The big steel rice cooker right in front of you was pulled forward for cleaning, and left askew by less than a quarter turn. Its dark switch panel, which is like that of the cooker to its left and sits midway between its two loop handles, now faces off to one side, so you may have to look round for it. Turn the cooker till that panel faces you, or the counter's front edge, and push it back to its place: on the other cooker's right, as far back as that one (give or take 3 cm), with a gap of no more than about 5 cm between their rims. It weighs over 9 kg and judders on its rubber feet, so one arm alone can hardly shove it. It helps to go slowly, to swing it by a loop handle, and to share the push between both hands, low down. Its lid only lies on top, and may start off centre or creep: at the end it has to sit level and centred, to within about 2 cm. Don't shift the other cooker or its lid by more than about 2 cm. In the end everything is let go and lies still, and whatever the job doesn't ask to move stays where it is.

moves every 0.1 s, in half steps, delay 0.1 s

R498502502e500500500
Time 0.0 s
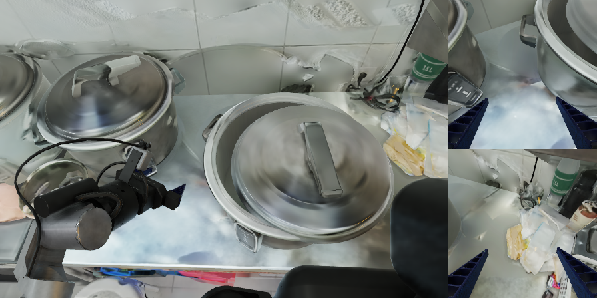C555 R659648355473555579594497535104e674628239 L456657337536560571589502454104e432619223

R497506508e500498502
R494512517502500498500e501496506
R489516526503502495500e501496508
R482522531505502495500e501496510
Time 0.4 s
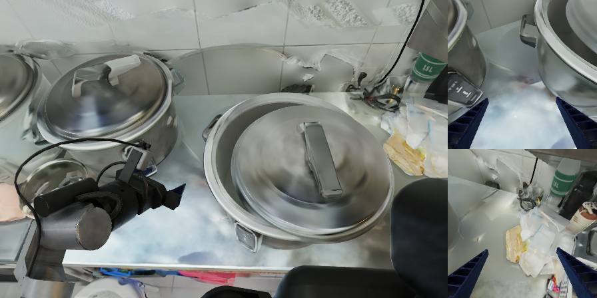C555 R658650357474555580594495534104e674627240 L456657337536560571589502454104e432619223

R474528534507498495500e501494510
R470534534507498495500e502492512
R464536535509496495500e502490514
R456538532511494494500e502488516
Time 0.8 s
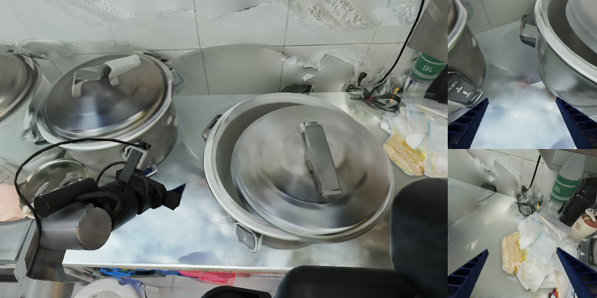C555 R653655365475550583593490534104e675626243 L456657337536560571589502454104e432619223

R451544525511492494500e502488516
R440546518512488496500e502486516
R433546509512486498500e502486516
R427546496512482500500e502484514
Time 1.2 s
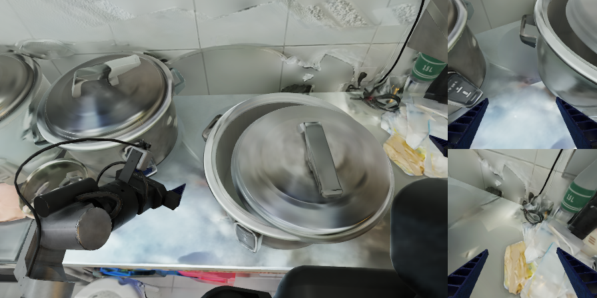C555 R643663371472542586591483538104e675623246 L456657337536560571589502454104e432619223

R421548483510478503500e502484512
R419548469511478505500e502484512
R415544453509476507500e501482508
R412542433507472509500e501480506
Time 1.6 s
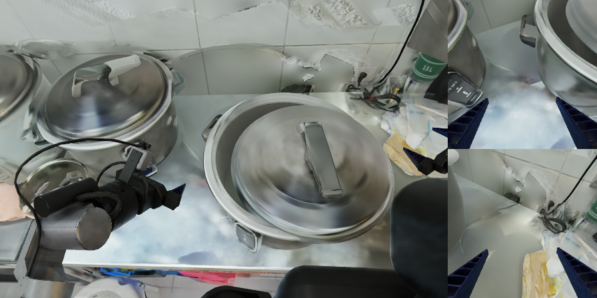C555 R627671367458533584585481550104e675620248 L456657337536560571589502454104e432619223

R419536422506472513500e501478506
R423534410500472518500e501480504
R428526399499472520500e500482502
R437518392497474521500e502480500
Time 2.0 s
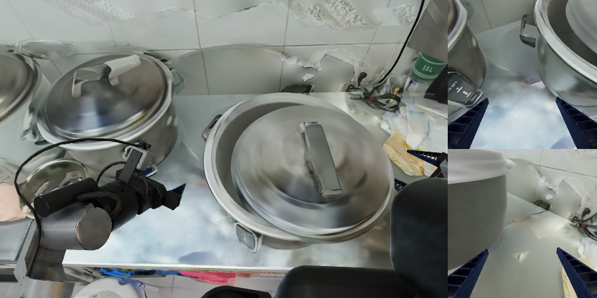C555 R610677350438523575574488566104e676616249 L456657337536560571589502454104e432619223

R444510389495474521500e502480498
R452500389493476523500e500482498
R461494392491478523500e500482498
R470488397491480523500e500482498
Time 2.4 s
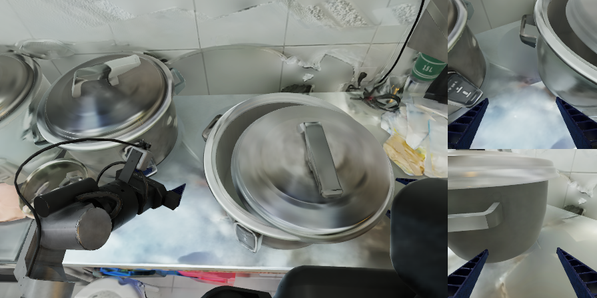C555 R598677327422514561562501578104e676612249 L456657337536560571589502454104e432619223

R477482406491484521500e499484496
R483482418491488519500e499486496
R486480431492490517500e499490496
R492482445492492515500e499492496
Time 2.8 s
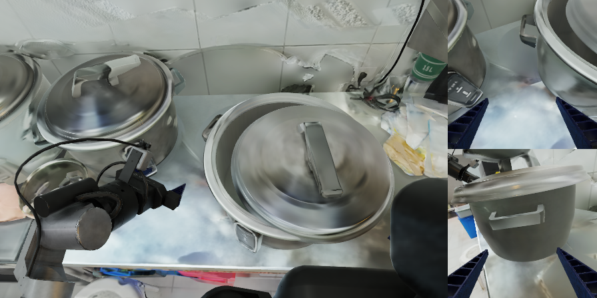C555 R594673309414504552552514584104e676609248 L456657337536560571589502454104e432619223

R497486460493494511500e500494498
R497494476497496505500e500496500
R499498492e500498500
hold
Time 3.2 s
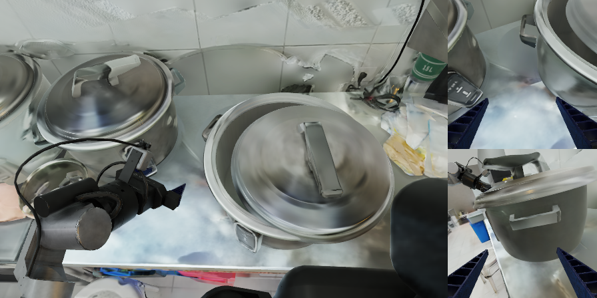C555 R593671302412500548547521586104e676607248 L456657337536560571589502454104e432619223

hold
hold
hold
R498500500500500500460 L503498508495494497460
R498500500500500500460 L504498518489486493460
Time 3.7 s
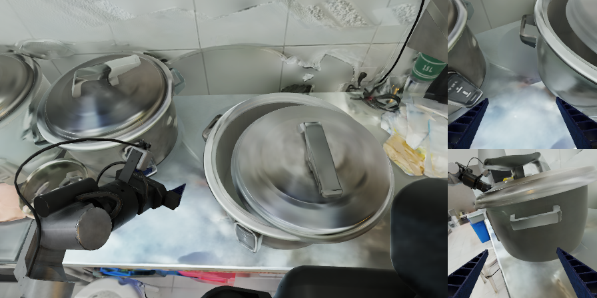C555 R593671302412500548547521586097e676607248 L456657337536561571589501455097e432618224

R496502503500500500460 L507496521487484492460
R494502503500500500460 L507496521486482490460
R494500503500500502460 L507496523486480490460
R494500503500500502460 L508496525484480490460
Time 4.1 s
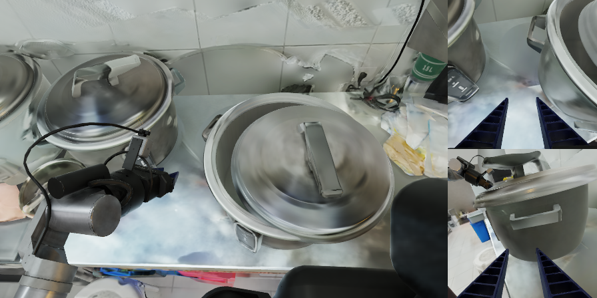C555 R592671302412500548547521586034e676608248 L457656342531565569594490467036e430612229

R496500503500500500475 L504496516491490495473
R497500505500500500492 L504496516491488495490
R497498505 L507498521487482492500
R496500503 L508496517489488495500
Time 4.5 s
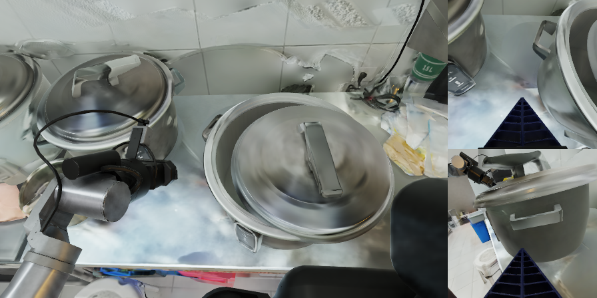C555 R591672302412500548547521586000e676608248 L459655346528569567596481480000e429606236

R496500503 L504498516489486493500
R495500505 L507498521486482490500
R495500505 L507496519489486493500
R494498503 L508496517489484493500
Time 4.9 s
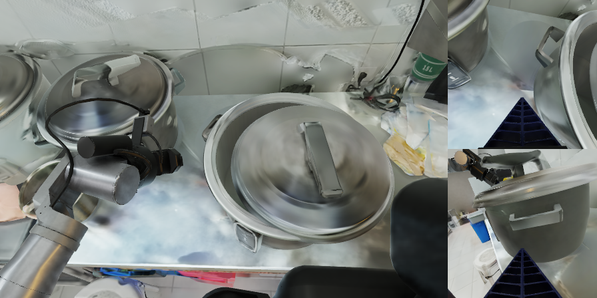C555 R591672303412500548547521586000e676609248 L461654350525573564596474492000e429600243

R494500503 L511496521486480490500
R494500503 L509496521489486491500
R497500505 L509496521487484492500
R495498505 L511496523484480490500
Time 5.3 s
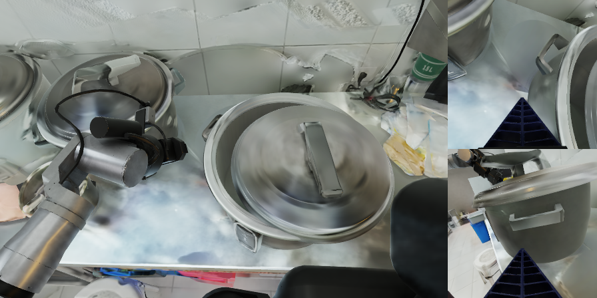C555 R590672303412500548547521586000e676609248 L463654354522577560594468507000e430596251

R494500503 L511494521489484491500
R494500503 L511494521489484491500
R494500503 L513494522487482492500
R497498505 L513494522489484491500
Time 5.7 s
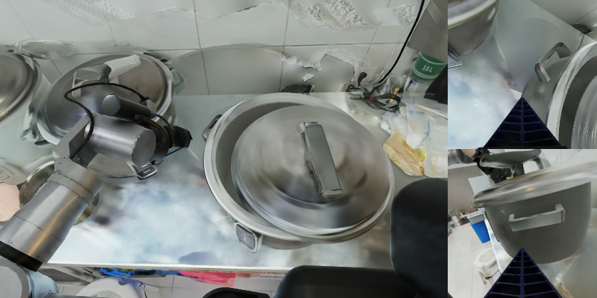C555 R590672303412500548547521586000e676610248 L466653358520582554590463523000e432591259

R495498505 L513492522489484491500
R494500503 L513494522486482490500
R494500503 L511496521489484491500
R494500503 L509496521487482492500
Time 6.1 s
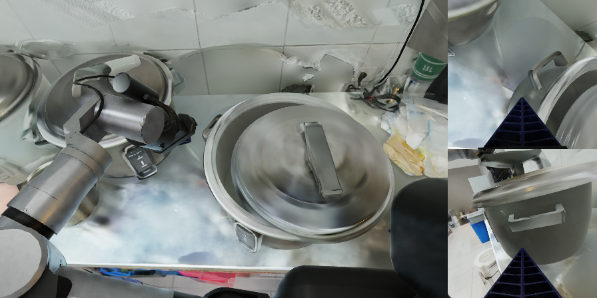C555 R589672304412500548547521586000e676610248 L469652362520585549584459537000e435587268

R494500503 L513498520484480490500
R494498503 L511498521489484491500
R497498505 L508500517489486493500
R497498505 L510500517487484494500
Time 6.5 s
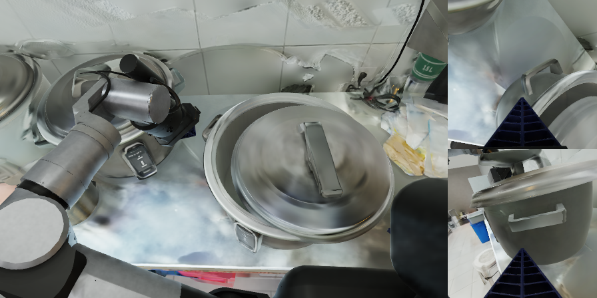C555 R588673304412500548547521586000e676611249 L472651367520588544576458550000e440584275

R494500503 L512498516489484493500
R496500503 L506500511493490495500
R496500503 L503500510493492495500
R496500503 L506500511493490495500
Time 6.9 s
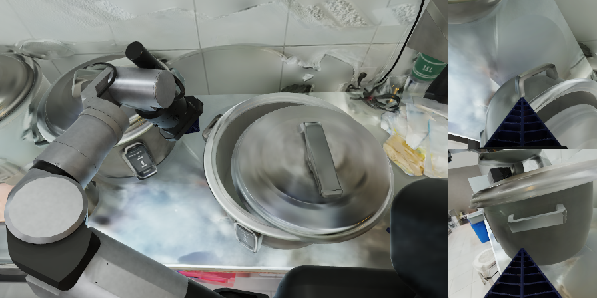C555 R588673304412500548547521586000e676611249 L474650369520590540569458560000e443582280

R496500503 L508498513493490495500
R497498505 L507500509493490495500
R498498502 L505500507495492497500
R496498503 L505500507494494497500
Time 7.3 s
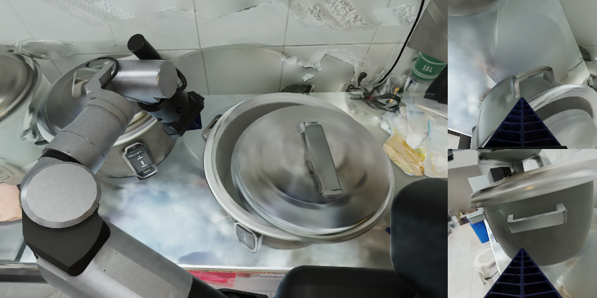C555 R587673305412500548547521586000e676612249 L476650372521591537563459566000e446581284

L507500507494494497500
L507498507495494497500
L505498507495494497500
R498500502 L505498507495494497500
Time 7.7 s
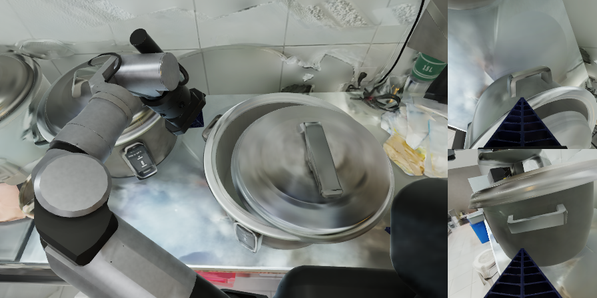C555 R587673305412500548547521586000e676612249 L477650373521592534559460570000e448581287

L505500507495494497500
L505500505498494498500
R498502500 L505500503498494498500
L507500505495496497500
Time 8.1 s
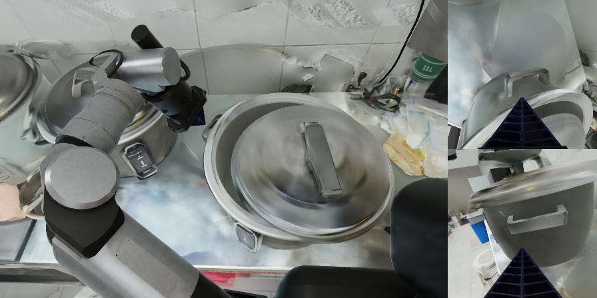C555 R587673305412500548547521586000e676612249 L478650374522592533555461573000e450581289

L507498507495494497500
L505500507496494499500
R498500500 L507500507495494497500
L505500505495494497500
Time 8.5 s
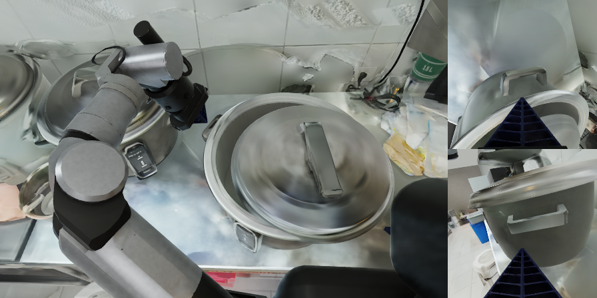C555 R587673305412500548547521586000e676612249 L480649376522592531552462576000e452581291

hold
hold
hold
hold
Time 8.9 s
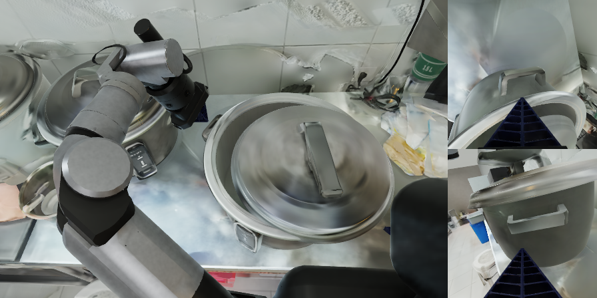C555 R587673305412500548547521586000e676612249 L480649376523593530550462578000e453581293

R496500503 L505510505500502500500
R495500505 L510518513
R493500505 L512522514500504500500
R494500503 L510518511
R492500503 L505518507
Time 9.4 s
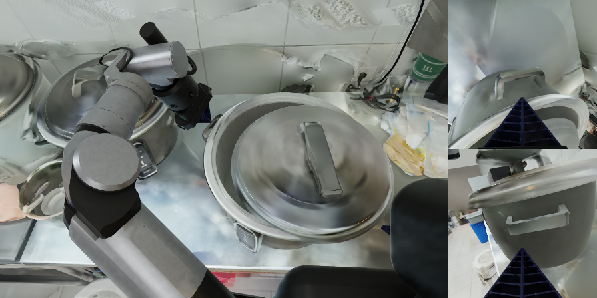C555 R585673306412500548547521586000e676613249 L482653378523593529551463577000e455583295

R492500503 L503518508
R492498503 L505518507
R492498503 L505516505
R494500503 L503512504
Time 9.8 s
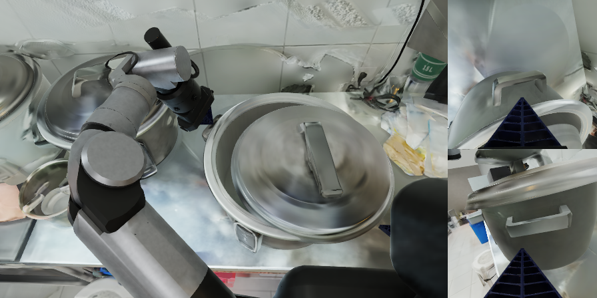C555 R584673307412500548547521586000e676614250 L483656379523593530551462577000e456584296

R494500503 L503510504
R494500503 L503512504
R492500503 L503512504
R492500503 L503510504
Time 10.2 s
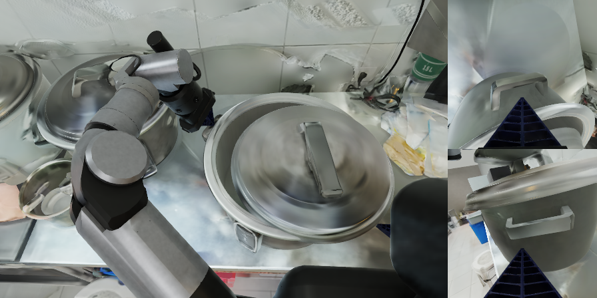C555 R583673307412500548547521586000e676614250 L483658380523593530551462577000e456585297

R494498503 L503510504
R496500503 L503510504
R496500503 L500506502
R494500503 L502506502
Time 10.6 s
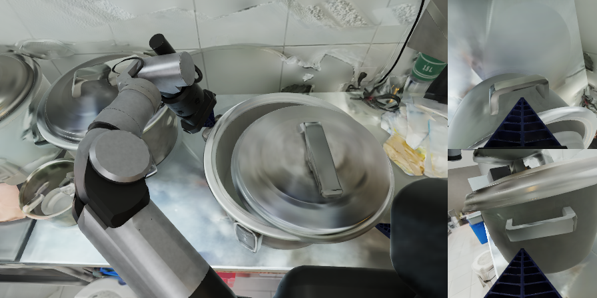C555 R582673308412500548547521586000e676615250 L484660381523593529551462577000e456585298

R493500505 L503508504
R493500505 L503510504
R492498503 L501510504
R494498501 L500506502
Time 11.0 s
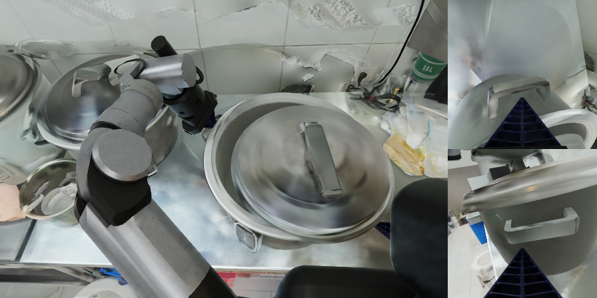C555 R580673309412500548547521586000e676616251 L484662381523593529551463577000e457586298

R494500503 L502504502
R493500505 L503506504
R493500505 L503508504
R494500503 L500506502
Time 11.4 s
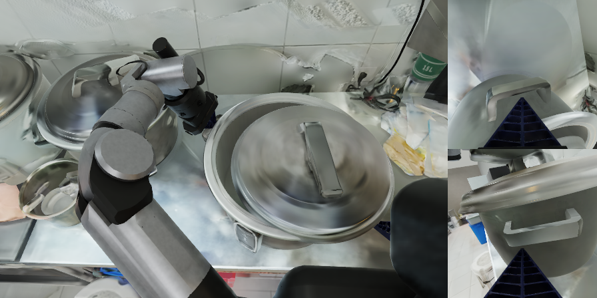C555 R579673309412500548547521586000e675617251 L485663382523593529551463577000e457587299

hold
hold
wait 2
R500498500 L500504502
L501508504
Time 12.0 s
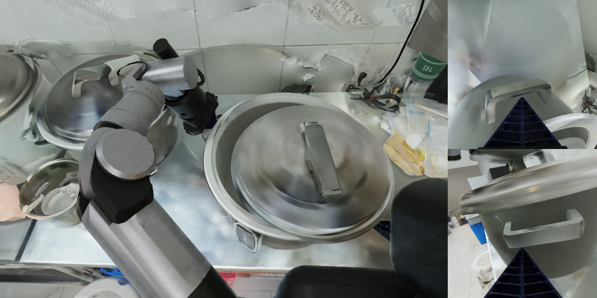C555 R578673310412500548547521586000e675617251 L485664382523593529552462577000e457587299

R500498500 L503510504
L502506502
R500498500 L502506502
R500496500 L503508504
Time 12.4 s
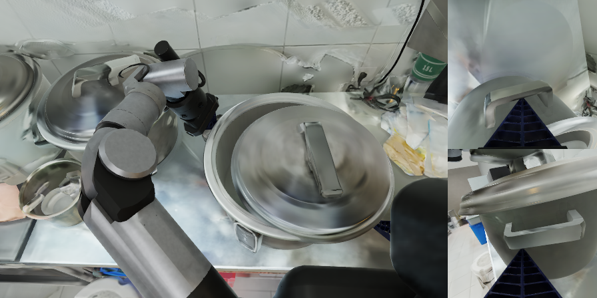C555 R578672310412500548547521586000e675617251 L485665382523593530552462577000e458588300

R500496500 L501510504
L501506504
R500498502 L501506504
R500496502 L501508504
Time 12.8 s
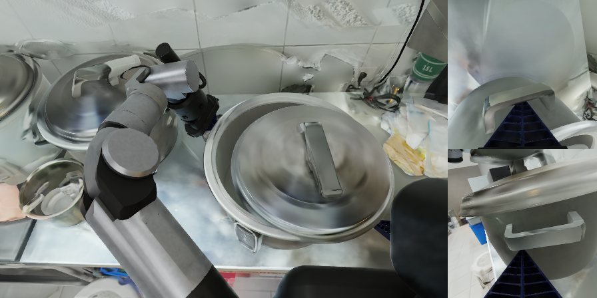C555 R578672310412500548547521586000e675617251 L485667383523593529552463577000e458588300

L500506502
R498496500 L500502502
R498496500 L498502502
R498494500
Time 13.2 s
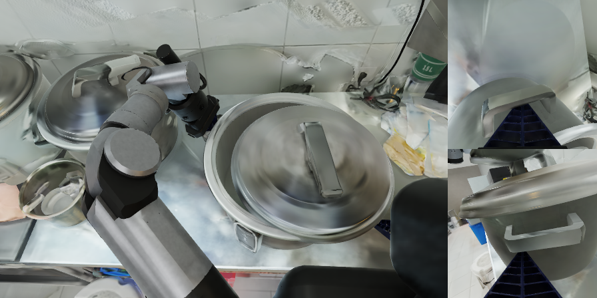C555 R578671310412500548547521586000e676616251 L485668383523593529552463577000e458589301

R498494500
R498492500 L496500503
R498490502 L496500503
R498492502 L496500503
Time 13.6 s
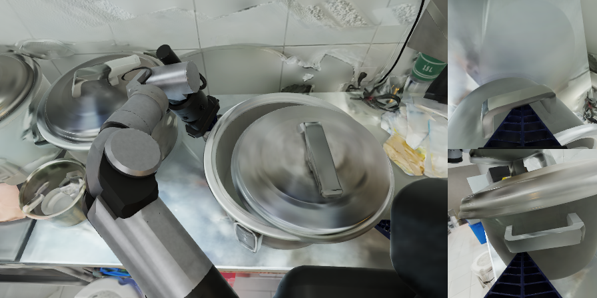C555 R578671310412501548547521586000e676615251 L485668383524593529552462577000e458589301

R498492500 L496500503
R496492501 L496500501
R496492501 L496500501
R498492500 L496500501
R498492500 L496500501
R498492500
R498492500
R498494500
R498494500
R498494500
R498494500
R498494500
R498494500
R498494500
R498496500
R498496500
R498496500
R498496500
R498496500
R498496500
R498496500
R498496500
R496496501 L496500501
R496494503 L494500501
R494494503 L492500501
R492494503 L492500501
R492492503 L490502501
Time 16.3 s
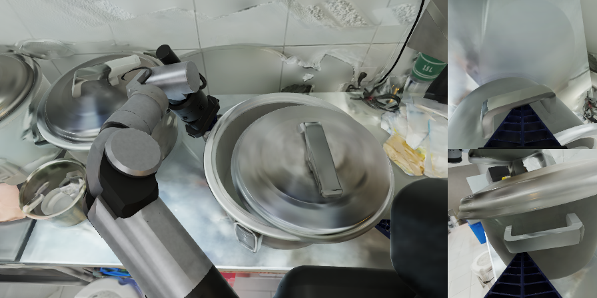C555 R578671310412501548547521585000e676615251 L485668383524593529552462577000e458589301

R490492503 L490502501
R490490503 L488502502
R491490505 L486502502
R491488505 L486502502
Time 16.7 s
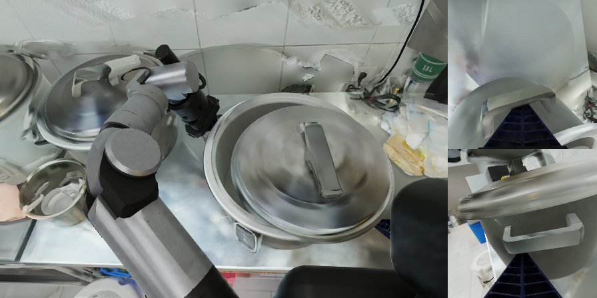C555 R578671310413502549548522585000e676615251 L485668383525592529552462577000e458589301

R489488506 L484502502
R491488505 L486502502
R492488503 L486502502
R500500500500500500500 L500500500500500500500
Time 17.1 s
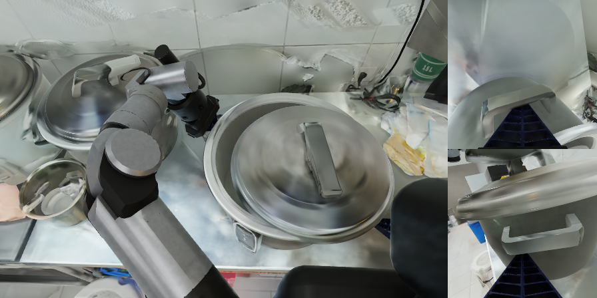C555 R578671311413502549548521585000e676615251 L485668383525592529552462577000e458590301

R500500500
R507504495
R515508492
R519514489
R522520487
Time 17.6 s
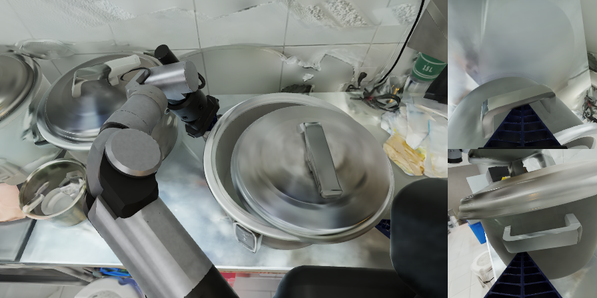C555 R579671310412501548547521586000e676615251 L485668383525592529552462577000e458590301

R524526487
R519526491
R513528494495502495500
R512528496495502493500
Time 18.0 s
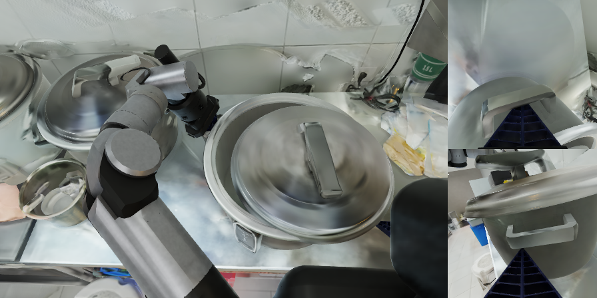C555 R581670308412498548546521586000e676615250 L485668383525592529552462577000e458590301

R510528497495502493500
R510528497495502493500
R512536496497498494500
R511540494502494498500
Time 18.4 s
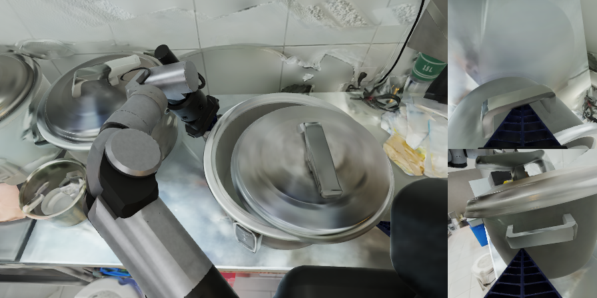C555 R581671308412498548546521586000e676616251 L485668383525592529552462577000e458590301

R508534499508490503500
R506532501511486505500
R505530505513484506500
R501528508513484506500
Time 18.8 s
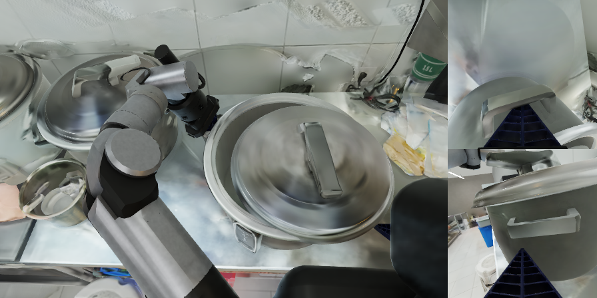C555 R581674307408488538536516592000e674624254 L485668383525592529552462577000e458590301

R497524508513484506500
R497522510515484506500
R495518511513486504500
R496516513510488503500
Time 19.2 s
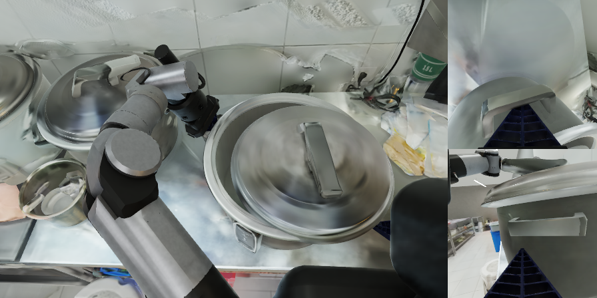C555 R579675309406477524523507597000e670634260 L485668383525592529552462577000e458590301

R499514508506492501500
R501510506504496499500
R499502504502496500500
R501506504
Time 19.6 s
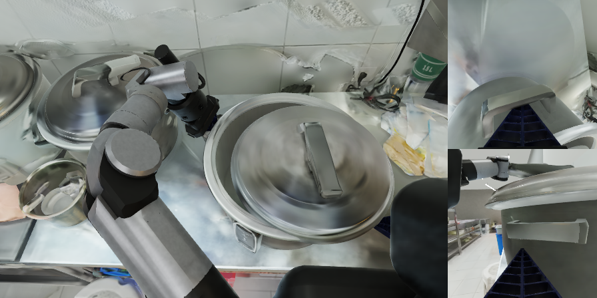C555 R578673310406471516516502599000e668638264 L485668383525592529552462577000e458590301

R503512504
R503516504
R503516504
R502516502
R502516502
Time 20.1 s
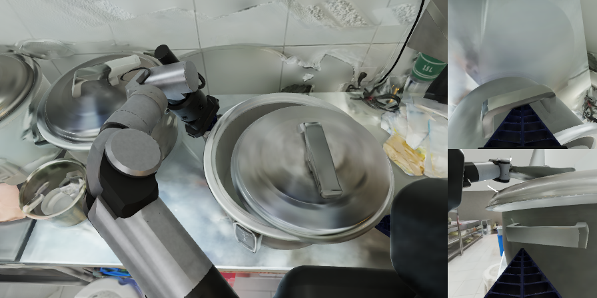C555 R578673310406471515515502599000e667638264 L485668383525592529552462577000e458590301

R502512502
R502508500
R500504500
hold
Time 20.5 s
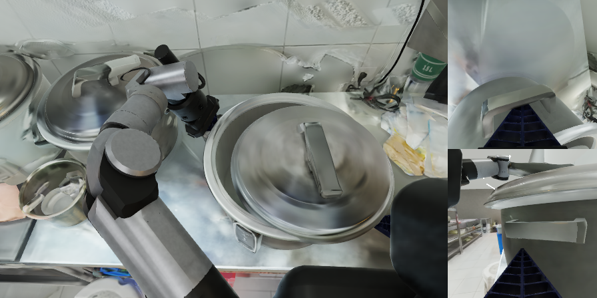C555 R578674310405472516516502599000e667638264 L485668383525592529552462577000e458590301

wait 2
R500496500
R498492500502500502500
R498490500
R496490503
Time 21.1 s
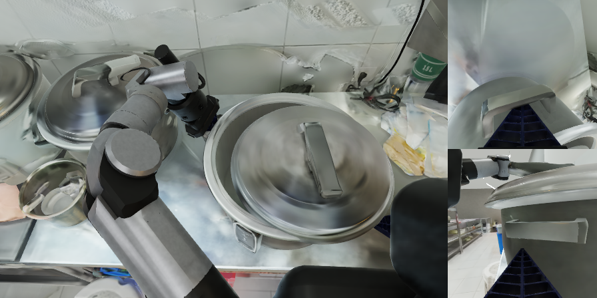C555 R578674310405472516516502599000e667638264 L485668383525592529552462577000e458590301

R497488505502500502500
R499486504505500503500
R499488504 L498500500500498502500
R499488504
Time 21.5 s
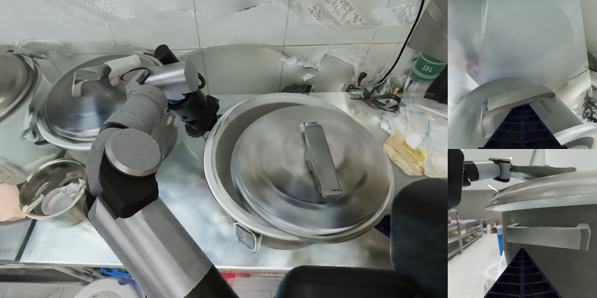C555 R578672310406471515515501599000e667637264 L485668383525592529552462577000e458590301

R499488504
R499488504502500502500
R499490504
R499490504 L496500501
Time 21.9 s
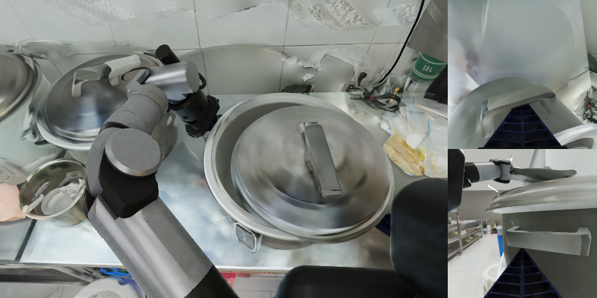C555 R577671310406470515515501599000e668637264 L485668383524593529552462577000e458589301

R499490504 L494500501
R499490504 L494502501
R499490504e501502492 L492502501
R501490504e501504492 L492502499
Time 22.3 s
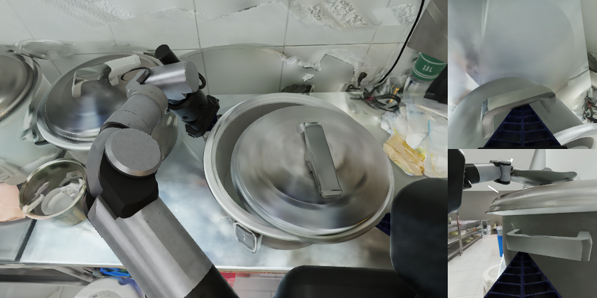C555 R577670310406470514515500599000e668637264 L485668383525592529552462577000e458589301

R501492504 L492502501
R500492502 L492502501
R500492502 L492502501
R500492502 L492502501
R500492502 L492502501
R500494502 L492502501
R500494502 L492502501
R500494502 L492502501
R500494502 L492502501
R500494502 L492502501
R500494502 L492502501
R500494502 L492502501
R500496502 L492502501
R500496502 L492502501
R500496502 L492502501
R500496500 L492502501
R500496500 L492502501
R500496500 L492502501
L492502501
L492502501
L492502501
L492502501
L492502501
R498496500 L492502501
R498496500 L490502499
R498496500 L490502499
R498496502 L490502501
R498496502 L488504502
R498494502 L488504500
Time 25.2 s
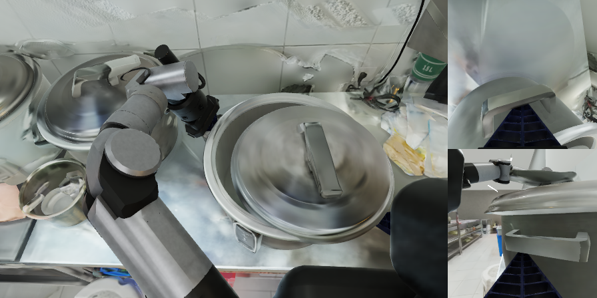C555 R577670311406471515515500599000e668637263 L485668383525592529552462577000e458589301

R498494502 L488504500
R498494502 L486504502
R496494503 L486504500
R496494503 L486504500
R496492503 L484504500
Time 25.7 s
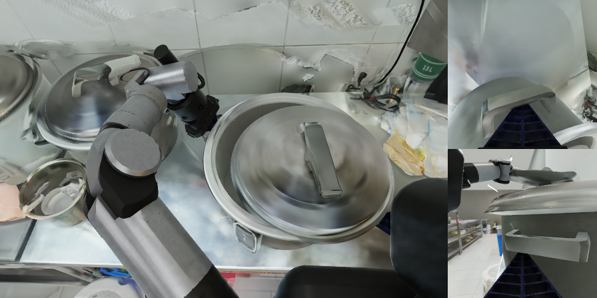C555 R577670311405471515515500599000e668637263 L485668383525592529552462576000e458590301

R496492503 L484504500
R496492503 L484504500
R496492503 L484504500
R496492503 L484504500
R496492503 L484504500
R496492503 L484504500
R496492503 L484504500
R496492503 L484504500
R496492503 L484504500
R496492503 L484504500
R496492503 L484504500
R496492503 L484504500
R496492503 L484504500
R496492503 L484504500
R496492503 L484504500
R496492503 L484504502
R496490503 L484504502
R496490503 L482504502
R494490503 L482504502
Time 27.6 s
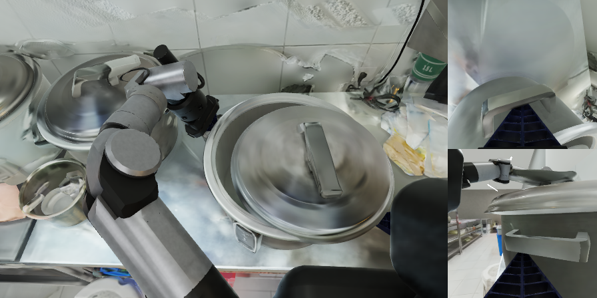C555 R577670311405471515515500599000e668637263 L485668383526592529552462576000e458590301

R494490503 L482504502
R494488503 L482504502
R494488503 L482504502
R496488503 L482504502
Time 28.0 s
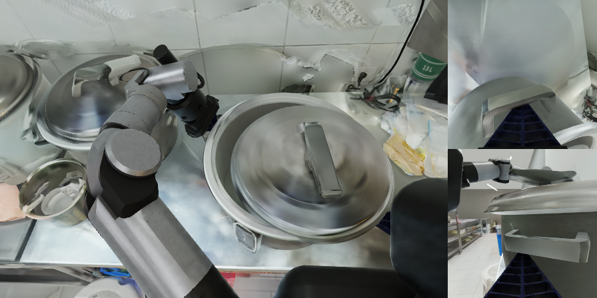C555 R577670311405472515516500599000e668636263 L485668383526592529552462576000e458590301

R496490503 L482504502
R496490503 L482504502
R496490503 L482504502
R496490503 L482504502
R496490503 L482504502
R496490503 L482504502
R496490503 L482504502
R496490503 L482504502
R496490503 L482504502
R496490503 L482504502
R496490503 L482504502
R496490503 L482504502
R496488503 L482504502
R496488503 L482504502
R496488503 L480504503
R494486503 L480504503
R494486503 L480504503
R496486503 L480504505
R496486503 L480504505
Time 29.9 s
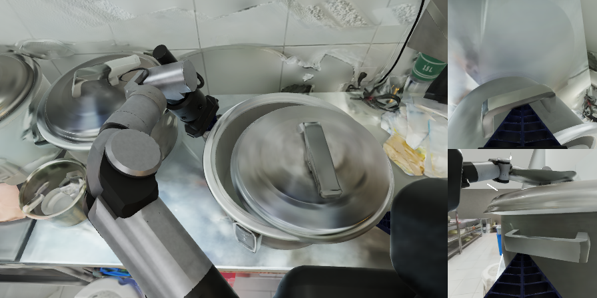C555 R577670311405472515516500599000e668636263 L485668383526592529552462576000e458590301

R494486503 L480504505
R496486503 L480504505
R496486503 L480504505
R496486503 L480504505
R496488503 L480504505
R496488503 L482504504
R496488503 L482504504
R496488503 L480504505
R496488503 L480504505
R496488503 L482504504
R496488503 L482504504
R496488503 L480504505
R496488503 L480504505
R496488503 L482504504
R496486503 L480504505
R494484503 L480504505
R495484505 L480506505
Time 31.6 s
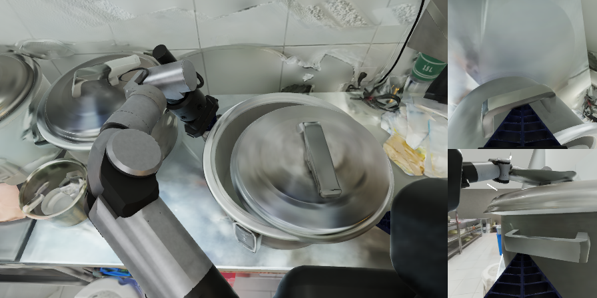C555 R577669311405472515516500599000e669636263 L485668383526592528552462576000e458590301

R495482505 L478506505
R494482503 L478504505
R494484503 L480504505
R494484503 L480504505
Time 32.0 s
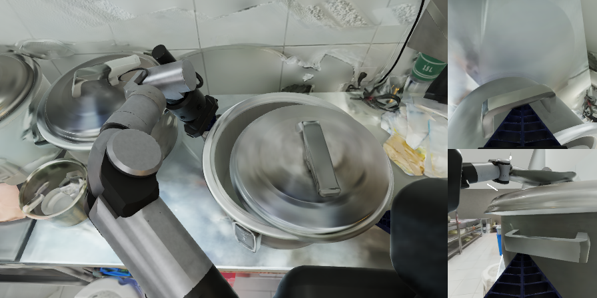C555 R576669311405472515516501599000e669635263 L485668383526592528552462576000e458590302

R494484503 L478504505
R494484503 L478504505
R494484503 L478504505
R494484503 L478504505
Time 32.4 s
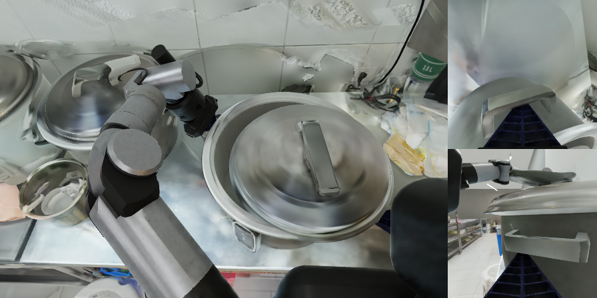C555 R576668311405472515516500599000e669635263 L485668384526592528552462576000e458590302

R494482503 L478504505
R496484503 L480504505
R496486503 L480504505
R496486503 L480504505
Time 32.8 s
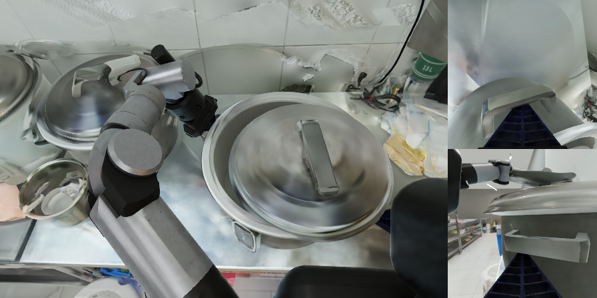C555 R576667311405472515516501599000e669635263 L484668384526592528552462576000e458591302

R496486503 L480504505
R496486503 L480504505
R496486503 L480504505
R496486503 L480504505
R496486503 L480504505
R496486503 L480504505
R496486503 L480504505
R496488503 L480504505
R496488503 L480504505
R496486503 L480504505
R497486505 L480504505
R497486505 L480504505501496504500
R499484508 L478504505501496504500
R499484510 L478504503503494504500
R502484512 L478504503503494504500
R502484512 L478504503501496504500
R502484512503502504500 L478506503501496504500
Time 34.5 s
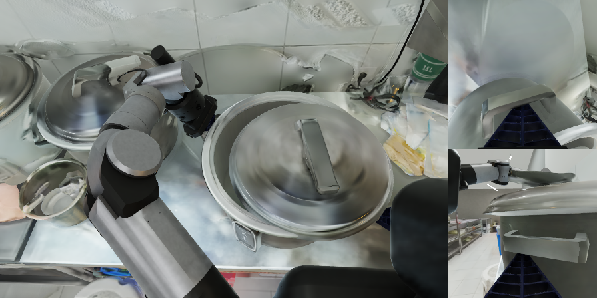C555 R576667312405472515515501599000e669635264 L484668384526592529551462577000e458590301

R501484510 L476506503501496504500
R500500500500500500500 L500500500500500500500
R500500500
R494504489
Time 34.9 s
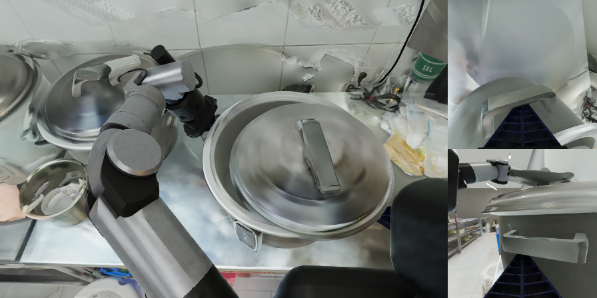C555 R577668313405473515516501599000e669635264 L485668383526592528551462577000e458590302

R490500483 L494502503
R487500476 L494502503
R486498474 L492502503
R486498470 L490502501
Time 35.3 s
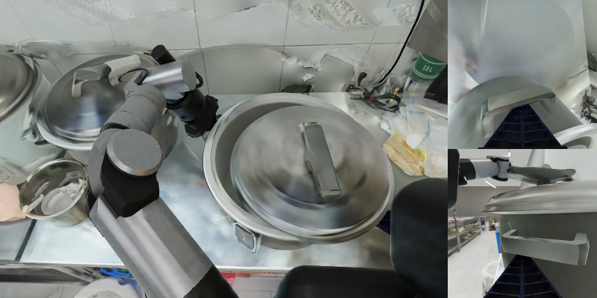C555 R576670311405474516517500599000e669635263 L485668383527592528551462577000e458590302

R483500466 L490502501
R480502456 L490502501
R477504449 L490502501
R477508449496494503500 L490502501
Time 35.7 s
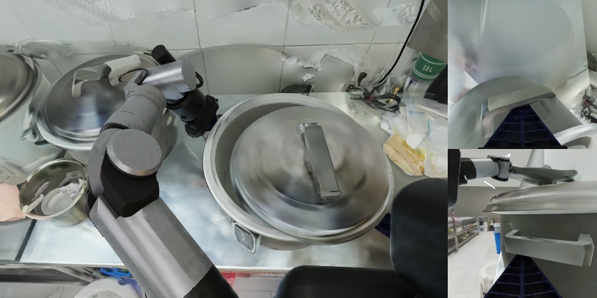C555 R575670309405473518519499598000e669635261 L485668383527592528551462577000e458590302

R479510448498494502500 L490502501
R482510456498492500500 L490502501
R484510460498490500500 L490502501
R487510465498492500500 L490504501
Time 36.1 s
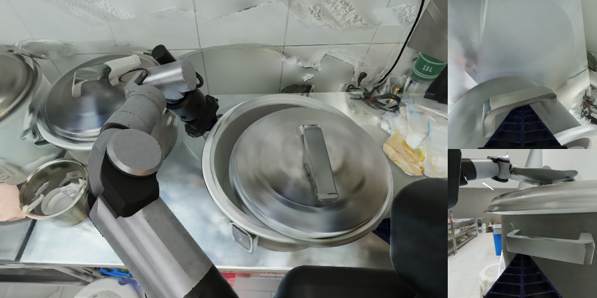C555 R574670307406472519520500598000e669636260 L485668383527592528551462577000e458590302

R487510465498492500500 L490502501
R487510465498492500500 L490502501
R487510465498492500500 L490502501
R487510465498492500500 L490502501
R487510465498492500500 L490502501
R487510465498492500500 L490502501
R487510465498492500500 L490502501
R488512469498492500500 L492502501
R490514473498492500500 L494502501
R492514475498492500500 L496502501
R495516478500492498500 L498500500
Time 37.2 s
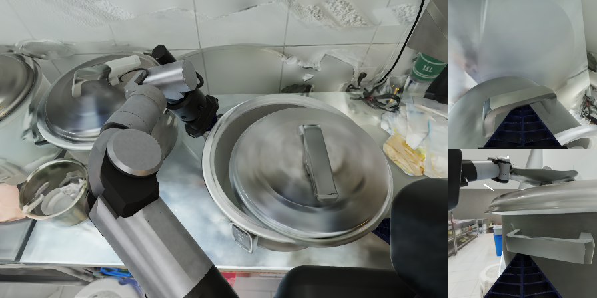C555 R574670307406471518519500598000e669636260 L485668383526592528551462577000e458590302

R495518480500494498500
R498520484497494496500 L500500500
R498520486497496496500
R498524488 L502500500
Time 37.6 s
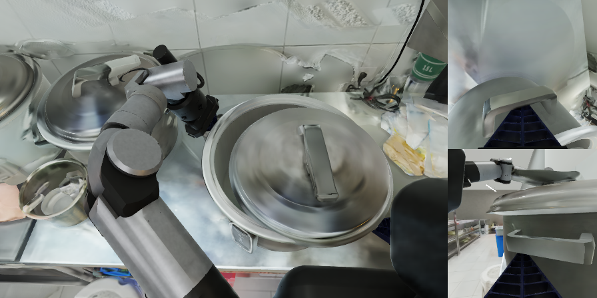C555 R574670307406470516517500599000e669637261 L485668383526592529551462577000e458590302

R498528488 L504498499
R501530490497498494500 L506498497
R501534492497498494500 L506498497
R501536494495498493500 L508498497
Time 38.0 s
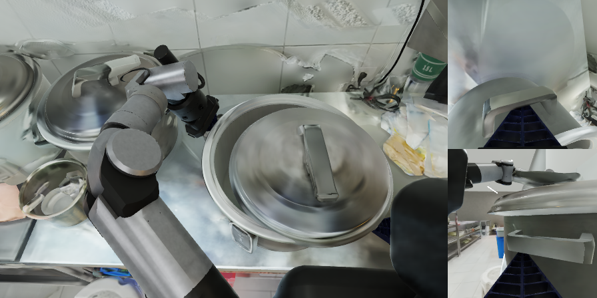C555 R574670307406468515516499599000e668638261 L485668383525592529551462577000e458590301

R499536494495500491500 L508498497
R499534492497500490500 L508498497
R499534490497500490500 L508498497
R501534490497500490500 L508498497
R501534490495500491500 L506498499
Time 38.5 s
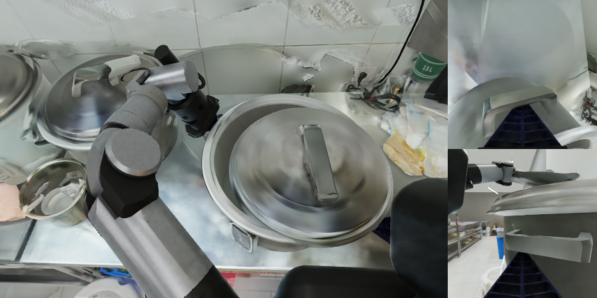C555 R574671307406469515516499599000e668639262 L486668383525592529551462577000e458590301

R501522494497500494500 L504500499
R499512496
R500508498
R500506498
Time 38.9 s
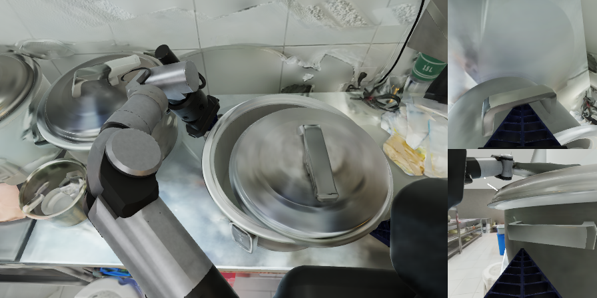C555 R574674306405472515516500599000e668639262 L486668383525592529551462577000e458590301

hold
hold
hold
R503498504502510498500 L500498500498502502500
R507496509505518495500 L498496500
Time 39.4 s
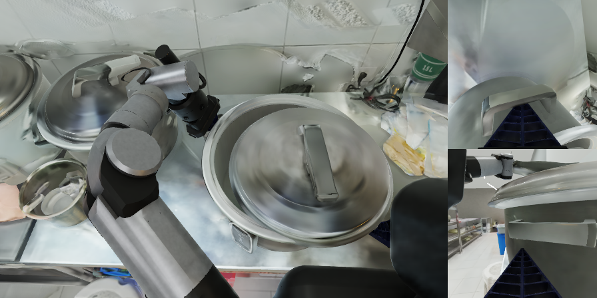C555 R574674306405472516517500599000e668639261 L486668383525593528551462577000e459590301

R507494509505516495500 L498494502498502502500
R505494509505514495500 L498494500
R507492507503514495500 L500494502498502502500
R507492507503516495500 L498494500497502505500
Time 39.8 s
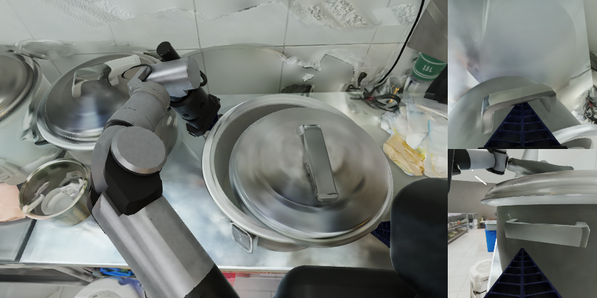C555 R575674308407475526528495596000e670637257 L486668383524593527552464578000e460590302

R505492507506516497500 L498494500
R505492505504510497500 L496496503
R505492507502510498500 L496498501498502502500
R505490509504512497500 L498498500
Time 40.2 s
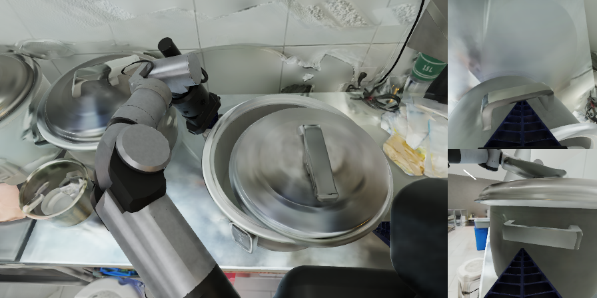C555 R577673309409477534537491592000e671635253 L486666383523594525553466577000e461589303

R505490507504512497500 L498498500499502504500
R507492507503512495500 L496498499
R505494505502508498500
R503492504502506500500 L496500501498502502500
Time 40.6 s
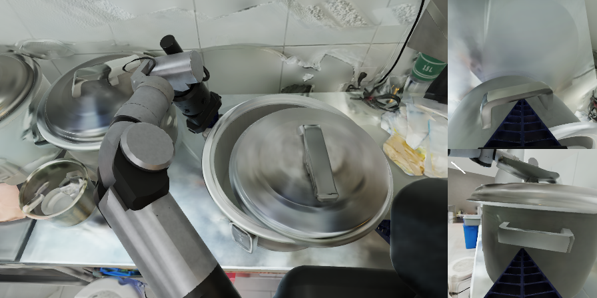C555 R578672310412478541544488589000e672633250 L486666383522594524555467577000e463589304

R503490506504508497500 L496500501
R503492504
R500496502
hold
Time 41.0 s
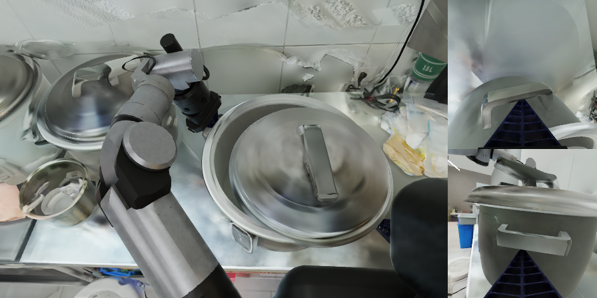C555 R578671311413479544547486587000e673632249 L486666383521595524556468577000e463590304

hold
hold
hold
hold
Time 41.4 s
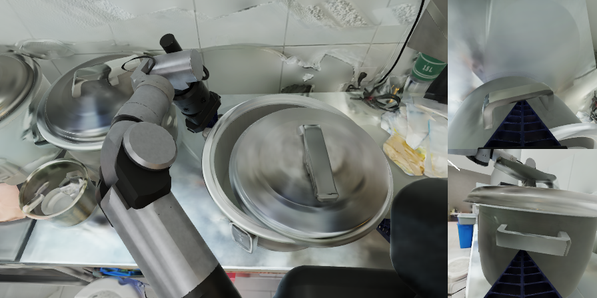C555 R578671311413479544548486587000e673632249 L485666383521595524556469577000e463590305

hold
R500498500 L498500500
R500496500 L496500501
R500496500 L496500501
R498496498 L496500501
R498494498 L496500501
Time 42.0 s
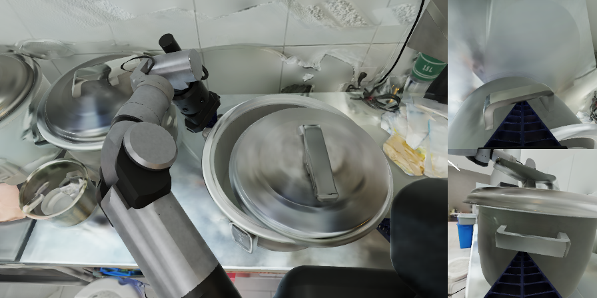C555 R578670311413479545548486587000e673632249 L485666383521595523556469577000e463590305

R498492498 L494500501
R498492500 L492500501
R498490500 L490502501
R498488498 L490502501
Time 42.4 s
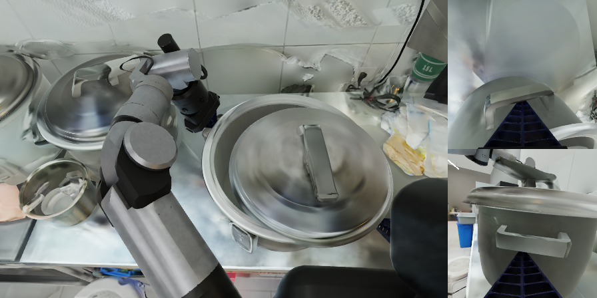C555 R578670311413480545548487587000e673631249 L485666383522595523556468577000e463590305

R498488498 L488502502
R498488498 L488502502
R498488500 L488502502
R498488500 L488502502
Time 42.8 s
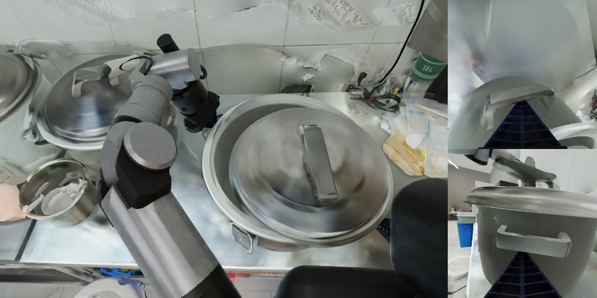C555 R578670311413481545548487587000e673631248 L485666383522595523556468576000e463590305

R498488500 L488502502
R498488500 L490502501
R498490500 L490502501
R498490500 L488502502
R498490500 L488502502
R498490500 L490502501
R498492500 L490502501
R498492500 L488502502
R498492500 L488502502
R498492500 L490502501
R498492500 L490502501
R498492500 L488502502
R498492500 L488502502
R498490500 L488502502
R496488501 L488502502
R496488501 L486502504
R496486501 L486500504
R496486501 L486500504
R494484501 L484500504
R494482499 L484500504
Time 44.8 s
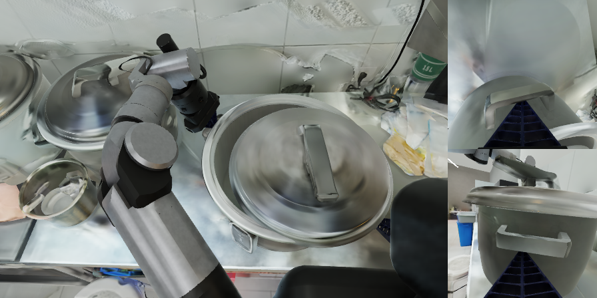C555 R578670311413481545548487587000e673630248 L485666383522595523556468576000e463590305

R494482499 L484500504
R494484501 L484500504
R496484501 L484500504
R496484501 L484500504
R494484501 L484500504
R494484501 L484500504
R496484501 L484500504
R496484501 L484500504
R494484501 L484500504
R494484501 L484500504
R496484501 L484500504
R496484501 L484500504
R494484501 L484500504
R494484501 L484500504
R494482501 L485500506
R494480501 L483500506
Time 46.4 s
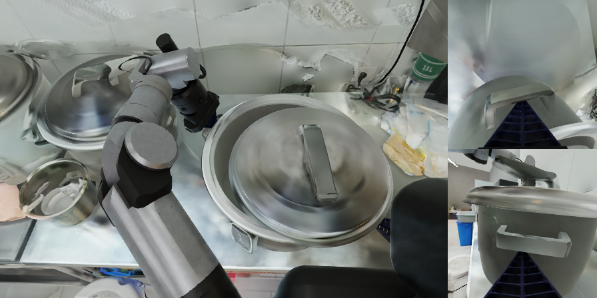C555 R578670311413482545548487587000e673630248 L485666383523595522556469576000e463591305

R492478501 L483502506
R492476501 L481502507
R492476501503498504500 L481502507
R492476501 L481502507
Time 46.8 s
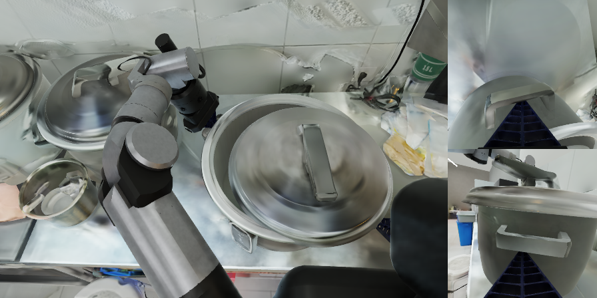C555 R577670311413482546548487587000e674629248 L484666383523595522556469576000e463591305

R490474501 L479502507
R490474501 L479502507
R490474499 L479502507
R492474499502498502500 L478502505
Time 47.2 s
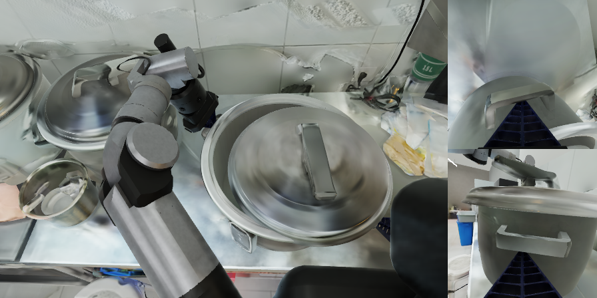C555 R577669311413483546548488587000e674628248 L484666383523595522556468576000e464591305

R492476501 L478502505
R492476501505498505500 L478502505
R492476499505498507500 L478502505
R492476499505498505500 L478502505
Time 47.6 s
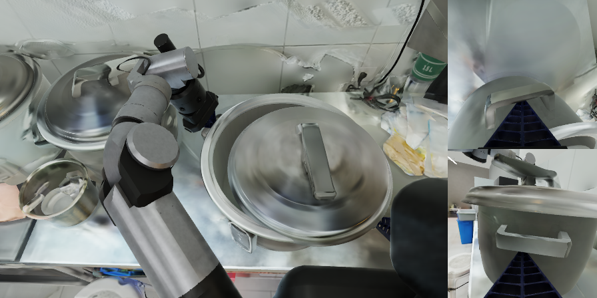C555 R577669311412485546548488587000e674627248 L484666383523595522557468576000e464591305

R492478501505498505500 L480502505
R492478501505498505500 L480502505
R492478501505498505500 L480502505
R492478501505498505500 L480502505
R492478501505498505500 L480502505
R494478501505498505500 L480502505
R492478501505498505500 L480502505
R492478501505498505500 L480502505
R492478501505498505500 L480502505
R492476501505498505500 L478502505
R490472501505498503500 L479502507
R490470501505498503500 L477502507500496502500
R490470501505498503500 L477502507
R490472501505498503500 L476502505
R490472501505498503500 L476502505503496504500
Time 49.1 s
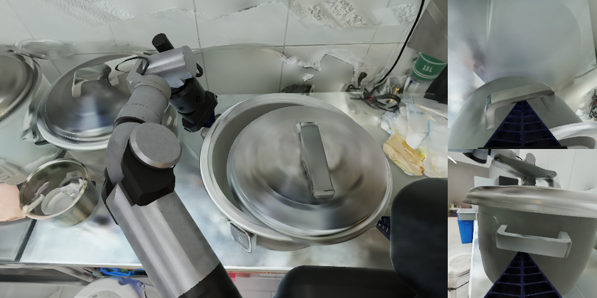C555 R576668311412486546548488587000e674626248 L483666384524595522556469577000e464592306

R490470501505498503500 L477502507503496504500
R488470502505498505500 L477502507
R488470502505498505500 L477502507
R490470501505498503500 L476502505
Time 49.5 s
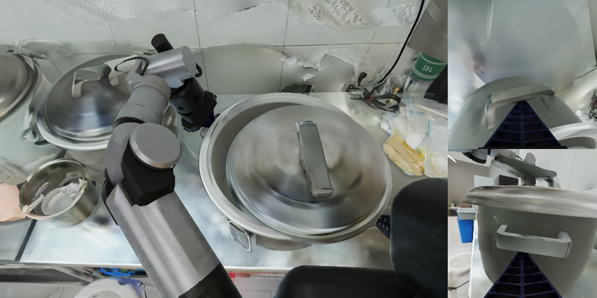C555 R576667311412486546548488587000e675625248 L483666384523595522556468577000e464592306

R490472501 L476502505
R488472502505498503500 L476504505
R488470502505498503500 L476504505502496502500
R490470501505498503500 L476504505
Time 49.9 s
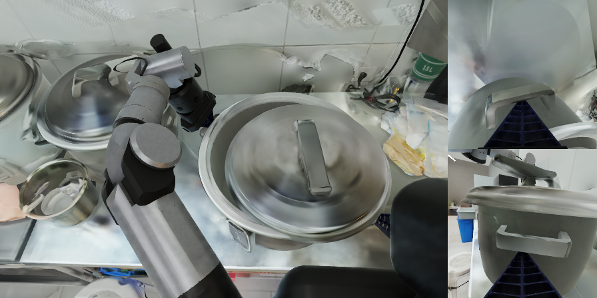C555 R575665312412487546547488587000e675624248 L482666384524595522556468577000e464593306

R490474499505498503500 L478502505
R492476499505498505500 L480502505
R492478499505498505500 L480502505
R492478499505498505500 L480502505
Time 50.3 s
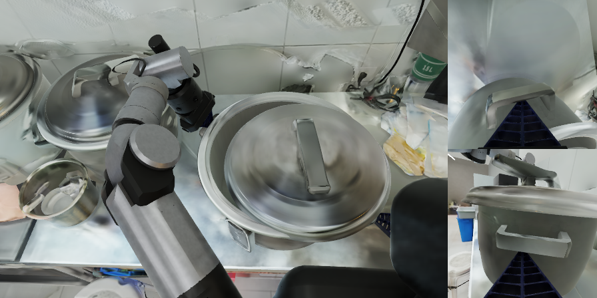C555 R575665312412488546547488587000e675623249 L482666384524594522555468577000e464593306

R492478499505498505500 L480502505
R492478499505498505500 L480502505
R492478499505498505500 L480502505
R492478499505498505500 L480502505
R492478499505498505500 L480502505
R492478499505498505500 L480502505
R492478499505498505500 L480502505
R492478499505498505500 L480502505
R492478499505498505500 L480502505
R490476499505498503500 L480502505
R490472499505498503500 L478504505
R488470502505498503500 L477504507503496504500
R488470502505498503500 L477504507503496504500
R488470500505498503500 L477504507
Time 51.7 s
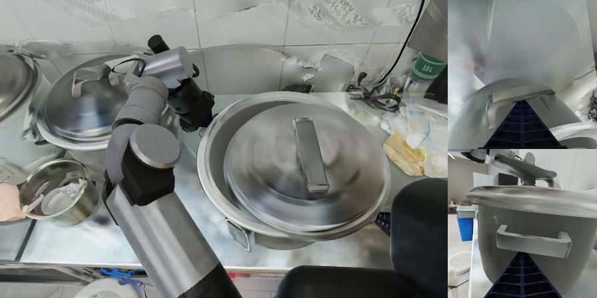C555 R575664312412489546547488587000e675622249 L482667385524594523555468577000e464593306

R488472500505496503500 L478504505
R488472500505496503500 L478502505502496502500
R488472500 L476502505
R488470500505498503500 L476504505
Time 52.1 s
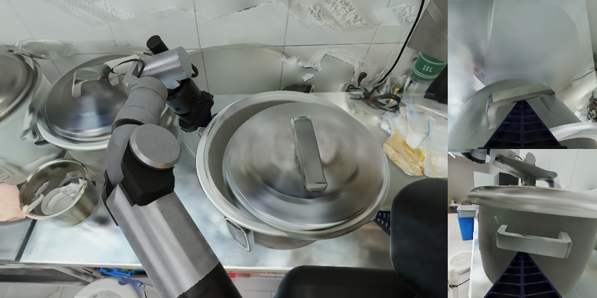C555 R574663312412490546547488587000e675620249 L481667385524594523554467577000e464593306

R488470502 L476504505
R488472502504498501500 L478504505
R488472500 L478504505
R488472500 L478504505501496504500
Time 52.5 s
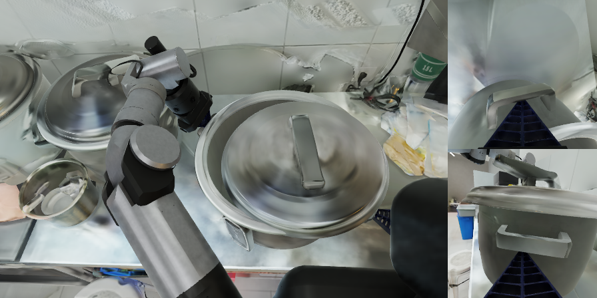C555 R573661313412491546547487587000e675619249 L480667385524594523554467577000e464594306

R488472500 L476504505
R488472500504498501500 L476504505
R488472500 L476504505502496502500
R488472500 L476504505
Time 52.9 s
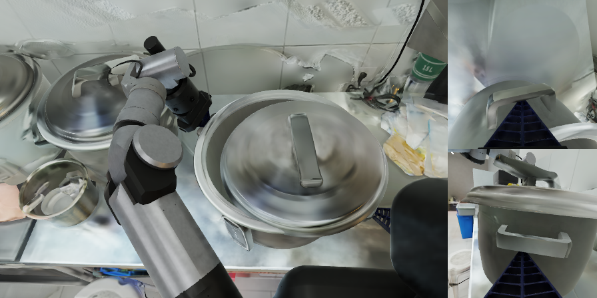C555 R573660313412493546547487587000e676617249 L480667386524594523554467578000e464595307

R488472500505498503500 L476504503
R488474500 L478504503
R490476499505496503500 L480502503
R492478499505496503500 L480502503
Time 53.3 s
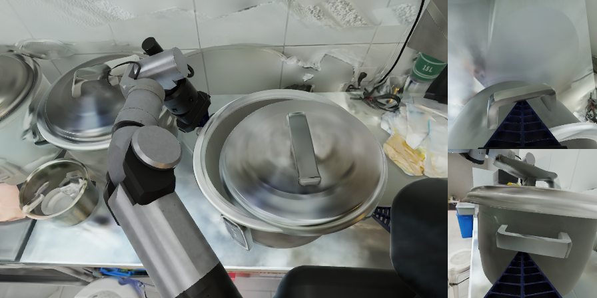C555 R572659313412493546547487587000e676616249 L479667386525594524553466578000e464595307

R492480499505498503500 L482502502
R492480499505498503500 L482502504
R492480499505498505500 L482502504
R492480499505498505500 L482502502
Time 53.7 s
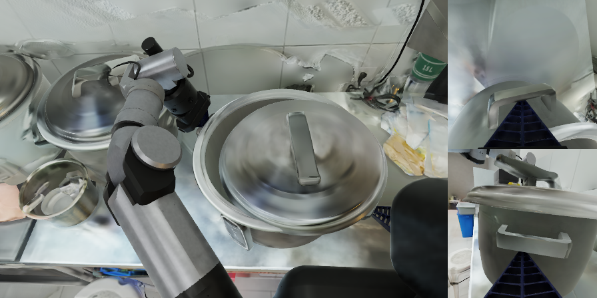C555 R572659313411494546546487588000e676616249 L479667386525594524553467578000e464595307

R492480499505498505500 L482502502
R494480499505498503500 L482502504
R494480499505498503500 L482502504
R494480499505498503500 L482502504
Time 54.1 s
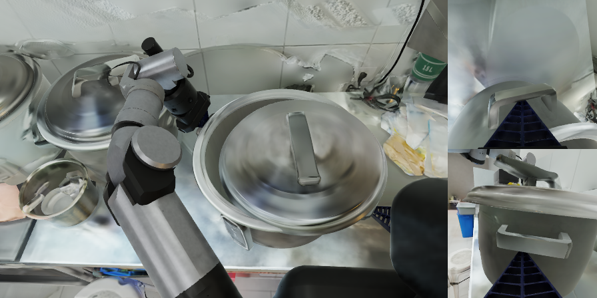C555 R572659313411494546546487588000e676616249 L479668386525594523553467578000e464595307

R492480499505498505500 L482502504
R492480499505498505500 L482502504
R492480499505498505500 L482502504
R494480501505498505500 L482502504
R494480503505498503500 L482502504
R496480503505496503500 L482502504503494504500
R497480505505496503500 L482502502503494504500
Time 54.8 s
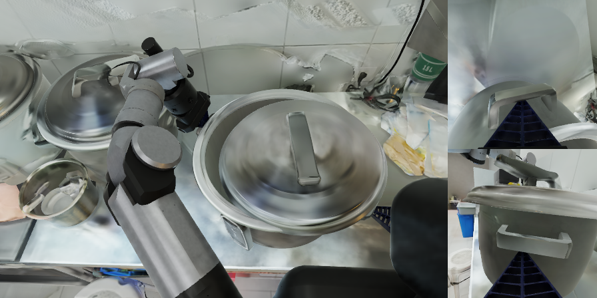C555 R572659313411494545546487588000e676616249 L479668386525594524553467578000e464595307

R499480506505498503500 L482500502
R499480508503498506500 L482500502
R501482508505498505500 L482500502
R501482510505498503500 L482500502500496502500
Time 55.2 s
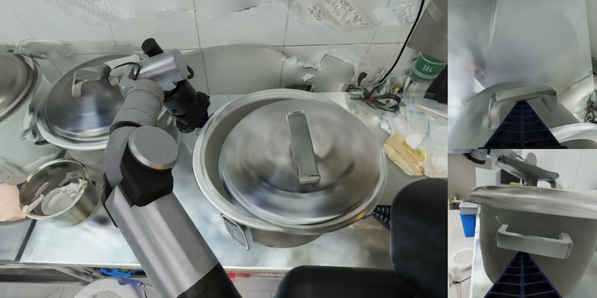C555 R572658314410494544545487589000e676615250 L479668386524594524552466579000e463594306

R499482508 L482500502
R499482508505498503500 L482502504501494504500
R501482508505498503500 L484502504501494504500
R501484508 L484502504
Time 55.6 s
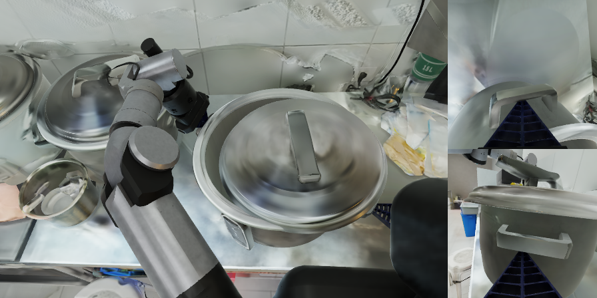C555 R572658314410494543544487589000e676615250 L478668385524594524550467580000e463594306

R499484506 L484500504
R499484504 L484500504
R499484504 L484500504
R499484504 L484500504
R497482505 L484500504
R497482505 L484500504
R497482505503498506500 L484500504
R497482505 L484500504
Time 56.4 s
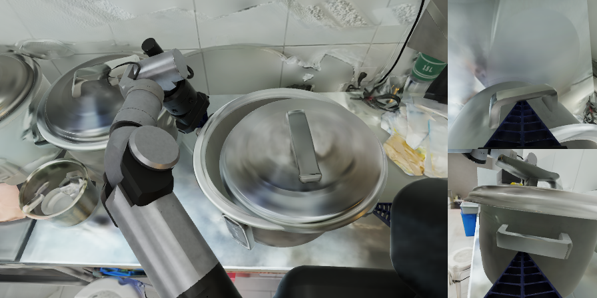C555 R573658315410494543543486589000e676615251 L478668385524594524550467580000e463594306

R499484504 L484500504
R499484504 L484500504
R497484505 L484500504
R497482505 L484500504
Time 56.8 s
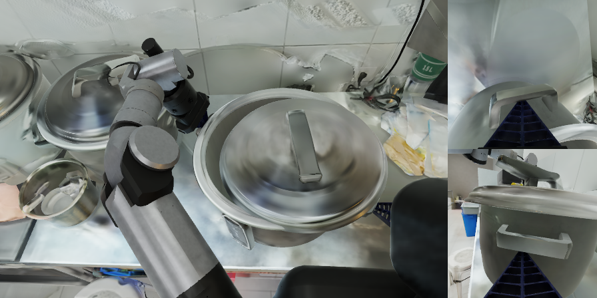C555 R573658315410494543543487589000e676615251 L478668385524594524550467580000e463594306

R497482505 L484500504
R497484505 L484500504
R499484506505500503500 L482500504504498501500
R499484508 L482500504
R501484508 L482500504
R501484510 L482500504
R501484510 L482500504
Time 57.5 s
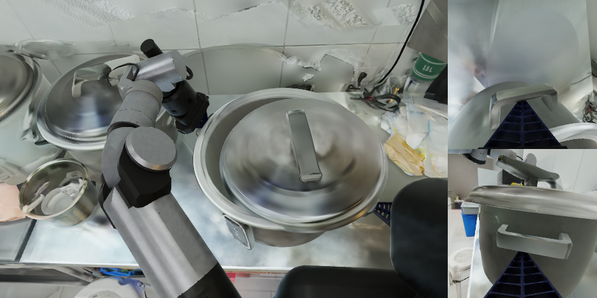C555 R573658315410494543543486589000e676615251 L478668385524594524550466580000e462594305

R502484512 L480500505503496504500
R502484512 L480500505503494504500
R502484512 L480500505503494504500
R501484510 L480500505
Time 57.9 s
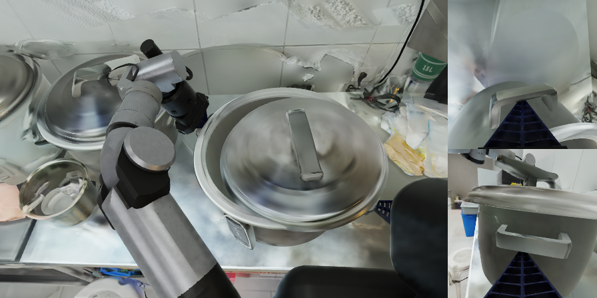C555 R574658316410494543543486589000e676615251 L478668385524594525549466580000e462594305

R501486510 L480500505
R501484510 L480502505
R502484512 L480502505501496504500
R502484512 L480502505501494504500
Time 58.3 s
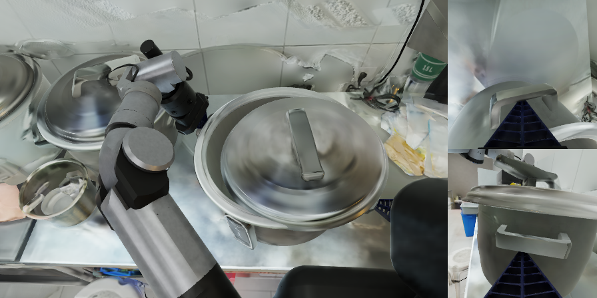C555 R574658317410494543543486589000e676615252 L478668385524594525549466581000e461593305

R501486510 L480500505503496504500
R499486506 L480500505
R499484506 L480500505
R499484504 L480500505
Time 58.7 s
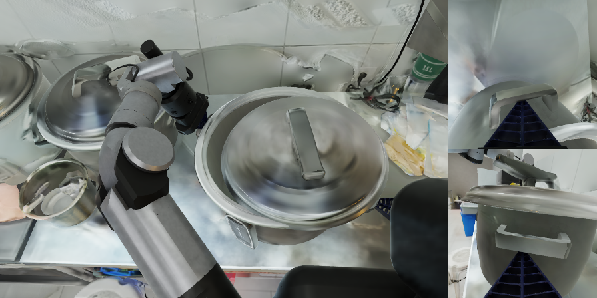C555 R575658318410494543543486589000e676615252 L478668385524594525548466581000e461593305

R499484504 L480500505
R499484506 L480500505
R499484506 L480500505
R499484504 L480500505
R499484504 L480500505
R499484504 L480500505
R499484504 L480500505
R499484506 L480500505
R499484504 L480500505
R499484504 L480502505
R499484504 L480502505
R499484504 L478502503
R499484504 L478502503
R499484504 L478502503
R499484504 L478502503
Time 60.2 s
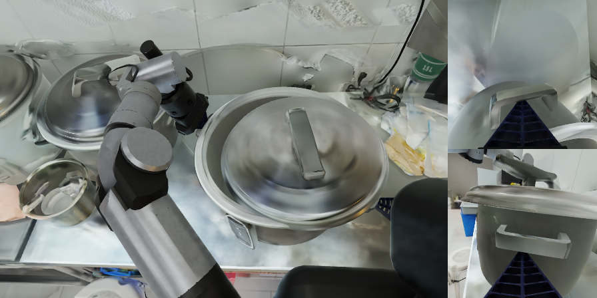C555 R575658318410494543543486589000e676615252 L478668385524594525548466581000e461593305

R499484504 L478502503
R499484504 L478502503
R499484504 L478502503
R499484504 L478502503
R499484504 L478502503
R499484504 L478502503
R499484504 L478502503
R499484504 L478502503
R499484504 L478502503
R499484504 L478502503
R499484504 L478502503
R499484504 L478502503
R499484504 L478502503
R499484506 L478502503
R499484506 L476502503
R499484508 L476502501501496504500
R501484510 L476502501501494504500
R502486512 L476504501501494504500
R502486512 L476504501503496504500
R501486510 L476502503503496504500
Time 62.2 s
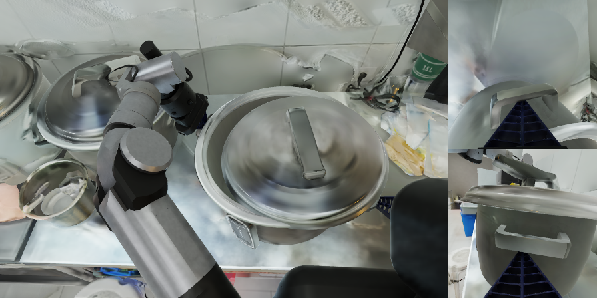C555 R575658318410493543543486589000e675615252 L478668384524594525547466581000e461593304

R501486510 L476502503501496506500
R502486512 L476502501501494506500
R502486512 L476502501503494506500
R502486512 L476502501
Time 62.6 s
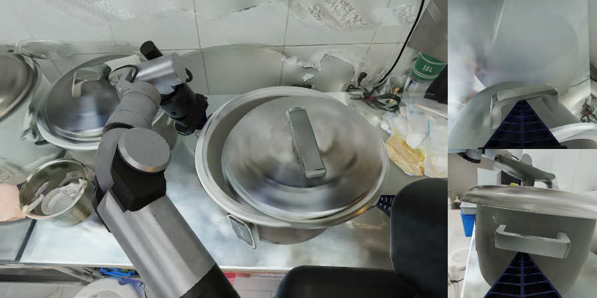C555 R576658319410493543543486589000e675615252 L478668384524594526546466582000e460593304

R501486510 L476504503
R502486512505502503500 L476504503
R502486512505502503500 L476504501501496504500
R501486510 L476504503501496504500
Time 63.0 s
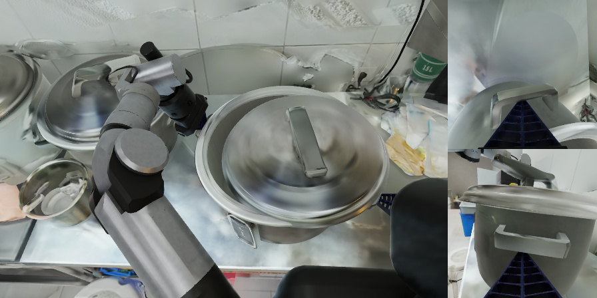C555 R576658320410493543543485589000e675615253 L478668384523594526546466582000e460592303

R501486510 L478502503
R501486508 L476504503501496504500
R501486508 L476504503
R501486508 L476504503
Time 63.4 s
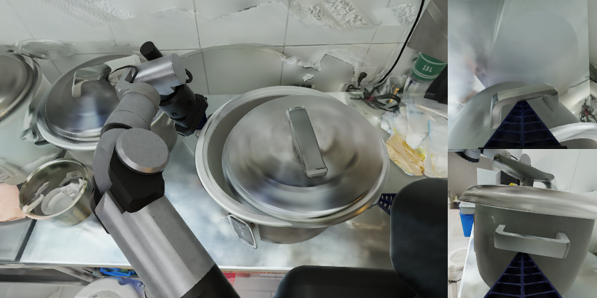C555 R576658320410493543543485589000e675615253 L477668384523594526545466582000e460592303

R501486508 L478504503
R501486508 L478504503
R501486508 L476504503
R501486508 L476504503
R501486508 L478504503
R501486508 L478504503
R501486508 L476504503
R501486508 L476504503
R501486508 L478502503
R501488508 L478502505
R501488508 L478502505
R501488508 L476502505
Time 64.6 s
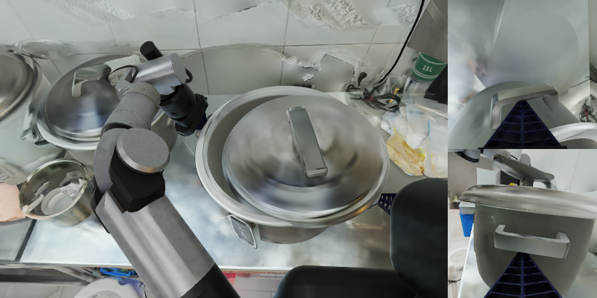C555 R576658320410493543544485589000e675615253 L478668384523594525545466583000e460592304

R501488508 L477502507
R501488508 L477500507503496504500
R501488510 L477500507505496503500
R502488512 L477500507505496503500
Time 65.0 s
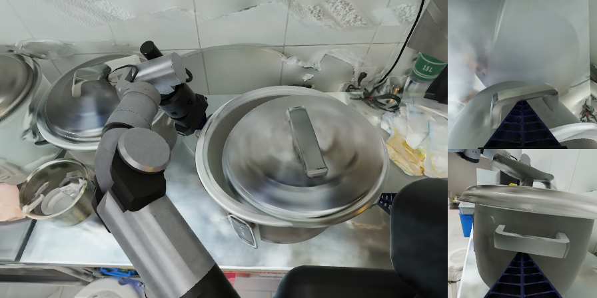C555 R576658321410493543544485589000e675616253 L478668384524594525545467583000e460592304

R504488512 L476502505503494504500
R504488512 L476502505503494504500
R502486512 L476502505503496506500
R502486512 L475502506503496506500
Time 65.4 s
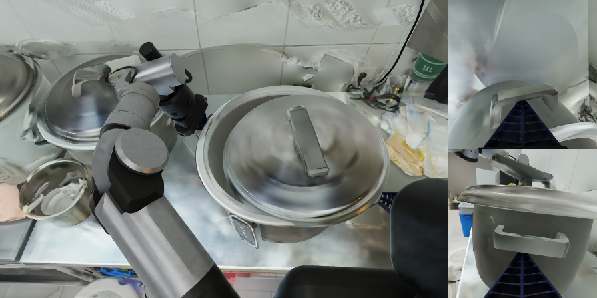C555 R577658321410493543544486589000e675616253 L478668384524594526544466583000e460592303

R502486512 L475502506503496506500
R504486514 L475502506503494504500
R502486514 L475502506503494504500
R502486514 L475502506503494504500
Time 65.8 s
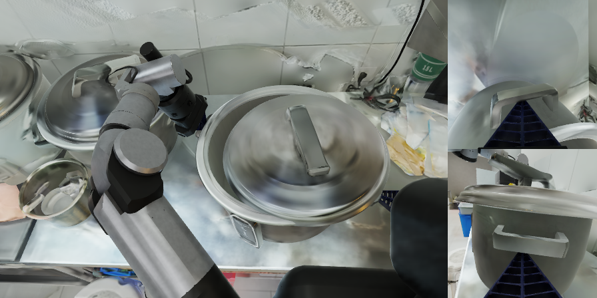C555 R577658322410493543544486589000e675616253 L477668384523594526544466583000e459592303

R502486512 L475502506503494506500
R504486512 L475502506503496506500
R501486510 L475502506503496504500
R501486510 L475502506503496504500
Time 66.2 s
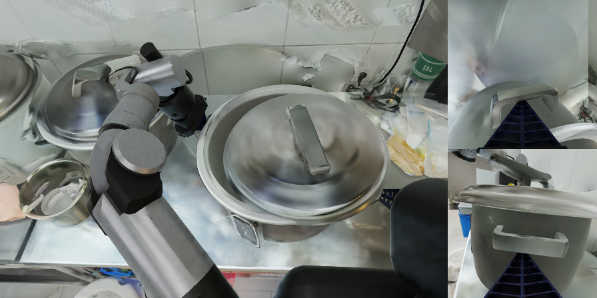C555 R578658323410493543544486589000e675616253 L477668384523594526543466584000e459591303

R501486508 L475502506503496504500
R501488508 L475502506503496504500
R501488508 L475502506503496504500
R501486508 L475502506503496506500
R501486508 L475502506503496506500
R501486508 L475502506503496506500
R501486508 L475502506
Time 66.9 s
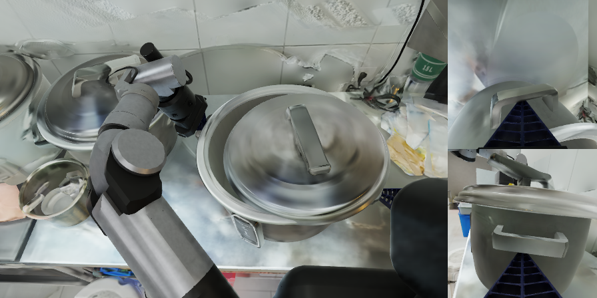C555 R578658323410493543544485589000e675616253 L477668384523594526542466584000e459591302

R501486508 L475502506
R501486508 L475502506
R501486508 L475502506
R501486508 L475502506
R501486508 L475502506
R501486508 L474502504
R501488508 L472502502
R501488508 L472504502
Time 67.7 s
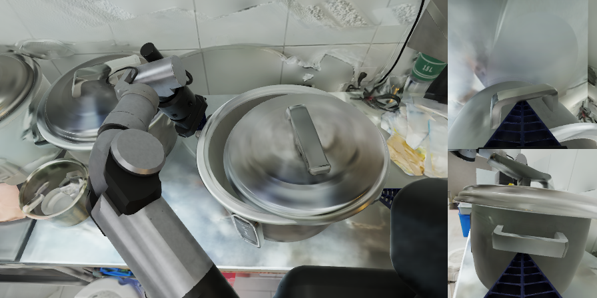C555 R578658323410493543544485589000e675616254 L477668383523594527542466584000e459591302

R501488510503500506500 L472504502
R503488510503500506500 L472504502501498506500
R506490511 L472502502499498506500
R506490511 L474502502499496506500
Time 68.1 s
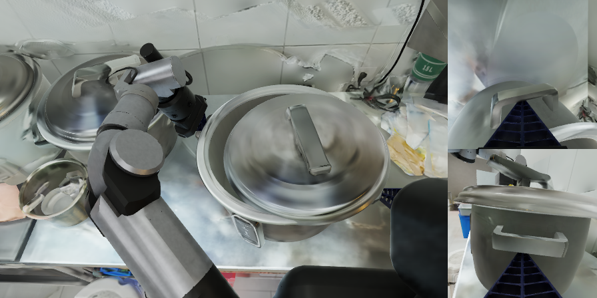C555 R578658324410492543544486589000e675617254 L477668383523594526543466584000e458591302

R504488512 L472504502501494506500
R504488512503502506500 L472504502503496506500
R506490511503502506500 L474504502503496506500
R506492511 L474502502501496506500
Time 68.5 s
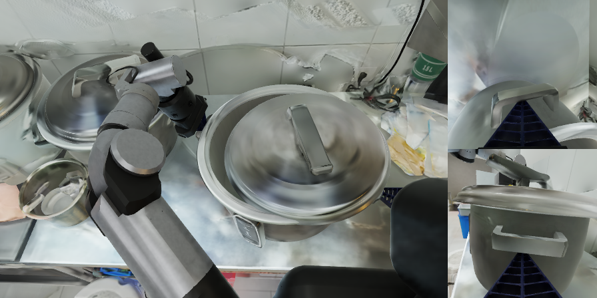C555 R579658324410491543544486589000e675617254 L477668383522594526542467584000e459591302

R508492513 L474502500501496506500
R506490511501500504500 L474504502501496506500
R506490511 L474504502501496506500
R504488512 L472504502501496506500
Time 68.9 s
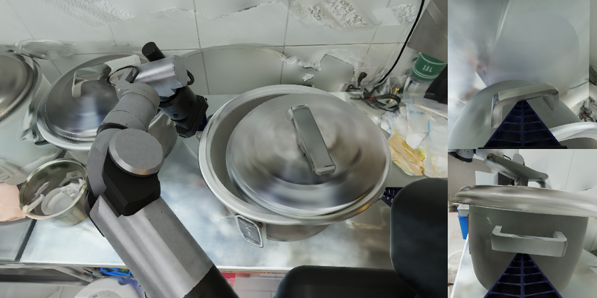C555 R580659325410491544544487589000e675618254 L478668382522594526542467585000e459590302

R506490513503500506500 L472504502501496508500
R506488513503500506500 L472504500499496508500
R506490513 L474504500501496506500
R506490513 L472504502501496506500
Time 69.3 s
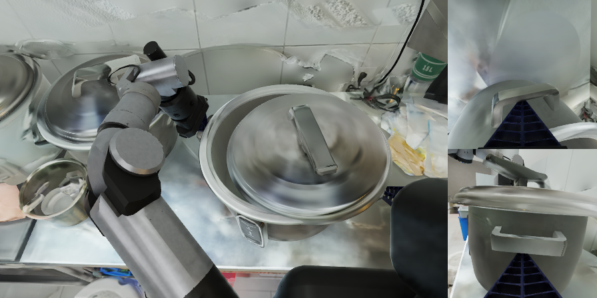C555 R581660326410490543544488589000e675619255 L478667382521594525542468585000e459590302

R504488512 L472504502501498506500
R501486510 L472504502501498506500
R501486508 L472504504501496506500
R501486508 L472504504501496506500
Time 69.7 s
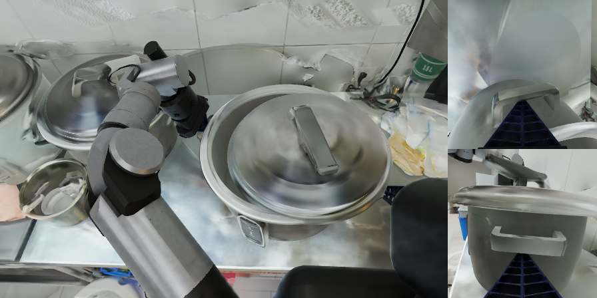C555 R581660326410490543544488589000e675619255 L478667382521595525542468585000e459590302

R501486508 L472504504501496506500
R501486508 L472504504501496506500
R501486508 L472504504501496506500
R501486508 L472504504503496506500
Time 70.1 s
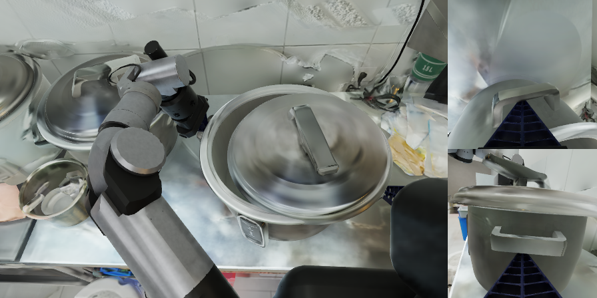C555 R581660326410490543544488589000e675619255 L478667382521595524542469585000e459590302

R501486508 L472504504503496506500
R501486508 L472504504501496504500
R501486508 L472504504
R501486508 L472504504503496506500
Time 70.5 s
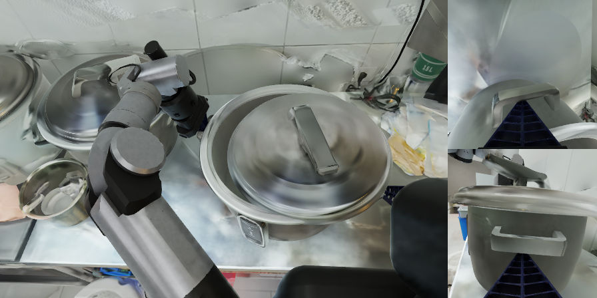C555 R581660326410490543544488589000e675619255 L478667382521595524542469585000e459590302

R501486508 L472504504503496506500
R501486508 L472504504501498506500
R501486508 L472504504501498506500
R501486508 L472504504503496504500
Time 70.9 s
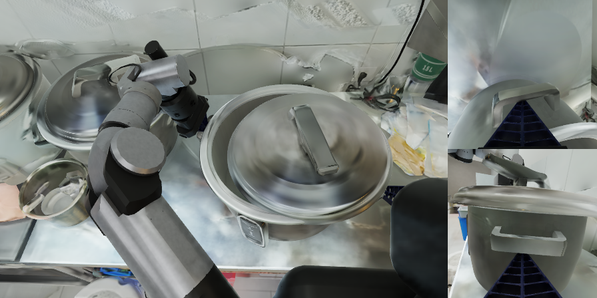C555 R581660326410490543544488589000e675619255 L478667382521595524543469585000e459590302

R501486508 L472504504503496504500
R501486508 L472504504503496504500
R501486508 L472504504501496506500
R501486508 L472504504501496506500
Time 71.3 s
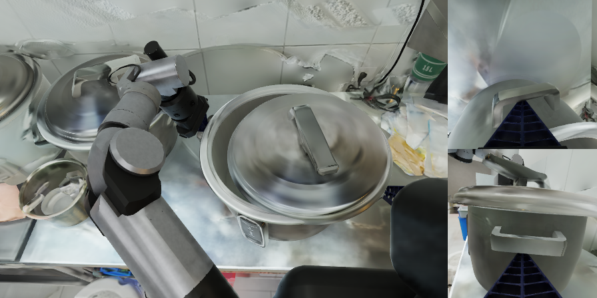C555 R581660326410490543544488589000e675619255 L478667382521595525542468585000e459590302

R501486508 L472506502501496506500
R499486508 L472506502503496506500
R501486510 L472506502503496506500
R501484510 L474506500501496504500
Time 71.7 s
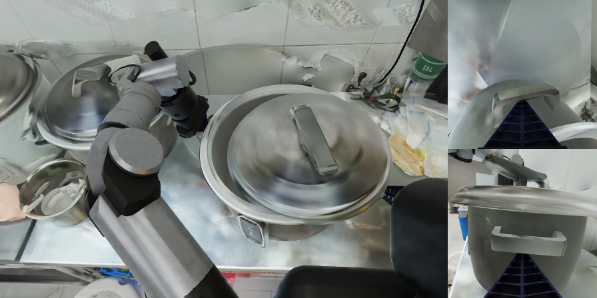C555 R581660326410490543544488589000e675619255 L478667382521595525542468585000e459590302

R502484512 L474506500501496504500
R502484512 L472506500501496506500
R502486514 L474506500501496506500
R504486516 L474506500501496506500
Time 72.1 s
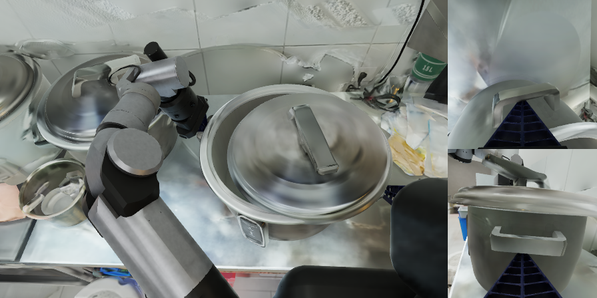C555 R581660327410490543544488589000e675619255 L478667382521594525542468585000e458589301

R504486516 L473506498501494504500
R500500500500500500500 L500500500500500500500
R500500500 L500500500
R497498490
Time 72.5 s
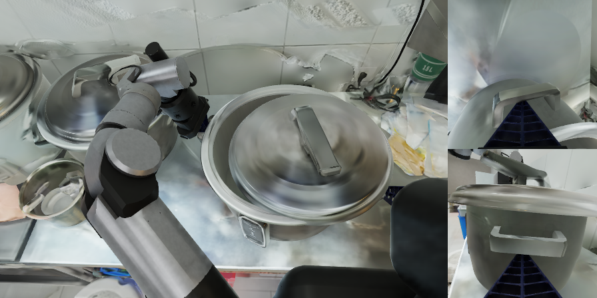C555 R582662327410492544544488589000e675619255 L479667381521594525542468585000e458589301

R488488486 L490502501
R483484478 L488502504
R483484478 L488500504
R483484478 L486500502
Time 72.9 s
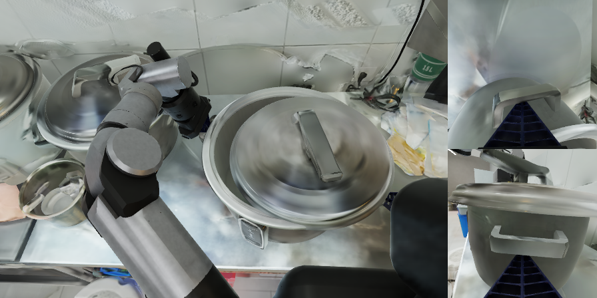C555 R581664323411493544545488589000e675619253 L480667381522594525542468585000e458589301

R483484478 L486502502
R483484478 L486502502
R483484478 L484502502
R483484476 L484502502
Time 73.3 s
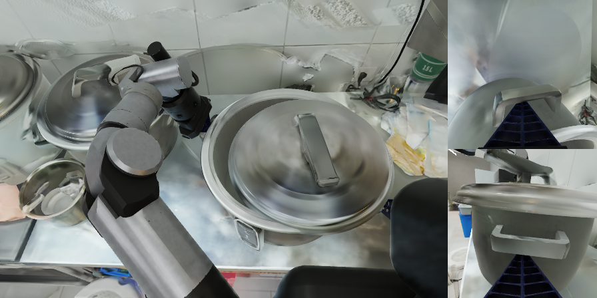C555 R579664319411493544545488589000e675619252 L480667381522594525542468585000e458589301

R483486476 L484502502
R483486476 L482502502
R483486476 L482502502
R486486484 L482502504
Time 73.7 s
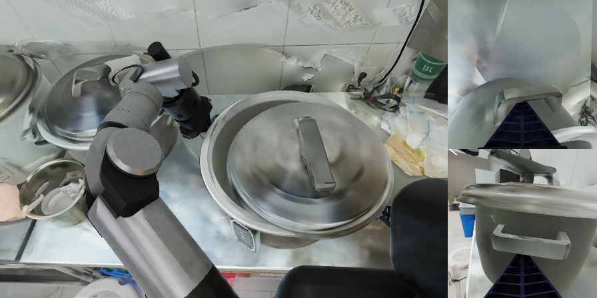C555 R577665315411493544545488589000e675619250 L481667381522594525542468585000e458589301

R491484491 L480502505
R494484497 L480502505
R494484497 L480502505
R494486497 L480502505
R495486497 L482502502
R498490498 L482502502
R498492498 L484500502
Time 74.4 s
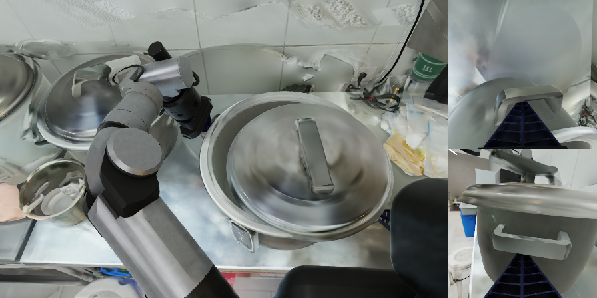C555 R577665314411493544545488589000e675619250 L481667381523594524542468585000e459589301

R498492500 L484500502
R500492500 L484500502
R500492500 L484500502
R500494500 L484500502
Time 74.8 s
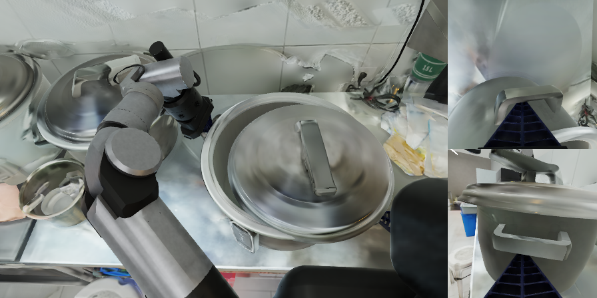C555 R577667313410493544544488589000e675620250 L482667380523594524542468585000e458589301

R500492500 L484500502
R500494500 L484500502
R500494500 L484500502
R500492500 L484500502
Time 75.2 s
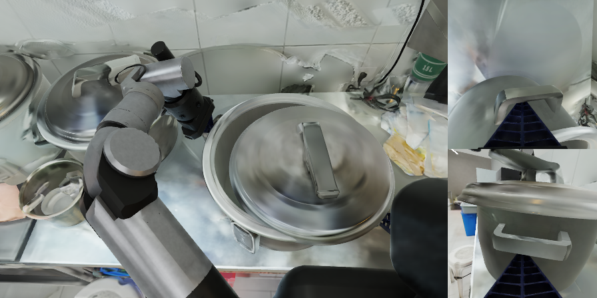C555 R578669313410493544544488589000e675621250 L483667380523594524542468585000e458588301

R498492500 L484500502
R498490500 L484500502
R498488500 L482500502
R498488500 L482500502
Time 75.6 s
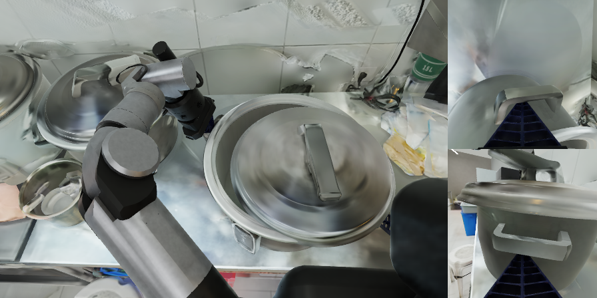C555 R579670312410493544544488589000e675622250 L483666379522594524542468585000e458587300

R496490503 L486500502
R496490503 L488500502
R498492502 L492500501
R498494502 L494502501
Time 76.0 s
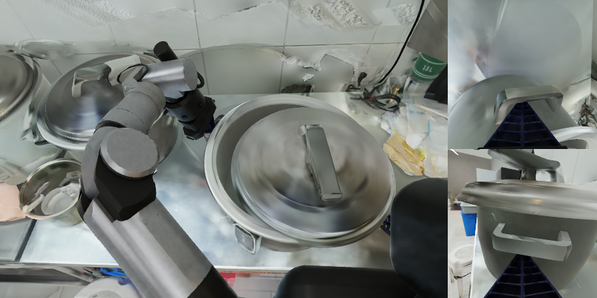C555 R579671312410493544544488589000e675623250 L483666379522594525542468585000e458587300

R498494502 L494502501
R498498502 L498500500
R498500502 L502500500
R498502502 L504500499
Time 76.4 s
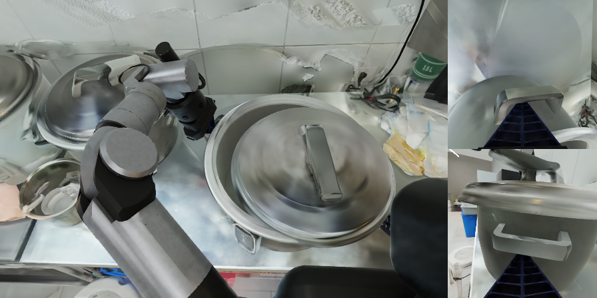C555 R579671312410491543544488589000e675624250 L483667379521595525542468585000e458587300

R500506502 L506498497
R500508502 L510496497
R500508502 L508496499
R502508502 L504498501
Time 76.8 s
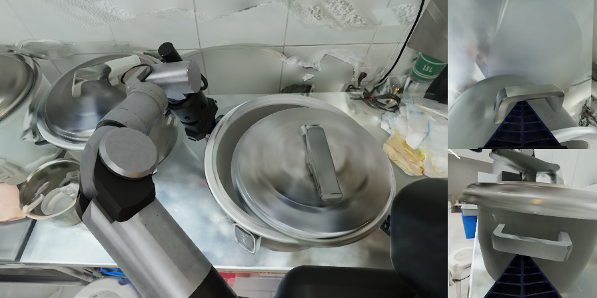C555 R579671312410490543544488589000e674625250 L484667379520595525541468585000e458586299

R502508502 L502498500
R502508502
R502508502
R502508500 L502498502
R502508500
R502508500
R502506500
R502506500
R502506500
R502506500
R502506500
R502506500
R502504500
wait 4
R502502502500500502500 L498498500500502500500
R504502501503500506500 L498498498500508502500
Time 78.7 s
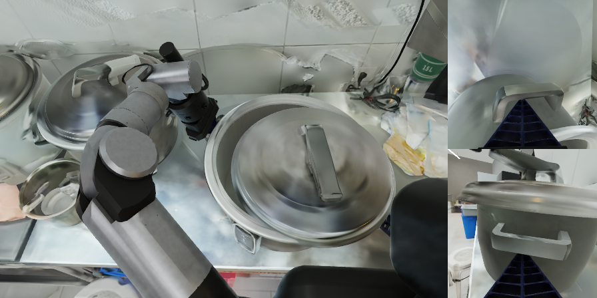C555 R579671313410489543544488589000e674625250 L485666379520595525542468585000e458586299

R505502503505500507500 L498498498500512502500
R506502503505502507500 L496500499500514502500
R506500503505502507500 L494500499500512502500
R506500503505500507500 L496500499500510502500
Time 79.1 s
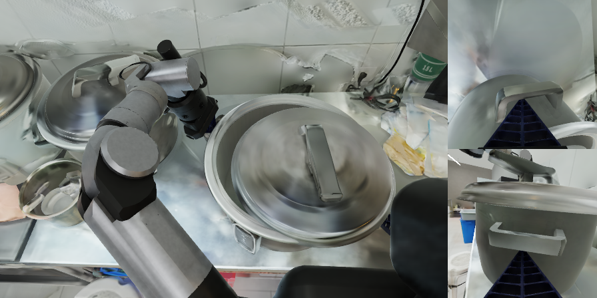C555 R580671313411484543546488588000e674629250 L484666379521595524549468581000e458587300

R504500501505500505500 L498500498500508502500
R504500501 L498502498500506502500
hold
hold
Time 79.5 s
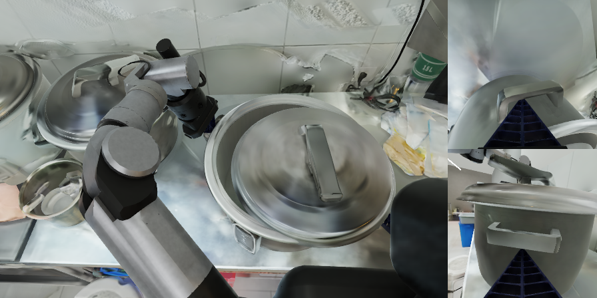C555 R581671314412480543546487588000e673631250 L484666379521595524553468578000e458587300

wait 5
R500498500 L498500498
R500494500 L497502496
R500494500 L497502496
R502494500 L495500497
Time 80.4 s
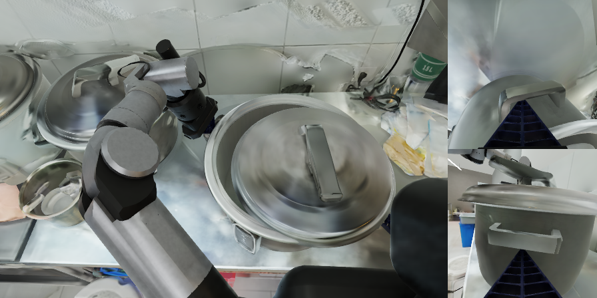C555 R581671314412480543546487588000e673631250 L483666378521595523554469578000e458587300

R502494502 L494500497
R500494502 L494502497
R500494502 L492502499
R500494500 L490502499
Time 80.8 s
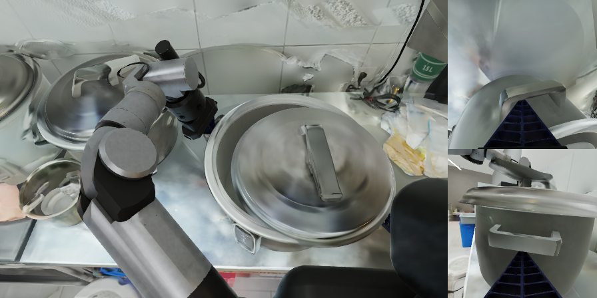C555 R581670313412480543546487588000e673630250 L483666378521595524554468578000e458587300

R498492502 L490504499
R498490502 L488506498
R498490502 L488506498
R498488502 L486506498
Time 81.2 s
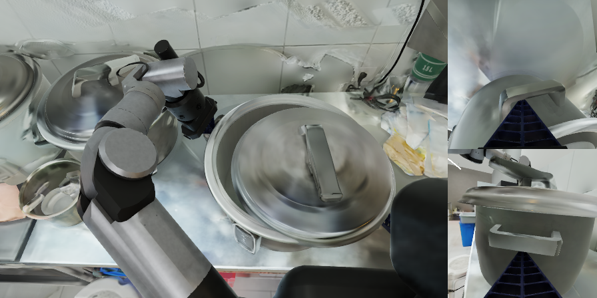C555 R581670313412481543546487588000e673629250 L483666378522595524554468578000e458587300

R498488502 L486506498
R498488502 L486506498
R498488502 L486506498
R498488502 L486506498
R498490502 L488506498
R498490500 L488506498
R498490500 L486506498
R498490500 L486506498
R498492500 L488506498
R498492500 L488506498
R498492500 L488506498
R498492500 L488506498
R498492500 L488506498
R498492500 L488506498
R498492500 L488506498
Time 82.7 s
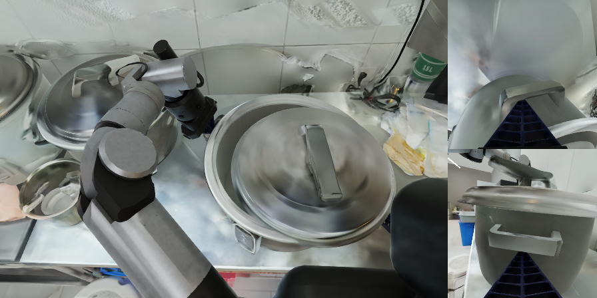C555 R581670313412482544546487588000e674629250 L483666378522595524554468578000e458587300

R498492500 L488506498
R498492500 L488506498
R498492500 L488506498
R498492500 L486506498
R498490500 L486506498
R498488500 L484506498
R496486501 L484508498
R496486501 L484508498
R496484499 L484508498
R494480499 L482508498
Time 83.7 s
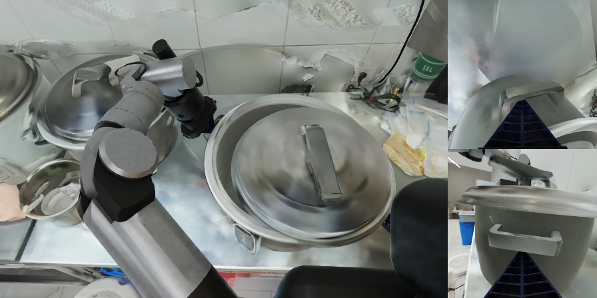C555 R581670313412483544546488588000e674628250 L483665378522594524554467577000e458587300

R492476501 L480510499
R492474501 L478510499
R490472501 L478510499
R490472501502498502500 L478510499
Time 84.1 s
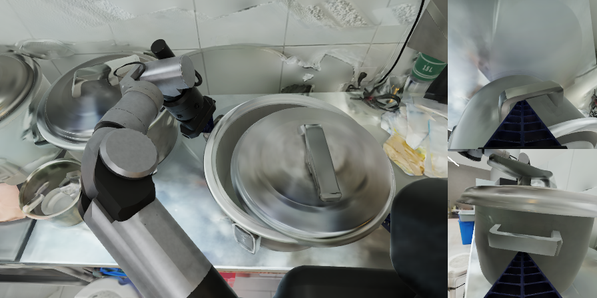C555 R581670313412484544547488588000e674627250 L482665379523594524554467577000e458587300

R490470501 L478510499
R490470501 L478510499
R488468502505498503500 L476512499
R488468502 L476512499498496502500
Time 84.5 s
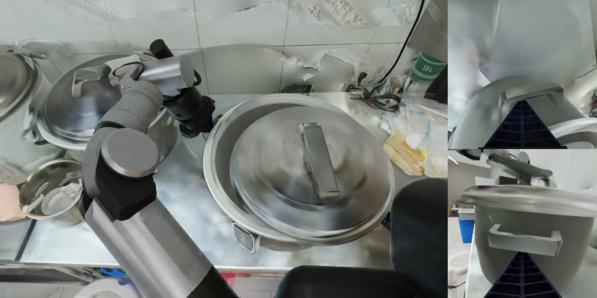C555 R581669314412486545547488588000e674625250 L482665379523594524554467577000e458588300

R488468502 L476510499
R488468502505498503500 L475510497
R488468502 L475512497
R488468502504498501500 L476512499
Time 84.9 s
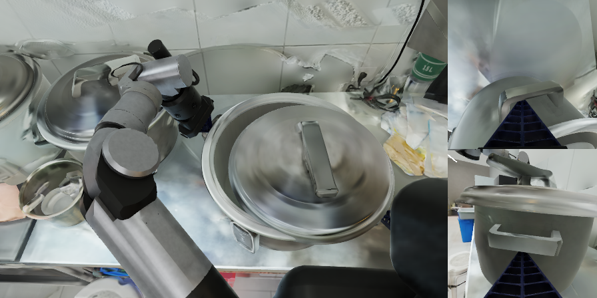C555 R580667314412487545547488588000e675623250 L481666379523594524554467578000e458588300

R488468502 L476512499498496502500
R486468500 L475512497
R486468500505496503500 L475512497
R486468500 L475512497
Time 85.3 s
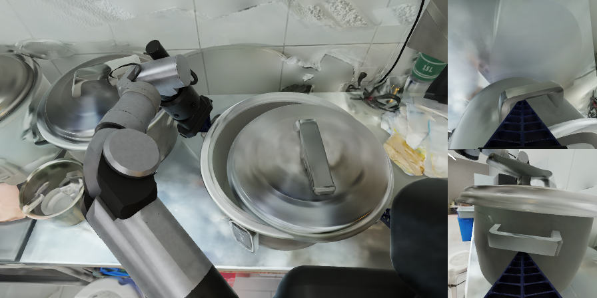C555 R579665315412489545547488588000e675621250 L480666380523594524553467578000e458589301

R486468502504496501500 L475512497
R488472500 L477510497
R490476499505498505500 L479510495
R492478499503498506500 L481510495
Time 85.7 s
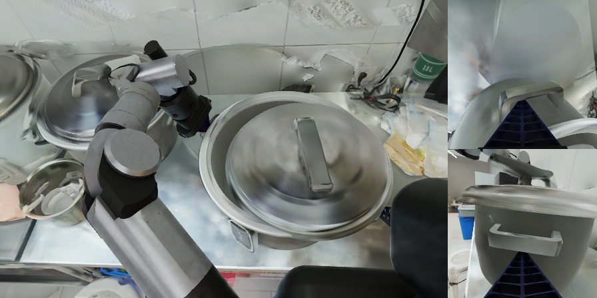C555 R578664315411490545546487588000e675619250 L480666380523594524553467578000e458589301

R492478499503498506500 L481510495
R492480499505498505500 L481510495
R492480499505498505500 L481510495
R492480499505498505500 L481510495
R492480499505498505500 L481510495
R492480499505498505500 L481510495
R492480499505498505500 L481510495
R492480499505498505500 L481510495
R494480499505498505500 L481510495
R494480499505498505500 L481510495
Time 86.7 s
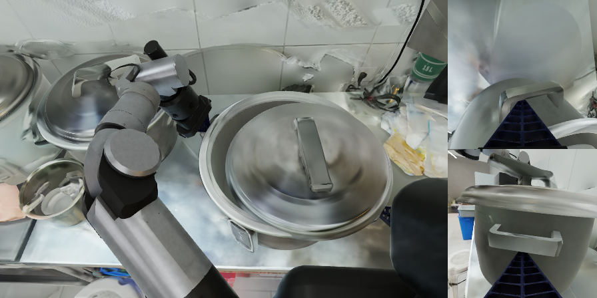C555 R578664315411490545546488588000e675619250 L480666380523594524553467578000e458589301

R494480499503498506500 L481510495
R492480497503498506500 L479510497
R492480499505498503500 L479508497
R492480499505498503500 L477508497
R492478501503498504500 L477510497498496502500
R492476501503496504500 L475510497498494502500
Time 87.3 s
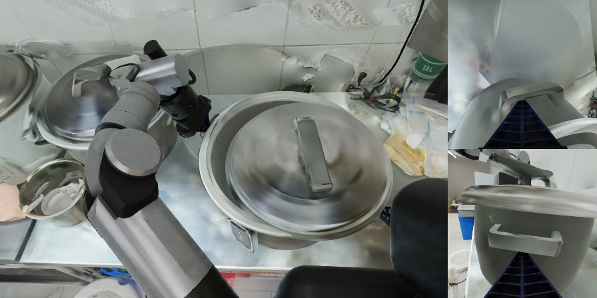C555 R578664315411490545546488588000e675619250 L480666380524594524553467578000e458589301

R492474503505496503500 L475510497499494504500
R493474505505496503500 L475510497499496504500
R493474505505498503500 L475510497
R493474505505498503500 L475512497
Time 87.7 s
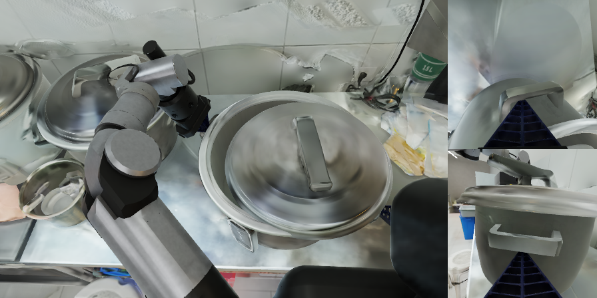C555 R578663315411491544545489588000e675618250 L479666380524594524552467579000e458590301

R493474505505498503500 L475512497498494502500
R493474507505496503500 L475512497498494502500
R493474507 L475512497499494504500
R493476507 L475510497499496504500
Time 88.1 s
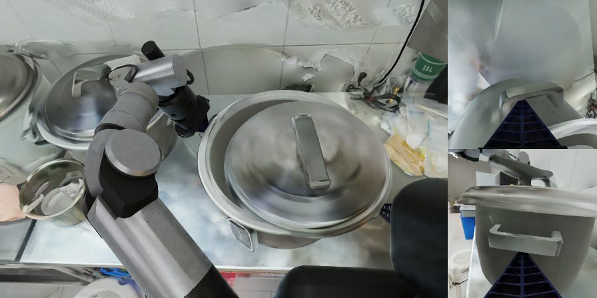C555 R578661316411491544545489589000e675617251 L479666381524594524551467579000e458590301

R495478507504498501500 L475510495
R493476509 L475510495
R493478505 L477510497
R492478503 L477510497
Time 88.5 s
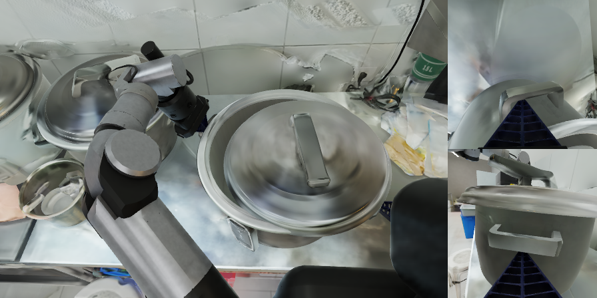C555 R578661317410492543544488589000e675616251 L478667381523594525551467579000e458590301

R494480503 L477510497
R494482501 L479510495
R494482501 L479510495
R494482501 L479510495
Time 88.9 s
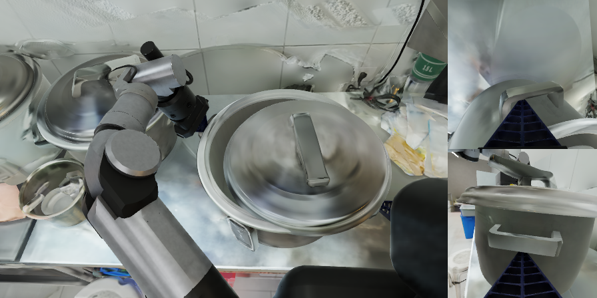C555 R577661317410492543544488589000e675616251 L478667381524594525551466579000e458590301

R494482501 L479510497
R494482501 L479510497
R494482501 L479510495
R494482501 L479510495
R494482501 L479510495
R494482501 L479510497
R494482501 L479510497
R494482503 L479510495
R494482503 L479510495
R494484503 L477510495
R495484505 L477510495
R495484505 L477510495499496504500
R497484506 L477510495499496504500
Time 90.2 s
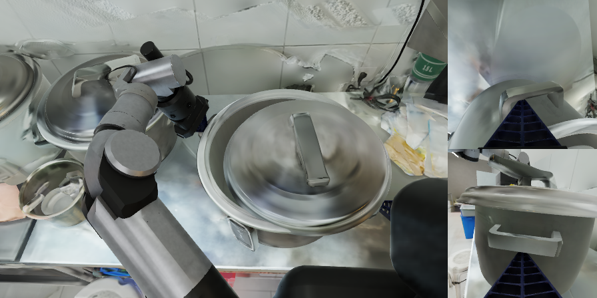C555 R577660317410492543544488589000e675617251 L478667381524594525551466579000e458590301

R497484506 L477510495499496504500
R497482508 L477510495499496504500
R497482508 L477510495499496504500
R497482508 L477510493497496505500
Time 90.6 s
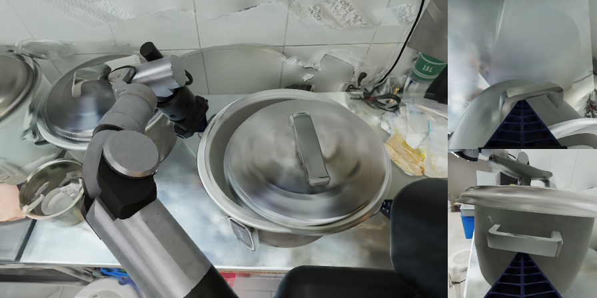C555 R578661318410492543544488589000e675617252 L478667381524594525550466580000e457590301

R497482508 L477512493497496505500
R497482508 L477512495499496504500
R497482506 L477510495499496504500
R497482506 L477510495499496504500
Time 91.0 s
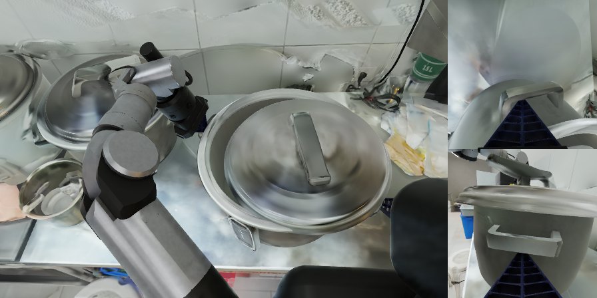C555 R578661319410492543544489589000e675617252 L478666380524594525549466580000e457590301

R500500500500500500500 L500500500500500500500
R500500500
R497500490
R490490483 L492502501
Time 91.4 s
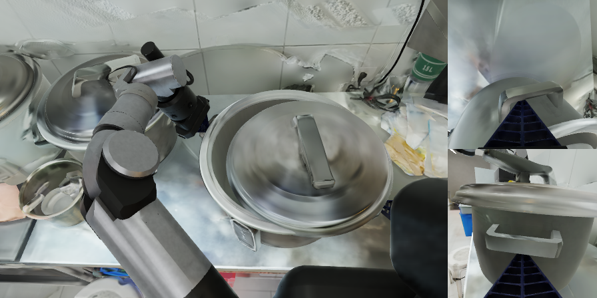C555 R579664318411495544545489589000e675617251 L479666380525594524549466580000e457590301

R485488476 L490502501
R482484472503496506500 L488502502
R482484472503498506500 L486504502
R482486472503498506500 L486504500
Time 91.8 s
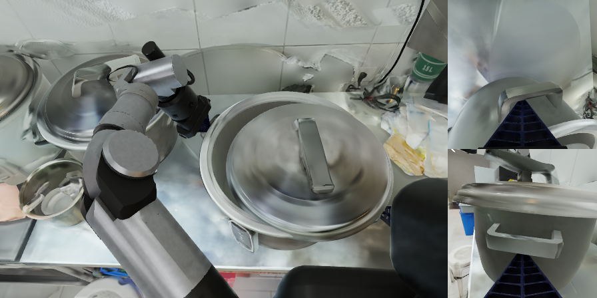C555 R578665315411495545545489589000e676617250 L480666380525594524549466580000e458589301

R482484470503496506500 L484504500
R482484470503496504500 L482504500
R482484470503498504500 L480506501
R474476461505496505500 L478506503
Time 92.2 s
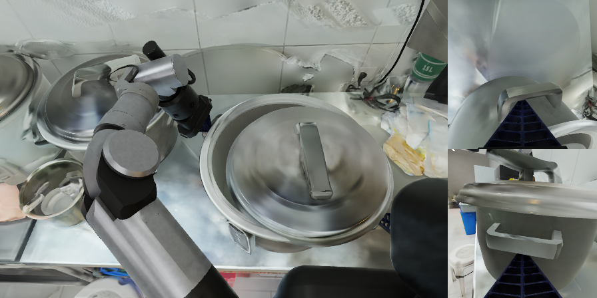C555 R577667311411497545546489588000e676617249 L481666380526593524550466580000e458589301

R468466456506494511500 L481506511501496504500
R460458443508494511500 L479506511503496506500
R444434429512490514500 L467506513505494507500e498502498
R441434425510488517500e502496486 L460506520505492507500
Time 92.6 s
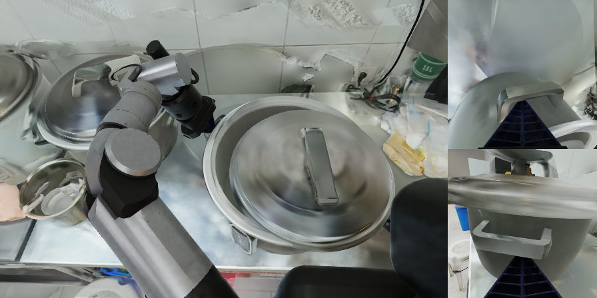C555 R580671313412500548548488587000e676618249 L484665379527594522551467580000e458589301

R442434433506488517500e501498490 L467506513503494506500
R440432428505488520500e500494488 L467506513505494505500
R435432420503486520500e500496488 L465506513505494505500
R452446444500490518500 L467506513503494506500
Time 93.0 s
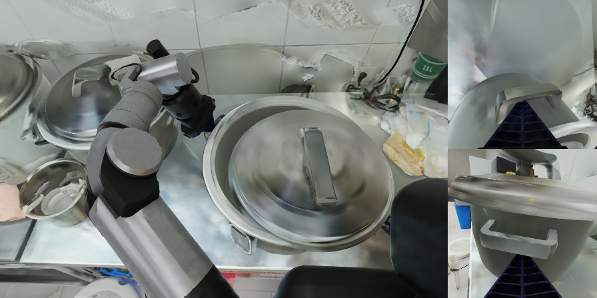C555 R578669310412499547547487587000e676617248 L483666380527594523550466580000e459589302

R477462477505494509500 L475504506501494504500
R461438469506492515500 L465504511505494505500
R471454480506492511500 L469504510505494505500
R461436469506490515500 L463504511505494507500
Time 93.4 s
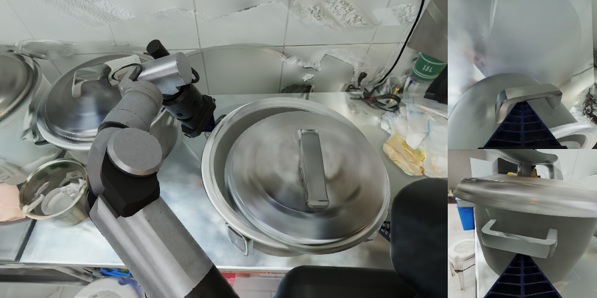C555 R578671309412500547547488587000e676618247 L484666380527594522550466580000e459590302

R461438469506490515500 L465504511503494506500
R466448474506492513500 L467504511503494506500
R455434466506490517500 L465504511503494506500
R447434453506486517500 L463504511505494505500
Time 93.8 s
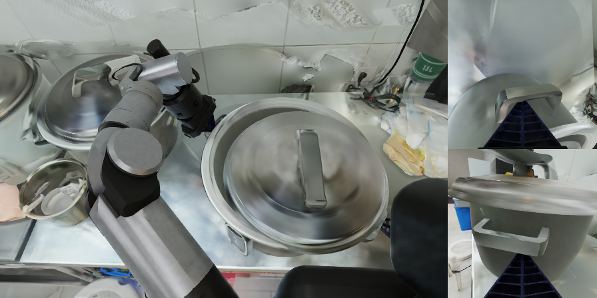C555 R580671311413499549549487586000e676618247 L484666380527594522550467580000e459590302

R442432445504484516500e502492498 L463504511505494505500
R434432434502482516500e501490496 L465504511505494505500
R432432433500482516500e502490498 L465504511503494506500
R418430418500478516500e501488496 L463504511503494506500
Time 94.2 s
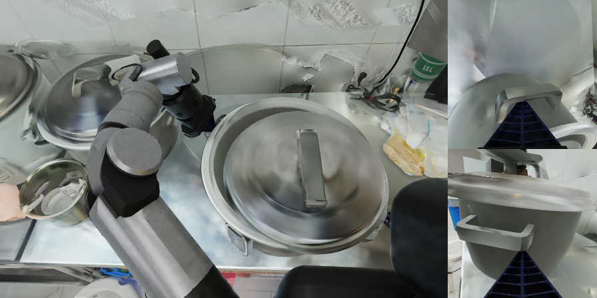C555 R582671313414499550550486586000e676619248 L484666380527594522550466580000e459590302

R439438442502484518500e500496498 L465504511503494506500
R418432416500478516500e501490496 L465506511505492507500
R454446458502488514500 L465504511505494505500
R457446464504490516500 L465504511505494505500
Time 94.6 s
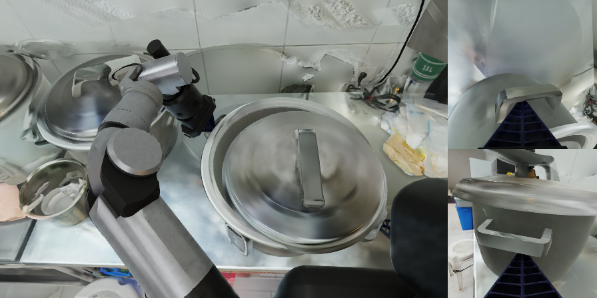C555 R580671311413500549549486586000e676617247 L484666380527594522550466580000e459590302

R430430435502482518500 L463504511503494506500
R430432433500482518500 L463504511503494506500
R433434437502484518500 L465504511503494506500
R421430424500480518500e502492498 L465506511505492505500
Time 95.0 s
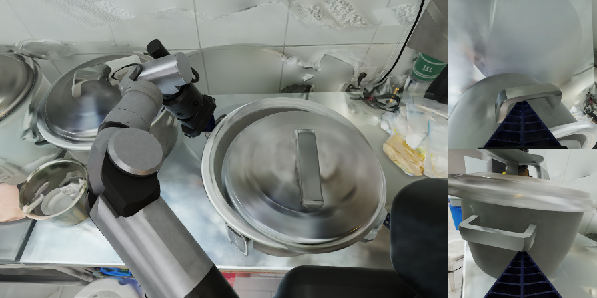C555 R581671313413499550549485586000e676618247 L484666380527594522550466580000e459590302

R439438442500484518500 L465504511505494505500
R449446454502488516500 L458506514505492507500
R418430420498480518500 L463504511503492506500
R456448460502488514500 L465504511503494506500
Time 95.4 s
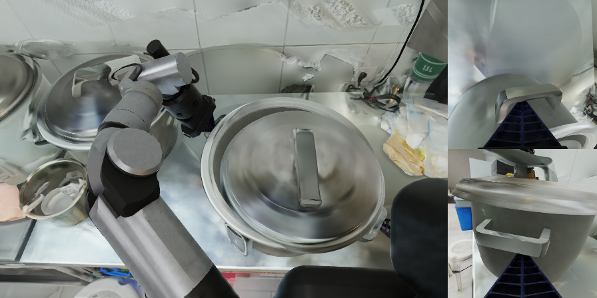C555 R579671310412499548548487587000e676617247 L484666380527594522550466580000e459590302

R445436453504486516500 L463506511505494507500
R464450471504492514500 L467504511505494505500
R463448469506492513500 L465504511503494506500
R455436468508490517500 L463506511503494506500
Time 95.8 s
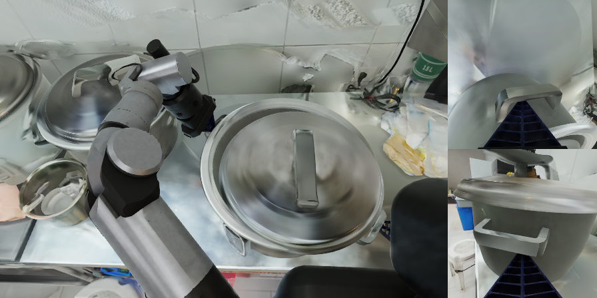C555 R579671309412500548548488587000e676617247 L484665380527594522550466579000e459590302

R450434460506488517500 L463506511503494506500
R466450470504490514500 L465506511505492505500
R468452474506492511500 L471504508503494506500
R459434469508490515500 L463506511505494507500
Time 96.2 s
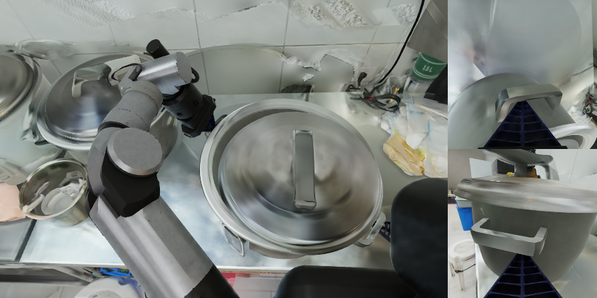C555 R578671308412500547547488587000e676618247 L484665380528594522550466580000e459590302

R471450478506492513500 L465506511505494507500
R457434468506488517500 L456508514505494507500
R457434470508488517500 L463506511503494506500
R460436471508490515500 L465504511503492506500
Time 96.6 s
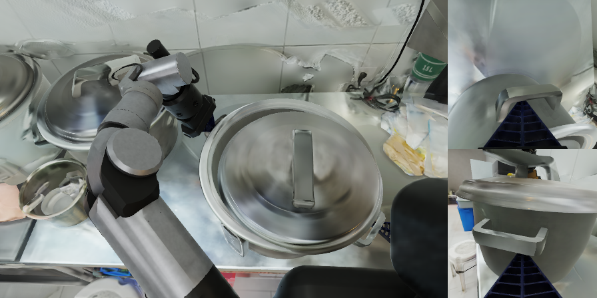C555 R578671308412500547547489588000e676617247 L484666380527594522551466579000e459589302

R458434471508490517500 L465506511503494508500
R466448476506490513500 L465506511505494505500
R457432470508488517500 L463506511505494505500
R455434466508488517500 L463506511505494505500
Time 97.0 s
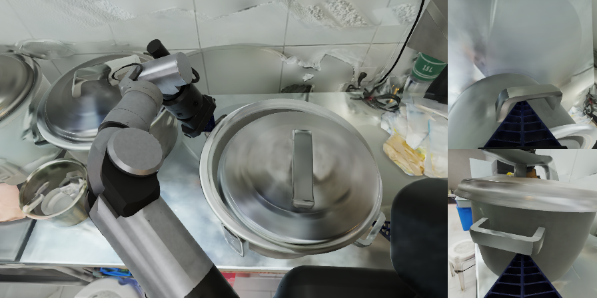C555 R578671309412500548548488587000e676617247 L484665379527594522550466580000e459589302

R453434464506488517500 L463506511503494508500
R462446473506490513500 L465506511503494508500
R478464485505494509500 L473504506503496504500
R476454487506494511500 L461506511503494506500
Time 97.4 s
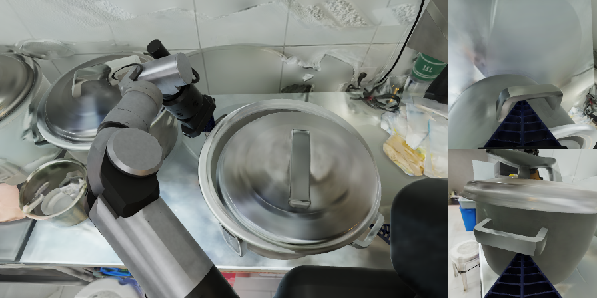C555 R576669306411499546545489588000e676617247 L483666380527594523550466579000e459589301

R485466494505496509500 L471506508503494504500
R489470495505498507500 L475504506503494504500
R481456495508496511500 L465506511503494508500
R481454495510494511500 L465506511503494506500
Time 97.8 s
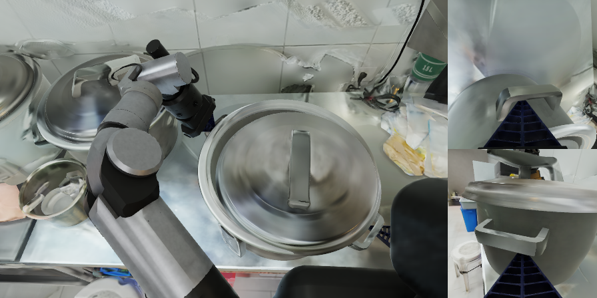C555 R575668305411498545545490589000e676617247 L483665380527594523550466580000e459589301

R489474495505496505500 L475504506503496504500
R492480497505498505500 L476504505503496504500
R489476495505498507500 L476504505501496504500
R489476495503498506500 L475506506501496504500
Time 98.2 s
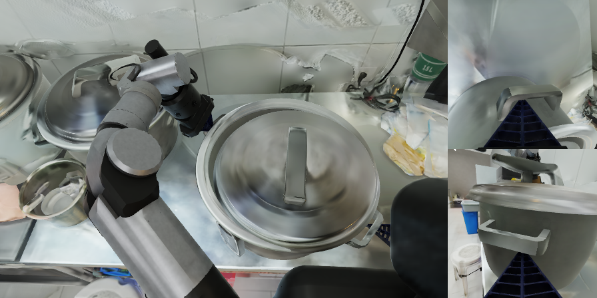C555 R574667305411496545545489589000e676617247 L482666380526594523550466580000e459590301

R489478495503498506500 L475504506503496504500
R491478495505496505500 L476504505503496504500
R491480495505496505500 L476504503503496504500
R492480497505498505500 L476504503503496504500
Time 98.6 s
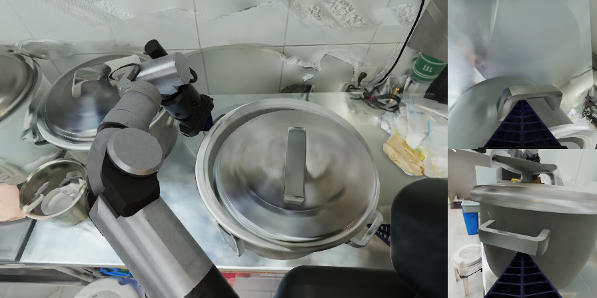C555 R574666305411496544545490589000e676617247 L482666380526594524550466580000e459590302

R492480499505498505500 L476504503501496506500
R492480497505498505500 L476504503501496506500
R492480497505498505500 L476504503501496504500
R492480497505498505500 L476504505
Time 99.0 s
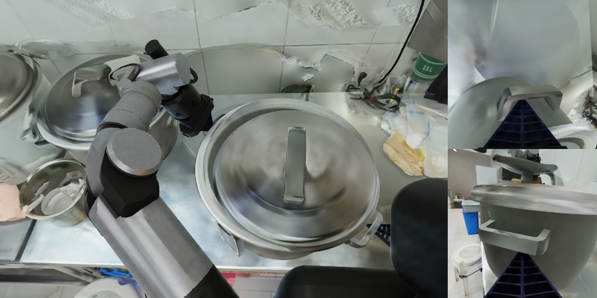C555 R574666305410496544545489589000e676617247 L482666380526594524550466580000e459590301

R492480497503498506500 L476504505
R492480497503498506500 L476506505503496504500
R492480497503498506500 L476506505503496504500
R492480497505498505500 L476506505503496504500
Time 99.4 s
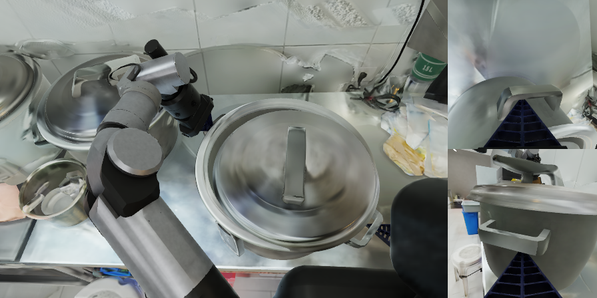C555 R574666305410496544545489589000e676617247 L482666380526594524550466580000e459590302

R494482497505498505500 L476506503501496504500
R494482497503498506500 L476506503501496504500
R492480497503498506500 L476506505501496504500
R492478499505498505500 L476506505501496504500
R492478499505498505500 L476506505503496504500
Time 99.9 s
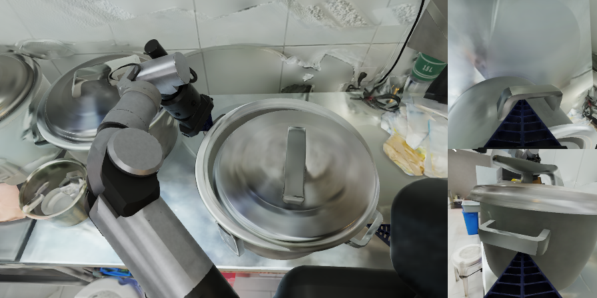C555 R574666305411496544545489589000e676617247 L482666380526594523550466580000e459590302

R490476499505498505500 L478504505503496504500
R490474499505498505500 L478504503503496504500
R488474500505498505500 L478504503501496506500
R488474500505498505500 L478504503
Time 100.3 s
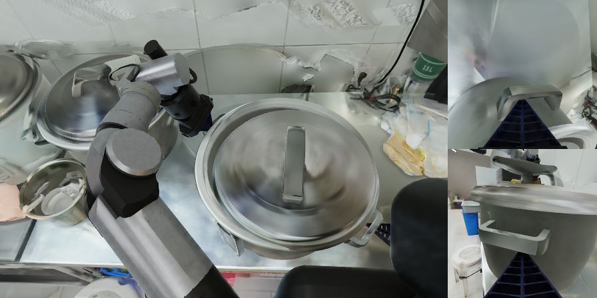C555 R574665305411496545545489589000e676617247 L482666381526594524549466580000e458590301

R488474500505498503500 L480504503
R488474500505498503500 L480504503
R488474500505496505500 L482504502
R490476499505496505500 L482504502
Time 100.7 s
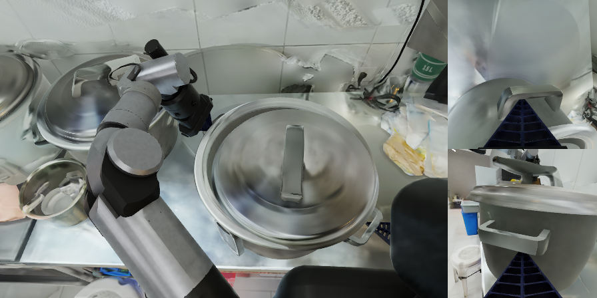C555 R573664306411496545545489589000e676616247 L481666381525594524549466580000e459589302

R490478499505498503500 L484504500
R500500500500500500500 L482504502
R500500500500500500500 L476506505
R502504498 L473506508503496504500
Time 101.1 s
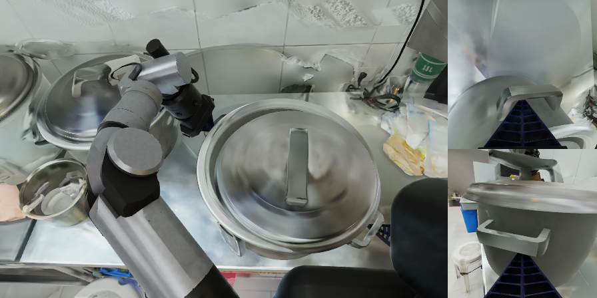C555 R575668305411499546546491589000e676616247 L483665380526594523550467580000e459589302

R505510493 L473506508503496504500
R507514491 L471506508503494504500
R509514491 L467508511505494505500
R509518491 L465508513505494505500
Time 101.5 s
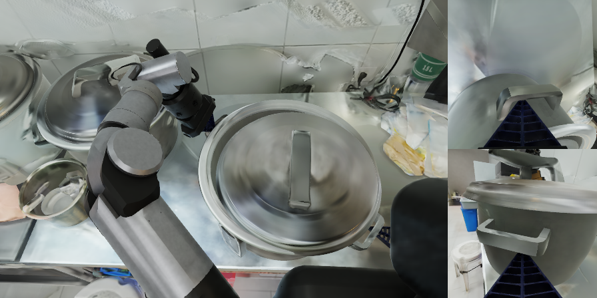C555 R576670305411499545545490589000e676618246 L484665379527594522550467580000e459589302

R509522489 L463508513505494507500
R511528488 L461508513503494508500
R509526489 L461508513503494508500
R507526491495500495500 L461508513505492507500
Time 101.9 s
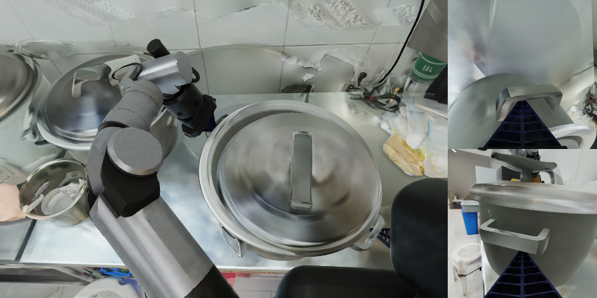C555 R577671304411495545545489588000e676620246 L484665379528594522551467580000e459589302

R507526493493500495500 L461508513505492505500
R507526493493500495500 L461506511505494507500
R507526493495500495500 L461506511505494507500
R507526493495500495500 L461506511503494508500
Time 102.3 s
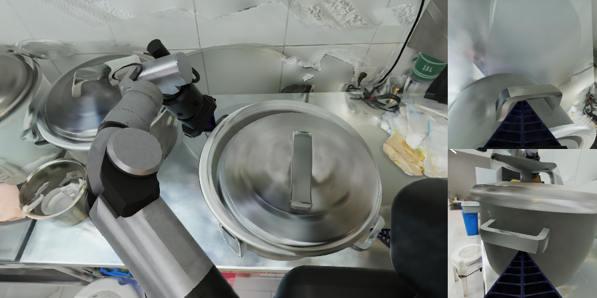C555 R577671304411494545545489589000e676620246 L484665379528594522550466580000e459589302

R505524495495502495500 L461506511503494506500
R503516495 L461506511505494505500
R502508498 L461508511505492505500
R500506500 L461508511503492508500
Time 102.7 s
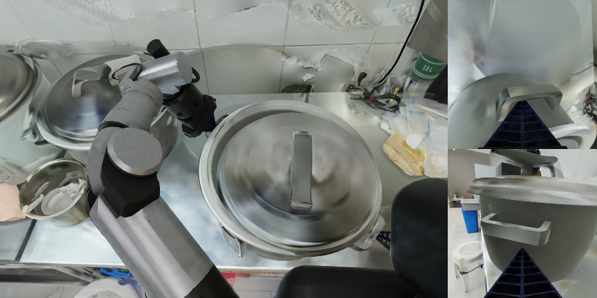C555 R578673303411497545545490589000e676620246 L484665379528593522551466579000e459589302

R500504500 L461506511503494508500
L461506511503494508500
L461506511505494507500
L461506511505492507500
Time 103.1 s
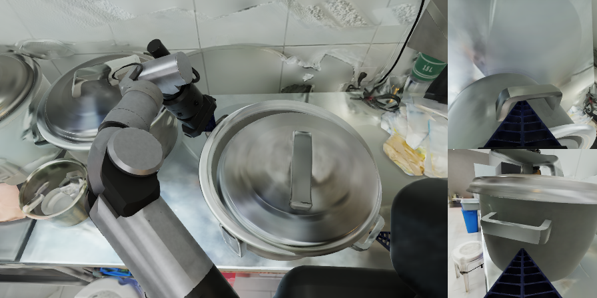C555 R578674303411497545545490589000e676620246 L484665379528594522551466579000e459589302

L461506511503492508500
L461506511503494506500
L461506511503494506500
L461506511505494505500
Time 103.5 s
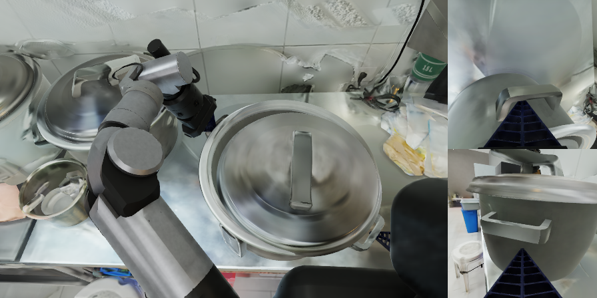C555 R578674303411497546546490588000e676620246 L484665379528594522550466580000e459589302

L461506511505494507500
L461508511505492507500
L461506511503492508500
L461506511503494508500
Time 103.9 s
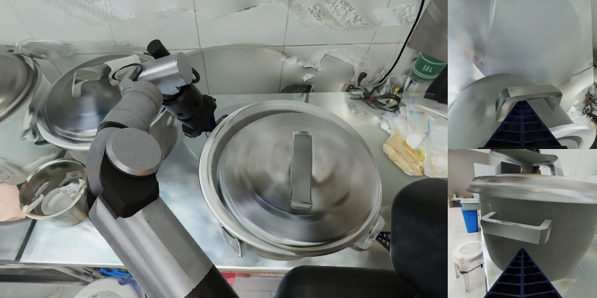C555 R578674303411497546546490588000e676620246 L484665379528593522550466580000e459589301

L461506511503494508500
L461506511505494505500
L461506511505494505500
L461508513503494506500
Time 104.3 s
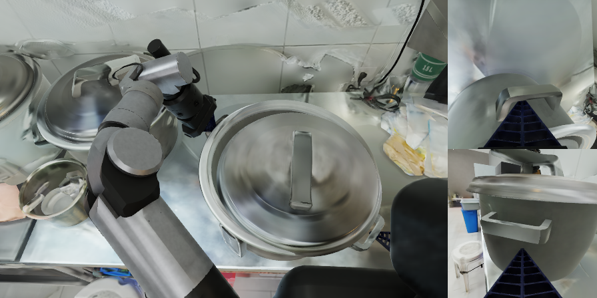C555 R578674303411497546546490588000e676620246 L484665379527594522551466579000e459589302

L461510513503492506500
L461510513505492507500
L461512513505492507500
L500500500500500500500
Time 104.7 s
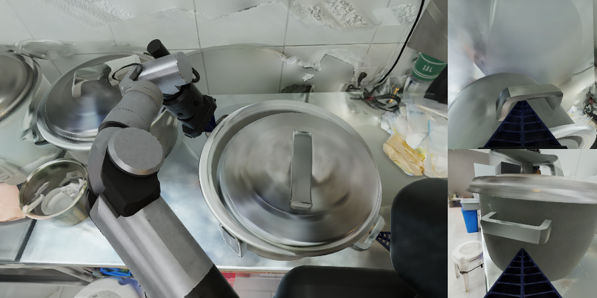C555 R578674303411497546546490588000e676620246 L485665379528594522550467580000e459590302

L500500500500500500500
L494492499
L494492499
L496494499
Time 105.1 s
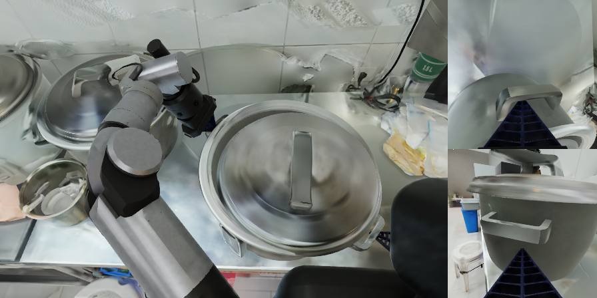C555 R578674303411497546546490588000e676620246 L484665379528594522550466580000e459589302

hold
hold
hold
R506500497 L496486499
R514500496 L495476495
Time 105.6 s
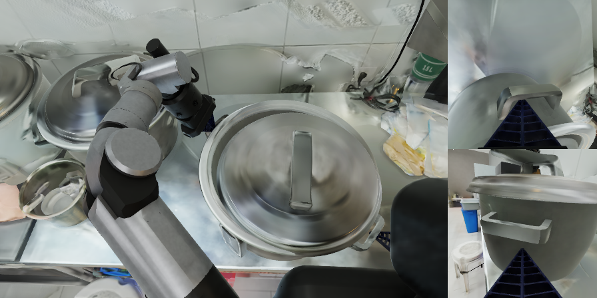C555 R578674303411497546546490588000e676620246 L484664379527594522550467580000e458589301

R516502496 L495472493
R515502494 L495472493
R515500494 L493472493
R515502494 L493472493
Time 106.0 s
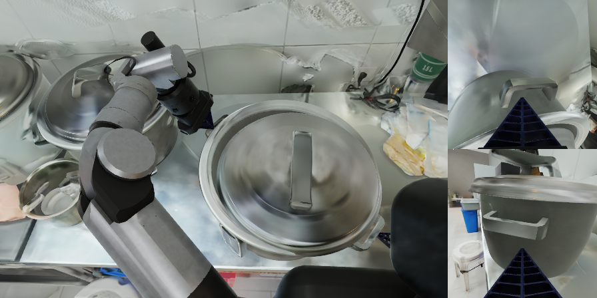C555 R581674302411497546546490588000e676618245 L483659377527594522550467580000e458587299

R510502497 L495480495
R512500498 L493482495
R518498498498500498500 L489478493502500502500
R520500497 L485472496
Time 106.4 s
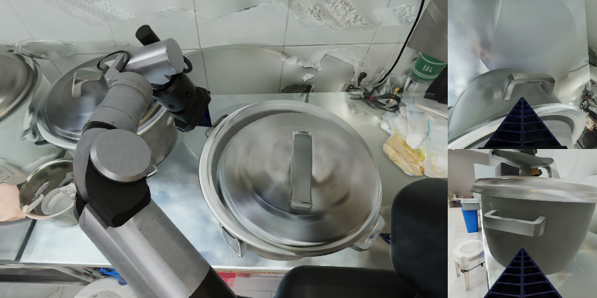C555 R584673301411497546546490588000e676616245 L481655376527594522550466580000e457585298

R518500498497500496500 L489472493
R518500498 L487474494502500502500
R516498498498500498500 L487476496
R519496505495500497540 L484484498508502503500
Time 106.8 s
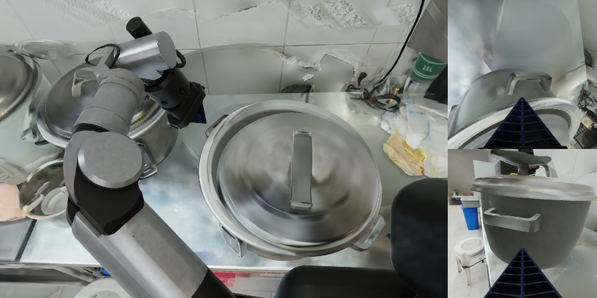C555 R587673301411500546546490589000e676612245 L478649375526594524550466579000e455583295

R520494513495500497540 L476488501513504504500
R521490519497502496540 L474488500515504506500
R521488519497502496540 L476488501515504506500
R512490513498500498526 L486494500508502503500
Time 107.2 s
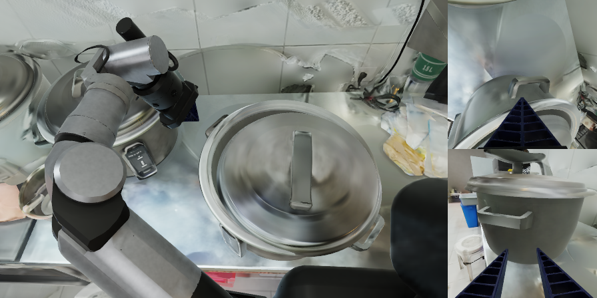C555 R592673303412504547546492588051e676608246 L473647375523592532553460575000e451582290

R506490517498500498511 L486496500508502503500
R509490523497500496500 L482496500513504504500
R510486527 L478496501515504504500
R510486527497500496500 L480496501515504504500
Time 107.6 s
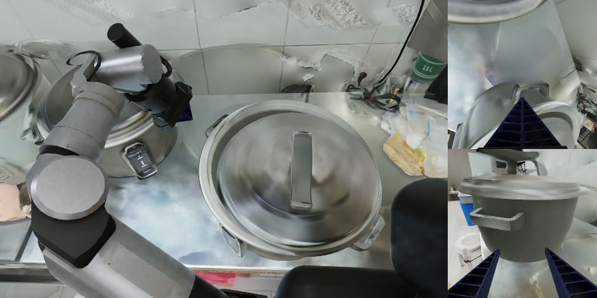C555 R594671307412507547546494588070e676604247 L469646376521590539556456570000e447582285

R507490523 L484496500510504503500
R505490524500500498500 L488498498510504503500
R504490526498500498500 L488498500515504504500
R506490529497500496500 L488500498514504502500
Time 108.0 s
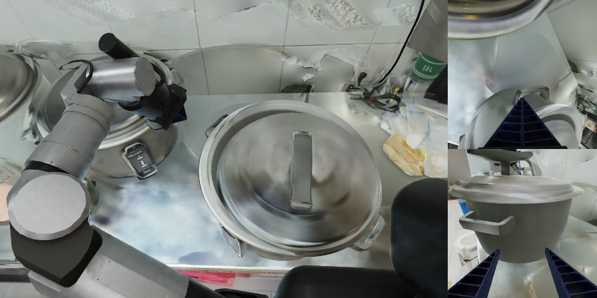C555 R595669311412510547547495588070e675602248 L465645376520586547559451565000e443583280

R506488529 L488500498512504502500
R506490525499500496500 L488500498510504503500
R504492526 L492500499512504502500
R502490526499500496500 L492502501515506504500
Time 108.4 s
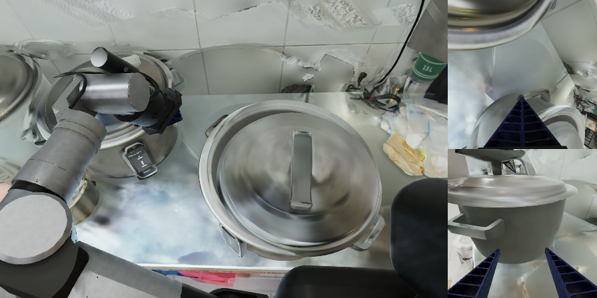C555 R597668317413513547547496588070e675600248 L462645376519582555561447558000e439585274

R502490530497500496500 L494504499515506504500
R504488530497500496500 L494504497512504502500
R504490530 L494506497510504503500
R504492528499500496500 L494506499512504502500
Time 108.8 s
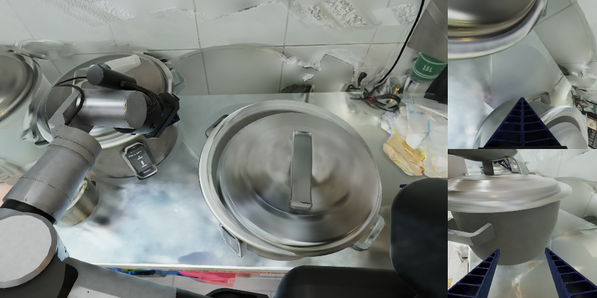C555 R597666322413516547547497588070e675600249 L461645376519576562564442550000e436587269

R502492530497502496500 L496508499512504502500
R502492532497500496500 L495510497512504502500
R502492530499500496500 L497510496512506502500
R502492532499500496500 L495510497513504504500
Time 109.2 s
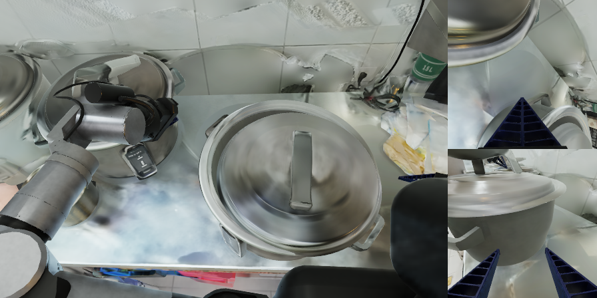C555 R598665328414520547548498588070e675600250 L459646376520570569567439542000e434589265

R500494530497500496500 L496508499513504504500
R500494532 L500508498512504502500
R498494533497500496500 L496510499512504502500
R500494532 L497510496512504502500
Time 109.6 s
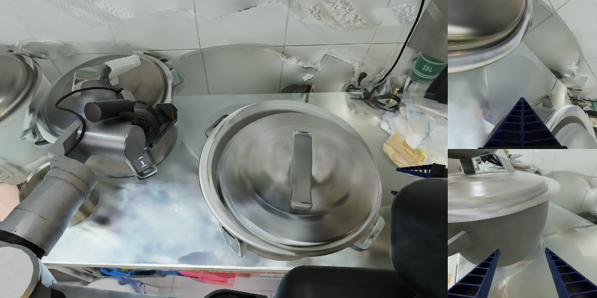C555 R598665334415523547548499588070e675601252 L459646377520563575570437534000e432591261

R500492532499502496500 L495510497513502504500
R499496520 L497508496506502503500
R497496519 L499508496506502501500
R497500525 L496506499510502503500
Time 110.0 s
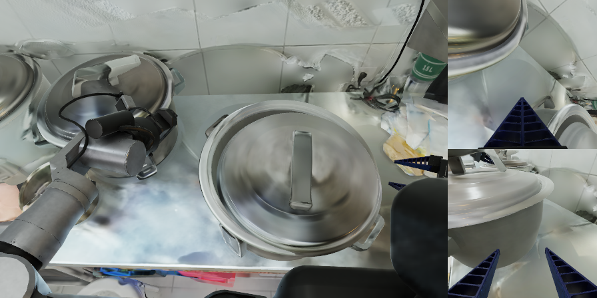C555 R598664339416525548549499587070e675603254 L458647376520557580572436527000e431593258

R498500531 L495512497513502504500
R498500531 L495510497513504504500
R498498531500500498500 L497510494511504505500
R499498520 L497506496506500503500
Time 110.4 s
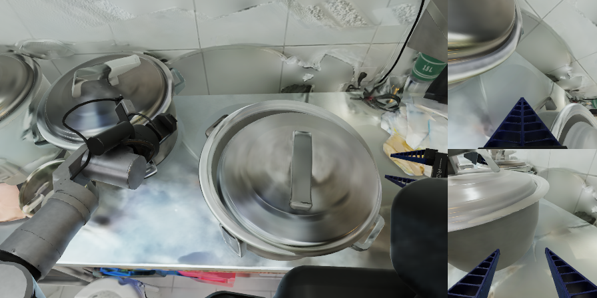C555 R598664344416526547549500587070e675606257 L457648376521549584575436519000e430594255

R497498521 L499508496506502503500
R495504525 L497506496513504504500
R494502529 L493510493513502504500
R494502529 L495512493511502505500
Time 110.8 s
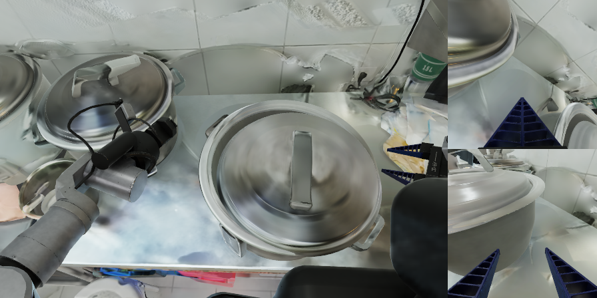C555 R597664349416526547549499587070e674608260 L456649376521543588577438513000e430595253

R494502529 L497510494511502505500
R492502529 L497508494513502506500
R492502529 L499504494515502506500
R492502529 L505504495515504504500
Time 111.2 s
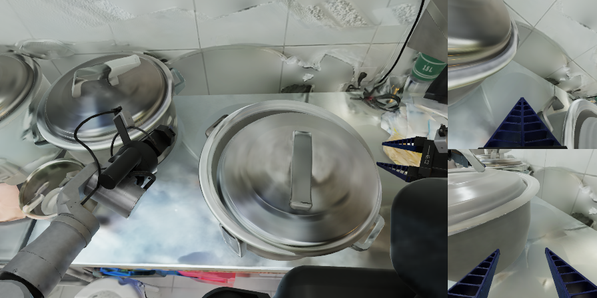C555 R596665354416526547549499587070e673612265 L455651374520537591580441506000e429601250

R490504530 L505502495515504504500
R489502526 L499504494513504504500
R489502526 L501508492513504504500
R490504528 L499508490513506506500
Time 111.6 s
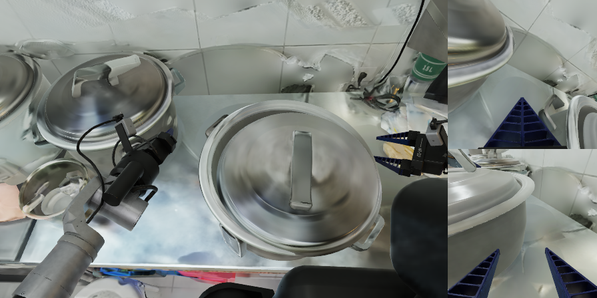C555 R594666360416526547549499587070e671614269 L455652373522528593583444498000e428611245

R488504528 L500512488513506506500
R487504526 L496512488513504508500
R487502522 L497512490511504505500
R487504522 L501510490511506505500
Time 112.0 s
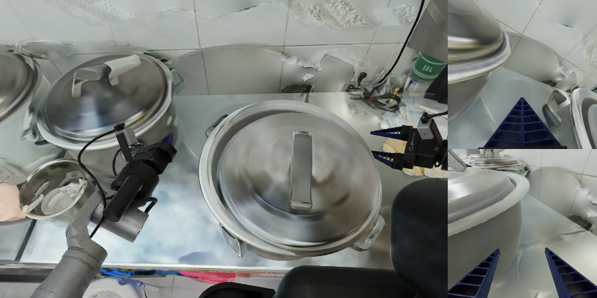C555 R591667365416526548549499587070e669617274 L455654371524520595585449489000e428618241

R487504526 L500518488513506506500
R485504526 L500522484513506506500
R485504526 L502520486511508507500
R489504520 L501514490509506505500
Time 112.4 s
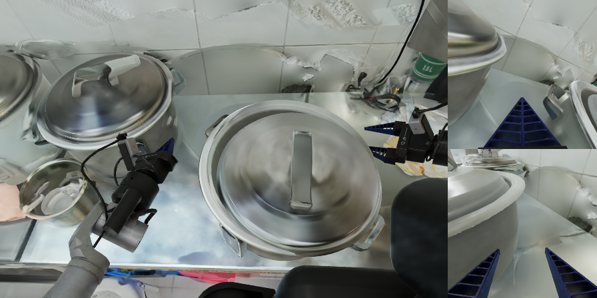C555 R589668370416526548549499587070e666619278 L455657368529512595586454480000e429622240

R489504520 L503518490508506503500
R485504522 L509522489511508505500
R483504523 L508526487513510504500
R485504524 L509524489513512504500
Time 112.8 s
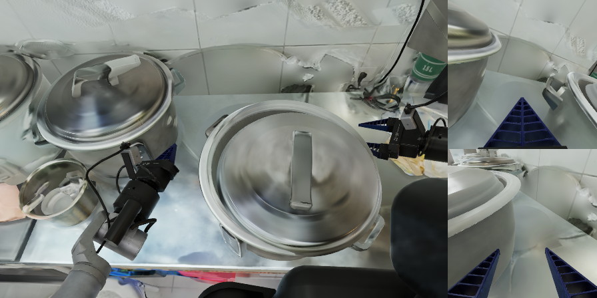C555 R586669375416526548549499587070e664620282 L457660366534506594586459471000e429624240

R490502516 L503518494506506503500
R490502516 L508516499506506501500
R488504518 L516518500510510501500
R485504520 L516526502510512501500
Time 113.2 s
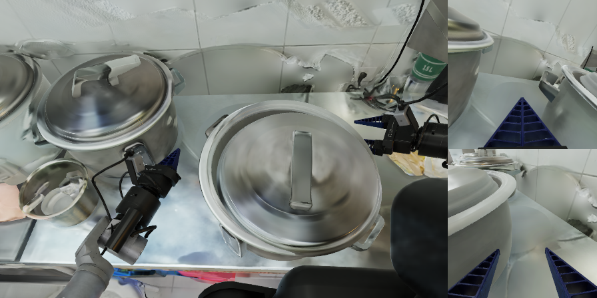C555 R584669378416526548549499587070e661622285 L459664364540500591585463463000e430628243

R485504522 L516524502510512501500
R488502516 L510516503508508501500
R490502516 L513514508508508501500
R488504518 L520512513510510503500
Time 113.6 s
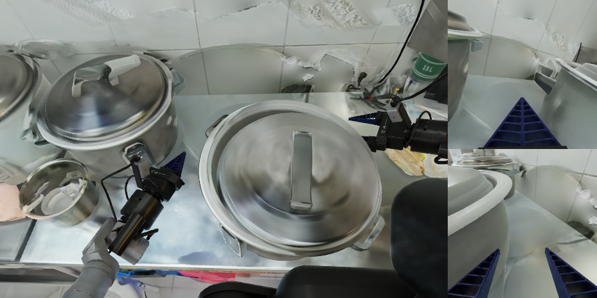C555 R582670382416526548549499587070e658623289 L463668364548494588582466453000e431634247

R484504518 L520512515510512503500
R485504520 L520510515510512503500
R492502513 L512506511506506503500
R497500505 L510506511506506503500
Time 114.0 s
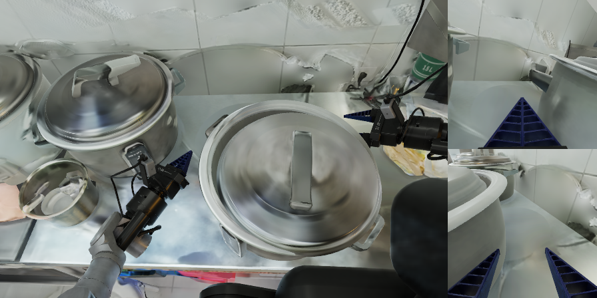C555 R579671386416526548549499587070e655624292 L467671367555489583578472445000e433639254

L514506512511508505500
L514506516511508505500
L512506516509508505500
L510504515506506503500
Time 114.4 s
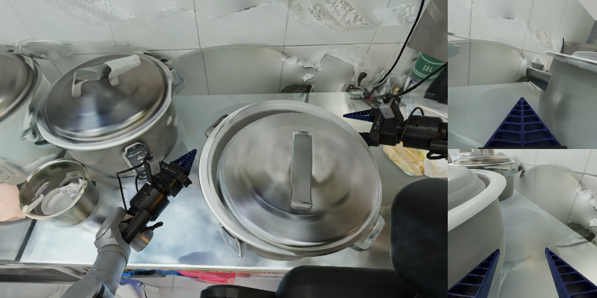C555 R579671386416526548549499587070e654625292 L470672369560486579576478438000e436643259

L508504513507506505500
L508504511509506505500
L506504511509504505500
L508504511507504505500
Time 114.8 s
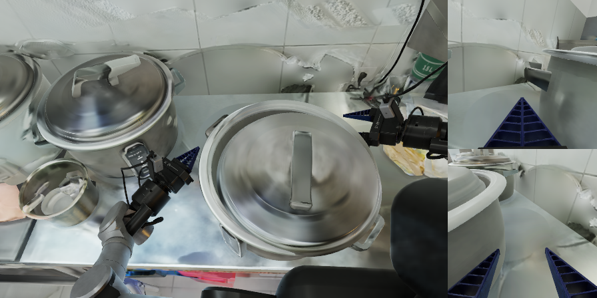C555 R579671386416526547549499587070e654625292 L472673372564483575573484434000e438646264

L505502509505504503500
L505502509505504503500
L505504507505504503500
L503500506
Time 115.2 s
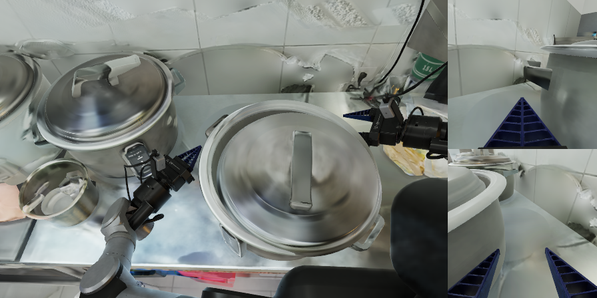C555 R579671386416526547549499587070e654625292 L473673373567482572572489431000e441647269

L503502506505502503500
L505502507507504505500
L505502509507504505500
L503502510506502503500
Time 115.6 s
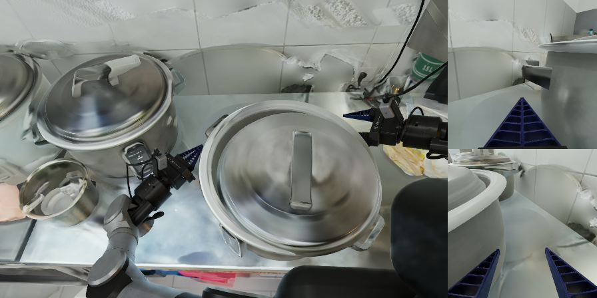C555 R579671386416526547549499587070e654625292 L474674374569482570570493429000e443649272

L505502509505502503500
L505502507505504505500
L505500507507504505500
L503502508505502503500
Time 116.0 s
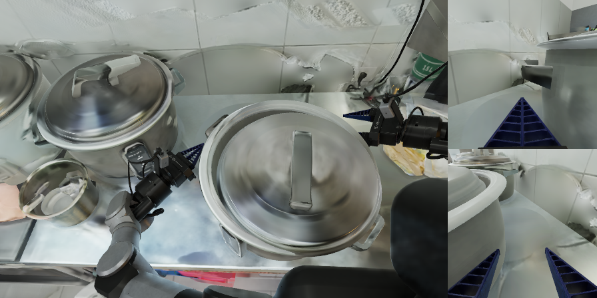C555 R579671386416526547549499587070e654625292 L475674376571481567568498427000e446650276

L501502504
hold
hold
hold
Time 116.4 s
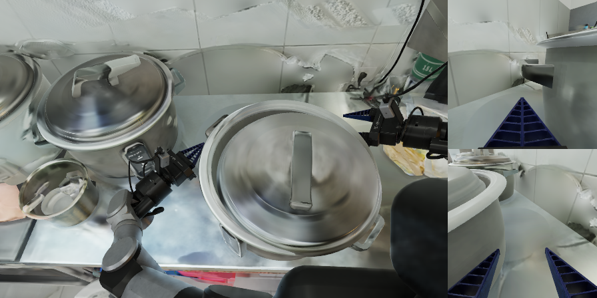C555 R579671386416526547549499587070e654625292 L475674376572481567568500427000e447650279

hold
R500500498 L509496507
R497500496 L516494514
R497500496 L518490514
R499502496 L516492512
R499502496 L514492512
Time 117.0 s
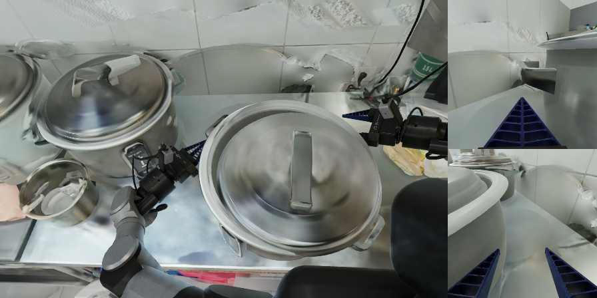C555 R578671385416526547549499587070e654624292 L478674379572481567568500427000e447650279

L512492513
R502500498 L512494511
R502500498 L511496509
R500502498 L511496509
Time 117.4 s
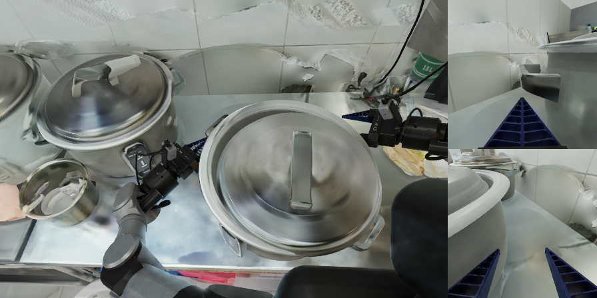C555 R578671385416526547549499587070e655624292 L481672381572481567568500427000e448650280

L511496507
R500500498 L509496507
L509496507
R502500498 L509496507
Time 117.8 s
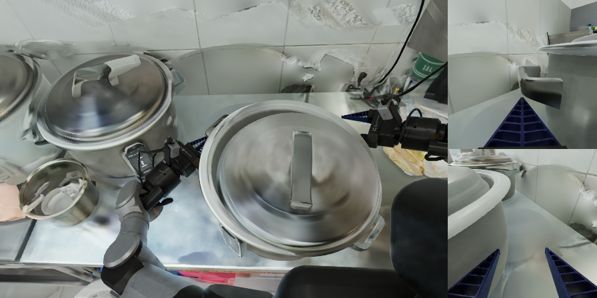C555 R577671384416526547549499587070e655624292 L482672382572481567568500427000e448649280

L506498503
R500502498 L502496502
R500502498 L500492502
R497500496 L500490500
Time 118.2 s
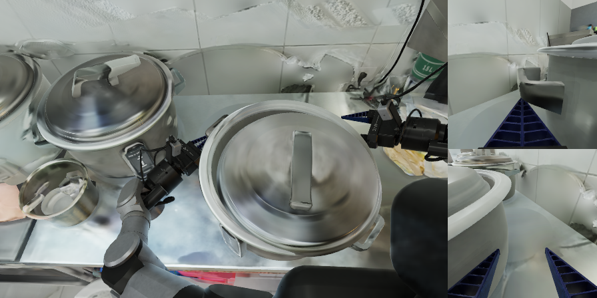C555 R577671384416526547549499587070e655624291 L484671383572481567568500427000e448649280

R497500496 L498490500
R497500496 L498492500
R499500496 L496492501
R499502496 L498488500
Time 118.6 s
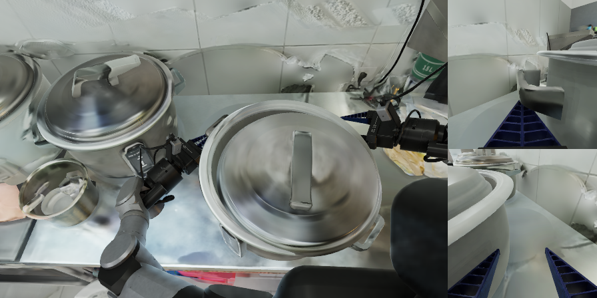C555 R576671383416526547549499587070e655624291 L484670383572482567568500427000e447648280

R497502496 L498486500
L498486500
L498486500
L500486500
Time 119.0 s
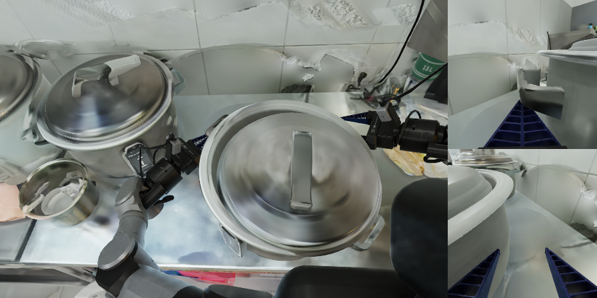C555 R576671383416526548549499587070e655624291 L484670383572483567568500427000e446648279

L500486500
L500486500
L500488500
L500488500
L502488502
L502490502
L502490500
L502490500
L502490502
L502490502
L502490502
L502490502
L502490502
L502490502
L502490502
R498500498 L502490502
R495500497 L502490502
R493500495 L502490502
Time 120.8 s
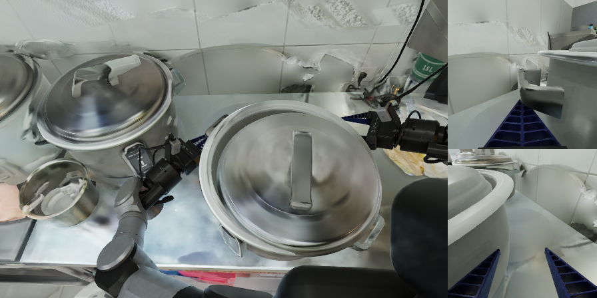C555 R576671383416526548549499587069e656624291 L483670383572483567568500427000e446648279

R493500493 L502490502
R491500493 L502490502
R489500491 L502490502
R489500491 L502490502
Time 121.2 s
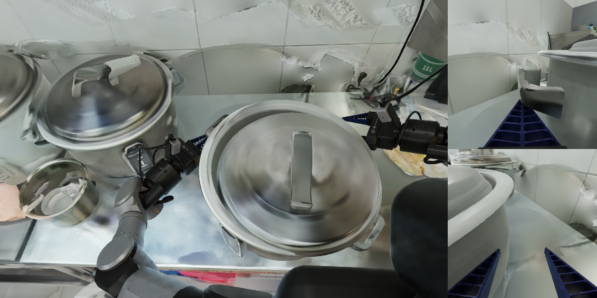C555 R576671383417526549550499586068e656624290 L483670383572483567568500427000e446648279

R489500491 L502490502
R489500493 L502490502
R489500493 L502490502
R489500493 L502490502
R489500493 L502490502
R489500493 L502490502
R489500493 L502490502
R489500493 L502490502
R489500493 L502490502
R489500493 L502490502
R489500493 L502490502
R489500493 L502490502
R489498491 L502490500
R489496491 L502488500
R489494491 L502488500
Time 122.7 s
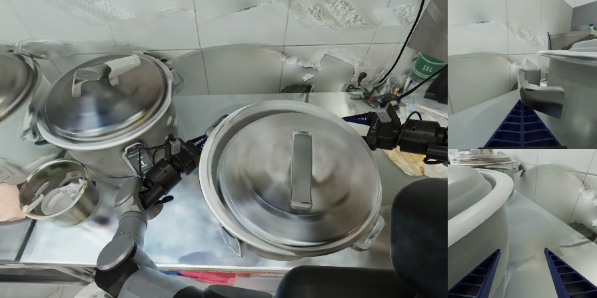C555 R576671383417527549550498586068e656624290 L483670383572483567568500427000e445648279

R486492490 L504488499
R486490490 L504486499504502497500
R484488490 L504486499
R485488492 L504486499
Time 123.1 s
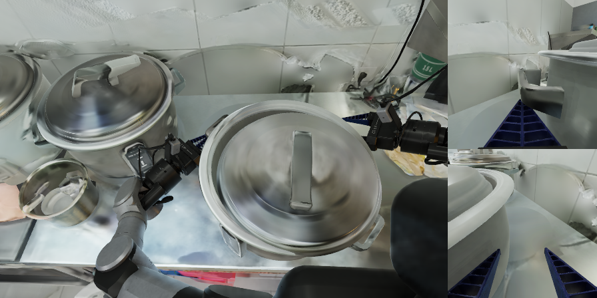C555 R577671382417527549551498586068e657623290 L483670383572483568569500427000e445648278

R483486492 L506484499
R483484490 L506484499
R483484490 L506484499
R481484491 L508482499
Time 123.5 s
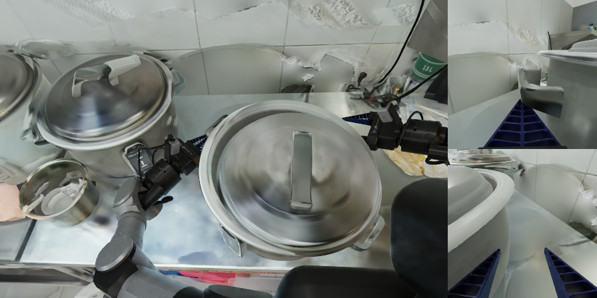C555 R577670382418527549551498586067e657622289 L483670383572483568569500427000e445648278

R481486491 L508482499
R481486491501496504500 L508480499506502497500
R483484490501496504500 L508480499506502497500
R483486490501496504500 L508480499506504497500
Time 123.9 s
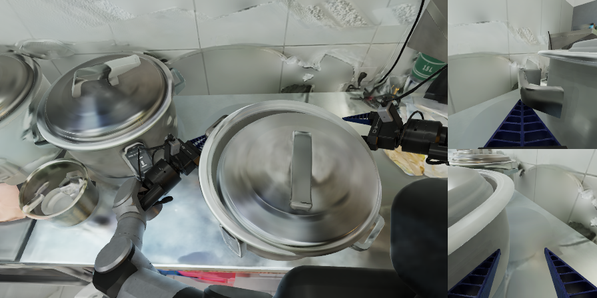C555 R577670382418528550551498586067e658622289 L483670382571483568569500427000e445647278

R481486493501496504500 L510480501506504497500
R481488493501496504500 L510480501
R481488493501496504500 L510480501
R481488493501496504500 L510480501
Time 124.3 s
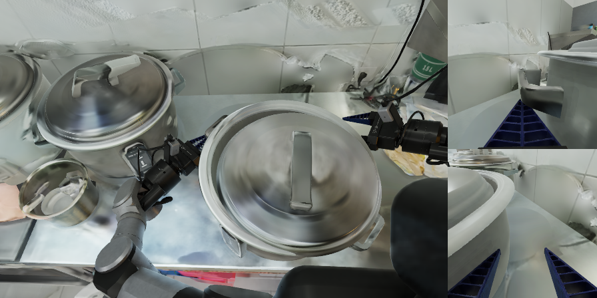C555 R577669382418527550552498586067e658622289 L482669382572483568569500427000e445648278

R481488493 L510480501
R481488493 L510480501
R481488493 L510480501
R481488493 L510480501
R481488493 L510480501
R481488493 L510480501
R481488493 L510480501
R481488493 L510480501
R481486493501496504500 L510478501
R483484490503496504500 L510478501
R483482490503496504500 L510476499506502497500
R481482491501496504500 L510474499506502497500
R481482491501496504500 L512474496506504497500
R480480489501494504500 L512472496508504497500
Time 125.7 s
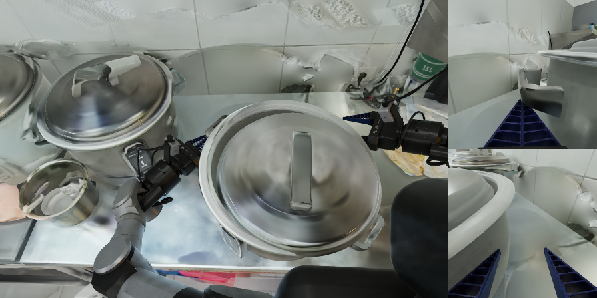C555 R577669382418527551552497585067e658622288 L482669382571483568569501428000e444647277

R480480489501494504500 L512472498508504497500
R480480489503496504500 L512470498507504495500
R480480489 L512468496507504495500
R480480489501494504500 L514468496507504495500
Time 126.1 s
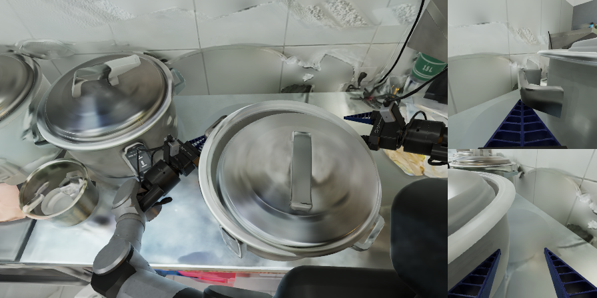C555 R577668381418526551552496585067e659621288 L482669382571483568569501428000e444647277

R480480489501494504500 L514468496508504497500
R480482489501496504500 L514466498508504497500
R480482489501496504500 L514466496507506495500
R478482489501494504500 L514466498507504495500
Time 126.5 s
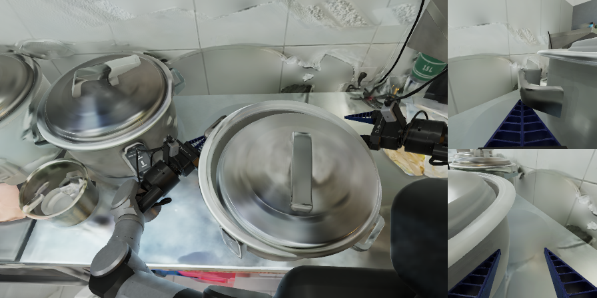C555 R577666381418526551552496585067e660620287 L482669381571483568569502428000e443647276

R478482489501494504500 L514466498507504495500
R479484491501494504500 L516468498507504495500
R479486491501496504500 L516468500507506495500
R479486491501496504500 L516468500507506495500
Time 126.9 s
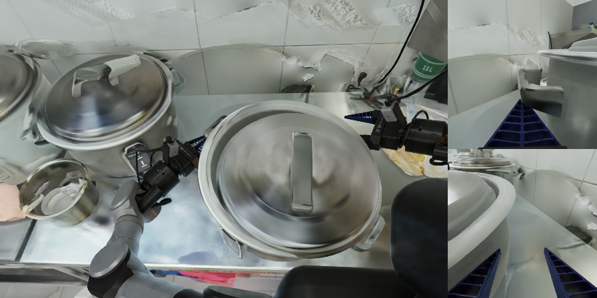C555 R577666381418526551552496585067e660620287 L482669381571483568570502428000e443647276

R479486491501494504500 L516468500507506495500
R481486491501494504500 L516466500507506495500
R481486491501494504500 L516466500507506495500
R479486491501494504500 L516468500507506495500
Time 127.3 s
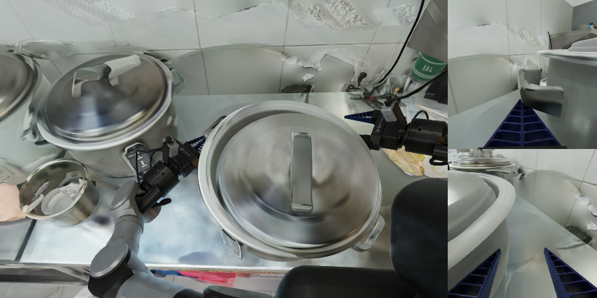C555 R577666381418526551552495585067e660620287 L481669381571483568569502428000e443647276

R481486491501494504500 L516468500507506495500
R481486491501494504500 L516468502507504495500
R481488491501496504500 L516468502507504495500
R481488491501496504500 L516468502507504495500
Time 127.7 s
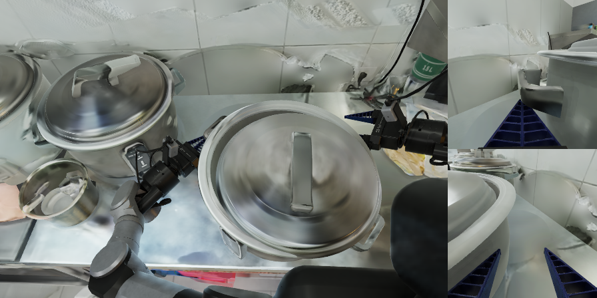C555 R577666380418526551552495585067e660620287 L481669381571482568569502428000e443647276

R479488491501496504500 L516468500507506495500
R479488491501494504500 L516468500507506495500
R479488491499494504500 L518466500507506495500
R481488491499494504500 L518466502507506495500
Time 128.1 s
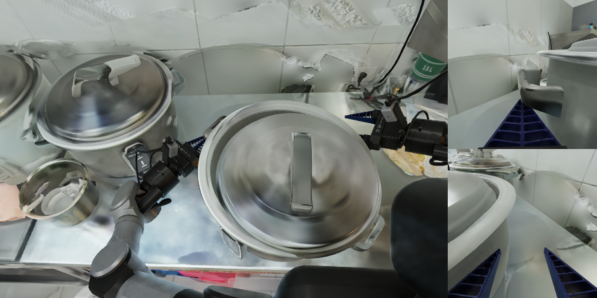C555 R577666381418526551552495585067e660620287 L481669381571482568569502428000e443647276

R481488491501494504500 L518466502507504495500
R481488491501496504500 L518466502507504495500
R479488491 L518466500507506495500
R479488491499496504500 L516466500507506495500
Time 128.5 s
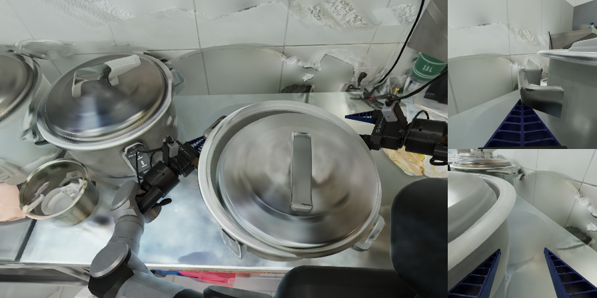C555 R577666380418526551552495585067e660620287 L481669381571483569570502428000e443647276

R479488491499494504500 L518466500507506495500
R479488491501494504500 L518466500507506495500
R479488491501494504500 L518466500507506495500
R479490491501496504500 L518466500507506495500
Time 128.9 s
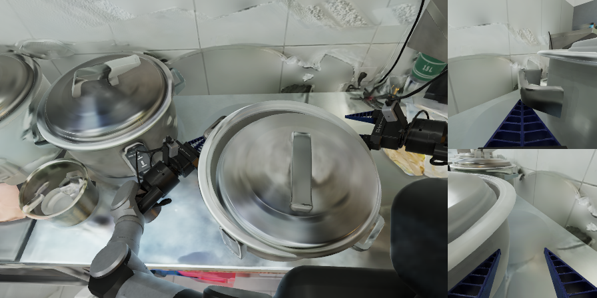C555 R577666380418526551552495585067e660620287 L481669381571483568570502428000e443647276

R479490491501496504500 L518466500507506495500
R479490491499494504500 L518466500507506495500
R479488491499494504500 L518466500507506495500
R479488491501494504500 L518466500507506495500
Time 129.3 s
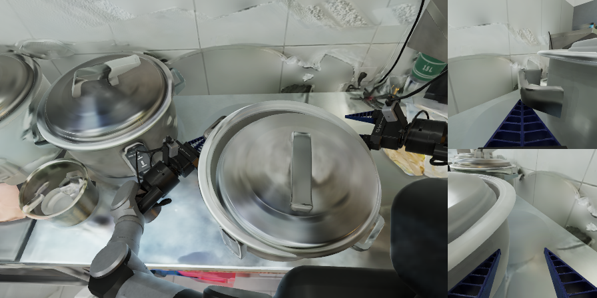C555 R577666380418525551552495585067e660620287 L481669381571483568570502428000e443647276

R479490491 L518466500507506495500
R479490491 L518466500507506495500
R479490491 L518466500507506495500
R479490491 L518466500507506495500
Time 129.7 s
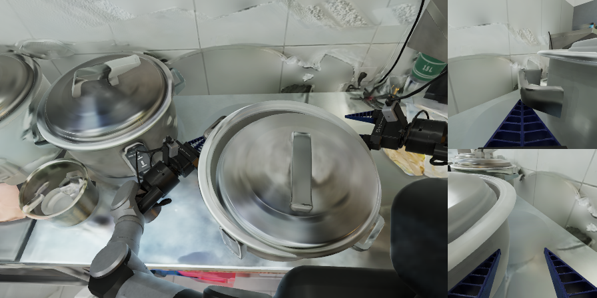C555 R577665380418525551552495585067e660620287 L481669381571483568570502428000e443647276

R481488491 L518466500507506495500
R480486489 L518466500507506495500
R480486489 L518466500507506495500
R480484489 L518466500507506495500
R478484489 L518466500507506495500
R478484489 L518466500507506495500
R478482487 L518466500507506495500
R478482487 L518466500507506495500
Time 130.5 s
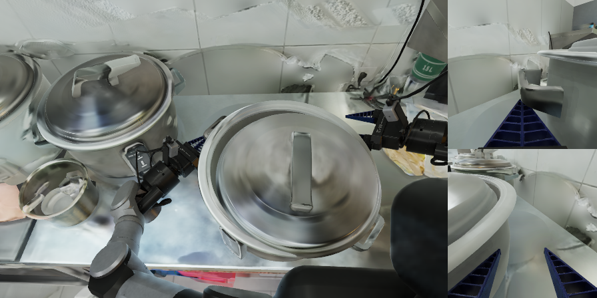C555 R577665380418525551552495585067e660620287 L481669381571483568570502428000e443647276

R478482487499494504500 L518466500507506495500
R478482487499494504500 L518466500507506495500
R476482487501494504500 L518466500507506495500
R476482487501494504500 L518466500507506495500
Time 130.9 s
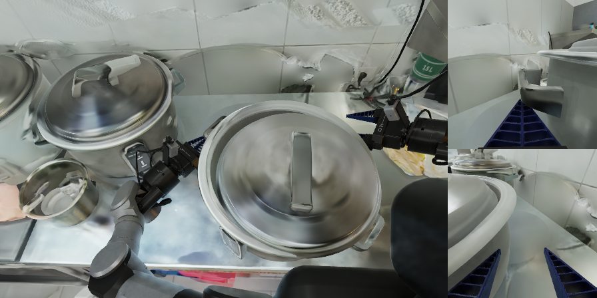C555 R578664380418526551552495585066e661619286 L481669381571483568570502428000e443647276

R476484487501494504500 L518466500507506495500
R476484487499494504500 L518466500507506495500
R476484487499494504500 L518466500507506495500
R476484487501494504500 L518466500507506495500
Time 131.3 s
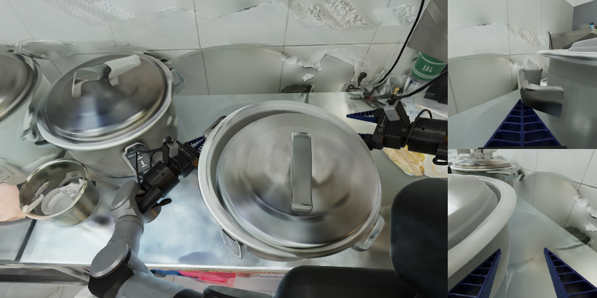C555 R578664380418526551552495585066e661619286 L481669381571483568570502428000e443647276

R476486487501494504500 L518466500507506495500
R474486487501494504500 L518466500507506495500
R474486489501494504500 L518466500507506495500
R474486487501494504500 L518466500507506495500
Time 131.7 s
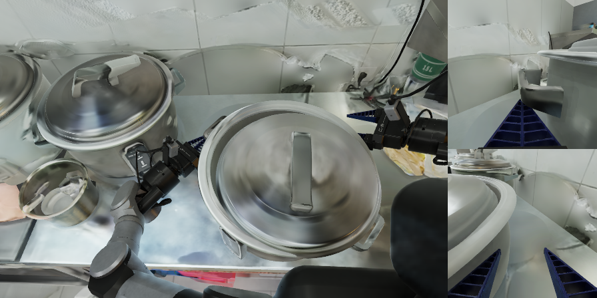C555 R578664380418526552552495585066e661618286 L481669381571483568570502428000e443647276

R474486487501494504500 L518466500507506495500
R474486487501494504500 L518466500507506495500
R474486487499494504500 L518466500507506495500
R474486487499494504500 L518466500507506495500
R474486487501494504500 L518466500507506495500
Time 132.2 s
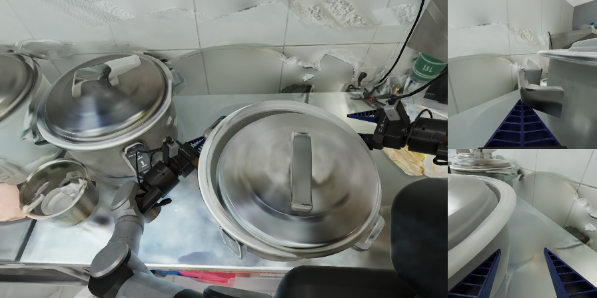C555 R578664380419526552553495585066e661618286 L481669381571483568570502428000e443647276

R474486487501494506500 L518466500507506495500
R474486487501492506500 L518466500507506495500
R474486487499492504500 L518466500507506495500
R474486489499494504500 L518466500507506495500
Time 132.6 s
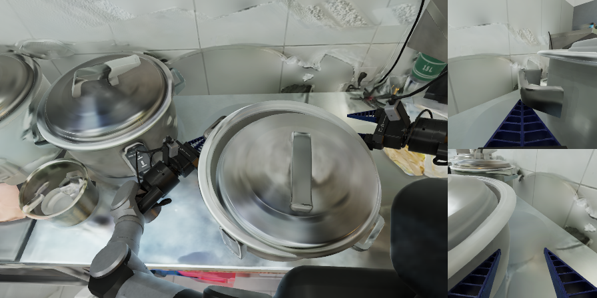C555 R578664380418526552553495585066e661618286 L481669381571483568570502428000e443647276

R474486489501494504500 L518466500507506495500
R474486489501494504500 L518466500507506495500
R474486489501494504500 L518466500507506495500
R476486487501494504500 L518466500507506495500
R478486485501496504500 L518466500507506495500
R478486485501496504500 L518466500507506495500
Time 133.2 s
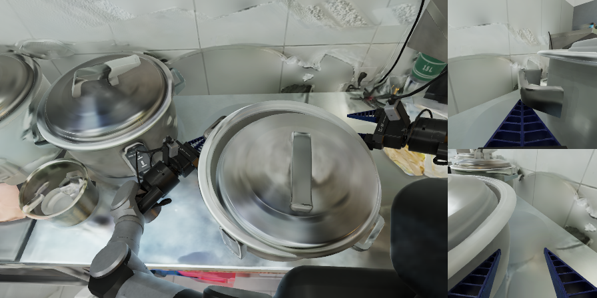C555 R578664380419526552553495585066e661618286 L481669381571483568570502428000e443647276

R477488483501496504500 L518466500507506495500
R477488483499496504500 L518466500507506495500
R477488483499494504500 L518466500507506495500
R477490483499494504500 L518466500507506495500
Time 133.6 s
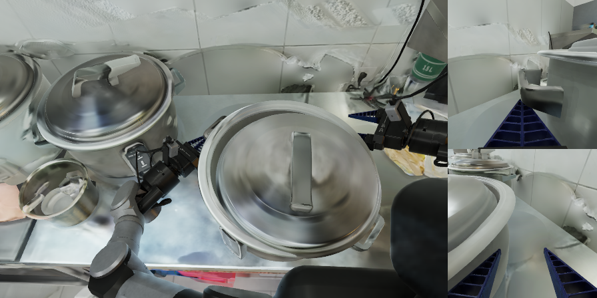C555 R579663379420526554554495584066e662618285 L481669381571483568570502428000e443647276

R477490481501496504500 L518466500507506495500
R479490481501496504500 L518466500507506495500
R477492481499494504500 L518466500507506495500
R477492483499494504500 L518466500507506495500
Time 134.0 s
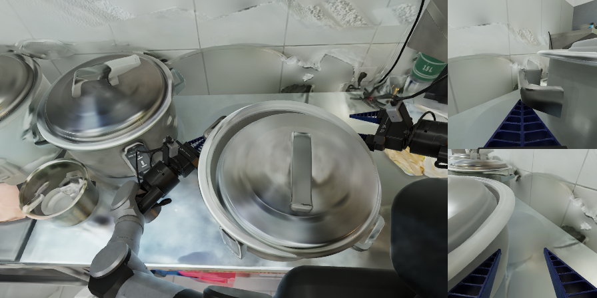C555 R579663379420526555556495583066e663618284 L481669381571483568570502428000e443647276

R475492483499494504500 L518466500507506495500
R475492483499494504500 L518466500507506495500
R475492483499492504500 L518466500507506495500
R475492483499492504500 L518466500507506495500
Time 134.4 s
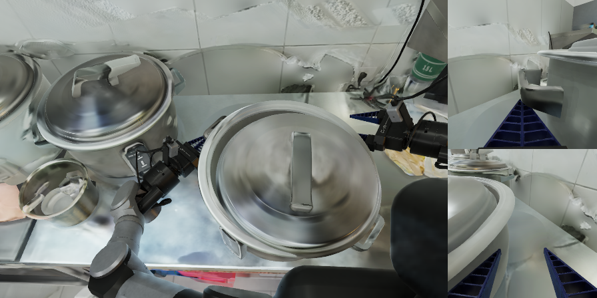C555 R579663379421526555556495583066e663618284 L481669381571483568570502428000e443647276

R475492483501492504505 L518466500507506495500
R476492485501494504505 L518466500507506495500
R476492485499494504500 L518466500507506495500
R474494485499492504500 L518466500507506495500
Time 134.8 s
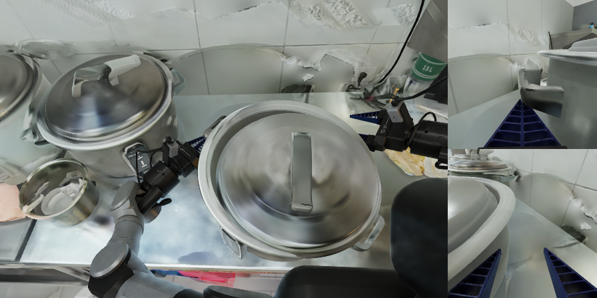C555 R579663379420525555556495583066e663618283 L481669381571483568570502428000e443647276

R474492485499492504500 L518466500507506495500
R476492485499494504500 L518466500507506495500
R476492485498494502500 L518466500507506495500
R476492485498494502500 L518466500507506495500
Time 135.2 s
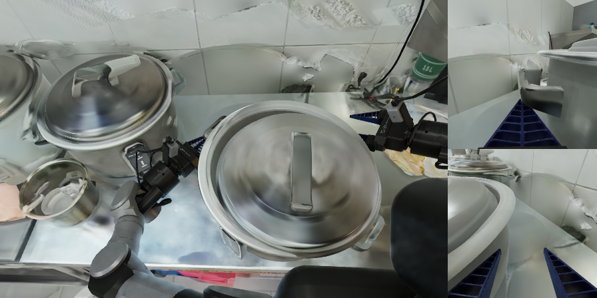C555 R579663379420525555556495583066e663618283 L481669381571483568570502428000e443647276

R474492485501492504500 L518466500507506495500
R474492485501492504500 L518466500507506495500
R474492485499494504505 L518466500507506495500
R474492485499494504500 L518466500507506495500
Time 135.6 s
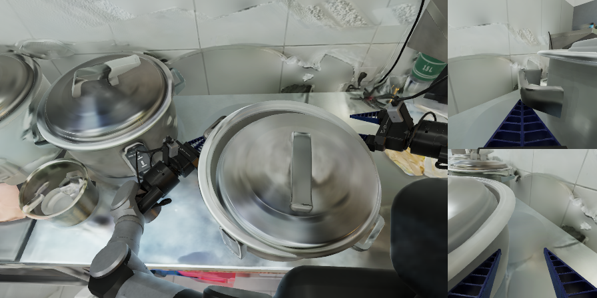C555 R579663379420525555556495583066e663618283 L481669381571483568570502428000e443647276

R474492485499492504500 L518466500507506495500
R474492485499492504500 L518466500507506495500
R474490485499494504500 L518466500507506495500
R475488483499494504500 L518466500507506495500
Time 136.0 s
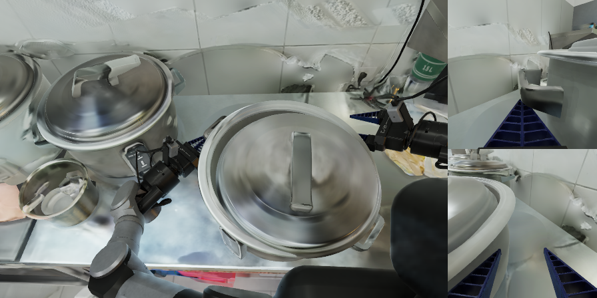C555 R579663379420525555556495583066e663618283 L481669381571483568570502428000e443647276

R473488483501494504500 L518466500507506495500
R473486483501494504500 L518466500507506495500
R473486483499492504500 L518466500507506495500
R473486483499492504500 L518466500507506495500
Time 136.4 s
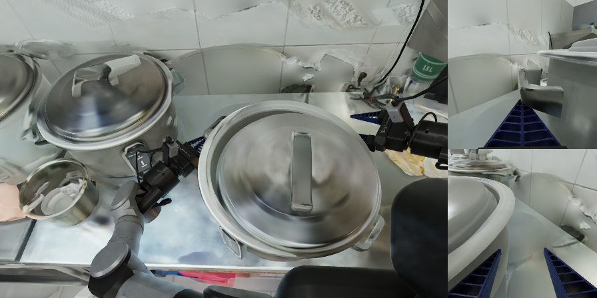C555 R579663378421526556556495582066e663617283 L481669381571483568570502428000e443647276

R472484484501492504500 L518466500507506495500
R472484484501492504500 L518466500507506495500
R471482482501494504500 L518466500507506495500
R471482482501494504500 L518466500507506495500
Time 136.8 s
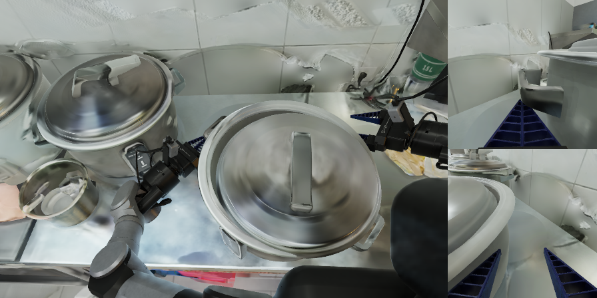C555 R580662378421526556557495582066e663617283 L481669381571483568570502428000e443647276

R471482482499492504500 L518466500507506495500
R469482482499492506500 L518466500507506495500
R470482484501490506500 L518466500507506495500
R470484484501490506500 L518466500507506495500
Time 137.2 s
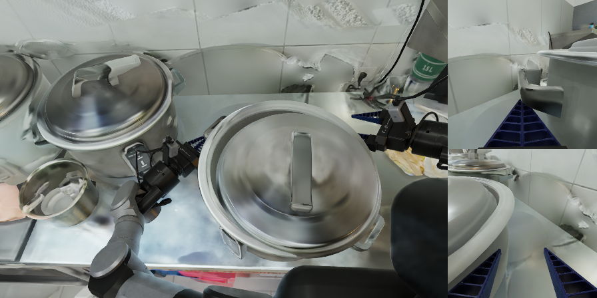C555 R580662378422526556557495582066e664616283 L481669381571483568570502428000e443647276

R470486484499492504500 L518466500507506495500
R470486484499492504500 L518466500507506495500
R470486484501492504500 L518466500507506495500
R470486484501492506500 L518466500507506495500
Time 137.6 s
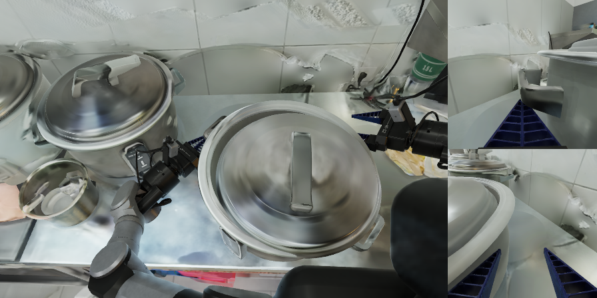C555 R580662378421526556557495582066e664616283 L481669381571483568570502428000e443647276

R470486484501492506500 L518466500507506495500
R470486484499492504500 L518466500507506495500
R470486484499492504500 L518466500507506495500
R470486484501492504500 L518466500507506495500
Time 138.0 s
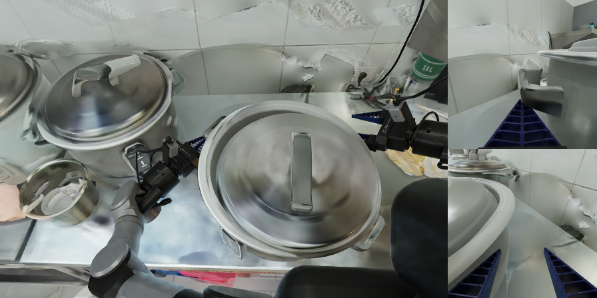C555 R580662378421526556557495582066e664616283 L481669381571483568570502428000e443647276

R470486484501492506500 L518466500507506495500
R470486484501492506500 L518466500507506495500
R470486484499492504500 L518466500507506495500
R470486484499492504500 L518466500507506495500
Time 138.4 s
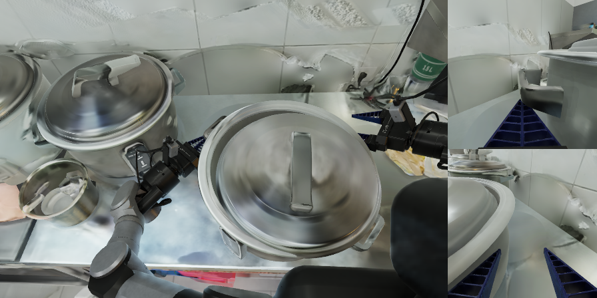C555 R580662378421526556557495582066e664616282 L481669381571483568570502428000e443647276

R470486484501492504500 L518466500507506495500
R470486484501492506500 L518466500507506495500
R470486484501492506500 L518466500507506495500
R470486484499492504500 L518466500507506495500
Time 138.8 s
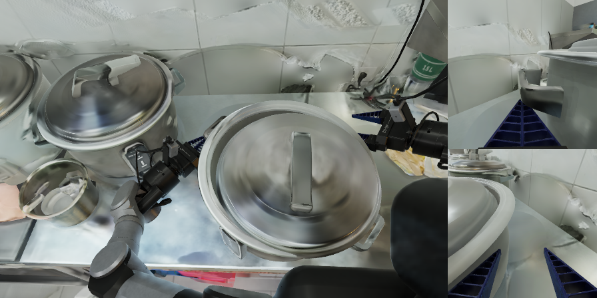C555 R580662378421526556557495582066e664616283 L481669381571483568570502428000e443647276

R470486484499492504500 L518466500507506495500
R470486484501492504500 L518466500507506495500
R470486484501492506500 L518466500507506495500
R470486484501492506500 L518466500507506495500
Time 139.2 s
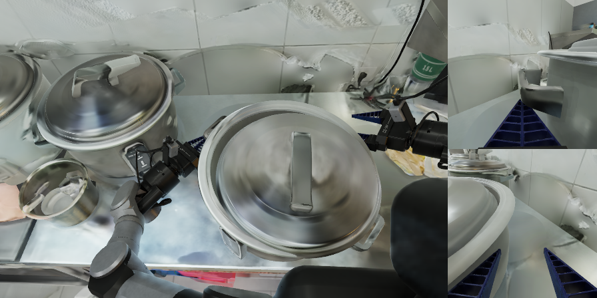C555 R580662378421526556557495582066e664616283 L481669381571483568570502428000e443647276

R468488484499492504500 L518466500507506495500
R468488484499492504500 L518466500507506495500
R470486484501492504500 L518466500507506495500
R470486484501492504500 L518466500507506495500
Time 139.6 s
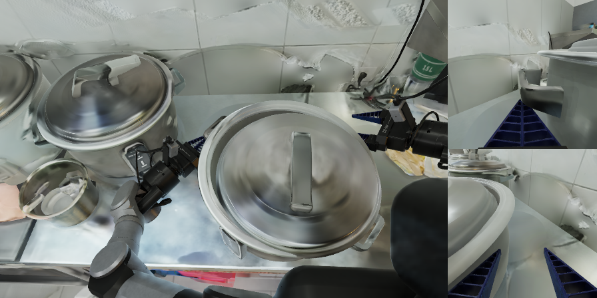C555 R580662378421526556557495582066e664616283 L481669381571483568570502428000e443647276

R468486484501492506500 L518466500507506495500
R470488484501492506500 L516470500507506495500
R470488484499492504500 L514474500507506495500
R474490487499492504500 L512480500508506497500
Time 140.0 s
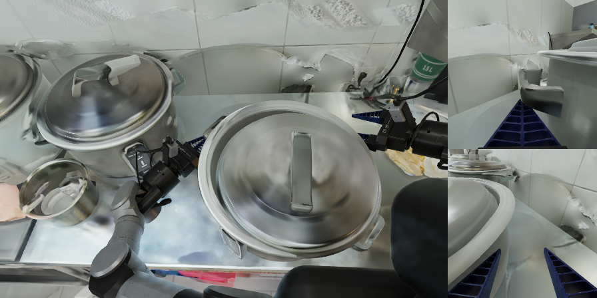C555 R580662378421526556557495582066e664616282 L481669381571482568570502428000e444647276

R480492489501492504500 L512484500508506497500
R487494492501492504500 L510490501506504497500
R493498495499494504500 L508494499506504497500
R498500498499496504460 L508496499504504497500
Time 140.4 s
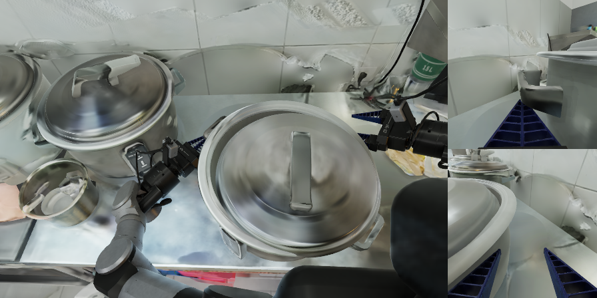C555 R580662378420525555555495583066e663617283 L481669381571480567569502428000e445648278

R502500502500496502460 L506502499
R508500513487502508460 L506504499
R509502521476508513467 L504506499
R503504520472508516479 L504506499
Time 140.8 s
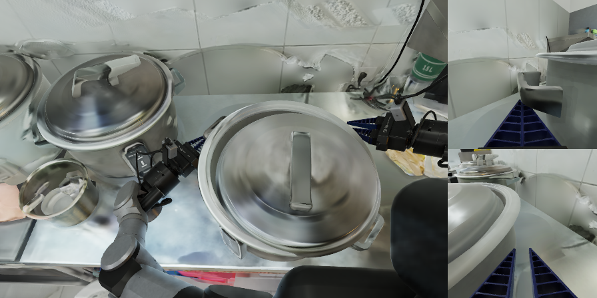C555 R578662377417524550553505585013e662617284 L481669381572478566568502427000e447649279

R503504520470506516500 L504506499
R503504522470506514500 L504506499
R503504522470506514500 L504506499
R501506522470506514500 L504506499
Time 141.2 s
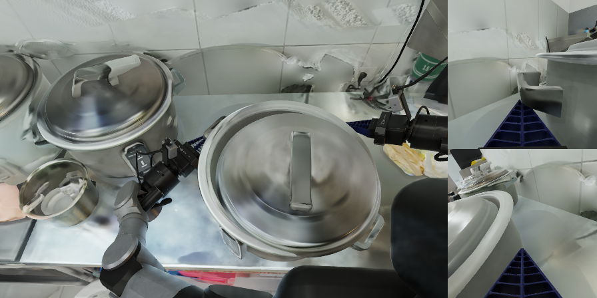C555 R576663379415525547553532579000e658617289 L481669381572478566568502427000e447649280

R501506524469506512500 L504506499
R499506524469506512500 L504504499
R499504524469506512500 L502504500
R497506523469506512500 L502504498
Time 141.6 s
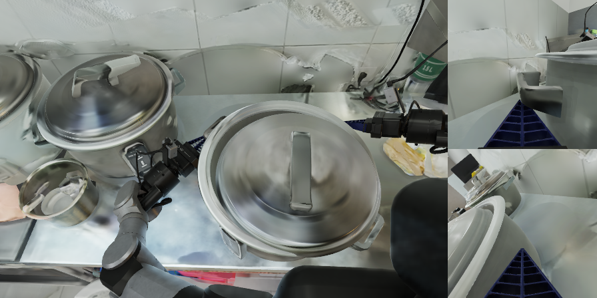C555 R574664381413526542549555567000e653617295 L482669381572478566568503427000e447649280

R497506523469508512500 L502504498
R495506519469510512500 L502504498
R492506517469512510500 L502504498
R490506516469512510500 L502504498
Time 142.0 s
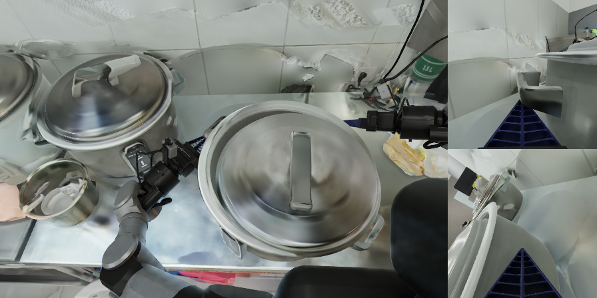C555 R571666383412527539545575549000e647618299 L482669381572478566568503427000e447649280

R490504514469510512500 L502504498
R489506512469512512500 L502504498
R492506513471512510500 L502504498
R497502510482508504500 L502504498
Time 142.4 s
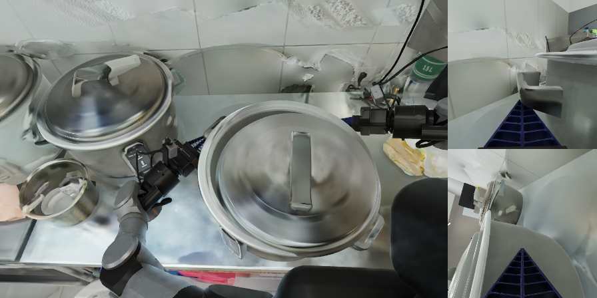C555 R567667384412528538539588527000e643618302 L482669381572478566568503427000e447649280

R497502510484510504500 L502504498
R495502511479512507500 L502504498
R497502506481508507500 L502504498
R497502508483508506500 L502504498
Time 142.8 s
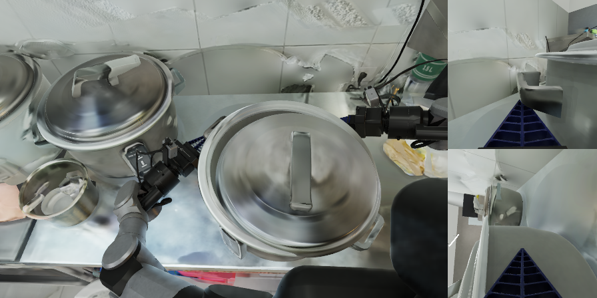C555 R565668384412529538535593511000e642618303 L482669381572478566568503427000e447649280

R499502510481510507500 L502504498
R497502510481510507500 L502504498
R501500510488508504500 L502504498
R501502510488508504500 L502504498
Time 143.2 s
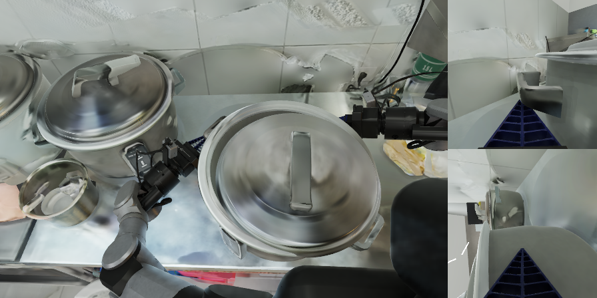C555 R563669384412529538530595496000e640619303 L482669381572478566568503427000e447649280

R501500510483508506500 L502504498
R499502510481508507500 L502504498
R504500512488506504500 L502504498
R504500512484508504500 L502504498
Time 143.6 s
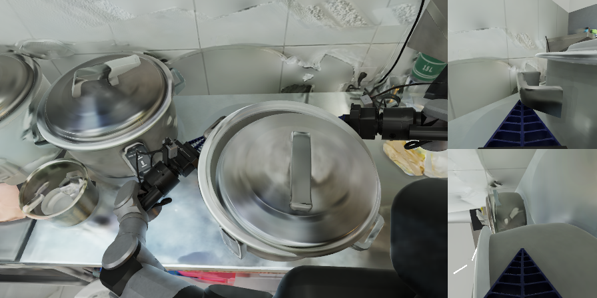C555 R561669384412530537525595483000e639619304 L482669381572478566568503427000e447649280

R502500514475510509500 L502504498
R502502512483508506500 L502504498
R505502507496504501500 L502502498
R505498503 L502498498
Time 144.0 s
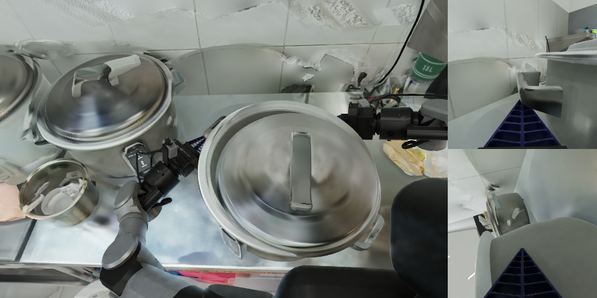C555 R560670384412530536520593471000e637619305 L482669381572478566568503427000e447649280

R507498505
R505496505 L502496498
R503496504 L502494498
R502496502 L502492498
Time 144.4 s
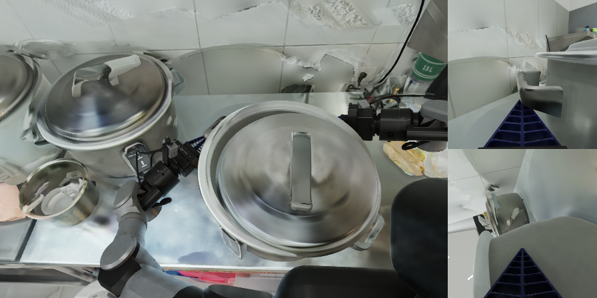C555 R560670384412531537520593470000e638619305 L482669381572479566568503427000e447649279

R500496502 L502490498
R500496502 L502490498
R500496502 L502490498
R500496502 L502490498
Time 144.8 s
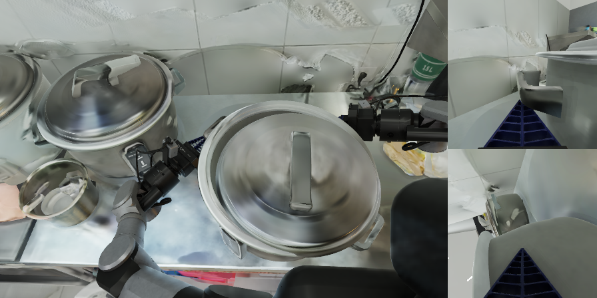C555 R560670384413531538520593470000e639619304 L482669381572480566568503427000e446648279

R501496504 L502490498
R501496504 L502490498
R500496502 L502490498
R500496502 L502490498
L502490498
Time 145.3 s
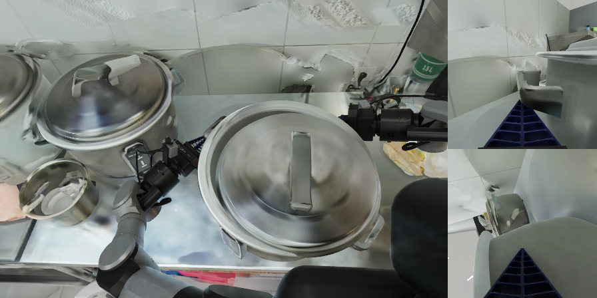C555 R560670384413531538520593470000e639619304 L482669381572480566568503427000e446648279

L502490498
L502490498
L502490498
L502490498
L502490498
R498500498 L502490498
R497498496 L502490498
R495496493 L502490498
R493496491 L502488498
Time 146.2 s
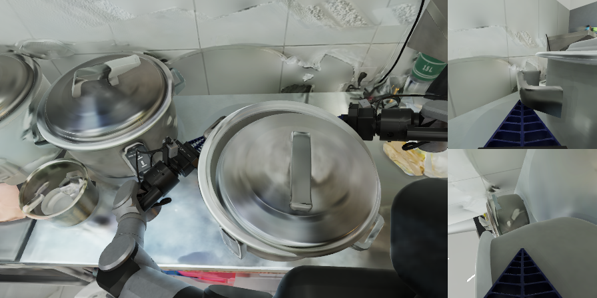C555 R560669384413531538520593471000e639618304 L482669381572480566568503427000e446648279

R490496489500500500500 L502488498
R488494487 L502488498
R486494484 L502488498
R483494482 L504486497
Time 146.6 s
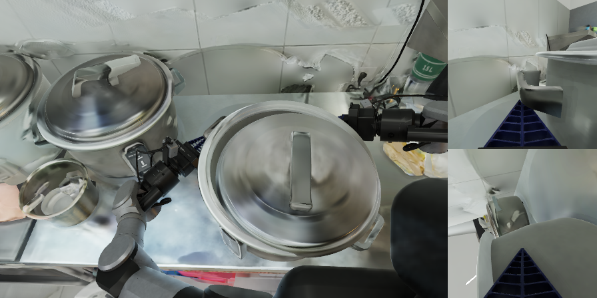C555 R560669384414532540521593470000e641616303 L482669381572480566568503427000e446648279

R481492480 L504486497
R479492479 L504486497
R479492481499496504500 L504486497
R479492481499496504500 L504484497
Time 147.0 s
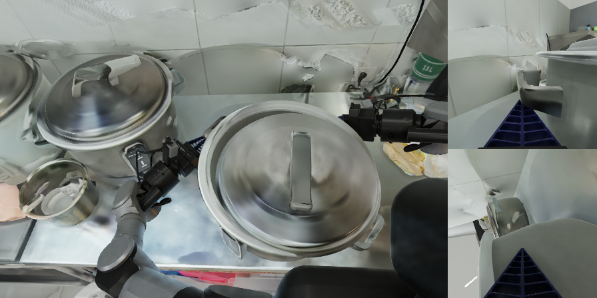C555 R561668383415532542521593470000e643615302 L482669381572480567568503427000e446648278

R479492481499494504500 L504484497
R479492481499494504500 L504484497
R479494481499494504500 L504484497
R479494481499492504500 L504484497
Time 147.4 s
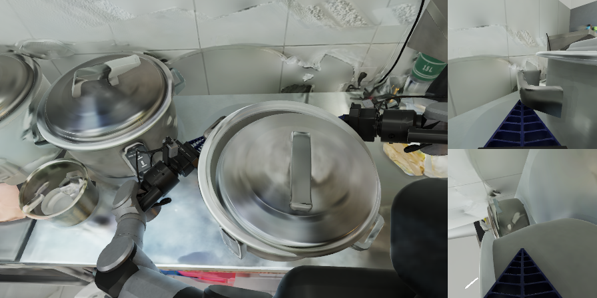C555 R561668383415532543520593470000e643615302 L482669381572481567568503427000e446648278

R479494481499492504500 L504484497
R479496481499494504500 L504484497
R477496481498494502500 L504484497
R477496481498492502500 L504484497
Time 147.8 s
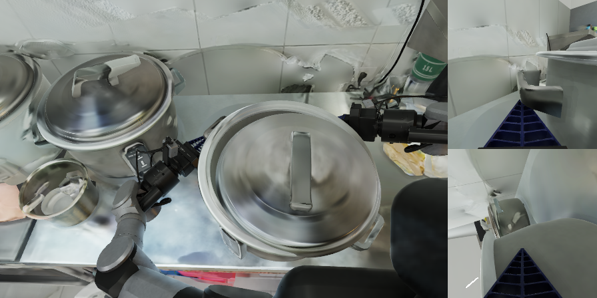C555 R561668383415532543520593470000e644615302 L482669381572481567568503427000e446648278

R479496481498492502500 L504484497
R479496481499492504500 L504484497
R477496481499494504500 L504484497
R477498481499494504500 L504484497
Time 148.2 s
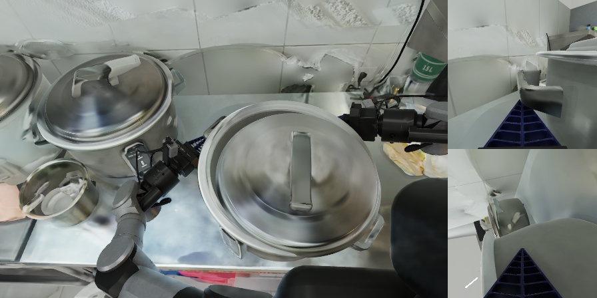C555 R561667383415532543520593470000e643615302 L482669381572481567568503427000e446648278

R477498481499494504500 L504484497
R479498481498492502500 L504484497
R479498481498492502500 L504484497
R479498481498492502500 L504484497
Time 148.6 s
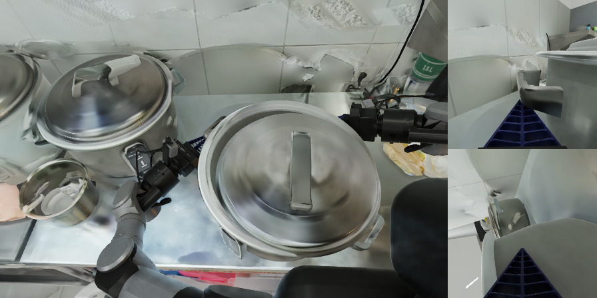C555 R561667383415532543520593470000e644615302 L482669381572481567568503427000e446648278

R477498481499494504500 L504484497
R477498481499494504500 L504484497
R479498481499492504500 L504484497
R479498481498492502500 L504484497
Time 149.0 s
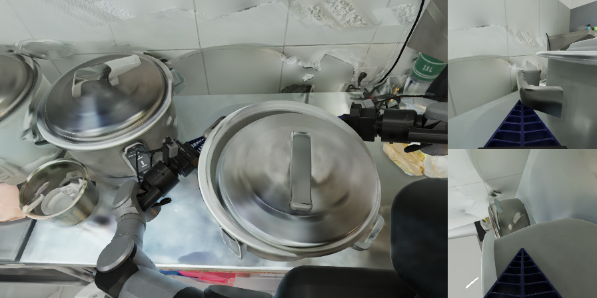C555 R561667383415532543520593471000e644615302 L482669381572481567568503427000e446648278

R479498481498494502500 L504484497
R479498481498494502500 L504484497
R479498481499492504500 L504484497
R479498481499492504500 L504484497
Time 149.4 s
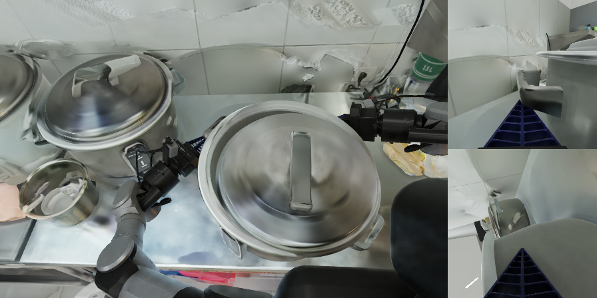C555 R561667383415532543520593470000e644615302 L482669381572481567568503427000e446648278

R479498481498494502500 L504484497
R479498481498494502500 L504484497
R479498481498492502500 L504484497
R479498481498492502500 L504484497
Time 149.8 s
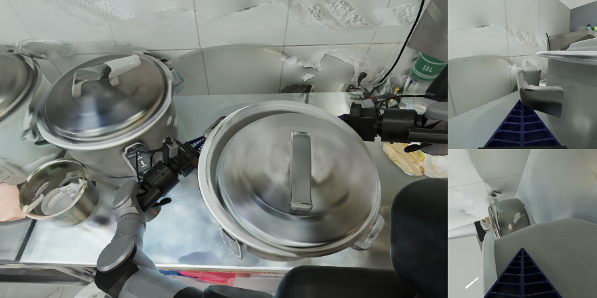C555 R561667383415532543520593470000e644615302 L482669381572481567568503427000e446648278

R479498481499492504500 L504484497
R479498481499494504500 L504484497
R479498481499494504500 L504484497
R477498481496494503500 L504484497
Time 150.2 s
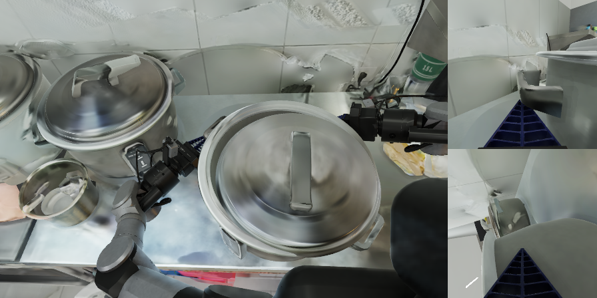C555 R561667383415532543520593471000e644615302 L482669381572481567568503427000e446648278

R479498481496492503500 L504484497
R479498481498492502500 L504484497
R479500481498492502500 L504484497
R479500481498494502500 L504484497
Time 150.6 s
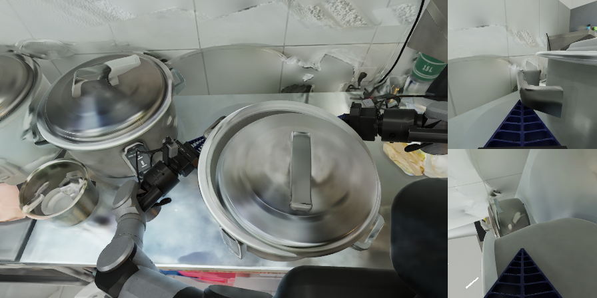C555 R561667383415532542520593470000e643615302 L482669381572481567568503427000e446648278

R479500481499494504500 L504484497
R477498479499492504500 L501484496
R475496479498492502500 L501482496
R473494478498492502500 L499482494
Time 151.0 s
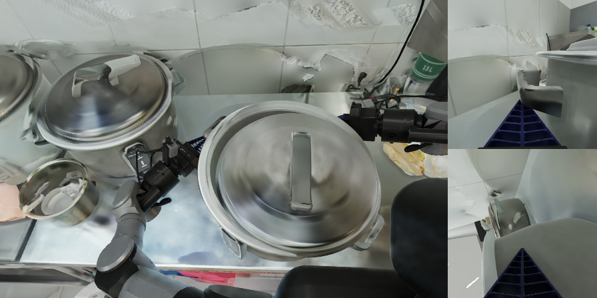C555 R561667383415532543520593470000e644615302 L481669381572481567568503427000e445648278

R473492478499492504500 L499482494506500497500
R472490476499492504500 L499480494506500497500
R472490476501492504500 L499480494
R473488478501490504500 L499480494
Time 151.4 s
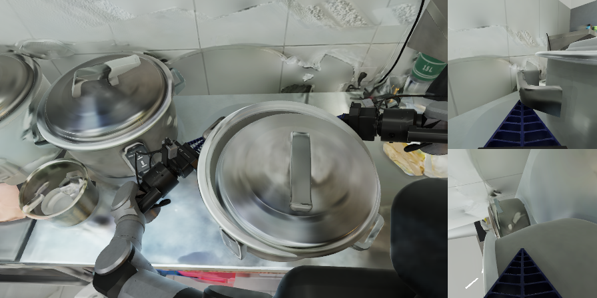C555 R560667383416532543520593470000e644614302 L481669380572481567569503427000e445648277

R473488478499490504500 L499480494506500497500
R473488478499492504500 L499478496506498497500
R473490478499492504500 L499478496503500495500
R473492478499490504500 L501478496505502495500
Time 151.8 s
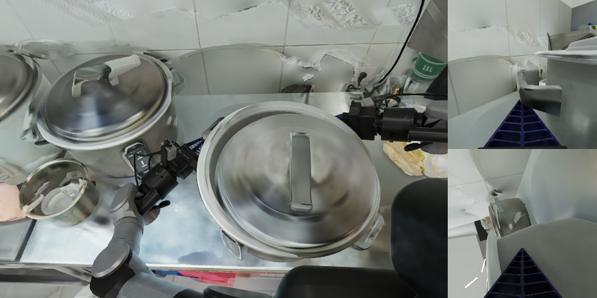C555 R560666383415532543520593471000e644614302 L480669380571481568570504428000e444648276

R473492478499490504500 L502478498505502495500
R473494478499492504500 L502478498505502495500
R473494478499492504500 L504478499506502497500
R475494477499492504500 L504478499
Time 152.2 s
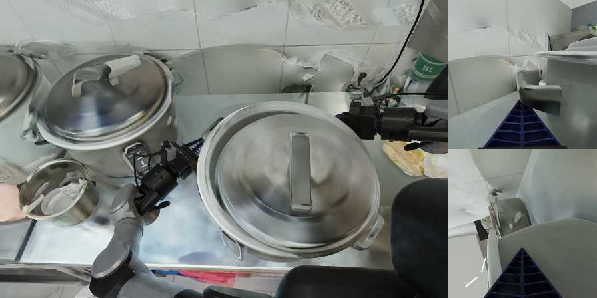C555 R560665383415532543520594471000e644614302 L480669379571480568570503428000e444648275

R475494477499492504500 L504478499
R475494477499492504500 L504478499
R475494477499492504500 L504478499
R473494478499492504500 L504478499
R473494478499492504500 L504478499
R475494477499492504500 L504478499
R475494477499492504500 L504478499
R475494477499492504500 L504478499
R475492477499492504500 L502476498
R474492475499492504500 L502476498
R474490475499492504500 L501476496505500495500
R474488475499490504500 L501476496505500495500
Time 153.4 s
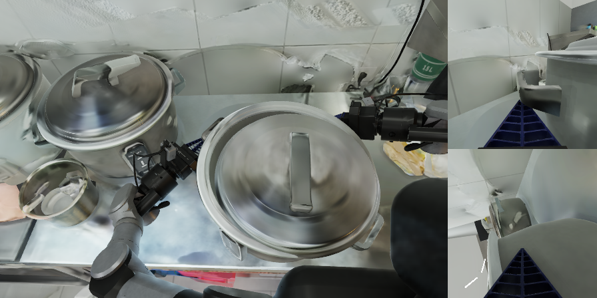C555 R560665383415532543520594471000e644613302 L480669379571481568570504428000e443648275

R475488477499490504500 L501476496506500497500
R474488475499492504500 L501474496506502497500
R474490475501492504500 L501474496505502495500
R474488475499492504500 L501472496505502495500
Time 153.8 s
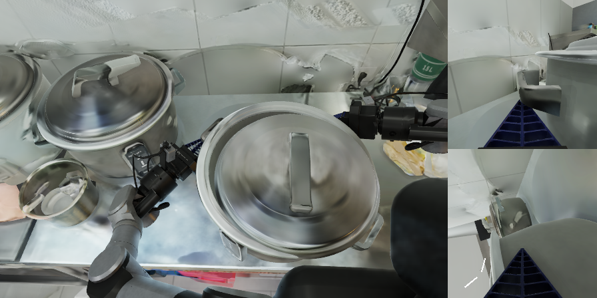C555 R560664383415531543521594472000e644613301 L479669379570481569571504429000e443648274

R472488476499492504500 L501472496505502495500
R474488475499492504500 L501472496506500497500
R474490475499492504500 L502472498508500497500
R474492475499492504500 L504472497507502495500
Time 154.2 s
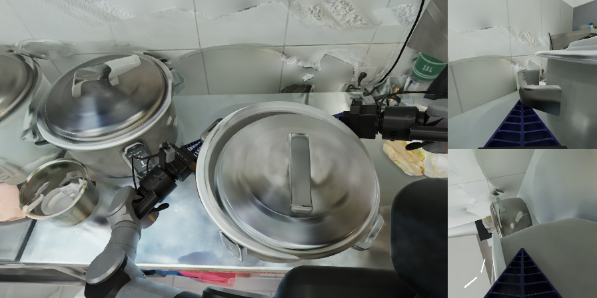C555 R560663383416531543521594472000e645612301 L479669378570481569571504430000e442647273

R473492478499492504500 L504474499505502495500
R473492478499490504500 L504474499505504495500
R473494478499490504500 L504474499505504495500
R475494477499492504500 L504474499505502495500
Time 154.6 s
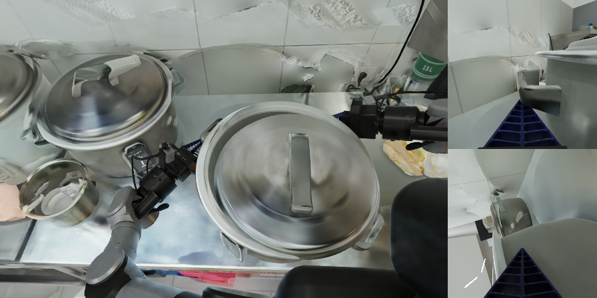C555 R560663383415531543520594472000e645612301 L479669378570481569571504430000e442647273

R474494475499492504500 L504472499505502495500
R474494475499492504500 L504472499505502495500
R475494477499490504500 L506472499506502497500
R475496477499490504500 L504474499506502497500
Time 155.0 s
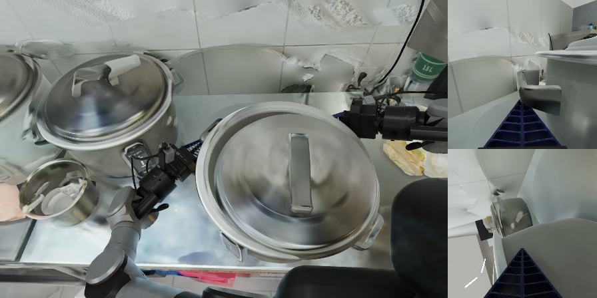C555 R560663383415531543520594472000e645612301 L479669378570481569571504430000e442647273

R475496477499492504500 L504472499507502495500
R475496477499492504500 L506472499507502495500
R474496475499492504500 L506472499507502495500
R474496475499492504500 L506472499505504495500
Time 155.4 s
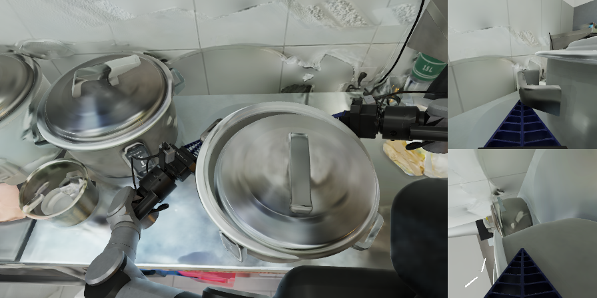C555 R560663383415531543520594472000e645612301 L479669378569481569571504430000e442647272

R474496475499492504500 L506472499505504495500
R474496475499490504500 L506472499507502495500
R474496475499490504500 L506472499507502495500
R474496475498492502500 L506472499505502495500
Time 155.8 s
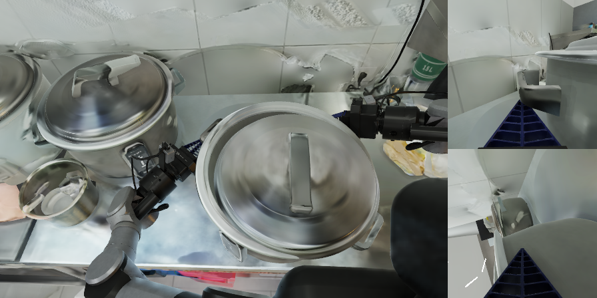C555 R560663383415531543520594473000e645612301 L479669378569481569571504430000e442647273

R474498475498492502500 L506472499505504495500
R472498476499490504500 L506472499505504495500
R472496476499490504500 L506472499507504495500
R474498475499492504500 L506472501507502495500
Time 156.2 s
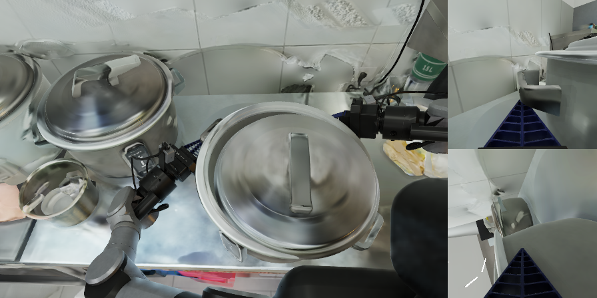C555 R560663383415531544520594472000e645612301 L478669378570481569571504430000e442647273

R474498475498492502500 L506472501506502497500
R474498475498490502500 L506472499506502497500
R474496475499490504500 L506472499505502495500
R474496475499490504500 L506472499507502495500
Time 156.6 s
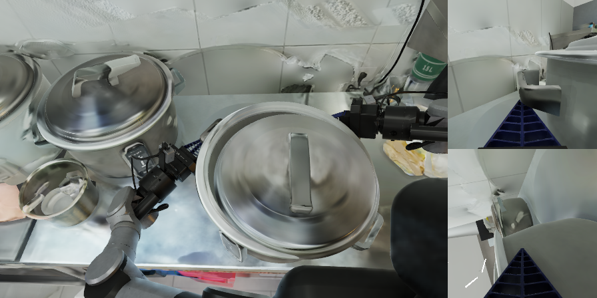C555 R560663383415531544520594472000e645612301 L478669378570481569571504430000e442647273

R474498475499492504500 L506472501507504495500
R475498477498492502500 L506472501505504495500
R474498475498490502500 L506472499505502495500
R474498475498490502500 L506472499505502495500
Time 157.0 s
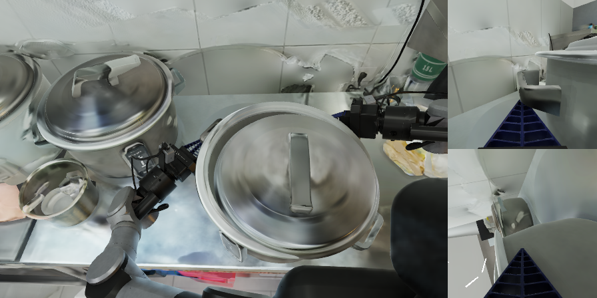C555 R560663383415531544520594472000e645612301 L478669378570481569571504430000e442647273

R474498475499490504500 L506472499505502495500
R474498475499492504500 L506472499505502495500
R474498475499492504500 L506472499507504495500
R474498475498492502500 L506472499507504495500
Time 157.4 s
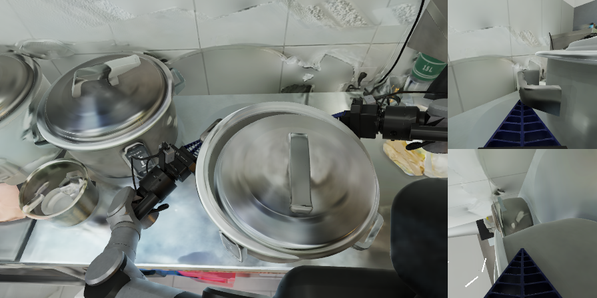C555 R560662383415530544520594472000e645612301 L478669378569481569571504430000e442647272

R474498475498490502500 L506472501506502497500
R474498475498490502500 L506472501506502497500
R474498475499490504500 L506472501505502495500
R474498475499492504500 L506472501507502495500
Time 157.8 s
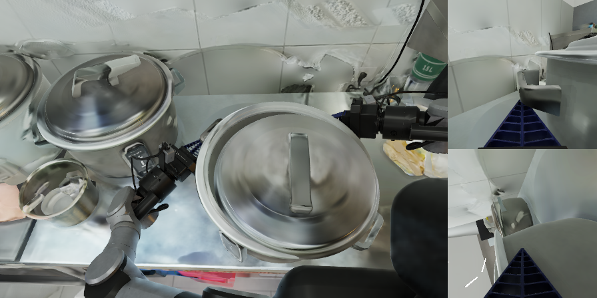C555 R560662383415531543520594472000e645612301 L478669378570481569571504430000e442647273

R474498475499492504500 L506472501507502495500
R474498475498490502500 L506472499505504495500
R474498475498490502500 L506472499505504495500
R474498475498492502500 L506472501505502495500
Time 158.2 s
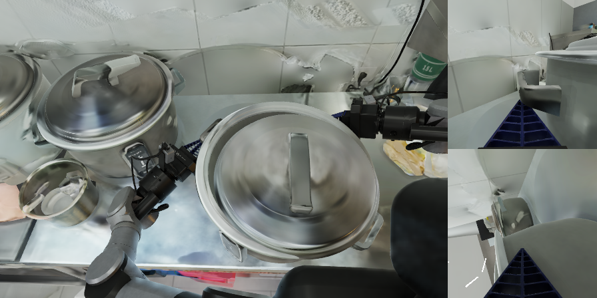C555 R560662383415531544520594472000e645612301 L478669378569481569571504430000e442647273

R474498475499492504500 L506472501508502497500
R472498476499490504500 L506472499508502497500
R472498476499490504500 L506472499505504495500
R474498475498490502500 L506472499505504495500
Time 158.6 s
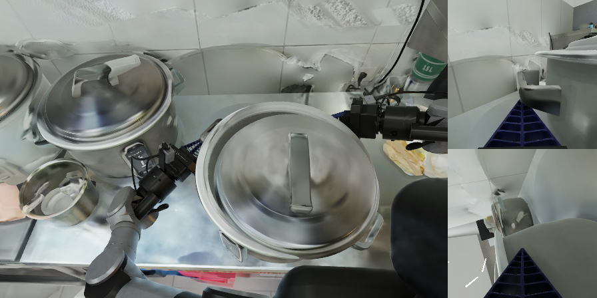C555 R560662383415530544520594472000e645612301 L478669378570481569571504430000e442647273

R474498475498492502500 L506472501507502495500
R474498475498492502500 L506472501507502495500
R472498476499490504500 L506472499505502495500
R472498476499490504500 L506472499505502495500
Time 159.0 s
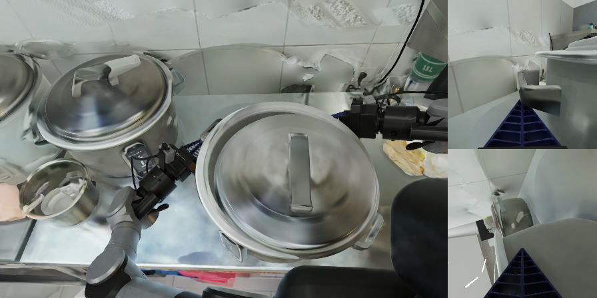C555 R560662383415531544520594472000e645612301 L478669378569481569571504430000e442647273

R474498475498492502500 L506472499505504495500
R474498475498492502500 L506472499507504495500
R472498476499490504500 L506472501508502497500
R474498475499490504500 L506472501506502497500
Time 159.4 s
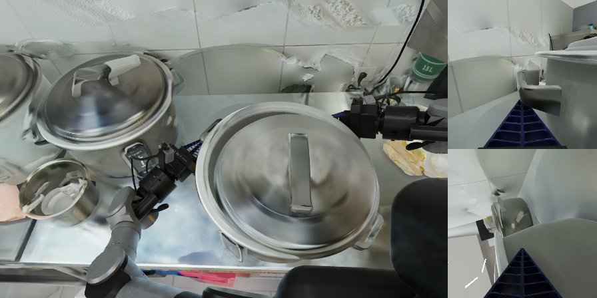C555 R560662383415531544520594472000e645612301 L478669378570481569571504430000e442647273

R474498475498490502500 L506472501505502495500
R474498475498492502500 L506472501505502495500
R474498475499492504500 L506472501505502495500
R474498475499490504500 L506472499505502495500
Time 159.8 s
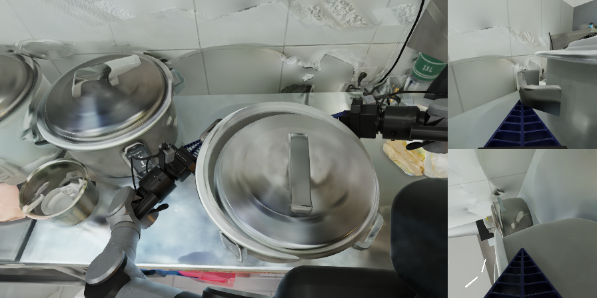C555 R560662383415531544520594472000e645612301 L478669378570481569571505430000e442647273

R474498475498490502500 L506472501505504495500
R475498477498492502500 L506472501507504495500
R474498475499492504500 L506470501507502495500
R474498475499492504500 L506472501505502495500
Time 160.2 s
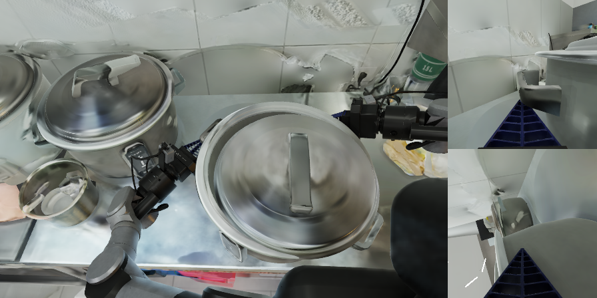C555 R560662383415531544520594472000e645612301 L478669378570481569571504430000e442647273

R474498475498490502500 L506472499505502495500
R472498476498490502500 L506472499505502495500
R470498476498490502500 L504474497507502495500
R468498476499490504500 L501474496507502495500
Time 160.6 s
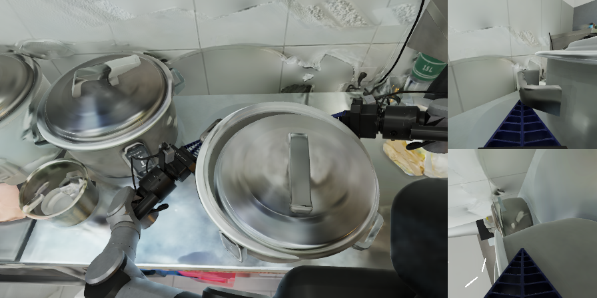C555 R560662383415531543520594472000e645612301 L478669378569481569571504430000e442647272

R466498476499488504500 L501476492505500495500
R466498476499488504500 L499476490505500495500
R466498476498488502500 L499476492506500497500
R468498476498488502500 L499476492506500497500
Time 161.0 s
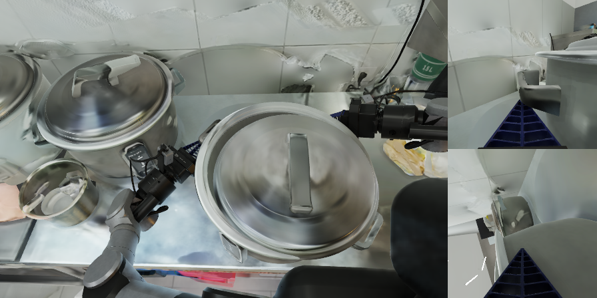C555 R559662383415530542520594473000e644612302 L477669377568480570572504431000e441647271

R468498474498490502500 L499476492505500495500
R468498474496490503500 L499476492505500495500
R466498474497488505500 L499476492506500497500
R466498474499488504500 L499476492506500497500
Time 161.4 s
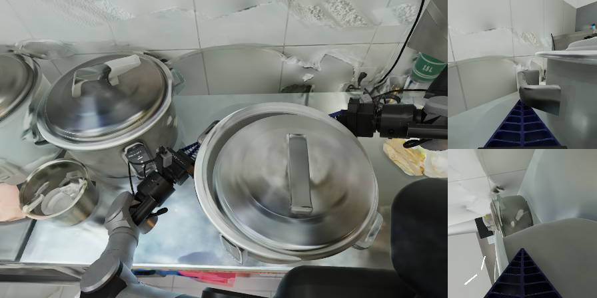C555 R557662383414531541521594473000e643612302 L476669375567480571573504432000e440647269

R468498474499488504500 L501476492506500497500
R468498474498488502500 L501476492506500497500
R468498474498488502500 L501476490505500495500
R470498474499490504500 L503476494505502495500
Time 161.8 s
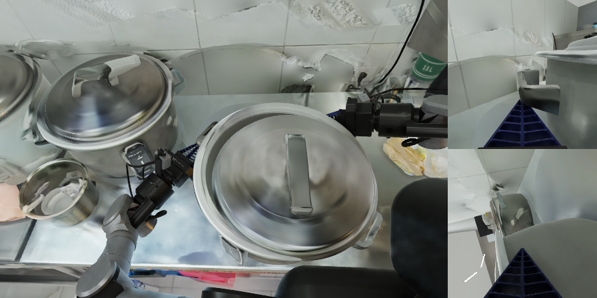C555 R556662383413531540521594473000e642612303 L475669374566480573574504433000e439647267

R472498474499490504500 L503476495506502497500
R472498474496490503500 L506476497506504497500
R472500474496490503500 L506476497506504497500
R474500473499490504500 L506476497506502497500
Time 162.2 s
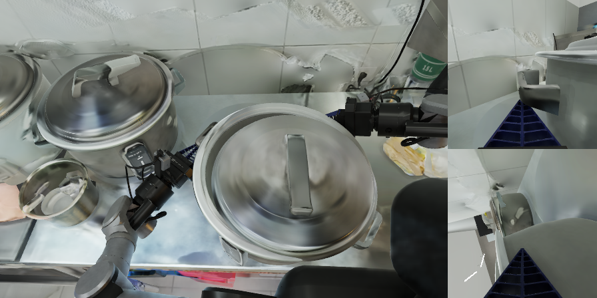C555 R556662383413531539521594473000e641612303 L475669374566480573575504434000e439646266

R474498473499490504500 L506476499506502497500
R474498473498490502500 L506476499505504495500
R474500473498490502500 L506476499505504495500
R474500473499490504500 L506476499506502497500
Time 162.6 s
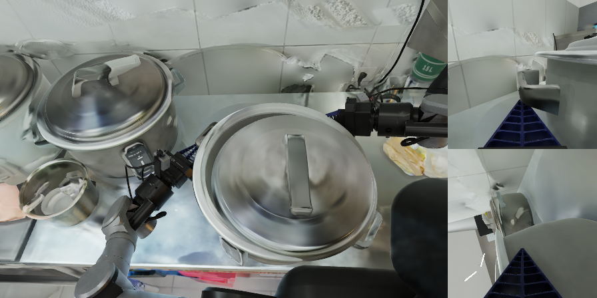C555 R556662383413531539521594474000e641612303 L475669374566480573575504434000e439646266

R474498473499492504500 L506476499506502497500
R474500473496492503500 L506476499506502497500
R474500473496490503500 L506476499506502497500
R474500473498490502500 L506476499506504497500
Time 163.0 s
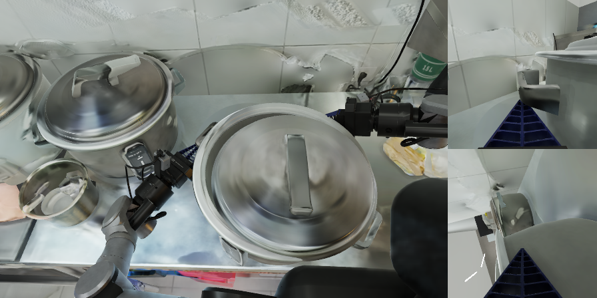C555 R556662383413531539521594473000e641612303 L475669374566481573575504434000e439646266

R474500473499490504500 L506476499505504495500
R474500473499490504500 L506476499505502495500
R474500473498490502500 L506476499506502497500
R474500473496490503500 L506476499506502497500
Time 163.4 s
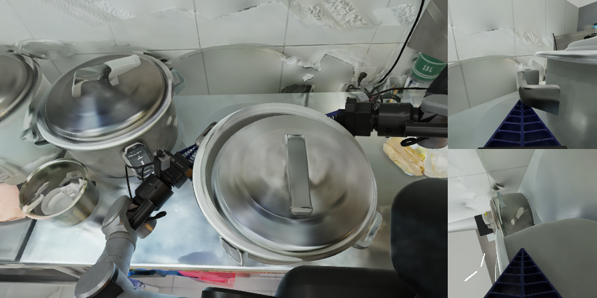C555 R556662383413530539521594474000e641612303 L475669374566480573575504434000e439646266

R474500473496490503500 L506476499506502497500
R474500473498492502500 L506476499506502497500
R474500473499492504500 L506476499506504497500
R474498473499490504500 L506476497506504497500
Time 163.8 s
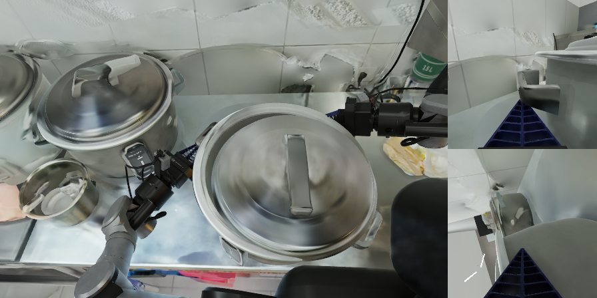C555 R556662383413531539521594473000e641612303 L475669374566481573575504434000e439646266

R474500473496490503500 L506476499506502497500
R474500473498490502500 L506476499506502497500
R474500473498490502500 L506476499505502495500
R474500473499490504500 L506476499505502495500
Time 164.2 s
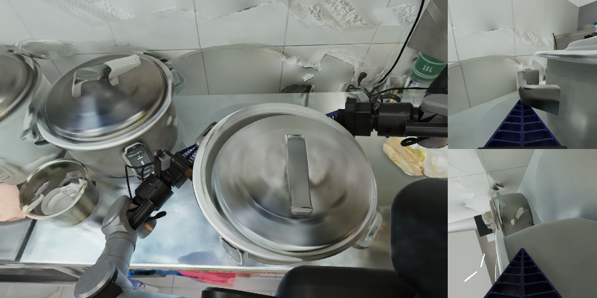C555 R556662383413531539521594473000e641612303 L475669374566481573575504434000e439646266

R474500473499490504500 L506476499505502495500
R474500473498490502500 L506476499506502497500
R474500473496490503500 L506476499506504497500
R474500473496490503500 L506476499506504497500
R474500473499492504500 L506476499505502495500
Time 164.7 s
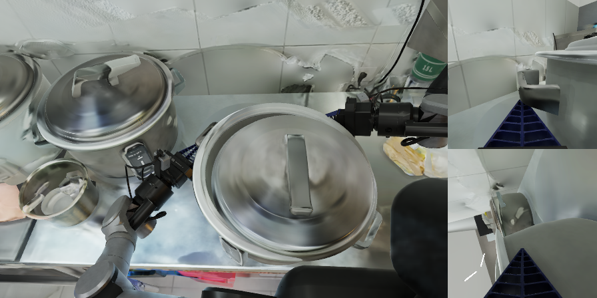C555 R556662383413531539521594473000e641612304 L475669374566481573575504434000e439646266

R474500473499492504500 L506476499505502495500
R474500473496490503500 L506476499506502497500
R474500473496490503500 L506476499508502497500
R474500473498490502500 L506476499506502497500
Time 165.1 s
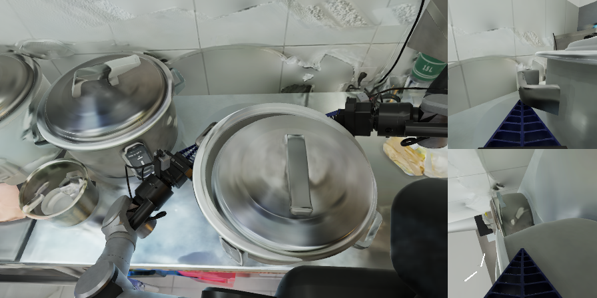C555 R556662383413531539521594473000e641612303 L475669374566481573575504434000e439646266

R474500473499490504500 L506476499505504495500
R474500473499492504500 L506476497505504495500
R474500473498492502500 L506476499506502497500
R474500473496490503500 L506476499506502497500
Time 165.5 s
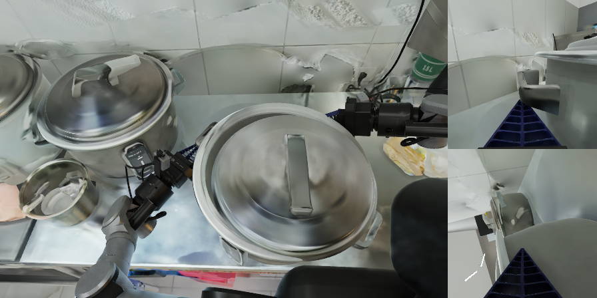C555 R556662383413530539521594474000e641612303 L475669374566480573575504434000e439647266

R474500473496490503500 L506476499506502497500
R474500473498490502500 L506476499506502497500
R474500473499490504500 L506476499506502497500
R474500473499490504500 L506476499505502495500
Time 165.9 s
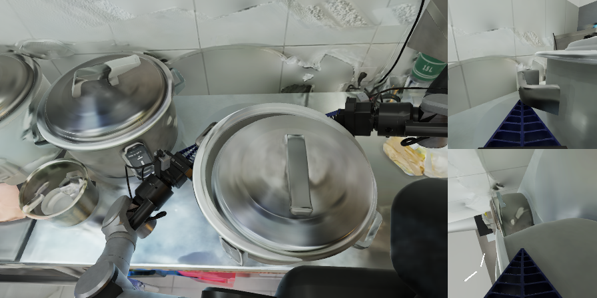C555 R556662383413531539521594474000e641612304 L475669374566481573575504434000e439646266

R474500473498492502500 L506476499505504495500
R474500473496492503500 L506476499505504495500
R474500473496490503500 L506476499506502497500
R474500473498490502500 L506476499506502497500
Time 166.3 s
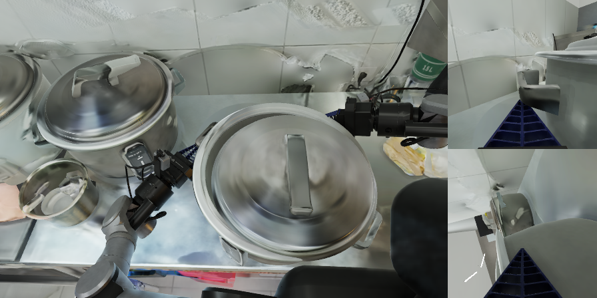C555 R556662383413531539521594473000e641612303 L475669374566480573575504433000e439647266

R474500473499490504500 L506476497506502497500
R474500473499490504500 L506476497506502497500
R474500473498490502500 L506476499506502497500
R474500473496490503500 L508476499505504495500
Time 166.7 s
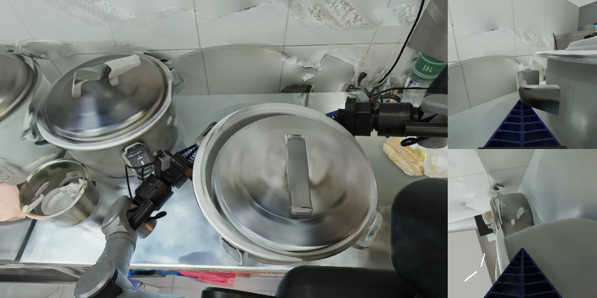C555 R556662383413530539521594474000e641612303 L475669374566481573575504434000e439646266

R474500473496490503500 L508476499505504495500
R474500473499492504500 L506476499506504497500
R474500473499492504500 L506476499506502497500
R474500473498490502500 L506476499506502497500
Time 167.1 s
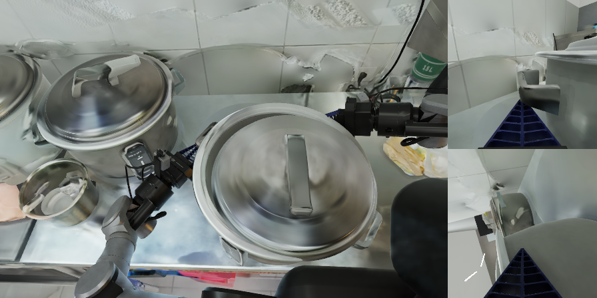C555 R556662383413530539521594474000e641612304 L475669374566480573575504434000e439646266

R474500473496490503500 L506476499506502497500
R474500473498490502500 L506476499506504497500
R474500473498490502500 L506476499506504497500
R474500473498490502500 L506476499506502497500
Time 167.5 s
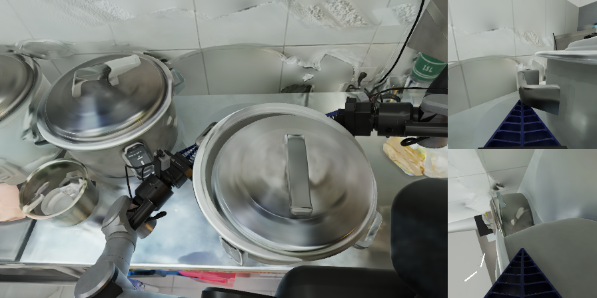C555 R556662383413531539521594473000e641612304 L475669374566481573575504434000e439646266

R474500473499490504500 L506476499506502497500
R474500473499490504500 L506476499505502495500
R474500473496490503500 L506476499505502495500
R474500473496492503500 L506476499505502495500
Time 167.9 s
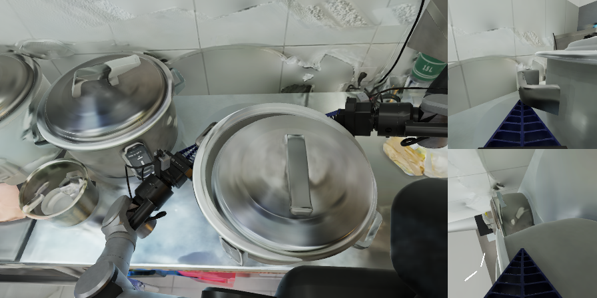C555 R556662383413530539521594474000e641612304 L475669374566481573575504434000e439646266

R474500473498492502500 L506476497506504497500
R474500473499490504500 L506476497506504497500
R474500473499490504500 L506476499506502497500
R474500473498490502500 L506476497506502497500
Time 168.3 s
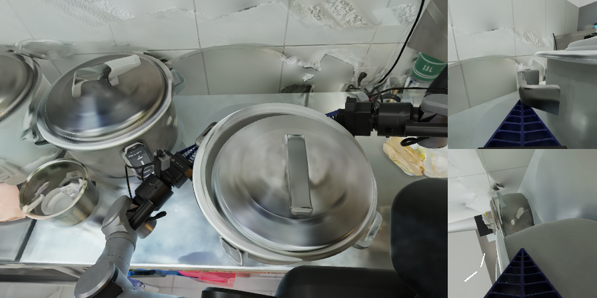C555 R556662383413530539521594474000e641612304 L475669374566481573575504434000e439646266

R472500474496490503500 L503476495506502497500
R470500474496488503500 L501476492505502495500
R468500474498488502500 L499474490507500495500
R468500474499488504500 L498474488508500497500
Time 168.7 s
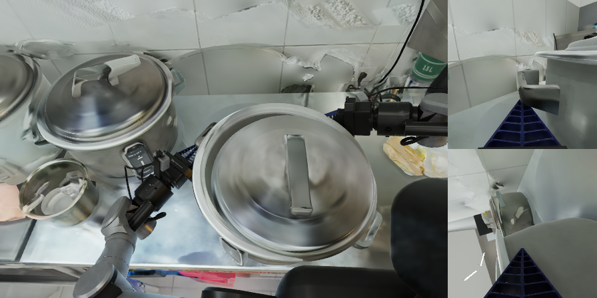C555 R555662383413531538522594474000e640612304 L474669373565480573575504434000e439646265

R468500474499488504500 L498476488506500497500
R468500474496488503500 L501476490
R468500474496488503500 L501476490506500497500
R468500474498488502500 L499476490506500497500
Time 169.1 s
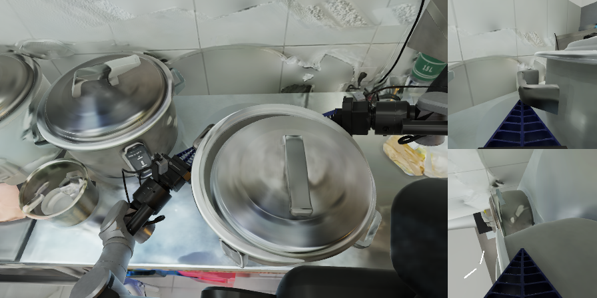C555 R553662383412531537522594474000e639613305 L473669371564480574576504436000e438646263

R470500474499490504500 L501476490505500495500
R472500474496490503500 L503476494506500497500
R472500474496490503500 L503476492506502497500
R470500474498488502500 L501476490506502497500
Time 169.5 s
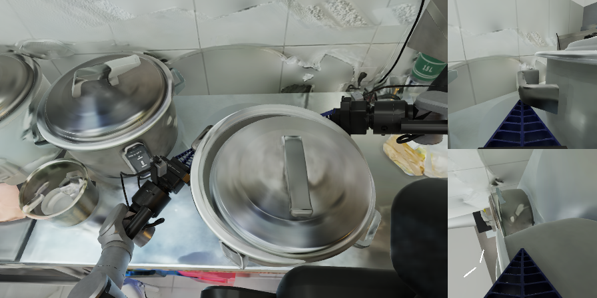C555 R552662383412531536522594474000e637613305 L472669370562480576578504437000e437645261

R470500474499488504500 L501476492506502497500
R470500474498488502500 L501476492506502497500
R470500474496490503500 L501474490508500497500
R472500474496490503500e494512503 L501476492508500497500
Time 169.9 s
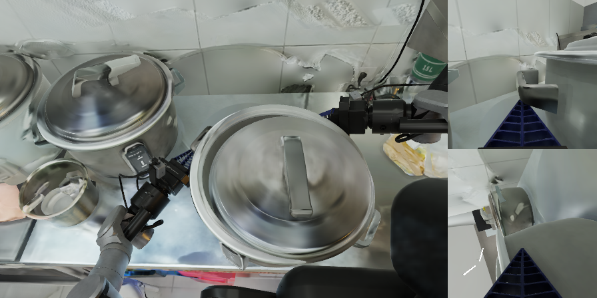C555 R551662383411531534523594475000e636613306 L471669369562480576578504438000e437645259

R472502474496490503500e494512503 L503476494506500497500
R470500474499490504500 L501476492506500497500
R472500474499490504500 L503476492506502497500
R472500472497488505500 L503476492506502497500
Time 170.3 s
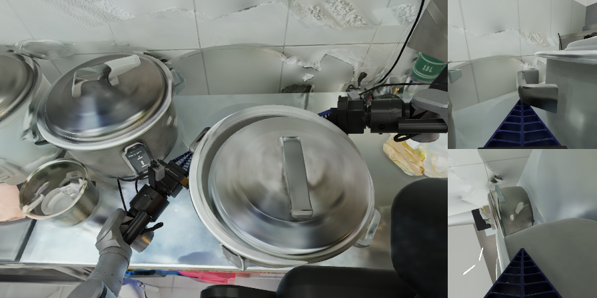C555 R550662383411531534523594475000e636614306 L470669368560480577579504439000e436645257

R470502472496488503500 L501476490506502497500
R472502474496490503500 L503476494506502497500
R474502473496490503500 L505476495506502497500
R476502473496490503500 L506476497506502497500
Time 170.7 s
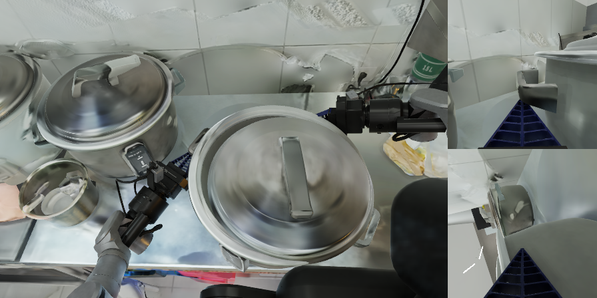C555 R550662383410530532523594475000e635615307 L469669366560480578580504440000e436644256

R476500473498490502500 L506476497506502497500
R476500473498490502500 L508474499506504497500
R476500473496490503500 L508474499508504497500
R476502473496492503500 L508476499508504497500
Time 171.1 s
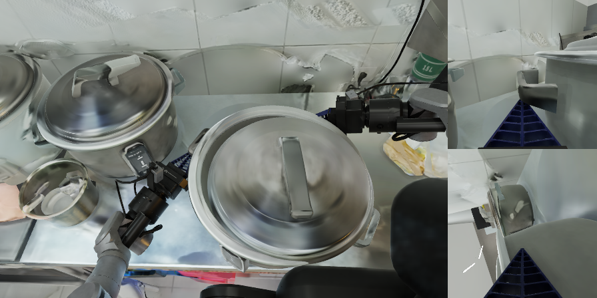C555 R549662383410531532523594475000e635615307 L469669366560480578580504440000e436644256

R476502473496492503500 L506476499508502497500
R476500473498490502500 L508474499506502497500
R478500473498490502500 L508474499506504497500
R478500473498490502500 L508474499506504497500
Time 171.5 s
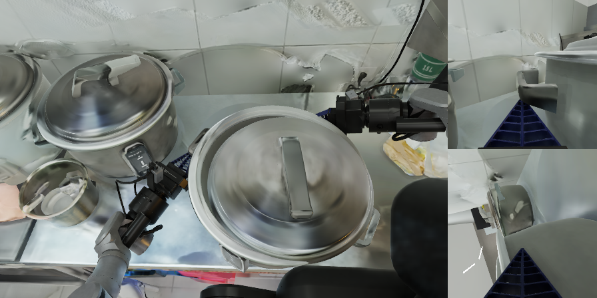C555 R549662383410531532523594475000e635615307 L469669366559480578580504440000e436645256

R476500473496490503500 L508474499506504497500
R476500473496490503500 L508476499508504497500
R478500473499492504500 L508476499508504497500
R478500473499492504500 L508474499506502497500
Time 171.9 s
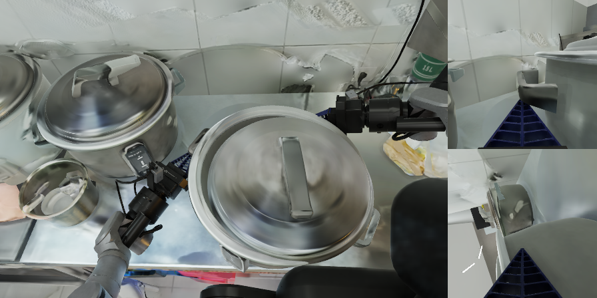C555 R549662383410531532523594475000e634615307 L469669366560480578580504440000e436645256

R476502473496492503500 L508476499506502499500
R476502473496490503500 L508476499506504499500
R478502473496490503500 L508476499506504497500
R478502473496490503500 L508474499506504497500
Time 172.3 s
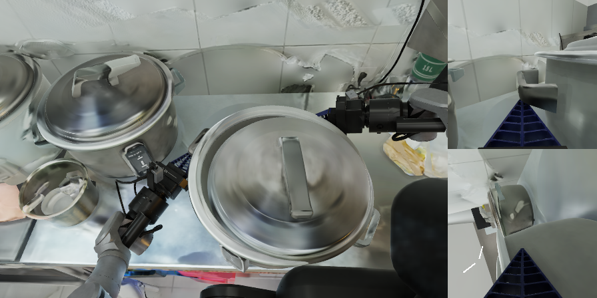C555 R549661383410530532523594475000e635615307 L469669366560480578580504440000e436644256

R478502473496492503500 L508474499508504497500
R478502473498492502500 L508476499508504497500
R476502473498490502500 L506474497506502497500
R474502471496490503500 L505474495506502497500
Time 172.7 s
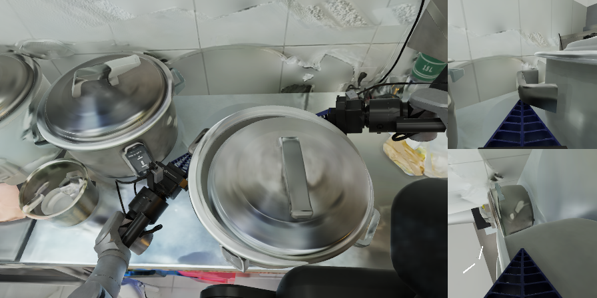C555 R549661383410530532523594475000e635615307 L469669366560480578580504440000e436644256

R472502472496488503500 L503476492506502497500
R470502472496488503500 L501476490508500497500
R470502472496488503500 L500474488508500497500
R470502472496488503500 L501474490506500497500
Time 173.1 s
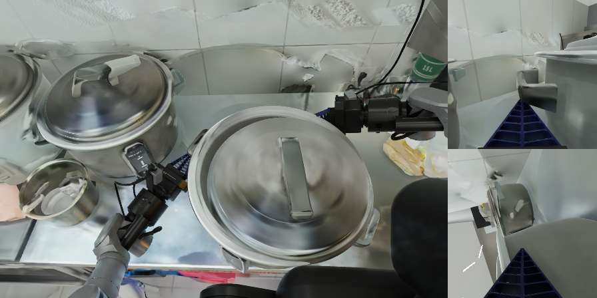C555 R548661383410530531523594476000e633615307 L468669365559480579581504441000e435644255

R470502472496488503500 L501476490506500497500
R470502472498488502500 L501474490506500497500
R470502472498488502500 L501474490506500497500
R470502472496488503500 L503474490508502499500
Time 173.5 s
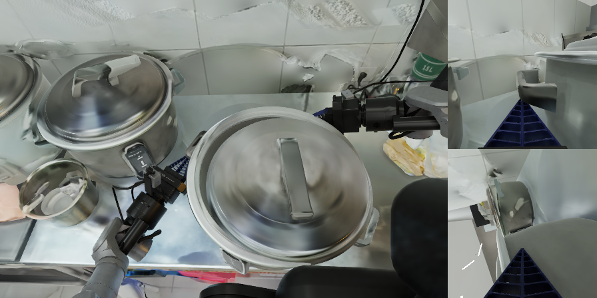C555 R547661382409530529524594476000e632616308 L467669363557480580582504443000e435644252

R474502471496490503500 L503474494508502499500
R472500472496490503500 L503474494508502497500
R472500470496488503500 L503474490506502497500
R472502472496488503500 L503474492506502497500
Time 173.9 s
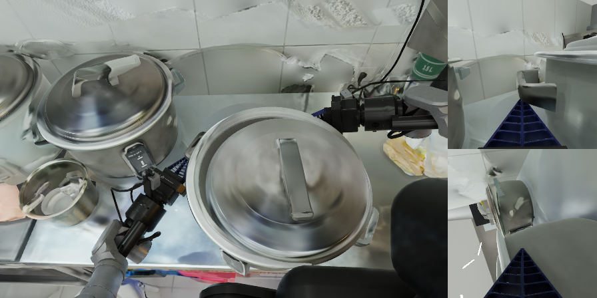C555 R546661382409531528524594476000e630616308 L466669362556480580582504443000e435643251

R472502472496488503500 L503476492506502497500
R472502472496490503500 L503474492508500497500
R474502471498490502500 L503474494508500499500
R474502471498490502500 L503476494506502497500
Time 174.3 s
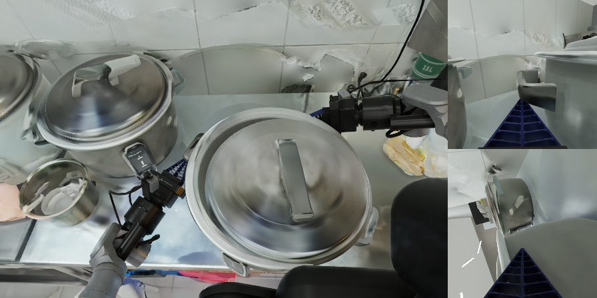C555 R545661382409531527525594477000e629616309 L465669361555480581583504444000e434643249

R472502472496488503500 L503476492506502497500
R472502472496488503500 L503476494506502497500
R472502472496488503500 L503476494508500499500
R472500470496488503500 L503474492508500499500
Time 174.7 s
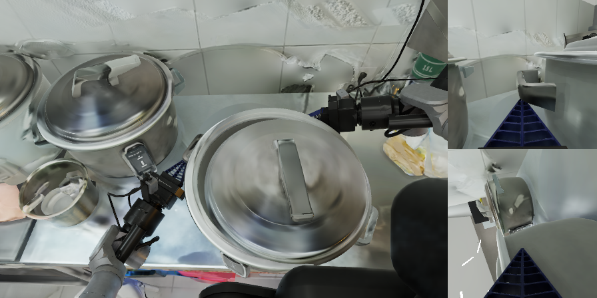C555 R544662382408531526525594477000e628617309 L465669360554480582584504445000e434642248

R474500469496490503500 L503474494506502497500
R476502471496490503500 L506474497506502497500
R476502471496490503500 L508476497506502497500
R476502471496490503500 L508476499508502497500
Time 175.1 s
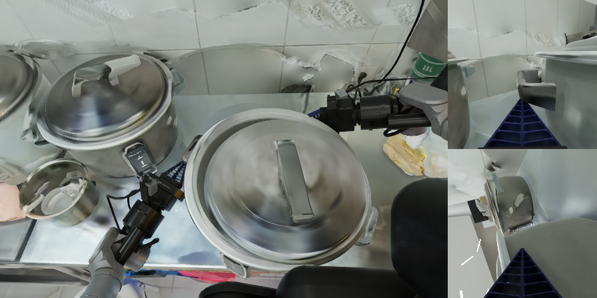C555 R543661382408531525525594477000e627617309 L464669359554480582584504446000e434642247

R478502471496490503500 L508474499508504497500
R478502471496490503500 L508474499506504499500
R478502471496490503500 L508474499506504499500
R478502471496490503500 L508474499508504497500
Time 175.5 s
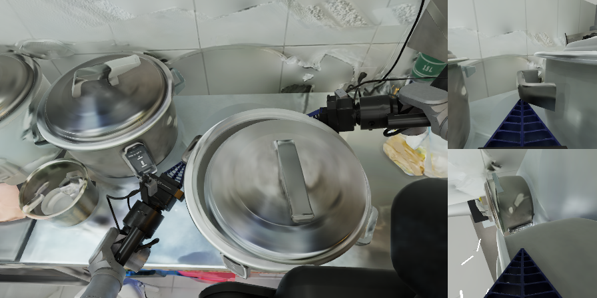C555 R543661382408531525525594477000e627617309 L464669359554480582584504446000e434642247

R478502471496492503500 L508474499508504497500
R478502471496492503500 L508474499508504497500
R478502471496490503500 L508474499506504497500
R478502471496490503500 L508476499506502499500
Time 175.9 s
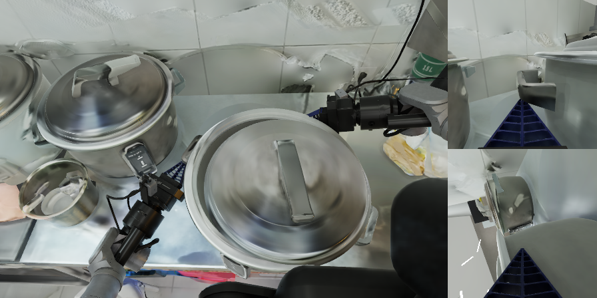C555 R543661382408531526525594477000e627617309 L464669359554480582584504446000e434642247

R478502471496490503500 L508476499508502499500
R478502471496490503500 L508476499508504497500
R478502471496490503500 L508476499506504497500
R478502471496490503500 L508476499506504497500
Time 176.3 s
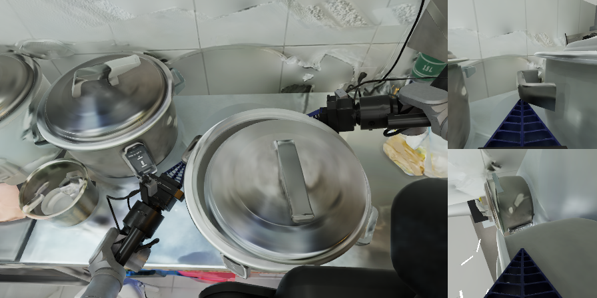C555 R543661382408531525525594477000e627617309 L464669359554480582584504446000e434642247

R478502471496490503500 L508476499506504499500
R478502471496490503500 L508476499506502499500
R478502471496490503500 L508476499506502497500
R478502471496492503500 L508476499508504497500
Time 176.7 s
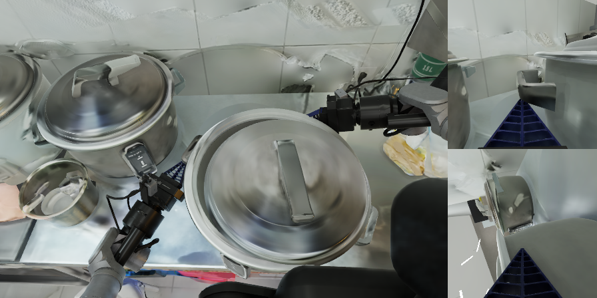C555 R543661382408531525525594477000e627617309 L464669359554480582584504446000e434642247

R478502471496492503500 L508476499508504497500
R478502471496490503500 L508476499506504497500
R478502471496490503500 L508476499506504497500
R478502471496490503500 L508476499506502499500
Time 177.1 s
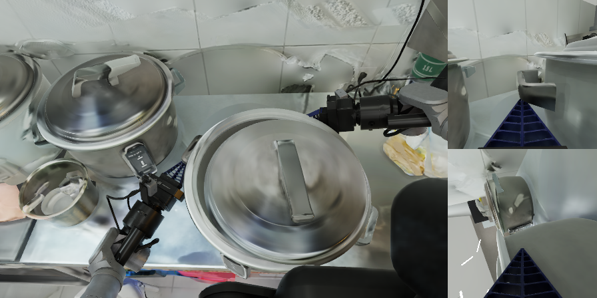C555 R543661382408531526525594477000e627617309 L464669359554480582584504446000e434642247

R478502471496490503500 L508476499506502499500
R478502471496490503500 L508476499506504497500
R478502471496490503500 L508476499508504497500
R478502471496490503500 L508474499508504499500
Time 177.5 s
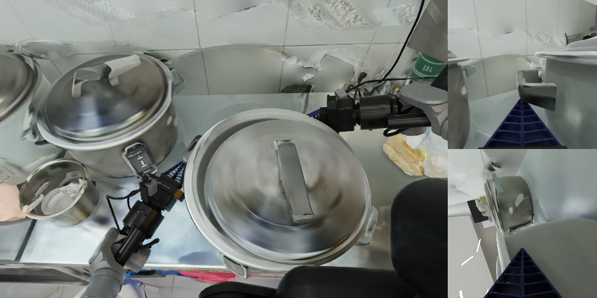C555 R543661382408531525525594477000e627617309 L464669359553480582584504446000e434642247

R478502471496490503500 L508476499508504499500
R478502471496490503500 L508476499506504499500
R478502471496490503500 L508476499506502499500
R478502471496490503500 L508476499506502497500
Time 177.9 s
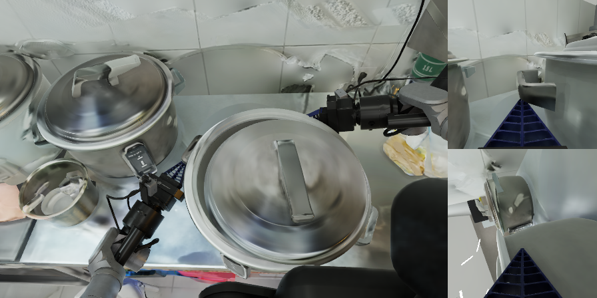C555 R543661382408531525525594477000e627617309 L464669359554480582584504446000e434642247

R478502471496490503500 L508476499508504497500
R478502471496492503500 L508476499508504497500
R478502471496492503500 L508476499506504497500
R478502471496490503500 L508476499506504497500
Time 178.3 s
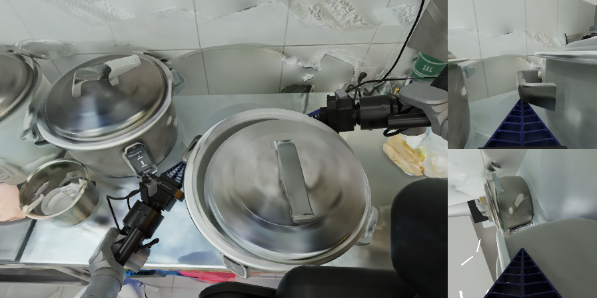C555 R543661382408531526525594477000e627617309 L464669359554480582584504446000e434642247

R478502471496490503500 L508476499506502499500
R478502471496490503500 L508476499506502499500
R478502471496490503500 L508476499506504497500
R478502471496490503500 L508476499508504497500
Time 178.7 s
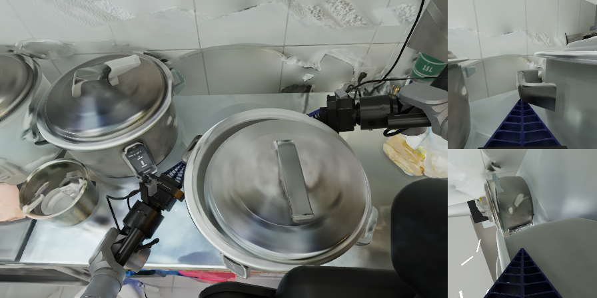C555 R543661382408531525525594477000e627617309 L464669359553480582584504446000e434642247

R478502471496490503500 L508476499508504499500
R478502471496490503500 L508476499506504499500
R478502471496490503500 L508476499506504499500
R478502471496490503500 L508476499506502497500
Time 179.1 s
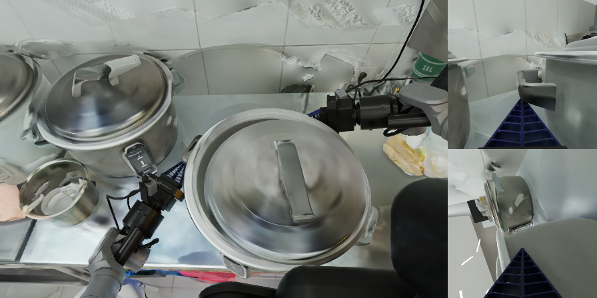C555 R543661382408531525525594477000e627617309 L464669359554480582584504446000e434642247

R478502471496490503500 L508476499508502497500
R478502471496490503500 L508476499508504497500
R478502471496490503500 L508476499506504499500
R478502471496490503500 L508476499506504499500
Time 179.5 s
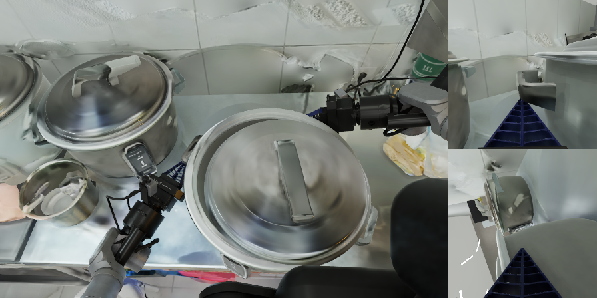C555 R543661382408531525525594477000e627617309 L464669359554480582584504446000e434642247

R478502471496492503500 L508476499506504499500
R478502471496492503500 L508476499508502497500
R478502471497490505500 L508476499508502497500
R478502471497490505500 L508476499506504497500
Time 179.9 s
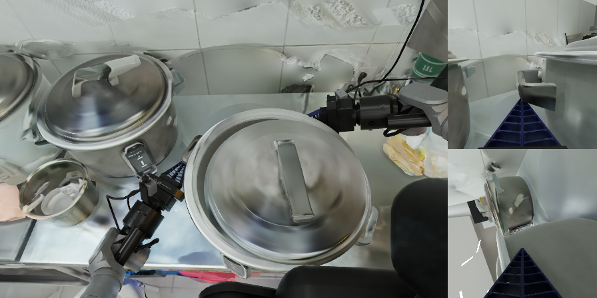C555 R543661382408531526525594477000e627617309 L464669359553480582584504446000e434642247

R478502471496490503500 L508476499506504499500
R478502471496490503500 L508476499506504499500
R478502471496490503500 L508476499506504499500
R478502471496490503500 L508476499508504499500
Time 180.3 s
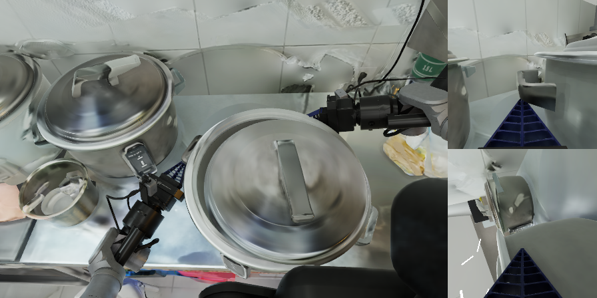C555 R543661382408530525525594477000e627617309 L464669359554480582584504446000e434642247

R478502471496490503500 L508476501508502497500
R478502471496490503500 L508476501506502497500
R478502471496490503500 L508476499506504499500
R478502471496490503500 L508476499506504499500
R478502471496490503500 L508474499506504497500
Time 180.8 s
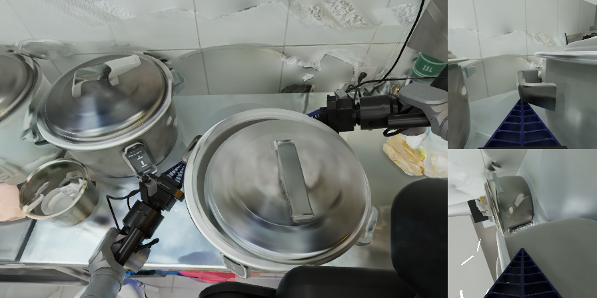C555 R543661382408531525525594477000e627617309 L464669359554480582584504446000e434642247

R478502471496492503500 L508474499508504497500
R478502471496492503500 L508476499508502499500
R478502471496490503500 L508476499508502499500
R478502471496490503500 L508476499506504497500
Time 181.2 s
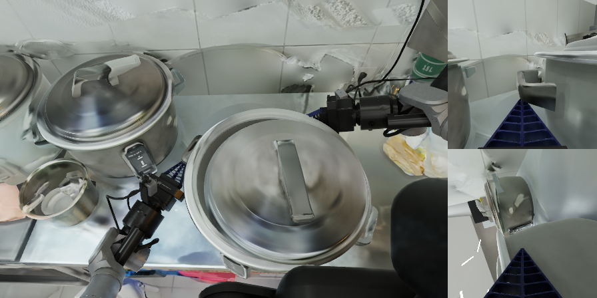C555 R543661382408531526525594477000e627617309 L464669359554480582584504446000e434642247

R478502471496490503500 L508476499506504497500
R478502471496490503500 L508476499506504497500
R476502471496490503500 L508474497506502497500
R476502471496490503500 L506474497506502499500
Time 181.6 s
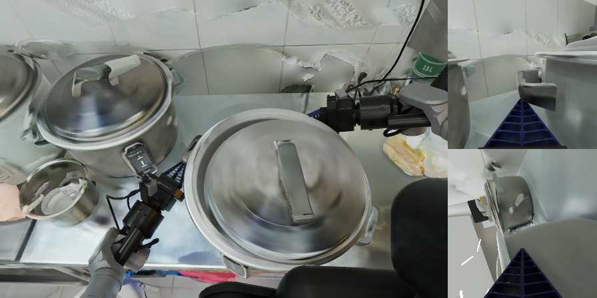C555 R543661382408531525525594477000e627617309 L464669359553480582584504446000e434642247

R474502471496488503500 L505474493508502499500
R472502470496488503500 L505474491508502499500
R470502470496488503500 L503474490508500497500
R470502470496488503500 L503474490508500497500
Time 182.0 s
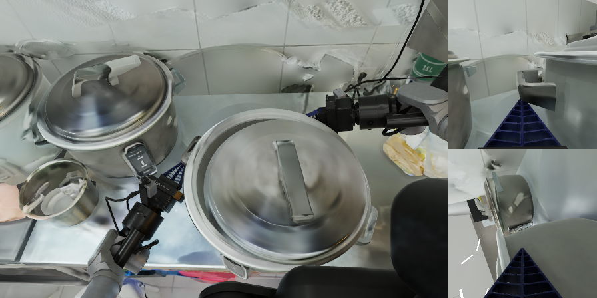C555 R542661382408531524525594477000e625617310 L463669358553480583585504447000e434642246

R472502470496488503500 L503474490506500497500
R500500500500500500500 L500500500500500500500
R500500500 L500500500
R508500499 L505496509
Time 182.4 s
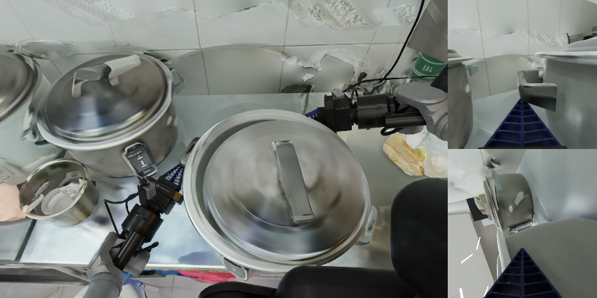C555 R542661382408531524526594478000e624618310 L463669357552480583585503448000e434642245

R508502499 L505496507
R506502499 L505496503
R504504499 L502496500
R502504500 L502496500
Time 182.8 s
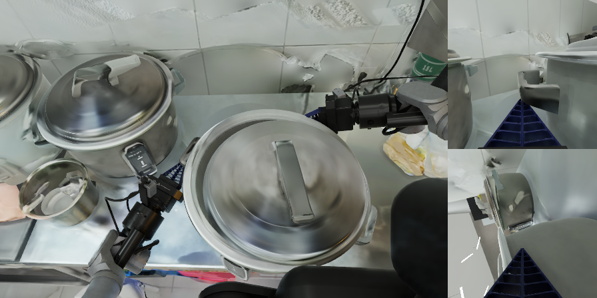C555 R542661382408530523525594478000e625618310 L463669358552480583585503448000e434642245

R502504500 L502496500
R502504500 L502496500
R513506504 L497500490
R525506507 L489506481
R532506510 L485510476
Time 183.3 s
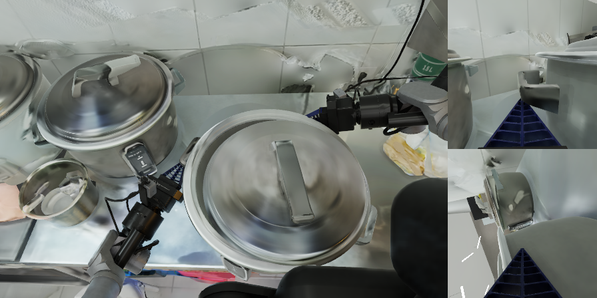C555 R544661381407530522525594477000e625618310 L463669357552480583585504448000e434642245

R532506512 L482516474
R523508509 L485518478
R525508505502502500500 L487518476
R530506500502504500500 L484518470
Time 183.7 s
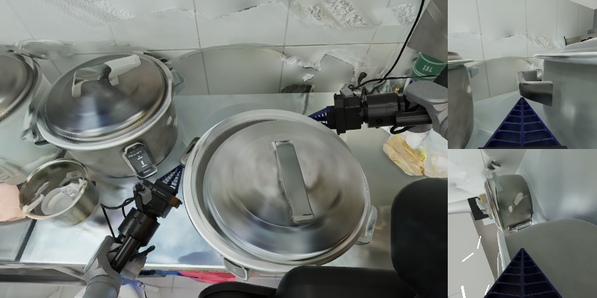C555 R549662383407530523525594478000e625620310 L461669354553478582585504447000e434641244

R534502499502506502500 L483518468496496503500
R530500498 L483518468496496503500
R528504498502504502500 L483524466492496503500
R518500502 L485524478493496505500
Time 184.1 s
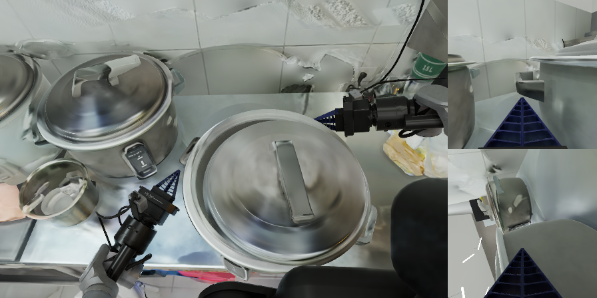C555 R555663382408529525524595479000e630619308 L459668348552476582585504447000e434640240

R518500496 L489520477495498505500
R521500491502504502500 L490516471494498503500
R529500492502506502500 L487518467492496503500
R526502486 L489518467493496505500
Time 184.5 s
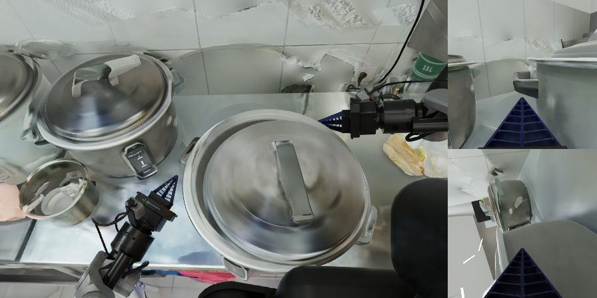C555 R559663380408528528523595479000e636618306 L458667344552476582585504447000e433638237

R527500488502504502500 L489518467495498505500
R523500491 L490518471494498503500
R520500487502504502500 L490518471493498505500
R520500485 L491516467493498505500
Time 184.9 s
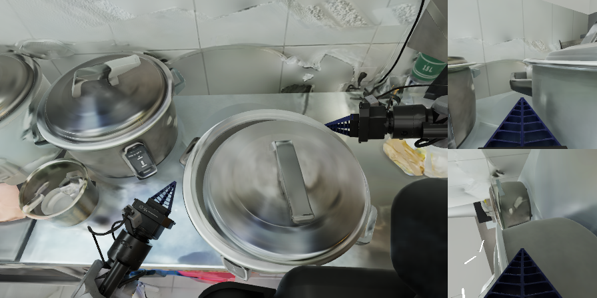C555 R563663377408527530521596480000e642617302 L458666338552476582585504447000e433635233

R524502483502504502500 L491516465494496503500
R522500485 L491518467494496503500
R524500483502504502500 L491518467492498503500
R522500485 L491516467492498503500
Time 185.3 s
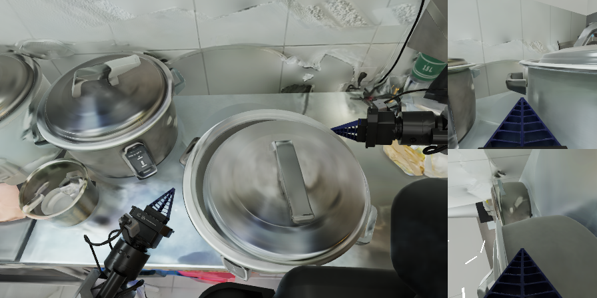C555 R568663374409525532520596481000e648616299 L458665333552476582585504447000e433632230

R515502490 L493518477495498505500
R513500490502504502500 L495520476495496505500
R518498485 L496518470495496505500
R521502479500504500500 L495518464492498503500
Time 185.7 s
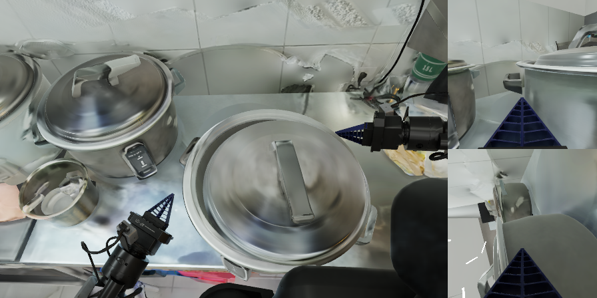C555 R571663370409524534519597482000e653615295 L458664328552476582585504447000e433630227

R520500481502504502500 L495518466492498503500
R520500481 L495518466492498503500
R522502481502504502500 L495516466494498503500
R516500488 L494518473495496505500
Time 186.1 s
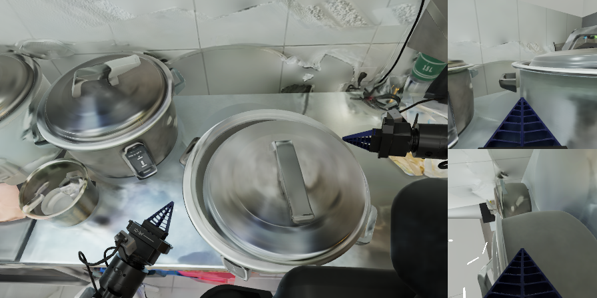C555 R575664366409522536517597483000e657615291 L459663322552476582585504447000e434627223

R514502484500504500500 L498518472493498505500
R516500482502506500500 L502518467492502503500
R519502477 L501518465494504503500e507494481
R517502477502504502500 L499518466492504503500e507496481
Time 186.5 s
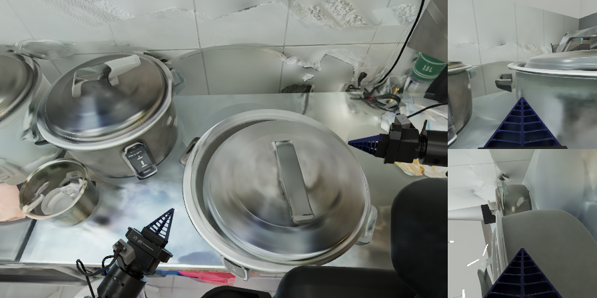C555 R578664362410522538516597484000e661614286 L460662317554476581584504445000e434625221

R517500479 L497518466493502505500
R519502477500504502500 L499516466495502505500
R516500484 L500518472494502503500
R514502482502504502540 L502518471492502503500
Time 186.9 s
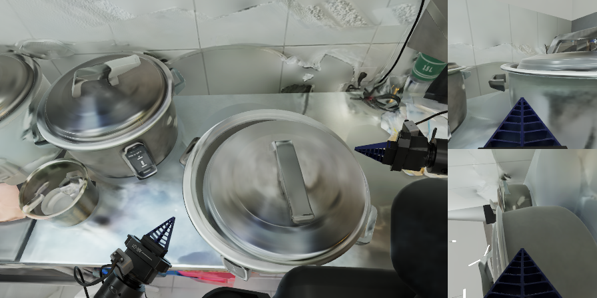C555 R581664357411520540515598485000e665613281 L461662312557476579582504442000e435624218

R513500480504504501540 L504518467492504503500
R515504476502506500538 L506516467493506505500
R515502476502506500518 L504518469493506505500e509496481
R515502476500504502505 L504516467492506503500e513500476
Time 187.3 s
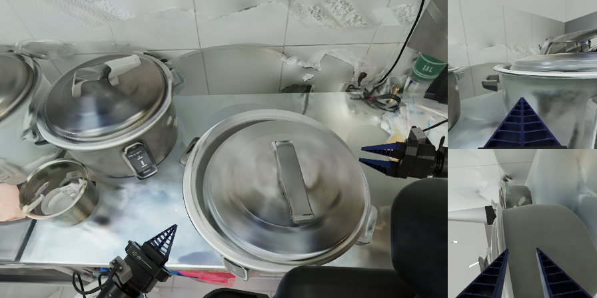C555 R583664352412518543513598486046e668612276 L463661306561476576578504438000e436622217

R515502478 L502514467494502503500
R513502480502504502500 L502516471495502505500
R511502478 L506516473493504505500
R511504474502504500500 L508516471492504503500
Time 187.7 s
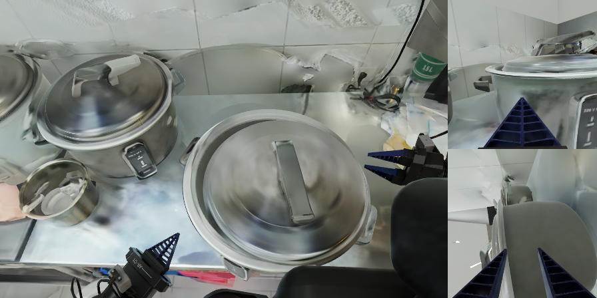C555 R585664347412516545512599487048e670611272 L465660301564476573575504435000e437622214

R511502476 L510514468494504503500e510496483
R511502474500504502500 L510516468494506503500e511498480
R511502474502504502500 L506514471492504503500
R511504474502504502500 L506514473493504505500
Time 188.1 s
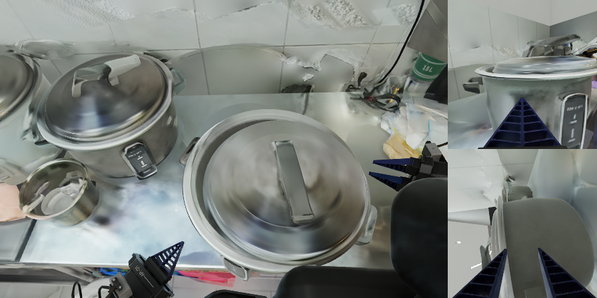C555 R587664342413515547511599489048e672610267 L468660296568476569572503430000e438622212

R509502479 L508514473495504505500
R509502477500504500500 L511514474495504505500e510498484
R509500475502506500500 L513514474492504503500e512498482
R506502473 L513512474494504503500
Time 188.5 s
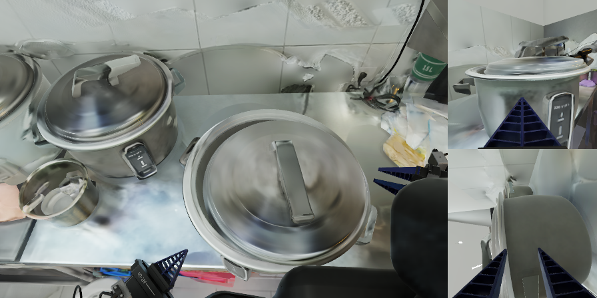C555 R589665337414513550509599490048e673609263 L471659291572477566568504427000e439620211

R506504473502504502500 L512514472494506503500
R506504473 L512514472494504503500
R506504473500504502500 L515514474492504503500
R507504477 L513514476493504505500
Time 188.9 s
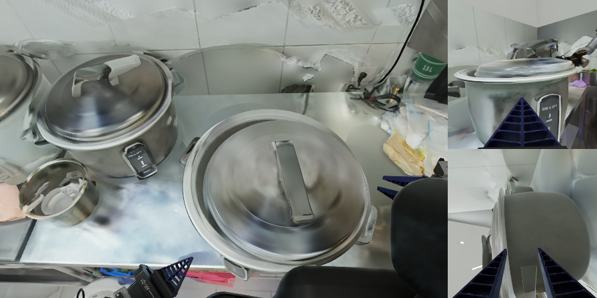C555 R590665331415511552508599492048e674607260 L475658287575476562564503423000e440619209

R507506475500504500500 L515516478495504505540
R504504473 L517514477494504503540e510498486
R504504471500504502500 L519514477494506503540e510498484
R504504473 L517512477494506503540
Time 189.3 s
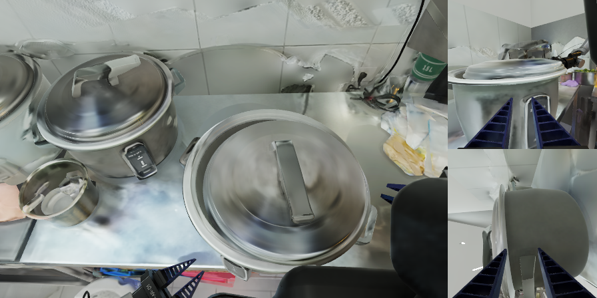C555 R590665326416509554507600493048e675606257 L479658283578477558560503420037e441618208

R504506471500504500500 L519512479494504503527
R504504471 L519514477492504503512
R503506477500502500500 L514516482493502505500
R501504480500504502500 L516516484495504505500
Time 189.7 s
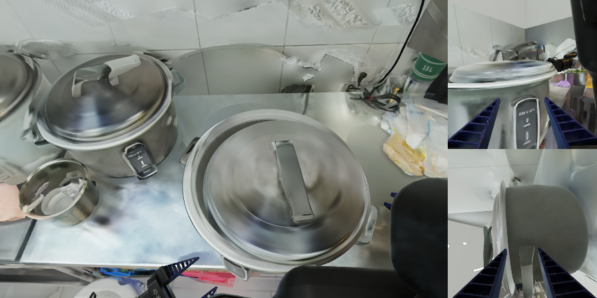C555 R590665320417508555506600494048e675605254 L484657279581476554556503417069e441618207

R498504474 L520516483495506505500
R498506470500504500500 L522516485494506503500
R500504472502504500500 L524516485494504503500
R498504470500504502500 L524516483495504505500
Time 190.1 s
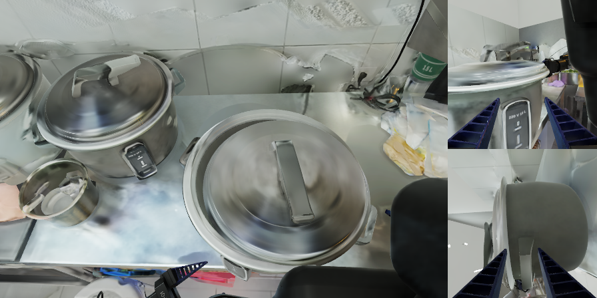C555 R590665315418506557504600495048e675604252 L488657276584476549551503414069e441617207

R498506472500504502500 L524514483493506505500
R500506482 L513516488492502503500
R498504484500502500500 L515516490494502503500
R495502478502504500500 L520516487494504503500
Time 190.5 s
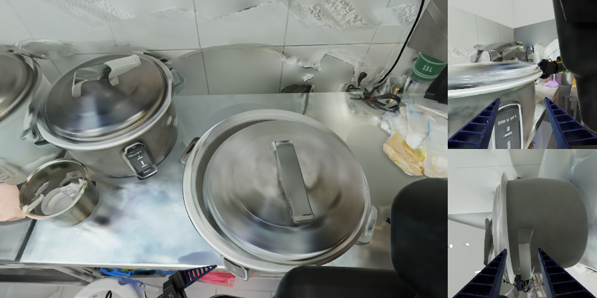C555 R589665310419505559503600496048e675605251 L493657274586477546548503412069e441616207

R492504473 L525514489495506505500
R492504471500504502500 L527516488495506505500
R492504473 L526516486495504505500
R492506475498504502500 L521516489494504503500
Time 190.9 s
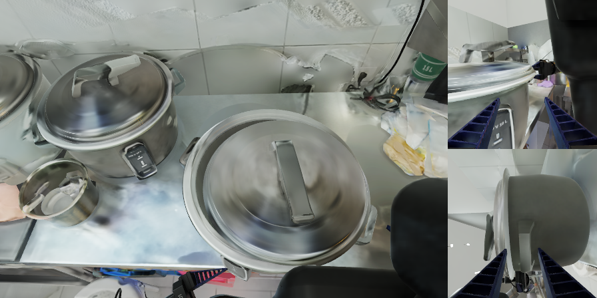C555 R587665305421503561502600498048e676605250 L498657272588477541543503410069e441616208

R491504477 L521516489494504503500e490492514
R489504477500504500500 L523516491497504505500e490490516
R489502479 L523516491494504503500
R489502481500502502500 L521516491494504503500
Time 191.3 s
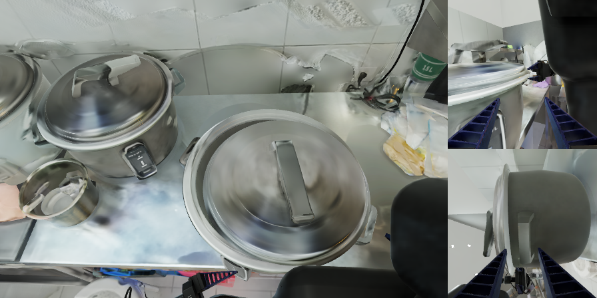C555 R585665301422502563502600499048e676607249 L503657271590477538539502408069e439615210

R492504483 L517516492495504505500
R492504483500502500500 L515516494495502505500
R492504485 L515516494497502505500
R495504491 L509516495
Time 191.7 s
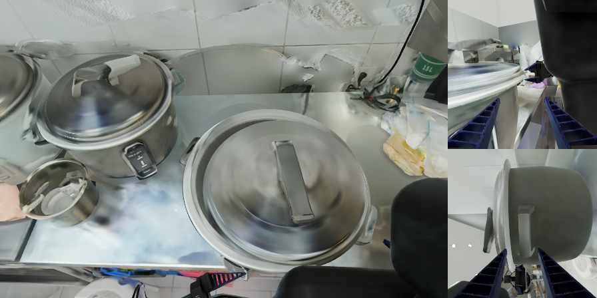C555 R583665297423500564501600500048e676609249 L507657270591477534536502407069e439615211

R497504490 L507516495495500505500e493492511
R495502491 L509516495495500505500e491492511
R494502489 L509516493494502503500
R494504489 L507516495
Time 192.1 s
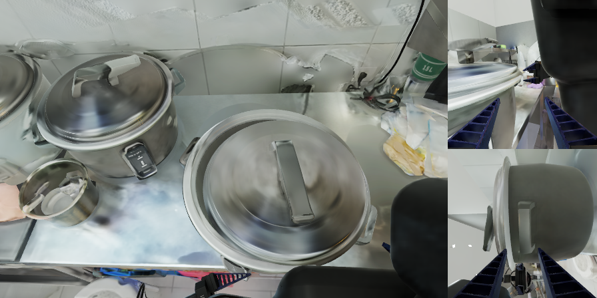C555 R582665296423500564501600500048e676610248 L509657269592477533534502406069e438615212

R495504491500502500500 L507516495497500505500
R495504491 L509516495495500505500
R495504491 L509516495495502505500
R495504491 L509516495497502505500
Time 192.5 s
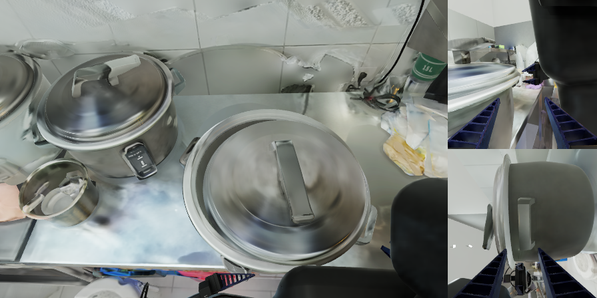C555 R581665294424500565500600501048e676611248 L511657269592477531533502405069e437615213

R495502491 L507516495
R495504491 L507516495495500505500
R495504491 L507516495495500505500e493494511
R495504491 L509516495495500505500e492494513
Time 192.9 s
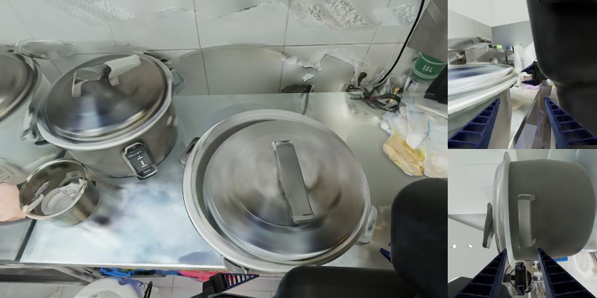C555 R580665292424500565500600501048e676612248 L513657268593477530531502405069e437616213

R495504491 L509516495497500505500
R497504492 L503516495
R499504494 L499516496
R499502496 L497516496495500505500
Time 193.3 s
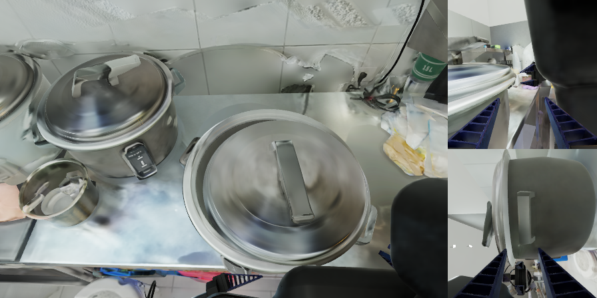C555 R579665291424500565500600500048e676612247 L514657268593477529530502405069e436615215

L497518496495500505500
L498516498
R500504498 L500512498
R500504500 L500506498
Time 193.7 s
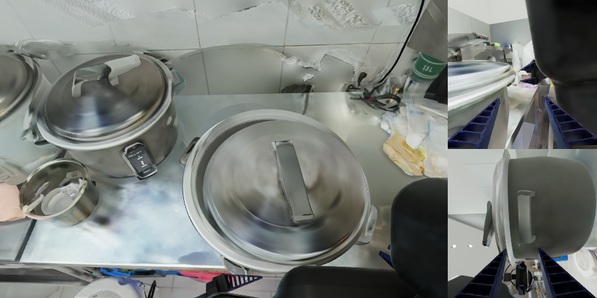C555 R579665291424500565500600500048e676612247 L514658268593478529530501404069e436615215

L500504498
hold
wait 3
R491500507 L500502502
R484500512 L501502506
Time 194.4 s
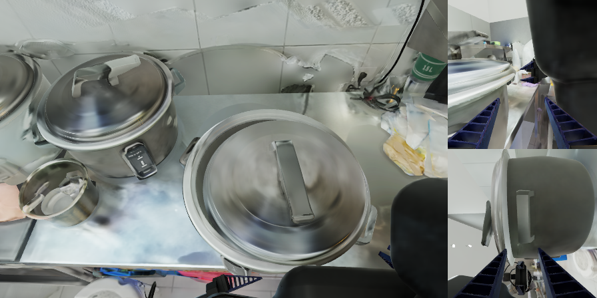C555 R579666291424501565501600500048e676613247 L514659268593479529530500405069e436615215

R486496512 L501500506
R486496512 L499498506
R484498512 L499498506
R484496512 L499498508
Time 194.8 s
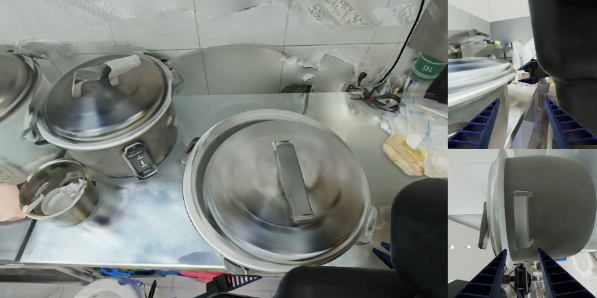C555 R576666293424501565501600499048e676615249 L514659268593479529530500405069e436615215

R486496512 L499498508
R491496507 L501500506
R491496507 L501500506
R489498508 L501498504
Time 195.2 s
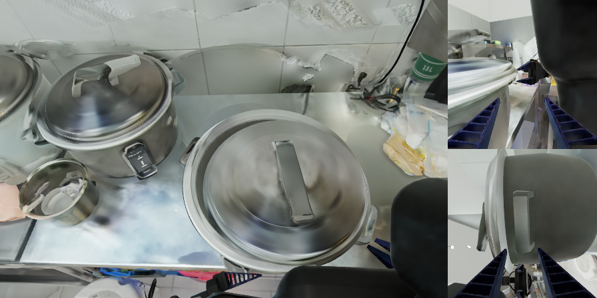C555 R574666295424501565501600499048e676617250 L514659269594479529530500404069e436616216

R489496508 L499498504
R491496507 L499498506
R491496507 L501498506
R491496507 L501500506
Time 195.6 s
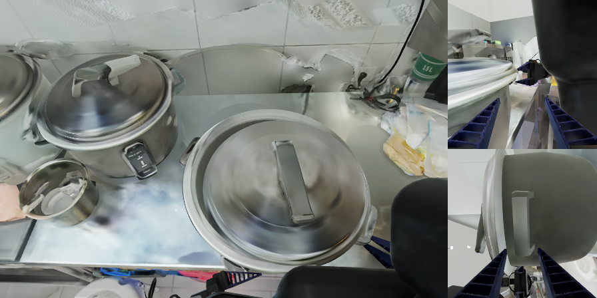C555 R572667297424501565501600499048e675618250 L514659270593480529530500405069e436616216

R491496507 L501498504e493498511
R493496505 L499498504e493498511
R493496505
R493498507 L501498504
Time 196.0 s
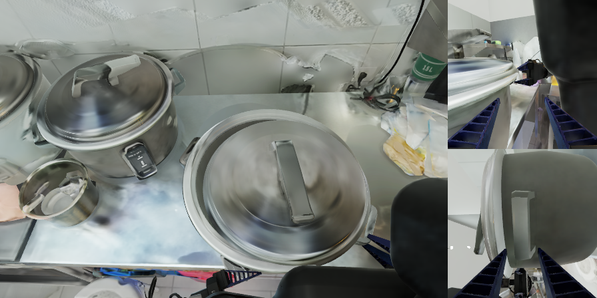C555 R571667298424501565501600500048e675619251 L514659270593479529530500405069e435615217

R491496507 L501500504
R491496507 L501500504
R491496507 L501500504
R491498507 L499500504
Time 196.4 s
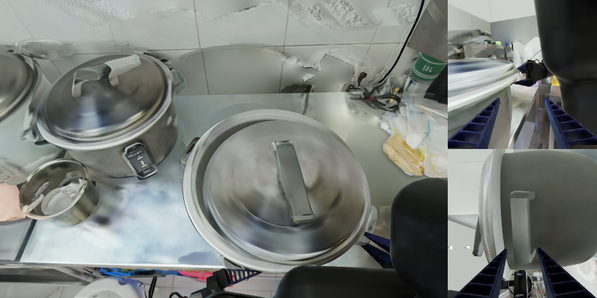C555 R569667299424501565501600499048e675621252 L514659271593479529530501405069e435616217

R495496505
R496496503500500502460
R498498502500500502460
R498498502500500502466
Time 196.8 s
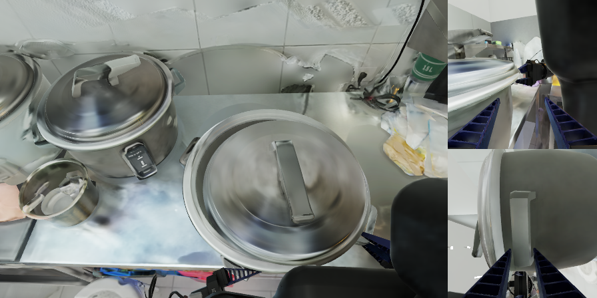C555 R568667299424501565500600499030e675622252 L514659271593479529530501405069e435616218

R500494500502500502477
R500494500500500502477
R500494502500500502477
R498496500
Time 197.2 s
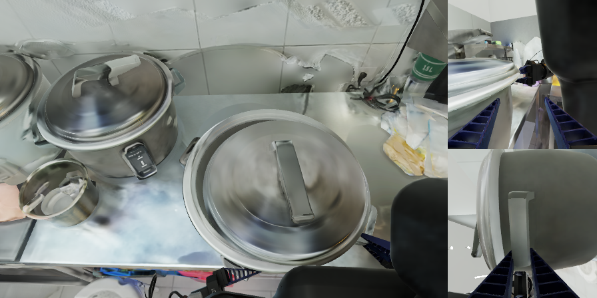C555 R568667299424501565500600499025e675622252 L514659271593479529530501404069e435616218

R498496500
R500496500
R500496500
R500496500
R500496500
R500496500
R500496500
R500496500
R500496500
R500496500
R500496500
R500496500
R498494500502500500514 L500498502
R498492500 L501498504
R498490500500500502496 L503498506
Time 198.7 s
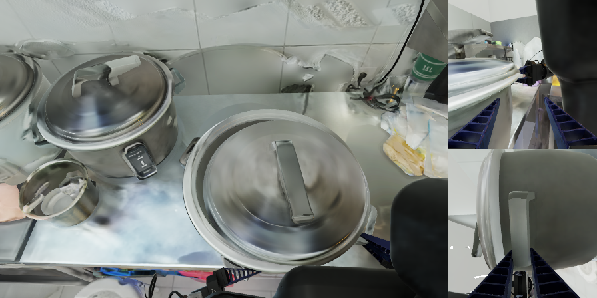C555 R568666300424500565500600500031e675622252 L514659271593479529530500404069e435616218

R500498500500500498487 L503498508
R498494500500500500491 L501496508
R496488501 L501496510
R496488501 L501496510
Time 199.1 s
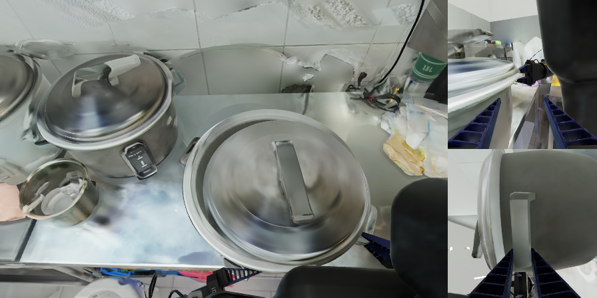C555 R568667300424501565501600499027e675621252 L514659271594479528529500404067e434616218

R494486501 L501496508
R494486501502498502507 L501496508
R494486501 L501496508
R494486499 L501496508
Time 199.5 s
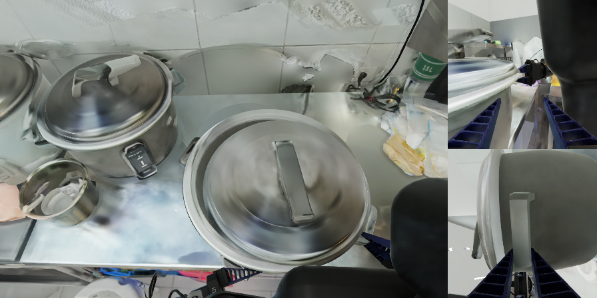C555 R568667300424502565501600498027e675621252 L514659271594480528529500404066e434616218

R496486499 L501496508
R496486501 L501496508
R496488501 L501496508
R496488501 L501496508
R496490501 L501496508
R496490501 L501496508
R496490501 L501498508
R496490501 L501498508
R496490501 L501496508
R496490501 L501496508
R496490501 L501498508
R496490501 L501498508
R496490501 L501496508
R496490501 L501496508
R496488501 L501496510
R496486501 L501496510
R496484501 L501494510
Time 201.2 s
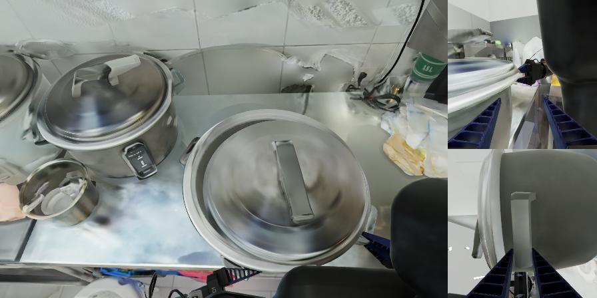C555 R568666300424502565501600498029e675620252 L514659272594480528529500404066e434616218

R496484501 L501494510
R496484501 L502496512
R496482501 L502496512
R494482501503500504490 L499496510
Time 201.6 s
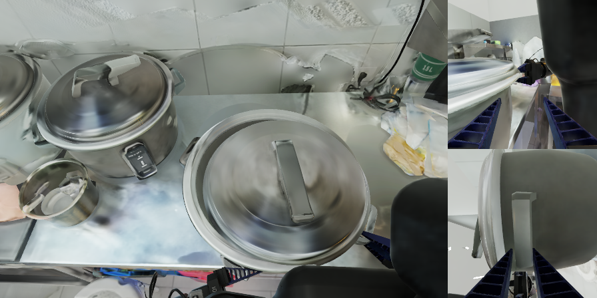C555 R568666300424503564502600498031e675620252 L515659272594480528529500404065e434616218

R494482501 L499496510502496500505
R494482501 L499496510502496500505
R494482501503500504504 L499496510502498500505
R496482501 L499496510500498500505
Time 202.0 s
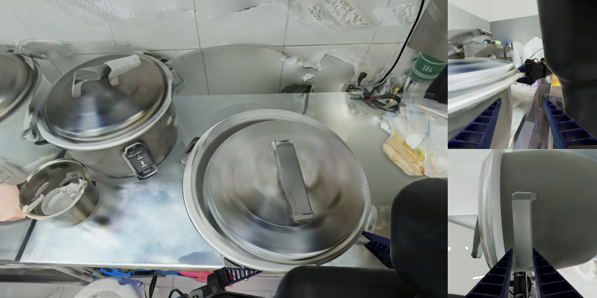C555 R568666300424503564502600498030e675619252 L515659272594480528529500404065e434616218

R496482501 L499496510500498500505
R494482501503500504490 L499496510502496498505
R494482501 L499496510502496498505
R494482501 L499496510502498500505
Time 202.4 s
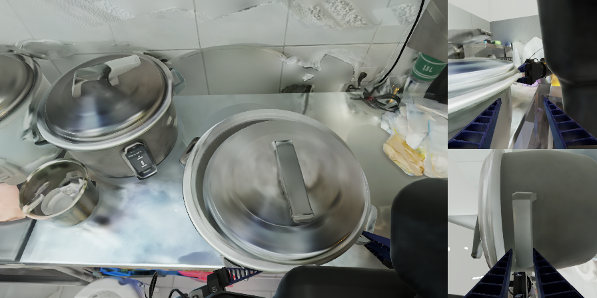C555 R568666300424503565503600498031e675619252 L515659272594479528529500404065e434616218

R496482501503500506504 L499496510502498500505
R496482501 L499496510502498500505
R494482501503500506490 L499496510502498500505
R494482501 L499496510502498500505
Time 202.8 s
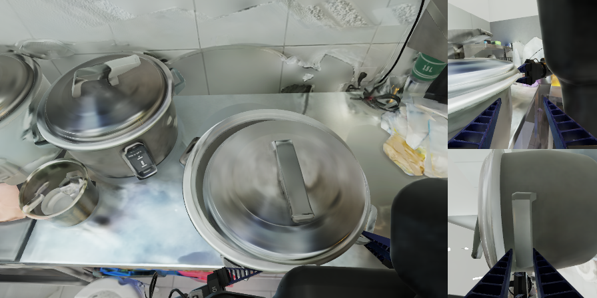C555 R568666300424503565502600498031e675619252 L515659272594479528529500404065e434616218

R494482501 L499496510500498500505
R496482501 L501496510500496500505
R496482503 L502496512502496500505
R497482505 L502494512502496500505
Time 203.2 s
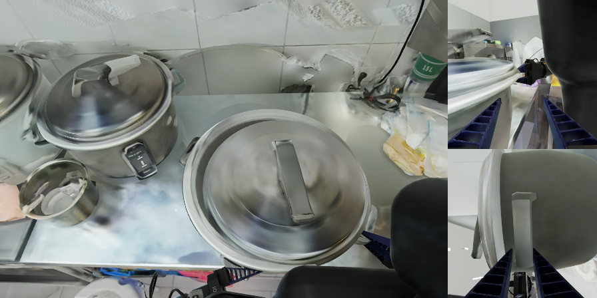C555 R568666300424503565502600497031e675619252 L515659272594479528529499404065e434615218

R499480504505500503504 L504494512502496500505
R499480504 L504494512502496500505
R499482506 L502494512500496500505
R499482504 L502494512500496500505
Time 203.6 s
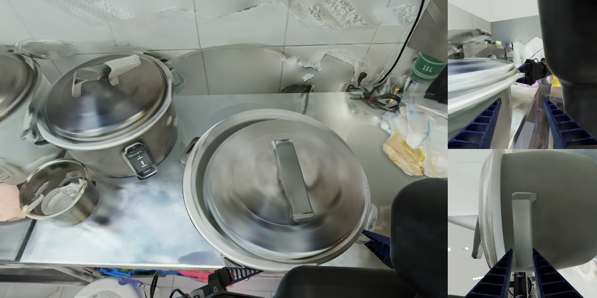C555 R569665300424503565502600498031e675619252 L515658272593479529530500404065e435615218

R499482506503500504490 L502494512502496498505
R499482504 L502496512502498498505
R497484505503500504504 L502496512
R496484503 L499496510500498500505
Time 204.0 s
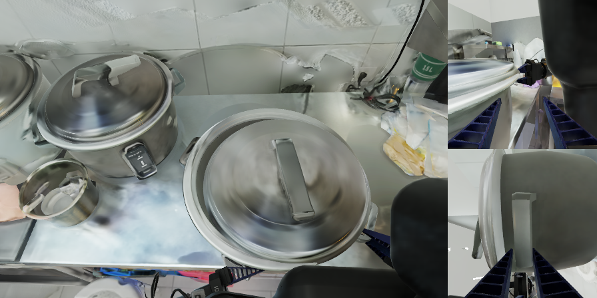C555 R569665301424503565502600498030e675618252 L516658272593479529530499405065e435616218

R496484503 L499496510500496500505
R496484503 L499496510502496500505
R494484501503500504490 L497496510502496500505
R494484501 L497498510502498500505
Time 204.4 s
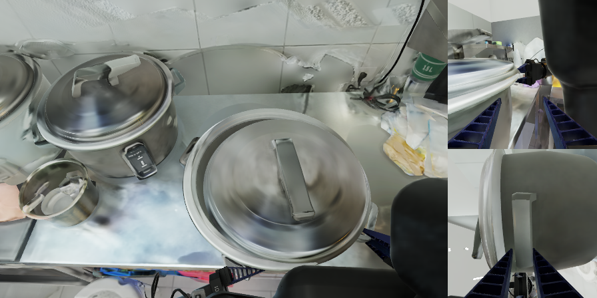C555 R569665301424503565502600498031e675618252 L516658272593479529530499405065e435615218

R496484503503500504504 L499498510502498500505
R496484503 L499498510500498500505
R496484501 L499498510
R496484501 L499498510500496500505
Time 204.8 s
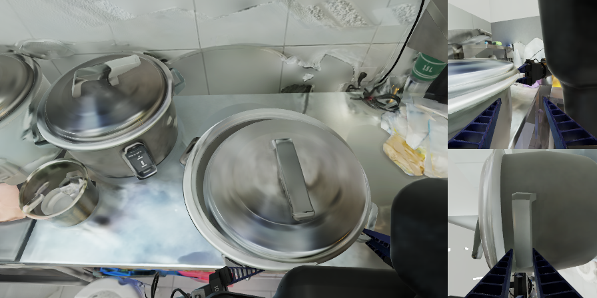C555 R569665301424503565502600498030e675618252 L516658272593479529530499405065e435616218

R494484501 L499496510502496500505
R494484501 L497496510502496500505
R496484501 L497496510502498500505
R496484501 L499496510500498500505
R496484503 L499496510500496500505
R497484505 L501496510502496500505
R499484506503500504490 L504496512502496500505
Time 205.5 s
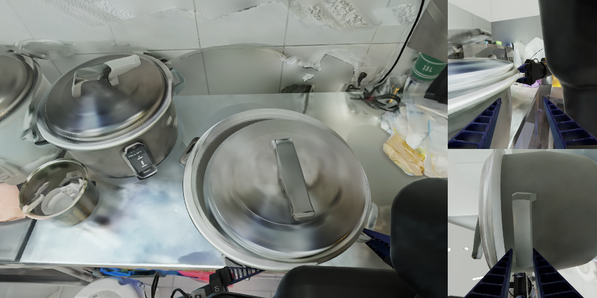C555 R569665301424503565502600497031e675618252 L516658272593479529530499405065e435615218

R501484510 L506496511502496500505
R501484510503500504504 L508496511500496500505
R501484510 L508496511500496500505
R501484510 L508496511
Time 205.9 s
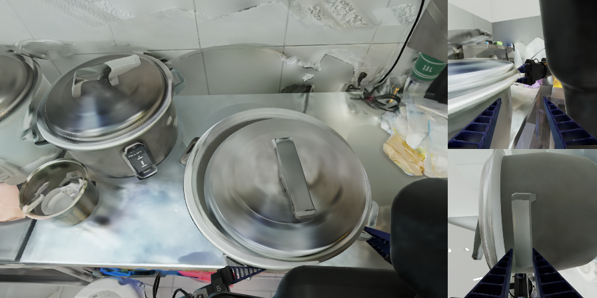C555 R570665302424504565502600497030e675617252 L517658273593479530531499405065e435616217

R502484512 L508496511502494500500
R502484512 L508496513
R502486512 L508496511
R504486512504502501500 L508496511
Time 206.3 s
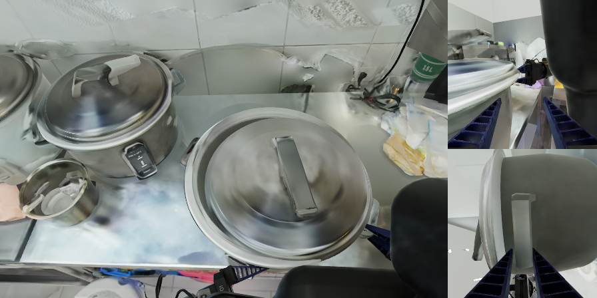C555 R571664303424504565502600496030e675616252 L518657273593479532532499405065e435616217

R504486512 L508496513500496500500
R501486510 L504496512
R499486506 L502496512500496498505
R497486506 L499496510500496498505
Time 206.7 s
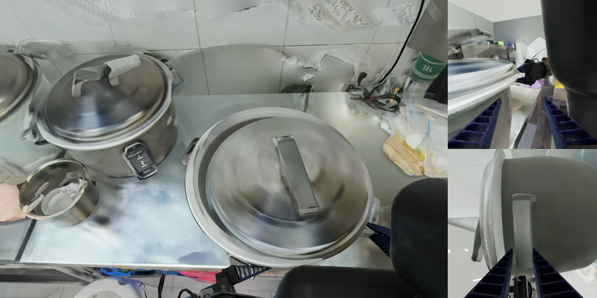C555 R572664304424504565502600497030e675615252 L519657273592479532533499405065e435616216

R497486506 L499498510502496500505
R497486505 L499498510502496500505
R497486505 L499498510500496500505
R497486505 L499498510500498500505
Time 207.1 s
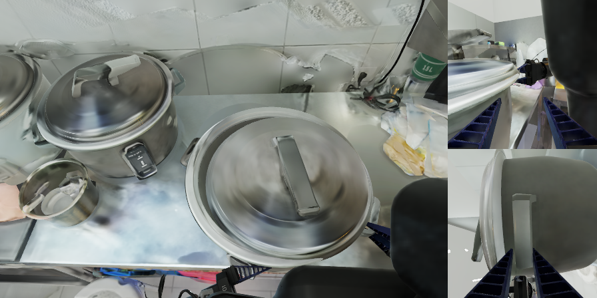C555 R572664304424504565502600497030e675615252 L520657273592479532533499406065e436616216

R497486505 L499498510500498500505
R497486505 L499496510
R497486505 L499496510502496500505
R497486505 L499498510502496500505
R497486505 L497498510500498500505
R497486505 L497496510500498500505
R497486505 L499496510502498500505
R497486505 L499498510502496500505
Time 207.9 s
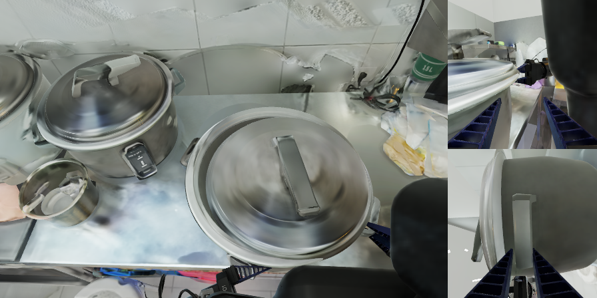C555 R572664304424504565503600497030e675615252 L520657273592479532533499406065e435616216

R497486505 L499498510502496500505
R497486505 L497496510
R497486505 L497496510500498500505
R497486505 L497498510
R497486505 L499498510500496500505
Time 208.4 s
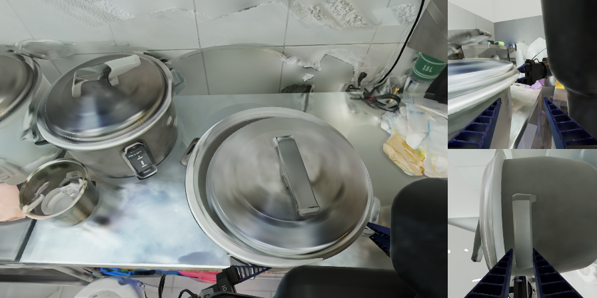C555 R572664304424504565503600497030e675615252 L520657273592479532533499406065e436616216

R497486505 L499496510502496500505
R497486505 L499496510502496500505
R497486505 L497498510500498500505
R497486505 L497498510500498500505
R499486506 L499496510
R499486508 L501496510502496500505
R501486510 L505498509502496500505
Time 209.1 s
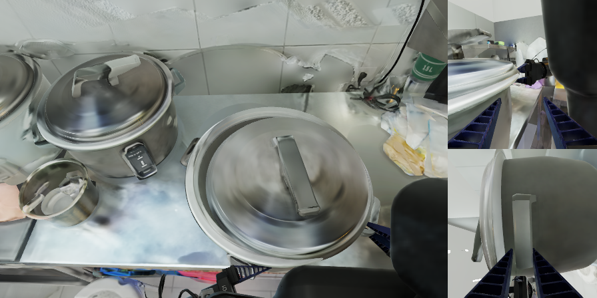C555 R572664304424504565502600497030e675615252 L520657273592479532533499406065e436616216

R504486512 L507498509
R506486513 L509498509500494500505
R504486514506500503500 L509496509
R502486512506502503500 L505496507
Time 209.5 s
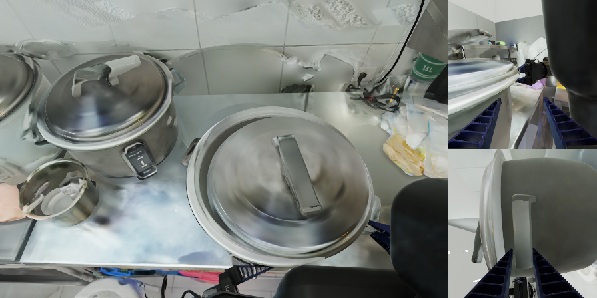C555 R573664306424504565502600496030e675614252 L521657274592479534535499406065e436617215

R502486512 L503496508
R504486514 L505496509502496500505
R502486514 L505496509502496500505
R500500500500500500500 L500500500500500500505
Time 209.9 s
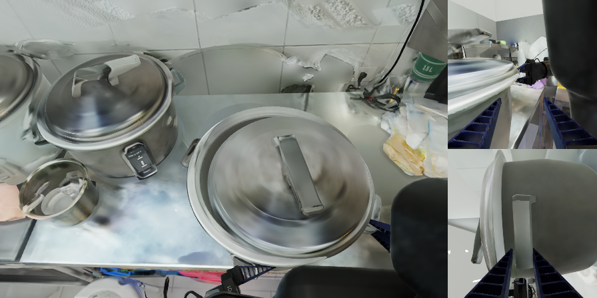C555 R574665306425504566502600497030e675614253 L522658274592480535535499406065e436617215

R500500500 L500500500500500500505
R493498493 L490500499
R488492487 L482498498
R481490482 L475500497
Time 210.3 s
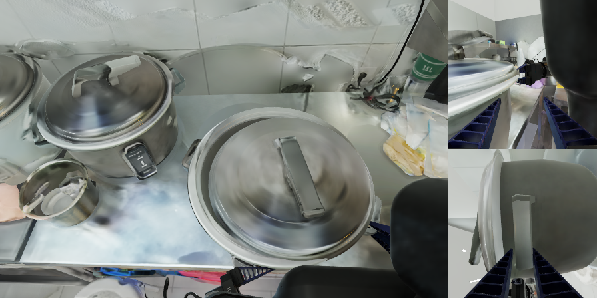C555 R574666305425505566504600497030e675614252 L521658273592480534535499406066e436616215

R477490479 L484502500
R472486476 L494502503
R479488479497498506500
R467486468499500506500
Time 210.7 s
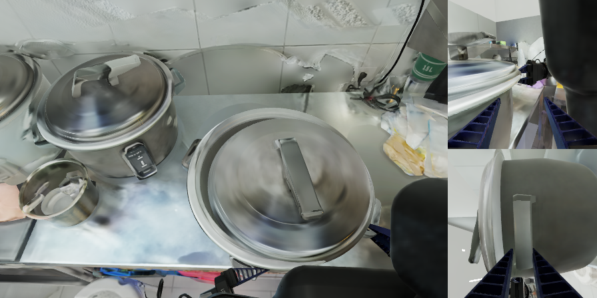C555 R573666304425505566505600498030e675615252 L519658272592479534535499406068e436615215

R462486461497498506500
R469488468493496509500
R460486459495496507500 L490502503
R457484453495496509500 L490502503
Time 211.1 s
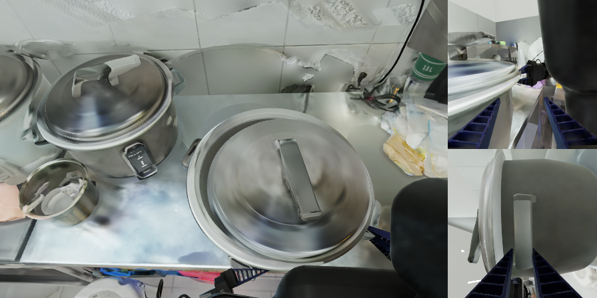C555 R572666303426504567506600500029e675617252 L519658272592479534535499406069e436615215

R452484446493496509500 L494502503
R462488457491494509500e499520492 L497502505
R467486466495494507500e499514494 L498500502
R469484468495494507500e499510496 L499500504
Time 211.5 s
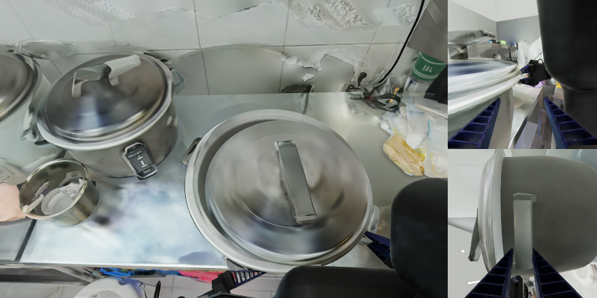C555 R570666300426504568505600499029e675619251 L517658271592480535535498406069e436614215

R476488473495496505500 L499502506
R488488489 L499500508
R491488493499498504490 L497498506
R491488493 L499498506
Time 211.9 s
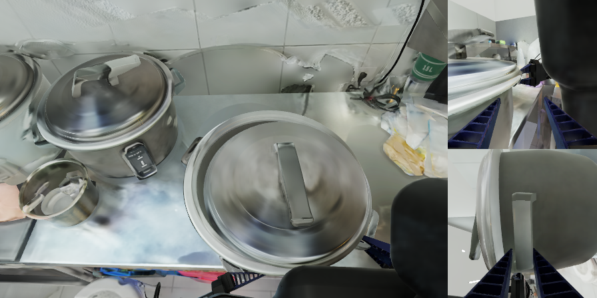C555 R568666298426505567504600497031e675620251 L517658270592480534535499406067e436614214

R491488493501498504504 L499498506
R491488493 L499498506
R491488493 L499498506
R491490493503498506514 L499502504
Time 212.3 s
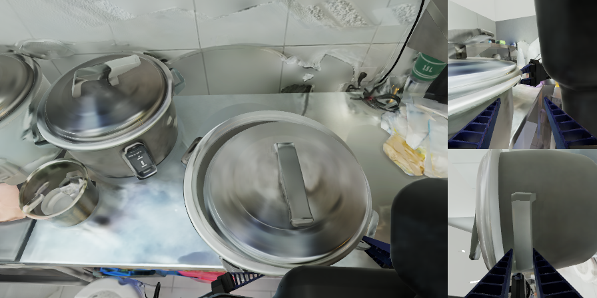C555 R567666298425505566504600497030e675620251 L517658270592480534535499406067e436614214

R493492493503498506511 L496506503502502500500
R493502493501498506500 L496508503502504500500
R495508493 L496508503
R497510492500498502500 L496510503500502502500
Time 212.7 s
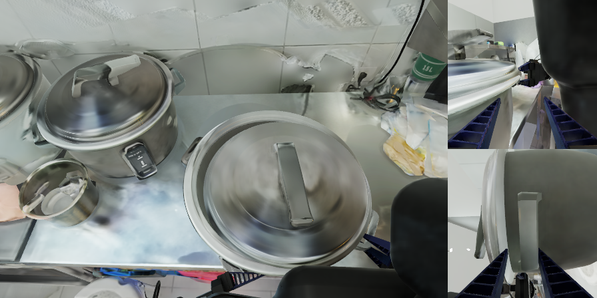C555 R567664298425501567500600499045e675622251 L517659270592479532533499406067e436616215

R497512490 L496512501502504502500
R497514490500500502506 L496514499
R497516490 L498510498
R497516490 L500506500
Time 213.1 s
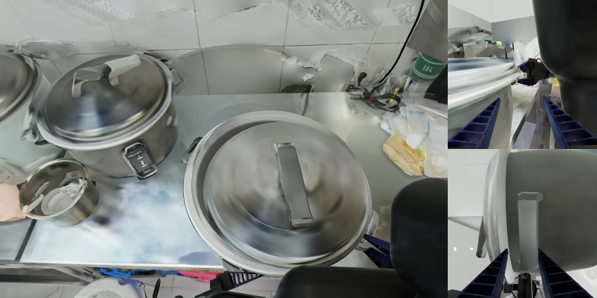C555 R567664298426497567498600502044e675624251 L516660270593479530531501405068e436617216

R497514490
R497514490
R497514490
R497514490
R497514490
R497514490
R497514490
R497514490
R497514490
R497514490
R497514490
R497514490
R497518490494498497500 L500502498
R498522488494498497500 L500502498500502500500
R498524486493498495500 L497504496
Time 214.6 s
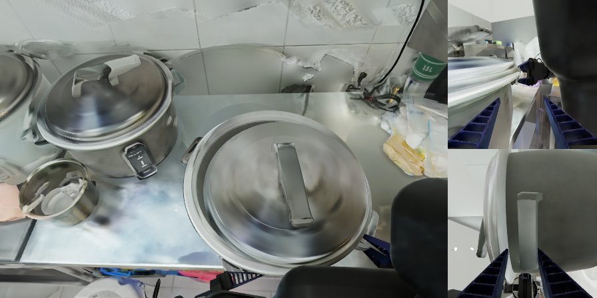C555 R567664298426497567498600502044e674625251 L516660270593479530531500405069e436618216

R498528486493498495500 L497504496498502502500
R498530486491498493500 L499504496
R498532486491498493500 L499502494
R500530488491498495500 L499502494
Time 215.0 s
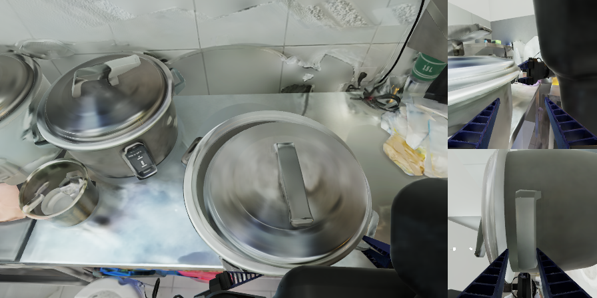C555 R567665297426498567499600502043e674625251 L516661270593479530530500405070e435617217

R502528488491498495500 L499502496
R502528488493498495500 L501500496
R503528490493498495500 L501500496
R503528490493498495500 L501500496
R503528490493498495500 L501500496
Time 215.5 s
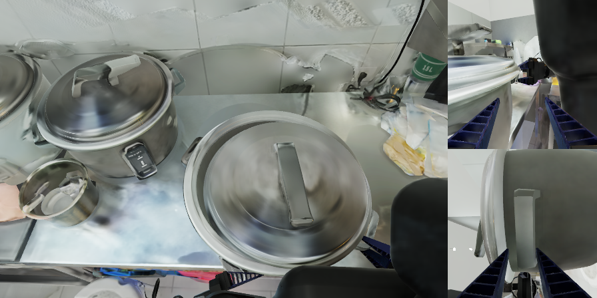C555 R566665297426498567499600501042e674625251 L516661270593480530530500405070e435617217

R503528490493498495500
R503528490493498495500
R503528490493498495500
R503528490493498495500
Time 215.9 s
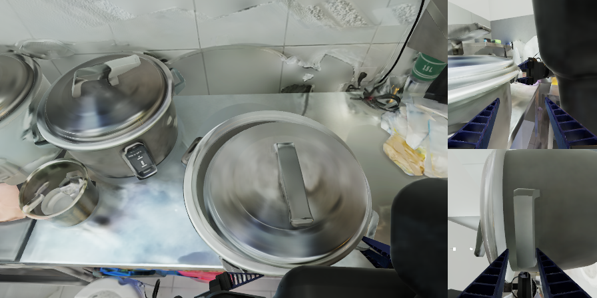C555 R566666296425499567499600501042e674625251 L516661270593480530530500405070e435617217

R506520497495502495500
R506514499497502496514
R502508500
R502506500498500498494
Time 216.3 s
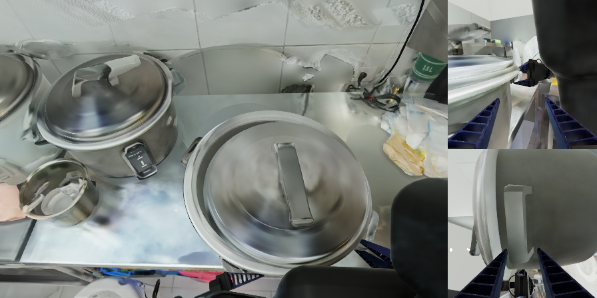C555 R566668295425501566500600499050e674625250 L516661269593480529530500405070e435617217

R502502500500500500487
R502500500500500500492
hold
hold
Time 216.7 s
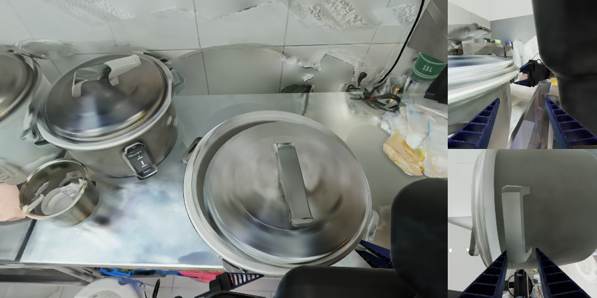C555 R567669295425502566501600498041e674625250 L516661269593480529530500405070e435617217

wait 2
R500498502500500500482 L498500500500506500500
R501494504502502500482 L496498503500510500500
R501494504502502500490 L495498505502510500500
R501498504500502500495 L497498505502510498500
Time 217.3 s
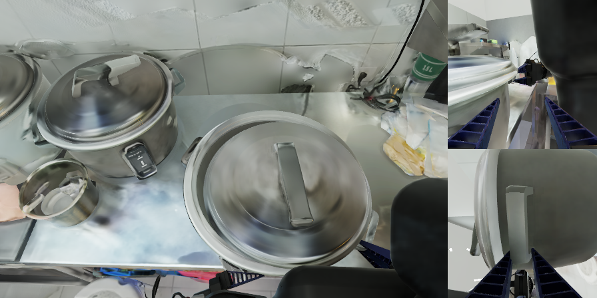C555 R567667295426501567501600499029e674625250 L515661269595479525526500403070e434617219

R501494506502502502495 L499500504
R501492506502502502495 L499498508
R501492506502502502505 L499498510
R501490506 L500498512
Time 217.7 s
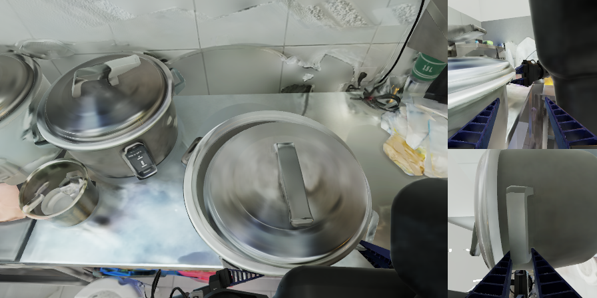C555 R567667296426501567501600499029e674625250 L515660269595479521521500402070e433618221

R501488506 L500498514
R501486506 L500496516e495496511
R501486506 L500496516e494494513
R499484506 L500496518
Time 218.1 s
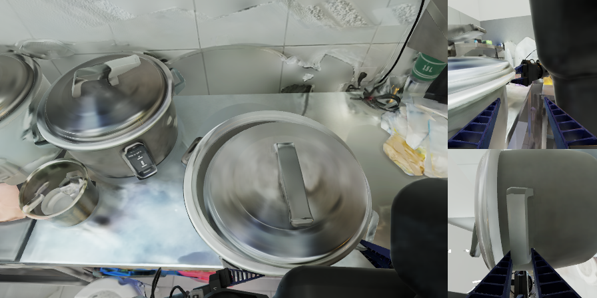C555 R567667296426502567501600499028e675625250 L515660269596479520520500402068e433618222

R497482505 L500496518
R497482505 L498496518
R497482505 L498496516
R497482505 L498496516
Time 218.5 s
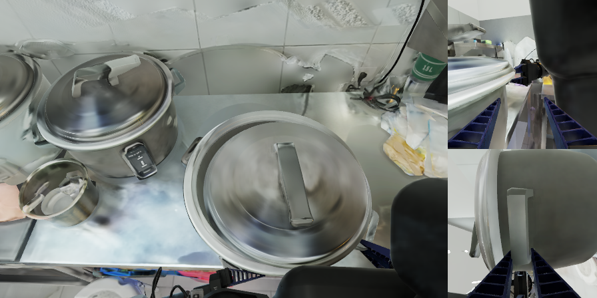C555 R567667296426503568502600498027e675624250 L515660269596479520520500402067e432617223

R497482505 L498496516
R497482505 L498496516
R497484505 L498496516
R499486504 L498496516
R499486504 L498496516
R496486503 L498496516
R496486503 L498496516
R498486502 L498496516
R498488502 L498496516
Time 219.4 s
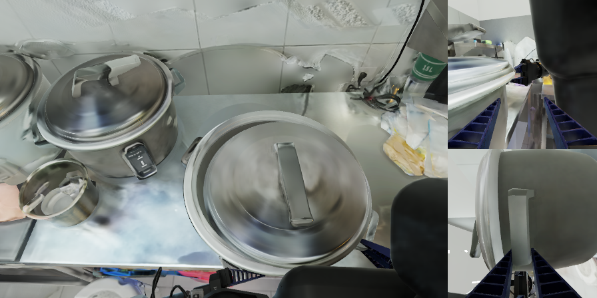C555 R567667296426502568502600498029e675624250 L515660269596479520520500402067e433617223

R498488502 L498496516
R496488503 L498496516
R496488503 L498496516
R498488502 L498496516
R498488502 L498496516
R496488503 L498496516
R496488503 L498496516
R496488503 L498494516500492500500
R498488502 L500494518500488500500
R498488502 L500494516500486498500
R496488503 L502494516502486498500
R496488503 L502494516502486500500
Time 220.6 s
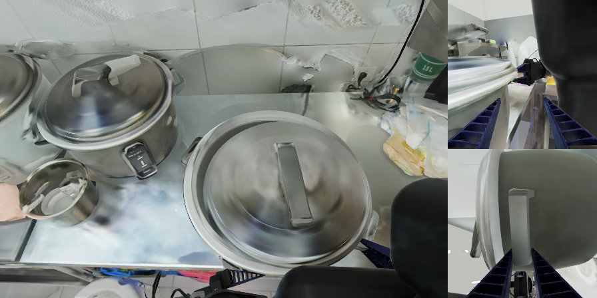C555 R567667296426502568502600499029e675624250 L516660270595480525525500403067e433616221

R498490502 L502492514500486500500
R498490502 L500492514500490498500
R498490502 L498494512502494498500
R498490500 L498494512
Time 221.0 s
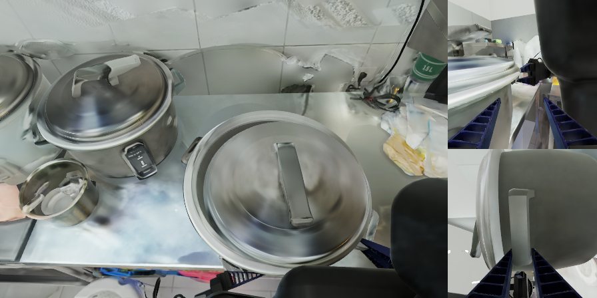C555 R567667296426502568502600499029e675624250 L516660270593480530531500405067e435616218

R498490500 L498494512
R498490502 L498494512
R498490502 L498494512
R498490500 L498494512
R498490500 L498494512
R498490502 L498494512
R498490502 L498494512
R498490500 L498494512
R498490500 L498494512
R498490502 L498494512
R496490503 L498494512
R496488503 L498492514
R496488503 L498490516
R496488503 L497490519
R496488503 L497488521499498496500
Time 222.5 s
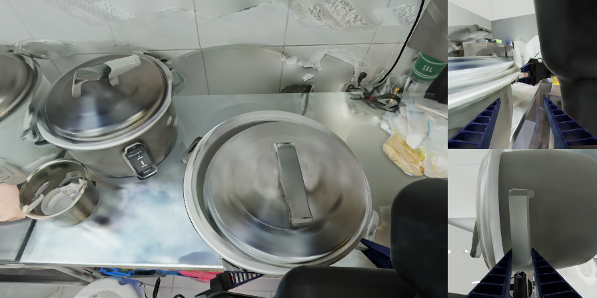C555 R567667296426502568502600499029e675624250 L516660270593480530531500405067e435615218

R496488503 L499488520
R496488503 L499488520
R500500500500500500500 L500500500500500500500
R500500500 L500500500
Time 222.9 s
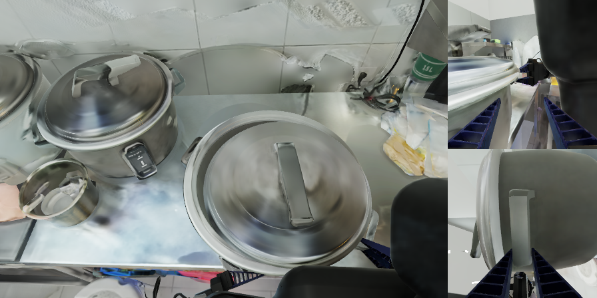C555 R567667296427502568502600499029e675624250 L516660270594480529530499404067e434615218

R503508495 L502510500
R505514491 L501508504
R508522487 L501504504
R510530483
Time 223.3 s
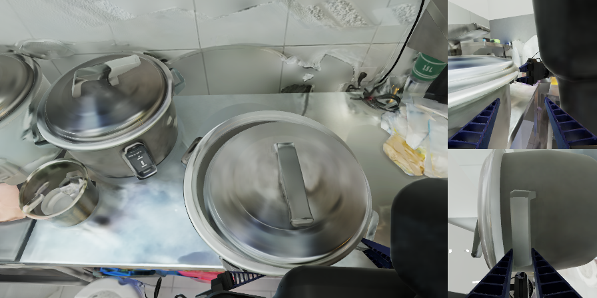C555 R568667296427500568501600500029e675624250 L517661270594480529529500404069e435616218

R506530483
R502528486494498497500
R502528486493498495500
R502528486493498495500
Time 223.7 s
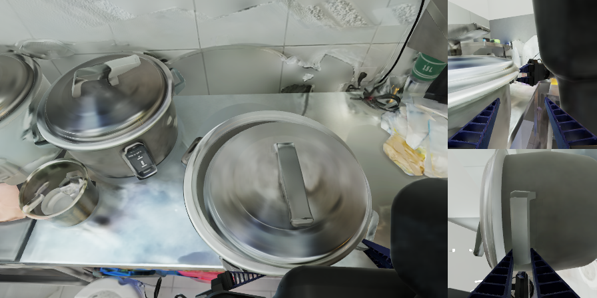C555 R568667296427498568499600502026e674625250 L517661270594480529529500404069e435616218

R502526488493498495500
R502526488493498495521
R502528488493498495521
R505532489491498493512
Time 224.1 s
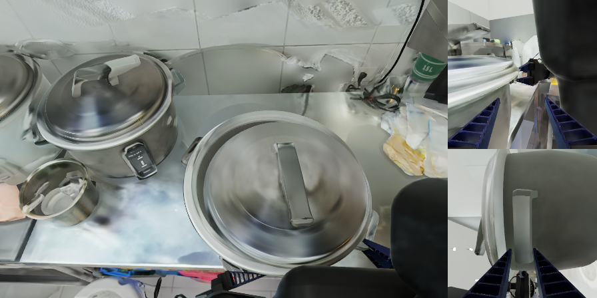C555 R568667295427498568499600502039e674626250 L517661270594480529529500404069e435616218

R505524493493500495500
R504514497
R502510498
R502506498
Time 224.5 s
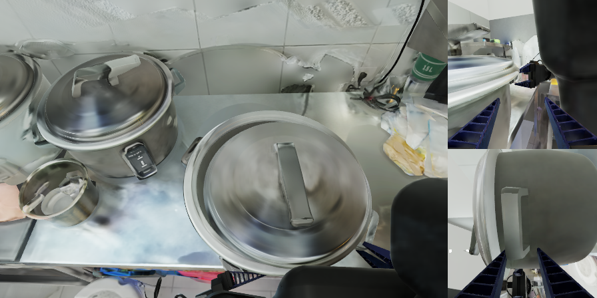C555 R568669294427501568501600499046e674625249 L517661270594480529529500404069e435616218

R509502491 L500502502500496500500
R518502483 L500504502
R516502488
R516504488500500500474 L500504500500496498500
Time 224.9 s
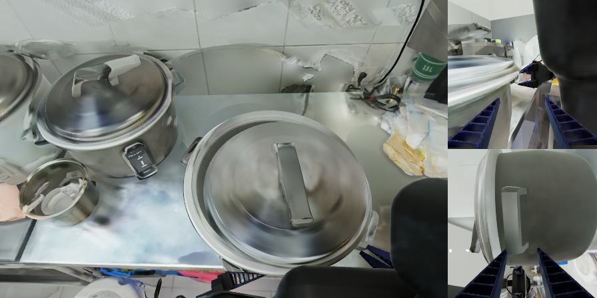C555 R570670292426501568501600499046e675624249 L517661270593480530531500405069e435617217

R520504483500500500474
R520514483497500496485 L500502500500496500500
R516530484495500495476 L500502498502496500500
R509520491498500498479 L502502498500496498500
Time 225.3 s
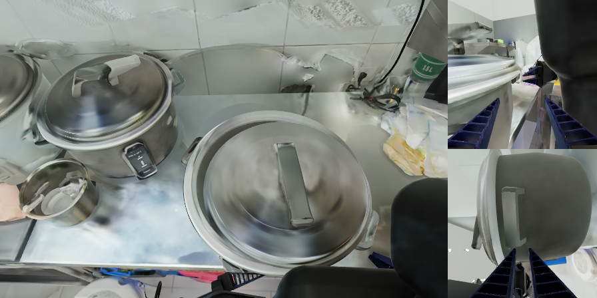C555 R574671290426502568502600499015e675622247 L517661270592480533533500406070e436617216

R507522493496500499492 L502502498500496498500
R500518500
R493516505e497518492
R491516509e497520492
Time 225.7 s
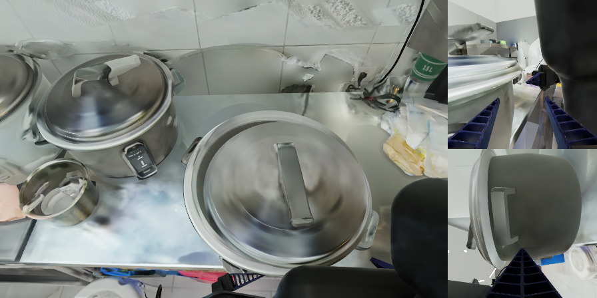C555 R574675289426504568502600497000e675624247 L517661270591478535535500406070e436618215

R493512509
R493512509
R495508507
R493502507
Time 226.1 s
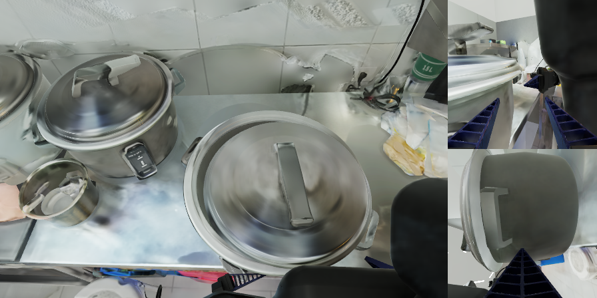C555 R573678290426504568502600496000e674627247 L517662270591479535535500406070e436618215

R491500509
R491498509
R491498509 Le495494509
R491498509 Le495494509
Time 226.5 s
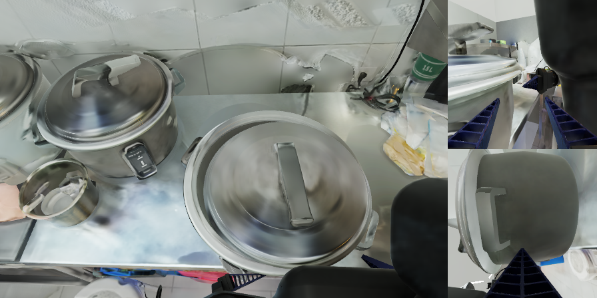C555 R571679291426504568503600496000e674628247 L517662270591479535536500407070e436618215

R491496509
R493496509
R493496509
R493496509
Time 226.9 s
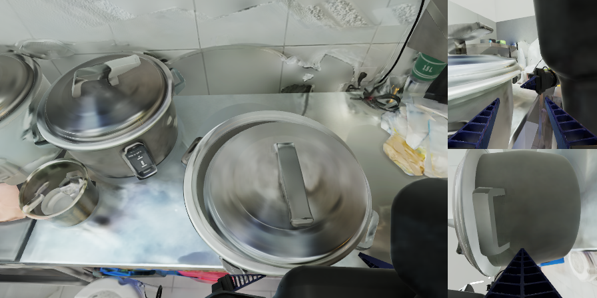C555 R570679292426504568502600496000e674630248 L517662270591479535535500406070e436618215

R493496509
R491498509
R491498509
R491496509
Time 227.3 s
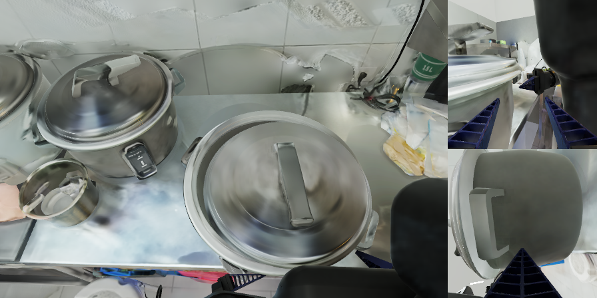C555 R569679294426504568502600496000e673631248 L517662270591479535535500406070e436618216

R495496507
R496496503
hold
hold
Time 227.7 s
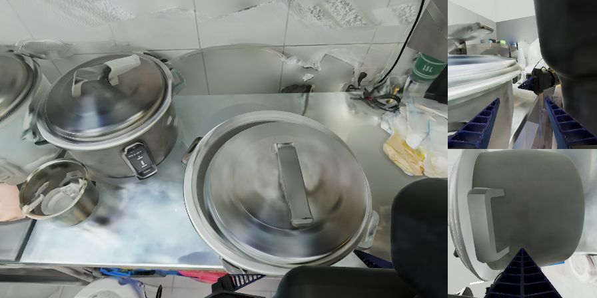C555 R568678295426504568502600497000e673631248 L517662270591479535535500406070e436618216

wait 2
R499492504
R499488506502500502500
R501490506
R501490504502502502500
R501490504
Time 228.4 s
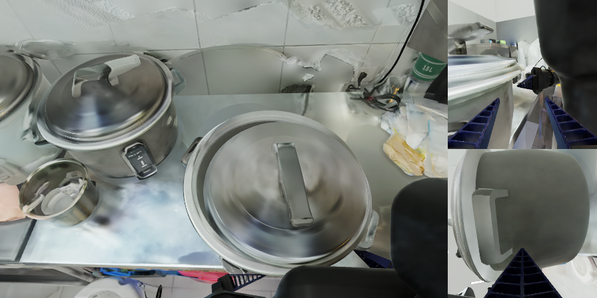C555 R568677295427503568502600498000e673631249 L517662270591479535535500406070e436618216

R501490504502500502500
R501494504
R501492506 L500500502
R501492506502502500500
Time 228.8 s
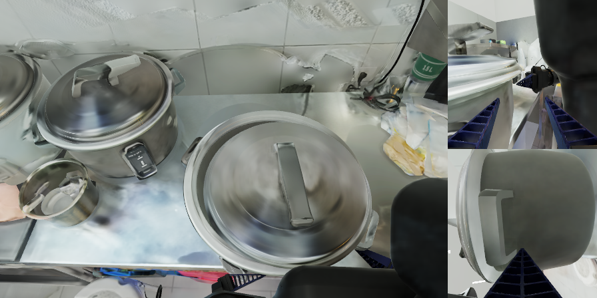C555 R567675296427501568501600499000e673631249 L517662270591479535535500406070e436618216

R501490504
R500492502502500502500
R500494502
R500496502 L500500502
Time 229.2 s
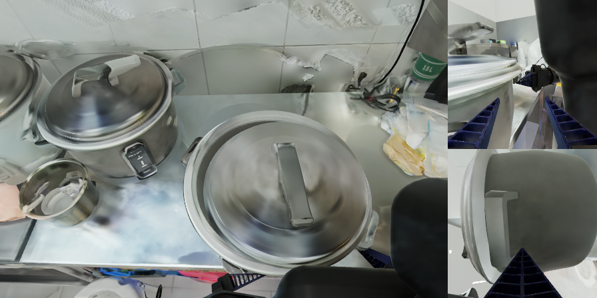C555 R567674297427500568500600500000e673630249 L517662270591479535535500407070e436618216

R500494502
R502494502 L501500504
R502492502
R500490502
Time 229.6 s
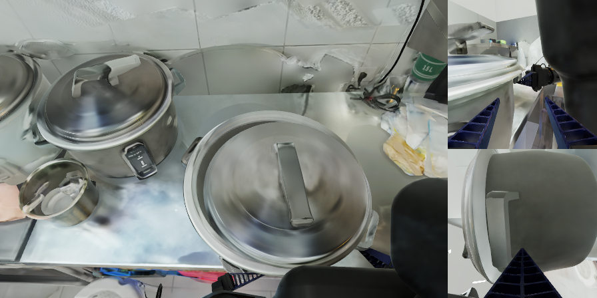C555 R567673297427500568500600500000e673630249 L517662270591479535535500406070e436618216

R498488502 L501500504
R498486502 L501500504
R498488502 L501500504
R498488502 L499500504
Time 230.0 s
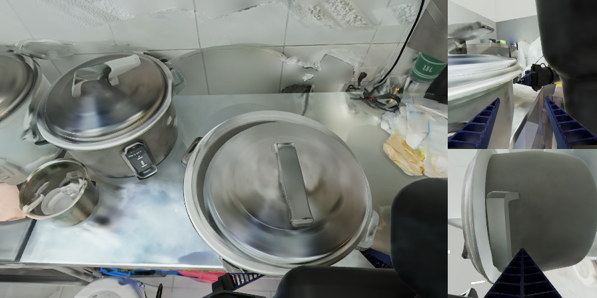C555 R568673297427502568501600499000e674629249 L517662270591479534535499406070e436618216

R498488502 L499500504
R498488502 L499500504
R498488502 L499500504
R498488502 L499500504
R498488502 L499500504
R498490502 L499500504
R498490502 L499500504
R498490502 L499500504
R498490502 L499500504
R498492502 L499500504
R498492502 L499500504
R498492502 L499500504
R498492502 L499500504
R498492502 L499500504
R498492502 L499500504
R498492502 L499500504
R498490502 L499498504
R498490502 L499496506
R498488502 L499496508
R497488505 L499494508
R497488505 L499494508
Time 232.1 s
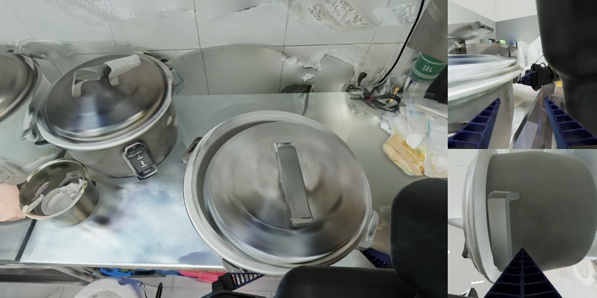C555 R568673296427502568502600499000e674628249 L517662271592479534535500406069e435618216

R497488505 L499494508
R497486505 L499492508
R497484505 L499492510
R495484505 L499490510
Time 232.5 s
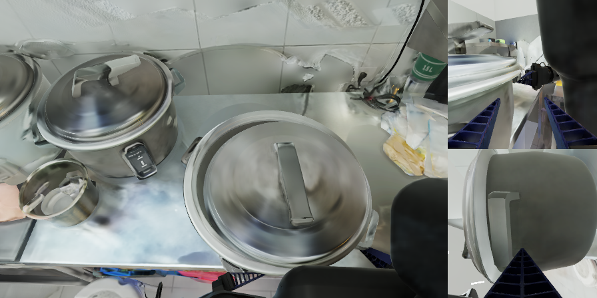C555 R568673297427502568502600499000e674628249 L517661271592479534534499406068e435617217

R495484505 L499490510
R495484505 L497490510
R495484505 L497490510500498498500
R495486505 L497490510
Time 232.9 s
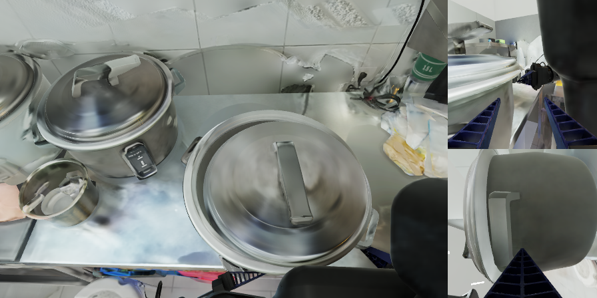C555 R568672297427502568502600499000e674628249 L517661271592480534534499406068e435617217

R495486505500500502500 L499490510
R495486505 L499492508
R494488503 L499492508
R494488503 L497492508
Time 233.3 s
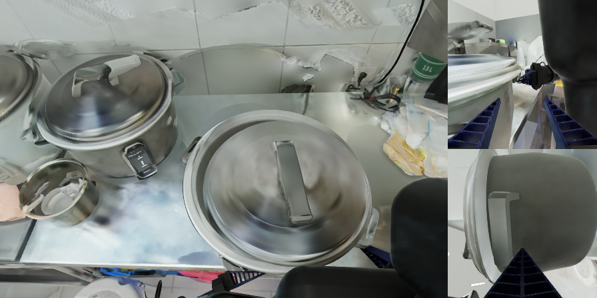C555 R568672297427503569502600498000e674627249 L517660271592480534534499406068e435616217

R494488503 L497492508
R494488503 L499492508
R494488503 L499494508
R494488503 L499494508
R494488503 L499492508
R494488503 L499492508
R494488503 L499494508
R494488503 L499494508
R494488503 L499492508
R494488503 L499492508
R497488505 L499494508
R497488506 L501492510
R499488508 L503492510
R501488510 L505492509
R503490510 L507492509
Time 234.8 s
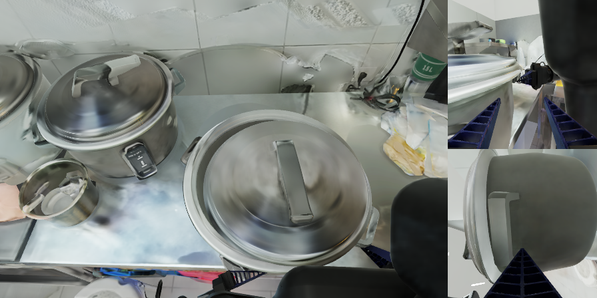C555 R568671298427503569501600497000e674626249 L518660271592480534534499406067e435616217

R504490512 L507494509
R503490510 L507492509502496498500
R503488510 L508492511
R503490510 L505492509
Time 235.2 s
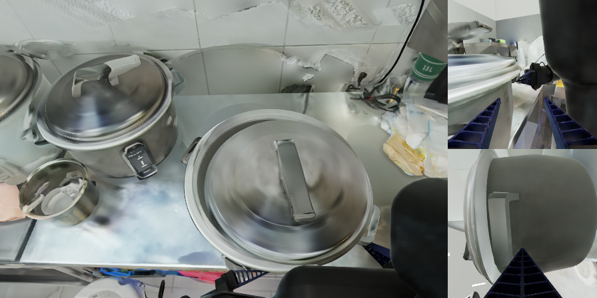C555 R570671299427503569501600497000e674625249 L519660272592480535535498406067e435617217

R501490510 L505494509502496500500
R501490510 L507492509
R503490510 L507494509
R503490510 L507494507502496498500
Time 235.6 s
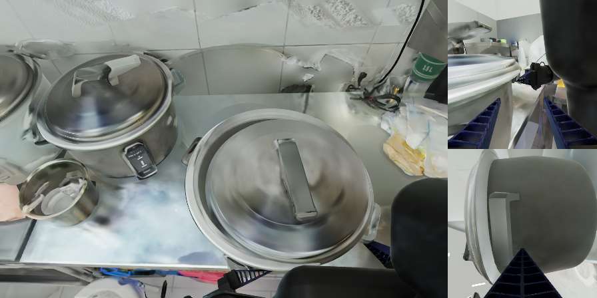C555 R571671300427503569501600497000e675624249 L520660272591480535536499407067e436617216

R503490510504502501500 L507492509
R503490510 L507492509
R504490512 L507492509502496498500
R499490508 L503492508
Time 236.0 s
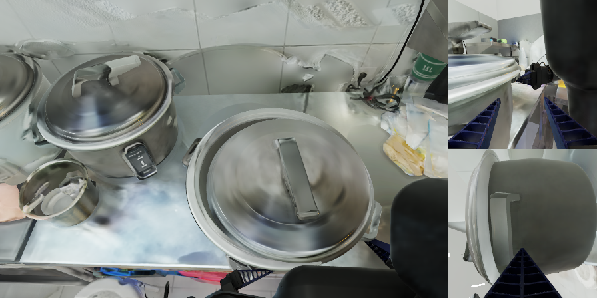C555 R572671301428503569501600497000e675624250 L522660272591480537537498407067e436617215

R497490506 L501492508
R497490506 L499492506
R497490506 L499492506
R497490506 L499492508
R497490506 L499494508
R497490505 L499494506
R497490505 L499492506
R497490506 L499492508
R497490506 L499494508
R497490506 L499494506
R497490506 L499492506
R497490505 L499492508
R499490506 L501494508
R499490508 L503494508
R501490510 L505492507
R502490512 L505492507
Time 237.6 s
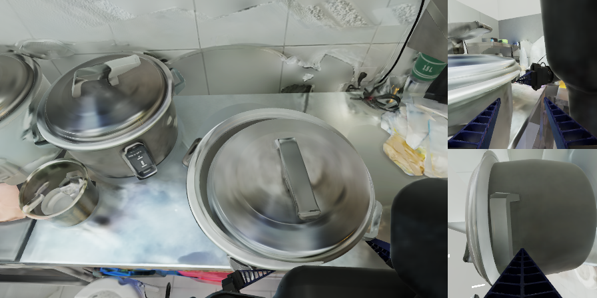C555 R572671301428503569501600497000e675623250 L523660272591480537538498407067e436618215

R504490514 L507492507502496500500
R504490514 L507492507
R504490514 L507492507
R504490514 L507492507
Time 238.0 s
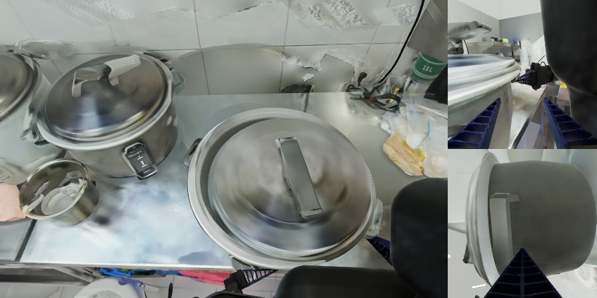C555 R573671302428503569501600497000e675622250 L524660273590481538539498408067e437618214

R504490514 L507492509502496498500
R502488516 L507492509
R502488516 L507492509
R504490514 L507492507504496497500
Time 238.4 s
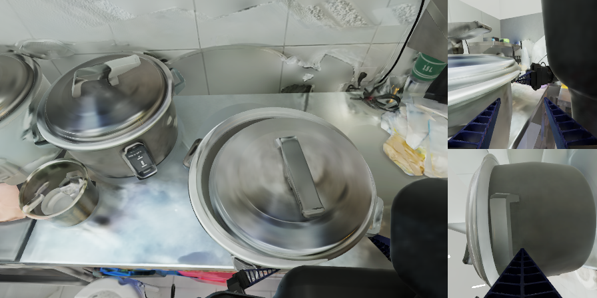C555 R574671303428503569501600497000e675622250 L525660273590480539540498408067e437618213

R504490514 L507492507
R504488514 L507492507
R504488516 L507492509
R504488516506502501500 L507492509502496500500
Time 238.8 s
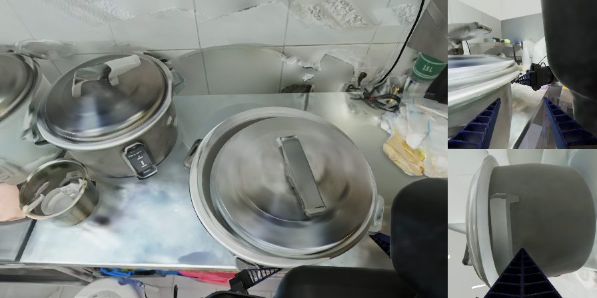C555 R576672305428503569501600497000e675621251 L527660273589480540541498409067e438619213

R502488516506502501500 L507492509
R502490514 L505492507
R502490514 L505492507
R504490514 L507492509
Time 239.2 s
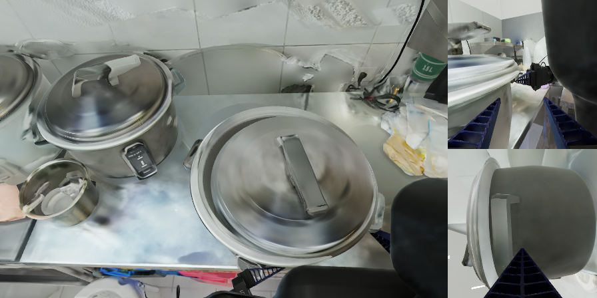C555 R576671306429503570501600497000e675621251 L528660274589481541542499409067e438620212

R504488516 L507492509502496498500
R504488516 L507492509
R502488512 L503492508
R499490508 L501492506
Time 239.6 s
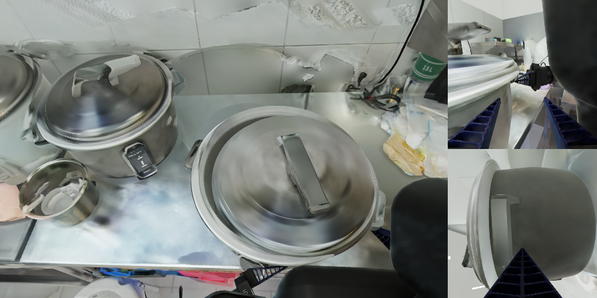C555 R577671307429503570501600497000e675620251 L529660274589480542543498410067e439621211

R499488508 L499492506
R499488508 L499492506
R497488508 L499492506
R497488508 L499492506
R499488508 L499492506
R499488508 L499492506
R497488508 L499492506
R499488508 L499492506
R499488508 L499492506
R497488508 L499492506
R497488508 L499492506
R499488510 L501492506
R499488510 L501492508504498499500
R502490514 L503492508506498499500
R504490516 L503492508506498499500
R504490516 L501492508
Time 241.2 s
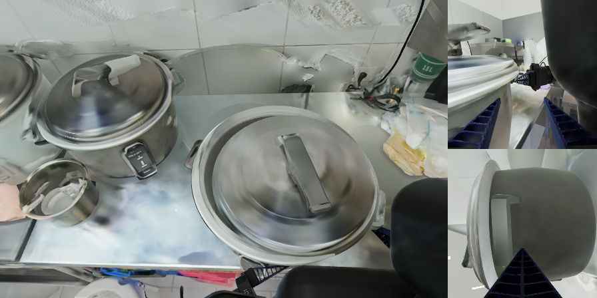C555 R578671308429503570501600497000e675620251 L530659275589480542543500410067e439621211

R504488516 L501494510
R504488516504502501500 L503494510504498499500
R506488517 L503494510504498501500
R506490517 L501494510504498501500
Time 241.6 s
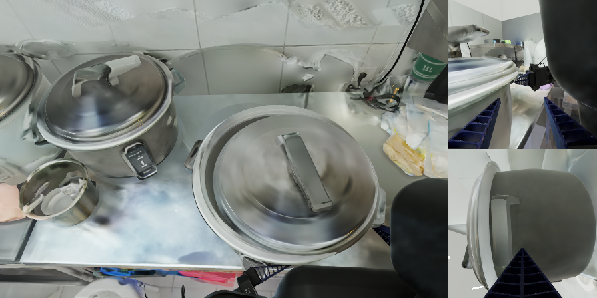C555 R579671309429503570501600497000e675619252 L531659275589480542543501410067e439622211

R506490517 L501494510
R504490518 L501494510506498499500
R504488518 L501494510506496499500
R504488518 L499494510
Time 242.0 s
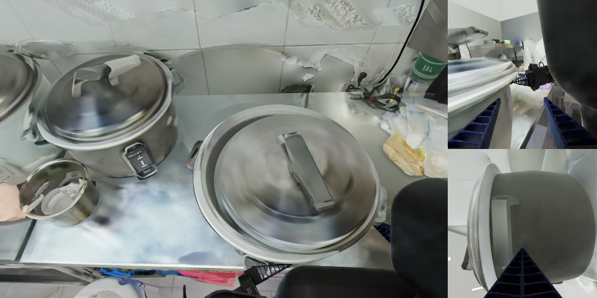C555 R580671310429503570501600497000e675619252 L532659275589480541543504410067e439622211

R506490517 L501494510504498499500
R504488518 L501496510
R504488518504502501500 L501494510504498501500
R504488518 L501496510
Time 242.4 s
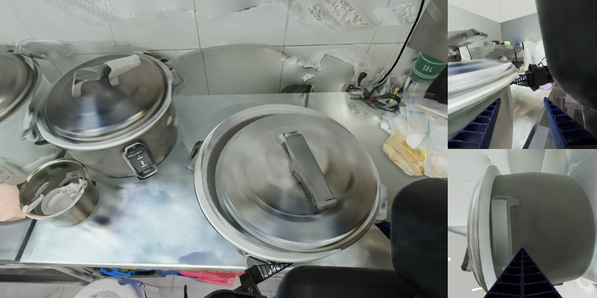C555 R581671312429503570501600497000e675618252 L532659276589479541543506410067e439623211

R504488518 L499496510
R504488518 L499496510504498501500
R506488517 L501496510506498501500
R507488519 L501496510
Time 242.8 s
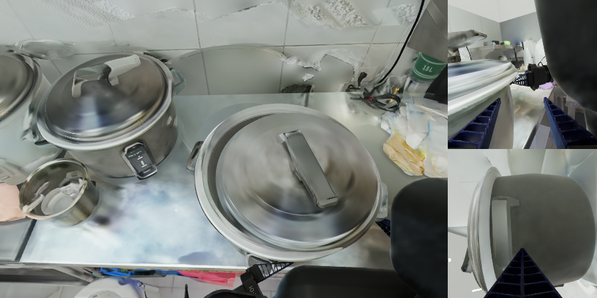C555 R582671313429503571501600497000e675618252 L533659276589480540543508410067e439623211

R505488520 L502496512
R504488518 L502496512504496501500
R504488518506502499500 L501496510
R504488518 L499496510
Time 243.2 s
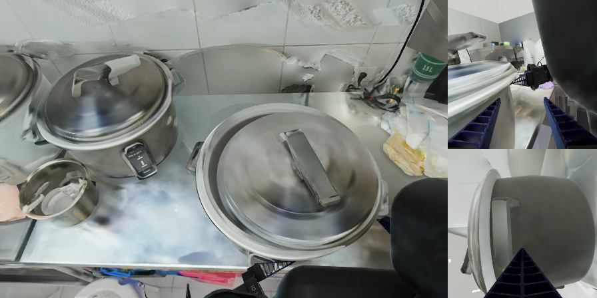C555 R583672314430503571501600497000e675618253 L533659276589480540543510410067e440624211

R504488518 L499496510504498499500
R504488518 L501496510
R504488518 L501496510504498501500
R502488514 L499496510
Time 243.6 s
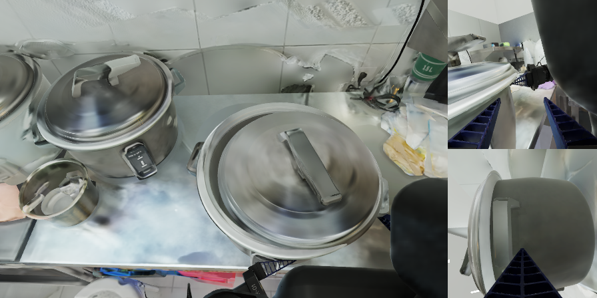C555 R584672316430503571502600497000e675617253 L534658277589479540543512410067e440625211

R500488512 L497496508
R499488510 L497496508
R499488510 L497496508
R499488510 L497496508
R499488510 L497496508
R499488510 L497496508
R499488510 L497496508
R499488510 L497496508
R499488510 L497496508
R499488510 L497496508
R499488510 L497496508
R499488510 L497496508
R500488512 L497496508
R502488514 L499496508
R502488516 L499496510
R502486518 L499496510
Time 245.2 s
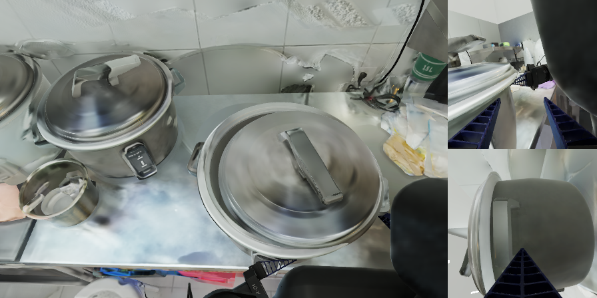C555 R584672316430503572502600497000e675617253 L534658277589480540543512410067e440625211

R502486518504502501500 L499496510
R502486518 L501498510
R502486518 L501498510
R502486518 L501498510
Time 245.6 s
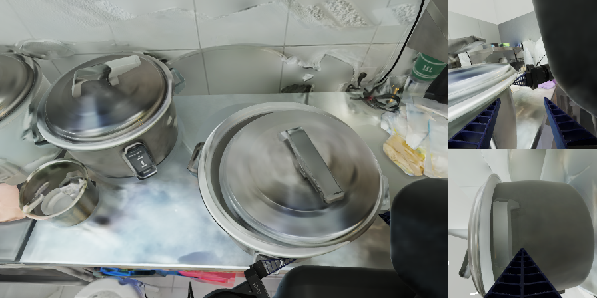C555 R585672318431503572502600497000e675617253 L535658278590479539542513410067e440625211

R503486520 L499498510
R503486520 L499498510
R503486520 L501498510
R503484520 L501498510
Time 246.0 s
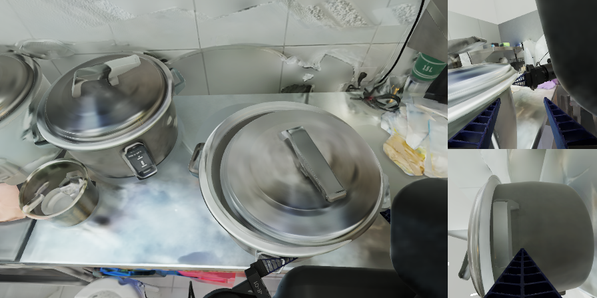C555 R586672319431504572502600496000e675617253 L535658278589479540543513410067e440626211

R500482518 L501496510
R500482518506500501500 L501496510
R501484520 L501496510
R501484520 L501498510
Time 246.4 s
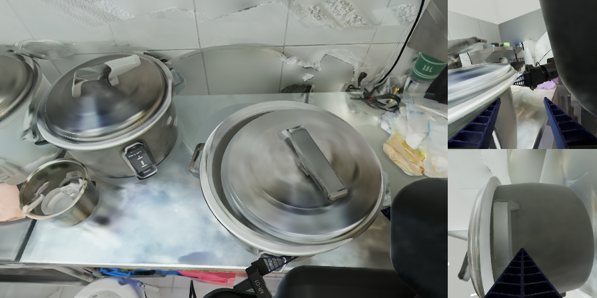C555 R587672321431504572502600497000e675616254 L536658279589479540543513410068e440627212

R501482520 L501498510
R501482520 L501498510
R501482520 L501498508
R500482518506502501500 L501498508
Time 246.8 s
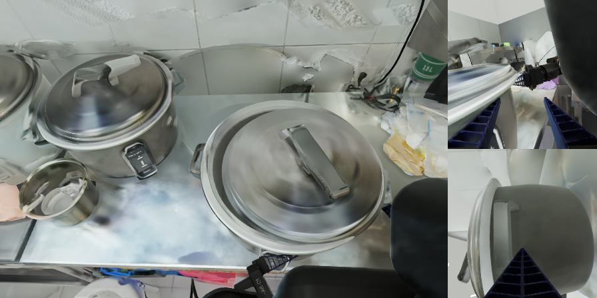C555 R588672322431504572502600496000e675616254 L536658280589479540543513411068e440627212

R501482520506502501500 L501496508
R501482520 L501496508
R501482520 L501498508
R501482522505500503500 L501498508
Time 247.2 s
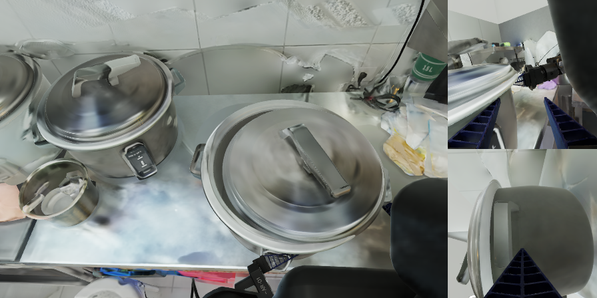C555 R589672323432504573502600496000e675616254 L536657280589479540543513411068e440627212

R501480522506500503500 L501498508
R501480522506500501500 L501496508
R501478522506500503500 L501496508
R501478522506500503500 L501498508
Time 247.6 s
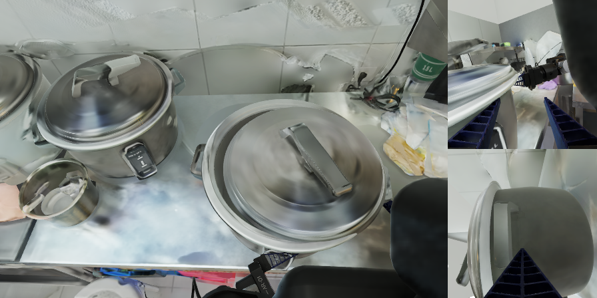C555 R589672325432504573502600496000e675616255 L537657281589479540543513411068e440628212

R501480522506502501500 L501498508
R501478522506502501500 L501498508
R498478518506500503500 L501498506
R496478515506500503500 L501498504
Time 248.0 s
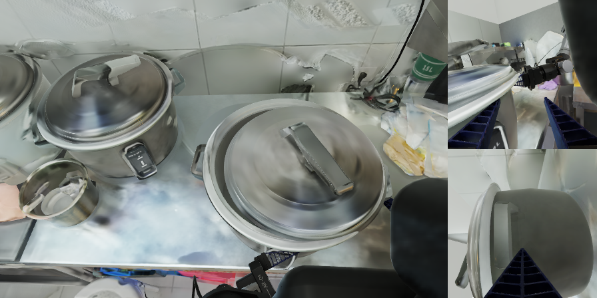C555 R590673326432505573502600495000e675616255 L537657281589479540543513411068e440629213

R496478515506500503500 L501498504
R496476515506500503500 L499498504
R496476515506500503500 L499498504
R496476515506500503500 L499498504
R496476515506500503500 L499498504
R496476515506500503500 L499498504
R496478515506500503500 L499498504
R496478515506500503500 L499498504
R496476515506500503500 L499498504
R496476515506500503500 L499498504
R496478515506500503500 L499498504
R496478515506500503500 L499498504
R496476515506500503500 L499496506
R496476515506500503500 L499496506
R496478515508500503500 L499496506
R496478513506500503500 L499496508
R496478513506500503500 L499496508
R496478513506500503500 L499496508
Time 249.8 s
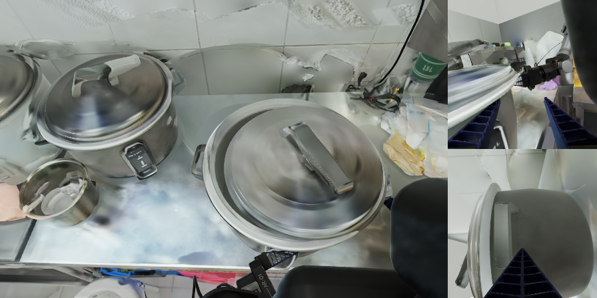C555 R590673327432504573502600496000e675616255 L537657281589479540543513411068e439629213

R496478513506500503500 L499496510
R496478513506500503500 L499496508
R496478513506500503500 L499496508
R495478511506500503500 L497496508
R495478511506500503500 L497496508
R496478513506500503500 L499496508
R496478513506500503500 L499496508
R495478511506500503500 L499496508
R495478511506500503500 L499496508
R495478511506500503500 L499496508
R495478511506500503500 L497496508
R495478511506500503500 L497496508
R495478511506500503500 L499496508
R495478511506500503500 L499496508
R498478512506500503500 L499496508
R498478514505500503500 L499496510
R498478516506500503500 L502494512500496498500
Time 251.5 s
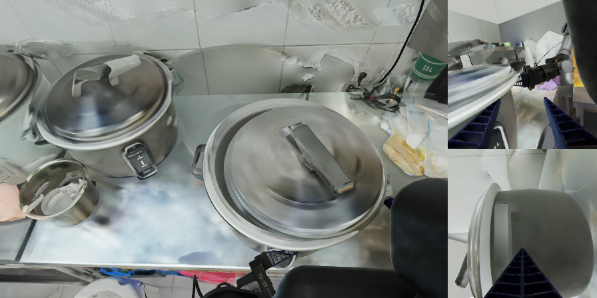C555 R590672327432504573502600496000e675616255 L537657282590479540543513410067e439629213

R501480520506500503500 L502494512
R501480520506500501500 L502496512
R501480520506502501500 L502496512
R501482520 L502496512
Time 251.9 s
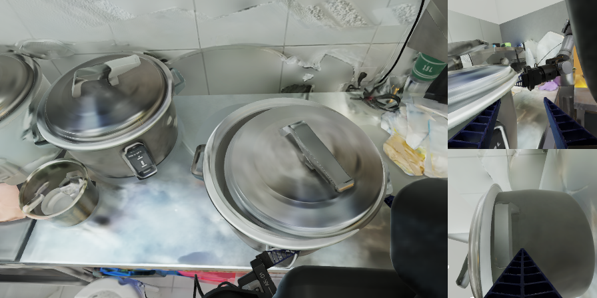C555 R591672328432504573502600496000e675616256 L538657282589479540543512411067e440629213

R500482518 L500496512
R499482520 L500496512
R499482520 L502496512
R499482520 L501498510
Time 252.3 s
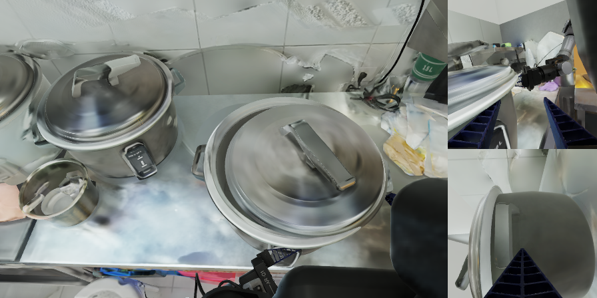C555 R592672330433504574502600497000e675616256 L539656283589479540543512411067e440630213

R498482518 L501498510
R498482518 L501498510
R499480520506500503500 L501496510
R499480520 L502496512
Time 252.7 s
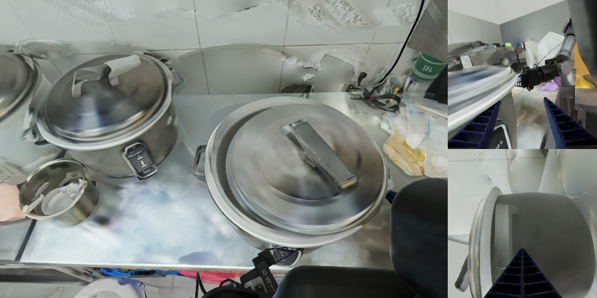C555 R592672331433504574502600496000e675616256 L539656283589479540543512411067e440631214

R499480520 L500496512
R500500500500500500500 L500500500500500500500
R500500500
R495498491
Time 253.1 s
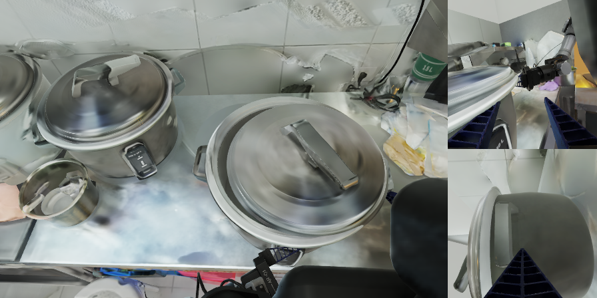C555 R592673330432504574502600496000e675616256 L540657283589480540543512411069e440631214

R494498489
R494498483
R496500482
R496502482
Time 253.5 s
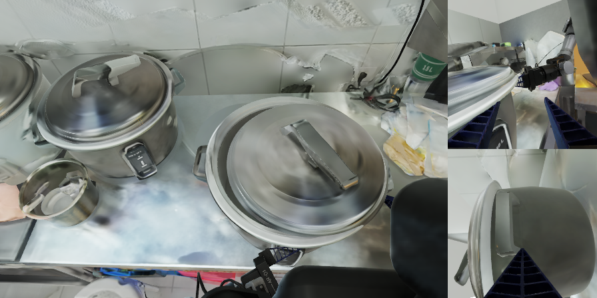C555 R590672327432504573502600496000e675616255 L540657283589480540543512411069e440631214

R497504480
R497506480
R511532488493502495500
R516534496493504495500
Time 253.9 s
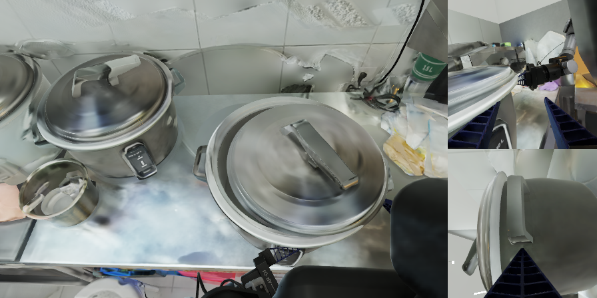C555 R587668323431499573499600500000e675616254 L540657283589480540543512411069e440631214

R516534500493504493500
R516532500491502493500
R514532502491502493500
R516532502493504493500
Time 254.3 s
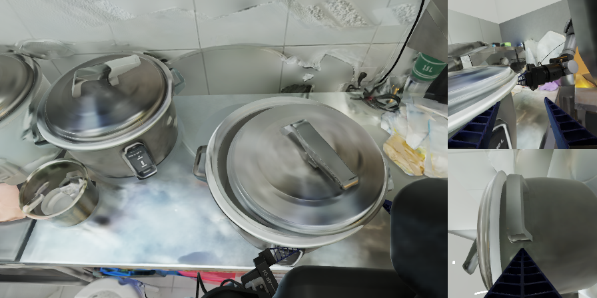C555 R587669322431500573499600499000e675616254 L540657283589480540543512411069e440631214

R510520501495502495500
R506514499
R504508501
R502504500
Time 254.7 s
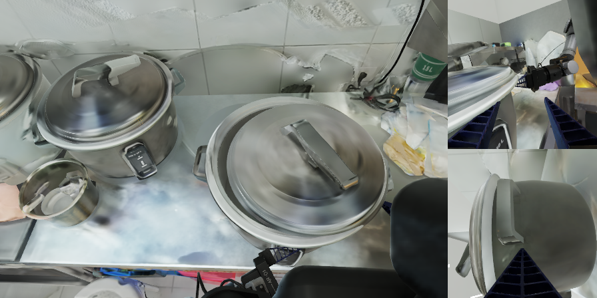C555 R589672323432503573501600497000e675616254 L540657283589480540543512411069e440631214

hold
hold
R502508500502502502500 L499500496
R502514500 L501502492
R501518496504502501500 L501502490
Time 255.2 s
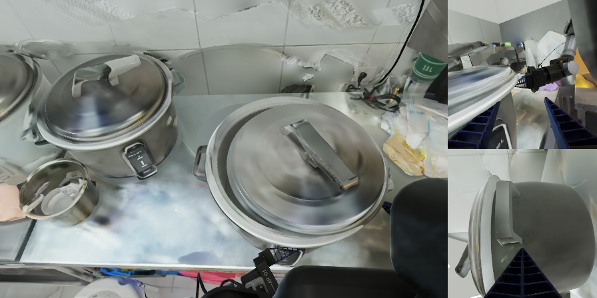C555 R589673323433503574501600497000e675617254 L540657283589480540543512411070e440631214

R502516498506502501500 L500502488
R503512508 L501504492502500498500
R504506516 L502504498
R503500520 L502504500504500497500
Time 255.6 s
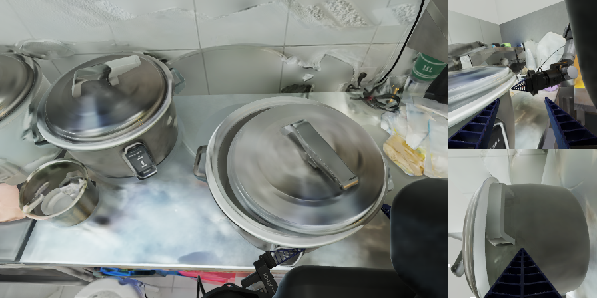C555 R590676323434501575500600499000e674621255 L540657282589479540544512411070e440631213

R500498516 L502504498
R502498514 L502504498502498498500
R502498516 L502502498
R502498516 L502504498502500498500
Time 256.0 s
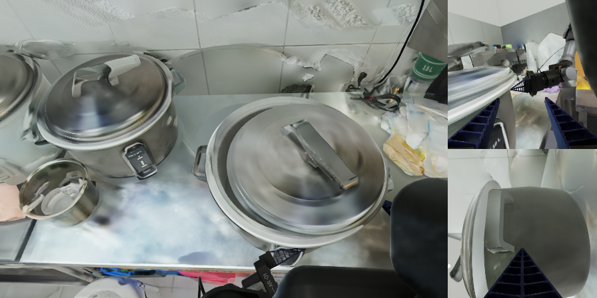C555 R590676326433501575500600500000e674622256 L540657282588477541545512411070e441633212

R502498514 L502504498
R502498514 L502504498502500498500
R499498510
R499498508
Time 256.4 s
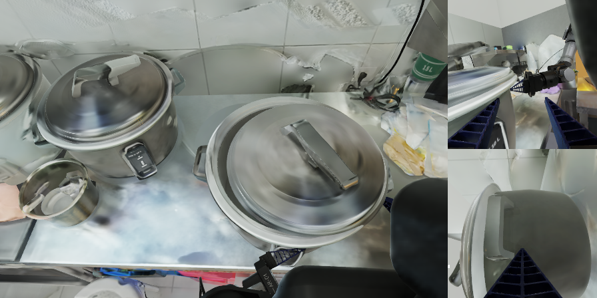C555 R591676329433501575500600500000e674622257 L540658282588475541545512412070e442635212

R499498510 L502502498502500500500
R502498512
R502498512 L500502498502500498500
R501498510 L500502500
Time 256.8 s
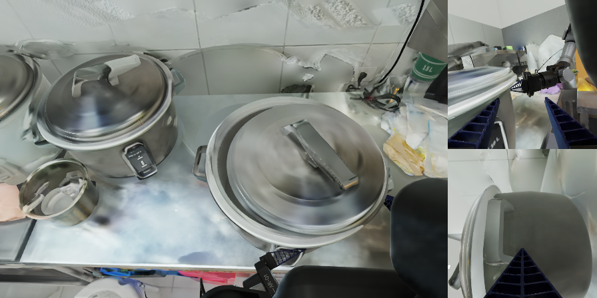C555 R591676330433501575500600500000e674622257 L540658282587474541545513412070e442635212

R499498510 L502504502502500498500
R499498510
R499498508
R501496504 L500502500503498495500
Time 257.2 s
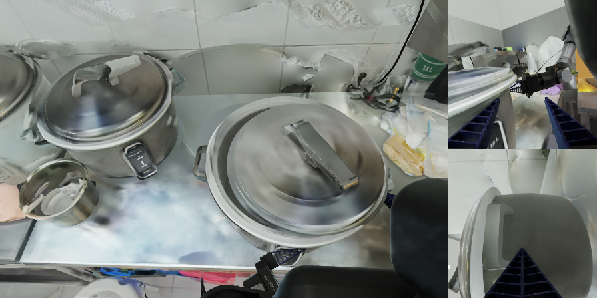C555 R592676332433501575500600500000e674622258 L540659282587473541545513412070e443637212

R500494502 L502506500505498493500
R500492502 L502508502503498494500
R498492502 L502506502503498494500
R498494502 L502504502
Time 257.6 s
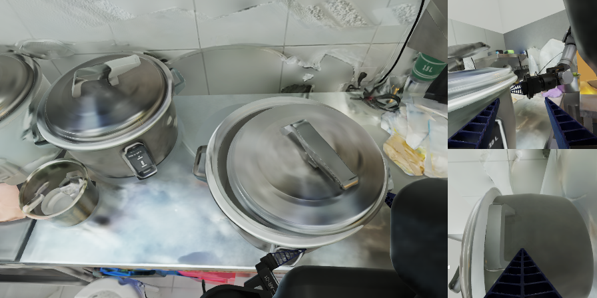C555 R592676332433501575500600500000e674622258 L541660283586469541547513413070e445640212

R498496502
hold
hold
hold
hold
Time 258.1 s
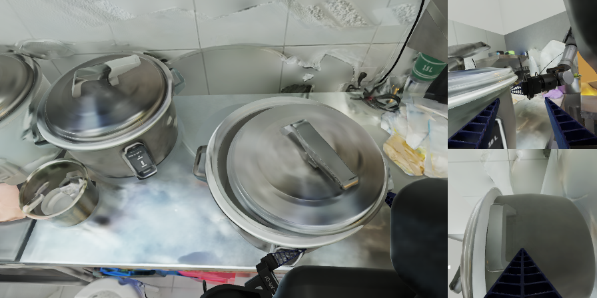C555 R591675332433500575500600500000e674622258 L541660283585468541547513413070e445641212

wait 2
Le481494523
Le464488547
Le460486558
Le462486564
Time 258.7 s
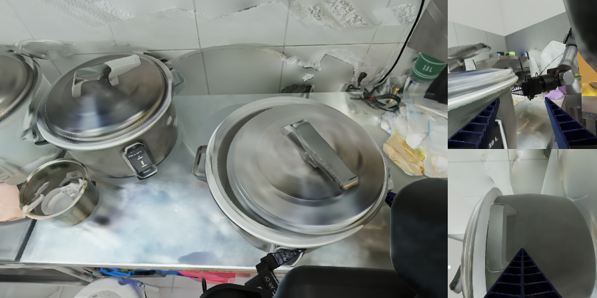C555 R591675333433500575500600500000e674621258 L541659283585467541548514413070e442640217

L500504498e461484572
L500506498
L498508500
L497508505
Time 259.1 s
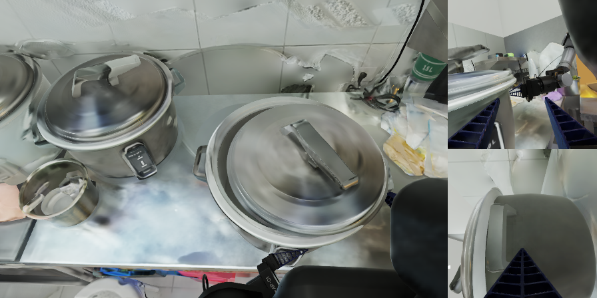C555 R591675333433500575500600500000e674621258 L541659282585466540547513413070e438639224

L496506503
L498504500
hold
hold
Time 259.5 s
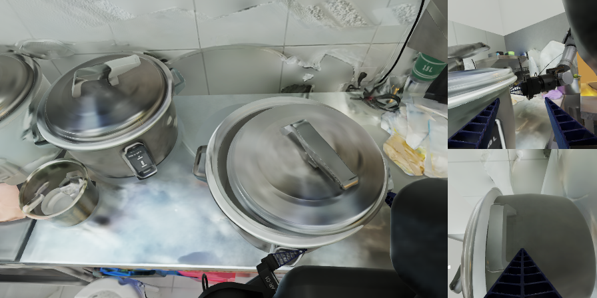C555 R591675333433500575500600500000e674621258 L541660282585467541547513413070e436638226

hold
hold
hold
hold
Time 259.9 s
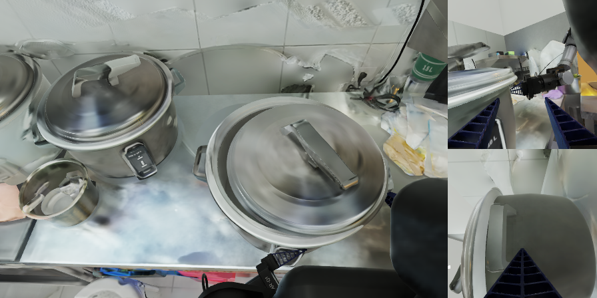C555 R591675333433500575500600500000e674621258 L541660282585467541547513413070e436638227

R500496500 L498500502
R500494500 L499498504498502498500
R502494500 L501498504
R502494500 L501498504496500499500
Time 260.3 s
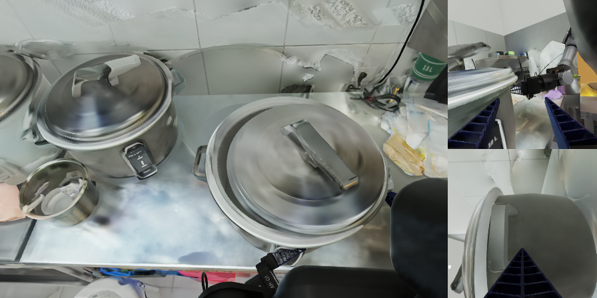C555 R591674333433500575500600500000e674621258 L541660283585467541547512413070e436638227

R502494500
R500494500 L500500502496502499500
R500492500 L498500502
R500490500 L499500504496502499500
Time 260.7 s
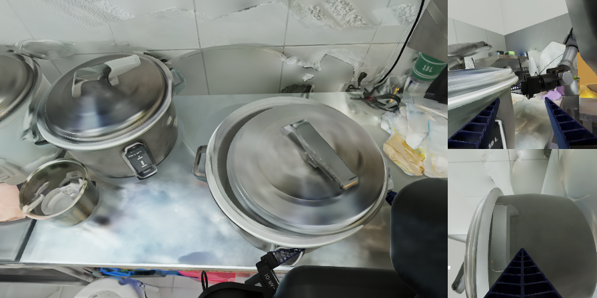C555 R592674332433501575501600499000e674620258 L541659283585467541546510412070e436638228

R498488502 L501498504
R498486502 L501498504496502499500
R496486503 L501498504
R496486503 L499498504
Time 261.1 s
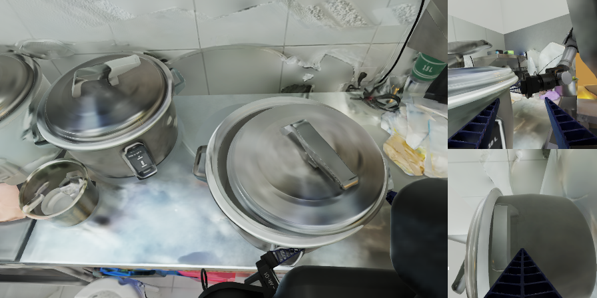C555 R592674332434502575501600498000e674619257 L541659284585468541545507411070e435638229

R496486503 L499498504
R496486503 L499498504
R496486503 L499498504
R496486503 L501498504
R496488503 L501498504
R496488503 L499498504
R496488503 L499498504
R496490503 L499498504
R496490503 L499498504
R496490503 L499498504
R496490503 L499498504
R496490503 L499498504
R496490503 L499498504
R496490503 L499498504
R496490503 L499498504
R496488503 L499498506
R496488503 L499496506
R494486503 L497494506
R494486503 L497494508
R494484503 L497492508
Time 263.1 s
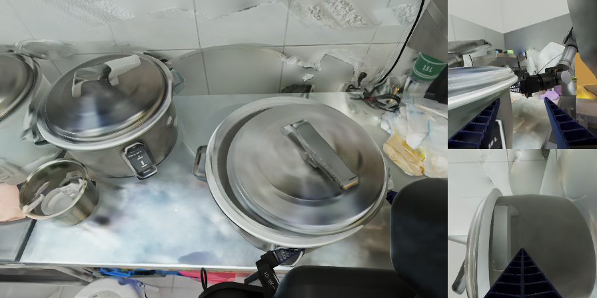C555 R592673332434503575502600498000e674618257 L541659284586468540545507411069e435637229

R492482503 L497490510499498496500
R493482505 L497490510
R493480505 L497488510
R490480503 L496488513
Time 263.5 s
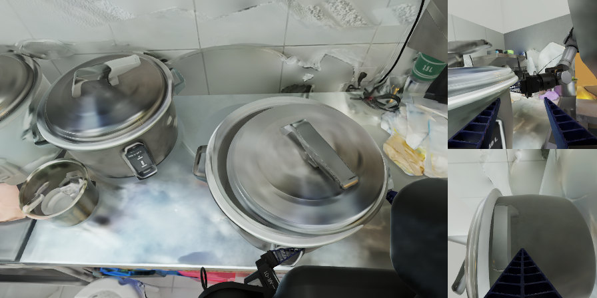C555 R592673332434503575502600498000e674618257 L541659284586468541545507411068e435637229

R491480505 L496488513
R491478505502500502500 L496486513
R491478505 L496486513
R488476504 L496484513
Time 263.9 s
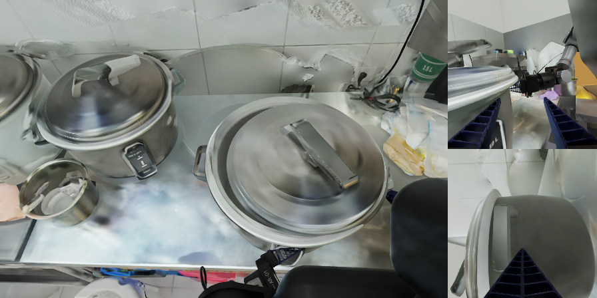C555 R592673332435505575503600496000e675617257 L541659284586469540544507411067e435637230

R488476504505498503500 L495484511
R488476504505498503500 L495484511
R488476504505498503500 L495484511
R488476504506498503500 L495486511
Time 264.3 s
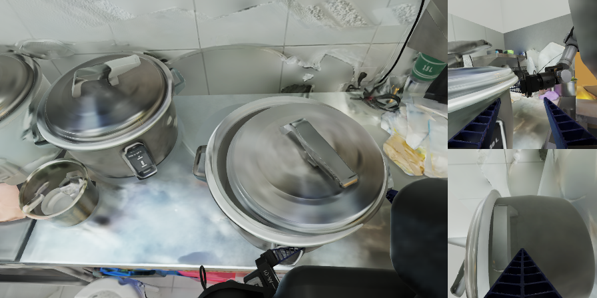C555 R592673333435505576503600496000e675616257 L541658284586469540544506411067e434636230

R488478502506496503500 L495488511
R488478502505496503500 L495488511
R488478502506498503500 L495488511
R488478502506498503500 L495490511
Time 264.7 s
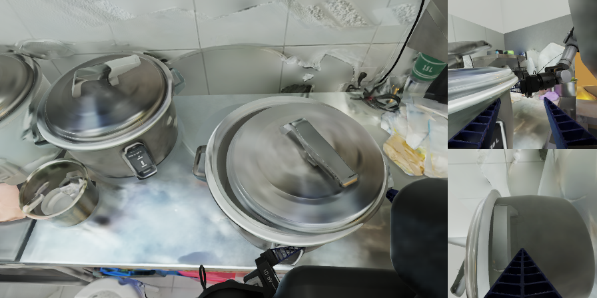C555 R592673333434506575504600496000e675616257 L541658284586468540544506411067e434636230

R486478502505498505500 L495490511
R486478502505498505500 L495490511
R486478500505498505500 L495490511
R486478500505498505500 L495490511
R486478500505498505500 L495490511
R486478500505498505500 L497490508
R486478500505496505500 L497492508
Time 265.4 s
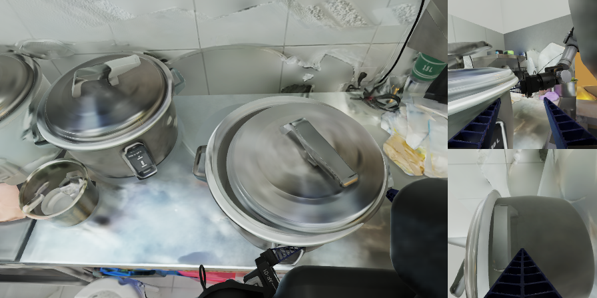C555 R593673333435506576504600496000e675616257 L541658284586468540544506411067e434636230

R486478500505496505500 L495492511
R486478500506498503500 L495492511
R486478500506498503500 L495492509
R486478500505498505500 L497492508
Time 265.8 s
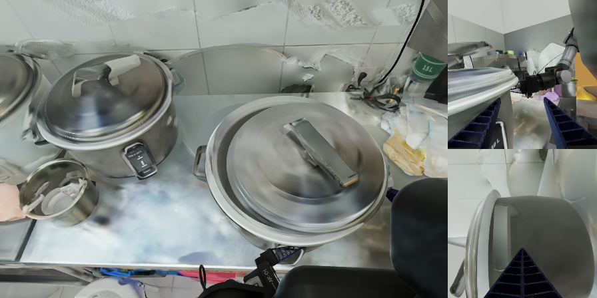C555 R593673333435506576504600496000e675616257 L541657285586468540544506411067e434636230

R486478500505496505500 L497492508
R486478502505496505500 L497492510499498496500
R488478504506498503500 L499492510
R489478508506498503500 L502490512
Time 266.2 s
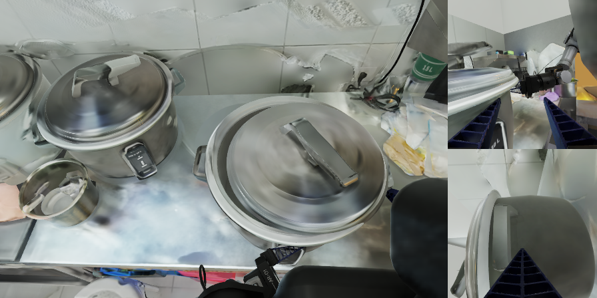C555 R593673333435506576503600495000e675616257 L541657285586468541545506411067e434636230

R491478509506498503500 L502490512
R491476511506498503500 L504490514
R491478511505498505500 L504490514
R491478511505498505500 L504490512
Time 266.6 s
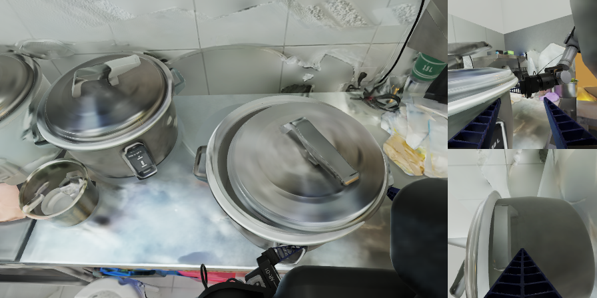C555 R593672334435506576503600495000e675616257 L542657285586468541545506411067e435637230

R491478509506498503500 L502490512499496496500
R489476510506498503500 L502490512
R489478512506498503500 L504490512
R491478511506498503500 L504490512
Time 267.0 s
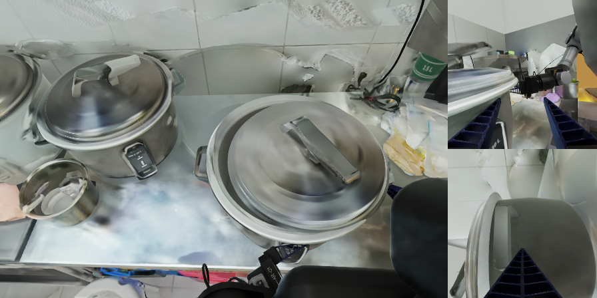C555 R594672336435506576503600495000e675616257 L543657286585468541545505411066e435638229

R489476512506498503500 L504490512
R489476512506498503500 L504488512
R489476512505498503500 L504488512
R489476510505498503500 L504488512
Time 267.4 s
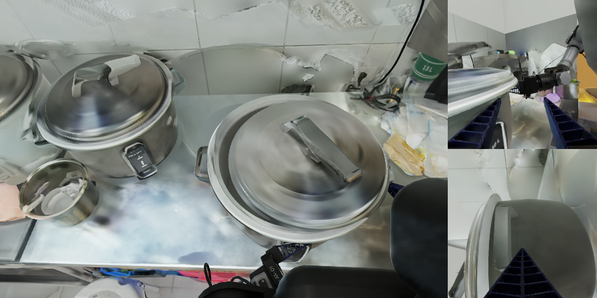C555 R595672337436506576504600495000e674616258 L544657286585468542546505411066e436639229

R489476512506498503500 L504488514
R489476512507498505500 L504488514
R489476512507498505500 L504488512501496496500
R487476508506498503500 L500488512
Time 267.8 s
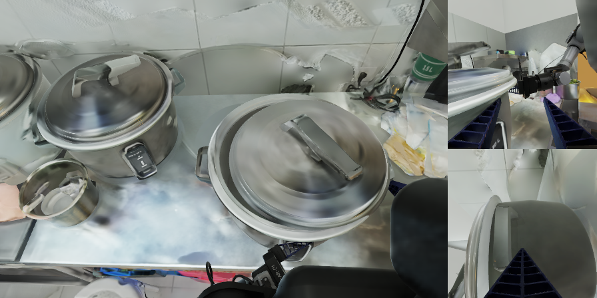C555 R595672339436506577504600495000e674616258 L545657287585468542546505411066e436640229

R486476504506498503500 L497490510
R486478502505498503500 L497490508
R486478502505496503500 L497490508
R486478502506496503500 L497490508
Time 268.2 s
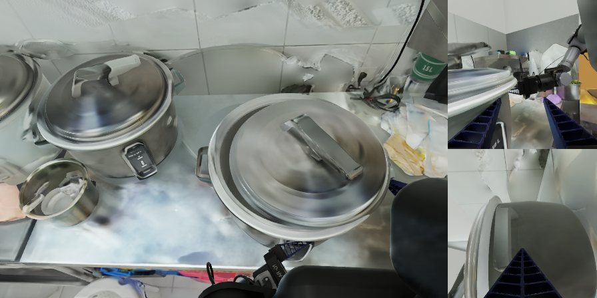C555 R596672339437506577504600495000e674616258 L545656287585468543546504411066e437641229

R486478502506496503500 L497490508
R486478502506498503500 L497490508
R486478502506498503500 L497490508
R486478502505498505500 L497490508
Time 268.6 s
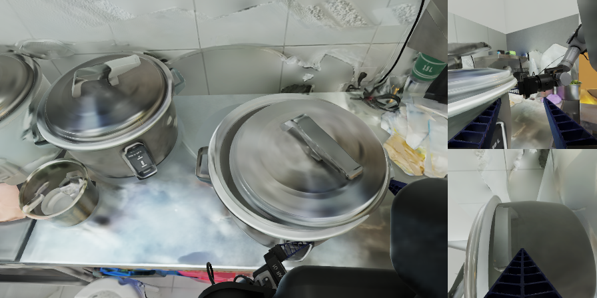C555 R596672339436506577504600495000e674616258 L545656287584468543546504411066e437641229

R486478502505498505500 L497492508
R486478502505498505500 L497492508
R486478502505496505500 L497492508
R486478502507496505500 L497492508
R486478502506498503500 L497492508
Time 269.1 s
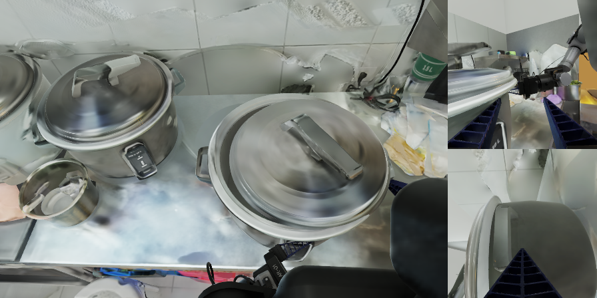C555 R596672339436506577504600495000e674616258 L545656287584468543546504412066e437641229

R486478502506498503500 L497492508
R484478502505498505500 L497492508
R484478500505496505500 L497492508
R486478502505496505500 L497492508
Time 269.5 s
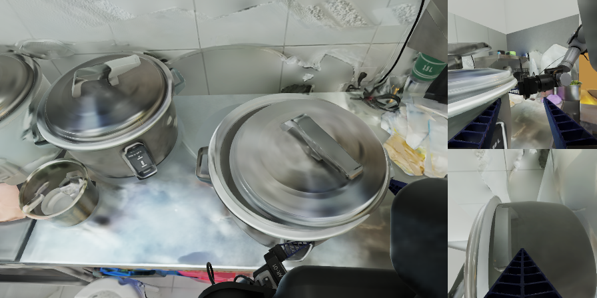C555 R596672339437506577504600495000e674616258 L545656287584467543546504412066e437641229

R486476504506496503500 L499492508
R487476508506498503500 L501490510
R489478510506498503500 L504490512
R489476512506498503500 L504490512
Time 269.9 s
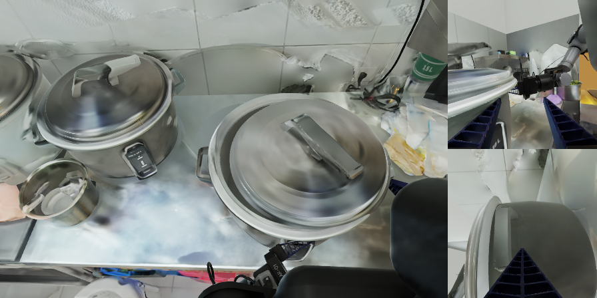C555 R596672340437506577504600495000e674616258 L546656287584468543547504412066e437641229

R489476512506496503500 L504490512502496498500
R489476512506496503500 L506490513
R489478512506498503500 L504490512
R487476512507498505500 L504490512
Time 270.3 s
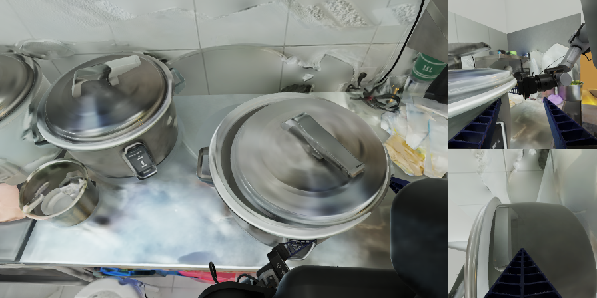C555 R597672341436507577504600495000e674616259 L547656288584468544547504412066e438642228

R487476512507498505500 L504488512
R487476512506498503500 L504488512502496498500
R487476512506496503500 L504488512
R487478512506496503500 L504488512502496498505
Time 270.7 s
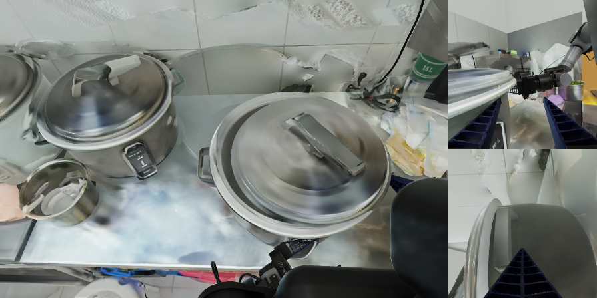C555 R597672343437506577504600495000e674616259 L548656289584468544548504412065e438644228

R489478512506498503500 L504488512
R489478510507498505500 L504488512504498497505
R487478512507498505500 L504488512504498497505
R487476512506496503500 L504488512504496497505
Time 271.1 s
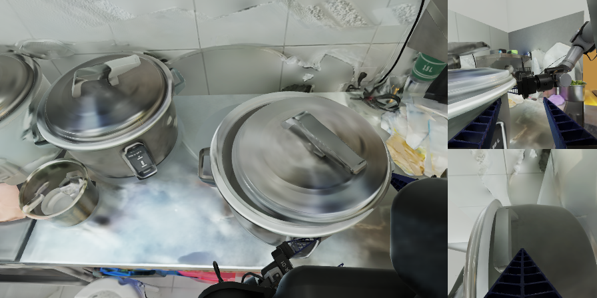C555 R598672344437506577504600495000e674616260 L550656289583468545549504413065e439645228

R487476512505496503500 L504486512504496497505
R489478510505498503500 L504488512502498498505
R489478510506498503500 L504488512502498498505
R489478512506496503500 L504486512501498496505
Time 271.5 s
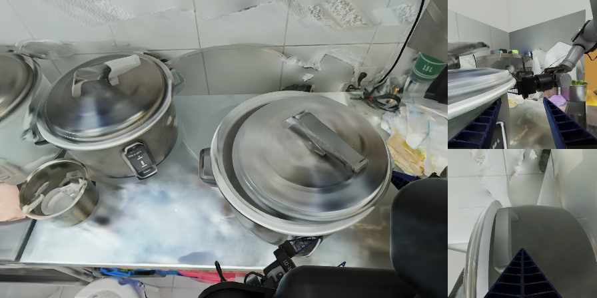C555 R598672345437506577503600495000e674616260 L551656290583469546550504413065e440646227

R487476512506496503500 L504486512503498495505
R487478512506498503500 L504486512504496497505
R487478512506498503500 L504488512504496497505
R487478508506498503500 L499486510502498498505
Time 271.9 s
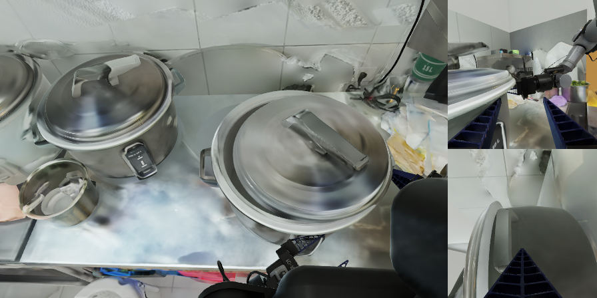C555 R599672347437506577504600495000e674617261 L552656291582468547550504414065e441648227

R487478506505496503500 L497488508504498497505
R484478504505496503500 L497488508504498497505
R484478504506498503500 L497488508504498497505
R486478502506498503500 L497490508504500497505
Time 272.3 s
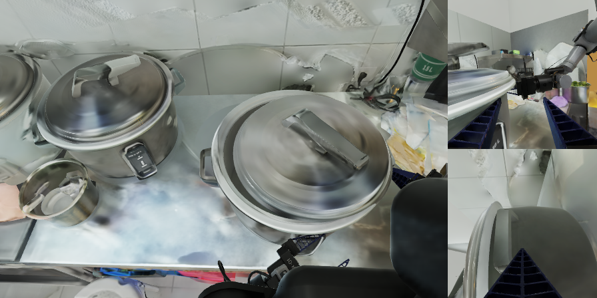C555 R599672348437506577504600495000e674617261 L553656291582468547551504414065e441648227

R484478502505498505500 L497490508504500497505
R484478502505496505500 L497490508502498498505
R484478502505496505500 L497490508502498498505
R484478502506496503500 L495490509502498498505
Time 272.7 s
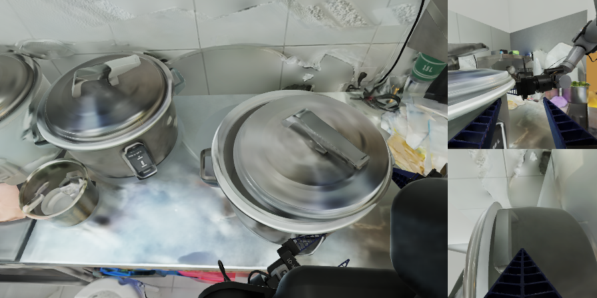C555 R599672348437506577503600495000e674617261 L553656291582468547550504414065e441648227

R484478502506496503500 L495490509502498498505
R484478502506498503500 L495490509502498498505
R484478502506498503500 L495488509502498498505
R484478500505496505500 L495490509502498498505
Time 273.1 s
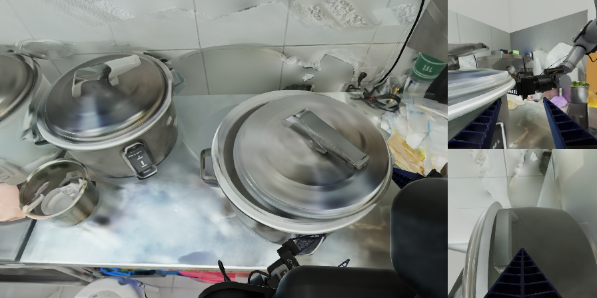C555 R599672348437506578504600495000e674617261 L553656291582468547550504414065e441648227

R484478500505496505500 L495490509504498497505
R484478502506496503500 L495490509504498497505
R484478502506498503500 L495490509504498497505
R484478502506498503500 L497490508502498498505
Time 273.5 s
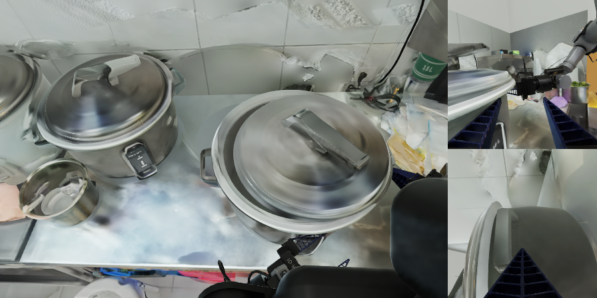C555 R599672348437506577504600495000e674617261 L553656291582468547551504414065e441648227

R484478502505498505500 L497490508502498498505
R484478502505496505500 L497490508502498498505
R484478502505496505500 L495490507502498498505
R486478502506496503500 L495490507502498498505
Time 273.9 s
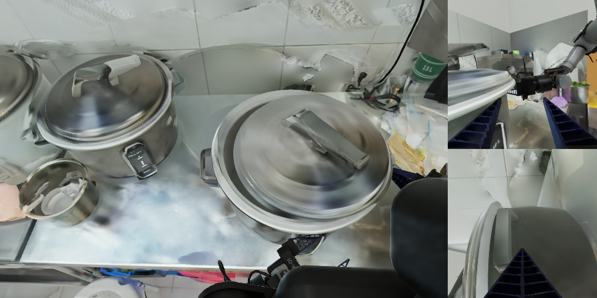C555 R599672348437506577504600495000e674617261 L553656291582468547551504414065e441648227

R486478502506498503500 L495490509504498497505
R486478502506498503500 L497490508504498499505
R486478502505498505500 L497492508502498500505
R486478502505498505500 L495490507502498498505
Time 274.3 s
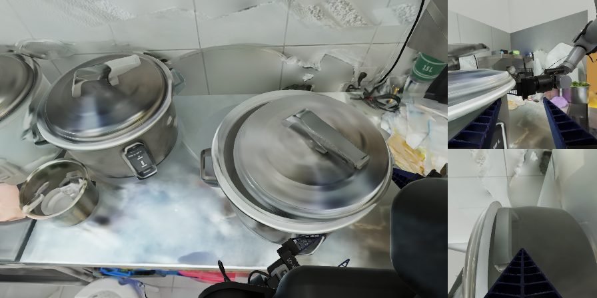C555 R599672348437506577504600495000e674617261 L553655291582468547551504414065e441648227

R486478502505498505500 L495490507502498498505
R484478502505496505500 L495490507502498498505
R486478504505496505500 L497492508502498498505
R487476506506498503500 L499492508504498497505
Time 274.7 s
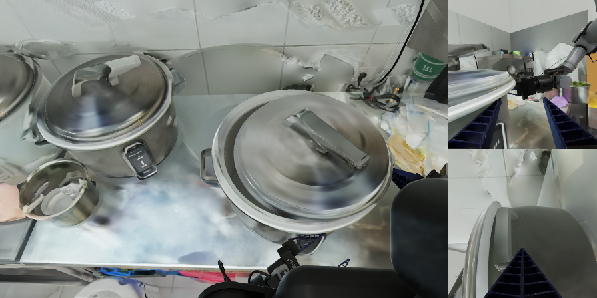C555 R599672348437506577504600495000e674617261 L553655291582468547551504414065e442648227

R487476510506498503500 L501492510504498497505
R487476510507498505500 L502490512502498500505
R487476512506498503500 L502490512502496500505
R487476512506496503500 L502488512504496497505
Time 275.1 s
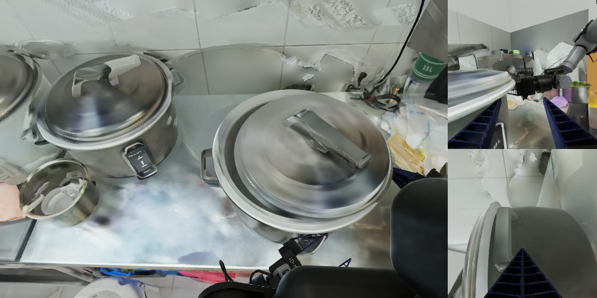C555 R600673348437507578504600494000e674617261 L554656291582469547551504414065e442649227

R500500500500500500500 L500500500500500500506
R500500500 L500500500500500500505
R494496489 L490500497500500500505
R493494491 L490498499
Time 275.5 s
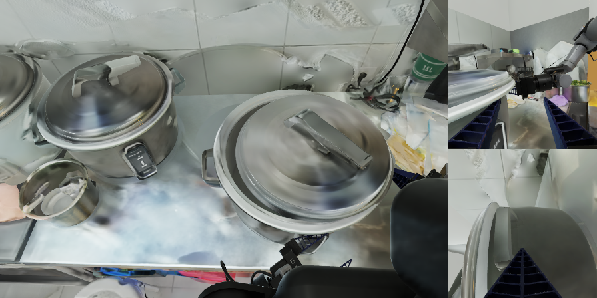C555 R600673348437508578505600494000e674617261 L554656291582469547551504414067e442649226

R494496497 L494500501e499496496
R496496499
R496496499
R496496501
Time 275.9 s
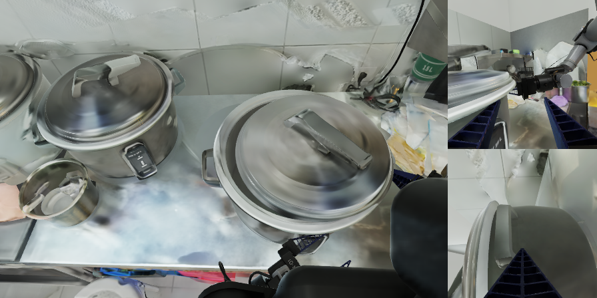C555 R600673347438508578505600494000e674616261 L553656291582469547551504414068e442648226

R496496501
R496502499 L498500498
R496506501 L497500494
R496512501 L497500490
R498516500 L494500489
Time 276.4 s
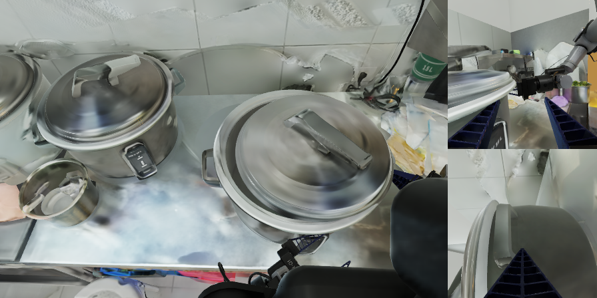C555 R599673347437507577504600494000e674617261 L553656291582468548551504414070e442648225

R500518498 L492500489
R504522497 L491500491
R503520508505508503500 L485504494500504502500
R504520516511518509500 L481506495501506504500
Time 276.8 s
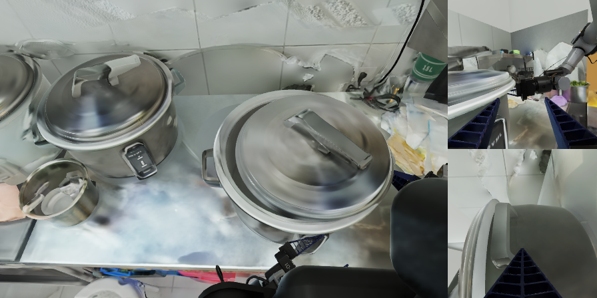C555 R598674348437504578503600497000e673620262 L551656289582469547551504414070e440645225

R504520512505522505500 L479508497501508504500
R505520503498520500500 L480506499500510502500
R503518495496512499500 L488506500500506502500
R501518496496512501500 L488504500502504502500
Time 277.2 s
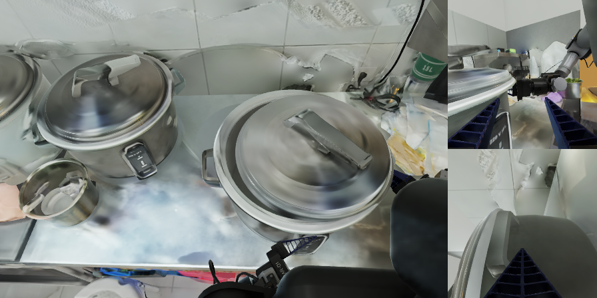C555 R598674351448497586499600503000e672627261 L547657288585470543546505411070e437641229

R502518498496514499500 L486504498500506502500
R501518496494512499500 L488506500501506504500
R501516496494510499500 L488504498501506504500
R499516496496512499500 L488504498
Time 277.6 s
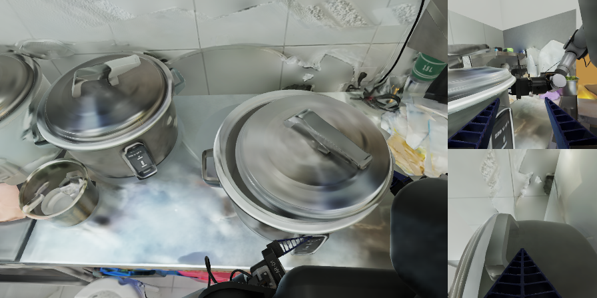C555 R599675351457497590499600502000e671630260 L544658288587471540543506410070e435638232

R499516496496512501500 L488504500500504502500
R497514494496506501500 L492504499
R497514494496506499500 L494506501500504502500
R497514496496510499500 L492506501
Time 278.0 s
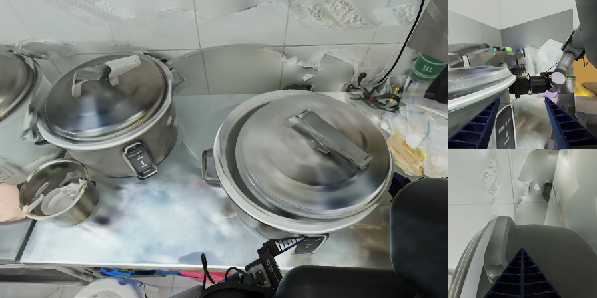C555 R599675351464498593499600502000e671632260 L542658288588472538541507409070e433636234

R497512496496510501500 L492506501
R497512494496508501500 L494506501
R495510495498508498500 L494506501500504500500
R495510497498508498500 L494506503
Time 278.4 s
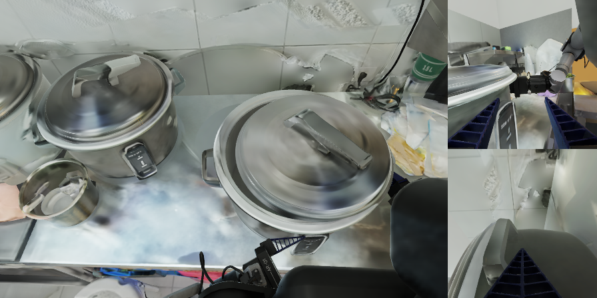C555 R599675352471498596499600502000e670635260 L541659289589472537540507408070e433635235

R494508497496508501500 L494508501
R494508497498508500500 L494506499498502502500
R493506495498508500500 L494506499
R494506497498508500500 L494506501
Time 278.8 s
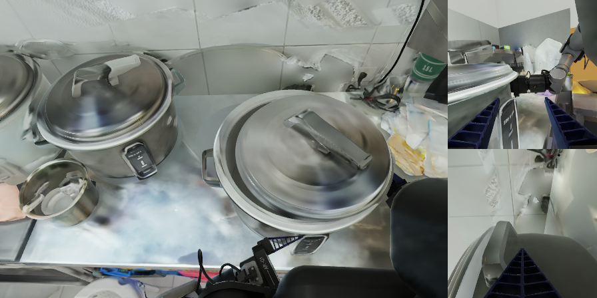C555 R600675352479499598499600501000e668639260 L539660289590473535538507408070e432635236

R492504497498508500500 L494506503500502502500
R490504497498506500500 L494506503
R490502497 L496502501
R490502497
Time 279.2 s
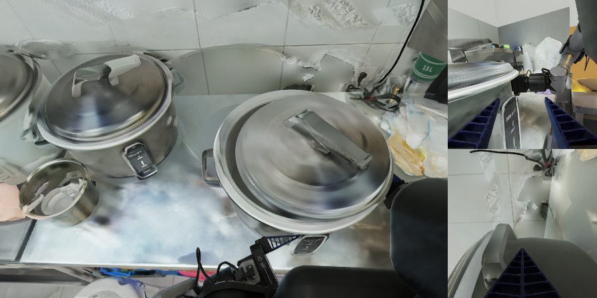C555 R600676352486499599499600501000e667642260 L538661290590474535538507408070e432634237

R490502497
R490502497
R490502497
R490502497
R490502497
R490502497
R490502497
R490502497
R490502497
R490502497
R490502497
R490500497 L500502500
R487498496 L500502502498502500500
R487496496
R487494496 L501502504
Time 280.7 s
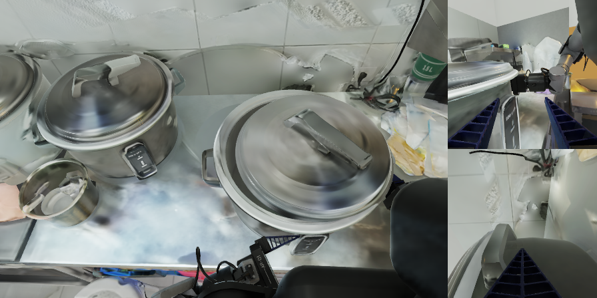C555 R600676352486500599499600500000e667642260 L538661290590474534537507407070e432634237

R486492498500496498500 L501502504
R486490498 L501500506
R486488498 L501500506
R486486498 L503500504
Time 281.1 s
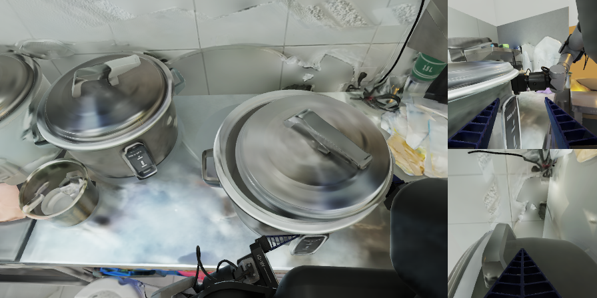C555 R600676351487502599500600498000e667642260 L538661290591474534537507407070e432634238

R484484498504494497500 L503502506
R484482500504494497500 L501500506
R484484500 L501500506
R484484500 L499500506
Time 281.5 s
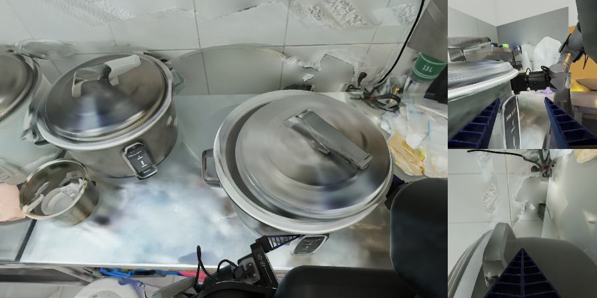C555 R600676351486502599501600498000e667641260 L538661290591474534536507407069e432634238

R484484500 L499500506
R484484500 L499500506
R484484500 L499500506
R484484500 L501500506
R484484500 L501500506
R484484500 L499500506
R484484500 L499500506
R484484500 L499500506
R484484500 L499500506
R484484500 L499500506
R484484500 L499500506
R484482500 L499498508500502498500
R482482500 L499496510
R482482500 L499496510
R482480502 L500494512
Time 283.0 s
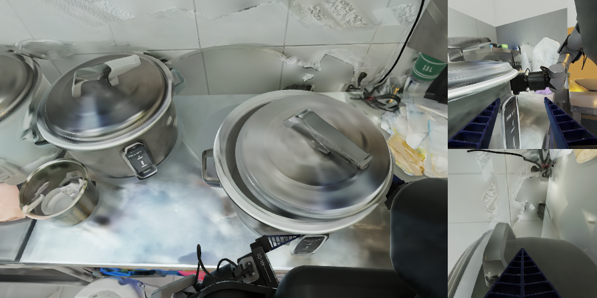C555 R600676351486503599501600497000e667641260 L538661290591474532535507407068e432634239

R482480502 L500492512
R480480503 L500490514
R480478503 L500490514498498498500
R480478503504496499500 L498488516
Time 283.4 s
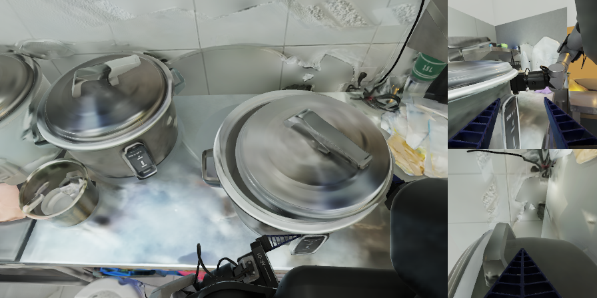C555 R600676351487503599501600497000e667641260 L538661291591474532535506406068e432634239

R480478501 L498488514
R480478501504494501500 L498488514
R478478503504494501500 L498486514
R478476503504494501500 L498484514
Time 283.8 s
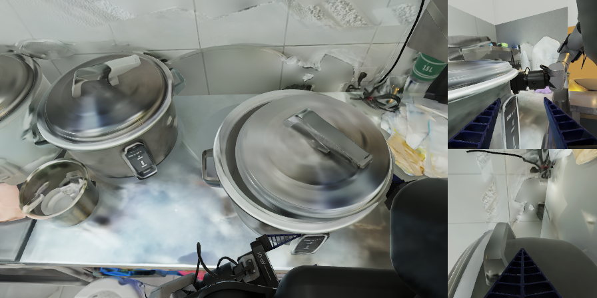C555 R600675351487504599502600496000e667641260 L538661291591475532535506406067e431633239

R478476503506494501500 L498484514
R500500500500500500500 L500500500500500500500
L500500500
R502506498 L502508500
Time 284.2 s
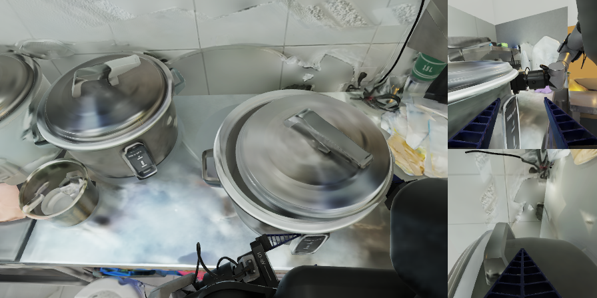C555 R600676351488505599502600495000e667640260 L538661291591475532535506406069e431633239

R502506498 L502508502
R500506498 L500504502
R498506498
R498506498
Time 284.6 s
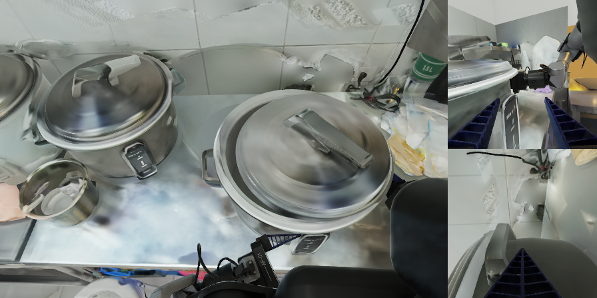C555 R600675351488504599501600496000e667641260 L539662291591475533535506407070e432634239

R498508498 L498502498
R496510499500498500500 L495502495
R496510501500496500500 L495498493
R496512499 L497496492
R498512498 L499494494
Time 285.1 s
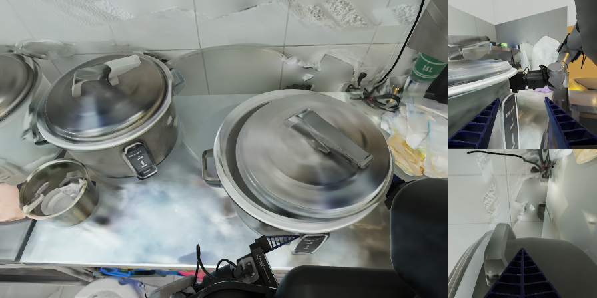C555 R600675352487503599501600497000e667641260 L538662290591475532535506406070e431633239

R498512498500498500500 L502494498
R496514499 L504492499500498498500
R495514497 L502496502
R495514497498498500500 L504496501
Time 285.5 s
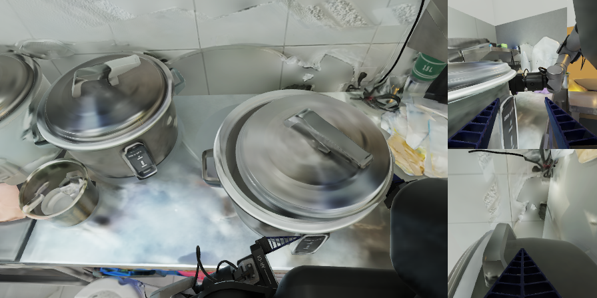C555 R600676352486501599501600499000e667642260 L538661289591475533535506407070e431633238

R495516497500496500500 L506494501
R495516497 L504494501
R497518494 L503494504500498500500
R495518495 L505494503
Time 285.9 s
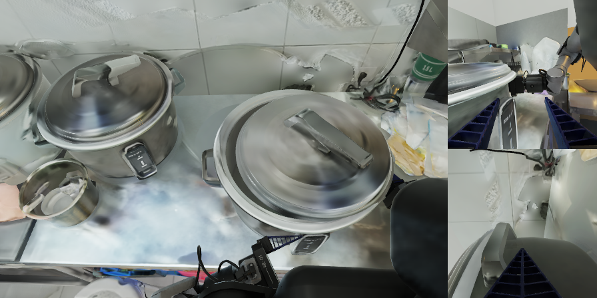C555 R600676352485499599500600501000e667642260 L539660289591475533536506407070e431633238

R495518495 L504494501500498498500
R497518494
R499516494
R499516494
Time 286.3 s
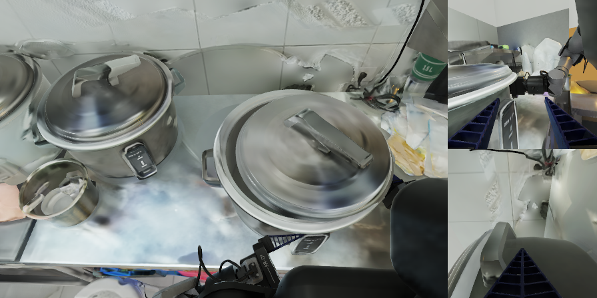C555 R599676352485499599500600501000e666642260 L540659290590474534537506407070e432633237

R499514496
R502512498
R502508498
R500504498
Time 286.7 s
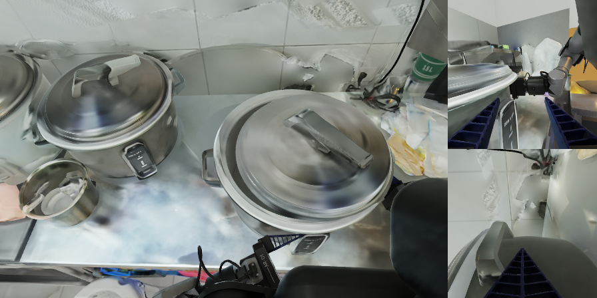C555 R599677352485500599501600500000e666642260 L540659290590474534537506407070e432633237

hold
hold
R500498500
R500494500
R500490500 L500500502502500502500
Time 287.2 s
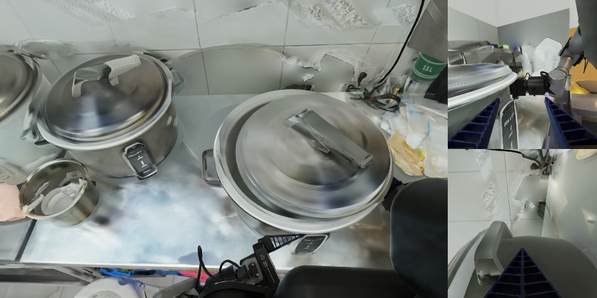C555 R599678352485501599501600499000e667642260 L540659290590474534537506407070e432633237

R500488502502500502500 L501498504
R500486502 L501498504
R500486502
R503486504 L501500504
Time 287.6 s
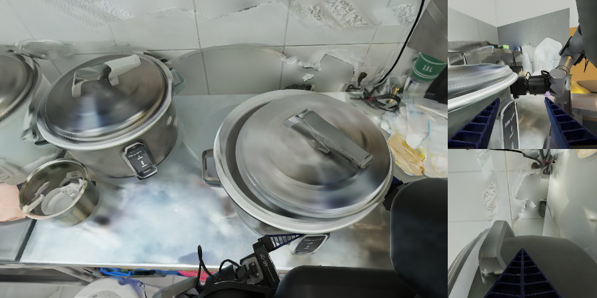C555 R599676351484501599500600499000e667642260 L540659290590474534537506407070e432633237

R503486504 L499500504
R501486504 L499498506
R501484504 L499498506
R501484504 L499498506
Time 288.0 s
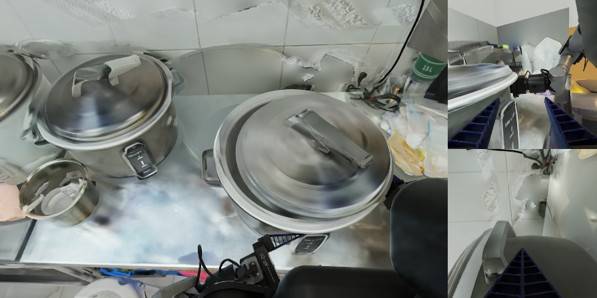C555 R599676351485502599500600498000e667641260 L540659290591474534537507407069e431633238

R499484504 L501498506
R499486504 L501498506
R499486504 L499498506
R499486504 L499498506
R499486504 L501498506
R499486504 L501498506
R499486504 L499498506
R499488504 L499498506
R499488504 L501498506
R499488504 L501498506
R499488504 L499498506
R499488504 L499498504
R499488504 L501498504
R499488504 L501498506
R499488504 L499498506
R499488504 L499498506
R497486505 L499498506502500500500
R497486505 L497496506502502500500
R497486505 L497494506
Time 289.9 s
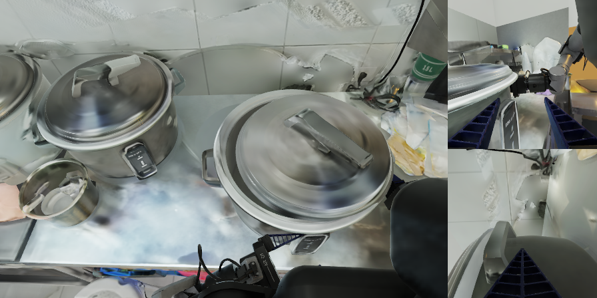C555 R599675351485502599500600498000e668640260 L540659290591474533536507407069e431633238

R497484505 L497494508500502498500
R497484505 L495492509500504498500
R495482505 L495492509
R495482505 L497492508502502500500
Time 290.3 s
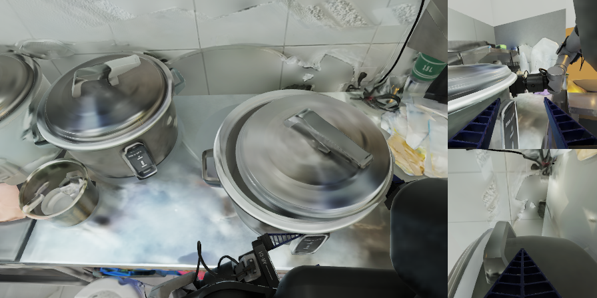C555 R599675351485503599500600497000e668640260 L539659290592475531533506406068e431632240

R495482505 L495490511
R495480505 L495490511502502498500
R495480505 L495490511
R493478507 L495490511502502498500
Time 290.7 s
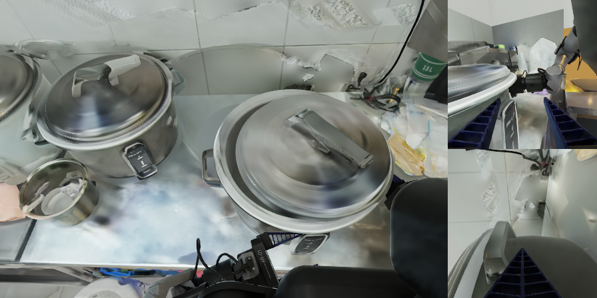C555 R599675351485503599501600497000e668640260 L539658290592475529531506405067e430631241

R493478507 L497490510
R493478505 L497490510502502498500
R493478505504498499500 L495488511
R493476505 L495488511502502498500
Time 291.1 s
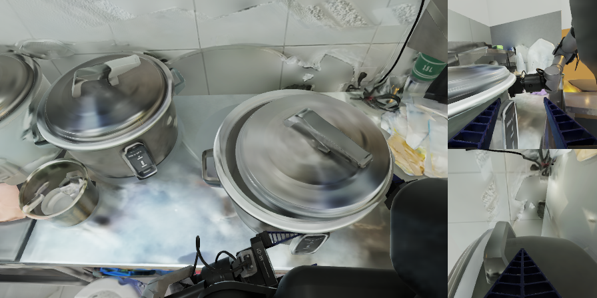C555 R600675351485504599501600497000e668640260 L538658290593475527529506405067e430630242

R491476507 L497488510500502498500
R491476507506498501500 L497490510
R491476505506498501500 L497492510
R491476505506498501500 L499492510
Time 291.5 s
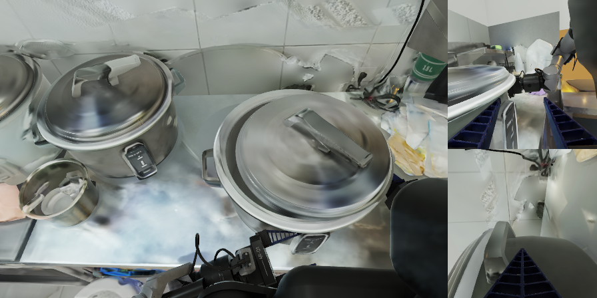C555 R600675351485504599502600496000e668639260 L538657290593475525528506404067e430629243

R491476505506498501500 L499492510
R491476505506498501500 L499492510
R491476505506498501500 L499492510
R491476505506498503500 L499492510
R491476505506498503500 L499492510
R491476505506498501500 L499492510
R491476505506498501500 L499492510
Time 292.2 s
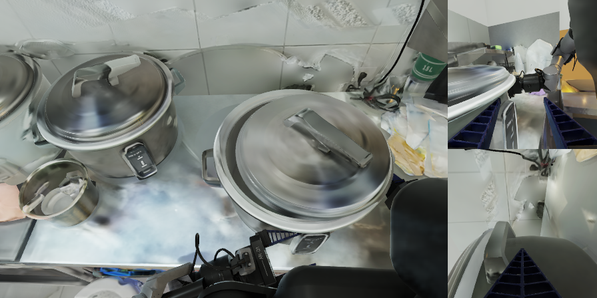C555 R600675351485504599502600496000e668639260 L538657290593475525528506404067e430629243

R491476505506498501500 L499492510
R491476505506498501500 L499492510
R491476505506498501500 L499492510
R491476505506498501500 L499492510
R491476505506498503500 L499490510
R491476505506498503500 L498490512
R491476505506498501500 L498490512
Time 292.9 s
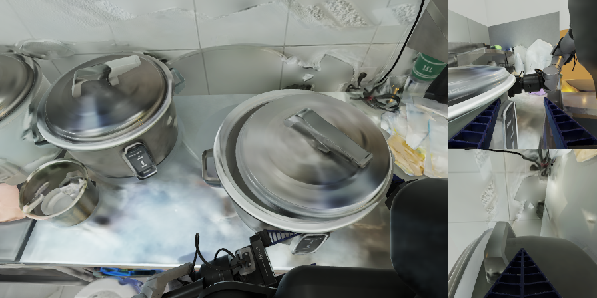C555 R600675351485504599502600496000e668639260 L538657290593475525527506404067e430629244

R491476505506498501500 L498490512
R491476505506498501500 L498490512
R491476505506498501500 L498490514
R491476505506498501500 L498488514
R491476505506498503500 L498488514
R491476505506498503500 L500490514
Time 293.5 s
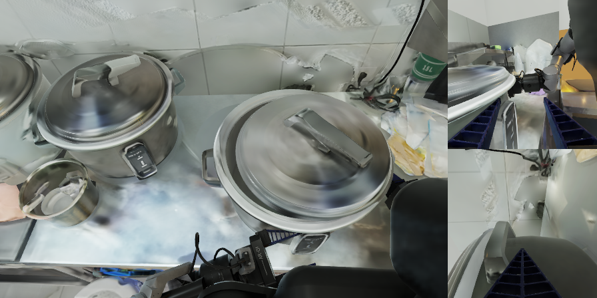C555 R600675351485504599502600496000e668639260 L538657290594475525527506404066e430629244

R491476505506498501500 L500490514
R491476505506498501500 L498490512
R489472508506498501500 L497490510
R489476506506498501500 L497492510
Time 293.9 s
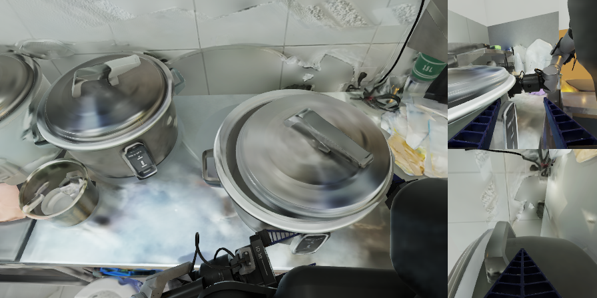C555 R600675351485504599502600496000e668639260 L538657291594475525527506404066e430629244

R488476504506498501500 L497494508
R488476504506498501500 L499494508
R488478504506498503500 L499494508
R488478504506498503500 L499494508
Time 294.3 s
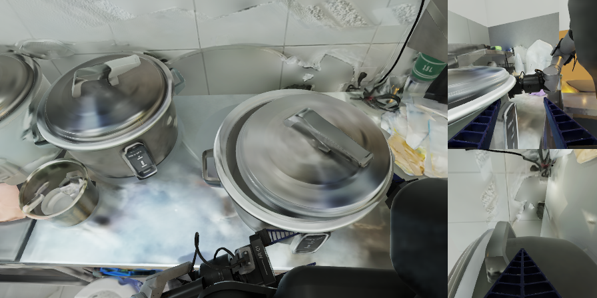C555 R600675352486504599502600496000e668639260 L538656291593475525527506404066e430629244

R488478504506498501500 L499494508
R488478504506498501500 L499494508
R488478504506498501500 L499494508
R488478504506498501500 L499494508
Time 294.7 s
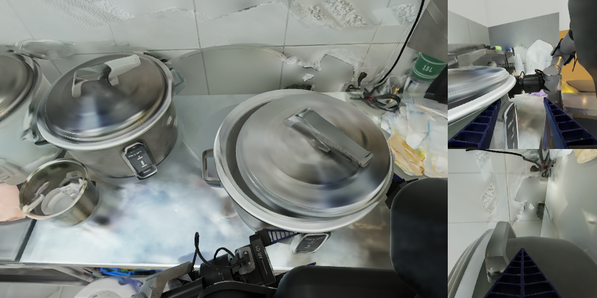C555 R600675352486504599502600496000e668639260 L538656291593475525527506404066e430629244

R488478504505496503500 L499494508
R488478504505496503500 L499494508
R488478504506498501500 L499494508
R489478506506498501500 L497494508
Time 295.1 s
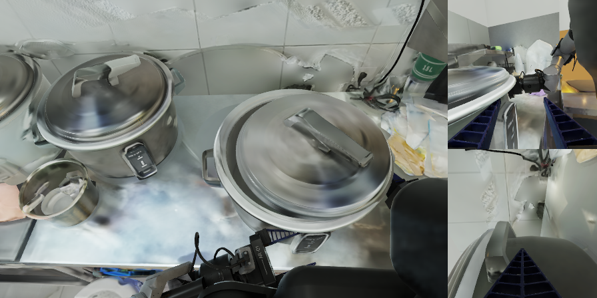C555 R600675352486504599502600496000e668639260 L538656291593475525527506404066e430629244

R488478504506498503500 L499494508
R488478504506498503500 L499496508
R488478504506498501500 L499496508
R488478504506496501500 L499496508
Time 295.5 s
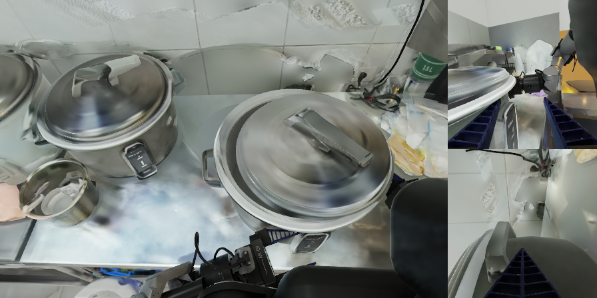C555 R600675352486504599502600496000e668640260 L538656291593474525527506404067e430629244

R488478504506496501500 L499496508
R488478504506498501500 L499496508
R488478504506498501500 L499496508
R488478504506498501500 L499496508
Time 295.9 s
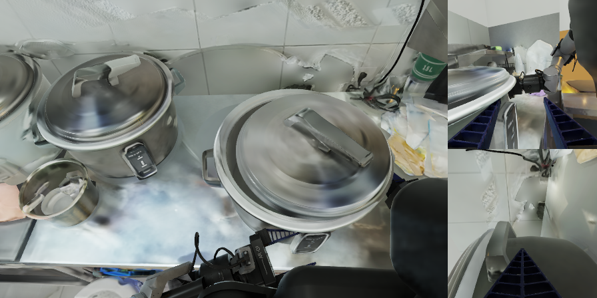C555 R600675352486504599502600496000e668639260 L538656291593474525528506404067e430629244

R488478504504496501500 L499496508
R488478504505496503500 L497496508
R488478504506498503500 L497496508
R488478504506498501500 L499496508
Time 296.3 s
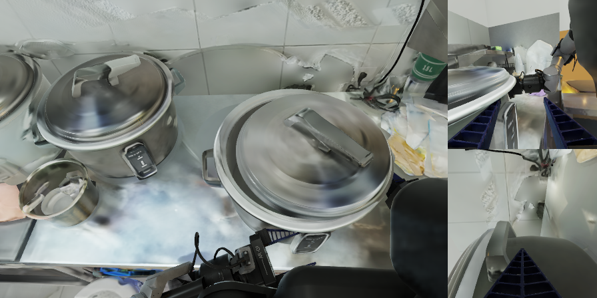C555 R600675352486504599502600496000e668639260 L538656291593474525528506404067e430629244

R488478504506498501500 L499496508
R488478504506498501500 L499496508
R488478504506498501500 L499496508
R489478506506496501500 L499496508
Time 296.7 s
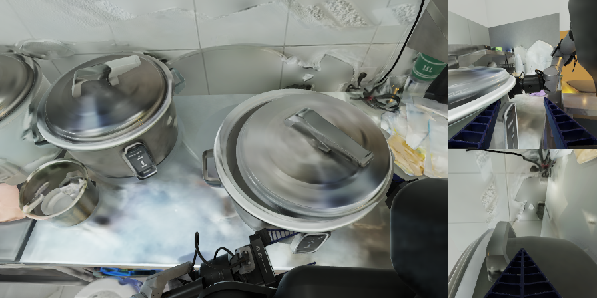C555 R600675352486504599502600496000e668639260 L538656291593474525528506404067e430629244

R489478506505496503500 L501496508
R491478507506496501500 L501494510
R491476511506496501500 L504494512
R491476511506496501500 L504492512
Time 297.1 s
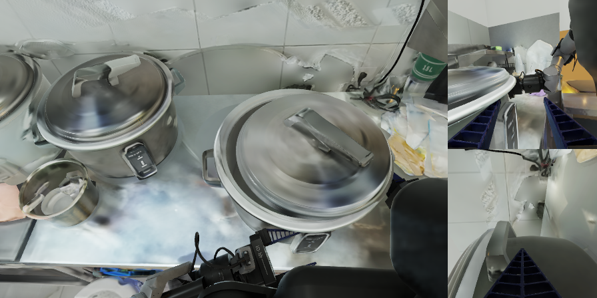C555 R600675352485504599502600496000e668639260 L538656291593474525528506404067e430629244

R491476511506496501500 L504492512
R492476513506496501500 L504492512
R492476513506498501500 L504492512502496498500
R492476513506498501500 L504492512
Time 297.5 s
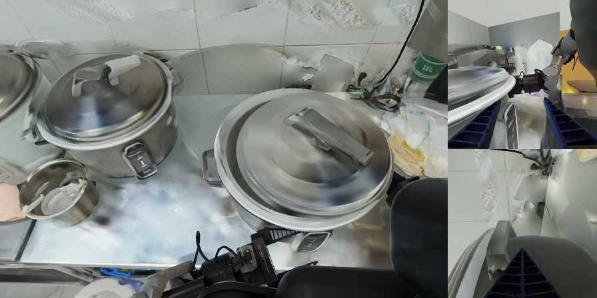C555 R600675353484504599502600496000e668638261 L539656291593475526528506404067e430629244

R492476513506496501500 L504492512
R492476513504496501500 L504490512
R492474513506496501500 L504490512
R491474511506496501500 L504490512499498496500
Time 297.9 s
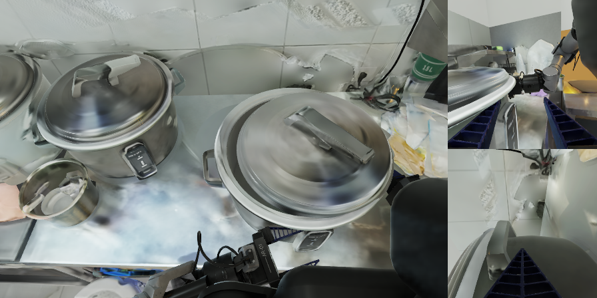C555 R600675354483505598502600495000e669637261 L539656292593475526529506404067e430630244

R491474511506496501500 L504490512
R492474513506498501500 L504490512
R492474513506498501500 L504492512
R492472513506496501500 L504492512
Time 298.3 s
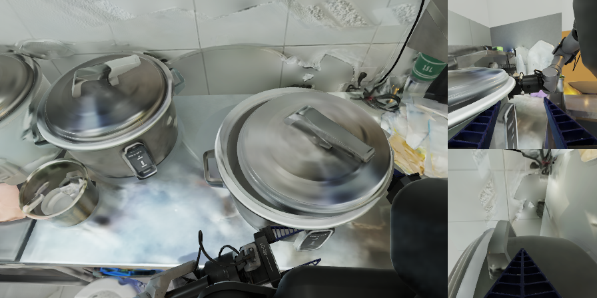C555 R601675355482505598502600495000e669636261 L540655292593474527529505404066e430631244

R492472513506496501500 L504492512500496498500
R492472513506496501500 L504490512
R490472514508496501500 L503490510
R489472512508498501500 L501492510
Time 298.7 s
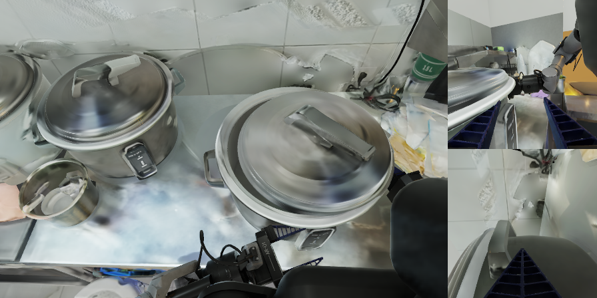C555 R601675356481506598503600495000e669635262 L541655293593474528530505405067e430632243

R489472510506498503500 L499492508
R489474510506498503500 L499494508
R489474510506498503500 L499494508
R489474508508498501500 L499494508
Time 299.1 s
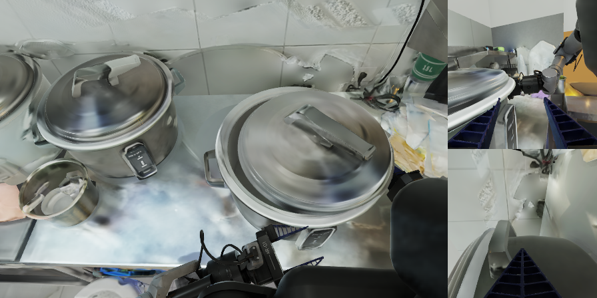C555 R601675356481506598503600495000e669635262 L541655293592474528530504405067e430632243

R489474508508498501500 L499494508
R489474508506498501500 L499494508
R489474508506498501500 L499496508
R489474508506498503500 L499496508
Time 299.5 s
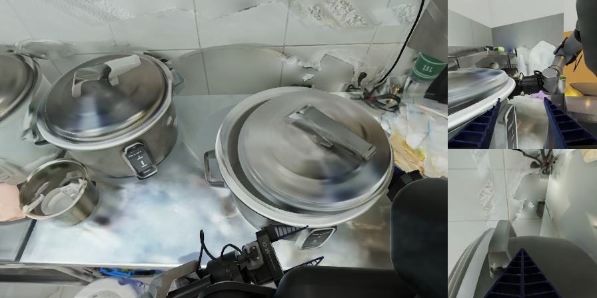C555 R601675356481506598503600495000e669635262 L541654293592474528530504405067e430632243

R489474508506498503500 L499496508
R489474508506498501500 L499496508
R489474508506498501500 L499496508
R489474508506498503500 L499496508
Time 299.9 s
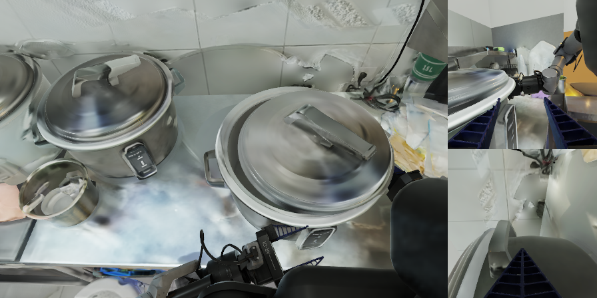C555 R601675357481506598503600495000e669635262 L541654293592474528530505405067e430632243

R491478505506498503500 L499496504
R491484505506496501500 L498498500
R493490505508496501500 L498500498
R494494503506498501500 L497500494
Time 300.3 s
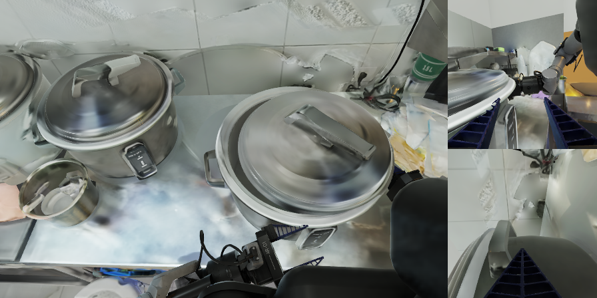C555 R601675357481505598502600496000e669636262 L541654293592473528530505405068e430632243

R496502501 L499502492
R496510501 L501504490
R498518498 L501504490
R499522496 L499504490
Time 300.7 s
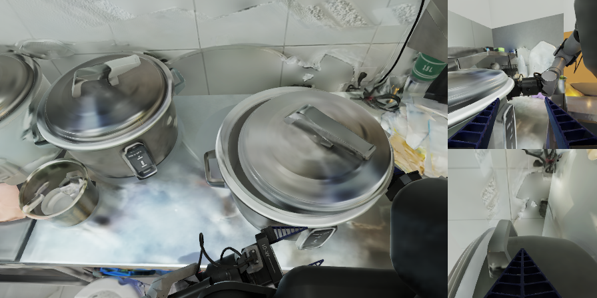C555 R601675357480501598502600499000e668637262 L541655292592473528531505405070e431632242

R502520498500500500500 L507506495502496500500
R502518498502500502500 L516510498502492502500
R502518498 L518508498500492502500
R504518497 L510504499
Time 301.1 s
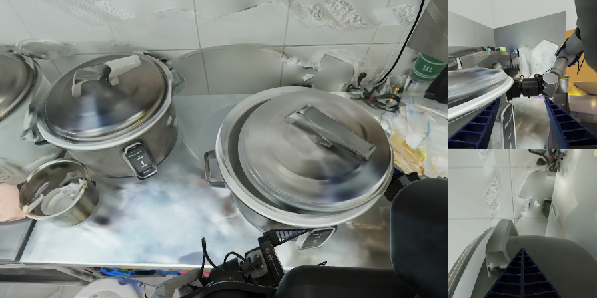C555 R600675358480497598501600503000e667640262 L543656291591473531534506406070e432634240

R504518497500500500500 L510504499500496500500
R504516499 L512506498500494502500
R504518497500500500500 L514506498500494500500
R504516497 L512506498500494500500
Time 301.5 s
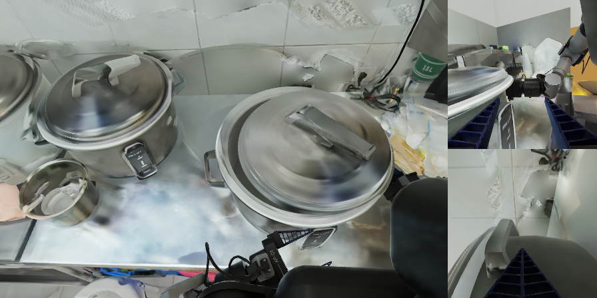C555 R600675358479495598500600505000e667641262 L545657291590474535538507408070e433637237

R504516497498500500500 L510506499
R504516499500500502500 L508504499500498500500
R502516500502500502500 L508504501502496500500
R502516500 L510504501
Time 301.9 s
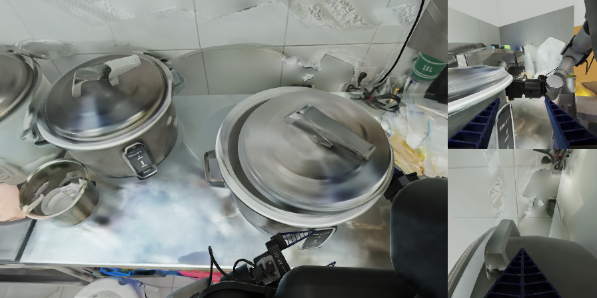C555 R600675359479492597499600508000e666642262 L547658292589474537540507409070e435640235

R504516497500500500500 L508504501
R504514497500500502500 L506504501500496500500
R504514499502500502500 L508504501
R502514500 L508504499498496500500
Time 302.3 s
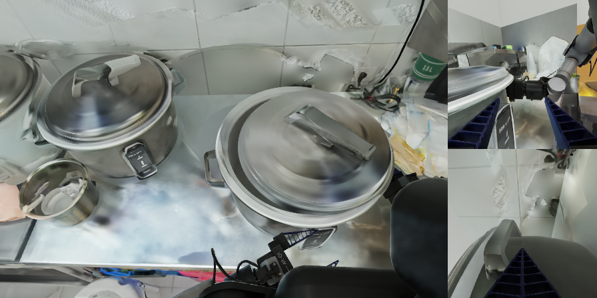C555 R600675359478488597498599511000e665643263 L549658292588473539543507410070e436642234

R504516499500502500500 L506504501
R502514500500500500500 L508502501500496500500
R502514500502500502500 L510504501
R502514500 L510504501500496500500
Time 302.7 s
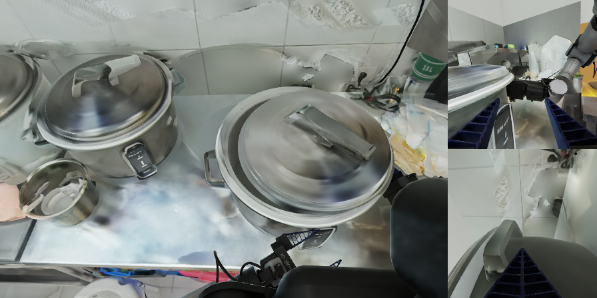C555 R600675360478485596497599515000e664645263 L550659292587474542545507411070e437644232

R502514500500500500500 L506504501
R504514497 L502502498
R504516497
R504516497
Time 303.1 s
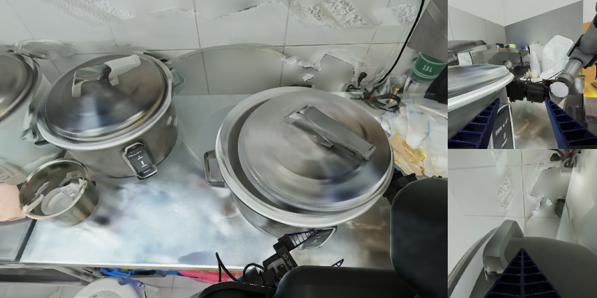C555 R600674360478483596496599517000e663646263 L551659293586474543546507412070e439646231

R502516498
R502514498
R504512497
R502508498
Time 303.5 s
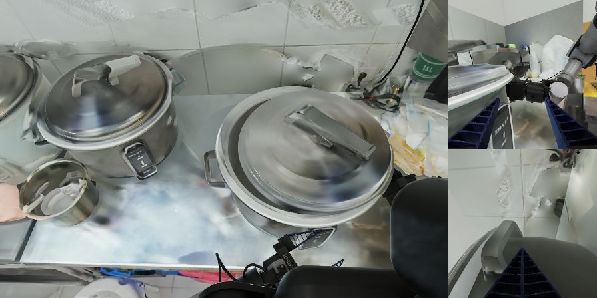C555 R600675360478483596496599516000e663646263 L551659293586474543546507412070e439646231

R502506498
R502504498
hold
hold
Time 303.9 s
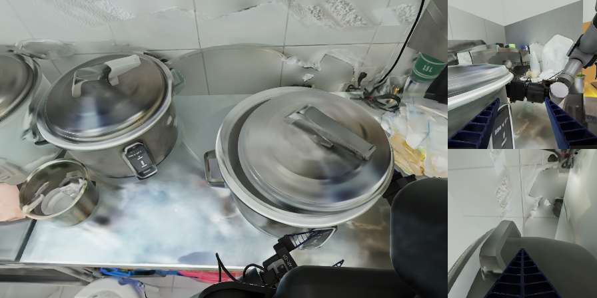C555 R600676360478484596496599515000e663646263 L551659292586474543546507412070e439646231

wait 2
R500498500 L500500502
R498494500 L501500504
R498492502 L501500506
R498490502 L501500508
R499488504 L499500508
R499486504 L499500508
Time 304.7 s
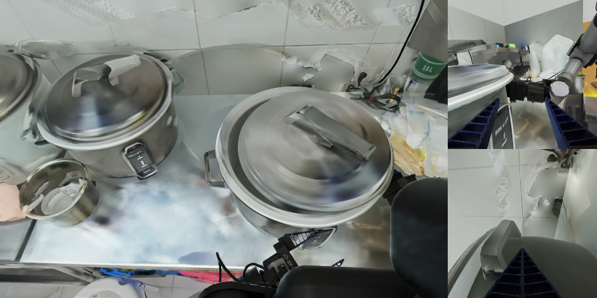C555 R600675360478485596497599515000e664645263 L551659293586474543546507412070e439646231

R499486504 L499500508
R499488504 L499500508
R499486504 L499500508
R499482504 L499500510
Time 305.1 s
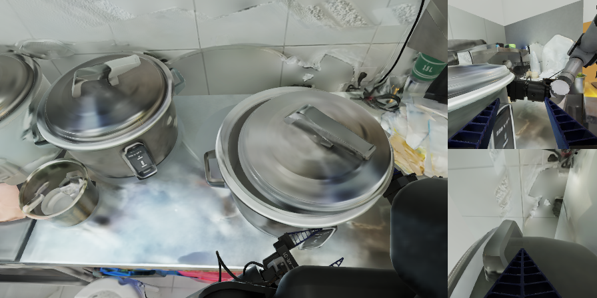C555 R600675360478486596497599514000e664645263 L551659293587474543546507411069e439646232

R499484504 L499500510
R499484504 L499500508
R499484504 L499500508
R499484504 L497500508
R497484505 L497500508
R499484504 L499500508
R499486504 L499500508
R499486504 L499500508
R499486504 L499500508
R499486504 L497500508
R499488504 L497500508
R499488504 L499500508
R499486504 L499500508
R499486504 L499500508
R499488504 L499500508
R499488504 L497500508
R499486504 L497498508
R497484505 L497496508
R497484505 L497494510
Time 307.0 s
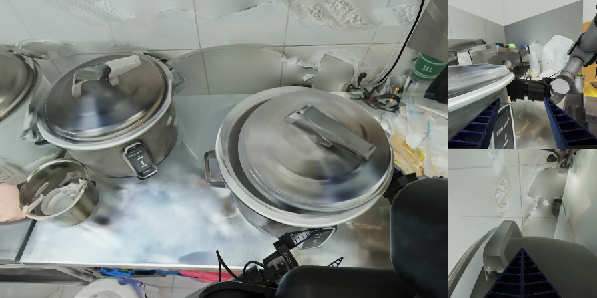C555 R600675360478486597497599513000e665644263 L551659294587474542546507411068e439646232

R497484505 L495492511
R495482505 L495490511
R495480505 L495490511
R495480505 L495488511
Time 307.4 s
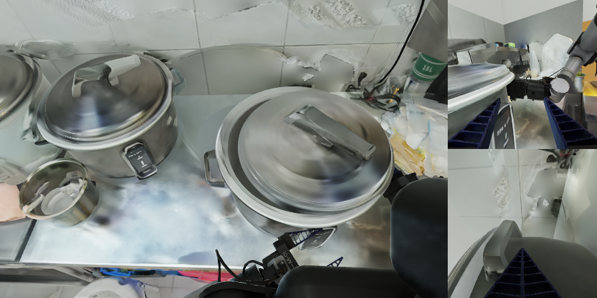C555 R600675360478487597497599513000e665644263 L551659294587475542545507411067e438645232

R493480505 L496486513
R493480505 L496486513499498496500
R492478503 L495486511
R492478503504498499500 L495484511
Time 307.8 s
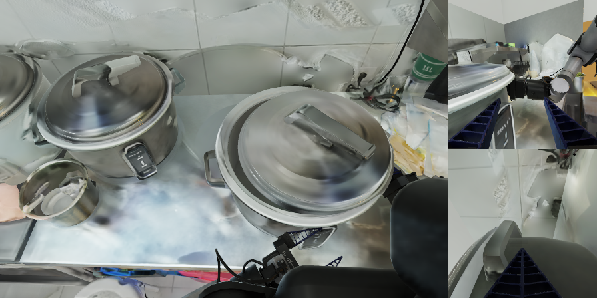C555 R600674360478487597497599513000e665644263 L551659294587475543545506411067e438645232

R490476503 L495484511
R490476503 L495484511
R490474503 L496484513
R489474506 L496484513
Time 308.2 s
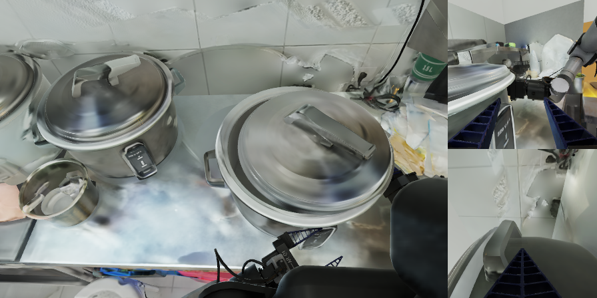C555 R600675360478488597499599512000e665643263 L551658294587475543545506411067e438645232

R489472506 L496484513
R488472504 L493484511
R486470504 L493484511
R486470504505498503500 L495486511
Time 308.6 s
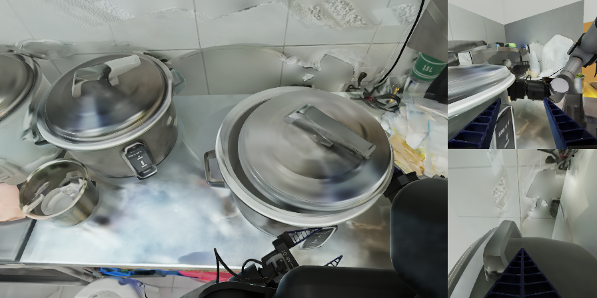C555 R600675360478489597499599511000e665643263 L551658294587475543545506411066e437644232

R486472504506498503500 L496486513
R486470502508496501500 L496488513
R486470502508496501500 L497488510
R486472502506498501500 L497488510
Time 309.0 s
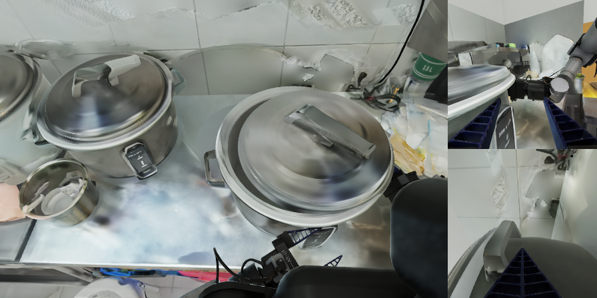C555 R600675360479489597499599511000e665643263 L551657294587475543545506411066e437644232

R486472504506498503500 L496488513
R486470504506496503500 L495488511
R486470504508496503500 L495488511
R486470502508498503500 L497488510
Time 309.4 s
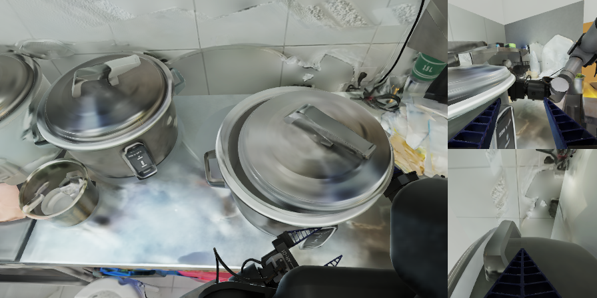C555 R600675360478490597499599510000e665643263 L551657294587475543545506411066e437644232

R486472502508498503500 L497490510
R486472502508498503500 L497490510
R486472502506498503500 L497490510
R486472502506498501500 L497490510
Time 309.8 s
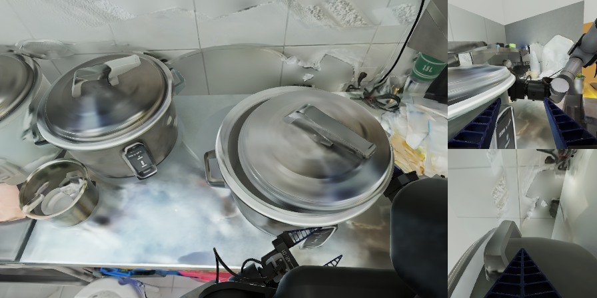C555 R600674360479489597499599511000e665643263 L551657294587475543545506411066e437644232

R486472502506496503500 L497490510
R486472502506496503500 L497490510
R486472502508498501500 L497490510
R486472502508498501500 L497490510
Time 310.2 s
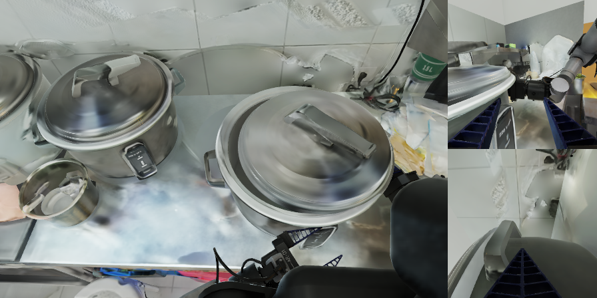C555 R600674360479490597499599510000e665643263 L551657294587475543546506411066e437644232

R486472502508498503500 L497490510
R486472502508496503500 L497490510
R486472502506496503500 L497490510
R486472502506498501500 L497490510
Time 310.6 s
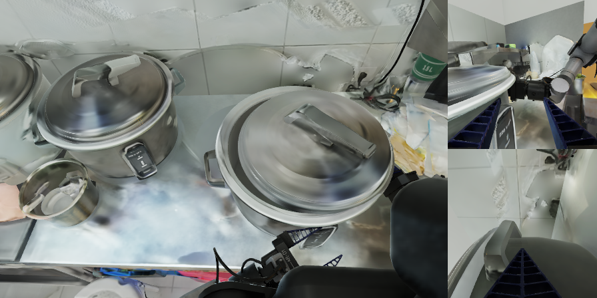C555 R600674360479489597499599511000e665643263 L551657294587475543546506411066e437644232

R486472502508498503500 L497490510
R486472502506498503500 L497490510
R486472502508496503500 L497490510
R486472502506496503500 L497490510
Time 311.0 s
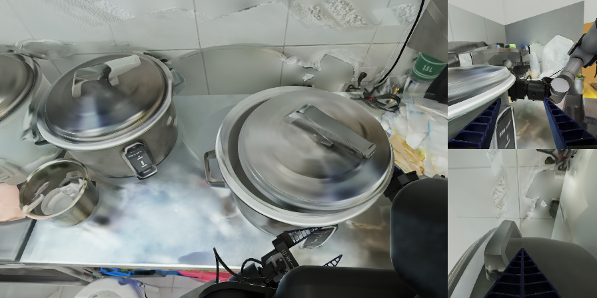C555 R600674360479489597499599511000e665643263 L551657294587475543546506411066e437644232

R486472502508498501500 L497490510
R486472502508498501500 L497490510
R486474502506498503500 L497490510
R486474502506498503500 L497492510
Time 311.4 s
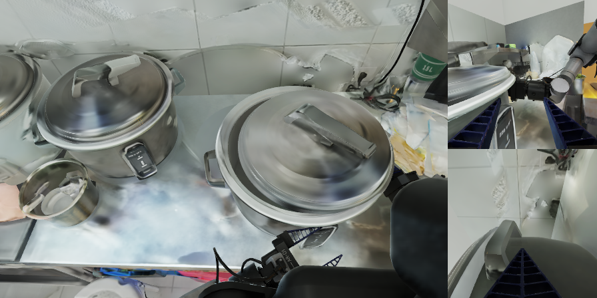C555 R600674360479489597499599511000e665643263 L551657294587475543546506411066e437644232

R486474502506498503500 L497492510
R486474502506498503500 L495490511
R486474502506496503500 L495490511
R486474502506496503500 L496490513
R486474502506498503500 L496490513
R486472502506498501500 L496490513
R486472502506498503500 L496490513
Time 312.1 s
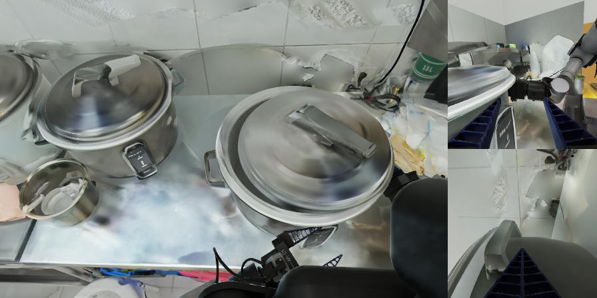C555 R600674360479489597499599511000e665643263 L550657294587475543545506411066e437644232

R486472504506496503500 L496488515
R487472506508496503500 L498488514
R489472508508496501500 L500488514
R489472508508496501500 L500488516
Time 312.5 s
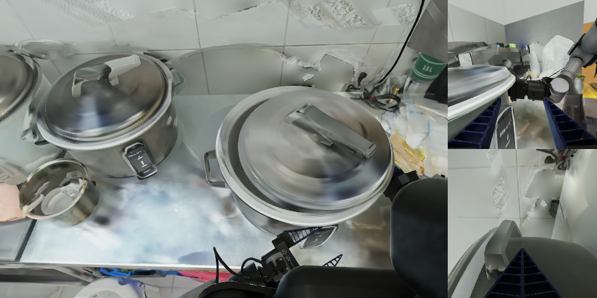C555 R600674360478489597499599510000e665642263 L551657294587475543545506411066e437644232

R489472508506496501500 L500488516501498496500
R489472510506496501500 L500488516
R489474510506496503500 L500490516501498496505
R489474510506496503500 L502490514501498496505
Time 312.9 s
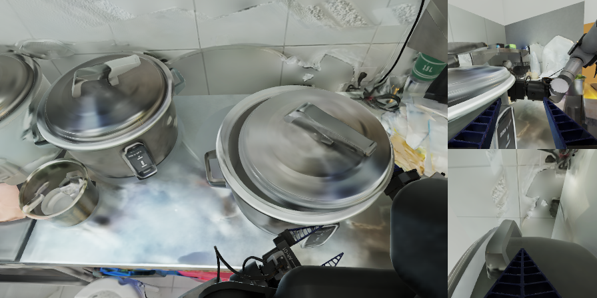C555 R601674361477490597499599510000e666642264 L551657295587475543545506411065e438645232

R489474508508496501500 L502490514501498496505
R489472508508496501500 L500490514502498498505
R487472510508496501500 L500490514502498498505
R487472510506496501500 L502490516502496498505
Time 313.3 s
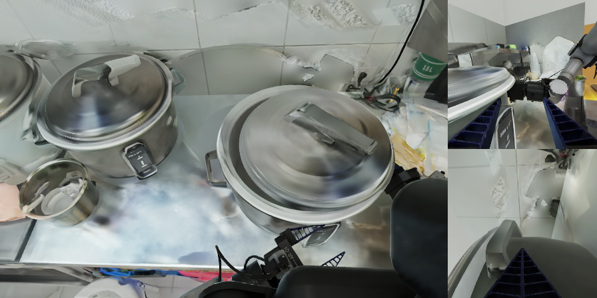C555 R601674362477489597498599510000e666642264 L552656295587474543546505411065e438646233

R487472510506496501500 L502490516501496496505
R487472508506496503500 L500490514503498495505
R487472508508496503500 L500490514504498497505
R487472510508496501500 L502490514502498498505
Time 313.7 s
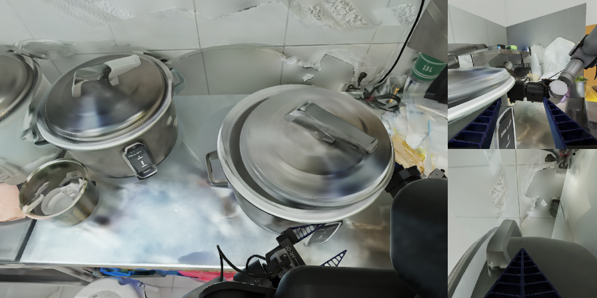C555 R601674363476490597498599510000e666641265 L553656296586473543546505411065e439647233

R487472510506496501500 L502490514502498498505
R487472510506496501500 L500490514502498498505
R487472510506496503500 L502490514502498498505
R487472510506496503500 L502490514501498496505
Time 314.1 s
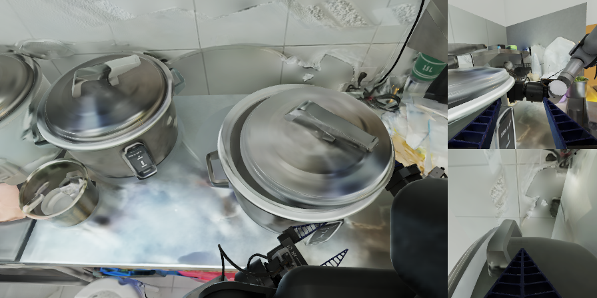C555 R602674365475490596499599510000e666641265 L554656297586473544546505412065e440648233

R487472506508496501500 L500490512
R486470504508496501500 L497490510
R486470504508496501500 L497490510
R486470504508496503500 L495490511
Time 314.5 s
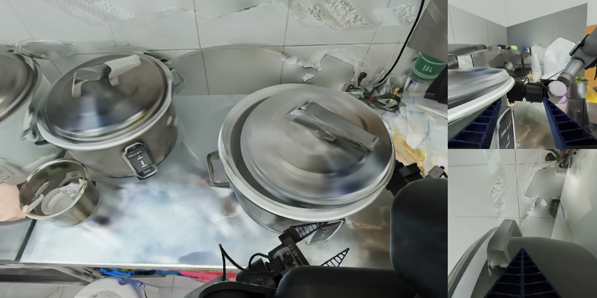C555 R602674365475490596499600510000e666640265 L554656297586473544547505412065e440649233

R484470504508498503500 L495490511
R486470504508498501500 L497490510
R486470504506498503500 L497492510
R484470502506498503500 L497492510
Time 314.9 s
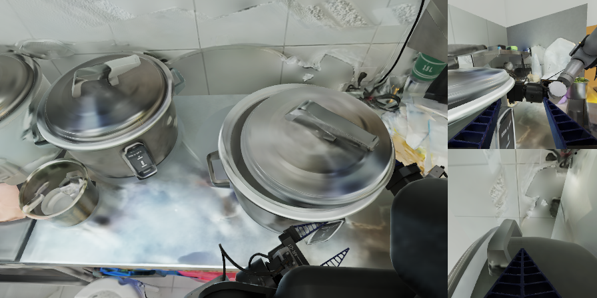C555 R602674365475490596499599510000e666640265 L554656297586473544547505412066e440649233

R484470502508496503500 L497492510
R484470502508496503500 L497492510
R486470504508498501500 L497492510
R486472504508498501500 L497492510
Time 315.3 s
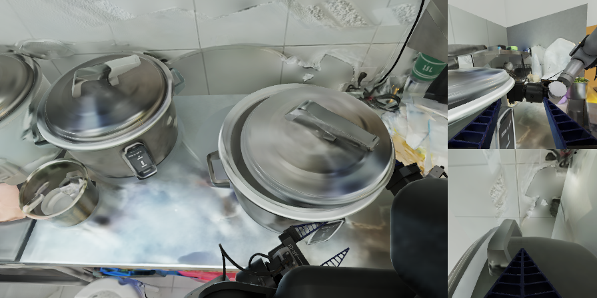C555 R602674365474490596499599510000e666640265 L554656297586473544547505412066e440649233

R484472502506498503500 L497492510
R484470502506498503500 L497492510
R484470504507496505500 L497492510
R485470506509496505500 L498492512
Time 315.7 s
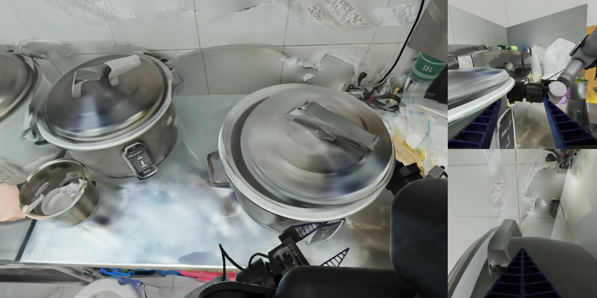C555 R602674365475490596499599510000e666640265 L554656297586473544547505412066e440649233

R487470508510496501500 L500490512
R487470510508496503500 L502490514
R487470510508496503500 L502492514504496497500
R487470510510496501500 L502490514
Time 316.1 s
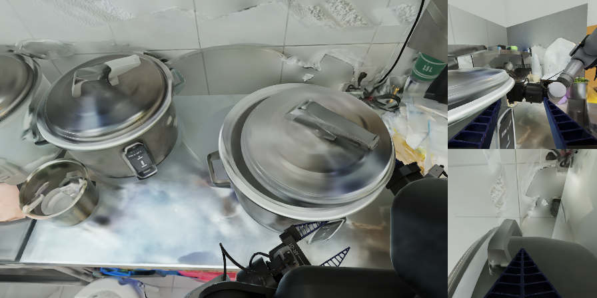C555 R602674366474489596498599510000e665640266 L555656298586472544547505412066e440650233

R487470510508496503500 L502492514
R485470510508496503500 L502492514
R485470510508496503500 L502490514
R485470510510494503500 L502490514
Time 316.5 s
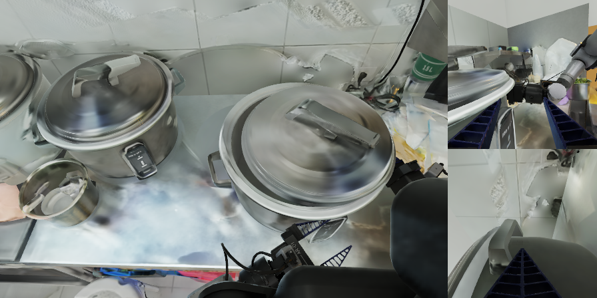C555 R602674367473489596498599511000e665640266 L556655298585472544547505412066e442651233

R485470510510494501500 L502490514501498496500
R487472510508496501500 L502490514
R485472508508496503500 L502492512
R485470508508496503500 L502492512502496498500
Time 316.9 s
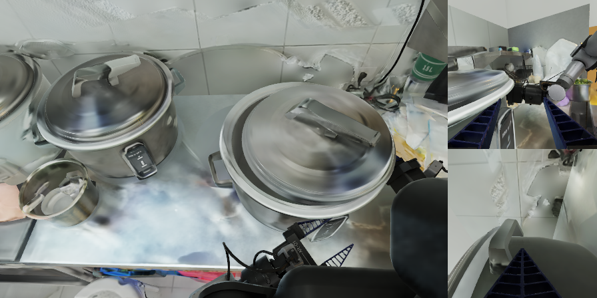C555 R602674369472488595498599512000e665640267 L557655299585471545548505412066e442653233

R485470508508496503500 L502492514
R485470508508496503500 L502492514
R485470508510494503500 L502490512
R485470508510494503500 L502490514503498495500
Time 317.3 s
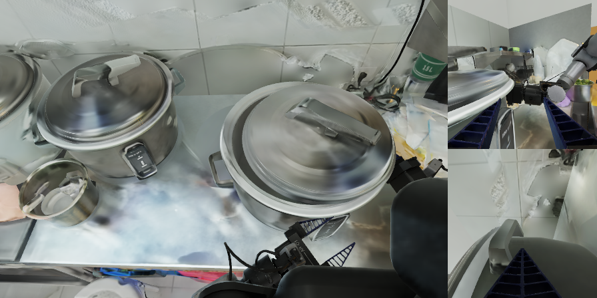C555 R603674370471487595497599513000e665641268 L558655300584471545549505413066e443654233

R485470510508496503500 L502490514
R500500500500500500500 L500500500500500500500
R500500500 L500500500
R497496490 L491500495
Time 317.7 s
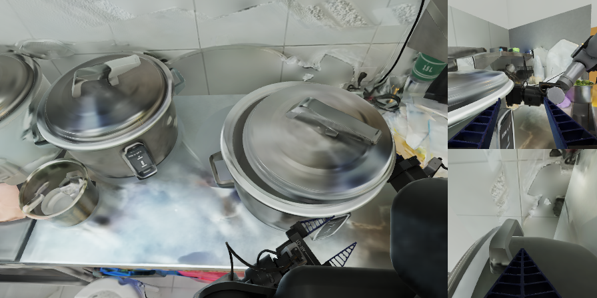C555 R603674371470487595497599513000e664641268 L558655300584470545549505413067e444655233

R497496490 L492500497
R497498494 L496502501e500498498
R497498496
R495498497
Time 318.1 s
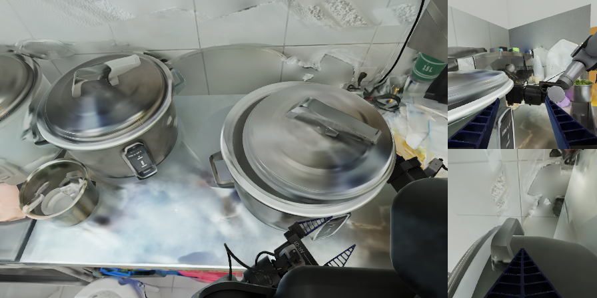C555 R603674370470487595497599513000e665640268 L557655299584471545549505413070e443654233

R495500497 L510498499504502501460
R496502499 L521494493507506505460
R496502499 L527494490509506507460
R498504498 L527492488509506507462
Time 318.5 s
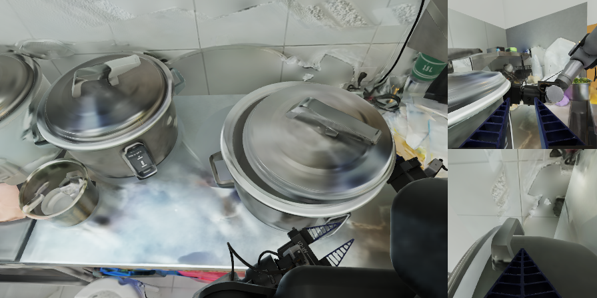C555 R603674370471487595497599513000e665640268 L560655298586471543547509412032e444655234

R498506498 L529492490507508507475
R496506499 L525490491509506505492
R496508499 L525492491509506505500
R498510498 L527494490509508507500
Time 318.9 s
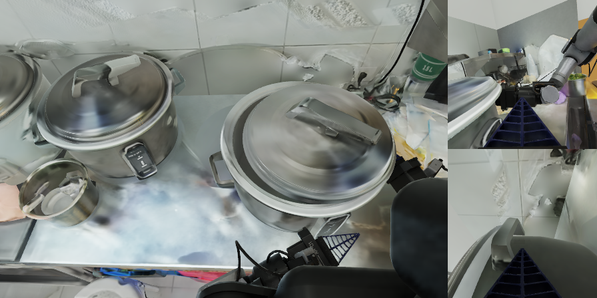C555 R603674370470486595497599514000e665641268 L565654296589473537542516411000e444657238

R498512498 L529490490509508507500
R498512498 L529490490509506507500
R498514498 L527490490509506505500
R500514498 L521492491508506503500
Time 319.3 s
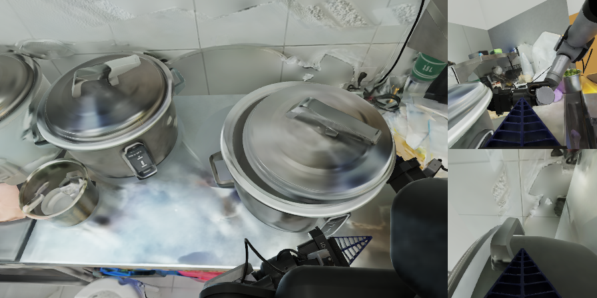C555 R603674370470485594497599514000e664641268 L571653294592476531537523410000e445659243

R499516496 L521494493509506505500
R499518496 L525494492509508507500
R499520496 L529490492509508507500
R499522496 L529490492509508507500
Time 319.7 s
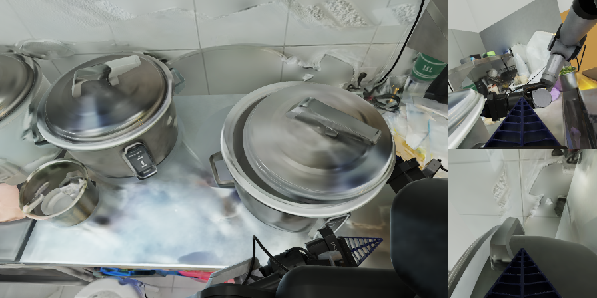C555 R602674370470485594497599515000e664642268 L576652293594479526531530410000e447660249

R501522496 L527490490509508505500
R501524496 L527490492511508505500
R503526495 L529490494511508507500
R503528495 L529490494511508507500
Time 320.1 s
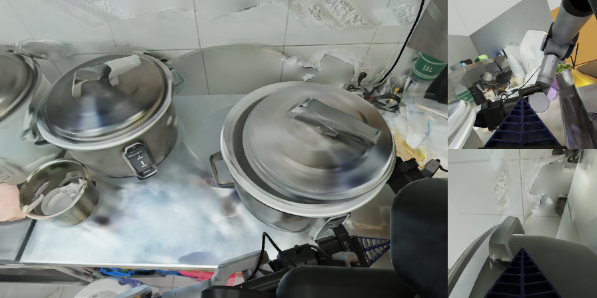C555 R602674370470484594496599516000e663643268 L581651291596482519525537411000e449662257

R504528497 L529488494509508507500
R505528495 L520492497506506503500
R506528497494500499500 L520492497506506503500
R506526497492500497500 L526496500509506507500
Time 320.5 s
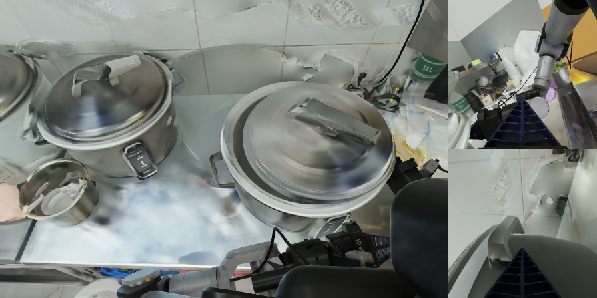C555 R602674370470483594496599516000e663643269 L586649290598484514519544412000e452662266

R506526499490500497500 L528490500511506509500
R506526499492500497500 L522492501507506507500
R506524499492500497500 L523490503507506507500
R508524501490500497500 L525492507509506509500
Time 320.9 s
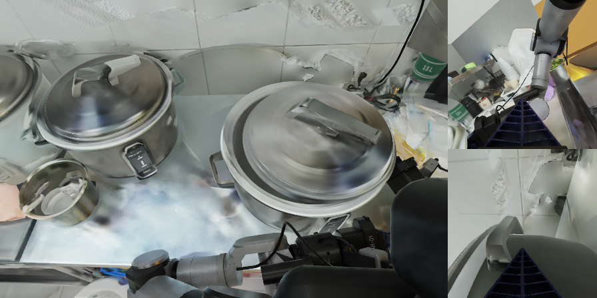C555 R601675371469485594496599514000e663642269 L591648291599489509513550414000e455661275

R508522501490500497500 L527492508510506511500
R506522501492500497500 L526492513510504511500
R506522501492502497500 L522492515512502511500
R506520501492502497500 L520494515510502511500
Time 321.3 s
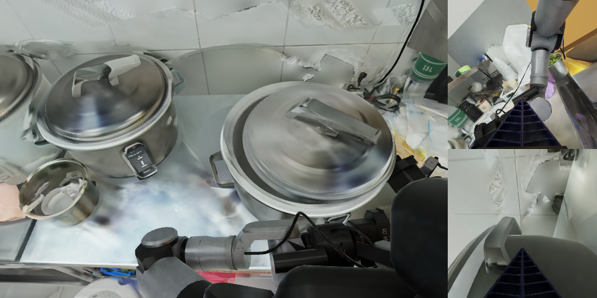C555 R601675371469488594496599511000e664641269 L596647293600496506507556418000e460657286

R506518501492500497500 L519494518508500513500
R506518503492500497500 L517494522510498513500
R506518503492500497500 L513492518510500511500
R506516503492500497500 L511494523510498511500
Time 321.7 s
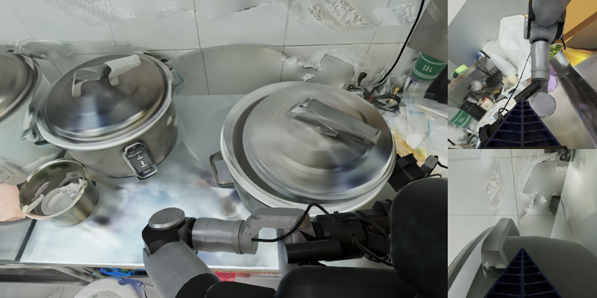C555 R601675372468491594497600508000e664640269 L599646296600505506502562421000e464652295

R506514503492500497500 L510496529510494515500
R506514503494500499500 L509496525510494513500
R505512503494500499500 L507492523512494513500
R505512503494500497500 L506496525510492515500
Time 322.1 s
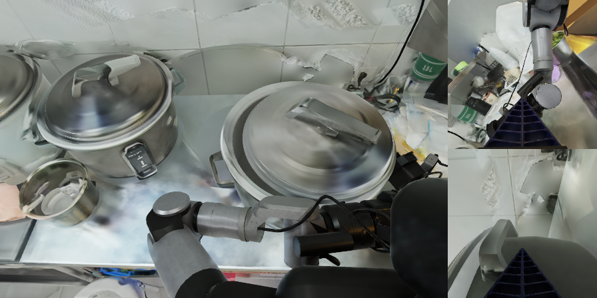C555 R601676373467494594498600505000e665638270 L601646302598514510498567426000e468646302

R505510503494500497500 L505494524510494513500
R505510503 L503496524512494514500
R504508501 L502500530514490516500
R504508501 L503498524512492514500
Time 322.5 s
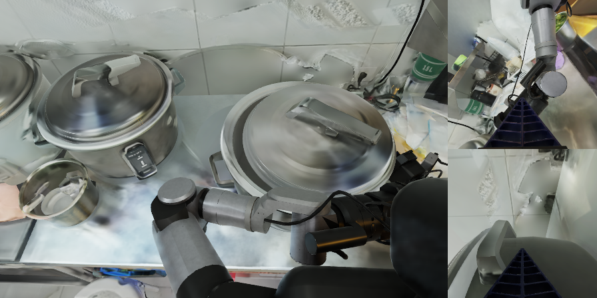C555 R601676373467497594499600503000e665637270 L601646308595524518495572431000e472639307

R504508501 L501500522512492516500
R504508501 L498502527517488520500
R504508499 L498502518512492514500
R504506499 L498504514513492518500
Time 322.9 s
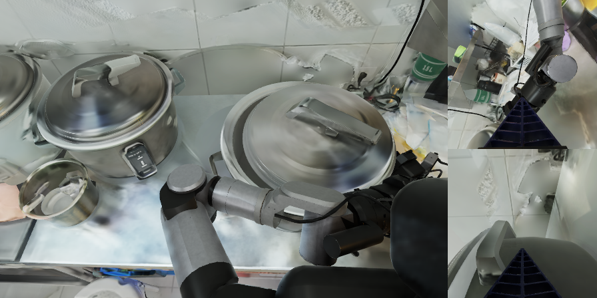C555 R601676374467497594499600503000e665637270 L601647313590534527490577437000e478633312

R504506499 L493510525518488526500
R504506499 L498502514512494516500
R502506498 L496504513510494517500
R502506498 L489510520516488526500
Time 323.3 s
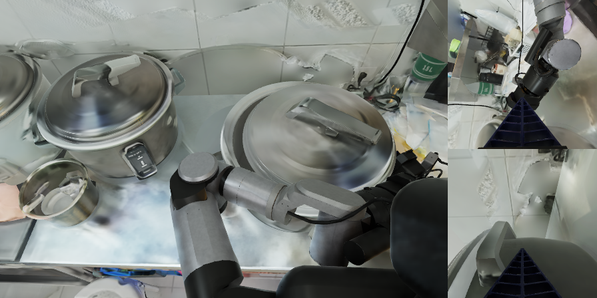C555 R602676374467497594499600503000e665637270 L600649317583543536483581443000e485627315

R502506498 L488510518518488530500
R502506498 L486510514518490530500
R502506498 L482510513516492530500
R500504498 L481512509514492530500
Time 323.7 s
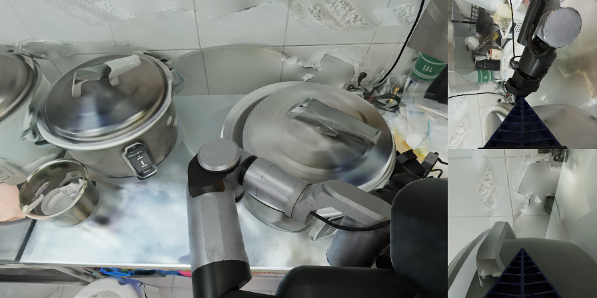C555 R602676374467497594499600503000e665637270 L596652320569554548470582451000e495619317

R500504498 L479512507512492529500
L480512503510494527500
L486506502506496517500
L488504500504496516500e520452497
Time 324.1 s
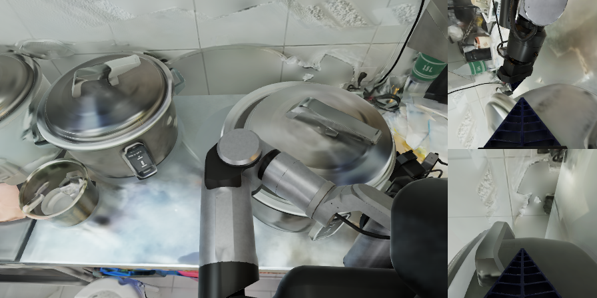C555 R602677374467497594499600502000e665637270 L592654321555563556457578455000e504612317

L482508500504496518500e520444495
L484502502506498515500
L486504502504498512500
L490504499501498510500e515462492
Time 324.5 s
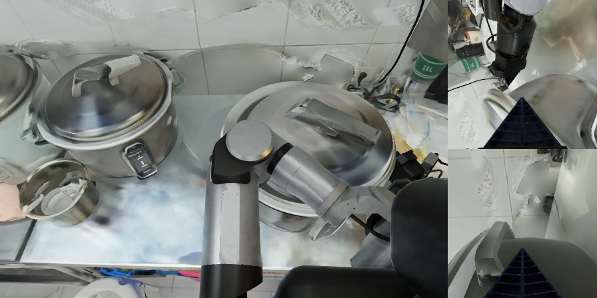C555 R602677374467497594499600502000e665637270 L589656321546567558449574456000e507605316

L490504499501498510500e515452490
L490500501503498510500
L490502499501498510500
L490504499501498508500
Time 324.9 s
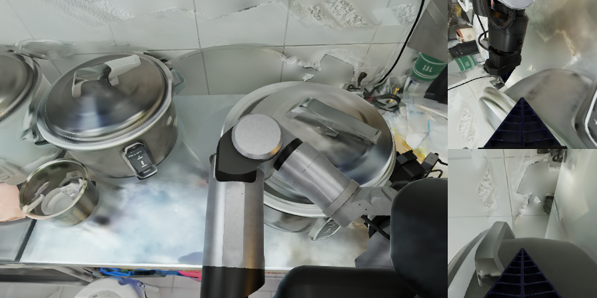C555 R602677374467497594499600502000e665637270 L586657320540570559444570455000e510599315

L492502501503498508500e511466490
L494502499501498506500e509462489
L494496503503498504500
L492500501501498506500
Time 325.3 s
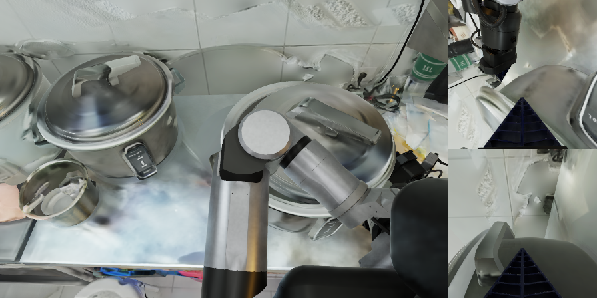C555 R602677374467497594499600502000e665637270 L585658320537571560442568455000e512594314

L492502499501498506500
L492502499501500506500
L492502499501500508500
L490502499501498508500
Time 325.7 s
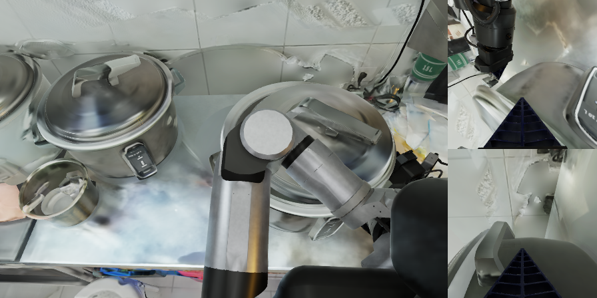C555 R602677374467497594499600502000e665637270 L583659320533573560439565455000e512593313

L492502499501498506500
L492502499501498506500e505484493
L496502499e503484494
hold
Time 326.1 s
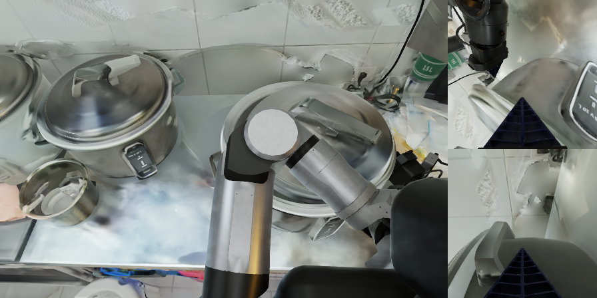C555 R602677374467497594499600502000e665637270 L581659319529574561437562454000e514592313

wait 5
R500496500 L498498502
R500494500 L497498505
R502492502 L495498507
R502490502 L495500505
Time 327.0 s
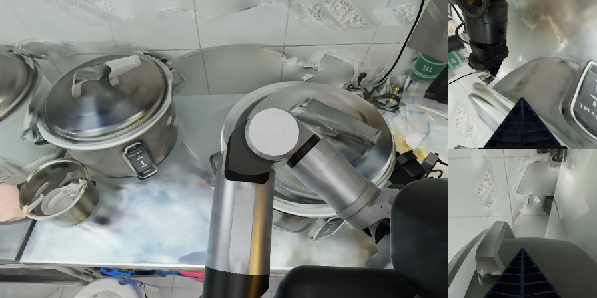C555 R602677373467498594499600502000e666637270 L581659320529574561437562454000e513591312

R501488504 L495500505
R501486504 L495500505
R501486504 L495500507
R501486504 L495500507
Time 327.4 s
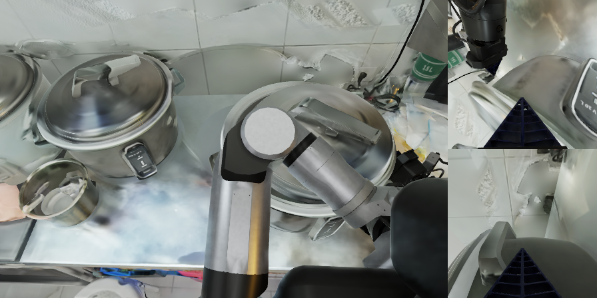C555 R602676373467498594499600501000e666636269 L580659321528574561437562454000e512591313

R501484504 L495500505
R501482504 L495500505
R499482506 L495500505
R499482506 L495500505
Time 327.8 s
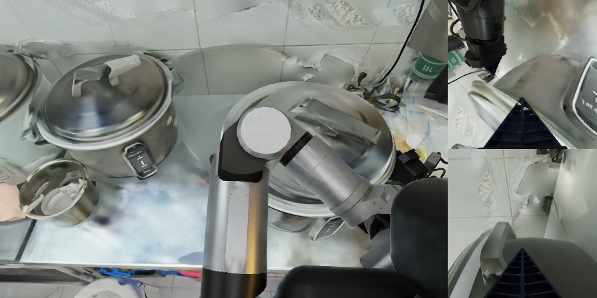C555 R603676373467499595499600501000e666635269 L580659321529574560437562454000e511591313

R499484506 L495500505
R499484506 L495500505
R499482506 L495500505
R499482506 L495500505
R499484506 L495500505
R499484504 L497500505
R499486504 L497500505
R499486504 L497500505
R499486504 L497500505
R499486504 L497500505
R499486504 L497500505
R499486504 L497500505
R499486504 L497500505
R499486504 L497500505
R499486504 L497500505
R499486504 L497500505
R497486505 L495498505
R497484505 L493496507
R497482505 L491496507
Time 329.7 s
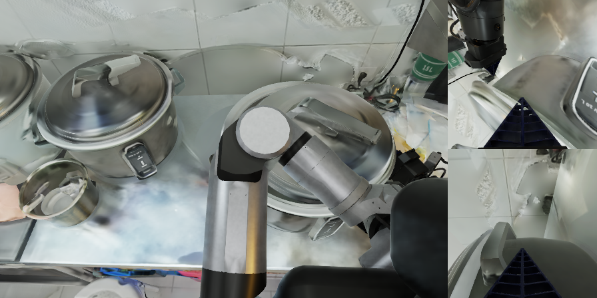C555 R603676373467500595500600500000e667635269 L580659321530574560436562454000e510591313

R497482505 L491494509
R495480505 L489494510
R495478507 L487492512500498500500
R495478507 L488492514
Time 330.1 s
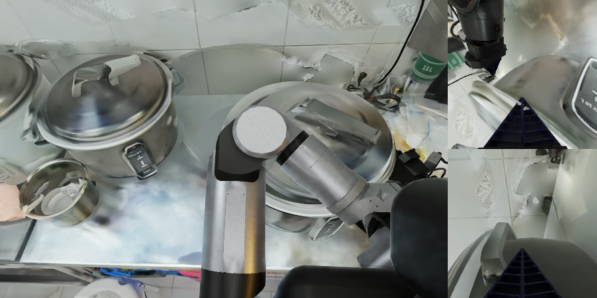C555 R603676373468500595500600500000e667635269 L579658321530575559436562454000e509591313

R493476507 L486492514
R493476505 L486490516
R493476507 L484490516
R493474507504500499500 L484490518504494499500
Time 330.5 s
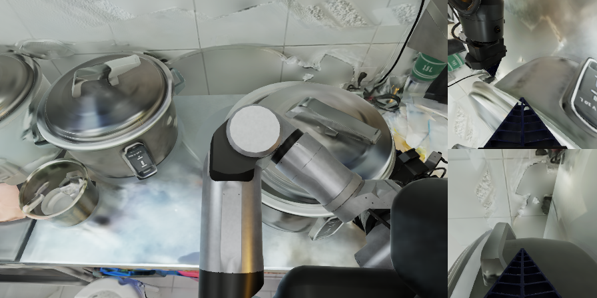C555 R603676373468501595500600499000e667634269 L579658321532575558436562454000e507590313

R493472507 L484490518504494499500
R491470505506500501500 L484490518504494501500
R491472505506498501500 L484490518504494501500
R491472505506498501500 L484490516504494501500
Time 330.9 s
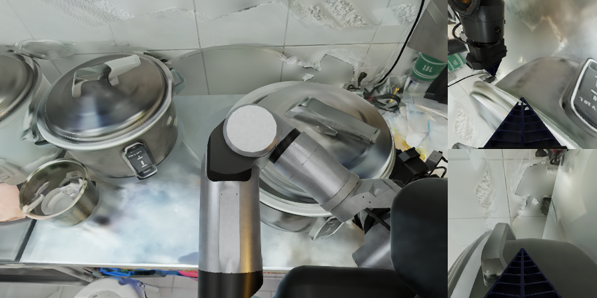C555 R603675373468502595501600499000e667634269 L579657321533575558437563454000e506590313

R491470507506498501500 L484488516504494501500
R491472505506498501500 L484490518504494501500
R491472505506500503500 L486492518504494501500
R491474505506500503500 L486494518505496503500
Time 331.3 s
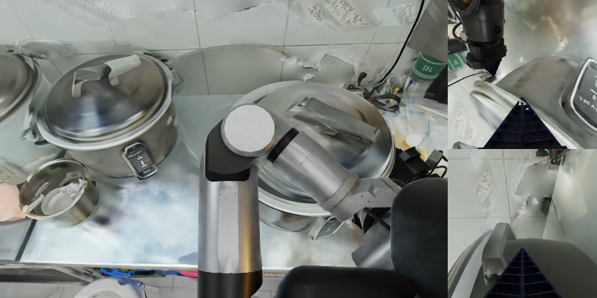C555 R603675373468502595502600499000e667633269 L579657321533575558437563454000e506590313

R491474505506498503500 L486494518505496503500
R489474506506498503500 L486494516504494501500
R491476505506498501500 L486494516504494501500
R489476506506498501500 L486494516505494503500
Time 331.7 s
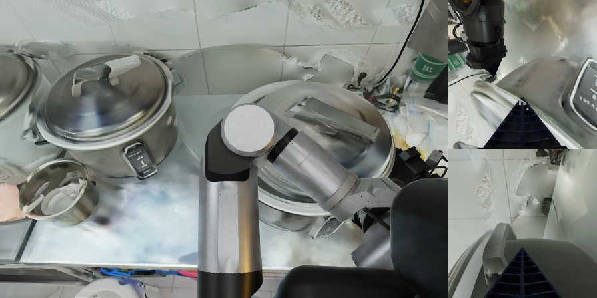C555 R603675374468502595501600499000e667633269 L579656321533575558437563455000e506590313

R488476504506498501500 L486494516505494503500
R488476504506498501500 L486494516505494503500
R489476506506498501500 L486494516505494503500
R489476506506498501500 L486494516504494501500
R488476504506498501500 L486494516504494501500
R488476504506498501500 L486494516505496503500
R489476506506498501500 L486494518505494503500
R489476508506498501500 L486494518504494501500
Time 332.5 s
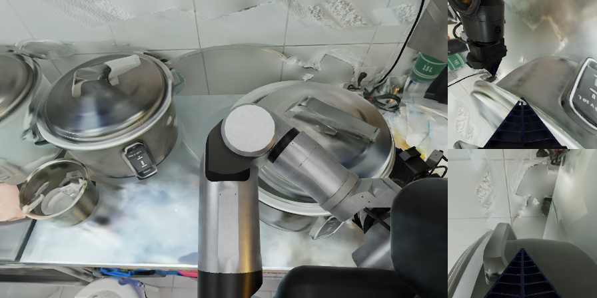C555 R603675374468502595501600499000e667633269 L579656321533575558437563455000e506590313

R489474510504498501500 L489494520504494501500
R488474514504498501500 L489494522504494501500
R488474514506496503500 L489494524504492501500
R488474514506496503500 L489494524505492503500
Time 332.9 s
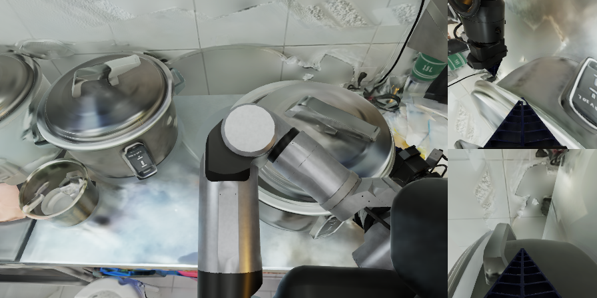C555 R603675375468502595501600498000e667633270 L579656321533574558437563455000e506590313

R488474514506496501500 L489494522505492503500
R488474514506498501500 L489494522505494503500
R488474514506498501500 L489494522504494501500
R487474512506496501500 L489494524504492501500
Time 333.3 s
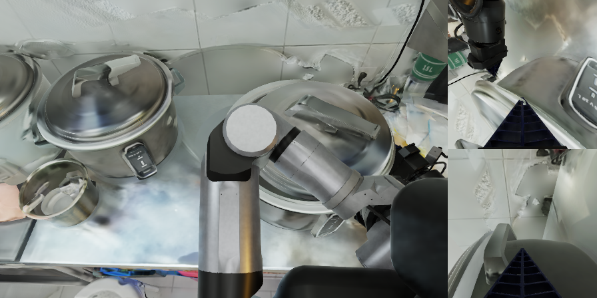C555 R603675376468502595502600498000e667633270 L580656323532574559438563454000e507590313

R486474512506496501500 L489494524504492501500
R486474514506496501500 L489494524505492503500
R486474514506496503500 L487494524505494503500
R486474512506496503500 L487494522505494503500
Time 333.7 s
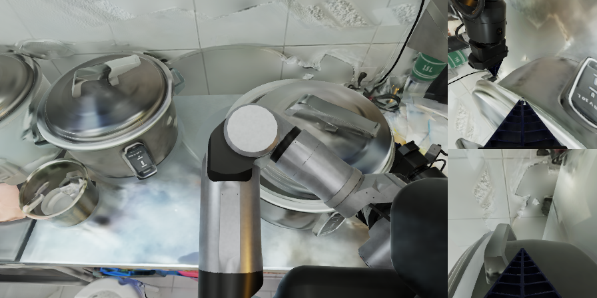C555 R603674378467502594502600498000e666633271 L581656324532574559438564454000e507590313

R486474512506498501500 L487494522504492501500
R486474512506498501500 L487494524504492501500
R486474512504496501500 L487494524505492503500
R484474512504496501500 L487496524505492503500
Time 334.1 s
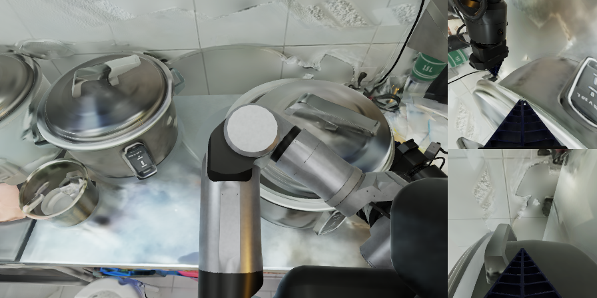C555 R603674379466502594502600498000e666633272 L581655325532574559439564453000e507590313

R484474512506496501500 L487494524505494503500
R484474512506496503500 L487494522505494503500
R485474508506496503500 L485496520503492504500
R485474506506498501500 L484496518503494504500
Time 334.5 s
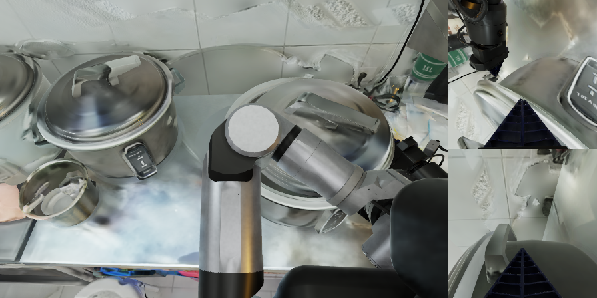C555 R603674381465503594502600498000e666633273 L582655326532574560439564453000e507590313

R484476504506498501500 L484496516505494503500
R484474504505498503500 L482496519504494501500
R482474504506496503500 L482496519505494503500
R482474504506496503500 L482496519503494504500
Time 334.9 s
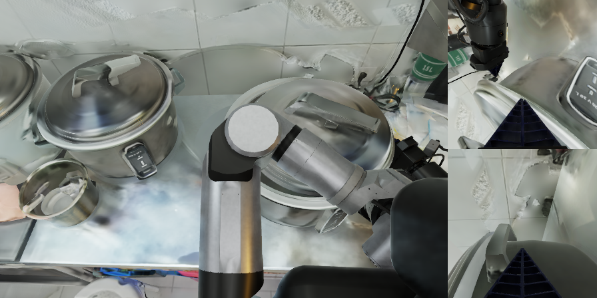C555 R603674381466503594502600498000e666633273 L582655326532574560439564453000e507590313

R484474504506498501500 L482496519503492504500
R484476502506498501500 L482496517505492503500
R484474502505496503500 L482496517505494503500
R482474502505496503500 L482496517505494503500
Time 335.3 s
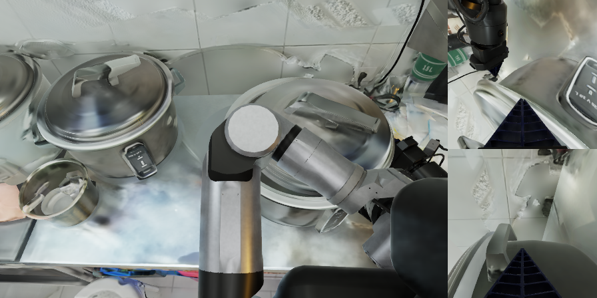C555 R603674381466503594502600498000e666633273 L582655326532574560440564453000e507590313

R484474504506498501500 L482496517505494503500
R484474504506498503500 L482496519505494503500
R482474502506498503500 L482496519503494504500
R482474502506498503500 L482498519503494504500
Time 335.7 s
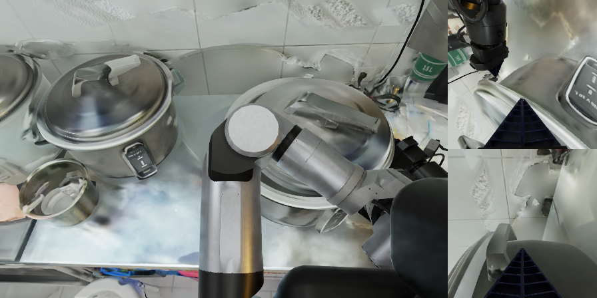C555 R604674381466503594502600498000e666633273 L582655326532574560439564453000e507590313

R482474504506496503500 L484496518504492501500
R483474506507496505500 L485496520504492501500
R483474510508496503500 L487496522504492501500
R484474512508496503500 L487496522504492501500
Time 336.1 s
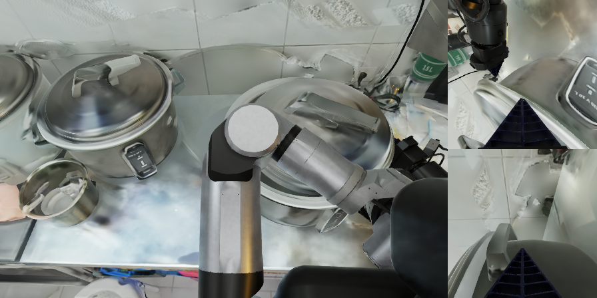C555 R603674381465502594502600498000e665633273 L582655326532574560440564453000e507590313

R484474512508496503500 L487498522504492501500
R484476512508496503500 L487498522504494501500
R482476513508496503500 L487500522504494501500
R481474511508496503500 L487500522504492501500
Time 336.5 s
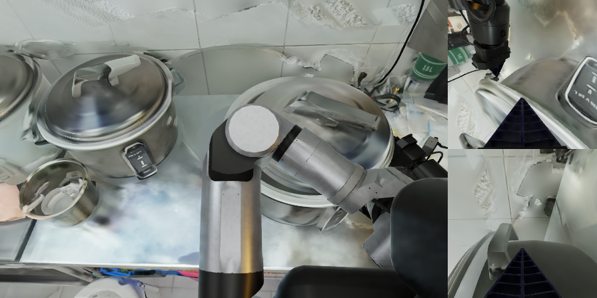C555 R603674383464501593501600500000e664634274 L583654327532573561441566453000e507590313

R481474511508496503500 L487500522504492501500
R481474511508496503500 L487500522504492501500
R482474513509496505500 L485498522504492501500
R482474513509496505500 L485498522504492501500
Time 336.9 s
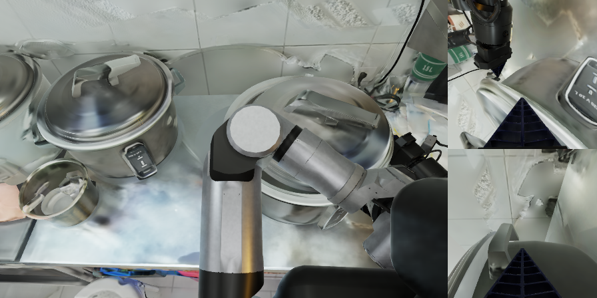C555 R603674385464499593501600501000e663635275 L583654329533571562442567453000e508590313

R482474513508496503500 L487500522504492501500
R481474511508496503500 L487500522504492501500
R481474511508496503500 L487500522504492501500
R481472511508496503500 L487500522504492501500
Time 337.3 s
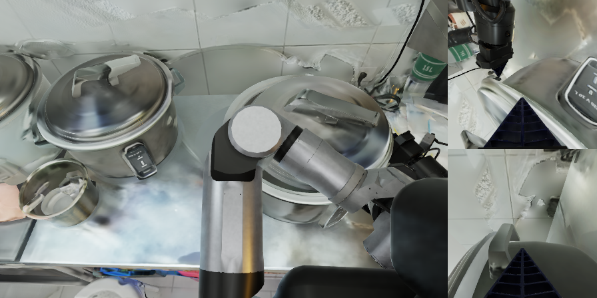C555 R603674387463498593500600503000e662636277 L584654330533570563444568453000e508591313

R481472511509496505500 L485500522504492501500
R481472511509496505500 L485500522502492502500
R482472513508496503500 L485500522502492502500
R482472513508496503500 L485500522504494501500
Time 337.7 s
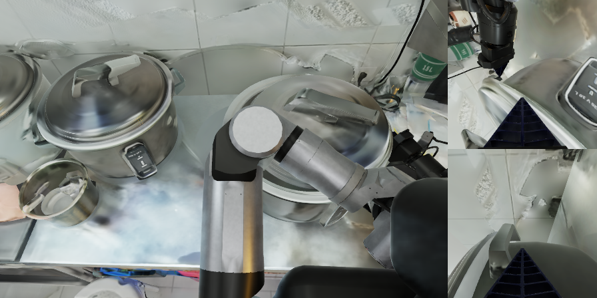C555 R603674388462496592499600504000e661637278 L585654331533570564445569453000e508591313

R482472513509496505500 L485500522504494501500
R481472511509494505500 L485500520504492501500
R481470511511496505500 L485500522504492501500
R481470511511496505500 L485498522504492501500
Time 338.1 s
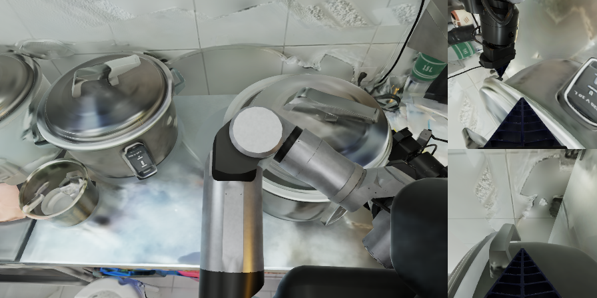C555 R603674390461495592499600505000e660637279 L585654332534568565446570454000e508591314

R481470509508496503500 L485498520502492502500
R482472504506496503500 L484500518503492504500
R482472502506498503500 L484500516503494504500
R482470502508498503500 L482500517503494504500
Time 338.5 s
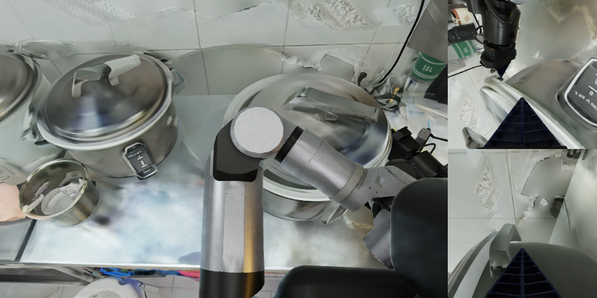C555 R602674391460494592499600506000e659638280 L585654333533568565446571454000e508592314

R482470502507496505500 L482498517502494502500
R482470502507496505500 L482498515502494502500
R482470502508498503500 L482498515503494504500
R482470502508498503500 L482498517503492504500
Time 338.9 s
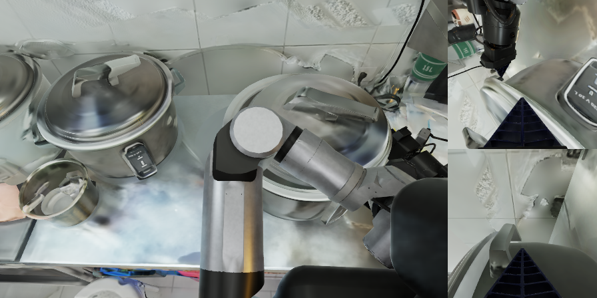C555 R602674391460494592499600506000e659638280 L585654333534568565446571454000e508592314

R482470502507498505500 L482498517503492504500
R482470502507496505500 L484498516503494504500
R482470500507496505500 L482498517502494502500
R482470502506498503500 L482498517502494502500
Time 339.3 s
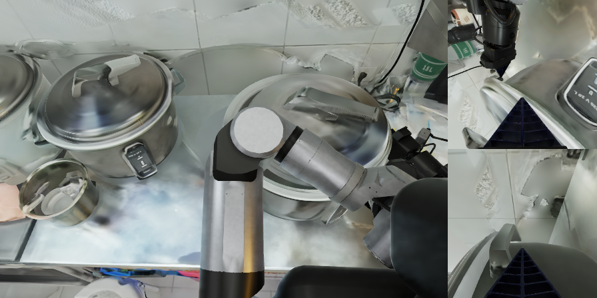C555 R602674391460494592499600506000e659638280 L585654333534568565446570454000e508592314

R482470502506498503500 L482498517502492502500
R482470500507496505500 L482498517503492504500
R482470500507496505500 L482498515503494504500
R482470502508496503500 L482498515505494503500
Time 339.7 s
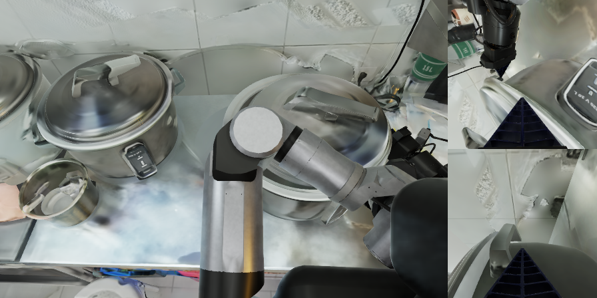C555 R603674391461494592499600506000e659638280 L585654333534568565446570453000e508592314

R478464501509496505500 L482498517505492503500
R480468501506498503500 L482498517503492504500
R480470501506498503500 L484498516503494504500
R480470501507496505500 L484498516502494502500
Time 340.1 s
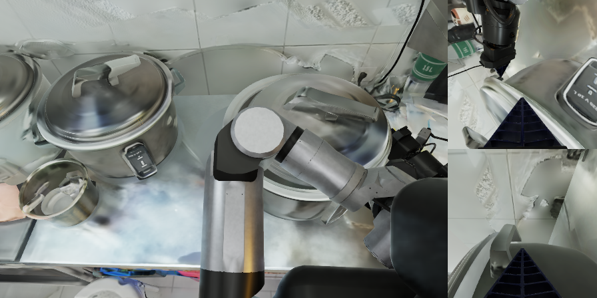C555 R603674391461494592499600506000e659638280 L585654333533568565446571454000e508592314

R480470501507496505500 L484498516502494502500
R480470501508496503500 L484498516502494502500
R480470501508496503500 L484498516502494502500
R482472500509496505500 L484500516503494504500
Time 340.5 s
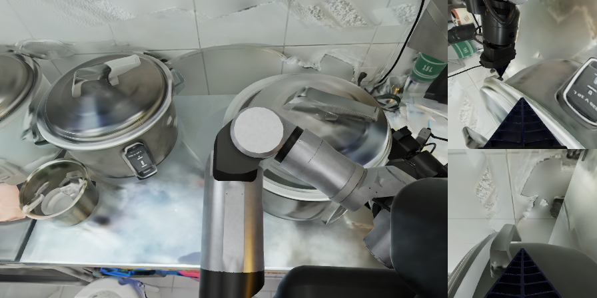C555 R603674391461494592499600506000e659638280 L585654333533568565446571454000e508592314

R482474500507496505500 L486502516503494504500
R484476500507498505500 L486504516503494504500
R484478500507498505500 L488504516503494504500
R486482500507498505500 L488504514503494504500
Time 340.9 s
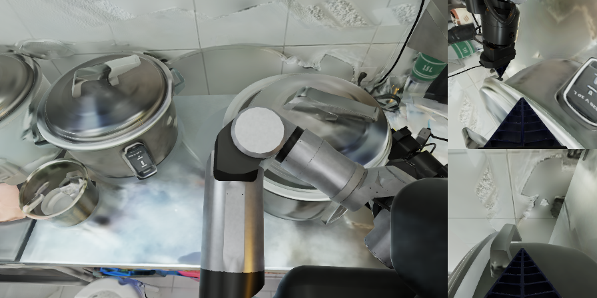C555 R603674391460494592498600506000e659638280 L585654333533568565446570454000e509592314

R490486499507496505500 L489502512503494504500
R492490499506496503500 L491500509503494504500
R496498501 L493500507503494504500
R498504500 L498500502
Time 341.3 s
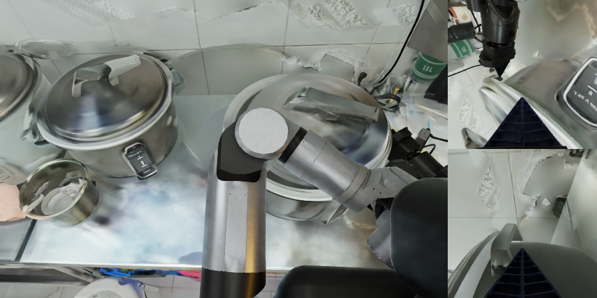C555 R603674391460491591497600509000e658639281 L586655333531568566446570453000e510592313

R500510500 L504498497
R500512500 L504498497
R500516498 L507500493
R499522496 L511500490
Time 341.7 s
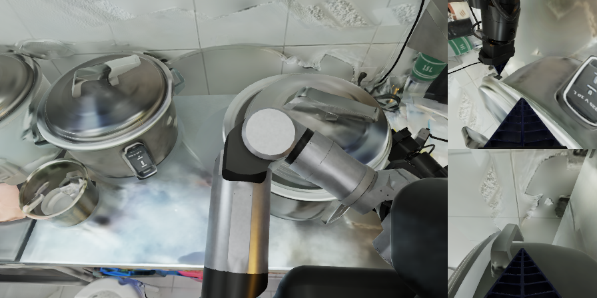C555 R603674392459488591496599511000e657640281 L586655333529568567446570453000e512592313

R497520496 L509504493
R498520498 L506508499498502500500
R496520499 L504510499
R495520497496500501500 L502510500498500500500
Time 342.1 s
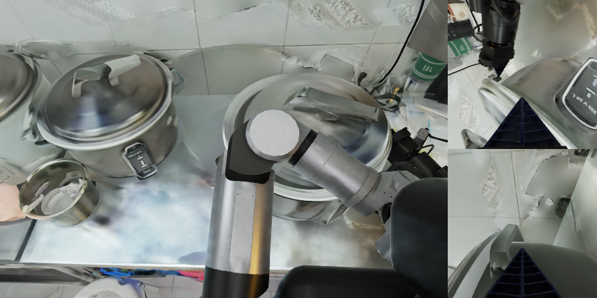C555 R603674392459487590496599512000e656641282 L586656333529569567446569453000e513592313

R495520497 L502510500496500503500
R496518499 L504512499
R498518498 L504512499
R498516498 L504512499498500500500
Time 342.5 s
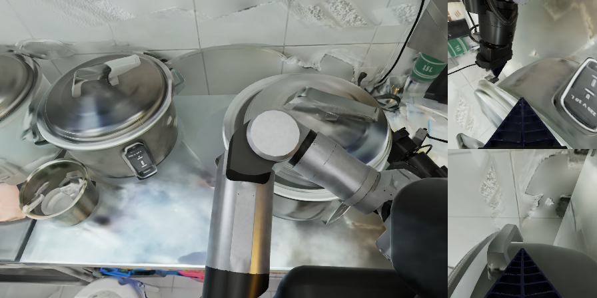C555 R602674393460487591495599512000e655641282 L586658333527570566445568451000e514593313

R495516497 L504508499
R496516499 L504508497496500501500
R496516499 L504510497
R496516499498500500500 L504510499498502502500
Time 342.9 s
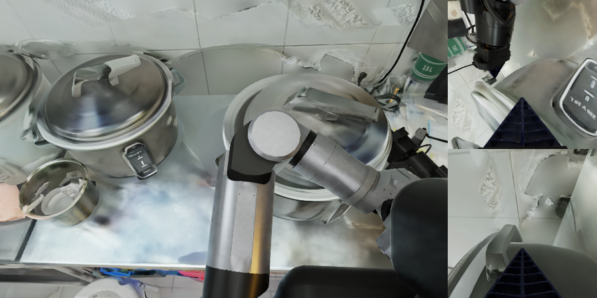C555 R602674393460487591495599512000e655642283 L586659334526571565445567450000e514594313

R494516499 L504512499
R494514497 L504510497498500500500
R495514497 L504506497
R497514496 L504502497
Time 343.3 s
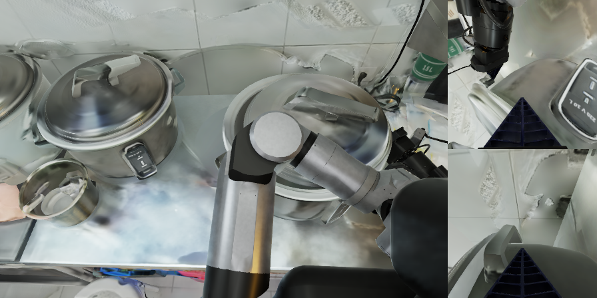C555 R601675394460487591495599512000e654642283 L586661334526572565444566450000e514595313

R497514496 L503500495
R497514496 L503500495
R497514494 L503500495
R497512494 L504500497
R499512496 L504500497
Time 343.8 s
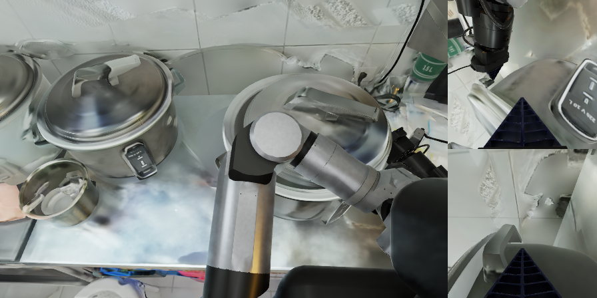C555 R601675394460487591494599512000e654642283 L586661334526572565444566449000e514595313

R502510498
R502508498
R504506499
R504506499
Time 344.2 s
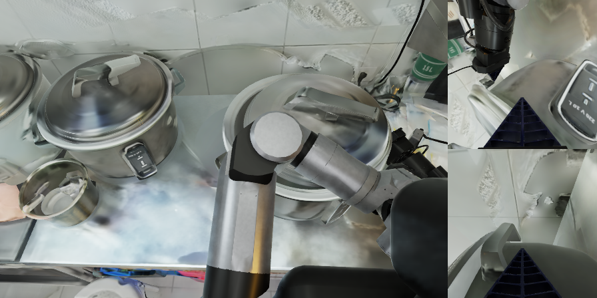C555 R600675393459487590494599511000e654643283 L587661334526572565444566449000e514595313

R504504499
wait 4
R500498500 L498500502
R500496500 L496500503
R500494500 L493500505
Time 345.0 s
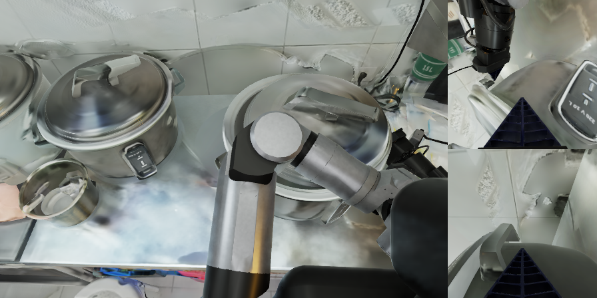C555 R601676393459488591495599511000e654642283 L587661334526572565444566449000e514595313

R500492502 L493502505
R500492502 L493502505
R500490502 L493502505
R500490502 L495500505
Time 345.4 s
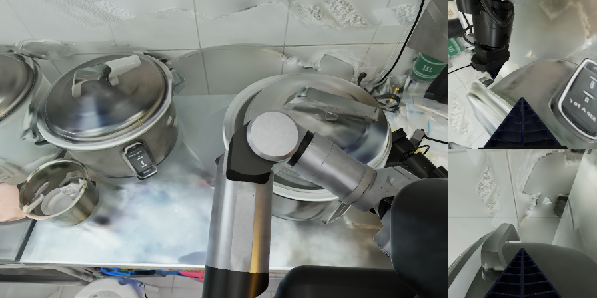C555 R601676393459488591495599510000e655642283 L586661335526572564444566449000e513595313

R498490502 L493498507
R498490502 L491496507
R498488502 L491496507
R498488502 L489496510
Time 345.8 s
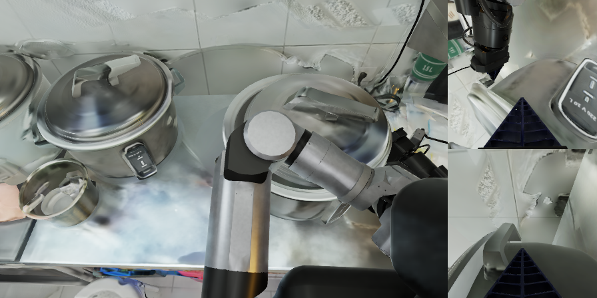C555 R601675393459489591495599510000e655641283 L586661335527572564444566450000e512595314

R497486505 L487494512
R495486505 L486494512
R494484503 L486492514
R494482503 L484492514
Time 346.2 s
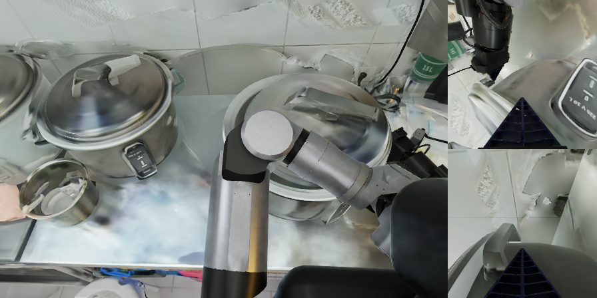C555 R601675393460490591495599509000e656641282 L586660334528572563443565450000e511594314

R494480503 L482492517e484506504
R492478503 L482492519e484506504
R492476503 L481492521
R491476505504500501500 L481490521504494499500
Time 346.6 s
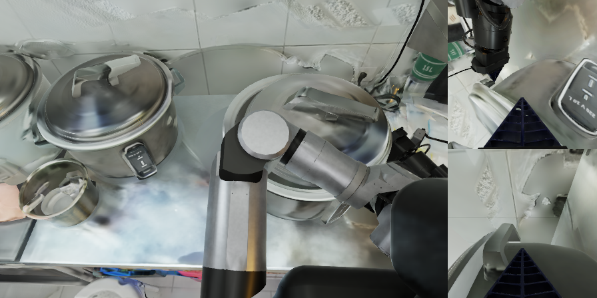C555 R601675393460491591496600509000e656641282 L586660334529573562443565450000e510595314

R491474505 L481490521504494499500
R490472503 L481490521504494501500
R488470504506498501500 L481490521504492501500
R489468506506498501500 L479490521504492501500
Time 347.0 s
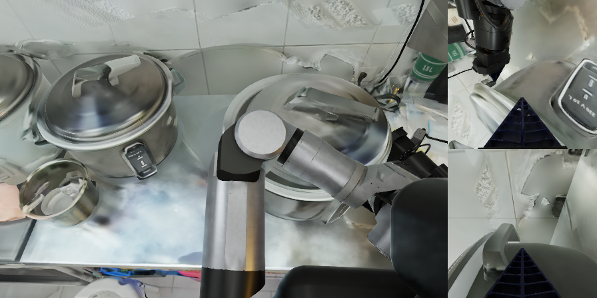C555 R601675393460492591497600508000e656640282 L586659334530573562443566450000e509595314

R487466506506498501500 L479488521504492501500
R487464506506498503500 L479488521504492501500
R487464506506498503500 L479490523504492501500
R487464506508498503500 L479490523505492503500
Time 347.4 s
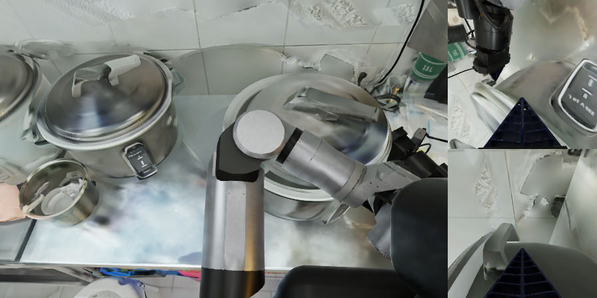C555 R601675393460493591498600507000e657640282 L585659333530573562444566450000e509595314

R487464506508498503500 L479490523505492503500
R487464506508498503500 L481492523505492503500
R487464506508498503500 L481492525504492501500
R487464506509498505500 L481492525504492501500
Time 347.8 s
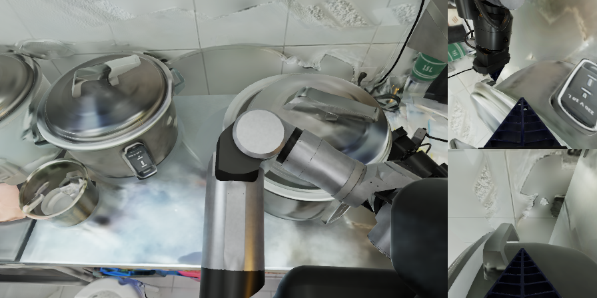C555 R601675393460493591498600507000e657640282 L585659333530573561444566450000e509595314

R487464506509498505500 L481492525505492503500
R487464506508498503500 L481492525505492503500
R487464506508498503500 L481492525506492501500
R487464506509498505500 L481492525506492501500
R487464506509498505500 L479492523505492503500
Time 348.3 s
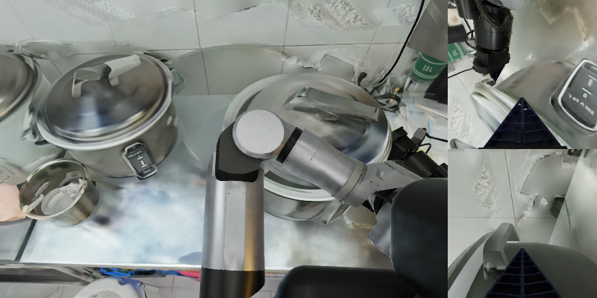C555 R601675393460493591498600507000e657640282 L585659333530573561444566450000e509594314

R487466506506500503500 L479492523505492503500
R487466506506500503500 L479492523505492503500
R487466506507498505500 L479494523505492503500
R487466506509498505500 L481494523504492501500
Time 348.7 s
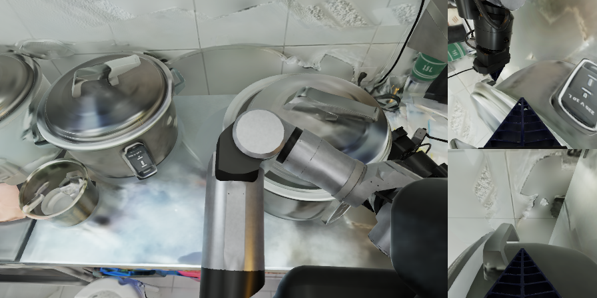C555 R601675393461493592498600507000e657640282 L585658333530573561444566450000e509594314

R487466506508498503500 L481494523504492501500
R487466506508498503500 L481494523505492503500
R487466506508498503500 L481494523505492503500
R487466506508498503500 L481494523505492503500
R487466506506498503500 L479494523504494501500
R487466506506498503500 L479494523504494501500
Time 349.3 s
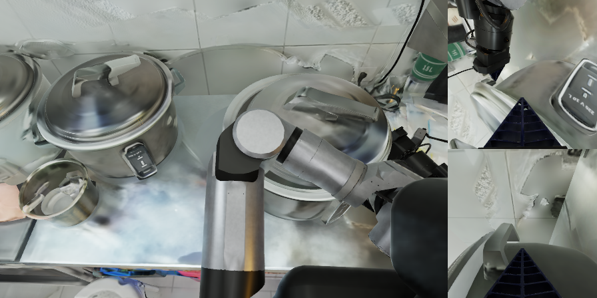C555 R601675393460493592498600507000e657640282 L585658333530573561444566450000e509594314

R487466506508498503500 L481494523505492503500
R487466506508498503500 L481494523505492503500
R487466506508498503500 L481494523505492503500
R487466506507498505500 L481494523506492503500
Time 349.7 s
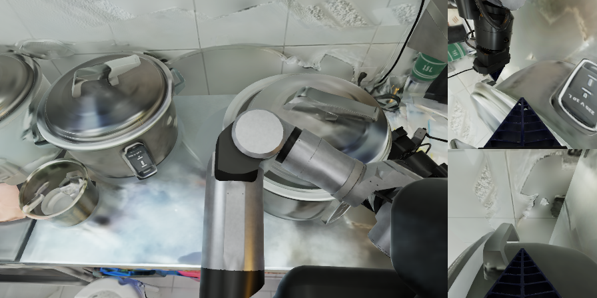C555 R601675393460493591498600507000e657640282 L585658334530573561444566450000e509594314

R487466506507498505500 L481494523506492503500
R487466506508498503500 L481494523505492503500
R487466506508498503500 L481494523505492503500
R487466506508498503500 L481494523504492501500
R487468508506498503500 L481494523504492501500
R487468508506498503500 L481494525504492501500
R486468512506498503500 L483492527506492501500
R486470514506498503500 L486492528506492501500
R486470514506496503500 L486494528506492501500
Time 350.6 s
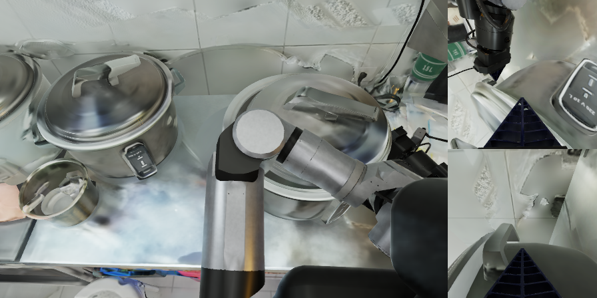C555 R601675393460493591498600507000e657640282 L586658334530572562444566450000e509594314

R486470514506496503500 L486494528506492501500
R486470514506498503500 L486494528506492501500
R486470514505498503500 L484494528504492501500
R486470514 L484494528504492501500
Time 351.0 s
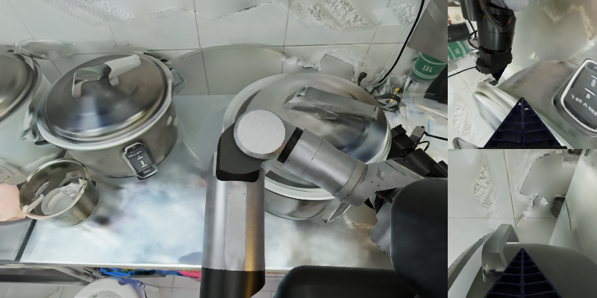C555 R600675395459493591498600506000e656640283 L586658335531572563445567450000e509595314

R486468514506498501500 L484494528505490503500
R486468514506498501500 L484494530506490503500
R486468514506498503500 L484492530506492501500
R484466516506496503500 L484492530506492501500
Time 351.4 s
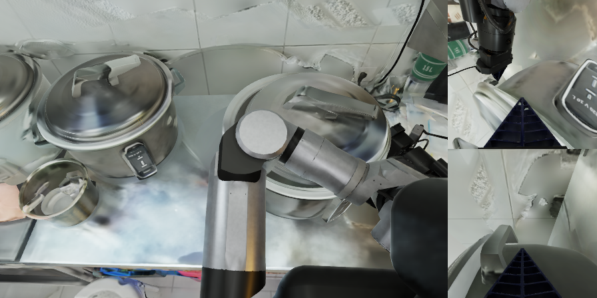C555 R600676396459495591498600505000e655639284 L587658336530571563446567450000e510595314

R484466516506496503500 L484492528506492501500
R486468514505498503500 L484494528506492501500
R486468514505498503500 L484494528504492501500
R486468514506498503500 L484494528504490501500
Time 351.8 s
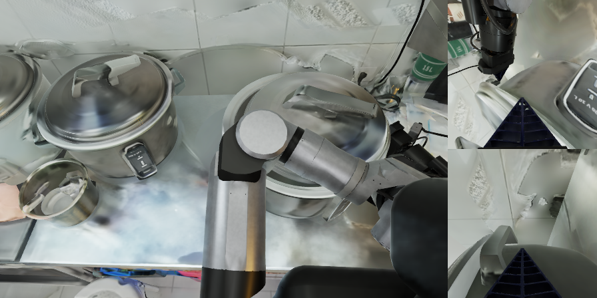C555 R600676397458495591498600504000e654639285 L587657337530570564446568451000e510595314

R486466514506498503500 L484494528506490503500
R486466512506498503500 L481494527506492503500
R485466510506498503500 L479494525505492503500
R485466508506498503500 L479494523504492501500
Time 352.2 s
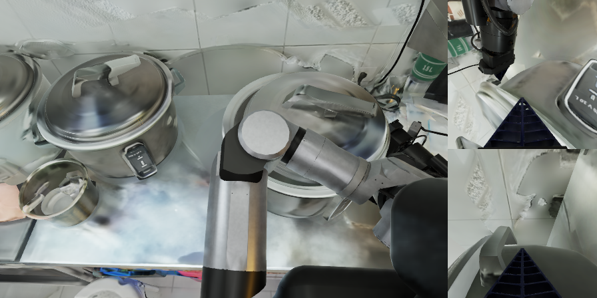C555 R600676398458496591498600504000e654639286 L588657338530570565447569450000e511595314

R487466508506498503500 L481494523504492501500
R487466508507498505500 L481494523505494503500
R487466508507498505500 L481494523505494503500
R487466508508498503500 L481494523504492501500
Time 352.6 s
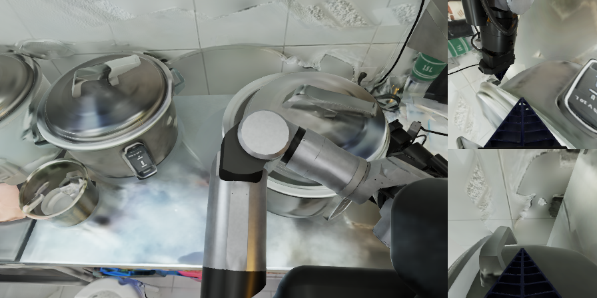C555 R600676398458496591498600503000e654639286 L588657338530570565447569451000e510595314

R487466508508498503500 L481494523504492501500
R487466508506498503500 L481494523504492501500
R487466508506498503500 L481494523505492503500
R487466508506498503500 L481494523505492503500
R487466508506498503500 L479494521505494503500
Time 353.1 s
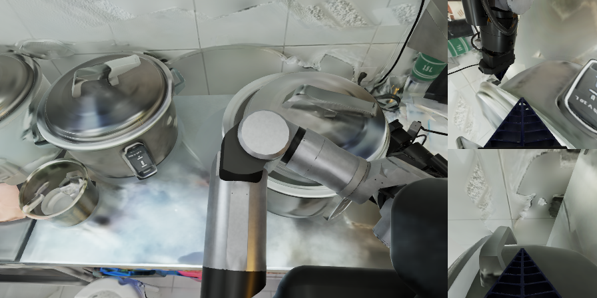C555 R600676398458496591498600503000e654639286 L588657339530570565447569450000e510595314

R487466508507498505500 L479494521504494501500
R487466508507498505500 L481494521504492501500
R487466506508498503500 L481496523505492503500
R487466506508498503500 L481496523505492503500
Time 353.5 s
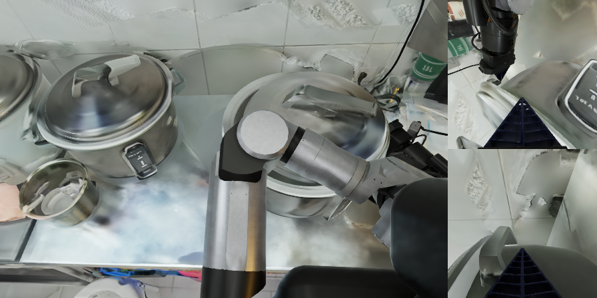C555 R600676398458496591498600503000e654639286 L588657339530570565447569451000e510595314

R487466508508498503500 L479496521505492503500
R487466508508498503500 L479494521505492503500
R487466506506498503500 L479494521505492503500
R487466506507498505500 L479494521505492503500
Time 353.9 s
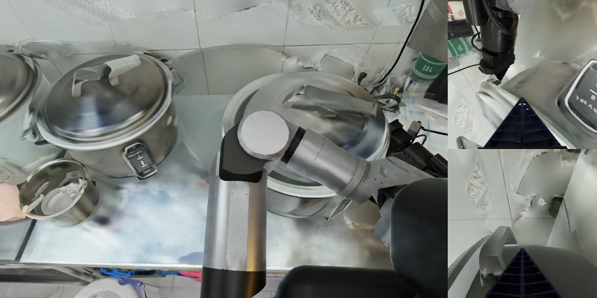C555 R600676399458496591498600504000e654639286 L588657339530570565447569450000e510595314

R487466506507498505500 L479496521505492503500
R487466508508498503500 L479496521505492503500
R487466508508498503500 L479496521505492503500
R487468508502500502500 L481494523505492503500
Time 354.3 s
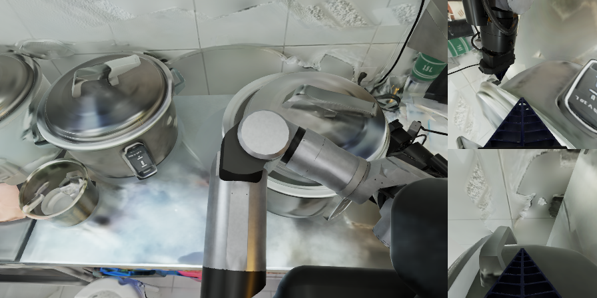C555 R600676398458496591498600504000e654639286 L588657339530570565447569450000e510595314

R487470508496500499500 L481494523505492503500
R487470508494500499500 L479494525505492503500
R485470508494500499500 L481494525504492501500
R485470510496500499500 L481494527504492501500
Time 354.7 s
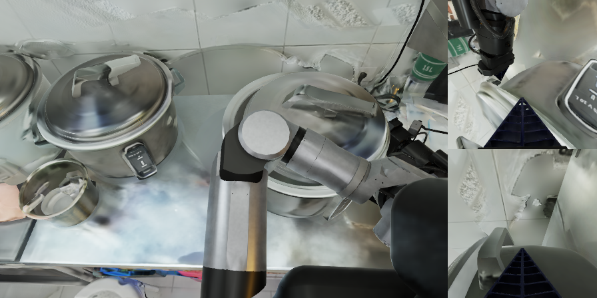C555 R600677399459504591502600496000e656636285 L588657339530570565447569450000e511595314

R485470510496500499500 L482494529506490501500
R484470512494500499500 L482492529506490501500
R484468512494498499500 L482494531506490503500
R482466515 L482494531506490503500
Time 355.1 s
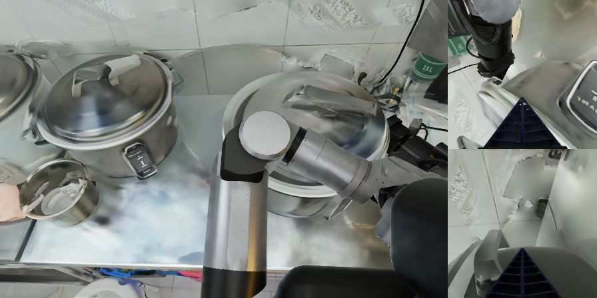C555 R600678399461514591505599487000e657634285 L588657339530569566448569450000e511595314

R482464517506496501500 L480494531506490503500
R480464519506496503500 L480492529506490501500
R482464517506496503500 L479494527504490501500
R482466517506496503500 L481494527505490503500
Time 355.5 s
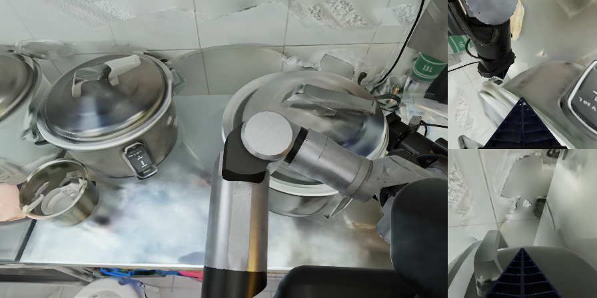C555 R600678400459516590506599485000e657632286 L589657341529568567449570450000e512595314

R482466517508496503500 L482494529505490503500
R480466517508496503500 L480494529506490503500
R480466517506496503500 L479494527506490503500
R480466517507496505500 L479494527506490501500
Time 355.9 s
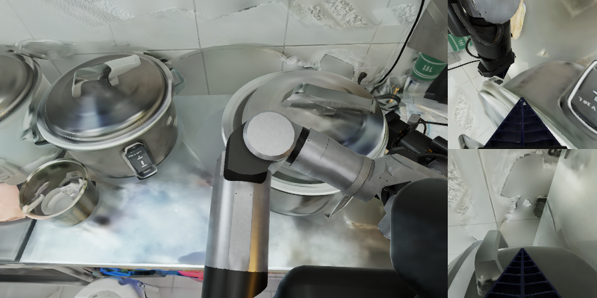C555 R599678402458516589507599485000e656632287 L589657342528568568450571450000e512596314

R480464517507496505500 L480494529506490501500
R480464517508496503500 L482494529505490503500
R480466517508496503500 L482494529505488503500
R482466513507498505500 L479494525505490503500
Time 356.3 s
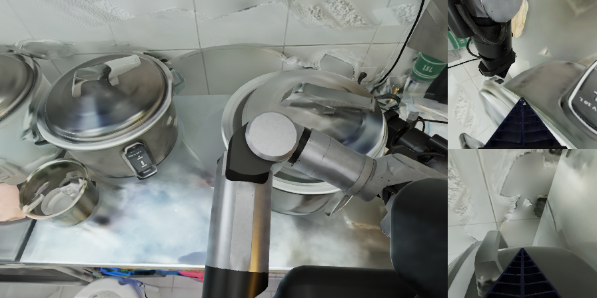C555 R599678403457516589507599485000e655632289 L590656344527567569452571449000e513596314

R483464510507498505500 L479494521505492503500
R483464508507498505500 L479494521505492503500
R483464508508498503500 L479494521505492503500
R483464508508498503500 L479494521505494503500
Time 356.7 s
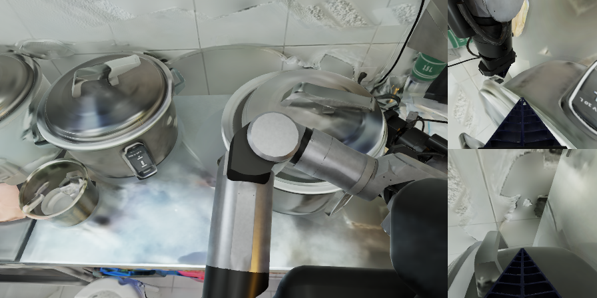C555 R599678404457516589507599485000e654631289 L590656344527567569452571449000e514596314

R481464509507498505500 L479494521505494503500
R481464509507498505500 L479494521504492501500
R483466508507498505500 L479494521504492501500
R483466508507498505500 L479494521505494503500
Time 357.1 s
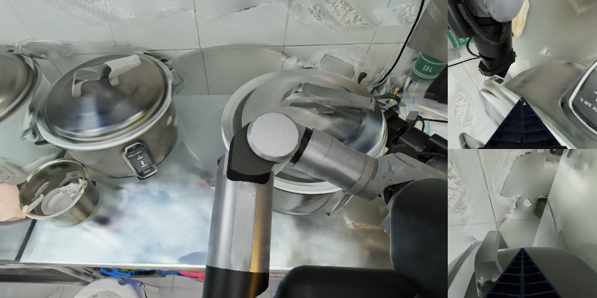C555 R599678404457516589507599486000e654631289 L590656344527567569452571449000e514596314

R481464509507498505500 L479494521505494503500
R483464508507498505500 L479494521505492503500
R483466508507498505500 L479494521505492503500
R483466508507498505500 L479494521505492503500
R481466511507498505500 L479494521504492501500
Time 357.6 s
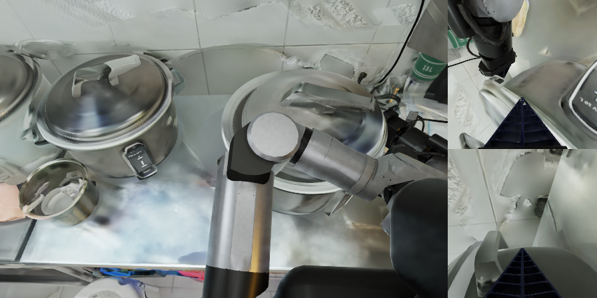C555 R599678404457516589507599485000e654631289 L590656344527567569452571449000e514596314

R481466511507498505500 L479494523504492501500
R480466515506496503500 L479494525506492503500
R480466517506496503500 L479494527506490501500
R480466517506496503500 L480494529506490501500
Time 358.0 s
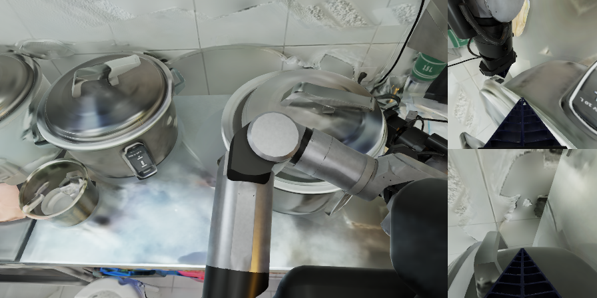C555 R598678404457517589507599485000e654631290 L590656344527567569453572449000e514596314

R480466515506498503500 L479494527505490503500
R480466515506498503500 L480494529505490503500
R478466515505496505500 L480494529506490501500
R478466515505496503500 L479494527506490501500
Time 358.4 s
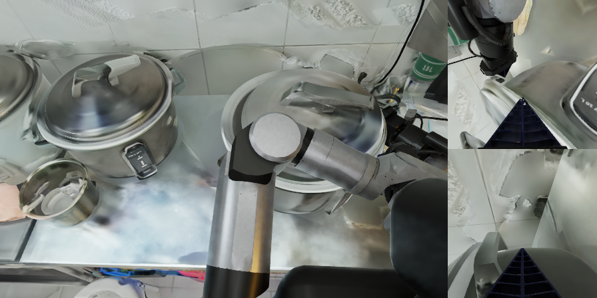C555 R598678406456517588508598484000e653631291 L590656346526566570454573449000e514596314

R478466515506496503500 L479494527505490503500
R478466515506496503500 L479494527505490503500
R478466515506498503500 L479494527506490503500
R476466515507498505500 L479494527506492501500
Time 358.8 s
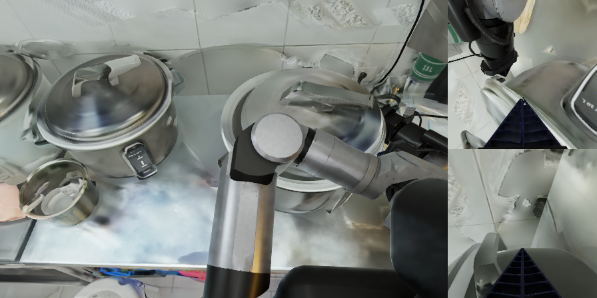C555 R598678407456518588509598484000e651630293 L590656347525565571455573449000e515596313

R476466515505496505500 L479494527504492501500
R476466515506496503500 L479494527504490501500
R476464515506496503500 L479494527504490501500
R476466515505496505500 L479494527505490503500
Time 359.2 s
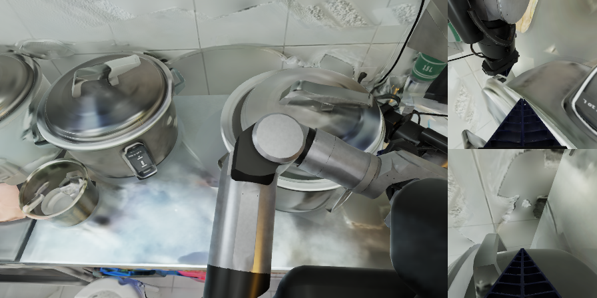C555 R597679409456519588509598483000e650630294 L591656348525565572456574449000e515596313

R476466515506496503500 L479494527506490503500
R477466511506496503500 L477496523505492503500
R477464509507496505500 L477496521505492503500
R477464509507496505500 L477496521505492503500
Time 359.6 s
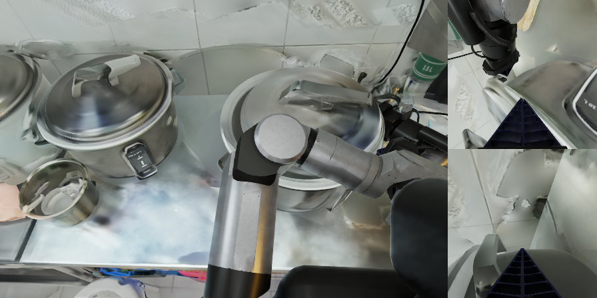C555 R597679410455520587509598482000e649629295 L591655349524564573457574449000e516597313

R477464509507498505500 L477496521505492503500
R477464507507498505500 L477496521505492503500
R477464507507496507500 L476496519505492503500
R479466507507496505500 L478496519503492504500
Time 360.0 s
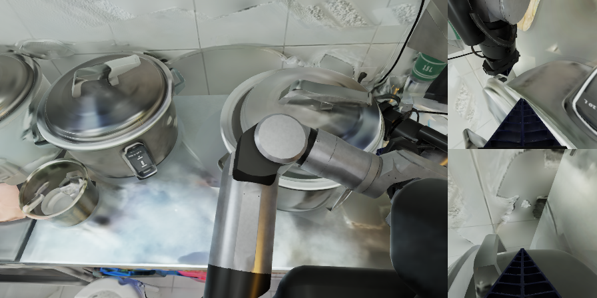C555 R597679410455520587509598482000e649629295 L591655349524564573457575449000e516597313

R479466507509496505500 L478496519503492504500
R479466507507498505500 L476496519505492503500
R479466507507498505500 L476496519505494503500
R477466507507498505500 L478496519505494503500
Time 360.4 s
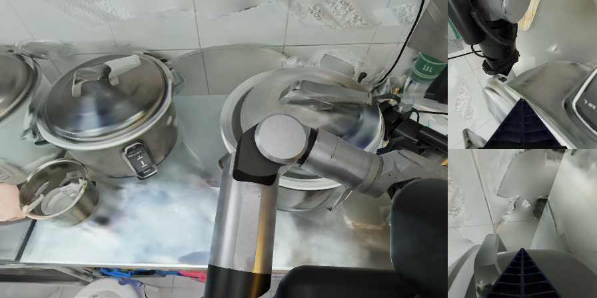C555 R597678410455520587509598483000e649629295 L591655350524564573457575449000e516597313

R477466507507496505500 L478496519503492504500
R477466507505496505500 L478496519503492504500
R500500500500500500500 L500500500500500500500
hold
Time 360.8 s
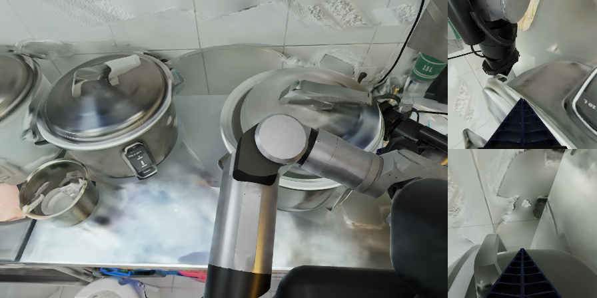C555 R597678410455520587509598483000e649629295 L591655350524564573457574449000e516597313

R501496492
R501496492
R501498496e504498497
hold
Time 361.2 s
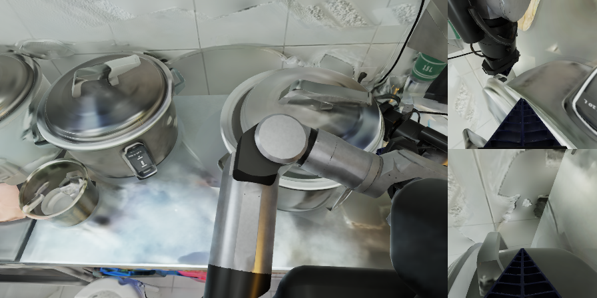C555 R597678409455519587509598483000e650629295 L591655350524564573457575449000e516597313

hold
hold
hold
R498500502504500501500 L498504500
R496500503508498503500 L498508500500500498500
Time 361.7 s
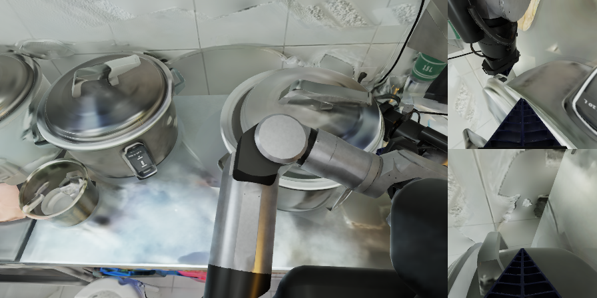C555 R597678409455518587509598484000e650629295 L591655350524564573457575449000e516597313

R494500501505498503500 L494512499
R492500501 L492514499
R492498501 L492508503
R490494501 L491502505
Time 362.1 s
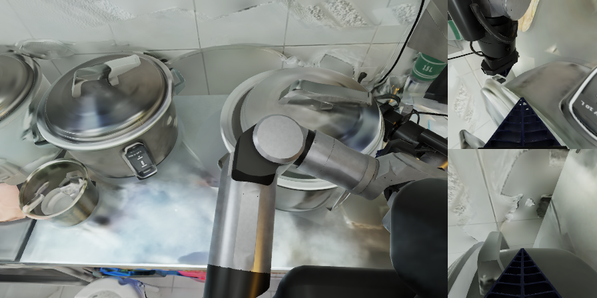C555 R597678409454516588508599486000e649630295 L591657349525564573458575449000e515598314

R490490501 L487500508500496502500
R490484503 L485500510
R488482504 L483498510501494504500
R486478504 L480498513501494504500
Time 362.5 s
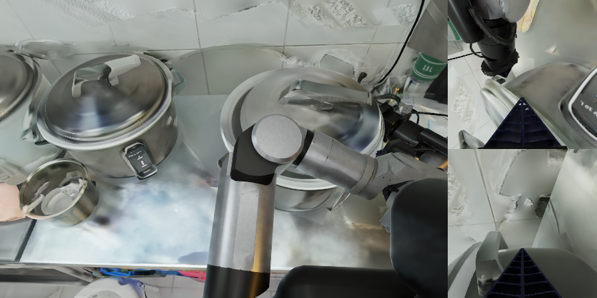C555 R597678409455517587508599485000e649630295 L590657349526564572457575449000e515598314

R485476506 L478496515503492504500
R483472506 L476496517503492504500
R481468507 L474496518503492504500
R479466507505498503500 L474496520503492504500
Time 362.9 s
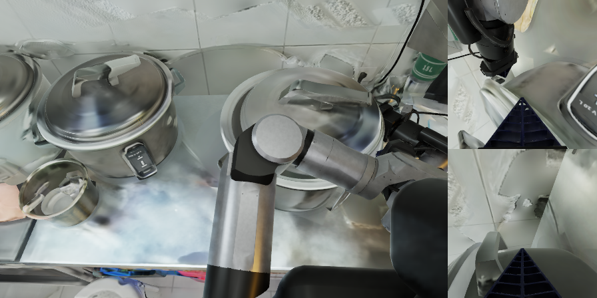C555 R597678409455519587509598484000e650629295 L590657349525564572457574449000e515598314

R479466509507498505500 L474494520503492504500
R479466511507498505500 L477494521505490503500
R478468513507496505500 L477494523505490503500
R476468515507496505500 L477496525505490503500
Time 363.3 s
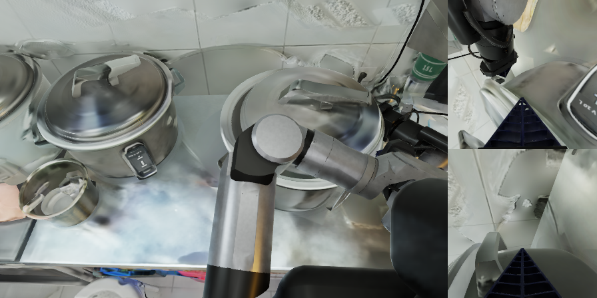C555 R596678409455519587509598483000e649629295 L590657349525564572457574449000e515597314

R476466515507496505500 L478494527506490501500
R476466513507496505500 L478494527506490501500
R476468513506496503500 L478496527504490501500
R474468516507496505500 L478496529504490501500
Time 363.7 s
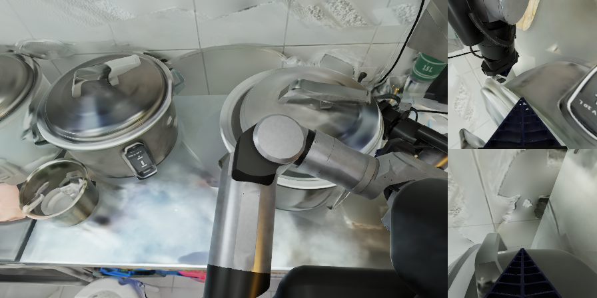C555 R596678411455519587509598483000e648629296 L590657350525563574458575449000e515598314

R474468516507494505500 L478494529506490501500
R474468514507494505500 L478496529506490501500
R474468514506496503500 L478496527504490501500
R474468514507496505500 L478496527504490501500
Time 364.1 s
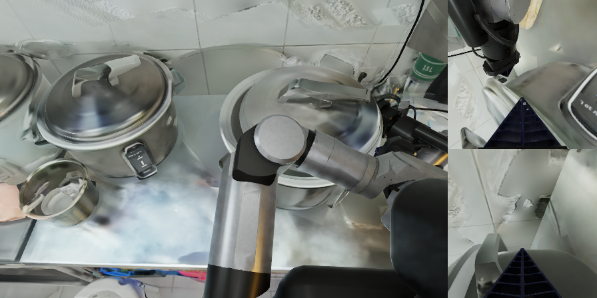C555 R595678413454519587509598484000e645629298 L591656351525562575460577450000e515598314

R474468514505494505500 L478496527506490501500
R473468512507494505500 L478496529506490501500
R474468514506496503500 L476496528504490501500
R473470512507496505500 L476496528504490501500
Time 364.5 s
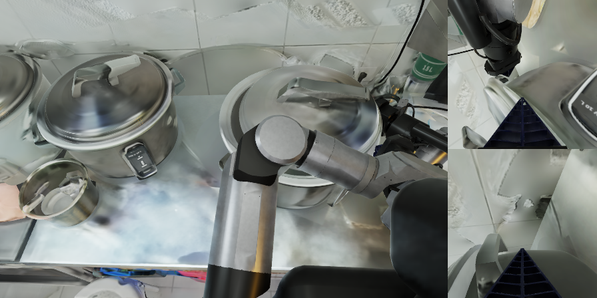C555 R595678414453519586510598484000e643629299 L591656353525560576461578451000e516598314

R471470512505494505500 L476496528504488501500
R471470512505494505500 L476496530504488501500
R472468514506494503500 L476496530506490503500
R500500500500500500500 L500500500500500500500
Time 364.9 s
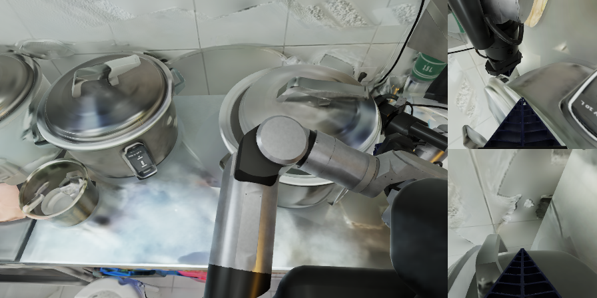C555 R594678416453519586510598484000e641629301 L591656354524560577462578451000e516598314

R500500500 L500500500500500500500
R501496492
R501498492
Re504500497
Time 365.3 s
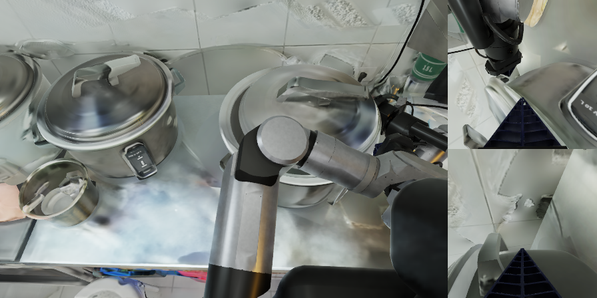C555 R594678415452519586510598484000e642629300 L591656354524560577462578451000e516598314

hold
hold
hold
L499504490499504494500
L499508478496508488500
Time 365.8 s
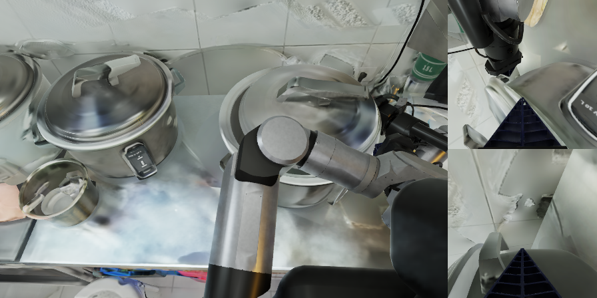C555 R594677415452518586509598484000e642628300 L591656354525559577462579451000e516599314

L500514470494510489500
L505510477495508493500
L509510475495508491500
L508510471492510487500
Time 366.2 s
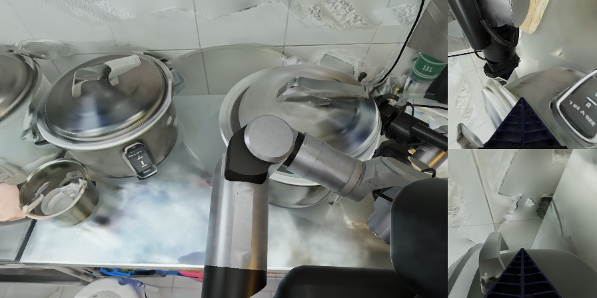C555 R594677415452518586509598484000e642628300 L590657350532559574465580451000e511600315

L507512465492512487500
L508508471494510489500
R505500489502498498500 L508510471492510489500
R507498479 L508508471492510489500
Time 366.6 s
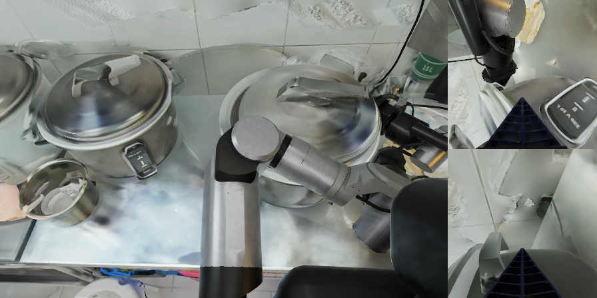C555 R594677414452518586510598484000e643628300 L590659345541559570469581450000e506602316

R512498472502498500500 L508508469492510489500
R512500472502498500500 L508508469492512487500
R509502481 L507506477493508491500
R509500481502500498500 L507508477493506491500
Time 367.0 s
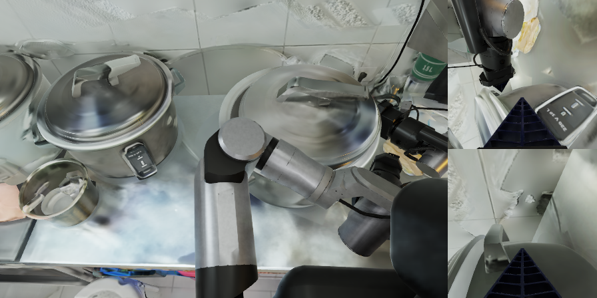C555 R595677409450517585511599487000e648627297 L591661341549558565472581449000e501604317

R511500476 L508508471492510489500
R514502472502500500500 L506510469492510489500
R512500472502498500500 L506510469492510489500
R513502476 L506508473493508491500
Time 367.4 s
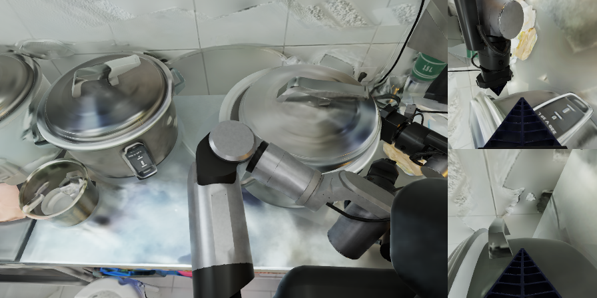C555 R597676404450516585512599489000e652627293 L591662337556557560475581447000e496607317

R511500476504498497500 L504508473491508491500
R510500472 L506508471490510489500e472526500
R512500472502500498500 L506508471490508487500e471530498
R510498472502498498500 L506508471490508487500
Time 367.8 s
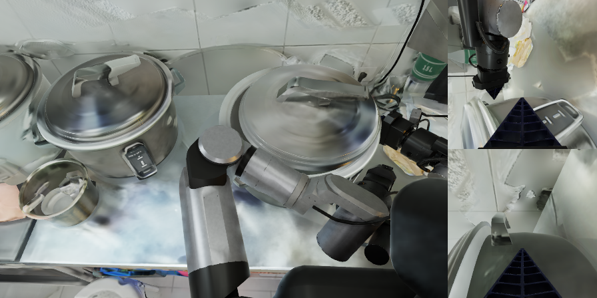C555 R598676399449515585514599491000e656626290 L591664333562556555478579444000e491610317

R510502472502498498500 L506506471492510487500
R512502472504498497500 L504506473492508489500
R512502470504498497500 L504510471490508489500
R510500472503498495500 L506508471490508487500
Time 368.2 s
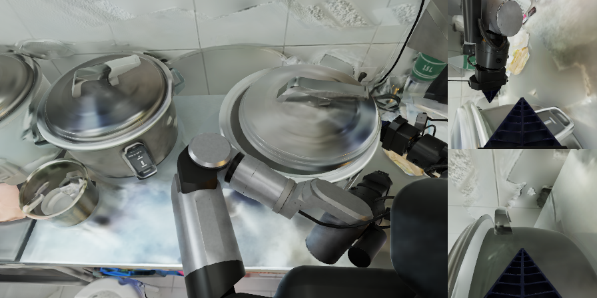C555 R600675393447513584516599494000e660625286 L592666328569554549481578441000e486615317

R510500472504498497500 L502508471490508487500
R510498472504498497500 L502508471490508487500
R509502481 L503506479493506493500
R507500481502498498500 L502506482493506493500
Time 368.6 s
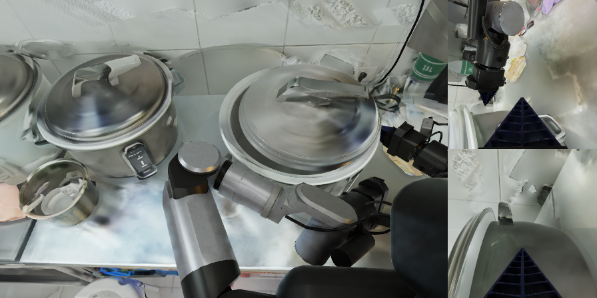C555 R601675388446512583518598497000e663624282 L592667324575550543485576437000e480619315

R509498477504498497500 L501502478492506487500
R510500472503498495500 L499506476490506487500
R508502471504496497500 L500508472490506487500
R508500471504496497500 L501506476490506487500
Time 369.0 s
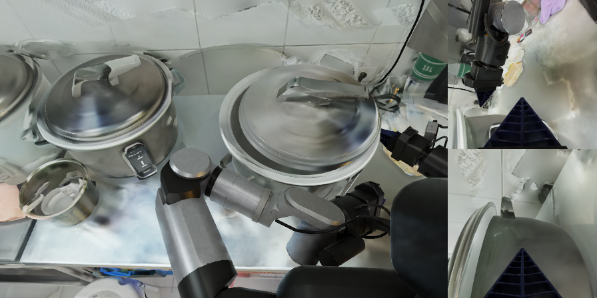C555 R602674383444510582520598501000e665623279 L591668321580547538488574434000e476623313

R509506479 L501506480493506491500
R507504479501498496500 L498502484493504491500
R507502475505496495500 L495504478490504487500
R508502471505496495500 L493504479490504485500
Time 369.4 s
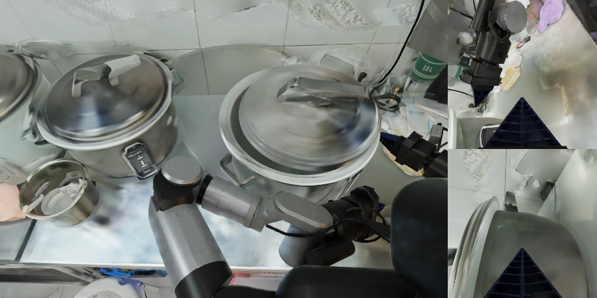C555 R603673378443509581521598504000e667622277 L590670318584543534492572431000e471627311

R508504469503498495500 L493506479490504485500
R508502469503498495500 L493502479490504485500
R505504481 L496500484493502491500
R505502481503496495500 L492498487495500491500
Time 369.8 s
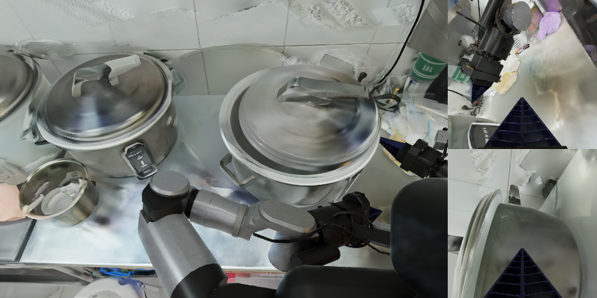C555 R603673373441508580524597508000e668620274 L588672315588537530497568426000e464633305

R504502473505496495500 L488498486492500485500
R506504469505496495500 L482504484490500485500
R504504469503496495500 L482502486490500485500
R506502469505496495500 L484500484490502485500
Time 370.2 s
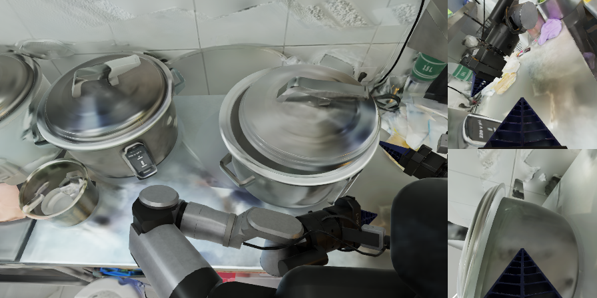C555 R603672368439506579526596513000e669619272 L585672313590531530503564423000e458638300

R505504479 L490500489493502491500
R503506481501498496500 L487500494495498493500
R503502475503496495500 L481496495494498489500
R502502469505496495500 L475498491490498487500
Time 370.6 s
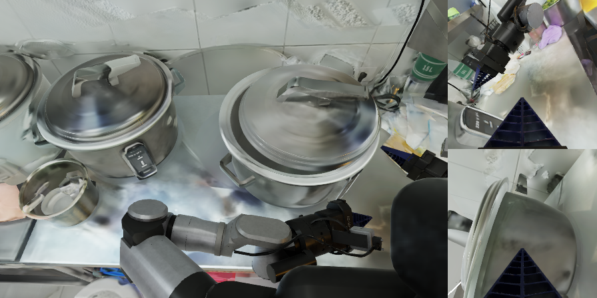C555 R604672363437505577528595517000e671618270 L581673312592526529508560421000e452641293

R502504469505496493500 L473498494490496489500
R502502469505494495500 L473500494492496489500
R503502479 L485496492495500491500e480516458
R502506482503498495500 L483498496495498493500
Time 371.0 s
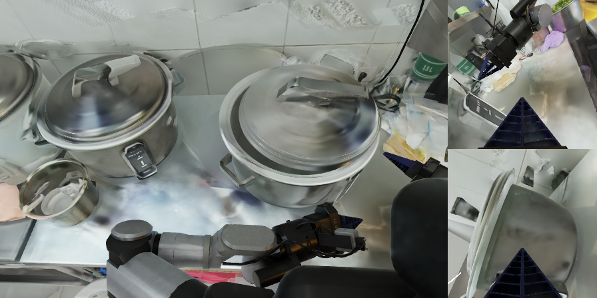C555 R603671358434503575530593523000e672617267 L576673311593521530514555418000e446644283

R499502478505496495500 L478496499495496491500
R500502474503496495500 L471498498493496491500
R501502476503496495500 L472498500493496491500
R498502474505496495500 L474498500493496491500
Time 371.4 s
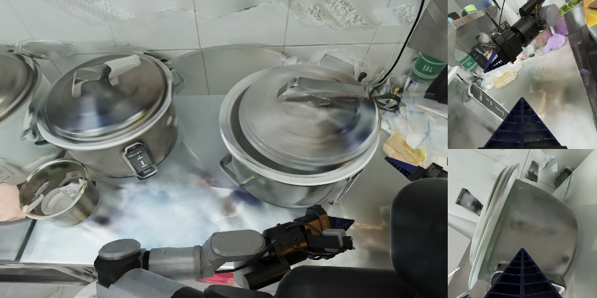C555 R603671353432502573531591527000e672616266 L571674311593517532520550416000e442646274

R498504474505496495500 L474498500495496493500
R498504474505496495500 L474496500495494493500
R499502476505496495500 L472496502493494493500
R499502476503496495500 L474496502493496493500
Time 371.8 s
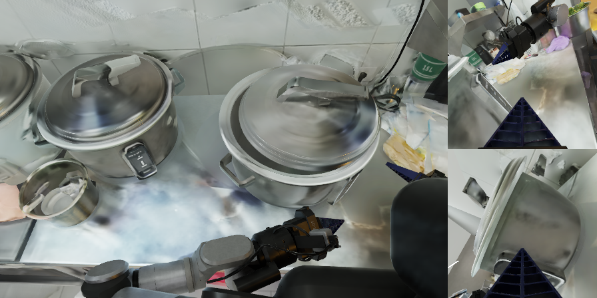C555 R601670349430500571533589532000e673616264 L565674311592514535525545415000e439647264

R497502476503496495500 L472496502495496493500
R497502476505496495500 L472498502495494493500
R497504476505496495500 L472496504495494493500
R500504484 L482496502497498494500
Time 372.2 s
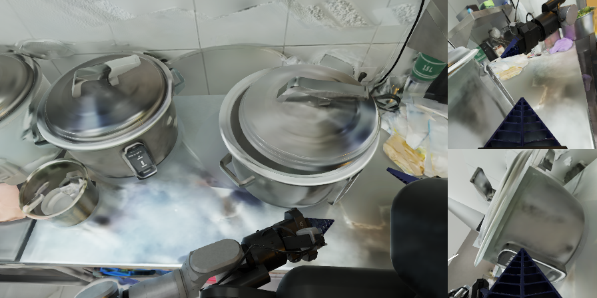C555 R600670344427499569534586537000e673615263 L559674312592512538531541414000e437647254

R498504482503498495540 L482496502497496494500
R497502478505496495540 L478494503495494493500
R495502476505494495540 L474496504493494493500
R495502478505496495540 L473496506495496493500
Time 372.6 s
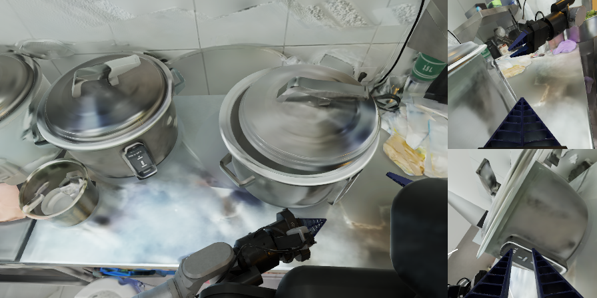C555 R599669340425498567535584542037e674614262 L554674312590510541535537414000e437647247

R495502476505496495540 L473496506495496493500
R494502475503496495531 L471498506495494495500
R498504484501498496515 L482496502497496496500
R496504486503496495500 L482496504497496494500
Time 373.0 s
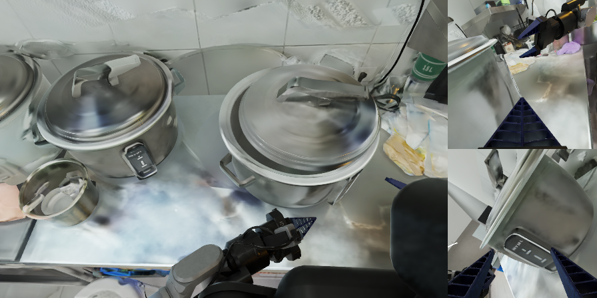C555 R597669336423498564536581546088e674613261 L548674313589509544540532414000e437646240

R493502481505496495500 L479494507495496493500
R493502479505496495500 L473496508495494495500
R493502477505496495500 L473494506495494495500
R493502479505496495500 L473496506495494493500
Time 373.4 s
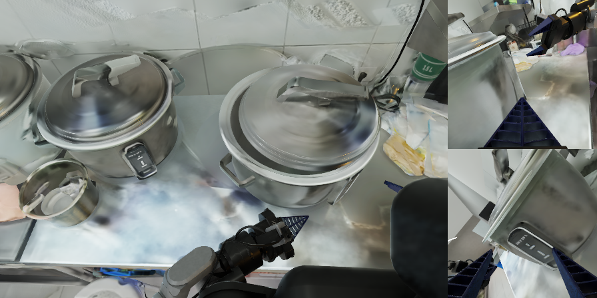C555 R595669333421497562537578551090e674613260 L544674315588507548544528415000e437646236

R493502479505494495500 L473496508495494493500
R491502479505494495500 L471496508495494493500
R491502479505496493500 L473494508495494493500
R491502479505496493500 L473496510493494495500
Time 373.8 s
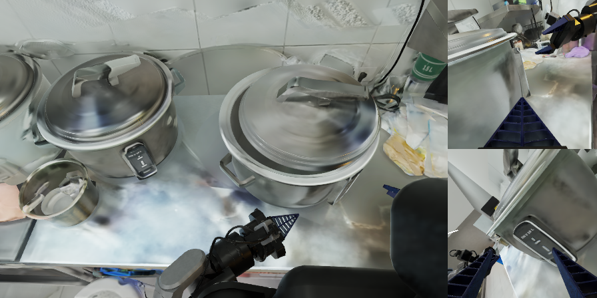C555 R593668329419496558537574556090e674612260 L538674316586506551549522416000e438645231

R491502479505494495500 L473496508495494495500
R489502479507494495500 L473496508495494495500
R492502483505496495500 L475496508495494493500
R490502483505496495500 L475494508497494492500
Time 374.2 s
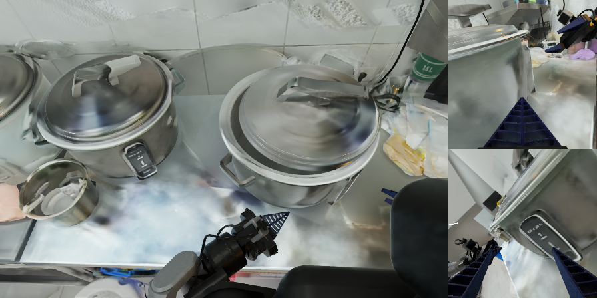C555 R591667325417496555537570561090e674612259 L532674318583505555554517417000e438643228

R490502483507494493500 L473496510495494493500
R487502482505494493500 L473494510495494495500
R490500483507496493500 L473494510495494495500
R488500484507494493500 L473496510495494493500
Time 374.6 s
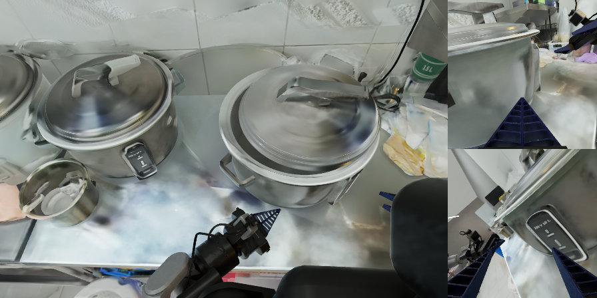C555 R588667321414496551537565566090e674611259 L527674320581504559558511420000e439643225

R492502487503496495500 L479496507497496494500
R490502489505496495500 L479494507497494494500
R488502487507494493500 L475494509495494493500
R486500488507494493500 L473494512495494493500
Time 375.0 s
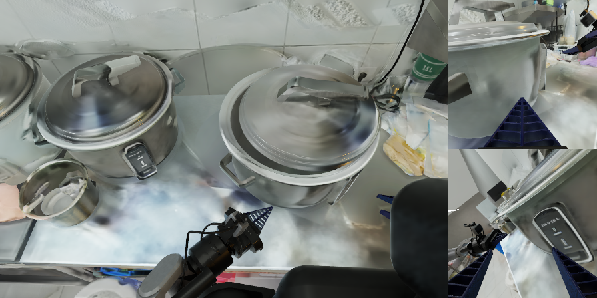C555 R585667319412497548537561571090e674611258 L522674322578504562562506422000e439642223

R486498490509494493500 L473494512497494492500
R486498490509494493500 L473494510495494493500
R491500493505496495500 L481496507497496494500
R491500493505496495500 L483496506497496496500
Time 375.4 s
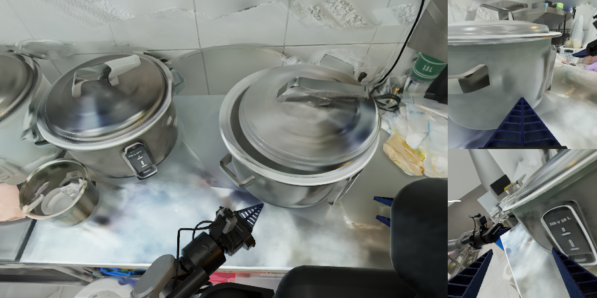C555 R582666316410498544536555575090e674610259 L516674324575503566566500425000e440641222

R489500493507494493500 L477494509497494492500
R485498494509494493500 L473494512497494492500
R485498494509494491500 L471496512495494493500
R487498492509494493500 L473494512495494493500
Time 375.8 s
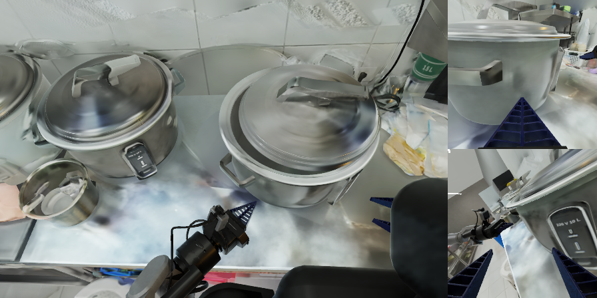C555 R579666315409500540535550579090e674610259 L512675326572502569569495428000e440641221

R487496496509492493500 L475494509497494492500
R486500498509492493500 L475494509497494492500
R484498498511494492500 L473494512497492492500
R485498496509494493500 L473494512497492492500
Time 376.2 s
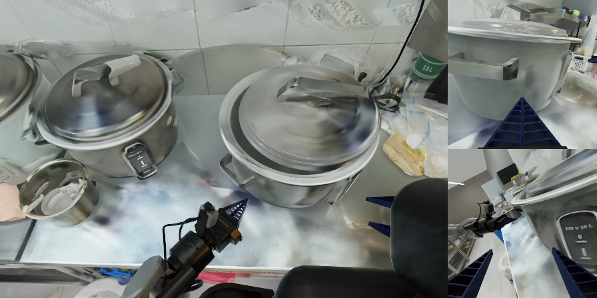C555 R576665314407502536533542584090e674609260 L506675328569502572572490431000e440641221

R488498498507494493500 L479494509497496492500e496494503
R488498500507494493500 L477494509497496492500e495494505
R486498500509492493500 L477494511497494494500
R486498502511492492500 L475494511497494492500
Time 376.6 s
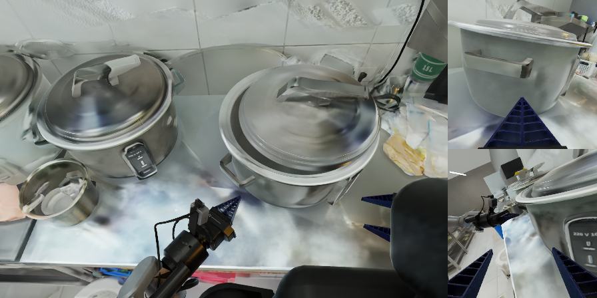C555 R573665313405504531531536588090e674609261 L501675331566501575575484435000e440640221

R486500502509494493500 L475494511497494492500
R490500501507496495500 L481494509499496494500
R488498502509492493500 L492492503
R484498502513490490500 L498492500
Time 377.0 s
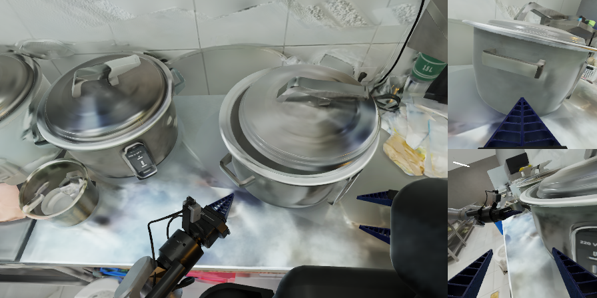C555 R570664313404507527528529592090e673609262 L497675332563501578576480439000e440640221

R482496504513492492500 L500492500
R488498504507494495500 L500492500
R490500503507494495500 L500492500
R491502505509494493500 L500492500
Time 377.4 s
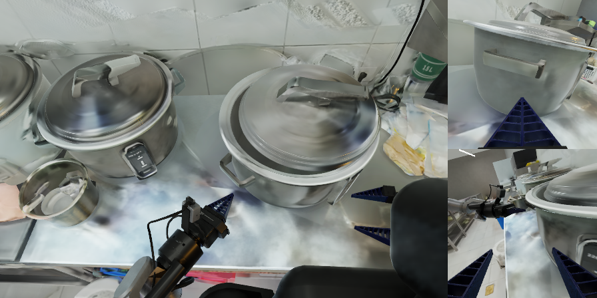C555 R567664313403509522523521595090e673608264 L497675332563501578576480438000e440640221

R491500505509494493500 L502496500
R491498507509494495500
R493500505505496495500
R495502507505498495500
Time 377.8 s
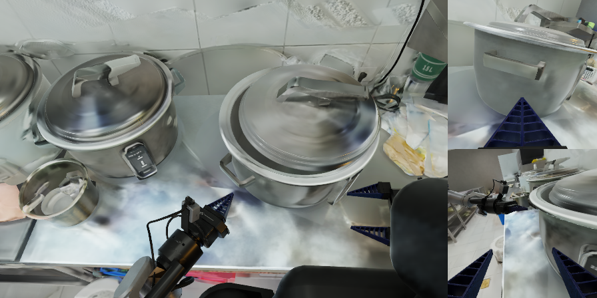C555 R565663314402512518519514597090e672608266 L497674332563500578576479438000e440640220

R495500505505496495500
R493500505507494495500
R493502507507496495500
R495504505505496495500
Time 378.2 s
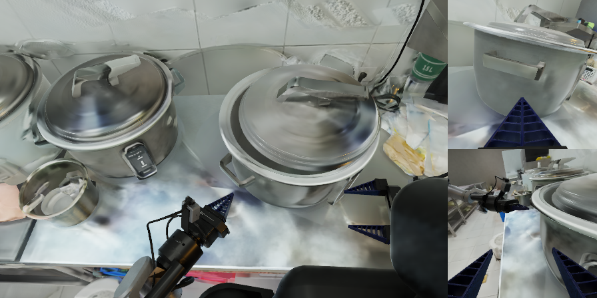C555 R563663314402514515516509598090e671608268 L497674332563500578576479438000e440640220

R496502503504498497500
R497502505506498497500
R495502505505496495500
R493500507507494495500
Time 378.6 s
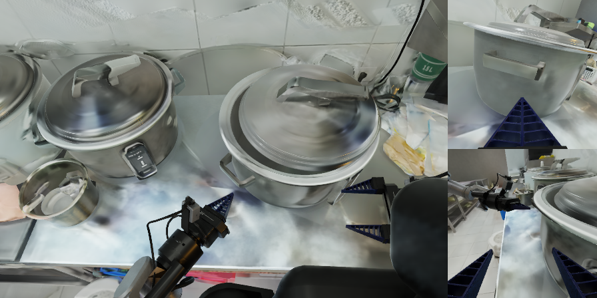C555 R562663314402515513514505599090e671608269 L497674332563500578576479438000e440640220

R493502507507496495500
R495502507505496495500
R499502504
R501504504
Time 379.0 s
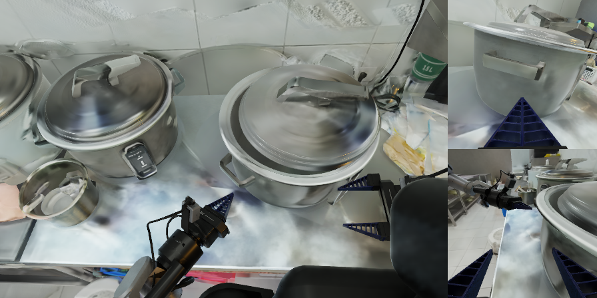C555 R560662315402517510510500600090e670608271 L497674332563500578576479438000e440640220

R502504502
R502504502
R502504502
R502504502
R502504502
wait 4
Le484478514
Le468458533
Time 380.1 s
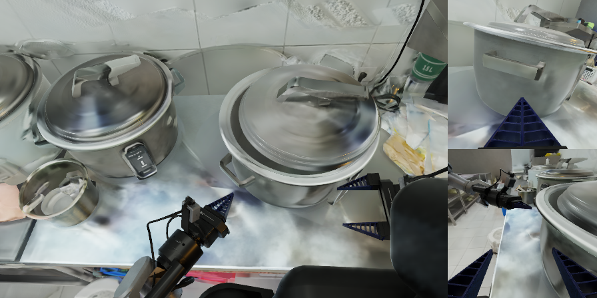C555 R560663316402518510510500600090e670608272 L497674333563499578576480438000e439639221

Le465452541
L502504498e468450547
L501508496e467444555
L503512494497502505500e468440563
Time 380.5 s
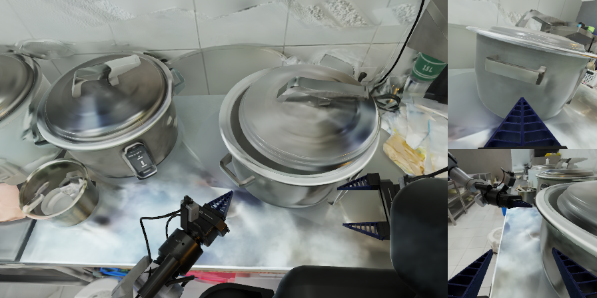C555 R560663316402518510510500599090e670608272 L497672333562497578576479439000e434632228

L499514496497500506500e471440569
L494510499499500506500e474438576
L490508503e476434588
L486510504499496506500e481432596
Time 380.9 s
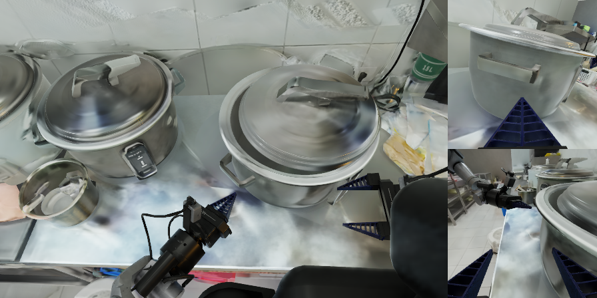C555 R560663316402518510510500599090e670608272 L499673332565497576574478436000e430626237

L479512507497492506500e485432599
L471514508497490508500e492432602
L463516511498490512500e498432603
L452516515498486516500e504438584
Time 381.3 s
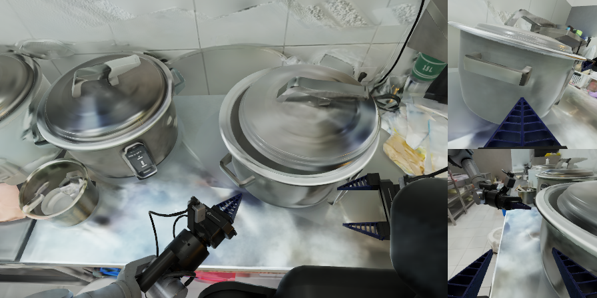C555 R560663316402518510510500599090e670608272 L504672331568495573570474434000e428620250

L442516518500484518500e503448554
L434516521501482520500
L431518524501480522500
L431516524501478520500
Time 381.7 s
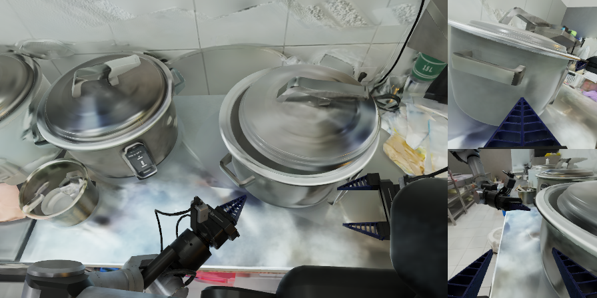C555 R560663316402518510510500599090e670608272 L506672330570495571568473432000e428616259

L431516524503478520500
L432516521503478520500
L432516521501478520500
L448512521500484514500
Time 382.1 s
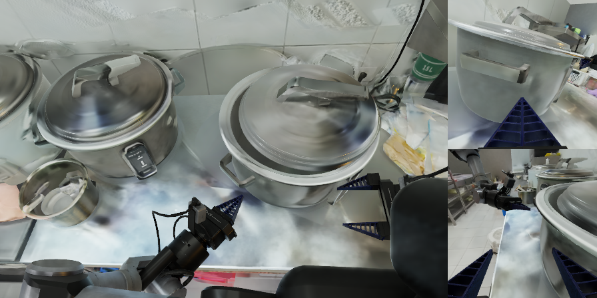C555 R560663316402518510510500599090e670608272 L502673330568497574571476434000e428615259

L464508517501488508500
L475506511501490506500
L485504506501494504500
L492502503
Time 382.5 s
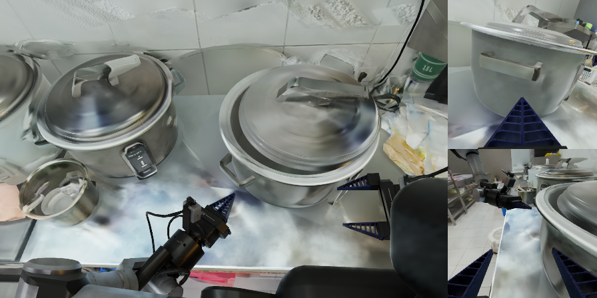C555 R560663316402518510510500599090e670608272 L498674332564499577575479438000e428613259

L494502503
L496502503
hold
hold
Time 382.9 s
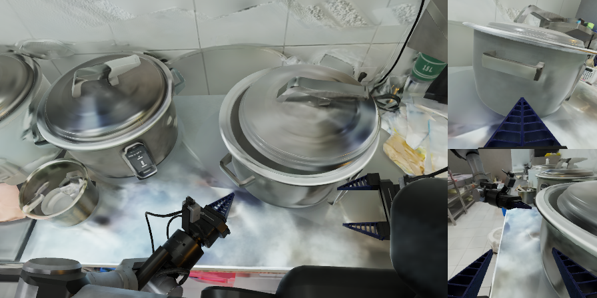C555 R560663316402518510510500599090e670608272 L497674332563500578576479438000e428613259

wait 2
R500500502 L505498509
R499500504 L510496517
R499500504 L515492518
R498498502 L514494516
R498498502 L514494516
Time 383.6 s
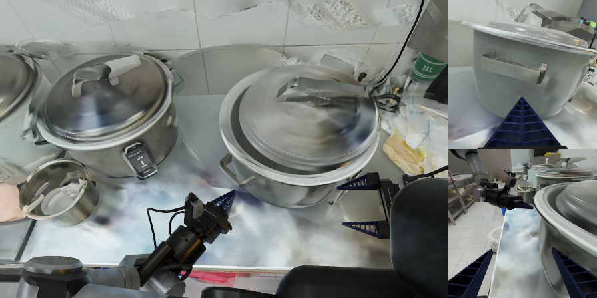C555 R560663316402518510510500599090e670608272 L498674335563500578576479439000e428614260

R496498503 L514494514
R497498505 L512494513
R497498505500502500500 L510492511
R499498504 L510492511
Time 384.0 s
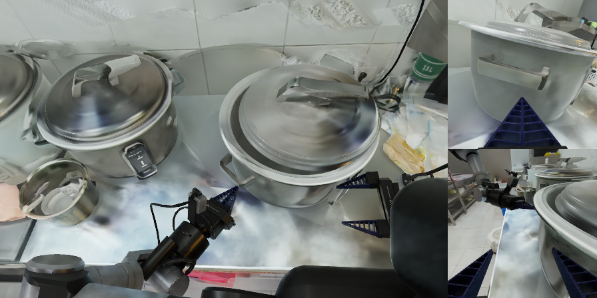C555 R560663317402518510511500599090e670608273 L500674338563500578576479439000e429615261

R496496503 L510492511
R497496505 L509492509
R497496506 L509492509
R497496506 L509494509
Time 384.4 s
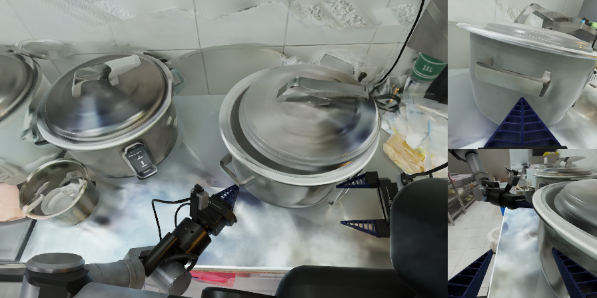C555 R560663317402518511511501599090e669608273 L502673340563500578576480439000e429615261

R497496505 L509494507
R497496505 L506490503
R497496506 L504488501
R499494506 L502490502
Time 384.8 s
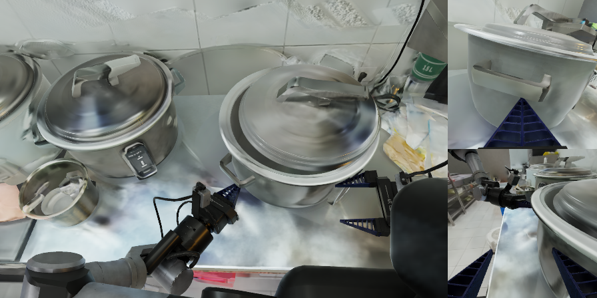C555 R559663318402518511511501599090e669608273 L503672340563500578576479439000e429615261

R497494505 L502490502
R497494506 L502488502
R497496508 L502490502
R497496508 L502490502
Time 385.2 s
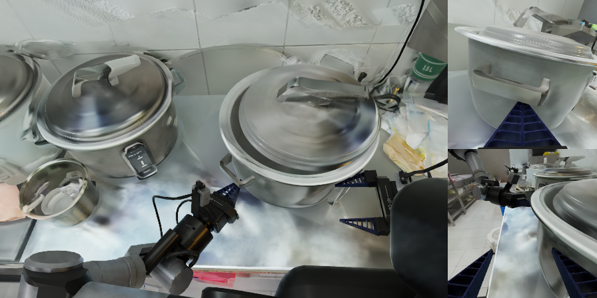C555 R559663318402518511511501599089e669608274 L503670341563500578576479439000e429613261

R497494510 L502488500
R497494510 L502488500
R497494510 L502490502
R497494510 L504490501
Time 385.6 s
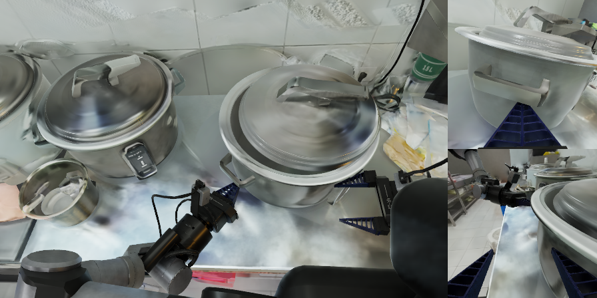C555 R559663318402518510511501599088e669609274 L502670340563501578576480439000e429612261

R497494510 L504490501
R499494510 L504490501
R499494510 L504490501
R499494510 L504490501
R499494510 L504490501
R499494510 L504492501
R499494510 L502492502
R499494510 L502492502
R499494510 L502492502
R499494510 L502492502
R499494510 L502494502
R499494510 L502494502
R499494510 L502494502
R499494510 L502494502
R499494510 L502494502
R499494510 L502494502
R499494510 L502494502
R499494510 L502494502
R499494510 L502494502
R500492512 L502492502
R500490514 L502492502500500500500
R502488516 L505490503
R502488516 L505488503
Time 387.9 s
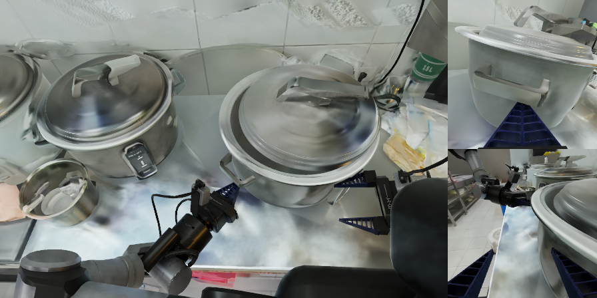C555 R559663318402518510510502599088e669609274 L502670340563502578577479439000e429612261

R502488516 L505488503
R502486518 L505486503
R503486520 L505486505
R505486522504502501500 L505484505
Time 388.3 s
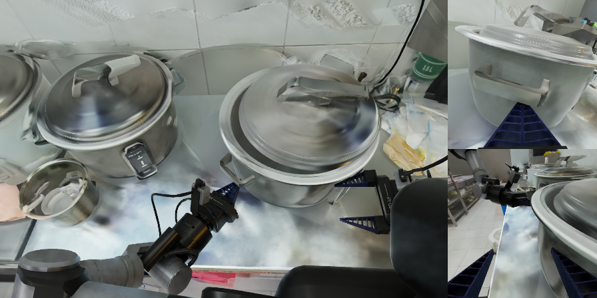C555 R559663318402518509510503599087e669608274 L502670340562503578577479439000e429611261

R505484522 L505484505502500500500
R503486524 L507482505
R503486524 L507482507
R503486522 L507482507
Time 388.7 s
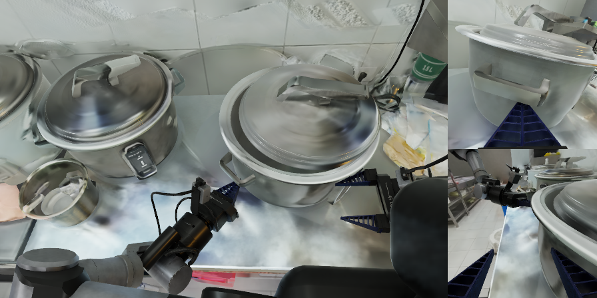C555 R560662319402517509509503600087e669608274 L502669340562504578577479440000e429610261

R503482524504506501500 L507480507502500498500
R503482522 L507478507
R503486520 L507482507
R502486518 L507482507
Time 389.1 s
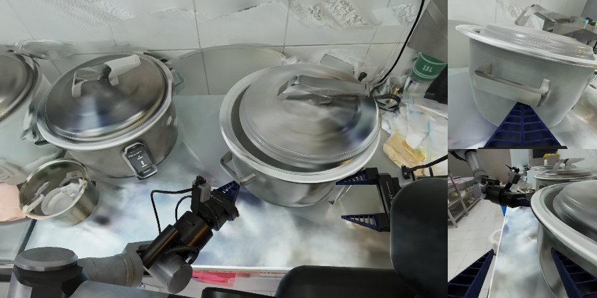C555 R560661319402517509510503599087e669608274 L503668341562505578577478440000e429609261

R502486518 L507482507
R500488518 L507482505
R500488518 L505484505
R500488518 L505484505
R500488518 L507484505
R500488518 L507484505
R500488518 L505484505
R500488518 L505484505
R500488518 L507484505
R500488518 L507484505
R500488518 L505484505
R500488518 L505484505
R500488518 L507484505
R500488518 L505484507
R498488516 L503484508
R496488517 L501484510
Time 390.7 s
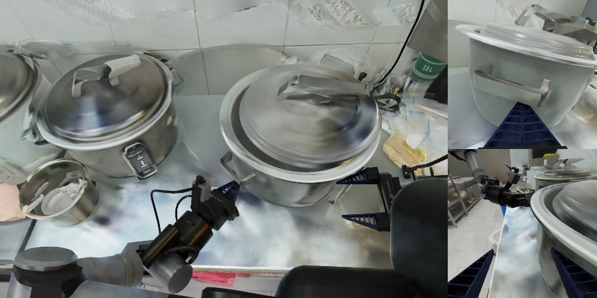C555 R560661319402517510510503599087e669607274 L503668341562505578577478440000e429608261

R492488517502504500500 L498484512504498499500
R490488517 L496482513
R492488517 L496482513506496499500
R492488517 L498484512506496497500
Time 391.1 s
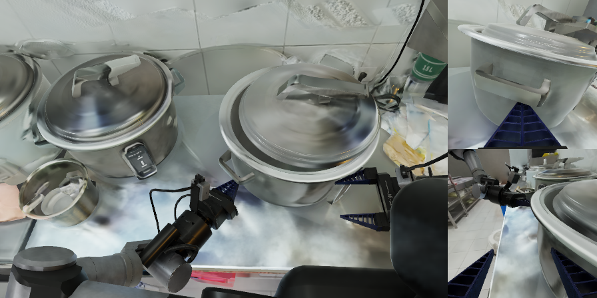C555 R559661319402517510511504599087e669607274 L502668342561505579578478441000e429608261

R492486517504504499500 L496484513504496497500
R500500500500500500500 L500500500500500500500
R500500500 L500500500500500500500
L509500493
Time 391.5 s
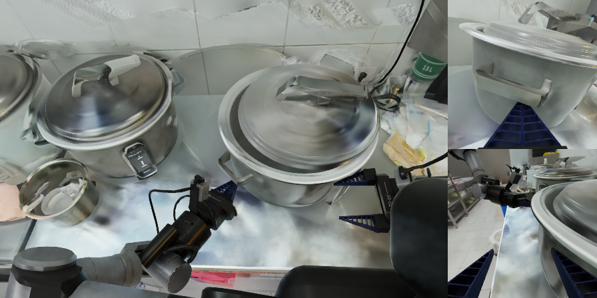C555 R558661318402518509510504599088e669607274 L501670341560507579579478442000e429608261

R499498506 L517494490
R499498506 L524494485
R499498506 L528496484
R501498506 L533494479
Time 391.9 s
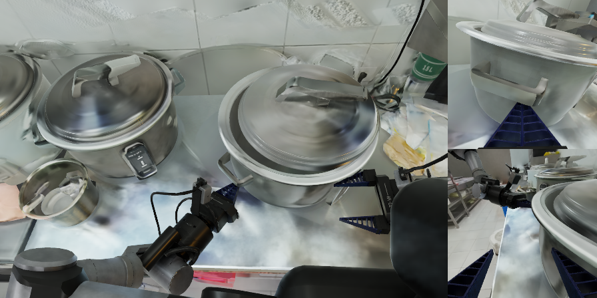C555 R558661318402518509510505599088e669608274 L502670340560508580579480443000e429608261

R501498506 L535494477
R501496506 L545494472
R499496506 L550494467
R499496506 L548494467497504494500
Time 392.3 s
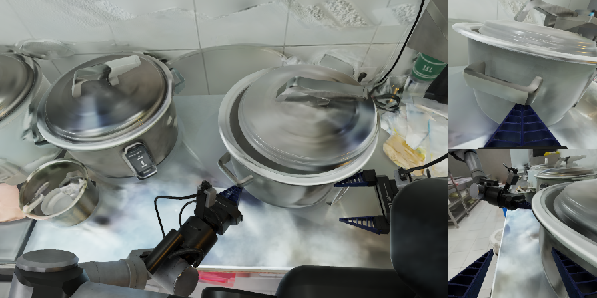C555 R558662318402518509510505599089e669608274 L503671339559507581580482443000e429610261

R501496506 L563494457495504495500
R501496506 L561490459495506491500
R499496506 L579494445493504493500
R499496506 L579494445493504495500
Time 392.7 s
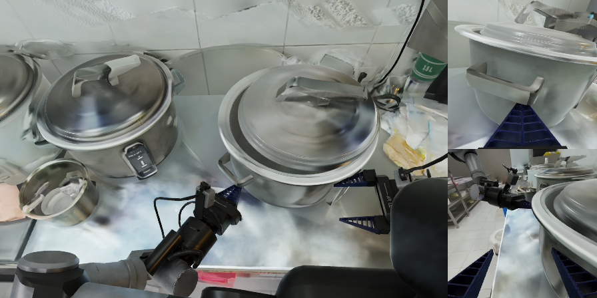C555 R558662318402518509510505599089e669608274 L504671339558506581581483443000e429611260

R501496506 L574494449491506491500e500518498
R501496506 L561494457490508487500
R499496506 L587498440486510488500e500518498
R499496506 L548492467493508491500
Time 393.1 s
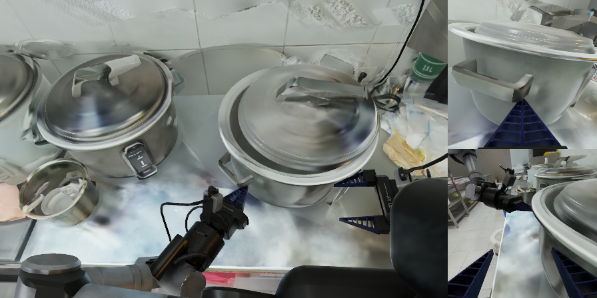C555 R558662318402518509510505599088e669608274 L511668335559504581580481443000e429613260

R501496506 L493534491491500505500
R501496506 L493536491491500505500
R499496506 L493536491491500505500
R499496506 L491536491491500505500
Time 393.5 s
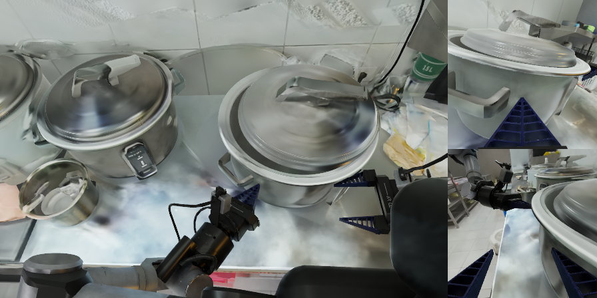C555 R558662318402518509510505599088e669608274 L514666334560502580578479441000e429614261

R501496506 L493524493492500503500
R501496506 L497516494
R499496506 L497510496
R499496506 L500504498
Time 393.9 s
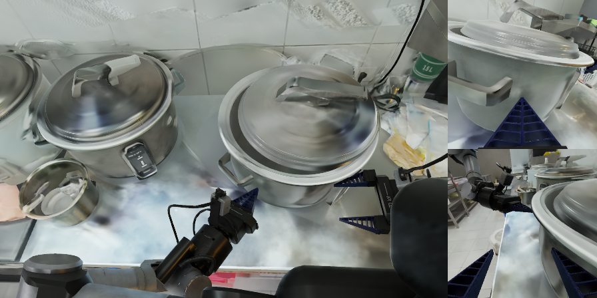C555 R558662318402518509510505599088e669608274 L513669333560505580578478442000e429614260

R501496506
R501496506
R499496506
R499496506
R500496502 L493506491
R502496500 L488512484
R502496498 L484516484
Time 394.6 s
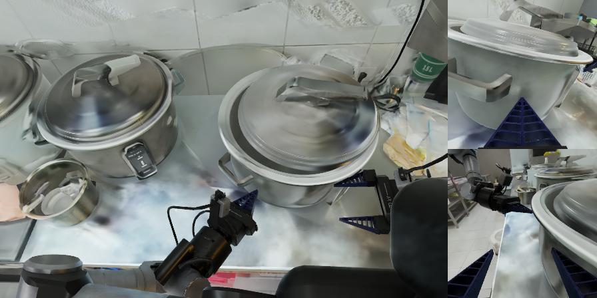C555 R558662318402518509510504599088e669608274 L513670331561506579578478442000e429614260

R503498494 L482512498506486497500
R503498490 L480510513509474495500
R492504489500504500500 L480510515509470493500
R480508489500508502500 L478508517511470492500
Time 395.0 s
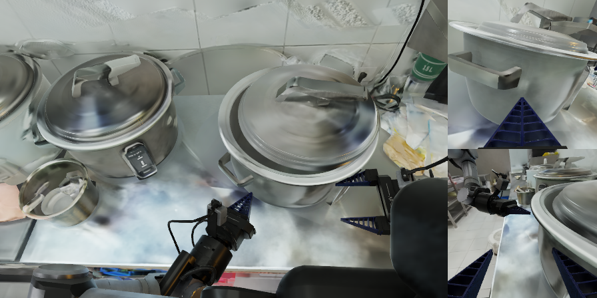C555 R559661318402518511512503599090e669607273 L509672332550501586584479451000e429621258

R474508485500508502500 L478508517511470492500
R474506485502506502500 L480508517511472492500
R482502488 L487504510507484495500
R484504488498502502500 L487504510506484497500
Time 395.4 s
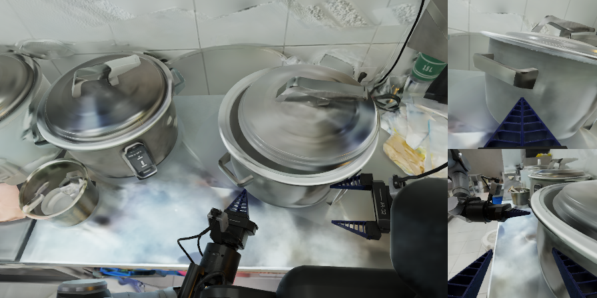C555 R555663317403517517518501598090e670611272 L505673335533492594591477466000e432636255

R483506490500506502500 L484504514510478497500
R480504489 L487504512507480495500
R482502488500504502500 L493502511504490497500
R484502490 L498498514
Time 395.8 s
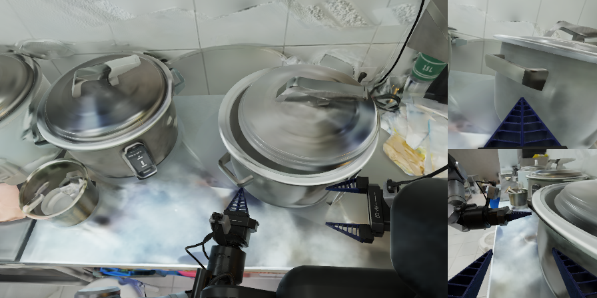C555 R552664317404517521522500598090e670615272 L503674337521487597594477477000e435644253

R484504488500502502500 L500494516e503506490
R487502492500504502500 L502492514e502506488
R491500491 L499496510
R495498495 L501496510
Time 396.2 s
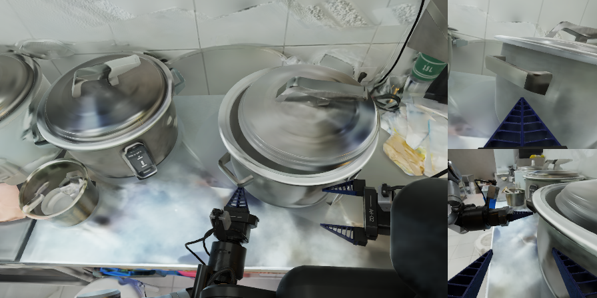C555 R550664316404516525525499597090e670619271 L502674340520487597595476477000e436645252

R497500496 L503494510
R497500496 L504494512
R497500494 L504494512
R497500494 L501494508
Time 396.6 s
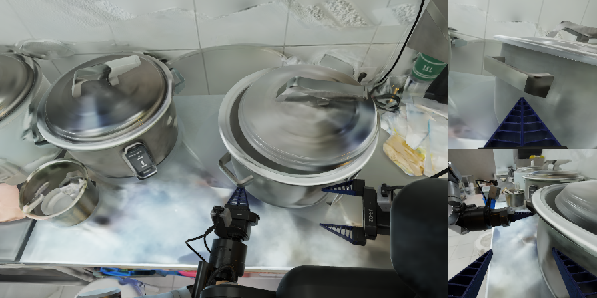C555 R549664317404516525525499597090e670620271 L503674341520487597595476478000e436645253

R497500496 L501492506
R498498500 L501490504
L500490502
R500500502500498500500 L500490502
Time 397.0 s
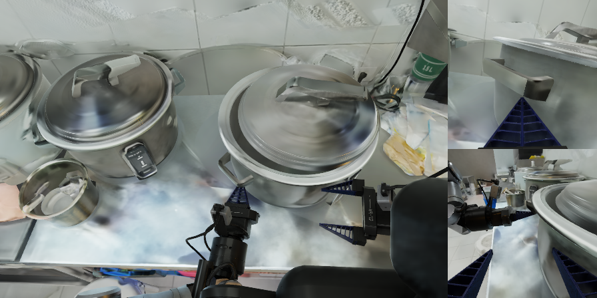C555 R549664317404516524525500597090e670619271 L503673342520487597595476478000e436645253

R501500504 L500488502
R501500506 L500490502
R501498508 L500490502
R501498510 L498488502
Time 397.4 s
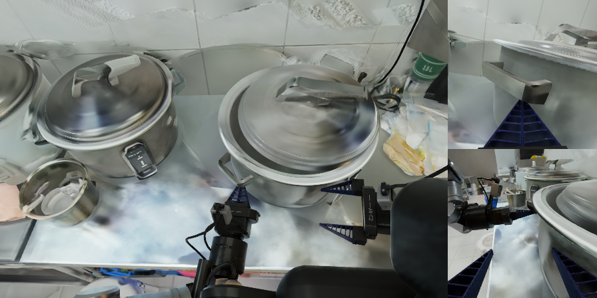C555 R549664317404516523524501597089e669619272 L503671342520487597595476477000e436645254

R501498508 L498490502
R501498508 L500494502
R501498508 L500494502
R501498508 L500494502
R501498508 L500494502
R501498508 L500494502
R501498508 L500494502
R501498508 L500494502
R501498508 L500496502
R501498508 L500496502
R501498508 L500496502
R501498508 L500496500
R501498508 L500496500
R501498508 L500496500
R501498508
R501498508
R501498508
R501498508
R501496510 L500496502
R502494514 L502494502
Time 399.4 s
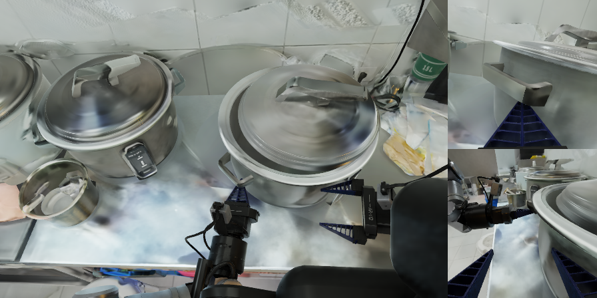C555 R549664317404516523523501597088e669618272 L503671342520487597595476478000e435644254

R504492516 L502494502
R504492518 L502492502
R506488517 L503490504
R507488519 L503490504
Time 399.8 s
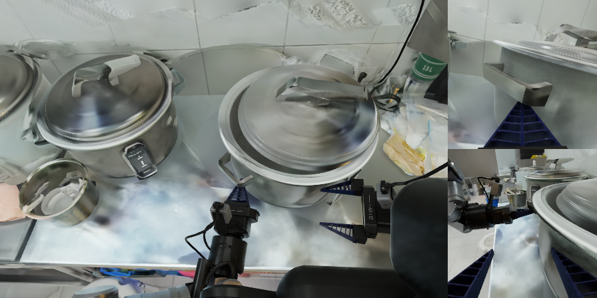C555 R549664317404516522523502597087e669618273 L503671342520488597595477478000e435644254

R509486519 L503488504
R509486519 L503488504
R507488521 L503488504500502500500
R507488523504500499500 L503486504
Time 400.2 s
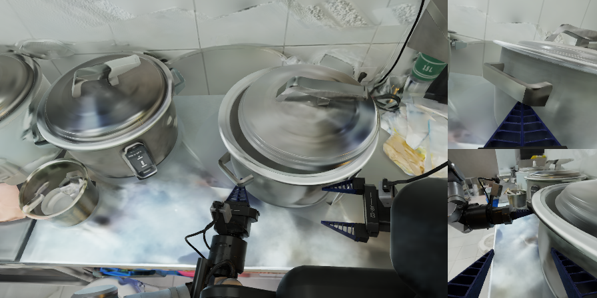C555 R550663317404516522523502597087e669616273 L503671342520488597595476478000e435643254

R508486525 L503484506
R508486527 L503484506
R508486525 L505484505
R508486525504504499500 L507482505
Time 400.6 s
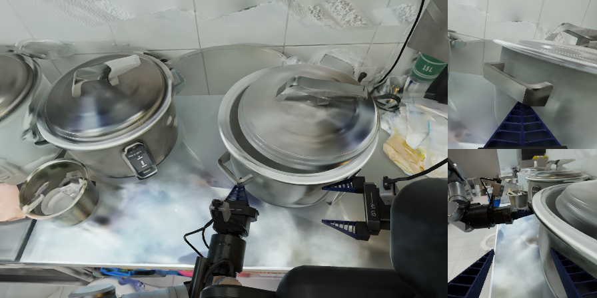C555 R550662317403516520521503598086e669615274 L503670342520489597595477478000e434642254

R508486525504504499505 L507482505
R507486523504504499505 L507482505
R507486523504504499505 L506482503502500500500
R507486523504504499505 L506482503
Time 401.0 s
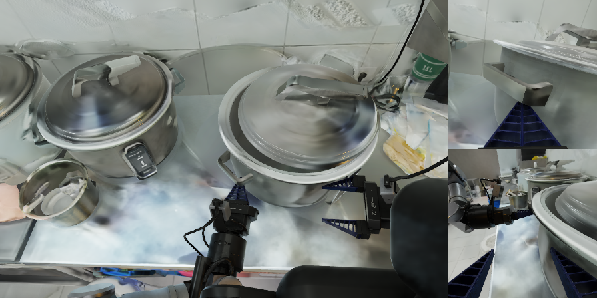C555 R550662318403515521521504598085e669614274 L502670343520490598595477478000e434642254

R507488523504504499505 L506482503
R507488523504504499505 L506484503
R507490521506504499505 L506484503
R507490521506504497505 L506484503
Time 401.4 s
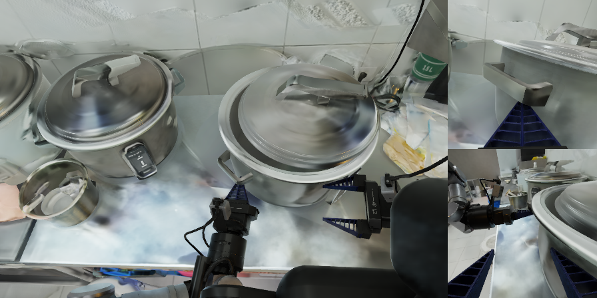C555 R550661318403515521522504598085e669614273 L502669343519490598595477479000e434642254

R507490521504504497505 L506486503
R505492522504504499505 L506486503
R505494522504502499505 L506488503
R505492520504502499505 L506488503
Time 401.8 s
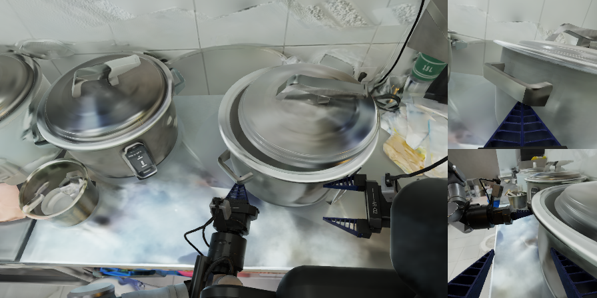C555 R550661318403515521522504598085e669614273 L502669343519490598595477479000e434642254

R505494522506504499505 L506488501
R505494522506504499505 L506486501
R505492520504504497505 L506488503
R505492520504504497505 L508488503
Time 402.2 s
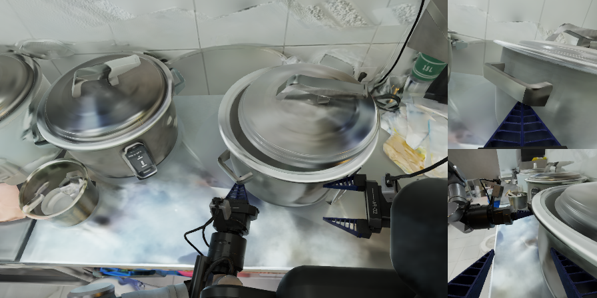C555 R550661318403515521522503598085e669614273 L502669343519490598595477479000e434642254

R507492521504504499505 L508486501
R507492521504504499505 L508486501
R507494521504504499505 L508488503
R505494522504504499505 L506488503
R505492522504504497505 L506486503
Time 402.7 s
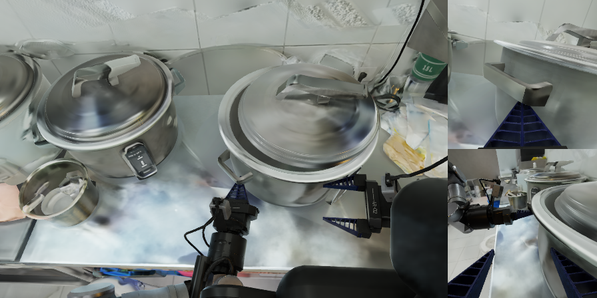C555 R550661318403515521522504598085e669614273 L502669343519490598595477479000e434642254

R503492522504504497505 L505486503
R501492522506504497505 L503486506
R499492524506504499505 L501488506502500500500
R499490524504504499505 L501486506
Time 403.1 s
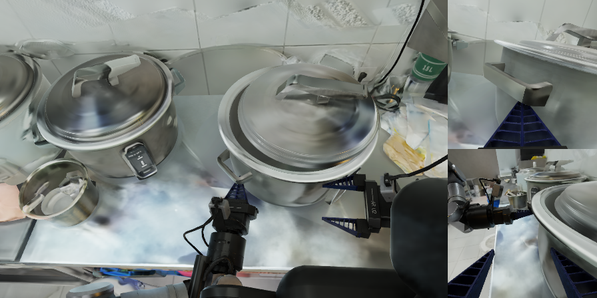C555 R550661318404516521522504597085e669614274 L502669343519490598595477479000e434641254

R501490524504504499505 L501486506
R501490524504504497505 L501486506502500500500
R499490524506504497505 L501488506
R499490524506504499505 L499488508
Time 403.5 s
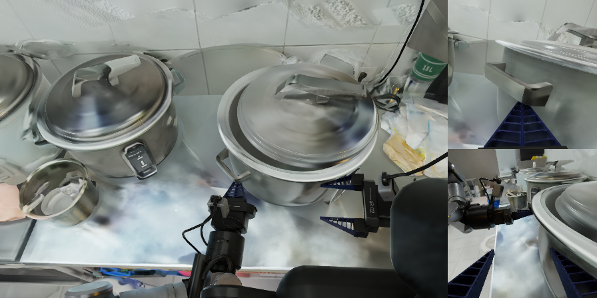C555 R549660318404516521522504597085e669615274 L501669344518491598595477480000e434640255

R501490524504504499505 L499488508504500499500
R501490524504504499505 L499488506
R499490524506504497505 L499488506502498500500
R499490524506504497505 L499490508
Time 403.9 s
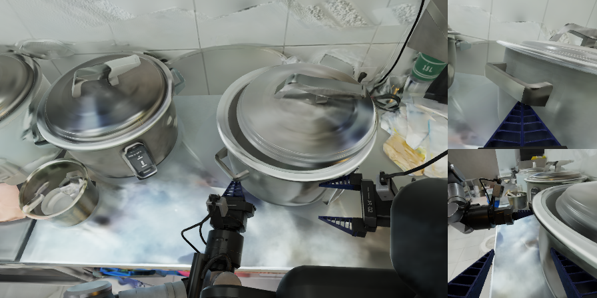C555 R547660319404516521522504597085e668615275 L500669344517491598596478481000e434640255

R501490524506504499505 L499488508
R501490524504504499505 L499488508
R501490522504504497505 L499490508502498500500
R499490524506504497505 L497490508
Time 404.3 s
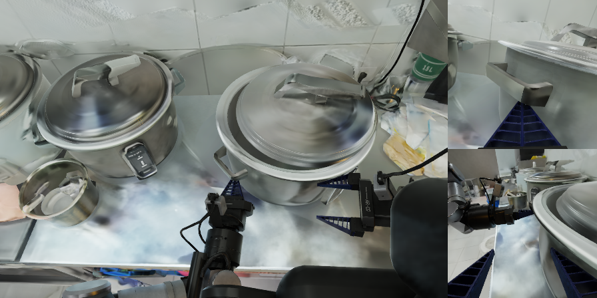C555 R546660319404516522522504597085e668616275 L499669345516492598596478482000e433639255

R503492522506504499505 L501490506
R505492522504504499505 L505490503
R505492522504504499505 L505490503
R505492522504504499505 L505490503
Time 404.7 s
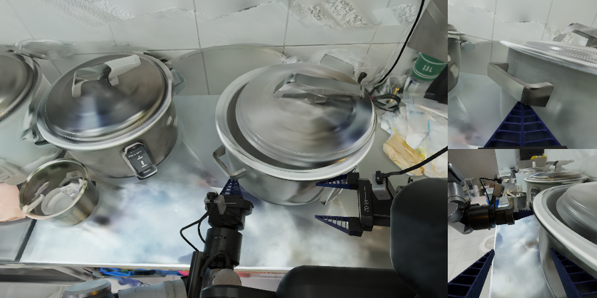C555 R546660319404516522523504597085e668616276 L498669346515492599596478484000e433640255

R507492521504504497505 L505490503
R507492521506504497505 L506490503
R507492521506504499505 L506490503
R507492521504504499505 L506490503
R505494522504504499505 L506490503
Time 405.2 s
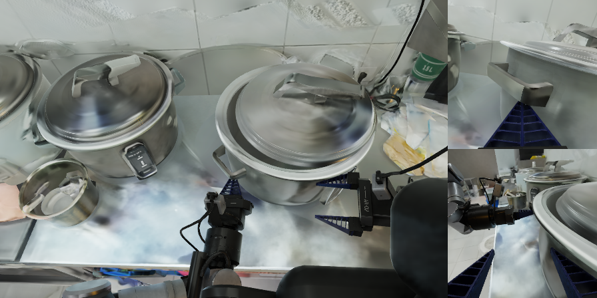C555 R546659319404516522523504597085e668616276 L498669346515492599596478484000e433640255

R505494522504502499505 L506490503
R507494521506502497505 L506490503
R507494521506504497505 L506490503
R507494521506504499505 L506490503
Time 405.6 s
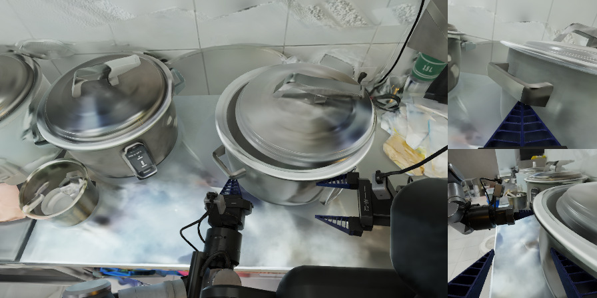C555 R546659319404516522522504597085e668616276 L498669346515492599596477484000e433640255

R507494521504504499505 L506490503
R507494521504504499505 L506490503
R507494521504504497505 L506490503
R505494522504504497505 L506490503
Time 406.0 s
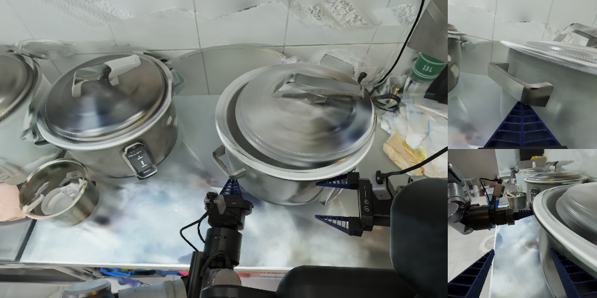C555 R546659319404516522523504597085e668616276 L498669346515492599596477484000e433640255

R503494522504504497505 L505490503
R503492522504504499505 L503490506
R501492524504504499505 L501490506502500502500
R501492524506504497505 L501488508
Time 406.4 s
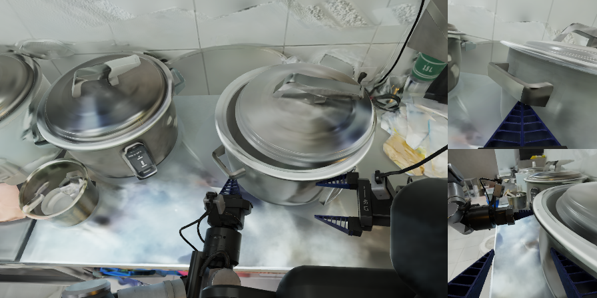C555 R545659319404516522523505597085e668616276 L497669346515492599596478484000e433639255

R501492524506506497505 L501488508
R499492524506506497505 L499488508
R499494522504504499505 L499490508
R500500500500500500500 L500500500500500500500
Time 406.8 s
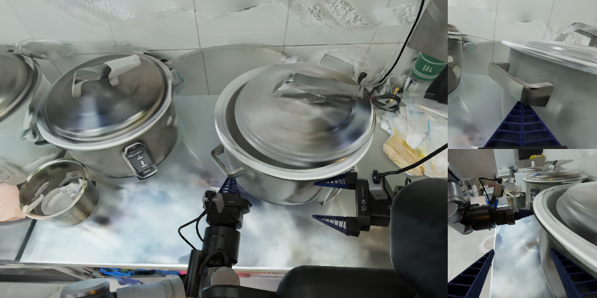C555 R544659319404517522524505597086e668617276 L496669347514493599596478485000e433639255

R500500500 L500500500
R512502500 L509498495
R511500505 L521490491
R507500507 L529486488
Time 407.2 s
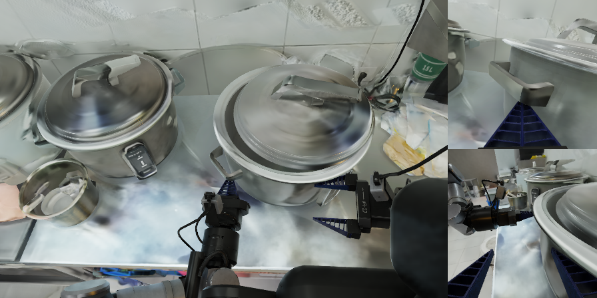C555 R545659318404516522523505597088e668617276 L495671346513494599597479486000e433639255

R505500507 L534486485
R505500507 L544482482
R503500508 L544484482501506496500
R503500508 L559482474502506498500
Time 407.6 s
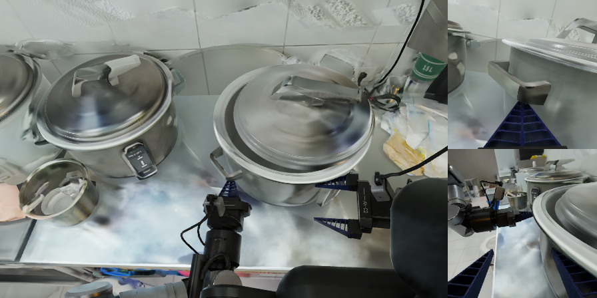C555 R545659318404516522523505597088e668616276 L497671345512494599597480487000e434641254

R503500508 L551484477503506495500
R503500508 L569480470503506495500
R503500508 L576480465501508496500
R503500508 L585480460501510494500
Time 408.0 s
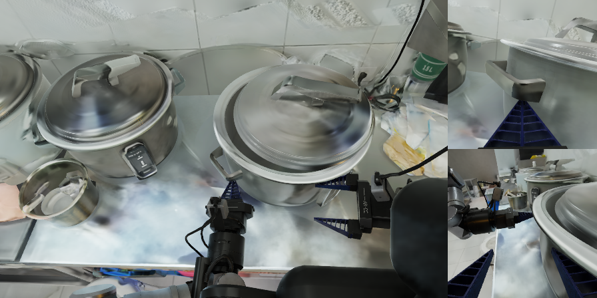C555 R545659318404516522523505597088e668616276 L498671343510493599598482489000e435644254

R503500508 L586480462500512486500
R503500508 L590480463500512488500
R503500508 L569484472498512486500
R503498508 L497528496492500503500
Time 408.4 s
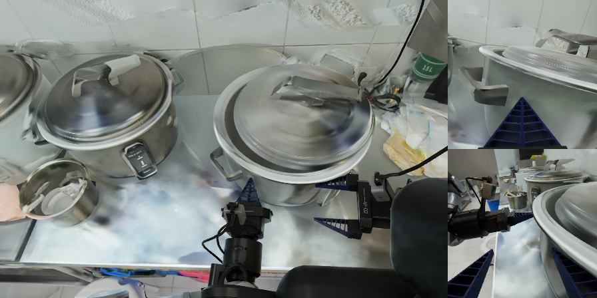C555 R545660318404517522523506597088e668616276 L509665339514489598596478484000e439650253

R503498508 L499528494492500503500
R503498508 L501528494492500501500
R503498508 L499528494492500501500
R503498508 L499522496494500503500
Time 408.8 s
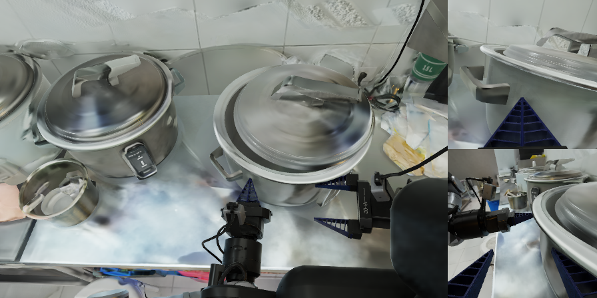C555 R545660318404517522523506597088e668616276 L509666339514490599596478484000e439650253

R503498508 L500514498
R503498508 L500508498
R503498508 L500504498
R503498508
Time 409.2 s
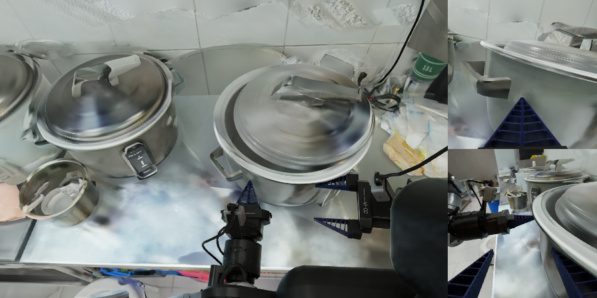C555 R545660318404517522523506597088e668616276 L508668339514492599596479485000e439650252

R503498508
R503498508
R505502507 L496506499
R505506505504500499500 L494510499500502498500
R507512505 L484514502
R509518505504498497500 L478516505502500500500
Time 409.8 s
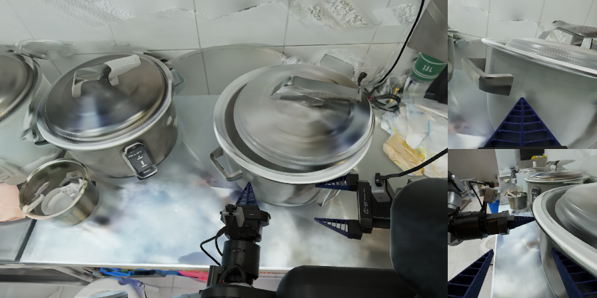C555 R545660318404516522523504597088e668617275 L507670338514492599596477484000e438649252

R506514503 L485510506
R505510503 L485504508
R505510503502500500500 L483502510
R505512503 L482502513
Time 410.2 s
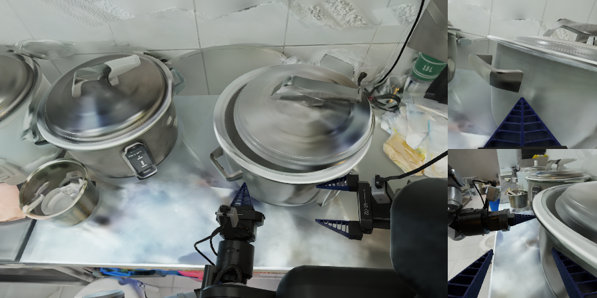C555 R546662318404516521521502598089e668617276 L504672339514492599596477484000e437647252

R505512503 L484502512504500499500
R504508501502500498500 L489498510e499498492
R504506501 L491498509e499498492
R502506502 L487498508
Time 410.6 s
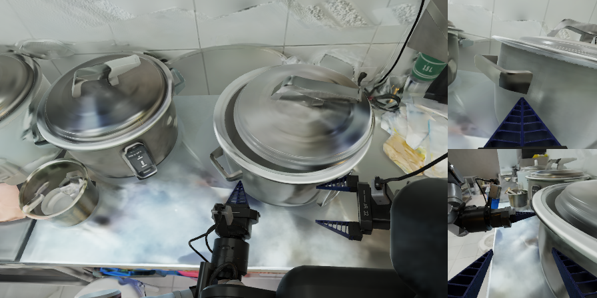C555 R547663318404517521521502598089e668618276 L502673341515490598596477484000e436646252

R502506502 L487498510
R502506502502498500500 L489498508
R504506501 L491498507
R502506502 L491498509
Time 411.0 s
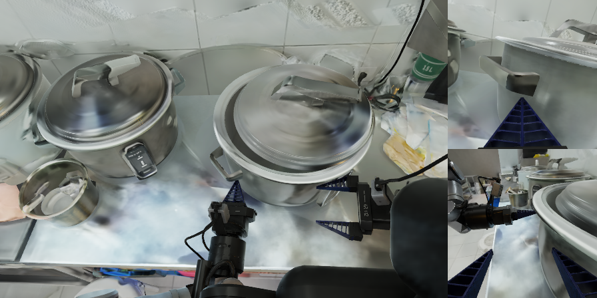C555 R547664318403516520520501598090e668618276 L499673342514490598596477484000e436645252

R502506502 L491498509
R502506502 L491496509
R502504502 L493496507
R502504502 L495494509
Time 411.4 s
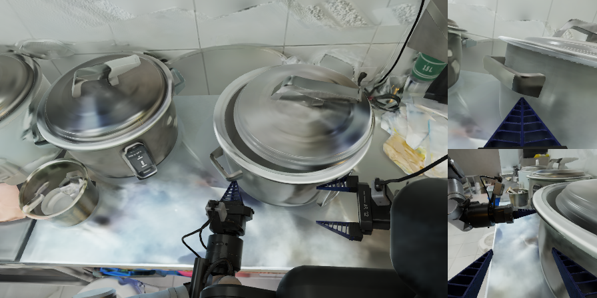C555 R547665318403516520520500598090e668618276 L498673344514490599596477484000e435643253

R505506503 L493496509
R505506503502500498500 L493496511
R502506502 L493496511504500499500
R502504502 L493494511
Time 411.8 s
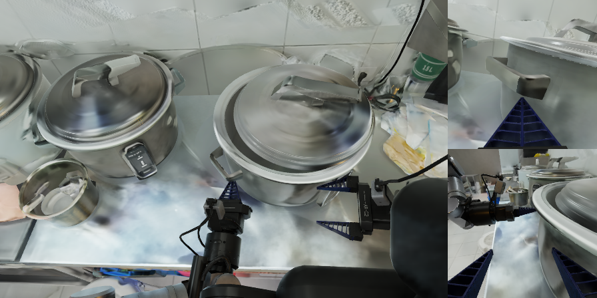C555 R547665318403517520520500598090e668618276 L497673345514490598596477484000e435643253

R502504502 L493494509
R502504502 L497494506
L499496504
L500496502
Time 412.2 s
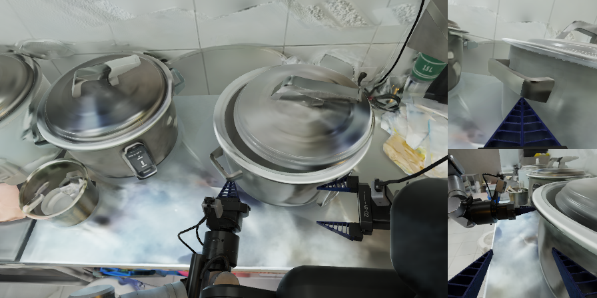C555 R548666318403517520520500598090e667618276 L496673346514489598596477484000e435642253

L500496502
L500496502
L500496502
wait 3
R500500502 L500496500
R498500502 L500494500
R499498504 L500492500
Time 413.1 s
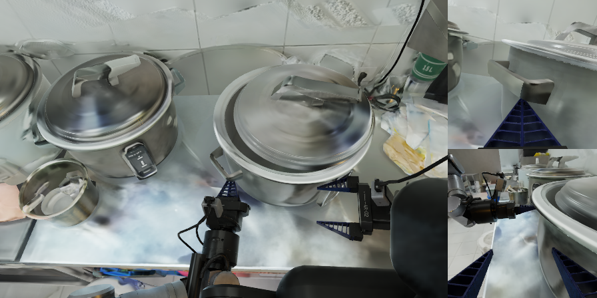C555 R548666319404517520520500598089e667618276 L496672346514489598596477483000e434642254

R499496504 L498492500
R499494506 L498492500
R499492508 L500494500
R501492510 L502492500
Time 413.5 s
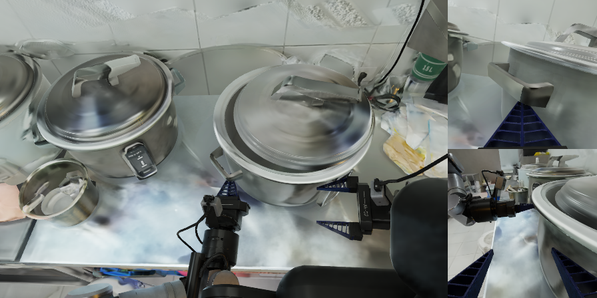C555 R548666319404517520520500598088e667618276 L496671346514489598596477483000e434641254

R502490512 L502492500
R502488512 L502490500
R502488514 L502488502
R502486516 L504486501
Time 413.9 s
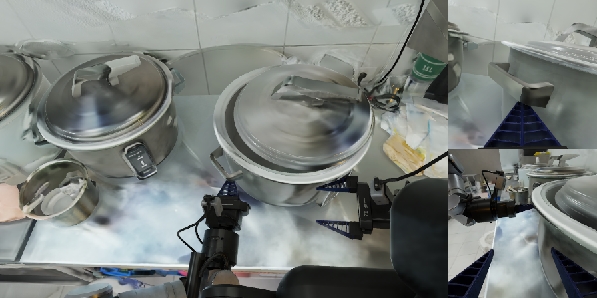C555 R548666319403518519520501598087e667617277 L496671346514490598596477484000e434641254

R502486516 L504486501
R502484518 L504484501
R502482518 L504482501
R503482520 L505480503
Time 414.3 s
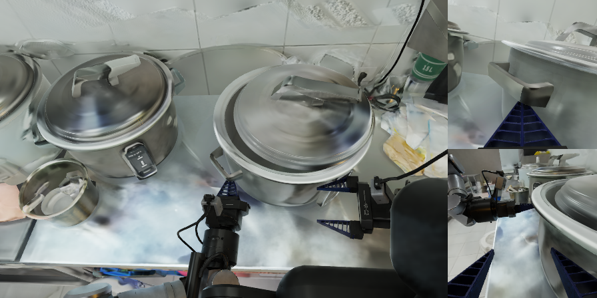C555 R548666319403518519519502598086e667617277 L496671346514491599596477484000e434641254

R504480518 L506478503
R504480518504500501500 L506476503502502500500
R504476518 L507474505
R504478518 L507472507
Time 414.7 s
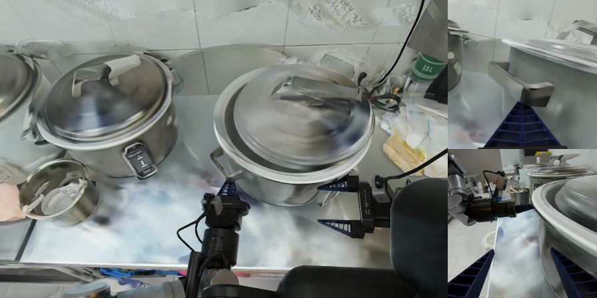C555 R548665319403518518519503598086e667616277 L496671346514493599596477485000e433640254

R502480518 L507472507
R503482520 L507472507
R503482520504502501505 L507470507
R503482520504502501505 L507470507
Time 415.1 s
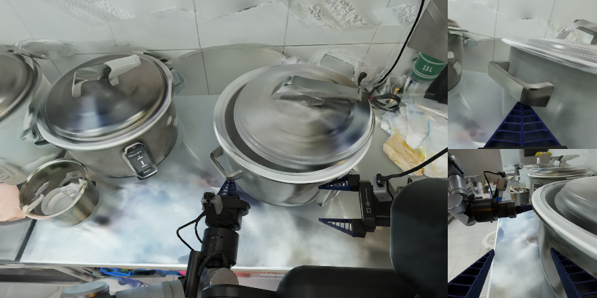C555 R548664319403517518518503598085e667615277 L496671346514494599596477485000e433639254

R500500500500500500500 L500500500500500500500
R500500500 L500500500
R498508498
R498506498
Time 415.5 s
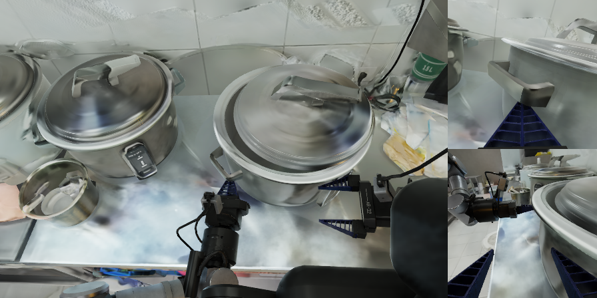C555 R548665318403517517518504598088e667615277 L496671346514494599596478485000e433639254

hold
hold
hold
R498496498
R495496497500502502500 L500496500504500499500
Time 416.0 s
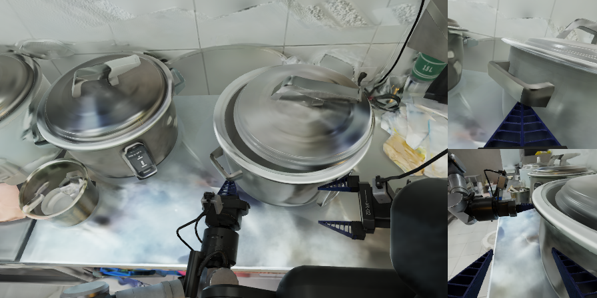C555 R548665318403518518519504598089e667616277 L496671346514494599596477485000e433639254

R491496495502504502500
R489496493 L500498500504500499500
R487496492500502500500
R489498493
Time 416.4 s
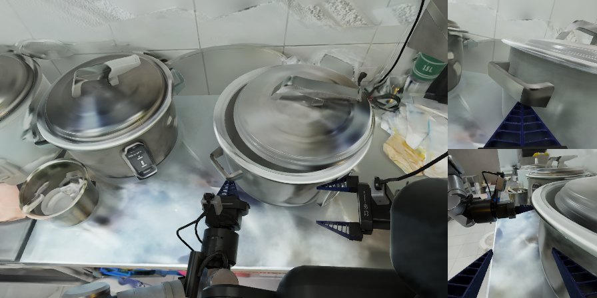C555 R547665318404517521521502598090e668618276 L496671346514492599596477484000e433640254

R489496491500502502500 L500498500504500499500
R489498493500504502500
R489498493
R489496493500502500500 L500500502504500499500
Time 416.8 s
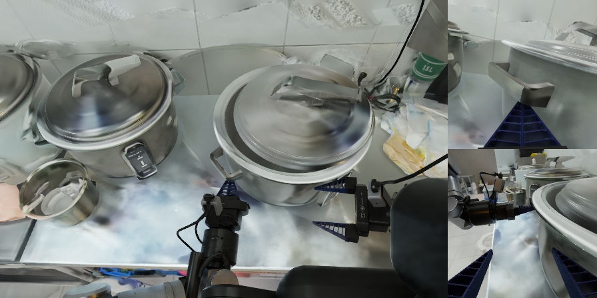C555 R545665318404517523524502597090e668621275 L496671346514491599596478484000e434640254

R489498493502502500500
R489496493502502502500
R489498495
R487496496500502502500
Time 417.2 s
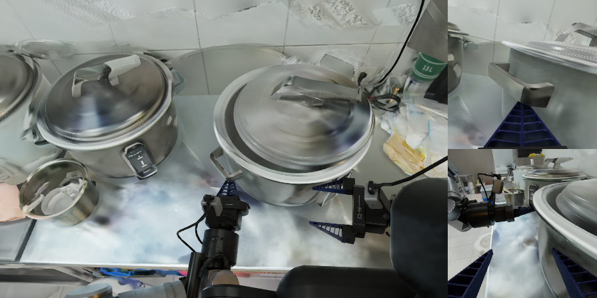C555 R544664318405517525526500597090e668624274 L495671346514490598596478484000e434641254

R490498497
R495498497
hold
hold
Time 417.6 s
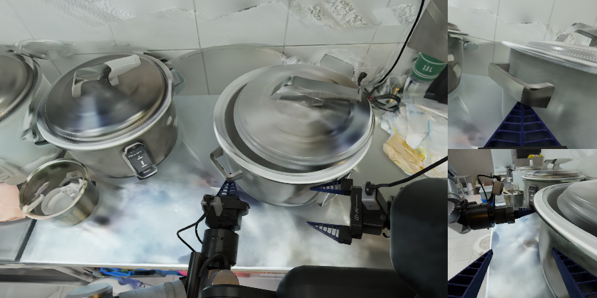C555 R542664318405516526527500596090e667627273 L495671346514489598596478484000e434641254

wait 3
R497500496500502498500e499506496
R497506492e499510496
R494510489498502498500e499512496
R495514491497504494500e497512496
R495510493497506496500e497512496
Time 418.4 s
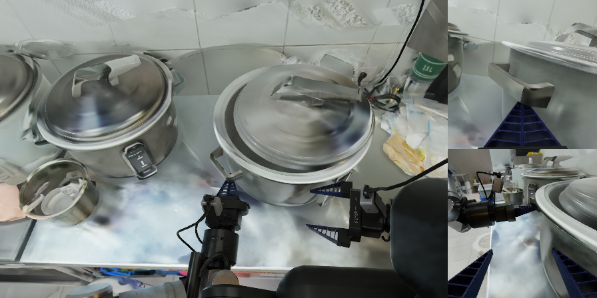C555 R542666316406519528528500596090e667629272 L495671347514489598596478484000e434641254

R496502499500508498500e497514494
R497496505500512500500e497514494
R497488508503512504500e497514494
R497486508503510504500e499512494
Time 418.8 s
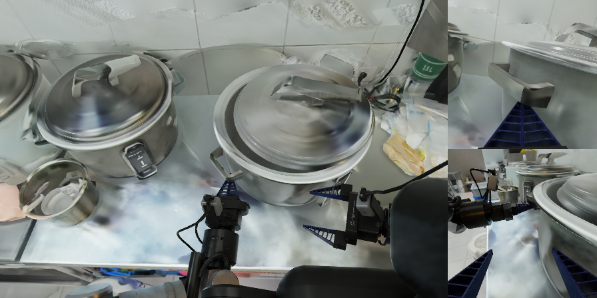C555 R541666317408519534534500594090e667631271 L495671347514489598596478484000e434641254

R499490506501506504500e500506498
R498494502e500502498
hold
hold
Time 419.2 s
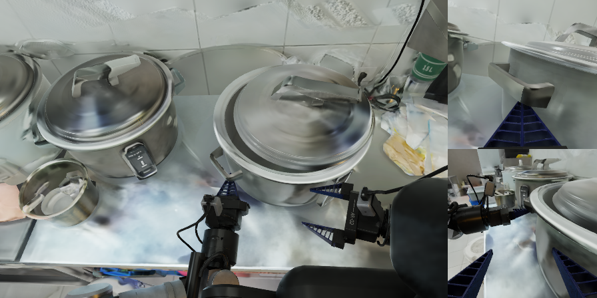C555 R541664317408517537537500593090e667633271 L495671347514489598596478484000e434641254

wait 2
R503500504 L500498500
R501500504 L500496500
R501498506 L500496500
R501496508 L500494500502500500500
R501496506 L500494500
R503498506 L500492500
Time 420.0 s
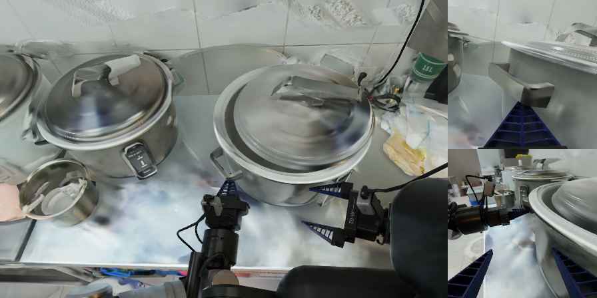C555 R541664318408517537537501593090e667632271 L495671346514489598596478484000e434641254

R503496508 L500492500
R503496508 L500492500
R505496509 L502490500
R505496509 L502490500
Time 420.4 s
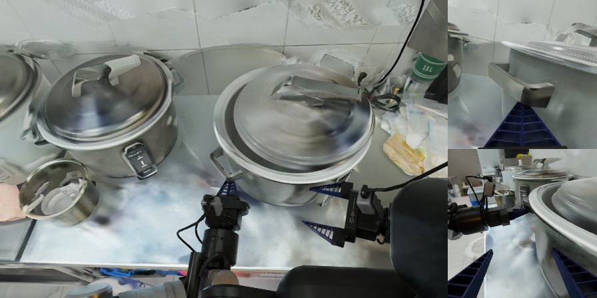C555 R541664318408517536537501593090e667632271 L495671346514489598596478484000e434641254

R504494512 L502488502
R504494512 L502488502
R506494511 L502488502
R506494513 L502488502
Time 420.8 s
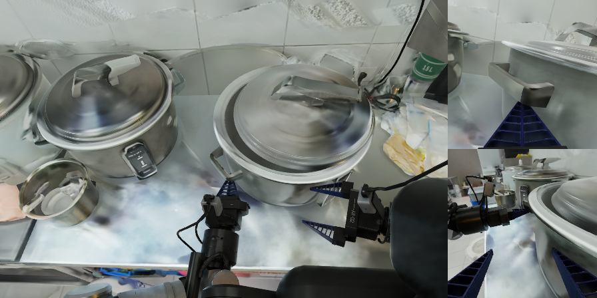C555 R541664318408517536537502593089e667631271 L495671346514490599596478484000e434641254

R506492515 L503484504
R506490515 L503482504
R506488517 L503482506
R507488519 L505480507
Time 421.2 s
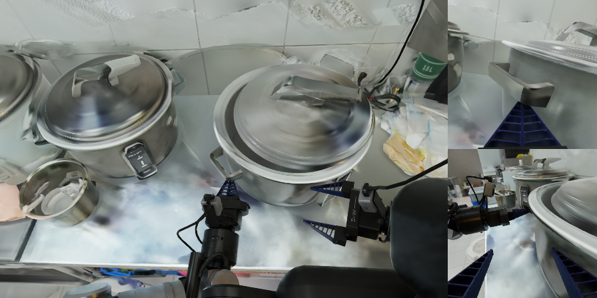C555 R541663318408517535536502593089e667631272 L495671346514491599596478484000e434640254

R507488519502502500500 L505480507
R507486519 L505478507502502500500
R507486519 L505476507
R507486519 L505476509
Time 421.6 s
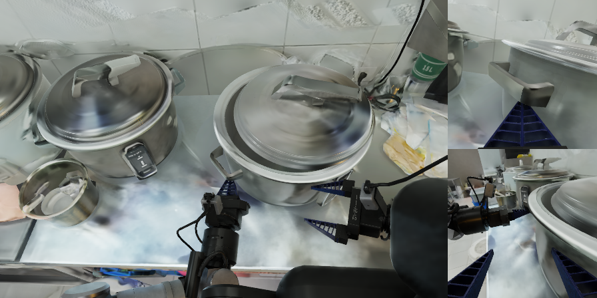C555 R542662318408517535536504593088e667629272 L496671346514493599596478484000e433639254

R505488520 L505476509
R505490520 L505478507
R504492518 L505478507
R504492518 L505480507
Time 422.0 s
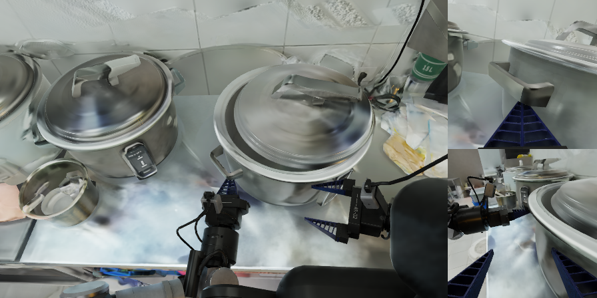C555 R542662319408517535536504593088e667628272 L496670346514493599596478484000e433639254

R504492518 L505480507
R504492518 L505480507
R504492518 L505480507
R504492518 L505480507
R504492518 L505480507
R504492518 L505480507
R504492518 L505480507
R504492518 L505480507
R504492518 L505480507
R505492520 L505480507
R505492520 L505480507
R507492521 L505480507
R507492521 L505480507
R507492521 L505480507
R507492523 L505480507
R505492524 L503480508
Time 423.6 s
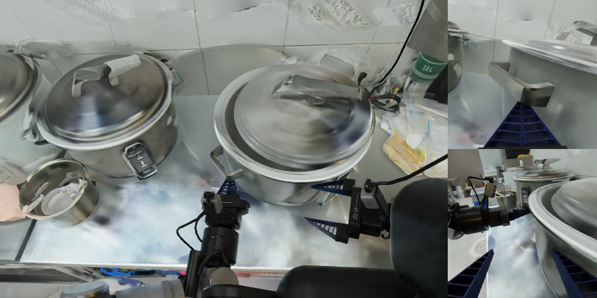C555 R542662319408517534535504593088e667628272 L496670346514493599596478484000e433639254

R505490524 L503480508
R503490524504504497500 L501480510
R501492524504504497500 L499480510504498499500
R501492524506506499500 L499480510
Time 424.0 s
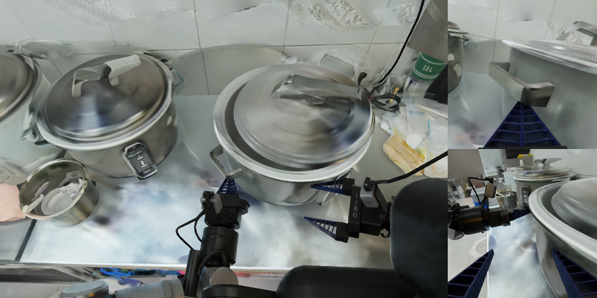C555 R541661319408518534535505594088e667628273 L495670347514493599596478485000e433639254

R499492524506506499500 L499480510
R499490524506506497500 L498480512
R499490524506506497500 L498480512506500499500
R499492522506506499500 L498482512
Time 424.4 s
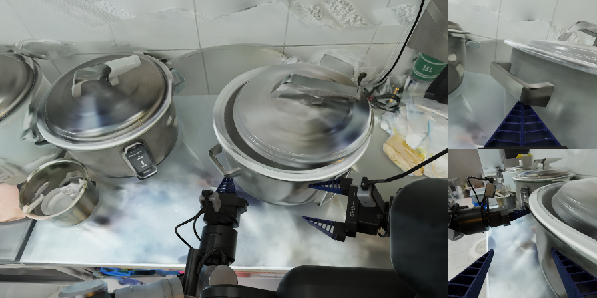C555 R540661319408518535536505593087e666628274 L494670348513493599596478486000e433638255

R499492522506506499500 L498482512504498501500
R501490522506506497500 L498482512
R501490524506506497500 L498480512
R499490522506504499500 L498482512
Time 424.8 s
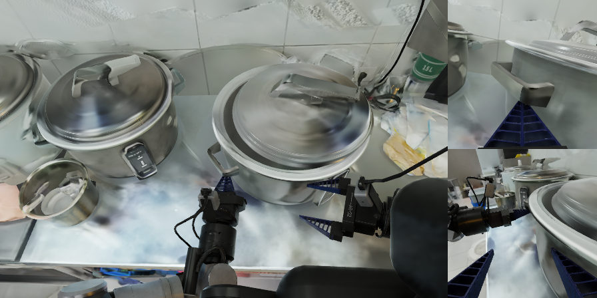C555 R539661320408518536537505593087e666629276 L493670348512494599597478487000e433638255

R499490522506504499500 L498482512504498499500
R499490522506506497500 L498482512
R499492524506506497500 L498480512
R503492524506506499500 L502480512
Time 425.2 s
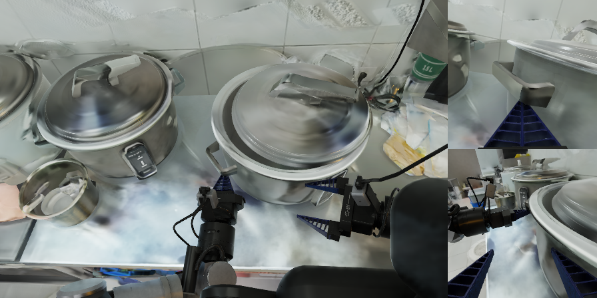C555 R537660320409518536538505593087e665629277 L492670349510495599597478489000e433637255

R505492524506504499500 L503480510506500501500
R507492523506504497500 L503480510506500501500
R507492521506504497500 L505480509506502499500
R507494521508506499500 L505480507
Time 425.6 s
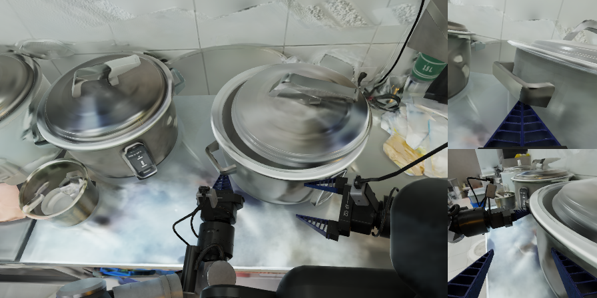C555 R537660320409518536537505593087e664629277 L491670350510495599597479489000e432637255

R507494521508506499500 L505480507
R507494521506504499500 L505480507
R507492521504504497500 L505480507
R507492521504504497500 L505480507
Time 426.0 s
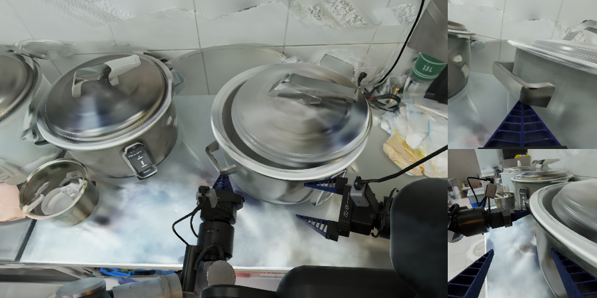C555 R537660320409518536538504593087e664630277 L491670350510495599597479489000e432637255

R507494521506504499500 L505480507
R507494521506504499500 L505480507
R507494521506506499500 L505480507
R507494521506506497500 L505480507
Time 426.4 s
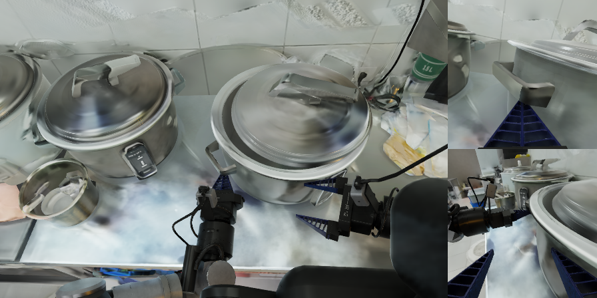C555 R537660320409518536538504593087e664630277 L491670350510495599597479489000e432637255

R507494521506504497500 L505480507
R507494521506504497500 L505480507
R507494521506504499500 L505480507
R507494521504504499500 L505480507
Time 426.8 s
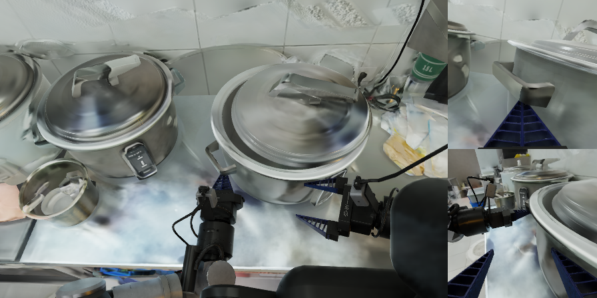C555 R537660320409518536538504593087e664629277 L491670350510495599597479489000e432637255

R507494521504504499500 L505480507
R507494521506504497500 L505480507
R507492523506504497500 L505480507
R507492523506506499500 L505480507
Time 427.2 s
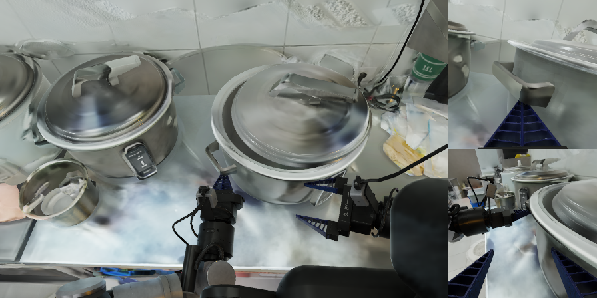C555 R537660320409518536537504593087e664630277 L491670350510495599597479489000e432637255

R507494521506506499500 L505480507
R507494521506506499500 L505480507
R507494521506504497500 L505480507
R507494521504504497500 L505480507
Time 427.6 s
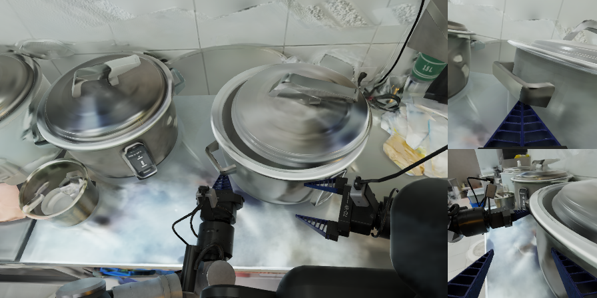C555 R537660320409518537538504592087e664630277 L491670350510495599597479489000e432637255

R507492521506504497500 L505480507
R507492523506504499500 L505480507
R509494523506504499500 L505480507
R507494523506506499500 L505480507
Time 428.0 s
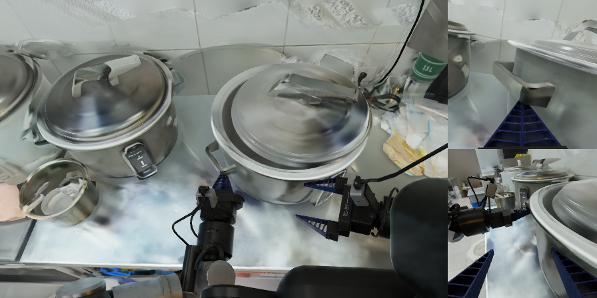C555 R537660320409518536537504593087e664629278 L491670350510495599597479489000e432637255

R507492523506506497500 L505480507
R507492521506506497500 L505480507
R509494521506504499500 L505480507
R509494521506504499500 L505480507
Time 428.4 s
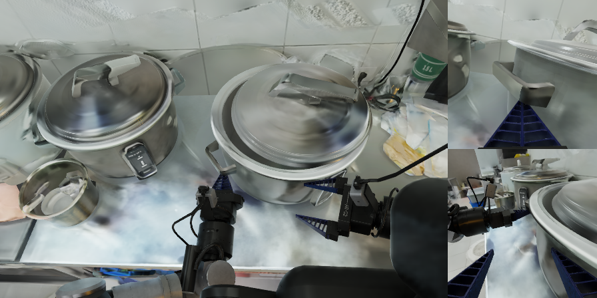C555 R537660320409518537538504592087e664629278 L491670350510495599597479489000e432637255

R507494523504504499500 L505480507
R507494523504504497500 L505480507
R507494521506506497500 L505480507
R507494521506506497500 L507480507506500499500
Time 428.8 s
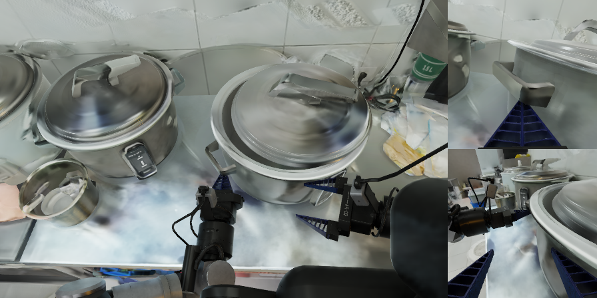C555 R537660320409518536537505593087e664629277 L491670350510495599597479489000e432637256

R507494521506504499500 L507480507506500499500
R509494521506504499500 L507480507506502499500e499496510
R509494523506504499500 L507480507506502499500e500494512
R507494521504504497500 L507480507
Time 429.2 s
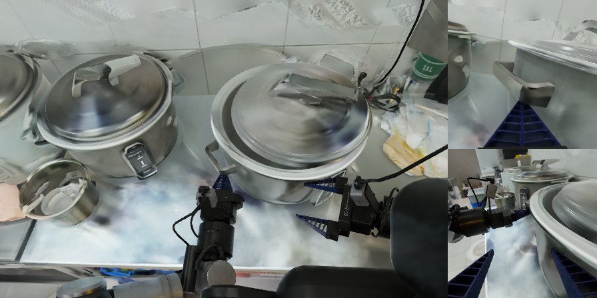C555 R537660320409518536537504593087e664630277 L491670350510494599597479489000e432637256

R507494521504506497500 L507480507
R507496521506506497500 L507480507
R507496521506504499500 L507482507
R509496521504504499500 L507482507
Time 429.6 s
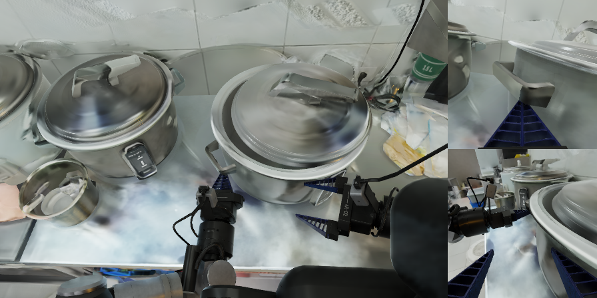C555 R537660320409518536538504593087e664629278 L491670350510494599597479489000e432637256

R509496521504504499500 L507482507
R507496521504506497500 L507482507
R507496521504506497500 L507480507
R507496521504504497500 L507482507
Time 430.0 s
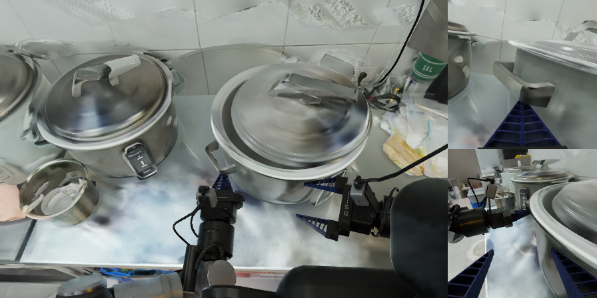C555 R537660320409518536538504593087e664629277 L491670350510494599597479489000e432637256

R509496521506504499500 L507482507
R509496521506504499500 L507480507
R507496521504506497500 L507480507
R507496521504506497500 L507480507
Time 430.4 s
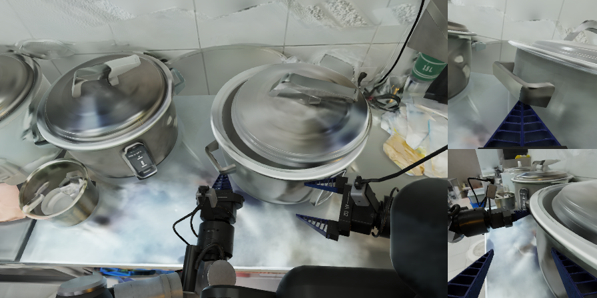C555 R537660320409518536537504593087e664630277 L491670350510494599597479490000e432637257

R507496521504504497500 L507480507
R507496521504504499500 L507480507
R509496521506504499500 L509480505506502499500
R509496521506506499500 L509480505506502499500
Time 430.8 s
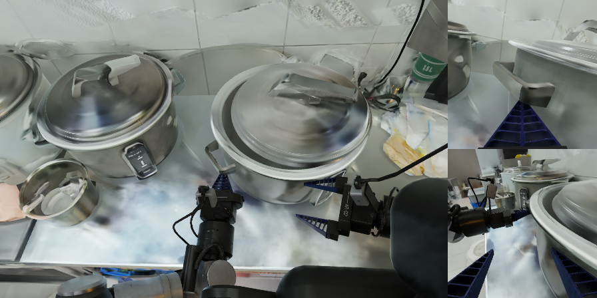C555 R537660320408518536537504593087e664629277 L491670350509494599597479490000e432637257

R507496521504506497500 L507480507506502499500
R507496521504504497500 L509480507506502499500
R507496521504504497500 L509480507506502499500
R509496521506504497500 L509480507506502499500
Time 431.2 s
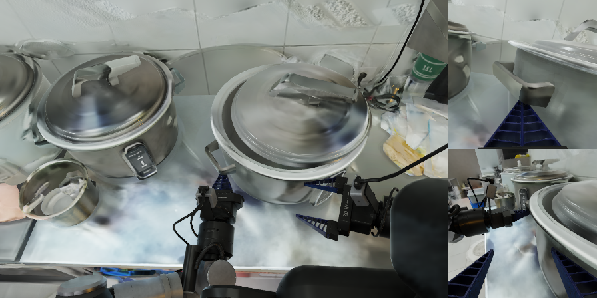C555 R537660320409518536538504593087e664629277 L491670350509495599597479490000e432637257

R509496521506506499500 L509480505506504499500
R507496521506506499500 L509480507506504499500
R507496521504504497500 L509480507506502499500
R507496521504504497500 L509480507506502499500
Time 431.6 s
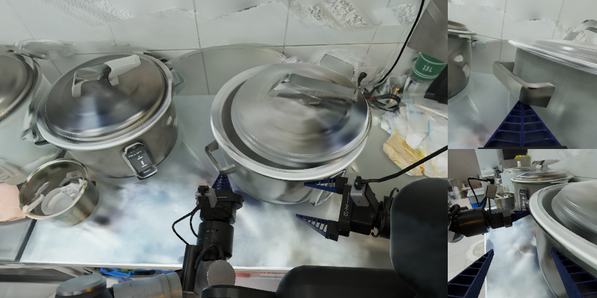C555 R537660320409518537538504593087e664630277 L491670350510495599597479489000e432636257

R507494521504504497500 L507478507506502499500
R505494524504506497500 L507480507506502499500
R503494524506506499500 L505480509
R503494524506506499500 L503478510
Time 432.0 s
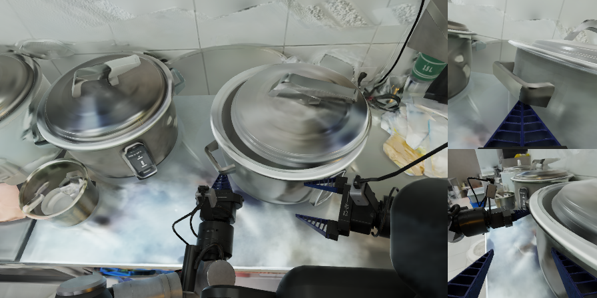C555 R537660320409518536538504592087e664629278 L490670350510495599597479490000e432636257

R502492526506506499500 L502478512
R500492526506506497500 L500478512506500501500
R500492526506506497500 L500478514
R502492526506506497500 L500478514
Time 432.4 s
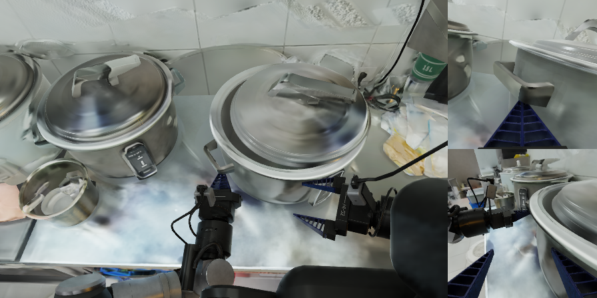C555 R535660320409518537538505592087e663630279 L489670351509495599597479490000e432636257

R502492526506506497500 L500478514504500499500
R500492526506508497500 L500480514
R500492526506508499500 L500480512
R501492524506506499500 L500480512
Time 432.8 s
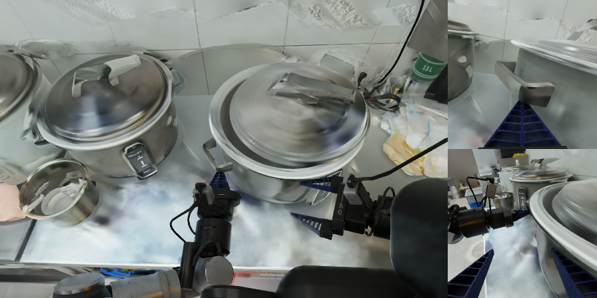C555 R534660321409519538540505592087e662630281 L488670352508496600597479491000e432635257

R502492526506506499500 L500478514506500501500
R500490526506506497500 L498478514506498501500
R500490526506506497500 L498478514
R500490526508506499500 L498480514
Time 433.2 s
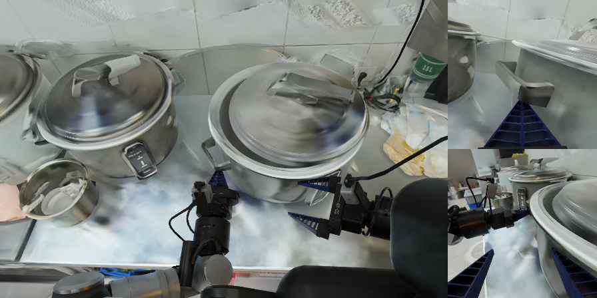C555 R533659321410519539540505591087e661631282 L487670352507496600598480492000e432635258

R500490526508506499500 L498480514
R502490526506506497500 L498480516
R502490526506506497500 L498480516504500501500
R499490524508508499500 L498480514
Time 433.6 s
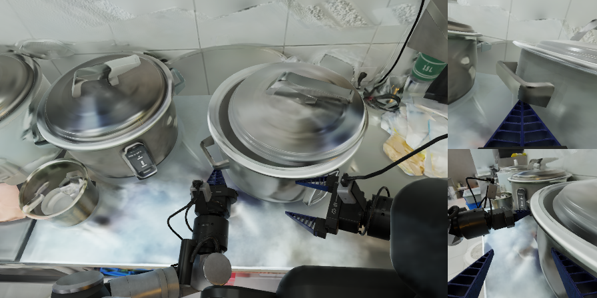C555 R531659322410519539541505591087e659632283 L486670354507496600598480493000e432634258

R499492524506508499500 L498480514
R502490526506506499500 L500478514506500499500
R502490526506506497500 L498478516506498499500
R500490526506506497500 L498478516
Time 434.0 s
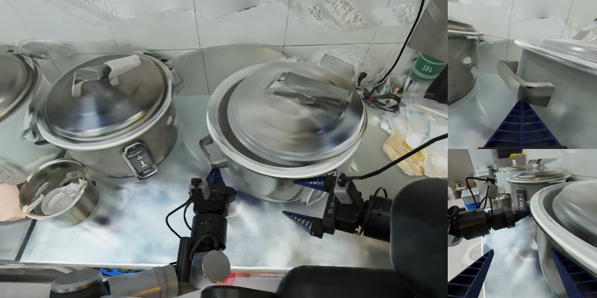C555 R530659322411519541542505591087e658633284 L485670354506497600598480494000e432633258

R504490526506506499500 L500478514
R505490524506506499500 L504480512506502501500
R507492523506506499500 L503480510506502501500
R507492523506504499500 L505478509506502501500
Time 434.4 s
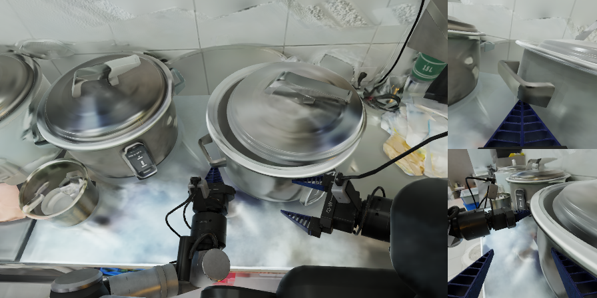C555 R529659322411519541543505590087e657633285 L484670355505497600598480495000e432634258

R507492523506504499500 L505478509506502501500
R509492523506506499500 L505478509506502501500
R509492523506506499500 L505478509506502499500
R507492523506506499500 L505478509506500499500
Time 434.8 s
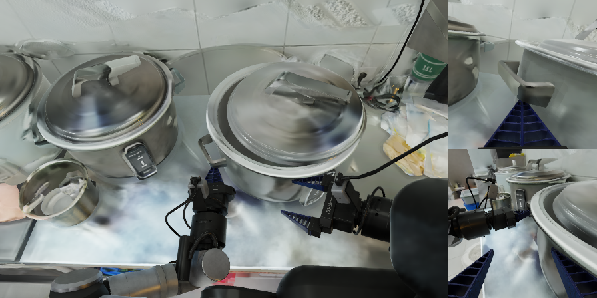C555 R529659322411519541543505590087e657633285 L484670355505497600598480494000e432633258

R507492523506504497500 L505478509506500499500
R509492523506504497500 L505478509506502499500
R509490525506506499500 L505476509506502499500
R509492525506506499500 L505476509506502501500
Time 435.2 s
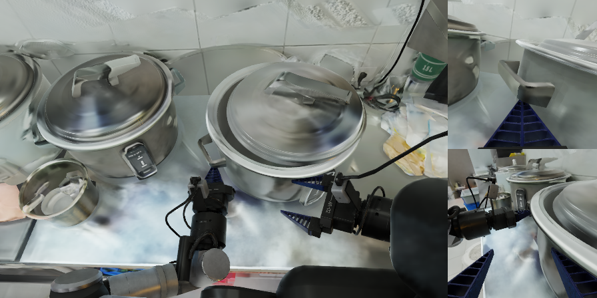C555 R529659322411520541542505590087e657633286 L484670355505498600598480495000e432633258

R508492525506506499500 L505476509508502501500
R508492525506506499500 L507476509508502499500
R509492523506506499500 L505476509508502499500
R509492523506506499500 L507476509506502499500
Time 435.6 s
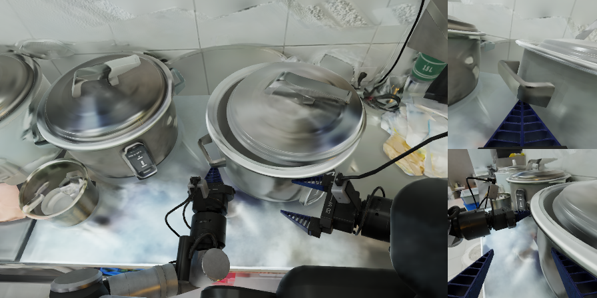C555 R529659322411519541543505590087e657633285 L484670355505498600598480495000e432633258

R509492523506506499500 L507476509506502501500
R507492523506504497500 L507476509506502501500
R507492523506504497500 L507476509508502499500
R509492525506506499500 L507476509508502499500
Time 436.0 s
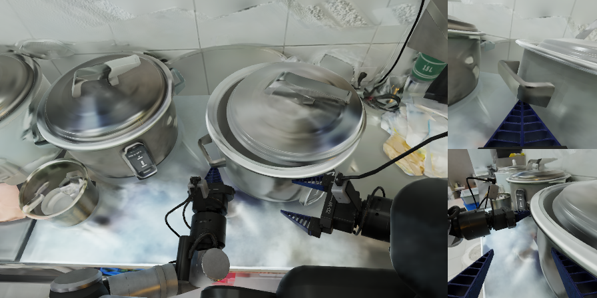C555 R529659322411519541542505590087e657633285 L484670355505498600598480495000e431633258

R509492525506506499500 L507476509506502501500
R507492523506506499500 L507476509506502501500
R507492523506506499500 L507476509506502499500
R509492523506506499500 L507476509508502499500
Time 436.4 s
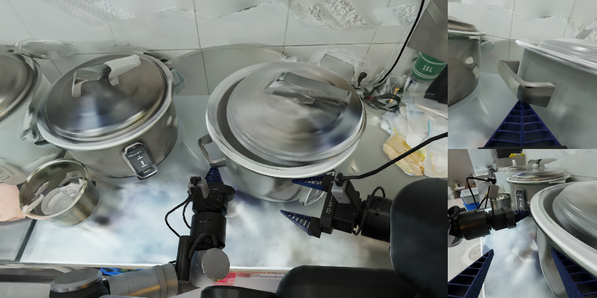C555 R529659322411519541543504590087e657633285 L484670355505498600598481495000e431633258

R509492525506504499500 L507476509508502499500
R509492525506504499500 L507476509508502499500
R509492523506506497500 L507476509506502499500
R507492523506506497500 L507476509506502501500
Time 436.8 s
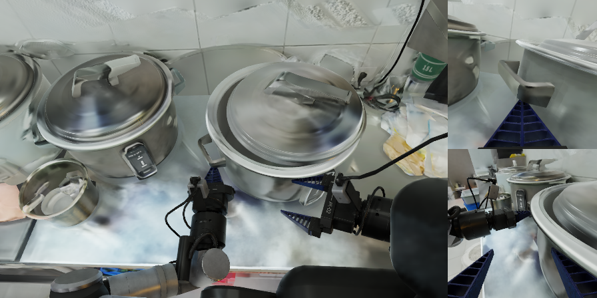C555 R529659322411519541542504591087e657634285 L484670355505498600598480495000e432633258

R507492523506506499500 L507476509506502501500
R507494523506506499500 L507476509506502499500
R507494523504504499500 L507476509508502499500
R509492523504504499500 L507476509508502499500
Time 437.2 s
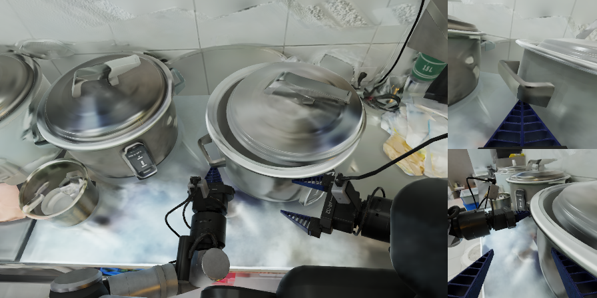C555 R529659322411519541543504590087e657634285 L484670355505498600598480495000e432633258

R509492525506506499500 L507476509508502499500
R509492525506506497500 L507476509506502501500
R509494523506506497500 L507476509506502501500
R509494523506506499500 L507476509506502499500
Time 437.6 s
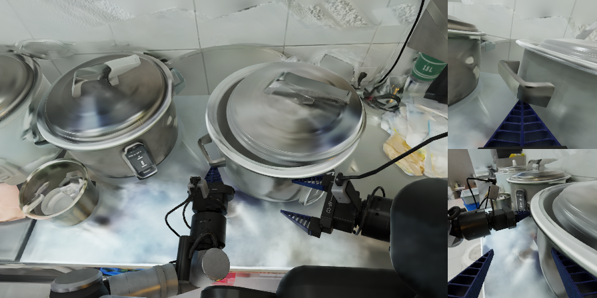C555 R529659322411519541542504590087e657633285 L484670355505498600598481495000e432633258

R509494523506506499500 L507476509508502499500
R509494523504506499500 L507476509508502499500
R509494523504506497500 L507476509508502499500
R509494523504506497500 L507476509506502499500
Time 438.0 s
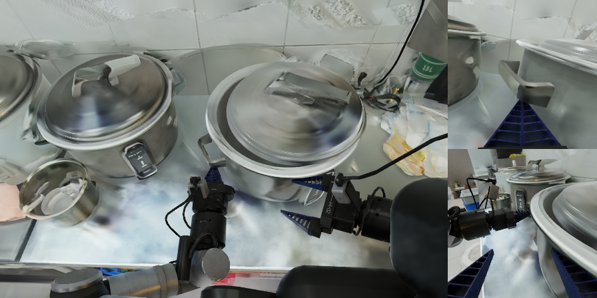C555 R529659322411519541543504590087e657634285 L484670355505498600598480495000e432633258

R509494523506504499500 L507476507506502501500
R509494523506504499500 L509476507506502501500
R509494523506506499500 L509476509508502499500
R507494523504506497500 L507476509508502499500
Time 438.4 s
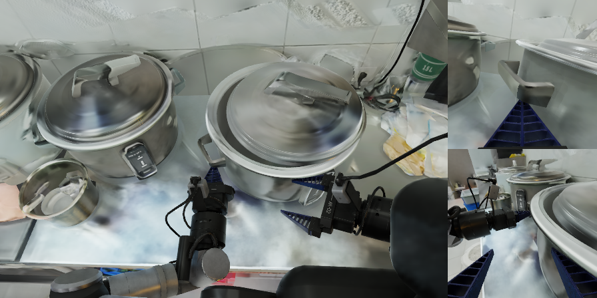C555 R529659322411519541542504591087e657634285 L484670355504498600598481495000e432633259

R507494523504506497500 L507476509506502499500e499494510
R509494523506506499500 L509476509506502499500
R509494523506506499500 L509476507506502499500
R509494523504504499500 L509478507506502499500
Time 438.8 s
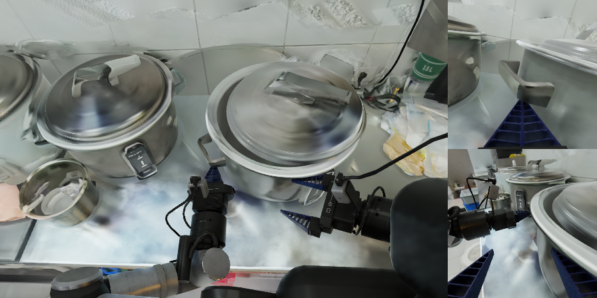C555 R529658322411519541543504590087e657634285 L484670355504498600598480495000e432633259

R509494523504504497500 L509478507506502499500
R509494523504506497500 L509476507508502499500
R509494523506506499500 L509476507508504499500
R507494523506506499500 L509476507506504499500
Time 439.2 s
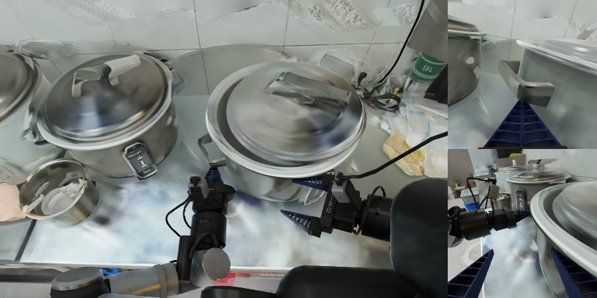C555 R529658322411519541542504590087e657633286 L484670355504498600598480495000e432633259

R507494523504506499500 L507478507506502501500
R507496523504506497500 L507478507506502501500
R509494523506506497500 L510470511508502501500
R509492525506506499500 L510470511508502499500
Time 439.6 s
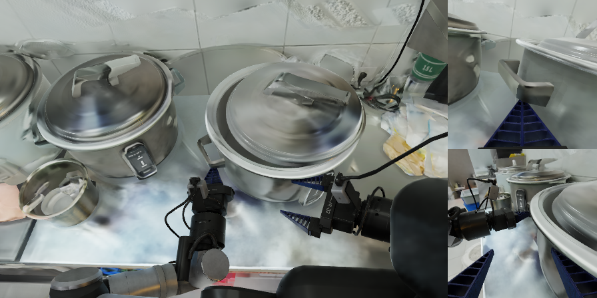C555 R529659322411519541543504590087e657634285 L483671355505498600598480495000e431633259

R509494525506504499500 L509474509508502499500
R509494523504504499500 L509474509508502499500
R509494523504506497500 L509474509508502499500
R509494525504506497500 L509474509508502499500
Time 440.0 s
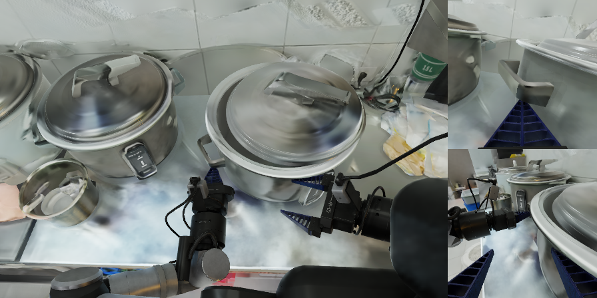C555 R529658322411519541542504591087e657633285 L483671355504498600598480495000e431633259

R509496525506506499500 L509474509508502501500
R509496523506506499500 L509474509508502501500
R509496523504506497500 L510474511508504499500
R509494523504506497500 L510474511508504499500
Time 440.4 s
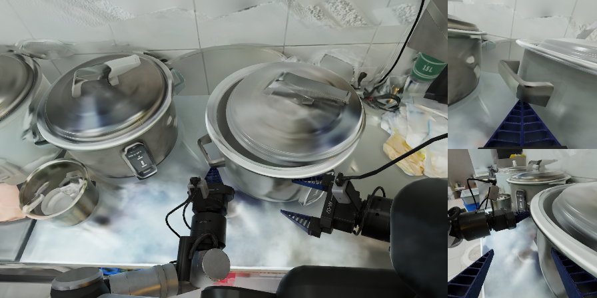C555 R529658322411519541542504591087e657634285 L483671355504498600598480495000e432633259

R509494525506506499500 L509474509508502501500
R509496523506506499500 L509474509508502501500
R509496523504506497500 L509474509508502501500
R509496523504506497500 L509474509506504501500
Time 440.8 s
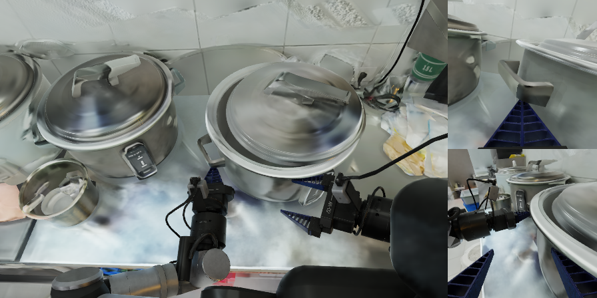C555 R529658322411519541543504590087e657634285 L483671355504498600598480495000e432633259

R509496523506504497500 L509474509506504499500
R509496523506504499500 L509474509508502499500
R509496523504506499500 L509474509508502499500
R509496523504506499500 L509474509508502499500
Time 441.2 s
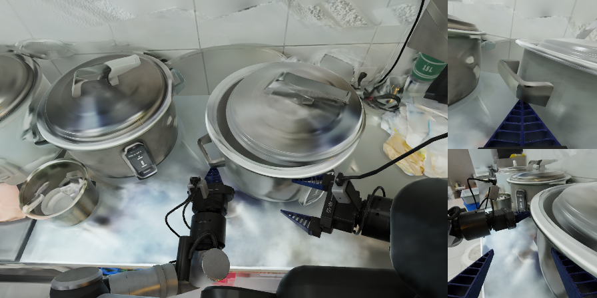C555 R529658322411519541542504591087e657633285 L484671355505498600598480495000e431633259

R509496523504506497500 L509474509508502499500
R509496523504506497500 L509474509508502499500
R509496523504506497500 L509474509508502501500
R509496523506506499500 L509474509508504501500
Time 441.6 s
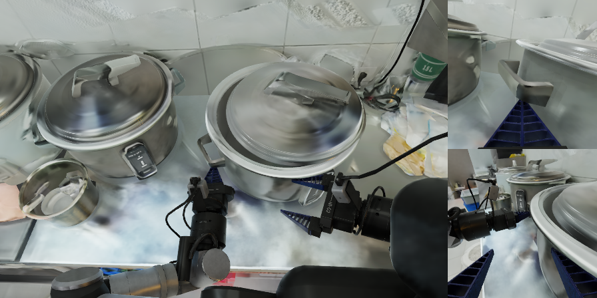C555 R529658322411519541542504590087e657633285 L484671355504498600598480495000e432633259

R509496523506506499500 L509474509506504499500
R509496523504506497500 L509476509506502499500
R509496523504506497500 L507476509508502499500
R509496523504504497500 L510474511508502499500
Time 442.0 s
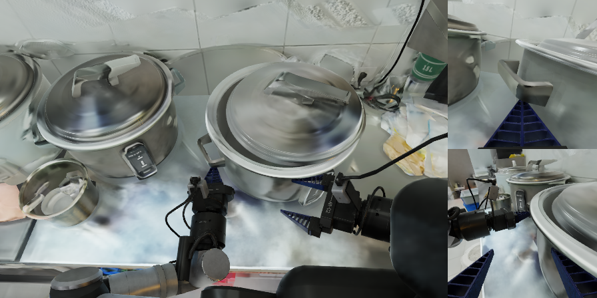C555 R529658322411519541543504590087e657634285 L484671355505498600598480495000e431633259

R509496523504504499500 L509474509508502501500
R509496523506506499500 L507474509508502501500
R509496523504506497500 L509474509506502499500
R509496523504506497500 L509476509506502499500
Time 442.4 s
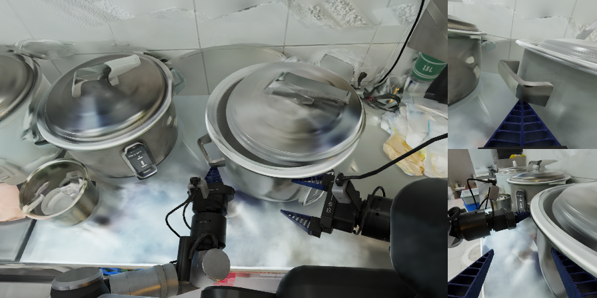C555 R529658322411519541542504591087e657634285 L484671355504498600598480495000e432633259

R509496523506506497500 L510474511508504499500
R509496523506506499500 L510474511508504499500
R509496523504506499500 L508474511508502501500
R509496523504506497500 L507474509508502501500
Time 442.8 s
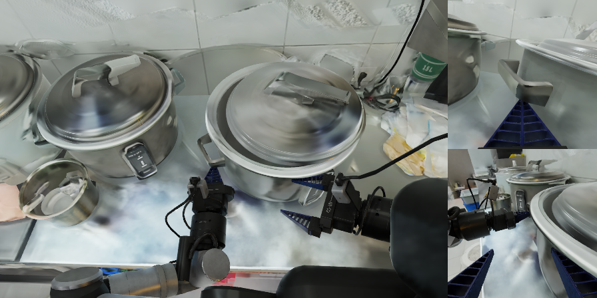C555 R529658322411519541542504590087e657633285 L484671355505498600598480495000e432633259

R509496523504506497500 L507474509508502501500
R509496523504506499500 L509474509508502501500
R509496523504504499500 L509474509508502501500
R509496523504504497500 L507474509508502499500
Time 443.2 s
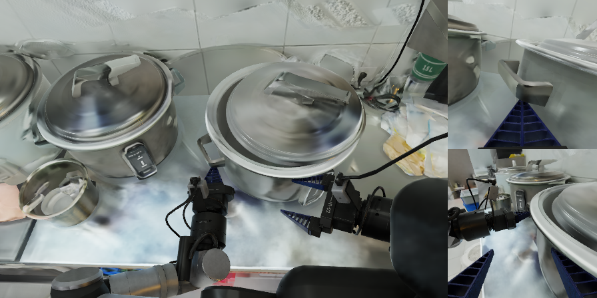C555 R529658322411519541542504590087e657633285 L484671355504498600598480495000e432633259

R509496523504506497500 L507474509506504499500
R509496523506506499500 L509474509506504501500
R509496523506506499500 L509474509508502501500
R509496523504506497500 L507474509508502499500
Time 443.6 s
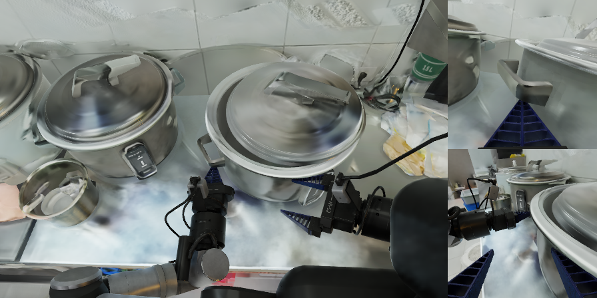C555 R529658322411519541542504591087e657633285 L484671355505498600598481495000e431633259

R509496523504506497500 L507476509508502499500
R509496523504506497500 L507476509508502499500
R509496523504506499500 L507474509508502501500
R509496523506506499500 L507474509506502501500
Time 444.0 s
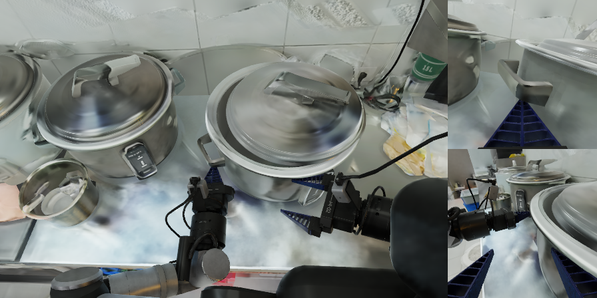C555 R529658322411519541542504590087e657633286 L484670355505498600598480495000e432633259

R509496523504506497500 L507476509506502501500
R509496523504504497500 L509476509508502499500
R509496523506504497500 L510474511508502499500
R509496523506506499500 L508474511508502499500
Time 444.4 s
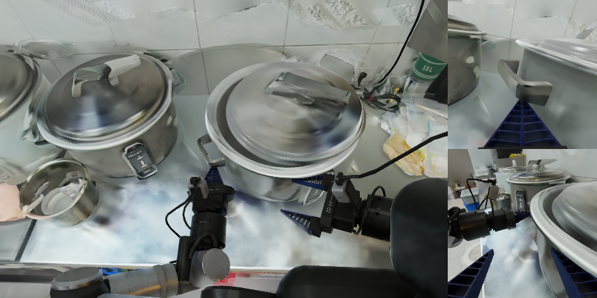C555 R529658322411519541542504591087e657633286 L484671355504498600598480495000e432633259

R509496523504506499500 L507474509508502501500
R509496523504506497500 L509474509508502501500
R509496523504506497500 L510474511508502501500
R509496523504506497500 L510474511508504499500
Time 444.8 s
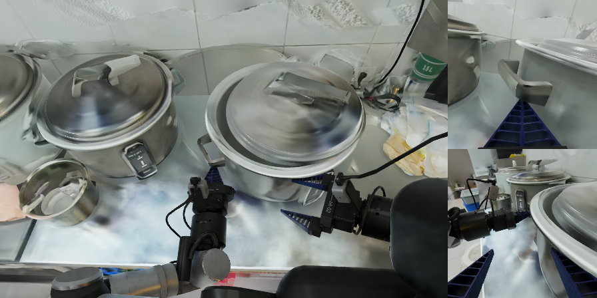C555 R529658322411519541542504590087e657633285 L484671355504498600598480496000e432633259

R509496523504506499500 L509474509506504499500
R509496523506506499500 L507474509506504501500
R509496523506506499500 L507474509508502501500
R509496523504504497500 L507474509508502499500
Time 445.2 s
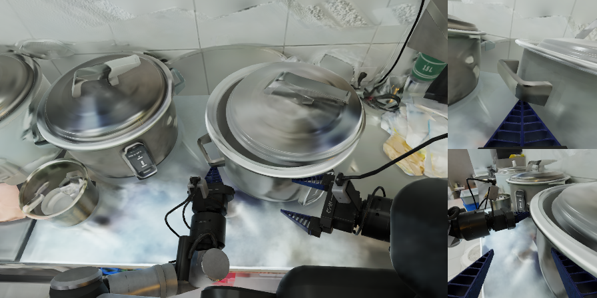C555 R529658322411519541543504590087e657633285 L484671355505498600598480495000e431633259

R509496523504504497500 L508474511508502499500
R509496523504506497500 L508474511508502501500
R507496523506506499500 L507474509508502501500
R507496523506506499500 L507474509508502501500
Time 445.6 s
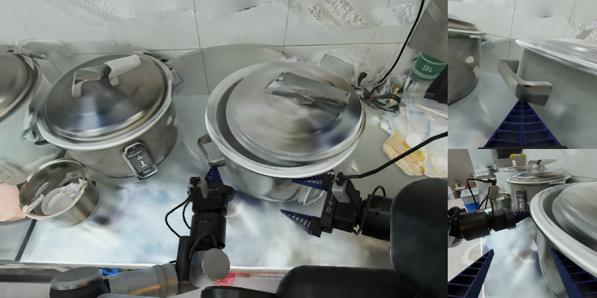C555 R529658322411519541542504590087e657633286 L484671355505498600598480495000e431633259

R509496523504506497500 L507474509508502501500
R509496523504506497500 L508474511508502501500
R509496523504504499500 L507474509508502499500
R509496523506504499500 L507474509508502499500
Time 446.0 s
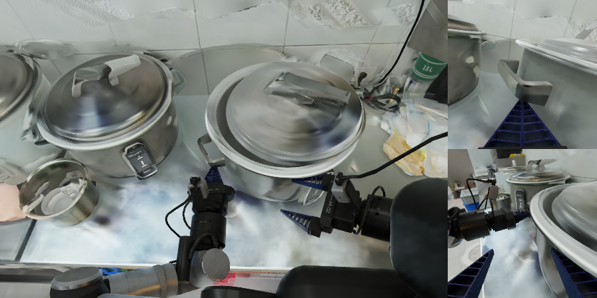C555 R529658322411519541542504590087e657633286 L484671355505498600598480495000e431633259

R509496523504506497500 L507474509508502501500
R509496523504506497500 L507474509508502501500
R509496523506506497500 L507474509508502501500
R509496523506506499500 L509474509508502501500
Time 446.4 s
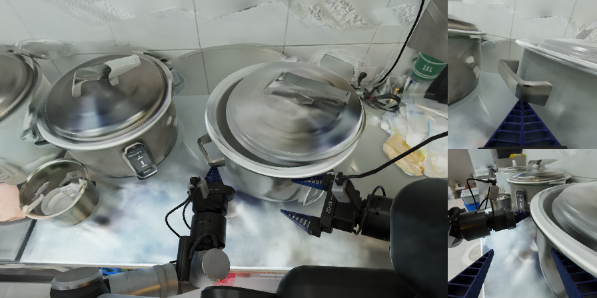C555 R529658322411519541542504591087e657633286 L484671355504498600598480495000e432633259

R507496523506506499500 L508474511508502501500
R508494525504506499500 L506474511508502499500
R506492525504506499500 L506474513506502499500
R504492526504506499500 L504474514506502501500
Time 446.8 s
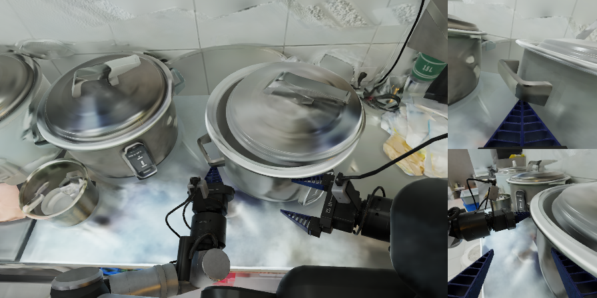C555 R529658322411519541542504590087e657634286 L483671355504498600598480495000e432633259

R504490528504506499500 L502472516506502501500
R502488528506506499500 L502472516508502501500
R502488528506508499500 L500472518508500501500
R502490528506508499500 L500474518506500501500
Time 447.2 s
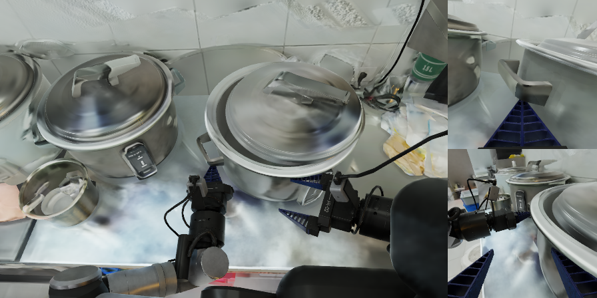C555 R528658323411519541543505590087e656634286 L483670356504498600598481496000e431632259

R502490528506506499500 L500474516506500499500
R502490528506506499500 L500474516506500501500
R502490528506506499500 L500474516506502501500
R502490528506508501500 L500474518506502501500
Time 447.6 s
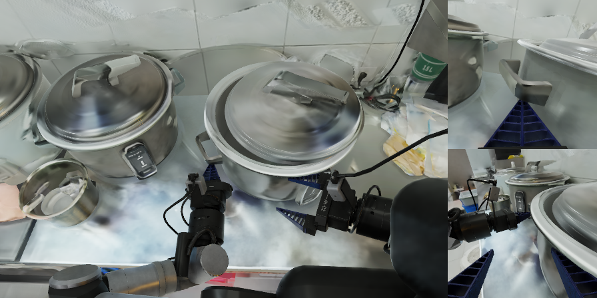C555 R526658323411518542544505590087e655635287 L482670357503499600598481497000e431632260

R502490528506508501500 L500476518506500501500
R502490528506506499500 L500474518508500501500
R502488528506506499500 L500474518508500499500
R502488528506508499500 L500474518506500499500e500490514
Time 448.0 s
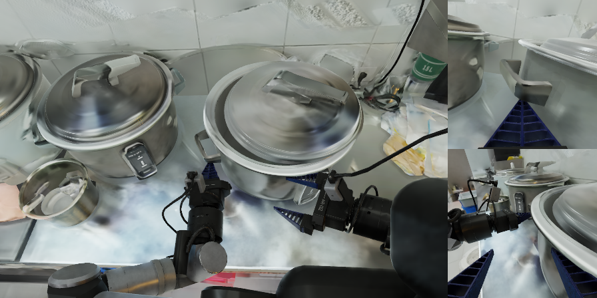C555 R525657324411518543544505590087e653636288 L481670358503499600598481497000e431631260

R502490528506508501500 L500476516e500488516
R504490528506506501500 L500476516506502501500
R504490526506506499500 L500476516506502501500
R502490528506506499500 L500476516506500501500
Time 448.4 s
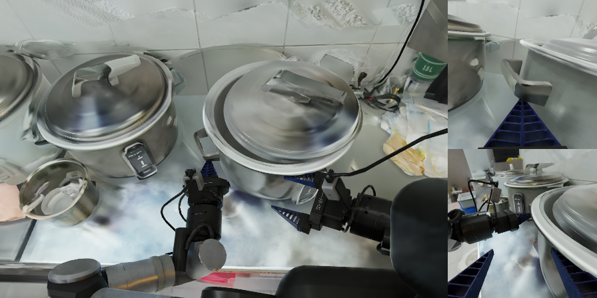C555 R524657325412517544545505589087e652638289 L480670360502500600598481498000e431630262

R502490528506508499500 L498476516506500501500
R502490528506508501500 L498476516506500503500
R504490528508506501500 L498474518506500503500
R504490528506506499500 L498474518506500501500
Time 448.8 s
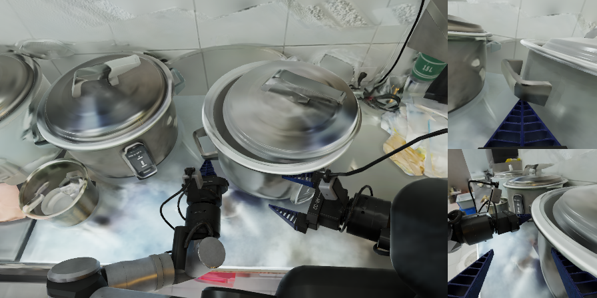C555 R522657325412516545546505589087e650639289 L479670360501500600598482499000e431629262

R504488530506508499500 L499472520508502501500
R502488528506508499500 L499474520508500501500
R504490528506508501500 L498474518506500503500
R504490530506506501500 L498472518506500503500
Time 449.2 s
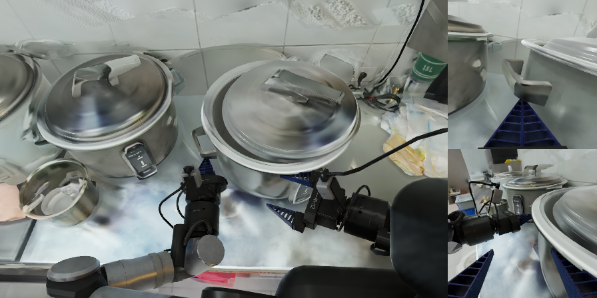C555 R521656325412515545547505588087e649640290 L478670362501501600599483499000e431629263

R504490530506506499500 L499472520506500503500
R504488530506508499500 L499470520508500501500
R504490530506508499500 L499472520508502501500
R504490530506508501500 L499474520506502501500e500488516
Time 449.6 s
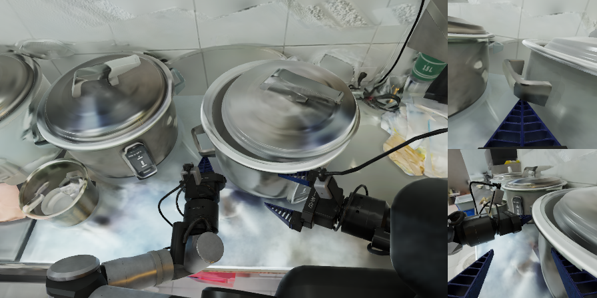C555 R520656326412515546547505588087e648641291 L477670363500501600599484500000e431628263

R504490530506508501500 L499472520506500503500e500488518
R504492530506508499500 L498474518506500503500
R504492528506508499500 L498476516506500501500
R504492528506508499500 L498476516506500501500
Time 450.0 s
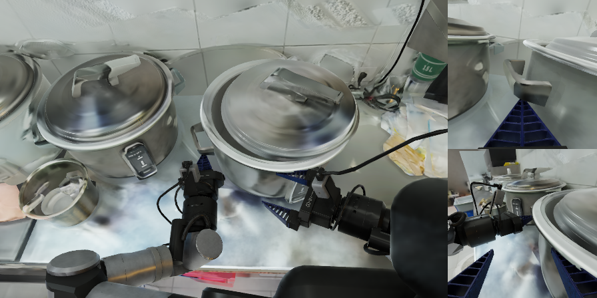C555 R519656327413513547548505588087e646642291 L476669364500501600599485500000e431627265

R504492528506506499500 L498476518506500501500
R504492530506506499500 L498474518506500503500
R508492529506506499500 L500474516506500503500
R510492527506508499500 L502476514508502501500
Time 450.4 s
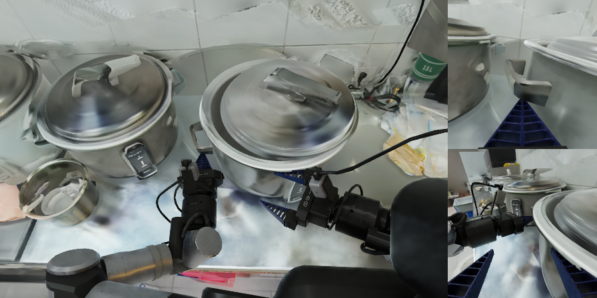C555 R517655327413513547548505588087e645643291 L475669365499501600599486501000e431627265

R512492527506508499500 L504474514508502499500
R512492527504506499500 L504476512506502501500
R512492527504506499500 L504476512506500501500
R512492527504506499500 L504476512506500501500
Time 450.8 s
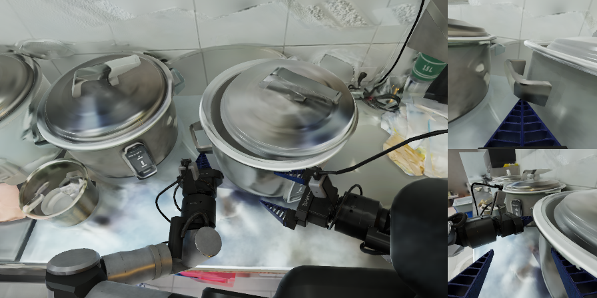C555 R517655327413513547548504588087e645643291 L475669366500501600599486501000e431627265

R512492527504508499500 L504476512506500499500
R512492527506508499500 L504476512506502499500
R512492527506506499500 L504474512508502501500
R512492527504506497500 L504474512508502501500
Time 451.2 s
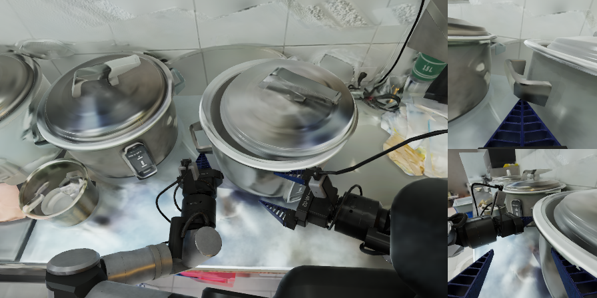C555 R517655327413512547548505587087e645643291 L475669366499501600599485501000e431627265

R512492527504506497500 L504474512506502501500
R512492527506508499500 L504476512506500501500
R512494527506508499500 L504476512508500501500
R512494527506506499500 L504476512508500499500
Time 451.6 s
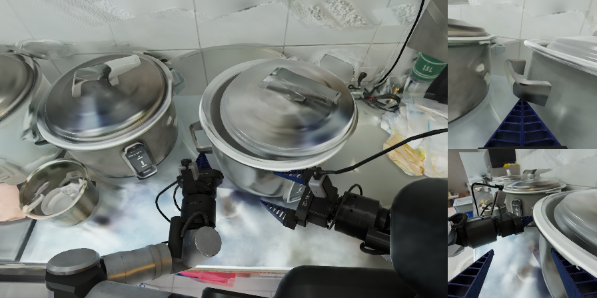C555 R517655327413513547548505588087e645643292 L475669366499501600599486501000e431627265

R512494527504506497500 L504476512506502499500
R512494527504508497500 L506476511506502501500
R512494527506508499500 L506474511506502501500
R512494527506506499500 L506474511506502501500
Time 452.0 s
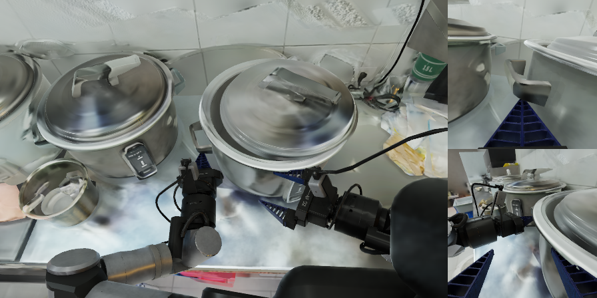C555 R517655327413513547548505587087e645643292 L475670366499501600599486501000e431627265

R512494527504506499500 L506474511506502499500
R512494527504506497500 L506474511508502499500
R512494527506508497500 L506474511508502499500
R514492526506508499500 L506474511508502501500
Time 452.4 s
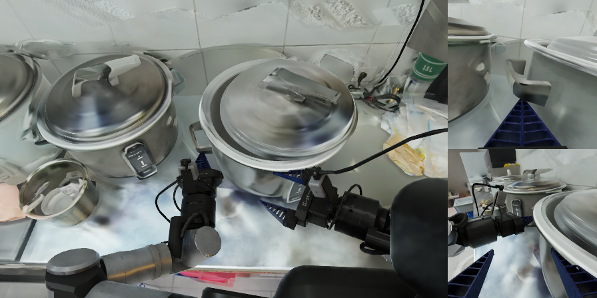C555 R517655327413513547548505588087e645643292 L475670366499501600599485501000e431627265

R514494526506506499500 L506474511508500501500
R512494527504506499500 L506474511506500501500
R512494527504506497500 L506474511506502501500
R512494527504508497500 L506474511506502501500
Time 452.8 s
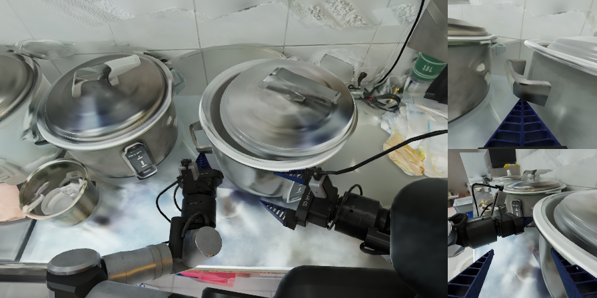C555 R517655327413512547548504588087e645643291 L475670366499501600599486501000e431627265

R512494527504508499500 L506474511508502499500
R512494527506506499500 L506474511508502499500
R512494527504506499500 L506474511508502501500
R512494527504508499500 L506474511508502501500
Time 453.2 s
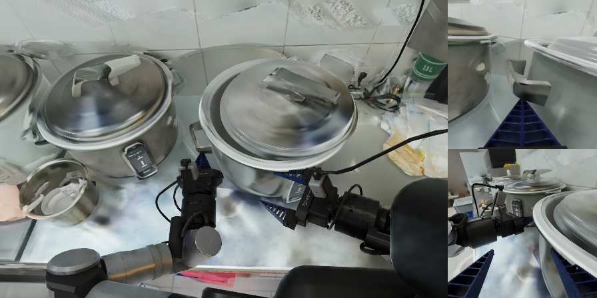C555 R517655327413512547548504588087e645643291 L475670366499501600599485501000e431627265

R512494527504508497500 L506474511508502501500
R512494527504506497500 L505474509506502501500
R511494525504506499500 L505474509506502501500
R512494527506506499500 L505476509506502501500
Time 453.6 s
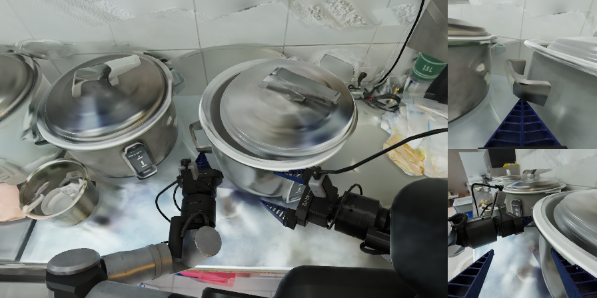C555 R517655327413513547548505588087e645643292 L475669366499501600599485501000e431627265

R512494527504506499500 L506476511508502501500
R511496525504506499500 L506476511508502501500
R512496527504508497500 L505476509506502501500
R512496527504508497500 L505476509506502499500
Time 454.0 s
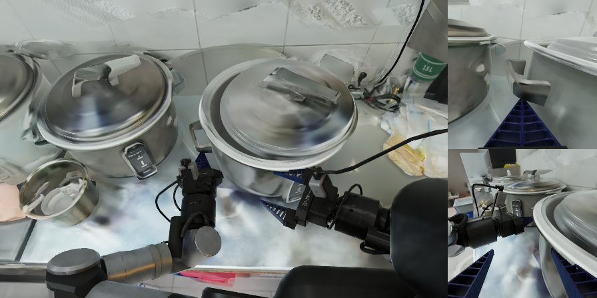C555 R517655327413512547548504588087e645643291 L475669366499501600599486501000e431627265

R511496525504506497500 L505476509506502499500
R511496525504506499500 L505476509506500501500
R511496525504506499500 L505476509506500501500
R512494527504508499500 L505476509508502499500
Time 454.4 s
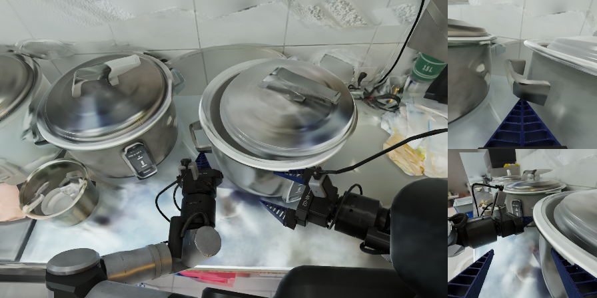C555 R517655327413512547548505588087e645643292 L474669366499501600599486501000e431627265

R512494527504508497500 L506474511508502499500
R512494527504506497500 L506474511506502501500
R511496525506506499500 L505476509506502501500
R512496527506506499500 L505476509506502501500
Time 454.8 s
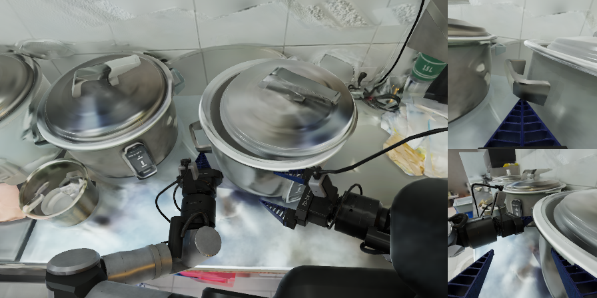C555 R517655327413513547548505588087e645643292 L474669366499501600599486501000e431627265

R512496527504508497500 L506474511508502501500
R512496527504508497500 L506474511508502501500
R512496527504506499500 L506476511506502501500
R511496525504506499500 L505476509506500499500
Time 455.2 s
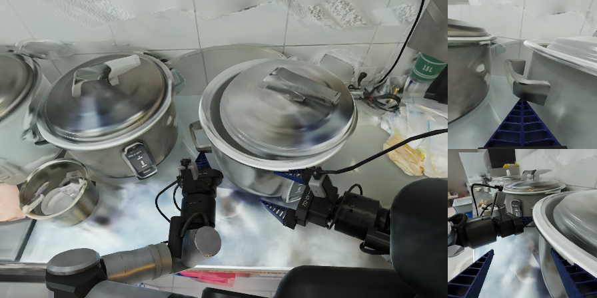C555 R517655327413512547548504587087e645643292 L474669366499501600599486501000e431627265

R511496525504506497500 L505476509506502499500
R512494527504508497500 L506474511508502499500
R514494526504508497500 L506474511508502501500
R512496527504506499500 L506474511508502501500
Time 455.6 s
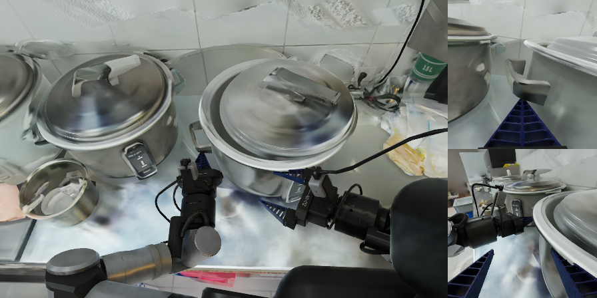C555 R517655327413513547548505588087e645643292 L474669366499501600599485501000e431627265

R511496525504506499500 L505476509506502501500
R512496527504508499500 L505476509506502501500
R514496526504508497500 L505474509506502501500
R514496526504506497500 L505474509506500501500
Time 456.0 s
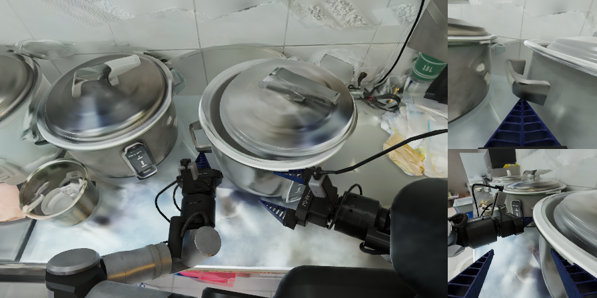C555 R517655327413512547548504588087e645643292 L474669366499501600599485501000e431627265

R513496524504506497500 L505474509508500501500
R512496527504508499500 L506474511508502499500
R512496527504508499500 L506474511508502501500
R511496525504506499500 L506476511506502501500
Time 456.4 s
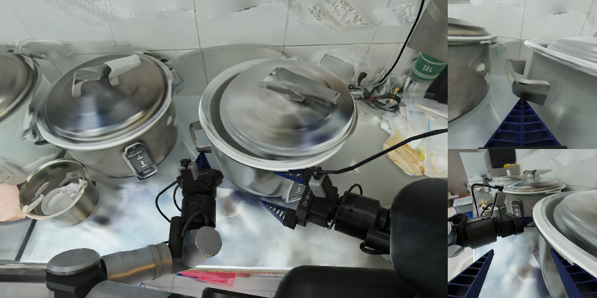C555 R517655327413512547548504588087e645643292 L475669366499501600599485501000e431627265

R511496525504506497500 L506476511506502501500
R512496527504506497500 L506476511506502501500
R512496527504508497500 L506474511508502501500
R514496526504508499500 L506474511508502501500
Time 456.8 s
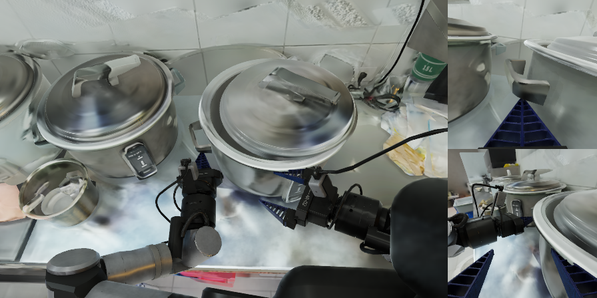C555 R517655327413513547548505588087e645643292 L474669366499501600599486501000e431627265

R514496526506506499500 L506474511508502501500
R511496525504506497500 L506476511506502501500
R511496525504508497500 L506476511506502501500
R511496525504508497500 L506476511506502501500
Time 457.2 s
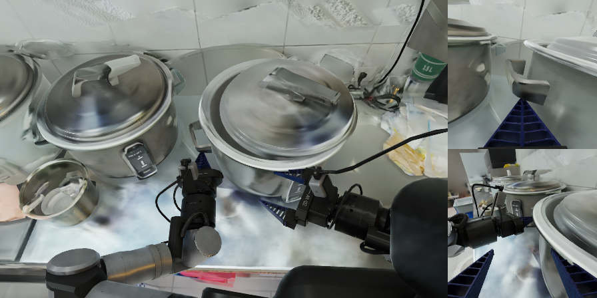C555 R517655327413512547548505588087e645643291 L474669366499501600599486501000e431627265

R511496525504506499500 L506476511506502499500
R511496525504506499500 L506474511506502499500
R511496525504506499500 L506474511508502501500
R512494527504506497500 L508474511508502501500
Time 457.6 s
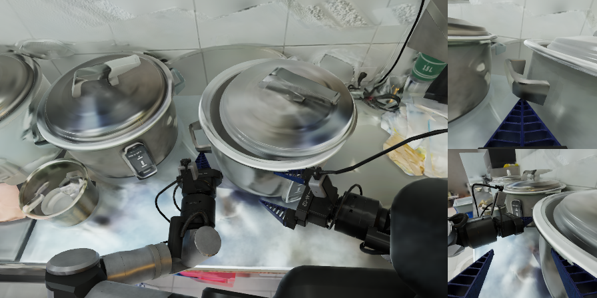C555 R517655327413512547548505588087e645643291 L474670366499501600599486501000e431627265

R512494527504506497500 L508474511508502501500
R514496526506508499500 L507474509508502501500
R514496526506508499500 L507474509506502501500
R511496525504506497500 L505476509506502501500
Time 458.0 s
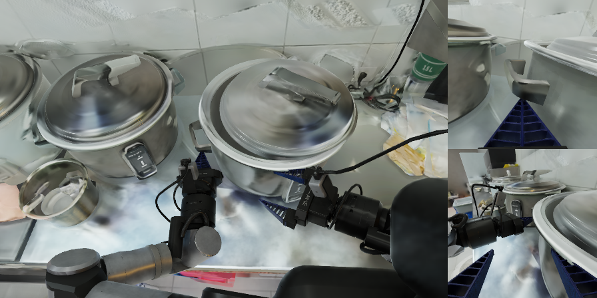C555 R517655328413512548548504588087e645643291 L474669366499501600599486501000e431627265

R511496525502506498500 L505476509506502499500
R511496525504506497500 L506474511508502499500
R511496525504508499500 L506474511508502501500
R511496525504508499500 L506474511506502501500
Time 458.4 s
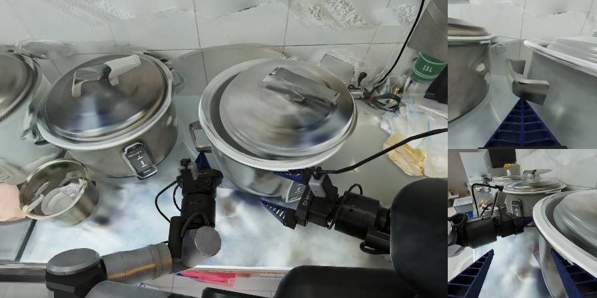C555 R517655327413512547548504588087e645643292 L474669366499501600599485501000e431627265

R511498523504506497500 L505478509506502501500
R509502521504506497500 L505480509508500499500
R509502521506506497500 L505482507508500499500
R509504519506506497500 L503482508508502501500
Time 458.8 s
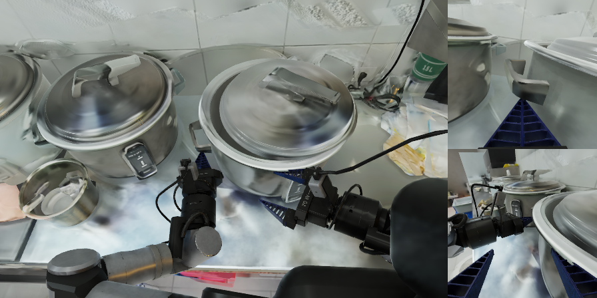C555 R517655327413512548548504587087e645644291 L474670366499501600599485502000e431627265

R508504517506506497500 L503482508508502501500
R506506517504506497500 L503484508508502501500
R506506515504504497500 L503484506508502501500
R506504515504504497500 L505482507508502499500
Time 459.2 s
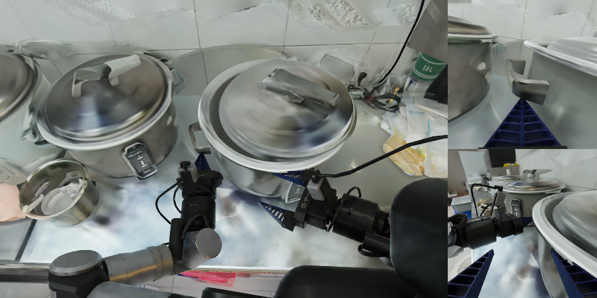C555 R517656327413512548549502587087e644645291 L474671365499500600599485501000e431628265

R506504513504504497500 L505484505508502499500
R505504509 L503486506506502501500
R505504505 L503490504
R502504502 L503494504
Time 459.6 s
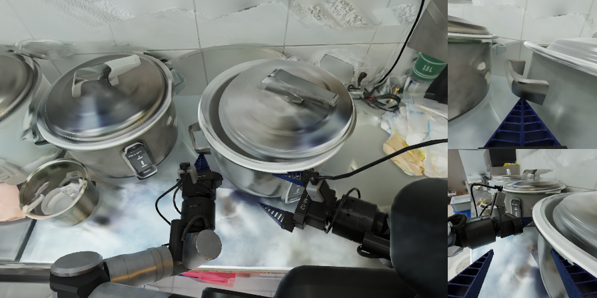C555 R517657327413512549549501587088e644645291 L474671365499499600599484501000e432629265

R500502498 L502496502
R499502494 L502500502
R499500492
R497500490 L498502502
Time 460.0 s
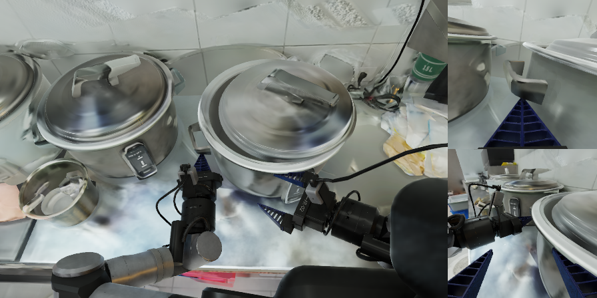C555 R517657326414512550550500586090e643647290 L474671365499497600599484500000e432630265

R497500492 L498504500
R497504494 L496504503
R496506499 L493504507
R496506501 L491504507
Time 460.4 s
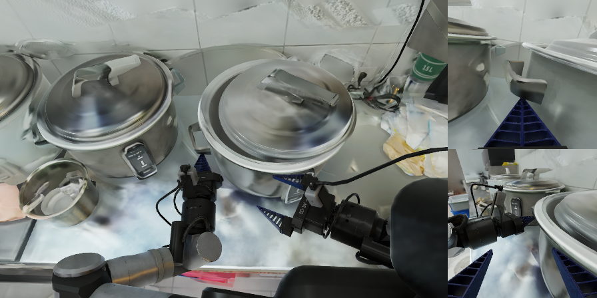C555 R516658325414512550550500586090e643648290 L474671365500496600599484499000e432631265

R498504502 L489504510
R498506502500502502500 L486504512
R496506503 L484502512
R496508501 L484502512
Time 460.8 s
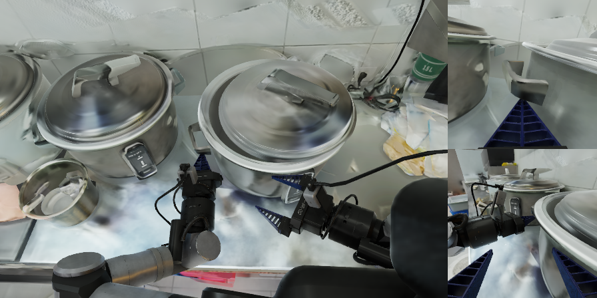C555 R515659326415512551551500586090e642649290 L474671366501496600599484498000e432630265

R496506501500502500500 L484502512
R496506501 L484502512
R498504502 L483502510
L487502506
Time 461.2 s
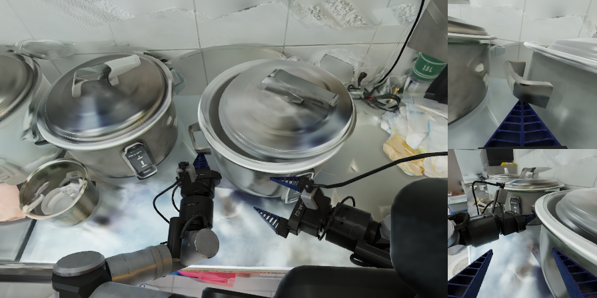C555 R515660326415512551552500586090e641651289 L473671368501496600599484498000e432630265

L487500506
L487500506
L487502506
L489502506
L492502503
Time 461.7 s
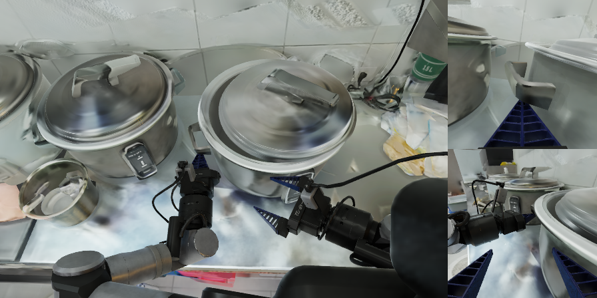C555 R515660326415512551552500586090e641651289 L473671368501496600599484499000e432630265

L494502501
L496502501
hold
hold
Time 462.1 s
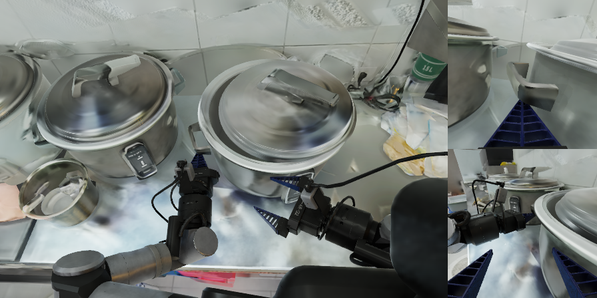C555 R515660326415512551552500586090e641651289 L472671368500496600599484499000e432630265

hold
L500500500504498501500
R501500504 L500500502506498501500
R501500506 L503500504508500501500
R501500506 L503500504510500501500
R501498504 L502500502
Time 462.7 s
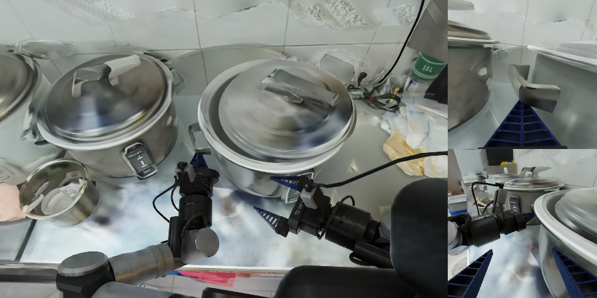C555 R515661326415512551552500586090e641651289 L471671369499491600599485500000e433633265

R503498504 L502498500
R503498504 L502498500
R503496504 L504496499
R503496506 L504494499
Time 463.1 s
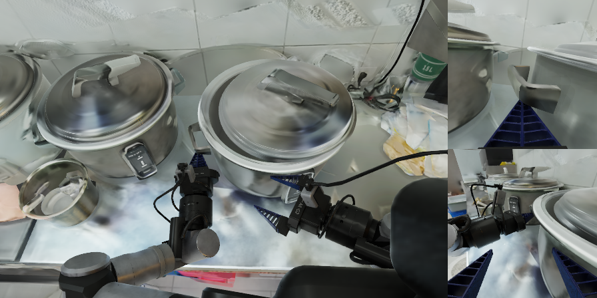C555 R515661327415512551552500586090e641650289 L471671369499490599599485500000e433634266

R503496506 L504492499
R503498504 L504492501
R503498504 L504490501
R505496505 L506490501
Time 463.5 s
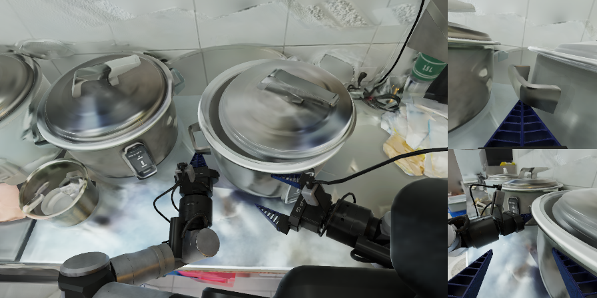C555 R515660327415512551552500586090e641650289 L471671369499490600599485500000e433633266

R505496507 L506488503
R505496507 L506486503
R505496509 L506486503
R506494511 L506484503
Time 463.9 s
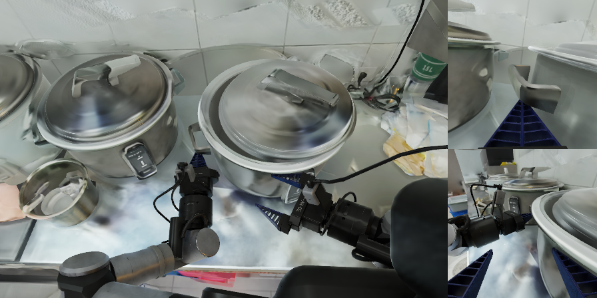C555 R516660327414512550551501586090e642649290 L471671369498491600599485500000e433633266

R506494513 L509482505
R508492515 L509480505
R510488517 L509476507502502500500
R511486519 L511472509
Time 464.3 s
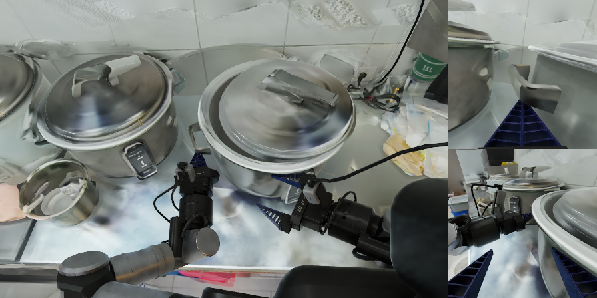C555 R516660327414512550550502587089e643648290 L471671369498492600599486501000e433633266

R511486523 L511470509
R511484523502502502500 L511468509506502501500
R511484523 L511468509506502501500
R511484525504504499500 L514466510508502499500
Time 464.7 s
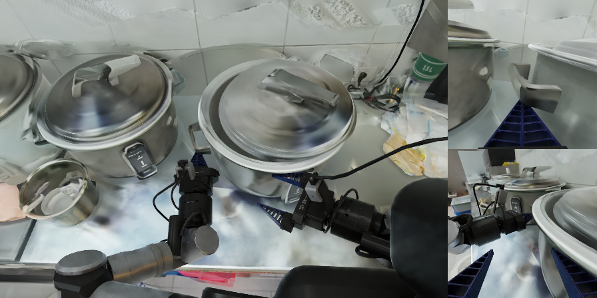C555 R516659327413513548549504587088e644646290 L471671369498495600599487501000e432631266

R511484525504506499500 L514464510508502499500
R511484525506506501500 L514464510508502499500
R511486525506506501500 L514464510508504499500
R511488525506506499500 L514466510510504499500
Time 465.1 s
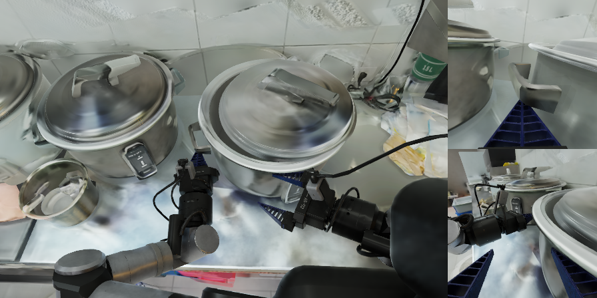C555 R517658327413512548548504587087e644646290 L471671369498496600599487501000e432630266

R509490525506506499500 L514466510510502499500
R509490525506506499500 L514466510510502501500
R509490525506506499500 L514466510510502499500
R509490525506506499500 L514466510510502499500
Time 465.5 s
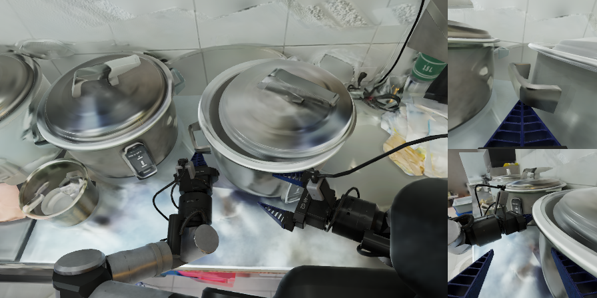C555 R517658327413512547548504587087e644646290 L471671369498496600599487501000e432630266

R509490525506506499500 L513466508510502499500
R509490525506506499500 L513466508510502499500
R509490525506506499500 L514466510510504499500
R509490525506506499500 L514466510510504499500
R509490525506506499500 L513466508510502501500
R509492525506506499500 L513466508508502501500
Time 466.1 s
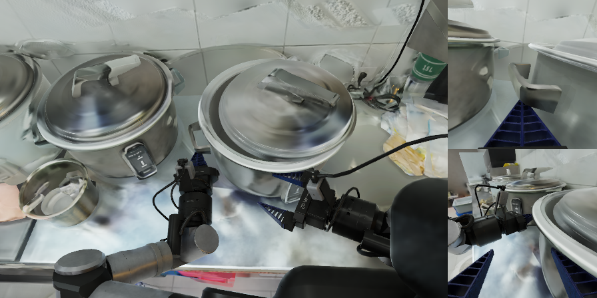C555 R517658327413512548548504587087e644646290 L471671369498496600599487501000e432630266

R509492525506506499500 L513466508508502499500
R509490525506506499500 L513466508510504499500
R509490525506506499500 L514466510510504499500
R509492525506506499500 L513466508510502499500
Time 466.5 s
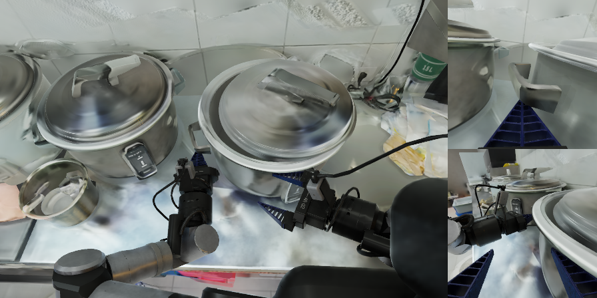C555 R517658327413512548548504587087e644646290 L471671370498496600599487501000e432630266

R509492525506506499500 L513466508510502499500
R509492525506506499500 L513466508510502499500
R509492525506506497500 L513466508510502499500
R509492525506506497500 L513466508510502499500
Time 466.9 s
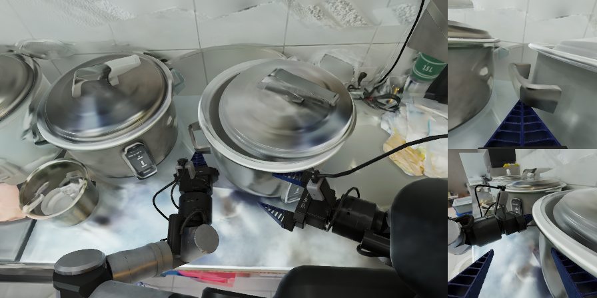C555 R517658327413512548548504587087e644646290 L471671370498496600599487501000e432630266

R511492525506506499500 L513466508510504499500
R511492523506506499500 L513468508508504499500
R511492523504506499500 L513468508508502501500
R509494523504506499500 L513468508510502501500
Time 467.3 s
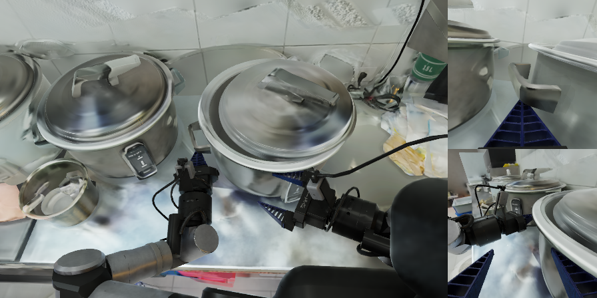C555 R517657327413512548548504587087e644646290 L471671370498496600599487501000e432630266

R509492525504506499500 L513466508510502499500
R511492525506506499500 L513466508510504499500
R511492525506506497500 L515466508510504499500
R511492525506506497500 L513466508510502499500
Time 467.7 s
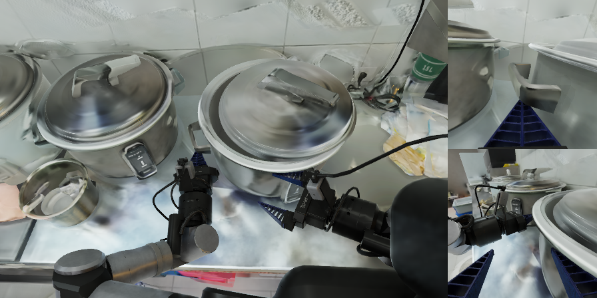C555 R517657327413512548548504587087e644646290 L471671370498496600599487501000e432630266

R511492525506506499500 L513468508510502499500
R511492525506506499500 L513468508510502499500
R512490527504506499500 L513468508508504501500
R512490527504506499500 L513468508508504501500
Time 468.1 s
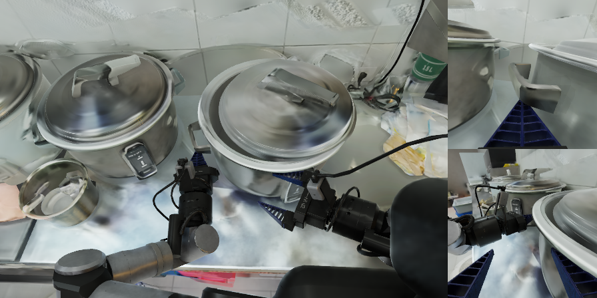C555 R517657327413512547548504588087e644645290 L471671370498496600599487501000e432631266

R512490527506506499500 L513468508510504499500
R512490529506506497500 L513468508510502499500
R512490529506508497500 L513470506510502499500
R512488529506508499500 L513470506508502499500
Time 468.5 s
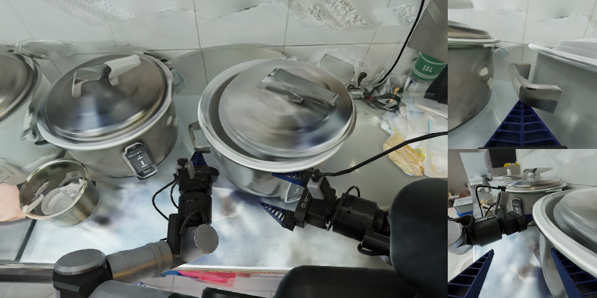C555 R517657327413512547548505588087e645645291 L471671370498495600599487501000e432630266

R512488529506506499500 L513470506508502499500
R512488529506506499500 L513470506508502499500
R512490529506506499500 L513470506508504499500
R512490529508508499500 L513470506508504499500
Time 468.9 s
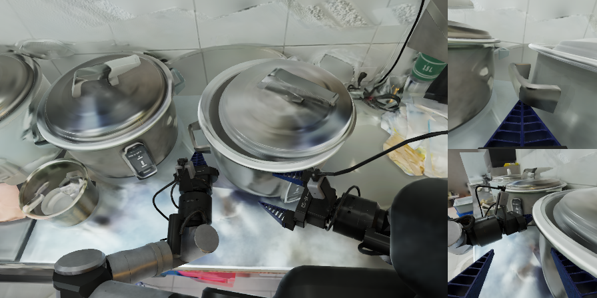C555 R517657327413513547548505588087e645645291 L471671370498495600599487501000e432630266

R512490529508508499500 L513470506510502499500
R512490529506508499500 L513470506510502499500
R512490529506506499500 L513470506508502501500
R512490529506506499500 L513470506508504501500
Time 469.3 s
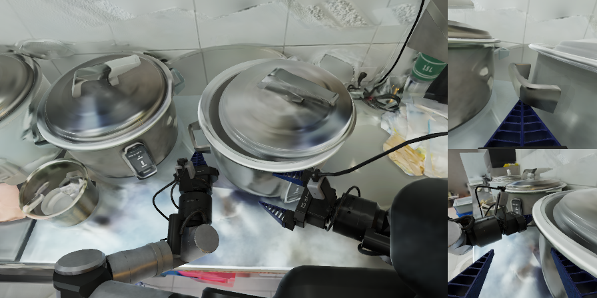C555 R517657327413512547548505588087e645645291 L471671370498495600599487501000e432630266

R512490529506508499500 L513470506508504499500
R512490529506508499500 L513470506508502499500
R512490529506508497500 L513470506510502499500
R512490529506508497500 L513470506510502499500
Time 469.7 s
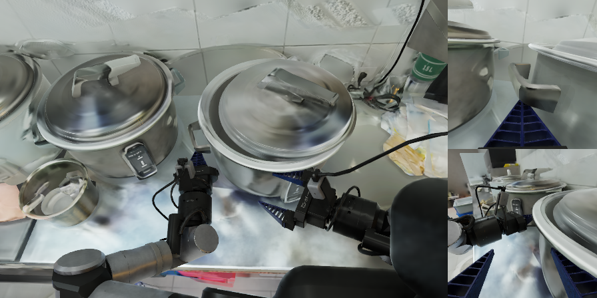C555 R517657327413512547548505588087e645645291 L471671370498495600599487501000e432630266

R512490529506506499500 L513470506508502499500
R512490529506506499500 L513472506508502499500
R512490529506506499500 L513472506508504499500
R512490529506508499500 L513470506508504499500
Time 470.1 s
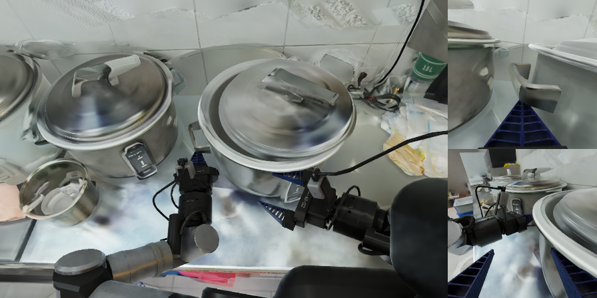C555 R517657327413512547548505588087e645645291 L471670370498495600599487501000e432630266

R512490529506508499500 L513470506508502501500
R512490529506508499500 L513470506510502501500
R512492529506508499500 L513472506510502499500
R512492529506508499500 L513472506508504499500
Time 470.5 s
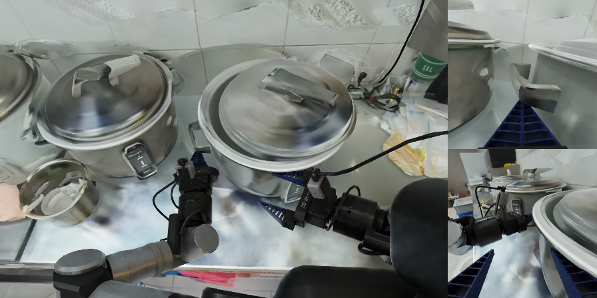C555 R517657327413512547548505588087e645645291 L471670370498495600599487501000e432630266

R512492529506506497500 L513472506508504499500
R512492529506506497500 L513472506508502499500
R512492529506506499500 L513472506508502499500
R512492529506508499500 L513472506508502499500
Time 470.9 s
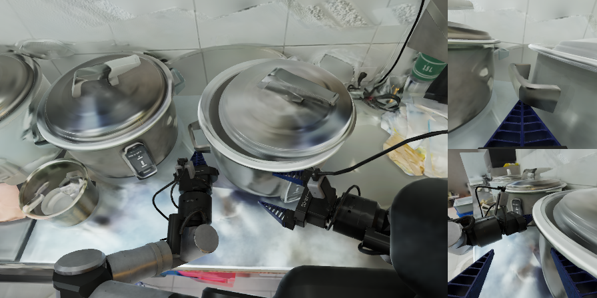C555 R517657327413512547548505588086e645644291 L471670370498495600599487501000e432630266

R512492529506508499500 L513472506508502499500
R512492529506508499500 L513472506508504499500
R512492529506508497500 L513472506508504499500
R512492529506508497500 L513472506508502499500
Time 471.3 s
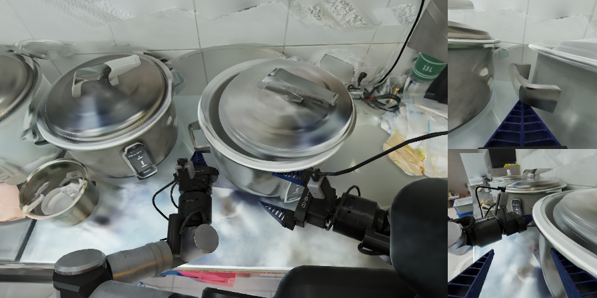C555 R517657327413512547548505588086e645645291 L471670370498495600599487501000e432630266

R512492529506506499500 L513472506508502499500
R512492529506506499500 L513472506508502499500
R512492529506508499500 L513470506508502499500
R512492529506508499500 L515470506508502499500
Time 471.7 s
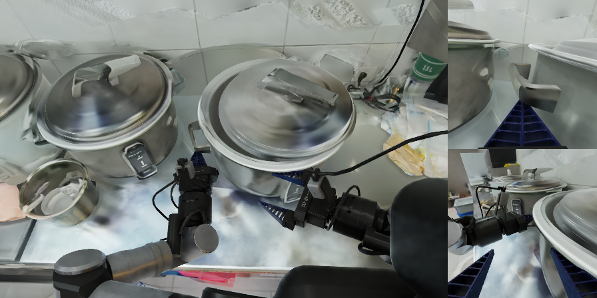C555 R517657327413512547548505588086e645644291 L471671370498495600599487501000e432630266

R512492529506508497500 L515470506508504499500
R512490529506508497500 L515470506510504499500
R512490529508506499500 L515470506510504499500
R512492529508506499500 L513472506508502499500
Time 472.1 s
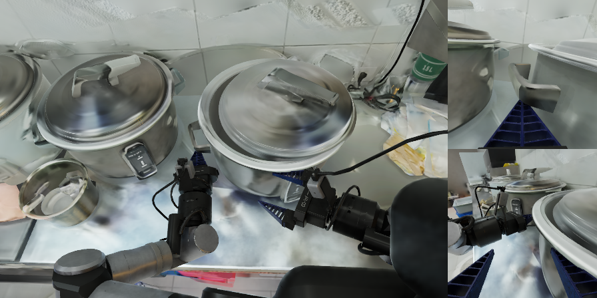C555 R517657327413512547548505588086e644644291 L471670370498495600599487501000e432630266

R512492529506506499500 L513472506508502499500
R512492529506508497500 L513472506508502499500
R512492529506508497500 L513472506508502499500
R512492529506508499500 L513472506508502499500
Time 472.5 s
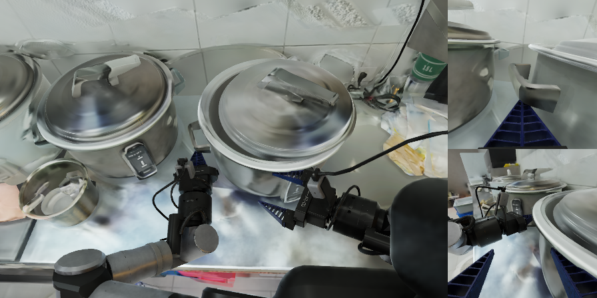C555 R517657327413512547548505588086e645644291 L471670370498495600599487501000e432630266

R512492529506506499500 L515472506508504499500
R512492529506506499500 L515472506508504499500
R512492529506508499500 L513472506508502499500
R512492529506508497500 L513472506508502499500
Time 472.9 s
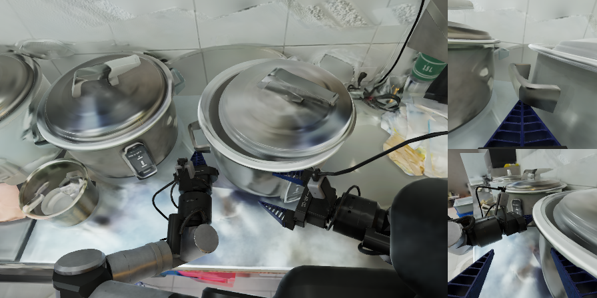C555 R517657327413512547548505588086e645645291 L471670370498495600599487501000e432630266

R512492529506508497500 L515472506508502499500
R512492529506506499500 L515472506508504499500
R512492529506506499500 L515472506508504497500
R512492529506508499500 L515472506508504499500
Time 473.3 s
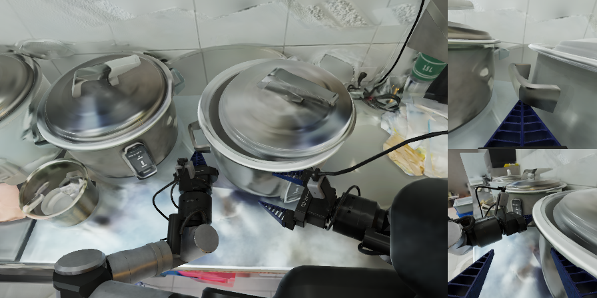C555 R517657327413512547548505588086e645644291 L471670370498495600599487501000e432630266

R512492529506508497500 L515472506508502499500
R512492529506508497500 L515472506508502499500
R512492529506506499500 L515470506508502499500
R512492529506506499500 L515470506508504499500
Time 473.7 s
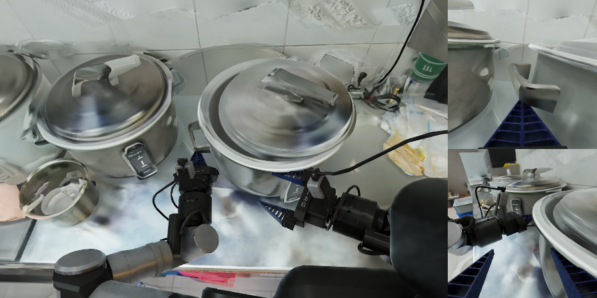C555 R517657327413512547548505588086e644644291 L471670370498495600599487501000e432630266

R512492529506508499500 L515470506508504499500
R512492529506508499500 L515470506510504499500
R512492529506508497500 L515470506510504499500
R512492529506508497500 L515470506508502499500
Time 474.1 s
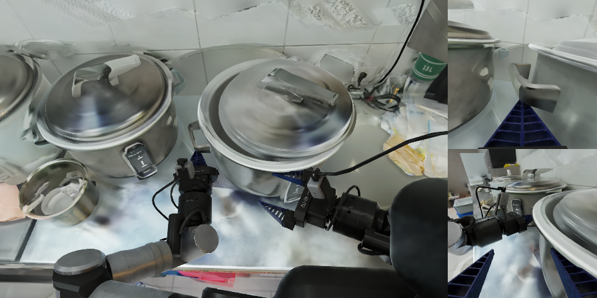C555 R517657327413512547548505588086e644645291 L471670370498495600599487501000e432630266

R512494529506506499500 L513472506508502499500
R512494529506506499500 L513472506508504499500
R512492529506508497500 L515472506508504499500
R512492529506508497500 L513470506508502501500
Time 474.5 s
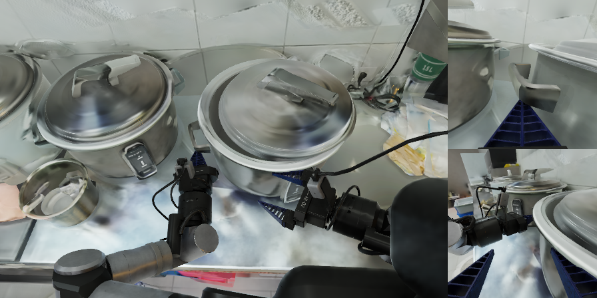C555 R517656327412512547548505588086e645645291 L471670370498495600599487501000e432630266

R512492529506508499500 L513472506508502499500
R512492529506508499500 L511472507510502499500
R512492529506506499500 L511472507510502499500
R512492527506506497500 L509472507508504499500
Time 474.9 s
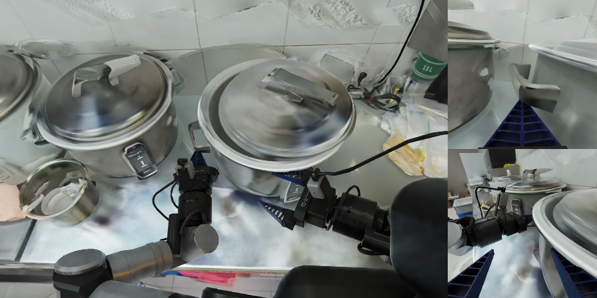C555 R517656327413512547548505588086e644645291 L471670370498495600599487501000e432630266

R514492526506508497500 L509472507508504499500
R514490528506508499500 L509472505508502501500
R512492527506506499500 L507474505508502499500
R512492527506506499500 L507474505508502499500
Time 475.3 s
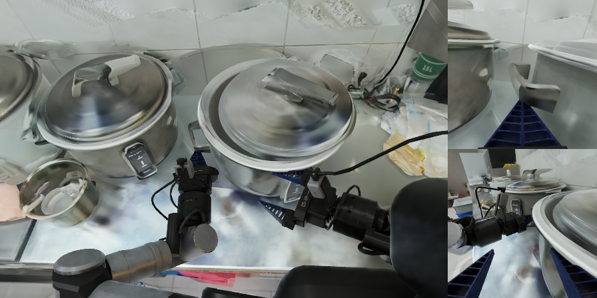C555 R517656327413512547548505588086e644644291 L471670370499495600599487501000e432630266

R512492527506506497500 L507472505508502501500
R512492527506508497500 L507472505508502501500
R512492527506508499500 L509472505508502501500
R512492527506506499500 L509474505508500501500
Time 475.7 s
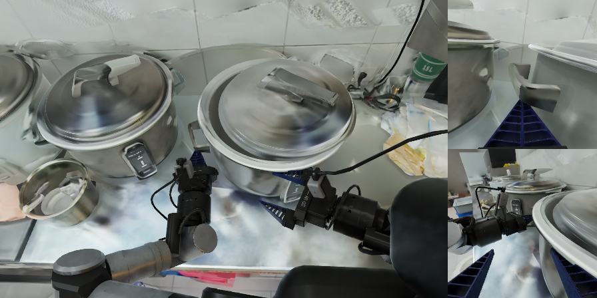C555 R517656328413512547548505587086e644644291 L471670370499495600599486500000e432630266

R512494527506506499500 L509474505508500501500
R512494527506506499500 L509474507508502499500
R512492527506508497500 L509474507508502499500
R512492527504508497500 L509472507508502499500
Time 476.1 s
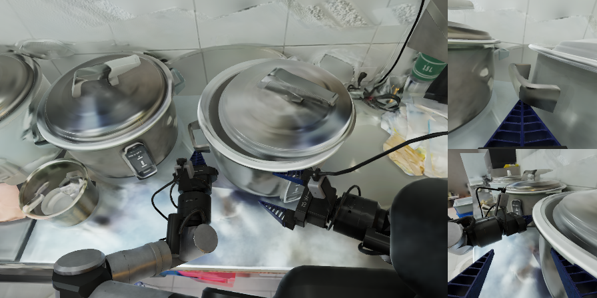C555 R517656327413512547548504588086e645644291 L471670370499495600599487501000e432630266

R512492527506506499500 L509472505508502499500
R512494527506506499500 L509472505508502499500
R512494527506506499500 L509472507508502499500
R510492529506508499500 L509472507508502501500
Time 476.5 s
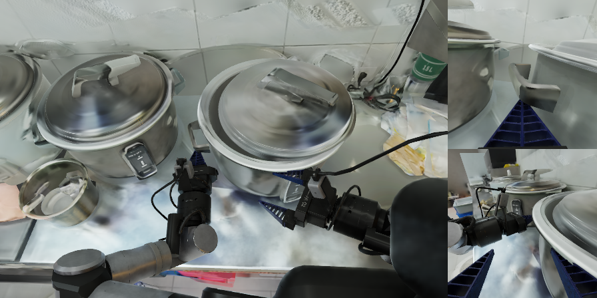C555 R517656327413512547548504588086e645644291 L471670370499495600599486501000e432630266

R512492529506508497500 L509472507508502501500
R512492529504506497500 L509472507508502499500
R512492527506506499500 L509472505508502499500
R512492529506508499500 L511472505508502499500
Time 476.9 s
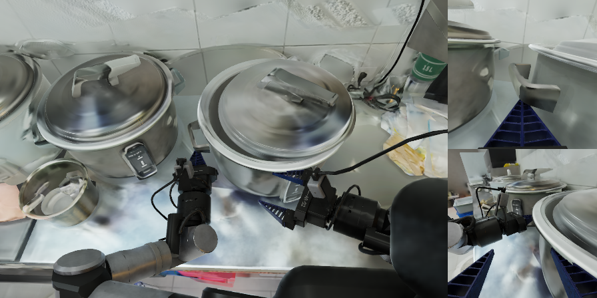C555 R517656327413512547548505588086e645644291 L471670370499495600599487501000e432630266

R512494529506508499500 L511472507508502501500
R512494529506508499500 L509472507508502501500
R512494529506506497500 L509472505508502499500
R512494529504506497500 L511472505508502499500
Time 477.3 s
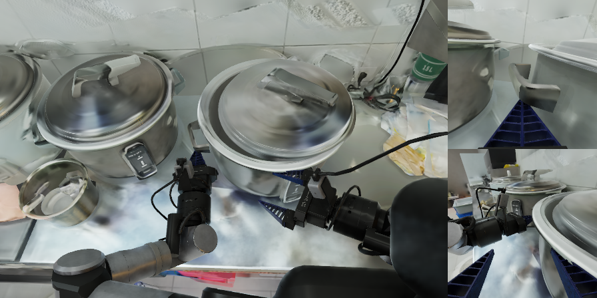C555 R517656327413512547548504588086e645645291 L470670370499495600599487501000e432630266

R512494529506508497500 L511472507508502499500
R512494529506508499500 L511472507508502499500
R512494529506508499500 L511472507508502499500
R512494529506506497500 L511472507508502499500
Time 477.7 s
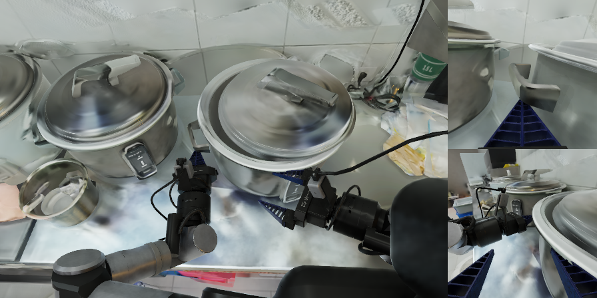C555 R517656327413512547548504588086e644644291 L470670370499495600599487501000e432630266

R512494529506506497500 L511472507508502499500
R512494529506508499500 L511472507508502499500
R512494529506508499500 L511472507508502499500
R512494529506508497500 L511472507508502499500
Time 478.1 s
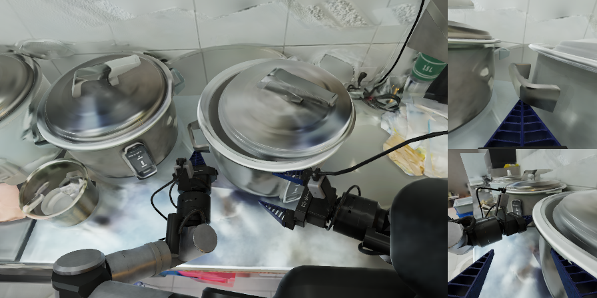C555 R517656327413512547548504588086e645644291 L470671370499495600599487501000e432630266

R512494529506508497500 L511472507508502499500
R512494529506506497500 L511472507508502499500
R512494529506506499500 L511472507508502499500
R512494529506508499500 L511472507508502499500
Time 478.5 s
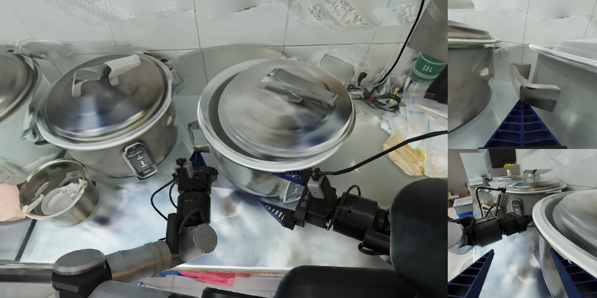C555 R517656327413512547548504588086e644644291 L470671370498495600599487501000e432630266

R512494529506508499500 L511472507508502499500
R512494529504508497500 L511470507508502499500
R512494529504508497500 L511470507508502499500
R512494529506506497500 L511470507508502501500
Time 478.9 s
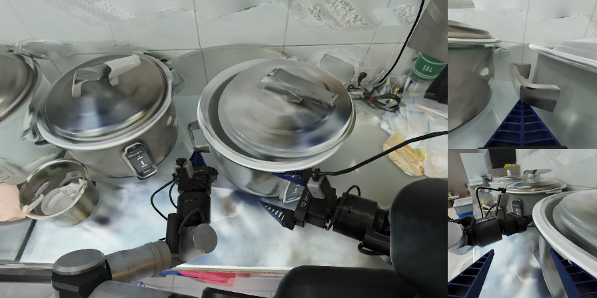C555 R517656327413512547548505588086e644644291 L470671370498496600599487501000e432630266

R514494528506506499500 L511470507510502501500
R512494529506508499500 L511470507510502499500
R512494529506508499500 L511472507508502499500
R512494529506508497500 L511472507508502499500
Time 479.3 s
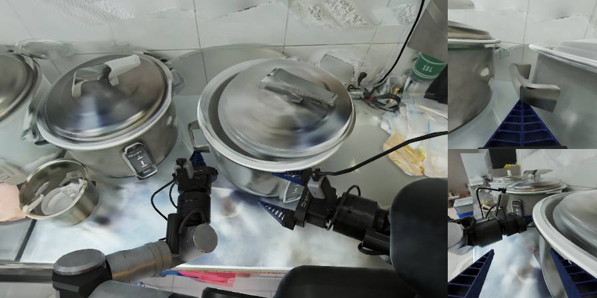C555 R517656327413512547548504588086e644644291 L470671370498495600599487501000e432630266

R514494528506508497500 L513472506508502499500
R514494528506508497500 L513472506508502499500
R512494529506506497500 L511472507508502499500
R512494529506506499500 L511472507508502499500
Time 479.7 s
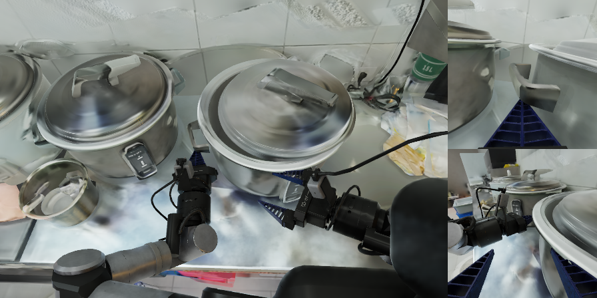C555 R517656327413512547548504588086e644644291 L470671370498495600599487501000e432630266

R512494529506508499500 L513472506508502499500
R512494529506508497500 L513472506508502499500
R512494529504508497500 L511472507508502499500
R510492529506508499500 L511472507508502499500
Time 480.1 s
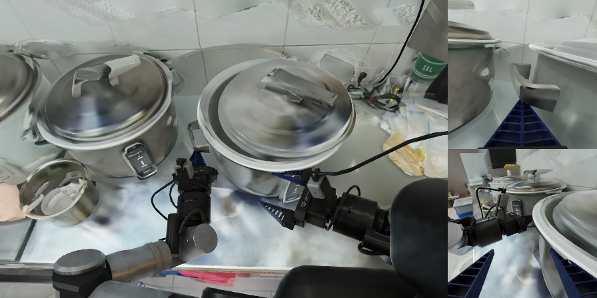C555 R517656327413512547548504588086e644645291 L470671370498495600599487501000e432630266

R510492529506508499500 L509472509508502499500
R508490529506508499500 L508472511508502499500
R506490529506508499500 L506472513508502501500
R504488532506508499500 L506472515508502501500
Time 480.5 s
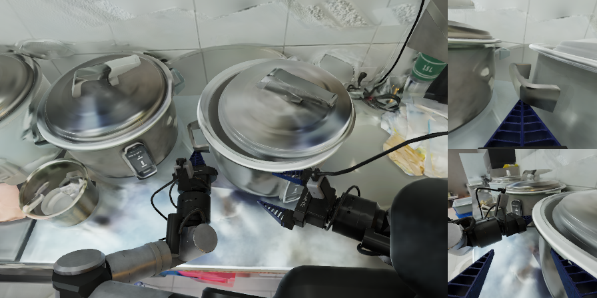C555 R516656327413512548549505587086e644645291 L470671370498495600599487501000e432630266

R504488532506508499500 L504472518508502501500
R504490532506508499500 L504472518508502501500
R504490532508508499500 L506472515508502501500
R505490534508508499500 L506472515508502499500
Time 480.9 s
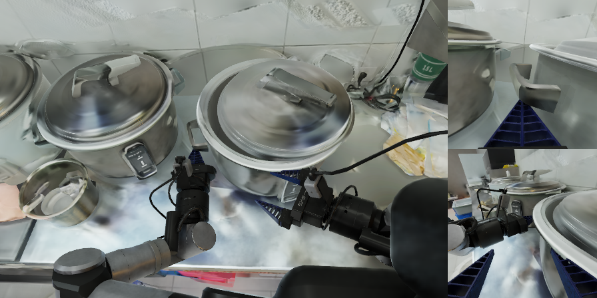C555 R515655328413511548549505587086e642646292 L469671372498495600599488501000e432630266

R505490534508508499500 L506472515508502499500
R507492533506510499500 L506470517506502501500
R507494535506510499500 L504470518508502501500
R507496535506510499500 L504468518508502501500
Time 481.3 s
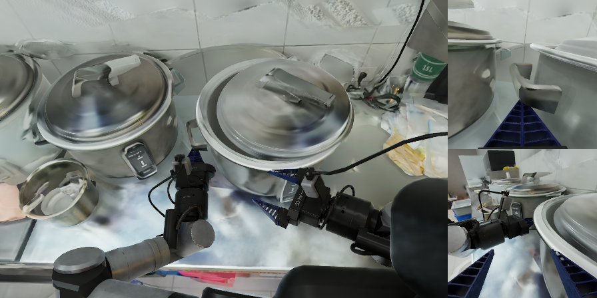C555 R513654328413510549549504587086e640647292 L468671373499496600599489501000e432630267

R507496535506510499500 L504468518508502501500
R509498535504510499500 L504468518508502501500
R509498535504510499500 L504468518508502501500
R509498537504510497500 L504468518508500499500
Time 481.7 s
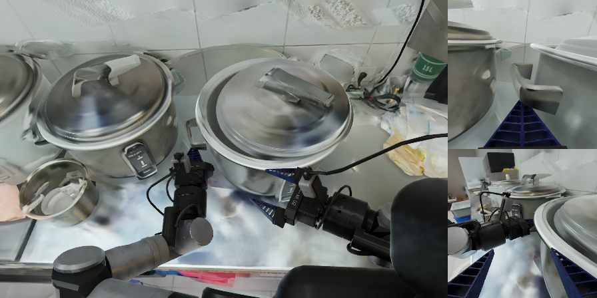C555 R512654329413509549550504587086e639648293 L468671374499496600599490500000e432629267

R509498537504510497500 L502466518508500499500
R509498537506510497500 L502466518510502501500
R509498537506510497500 L504468518510502501500
R509498537506510497500 L504468518508500501500
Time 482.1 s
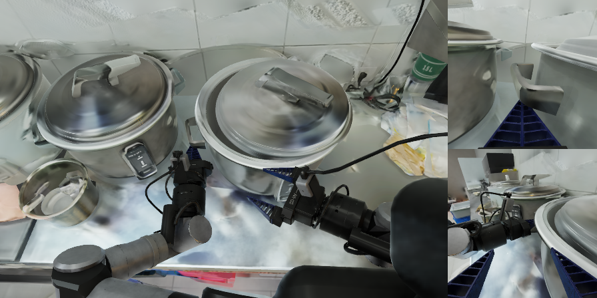C555 R510654329414508550550504586086e637648293 L467671376499496600599490501000e432629268

R509498539504510497500 L504468518508500501500
R511498539504510497500 L504468518508502501500
R511498539506512497500 L506468517508502501500
R511498539506512497500 L506468517508502501500
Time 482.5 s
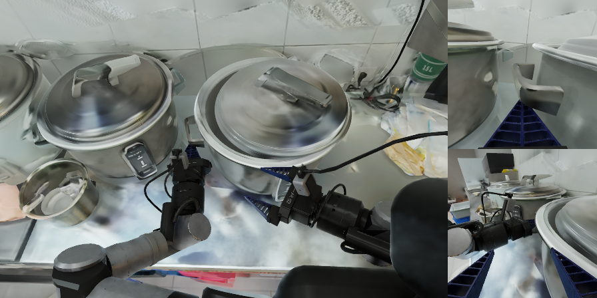C555 R509654330414508550551504586086e636649294 L466671377498496600600491501000e433629268

R511498539506510497500 L506468517508502501500
R511498539504510497500 L506468517508502501500
R511498539504512497500 L507468519508502501500
R512498541504512497500 L507468519508502499500
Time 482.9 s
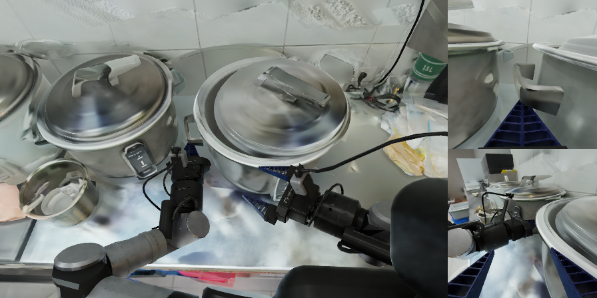C555 R508653330414508551551504586086e634649294 L465671378499496600600492501000e433629268

R512498541506512497500 L507468519508502499500
R512498541506512497500 L507468519508502499500
R514498541506512497500 L508468517508502501500
R513498539503510495500 L508468517508502501500
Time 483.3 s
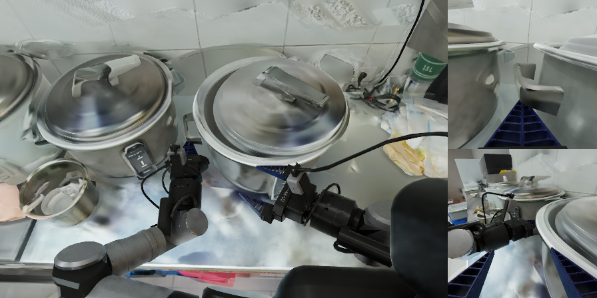C555 R506653331415508552552504585086e632650295 L464671380499496600600493501000e433629269

R514498541503510495500 L509468519508502501500
R514498541506512497500 L509468519508502499500
R514498541506512497500 L509468519508502499500
R514500541506512497500 L511468519508502499500
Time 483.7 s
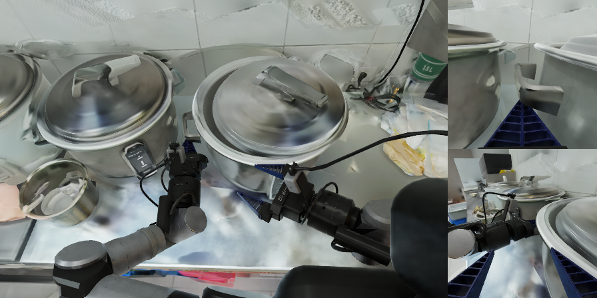C555 R505653332415508552553504585086e631650296 L463671381498497600600494501000e433629269

R514500541504512497500 L511468519508502501500
R514500542504512497500 L511468519508502501500
R514500542504512497500 L511468519508502501500
R500500500500500500500 L500500500500500500500
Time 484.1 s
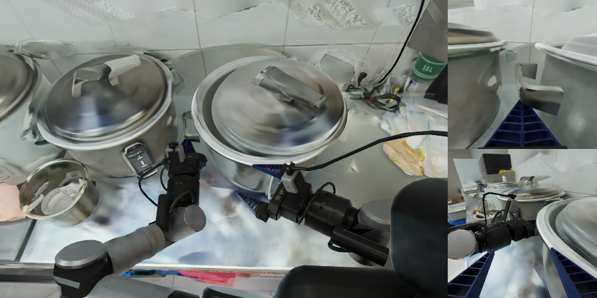C555 R504653332415508553553504585086e630650296 L462671382498497600600494502000e433629270

R500500500 L500500500
R512502500 L507496491
R512502502 L512498484
R506502503e504502497 L510498486
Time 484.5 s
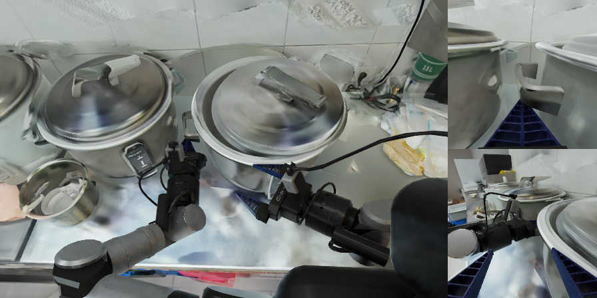C555 R504653332415508552553504585089e630650296 L462671382498498600600494502000e433629270

R503502506 L509500495
R503502506 L508500497
R503500506 L506500497
R499506504502506498500 L508500499506504499500
R494510503505510495500 L508502499510504499500
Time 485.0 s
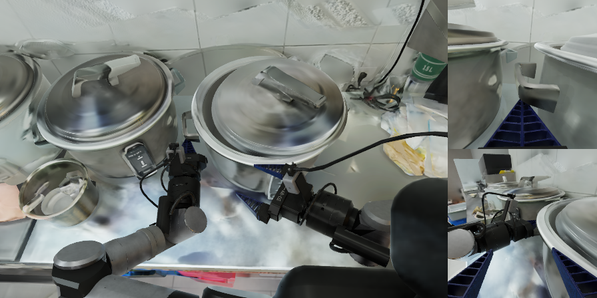C555 R505653332416508553553504584089e630651295 L462671381498497600600494502000e433629269

R494512501505510495500 L506502501508504499500
R494512497502508498500 L506504501506504497500
R492514497 L504504499
R491514495 L504504499
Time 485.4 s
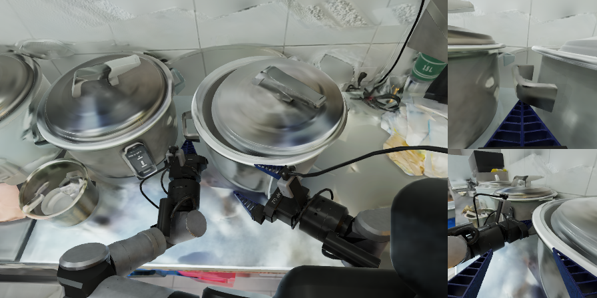C555 R504655333420508559559500580090e625654294 L463671381500491600600492499000e433631269

R492512497500502498500 L502502500
R492510497 L502502500
R494508497 L504504499
R494510497 L502504500
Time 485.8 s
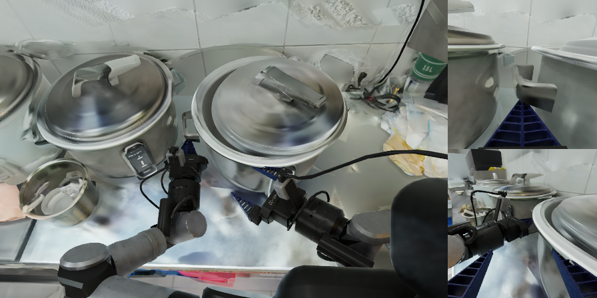C555 R503657333421509561561499579090e623656294 L463671381500491600600492499000e434632269

R492510497500500502500 L502502502
R494510497500502502500
R494512497
R492510497
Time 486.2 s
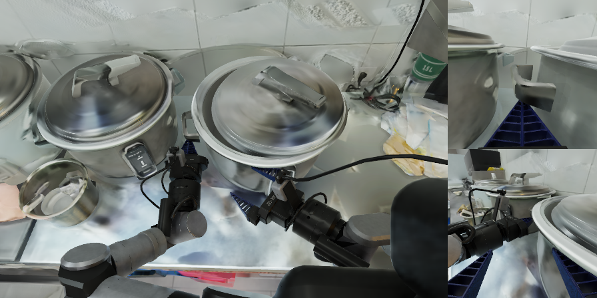C555 R502658334422508562562499579090e622658292 L464671381501491600600492499000e434632269

R494508497498500500500
R494508497 L500502502
R494508497500502500500
R494510497
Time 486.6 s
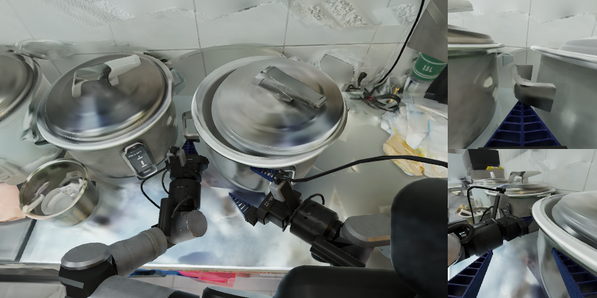C555 R501660335422508563563500578090e621659292 L464671381501491600600492499000e434632269

R495506497
R495502497
R495500495
R497500494
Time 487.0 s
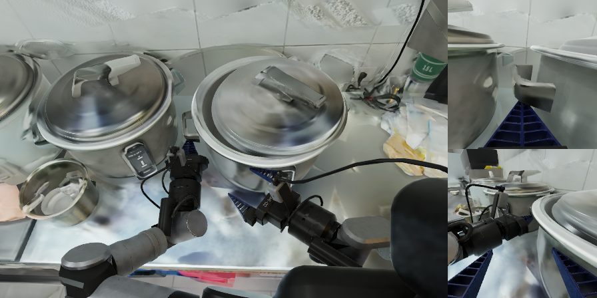C555 R501661335423508563563499577090e620659291 L464671381501491600600492499000e434632269

R497500494
R497500494
R497500496
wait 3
R500498500 L498500500
R502498502 L496500501
R503496504 L494500503
R505496507 L494500501
R505494509 L496498501
R507496507 L498496500
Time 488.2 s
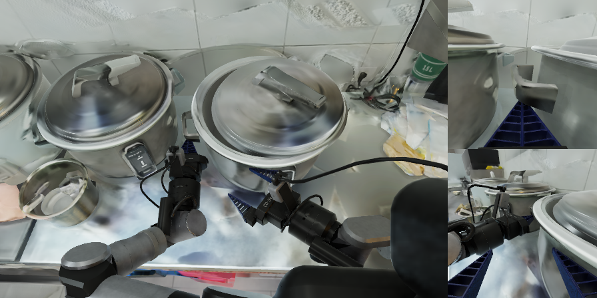C555 R501661334422508562563500578090e621659292 L463671382501491600600492499000e434632270

R505496507500500500500 L498494500
R505496509 L500492502
R508494511 L500490502
R510494513 L500488502
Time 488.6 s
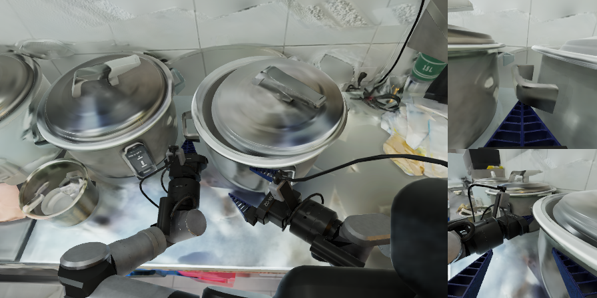C555 R501660334422508562562500579090e622658292 L463671382501492600600492499000e434632269

R510492515502500500500 L500486502502498500500
R510492517 L503484504
R511492519 L503482504
R511490523 L503478506
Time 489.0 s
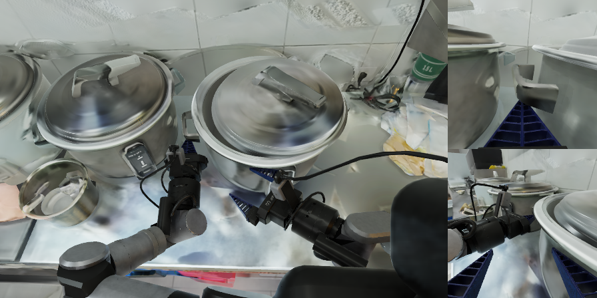C555 R501660334420509560560500580089e623657293 L463671381500493600600492500000e434631269

R513488524 L505476505
R516486526 L505474507
R516486526502504500500 L507470507
R516484528 L507466509504500501500
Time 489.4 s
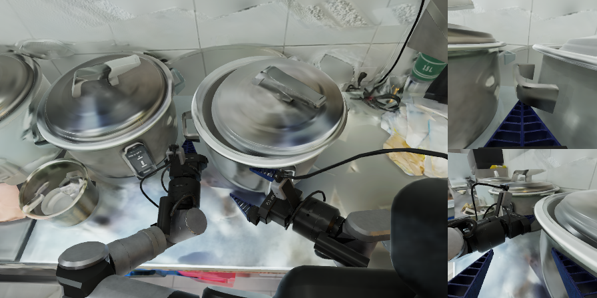C555 R501660334420509559559501581088e623656293 L463671381499494600600492500000e433630269

R516482530502506502500 L507464509
R518480530504506501500 L509464509506502499500
R519480532504506501500 L510462511506502499500
R519482532504508501500 L510462511508500501500
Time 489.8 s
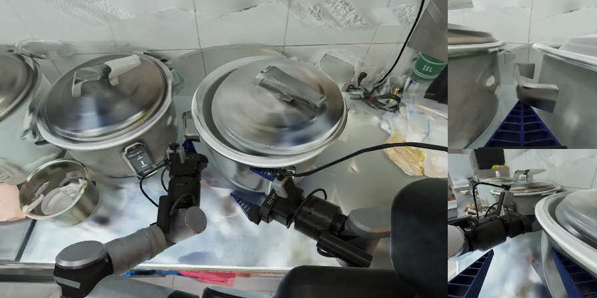C555 R502659334419510557558503582088e625655294 L463671381499496600600493501000e433629269

R519480532504508501500 L510460511508500501500
R519480534504508501500 L510460513508502499500
R519482534504508499500 L512458513508502499500
R521480533506508499500 L512456513508502499500
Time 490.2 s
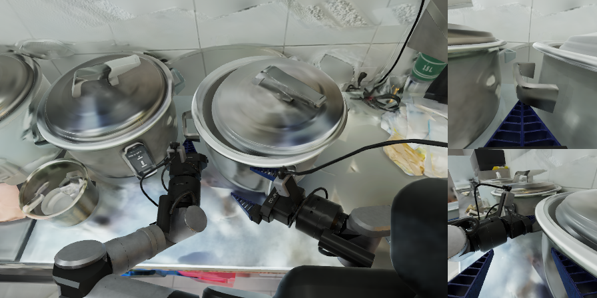C555 R502658334418510557557505582087e625655294 L463671381498498600600494502000e433629270

R519482536506508501500 L512456513510502499500
R519484536506508501500 L512456513510502501500
R519486536506508499500 L512456513512502500500
R519486536506510499500 L512456513512502498500
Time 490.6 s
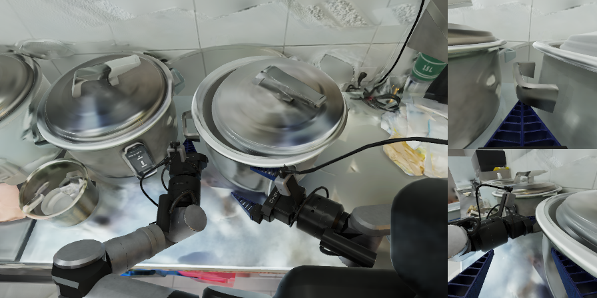C555 R502658333418509556557505582087e626654294 L463671381498498600600495502000e433628270

R519486536506510499500 L512456513510502499500
R519488536506510499500 L512458513510502499500
R519488536506510499500 L512458513510502499500
R519488536506510499500 L512456513512502498500
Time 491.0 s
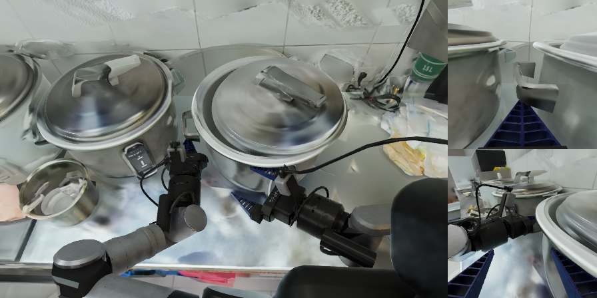C555 R502657333418509556557505582087e626654295 L463671381498498600600494502000e433628270

R517488536506510499500 L512456513512502498500
R517488536506510499500 L512458513510502499500
R519488536506508499500 L512458513510502501500
R519488534506508499500 L512458513510502501500
R519488536506510499500 L512458513510502499500
R500500500500500500500 L500500500500500500500
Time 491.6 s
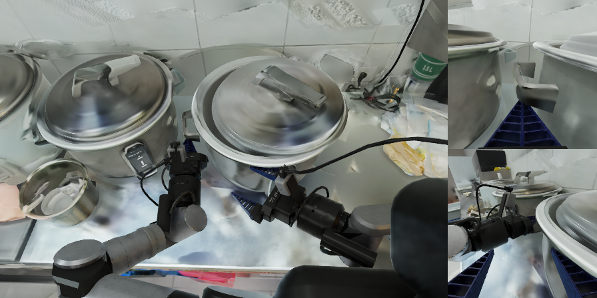C555 R502657333418509556556505582087e626654295 L463671381498498600600495502000e433628270

hold
R503498506 L500502500
R503498508 L500500500
R503498508
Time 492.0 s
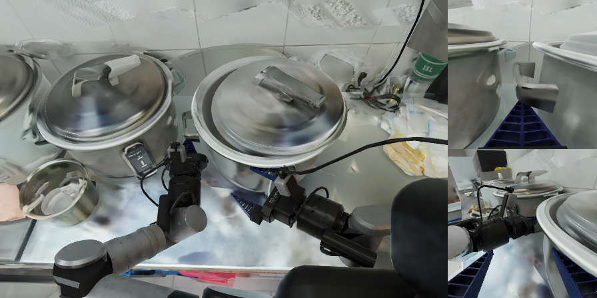C555 R502657333417509555556505583089e626654294 L463671381498498600600495502000e433629270

R503498508
R503498508
R501502506504504499500 L498500498504500497500
R501504504506508497500 L498500498506502497500
R501508504504508497500 L498502500506502497500
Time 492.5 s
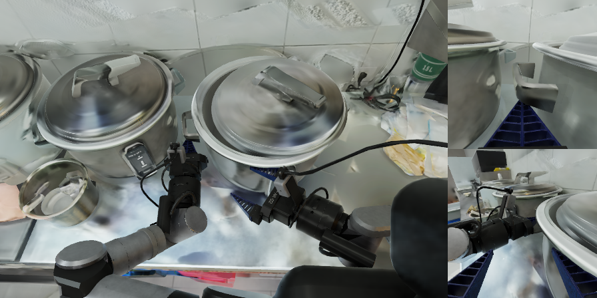C555 R502657333418509557557504582089e625655294 L463671381499496600600494501000e433630269

R498508500504506497500 L498502500506500497500
R495512497504506497500 L496504499508500497500
R497510494 L498504498
R495512495 L496504499
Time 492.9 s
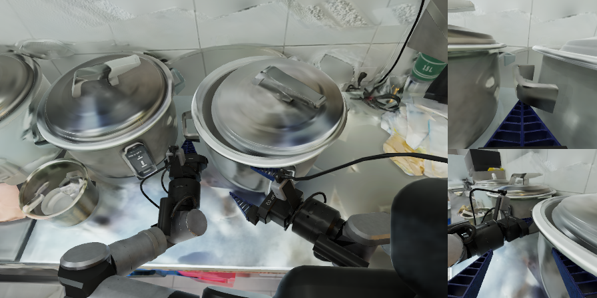C555 R502658334422508562562500579090e622658293 L463671381499491600600492500000e434632269

R493510495500500500500 L498506498
R493512495 L498506500
R493514495498500498500 L498506500
R495510495 L498506498
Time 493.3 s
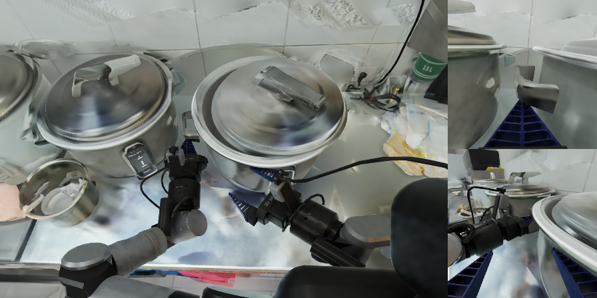C555 R501660334422508562563500578090e621659292 L463671381499491600600492500000e434632269

R495504493 L500506498
R497504492 L500504500
R495502493 L500504500
R495502493 L500504500
R497502492
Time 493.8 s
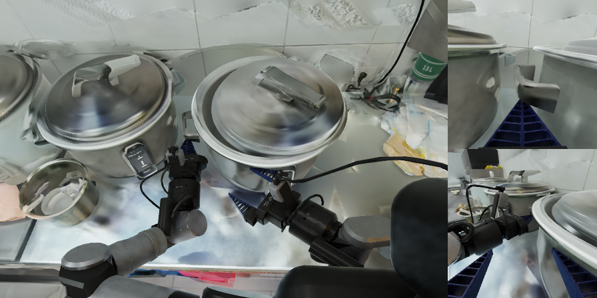C555 R501660334423508563563500578090e621659292 L463671381499491600600492500000e434632269

R497502494
R497502496
hold
hold
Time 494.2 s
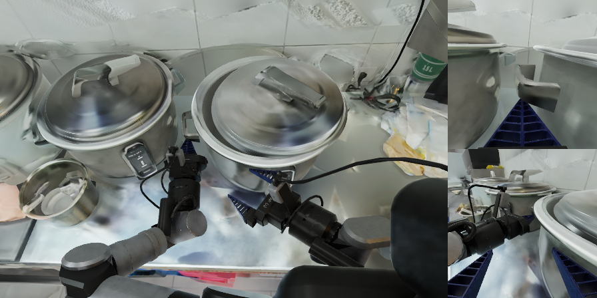C555 R501661334422509562562500578090e621659292 L463671381499491600600492500000e434632269

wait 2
R502498502
R503498504 L502500498
R505496507
R505494509
R505494509 L500498500
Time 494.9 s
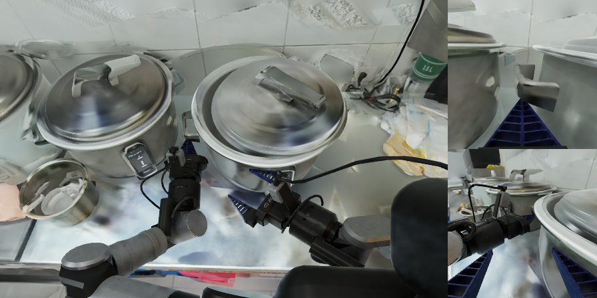C555 R501661334422509562562500578090e621658292 L463671381499491600600492500000e434632269

R505494507 L502494500
R507494509 L502492502
R505492509 L500490502
R508492511 L501490504
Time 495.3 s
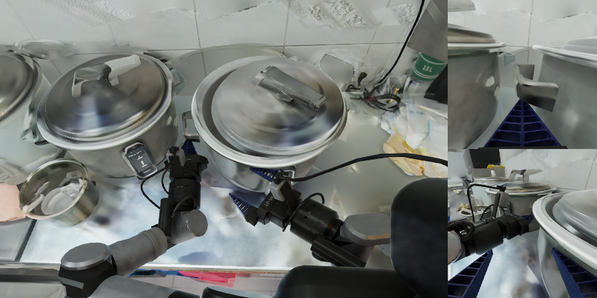C555 R501661334422509561562500579090e622658292 L463671381499492600600492500000e434632269

R508490513502500502500 L503490504
R510490517 L503488506
R511490519 L503486506
R511490521 L503482506
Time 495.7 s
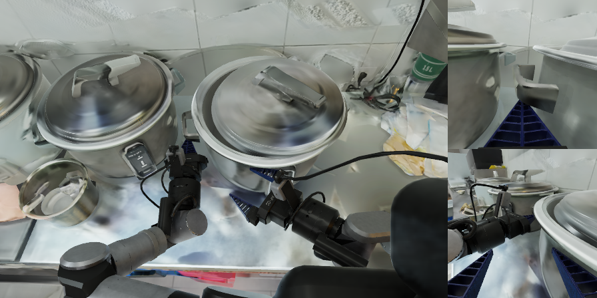C555 R501660334420509560560501580089e623657293 L463671381499492600600492501000e434632269

R513488522 L503480506
R514486526 L505478507
R516486528504504501500 L505474509
R516484530504506501500 L505472509
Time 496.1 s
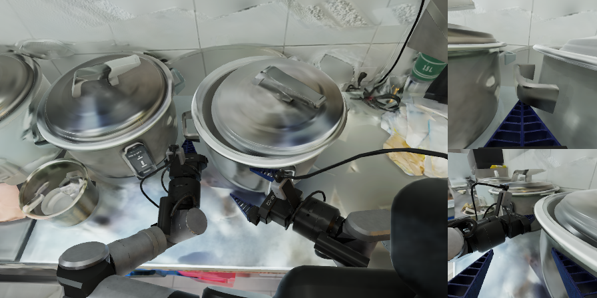C555 R501660334419509558559501581088e624656293 L463671381499494600600492501000e433631269

R519484532504508501500 L506468511
R519482532504508501500 L508466511
R519482532504506501500 L508466511506502501500
R519480532504506499500 L508464511506502501500
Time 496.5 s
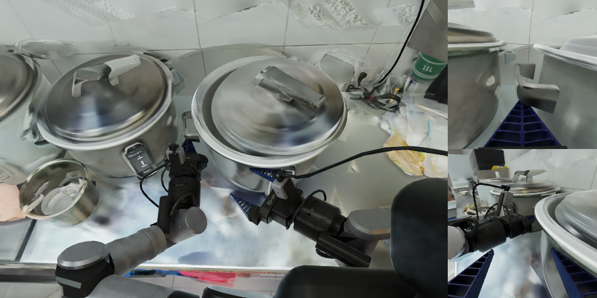C555 R502660334419509558558502581087e624656293 L463671381499495600600492501000e433630269

R519480534504508499500 L508464511506502499500
R519480534506510501500 L508464511508502499500
R519482534506510501500 L508464511508502499500
R519484534506508501500 L508464511508502501500
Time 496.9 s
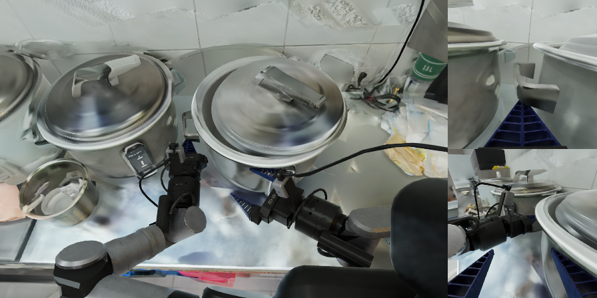C555 R502659334418509557558503582087e625655294 L463671381499496600600493501000e433629269

R517486532504508499500 L508466511508502501500
R517486532504508499500 L505468509508500499500
R517486534506508499500 L505468509508500499500
R517486534506508499500 L507468509508500499500
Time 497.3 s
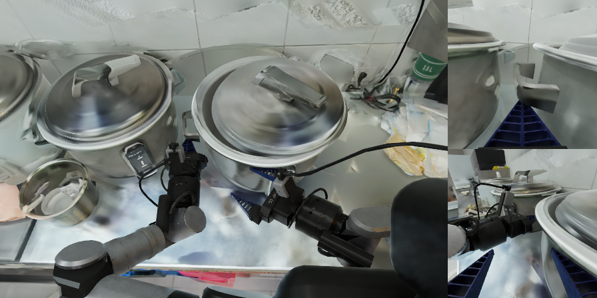C555 R502659334418509557557503582087e625655294 L463671382499496600600493500000e433629269

R517486534506508499500 L507468509508500499500
R517486534506510499500 L505468509508502499500
R517486534506510501500 L507468509508502499500
R517486532506508501500 L507468509508502501500
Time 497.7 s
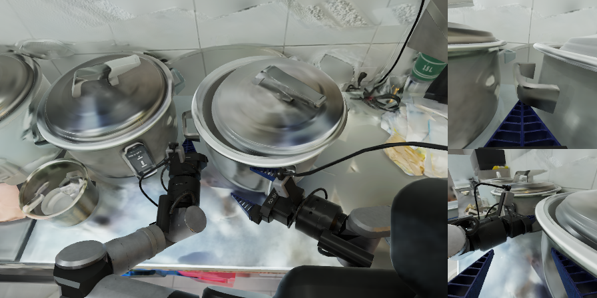C555 R502659334418509557558503582087e625655294 L463671382499496600600492501000e433629269

R517486532506508499500 L505470509508500501500
R517488532504508499500 L505470509508500501500
R517488532504508499500 L507470509508502501500
R517488532506508499500 L507470509508502501500
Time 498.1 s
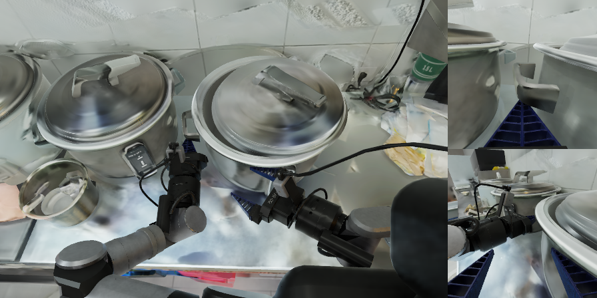C555 R502659334418509557557503582087e625655294 L463671382499496600600493501000e433629269

R517488532506508499500 L505470509506502499500
R517488532506508499500 L505470509506502499500
R517488532506508499500 L507470509508500499500
R517488532506508499500 L507470509508500499500
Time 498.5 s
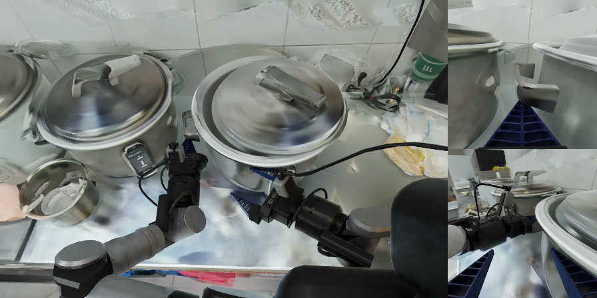C555 R502659334418509557557503582087e625655294 L463671382499496600600493500000e433629269

R517488532506508499500 L507470509508500499500
R517488532506508499500 L507470509506502499500
R517488532504508499500 L507470509506502499500
R517488532504508499500 L507470509508502499500
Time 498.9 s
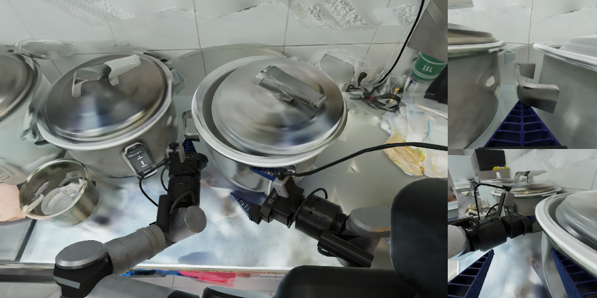C555 R502659334418509557557503582087e625655294 L463671382499496600600493501000e433629269

R519488532506510499500 L507470509508502499500
R519488532506510499500 L507470509508500501500
R517488532506508499500 L507470509508500501500
R517488532504508499500 L507470509508502499500
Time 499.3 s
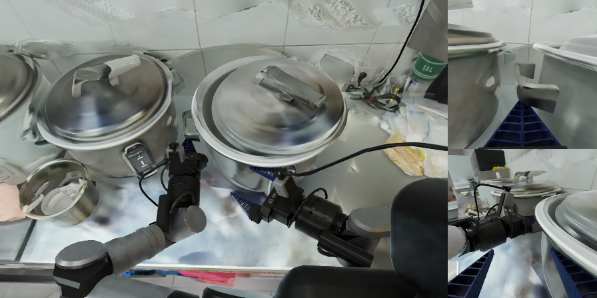C555 R502658334418509557558503582087e625655294 L463671382499496600600493501000e433629270

R517490532504508499500 L507470509506502499500
R519488532506508499500 L507470509506502499500
R519488532506508499500 L507470509508502499500
R517488532506508499500 L507470509508502499500
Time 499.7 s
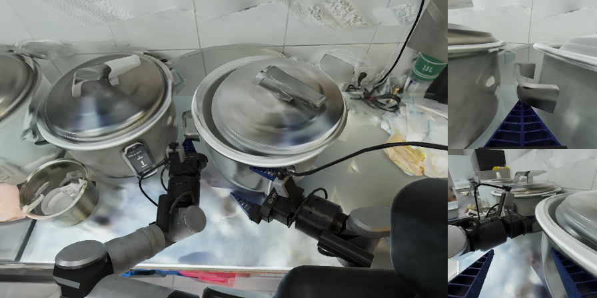C555 R502658334418509557557503582087e625655294 L463671382499496600600493501000e433629270

R517490532506508499500 L507470509508502501500
R517488534504510499500 L506470511506500501500
R517486534504510499500 L506468513506500501500
R515486536504510501500 L506466515506502499500
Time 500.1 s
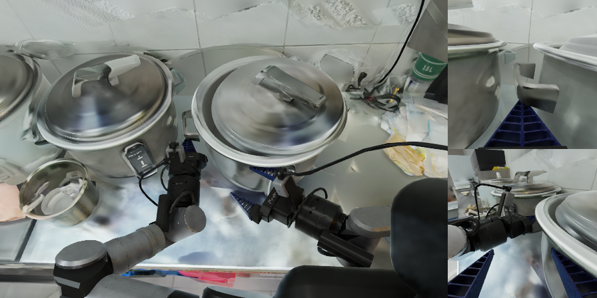C555 R502658334418509557558503582087e625655294 L463671382499496600600493501000e433629270

R513484539504510501500 L505466520506502501500
R511484539504510499500 L503466522508502501500
R512484541504510499500 L503466524508502501500
R512484541506512501500 L505464522506502501500
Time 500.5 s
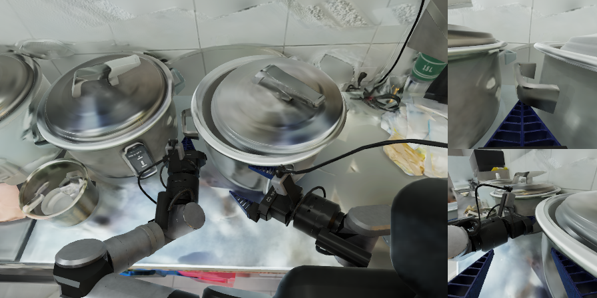C555 R501658335419509557558504581087e623655295 L462670384499497600600494501000e433629270

R512484541506512501500 L507464521506502501500
R514486541504512499500 L507464521506502501500
R514486541504510499500 L507466521506502501500
R512486541504510499500 L507466521508502501500
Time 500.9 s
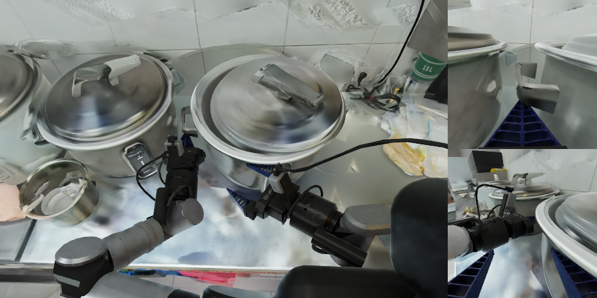C555 R499657336419508559559504581087e621655295 L461670386499498600600495501000e433628271

R512488541504512499500 L507468521508504501500
R512488541504512499500 L507468521506504501500
R514488541504512499500 L507468521506504501500
R514488542504512499500 L509466521508504501500
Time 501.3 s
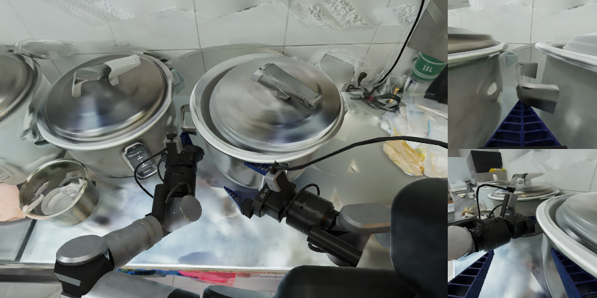C555 R498656337420508559560504580087e619655295 L460670388500498600600497500000e434628272

R514488541504512499500 L509468521508502501500
R514488542506512499500 L509468521506502501500
R514488542506512499500 L509468521506504501500
R514490542504512499500 L509468521506504499500
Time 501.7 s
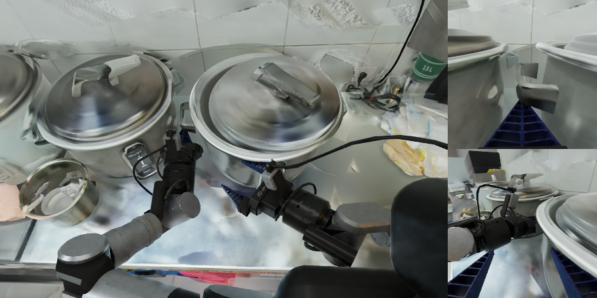C555 R496656338421508561561504579087e617655296 L459670390500498600600498500000e434629273

R514490542504512499500 L509468521508504499500
R514488542504512499500 L509468521508504501500
R516488542504512499500 L509468521506504501500
R516488542504512499500 L511468521506504499500
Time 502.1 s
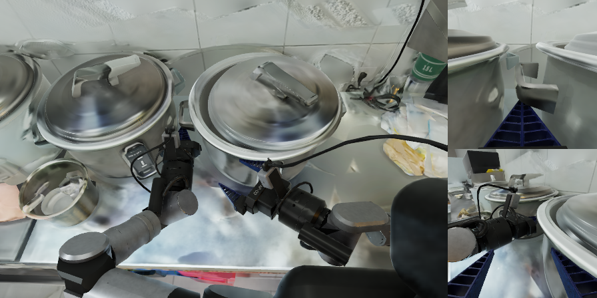C555 R495656339421508561562504579087e615655296 L458670392501498600600499499000e434629273

R516488542504512499500 L511468521508502499500
R516488542504512499500 L511468521508502501500
R516488544504512499500 L511468521506504501500
R500500500500500500500 L500500500500500500500
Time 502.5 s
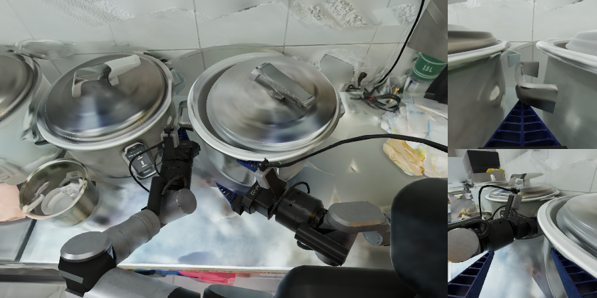C555 R493656339421508561562504579086e614655296 L457671393502499600600499498000e435629274

R500500500 L500500500500500500500
R513500508 L507494493
R513498506 L507496495
R509498505 L505496495
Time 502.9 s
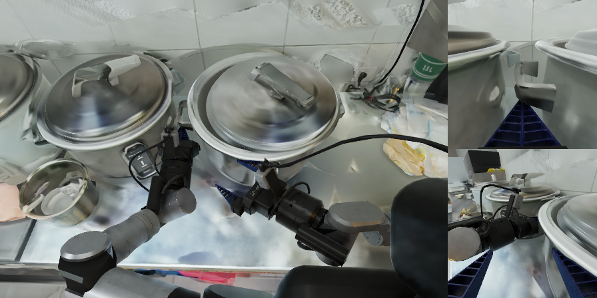C555 R493656339421508561561504579090e614655296 L457671393502500600600500498000e435629274

R505498505 L504496497
R505498505 L504496499
R505498505 L504496499
R505500505 L504496499
R499504508502506500500 L504496499
R495506509502508500500 L504498499504502499500
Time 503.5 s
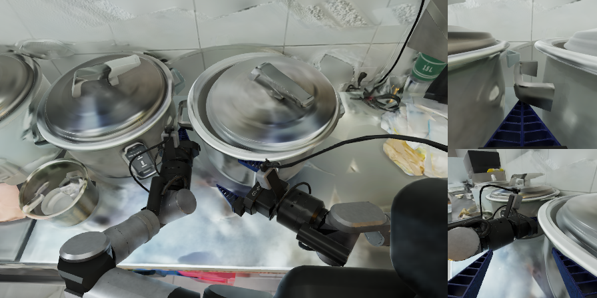C555 R494656339421508561562504579090e614655296 L458671393502500600600500498000e434629274

R495510507502506498500
R495510505 L502500502504500497500
R497508505
R497508505502504500500
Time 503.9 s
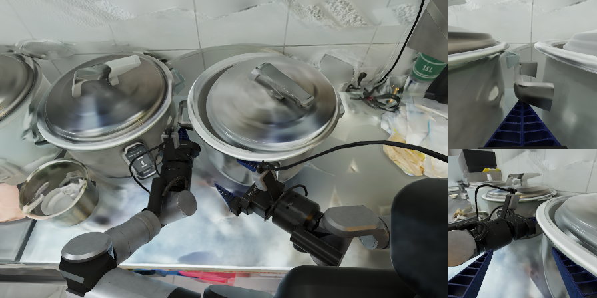C555 R493657340423508564564503577090e611657295 L458671393502498600600499498000e435630274

R495508505 L502500502502502500500
R494510503500504498500e487492508
R494508503500504498500e485490510 L500500502504500499500
R490506501502504498500
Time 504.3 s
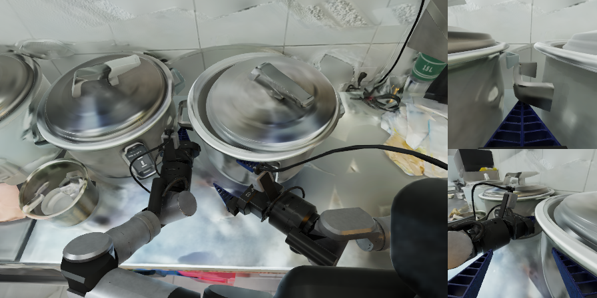C555 R492659341425508566567502575090e610657295 L458671393503496600600499497000e435631274

R490506501502504500500 L498500502
R492508501 L498500502504502499500
R492510499500504500500e487494506
R492508499e485492508 L496500503
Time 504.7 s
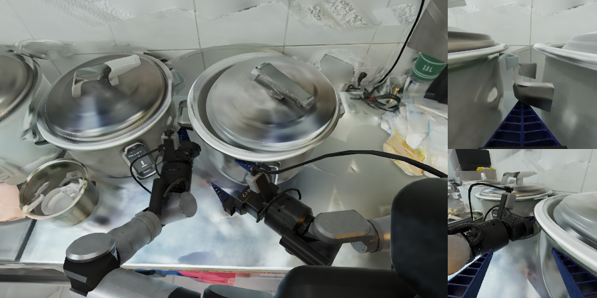C555 R491660342428507569569501572090e607657295 L458671393503494600600499497000e435632274

R490506497504502497500 L496500503502500498500
R494504497
R493502495
R495500497
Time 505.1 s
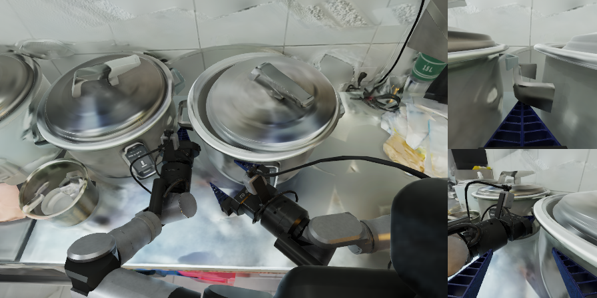C555 R490661342429507570571499571090e605657296 L458671393503493600600498496000e436633274

R495500495
R495500495
R495500495
R497500496
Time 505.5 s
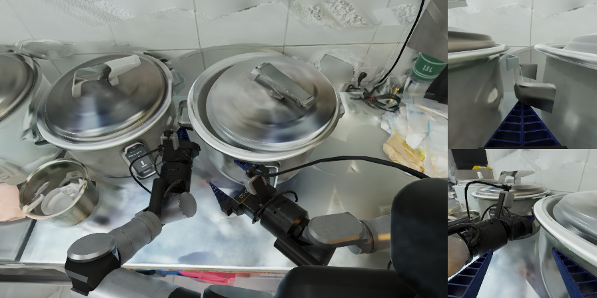C555 R490661342429507570571499571090e605657296 L458671394503493600600498496000e436633274

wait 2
R500498500
R502498502498498500500
R505496503 L500500498
R509494509 L498500498
R507494507 L500500498
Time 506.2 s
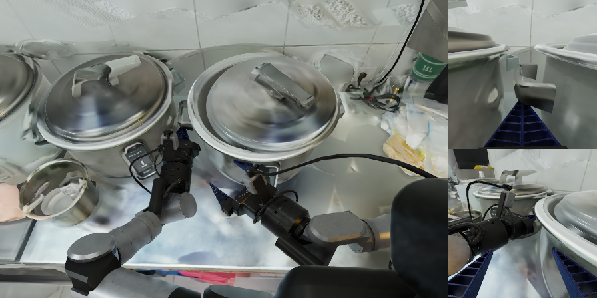C555 R490661342428508569570500572090e606656296 L458671394503493600600498496000e436633274

R507494507500498500500e510482515 L500498500
R507494507e510478517 L500496500
R509494509 L500494502
R510494513 L502492502
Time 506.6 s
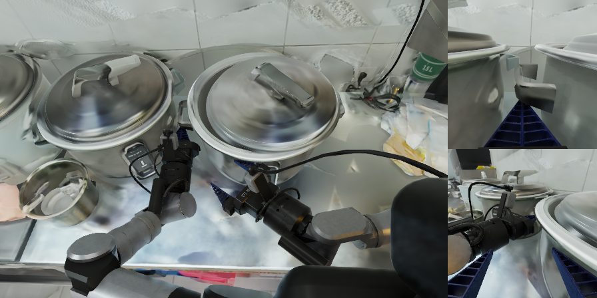C555 R490660342427508568568500573090e607653298 L458671394503493600600498497000e436632274

R512494514 L502490502
R512494516500502502500 L503488504
R515492518 L505486505
R515492520e512482513 L505486505
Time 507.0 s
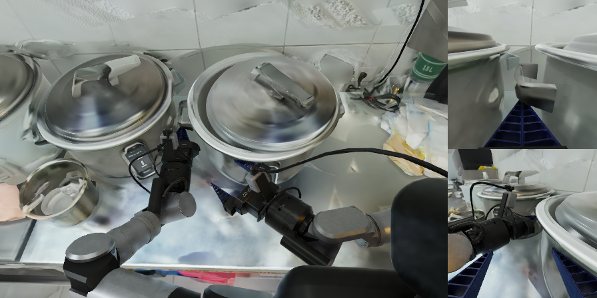C555 R491660341426508567567501574089e608652299 L457671393503494600600498497000e435632274

R517492522502504500500e512480513 L505484505
R517492524 L505480507
R520490526502504500500 L507478507
R520488528 L507474509504500501500
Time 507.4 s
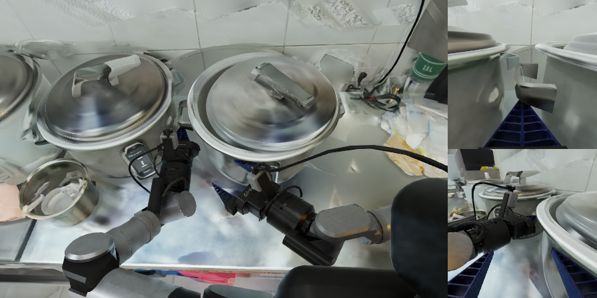C555 R491659341425508565565501576088e609650300 L457671393503495600600498497000e435631274

R522486529 L509472509
R522484531502506502500 L510470511
R520484532502506502500 L510470511504502499500
R519486534502508502500 L510470511
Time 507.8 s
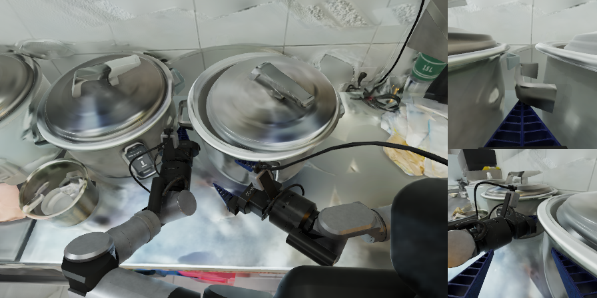C555 R491659341423509564564502577088e611650301 L457671393502496600600499497000e435631274

R519484536502508502500 L508468513
R517484538504510501500 L508468517506502501500
R516484540504510501500 L507468521506502503500
R514484541504512501500e495486509 L507468521506502503500
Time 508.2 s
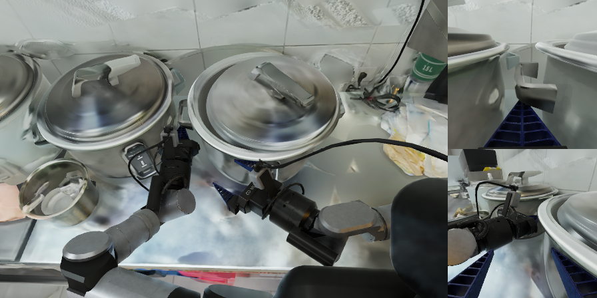C555 R491658341423508563564503577087e611649301 L457671394503497600600500497000e435630274

R514484541502512500500e495484511 L507466521506502501500
R516486540504510499500 L509466519506502501500
R516486540504510501500 L509466521508502501500
R516486542504512501500 L509466521508502501500
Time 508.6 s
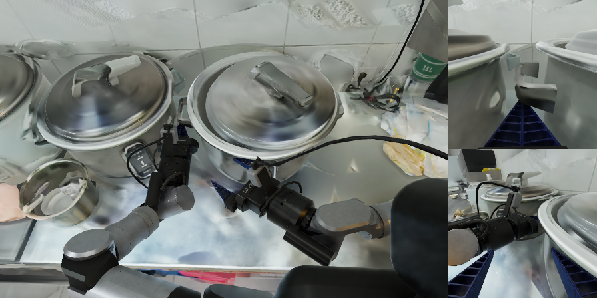C555 R490657342423508564564504577087e609648302 L456670396503498600600501497000e435630275

R514488542504512499500 L509468521508502499500
R516488542504512499500 L509468521508504499500
R516488542504512499500 L511468519508504499500
R516488542504512499500 L511468519506502499500
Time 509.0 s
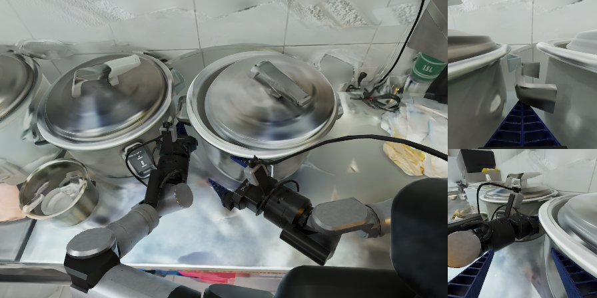C555 R489657343424508564565504576087e608648302 L456670398504498600600502496000e436631276

R516488542504512499500 L511466521506502499500
R516488544504512501500e497484510 L511466521508504499500
R516488544504512501500e497482510 L511468521508504499500
R518490542506512497500 L511468521508502499500
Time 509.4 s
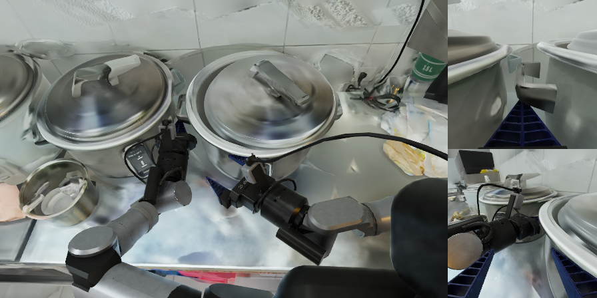C555 R487657344424508565565504575087e606646303 L455670400504498600600502496000e436631277

R518490544504512499500 L511468521508502499500
R518492544504512499500 L513468520506504499500
R518490544504512499500 L513468520506504499500
R520492542504512499500 L514468516508504499500
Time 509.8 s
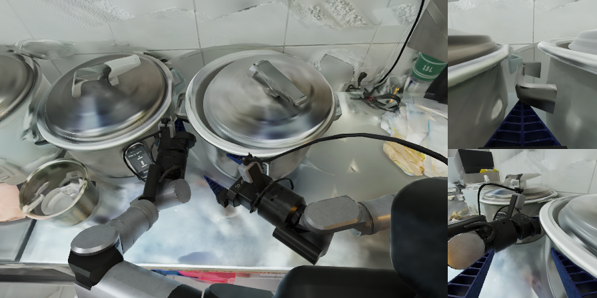C555 R486657345425508566566503575086e604645304 L454670402505498600600502495000e437632278

R519496538504512499500 L512472513510502497500
R519498536504512497500 L514474510508502497500
R521500533504512497500e499486508 L513474508508502497500
R519502532504510497500e499484508 L511476507508502497500
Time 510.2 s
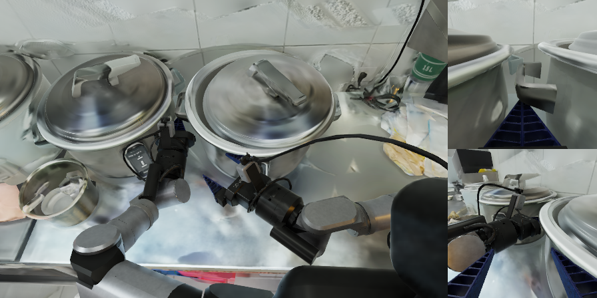C555 R485657345426508567567503574086e603645303 L454670402505497600600501495000e438633278

R518502530504510497500 L511478507508502497500
R516502528504510497500 L511480505508502497500
R515502524502508498500 L510482503506502499500
R515502522502508500500 L510482503506502499500
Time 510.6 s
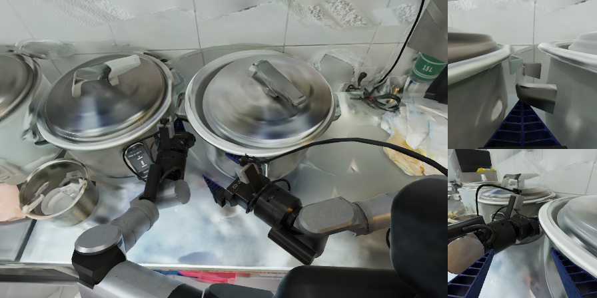C555 R485657346427507567568501574087e602644304 L454671402505496600600500495000e438633278

R513502520502508500500 L510484503506502499500
R511504519502508500500e497492505 L508486501
R510504515500506498500e497488506 L508488501
R510502515 L508488501
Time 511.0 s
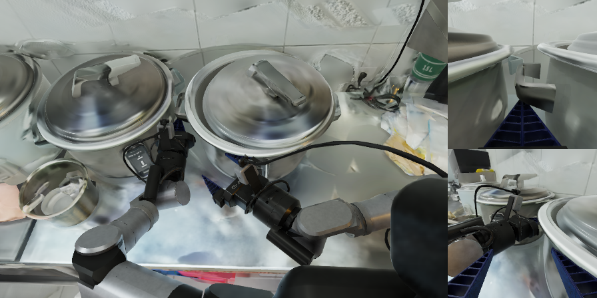C555 R485658346427507568569501573088e601644304 L454671402506495600600500494000e438634278

R512500514 L508488503
R512500516 L508488503
R510500517 L508488503
R510500517 L508488503
R510500517 L508488503
R510500517 L508488503
R510500517 L508488503
R510500517 L508488503
R510500517 L508488503
R510500517 L508488503
R510500517 L508488503
R510500517 L508488503
R505498505502500500478 L506494501
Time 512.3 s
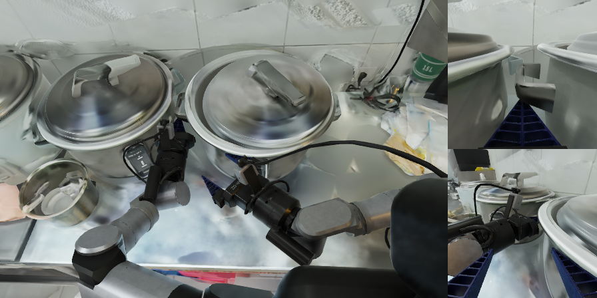C555 R485658346427508568569501573088e601643305 L454671402506495600600501494000e438634278

R497496494502496502478 L504500499
R495496491500496502487
R496494484498494500500 L503502495
R497488480498492498500 L503504492
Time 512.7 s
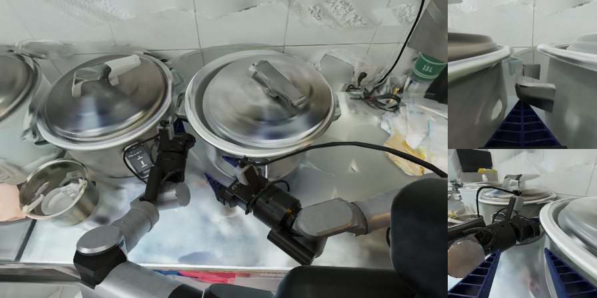C555 R484657345426507567567500574067e602643305 L454671402506493600600500494000e438634278

R500486486500494500500 L503506492
R507480493 L502508488
R514476496498500498500e512472513 L503508481
R516472496e512464516 L503510479
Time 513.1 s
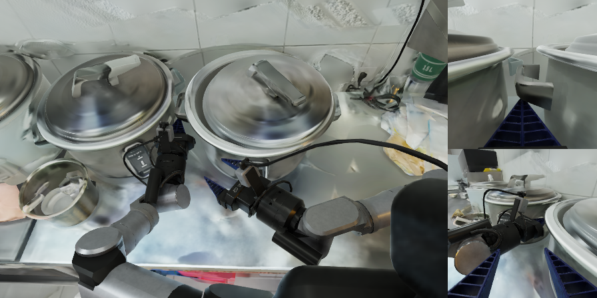C555 R485655342424508564564501577067e603640306 L454670400506492600600500494000e438634277

R516468496500500498500 L503512479
R516474496 L501512480
R516470502498500498500 L501514478
R517474506498502498500 L501516476
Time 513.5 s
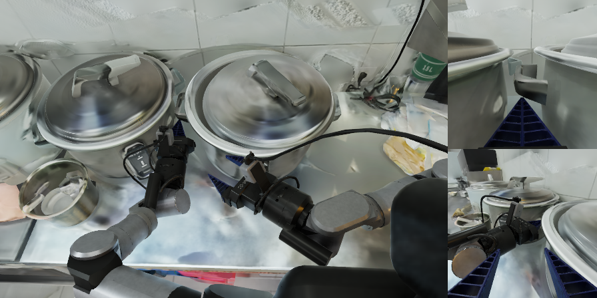C555 R488650341424511564564500577067e605634309 L455669397506491599600500494000e436633275

R519470509500504498500 L500516474
R519474505497504496500 L500518474
R519472507 L498526472494500501500
R517472506498502498500 L498528470494500499500
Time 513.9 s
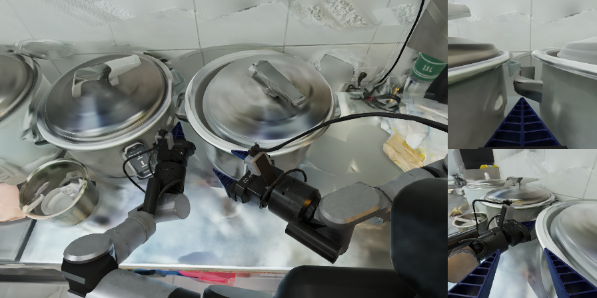C555 R492645342425514565566500575067e608629310 L455668393506490599600500494000e435631273

R517476506 L498528472492500501500
R517474510498504498500 L498528472492500501500
R520478515495506497500 L498528470494500499500
R518474516497506496500 L498530468494500499500
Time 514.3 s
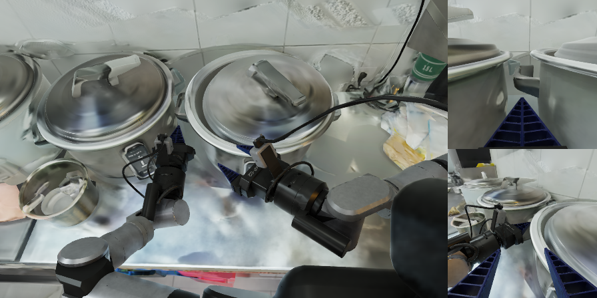C555 R495641343427517566567501574067e610625311 L455668389506490599600500494000e433629271

R518476516497504496500 L498528468492500501500
R518476516497504496500 L498526468492500501500
R519474518497506496500 L498528468494500501500
R518476516496506499500 L500530468494500501500
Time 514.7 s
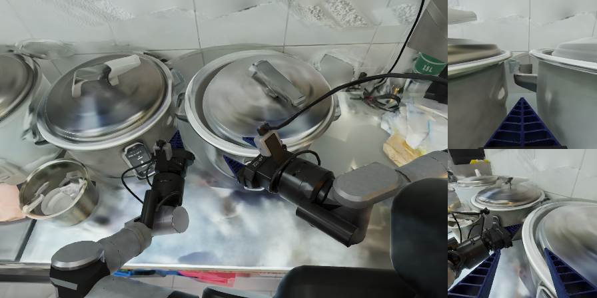C555 R499638346430522568570500572067e611619312 L455668384507489599600500493000e432627269

R516478514498504498500 L498528472492500499500
R516480516497504496500 L498526474492500499540
R519480518495504497500 L497526476492498501540
R521478521495506497500 L498526474492498501530
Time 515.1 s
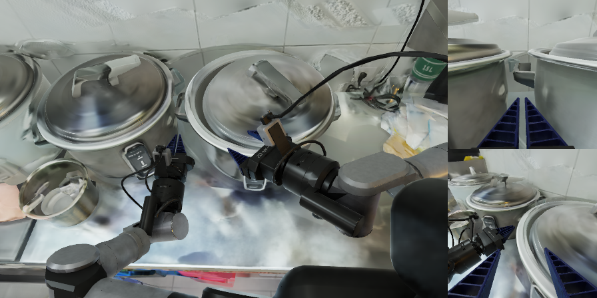C555 R502634348432526569571500570067e613615312 L455668380507490599600500493020e431626267

R519480522497506496500 L498524474494500499510
R517478522498506498500 L496526474494500499500
R519480522495506497500 L496528474492500501500
R519478522495506497500 L498526474492500501500
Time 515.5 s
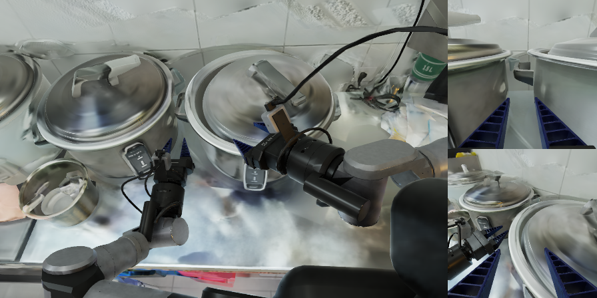C555 R506631352435530570574500568067e614610312 L456668377506490599600500494040e431624265

R519478522497506496500 L498524474494500501500
R514484516 L499526480494500501500
R515484518498504498500 L498526484492498501500
R517486522496504499500 L498524484492498501500
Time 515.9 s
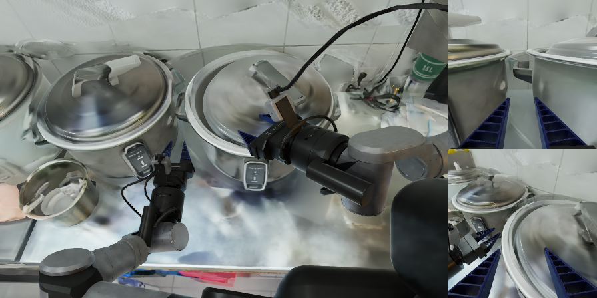C555 R509628355438533571576500565067e616606312 L456668374506490599600500494040e430623264

R517480524496504499500 L498524482494500499500
R517484524495504497500 L496526482494500499500
R517480524496506499500 L496526482492500501500
R519482524496506499500 L498524482494500501500
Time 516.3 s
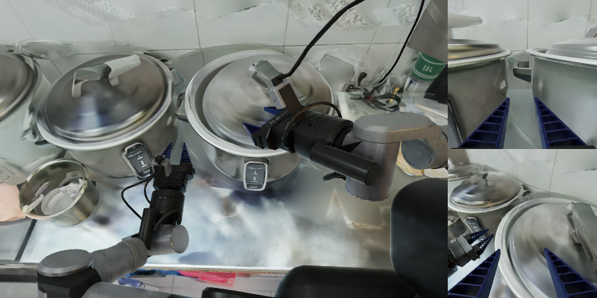C555 R512626359441537572577500564067e617603311 L456667372506490599600500494040e430623264

R519482524497506496500 L498524482494500501500
R517482524495506497500 L498528482492498499500
R513486518 L496526484492498499500
R513486522498504500500 L496526486494500501500
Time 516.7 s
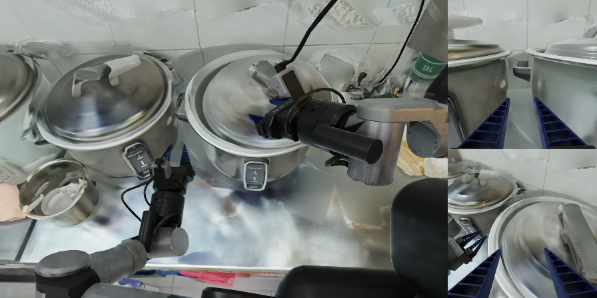C555 R515623363444541572579500561067e617600311 L456667371506490599600500494040e430622263

R515490522498504498500 L496524488494500501500
R516486526498504498500 L496526488492498499500
R516486526496504499500 L496526488492498499500
R516486528496504499500 L496524488494500501500
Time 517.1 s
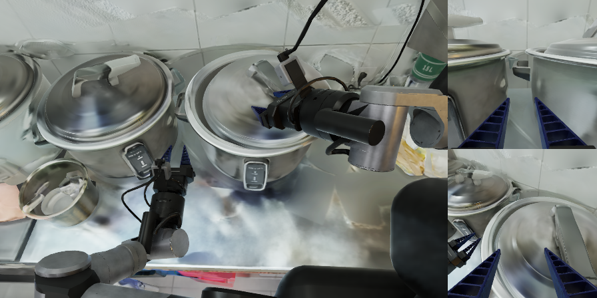C555 R518622368447544572580500559067e618599311 L456667370506490599600500494040e430622263

R516486528498504498500 L496524488494500501500
R516486528496504499500 L494524489494500501500
R515488524496504499500 L494524489492498501500
R516488526498506500500 L495526491492498501500
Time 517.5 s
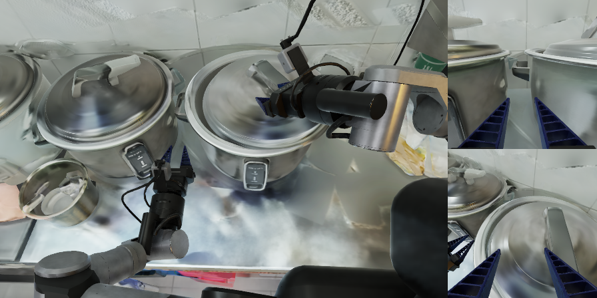C555 R521620373449547572582500558067e618597310 L456667370507490599600500493040e430621263

R514490526 L497524490494500499500
R514490526498504498500 L497524490494500499500
R514490526 L497518494
R511490525496504501500 L498510498
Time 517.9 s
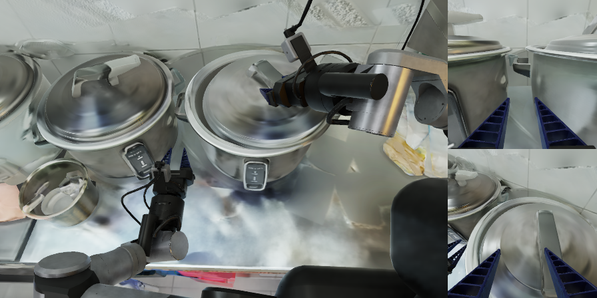C555 R523619378452548573583500555067e617596310 L456669369506492599600500494040e430621263

R511494523 L500506498
R509492521498502500500 L500504498
R506496513
R504494512498502500500
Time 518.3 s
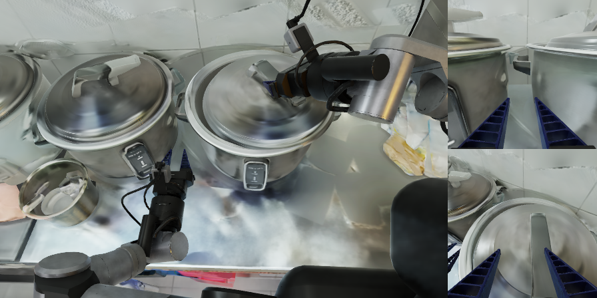C555 R526618382453550573584500554067e616595310 L456670368506493600600500494040e430621263

R504496512
R506494513
R506496513498502500500
R506496511
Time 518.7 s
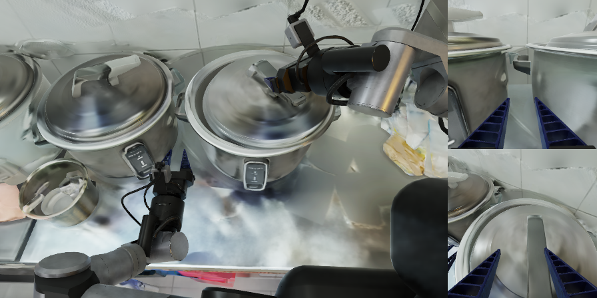C555 R527617385454551573585500553067e615595310 L456670368506493600600500494040e430621263

R503496510
R503496510500502500500
R503496510
R503496510498500498500
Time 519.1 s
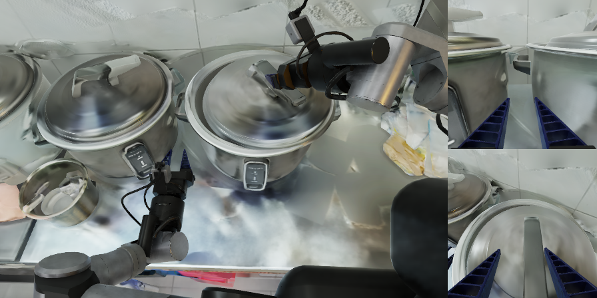C555 R527617387455551573585500553067e615595310 L456670368506493600600500494040e430621263

R505498509
R503496506
R503496506
R503496506500502500500
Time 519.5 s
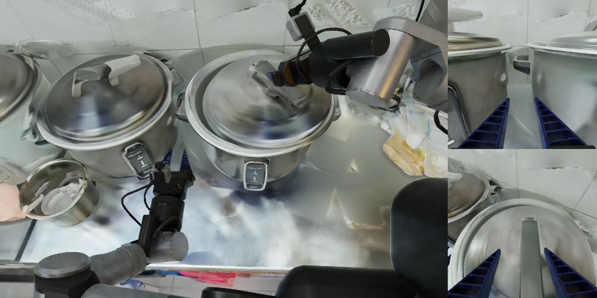C555 R528617389455553572585500553067e614595310 L456670368506493600600500494040e430621263

R503496508
R503496510
R505498509498502500500
R503498508
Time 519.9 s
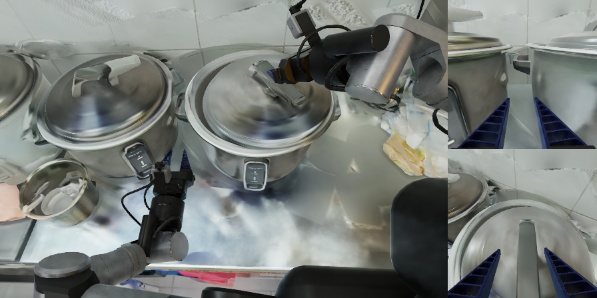C555 R529617390456553573586500552067e613594310 L456670368506493600600500494040e430621263

R501498504
hold
hold
hold
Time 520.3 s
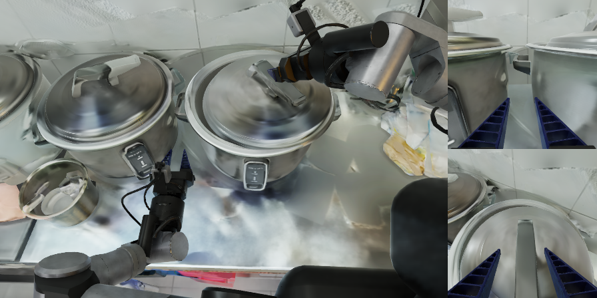C555 R529617391457553573586500551067e612595310 L456670368506493600600500494040e430621263

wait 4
R494524515
R490546530500502500500
R497542523
R498536518
R495534523500502500500
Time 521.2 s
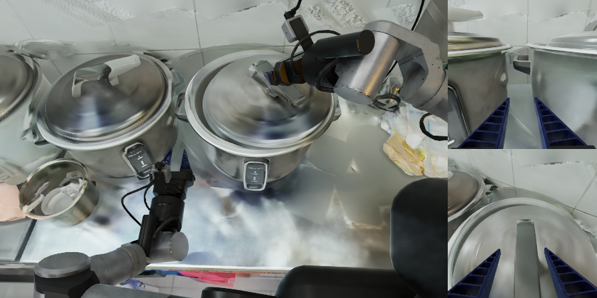C555 R527622395456553573586501551067e610598311 L456670368506493600600500494040e430621263

R497542521
R498528514
R500524512
R498520512
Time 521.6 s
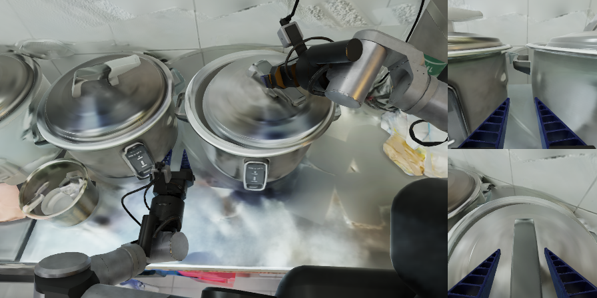C555 R526628398457553573586501550067e608601312 L456670368506493600600500494040e430621263

R499520510
R499518508
R499518508
R501512506
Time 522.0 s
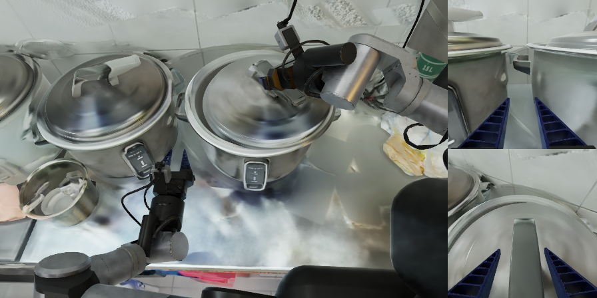C555 R525631400457553573586501550067e606602312 L456670368506493600600500494040e430621263

R501512506
R501514508
R501514506
R503508504500502498460
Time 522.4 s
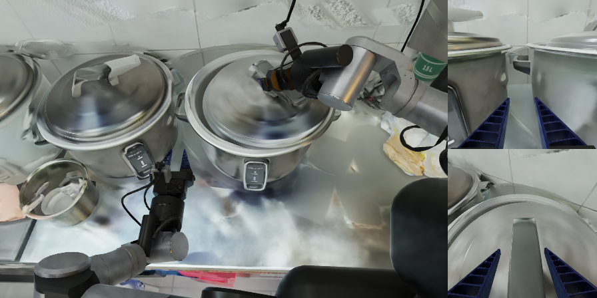C555 R524633401457553573586501550067e605603312 L456670368506493600600500494040e430621263

R502506502500502498460
R502504502500500498460
R500502498500500500461
R500502498500500500461
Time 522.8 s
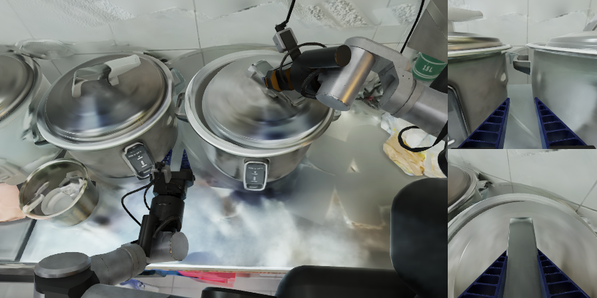C555 R525633401458553573587501550040e604603312 L456670368506493600600500494040e430621263

R500502500500500500461
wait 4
R500496500
R500492500
R496488503
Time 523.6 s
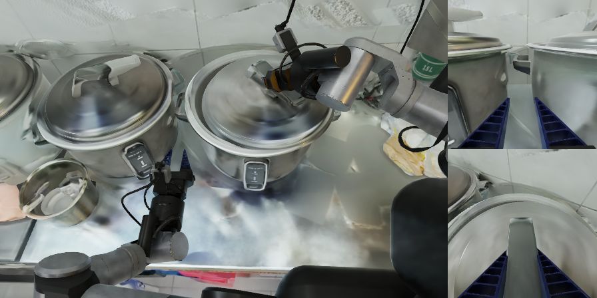C555 R524633401458553573587501550040e604603312 L456670368506493600600500494040e430621263

R492486503
R483484506
R475484508
R471486508
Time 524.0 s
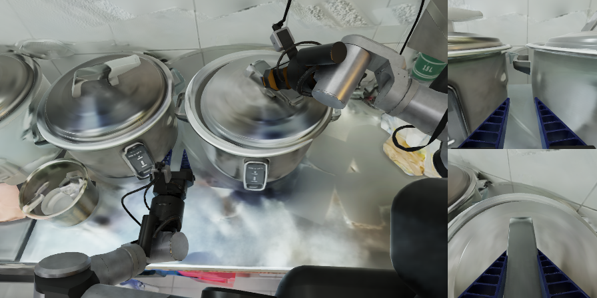C555 R523633402459554573587500549040e601602312 L456670368506493600600500494040e430621263

R475486508
R481486507
R484488504
R484492504
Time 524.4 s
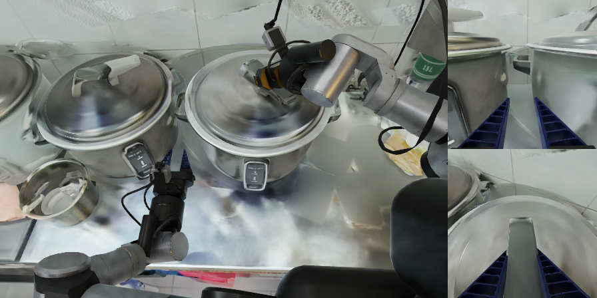C555 R519633403459554573587500549040e596602311 L456670368506493600600500494040e430621263

R486492504
R490496501
R494498501
R494500501
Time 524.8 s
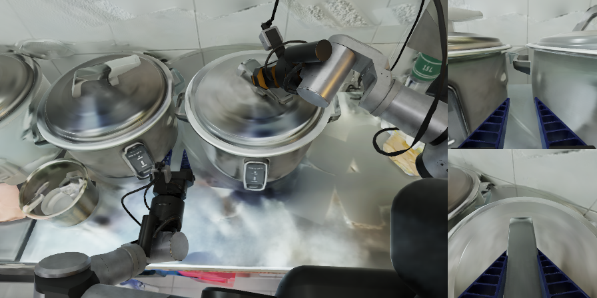C555 R517633404458554573587501549040e594602311 L456670368506493600600500494040e430621263

R496502501
hold
hold
hold
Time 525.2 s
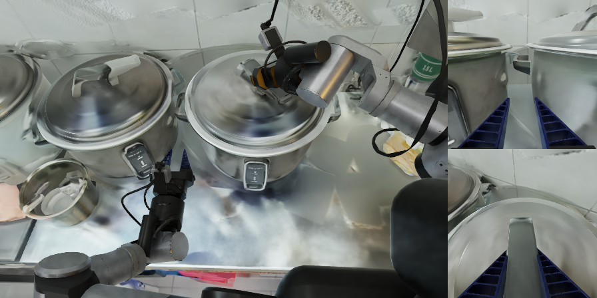C555 R517633404458553574587501549040e594603311 L456670368506493600600500494040e430621263

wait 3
R500502498500500500531
R500502498500500500531
R500500500500500500527
R500496502500500500507
hold
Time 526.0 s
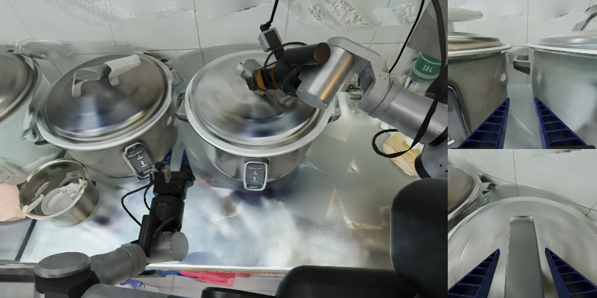C555 R516634404458553573587501549070e594603311 L456670368506493600600500494040e430621263

hold
hold
R505480491
R512462482
R520440467
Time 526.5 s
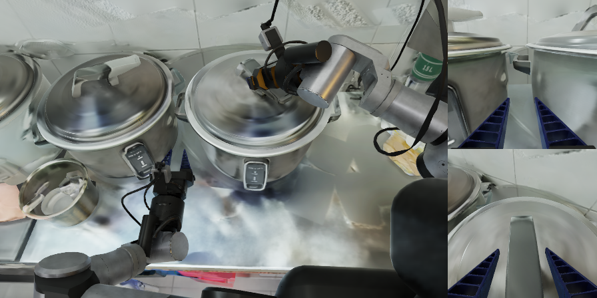C555 R517632403458554573587501549070e595602311 L456670368506493600600500494040e430621263

R526434452
R530434439
R533442433
R525462446
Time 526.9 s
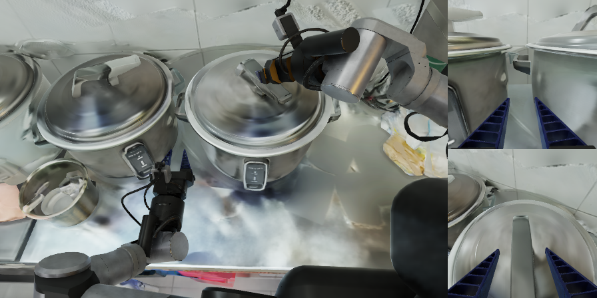C555 R524619393458554573587501549070e605596311 L456670368506493600600500494040e430621263

R513478466
R509490477
R510490483
R508492485
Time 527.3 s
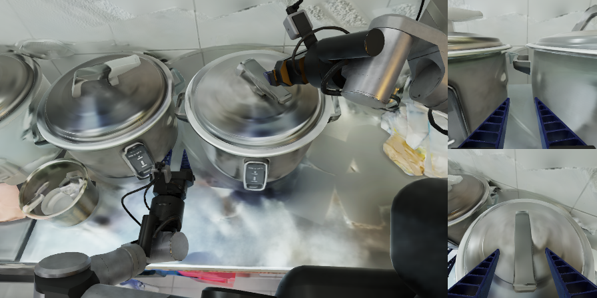C555 R527615386458553573587501549070e612593310 L456670368506493600600500494040e430621263

R507494489
R505496493
R505496493
R507496491
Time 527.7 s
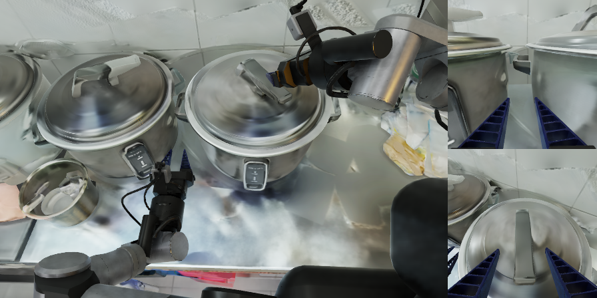C555 R528613383458553573587501550070e613592310 L456670368506493600600500494040e430621263

R507496489
R505496491
R501500496
R502500500
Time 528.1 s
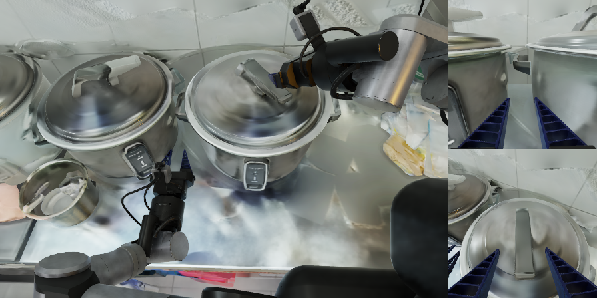C555 R529613382458553573587501550070e615592309 L456670368506493600600500494040e430621263

hold
hold
hold
hold
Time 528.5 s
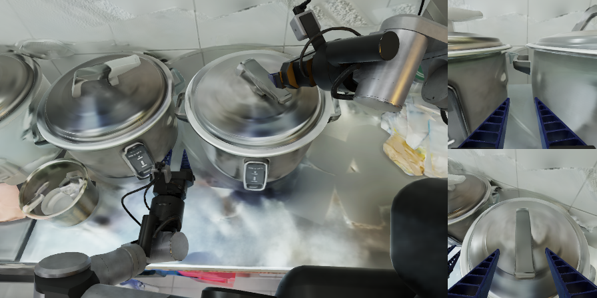C555 R529612382458553573587501550070e615592309 L456670368506493600600500494040e430621263

hold
hold
hold
hold
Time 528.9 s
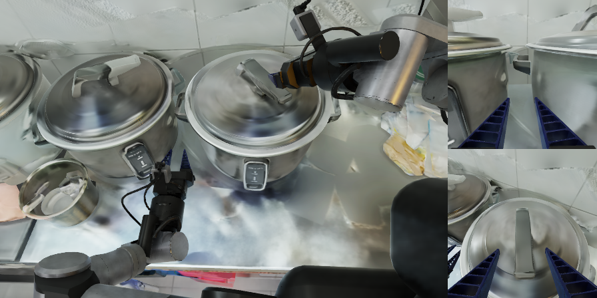C555 R529613382458553573587501550070e615592309 L456670368506493600600500494040e430621263

hold
hold
hold
hold
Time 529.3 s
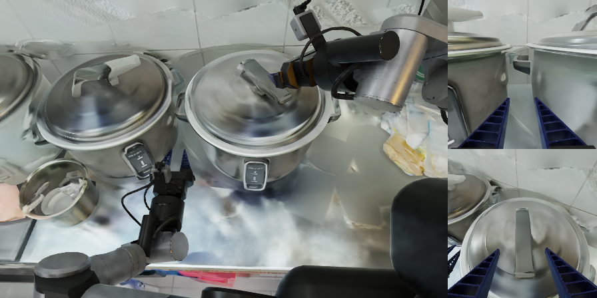C555 R529613382458553573587501550070e615592309 L456670368506493600600500494040e430621263

done
